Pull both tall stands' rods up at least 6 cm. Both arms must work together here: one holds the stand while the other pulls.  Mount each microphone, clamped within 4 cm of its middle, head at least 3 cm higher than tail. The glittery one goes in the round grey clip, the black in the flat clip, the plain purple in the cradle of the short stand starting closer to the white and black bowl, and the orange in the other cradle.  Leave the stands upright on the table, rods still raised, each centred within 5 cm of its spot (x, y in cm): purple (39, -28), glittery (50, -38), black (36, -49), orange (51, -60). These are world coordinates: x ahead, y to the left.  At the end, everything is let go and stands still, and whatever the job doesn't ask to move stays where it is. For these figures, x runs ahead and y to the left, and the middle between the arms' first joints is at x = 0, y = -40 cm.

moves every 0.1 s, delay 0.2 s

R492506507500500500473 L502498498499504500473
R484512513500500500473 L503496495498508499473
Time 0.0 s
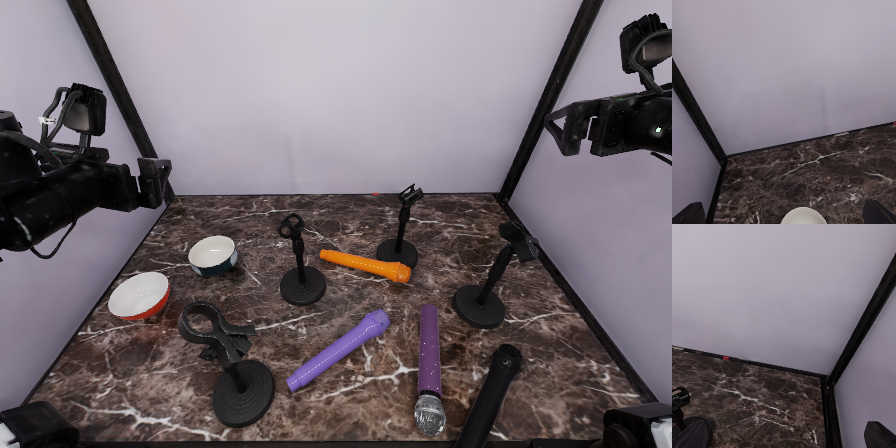C541 R588544364492523597598487512095 L420556357506518598598517491095

R474519520500500501482 L505492491497512499483
R469521524 L506486488498515498500
R474515522503503502500 L509481486499516497500
R475512519505505503500 L511478485500518497500
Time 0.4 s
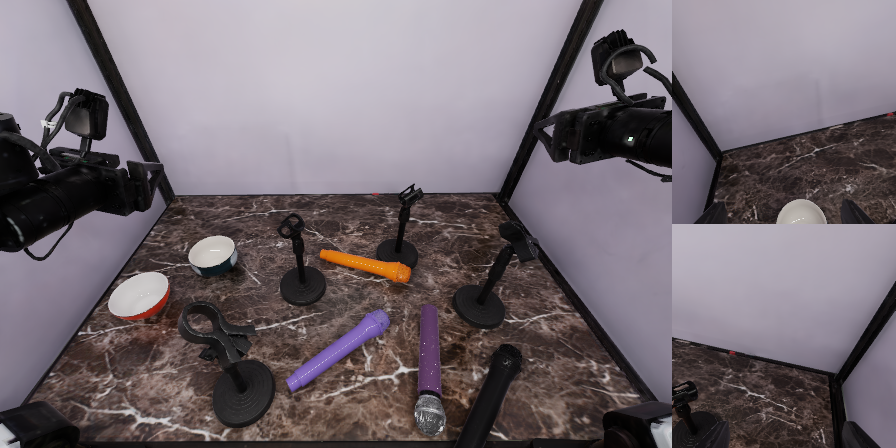C541 R580551368488527596598486516068 L420558356512523597597517484069

R474509516507506503500 L513480484499519498500
R470511515507506504500 L514480483498521498500
R480506512506506504500 L512483486499517499500
R481507510506506504500 L513483485500517499500
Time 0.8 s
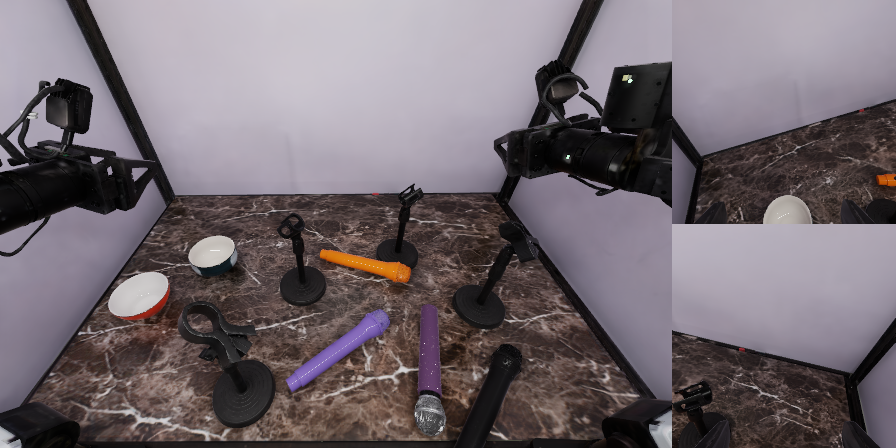C541 R569559372488527596597485517068 L422554352526525593595512471069

R480507508507507505500 L515484483499518499500
R470513506507506505500 L514482482499520499500
R476511506505505504500 L511481485500516499500
R479512504505506504500 L512483484500517499500
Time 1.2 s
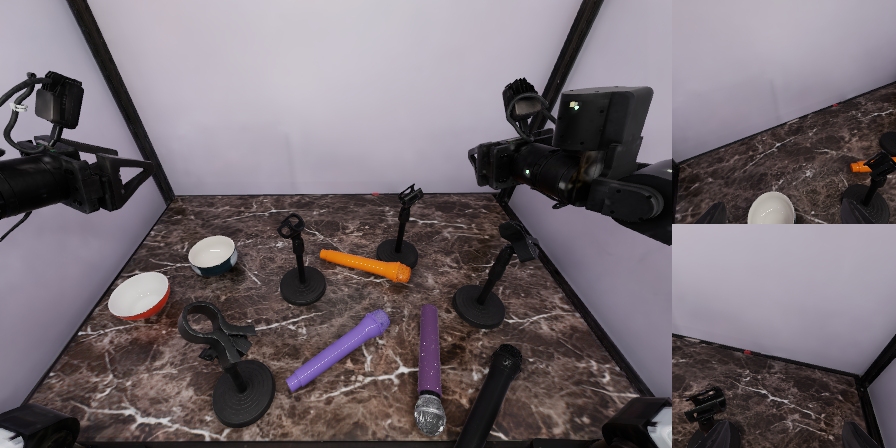C541 R561565374489525596598486515068 L424552349539527588590509458069

R481511502506507505500 L514485482499518498500
R474516499507507506500 L513484482499520498500
R478513500505505505500 L512485485500516498500
R482516499505507506500 L513486484500517498500
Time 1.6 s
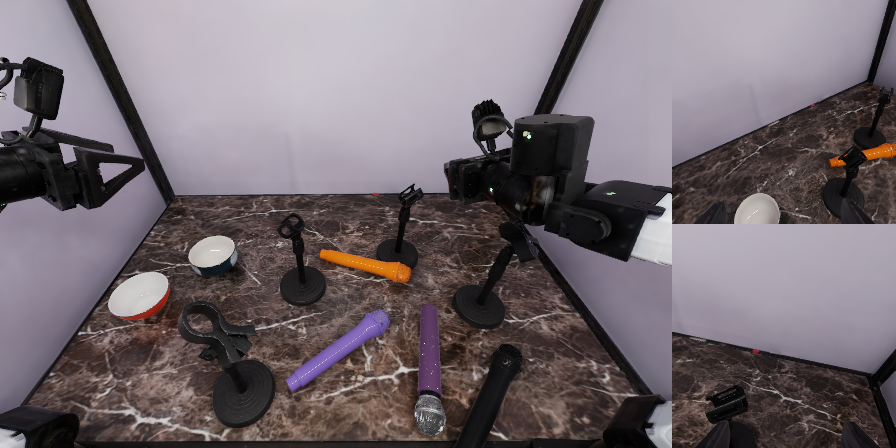C541 R552572374490523597598486514068 L425549345550528582584506447069

R485515498506508507500 L514486482500517498500
R479521495506508507500 L512483481500518497500
R482518496505507505500 L509484484501514498500
R486519496505508505500 L509488487501511499500
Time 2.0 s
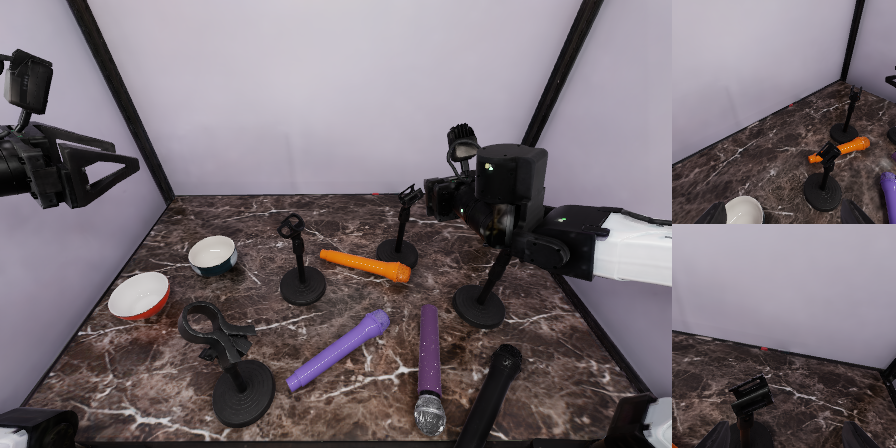C541 R545580373492522597599487511068 L427546342561528574577502436069

R490519496506510507500 L508492490501508499500
R488526494506510507500 L505492493502506500500
R490522495505508506500 L504492495502504500500
R493524498506510506500 L502492497503503500500
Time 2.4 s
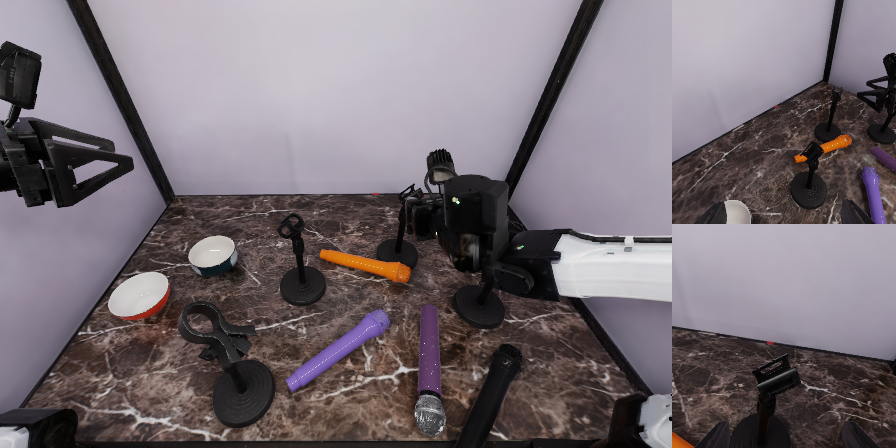C541 R539590371496520598599488507068 L429545339566528570572500431069

R496520501507511507500 L502493498503502500500
R495522501507512508500 L501495498
R496523500506510506500 L500496499
R499511499505508506500 L500497500
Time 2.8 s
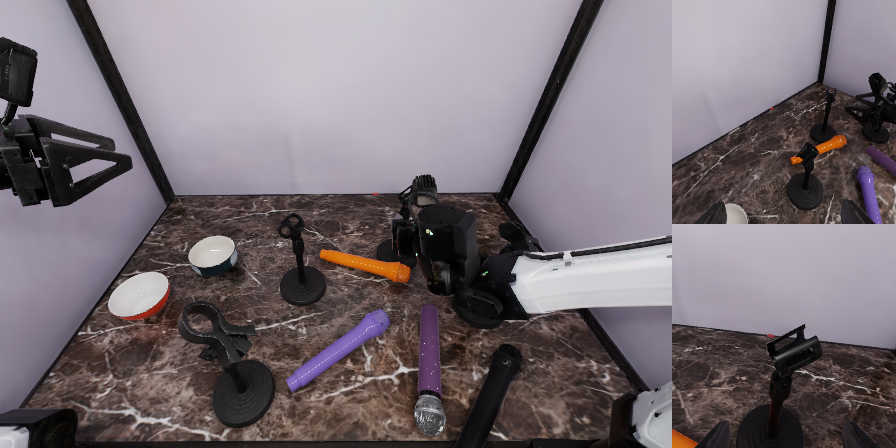C541 R535600371501518598599489500068 L429544338568527568571501429069

R502505501506508507500 L499498500
R502503502506507507500
R501507502505507505500
R500510502503506504500
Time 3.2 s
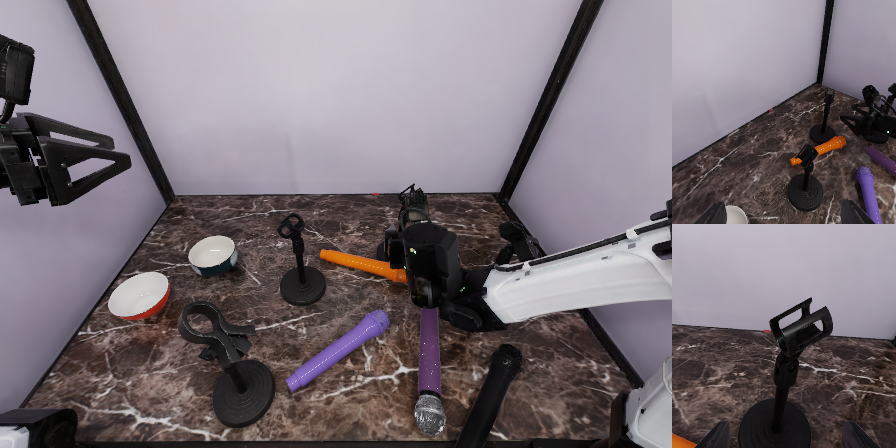C541 R535604371506514599600493495068 L429544338568527568571501429069

R500507501503506504500
R500505501503505504500
R499504501503505504500
R499504502503505504500
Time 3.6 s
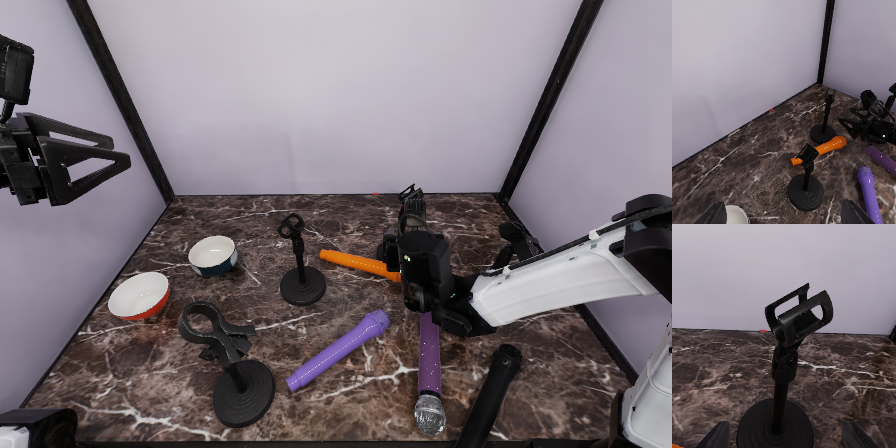C541 R535609372510513599599493491068 L429544338568526568571501429069

R499502501503504504500
R498498501503503504500
R498495500503503503500
R498494500503503503500
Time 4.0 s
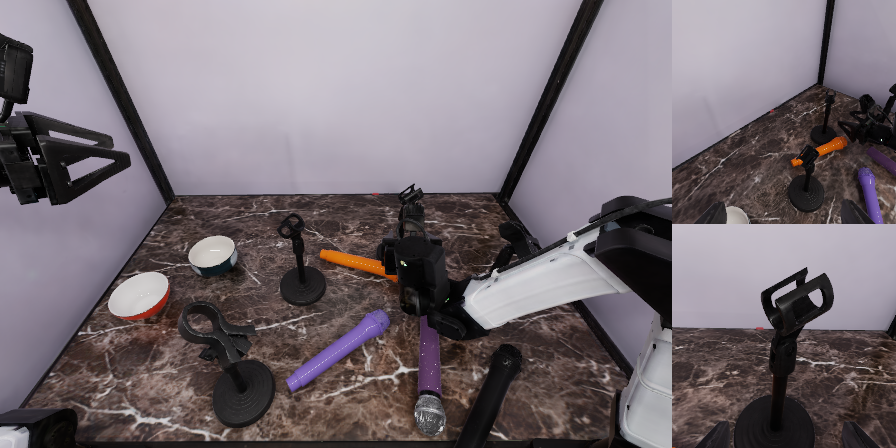C541 R535611373511513599599494489068 L429543338568526569571502429069

R498495500502503503500
R498496500502502502500
R498496500502502502500
R498495501
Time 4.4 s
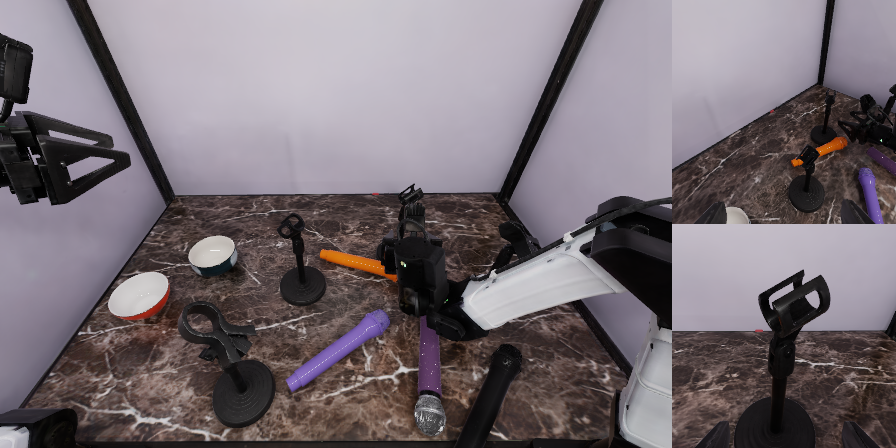C541 R535611372513512599599495488068 L429543338568526569571502429069

R498496502
R499496501
hold
hold
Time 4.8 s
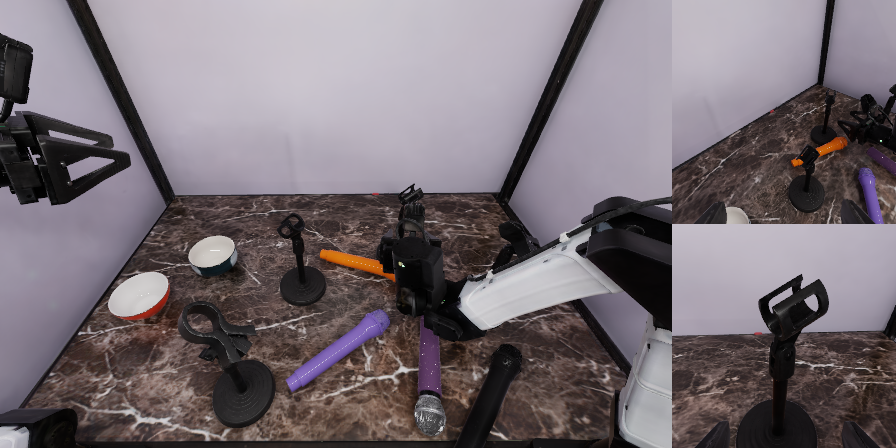C541 R534610373514510599599497486068 L429543338568526569571502429069

hold
R500511506500502501500
R499521513501504502500
R500531523502505503500
R504534529503506503500
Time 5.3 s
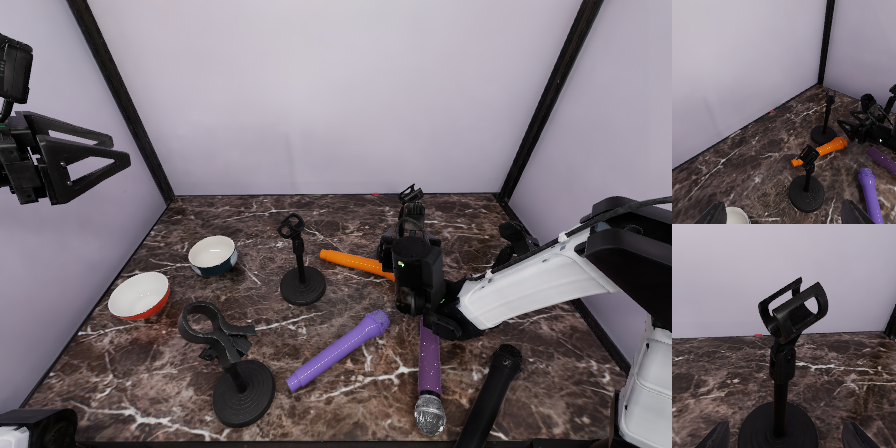C541 R534612374515510598599498485068 L429543338568526569571502429069

R507521525504505504500
R509511527504504505500
R507503526504501504500
R505502526503500503500
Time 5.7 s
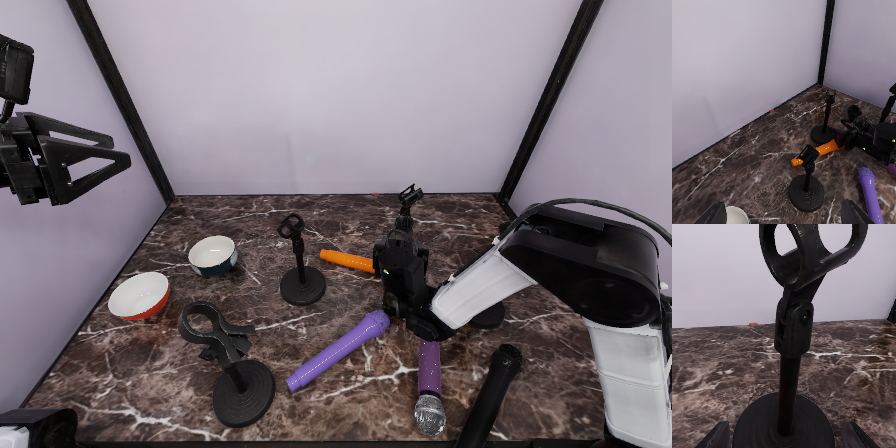C541 R534623380520510598598499480068 L429544339568526568571502429069

R505507524
R504509520
R501507517500497499500
R501506514500497498500
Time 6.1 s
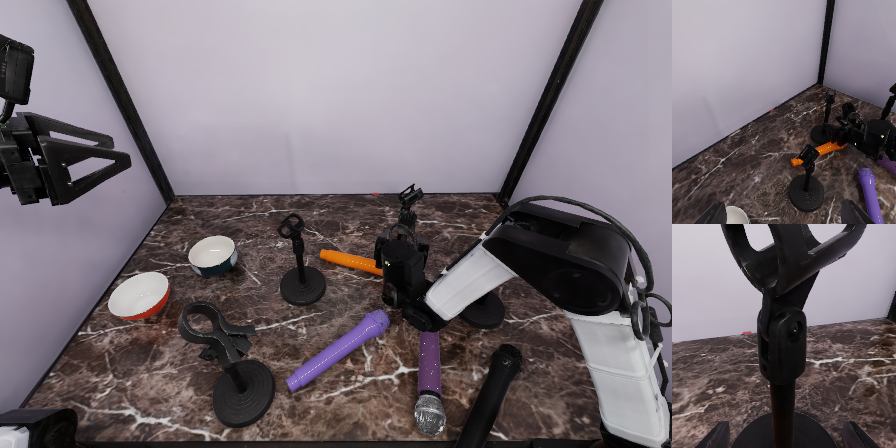C541 R536624387522507597597503477068 L429544339568526568571502429069

R501504512500497498500
R501504511499497498500
R501504511499498498500
R502504512499498498500
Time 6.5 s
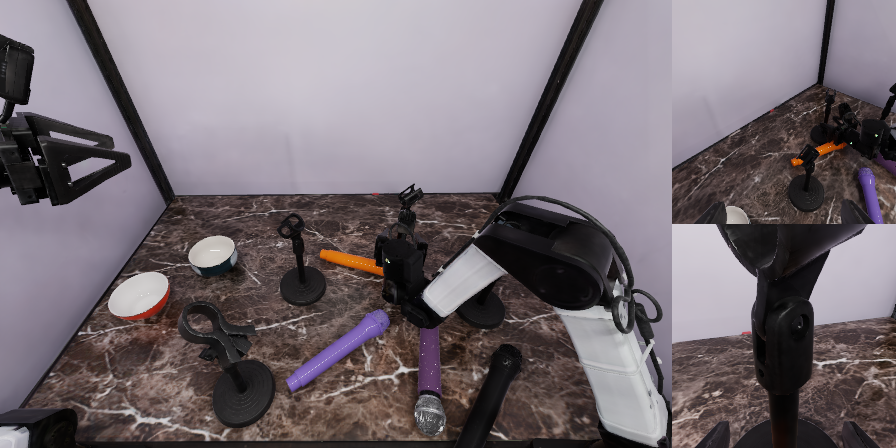C541 R537626390522507597597504477068 L429544339568526568571502429069

R502506512499498498500
R502506509499498497500
R502504507499498497500
R501502505499497498500
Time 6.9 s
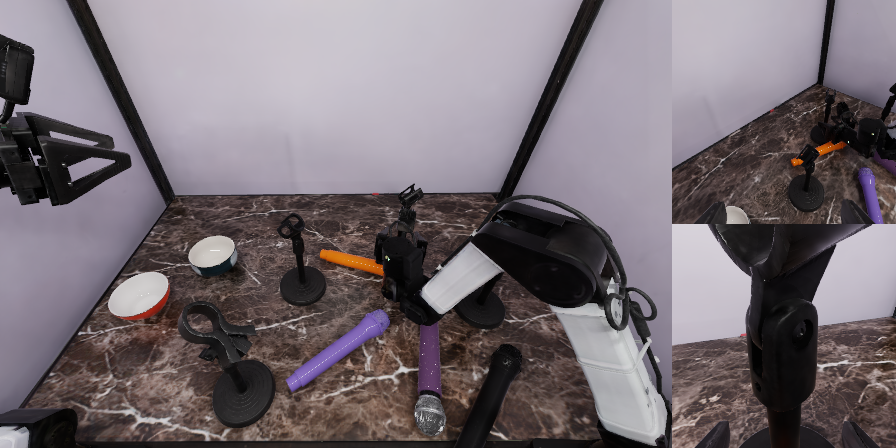C541 R537627392523507597597504477068 L429544339568526568571502429069

R500500504499497498500
R500500504499497498500
R501500504
R501500504
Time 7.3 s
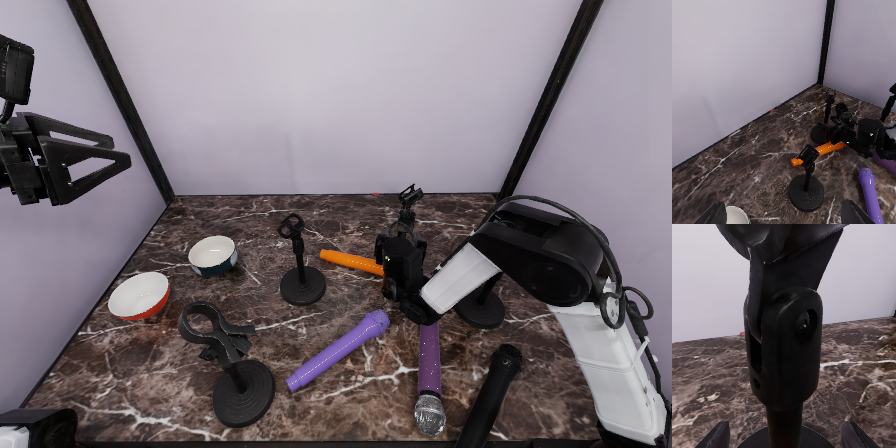C541 R537627392522507597597503478068 L429544339568526568571502429069

R501500502
hold
hold
hold
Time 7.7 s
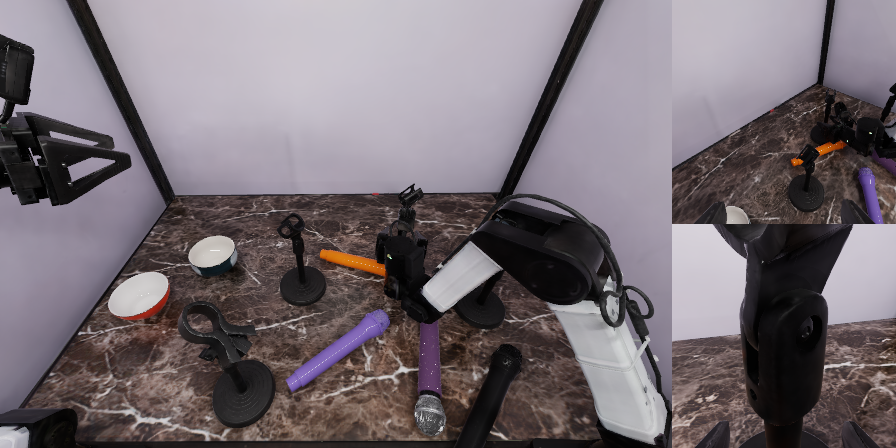C541 R537628393520508598598502479068 L429544339568526568571502429069

hold
hold
R501499499500501500460
R500500499500501500460
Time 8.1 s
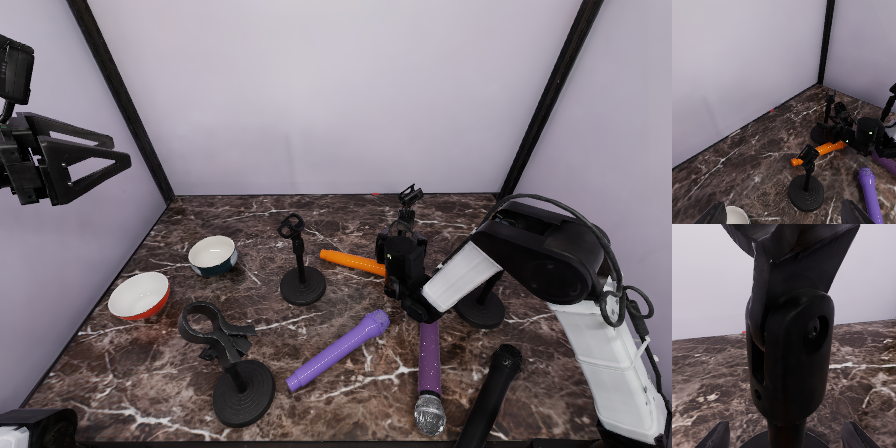C541 R537628393520508598598502480068 L429544339568526568571502429069

R500500499500500500460
R500500500500500500471
R501500500500500500476
R501500500500500500485
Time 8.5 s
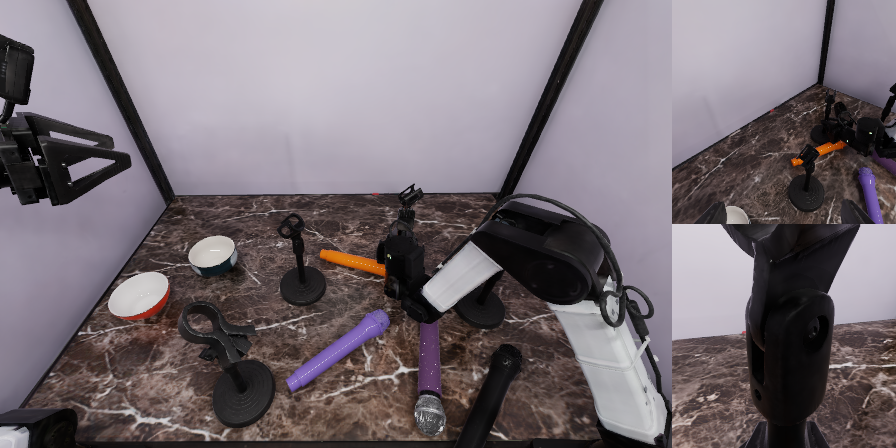C541 R537628393520508598598502480015 L429544339568526568571502429069

R500500500500500500485
R500500500500500500485
hold
R501499501
R500495502502501502490
R500491503503501503490
R499484504505501504490
R498477505507501506490
R498463505509501508490
R499449506510502510490
R506448514510507510490
R512447522510512510490
R517449529511517511490
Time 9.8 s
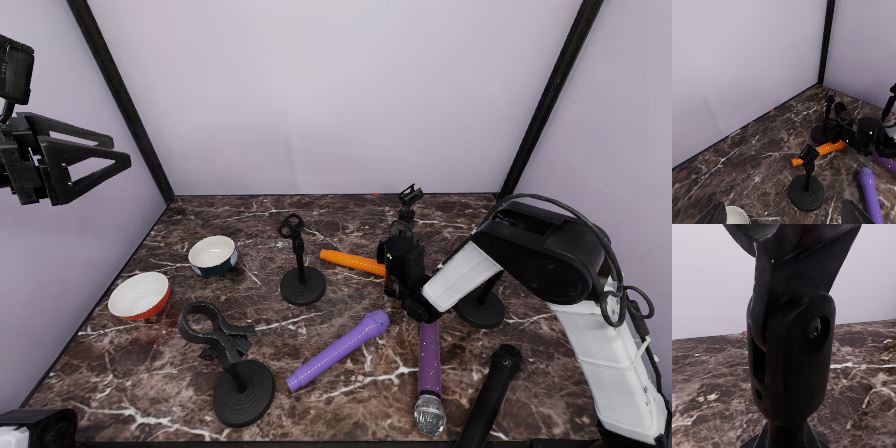C541 R537627393520509598598500480016 L429544339568526569571502429069

R522452532511521511490
R524461529511521511490
R523472526509520509490
R518489520507516507490
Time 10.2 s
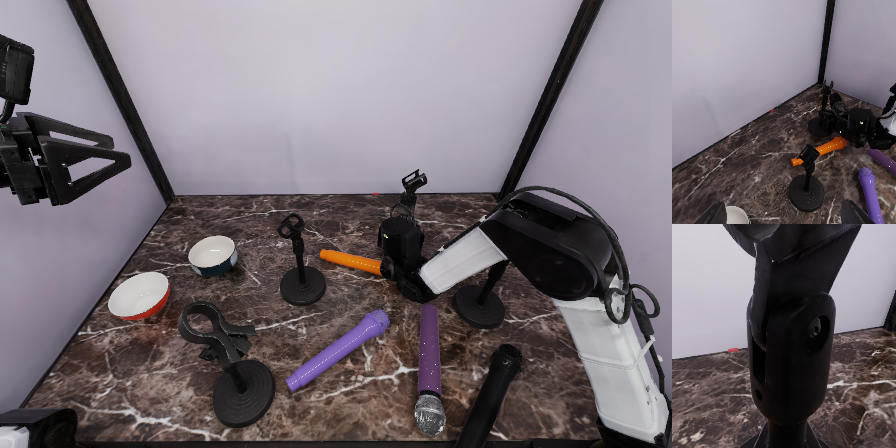C541 R541619402533506594594504467016 L429544339568526569571502429069

R514500515505513506490
R509505509505509505490
R505503505505506505490
R502493505507505506490
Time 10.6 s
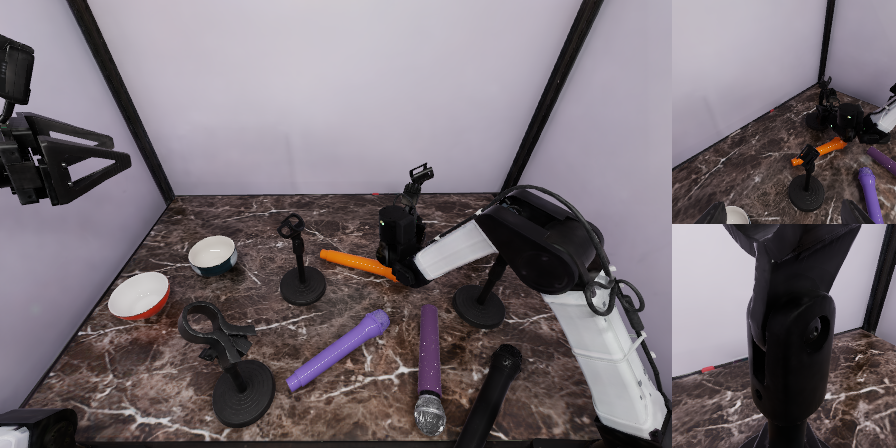C541 R546623407542507590590502457016 L429544339568526569571502429069

R502489504507504506490
R502487504507504506490
R502488504507504506490
R502490504506504505490
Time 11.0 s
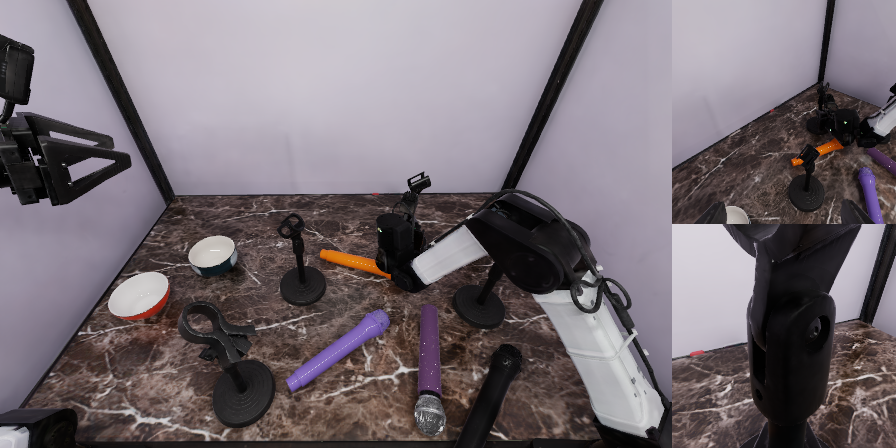C541 R546627406543508590590499457016 L429544339568526569571502429069

R502493504505504504490
R502496503504503503490
R503499503503503503490
R503502502502503502490
R503502502502503502490
R502501503502503501490
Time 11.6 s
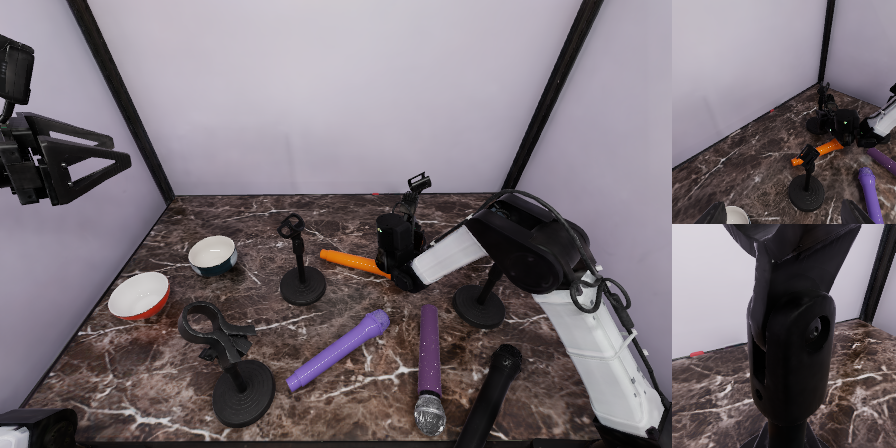C541 R546628406543508590590500457016 L429544339568526569571502429069

R502501503502503501490
R502501503502503501490
R502501503501503501490
R502501503501503501490
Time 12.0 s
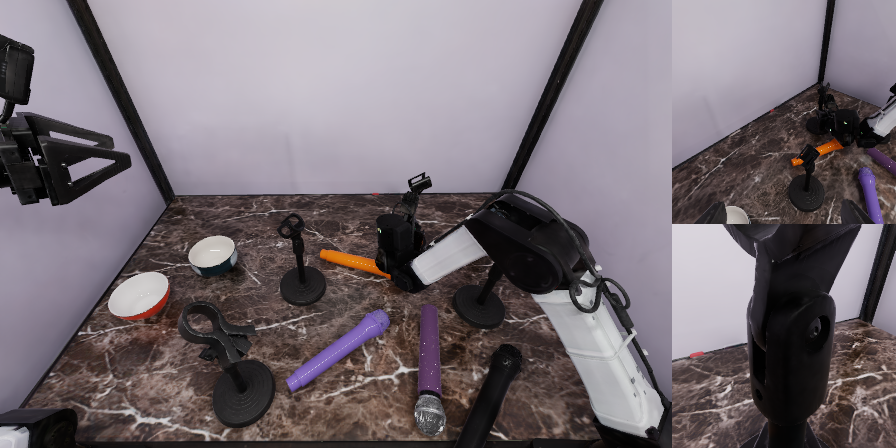C541 R546628406543508590590501457016 L429544339568526569571502429069

R502501502
R502501501
R502501500
R502501500
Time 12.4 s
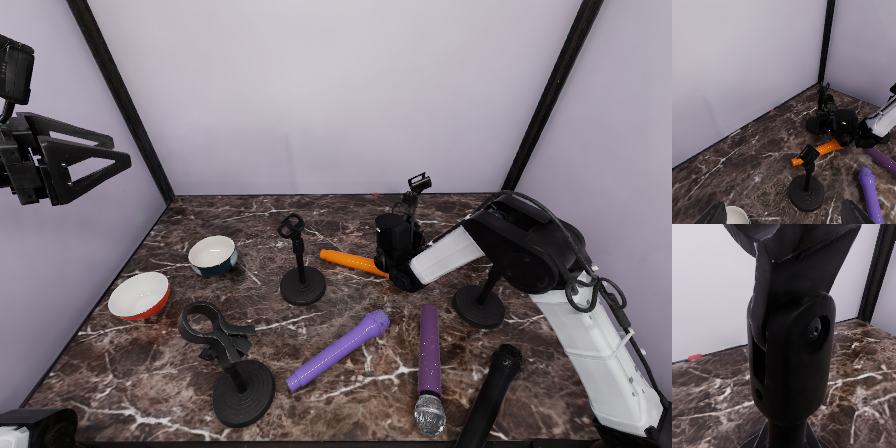C541 R546628407545508589589501455016 L429544339568526569571502429069

R502501500
R502501500
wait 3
R501501500500500501540
R501501500500500501540
R501501500500500500540
R499501499499499499516
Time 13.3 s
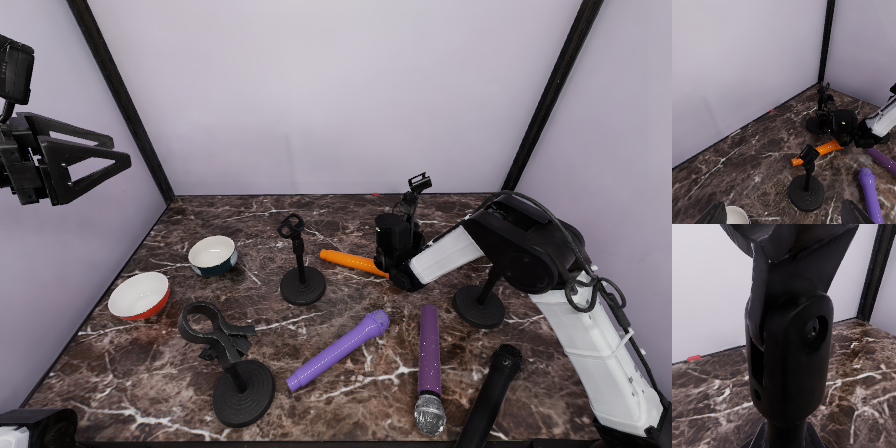C541 R547628407546507589589503454052 L429544339568526569571502429069

R496501499499498499512
R496501498499498499505
R496501499
R497501499
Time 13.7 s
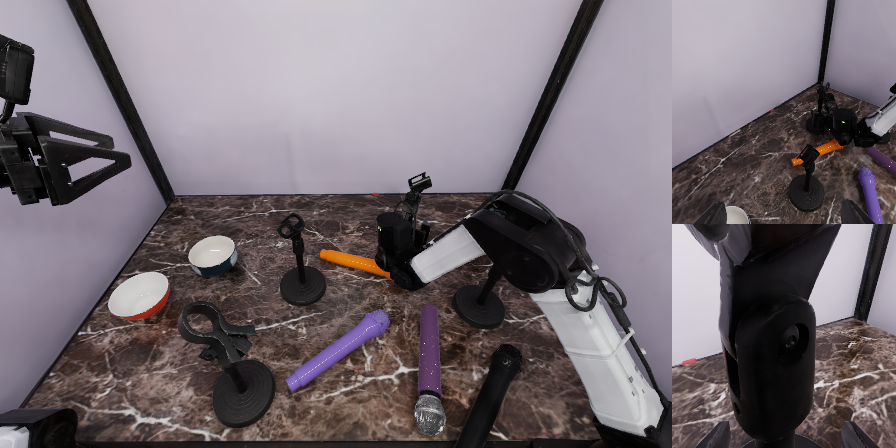C541 R548628407546507588588503453067 L429544339568526569571502429069

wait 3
R494494489499498499500
R490488479500497498500
R485481468499495498500
R480469461501493499500
R481459465503494501500
R485460474499493498500
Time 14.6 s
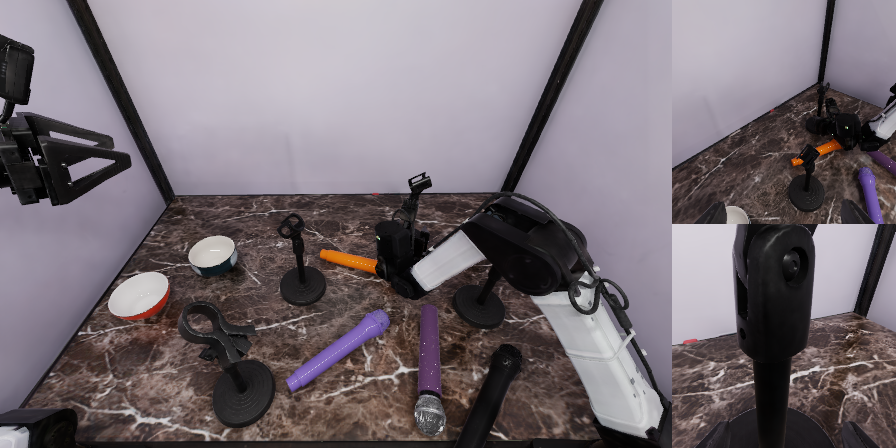C541 R544630400542510590591497458067 L429544339568526569571502429069

R490469482494491493500
R494482488487489488500
R494490492484487485500
R492495494482485484500
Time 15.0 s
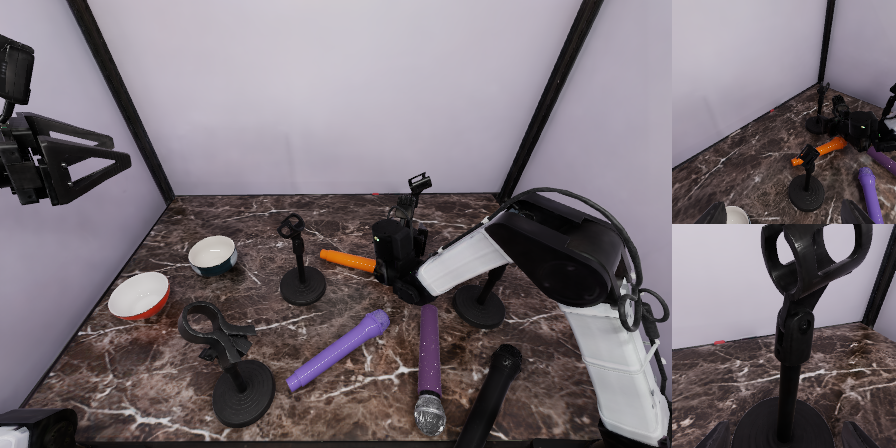C541 R540620394535511593594493466067 L429544339568526569571502429069

R492500494480484484500
R494503493479483484500
R495503492479483485500
R495501492479483486500
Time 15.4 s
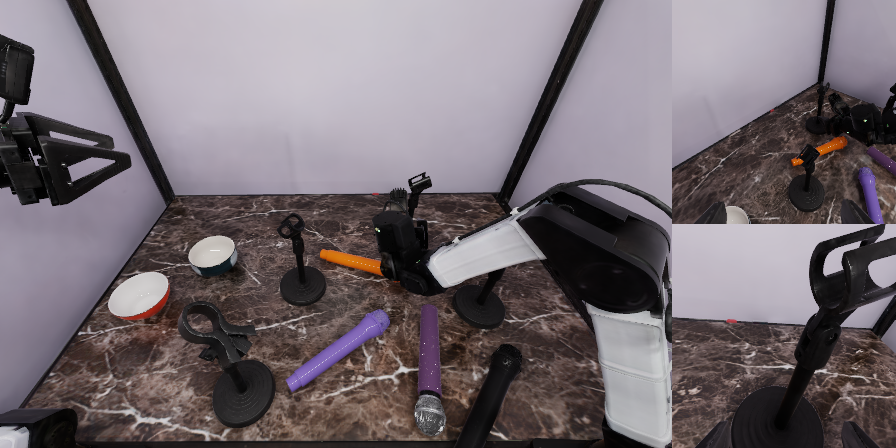C541 R537620392523523594595475482067 L429544339568526569571502429069

R497500493480483486500
R496498494480483488500
R494494495481482489500
R491489496481482491500
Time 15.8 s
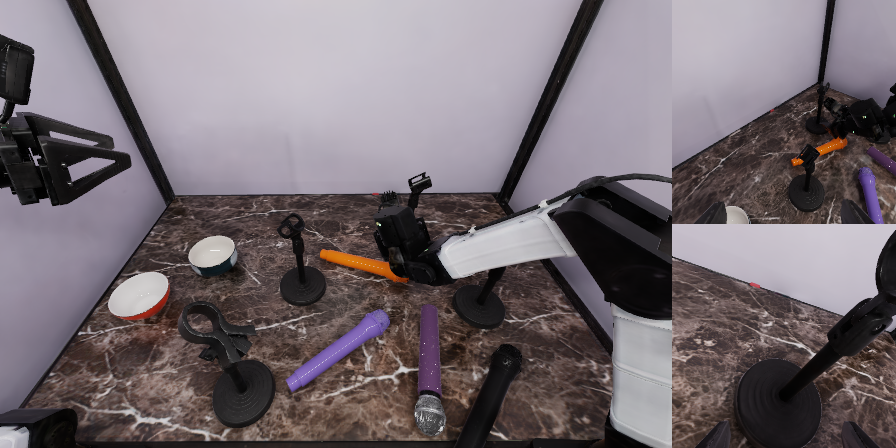C541 R536624389513541590591460505067 L429544339568526569571502429069

R490487495482482492500
R490488493481482493500
R491490491481481493500
R492492488480481493500
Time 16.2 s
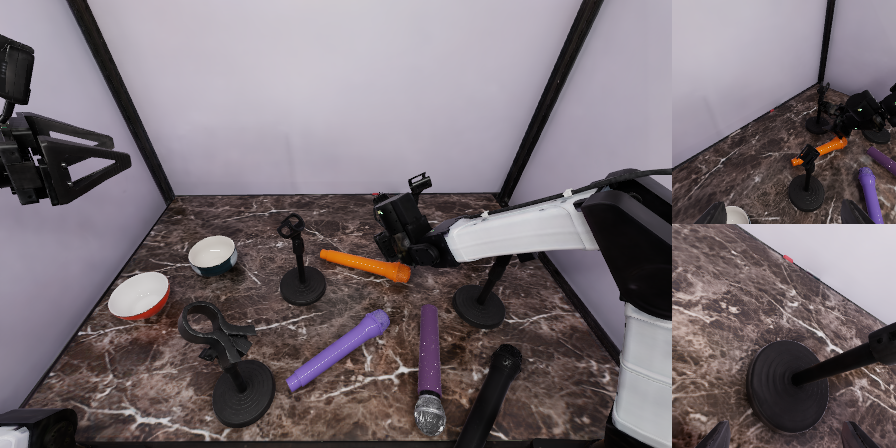C541 R534625388504557582585455528067 L429544339568526569571502429069

R493492487480481494500
R492492486481481494500
R491493485481480495500
R491497483480480495500
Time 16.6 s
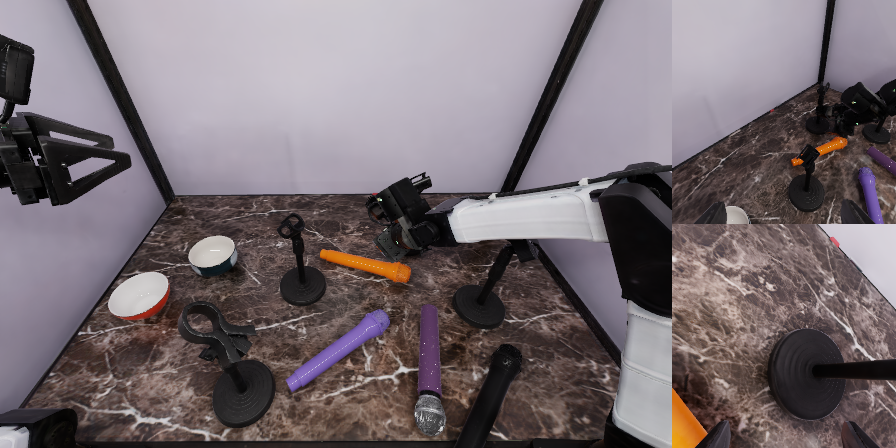C541 R532626384496573568575457550067 L429544339568526569571502429069

R492502481479480494500
R492507479478480494500
R493513477476480493500
R494515475477481494500
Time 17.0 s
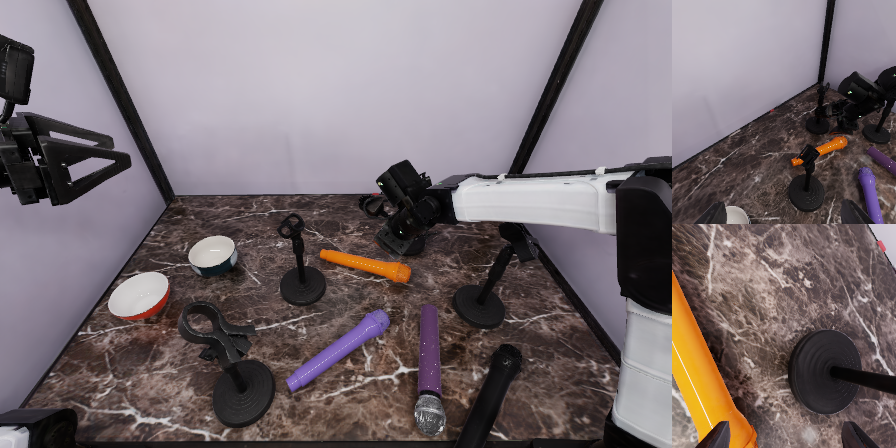C541 R529624381488583554562464569067 L429544339568526569571502429069

R496512477479484495500
R497508479482486497500
R498504484487490498500
R499503486489491499500
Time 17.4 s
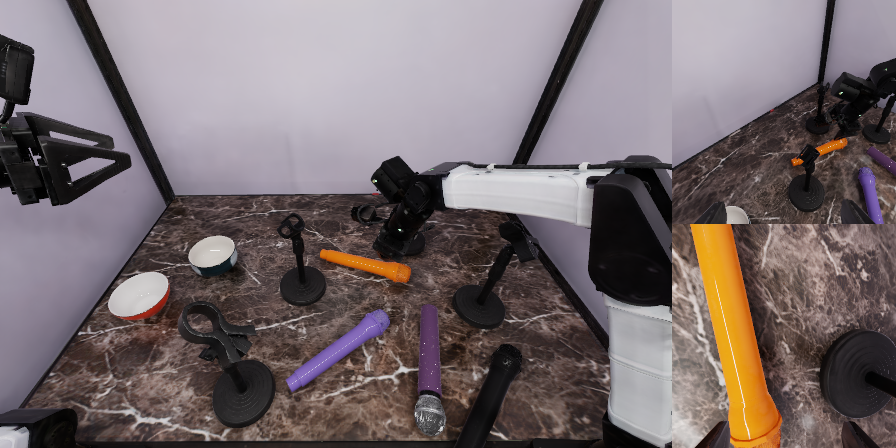C541 R527627375486593535549476584067 L429544339568526569571502429069

R499503487489492499500
R498502488489492500500
R497502489489492500500
R499502490491494500500
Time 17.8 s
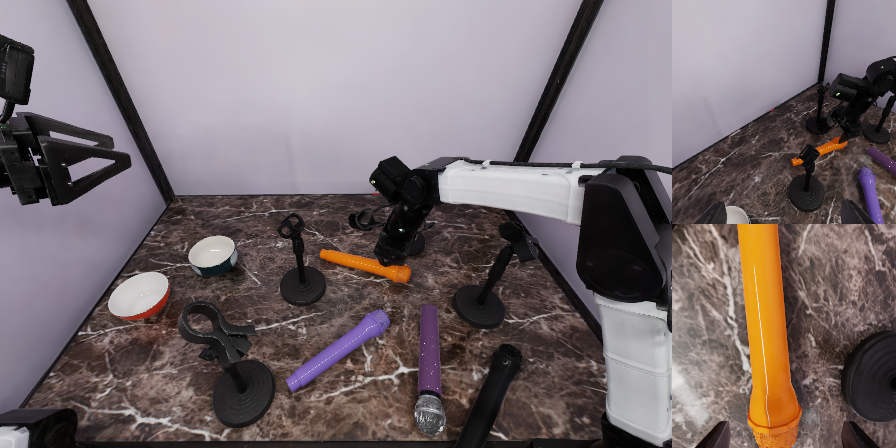C541 R526628372485596525542483589067 L429544339568526569571502429069

R499500493494496500500
R500500495496497500500
R500499498497498501500
R499498499
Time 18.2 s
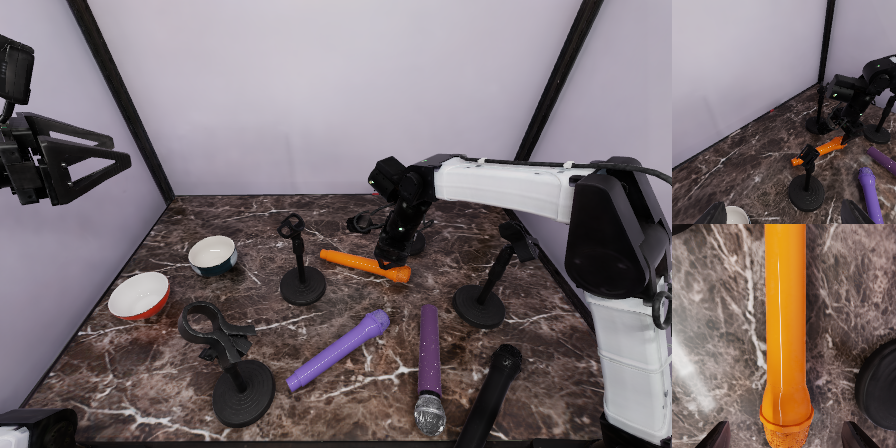C541 R526629370485597519538488592067 L429544339568526569571502429069

R499498500
hold
hold
hold
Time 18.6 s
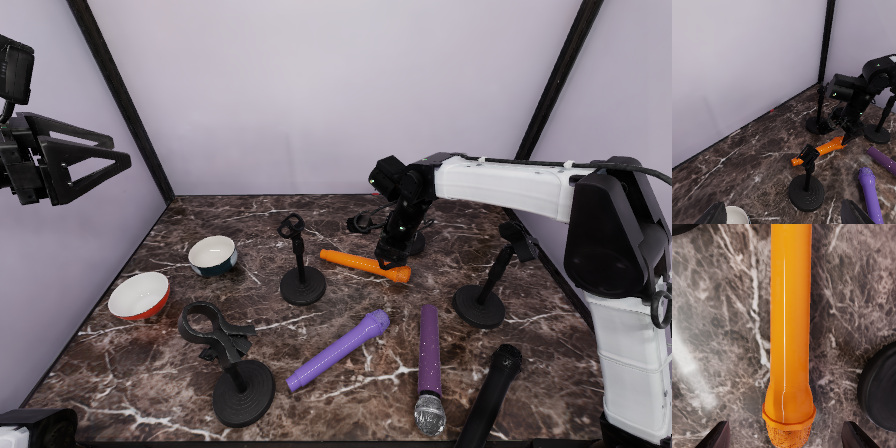C541 R526628370483597517537490592067 L429544339568526569571502429069

hold
hold
hold
hold
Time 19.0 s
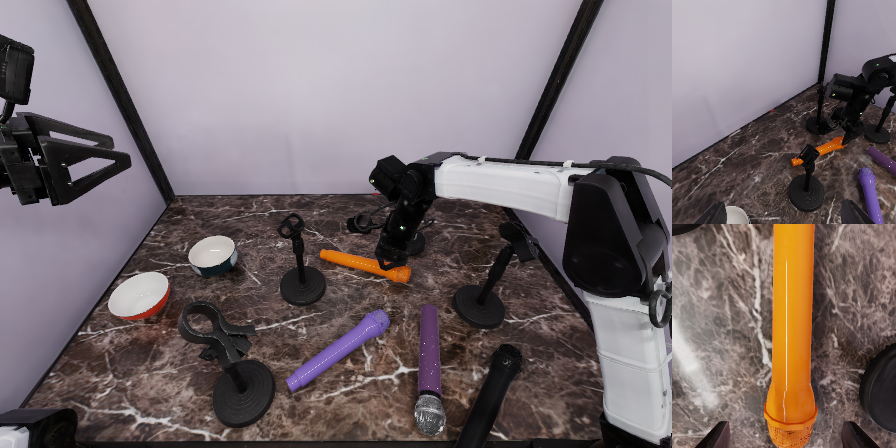C541 R526628369483597516536491593067 L429544339568526569571502429069

R499509506501501499500
R498519510
R497528512
R496530512
R496525511
R496520509
R498519506
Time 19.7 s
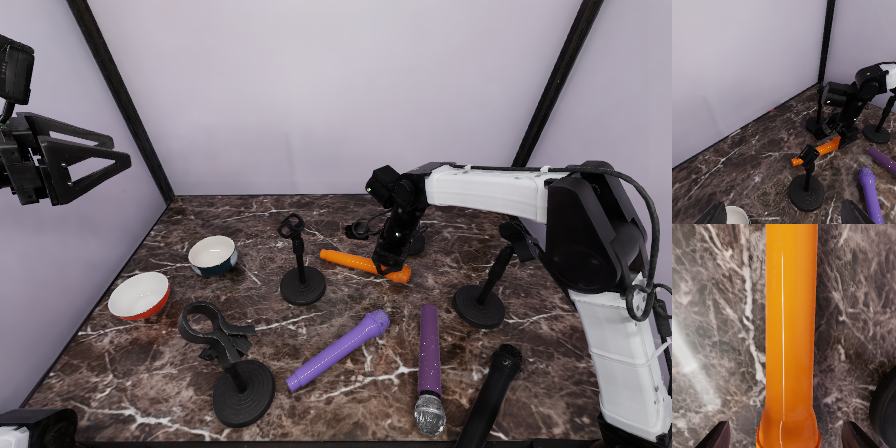C541 R525636372484598515537492593067 L429544339568526569571502429069

R500519503
R501520501
R502517500
R503517499
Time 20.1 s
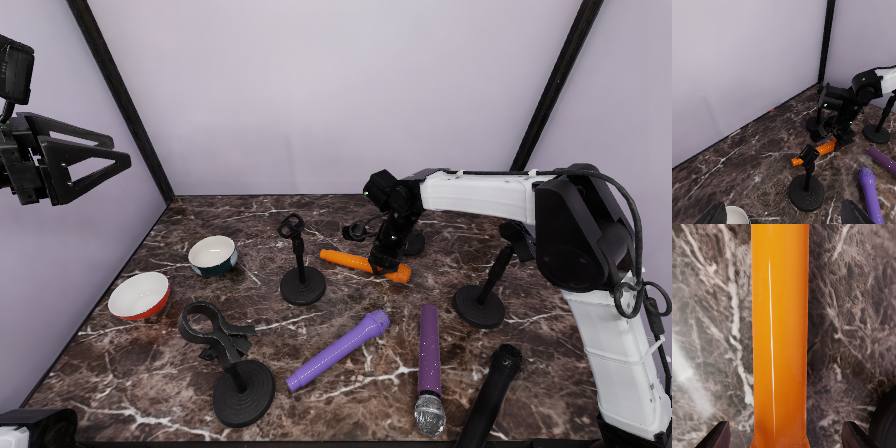C541 R524639374483597517537490592067 L429544339568526569571502429069

R503517499
R503518499
R503518499
R504516498
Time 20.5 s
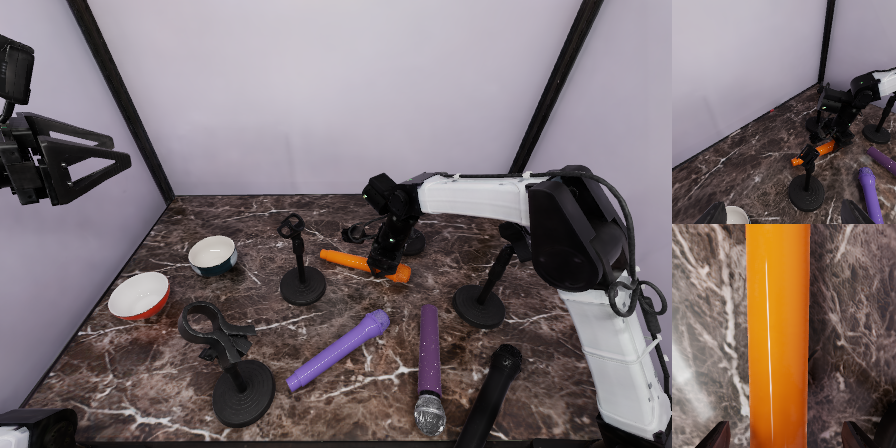C541 R523641375483597517537490592067 L429544339568526569571502429069

R504513497
R504510497
R505509497
R505509496
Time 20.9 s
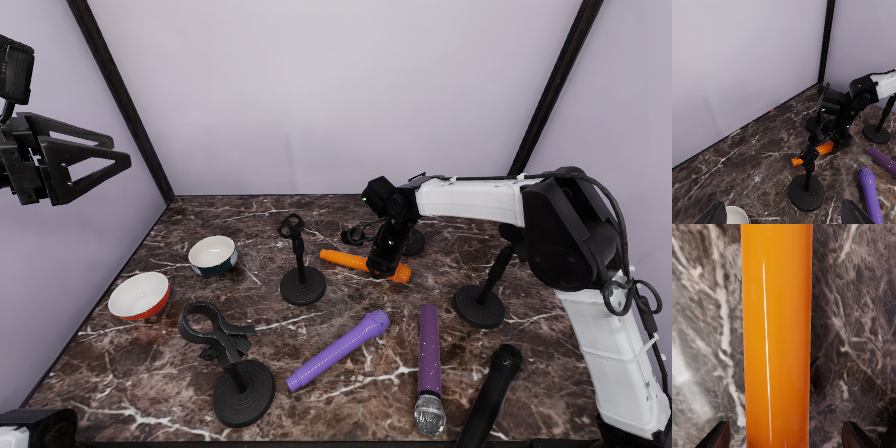C541 R523643375483597517537490592067 L429544339568526569571502429069

R505509496
R504508497
R503503500
hold
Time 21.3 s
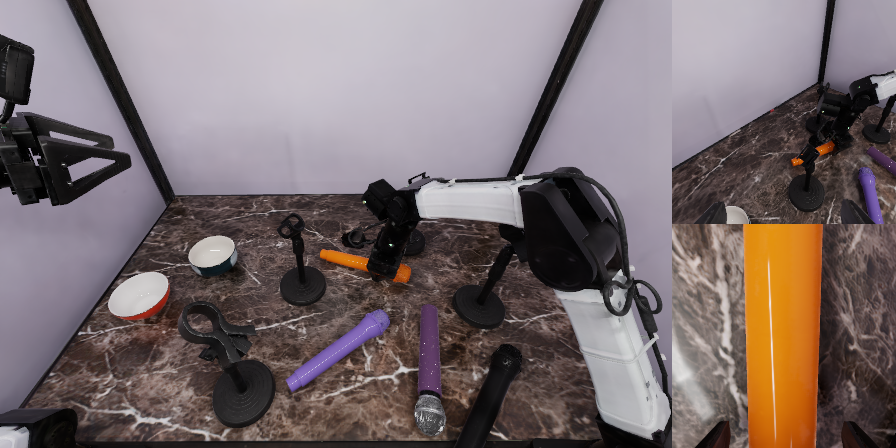C541 R524645374484597516537491593067 L429544339568526569571502429069

hold
hold
hold
R501500500500501500495
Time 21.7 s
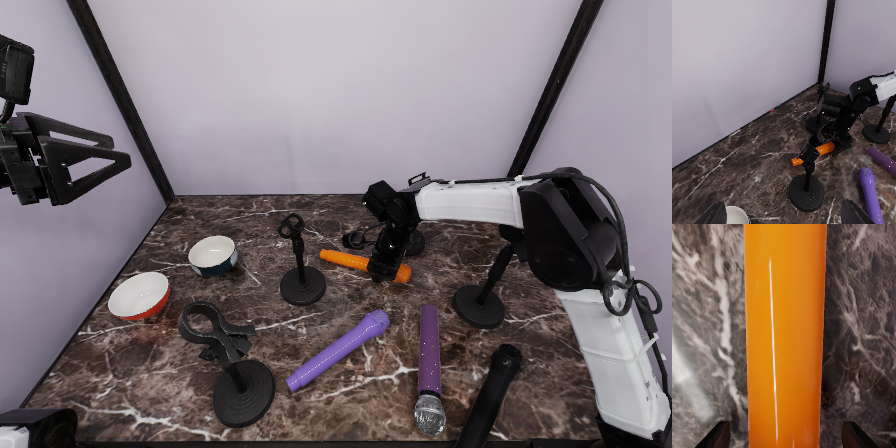C541 R524645374483597517537491592067 L429544339568526569571502429069

R501500500500501500495
R500500500500501500493
R500499500500501500493
R499498500500501500493
R499498500500500500493
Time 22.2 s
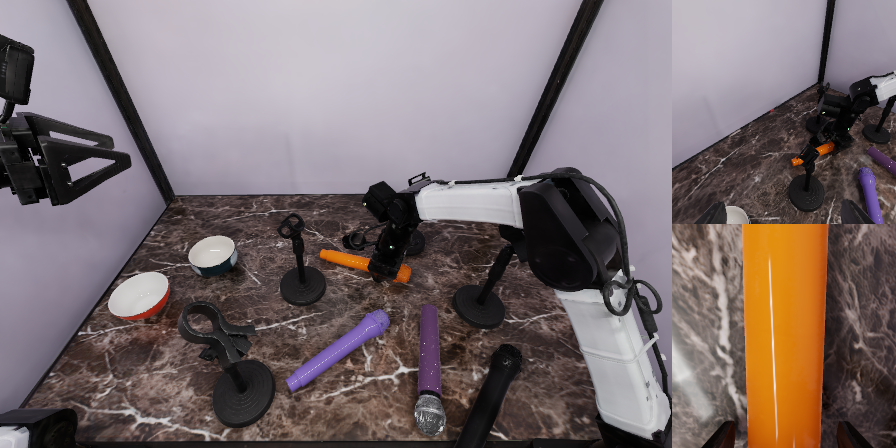C541 R524646374484597516537491592059 L429544339568526569571502429069

R499498500500500500493
R499499500500500500493
R499498500500500500493
R499499500500500500493
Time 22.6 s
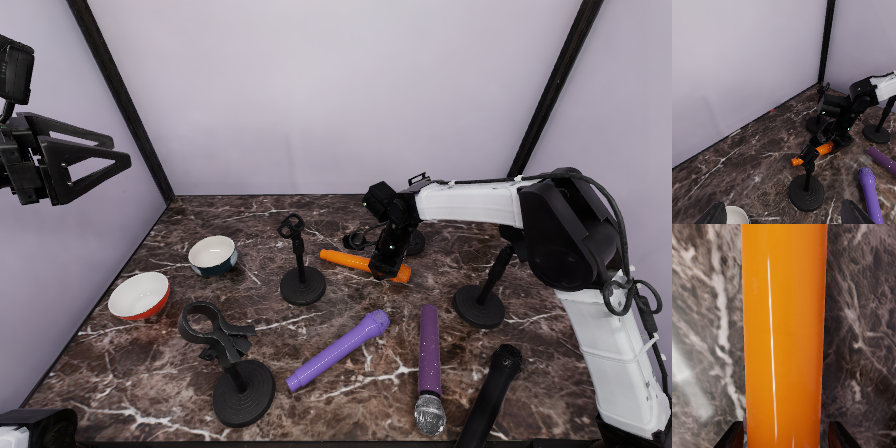C541 R524646374484597517537490592049 L429544339568526569571502429069

R499499500500500500493
R499498500500500500493
R499499500500500500493
R499498500500500500493
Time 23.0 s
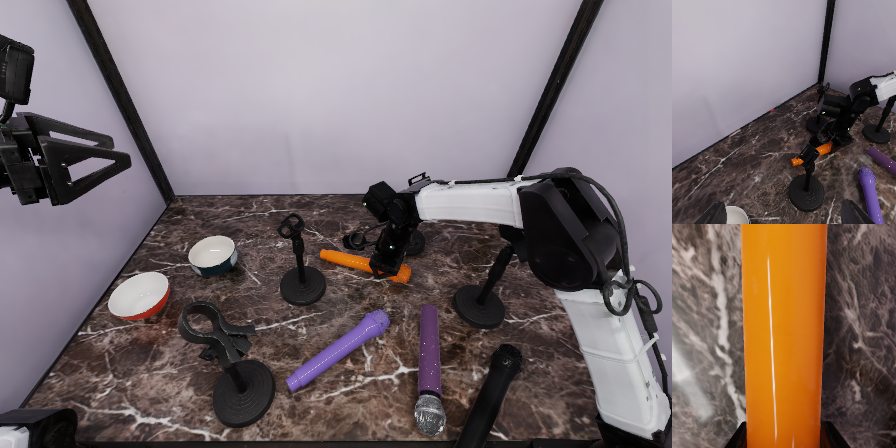C541 R524646374484597517537490592039 L429544339568526569571502429069

R499498501500501501493
R499498501500501501493
R500498501500501501495
R499498501500500501495
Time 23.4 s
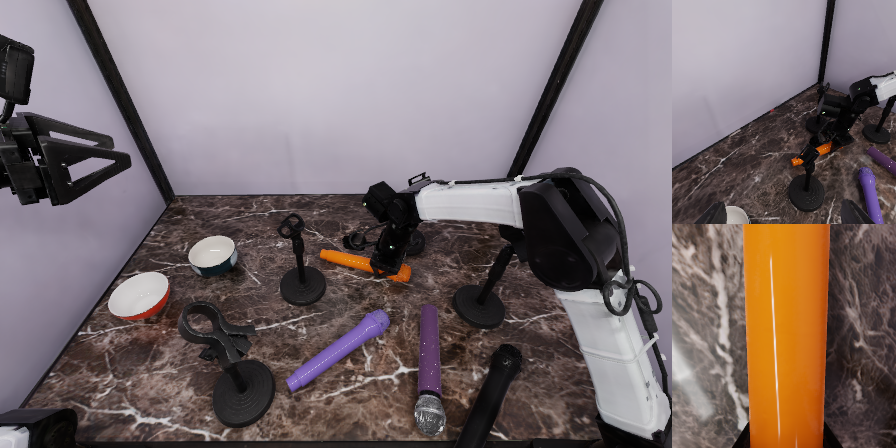C541 R524646374484597516537491592035 L429544339568526569571502429069

R498483503502499501506
R498467505503499502500
R505449508507495500500
R512436511510491498500
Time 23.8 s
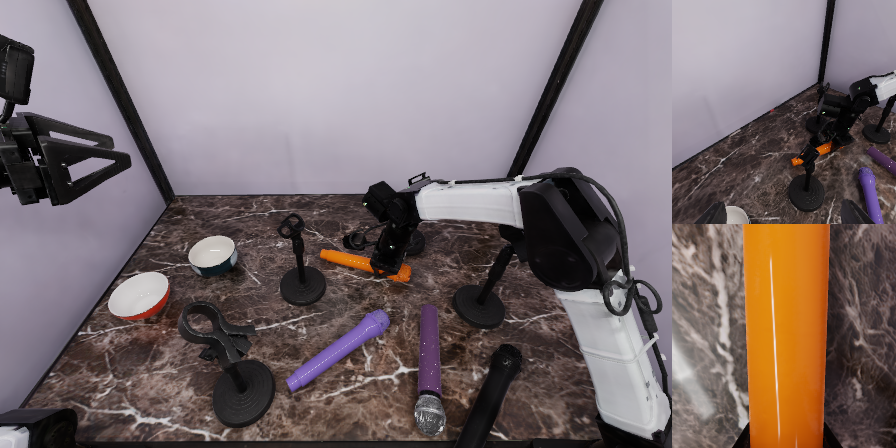C541 R524644374484597516537491592035 L429544339568526569571502429069

R524425512514486495500
R532415515518483493500
R527433512516486494500
R529435511516484492500
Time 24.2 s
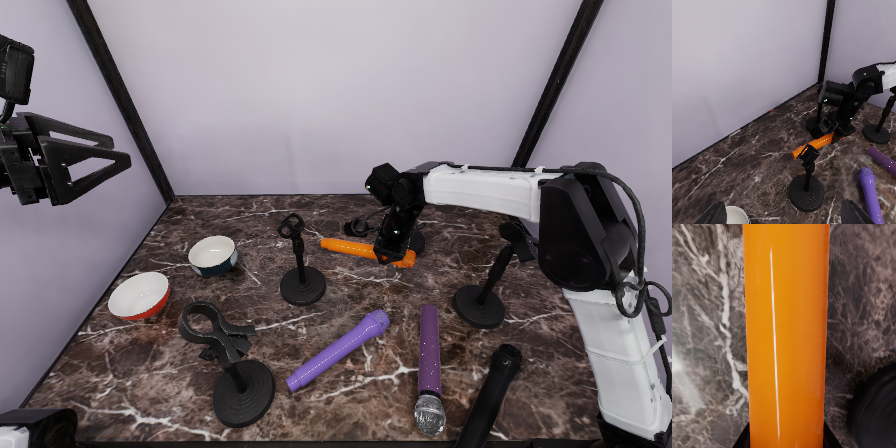C541 R528630377486596522529483594035 L429544339568526569571502429069

R530438510516482490500
R535433512518480487500
R539422515521480487500
R530435512518485491500
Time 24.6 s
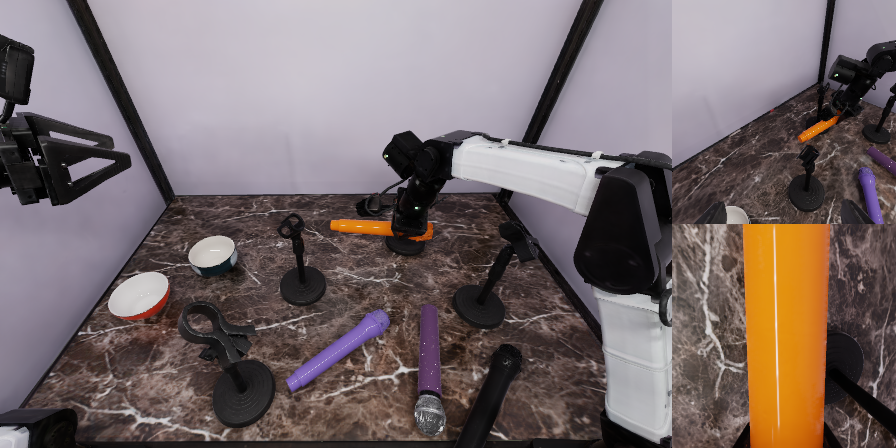C541 R536615380489594532514470594035 L429544339568526569571502429069

R529434513519484491500
R529437514519483490500
R533435524521481488500
R536429533524481488500
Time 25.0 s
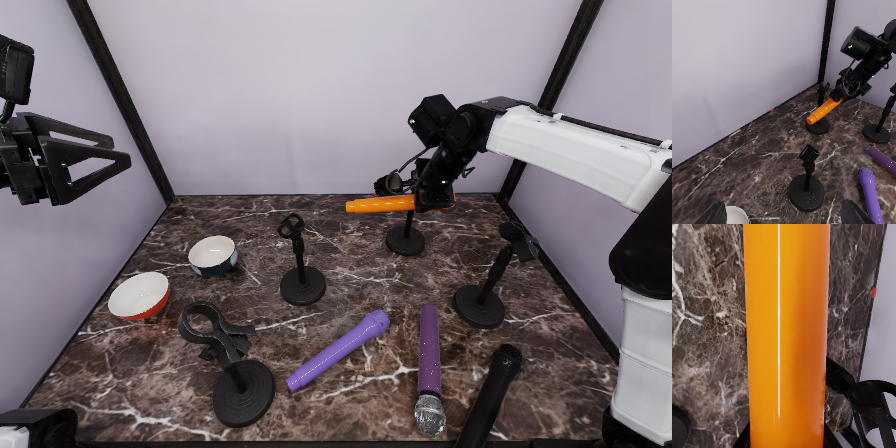C541 R544598385491589544498455589035 L429544339568526569571502429069

R533435537523483489500
R525446535521485491500
R516458531518487492500
R510470528515489494500
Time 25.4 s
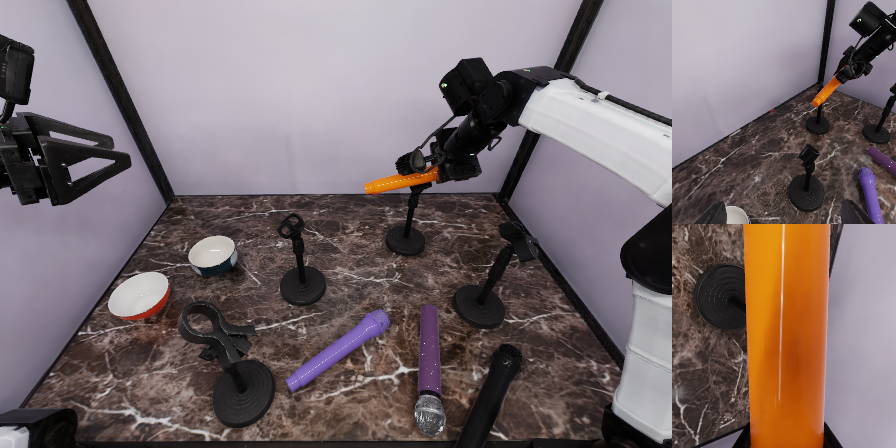C541 R555583395491581558482442579035 L429544339568526569571502429069

R505478524512491496500
R503488524510493497500
R502495523509494498500
R500497522509495499500
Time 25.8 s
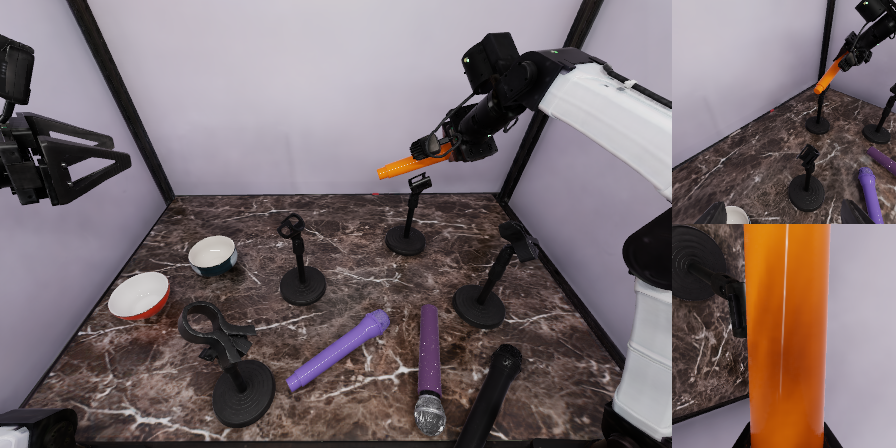C541 R560576400492576565473436572035 L429544339568526569571502429069

R500497521508495499500
R499501519507495499500
R500504517506495499500
R500506517505496500500
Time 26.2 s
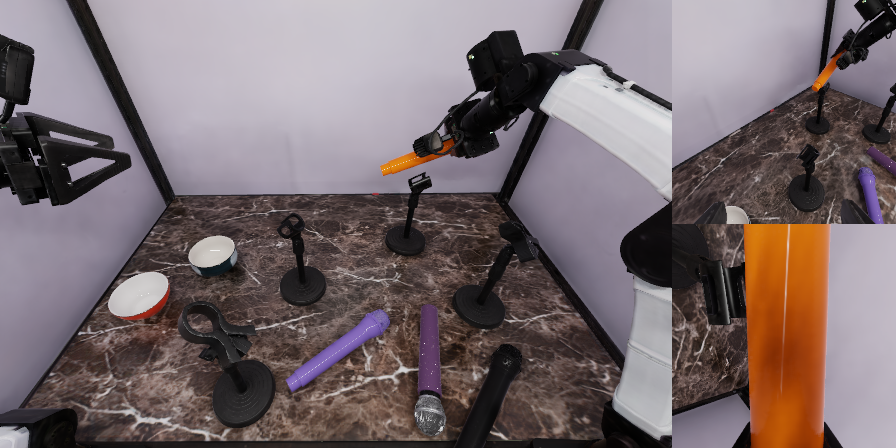C541 R561575404492573568470433568035 L429544339568526569571502429069

R499506515505496500500
R498503513504496500500
R496503511504497500500
R496502509503497501500
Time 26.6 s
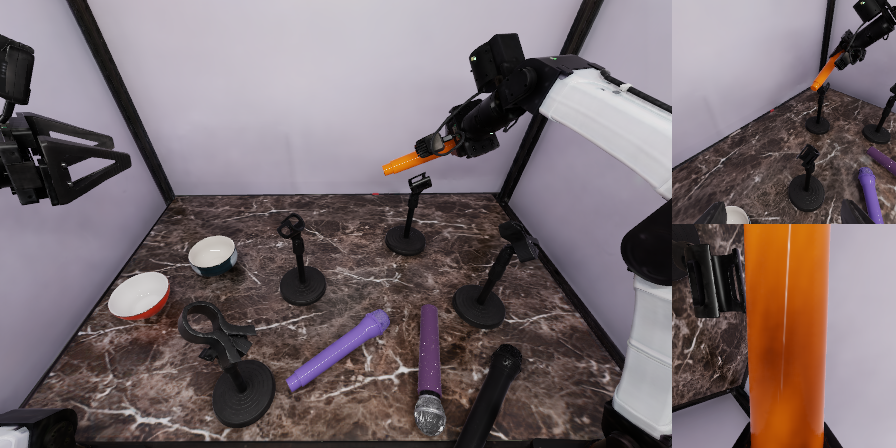C541 R562576407492571570469432566035 L429544339568526569571502429069

R496502509503497501500
R496503508503497501500
R497503507503498501500
R497503505
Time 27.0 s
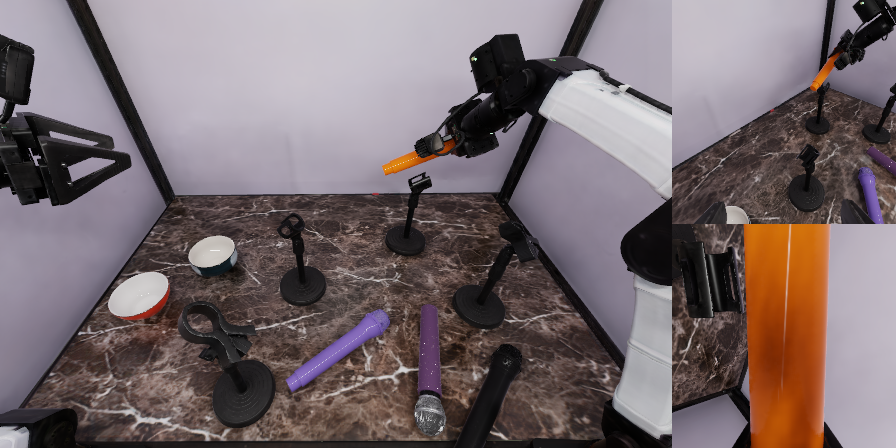C541 R562576408490570571468431564035 L429544339568526569571502429069

R498499503
R499496502
R500497500
hold
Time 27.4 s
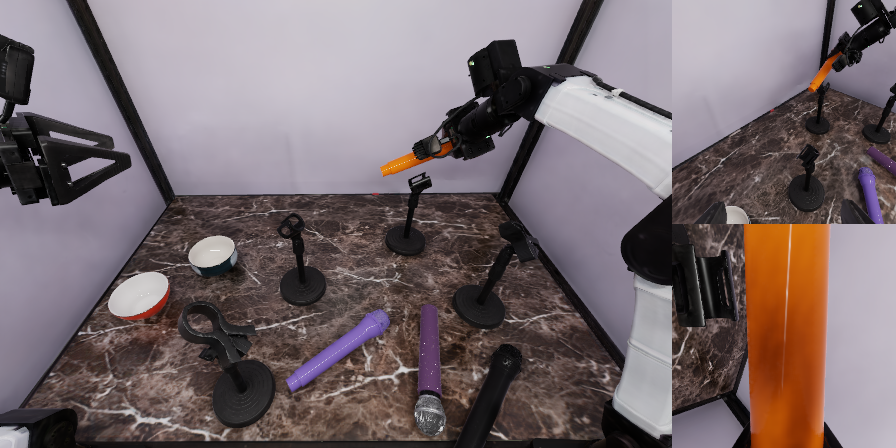C541 R561577409489569572467429563035 L429544339568526569571502429069

R501500498
R501500498
R501500498
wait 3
R501499499
R501498499
R501499499
R501506498499498499490
R501514497498497499490
R501521497498495499490
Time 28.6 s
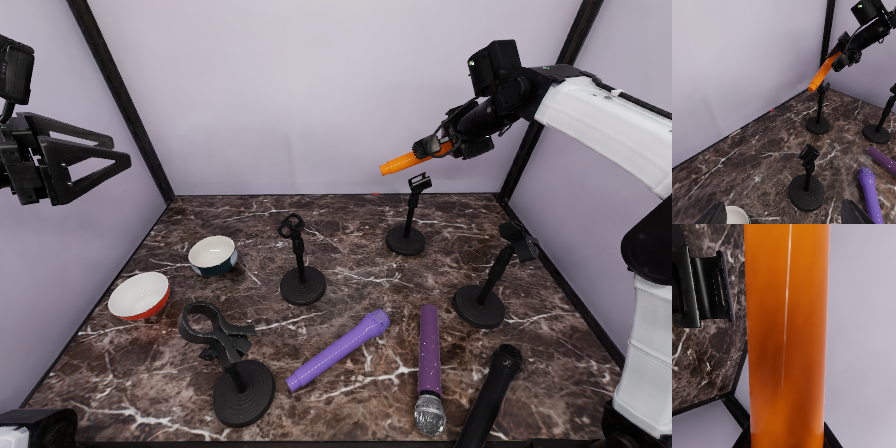C541 R561578409489569572467429563035 L429544339568526569571502429069

R500519497500494499490
R499511499504495501490
R498504501506496501490
R499503499504497501490
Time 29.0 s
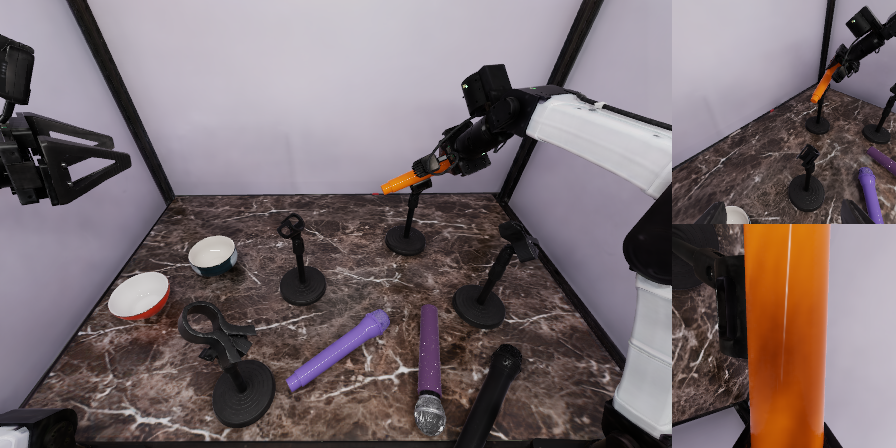C541 R562589408488573567464434566035 L429544339568526569571502429069

R500508499
R501513499
R503515498
R503516497
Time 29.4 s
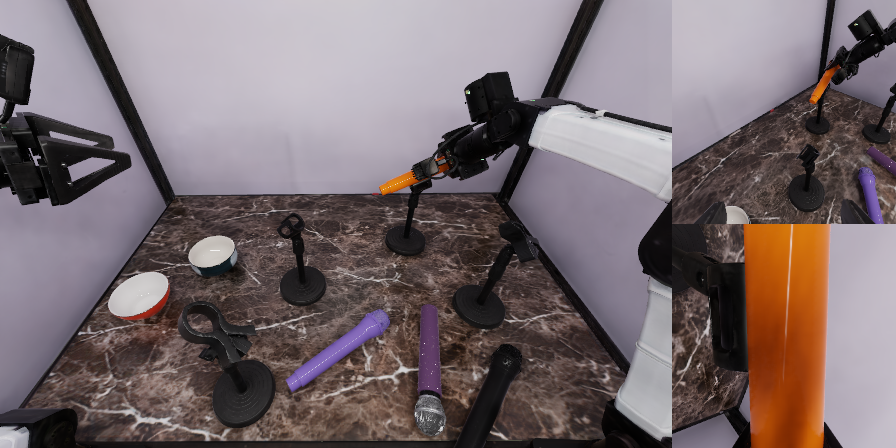C541 R561590409484569570464430561035 L429544339568526569571502429069

R504515496497500497490
R504517496496500497490
R504520496496500497490
R505523496496500497490
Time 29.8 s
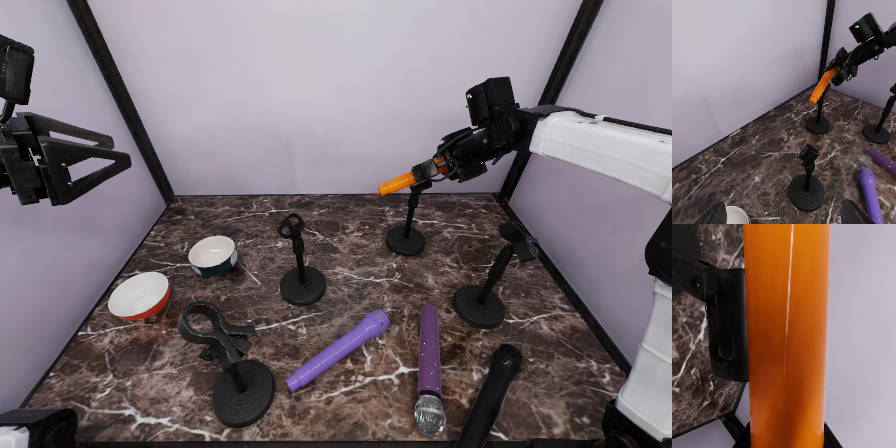C541 R561590409483568572465428560035 L429544339568526569571502429069

R505524495495500497490
R505524495494500496490
R505523495494500496490
R506523495494500496490
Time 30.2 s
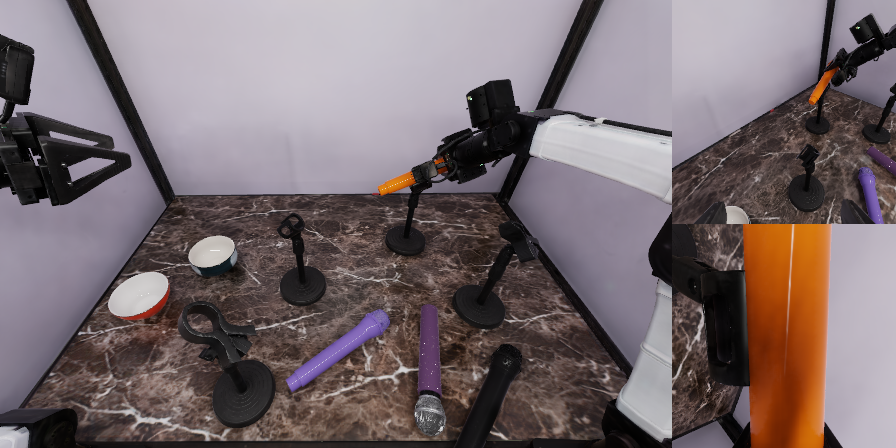C541 R560590410482566573465427558035 L429544339568526569571502429069

R505523494493500496490
R506523494493501496490
R506523494493501496490
R506522494493501496490
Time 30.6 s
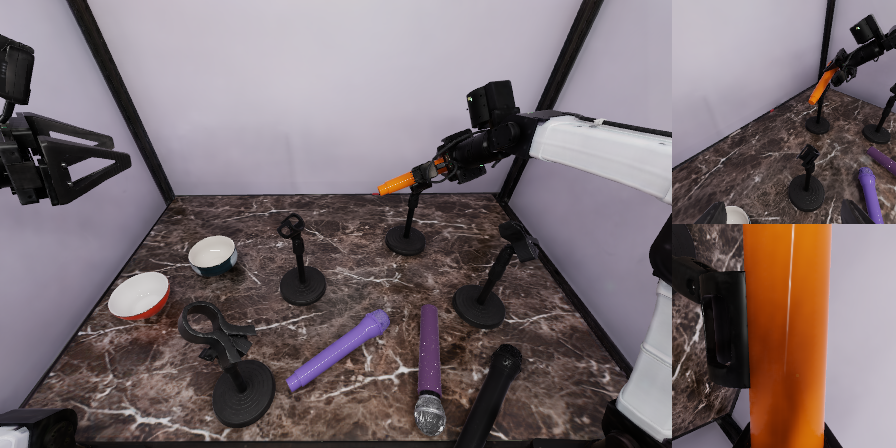C541 R560591410482566573465426558035 L429544339568526569571502429069

R505522494493501496490
R505519494494501496490
R505518495494501497490
R505516496495501497490
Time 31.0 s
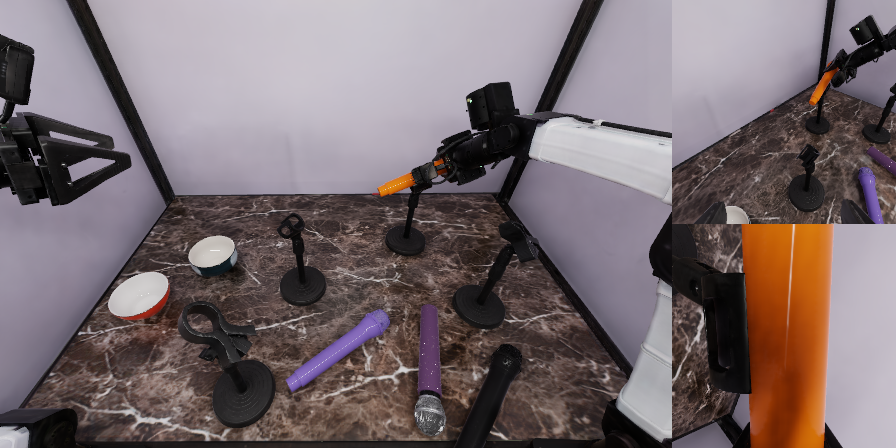C541 R560591410482566573465426558035 L429544339568526569571502429069

R504514496495501497490
R504512497496501497490
R504512497496501497490
R503510497496501498490
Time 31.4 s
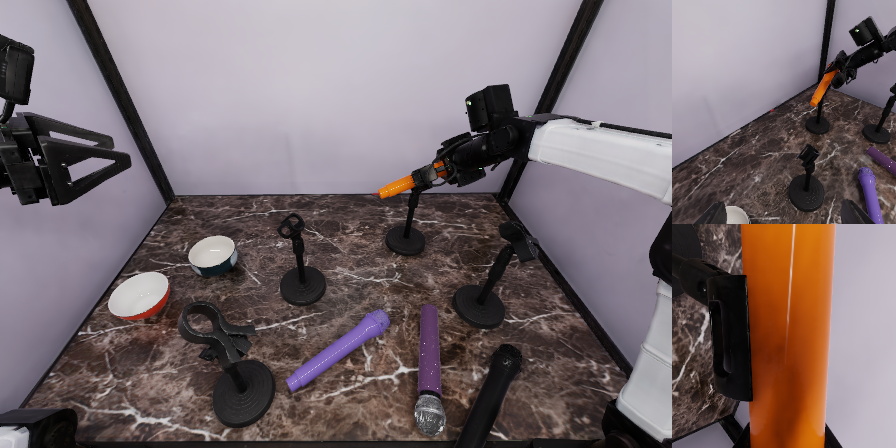C541 R561593409483567572464427559035 L429544339568526569571502429069

R503509497497500498490
R500503498
R497496499
R497496499
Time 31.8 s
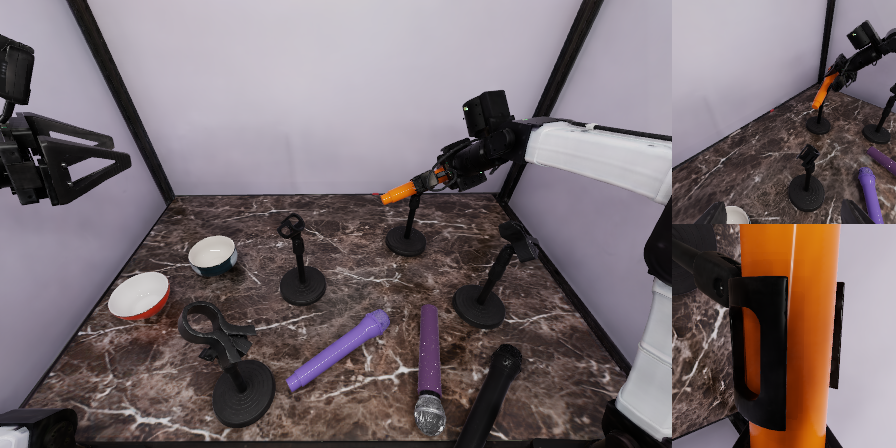C541 R562596409486570570463431562035 L429544339568526569571502429069

R497496499
R497496499
R497496499
R497496499
R497497499
R497497499
R498497499
R498497499500500501534
R499497499500500501534
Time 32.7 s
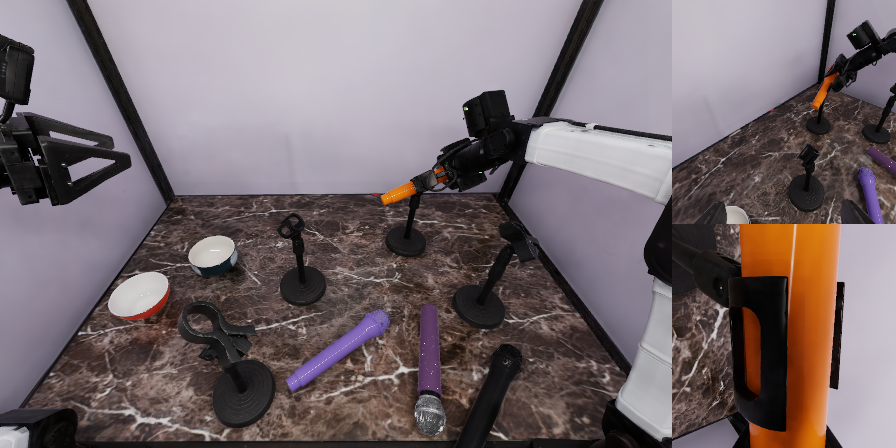C541 R562596409486570570462431562035 L429544339568526569571502429069

R498495501501500501526
R496486507505501503500
R496485508506501503500
R496486508505501503500
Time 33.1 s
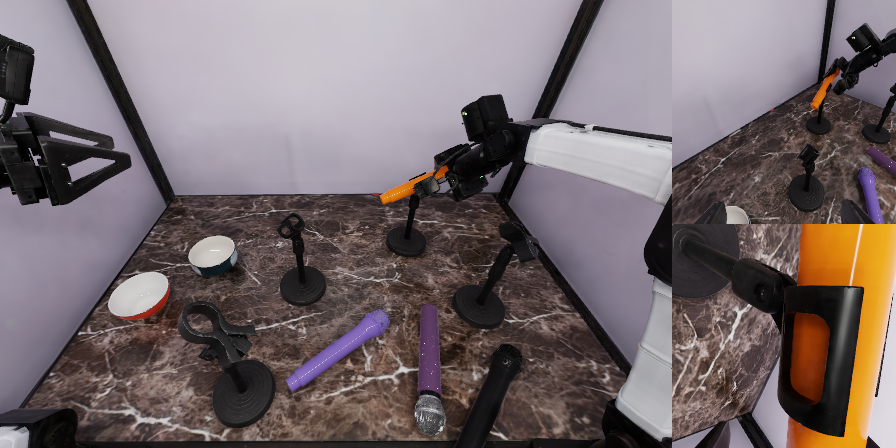C541 R563600406487574566460435565068 L429544339568526569571502429069

R497486508505501503500
R497486508505501503500
R498486508505501503500
R500480498505501502500
R504473490504501501500
R501463476504501503500
R500454464504501505500
R486463462504501512500
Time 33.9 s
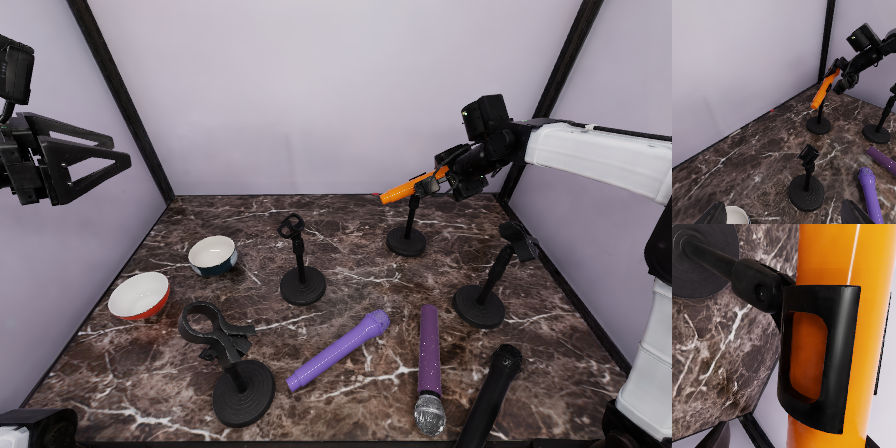C541 R563598405487574566461435566068 L429544339568526569571502429069

R471480465502500517500
R467499475499499516500
R461512483498499519500
R460512486499500522500
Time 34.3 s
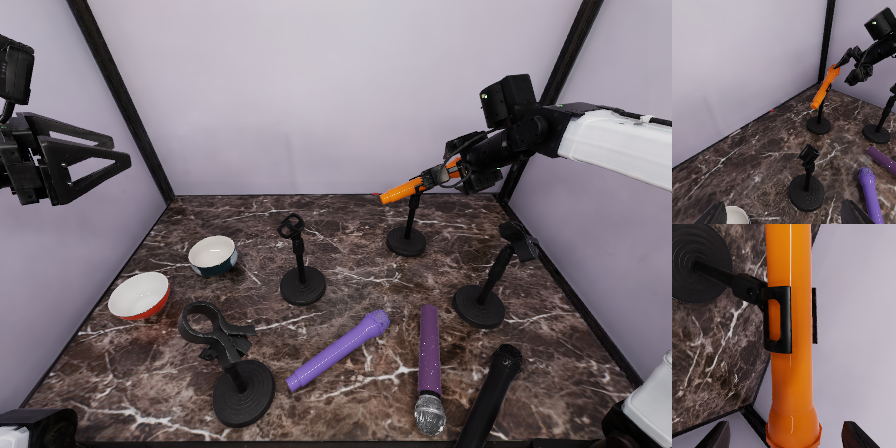C541 R559589394480571568469430564068 L429544339568526569571502429069

R466506489501500520500
R462500487501499522500
R459494488502499525500
R464491489503500522500
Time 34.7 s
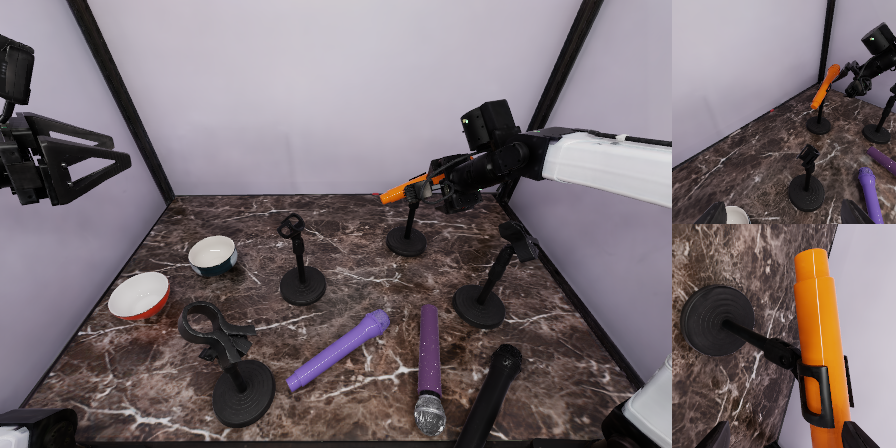C541 R550598390470572563480431570068 L429544339568526569571502429069

R461496487501499523500
R458499487500499524500
R465497489500499522500
R462499487499499523500
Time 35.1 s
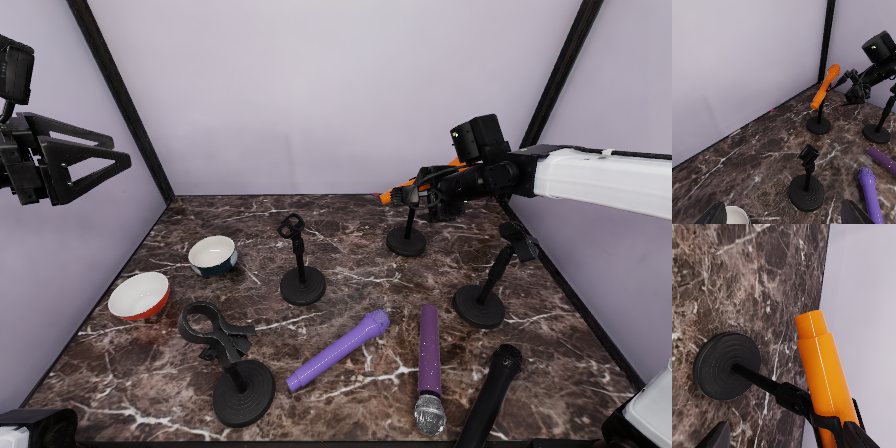C541 R540602386458568561493431572068 L429544339568526569571502429069

R460499487498500524500
R465499489499500521500
R462504487497499522500
R461507487496499524500
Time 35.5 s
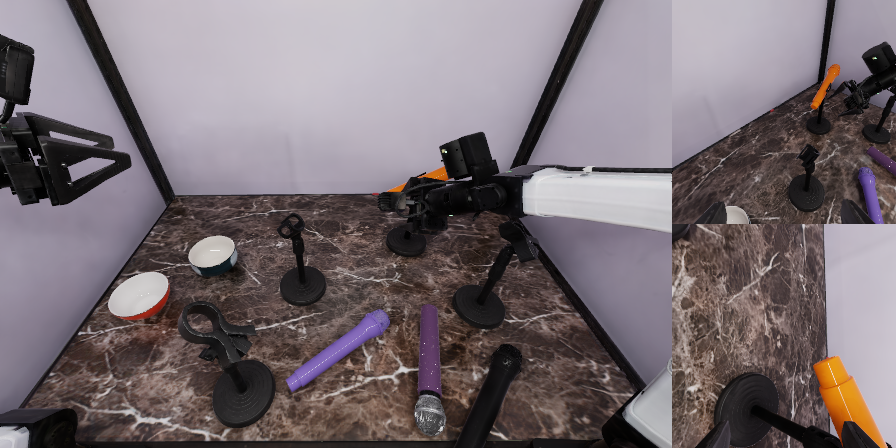C541 R530606381448563557505435576068 L429544339568526569571502429069

R467508490496500521500
R463514487493499521500
R461515486492499522500
R467511488494499519500
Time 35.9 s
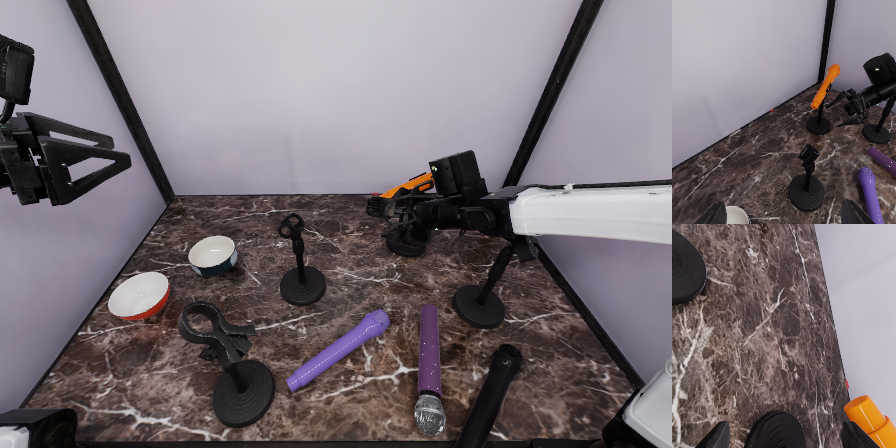C541 R522609378438556555517441579068 L429544339568526569571502429069

R465515485492499521500
R464514485492499523500
R471509488494499519500
R469511484492499520500
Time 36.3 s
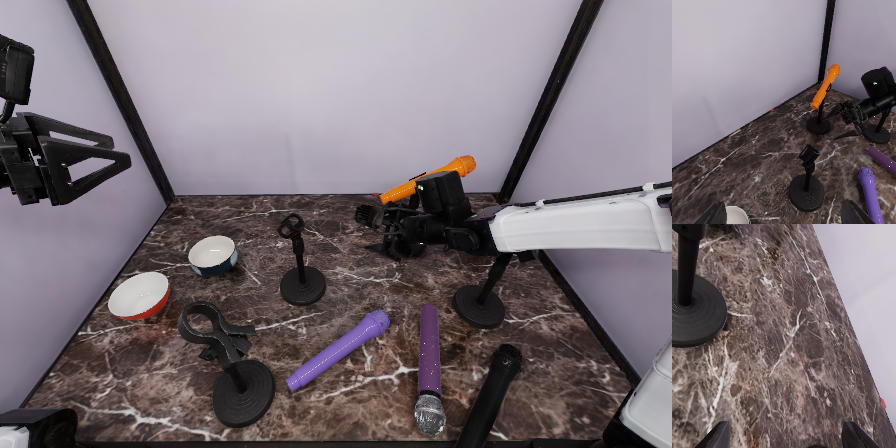C541 R513615374430550550526453584068 L429544339568526569571502429069

R467508483492499522500
R465509480490499526500
R465514477488498526500
R474507482491499521500
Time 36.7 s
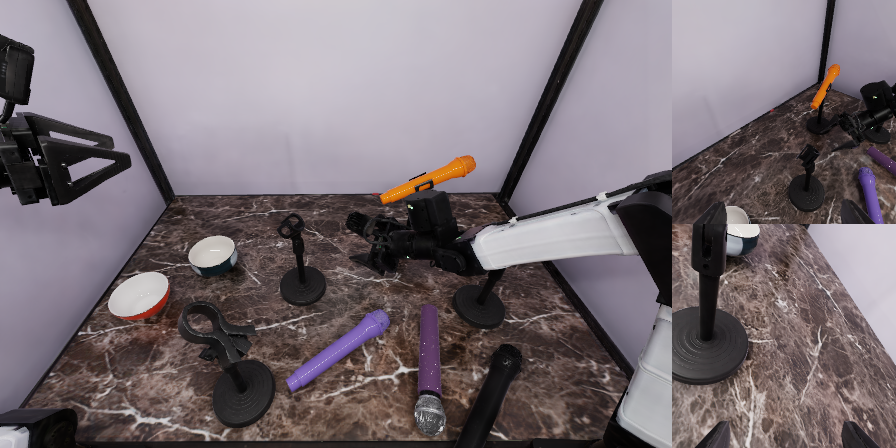C541 R504621369422543546534467588068 L429544339568526569571502429069

R478499484493499520500
R480493485495499519500
R481495484495498518500
R485500484495498515500
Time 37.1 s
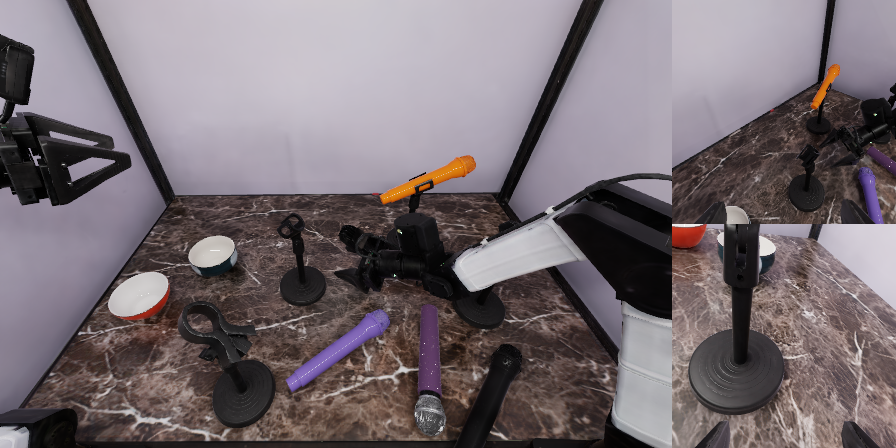C541 R497625365416535542539483591068 L429544339568526569571502429069

R488500485496498513500
R491497487497498512500
R491496488498498511500
R492498487498498510500
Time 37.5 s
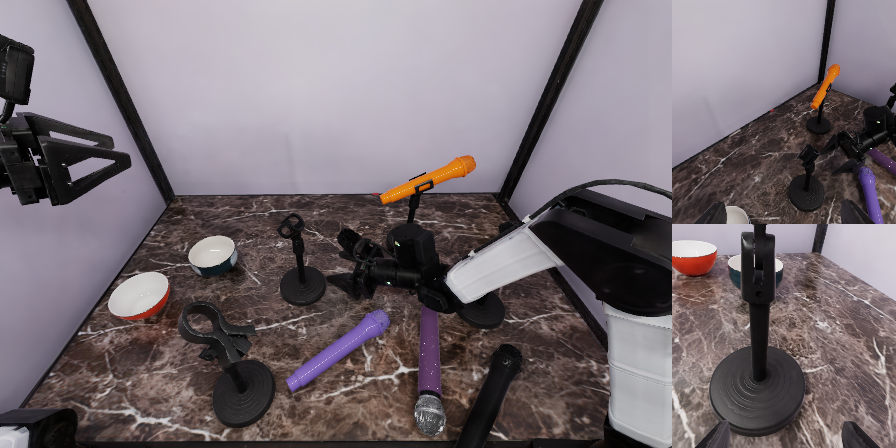C541 R494627362413529540540493591068 L429544339568526569571502429069

R492499486497498509500
R493501485497497509500
R494499487498497507500
R496498490500498506500
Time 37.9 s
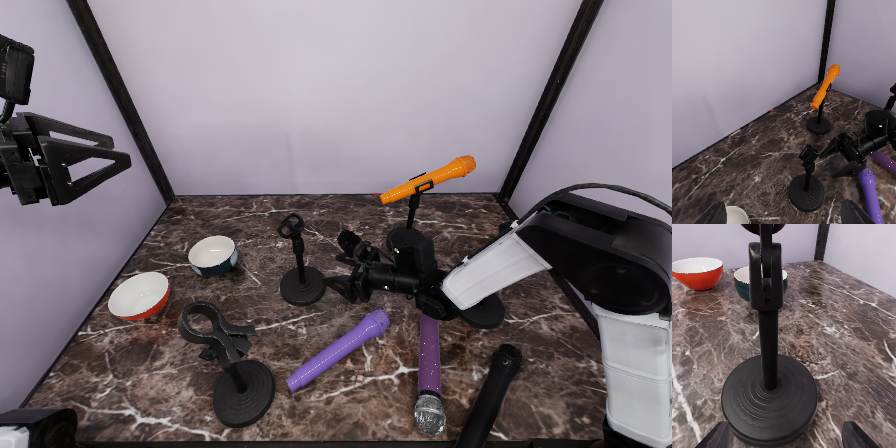C541 R492628359411525539540500592068 L429544339568526569571502429069

R498497492501498504500
R498497493502498503500
R499499492502498502500
R499500492502498502500
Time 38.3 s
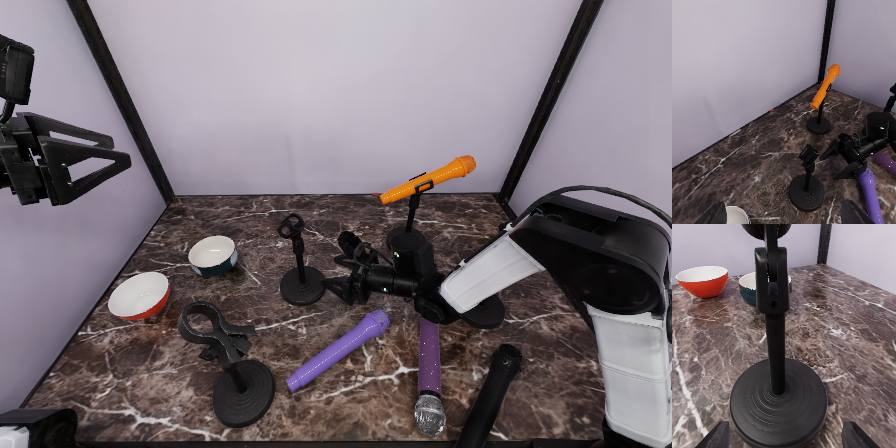C541 R491627359410523538540503592068 L429544339568526569571502429069

R499500493
R498499496
R499498499
hold
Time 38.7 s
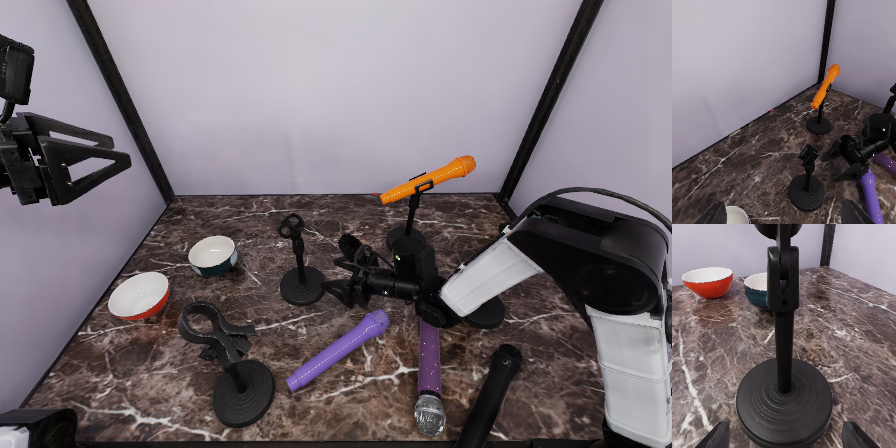C541 R491628357409521537538502592068 L429544339568526569571502429069

hold
hold
hold
hold
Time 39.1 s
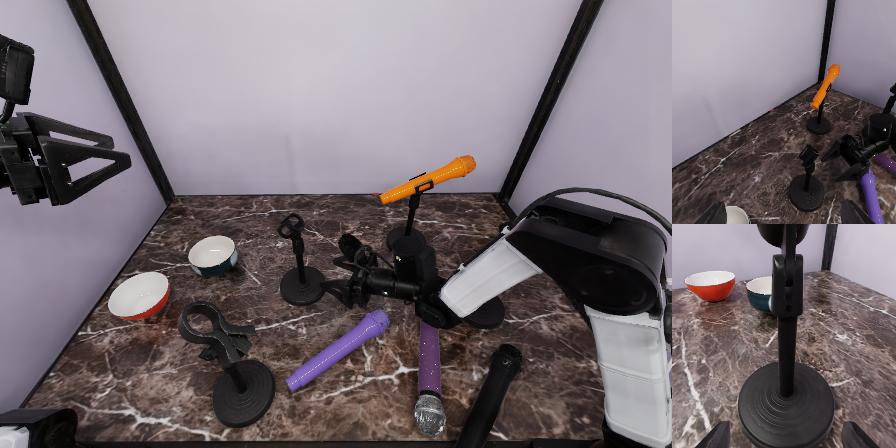C541 R490627357409520537538502593068 L429544339568526569571502429069

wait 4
R490505505500501500500
R479508510500502501500
R470511515
R466505518502503503500
R472498518502504503500
R478496518502505503500
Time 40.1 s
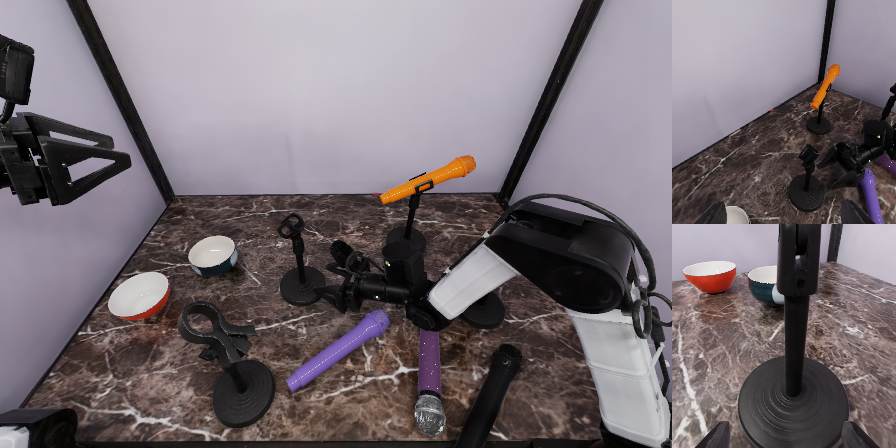C541 R484633358409521535536503593068 L429544339568526569571502429069

R482496516501505502500
R484498515501505502500
R486499513501505501500
R489498511501504501500
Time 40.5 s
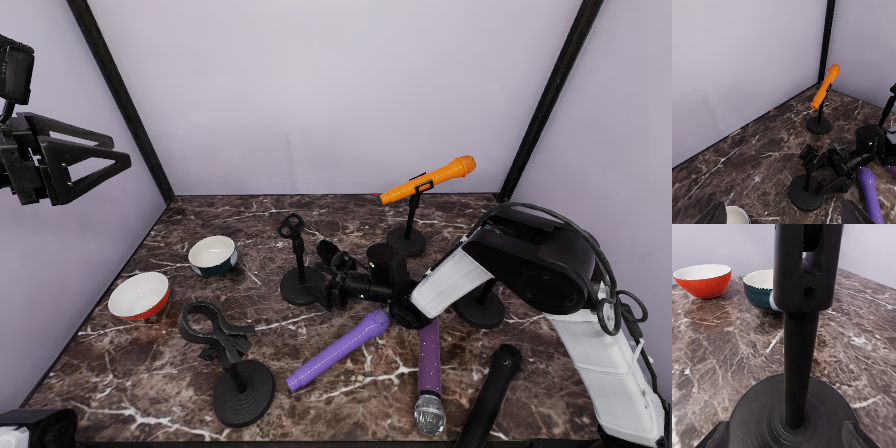C541 R478635361409520537538502593068 L429544339568526569571502429069

R490496511501504501500
R489495512501504501500
R488495512501504502500
R488496511500503502500
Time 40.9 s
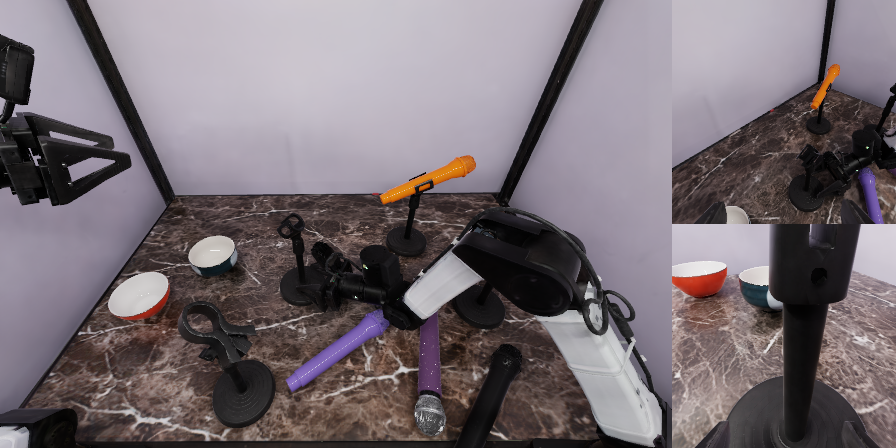C541 R476636362410520538539502592068 L429544339568526569571502429069

R491496509500503501500
R494494508500503501500
R495492508501503501500
R495491508501503502500
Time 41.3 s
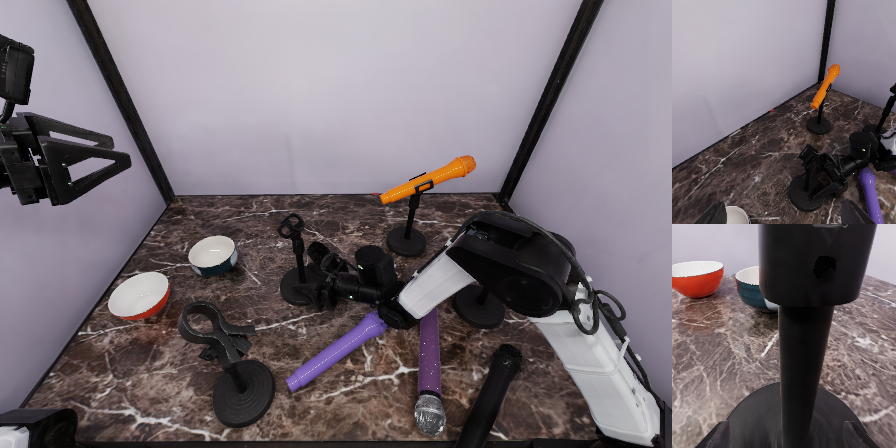C541 R474638362410520538539503592068 L429544339568526569571502429069

R495491508501503502500
R495491508501503502500
R496492507
R498496504
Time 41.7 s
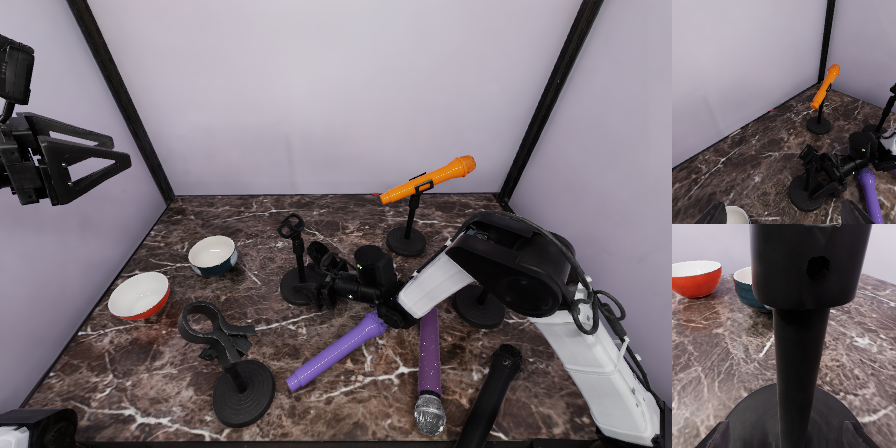C541 R474636364410519539540502591068 L429544339568526569571502429069

hold
hold
hold
hold
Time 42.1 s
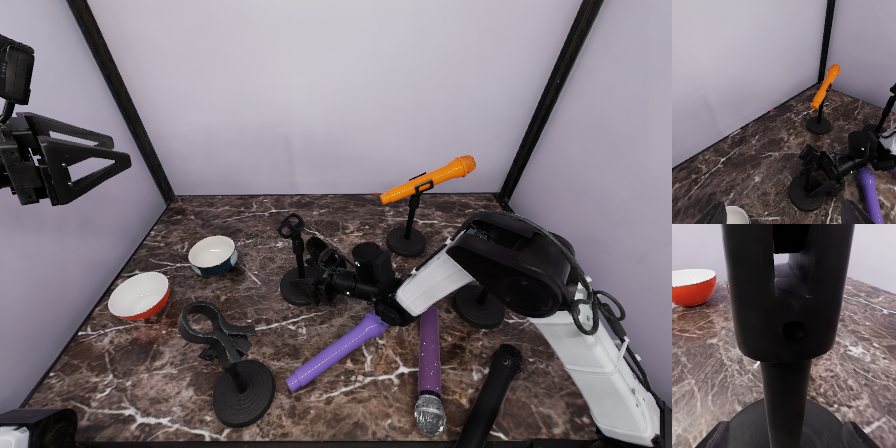C541 R473635365411518541542502591068 L429544339568526569571502429069

hold
R500500499500499500460
R500500499500499500460
R500500499500499500460
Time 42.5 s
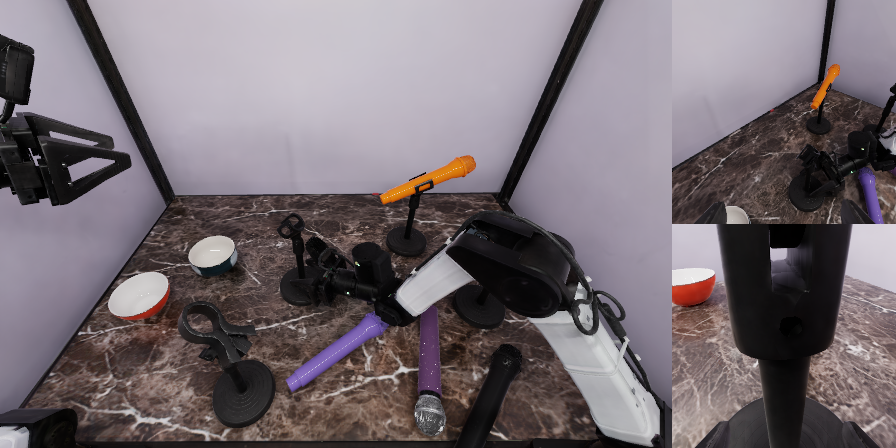C541 R473635365411519541542503591054 L429544339568526569571502429069

R500500499500499500471
R500500499500500500477
R500500500500500500485
R500500500500500500485
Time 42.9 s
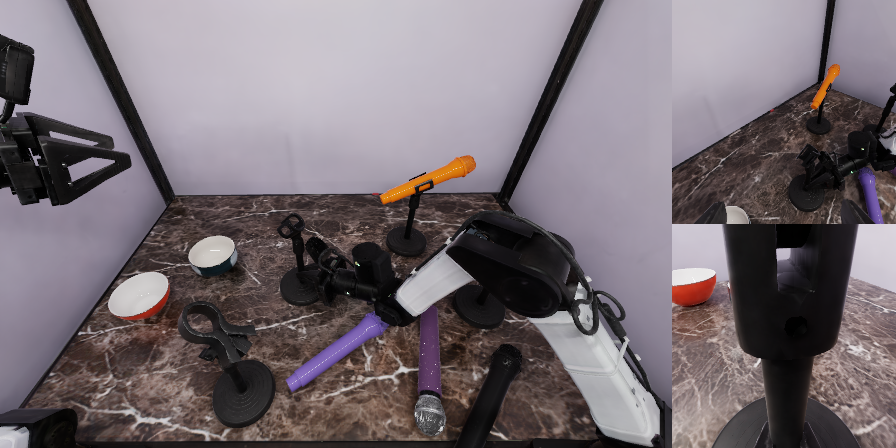C541 R473635365411519541542503591015 L429544339568526569571502429069

R500500500500500500485
R498485502504500504490 L507506502497501502500
R495470503507500507490 L513512504494502503500
R494463504508500509490 L515514505493502503500
R494449505510499510490 L520521507490503505500
R493434506512497512490 L523524507489502507500
R492426507513497513490 L524523506489502507500
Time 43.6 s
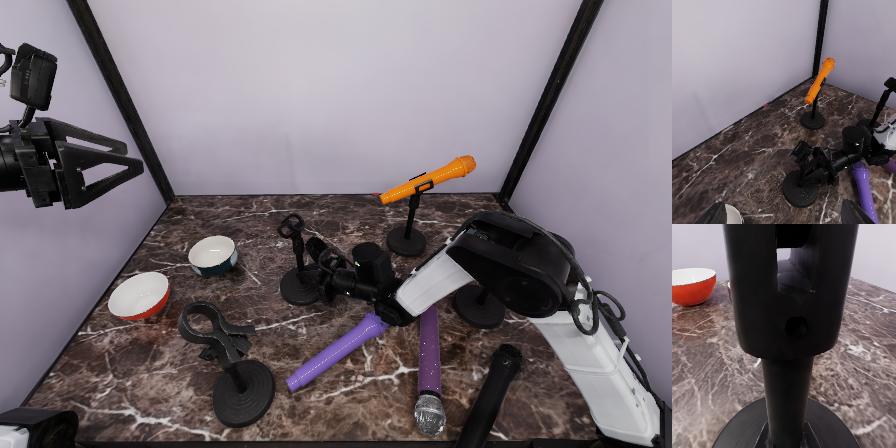C541 R473635365411519541542503591015 L433548340570532564568499427069

R493428507512497513490 L515515504493500505500
R494428506513498513490 L504506503497498503500
R495429506513498513490 L498498501500497501500
R495429505513498513490 L499495498
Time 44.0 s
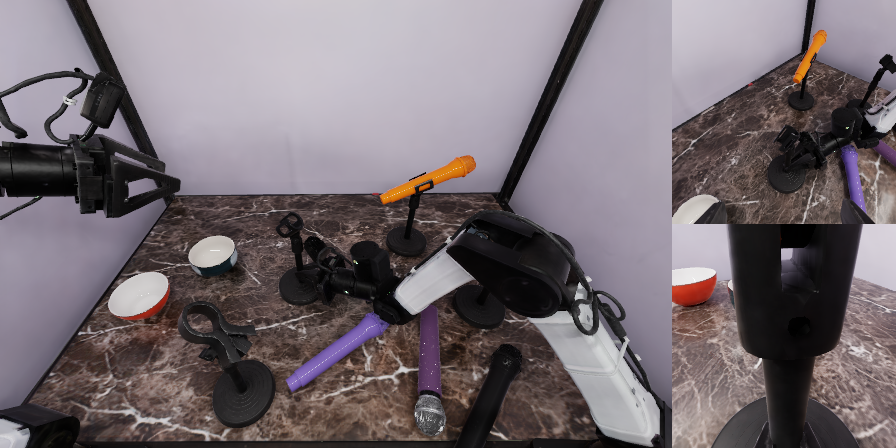C541 R473635365410520540541503591015 L439555342570543558566495425069

R494428509514494513490 L511505498497501503500
R494428509514494513490 L511505498497501503500
R492429511514491513490 L521515499493503506500
R493430514515490512490 L524523502491502508500
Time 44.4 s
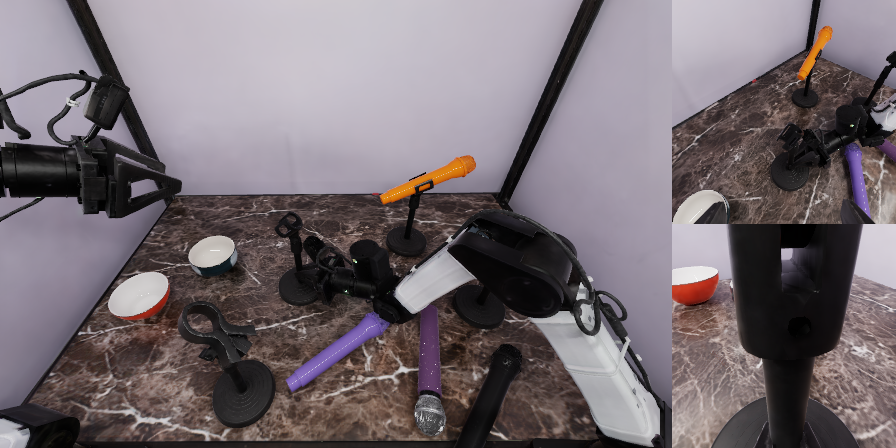C541 R471635364409520537538503592015 L442556341569545557565496424069

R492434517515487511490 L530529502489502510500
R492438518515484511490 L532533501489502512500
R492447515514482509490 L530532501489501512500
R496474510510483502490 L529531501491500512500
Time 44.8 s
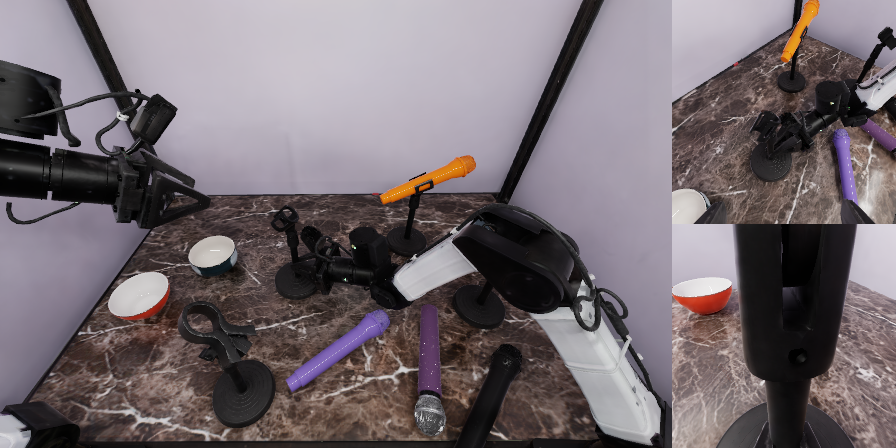C541 R468624368405512528528500596015 L451565341568556547561493421069

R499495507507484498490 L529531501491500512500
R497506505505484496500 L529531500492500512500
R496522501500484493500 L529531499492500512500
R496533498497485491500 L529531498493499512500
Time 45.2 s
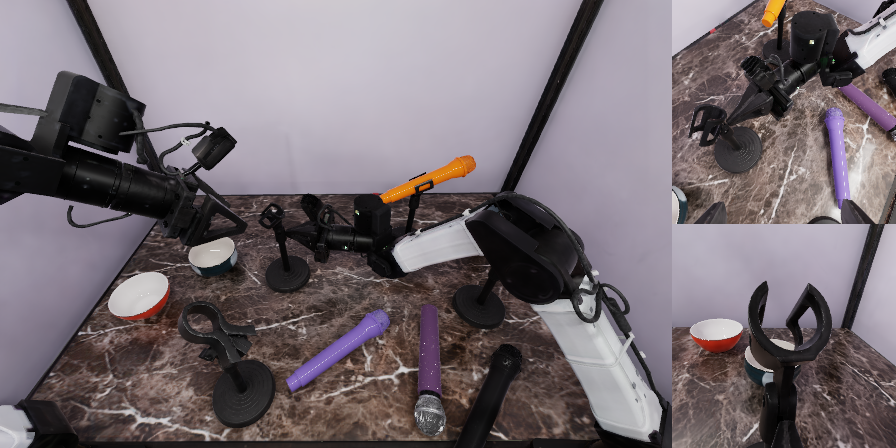C541 R467609375401501516515489598000 L461576340562569538558492419069

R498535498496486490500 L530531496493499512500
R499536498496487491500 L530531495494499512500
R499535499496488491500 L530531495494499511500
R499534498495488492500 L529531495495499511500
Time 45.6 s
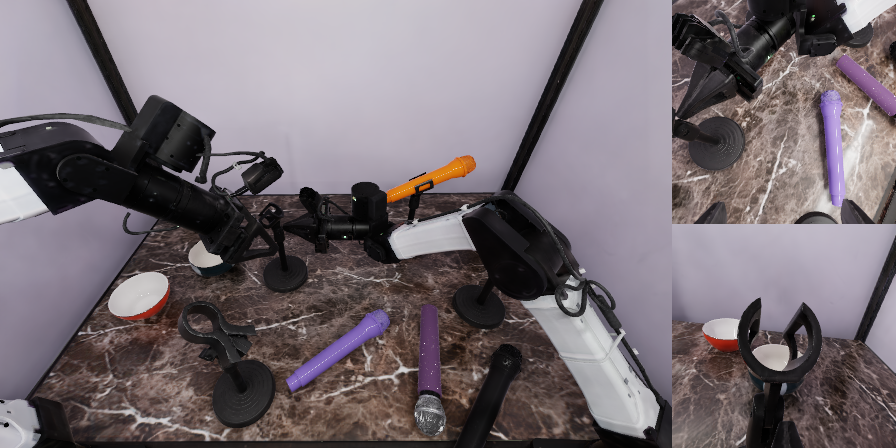C541 R466610376400504504503486599000 L471586338553579530557493418069

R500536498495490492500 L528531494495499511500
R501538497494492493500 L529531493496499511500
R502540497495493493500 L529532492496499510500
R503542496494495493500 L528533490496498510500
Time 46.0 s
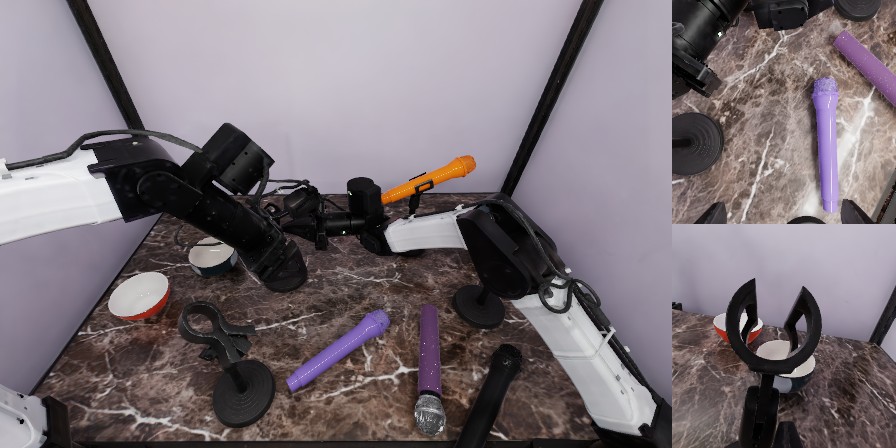C541 R465613377400506495495485599000 L481597336545586524556494417069

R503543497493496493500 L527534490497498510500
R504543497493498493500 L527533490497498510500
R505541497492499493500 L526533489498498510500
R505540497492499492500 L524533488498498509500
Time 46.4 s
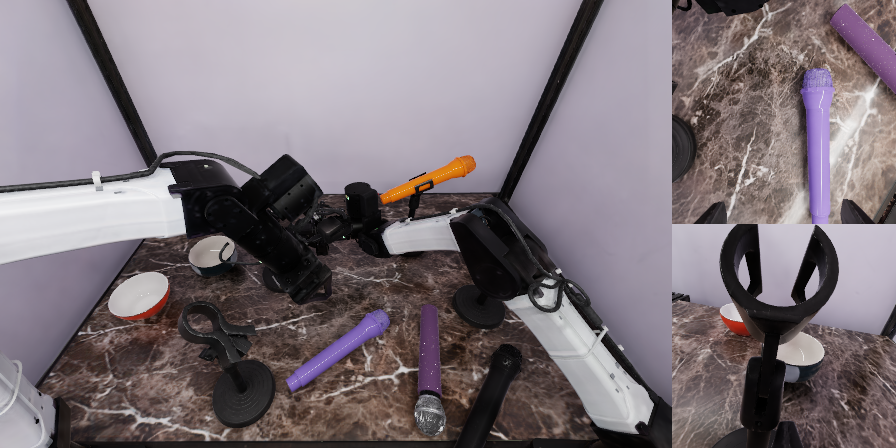C541 R464619377401509492491487599000 L491608333536591519556495417069

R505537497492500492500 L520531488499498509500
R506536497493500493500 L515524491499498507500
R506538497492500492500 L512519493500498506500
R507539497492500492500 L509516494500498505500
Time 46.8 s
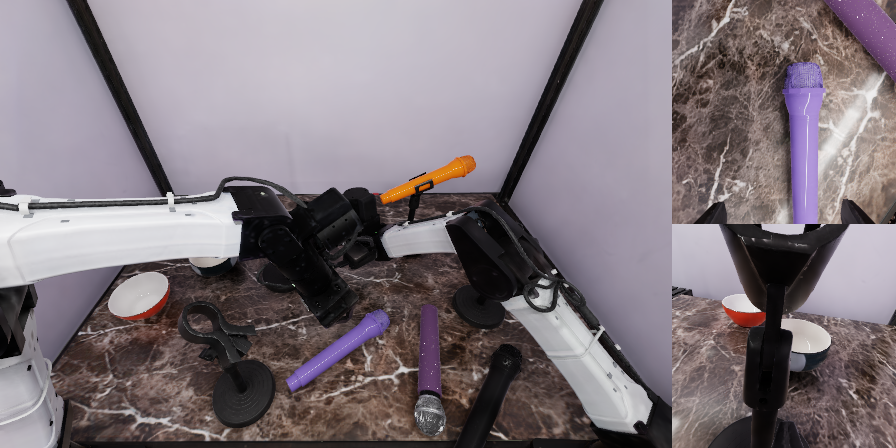C541 R465622376401511492491490599000 L498618329529594517556498417069

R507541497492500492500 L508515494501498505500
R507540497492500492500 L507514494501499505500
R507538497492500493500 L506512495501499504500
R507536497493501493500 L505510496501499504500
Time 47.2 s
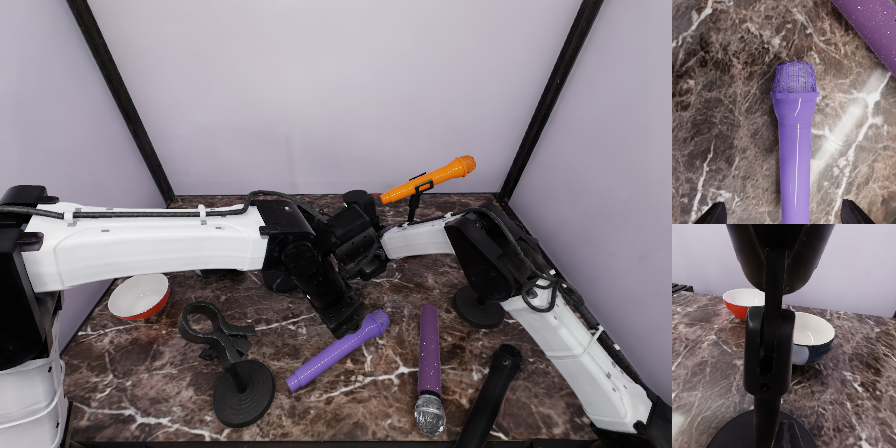C541 R465625376401513491490493599000 L501623327525595516557499418069

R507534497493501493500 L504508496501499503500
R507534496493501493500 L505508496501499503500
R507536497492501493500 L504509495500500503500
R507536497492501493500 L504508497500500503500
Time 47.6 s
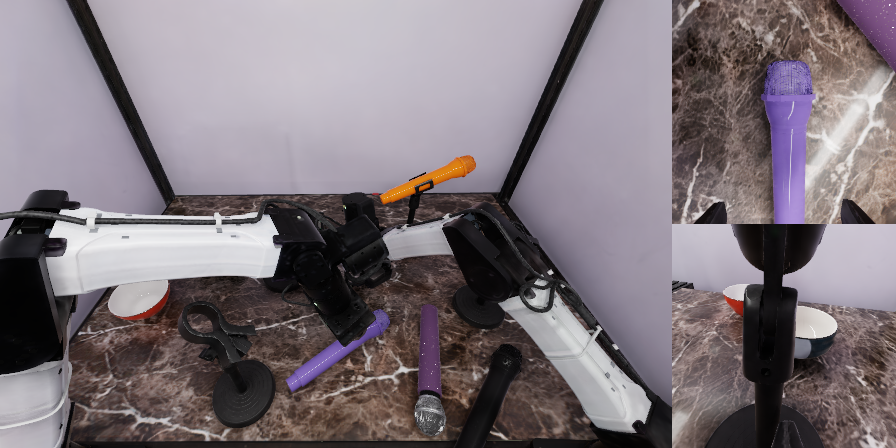C541 R465627376401513491490494599000 L503625326524596516557500418069

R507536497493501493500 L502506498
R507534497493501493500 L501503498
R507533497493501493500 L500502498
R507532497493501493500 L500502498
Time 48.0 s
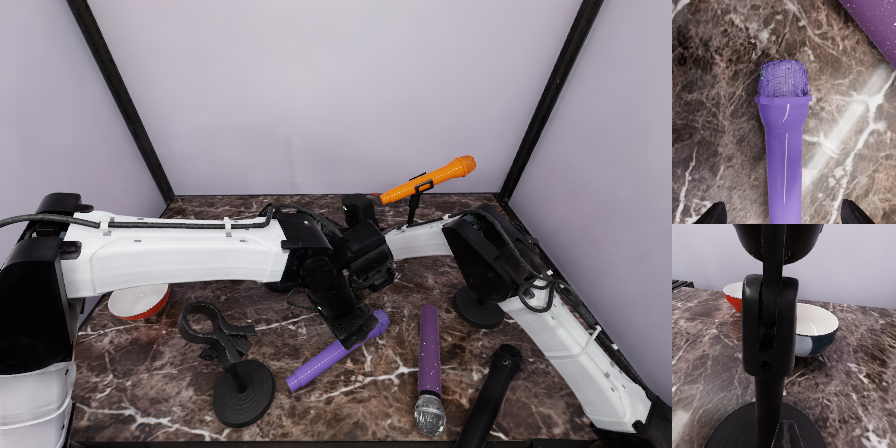C541 R465628376401514491490494599000 L504627326523596516557500418069

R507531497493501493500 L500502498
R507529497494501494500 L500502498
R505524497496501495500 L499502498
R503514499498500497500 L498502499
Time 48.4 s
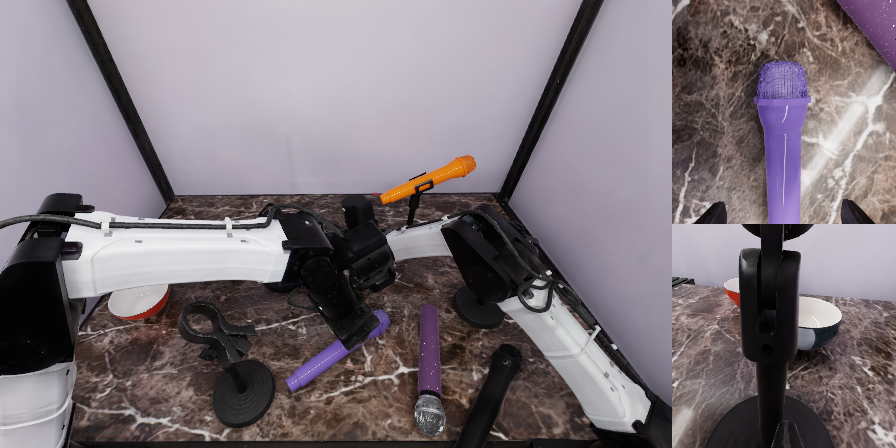C541 R466632375402517490490499599000 L504627325522596516557501418069

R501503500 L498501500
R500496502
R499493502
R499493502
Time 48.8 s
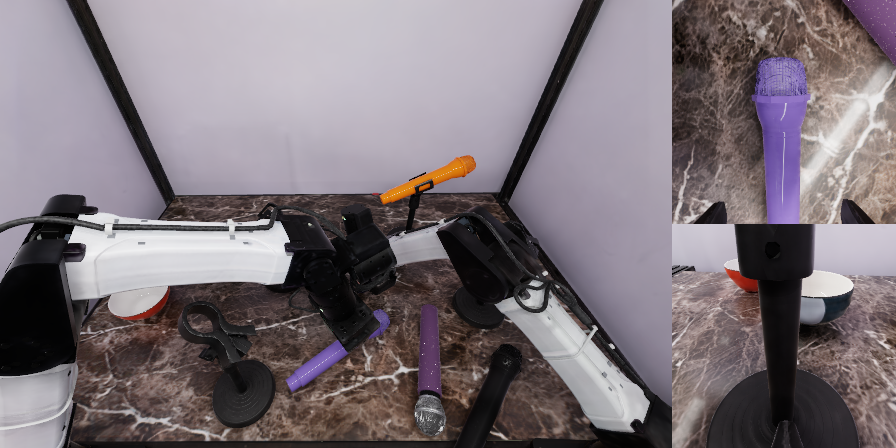C541 R467637374403521490490502599000 L504627325521596516557502418069

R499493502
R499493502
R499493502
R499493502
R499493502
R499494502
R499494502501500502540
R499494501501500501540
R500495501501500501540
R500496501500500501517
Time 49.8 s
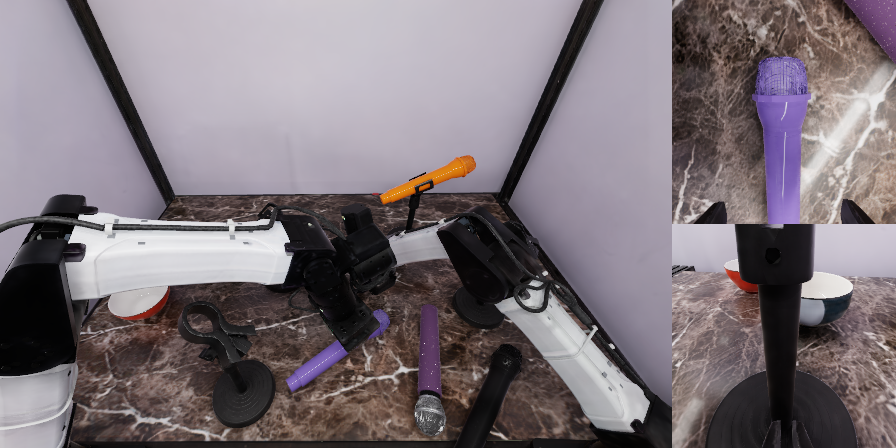C541 R467637374403520490490501599038 L504627325521596516557502418069

R500496501500500501512
R500496500
R500497500
R499498499
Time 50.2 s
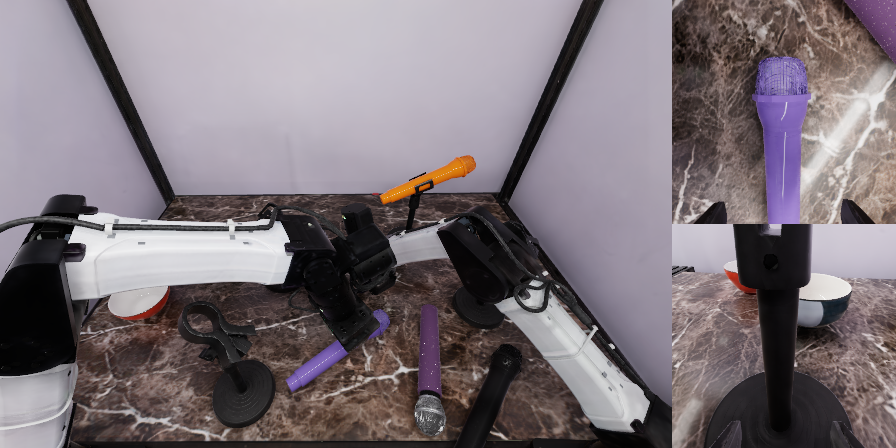C541 R467636374402520490490501600054 L504627325521596516557502418069

hold
hold
hold
R495500497499497500500
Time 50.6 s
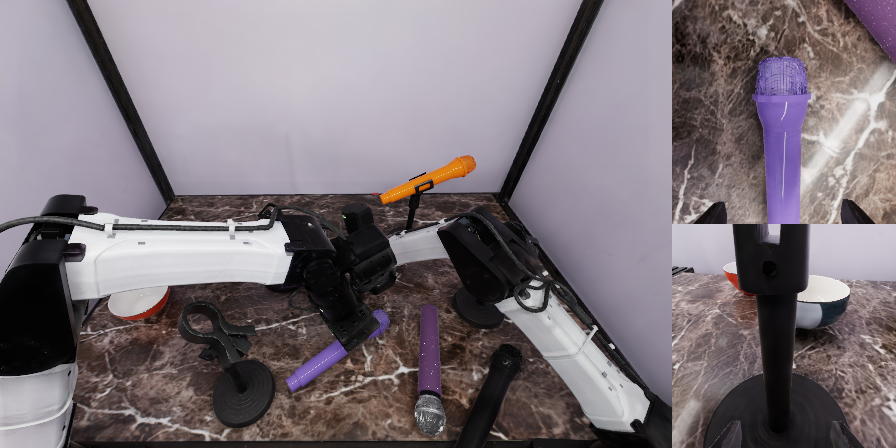C541 R467636374402519490490501600054 L504627325521596516557502418069

R490502494499494501500
R487501493499491502500
R487509491497491501500
R492522489495492498500
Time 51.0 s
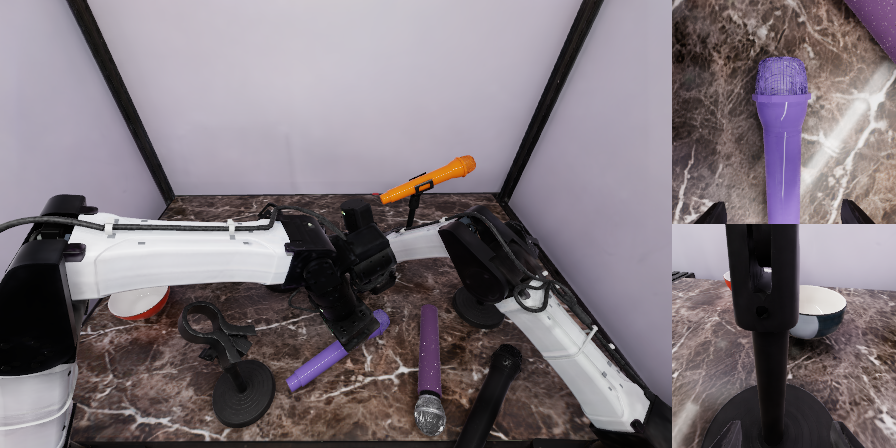C541 R464630376402515489488496599054 L504627325521596516557502418069

R493526487493492497500
R492523487493492497500
R490519487494492498500
R490517487495493498500
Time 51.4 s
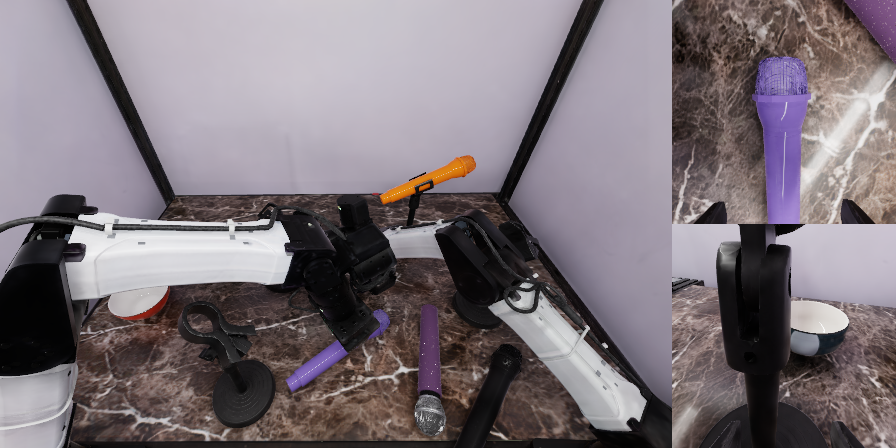C541 R462630376402513483483496598054 L504627325521596516557502418069

R490518486495493498500
R492520486494494497500
R494521486494496496500
R496523487494497495500
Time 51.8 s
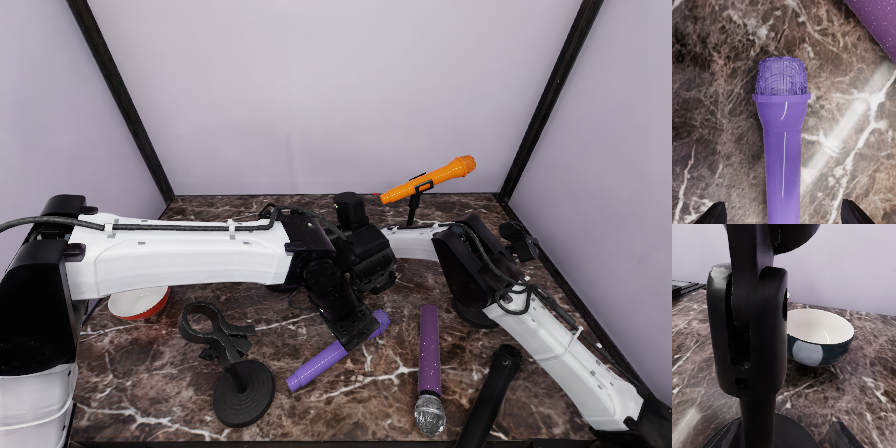C541 R460629376403511479478495597054 L504627325521596516557502418069

R497523489494497495500
R497522489494497495500
R497521489495498496500
R497519490496498497500
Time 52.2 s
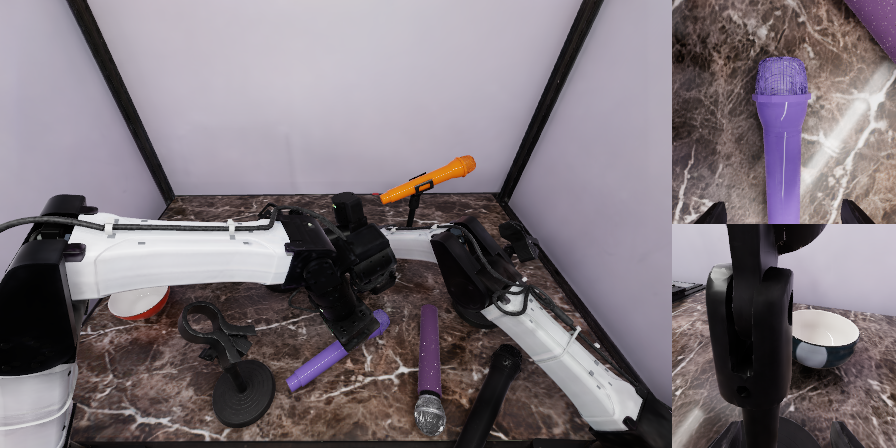C541 R460629375403511478477497597054 L504627325521596516557502418069

R498515493497499498500
R500511496498499498500
R502507499
R503503501
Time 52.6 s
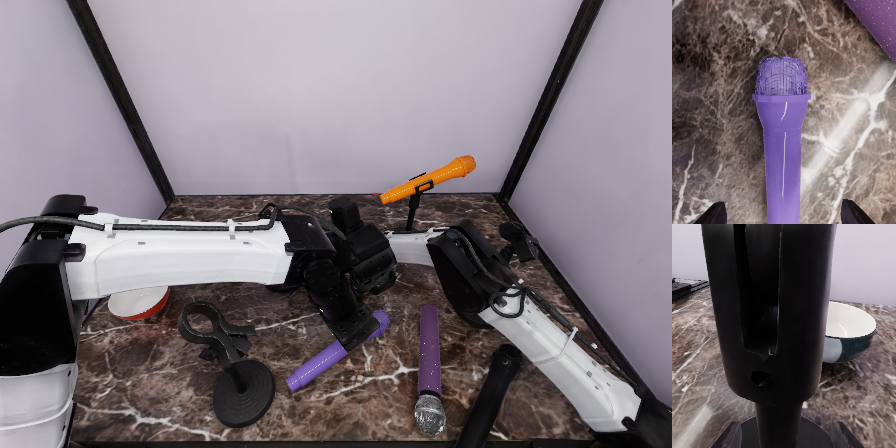C541 R459634372404513475475500597054 L504627325521596516557502418069

R502500502
R502500502
R502500502
R502500502
R502500502
R501500501
hold
R500500500500500500460 L501505502501500498500
R500500500500500500460 L503510503501499495500
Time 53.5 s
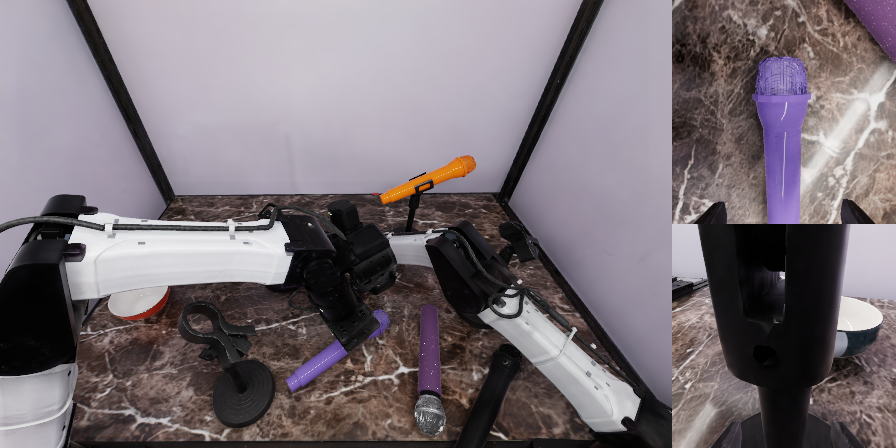C541 R459634372404513475475501597054 L504627325521596516557502418069

R500500500500500500460 L505520505501499494500
R500500500500501500484 L507524507501499493500
R500500500500501500485 L512521509501500493500
R500500500500501500485 L513520510501500494500
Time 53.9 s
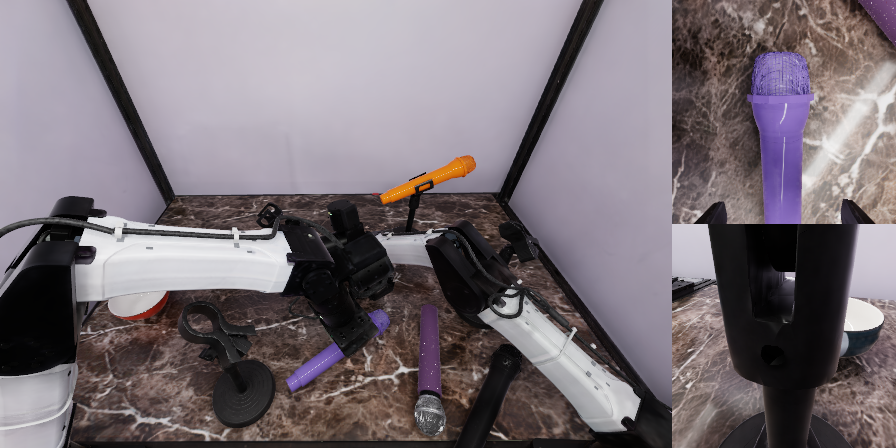C541 R459634372404513475474501597015 L504633325523596517557501418069

L511520509500500496500
L507522506
L504520504
L503518504
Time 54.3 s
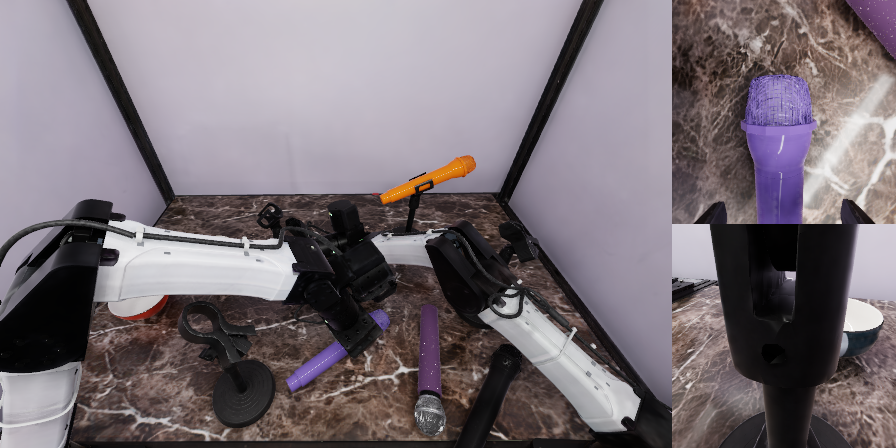C541 R459634372404513475475501597015 L508637327528594518558499418069

L501516503
L500513503
L499513502
L499513502
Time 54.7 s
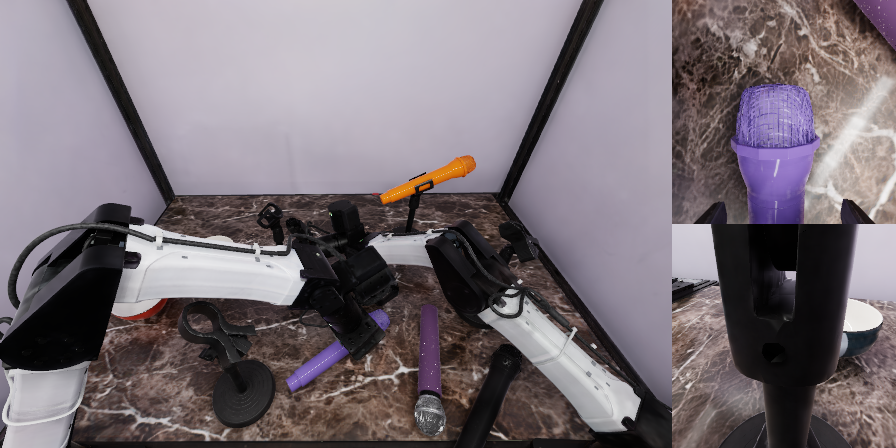C541 R459634372404513475475501597015 L509641328529594518558498418069

L499515503
L498514502
L498511502
L497508501
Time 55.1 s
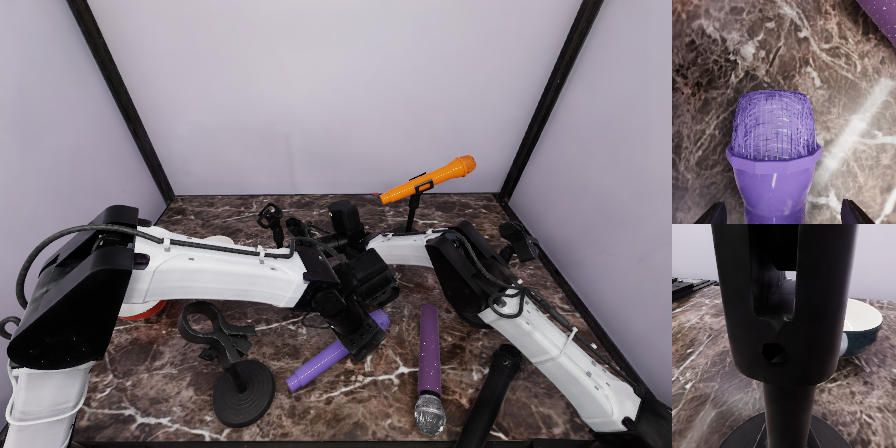C541 R459634372404513475475501597015 L510643329529594519558498418069

L497507501
L497507501
L497507501
L497507501
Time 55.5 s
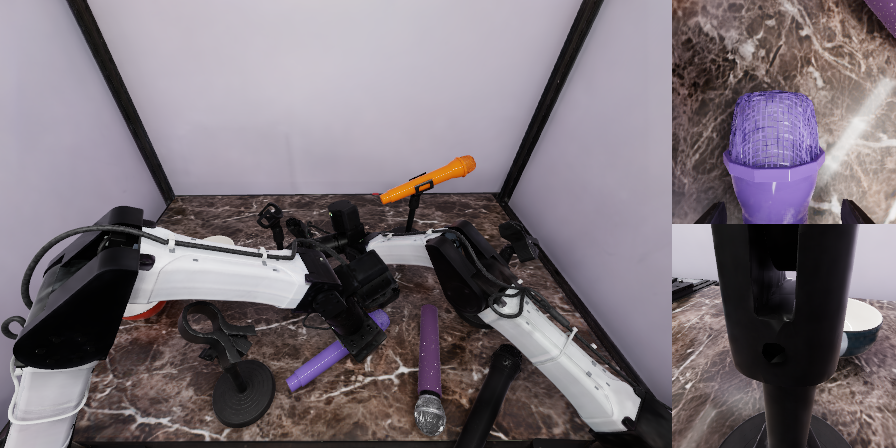C541 R459634372404513475475501597015 L510643329529594519558498418069

L497506500
L498503499
hold
hold
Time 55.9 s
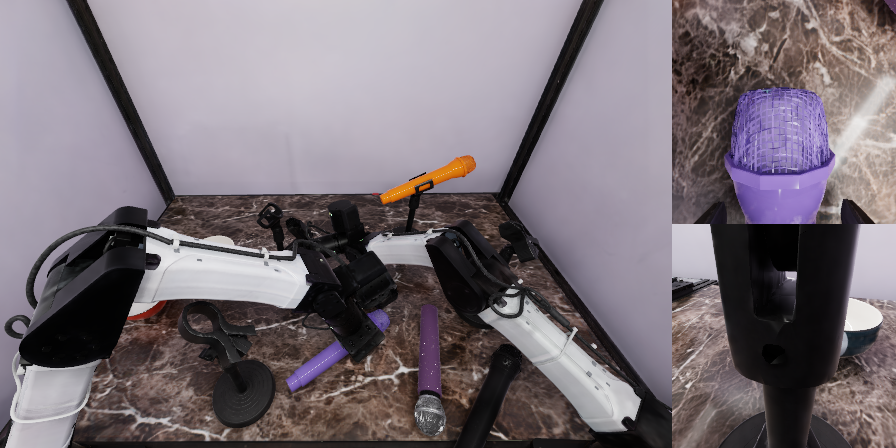C541 R459634372404513475475501597015 L509645329528594518558498418069

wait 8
L501499500500500500495
L501499500500499500495
L501499500500499500493
L500499500500499500493
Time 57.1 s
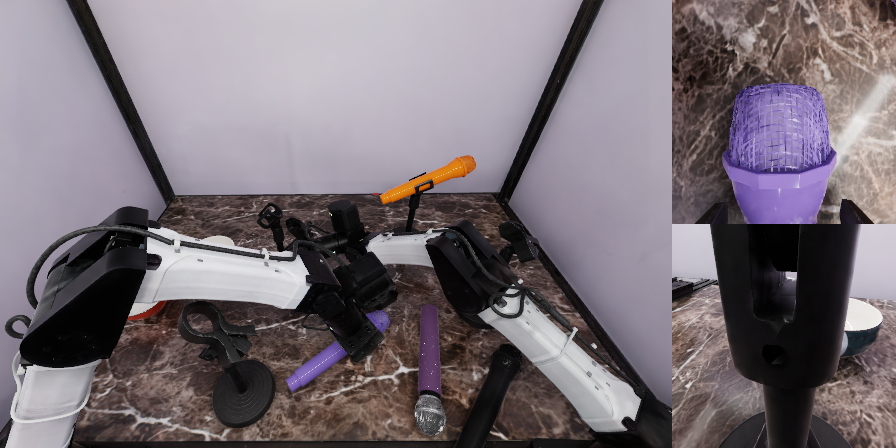C541 R459634372404513475475501597015 L509645329528594517557498418065

L500499501500499500493
L500499501500499500493
L500499501500499500493
L500499500500500500493
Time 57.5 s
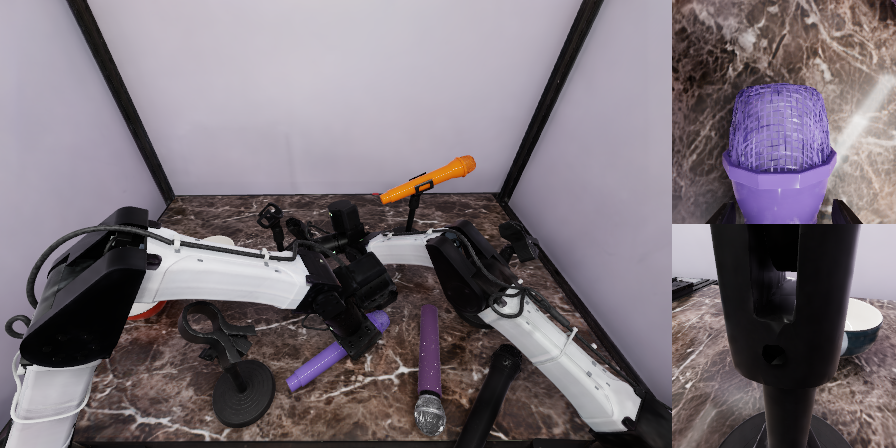C541 R459634372404513475475501597015 L509645329528594517557498418056

L500499501500500500493
L501499500500500500493
L500499500500500500493
L501499500500500500493
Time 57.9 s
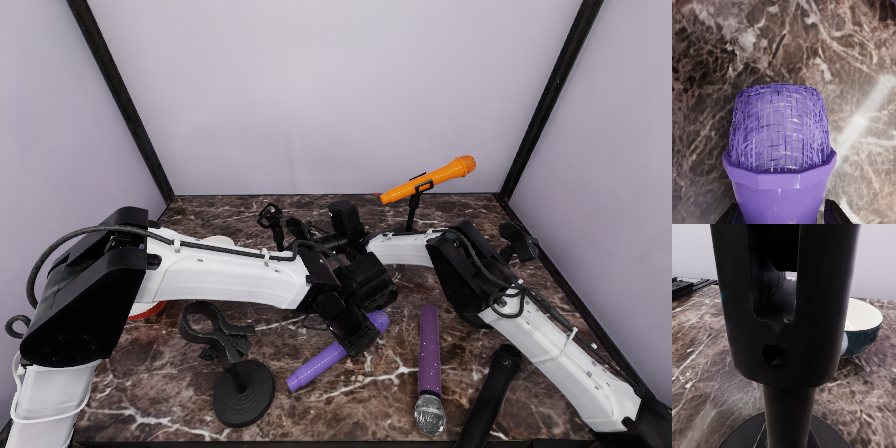C541 R459634372404513475475501597015 L509645329528594517557498418046

L500499501500500500493
L501499500500500500493
L501499500500500500493
L501499500500500500493
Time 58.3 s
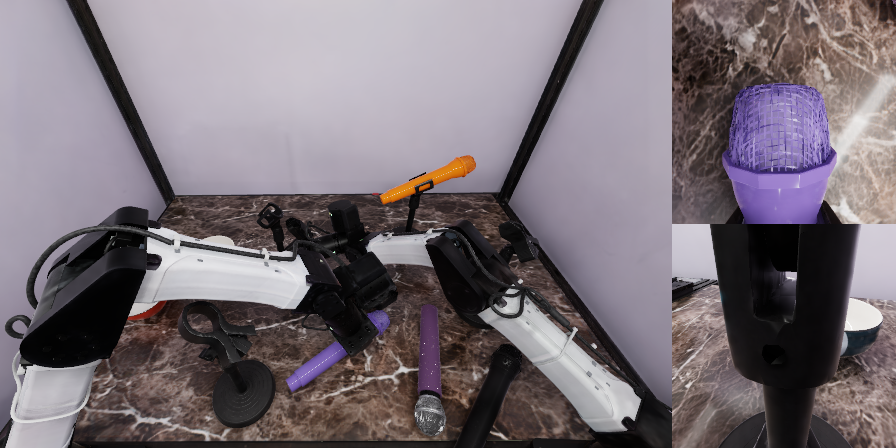C541 R459634372404513475475501597015 L509645329528594517557498418037

L501499501500500500493
L501499501500500499495
L501499501501500499495
L503483500501500498506
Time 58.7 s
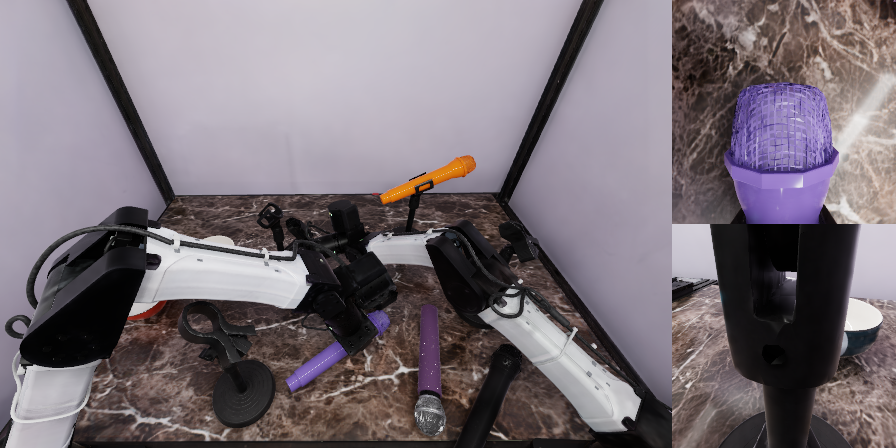C541 R459634372404513475475501597015 L509645329527595517557498418034

L505467500502500496500
L497454490503503495500
L488443480505506493500
L480430489507507488500
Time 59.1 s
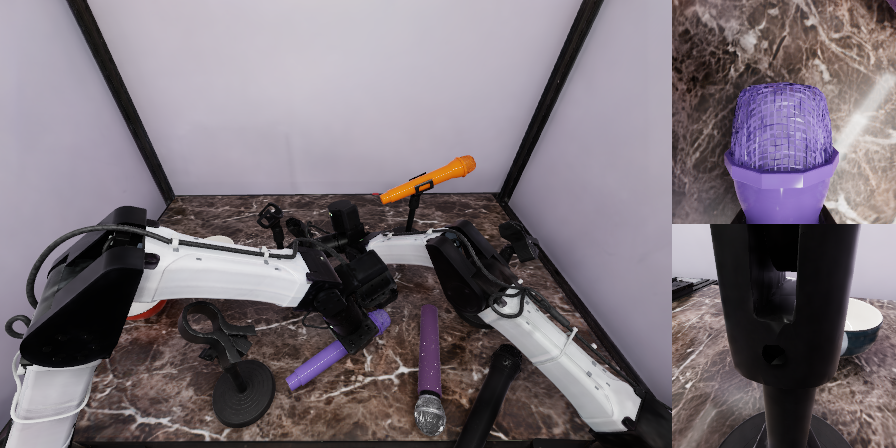C541 R459634372404513475475501597015 L509642329528595517557498418034

L476425501509507485500
L477428521510506483500
L478434535511504483500
L476439543512503484500
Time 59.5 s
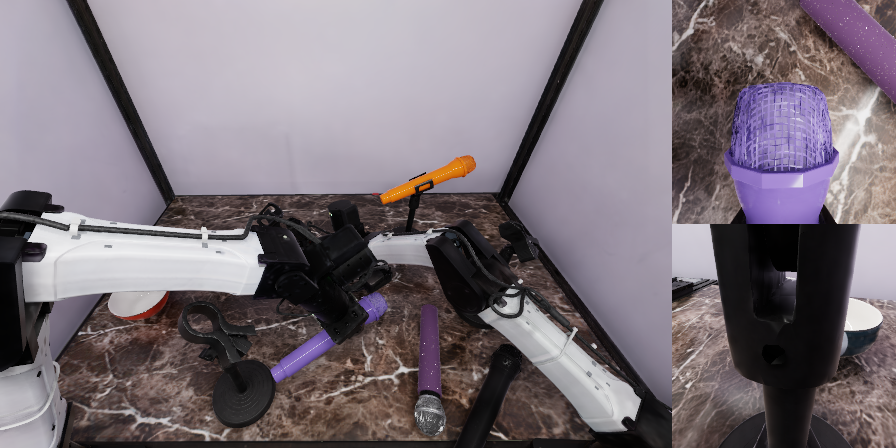C541 R459634372404513475475501597015 L504620327540589522553497416034

L476440541512504485500
L475439536513506485500
L473436534514507485500
L472434534515508484500
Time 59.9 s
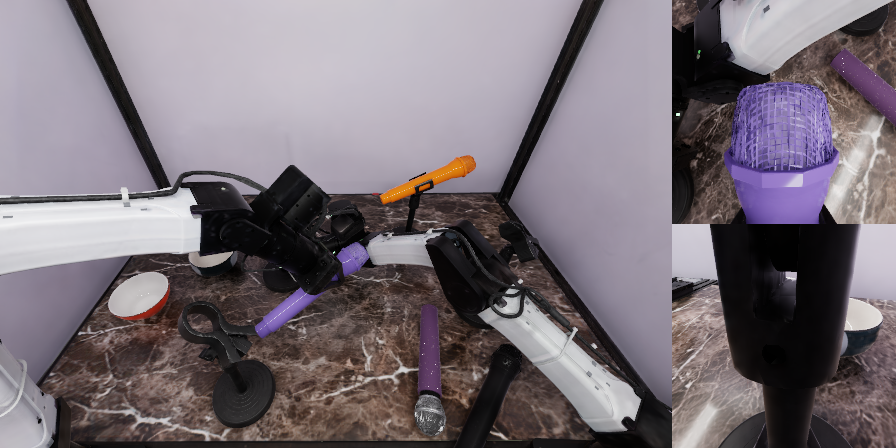C541 R459634372404513475475501597015 L494604342551580531555497417034

L471433533517509484500
L470434535518510484500
L470433537520512484500
L475439535521513485500
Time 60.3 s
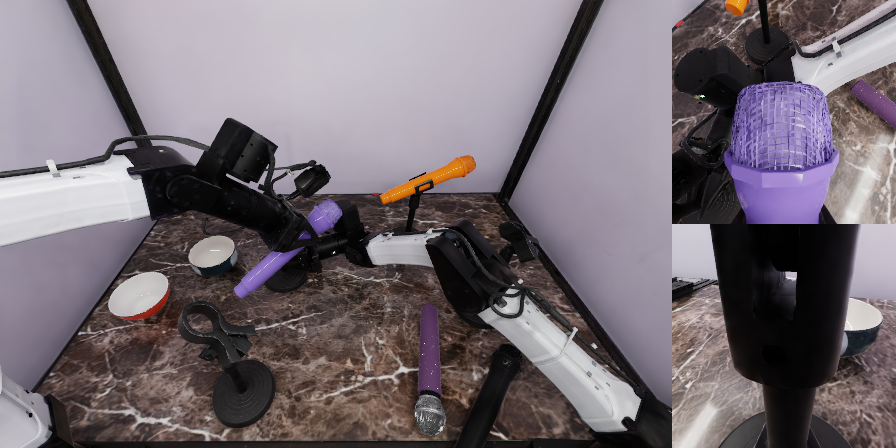C541 R459634372404513475475501597015 L482590354559571538554500416034

L481447530520513487500
L489456521519514489500
L493461515517513490500
L499467509514511492500
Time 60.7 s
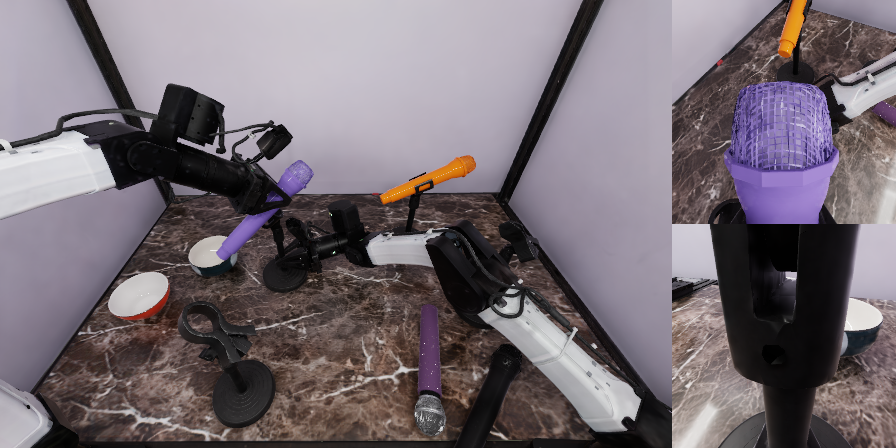C541 R459634372404513475475501597015 L472579366567561543551505414034

L501474509513509493500
L501480510512508494500
L501484511512508494500
L500488513511507494500
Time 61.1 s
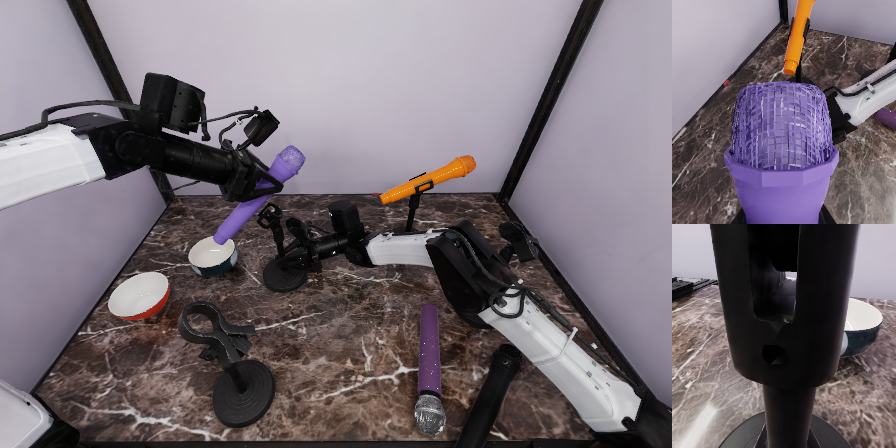C541 R459634372404513475475501597015 L470575369572555543546509411034

L501491512510506495500
L502495511509506496500
L502497510508506496500
L501499510507506496500
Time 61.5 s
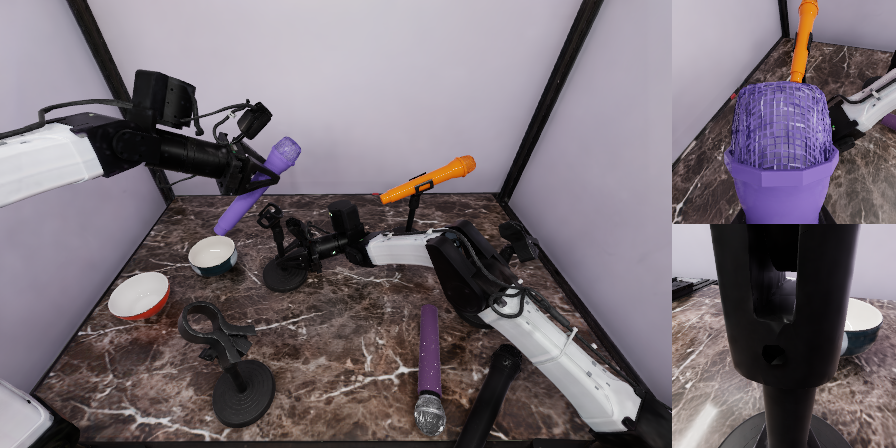C541 R459634372404513475475501597015 L468573372575550544544512411034

L501499507506505497500
L502499504505505498500
L504499501505504498500
L504498501505504498500
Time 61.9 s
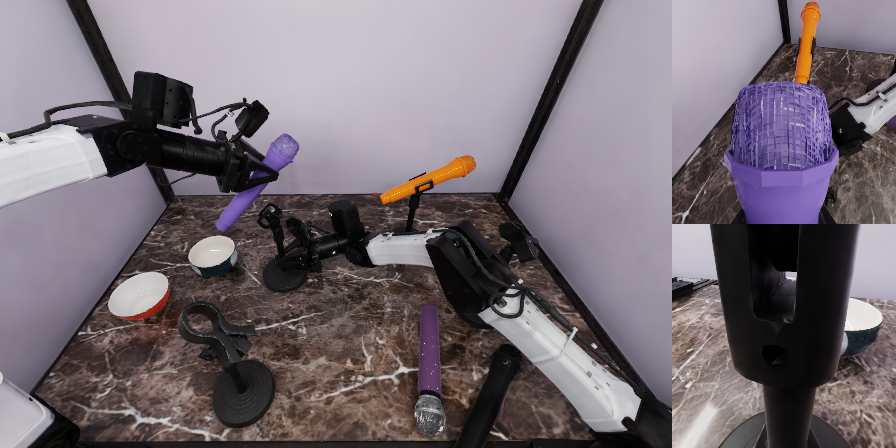C541 R459634372404513475475501597015 L467573375576548544543514411034

L504498501505503498500
L504499501504503498500
L503501500503503498500
L502502500502502499500
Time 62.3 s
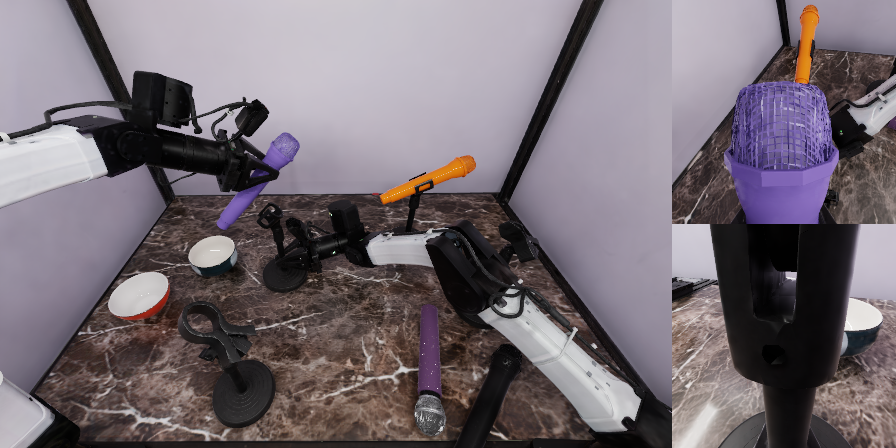C541 R459634372404513475475501597015 L468572375577546544542516410034

hold
hold
hold
hold
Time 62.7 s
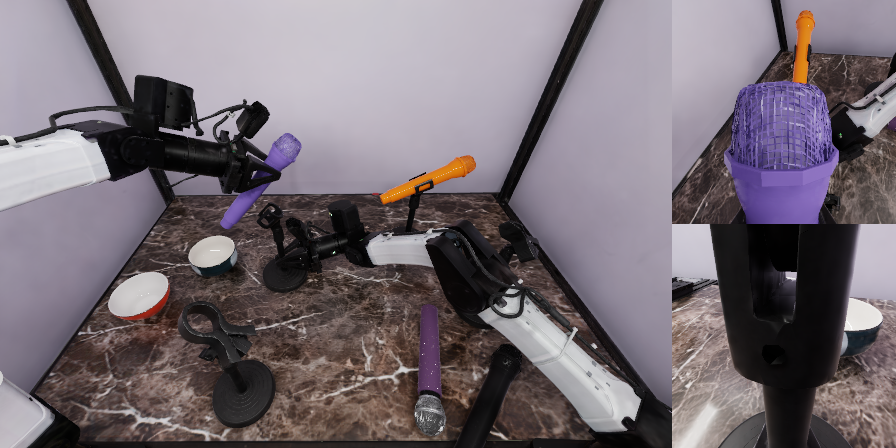C541 R459634372404513475475501597015 L469572375579544543540517410034

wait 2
L501511500499500502490
L502522501499501503490
L505531502500501503490
L508533504
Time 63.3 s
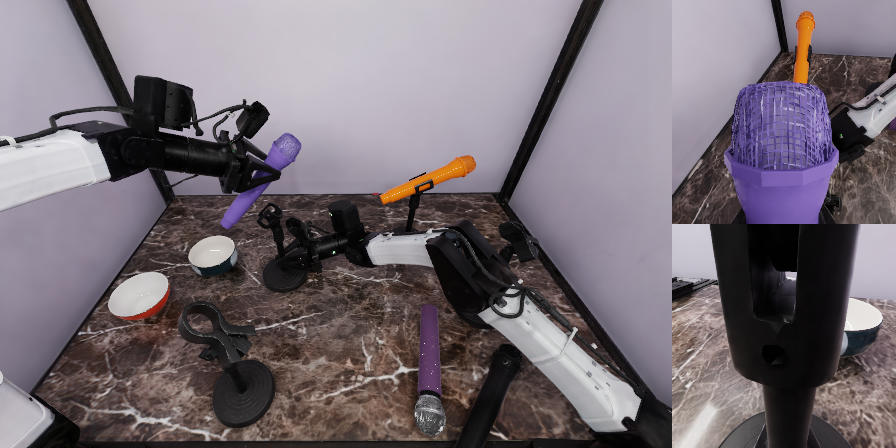C541 R459634372404513475475501597015 L469574375579545543540517410034

L508523504
L509514505
L510508505504500500490
L511508504503500500490
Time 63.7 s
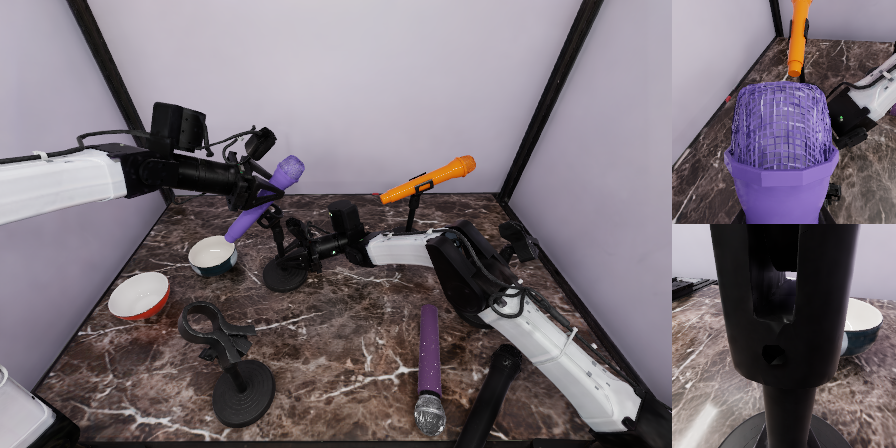C541 R459634372404513475475501597015 L469584375578547541539516409034

L512512502
L511511500
L511513499
L512516499
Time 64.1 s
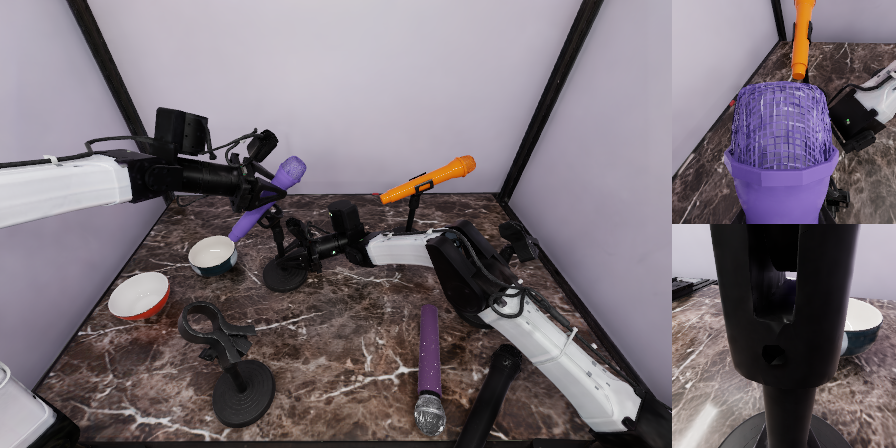C541 R459634372404513475475501597015 L470585377579545543539518410034

L512518500
L513521500498499502490
L512522499497499503490
L511522498496499503490
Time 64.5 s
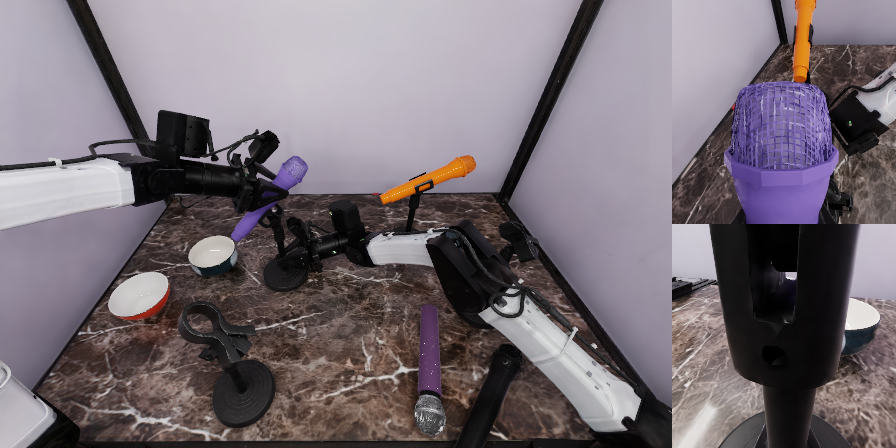C541 R460634373404513476476501597015 L471585378579543544539520410034

L510522497495500503490
R499500498 L509522496495500503490
R499500498 L509522496495500503490
R499500498 L509522495495500503490
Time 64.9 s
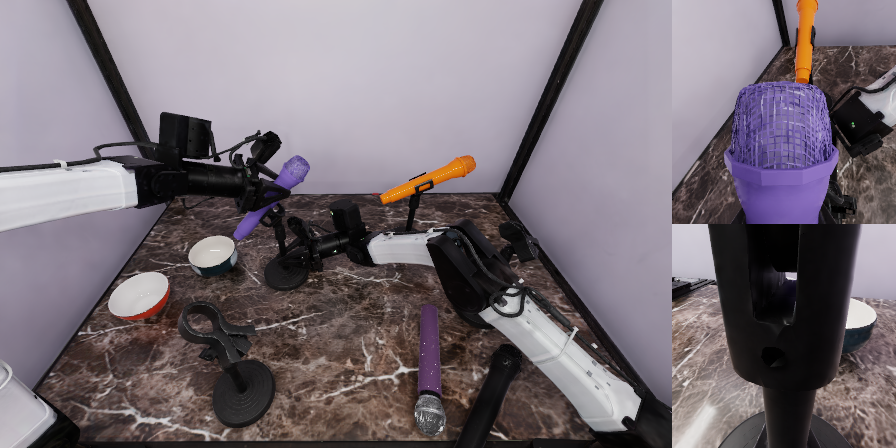C541 R460634373404513476476501597015 L471585378579542545539522411034

R498500498 L509521495494500503490
R498500498 L508521495494500503490
R499500498 L506519495494500503490
R499500498 L503517495494500503490
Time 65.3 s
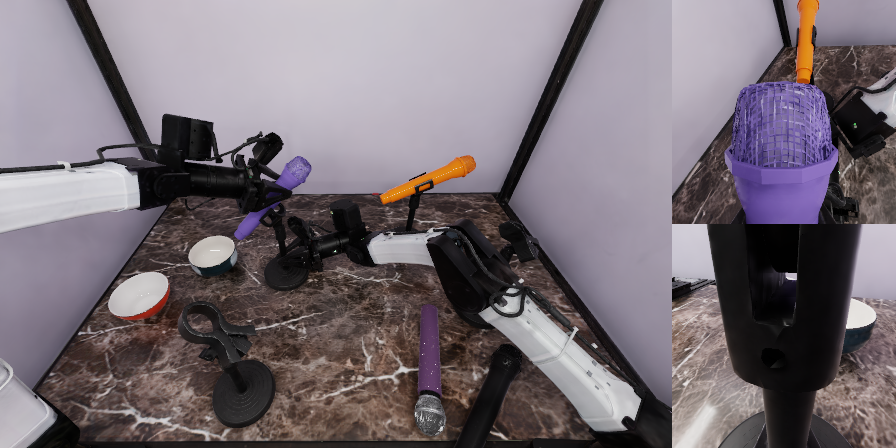C541 R460634373404513476476501597015 L473586378579542545539523411034

R499500498 L502516495494500503490
R499500498 L502516495494500503490
R499500498 L502516495494500502490
L502516495494500502490
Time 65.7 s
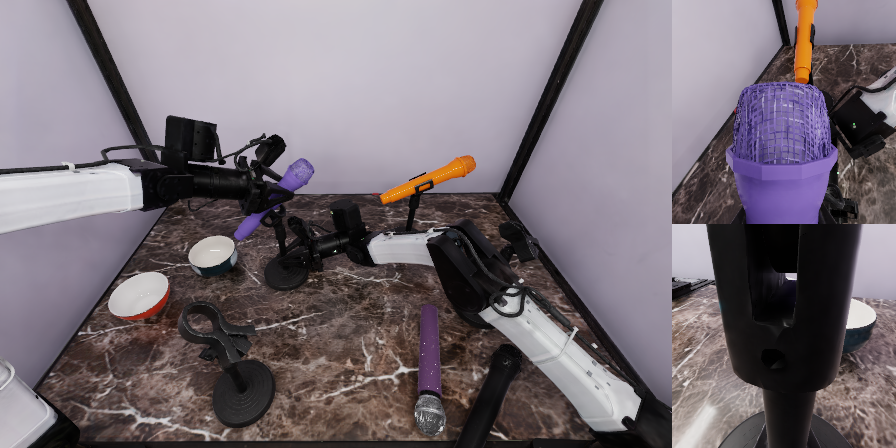C541 R460634373404513476476501597015 L473586378578542545539523411034

R499500499 L502516495494500502490
L502516495494500502490
L502516495494500502490
L502516495494500502490
L502515495494500502490
L502515495494500502490
L503510496495498502490
L505505497496496501490
L506508497495496500490
L507510496494496500490
L508512495494497499490
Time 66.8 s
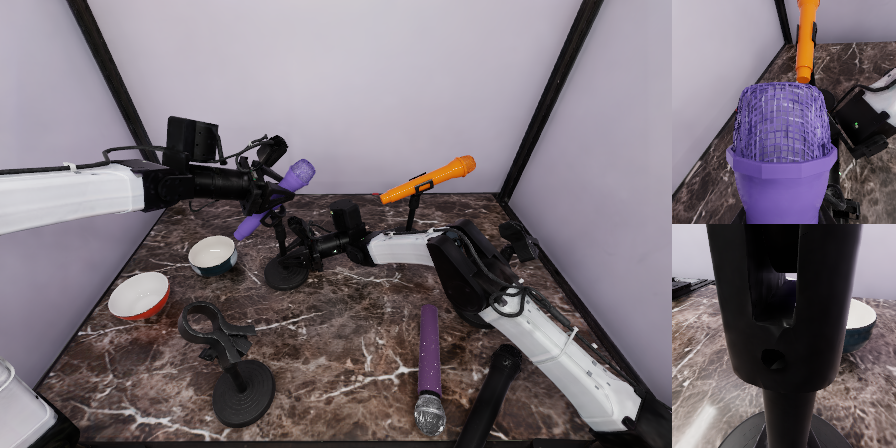C541 R460634373404513476476501597015 L474587379577543547541524412034

L508514495494498499490
L507513494493499499490
R499501499 L506513494493499499490
R499501499 L505512494493499500490
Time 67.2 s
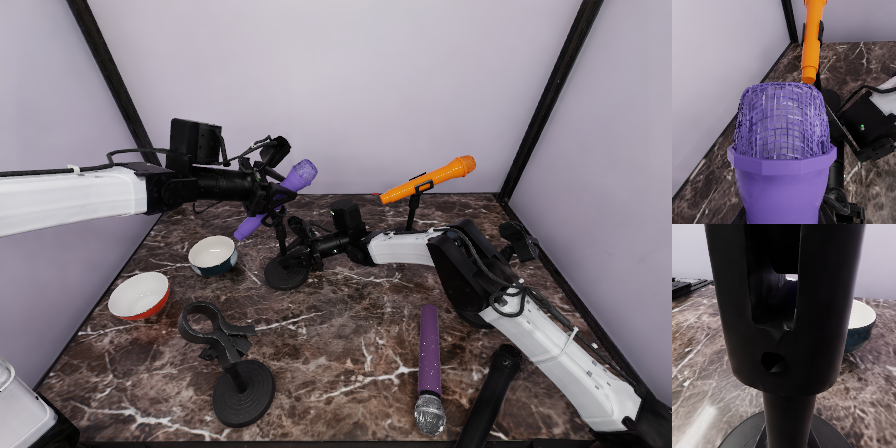C541 R460634373404513476476501597015 L475587379576542549543525413034

R499501498 L504511494492499499490
R499501499 L503510494492499499490
L503510494492500499490
L503510494493500500490
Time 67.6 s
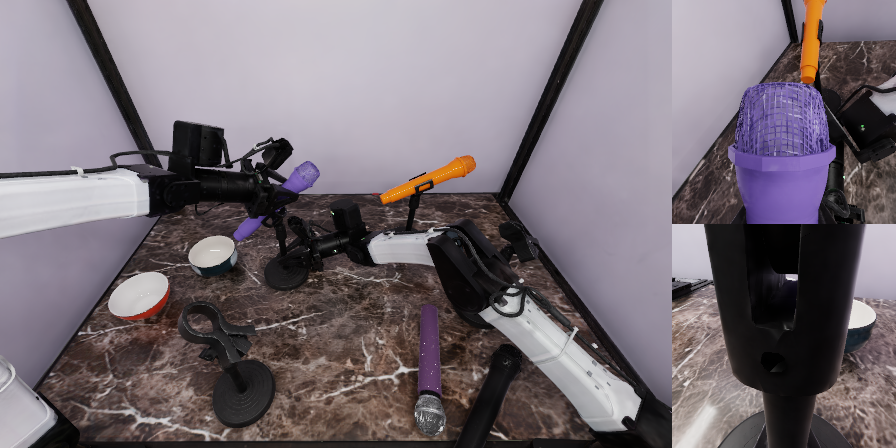C541 R460634373404513476476501597015 L475588379576542550543525413034

L503510494493500500490
L503509494494501500490
L503509494494501500490
L502508494495501501490
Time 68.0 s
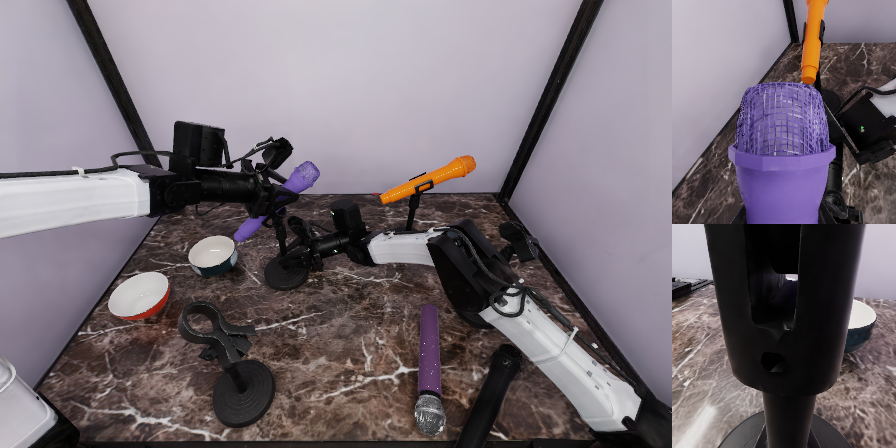C541 R460634373404513476476501597015 L475588379576543550544523413034

L501507494495501501490
L501507494495501501490
L501507495496501501490
L501507495496501501490
L501507495496501500490
L501507495496501500490
L501507495496501501490
L501507495496501501490
L501507495496501501490
L501507495496501501490
L500503497499501498490
L500499499502501495490
L500500498503501493490
L501499497503502492490
L501501497502502493490
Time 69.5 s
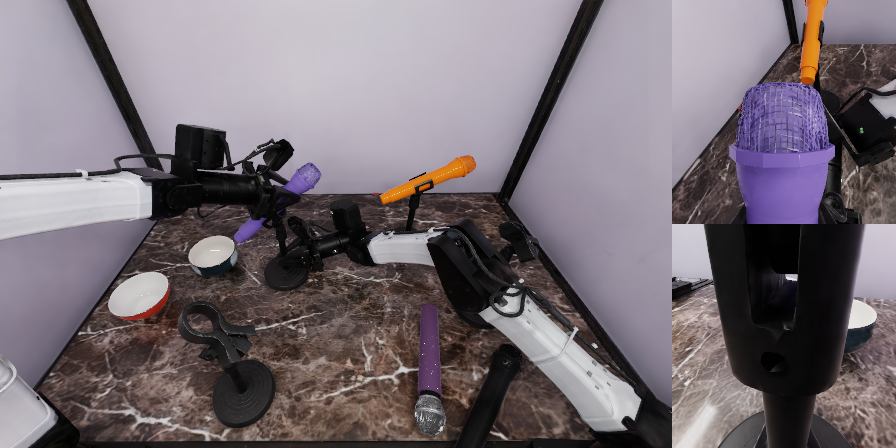C541 R460634373404513476476501597015 L476589379577540550545523414034

L502503496500502494490
L501502497499501495490
L501501498498501496490
L500501498498501497490
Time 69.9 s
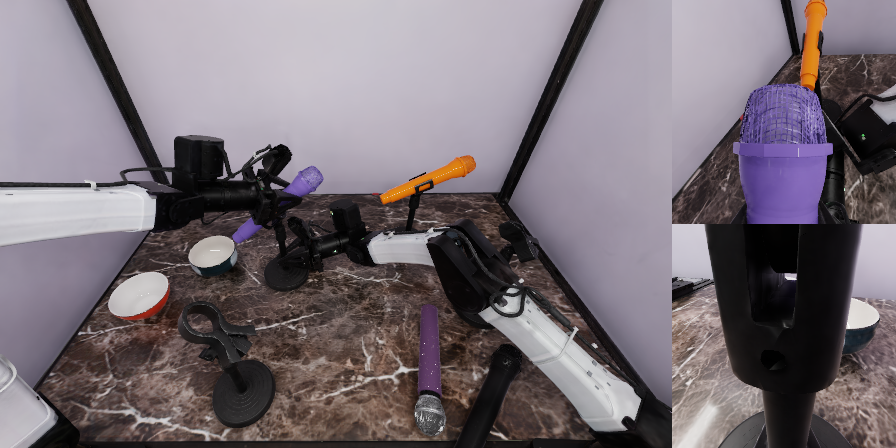C541 R460634372404513475475501597015 L477590379579534551545524414034

L500501498497502498490
L500500497497502498490
L500500497497502498490
L499500497498501499490
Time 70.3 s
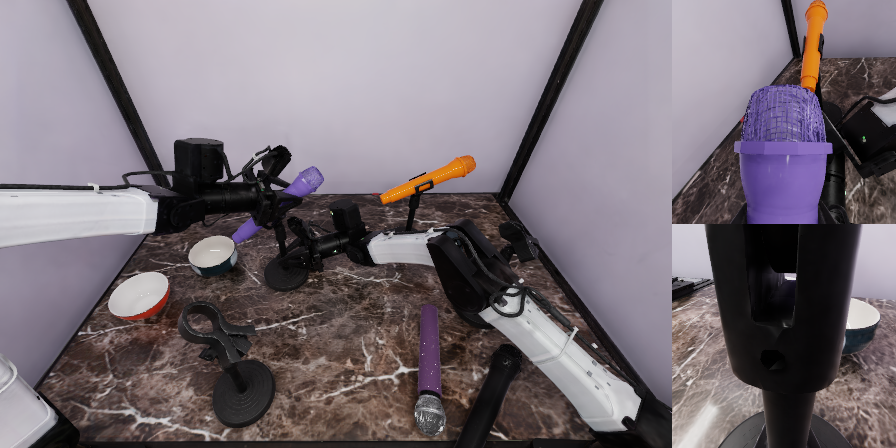C541 R460634372404513475475501597015 L477590379579533551546524414034

L499500498
R499500502 L499500498
R499500502 L499499498
R499499502
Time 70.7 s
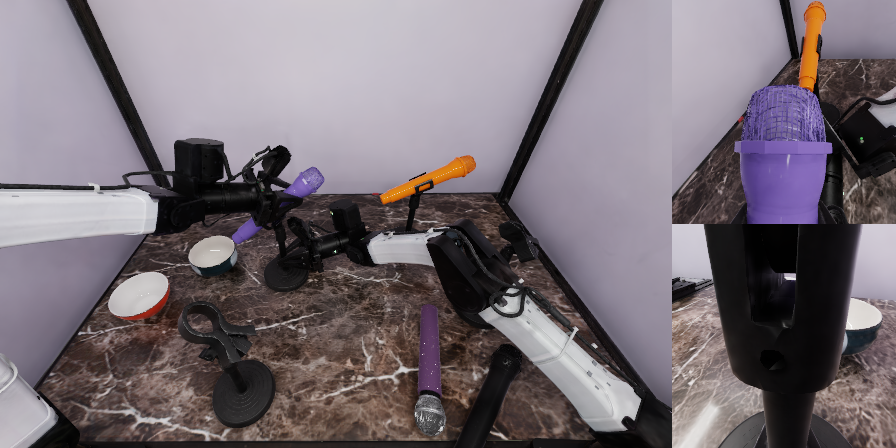C541 R460634372404513474474501597015 L477590379580533551545523414034

R500500502
R500500502
R500500503
R500500503501501500540 L499499499499500500535
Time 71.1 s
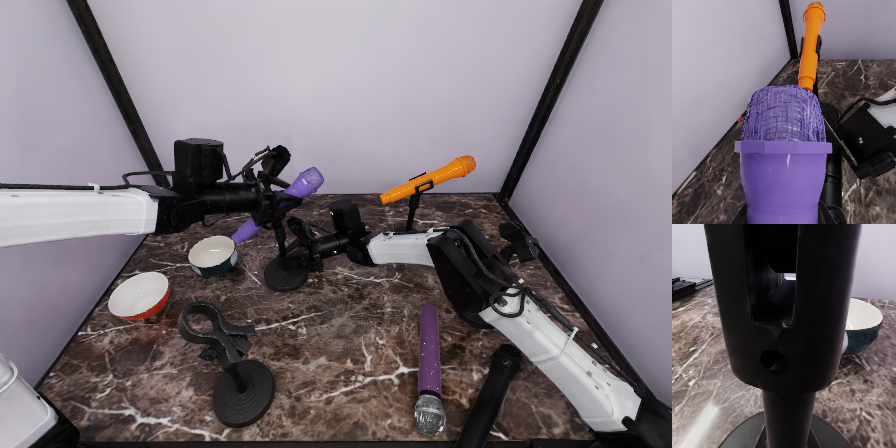C541 R460634372404513474474501597015 L477590379580533550545522414034

R500499503501501500540 L499499499499500500535
R501499502501500500540 L498496502503499500526
R506495505501499502516 L495489510508497501500
R509494507501499502512 L494490511508497501500
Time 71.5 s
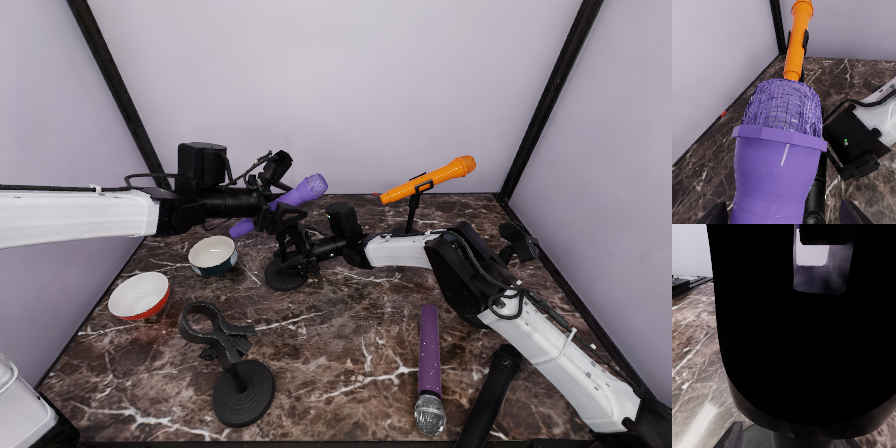C541 R457636371404515476476502597056 L478593375582536545543515411068

R508494507501499502506 L494490511508497501500
R506494505 L494490510508497501500
R505494503 L496490509507497501500
R504495502 L497490507506498500500
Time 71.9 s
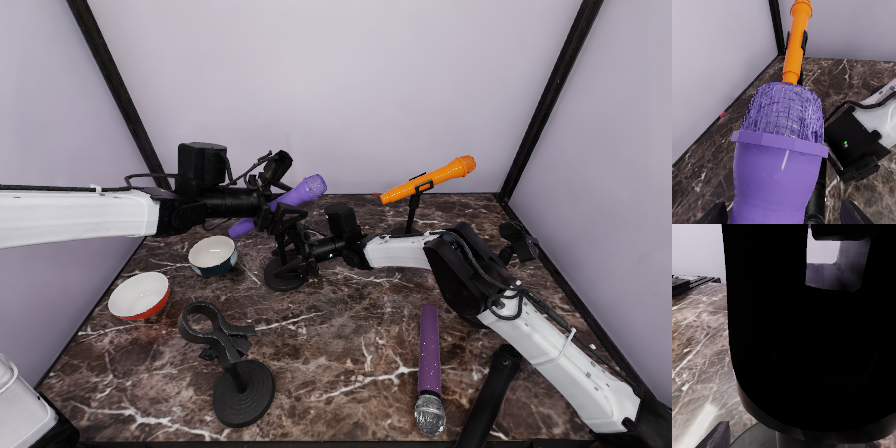C541 R458636371404514476476502597067 L478593376582536545542516411068

R503498500 L498490506505499500500
R501498498 L500490503504500499500
R505498500500501500500 L491487498504500499500
R510498502500504500500 L482484492503500498500
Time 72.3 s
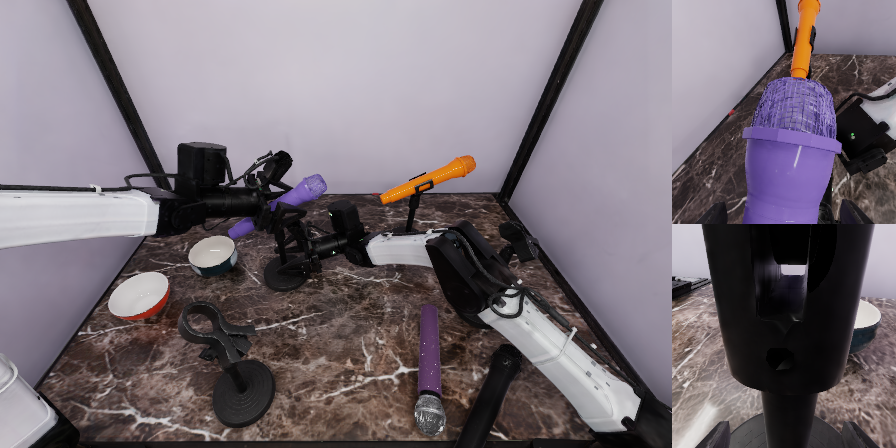C541 R459635372404513475475502597067 L477593377580536548544519413068

R518498504500508500500 L471479484503500498500
R525494506500512500500 L465475475
R521479510502512502500 L474477474501503498500
R522478509502513502500 L479477471498503498500
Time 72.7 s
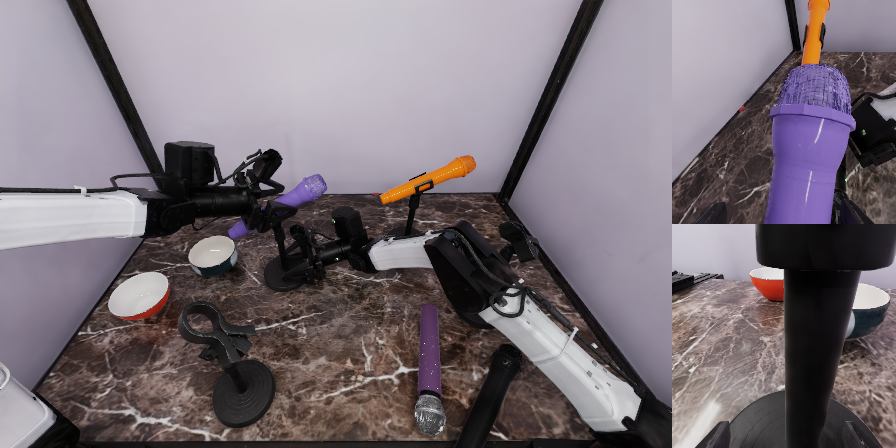C541 R463639371404514477477503597067 L469589376578535553548522415068

R521476507503513502500 L481480470494503498500
R523476502503513502500 L479482468492502498500
R517471490504506502500 L476478466491501497500
R512469480505500502500 L476477465489500496500
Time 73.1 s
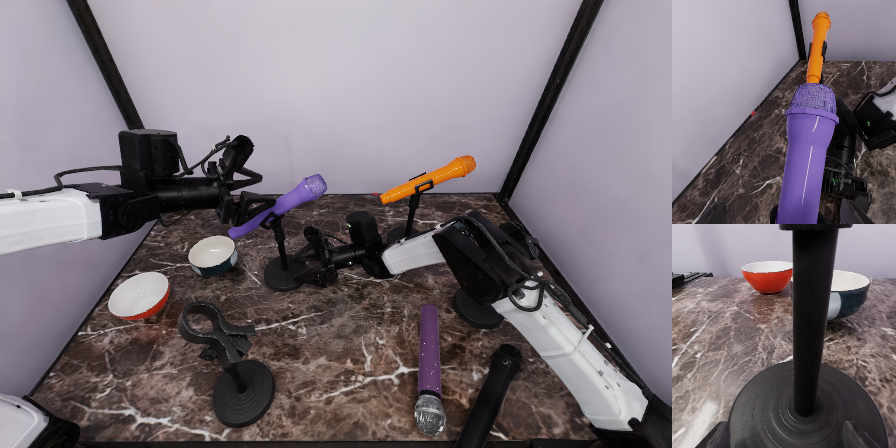C541 R471640370402516485486506599067 L461580371577532555550523416068

R508471470505494501500 L478479464487499496500
R503474462504489501500 L477481465486499495500
R500478456504485501500 L476479466487498495500
R496482450502483500500 L475475467488498494500
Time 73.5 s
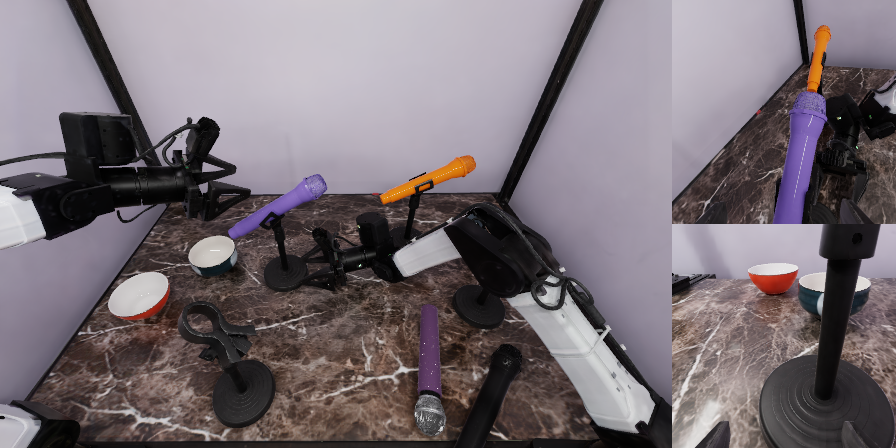C541 R475636365402515484485505599067 L453571363576532557553519418068

R492486444501481499500 L476471467490497494500
R491487443501481499500 L477468466491497493500
R491486444501481499500 L478470466491497493500
R490487445501481500500 L478471466492497492500
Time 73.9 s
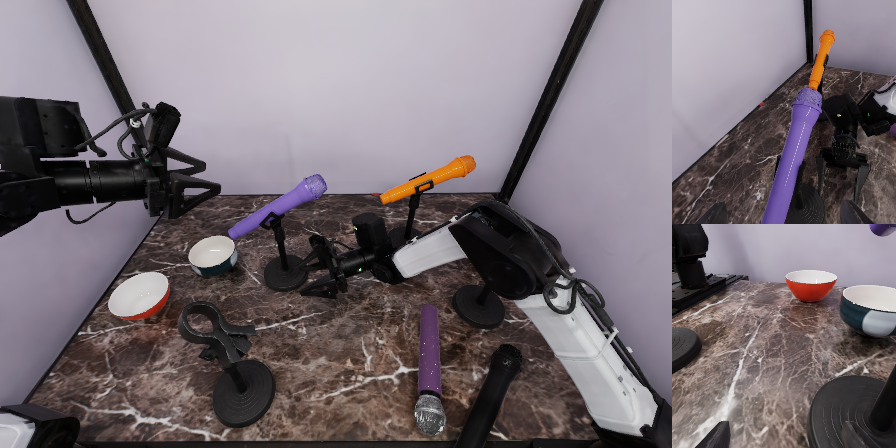C541 R473634353406515469469503595067 L443563356573532560559514421068

R489487445500481500500 L478472467492496492500
R488486445500481501500 L480472467492496492500
R486484446501481502500 L482473466492496492500
R484482449501482503500 L485475467493497492500
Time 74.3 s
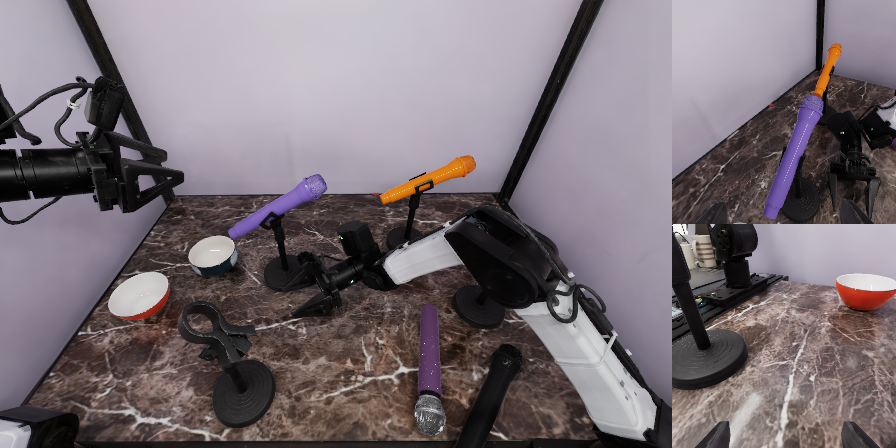C541 R470634338413516453453505588067 L434554349569530566566510426068

R485482454501483503500 L488480469492497493500
R490486463501487502500 L493486475493499493500
R493490468500489501500 L499493482493501494500
R496495472499491500500 L503499488493503495500
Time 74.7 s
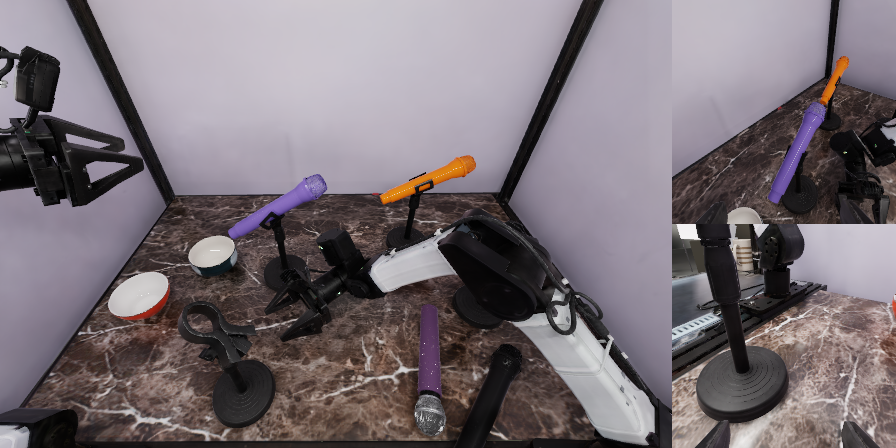C541 R464630325421514440439502579067 L428545341565527571572507431068

R496495475499492500500 L505501492493503496500
R496495477499492501500 L505499493495503496500
R496497479499493500500 L505498494496503496500
R497498481499494500500 L505498495496503496500
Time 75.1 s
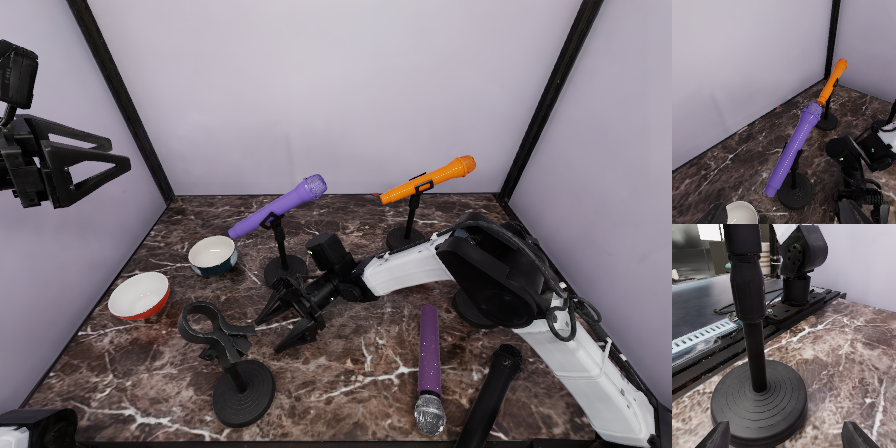C541 R463629320425513435434501575067 L428545339565528570572505431068

R498501482499494499500 L504498495497502497500
R498503481499494499500 L503498497498502498500
R498503481498494499500 L502500499
R499504483498495498500
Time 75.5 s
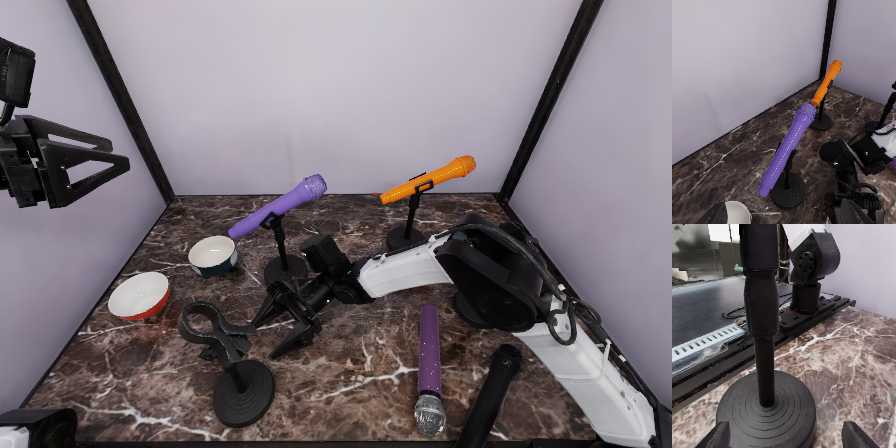C541 R462628317428512432431499573067 L429544338567528568571501430068

R500506486498496497500
R500506490498497497500
R501505491498498498500
R501506491498498498500
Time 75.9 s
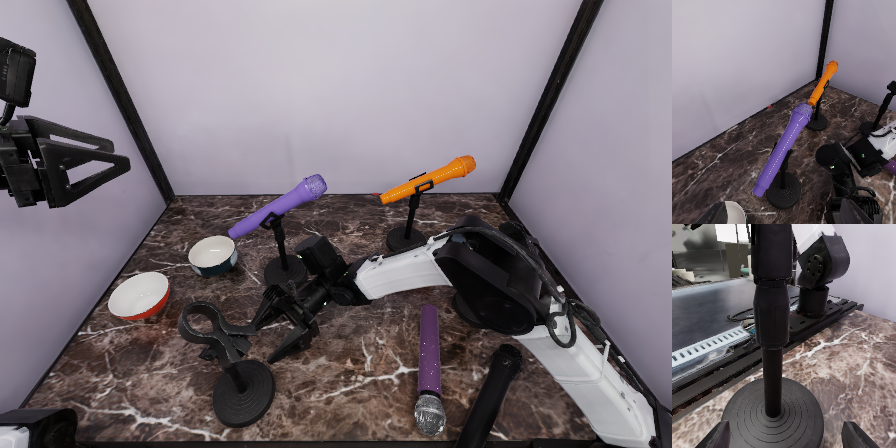C541 R461627315429512430430499571068 L429545338568528567570500429068

R501506491498498498500
R502507492498498498500
R502506493498498498500
R502505496
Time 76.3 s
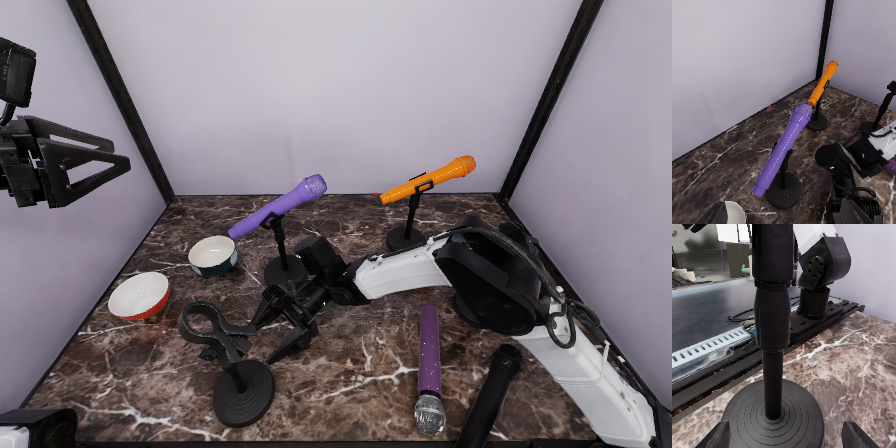C541 R461627314430512429429499570068 L429545338568528567570500429068

R502504498
R502502500
R501502500
hold
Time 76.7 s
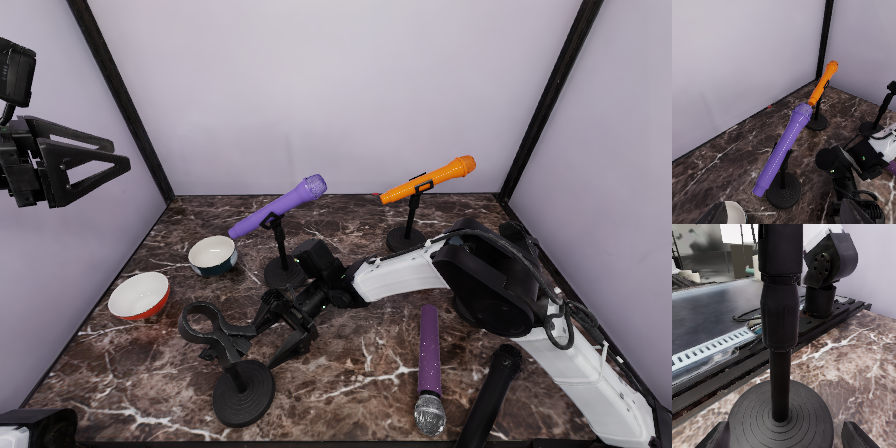C541 R461628312431511428428501569068 L429545338568528567570500429068

hold
hold
R495507493500498499500
R489512486500495499500
R483515480500493499500
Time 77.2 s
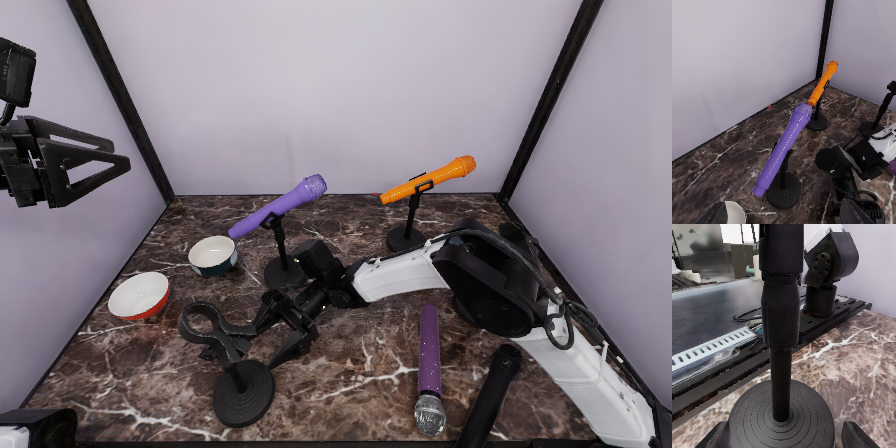C541 R461629312431512428428501569068 L429545338568528567570500429068

R479511478501492500500
R481503482501493502500
R485497487501495503500
R488495492501496503500
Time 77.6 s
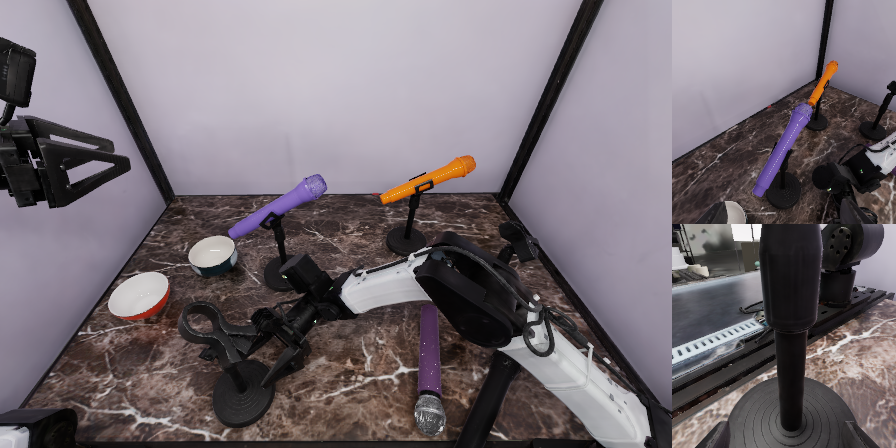C541 R457636305437513423423504564068 L429545338568528567570500429068

R490495494501497503500
R489494495501497503500
R491493496501497503500
R491493495501497503500
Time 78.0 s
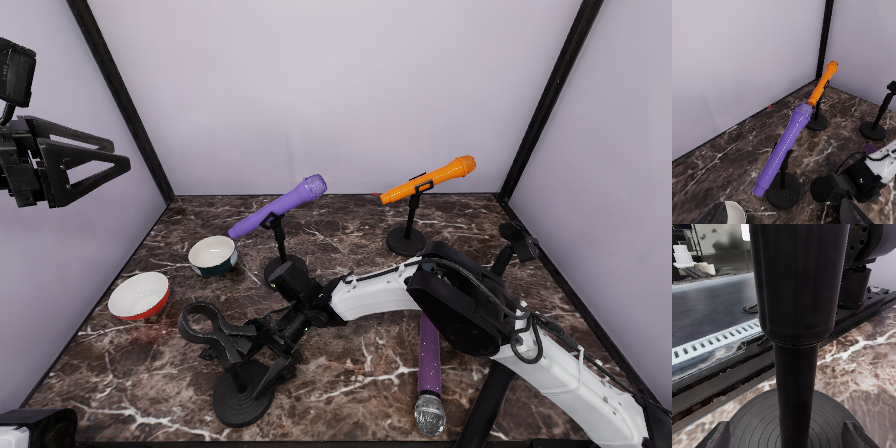C541 R455638302440513421421504561068 L429545338568528567570500429068

R492493495501497503500
R492494494501497502500
R492494495501498502500
R493493497501498502500
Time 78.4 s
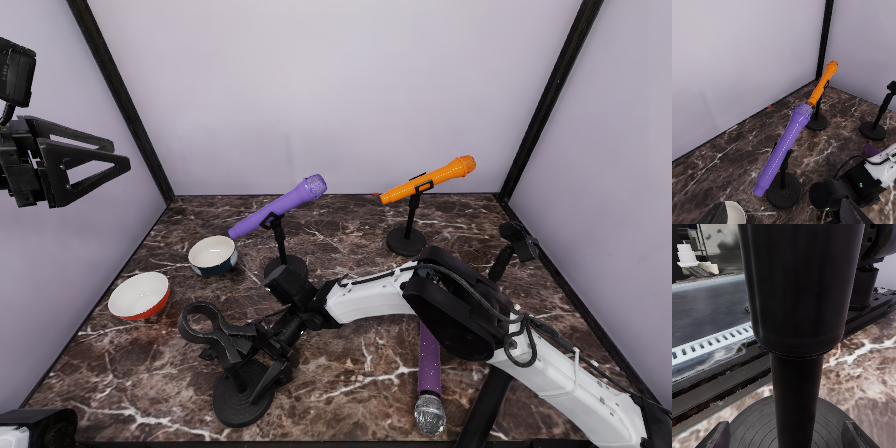C541 R453639301442512420420504559068 L429545338568528567570500429068

R495492499
R496493500
R496493500
R496493500
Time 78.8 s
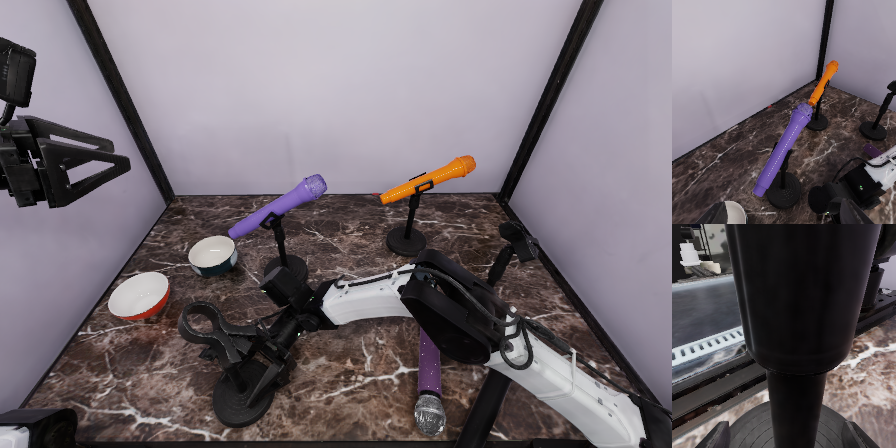C541 R453639300443513419419504558068 L429545338568528568570500429068

R496493500
R497494500
R499496500
R500498500
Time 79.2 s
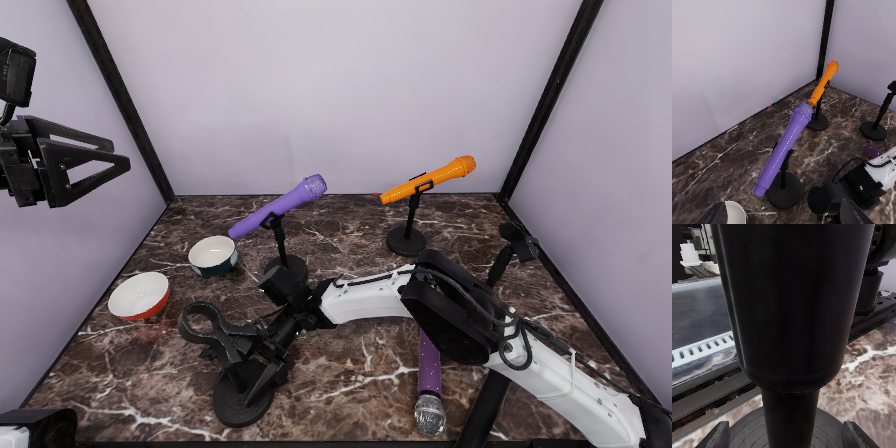C541 R452637300443512419418503558068 L429545338568528568570500429068

hold
hold
R500499501500501501460 L501502503496499499460
R500499501500501501460 L502504506492498499460
R500499501500501501460 L503508511486497498460
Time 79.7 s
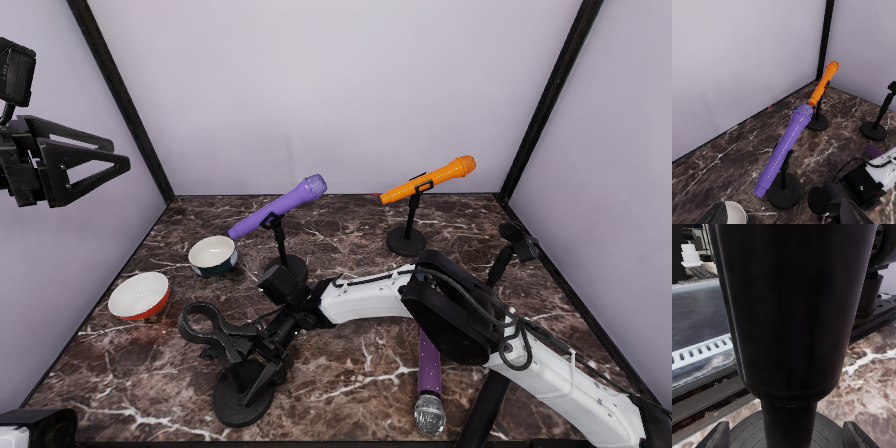C541 R452637300443512419418502558054 L429545338568528568571500429054

R502501500500500499471 L506512514481496497477
R502501499500500498476 L508518515475494496483
R501501500500501498484 L508523515472493495500
R501501500500501499484 L508524514470491496500
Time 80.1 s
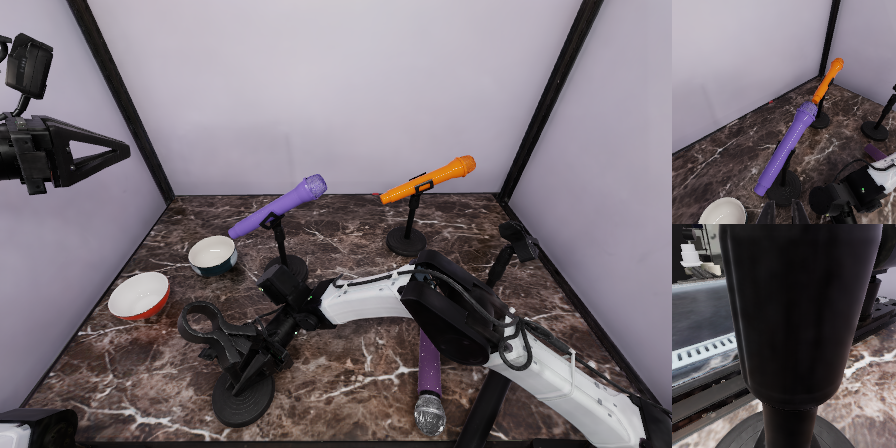C541 R451637300443511419418501558016 L430546343566535566572493431003

R501501500500501499484 L508525514469490497500
L509524512470490497500
L509524511470489498500
L509527510469488499500
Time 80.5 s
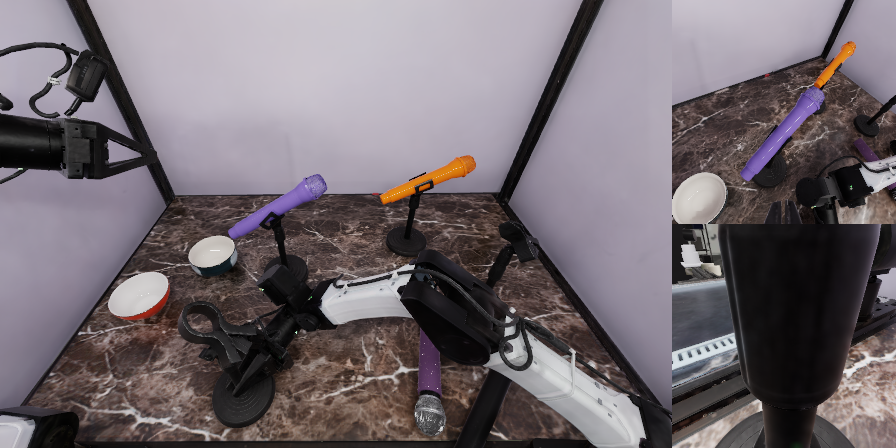C541 R451637300443511419418501558016 L433552350563550559576474440003

L510527510469488499500
L511528509470488500500
L511529508470487500500
L512529507470487501500
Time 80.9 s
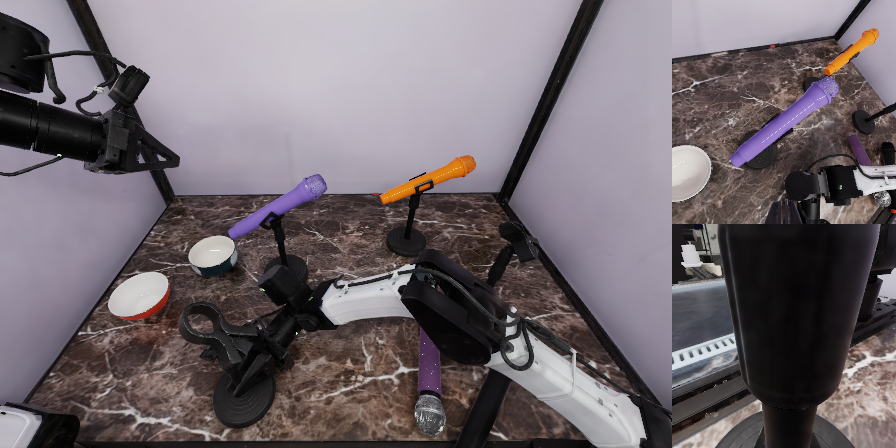C541 R452637300443511419418501558016 L437558357558563551581461456003

L513529507470486501500
L513529507470486501500
L514531506470485502500
L514531505471484502500
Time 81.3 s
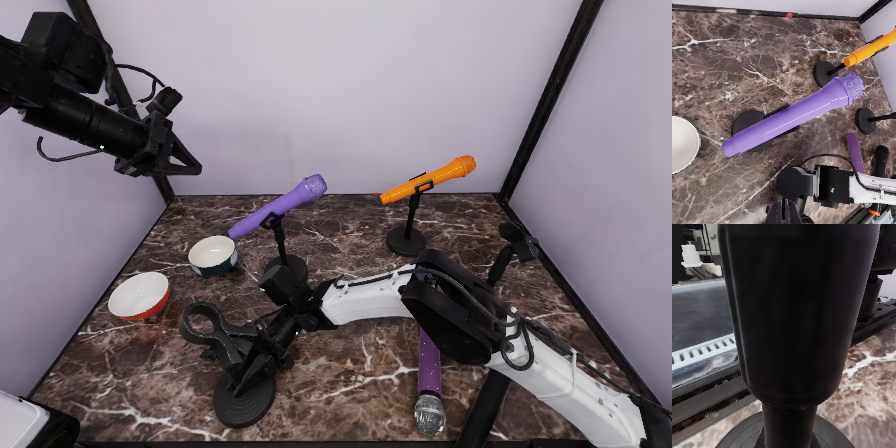C541 R452637300443511419418501558016 L441566363553575540585453475003

L516532504471484503500
L515531502473485503500
L512527500475486503500
L509524496478487503500
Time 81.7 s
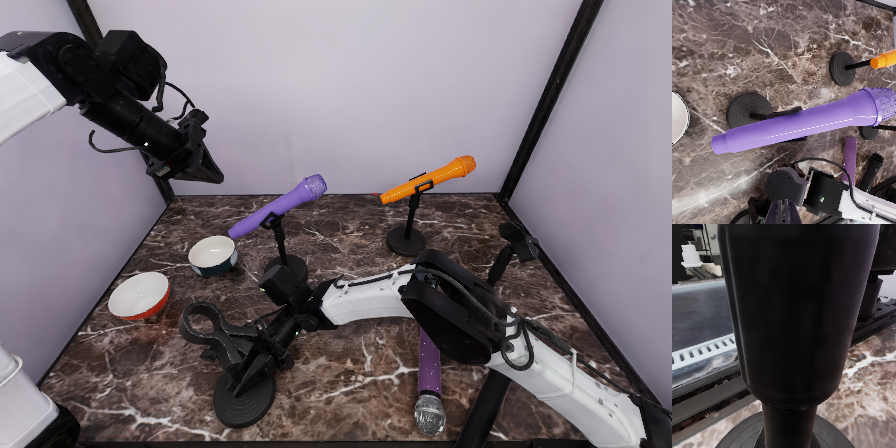C541 R452637300443511419418501558016 L447574369548583528587451496003

L505517492483490503500
L505514491486491503500
L505512490487493502500
L505511492488494502500
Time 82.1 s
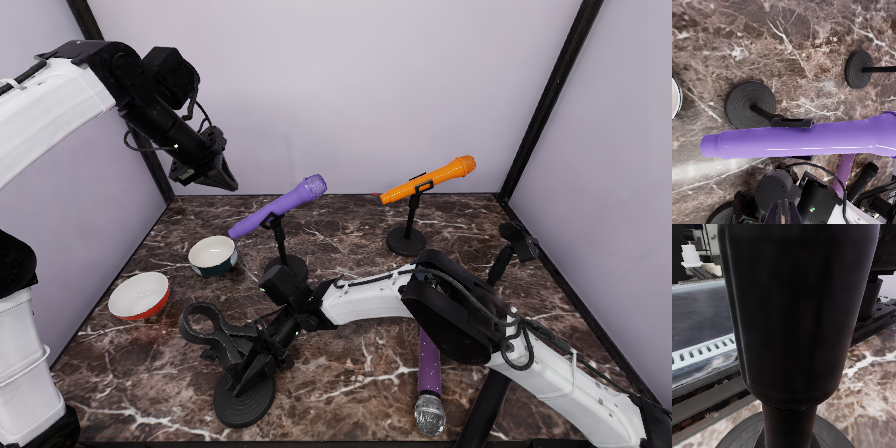C541 R452637300443511419418501558016 L449580371544588520588454511003

L505513493488494502500
L505513492488494503500
L505512491489495503500
L505511491489495503500
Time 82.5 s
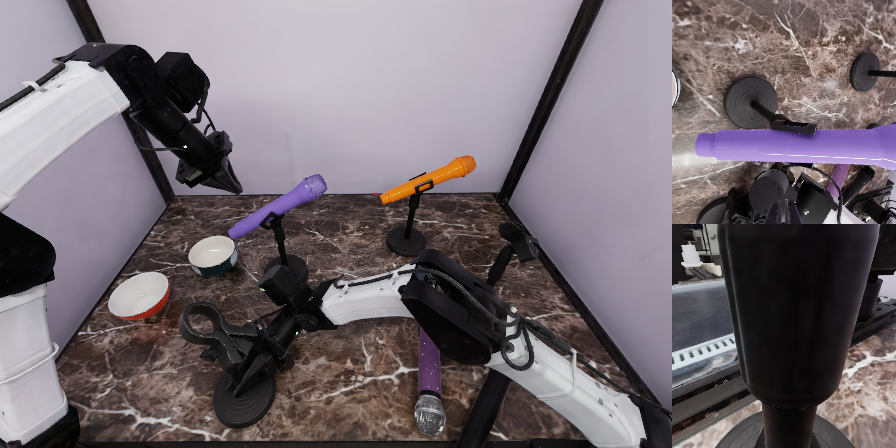C541 R452637300443511419418501558016 L451582373542589517587455518003

L502508490491496502500
L501506489492497502500
L500505489493498502500
L500504489494498502500
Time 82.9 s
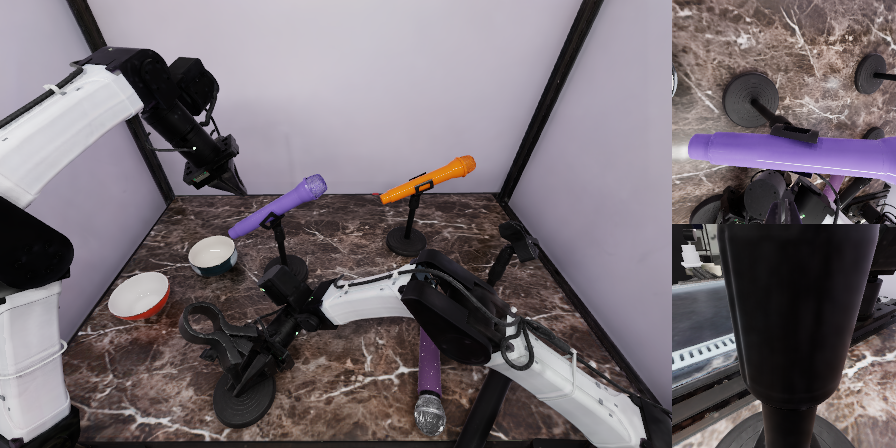C541 R452637300443511419418501558016 L452584373541590515587456522003

L500504489494498502500
L500504489494499502500
L500504490495499501500
L500503493496499501500
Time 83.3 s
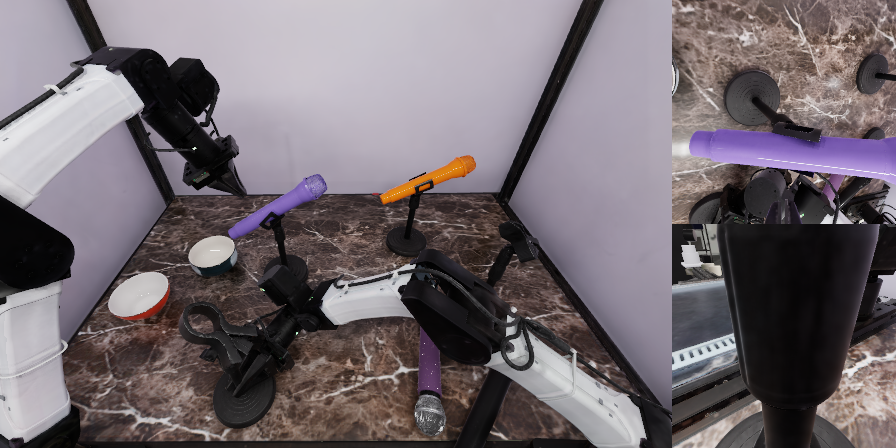C541 R452637300443511419418501558016 L452584372541590513587457524003

L500502497
L500502498
hold
hold
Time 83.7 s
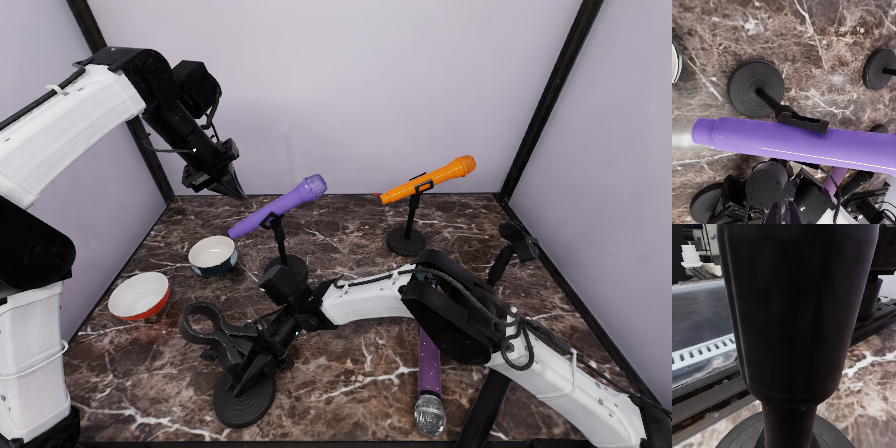C541 R452637300443511419418501558016 L452585370540591510587459526003

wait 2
L503503503501500499500
L505506506502499499500
L507511507502498498500
L509515508502497498500
L509514508502498498500
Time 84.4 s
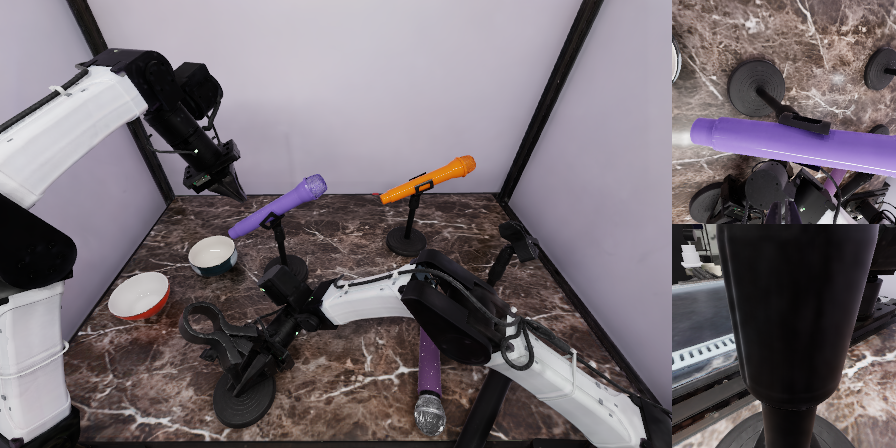C541 R452637300443511419418501558016 L453587371540591510587459527003

L510509508504498498500
L510507508505499498500
L509510506504499498500
L506505505504499498500
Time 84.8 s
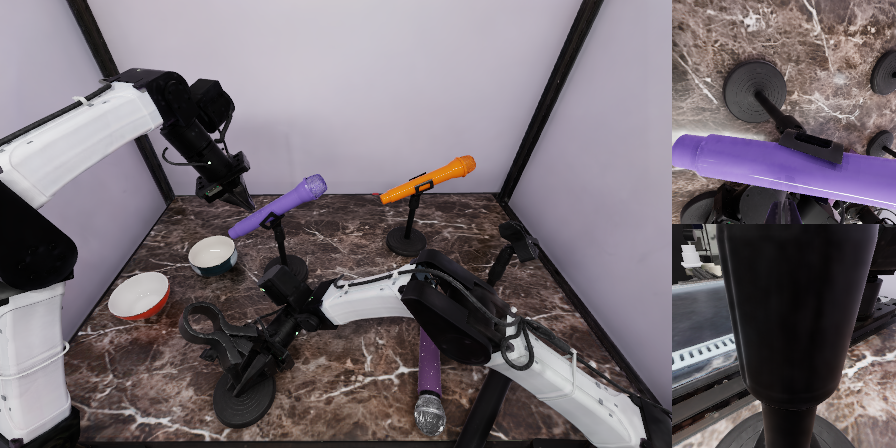C541 R452637300443511419418501558016 L455593372539591509587460529003

L505503505505499498500
L505502505505500498500
L506505504504500498500
L506506504503500499500
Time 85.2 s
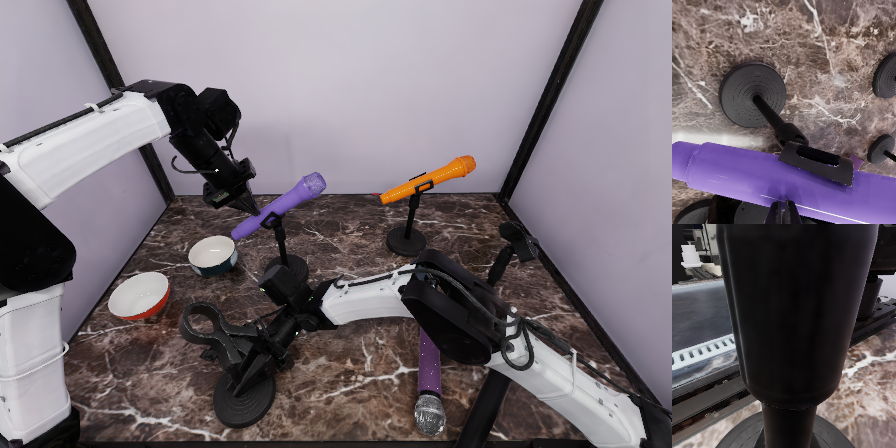C541 R452637300443511419418501558016 L456596373540591510586459529003

L507508503
L507509502
L507511502
L506509502
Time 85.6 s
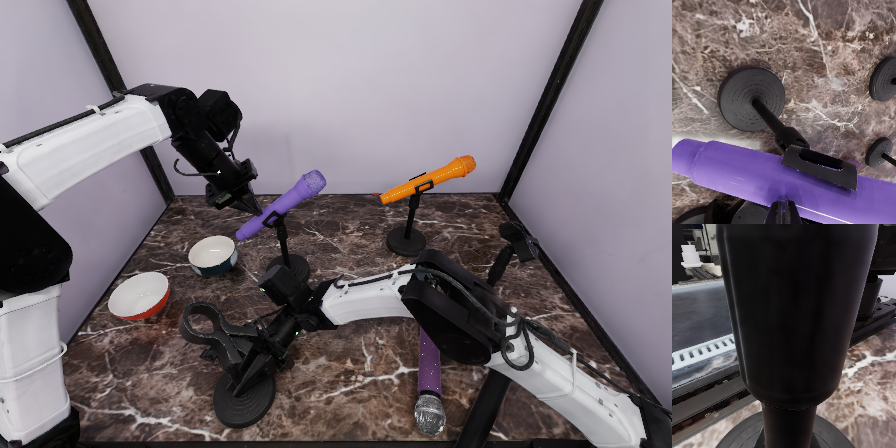C541 R452637300443511419418501558016 L457597374540591511586458529003

L503505502
L503504502
L503504501
L503504501
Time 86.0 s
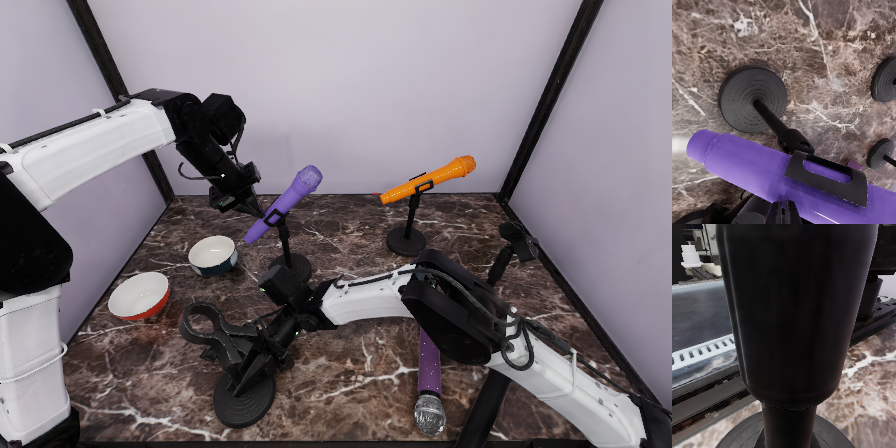C541 R452637300443511419418501558016 L458598374540591512586458529003

L502504501
L502503500
hold
L501498499
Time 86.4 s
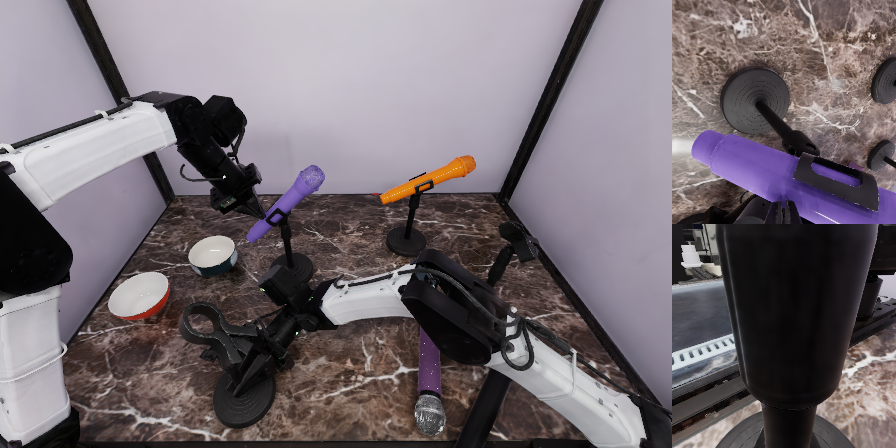C541 R452637300443511419418501558016 L458600374540591512586458529003

L501497499
L500496499
L500496499
L500496499
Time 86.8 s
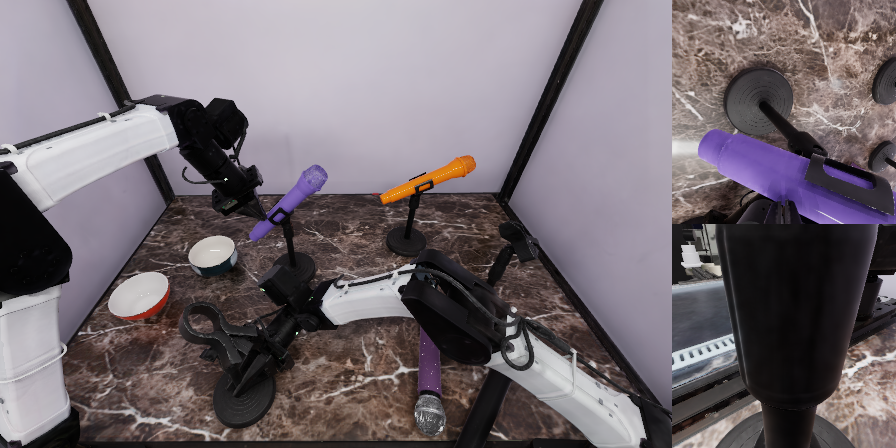C541 R452637300443511419418501558016 L459600375540591512586458528003

L500496499
R499488500501498503490 L496489499
R499476500501497507490 L493481499
R501463503502497510490 L487469497501501500500
R504450506503499512490 L483460496
R513450516503503511490 L484463505506504496500
R519449525503508512490 L487471513509508493500
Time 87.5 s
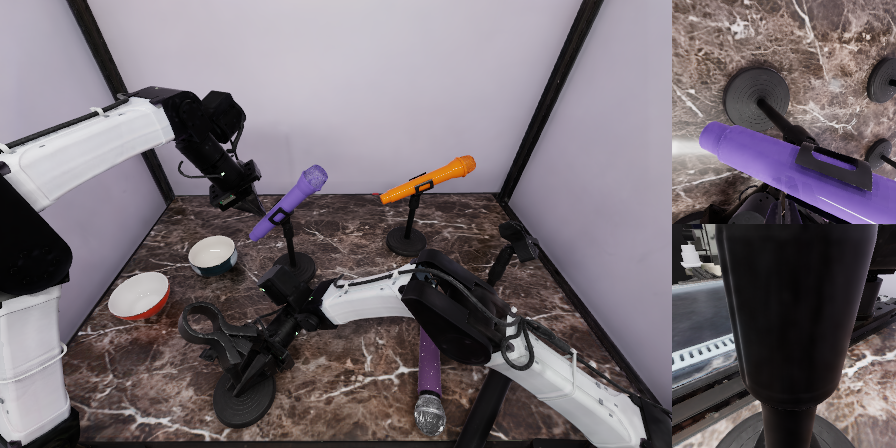C541 R452637300442512419419502558016 L459593374541590514586456527003

R523449536505511514490 L491483521512510491500
R523449546506514517490 L496486526515512489500
R520449547508514518490 L502487527517512489500
R519449545509514520490 L505489526518513489500
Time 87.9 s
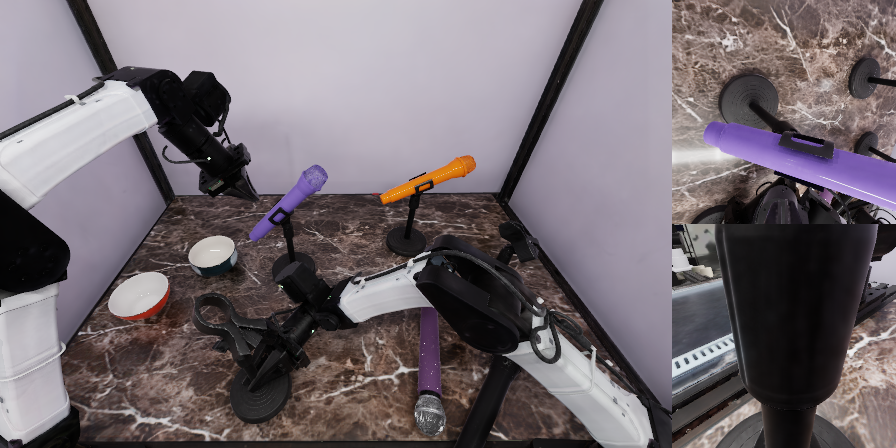C541 R460636305433515427427510568016 L456588378547586518584450519003

R519449542511514520490 L505489527519512489500
R519448539512513520490 L504487528519512489500
R520447541512514519490 L504487529521511488500
R520447544513515519490 L504486530522512488500
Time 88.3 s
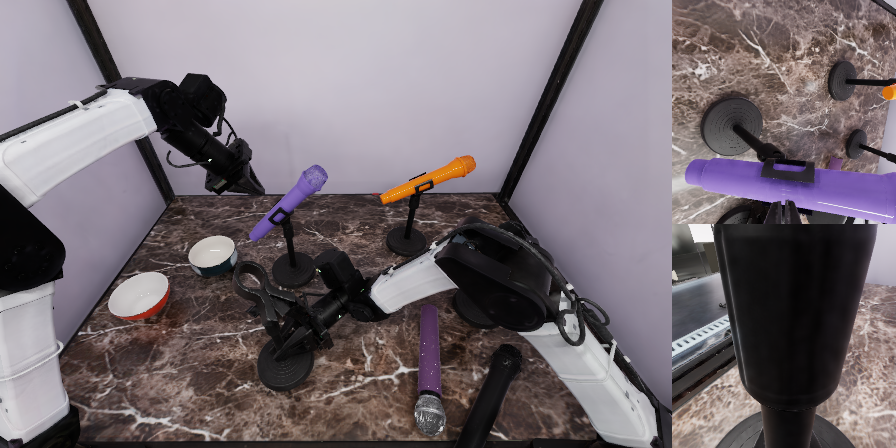C541 R469636317421516441442510581016 L459589383556580522581442504003

R519447543514514520490 L504489528521511489500
R519446543515514520490 L504487529522512489500
R520445543516515519490 L504488529523512489500
R518444539517513519490 L503490527521512490500
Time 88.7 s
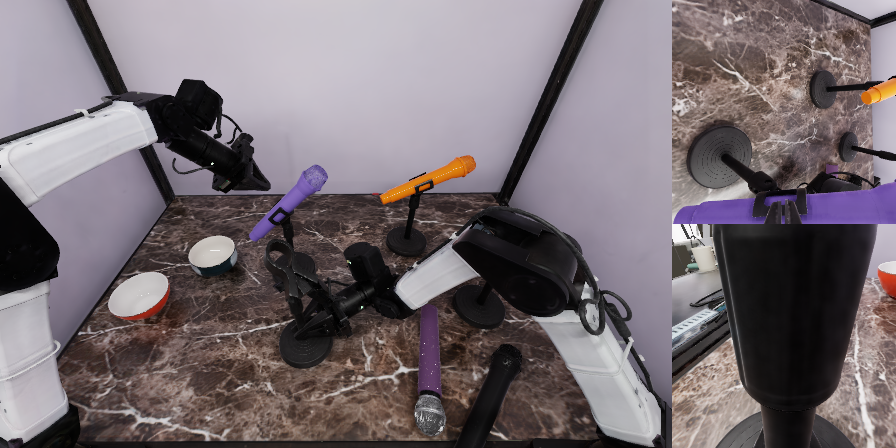C541 R477636328411516458459511591016 L461589389565571528576436488003

R518443541518515518490 L503492527522512490500
R518442544519516519490 L504493528523513489500
R515442538519514518490 L503498525521511490500
R516440541520515518490 L502501526521512491500
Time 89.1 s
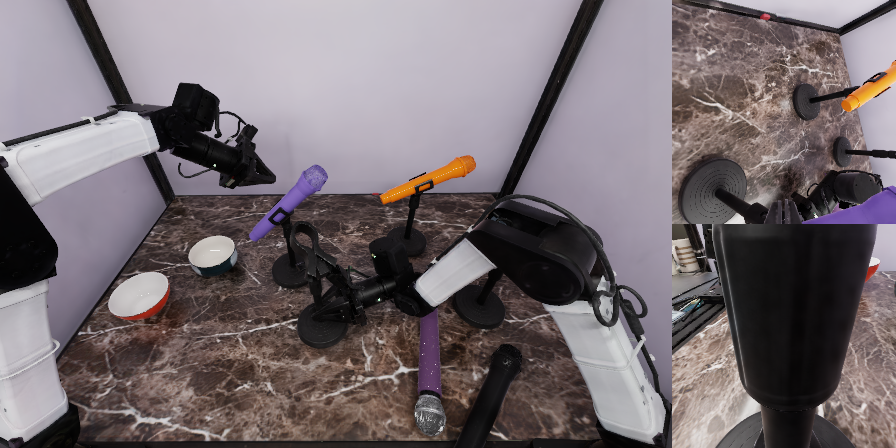C541 R485636339405518476478511597016 L463587394573560532568433470003

R517439543521517518490 L503503527523512491500
R513439537521514518490 L501504525520511492500
R515437541522516518490 L501509525521511492500
R515435544523518517490 L500510525523512491500
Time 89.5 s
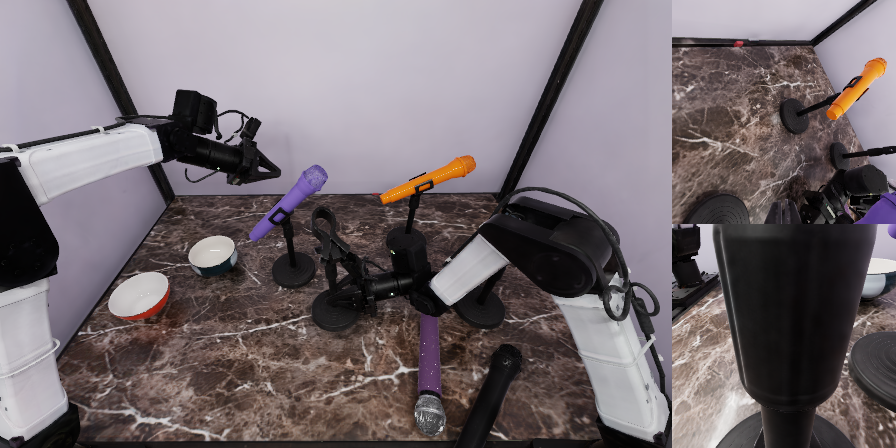C541 R492636349402518495497511599016 L466587398581548534559435452003

R510435535523513517490 L499508521519509493500
R505435527523508516490 L496506517514507495500
R505433531523511517490 L497504516517507495500
R509431537524516517490 L498504517522510493500
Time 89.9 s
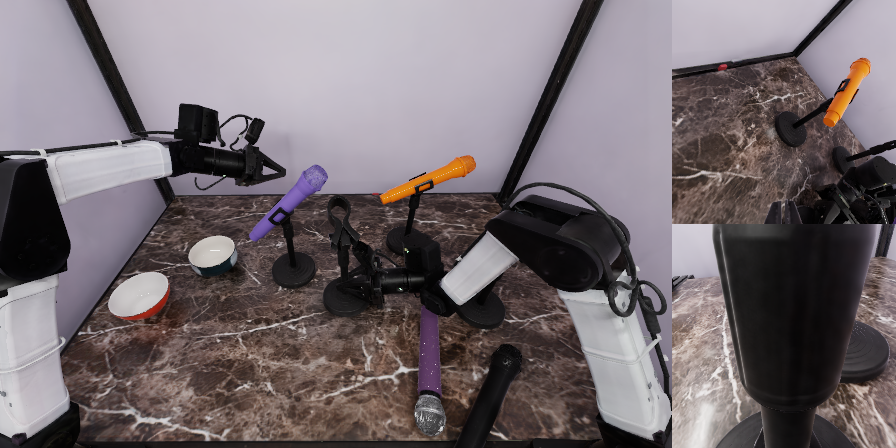C541 R497636358403519512514510599016 L467589402586538534551439439003

R507431532524513517490 L496508516518508494500
R504431526524508516490 L494512514512506496500
R505428531524511516490 L494511513515506496500
R502429524525508516490 L494506511513505497500
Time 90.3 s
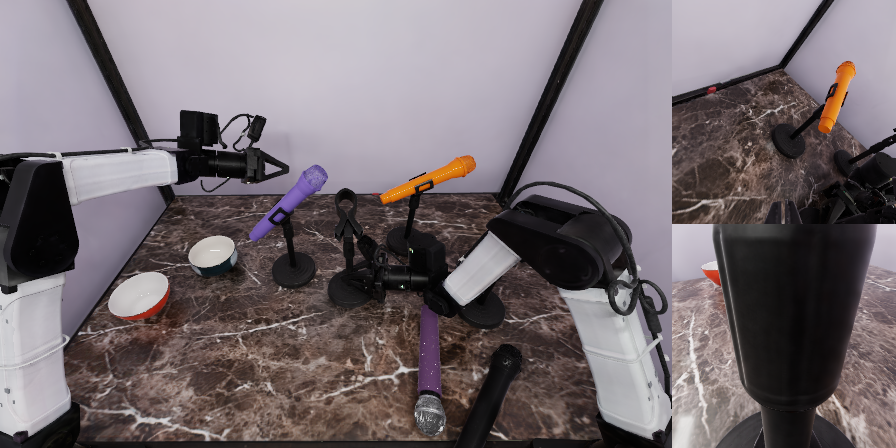C541 R500636364405519525527510596016 L469589404590529532543445428003

R500429520525506515490 L493507510511504498500
R498429514525502515490 L491510509506502499500
R496429511525500515490 L490510508504501500500
R496429510525498515490 L490511508503501500500
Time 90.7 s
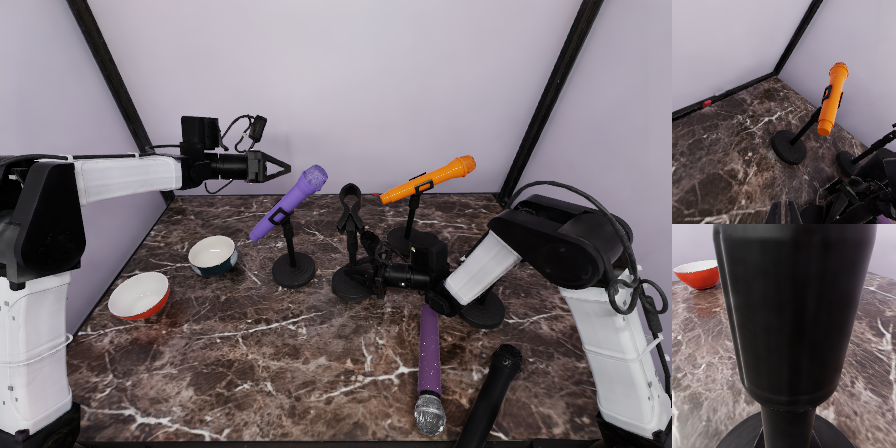C541 R501636368408520533535509593016 L470588405592524531539451422003

R501427521525506516490 L492514510510504498500
R500428521524506515490 L493514510509503498500
R503432531523513515490 L498512507514506496500
R505439537520519515490 L503507503519508495500
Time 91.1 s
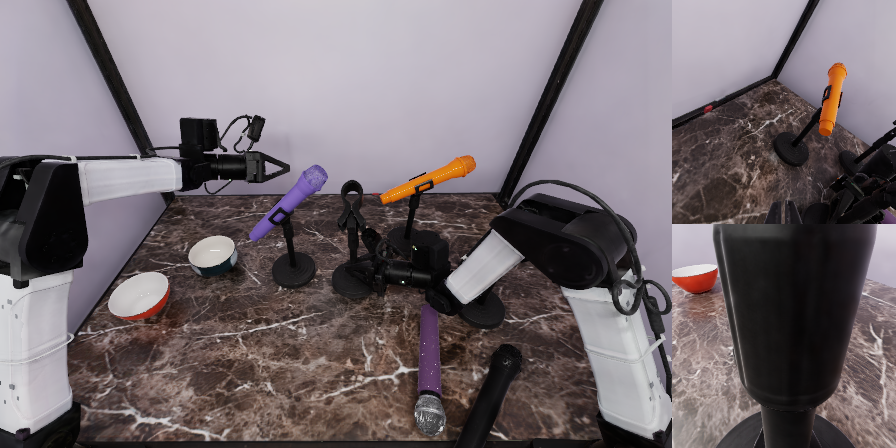C541 R502632370408516537538506592016 L468591407593521531537455419003

R504444543518524515490 L506502500525511494500
R503443547517528515490 L506503498528511494500
R500442549517530516490 L505504495529511494500
R496445547516530516490 L504504493529511494500
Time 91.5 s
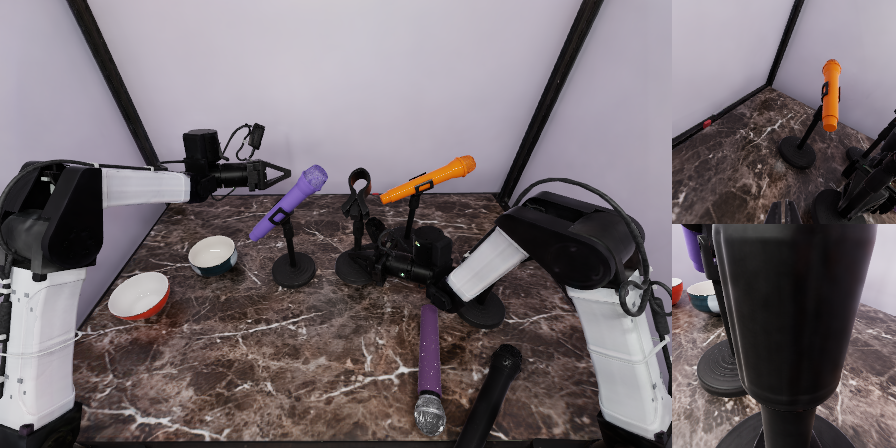C541 R505629379417514554555504583016 L469594407596511526528468410003

R492451542514529515490 L504503491529510495500
R491461540512529514490 L503503489528510495500
R492470538509530513490 L502501491521506496500
R492475538507531513490 L501499495514504498500
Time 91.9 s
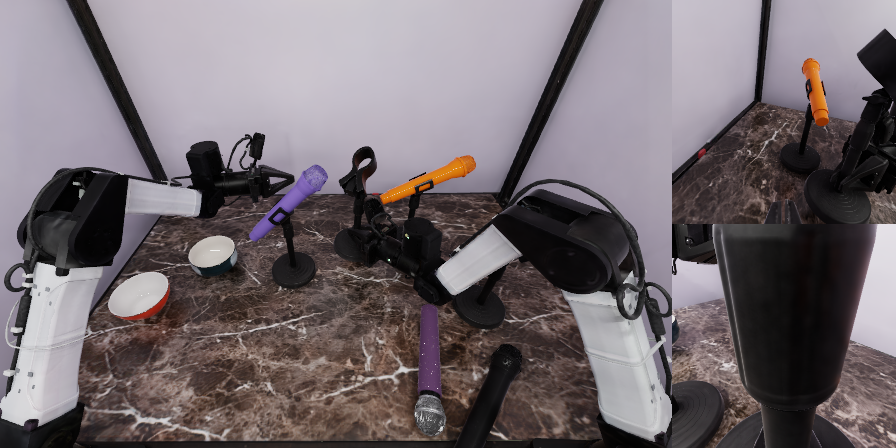C541 R503621391434507575575503566016 L471597405599501517517491402003

R492476536507532513490 L500498498507501499500
R491475534507532513490 L499498501504500499500
R490475531507533513490 L500500502
R489476529506533513490 L500501503
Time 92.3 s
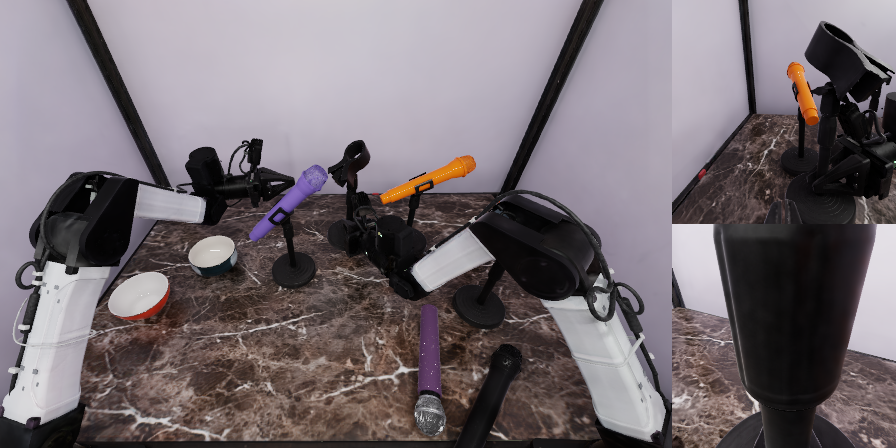C541 R500623400457508590590504543016 L471596403599497513513502401003

R490479526505532512490 L500503503
R491484523505530511490 L500504503
R493488519504527510490 L500502503
R495492516504525509490 L500500503
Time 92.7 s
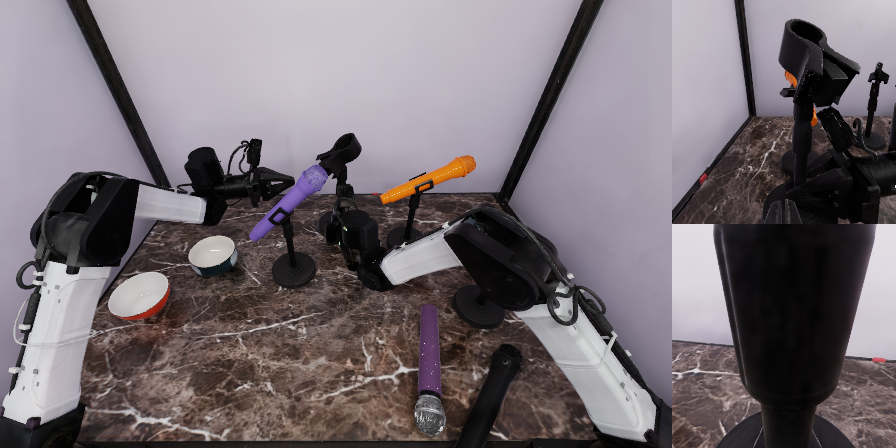C541 R495621408483507598598507516016 L471596403599497512512504401003

R496495512504521508490 L500499503
R496495509504518508490 L499499502
R496497505504514507490 L500499502
R495497504505512507490 L500499502
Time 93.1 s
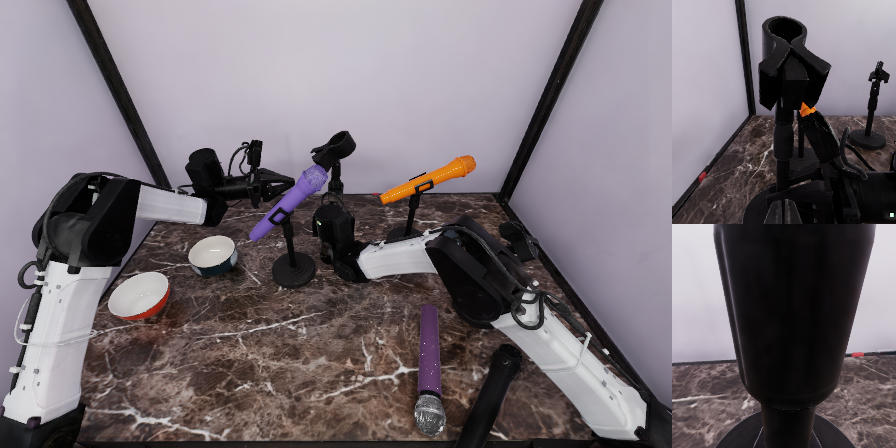C541 R493622414503507600600508497016 L471597403599497512512503401003

R495504501505508506490 L500499502
R495512500504506505490
R496517498502503503490
R496516498502502502490
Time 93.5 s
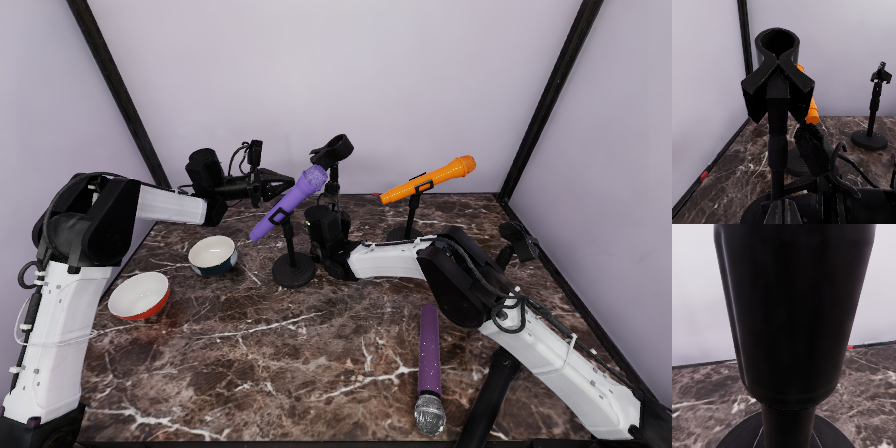C541 R493626415511509599599507489016 L471597403599497513513503401003

R496507498503502503490
R495501498505502504490
R495499499505502504490
R495500499505501504490
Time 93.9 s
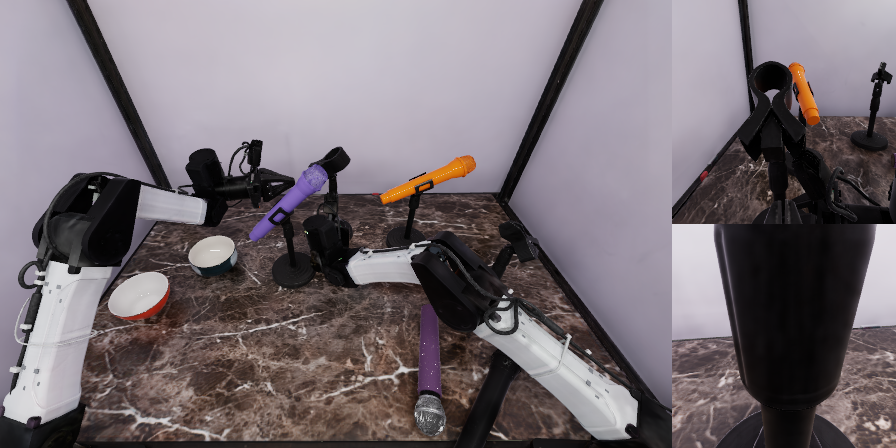C541 R494634414512514598599501488016 L471597403599497513513503401003

R495501499505501504490
R495501498505501504490
R495502498505501504490
R495503498504501503490
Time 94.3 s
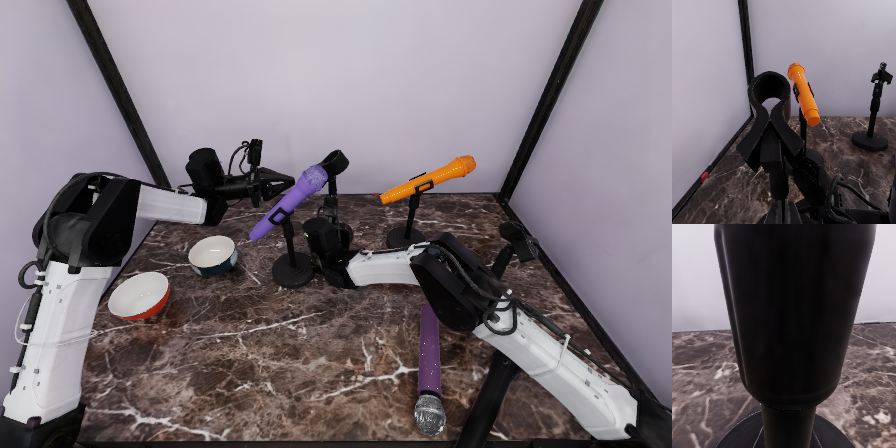C541 R494636414512515598599500488016 L471597403599497513513503401003

R495503498504501503490
R495502498504501503490
R495501498505501504490
R495501498505501504490
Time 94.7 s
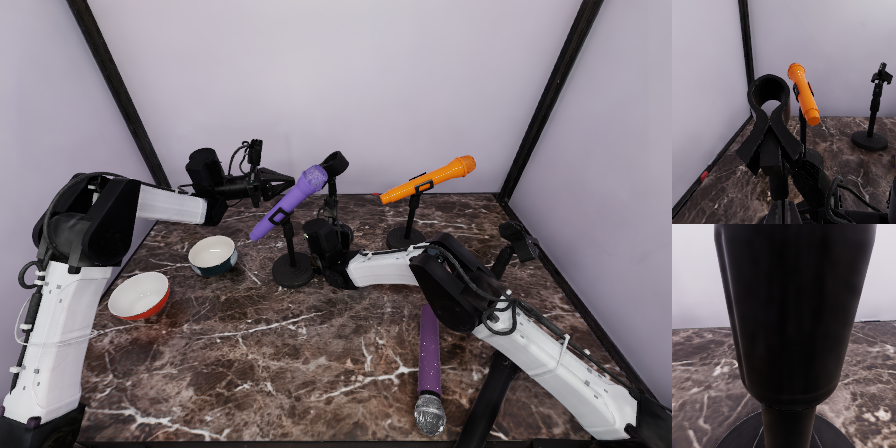C541 R494637414512515598599499488016 L471597404599497513513503401003

R495501498505501504490
R495501498505501504490
R495500499504501503490
R496500499503501502490
R496499499
R497499500
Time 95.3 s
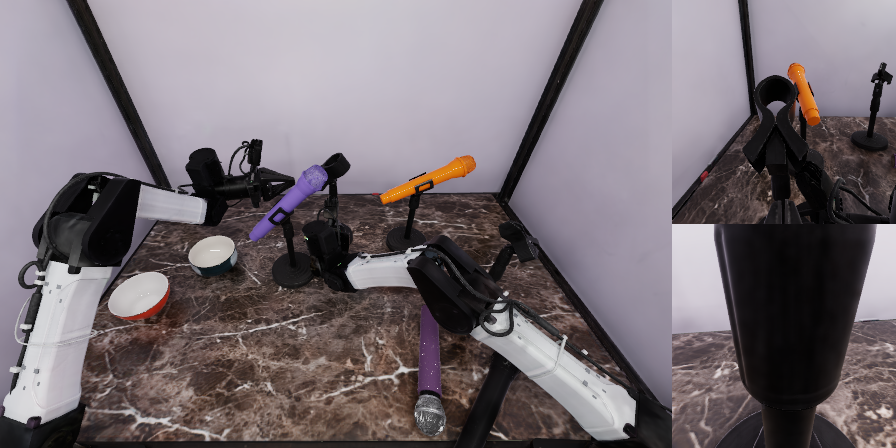C541 R494637414513512598599502486016 L471597404599497513513503401003

R498499500
hold
hold
hold
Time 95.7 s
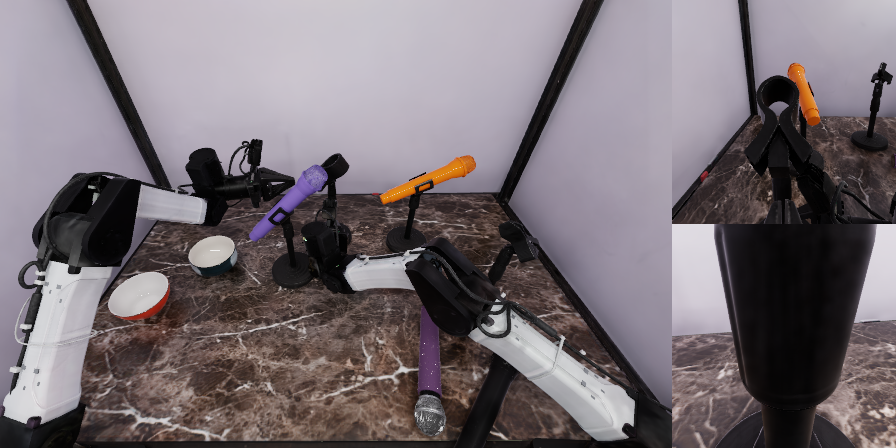C541 R493637414513511598599502487016 L471597404599497513513503401003

L500500500500500500540
L500499499500500500540
L500500499500500500540
L500499499500500500536
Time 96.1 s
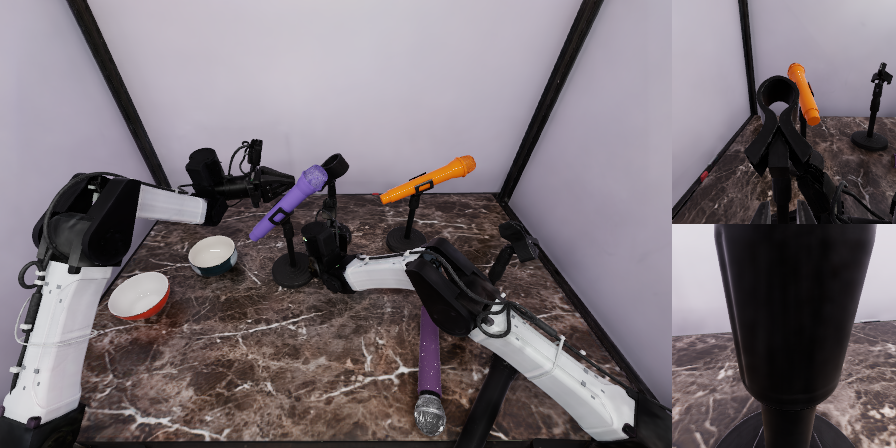C541 R493637414513511598599502487016 L471597404599497513513503401042

L500500500500500500531
L500500500500500500515
hold
hold
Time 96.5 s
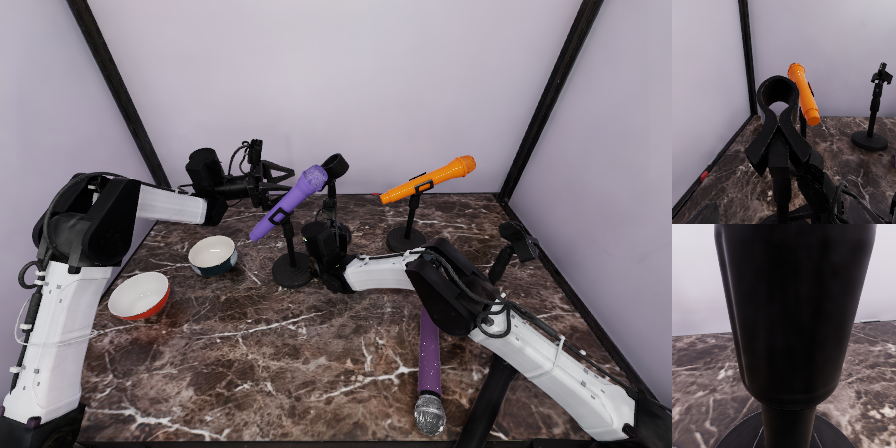C541 R493637414513511598599502487016 L471597404599497513513503401078

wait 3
L508501502499499501500
L517503504497497501500
L524502505498497501500
L528501505
L529502502
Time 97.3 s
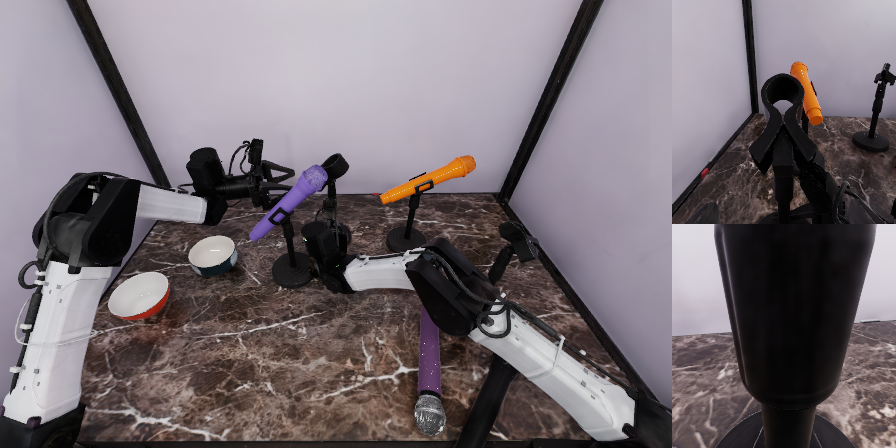C541 R493637414513511598599502487016 L472597405599498516516499401078

L526503501
L520504502
L516502502
L515501502
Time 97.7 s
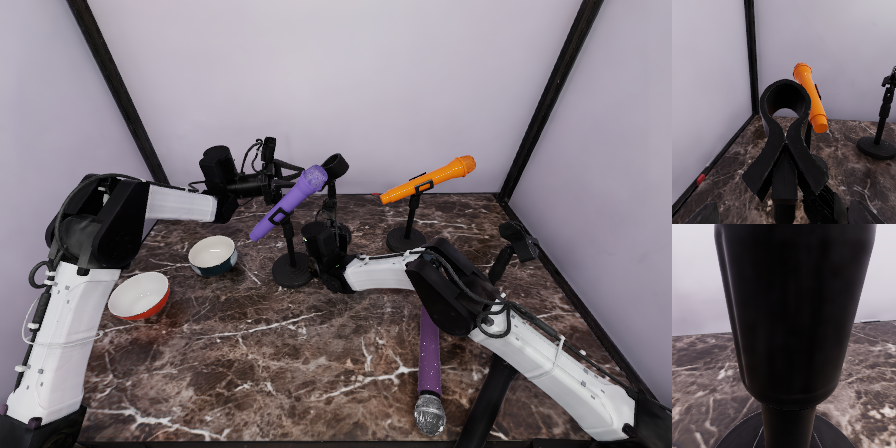C541 R493637414513511598599502487016 L479597406599498516516499401078

L516501500
L517501499
L517501498
L514501498
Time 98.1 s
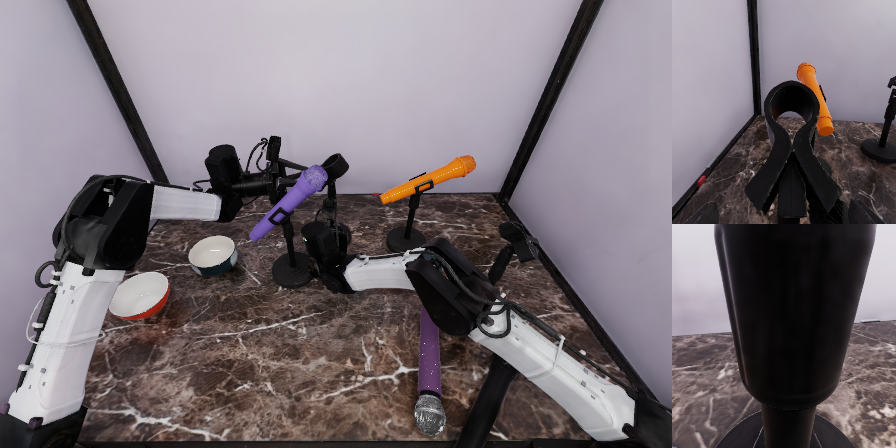C541 R493637414513511598599502487016 L481597407599498517517499401078

L511501498
L508501498
L508501498
L508501498
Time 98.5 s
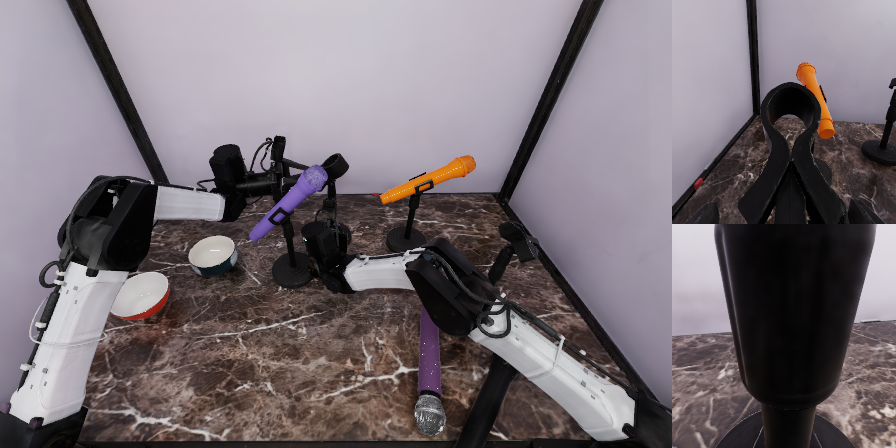C541 R493637414513512598599502487016 L483597407599498517517498401078

L507501498
L505501498
L502500499
hold
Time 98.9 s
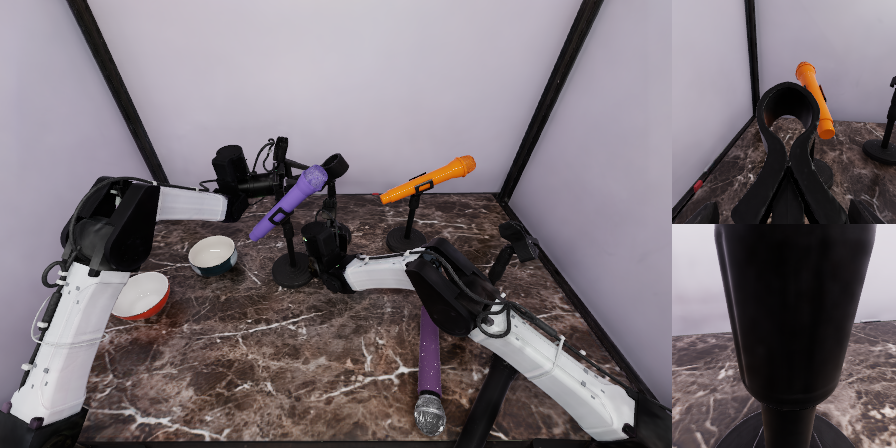C541 R493637414513512598599502487016 L485597407599498516516500401078

hold
hold
L499499500500500500460
L499500500499500500460
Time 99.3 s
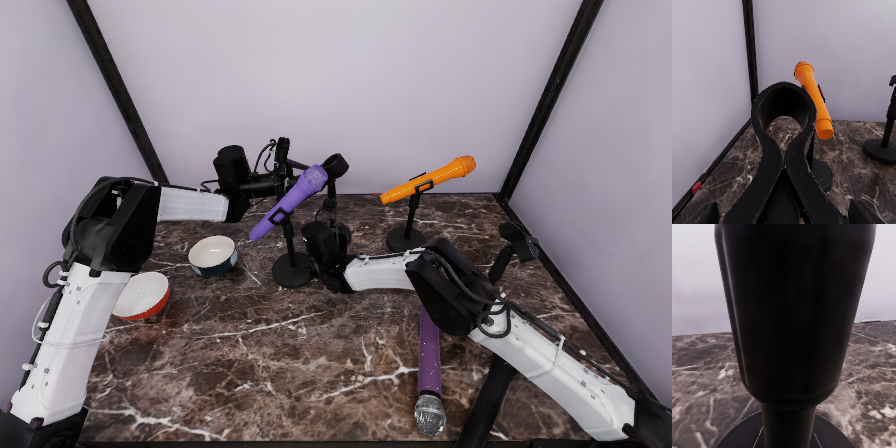C541 R493637414513512598599502487016 L485597407599498516516501401078

L499499500499500500460
L499498500500500500460
R499501499 L499498500500500500461
R498502498499498497490 L499497500501500500478
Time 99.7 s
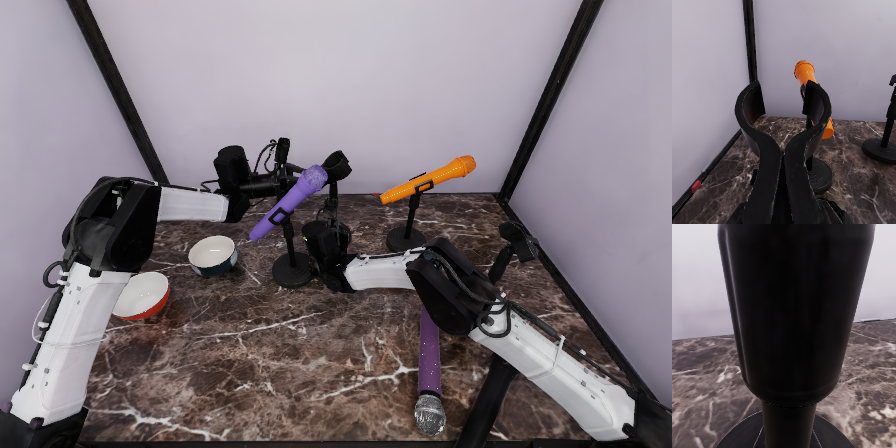C541 R494637414514511598599506486016 L485598407599499516516500401023

R498502498499498497490 L499497500501500500478
R498502498499499497490 L499497500501500500478
R499508498498499495490 L499489499503500499490
R499514498497499493490 L499480499506500498490
R499520497495498492490 L499465498509500497490
R500526496494498491490 L498451497512500496490
R500526496494498491490 L498449497512500496490
R501531495493498490490 L497435496514500495490
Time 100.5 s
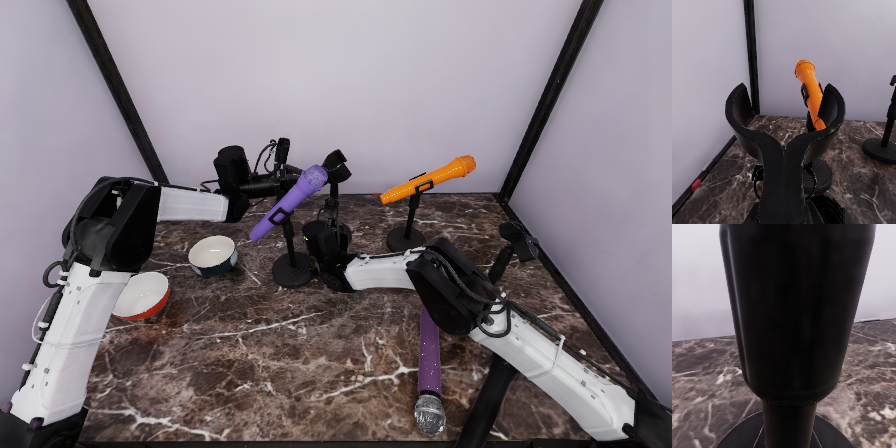C541 R494637414514511598599505486016 L485598407599499516516499401023

R502535495492498489490 L496421494515499494490
R502535495492498488490 L496421494515499494490
R502536495492498488490 L496423494515499494490
R502536495492498488490 L495423493516499493490
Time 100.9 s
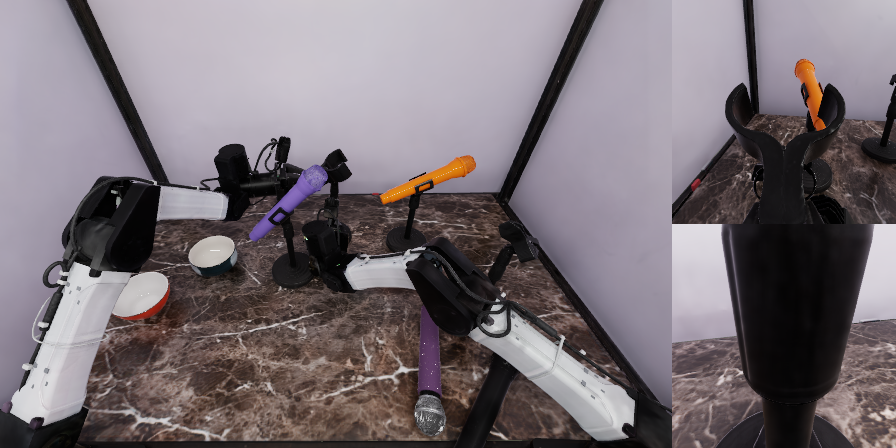C541 R494636414514511598599506486016 L485598407599500516516499401023

R502536494492498488490 L496424493516499493490
R502537494492498488490 L496424493516499493490
R502537494492498488490 L496424493516499493490
R502537494491499489490 L496426493516499493490
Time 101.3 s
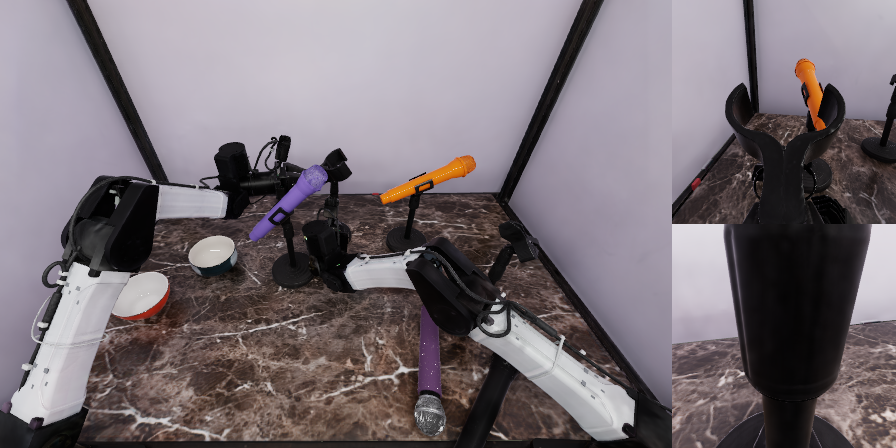C541 R493636414513510599599506486016 L485597407599501516516499401023

R503538494491499489490 L496428492516499493490
R504541494490499489490 L496422491516499493490
R505545493490499488490 L496427491516499493490
R505547493489499488490 L496417490516499493490
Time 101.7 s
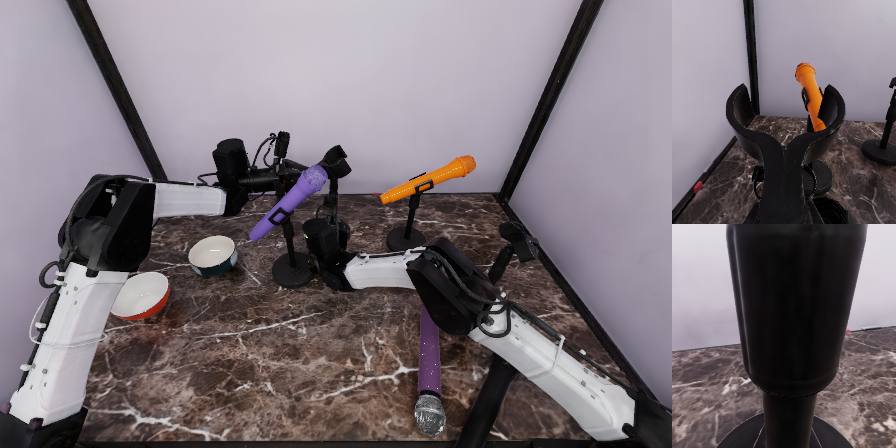C541 R493633415513508599599507487016 L485594407599500516516500401023

R506548493489499488490 L496425491516499493490
R506549493488499489490 L495418490517499493490
R506550492488499489490 L495426490517499494490
R506550492488499489490 L495427489517499494490
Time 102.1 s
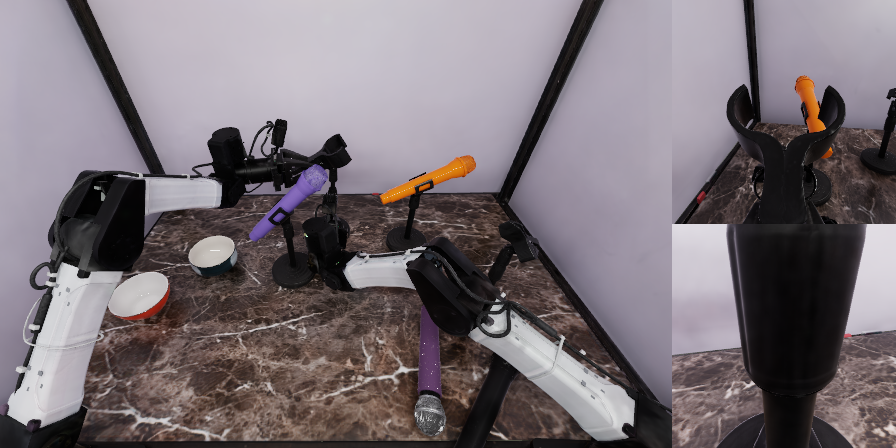C541 R492632415513507599599506487016 L484586407599499516516500401023

R506550493488500489490 L495428489517499494490
R507550493488500489490 L495427489518500494490
R506543494490500491490 L496444492514500495490
R506538495491500492490 L496459493511500496490
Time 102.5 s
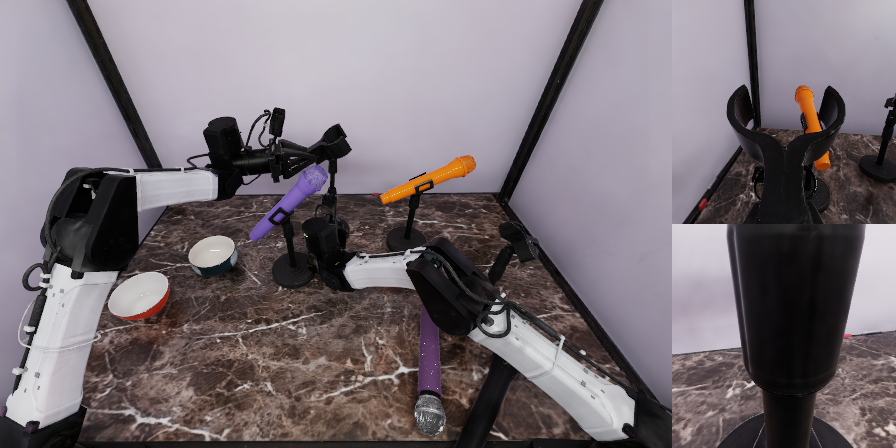C541 R492632415512507599599506487016 L484580407599499516516500401023

R506535495492500493490 L496469494510500497490
R505531496492500494490 L497476494508500498490
R505528496493500494490 L497481495506500498490
R504526496494500495490 L497485495505500499490
R504524497494501496490 L497488496504500499490
R504522497494501496490 L498491496503500500490
R504520497495501496490 L498494497
R504518498495501497490 L498496497501500500490
R504516498495501497490 L498499497
R503515498496501497490 L498500497500500501490
R503515498496501498490 L498500497
R503515498496501497490 L498500497
R504515498496501497490 L498500497
R504515498496501498490 L498500497
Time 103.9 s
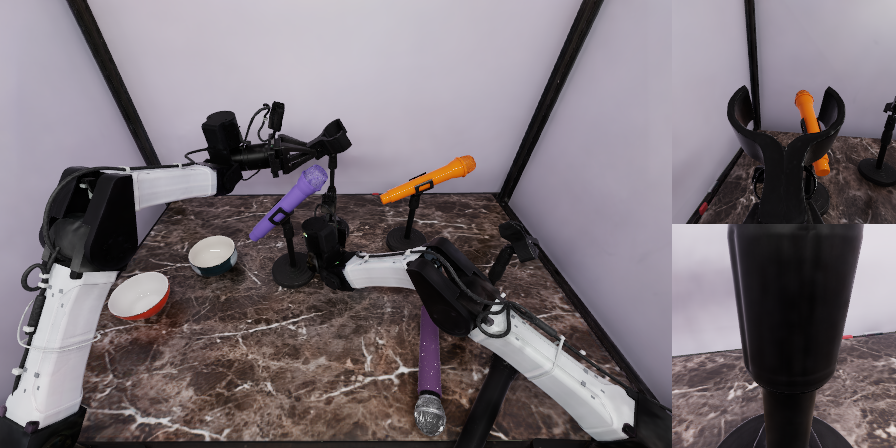C541 R492632415512507599599507487016 L484579407599499516516499401023

R504515498496501498490 L498500497
R504515498496501498490 L499500498
R504515499496501498490 L499500498
R505514499496501498490 L499500498
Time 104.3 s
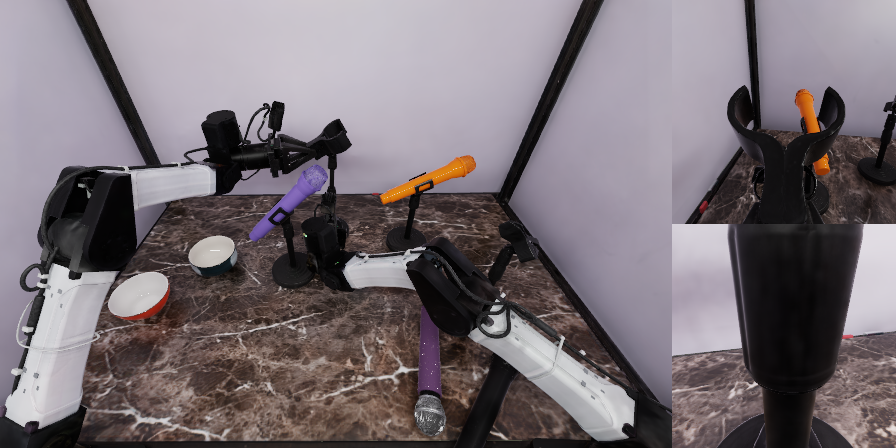C541 R492632414512507599599507487016 L484579407599499516516499401023

R505512500497501497490 L500499498
R506510501497501497490 L500497498
R506509501498501497490 L501496498
R505508502498501497490 L501495498
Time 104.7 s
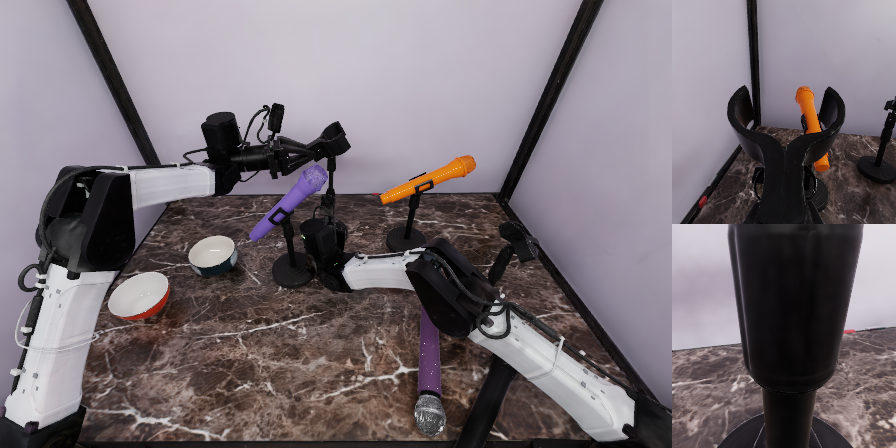C541 R491633414512509599599507488016 L484580407599500517517497401023

R505507502498501498490 L501494498503501499490
R505506502498501498490 L501494498503501499490
R504506501 L501494498503501499490
R503506500 L501494498503501499490
R502506500 L501494498503501499490
R503506500 L501494498503501499490
R503506500 L501494498503501499490
R502506500 L501494499503501499490
R502506500 L501494499503500499490
R502506500 L501494499503500499490
R502506500 L501494499503500499490
R502506500 L501494499
R502506500 L501494499503500499490
R502511500498500497490 L499487499504500498490
R501516499497499496490 L498479498506500498490
R503524498495499494490 L497467496510500497490
R504533497493499492490 L497455494514500495490
R506540496491499490490 L497449493516500494490
R508547494490499488490 L497443491519500494490
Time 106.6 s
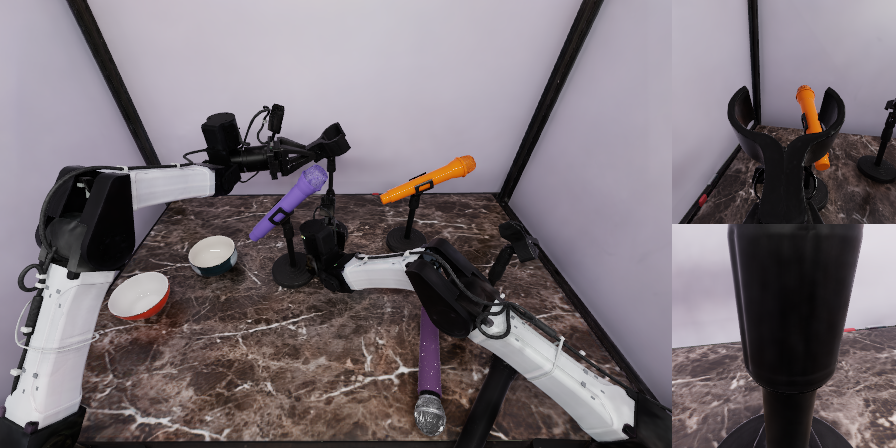C541 R491634413511509599599506488016 L484580407599500517517497402023

R508547494490500488490 L497440490521500493490
R508545495490500488490 L497437489523500493490
R507540496491500489490 L497440489523500493490
R507538496491500490490 L498444490523500493490
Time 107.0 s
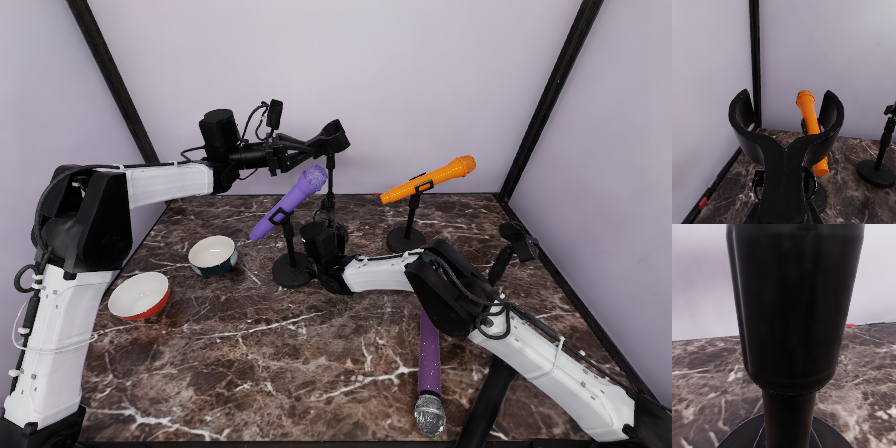C541 R491636413511510599599504488016 L483577407598499518518497402023

R505528498493500492490 L499461494518500495490
R504521499495500494490 L500476497514501497490
R504517499496500495490 L500484499512500498490
R503512500497500496490 L501491500509500499490
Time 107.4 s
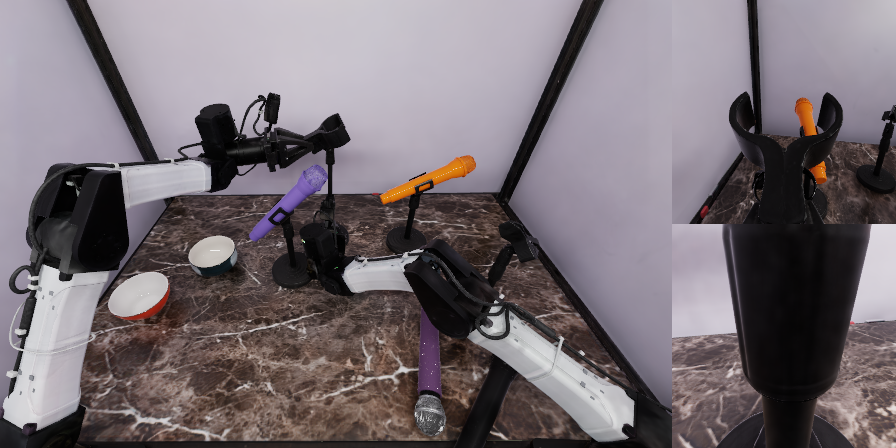C541 R491637413512511599599504488016 L483574406598498518518498402023

R503509501497500497490 L501497501508501499490
R502506501498500497490 L501502501506501500490
R502503501499500498490 L501505502505501500490
R502501502 L501508502504501501490
R501500502499500499490 L502511503503501501490
R501498502 L502514503
R501496502500500500490 L502517503501501502490
R501494503 L502519504
R501494503 L502519504
R501494503 L502519504
R501494502 L502519504
R501494502 L502519504
R501494503 L502519504
R501494502 L502518504
R501494502 L502518504
R501494502 L502518504
R500494502 L502518505
R500495502 L501517505
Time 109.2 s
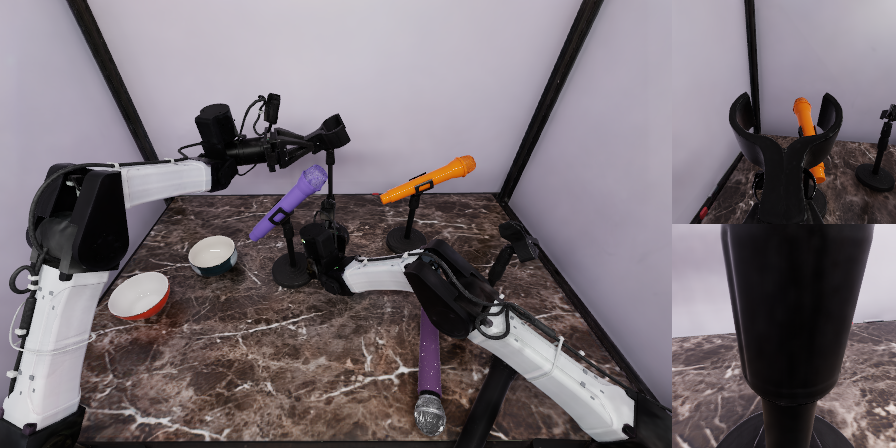C541 R492637413512511599599504487016 L483574406599498516516500401023

R499494501 L501517505
R498494501 L501517505498498501490
R497494501 L501516505497498502490
R497494501 L501516504497499502490
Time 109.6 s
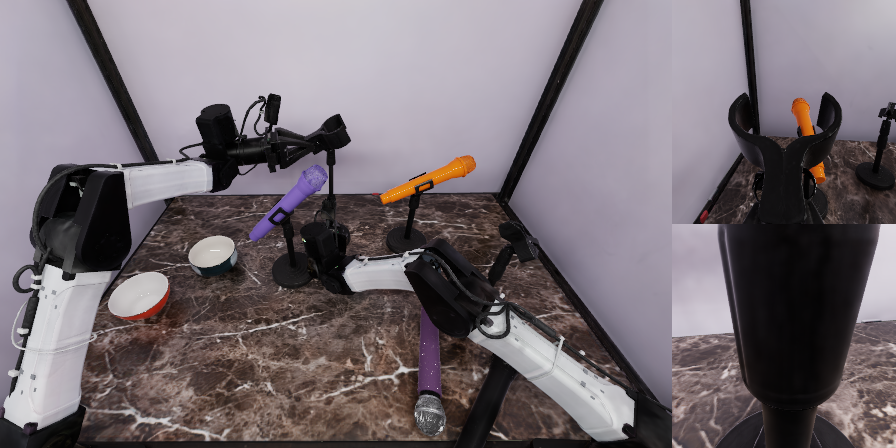C541 R492637413513511599599503487016 L484574406599497515515502401023

R497494500 L500516504497499502490
R497495500 L500516504497499502490
R497495500 L501516504497499502490
R498495500 L500515504496499502490
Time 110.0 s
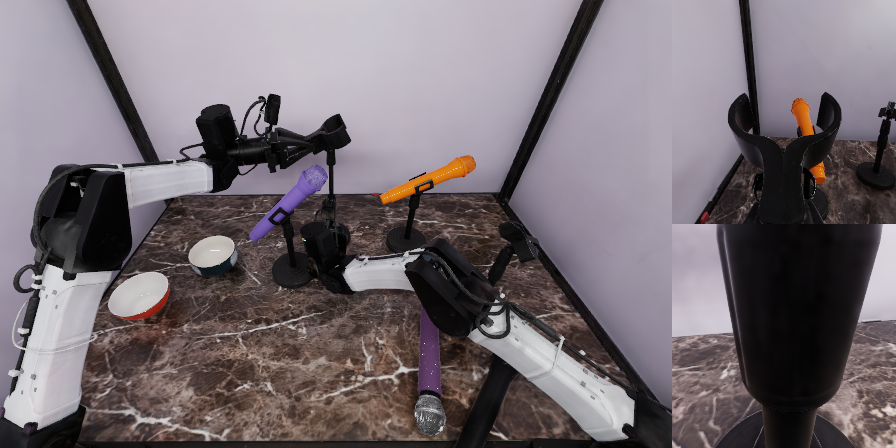C541 R492637413513511599599503487016 L484574406599497515515503401023

R498495500 L500515504496499502490
R498495501 L500515504496499502490
R498495501 L500515504496499502490
R498495501 L500514504496499502490
R498495501 L500514503496499502490
R499495501 L500514503496499502490
R499495501 L500514503496499502490
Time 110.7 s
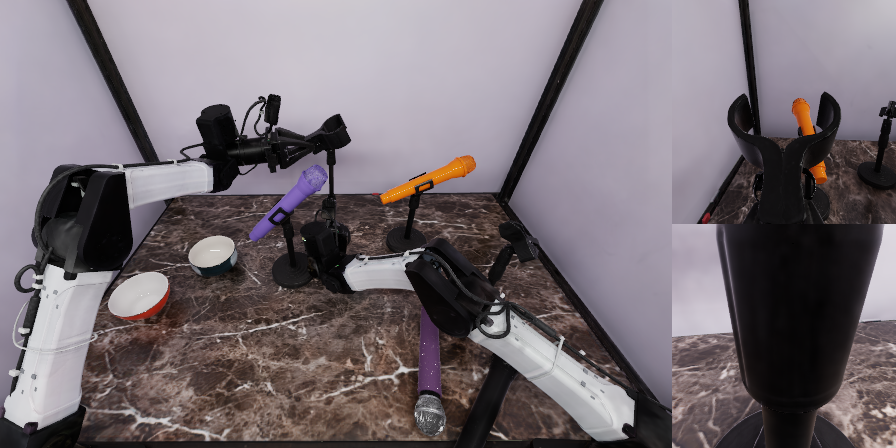C541 R493637413513511598599503487016 L484574406599497515515503401023

R499495501 L500514503496499502490
R499495500 L500514503496499502490
R499495500 L500514503496499502490
R499496500 L500513502496499502490
R499496501 L500514502496499501490
R499496501 L500514502495499501490
R500496501 L500514502495499502490
R500496500 L500513502495499502490
R500496500 L501513501496500501490
R500496500 L500513501495500501490
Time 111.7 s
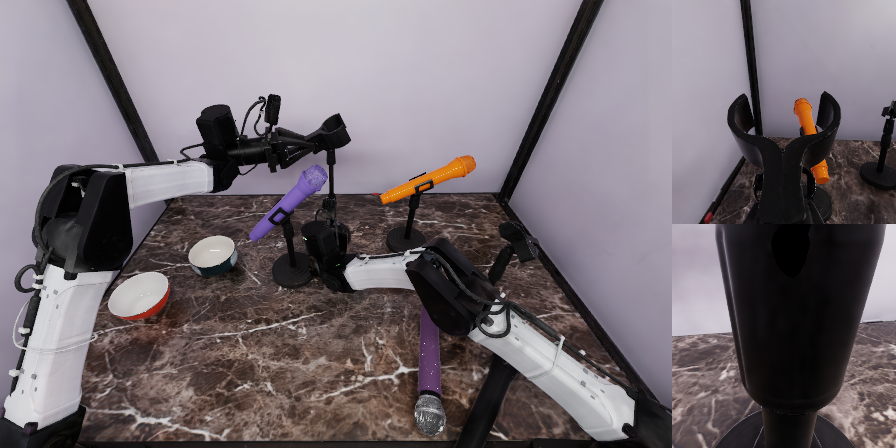C541 R493637414512512599599503487016 L484574406599496516516504401023

R500496500502501501540 L501513501495500501490
R500496500502501501540 L500513501495500502490
R500495500502501503540 L500513501495500502490
R500491500504502508515 L499513502494500501490
R501491500505503509511 L499513502493500501490
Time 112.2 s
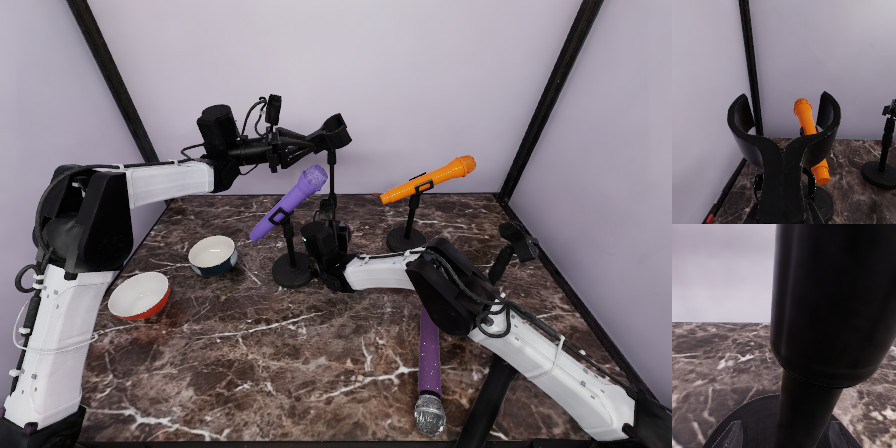C541 R493639414511514598599494489056 L484574406599496515516506401023

R501491500505502509505 L499513502493500501490
R501492500504502509500 L499513502493500501490
R501493500504502507500 L499513502493500501490
R501496500502502505500 L499513502493500501490
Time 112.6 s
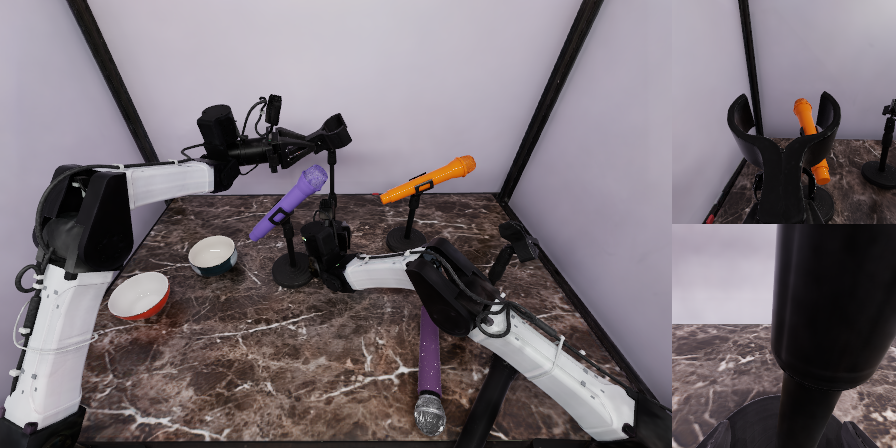C541 R492638414511513599599498489067 L484574406599496515516506401023

R501497499501502502500 L498513502493500501490
L498513502493500501490
R499498495500498499500 L498507502495500501490
R498497491499495498500 L497501502497500500490
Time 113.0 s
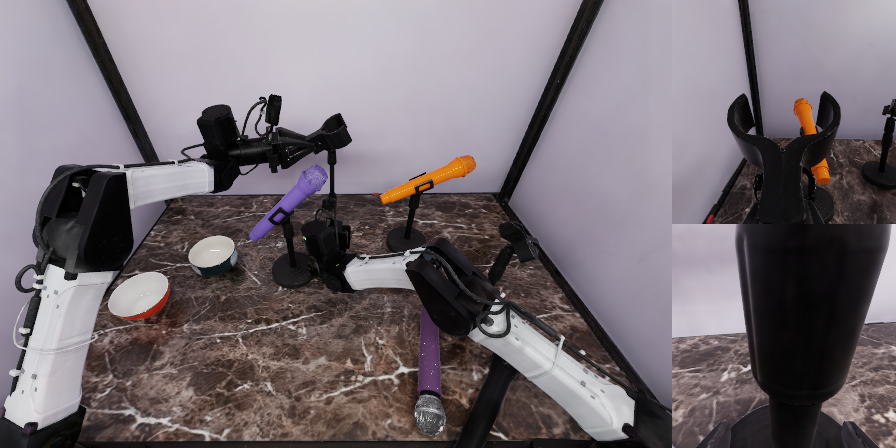C541 R493636414513511599599503487067 L484574406599496515516506401023

R499493482499491497500 L497501502
R499483475499487497500 L497501502
R498471468500482497500 L497501502
R496463465501479498500 L497501502
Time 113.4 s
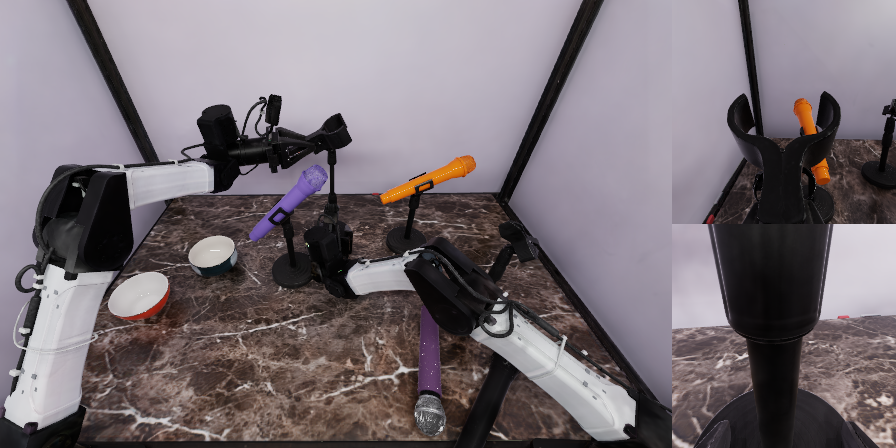C541 R495640409510513599600501490067 L484574406599496515516506401023

R494461469500477494500 L497501502
R493463475498476490500 L497501502
R493471482496477484500 L497501502
R495481485494478480500 L497501502
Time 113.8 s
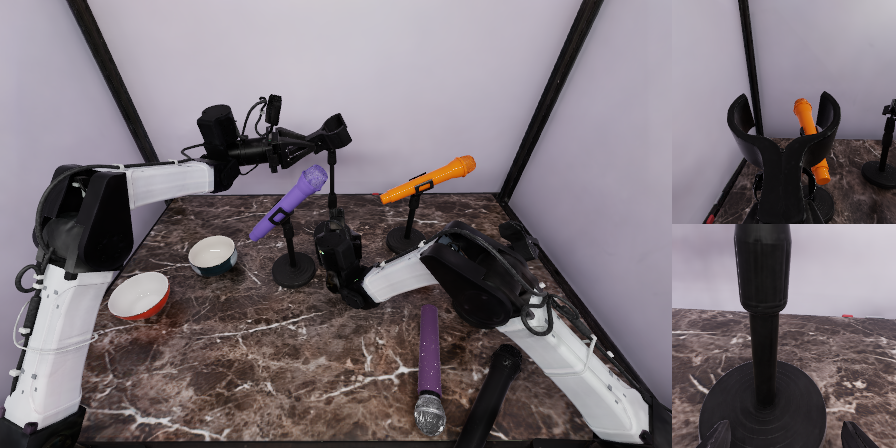C541 R496633399494516598600496507067 L484574406599496515516506401023

R498492486493479476500 L497501502
R502500485491480473500 L497501502
R505505482490479472500 L497501502
R508505482490480472500 L497501502
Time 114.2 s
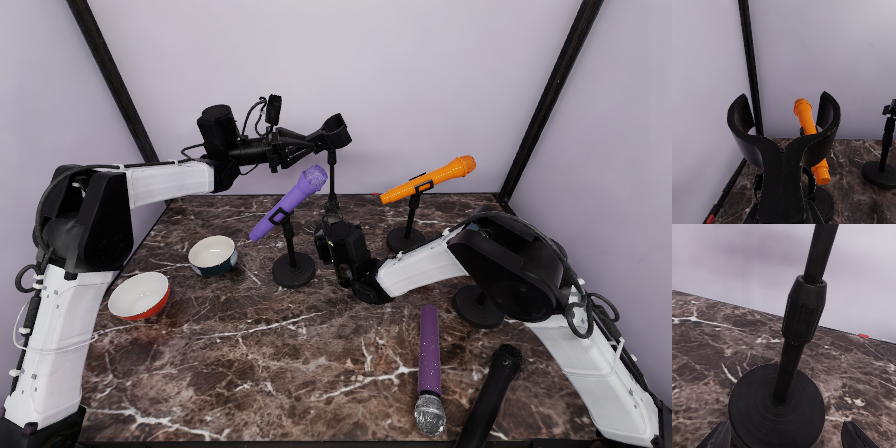C541 R494628394480522595595481525067 L484574406599496515516506401023

R510504481490479473500 L497501502
R511504480490479473500 L497501502
R511506477490478473500 L497501502
R511508475490478474500 L497501502
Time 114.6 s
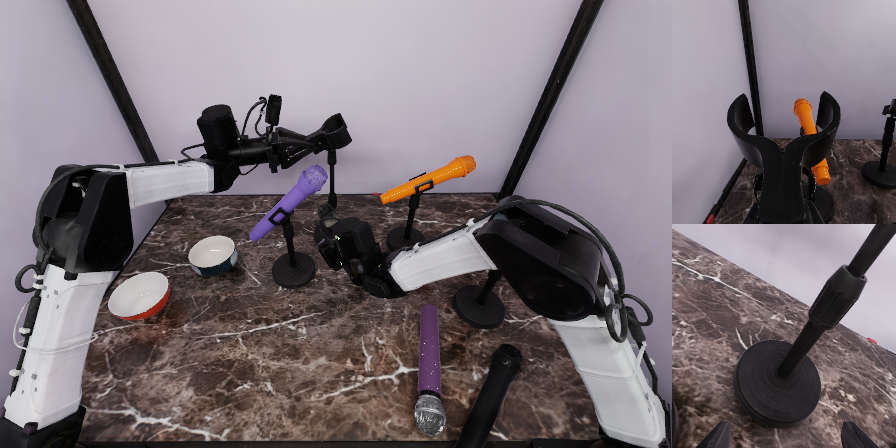C541 R496628389471535589584464542067 L484574406599496515516506401023

R512509472490477474500 L497501502
R513510470490477474500 L497501502
R515509467490476475500 L497501502
R515508466490476476500 L497501502
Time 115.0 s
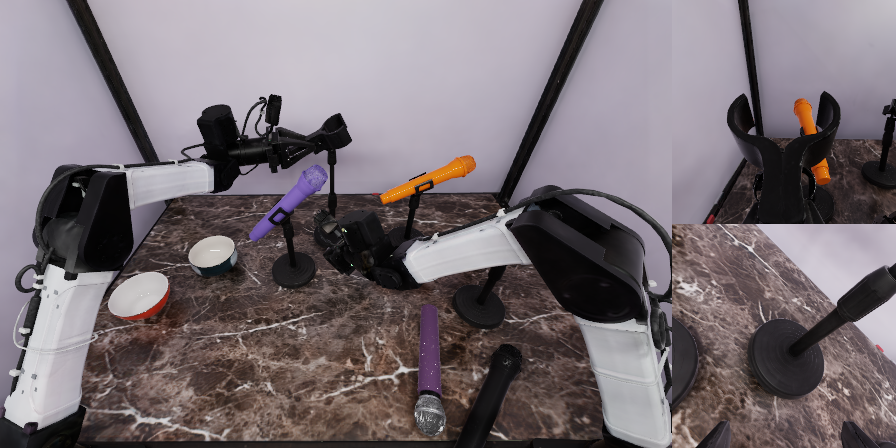C541 R499628382465548580565452558067 L484574406599496515516506401023

R516508464491475476500 L497501502
R516508463491475477500 L497501502
R518510461491474477500 L497501502
R518510459490474477500 L497501502
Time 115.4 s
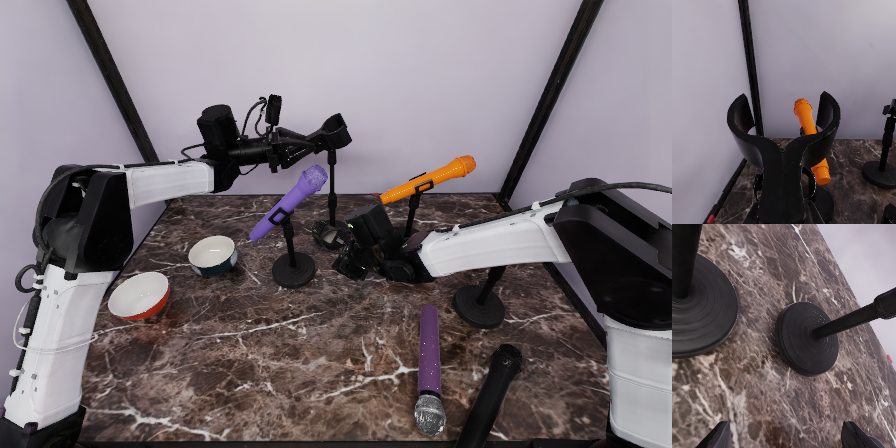C541 R501627374461560569543445572067 L484574406599496515516506401023

R519510457490473478500 L497501502
R519509456490473478500 L497501502
R521510454490472479500 L497501502
R521511453490472479500 L497501502497500500490
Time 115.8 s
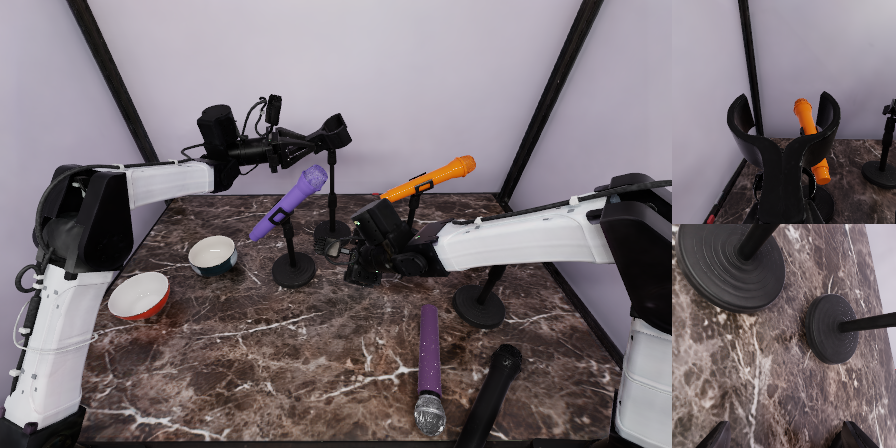C541 R505627366460571558517444581067 L484574406599496515516506401023

R523512451490472479500 L497501502497500500490
R523512450490471480500 L497501502497500500490
R523512448489470480500 L497501502497500500490
R523512446488470481500 L497501502497500500490
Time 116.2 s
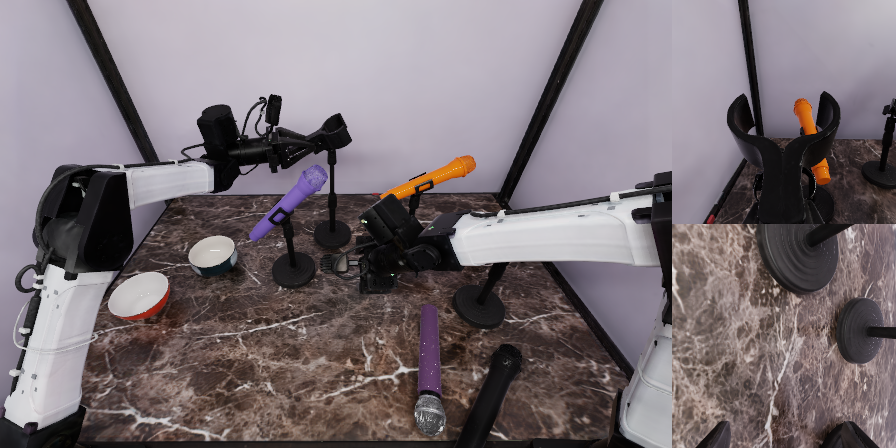C541 R510627357462580546490447584067 L484574406599496515516506401023

R524512445488470481500 L497501502497500500490
R525511445488470481500 L497501502497500500490
R526511444487469482500 L497501502497500500490
R528511444487469482500 L497502502497500500490
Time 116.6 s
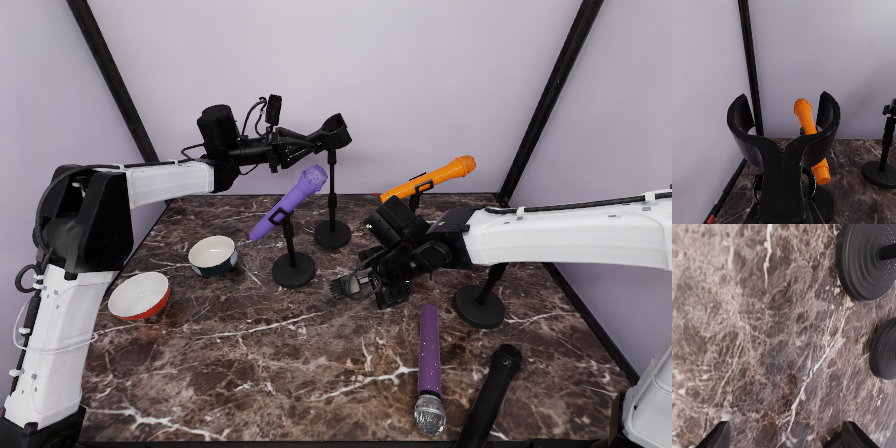C541 R515627347466588532463456582067 L484574406599496515516506401023

R530510445486470483500 L497501502497500500490
R531509444485470483500 L497501502497500500490
R532508444485470484500 L497501502496500500490
R533507443484470484500 L497501502496500500490
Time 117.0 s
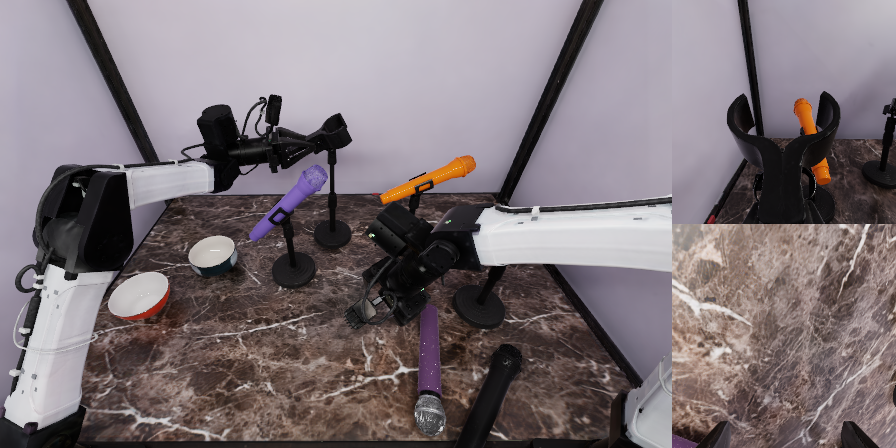C541 R520628336473594519439468572067 L484574406599496515516506401023

R535505443483470485500 L497501502496500500490
R536504444483470485500 L498501501496500500490
R531504454485477488500 L499501500496500500490
R530503456485479489500 L499502500496500500490
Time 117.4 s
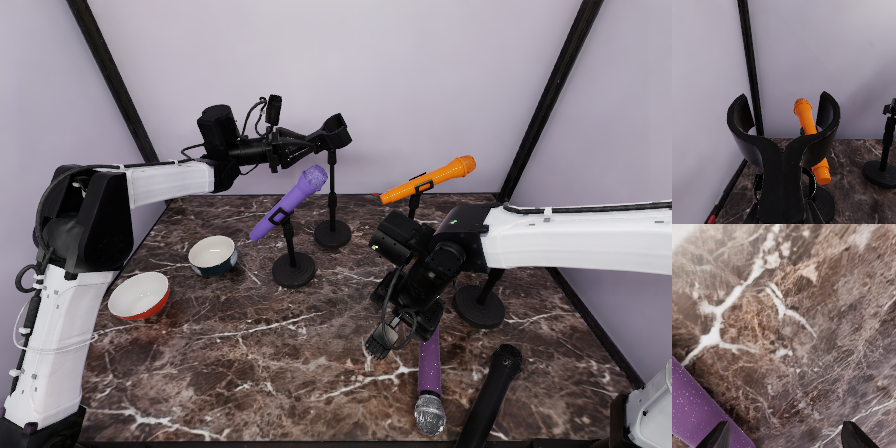C541 R525628326481598506420481557067 L484574406599496515516507401023

R529502458485481489500 L499501500497500500490
R529502459485481490500 L499501500497500500490
R526501463486484491500 L499501500497500500490
R524500466486486492500 L499501500497500500490
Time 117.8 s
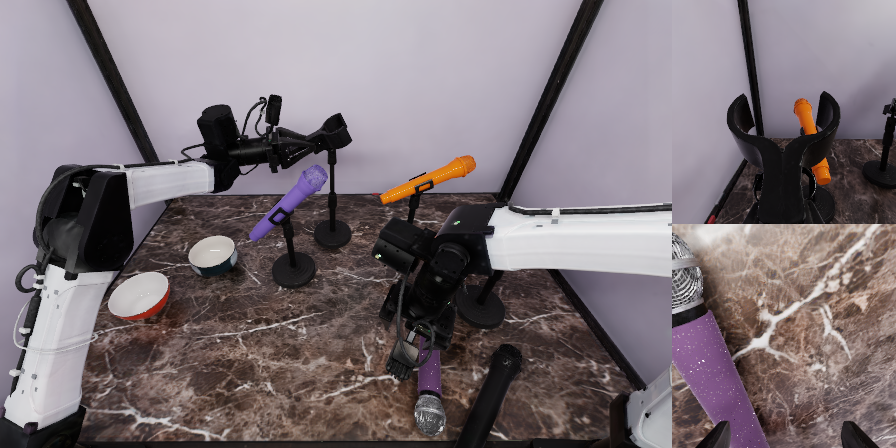C541 R530628320489599498411491544067 L484574406599496515516507401023

R523500468487488493500 L500501500497500500490
R522499469487489493500 L500501500497501500490
R521499470487490494500
R521498470488490494500
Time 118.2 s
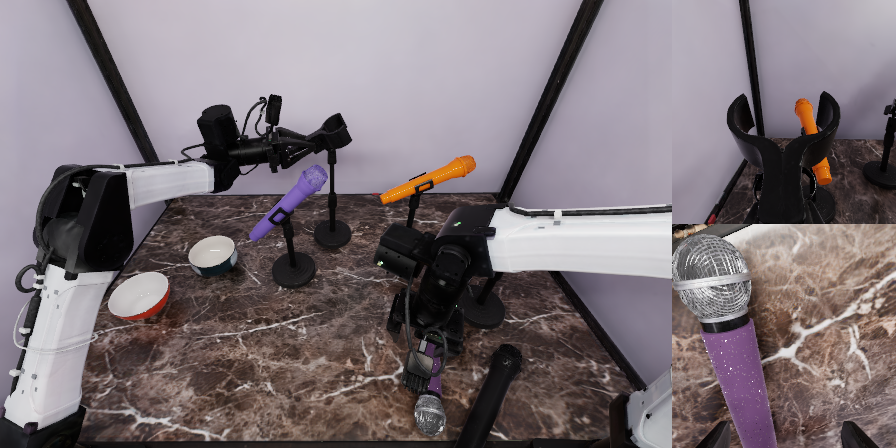C541 R532628316493600493407496536067 L484574406599496516516506402023

R520498471488490494500 L500501498
R520498472488491494500 L500501497
R518499474488493495500 L501500497
R517499477489495495500 L501500497
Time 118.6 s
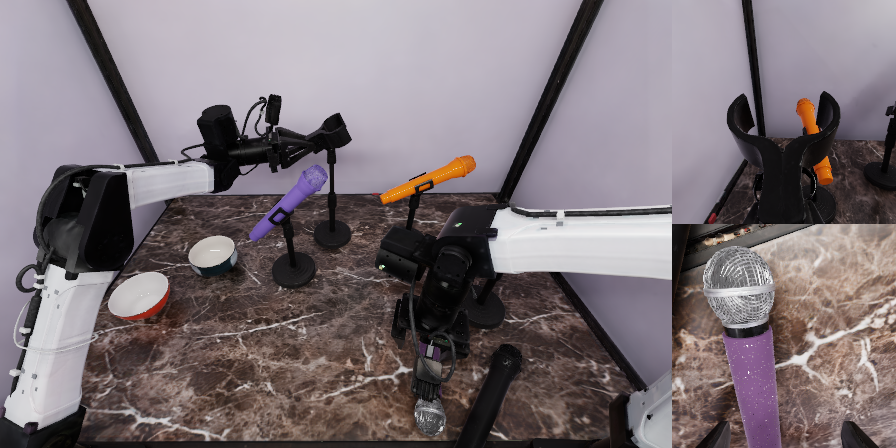C541 R534627314496599490405499530067 L484574407598496517517505402023

R515499478490496496500 L501500497
R515499479490496496500 L501501497
R514499479490496496500 L501500497
R514499479490496496500 L501500497
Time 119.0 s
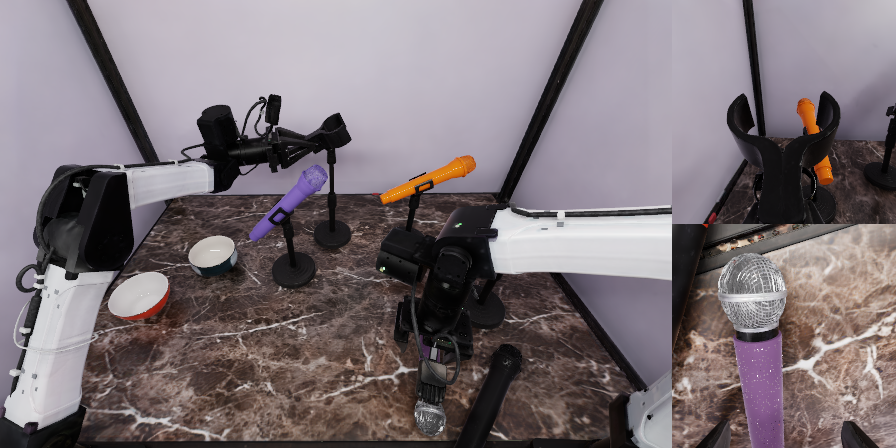C541 R535627313497599489404500528067 L484574407598496517517505402023

R514500481491497496500 L501500497
R512500485494498497500 L501500497
R509501490496499497500 L501500498
R504500495
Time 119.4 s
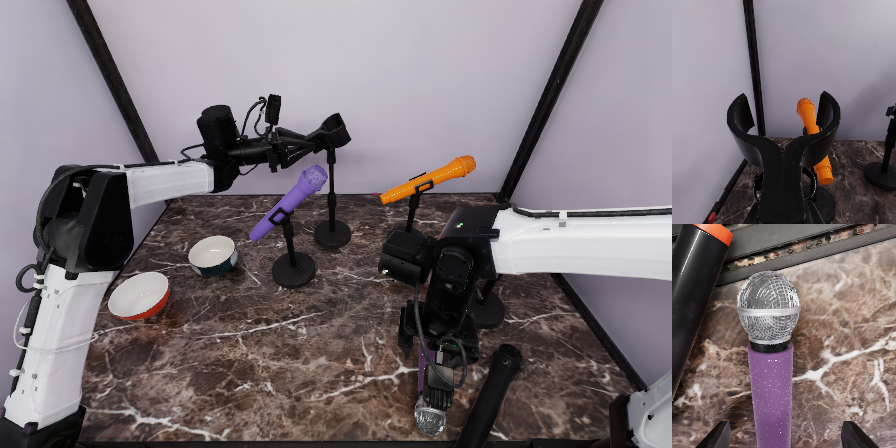C541 R537627309499598483403504525067 L484574407598496517517504402023

hold
R499501502
R499501503
R498501503
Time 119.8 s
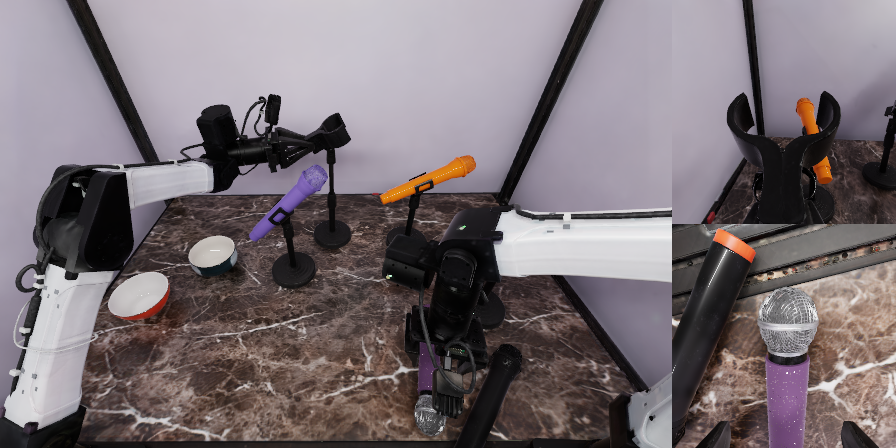C541 R539627307501598480403506525067 L484574407599496516516504401023

R498501503
R498501503
R498501503
R499501502
R498501502
R498501502
R498512504
R498523506501500501500
R498533504
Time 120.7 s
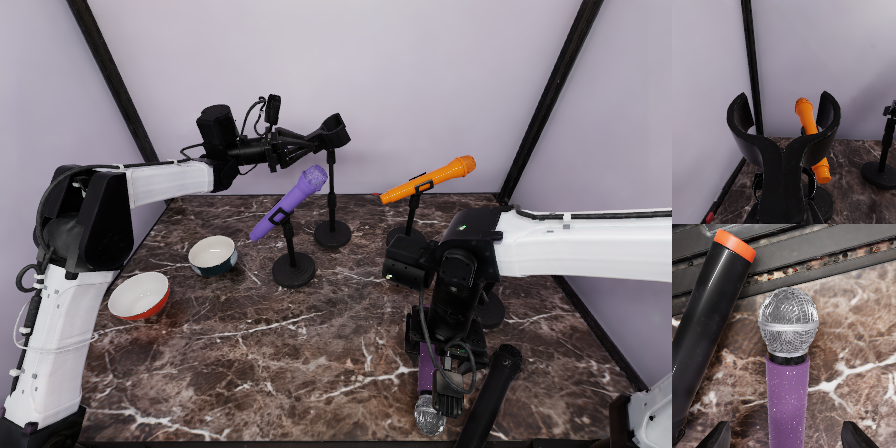C541 R538627307501598481403506525067 L484574407599497516516504401023

R501537501
R500532500
R498526501
R498521501
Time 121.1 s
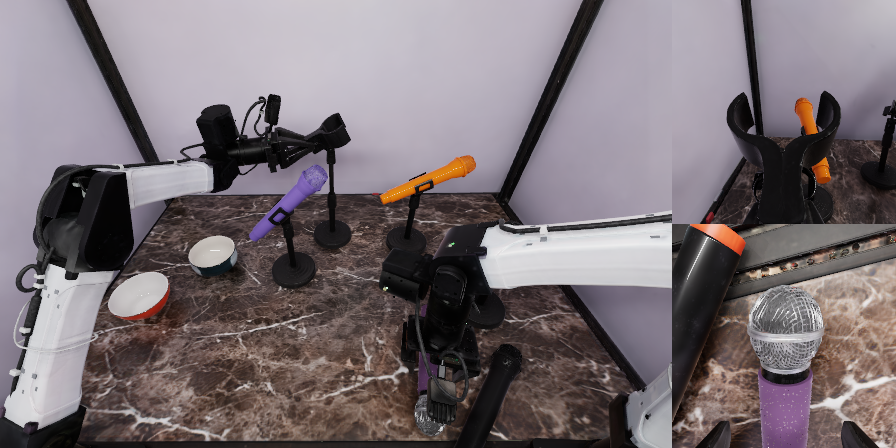C541 R538636307501598480403506525067 L484574407599497516516504401023

R499518500
R501516498
R501513498
R502512497
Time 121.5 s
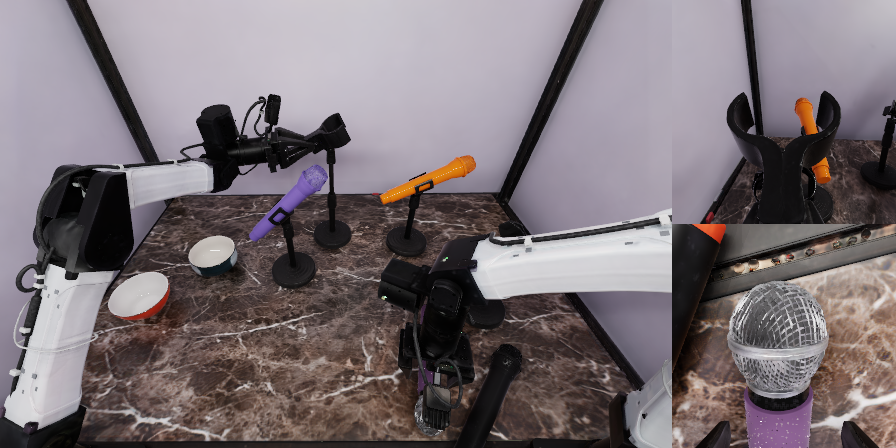C541 R538641307500598481403504525067 L484574407599497516516504401023

R502513497
R503514496
R503513496
R503510496
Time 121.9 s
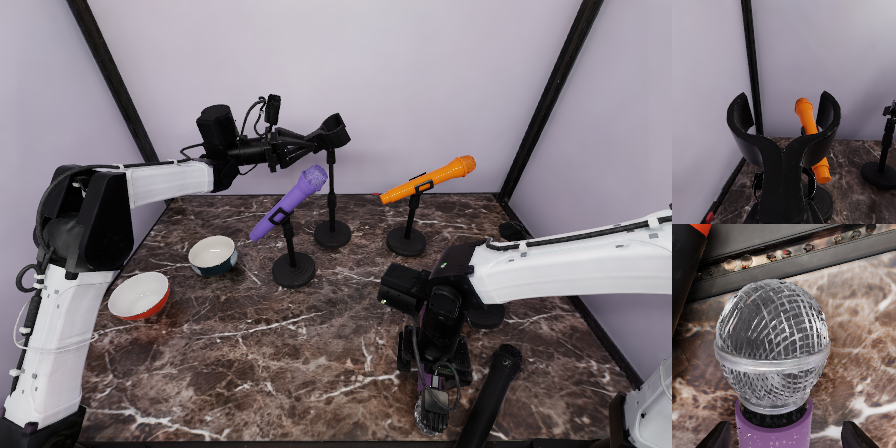C541 R537643307499598482403504524067 L484574407599497516516504401023

R503507497
R503505497
R504505497
R504505496
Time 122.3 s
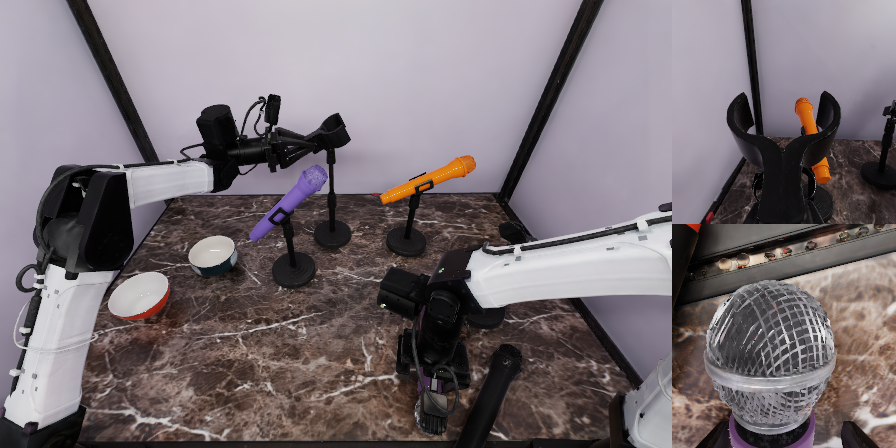C541 R537645307499598482403503524067 L484574407599497516516504401023

R504505496
R504504497
R502502498
hold
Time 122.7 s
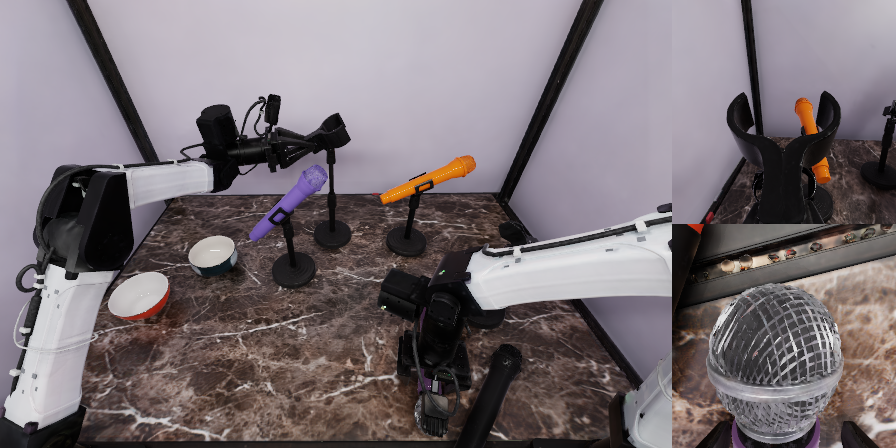C541 R538645306500598481403504524067 L484574407599497516516504401023

hold
hold
R500500500500500500495
R500500500500500500495
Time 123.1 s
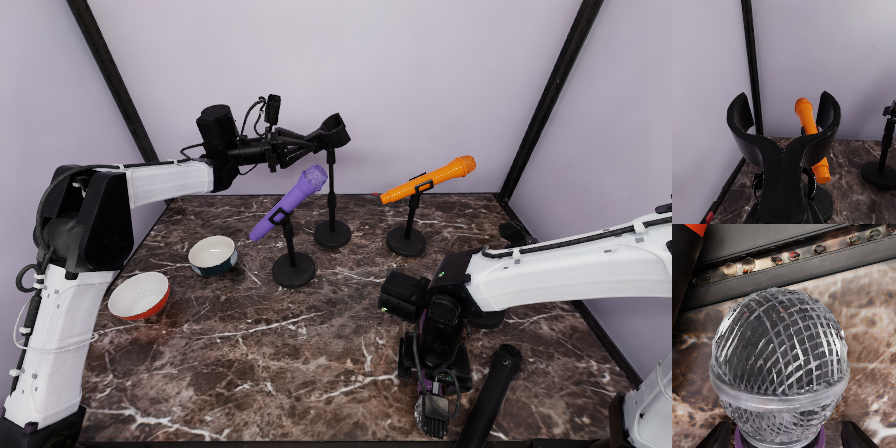C541 R538646306500598481403504525067 L484574407599497516516504401023

R500500500500500500493
R501500500499500500493
R501500500499500500493
R500500500500500500493
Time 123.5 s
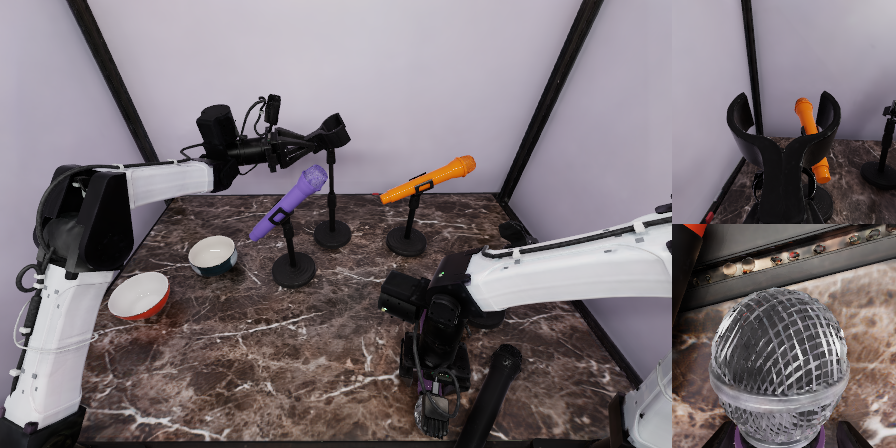C541 R538646306500598481403504525058 L484574407599497516516504401023

R500500500500500500493
R500500500500500501493
R500500500500500501493
R500500500500500501493
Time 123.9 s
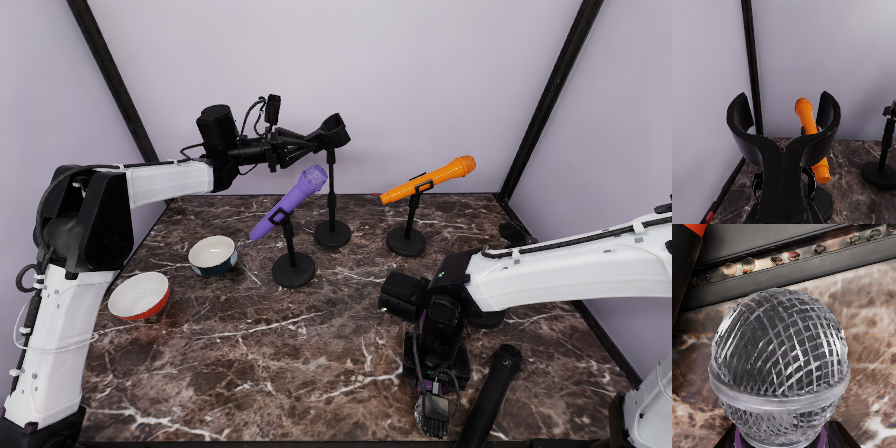C541 R538646306500598481403505525049 L484574407599497516516504401023

R499499501500500501493
R499498501500500501493
R499498501500500501493
R499498501500500501495
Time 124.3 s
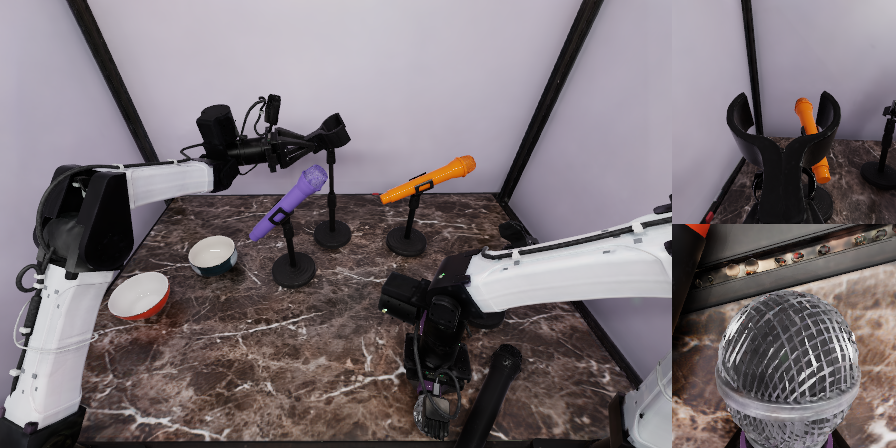C541 R538646306500598481403505525041 L484574407599497516516504401023

R499499501500500501495
R496485502500501502506
R493471504501502503500
R486460513503507508500
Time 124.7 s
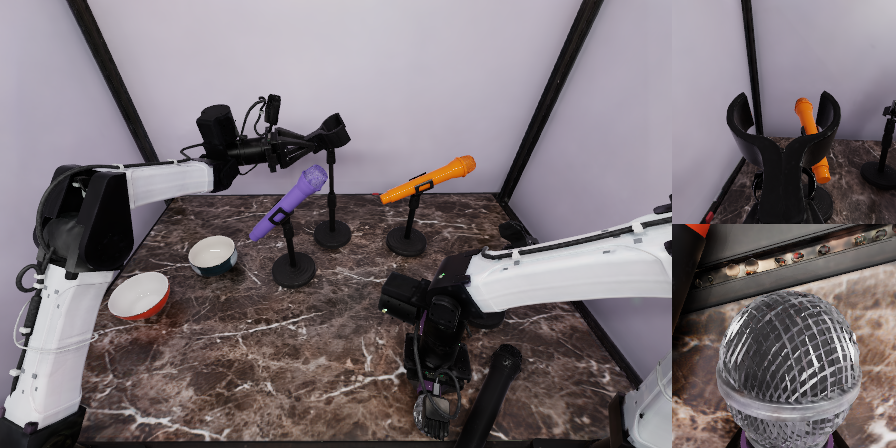C541 R538646306500598481403505525041 L484574407599497516516504401023

R478451523506512512500
R473450531507517516500
R473453535507521517500
R473455537507522517500
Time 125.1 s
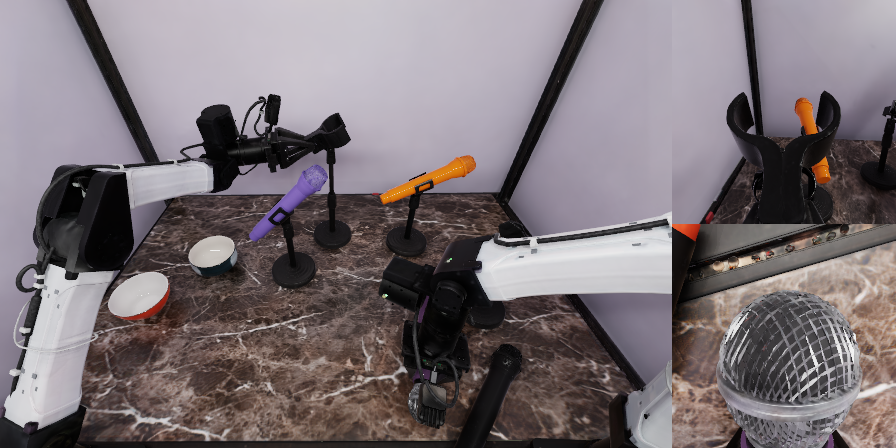C541 R534637311491599486405496531041 L484574407599497516516504401023

R472454539507523519500
R470450542509523521500
R469447545509523523500
R470443547510523524500
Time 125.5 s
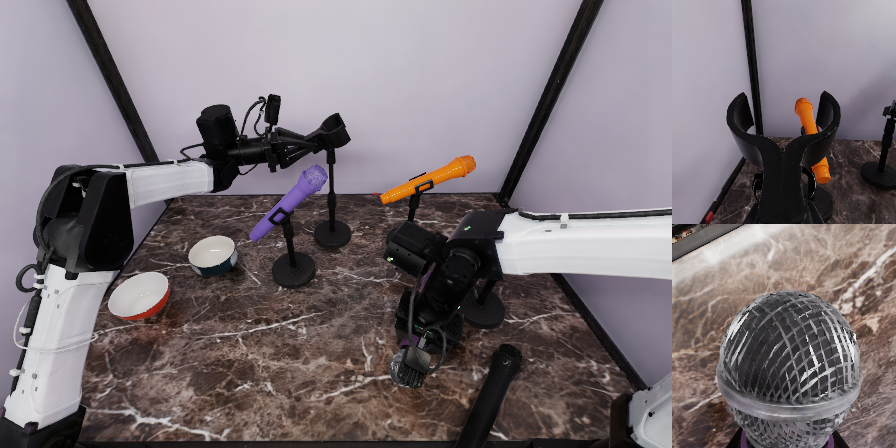C541 R529628320477597493415483549041 L484574407599497516516504401023

R470440548510523524500
R472438549510523525500
R473434549511522526500
R475431550511522526500
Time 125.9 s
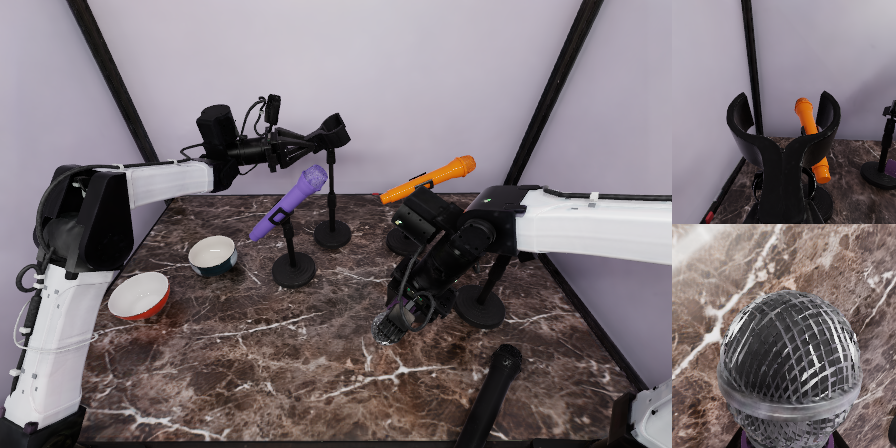C541 R523617331462592506431467564041 L484574407599497516516504401023

R477428550511522527500
R480439539510516522500
R482437539510516523500
R483433540511516524500
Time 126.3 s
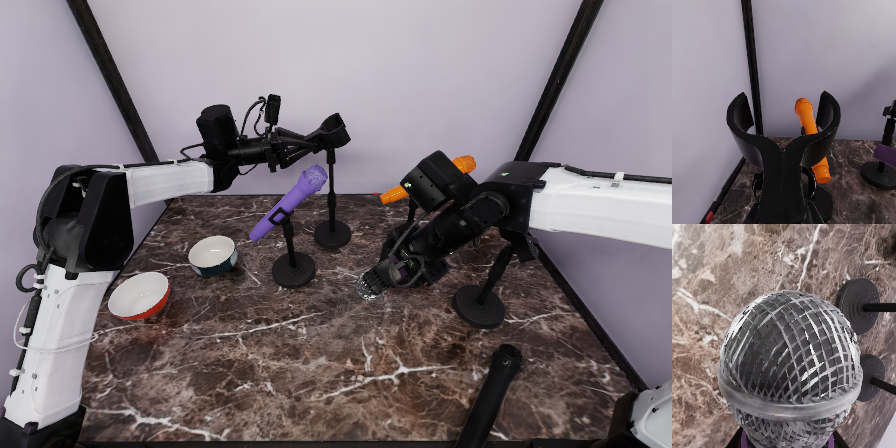C541 R519605343450584520451453574041 L484574407599497516516504401023

R483423547512519527500
R485431540512515523500
R486428540512515524500
R487427541512516525500
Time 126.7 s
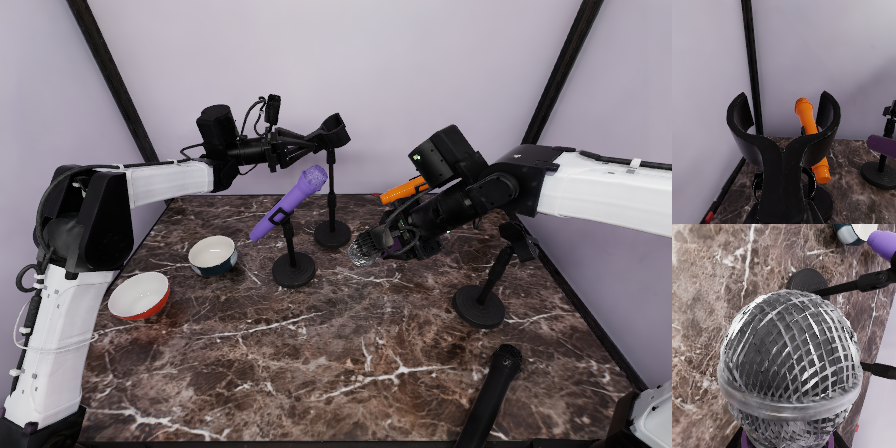C541 R517595352442575532470444577041 L484574407599497516516504401023

R489436535511514521500
R490430541512515523500
R490428544513516524500
R492438539511514520500
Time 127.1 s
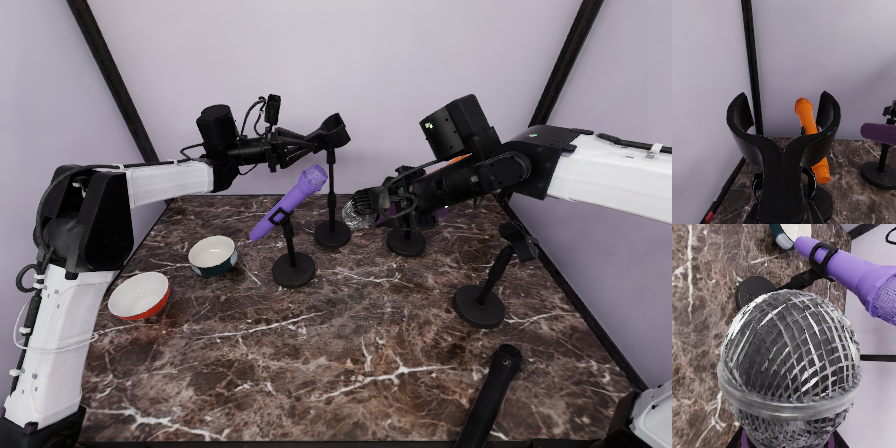C541 R514584359436565541486438577041 L484574407599497516516504401023

R492434544512516522500
R493433546512517524500
R493426553513520527500
R495434544512516523500
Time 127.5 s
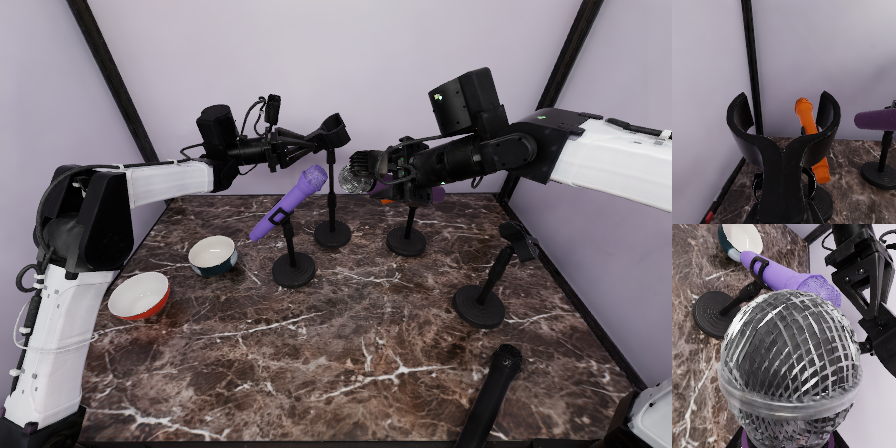C541 R512573367433554550504435576041 L484574407599497516516504401023

R496432545512517524500
R497431546512517525500
R498439539512515522500
R498439544512516524500
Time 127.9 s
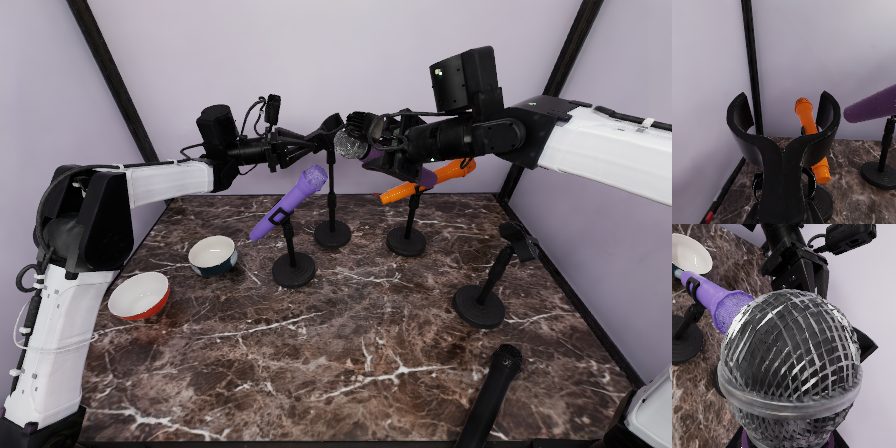C541 R510563378433542561524434572041 L484574407599497516516504401023

R499439546512517526500
R497435553512518529500
R498436556513519531500
R502443544512516526500
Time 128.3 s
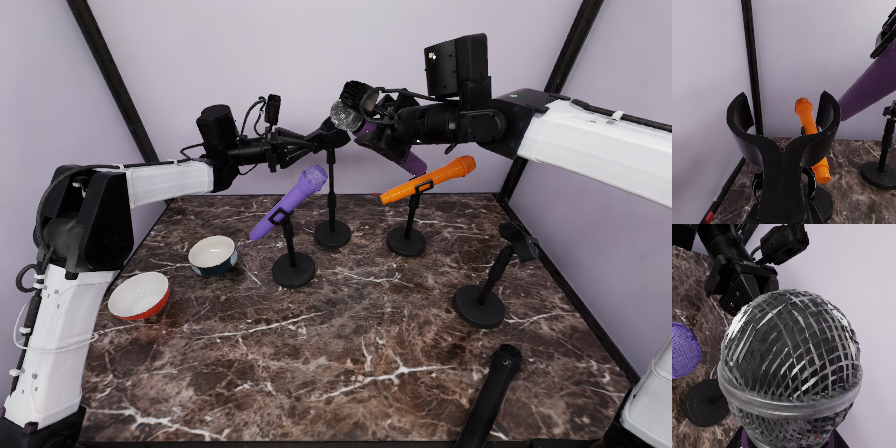C541 R507556389435531570542437566041 L484574407599497516516504401023

R503447538512515526500
R504449533511514525500
R503447532512513525500
R504450527512512522500
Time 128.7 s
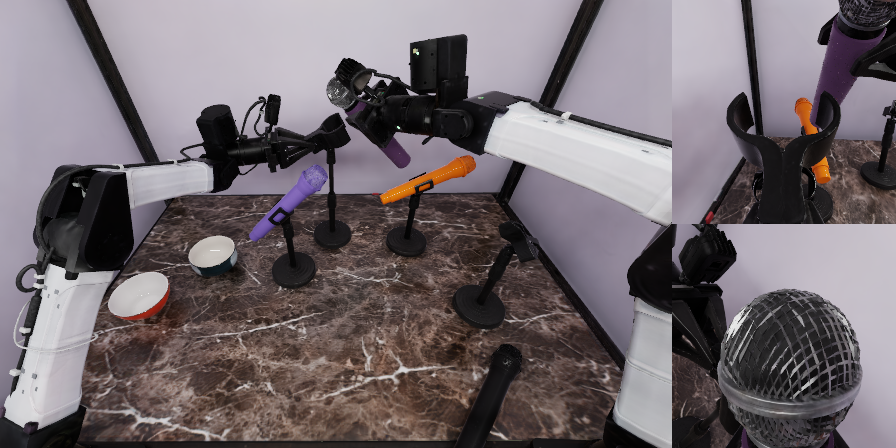C541 R505553400440520578558444559041 L484574407599497516516504401023

R504456522511511520500
R504459518511510518500
R503459515511509517500
R502459513511508516500
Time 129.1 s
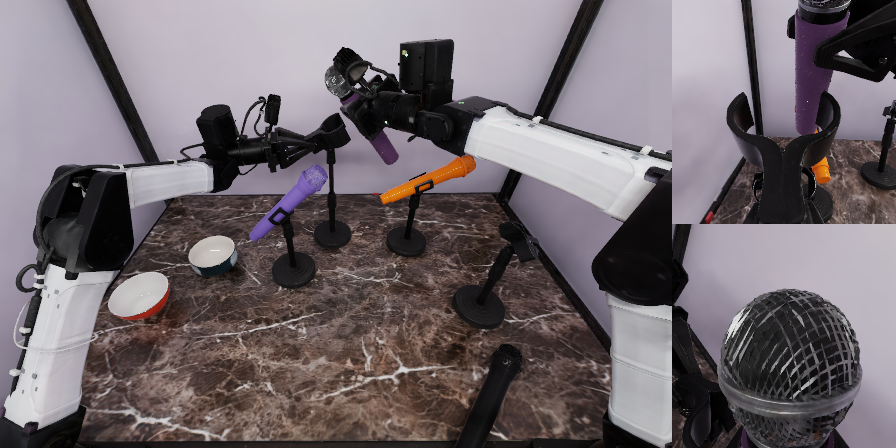C541 R503552407444513582568450554041 L484574407599497516516504401023

R502460511511507515500
R502459511511507515500
R501460510511507515500
R502460507511506514500
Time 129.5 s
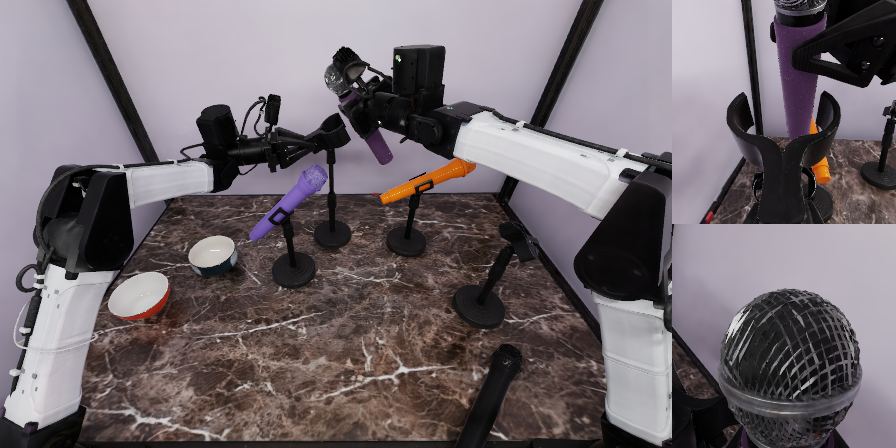C541 R502552411447510584572453551041 L484574407599497516516504401023

R503461504510505512500
R504460501510504511500
R504459500511504510500
R503460500510504510500
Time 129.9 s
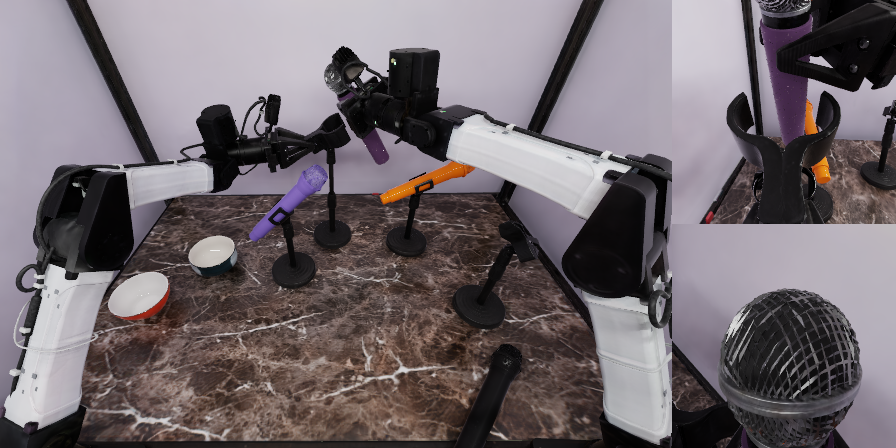C541 R502552413449508585575455549041 L484574407599497516516504401023

R503461500510504510500
R503463499510503509500
R502473498508502507500
R501484499505501504500
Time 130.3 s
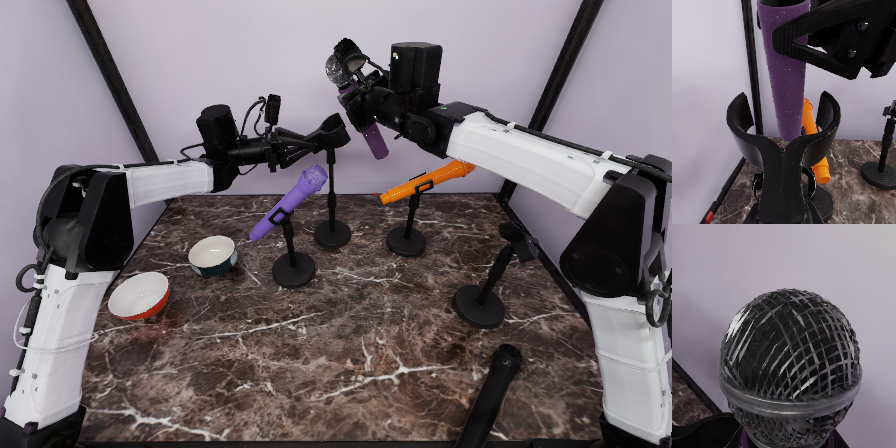C541 R502546413451502587578457545041 L484574407599497516516504401023

R500491499502500502500
R500496499
hold
R499503500
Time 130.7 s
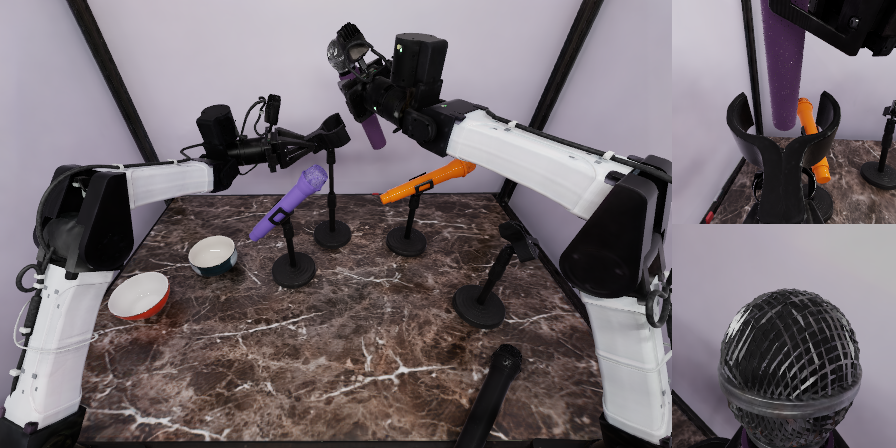C541 R502541413452496587580458542041 L484574407599497516516504401023

R499504500
R499504500
R499504500
R499504500
R499504500
R499504500
R499504500
R500503500
R500503500
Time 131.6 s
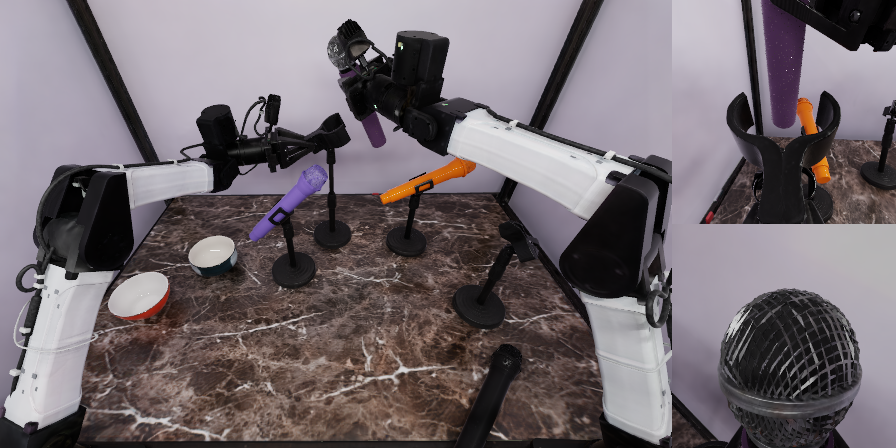C541 R502542413452496587580458542041 L484574407599497516516504401023

R500502501
hold
hold
hold
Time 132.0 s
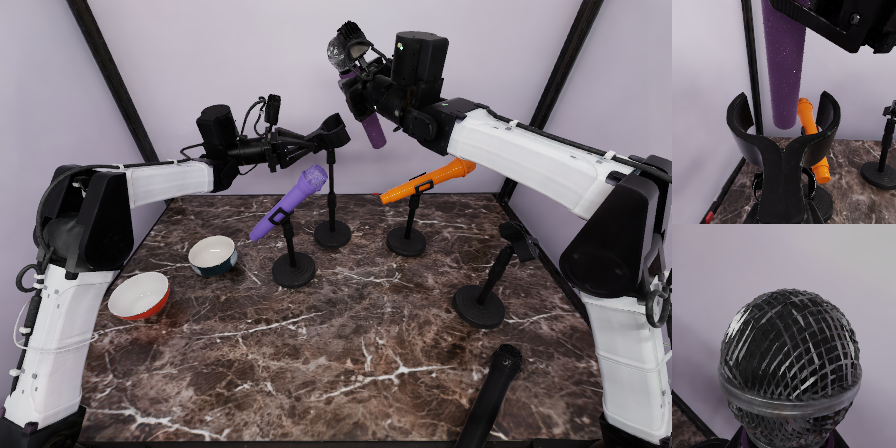C541 R502542413452496588580458542041 L484574407599497516516504401023

hold
R496507501500501499500
R491515502499501498500
R487521502498502497500
R482526502497502496500
R480525501498503496500
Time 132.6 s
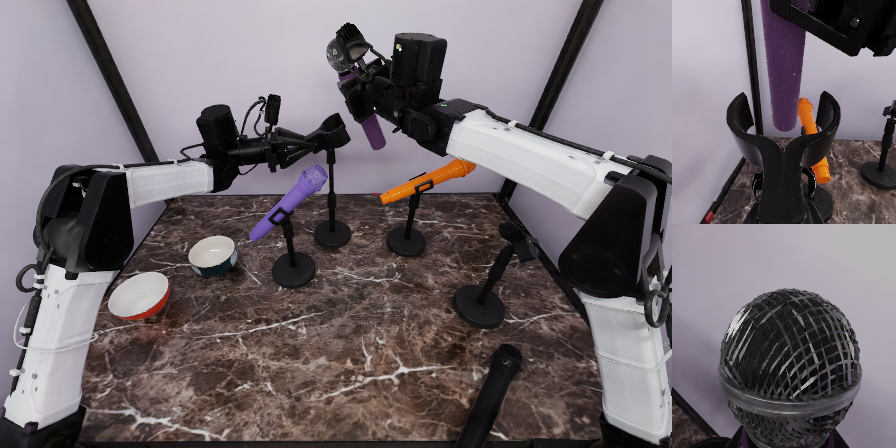C541 R501544413451498587580458543041 L484574407599497516516504401023

R481519500499503497500
R488508500501503498500
R491501499502503499500
R494497500503503500500
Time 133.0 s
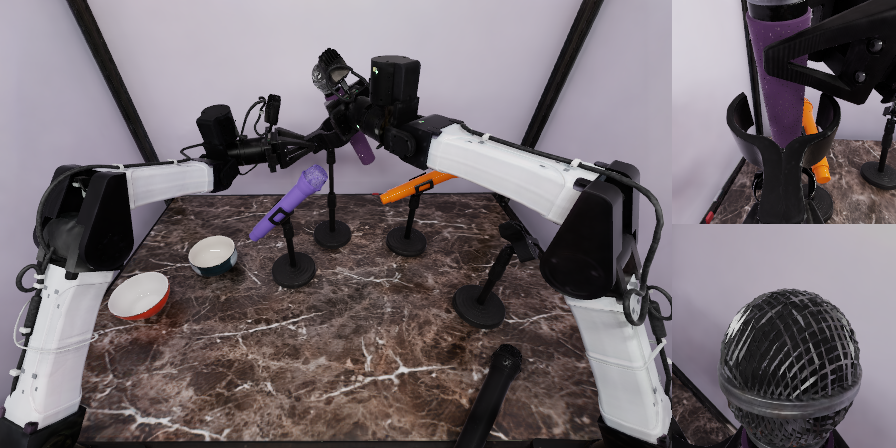C541 R493554413451503587578457546041 L484574407599497516516504401023

R494498500502503500500
R493500500502503500500
R493500499502503500500
R493500499502502500500
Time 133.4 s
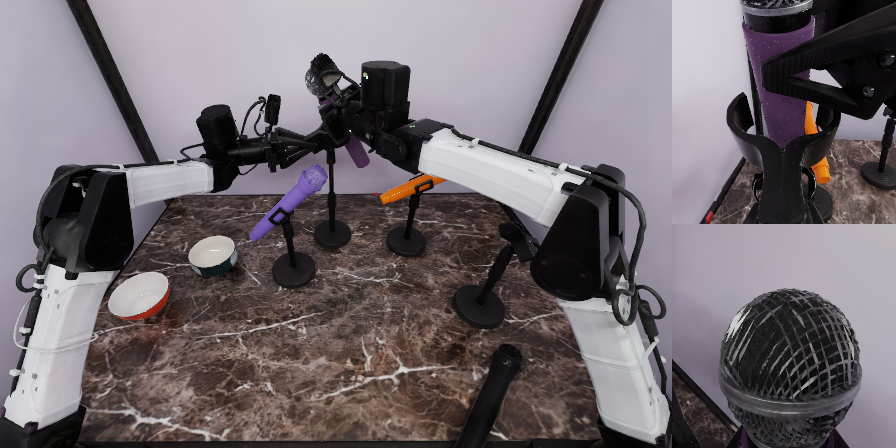C541 R491555412452503587578457545041 L484574407599497516516503401023

R494500500502502500500
R495498500502502500500
R498496501503503500500
R500495501503503500500
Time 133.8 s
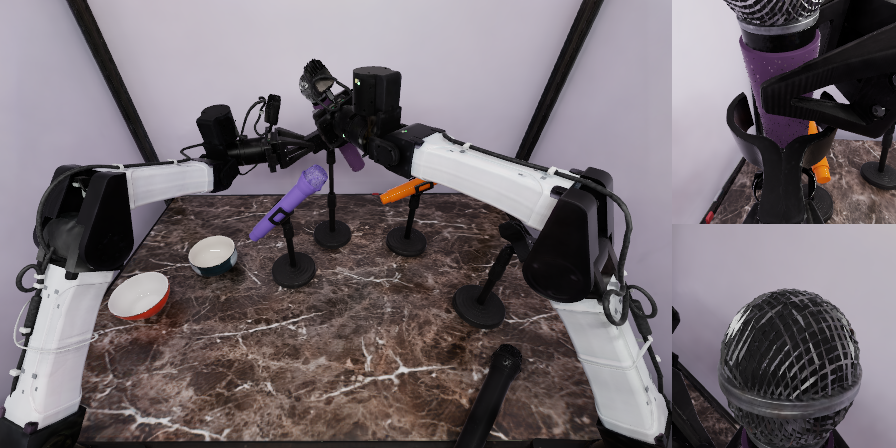C541 R488556412451503587578457545041 L484574407599497516516503401023

R501494501503502500500
R502494501503502500500
R502493501503502500500
R502494501502502501500
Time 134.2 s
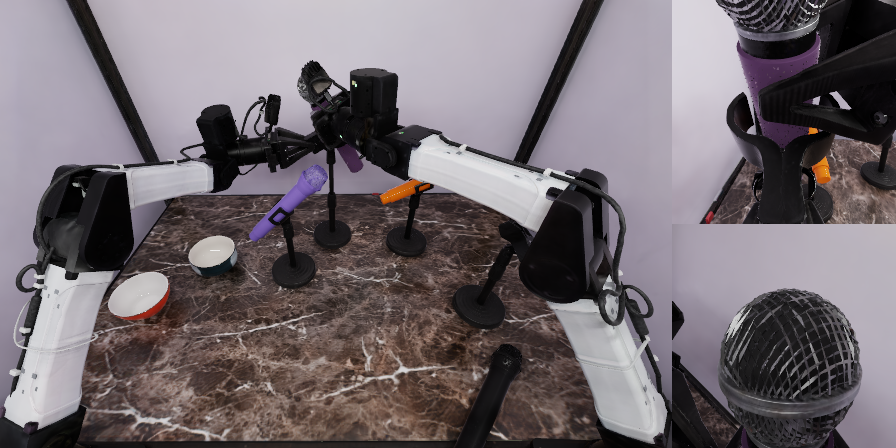C541 R488557412452504588578456545041 L484574407599497516516503401023

R502494501
R500496500
R499497499
hold
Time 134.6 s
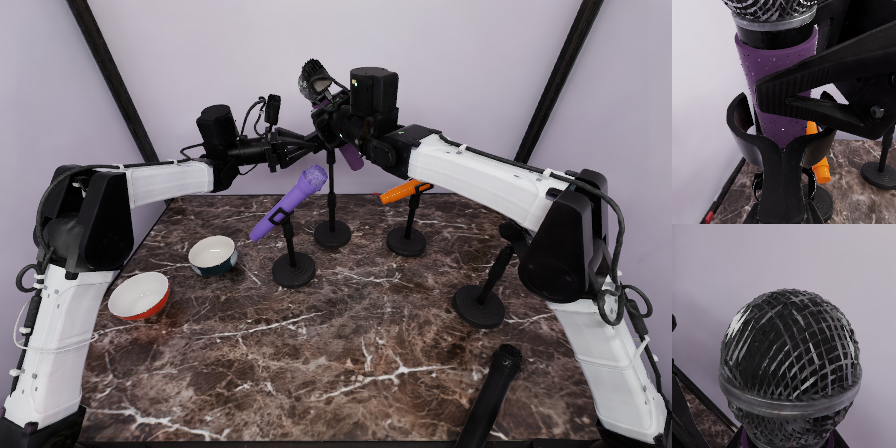C541 R489555412454502589579456542041 L484574407599497516516503401023

hold
hold
hold
hold
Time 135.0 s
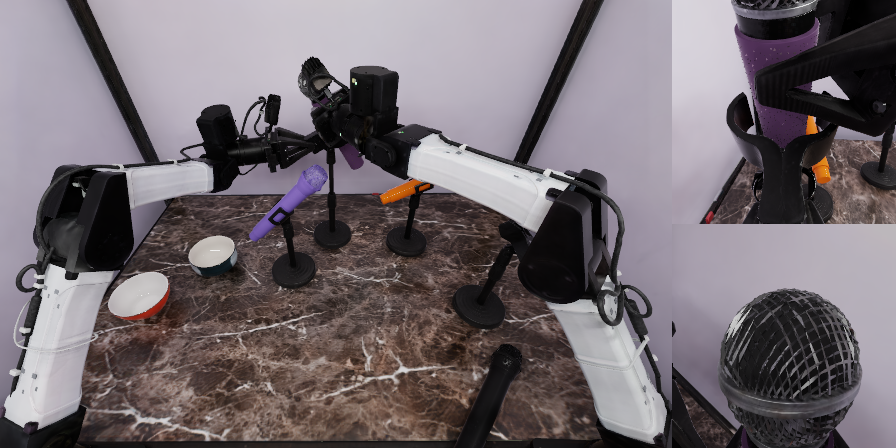C541 R488555412454501589579456542041 L484574407599497516516503401023

hold
L500500500500500500540
L500500500500500500540
L500500500500500500540
L499497499498500499508
L498486497499500498505
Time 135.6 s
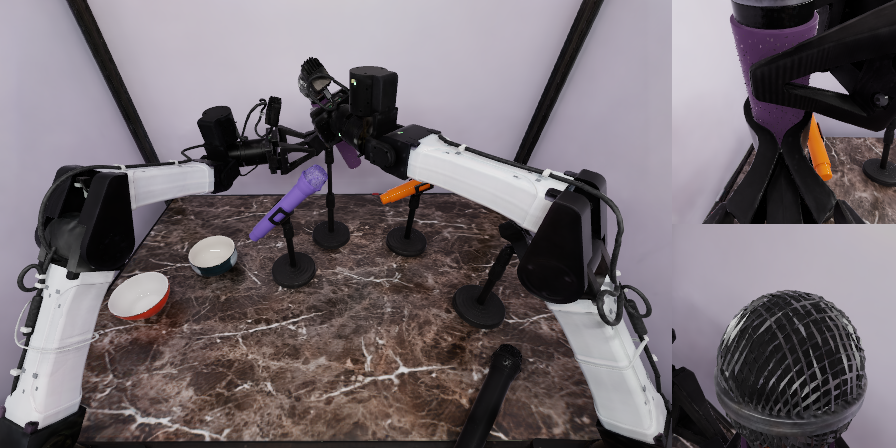C541 R488555412453501588579456542041 L484578407599498516516505401064

L498480496
L498479496
L498480496
L498480496503500498500
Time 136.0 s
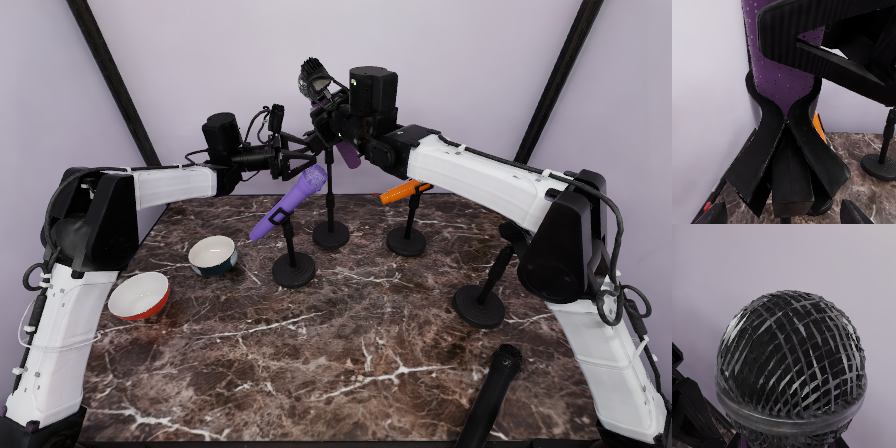C541 R488555412453501588579456542041 L484580407599499516516502401068

L498481496503500498500
L499483496503500499500
L499487497503500499500
L500495499
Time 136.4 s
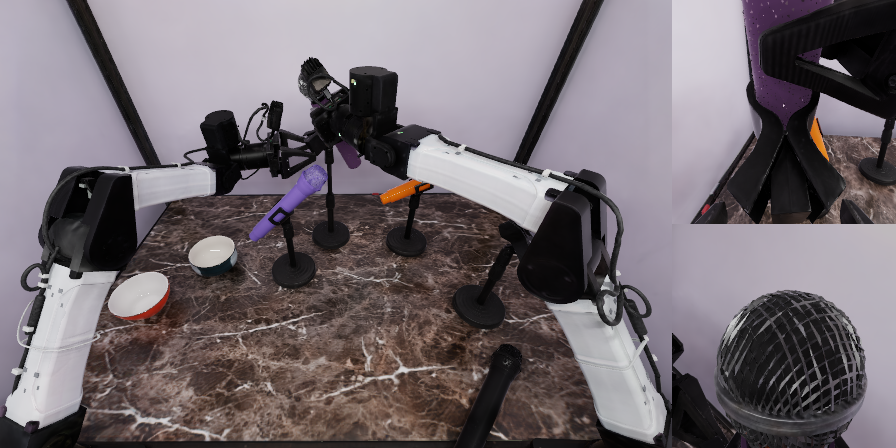C541 R488555412453501588579456542041 L484576407599497516516502401068

hold
L500506502
L500506502
L500506502
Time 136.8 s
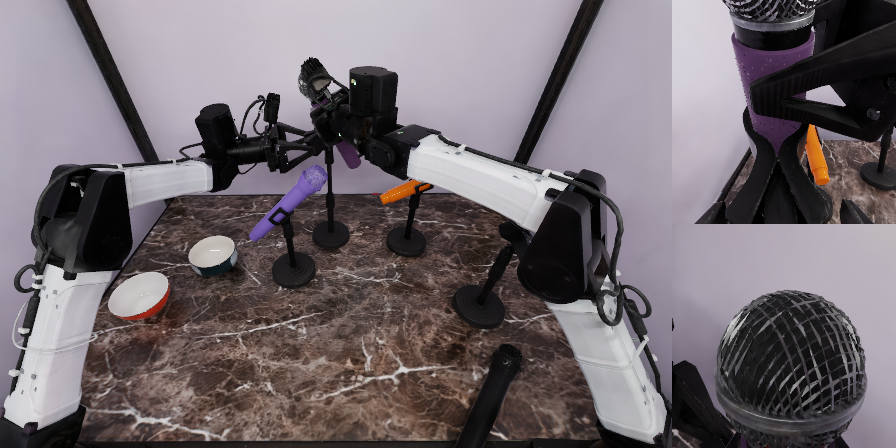C541 R488555412453501588579456542041 L483573406599496515516504401068

L501506501
L501506501
L501505501
L501505501
L500505502
R499513501498500497527 L500505502
R498525503495500495527 L500505501
R498525503495500495520 L501505501
R498524502495500496500 L501505501
R501522496496500496500 L491503500
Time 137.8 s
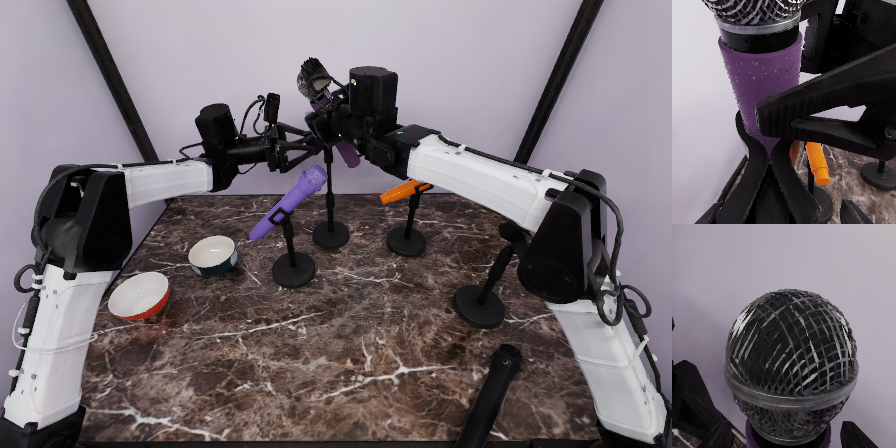C541 R488556412453502588579456543067 L483573406599496516516504401068

R504520490496500496500 L481500498
R510519479496500496500 L468501495
R516504467 L456497493
R515500469 L461485491504500499500
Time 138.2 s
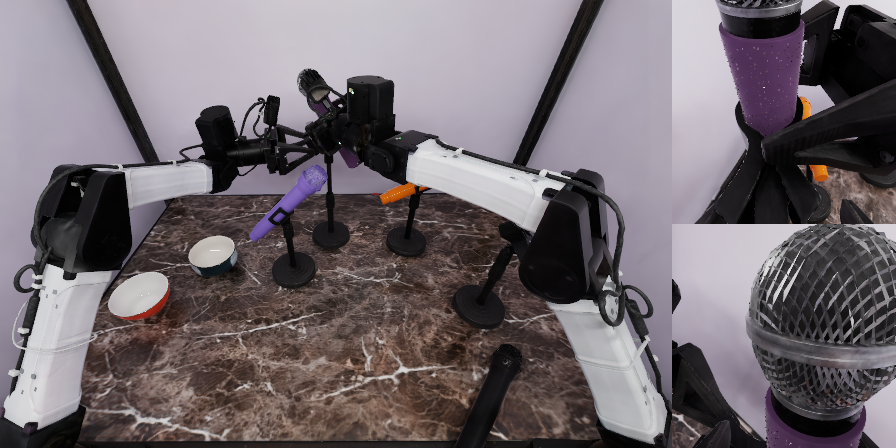C541 R488561411453506588577454544067 L481578406599498515515501401068

R517501467498503503500 L465464481505498499500
R520505467496506505500 L471452470505496501500
R525513466493508506500 L474450464503495502500
R529513467492511508500 L475450461502493504500
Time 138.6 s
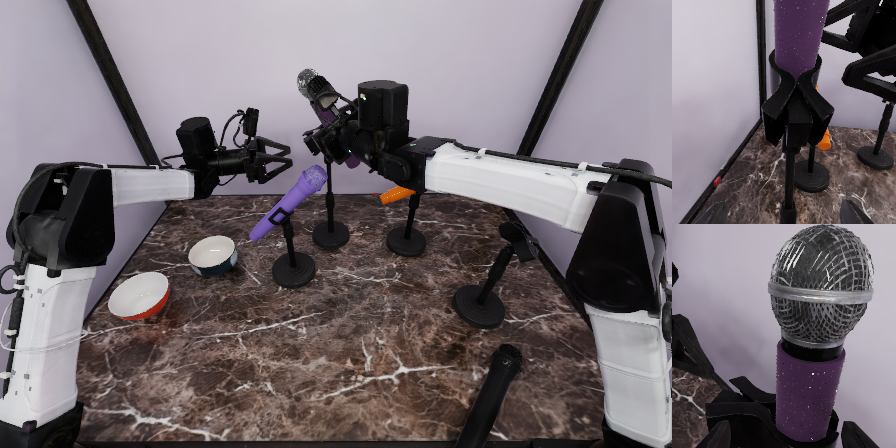C541 R493564402454510588577454545067 L468580405598501520520496402068

R532512469492514510500 L475458463500490505500
R534516471491515511500 L474472466496488507500
R535523472491516511500 L475479468495487507500
R536527473491517511500 L475482468496487508500
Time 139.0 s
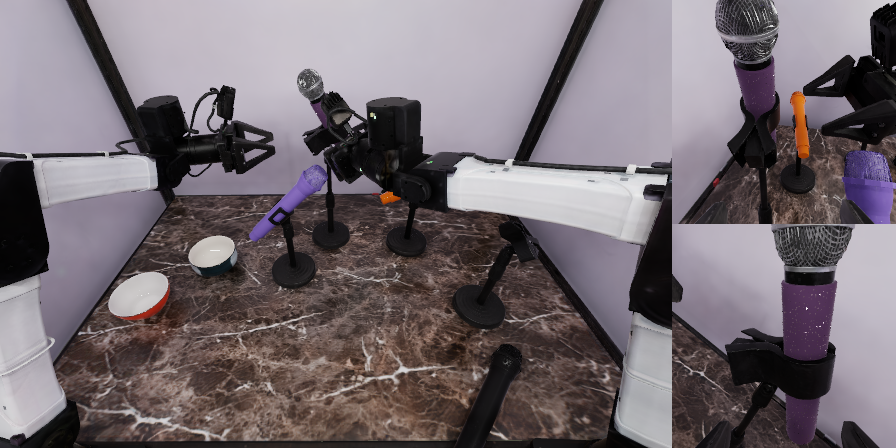C541 R501568392462516591583461541067 L462566392597504524524498403068

R537529472491518510500 L474484468496488508500
R528520480493514508500 L480489477497490506500
R528520479494514508500 L479490477497491506500
R531524478494515508500 L479493475496490506500
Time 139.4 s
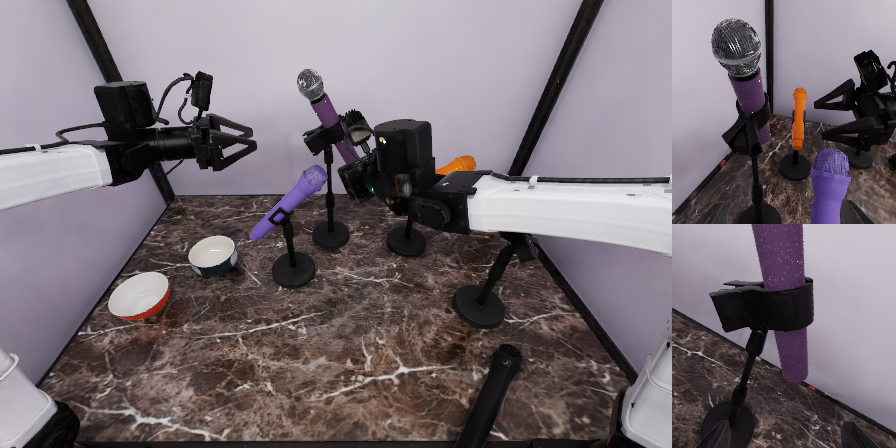C541 R509575384473521594590471533067 L456559383594510534534497406068

R536535472492516507500 L475493469495489507500
R529529477494513505500 L480491473497491505500
R530529477495514505500 L480488471499492505500
R532531476495515505500 L479491471498491505500
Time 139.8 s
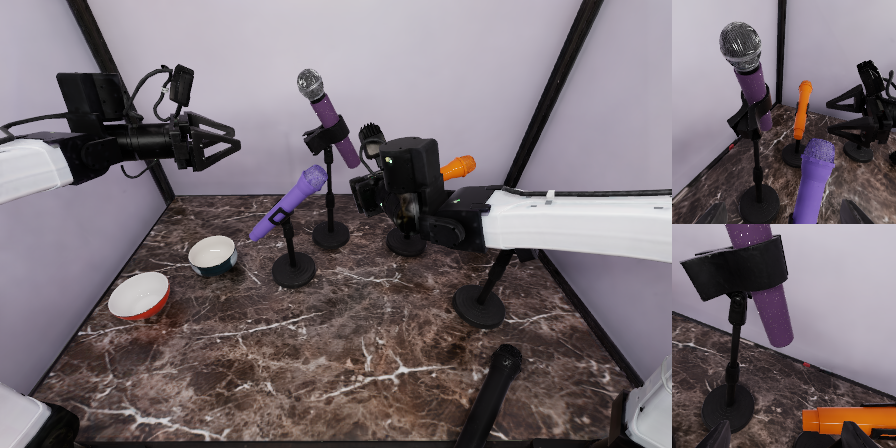C541 R516581379482525595595478524067 L451555375590516541543496410068

R537538472494516505500 L475496468496490506500
R530530477496513504500 L480496475497492505500
R531529477496513503500 L480494472498492504500
R533531476497514503500 L480496472498491504500
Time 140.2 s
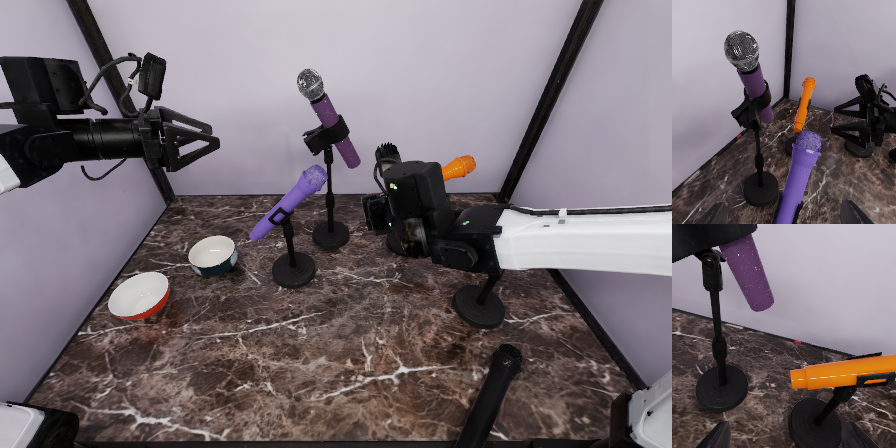C541 R522588373491528596598484514067 L445551366586520548549497413068

R537538471496515503500 L476497468497489505500
R532533475497513502500 L481496473498491504500
R533532476498513502500 L481495471499492504500
R535532475499514502500 L481499471498491504500
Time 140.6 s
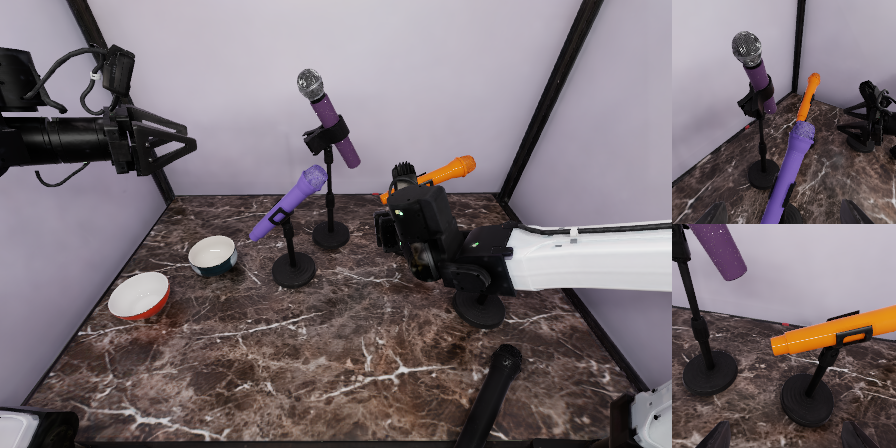C541 R529595367499530595599488505067 L440547357581522554556498417068

R540537471499515502500 L477500468497490505500
R533530476499512501500 L482501474498492504500
R535529476500513500500 L484501473498492504500
R537530475501513500500 L485503474498492503500
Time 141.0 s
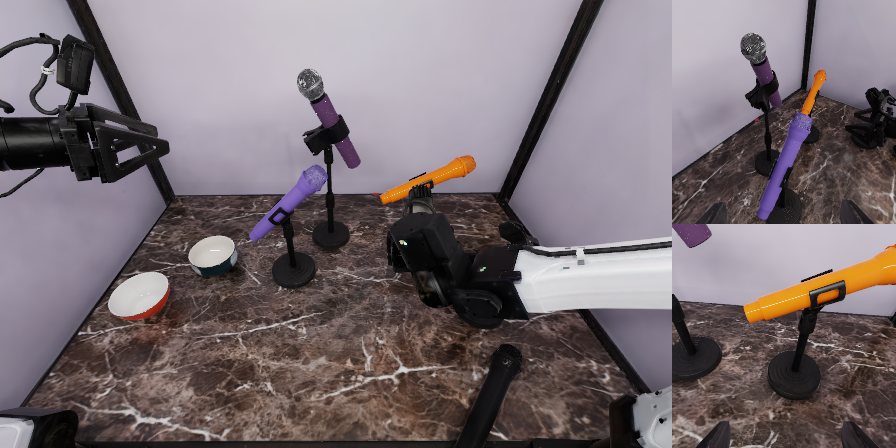C541 R536603361507531595600492495067 L434545348576525561563499422068

R543536471501514500500 L482503471498491504500
R537530475500512498500 L485502477499492503500
R539528477501512499500 L491504486499495502500
R540527476503512499500 L496506497498498502500
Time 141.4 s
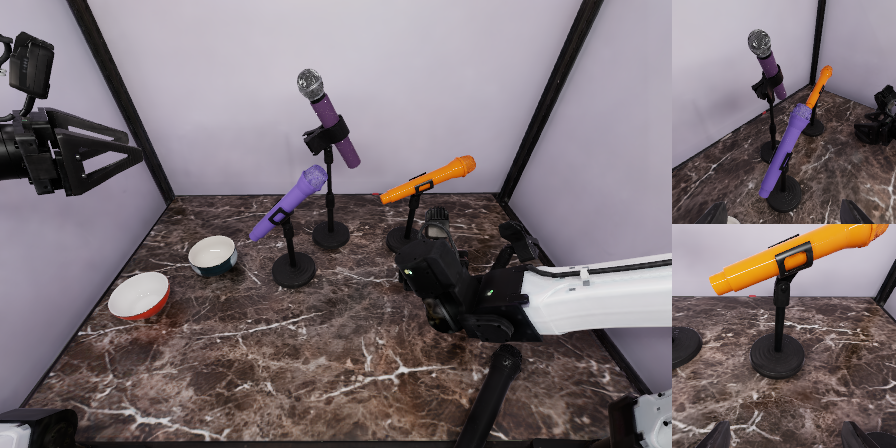C541 R543610355514532594599495487067 L430543339570526566568501427068

R547533471503513498500 L497508503497498501500
R540527476503511497500 L497507504
R540523477504511497500 L497504503
R543521476505511497500 L498502502
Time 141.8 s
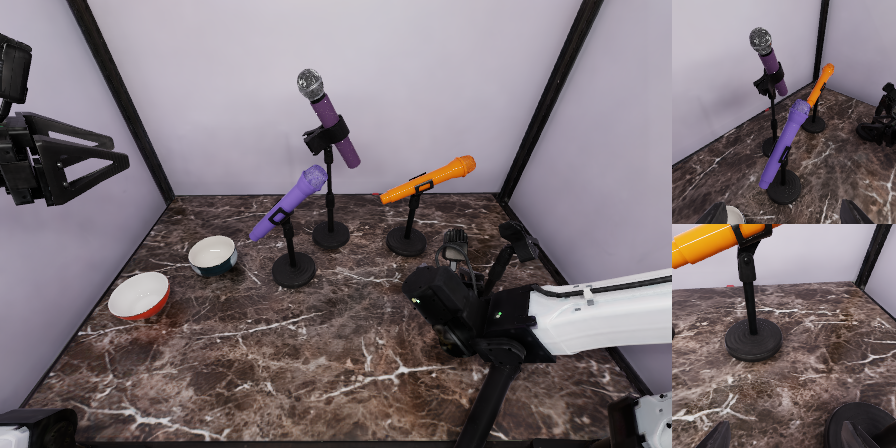C541 R551617349521531593598498479067 L430544338569527567569500428068

R547524473505511496500 L499502502
R544521476505509495500
R540516479505508495500
R537512482506507495500
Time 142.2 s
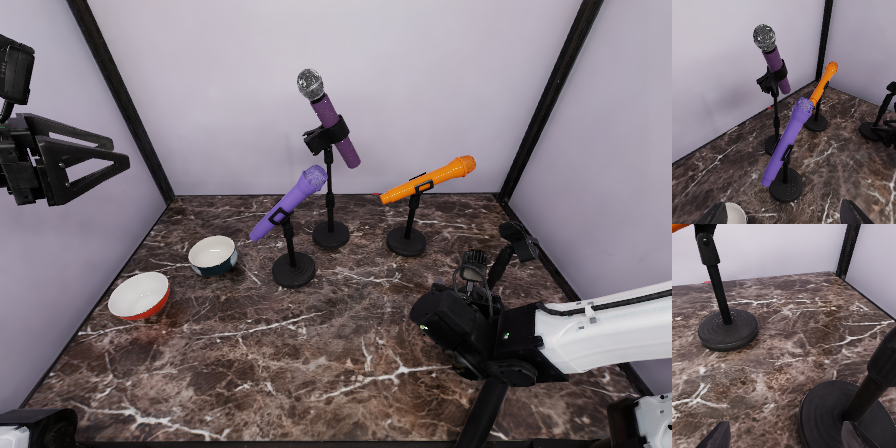C541 R559623344527530592596501472067 L429544338568528567570500429068

R533509484506507496500
R531507485505506495500
R527506486505505495500
R527506487504504494500
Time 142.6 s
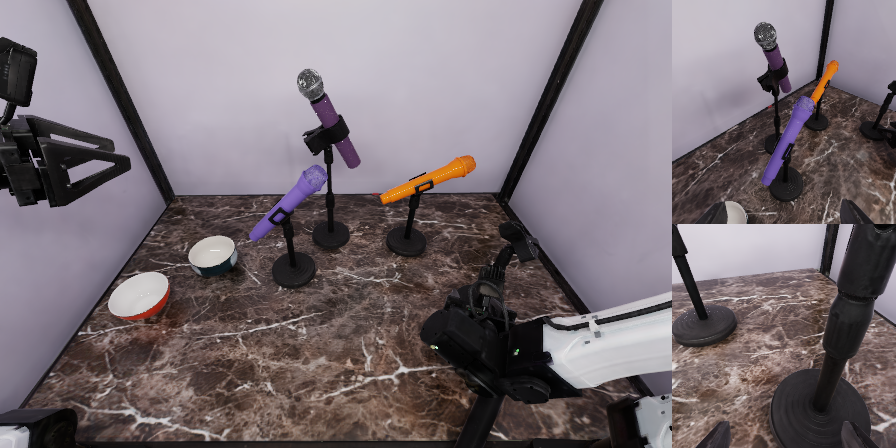C541 R564626341530527591595503468067 L429545338568528567570500429068

R527506487503504493500
R526505488503504493500
R525504488504504493500
R525505488503504492500
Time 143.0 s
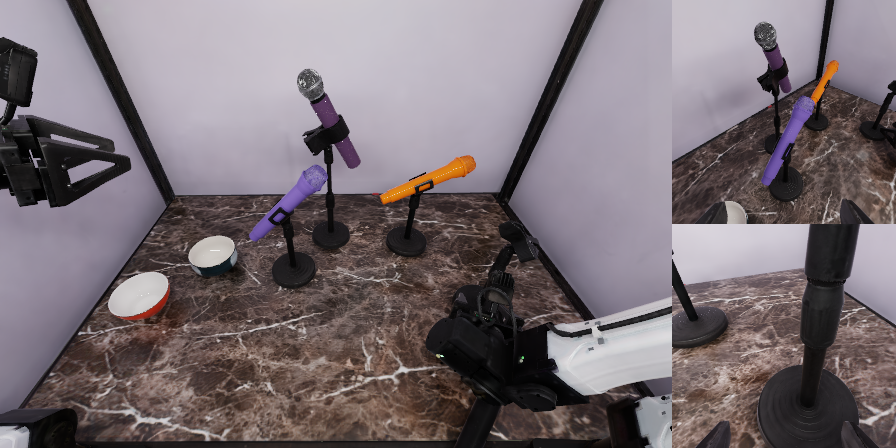C541 R567627340531526591594505466067 L429545338568528567570500429068

R523504489502503492500
R520503491502503492500
R519503491502502491500
R519503491501502490500
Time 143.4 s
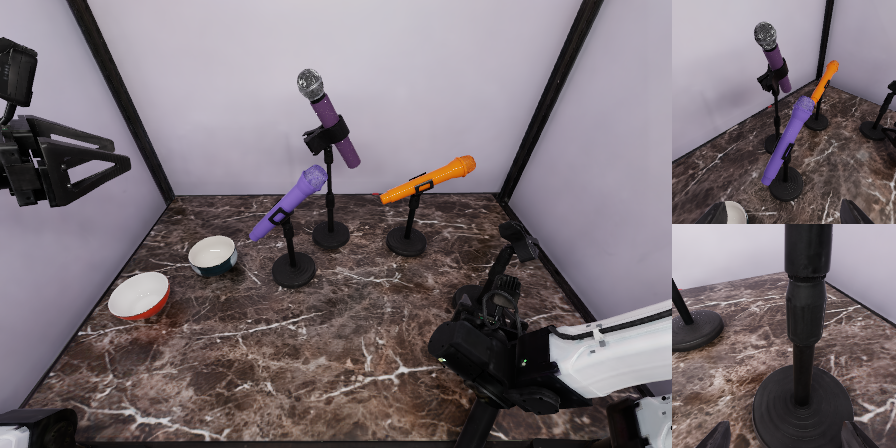C541 R568628339532525591593507465067 L429545338568528567570500429068

R519503491501502490500
R516502493501502492500
R510500496501501495500
R505499498501501497500
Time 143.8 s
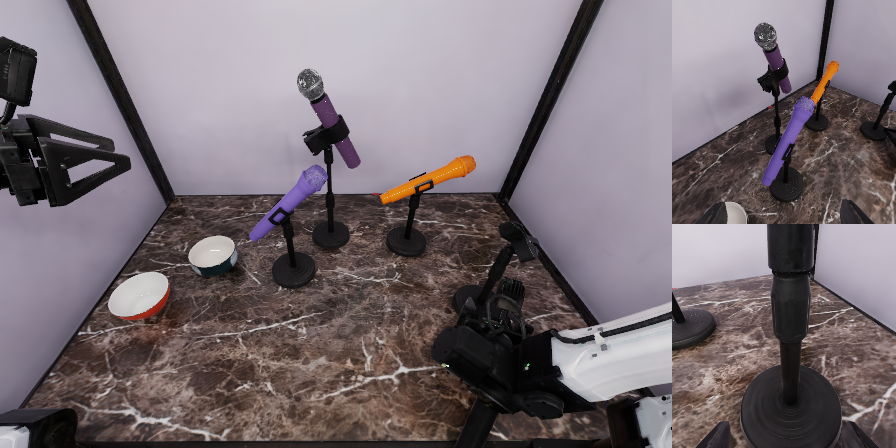C541 R572628337535523591593502464067 L429544338568528568570500429068

hold
hold
hold
R498500501
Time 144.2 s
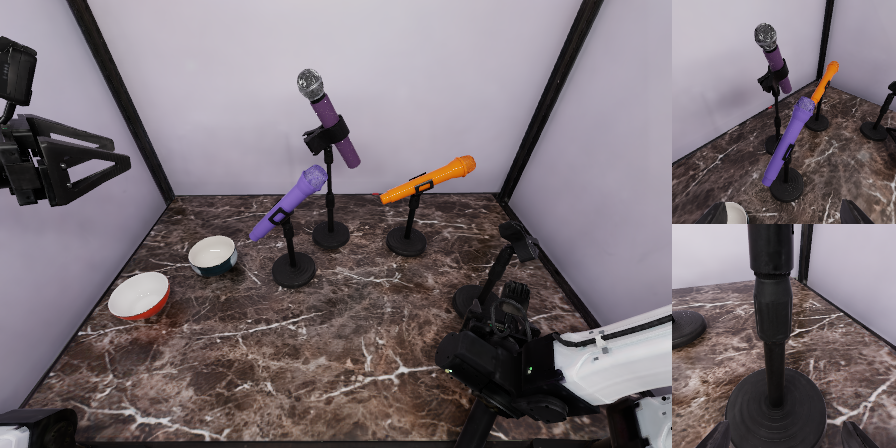C541 R574628337536521591593500463067 L429544338568528568570500429068

R498500501
R498500501
R498500501
R498500501
R498500501
R498500501
R497503510500504501500
R495506518500508502500
R497509526500513502500
R501510529501515503500
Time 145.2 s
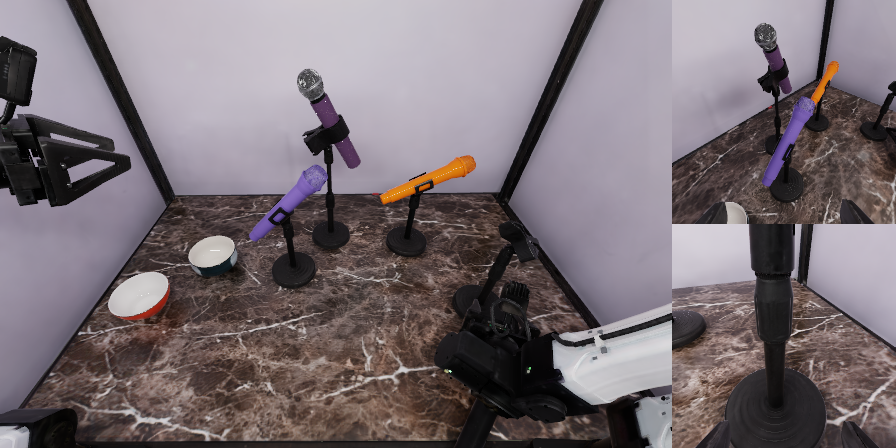C541 R573629338538521590592499461067 L429544338568528568570500429068

R504507520501511503500
R508507516501510502500
R510506513500510501500
R509507514500510500500
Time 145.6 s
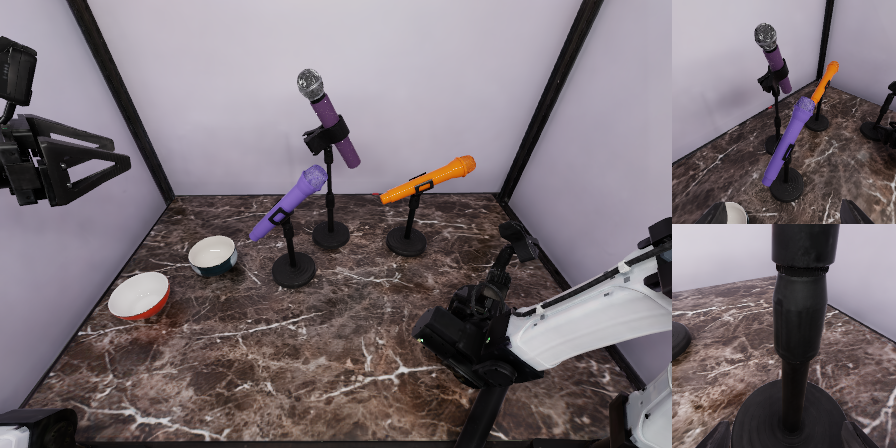C541 R573631345549521585587502450067 L429544338568528568570500429068

R511507513500510500500
R511507508499508499500
R511506507499507499500
R510504506499507499500
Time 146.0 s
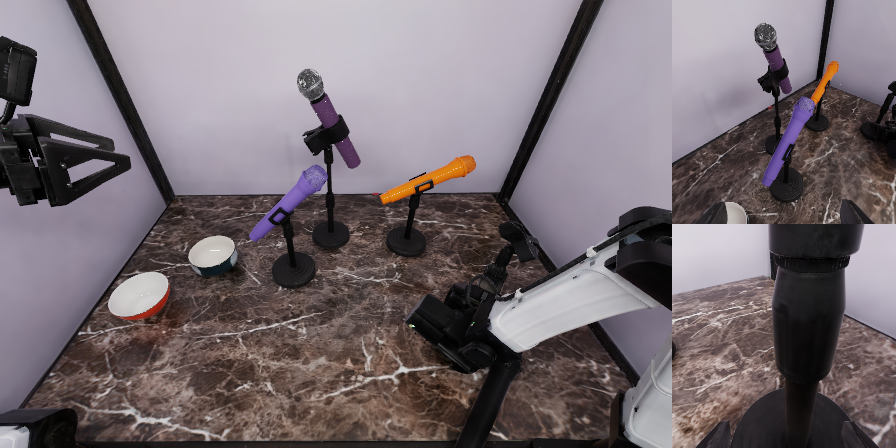C541 R574633350556521580581504442067 L429544338568528568570500429068

R510504506499507499500
R510505506499507499500
R510505504499506498500
R509504502499504498500
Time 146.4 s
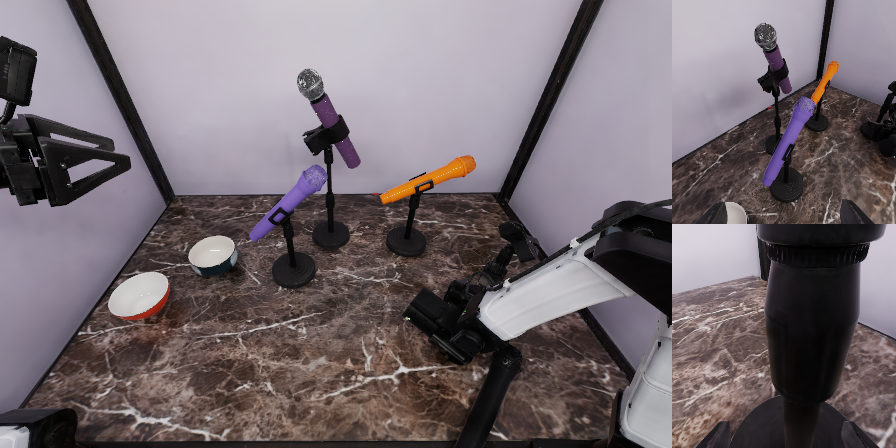C541 R576633352560522577578504437067 L429544338568528568570500429068

R507503500499502498500
R505501500
R505501500
R505501500
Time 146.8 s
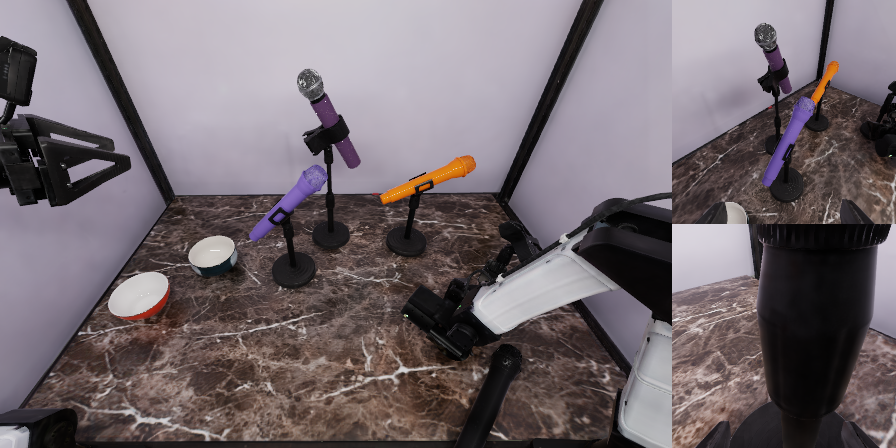C541 R577634353562522575576504436067 L429544338568528568570500429068

R505501500
R504501500
R502501499
R502501499
R502501498
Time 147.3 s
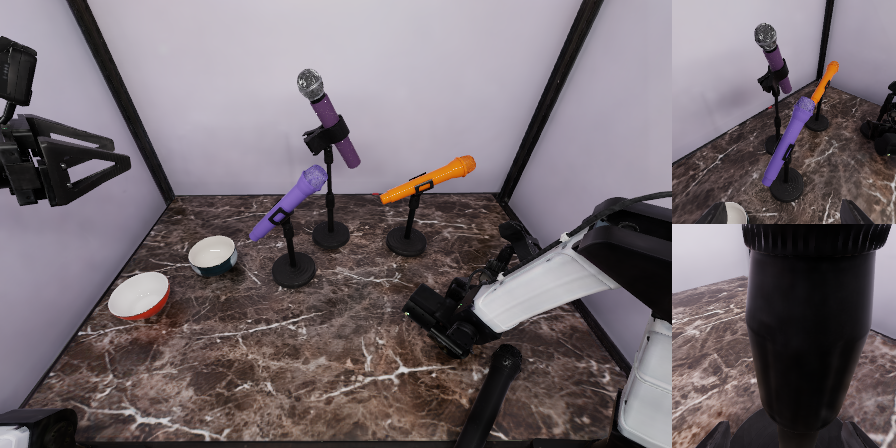C541 R577634353563522575576504435067 L429544338568528568570500429068

R502501498
R502501498
hold
hold
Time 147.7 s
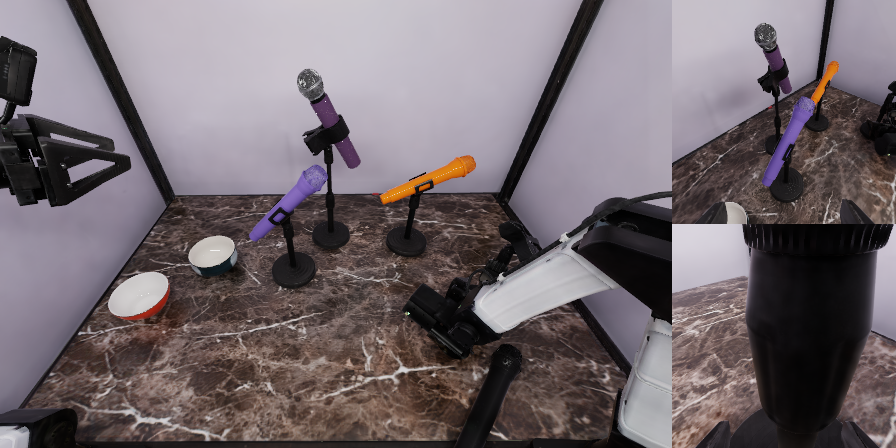C541 R578634353563521575576503435067 L429544338568528568570500429068

hold
R500501500500500500460
R500501500500500500460
R500501500500500500460
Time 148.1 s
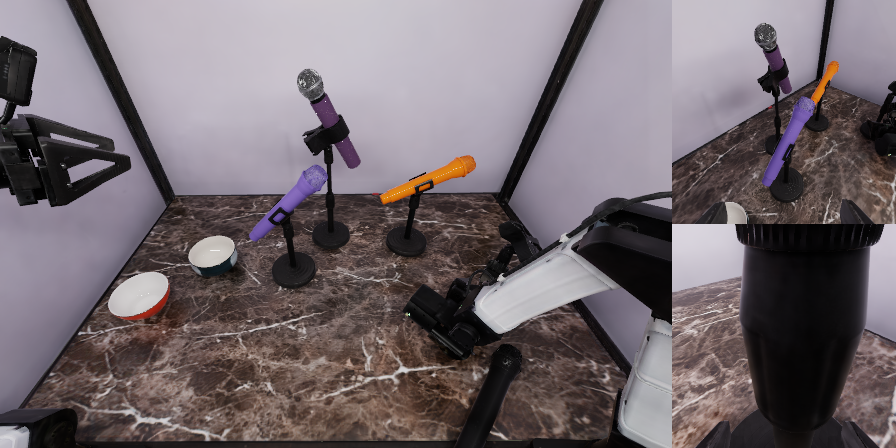C541 R578634353563521575576503435054 L429544338568528568570500429068

R499500500500500500471
R499500500500500500477
R499499500500500500484
R499499500500500500484
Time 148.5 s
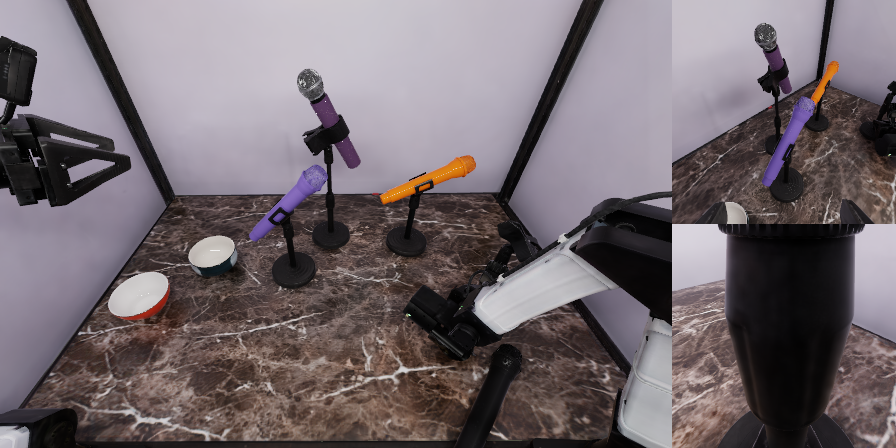C541 R578635352563521574576502435017 L429544338568528568570500429068

R499499500500500500484
R499493502503501499490
R499487503506501498490
R497475505507500498490
R494463506509499497490
R489461507509496498490
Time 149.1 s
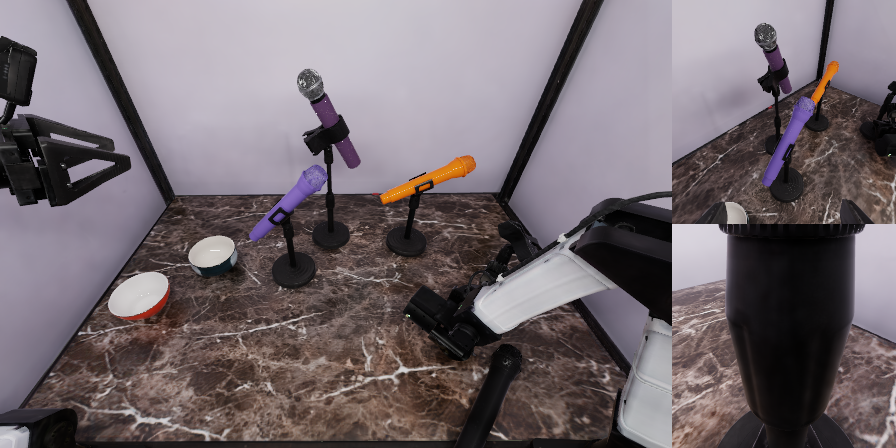C541 R578635352564521574576502435016 L429544338568528568570500429068

R485460508510494499490
R480464509510492501490
R476469510510490502490
R472472512509489504490
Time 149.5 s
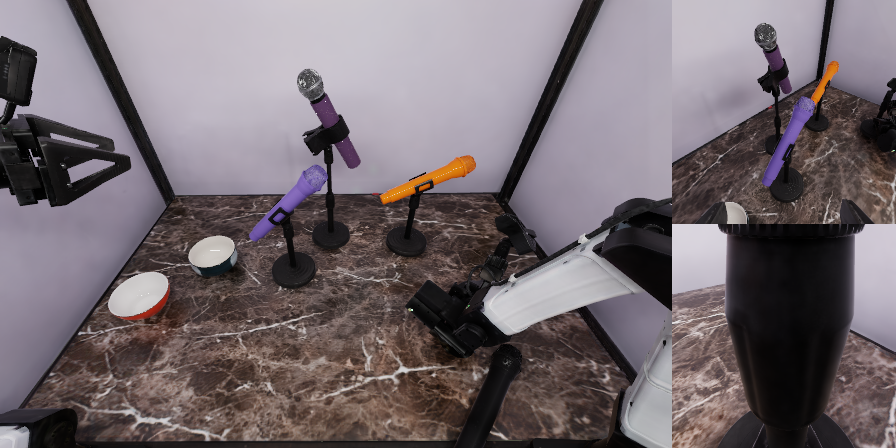C541 R576631353560520578579499439016 L429544338568528568570500429068

R470473513509487507490
R465472515509485509490
R461471517509482511490
R456469519509478512490
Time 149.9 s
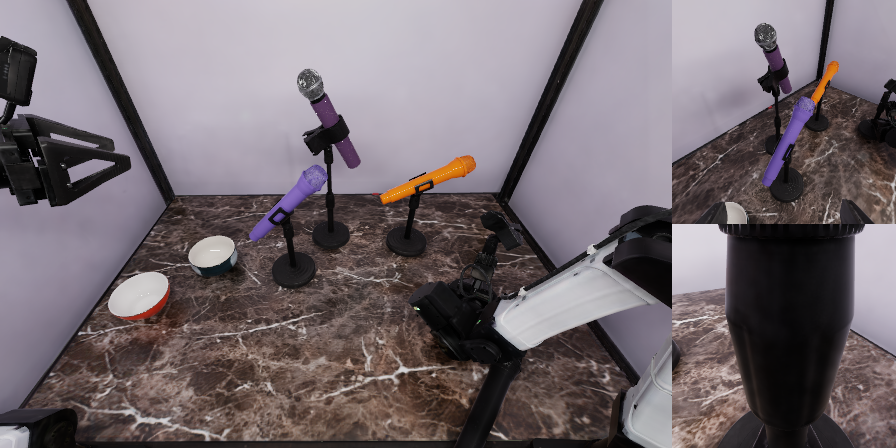C541 R571630355551519584586496449016 L429544338568528568570500429068

R452468521510475513490
R450467522510471513490
R448466523511469513490
R449465523512467512490
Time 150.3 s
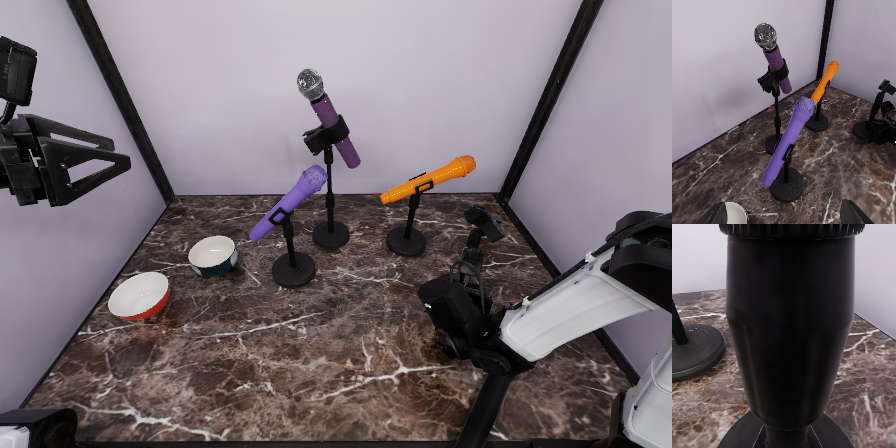C541 R562628358533522592594498467016 L429544338568528568570500429068

R450464522513466511490
R453460522514466511490
R454456521516465512490
R453452520517464513490
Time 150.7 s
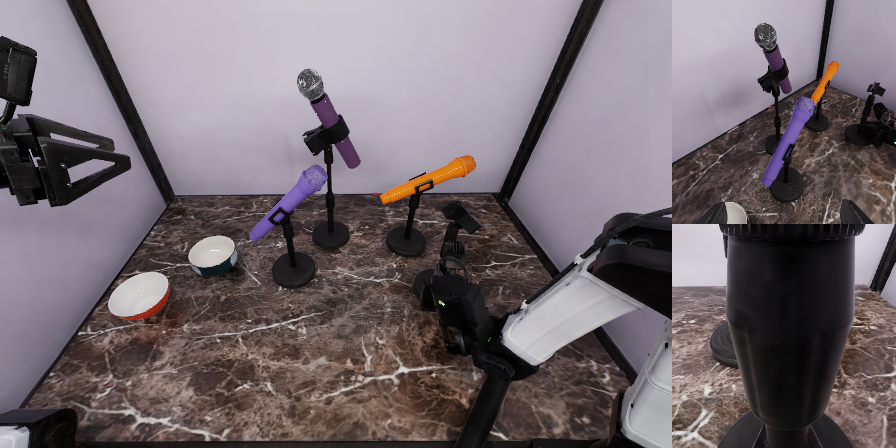C541 R552630362507525597600497493016 L429544338568528568570500429068

R453449518518463513490
R454447515519463512490
R454444513520462512490
R455442512521461512490
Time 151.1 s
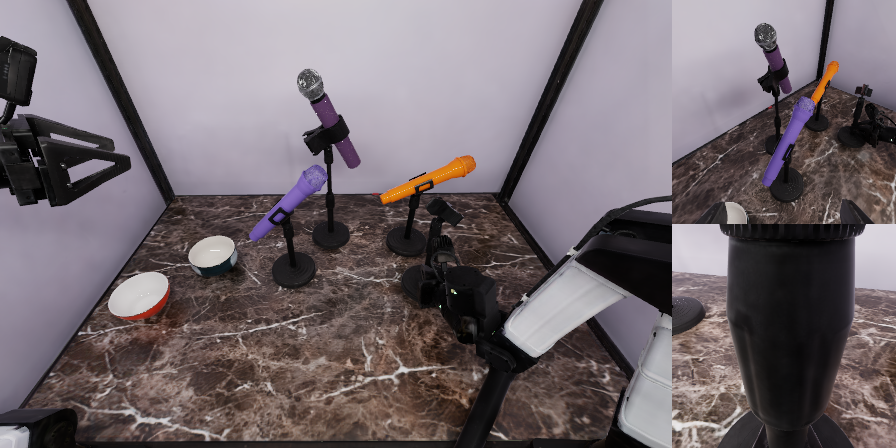C541 R546631366482528594598499519016 L429544338568528568570500429068

R460440510522469513490
R464436508523477514490
R467433506523483515490
R471433506523487515490
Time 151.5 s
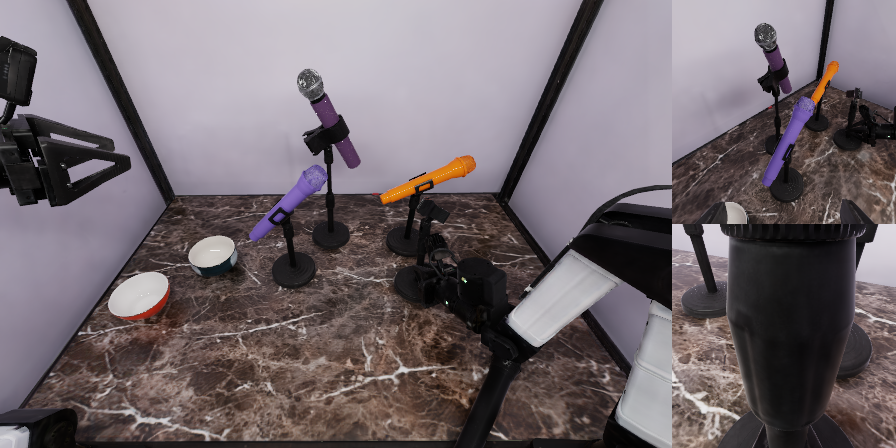C541 R542634368463530588592500539016 L429544338568528568570500429068

R468433510523481514490
R471433511523483514490
R469436513523477513490
R471441514522474511490
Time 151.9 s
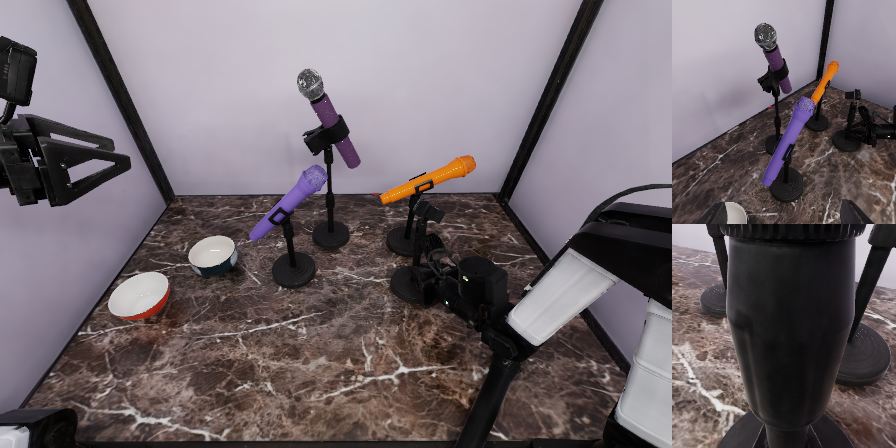C541 R537632367453529583587501549016 L429544338568528568570500429068

R471445513522470510490
R469446511521468509490
R468449506521467508490
R468452502520468508490
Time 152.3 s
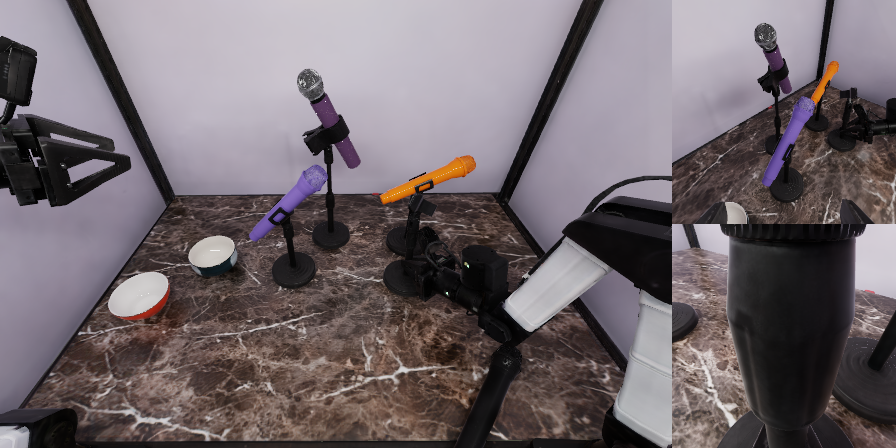C541 R535631371439527575578502563016 L429544338568528568570500429068

R470456501519470507490
R473459500519472507490
R477463500518475507490
R479466500519478508490
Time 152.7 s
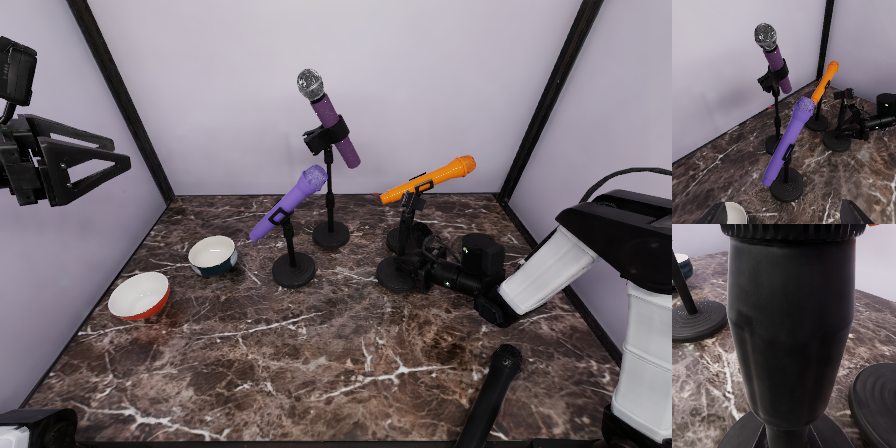C541 R530632372425526560563503577016 L429544338568528568570500429068

R483472499517483507490
R486476498515487507490
R488475497514489507490
R491480496511491506490
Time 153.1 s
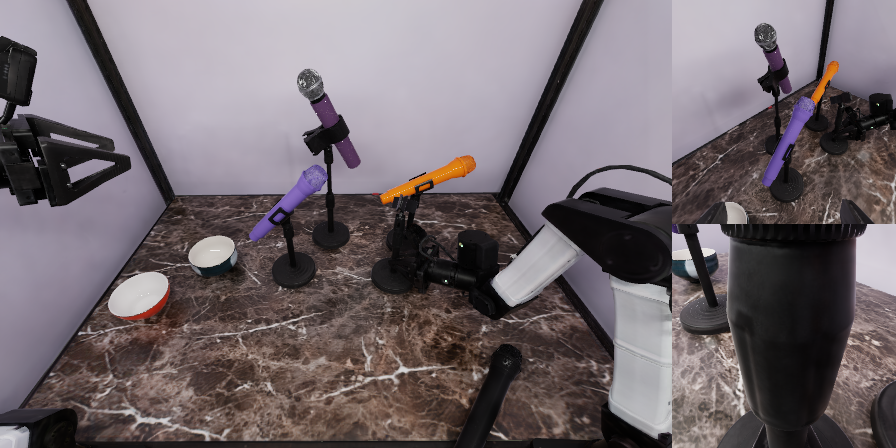C541 R528634373418524552554502584016 L429544338568528568570500429068

R492485495508492505490
R493486495507492504490
R493489495505493503490
R494492494504493503490
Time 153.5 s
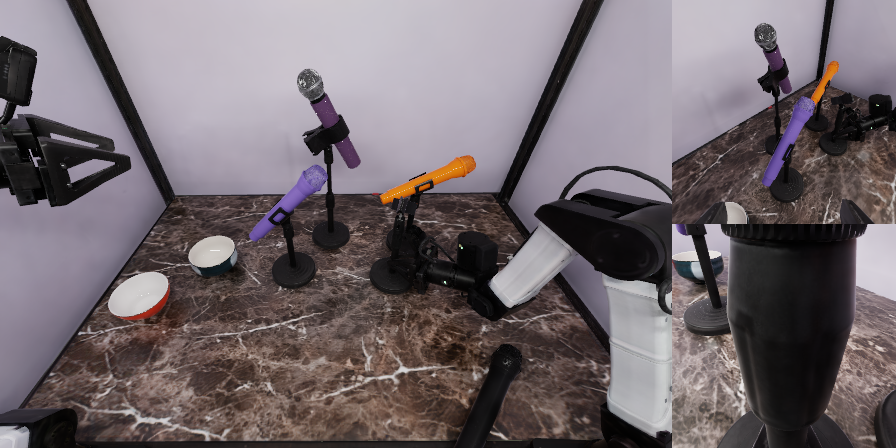C541 R527634373417522552553501585016 L429544338568528568570500429068

R494495493503493502490
R495498492502493502490
R495501492500493501490
R495503491500494501490
R495503491500494501490
R495503491500494501490
R496503492500494501490
R496503492500494501490
R496503492500494501490
R495503491500494500490
R497502492499495500490
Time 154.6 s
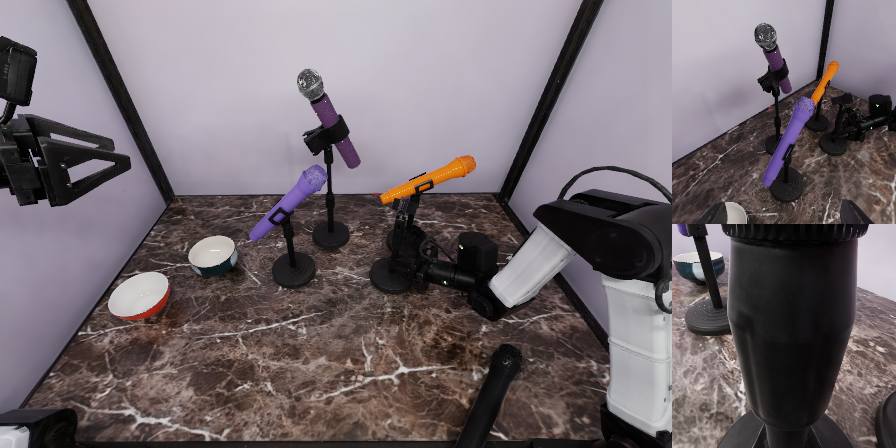C541 R527634373417521551552501585017 L429544338568528568570500429068

R498502494499496499490
R498502495499497499490
R499502496
R500502498
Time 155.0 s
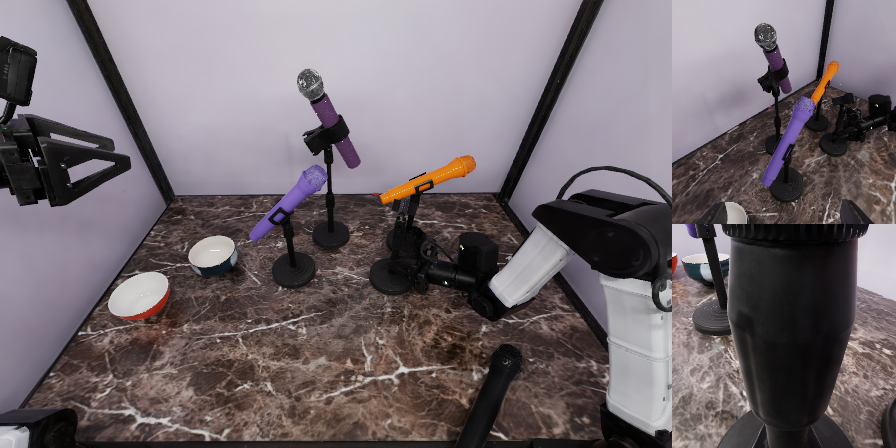C541 R527634372415521548549502587017 L429544338568528568570500429068

R500502498
R500502499
R500502499
R500502499
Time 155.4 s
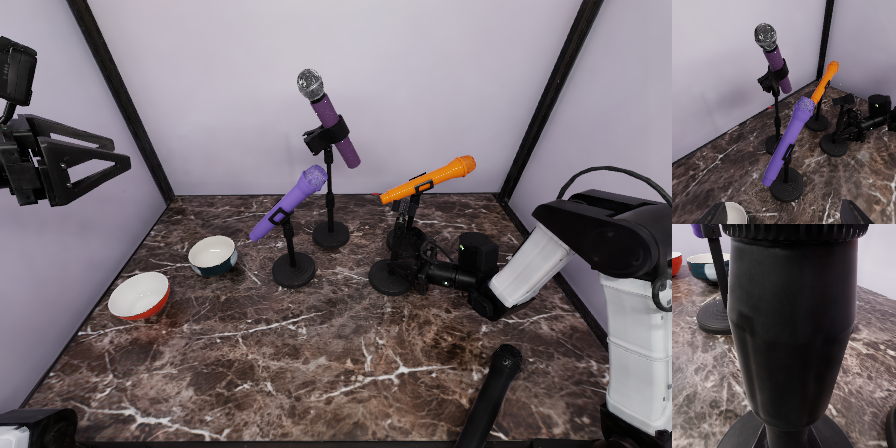C541 R527634371414521547549502587017 L429544338568528568570500429068

R500502499
R500502499
R500502499
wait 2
R500501500500500500539
R500501500500500500539
R500500500500501500534
R500492502502501503500
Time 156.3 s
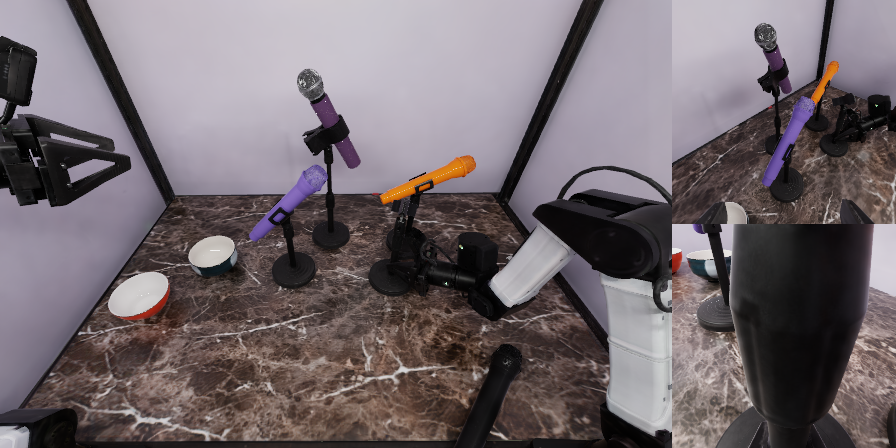C541 R527637370415525546548502588052 L429544338568528568570500429068

R500489504503502504500
R500489505503502504500
R500489505503502504500
R500491504503502503500
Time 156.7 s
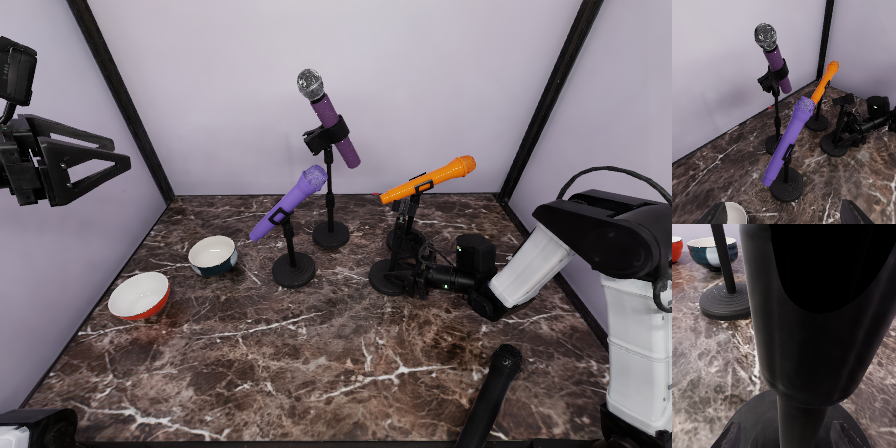C541 R527637370415525546548502588054 L429544338568528568570500429068

R501494503502501502500
R501497503501506502500
R502500503500510501500
R502501503499516501500
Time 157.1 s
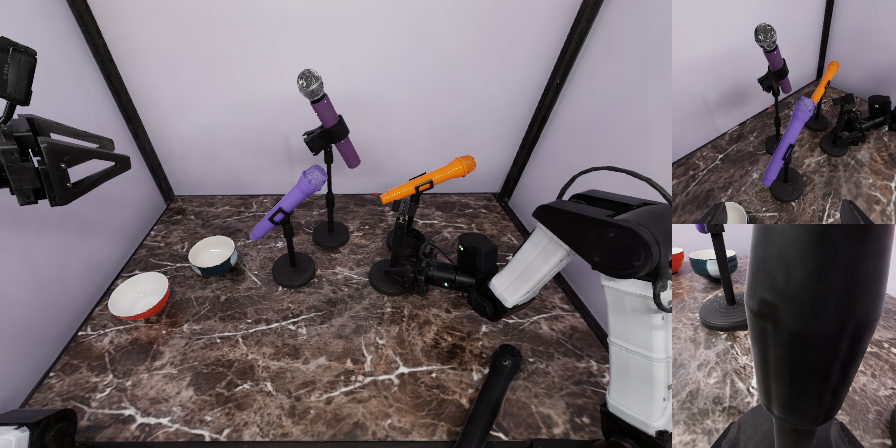C541 R527635371414521547548501588054 L429544338568528568570500429068

R502500504499520501500
R503498507500525502500
R506496510501529502500
R508494512502532503500
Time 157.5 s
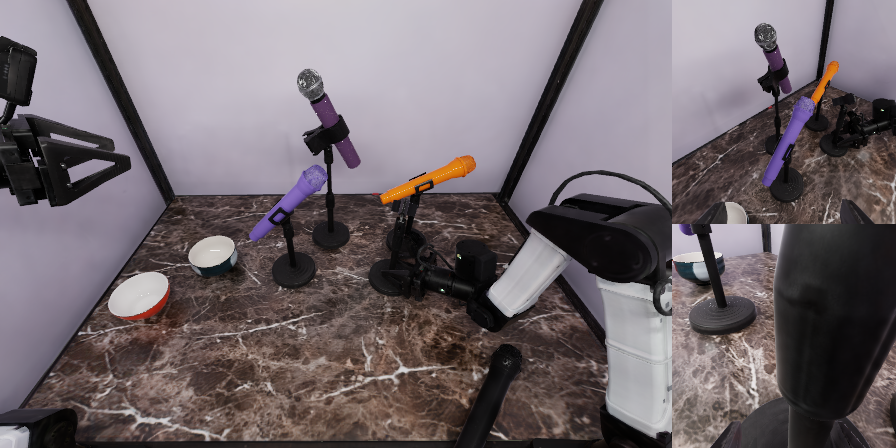C541 R525636369421522557559503580054 L429544338568528568570500429068

R510494513502534503500
R513495514502535502500
R515497514502535502500
R517500513501536501500
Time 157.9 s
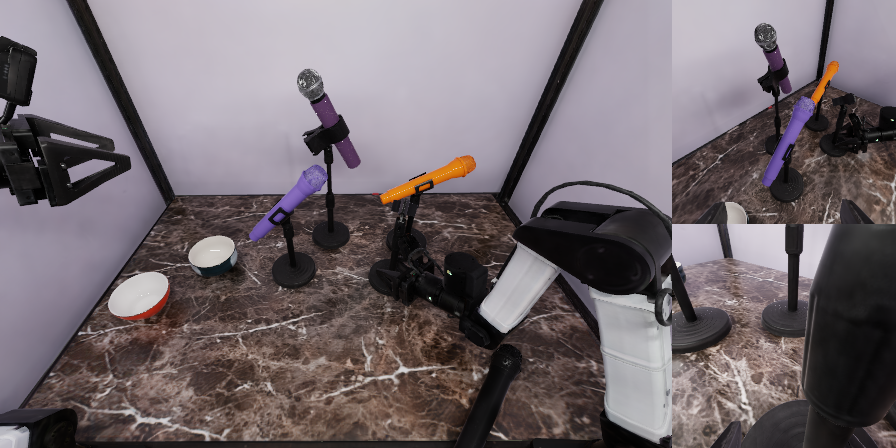C541 R524634370437519576577503563054 L429544338568528568570500429068

R517500513501536501500
R515498513501536501500
R514497514501536501500
R515500512500536500500
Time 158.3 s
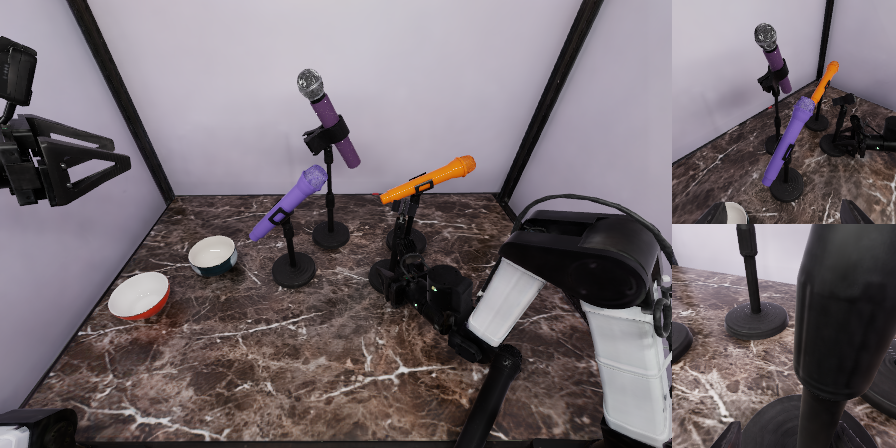C541 R525634371461518590592504539054 L429544338568528568570500429068

R516504510499536499500
R517506508499536498500
R517506506498535497500
R517507504498535496500
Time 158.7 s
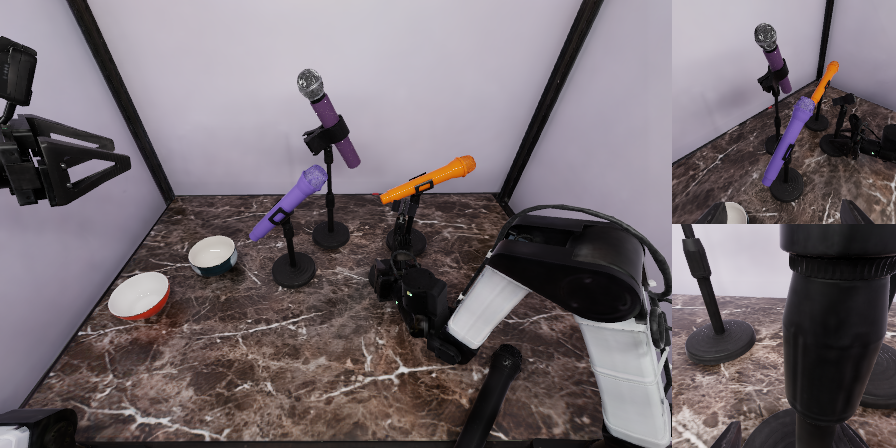C541 R526633373488515598599507512054 L429544338568528568570500429068

R517507502498535496500
R516507500498532495500
R516508498497529494500
R517508497497525493500
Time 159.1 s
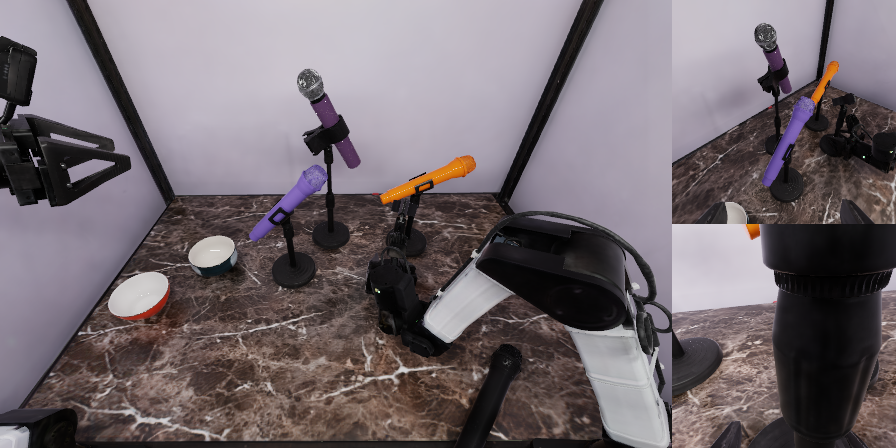C541 R526632375515515598598510483054 L429544338568528568570500429068

R515508496497523492500
R514508495497519492500
R513507494497517491500
R513505493498515490500
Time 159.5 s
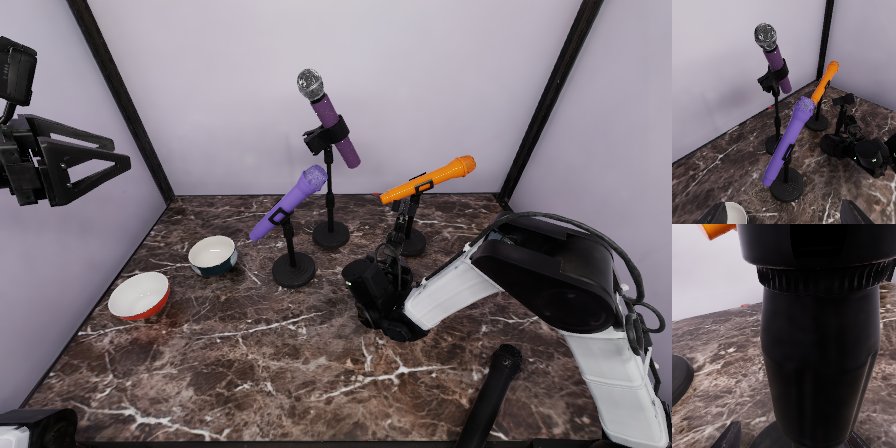C541 R528633376533517593593511464054 L429544338568528568570500429068

R513502493498514490500
R512502493499512490500
R512501493499511490500
R513499493499510489500
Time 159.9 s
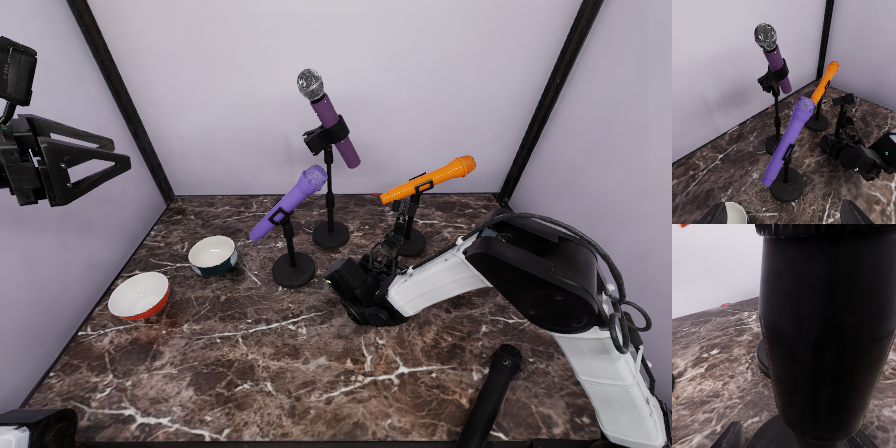C541 R528635376543519588588511454054 L429544338568528568570500429068

R512497493499509489500
R512495493499508489500
R512494493500507489500
R512492493500507488500
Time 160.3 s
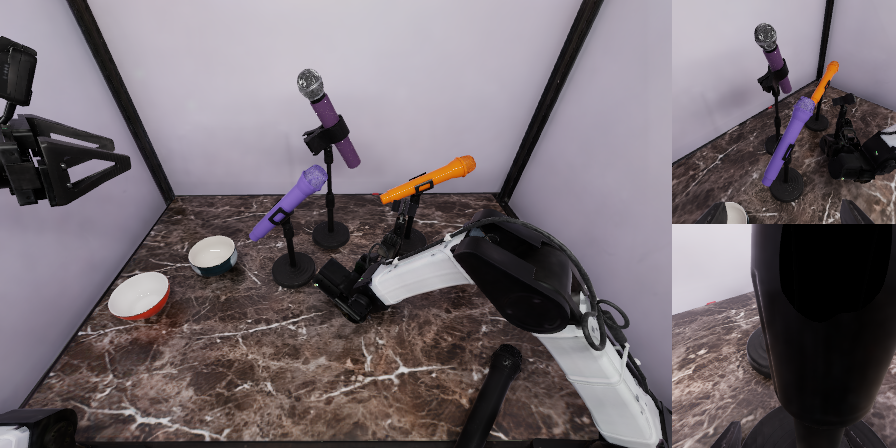C541 R528636376550521584584512447054 L429544338568528568570500429068

R512490493500507487500
R511488493500505487500
R512487493500502487500
R512485493500500487500
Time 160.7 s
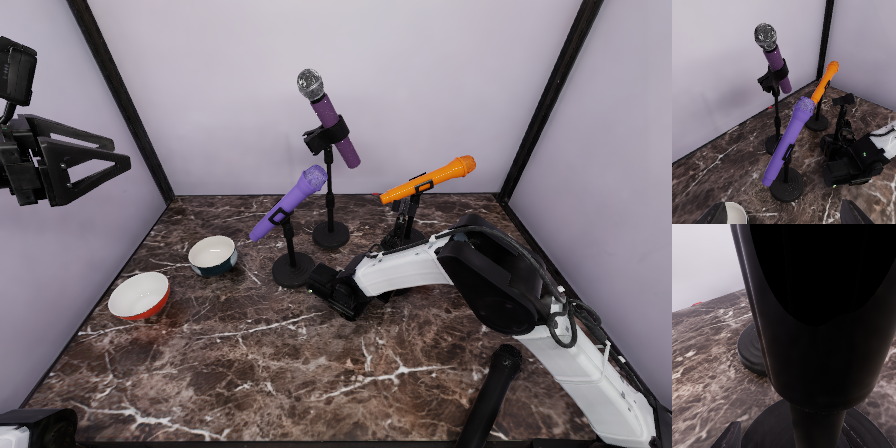C541 R529638376556521580580513441054 L429544338568528568570500429068

R508485496500499488500
R507485497500499488500
R506486497500498489500
R504488498499498491500
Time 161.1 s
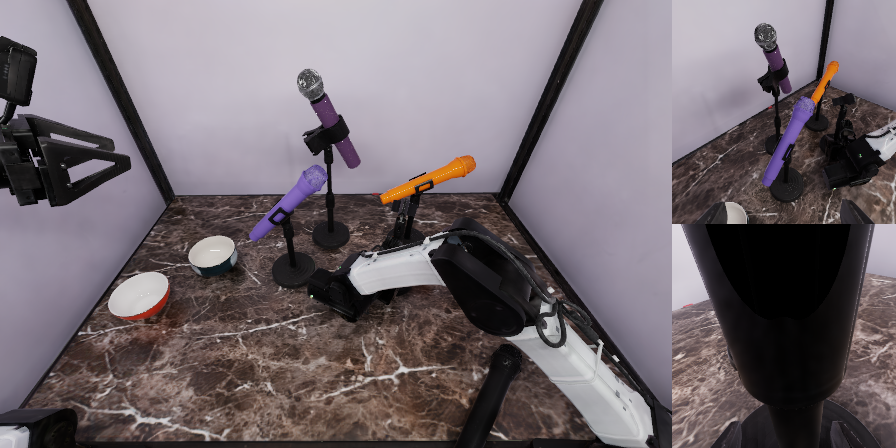C541 R531637375558519579579510440054 L429544338568528568570500429068

R502492498499499493500
R502493499498499495500
R501494500
R499496501
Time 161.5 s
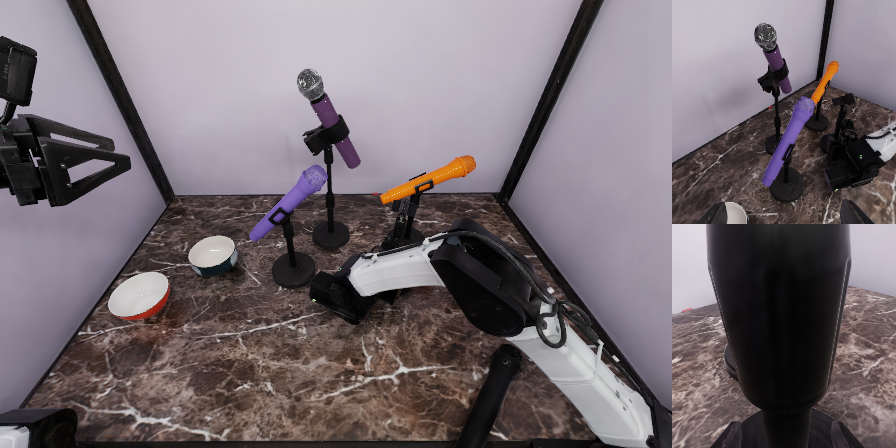C541 R532636374558515580581503441054 L429544338568528568570500429068

R499496501
R499497501
R499497501
R499497501501501503500
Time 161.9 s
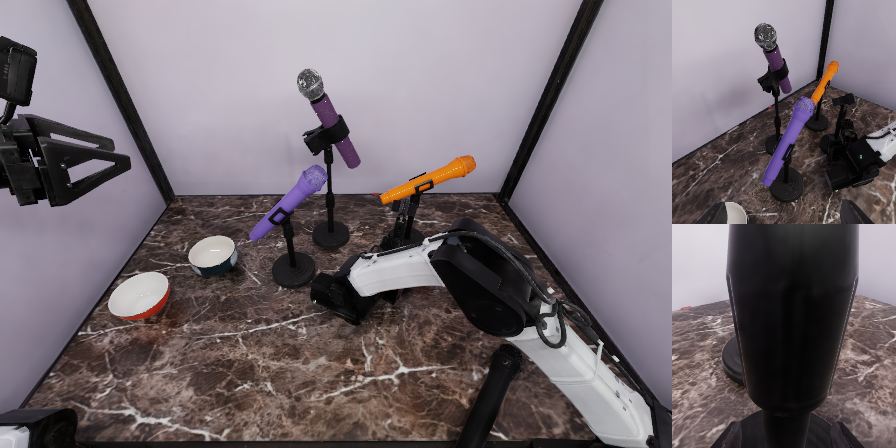C541 R532635374558514580581501441054 L429544338568528568570500429068

hold
hold
hold
hold
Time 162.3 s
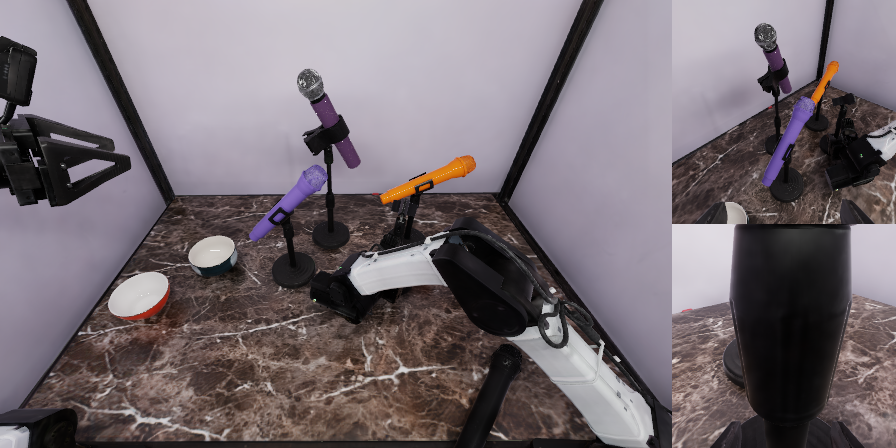C541 R532634374558514580581502441054 L429544338568528568570500429068

R500502500
R501504500
R501505500
R501505500
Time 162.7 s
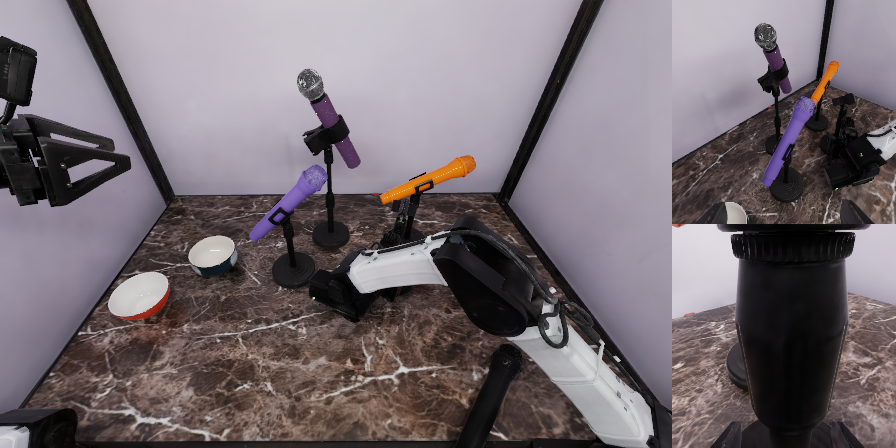C541 R532633374558514580581504441054 L429544338568528568570500429068

R501505500499500499460 L500500500500500500510
R501505500499500499460 L500500500500500500510
R501505500499500499460 L500500500500500500507
R500505500499500500483
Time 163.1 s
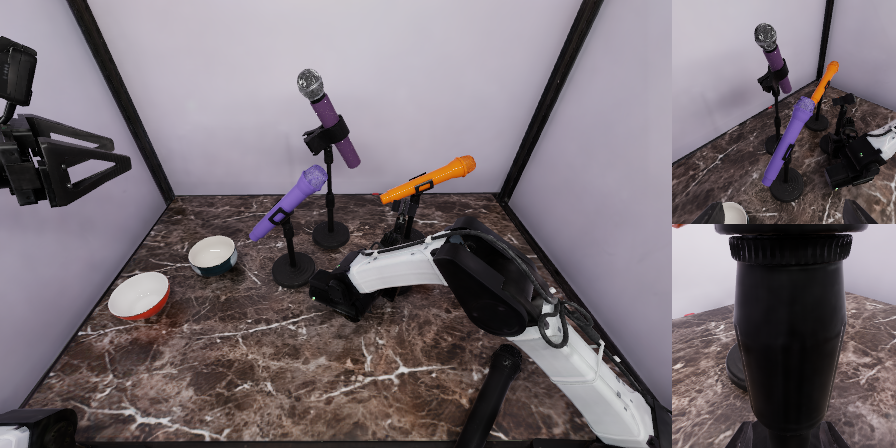C541 R532633374558514580581504441017 L429544338568528568570500429077

R500505500500500501484
R500504500500500501484
R499495501503500500490
R498486503506499500490
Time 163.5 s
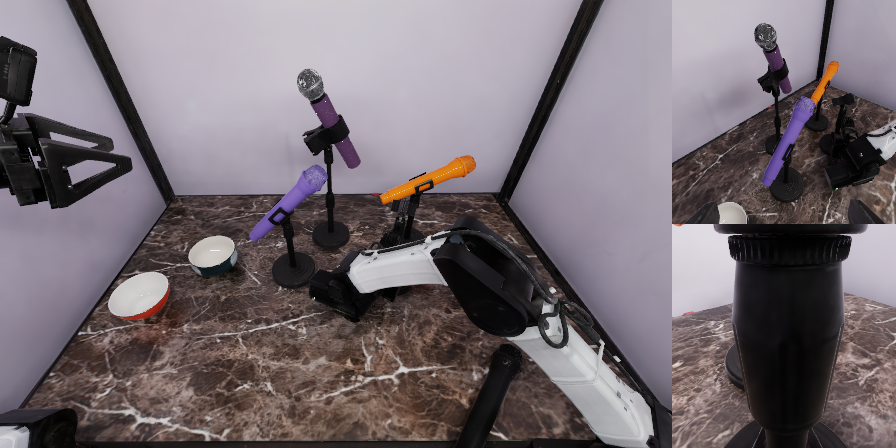C541 R532633374558514580581502441016 L429544338568528568570500429078

R497474503508498500490
R497462503510497500490
R498461502511497500490 L508505506501503500500
R498459501511497500490 L516510512501506499500
R497459502511496500490 L526518518501509498500
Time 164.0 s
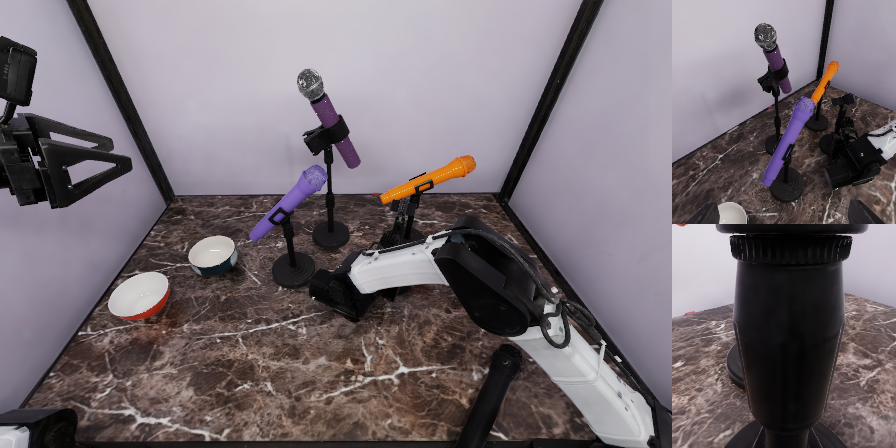C541 R532633374557514581581503442016 L429544338568528568570500429078

R497458501510496500490 L532522523501510498500
R496458501511496501490 L529518521502508498500
R495457502511497502490 L530514519504507497500
R493457503511497503490 L531513518505506497500
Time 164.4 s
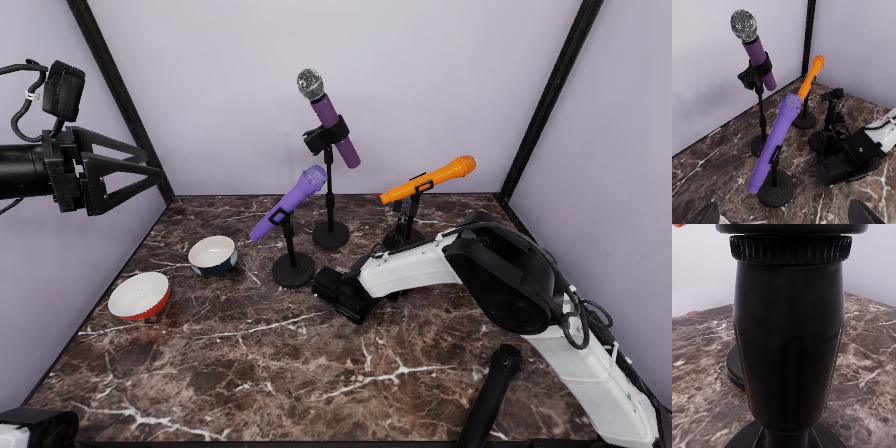C541 R533633374555514582583502444016 L438553343576530557561497421078

R493458502511498503490 L535513516506507496500
R494459501510498503490 L537515516505507496500
R493460501510498504490 L537517516505506496500
R494460500510498505490 L538516514505506495500
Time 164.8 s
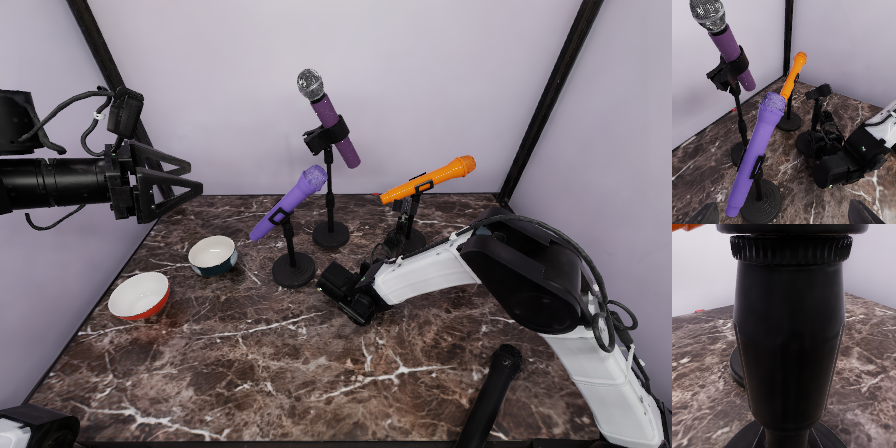C541 R532632374551514585585502448016 L448560347583528549552496415078

R494460500510498505490 L538515512506505495500
R493460500510497506490 L538515511507505494500
R493460500510497507490 L538515509507504494500
R492460500510497508490 L539515508507504493500
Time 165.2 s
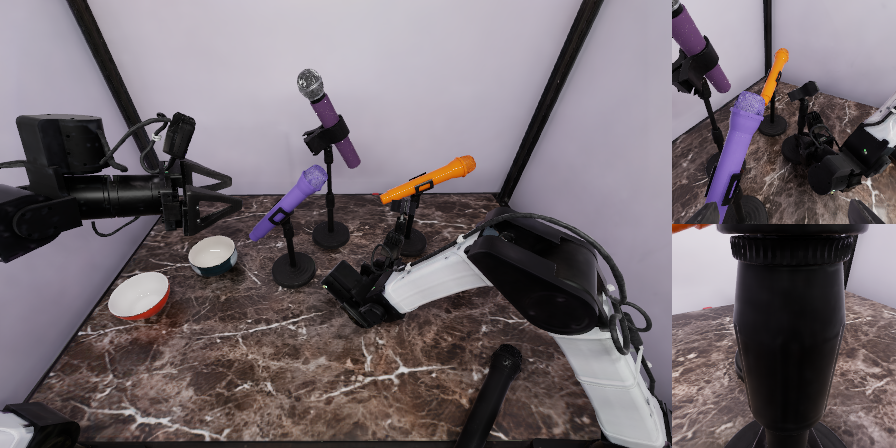C541 R532633374547514587588501452016 L460569349588526541544495410078

R491460501510496509490 L539514507507503493500
R491460501510495510490 L539514506507503493500
R491460501509493510490 L538514506507502492500
R490460501509492510490 L538514506507502491500
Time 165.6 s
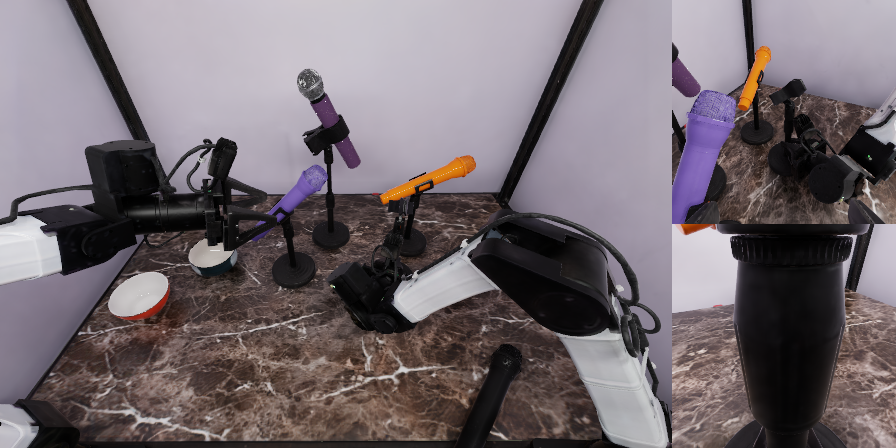C541 R531633373541515590591500458016 L473578350591522534536495407078

R489459502510492511490 L535512506507501491500
R487457502510488512490 L535511506507501490500
R485456502511484512490 L535510507508500489500
R486456501511485512490 L529506507508499489500
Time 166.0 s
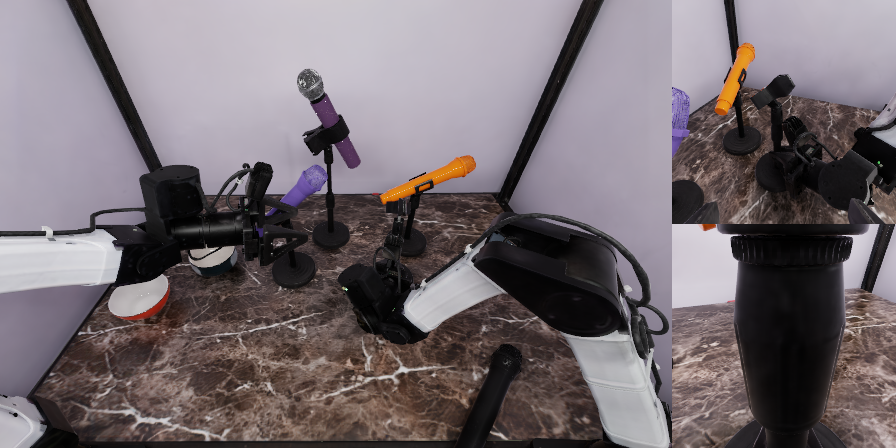C541 R530633373533516593594500467016 L484587351594518530531496405078

R484453503512482513490 L529510508508498488500
R482451504512479514490 L528510509508498487500
R485451504512482514490 L522504508508498488500
R483448504513479514490 L521506508507497487500
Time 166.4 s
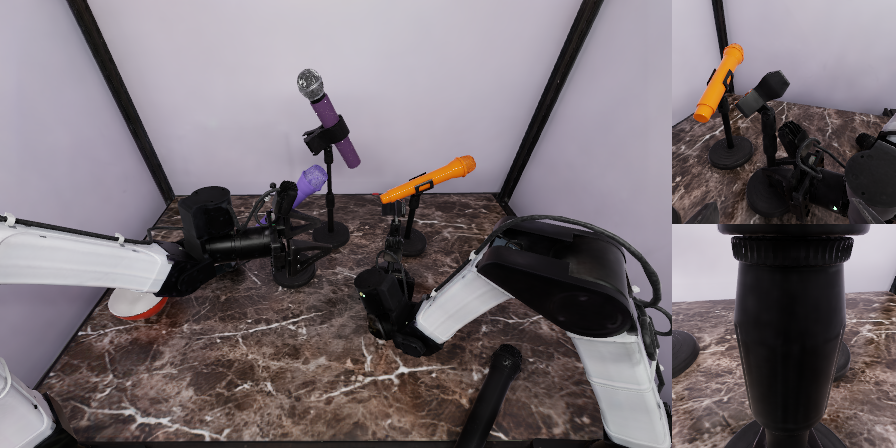C541 R527633371516517597599500484016 L494595352596510528528497404078

R484446505514476514490 L520500510509497485500
R485444505515473515490 L516493508509497486500
R484441504516471515490 L511488506507497489500
R481439503518469515490 L505474505507497490500
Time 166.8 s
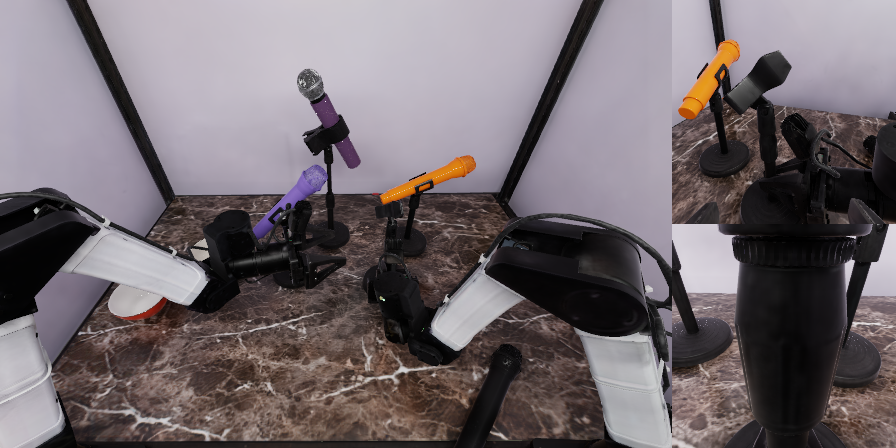C541 R525633370496518598600500504016 L500606354596505527527497404078

R479437501519467514490 L503468505507497491500
R478436499519466514490 L503474504505497493500
R478434498520465513490 L503478504504497494500
R478434496520465513490 L503481503504497495500
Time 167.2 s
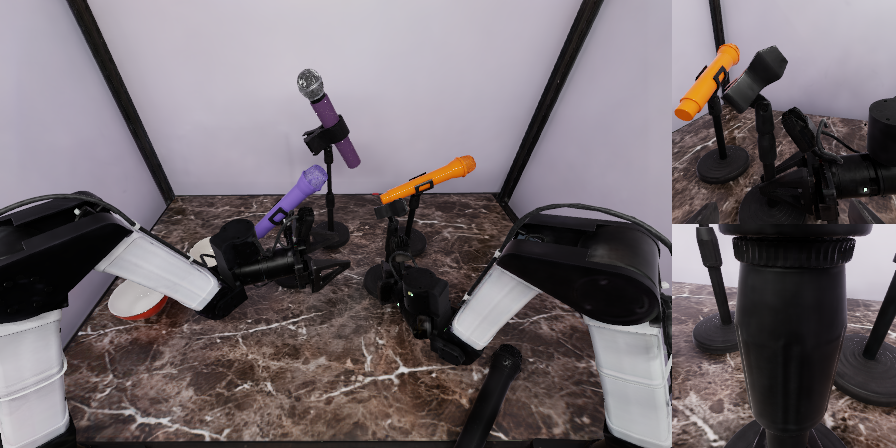C541 R524633371471519594596502529016 L500604354596500528528499404078

R478434494521464512490 L502486501503498496500
R478435491522464511490 L501491501
R478436489522463511490 L499495500
R479438487522463510490 L499497500
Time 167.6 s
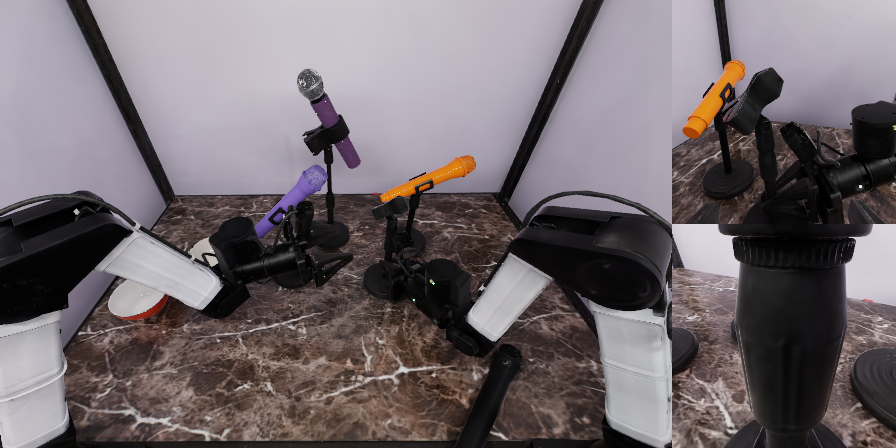C541 R523633371447519582584504554016 L501600355595495530530501405078

R480440486522462509490 L499498500
R481442486522462508490 L500498499
R481445487522462508490
R481447487521462507490
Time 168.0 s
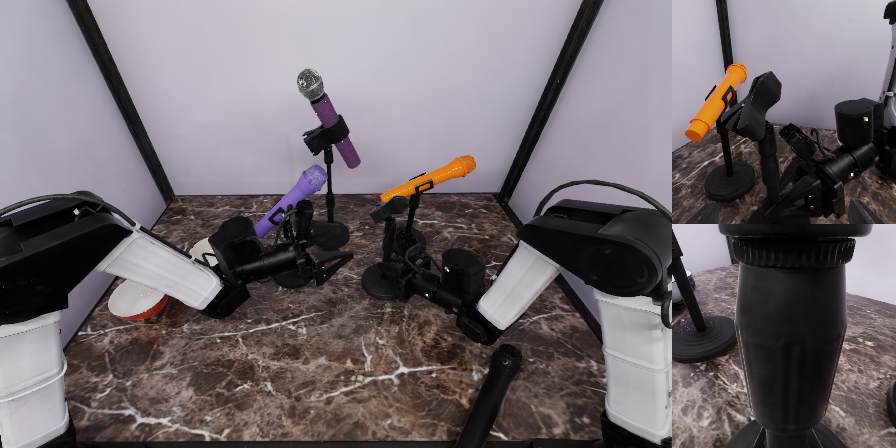C541 R522633369425519564566505575016 L501600355595495531531501405078

R480450488521462507490
R482455487520463506490
R485461486519464506490 L500502500
R488468486517466505490 L500502500
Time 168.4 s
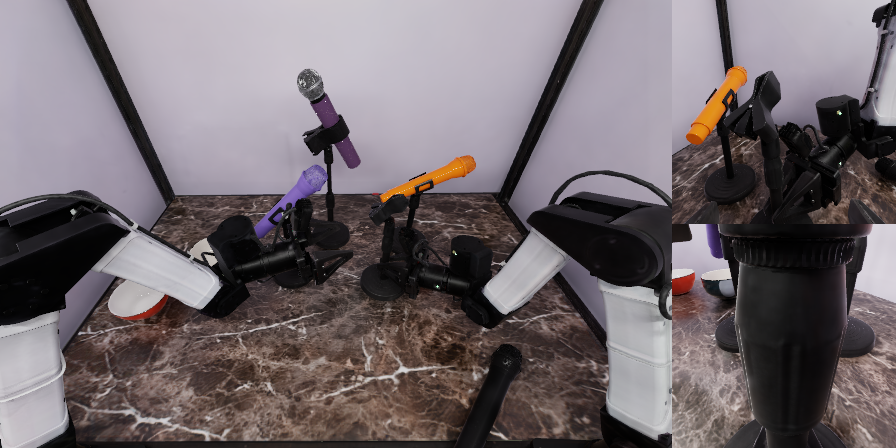C541 R519630367410516541542505591016 L501599355595494531531501405078

R490473486516467505490 L500502500
R491477486514470505490 L500502500
R492478487514472505490 L500502500
R494481488514476506490 L500502500
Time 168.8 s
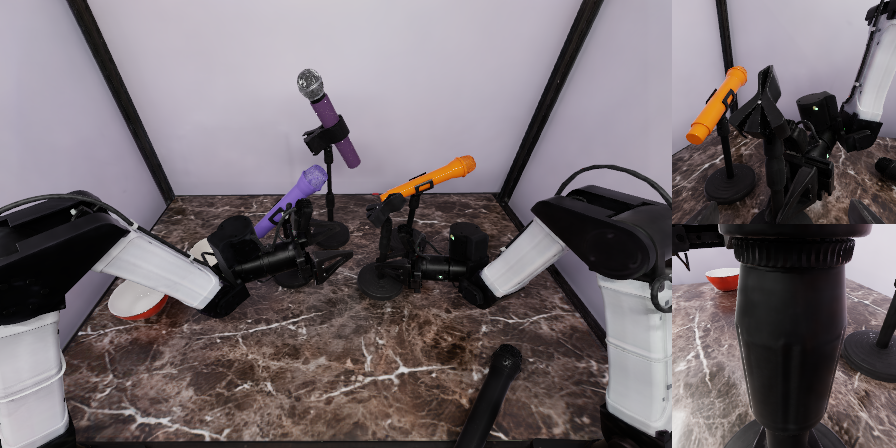C541 R518629365403515518519504598016 L501599355595494531531501405078

R495484489513478506490 L500502500
R497490492512483506490 L500502500
R498492494511487505490 L500502500
R498489496511490506490
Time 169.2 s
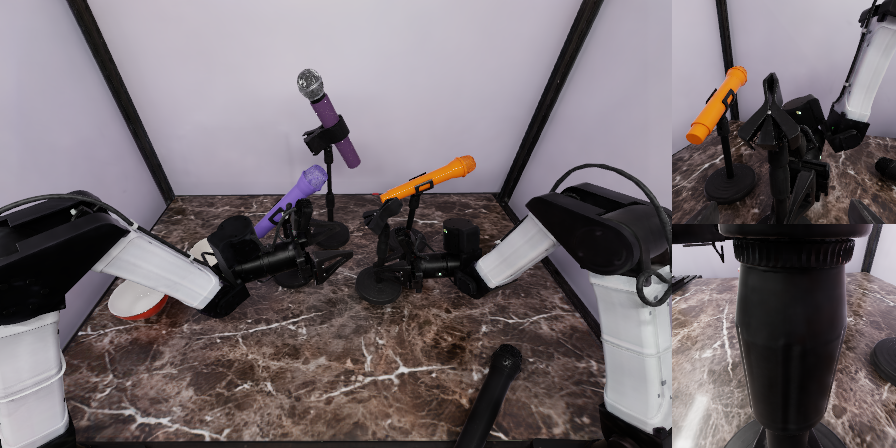C541 R517632362401515504504505600016 L501599355595494531531501405078

R498490497508492505490
R499493496505493504490
R499493496505494503490
R499496496503495503490
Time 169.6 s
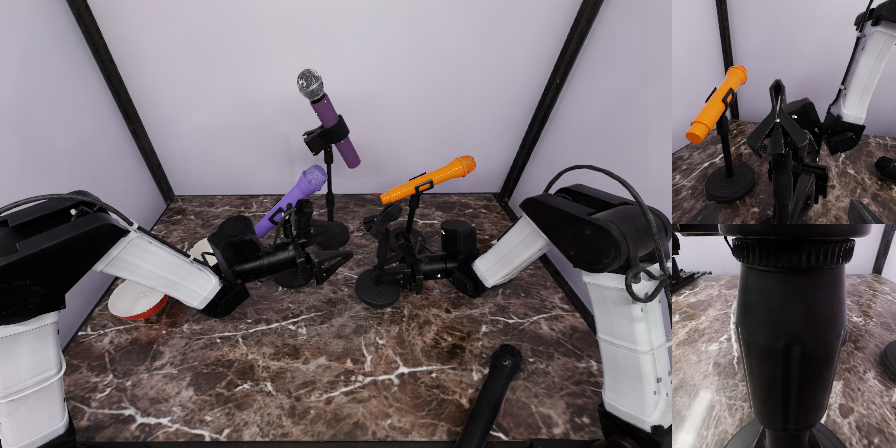C541 R517633362401514501501502600016 L501599355595494531531501405078

R500499495502495502490
R500502495501496501490
R500505495500496501490
R500505495500496501490
R500504495500496501490
R500504495500496501490
R500504495500496501490
R500505495500496501490
R500505495500496501490
R501504495500496501490
R501504495
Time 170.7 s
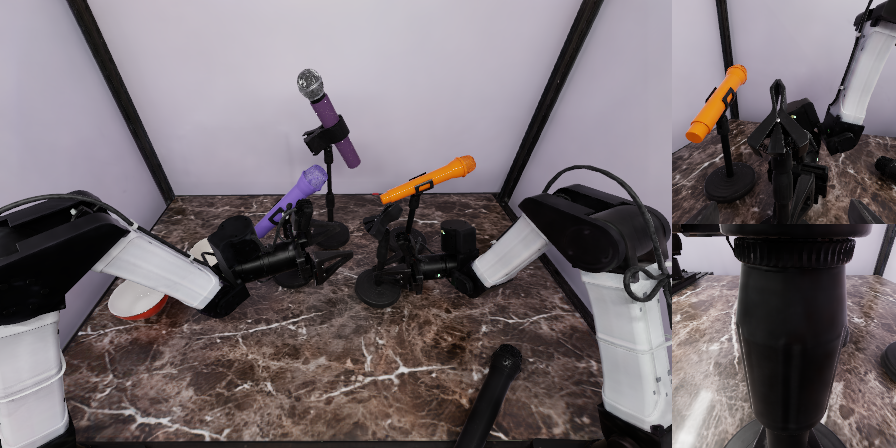C541 R517633362401513499500502600016 L501599355595494531531501405078

R501504496
R501504496
R501504497
R501504497
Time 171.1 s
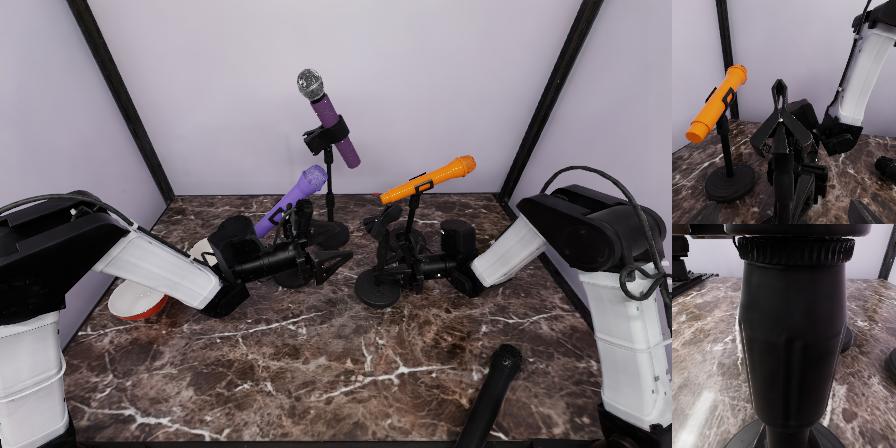C541 R517633361401512498498501600016 L501599355595494531531501405078

R501504497
R501504498
R501504498
R501504498
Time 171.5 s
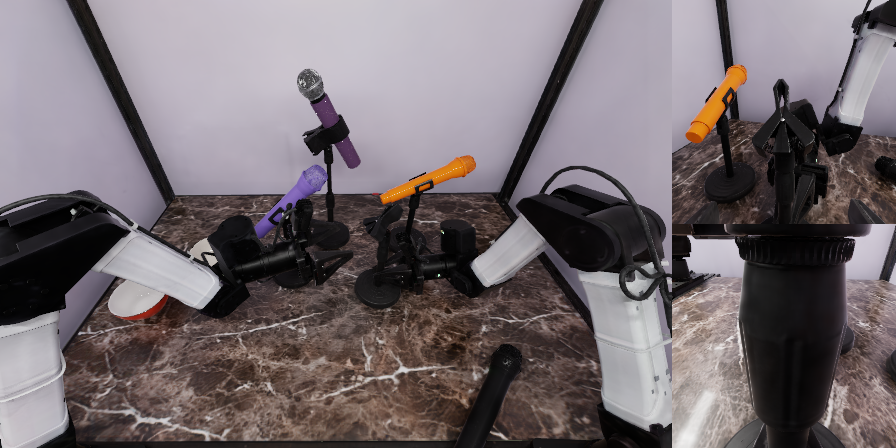C541 R517633361401512497497500600016 L501599355595494531531501405078

R501504498
R501504498
R500504499
R500504499
R500504499
R501503499
R501503499
R500503499
R500503499
R500503499
R501503499
R501503499
R500503499
R500503499 L509498503
R500503499 L518496506
R501503499 L526495508
R501503499 L529501507498501501500
R501503499 L525510504496501503500
R500503499 L521515504496500503500
R500503499 L517514504496499503500
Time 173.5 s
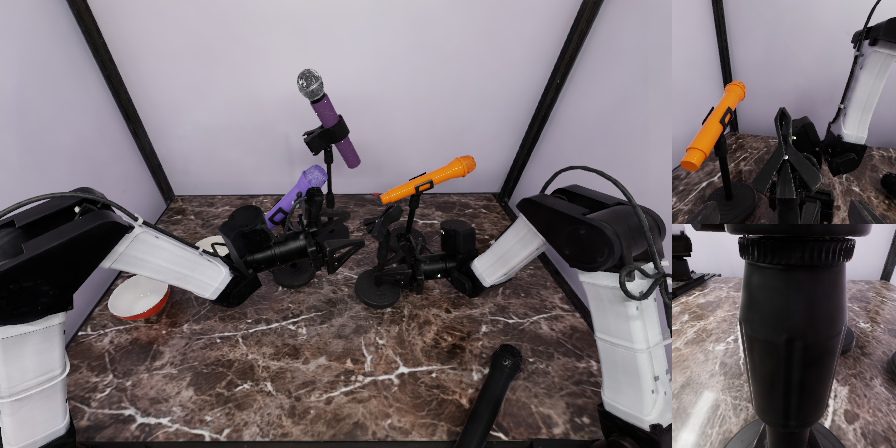C541 R517633361401512497497500600016 L508594358595491529529503404078

R500503499 L516511504497499502500
R501503499 L515510503497499502500
R501503499 L511509502
R500503499 L511510502498499502500
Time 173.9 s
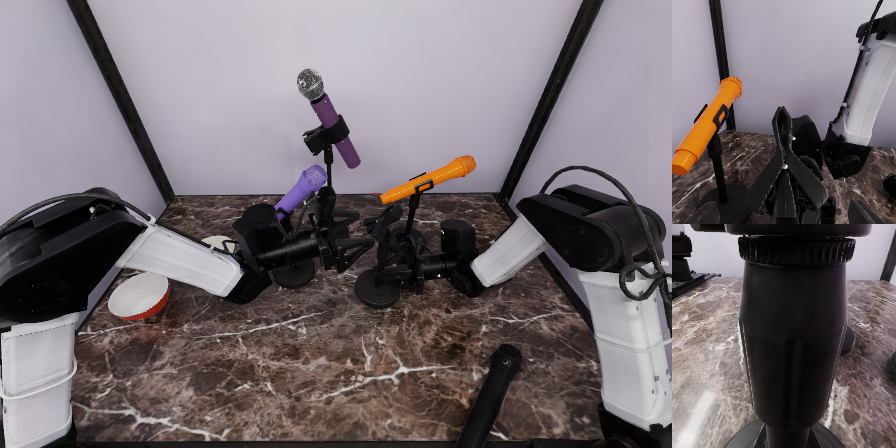C541 R517633361401512497497500600016 L512595359595492529529502404078

R500503499 L511510502498499502500
R500503499 L513509502
R501503499 L511509501
R501503499 L509510500
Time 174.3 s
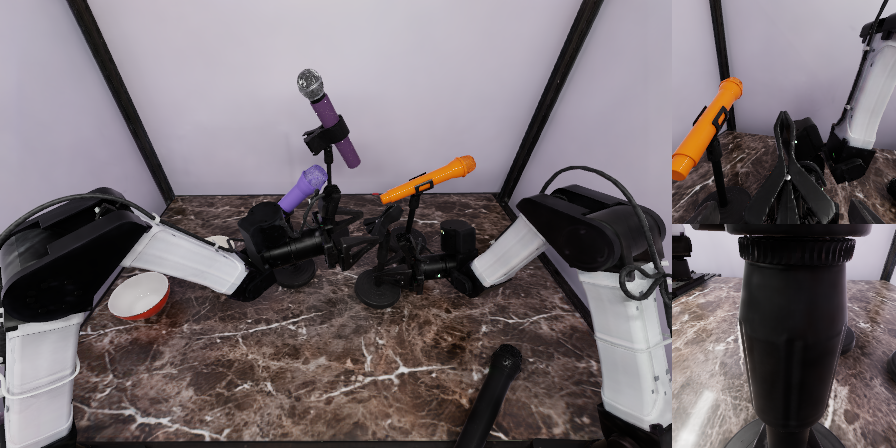C541 R517633361401512497497500600016 L514595360595492530530501405078

R500503499 L506510500
R500503499 L506510500
R500503499 L505509499
R501503499 L505509499
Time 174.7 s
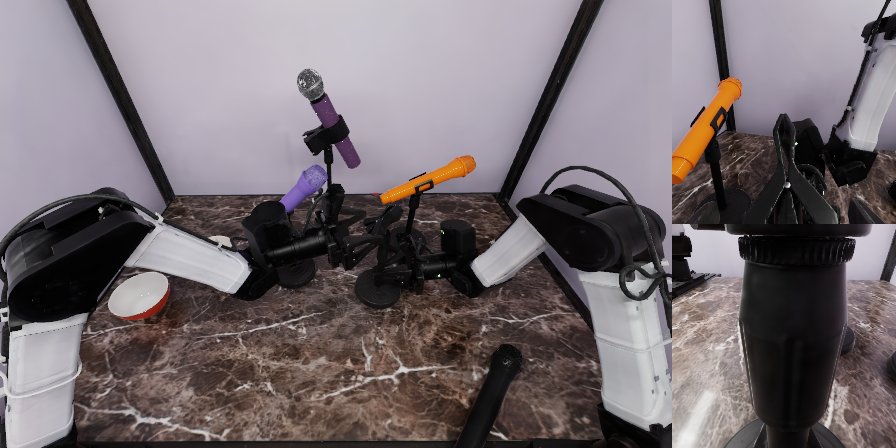C541 R517633361401512497497500600016 L515595360595493530530501405078

R501503499 L505509499
R501503499 L503506499
R500503499 L501502500
R500503499
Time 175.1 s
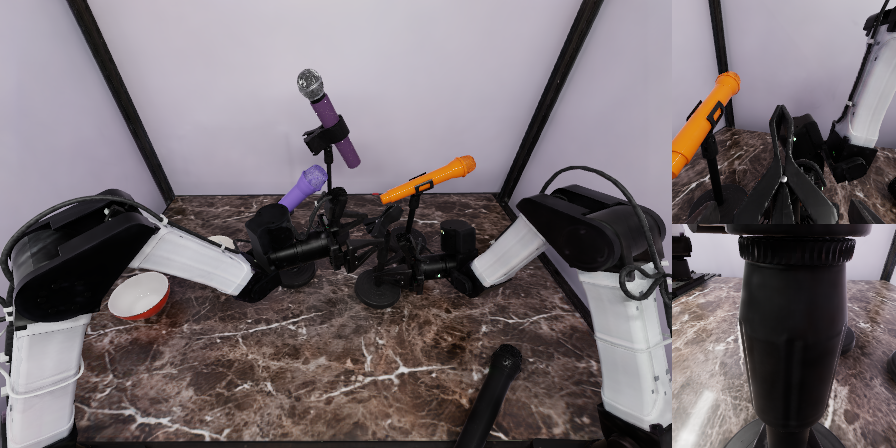C541 R517633361401512497497500600016 L516598360595495530530500405078

R500503499 L500497500
R500503499 L500497500
R501503499 L500498500
R501503499 L500498500
R501503499
R500503499
R500503499
R500503499
R500503499 L500499500500501500460
R501503499 L500499500500500500460
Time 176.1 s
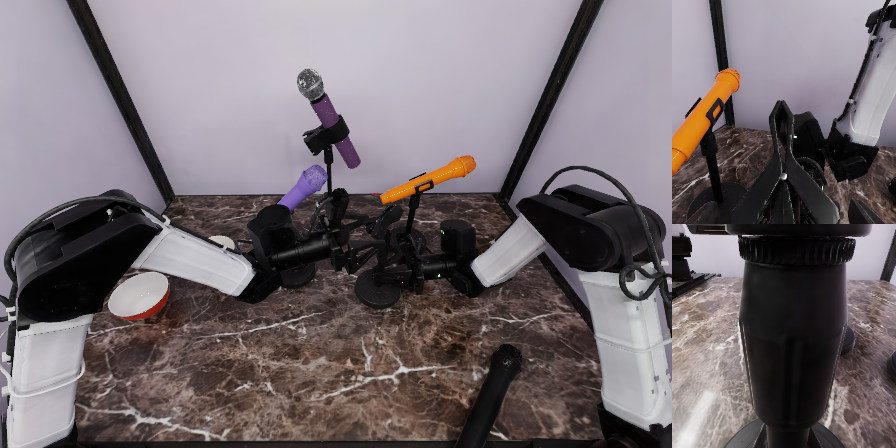C541 R517633361401512497497500600016 L516598360595495530530500405078

R501503499 L499499500500500500460
R499504499 L499496501501500499460
R497504498 L499495501501499498462
R496504498 L498494501501499498472
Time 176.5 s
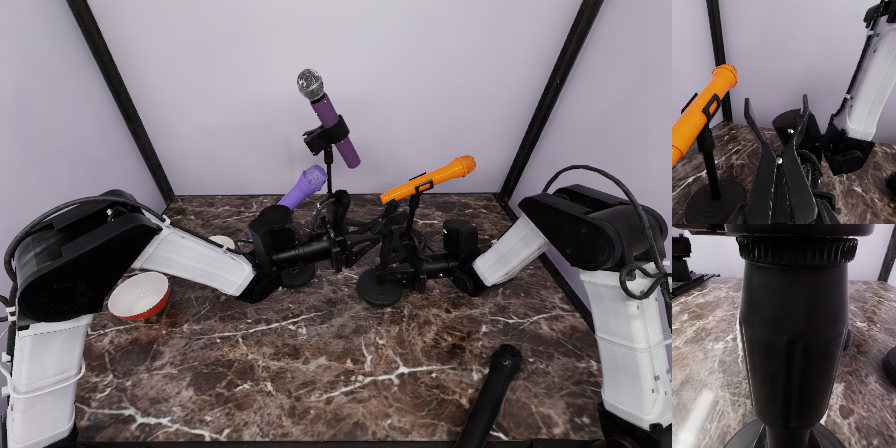C541 R518633362401511497497500600016 L516599359596497529529500404029

R496504498 L498494501501499498472
R496504498 L499494501501499498472
R496506498498501499490 L498483501503499495490
R496507499497502500490 L498473501506499493490
R496510498496502499490 L497458500508499490490
R497513497494502498490 L496443499510499488490
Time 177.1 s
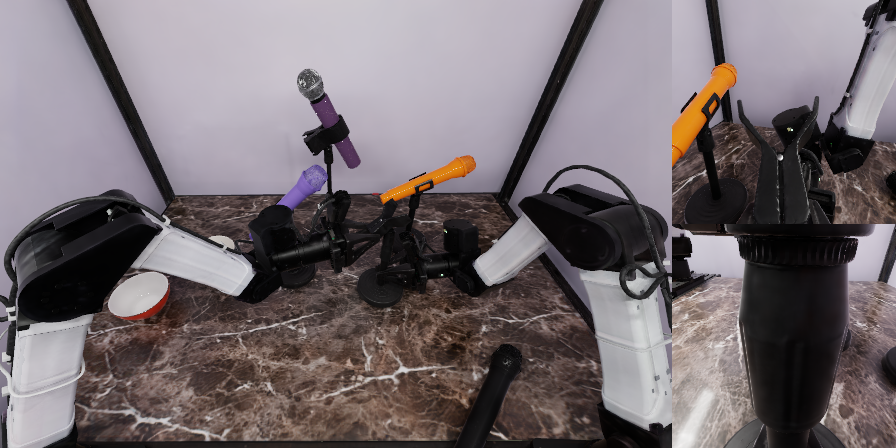C541 R518633362401511497497500600016 L516599359596497529529500404029

R497514497494502497490 L495437499511499487490
R497516497494503497490 L494423498512499486490
R497515497494503497490 L494423498512499486490
R497515497494503497490 L494424498512499486490
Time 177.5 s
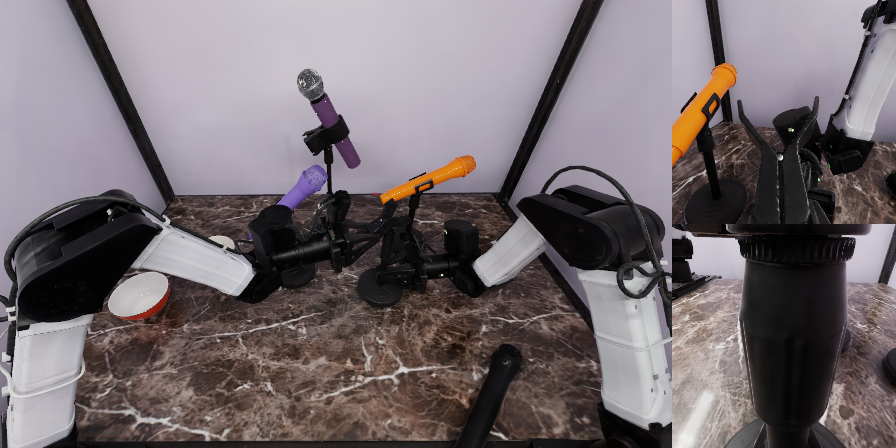C541 R518633362401510497497500600016 L516599359596497529529500404029

R497515497494502497490 L494424498512499485490
R497515497494502497490 L494424498512499484490
R497515497494502497490 L494424498512499484490
R497515497494503497490 L494424498512499484490
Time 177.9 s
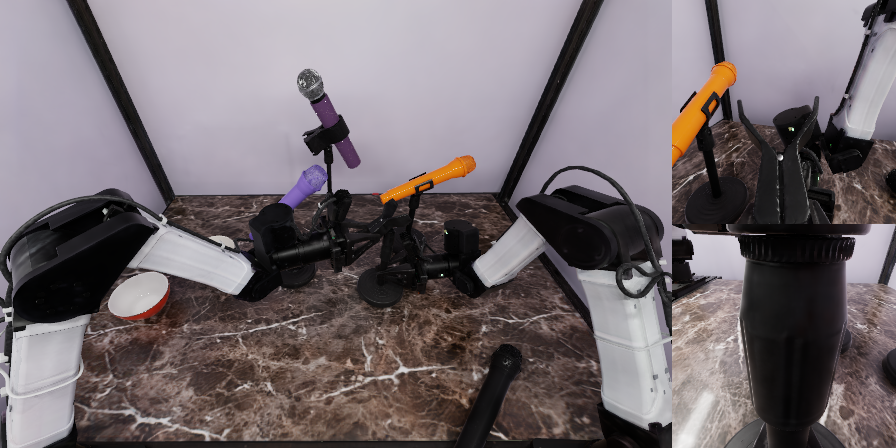C541 R518633362401510497497500600016 L516599359596498529529500404029

R497515497494503497490 L494425498512499484490
R497515497494503497490 L494426498513499484490
R497515497495502497490 L493427497513499483490
R497515497495502496490 L493429497514500483490
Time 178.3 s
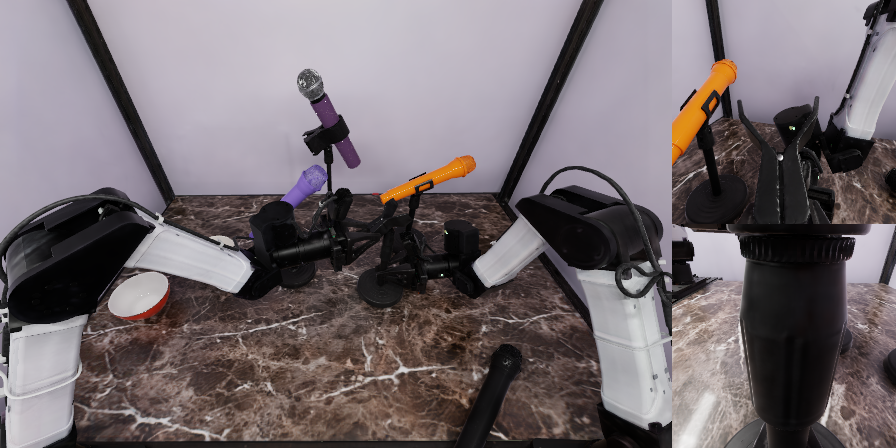C541 R518633362401510496496501600016 L517599360596501529529499404029

R497517497495503496490 L492417496515500482490
R498517497495503496490 L492425496515500483490
R498519497494503496490 L492425494515500483490
R499519497494503496490 L491425493516500484490
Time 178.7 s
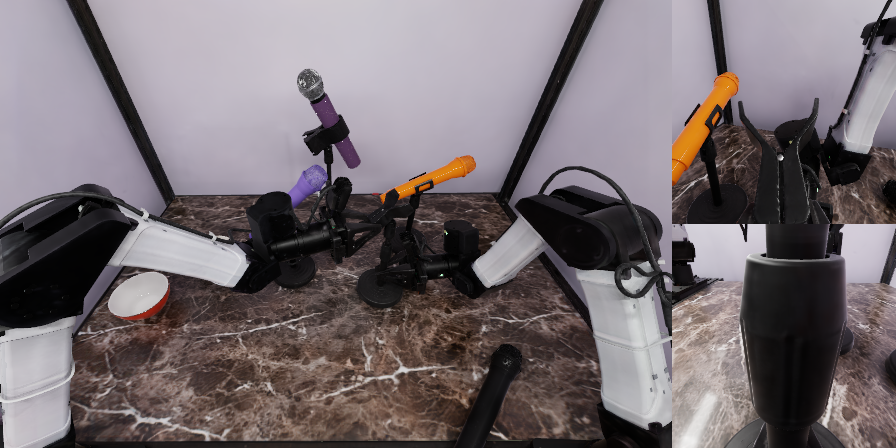C541 R518633361401510496496501600016 L516589360595497530530498404029

R499518498494503496490 L490423493516500485490
R500518498494503496490 L490424493516499486490
R500518498493503496490 L490429493516499487490
R500518498493503496490 L491436493515499488490
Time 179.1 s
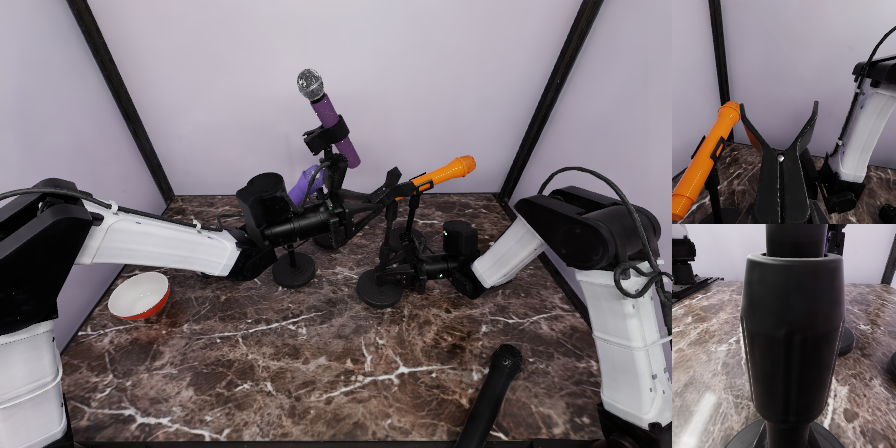C541 R518633361401509496496500600016 L516578359595492529529499404029

R500514499494503496490 L494463497512499492490
R500511500496503497490 L497484499509499496490
R500510501496503497490 L499497501507499498490
R500508502497503498490 L500505502506499499490
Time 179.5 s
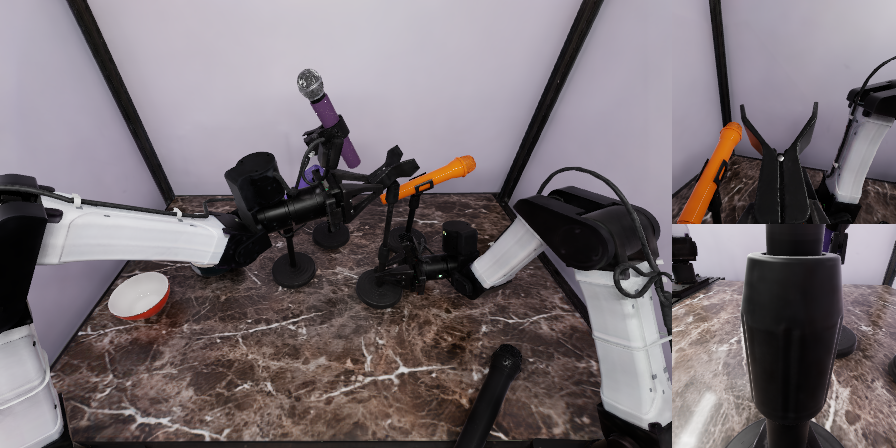C541 R517633361401509495495500600016 L515570358595490529529499404029

R500506502498503498490 L501511502504500501490
R499505503498503498490 L501516502503500502490
R499505503498503498490 L501520503502500503490
R499504503499503498490 L502523502502500504490
R499503503499503499490 L503526502501500504490
R499502504499503499490 L503529502500500505490
R499501504500503499490 L503532503500500506490
R499501504500503499490 L503535504499500507490
R499501504500503499490 L503536504499500507490
R499501504500503499490 L503535503499500507490
R499501504500503499490 L504536503499500507490
R499501504499503499490 L504535503499500507490
R499501504500503499490 L503535503499500507490
R499501504500503499490 L503535503499500507490
R499501504499503499490 L503535503499500507490
R499501504499503499490 L503535503499500506490
R499501503499503499490 L503534503499500506490
R499501503 L503534503499500506490
R499501503 L503533503499500506490
R499501503 L503533502499500507490
R499501502 L503532502498500507490
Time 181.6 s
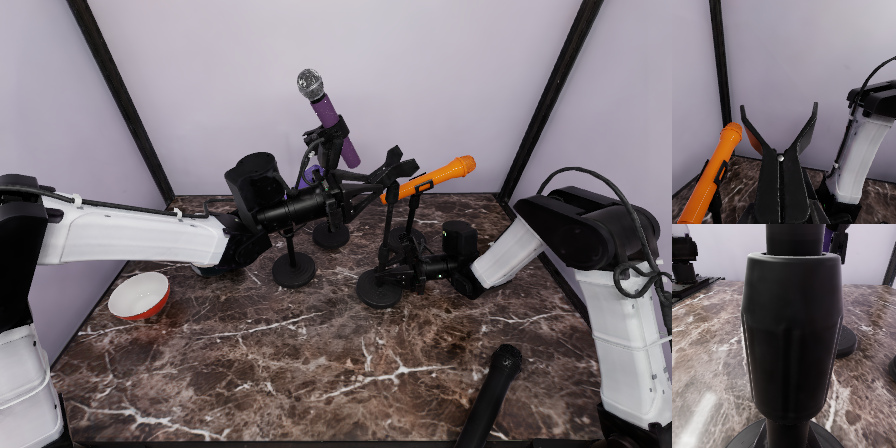C541 R517633361401509495495500600016 L515570358595488529529500404029

R499501502 L503532502497500508490
R499501502 L503532502496500509490
R499501502 L503531502496500509490
R499501502 L503531502495500509490
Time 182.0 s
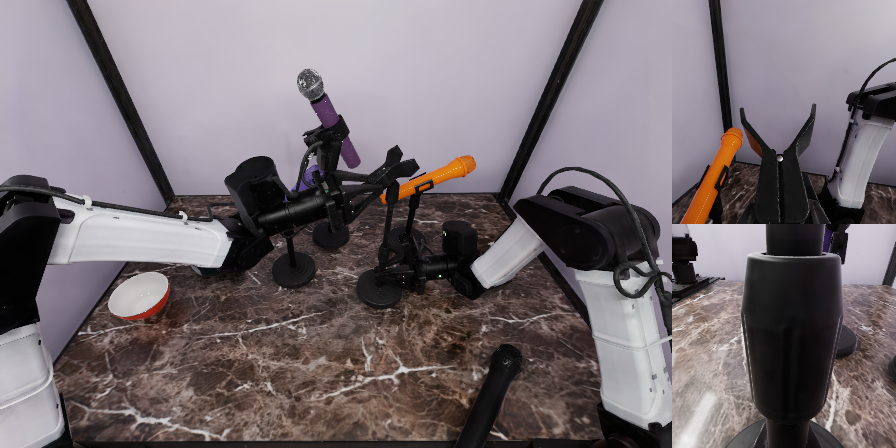C541 R517633361401509495495500600016 L515570358595485529529501404029

R499501503 L503531502495500509490
R499501502 L503530503494500509490
R499501503 L503530503494500509490
R499501503 L503530503494500509490
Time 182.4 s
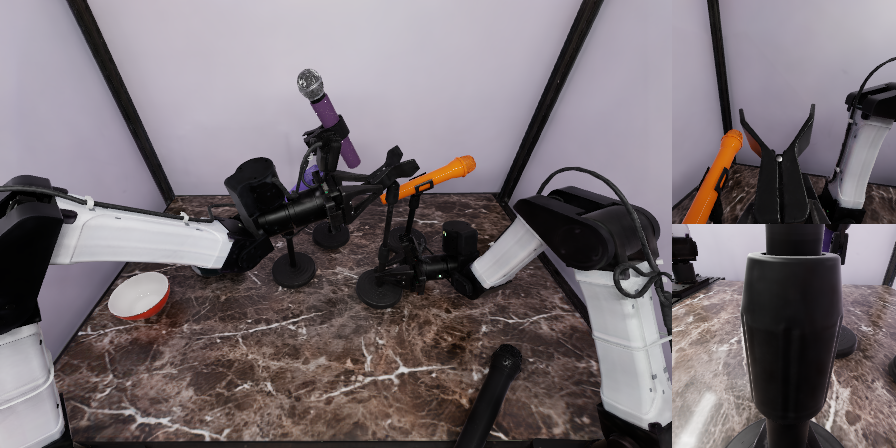C541 R517633361401509495495500600016 L515570358595485528529503404029

R499501503 L503530503494500509490
R499501503 L503529503494500509490
R499501503 L503529503493500509490
R499501502 L503529503493500509490
R499501503 L503529503493500509490
R499501502 L503529503493500509490
R499501502 L503528503493500509490
R499501502 L503528503494500509490
R499501502 L503528503494500509490
R499501503 L502527503494500508490
R499501503 L502528503494500508490
R499501502 L503528503494500508490
R499501503 L503529503493500509490
R500500500500500500490 L500500500500500500490
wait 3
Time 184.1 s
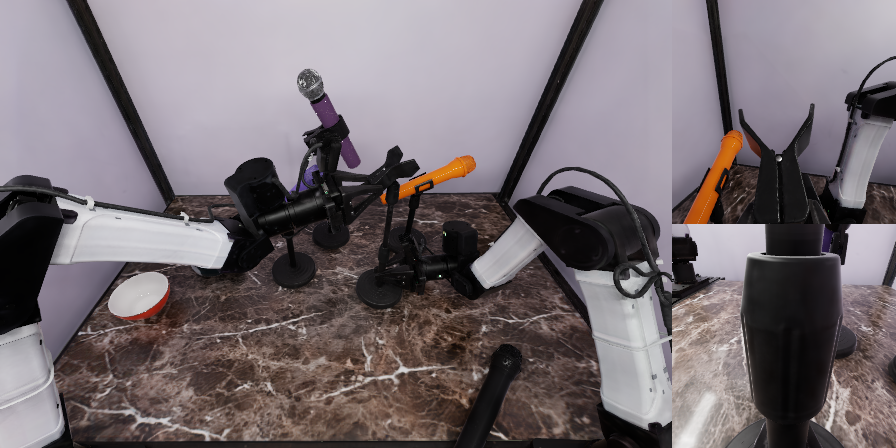C541 R517633361401509495495500600016 L515570358595485528529504404029

hold
R500500500500500500540
R500500500500500500540
R500499500500499500540
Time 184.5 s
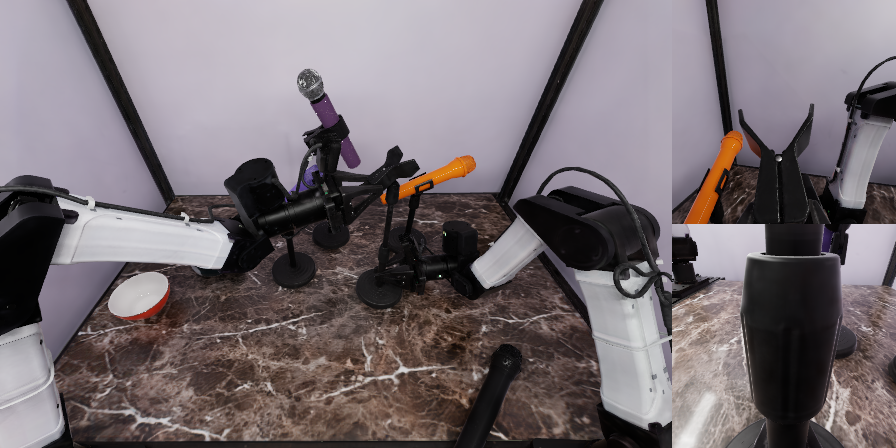C541 R517633361401510496496500600020 L515570358595484528529504404029

R499488498504496503515
R507478498506498503511 L500502500
R514475498505502501505 L500503500
R528472496504507500500 L500503500
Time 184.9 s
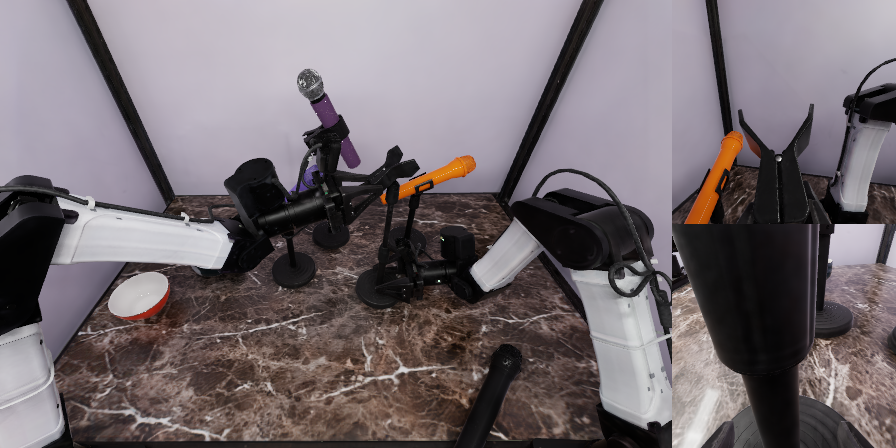C541 R518638361401514500501506600067 L515570358595484528529504404029

R539468497504512500500 L500502500
R539470502505513500500 L500502500
R531474504500515499500 L500503500
R520477504495515498500 L500503500
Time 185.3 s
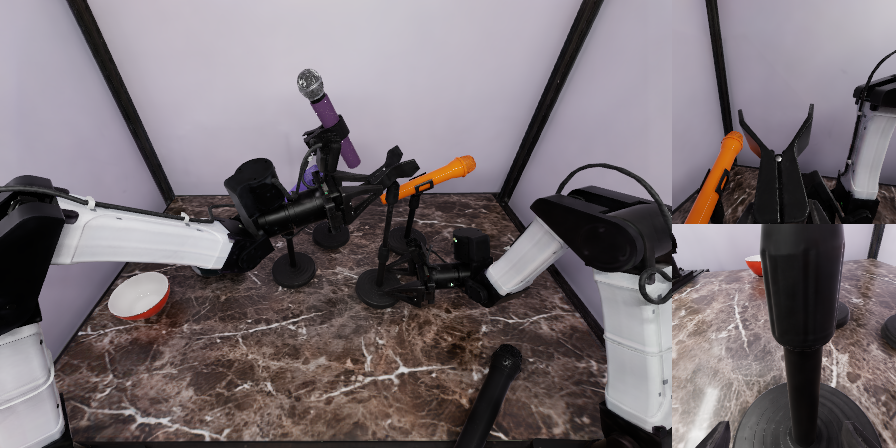C541 R527634358402517509511508599067 L515570358595484528529504404029

R513481502488516497500 L500502500
R509483503484516496500 L500502500
R506487502481517496500 L500502501
R504491499478516495500 L500502501
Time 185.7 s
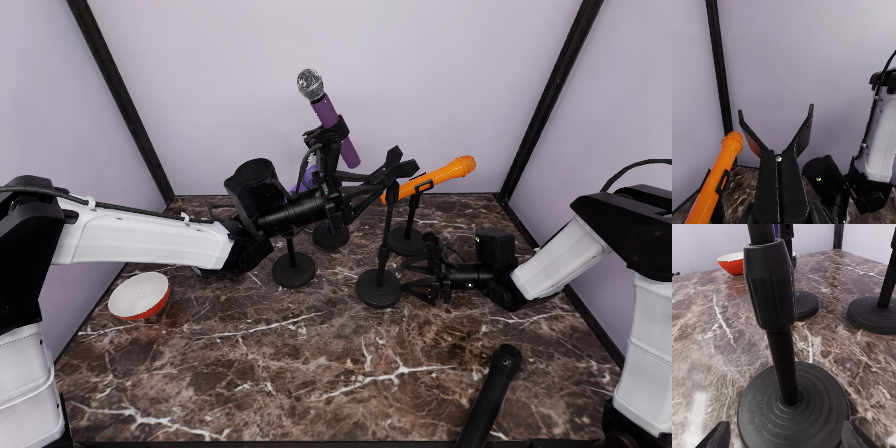C541 R533631359406524523527515595067 L515570358595484528529504404029

R504495495477517495500 L500503500
R505496495477517495500 L500502500
R507496493477518495500 L500502500
R507497492477518495500 L500502500
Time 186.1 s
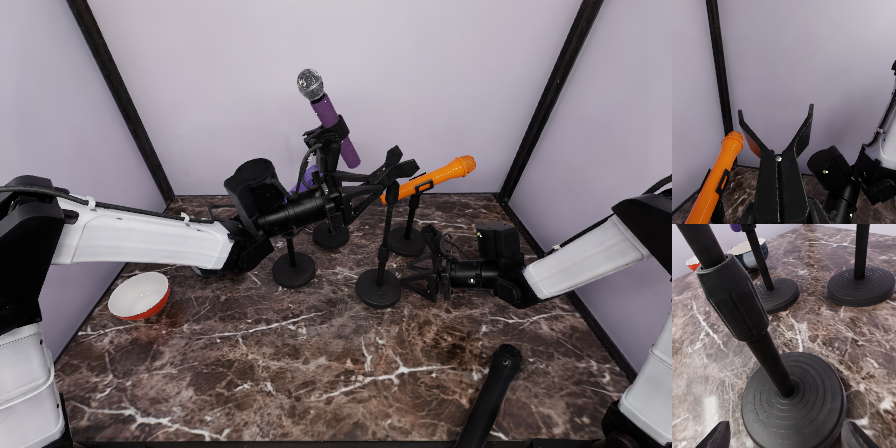C541 R533630358412536532543531585067 L515570358595484528529504404029

R508497491478519494500 L500502500
R509497489478520494500 L500502500
R510496488478521494500 L500502500
R511495487479521495500 L500502500
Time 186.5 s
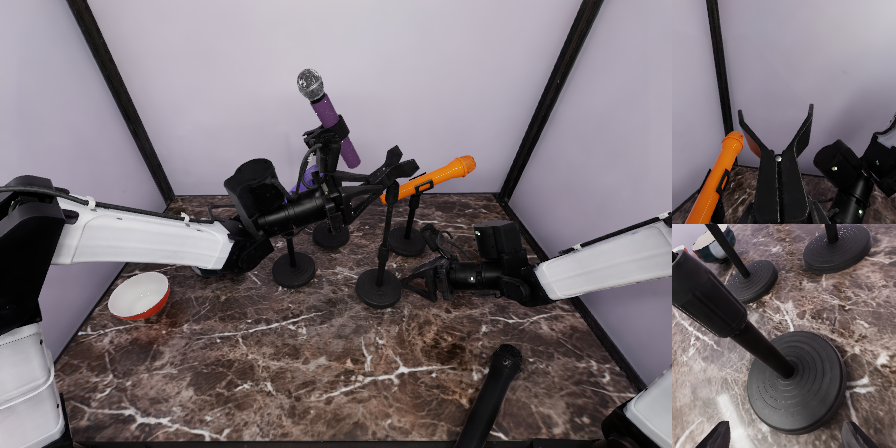C541 R535631355422550537560543568067 L515570358595484528529504404029

R511494486480522495500 L500502500
R511493486480522495500 L500502500
R511491484481523495500 L500502500
R510488485482523495500 L500502500
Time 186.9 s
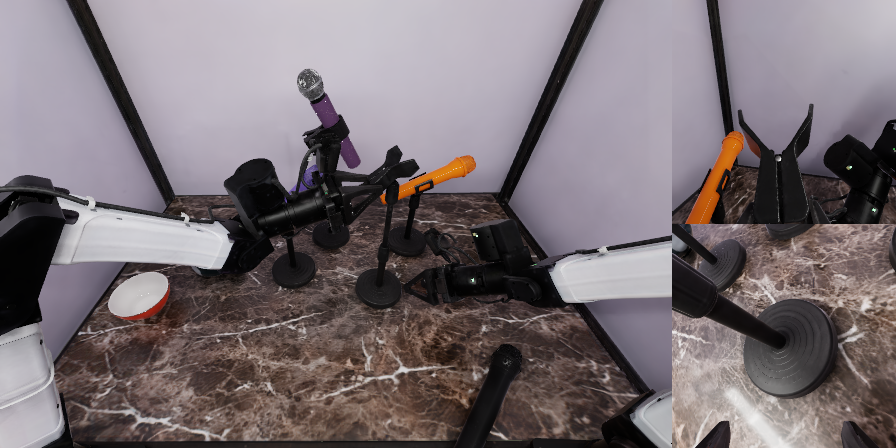C541 R538632349434565539575548545067 L515570358595484528529504405029

R510484485484524496500 L500502500
R510482486485525496500 L500502500
R512483483485525496500 L500502500
R513484481485526495500
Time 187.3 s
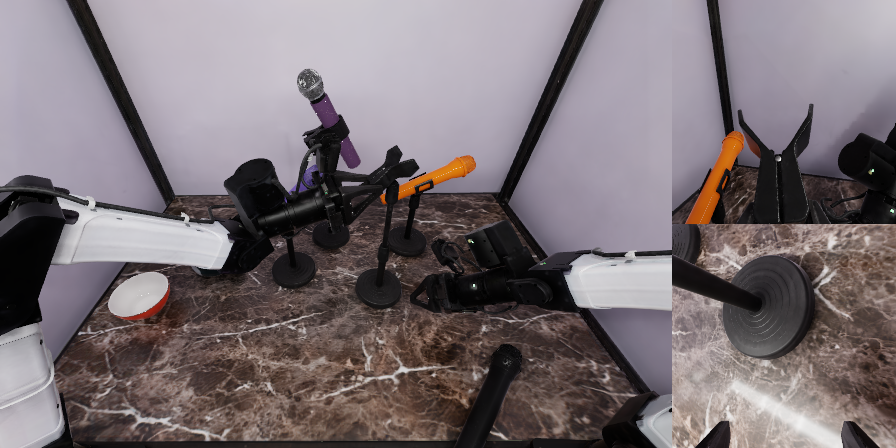C541 R541632341448577537586547521067 L515570358595484529530504405029

R514486478485526495500 L500502500
R514487476485526494500 L501502500
R516488473486526493500
R517489472486526492500
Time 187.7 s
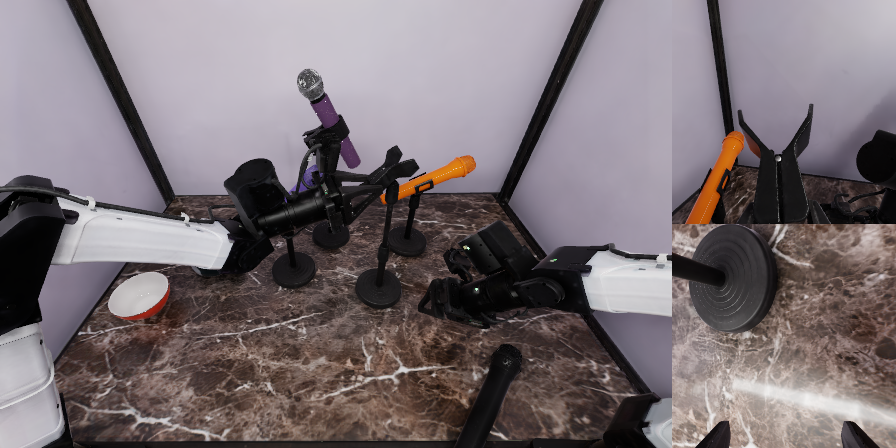C541 R545632333464587533591540495067 L515570358594484529530504405029

R520489470487527491500
R522490470488527491500
R524489469489527489500
R525489469490527488500
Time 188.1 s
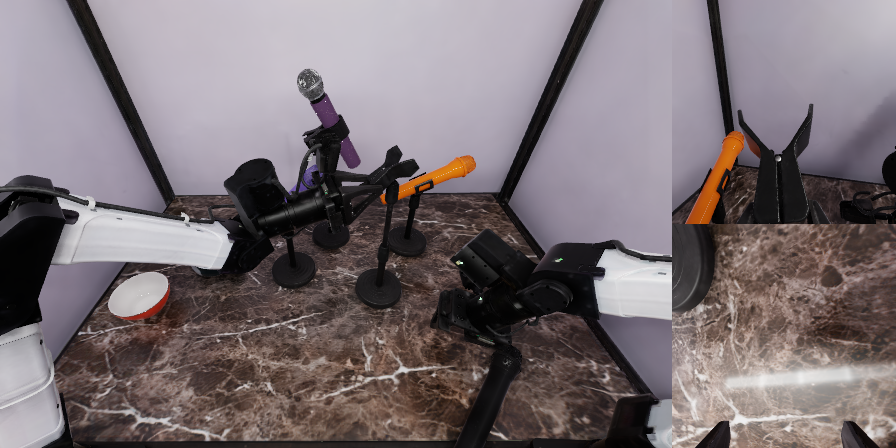C541 R550632323481595525592526471067 L515570358594484529530504405029

R518488479494521492500
R518488482496520492500
R518488484497518492500
R517486485498517492500
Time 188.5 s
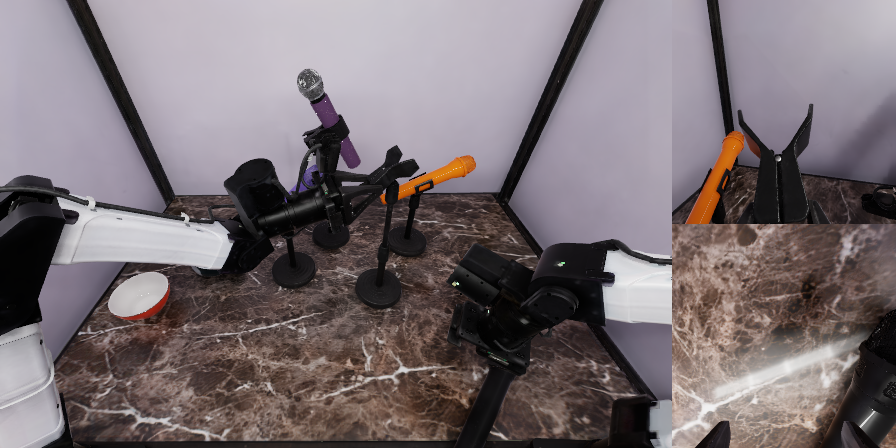C541 R556632314497598518587512453067 L515570358594484529530504405029

R512486489499514494500
R511487491500513495500
R510488493501511496500
R509488494501510496500
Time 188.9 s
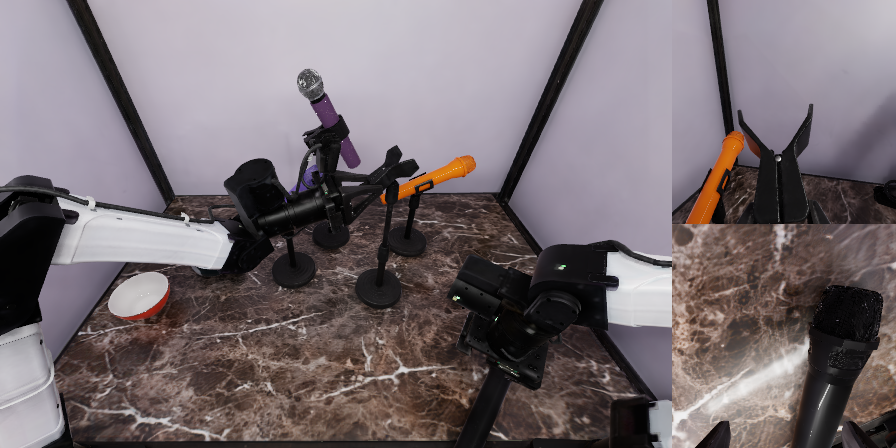C541 R560631309507599515582502443067 L515570358594484529530504405029

R507488495501509497500
R506488496501508497500
R506488496501507497500
R506489496501507497500
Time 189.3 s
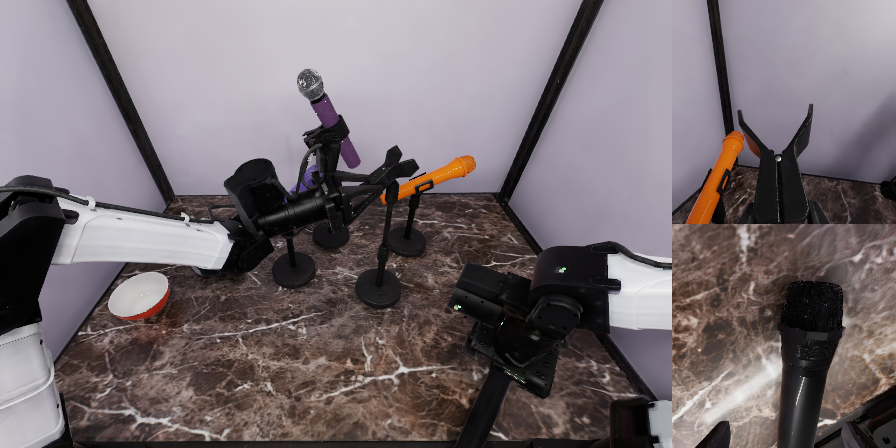C541 R563630307513598513578498437067 L515570358594484529530504405029

R505489497501506498500
R502490499501505499500
R501491501502504500500
R499491502502503501500
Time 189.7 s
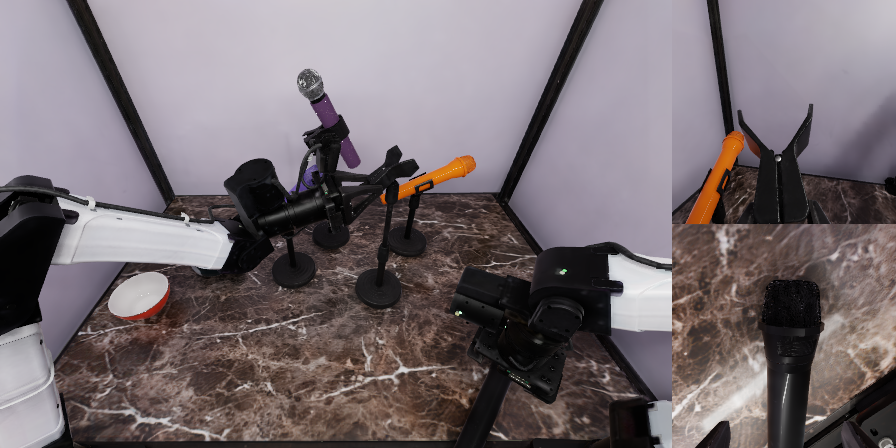C541 R565629305517598512575495435067 L515570358594484529530504405029

R499491503502502501500
R499491503
R499492502
R500495501
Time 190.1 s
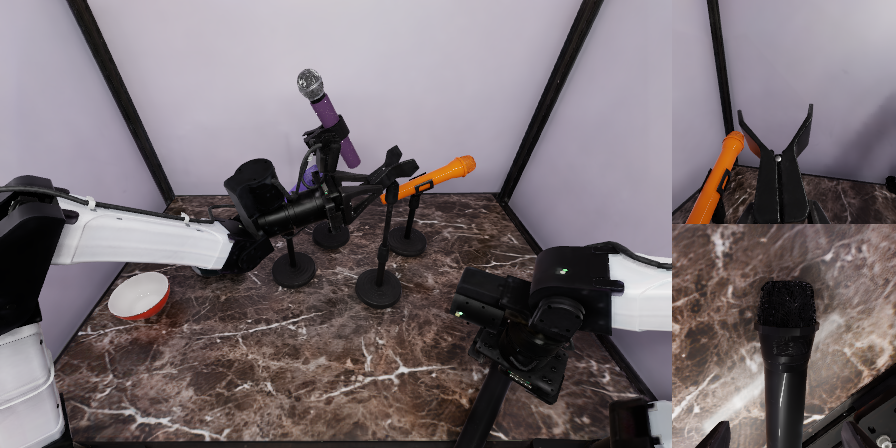C541 R565629305517598512575495434067 L515570358594484529530504405029

R501497500
hold
hold
hold
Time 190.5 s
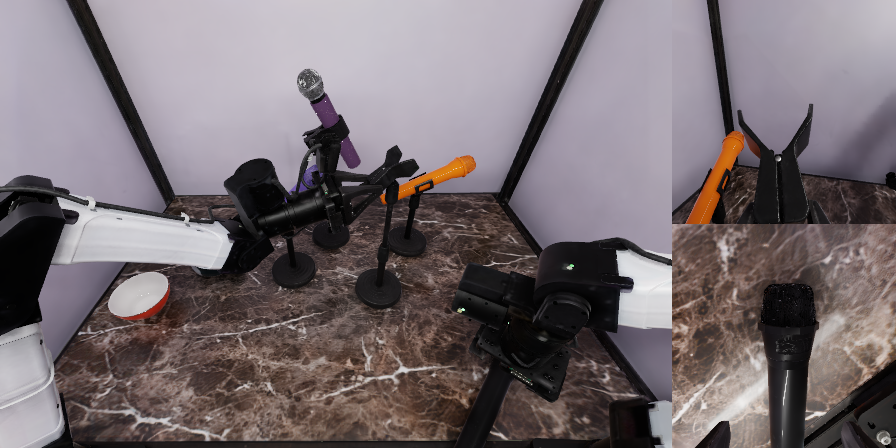C541 R565627306517598513574496433067 L515570358594484529530504405029

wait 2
R501511501
R503522502499500500500
R505532503
R507538502
R506535502
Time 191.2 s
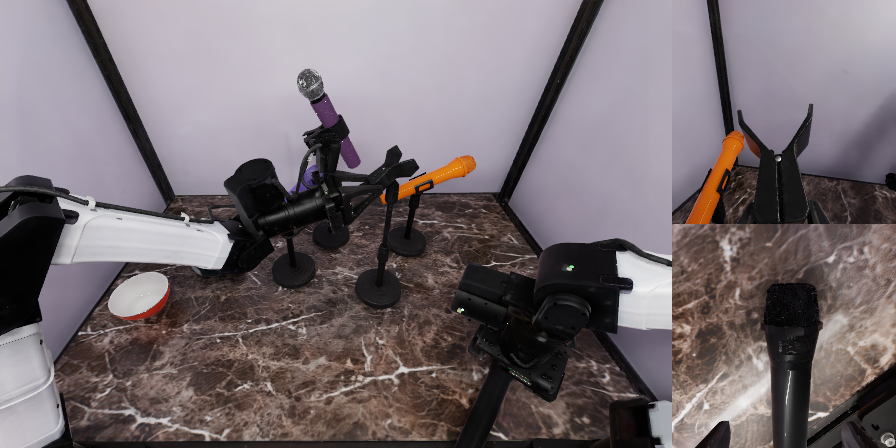C541 R565630306516598513574497432067 L515570358594484529530504405029

R503530503
R503526503
R504524502
R505522501
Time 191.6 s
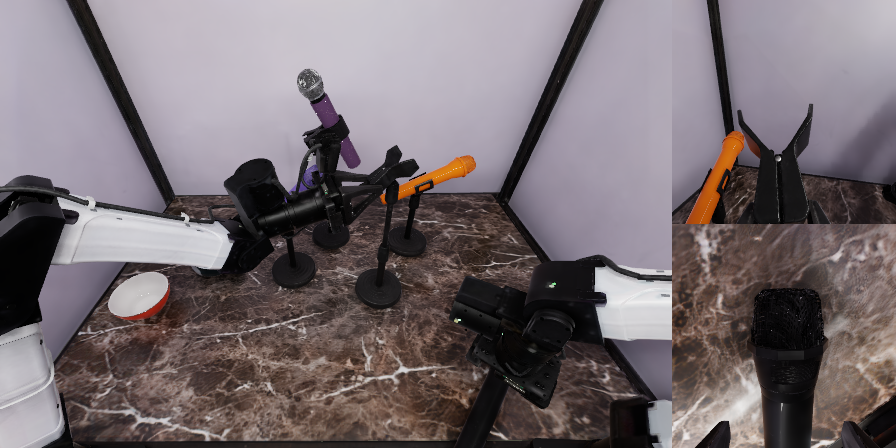C541 R566637307516598513573497432067 L515570358594484529530504405029

R504518500
R505518500
R506518499
R508520498498499498500
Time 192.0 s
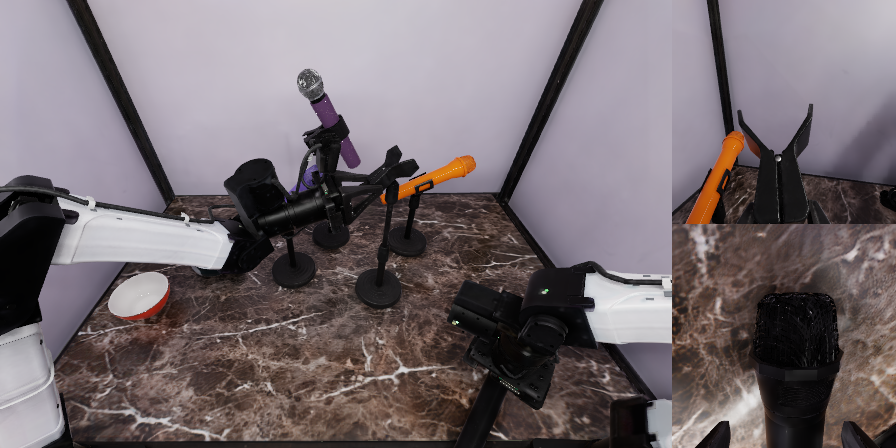C541 R566640308515598514574498432067 L515570358594484529530504405029

R507518498498499498500
R506515498498499498500
R506512498
R507510497498499498500
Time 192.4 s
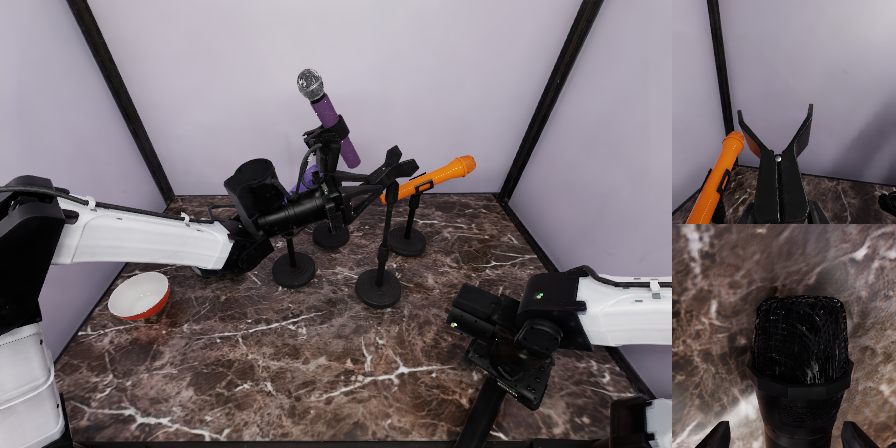C541 R566643308515598514573498432067 L515570358594484529530504405029

R508510496498499498500
R508510496498499498500
R507508496498499498500
R503505498
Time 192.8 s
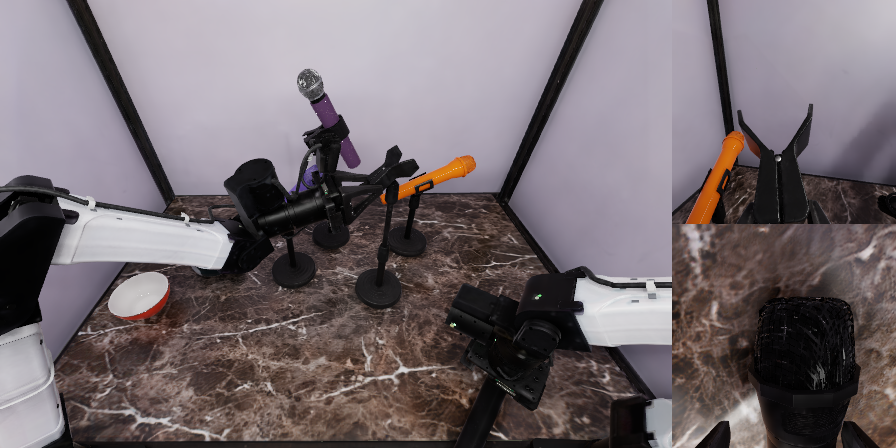C541 R567644308516598513574497432067 L515570358594484529530504405029

R500502500
hold
hold
hold
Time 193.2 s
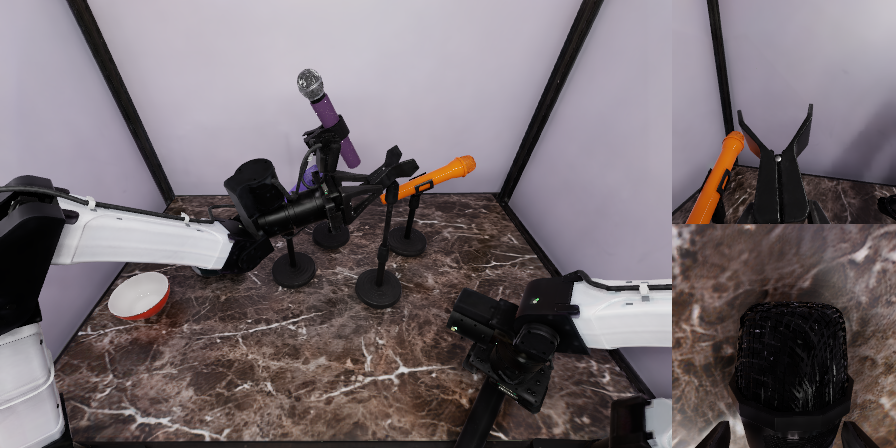C541 R568645307517598513574496433067 L515570358594484529530504405029

hold
R501500499499500500495
R501500499499500500495
R500500499499500500493
R500500498499500500493
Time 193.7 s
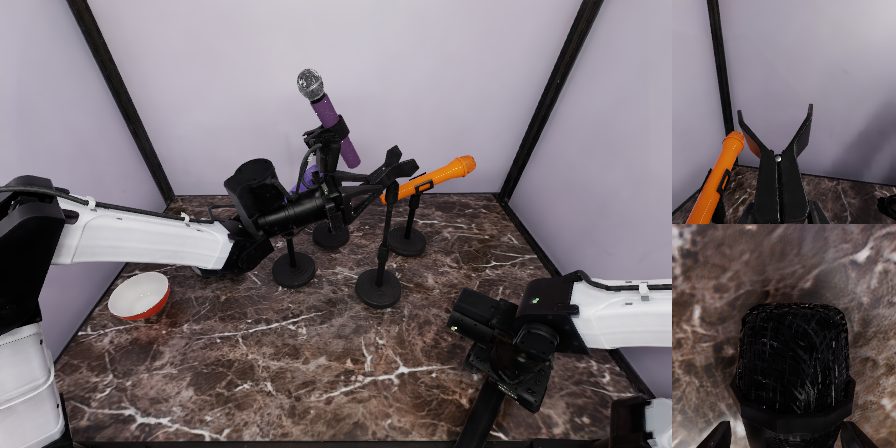C541 R568645308517598513574496433063 L515570358594484529530504405029

R500500498499500500493
R500500498500500500493
R500500498499500500493
R500500499500500500493
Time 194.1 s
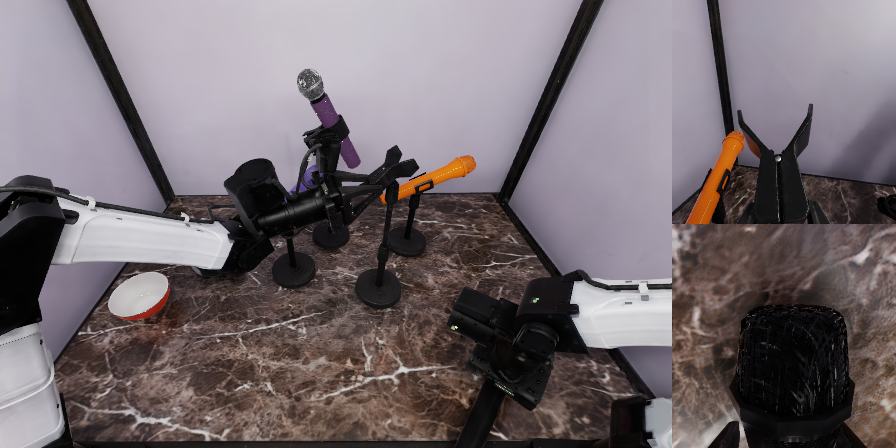C541 R568645308517598513574496433054 L515570358594484529530504405029

R500500499500500500493
R500500499500500500493
R500500499500500500493
R500500499500501500493
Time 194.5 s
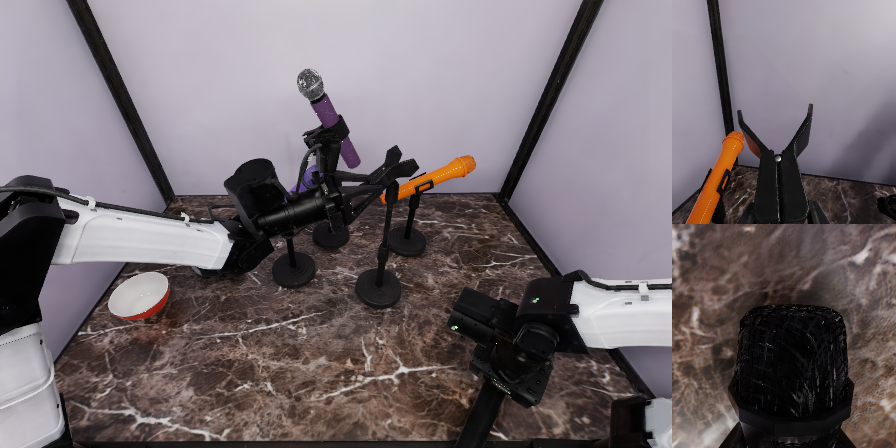C541 R568645308517598512574496433044 L515570358594484529530504405029

R500500500500500500493
R500500500500500500493
R499500500500500500493
R499500500500500500495
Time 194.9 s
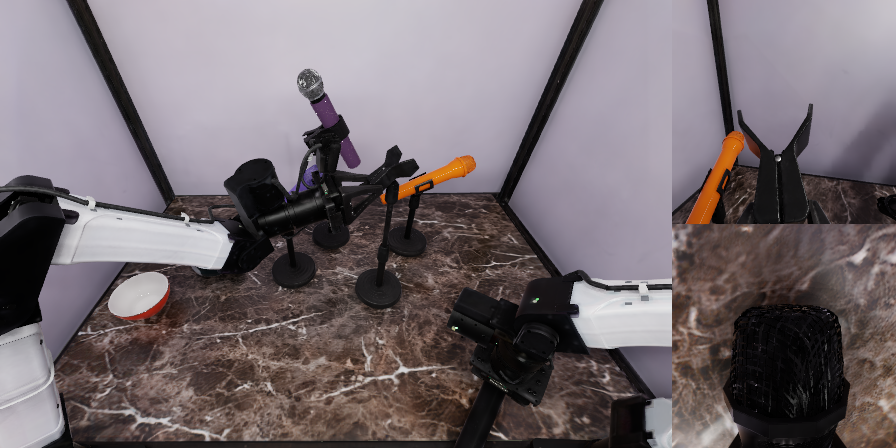C541 R568645307517598512574496433038 L515570358594484529530504405029

R499500500500500500495
R498486503501499501506
R497473506502498501500
R494463518507493503500
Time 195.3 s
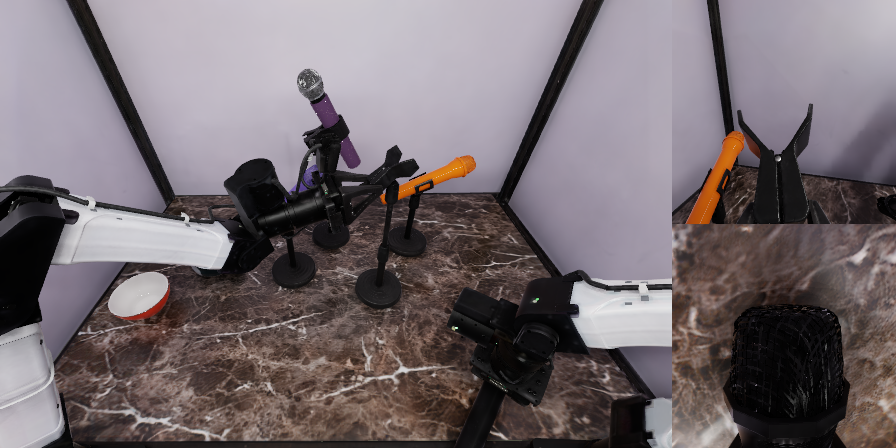C541 R568645307517598512574495433038 L515570358594484529530504405029

R488455531512488506500
R486455543517483506500
R489457548520480503500
R490457552522478500500
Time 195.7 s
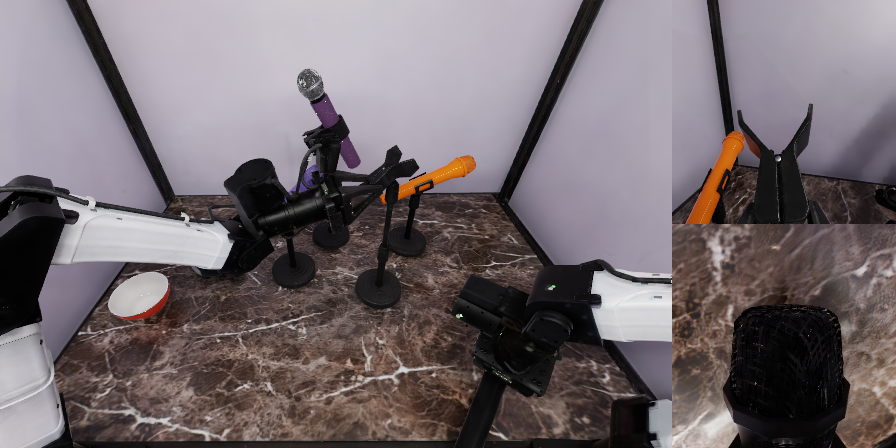C541 R566636312511598519579503438038 L515570358594484529530504405029

R489455555525477500500
R487450558528477500500
R486446559530478500500
R485441559531479499500
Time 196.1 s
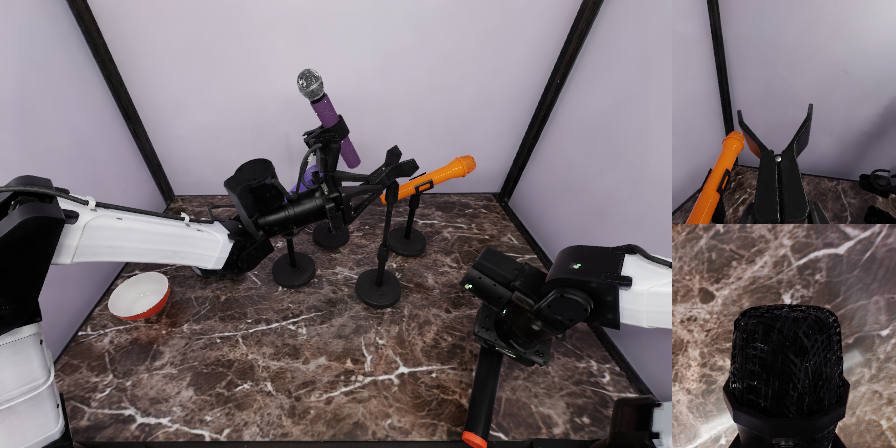C541 R565629322507594533589509456038 L515570358594484529530504405029

R485437559532480498500
R486432557533481498500
R488443545527486499500
R488439544528487499500
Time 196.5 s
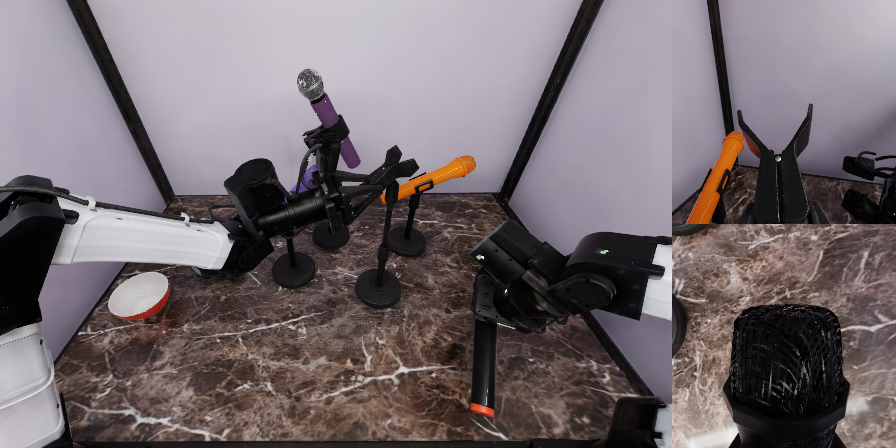C541 R563619333500586552596514477038 L515570358594484529530504405029

R487434543529487498500
R487425547532486497500
R489432540528491500500
R489427539530491500500
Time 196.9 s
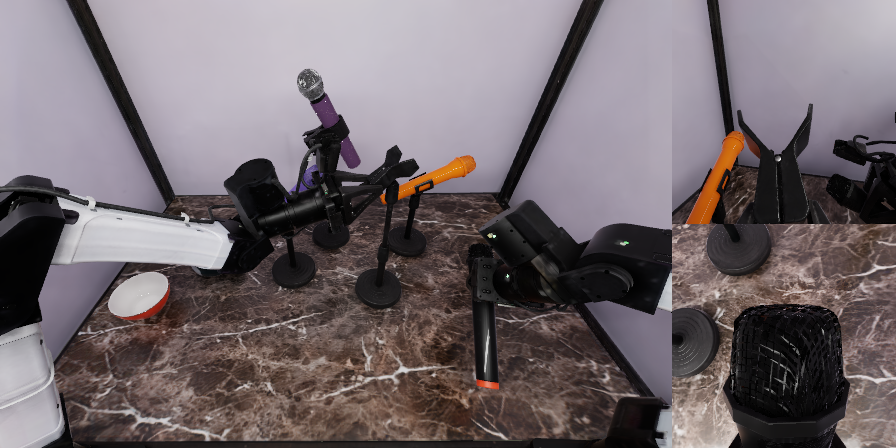C541 R561610341495577564599511494038 L515570358594484529530504405029

R489424538531490499500
R490432533527493500500
R489422534530493500500
R491432528526496502500
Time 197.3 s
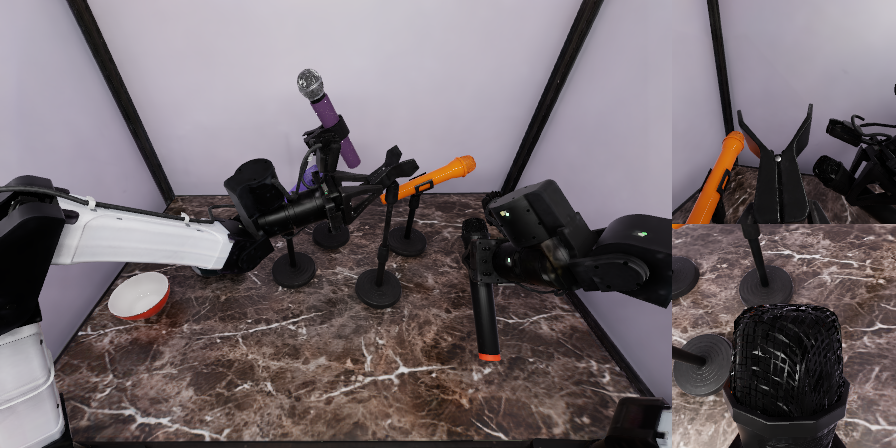C541 R559601347490567574600507507038 L515570358594484529530504405029

R491424529529494501500
R489416529532493500500
R491422526529495501500
R494430522525498504500
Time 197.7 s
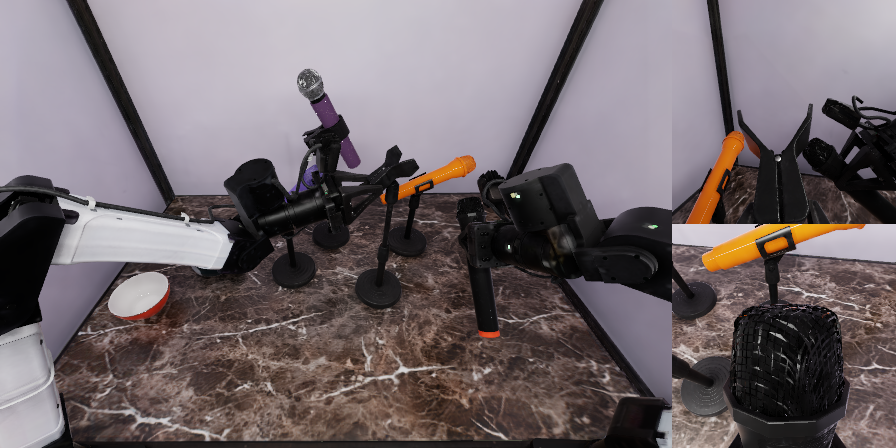C541 R557593352487558581599500516038 L515570358594484529530504405029

R493425521527497503500
R490417522530495501500
R491421521528496502500
R494429518525498505500
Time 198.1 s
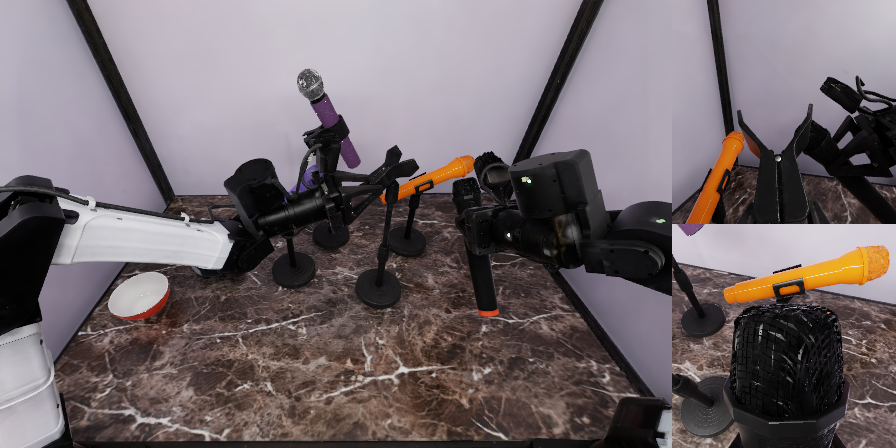C541 R554585355483548586597493523038 L515570358594484529530504405029

R492426517526497503500
R487420518529495500500
R489424517527496502500
R485416517530495501500
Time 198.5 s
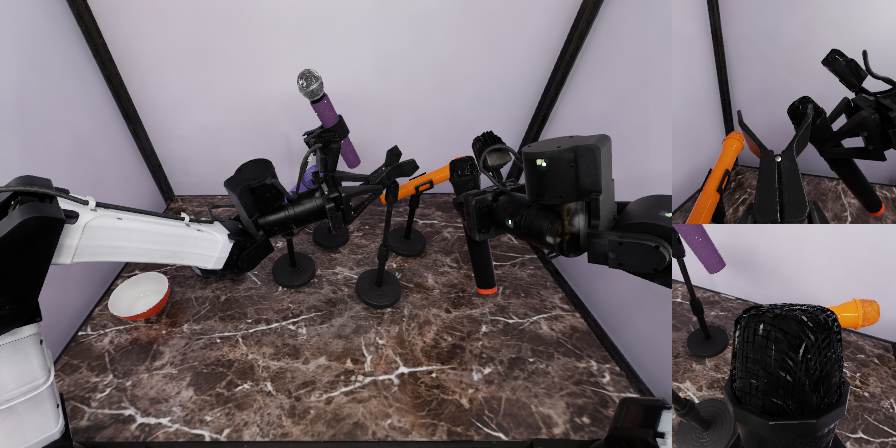C541 R552576359480538590595486528038 L515570358594484529530504405029

R490428513526497504500
R484422513529495501500
R479416512531493500500
R482422509528494502500
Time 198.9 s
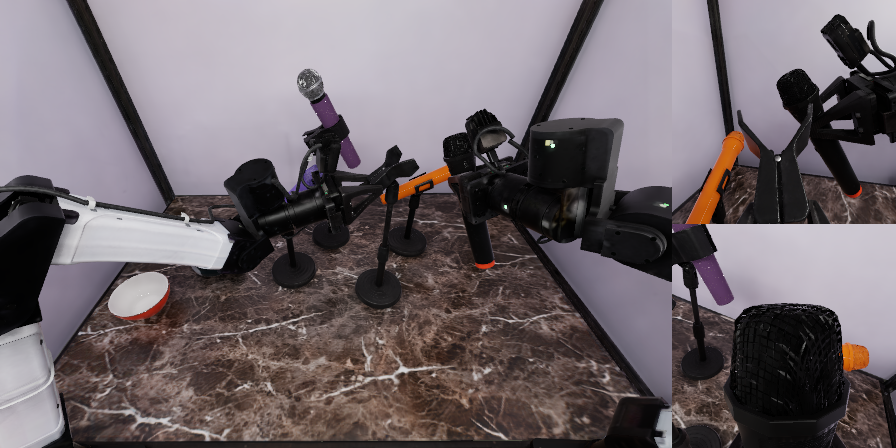C541 R549568363477527593592476530038 L515570358594484529530504405029

R477417507531493501500
R484428503526495504500
R479423503529494502500
R474420502532493501500
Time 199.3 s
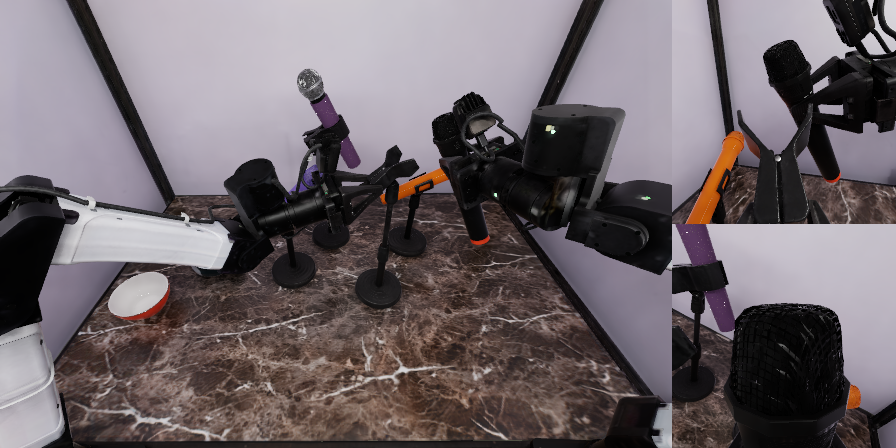C541 R543560366472515595588464531038 L515570358594484529530504405029

R479424501529494502500
R475421499531493502500
R485428496526495504500
R485431494525496506500
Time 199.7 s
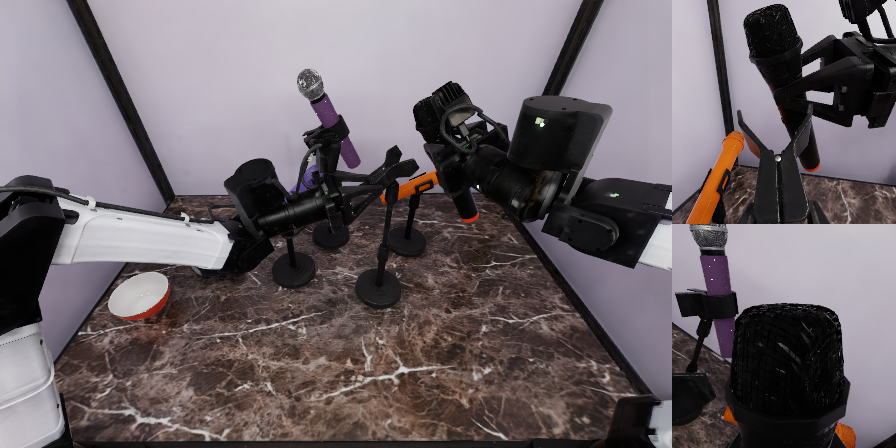C541 R536554368468506594583453531038 L515570358594484529530504405029

R487438492522497507500
R488442492521497508500
R490444492519498508500
R494445493518499509500
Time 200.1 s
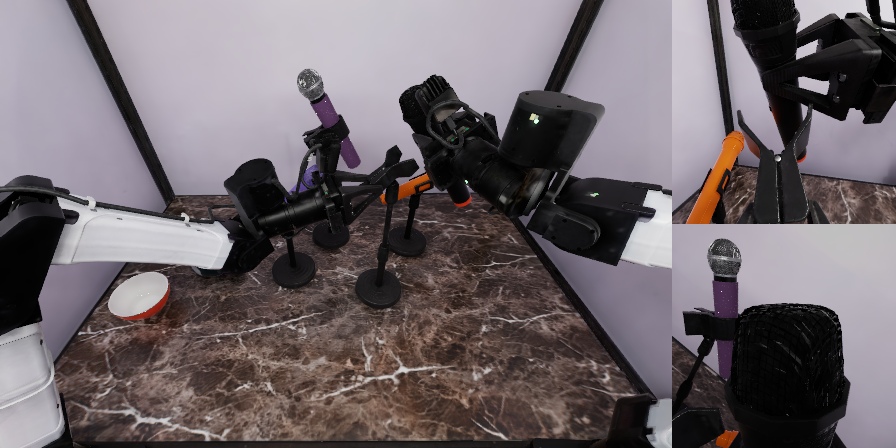C541 R531550368464498593579446530038 L515570358594484529530504405029

R495445492518499509500
R495444492518499510500
R496446493517499510500
R497448493515499510500
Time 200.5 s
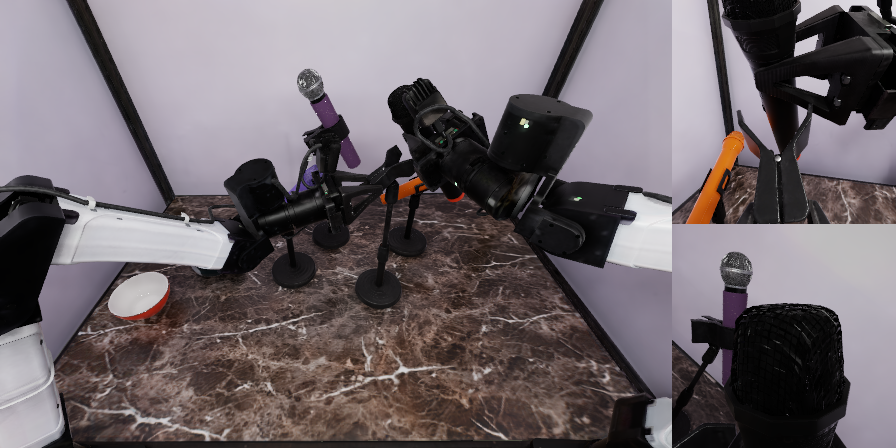C541 R528549368462495592577443528038 L515570358594484529530504405029

R499451493514498510500
R500452492513498511500
R500453492513498511500
R500453492512498511500
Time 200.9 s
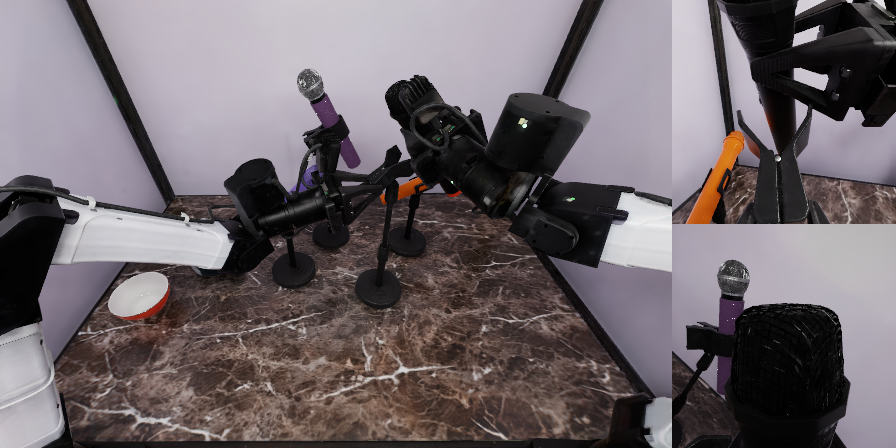C541 R527548368463492592577442526038 L515570358594484529530504405029

R501454493512498511500
R502457493511499510500
R503465495510499509500
R503477496507499506500
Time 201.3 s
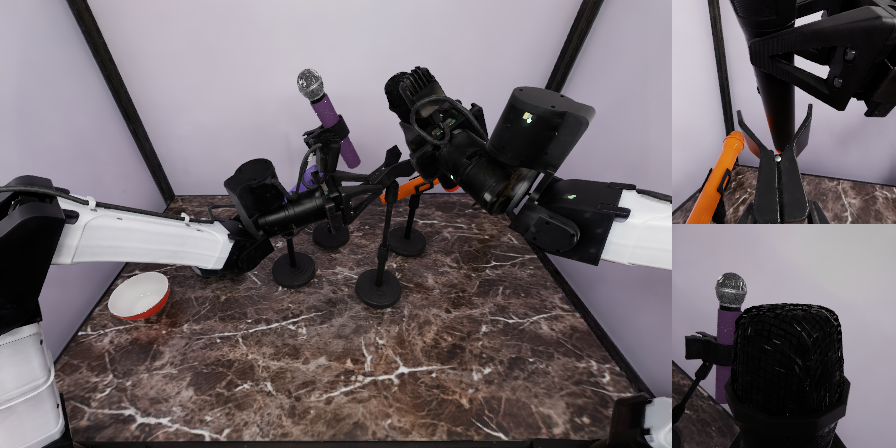C541 R526542368462486592579444524038 L515570358594484529530504405029

R502487497504499504500
R502493498502500502500
R502496499
R501498499
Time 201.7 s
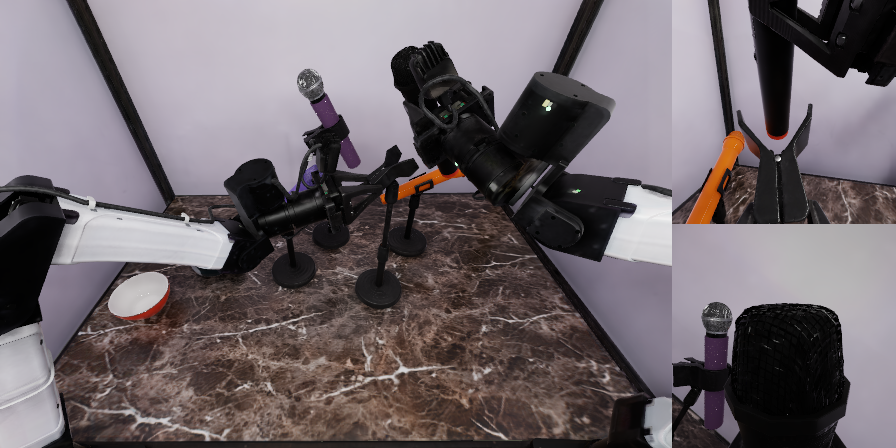C541 R527536367462479590582447522038 L515570358594484529530504405029

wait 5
R496509500499501499500
R492517500499502497500
R486524499498502496500
R483530500498503496500
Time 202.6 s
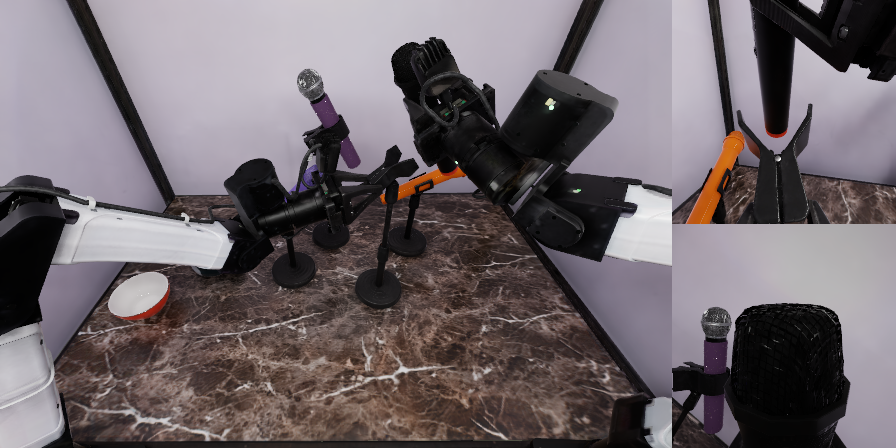C541 R526535366462478590582447522038 L515570358594484529530504405029

R485533504497503496500
R486536504496503495500
R488535504496503496500
R489532502497503497500
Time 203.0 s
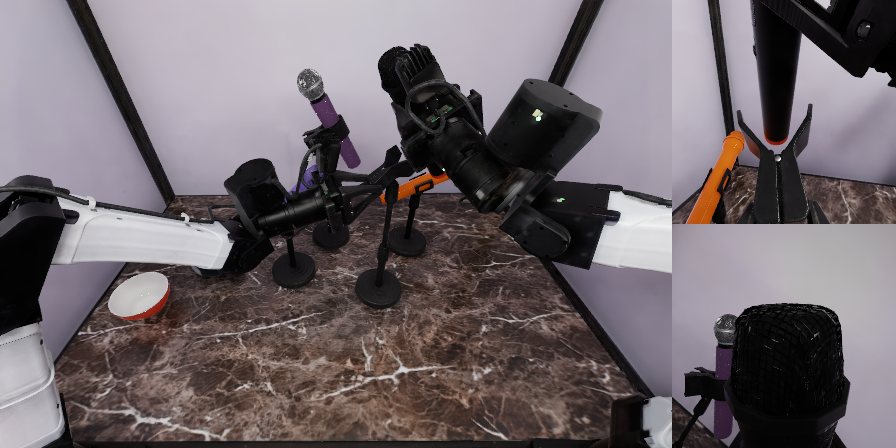C541 R521538364461478590581446522038 L515570358594484529530504405029

R489531502497502497500
R492530503497502496500
R493528504497503496500
R493528503497502496500
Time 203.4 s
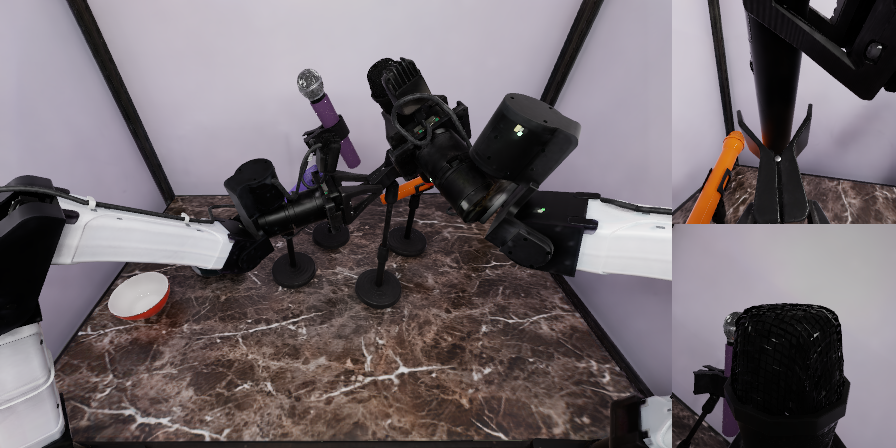C541 R518540363462478590582446522038 L515570358594484529530504405029

R491529503497502496500
R490531502496502496500
R492530503496502496500
R495529504496502496500
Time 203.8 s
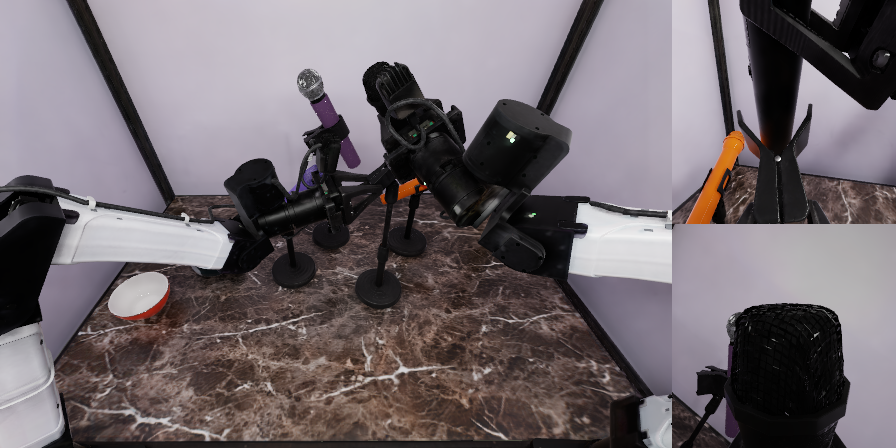C541 R516540363462477590582447521038 L515570358594484529530504405029

R497527505497502495500
R498526505497502495500
R498526505497502495500
R498527505496502495500
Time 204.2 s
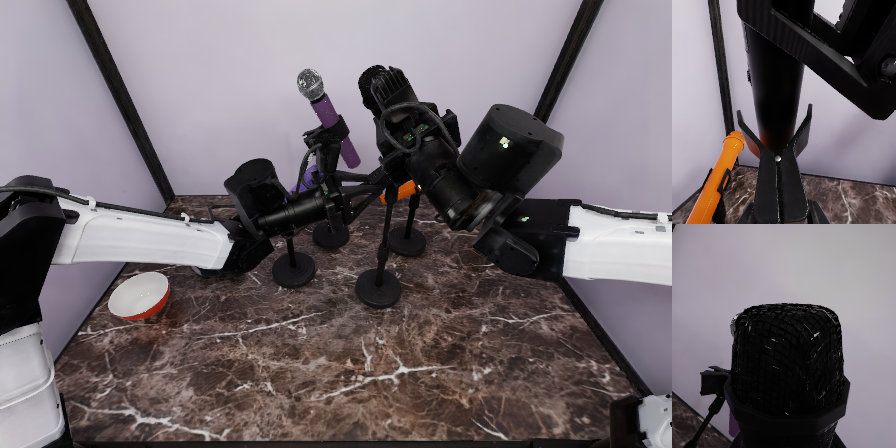C541 R516541363463477590582447520038 L515570358594484529530504405029

R497525505496501495500
R498516503497501497500
R500506502
hold
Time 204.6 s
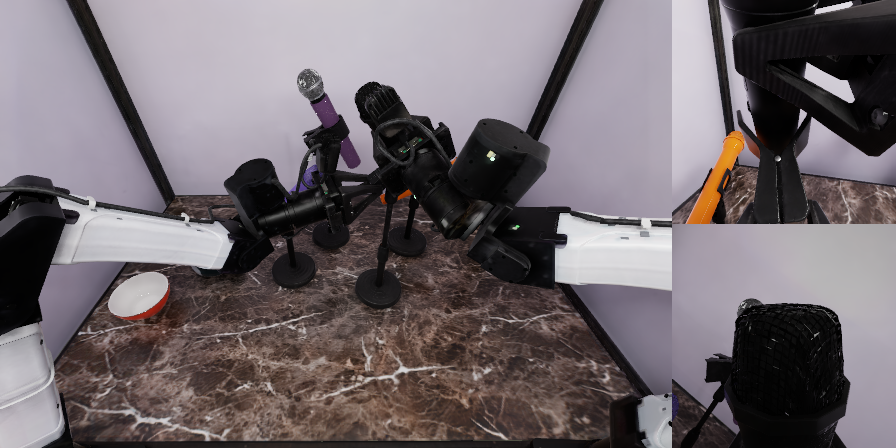C541 R515548364463481591580444521038 L515570358594484529530504405029

hold
hold
L500500500500500500540
L500500500500500500540
L500499499499500500537
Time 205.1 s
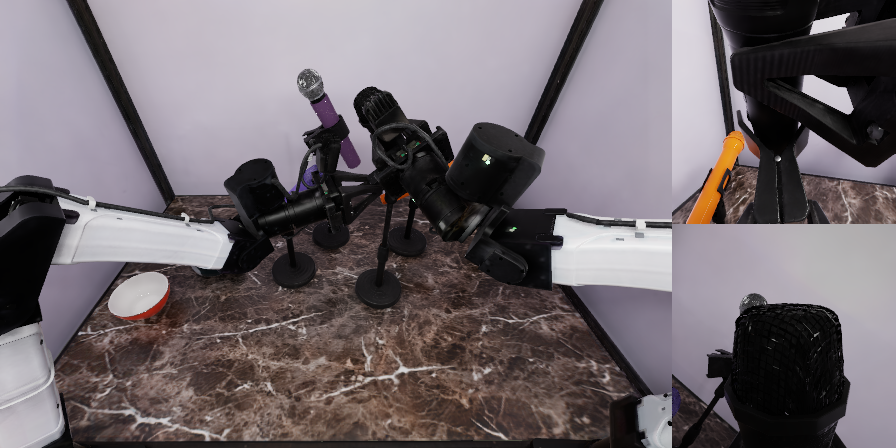C541 R515548364463481591580444521038 L515570358594484529530505405031

L497478497501500493500
L494452495506500487500
L494446495508500485500
L494447495508500486500
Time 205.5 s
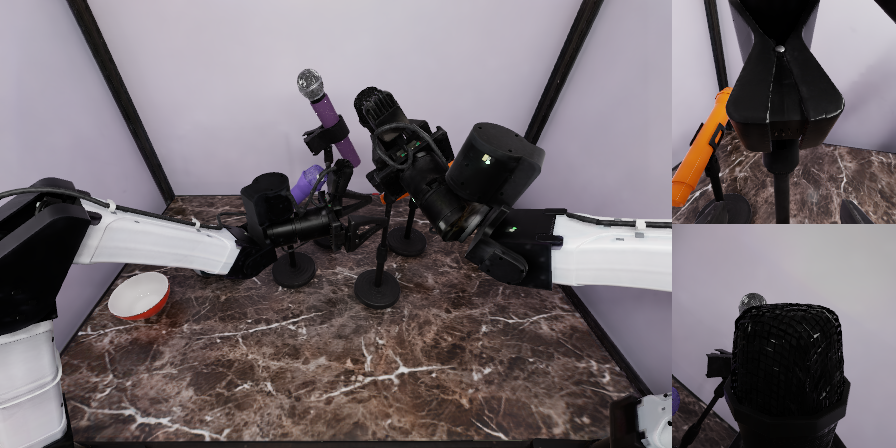C541 R515548364463481591580444521038 L516585359596499529529501404068

L494450495508500487500
L496460496507500489500
L498474498505500492500
L500489501503500496500
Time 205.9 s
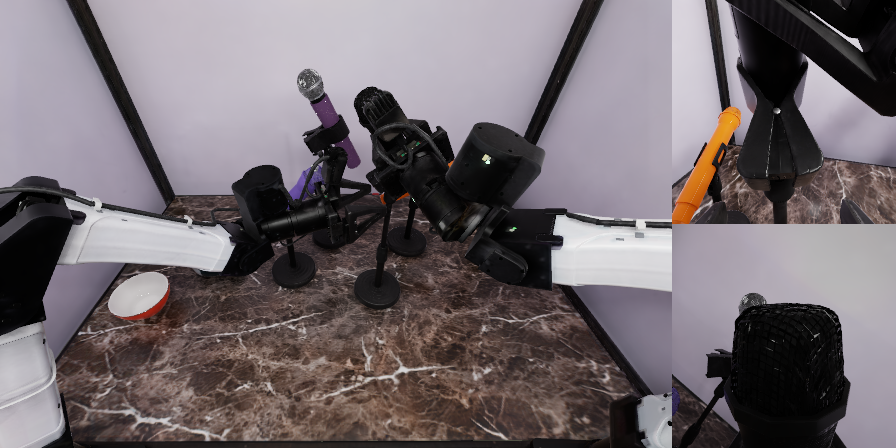C541 R515548364463481591580444521038 L515574358595490529529503404068

L501499501
L502503501
L502505502
L502507502
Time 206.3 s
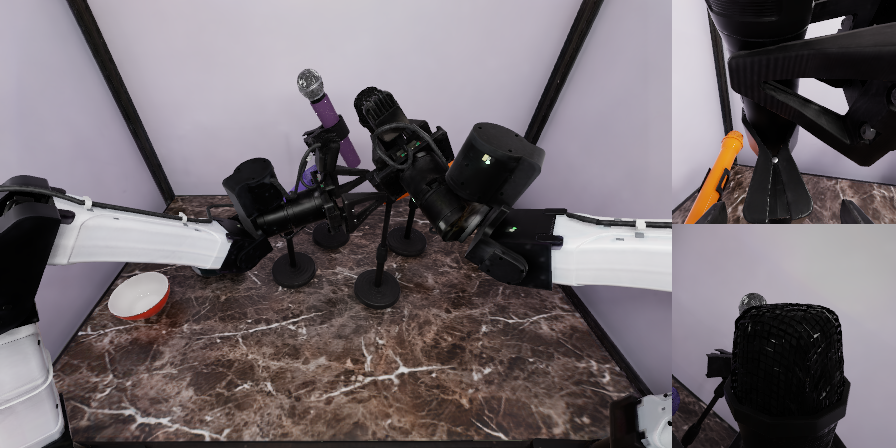C541 R515548364463481591580444521038 L514569358595484528529504404068

L502507502
L502508501
L502509502
L502508501
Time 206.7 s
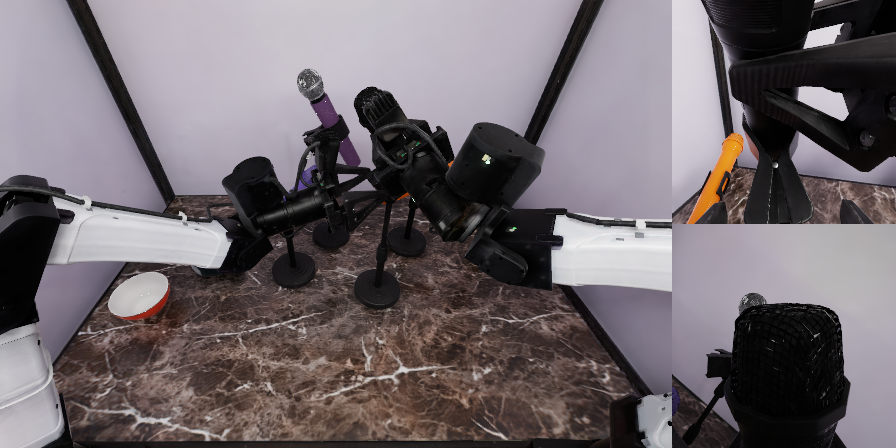C541 R515548364463481591580444521038 L515569358595484528529504404068

L502508502
L502507501
L501506501
L500504501
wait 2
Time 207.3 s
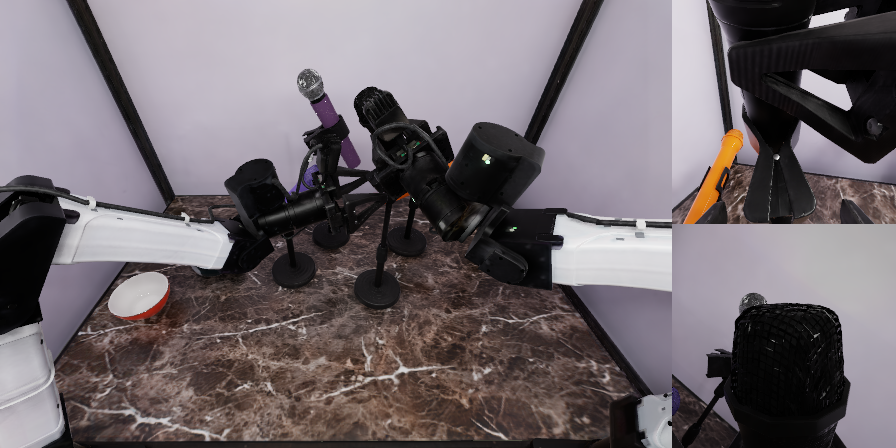C541 R515548364463481591580444521038 L515571358595485528529504404068

hold
R499506501499500498530
R499513502497500496530
R499511502498500497522
R499508501
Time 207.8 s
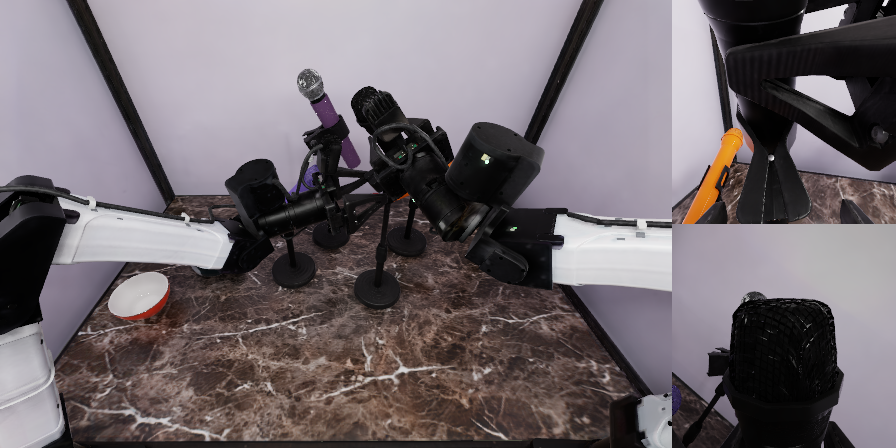C541 R515549364463483591579443522067 L515571358595485528529504404068

R502505493 L488503496
R505506485 L476505493
R509505478 L462506489499500501500
R511504472 L452497485
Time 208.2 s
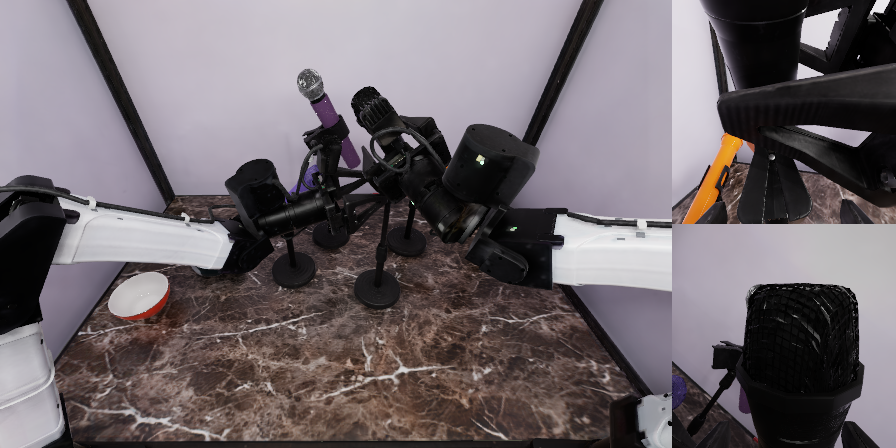C541 R515550364463485592579443523067 L514574358595487529530503405068

R510502473502501501500 L452481482504501496500
R510505475 L455467485505499496500
R511508476502502500500 L458465491504498498500
R510508477 L461468496501497501500
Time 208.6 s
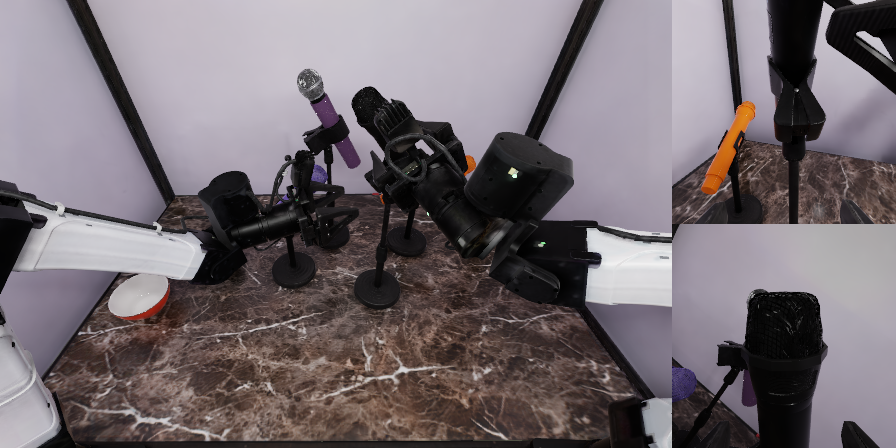C541 R518549355462484591580445523067 L500576357594491533534502406068

R509505481 L468478497500497503500
R507502488503502501500 L475491501498498505500
R504503495 L483501503497500506500
R502506498 L486505506496500507500
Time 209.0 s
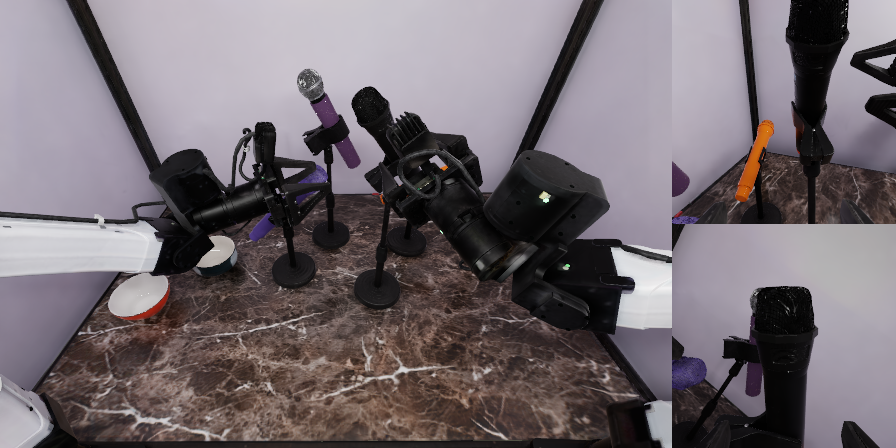C541 R520549349462483591581445523067 L490564359591488539539504408068

R500507498 L488500505497500505500
R499508498 L490491502500501503500
R499508498 L491484499
R499507498 L491481499503501501500
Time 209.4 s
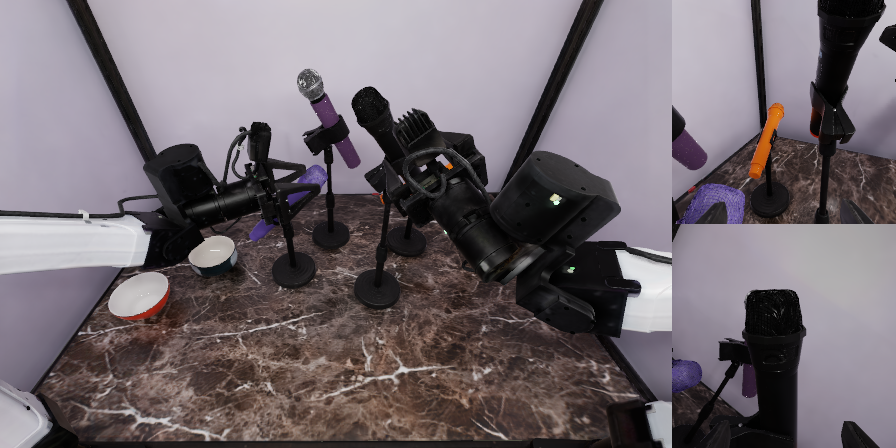C541 R521549349464482591581446522067 L486569363591497542542501409068

R498503499 L491480498503501500500
R499501500 L492480498503501500500
R499502500 L493481497503502500500
R498503501 L495483496503502500500
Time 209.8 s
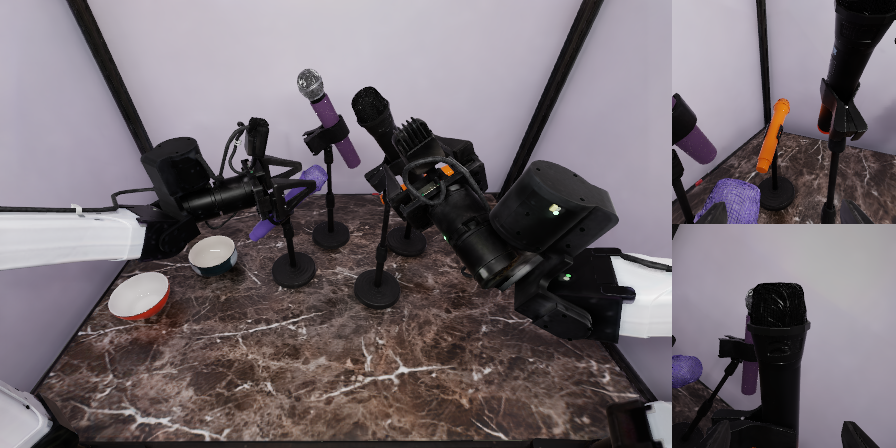C541 R521550349464481591581445520067 L484568365590499543543501410068

R498504501 L496484493504502499500
R498503501 L497484492504503499500
R498503501 L497484491504503498500
R499502500 L498484491504503498500
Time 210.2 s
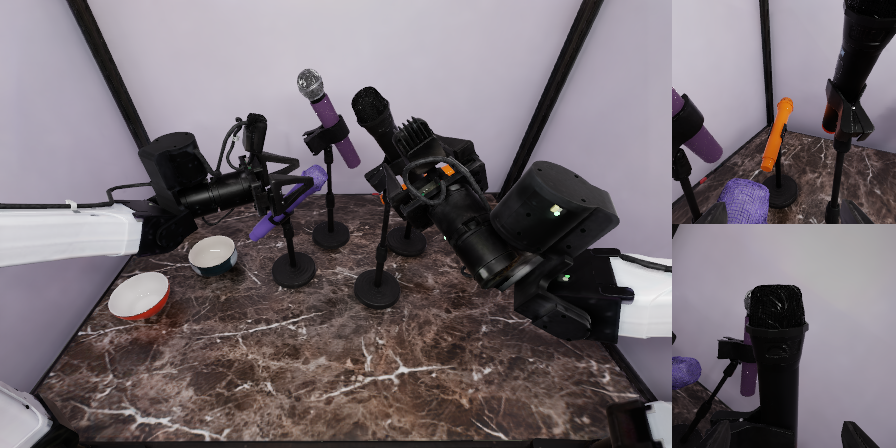C541 R521550349464481591581445520067 L483568366590500544544502410068

L498485493504502498500
L499489495503501499500
L499495499
hold
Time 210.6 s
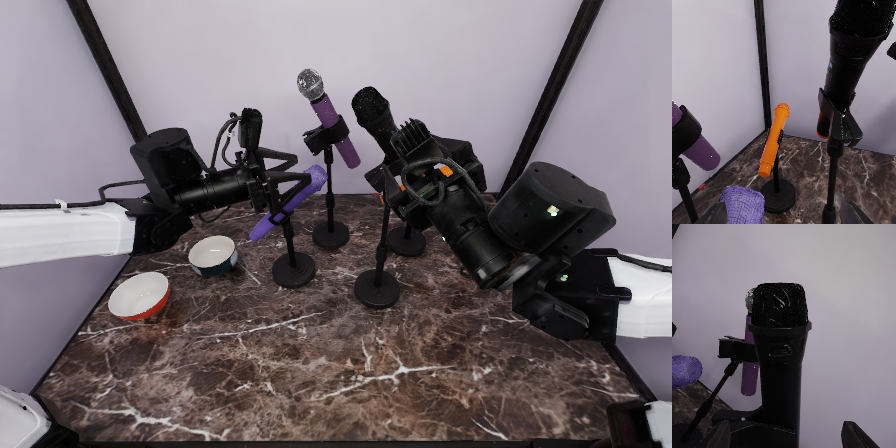C541 R521551349464481591581445520067 L483564364591498542542504409068

hold
hold
L501502501
L500502501
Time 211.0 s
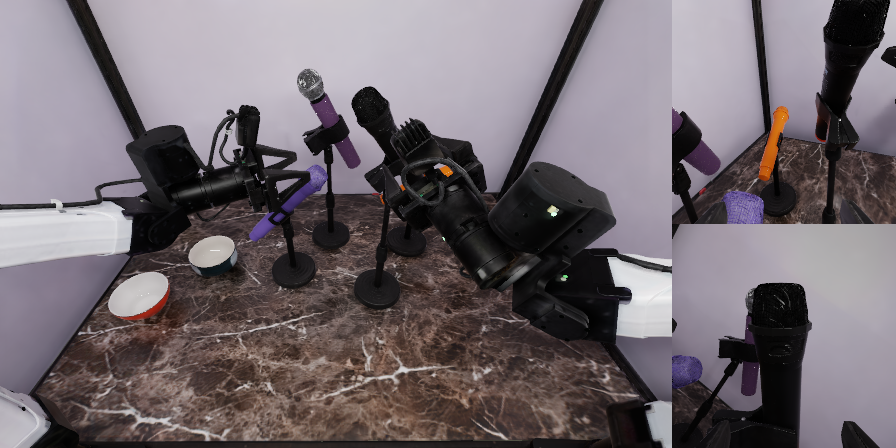C541 R521551349464481591581445520067 L483564364591497541541505409068

L500502501
L500502501
L500502501
L500502501
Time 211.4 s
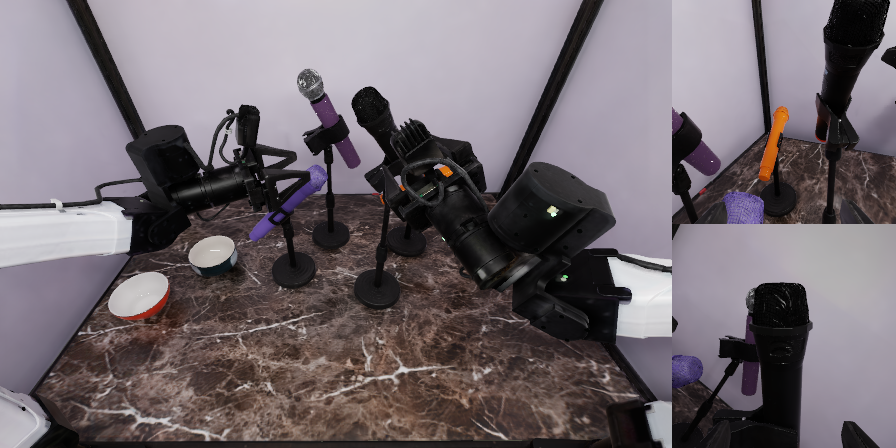C541 R521551349464481591581444521067 L483564364591497541541505409068

L501502501
L501502501
hold
hold
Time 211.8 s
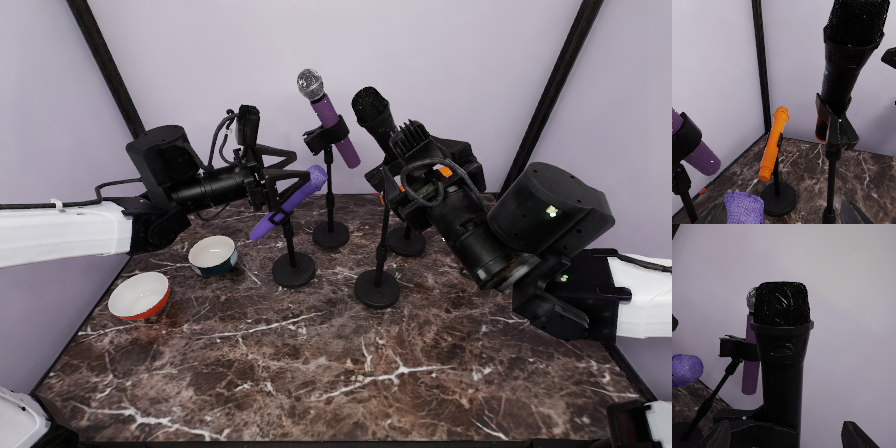C541 R521551349464481591580444521067 L483564364591497541541505409068

hold
hold
hold
hold
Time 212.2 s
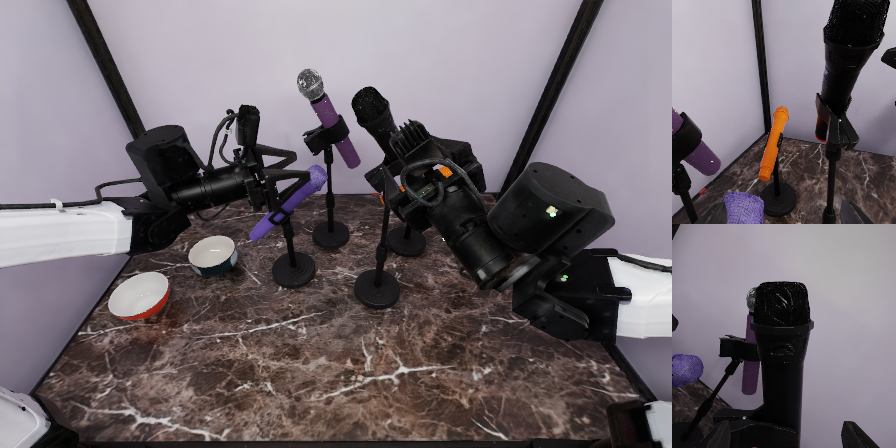C541 R521551349464481591580444521067 L483564364591497541541505409068

done
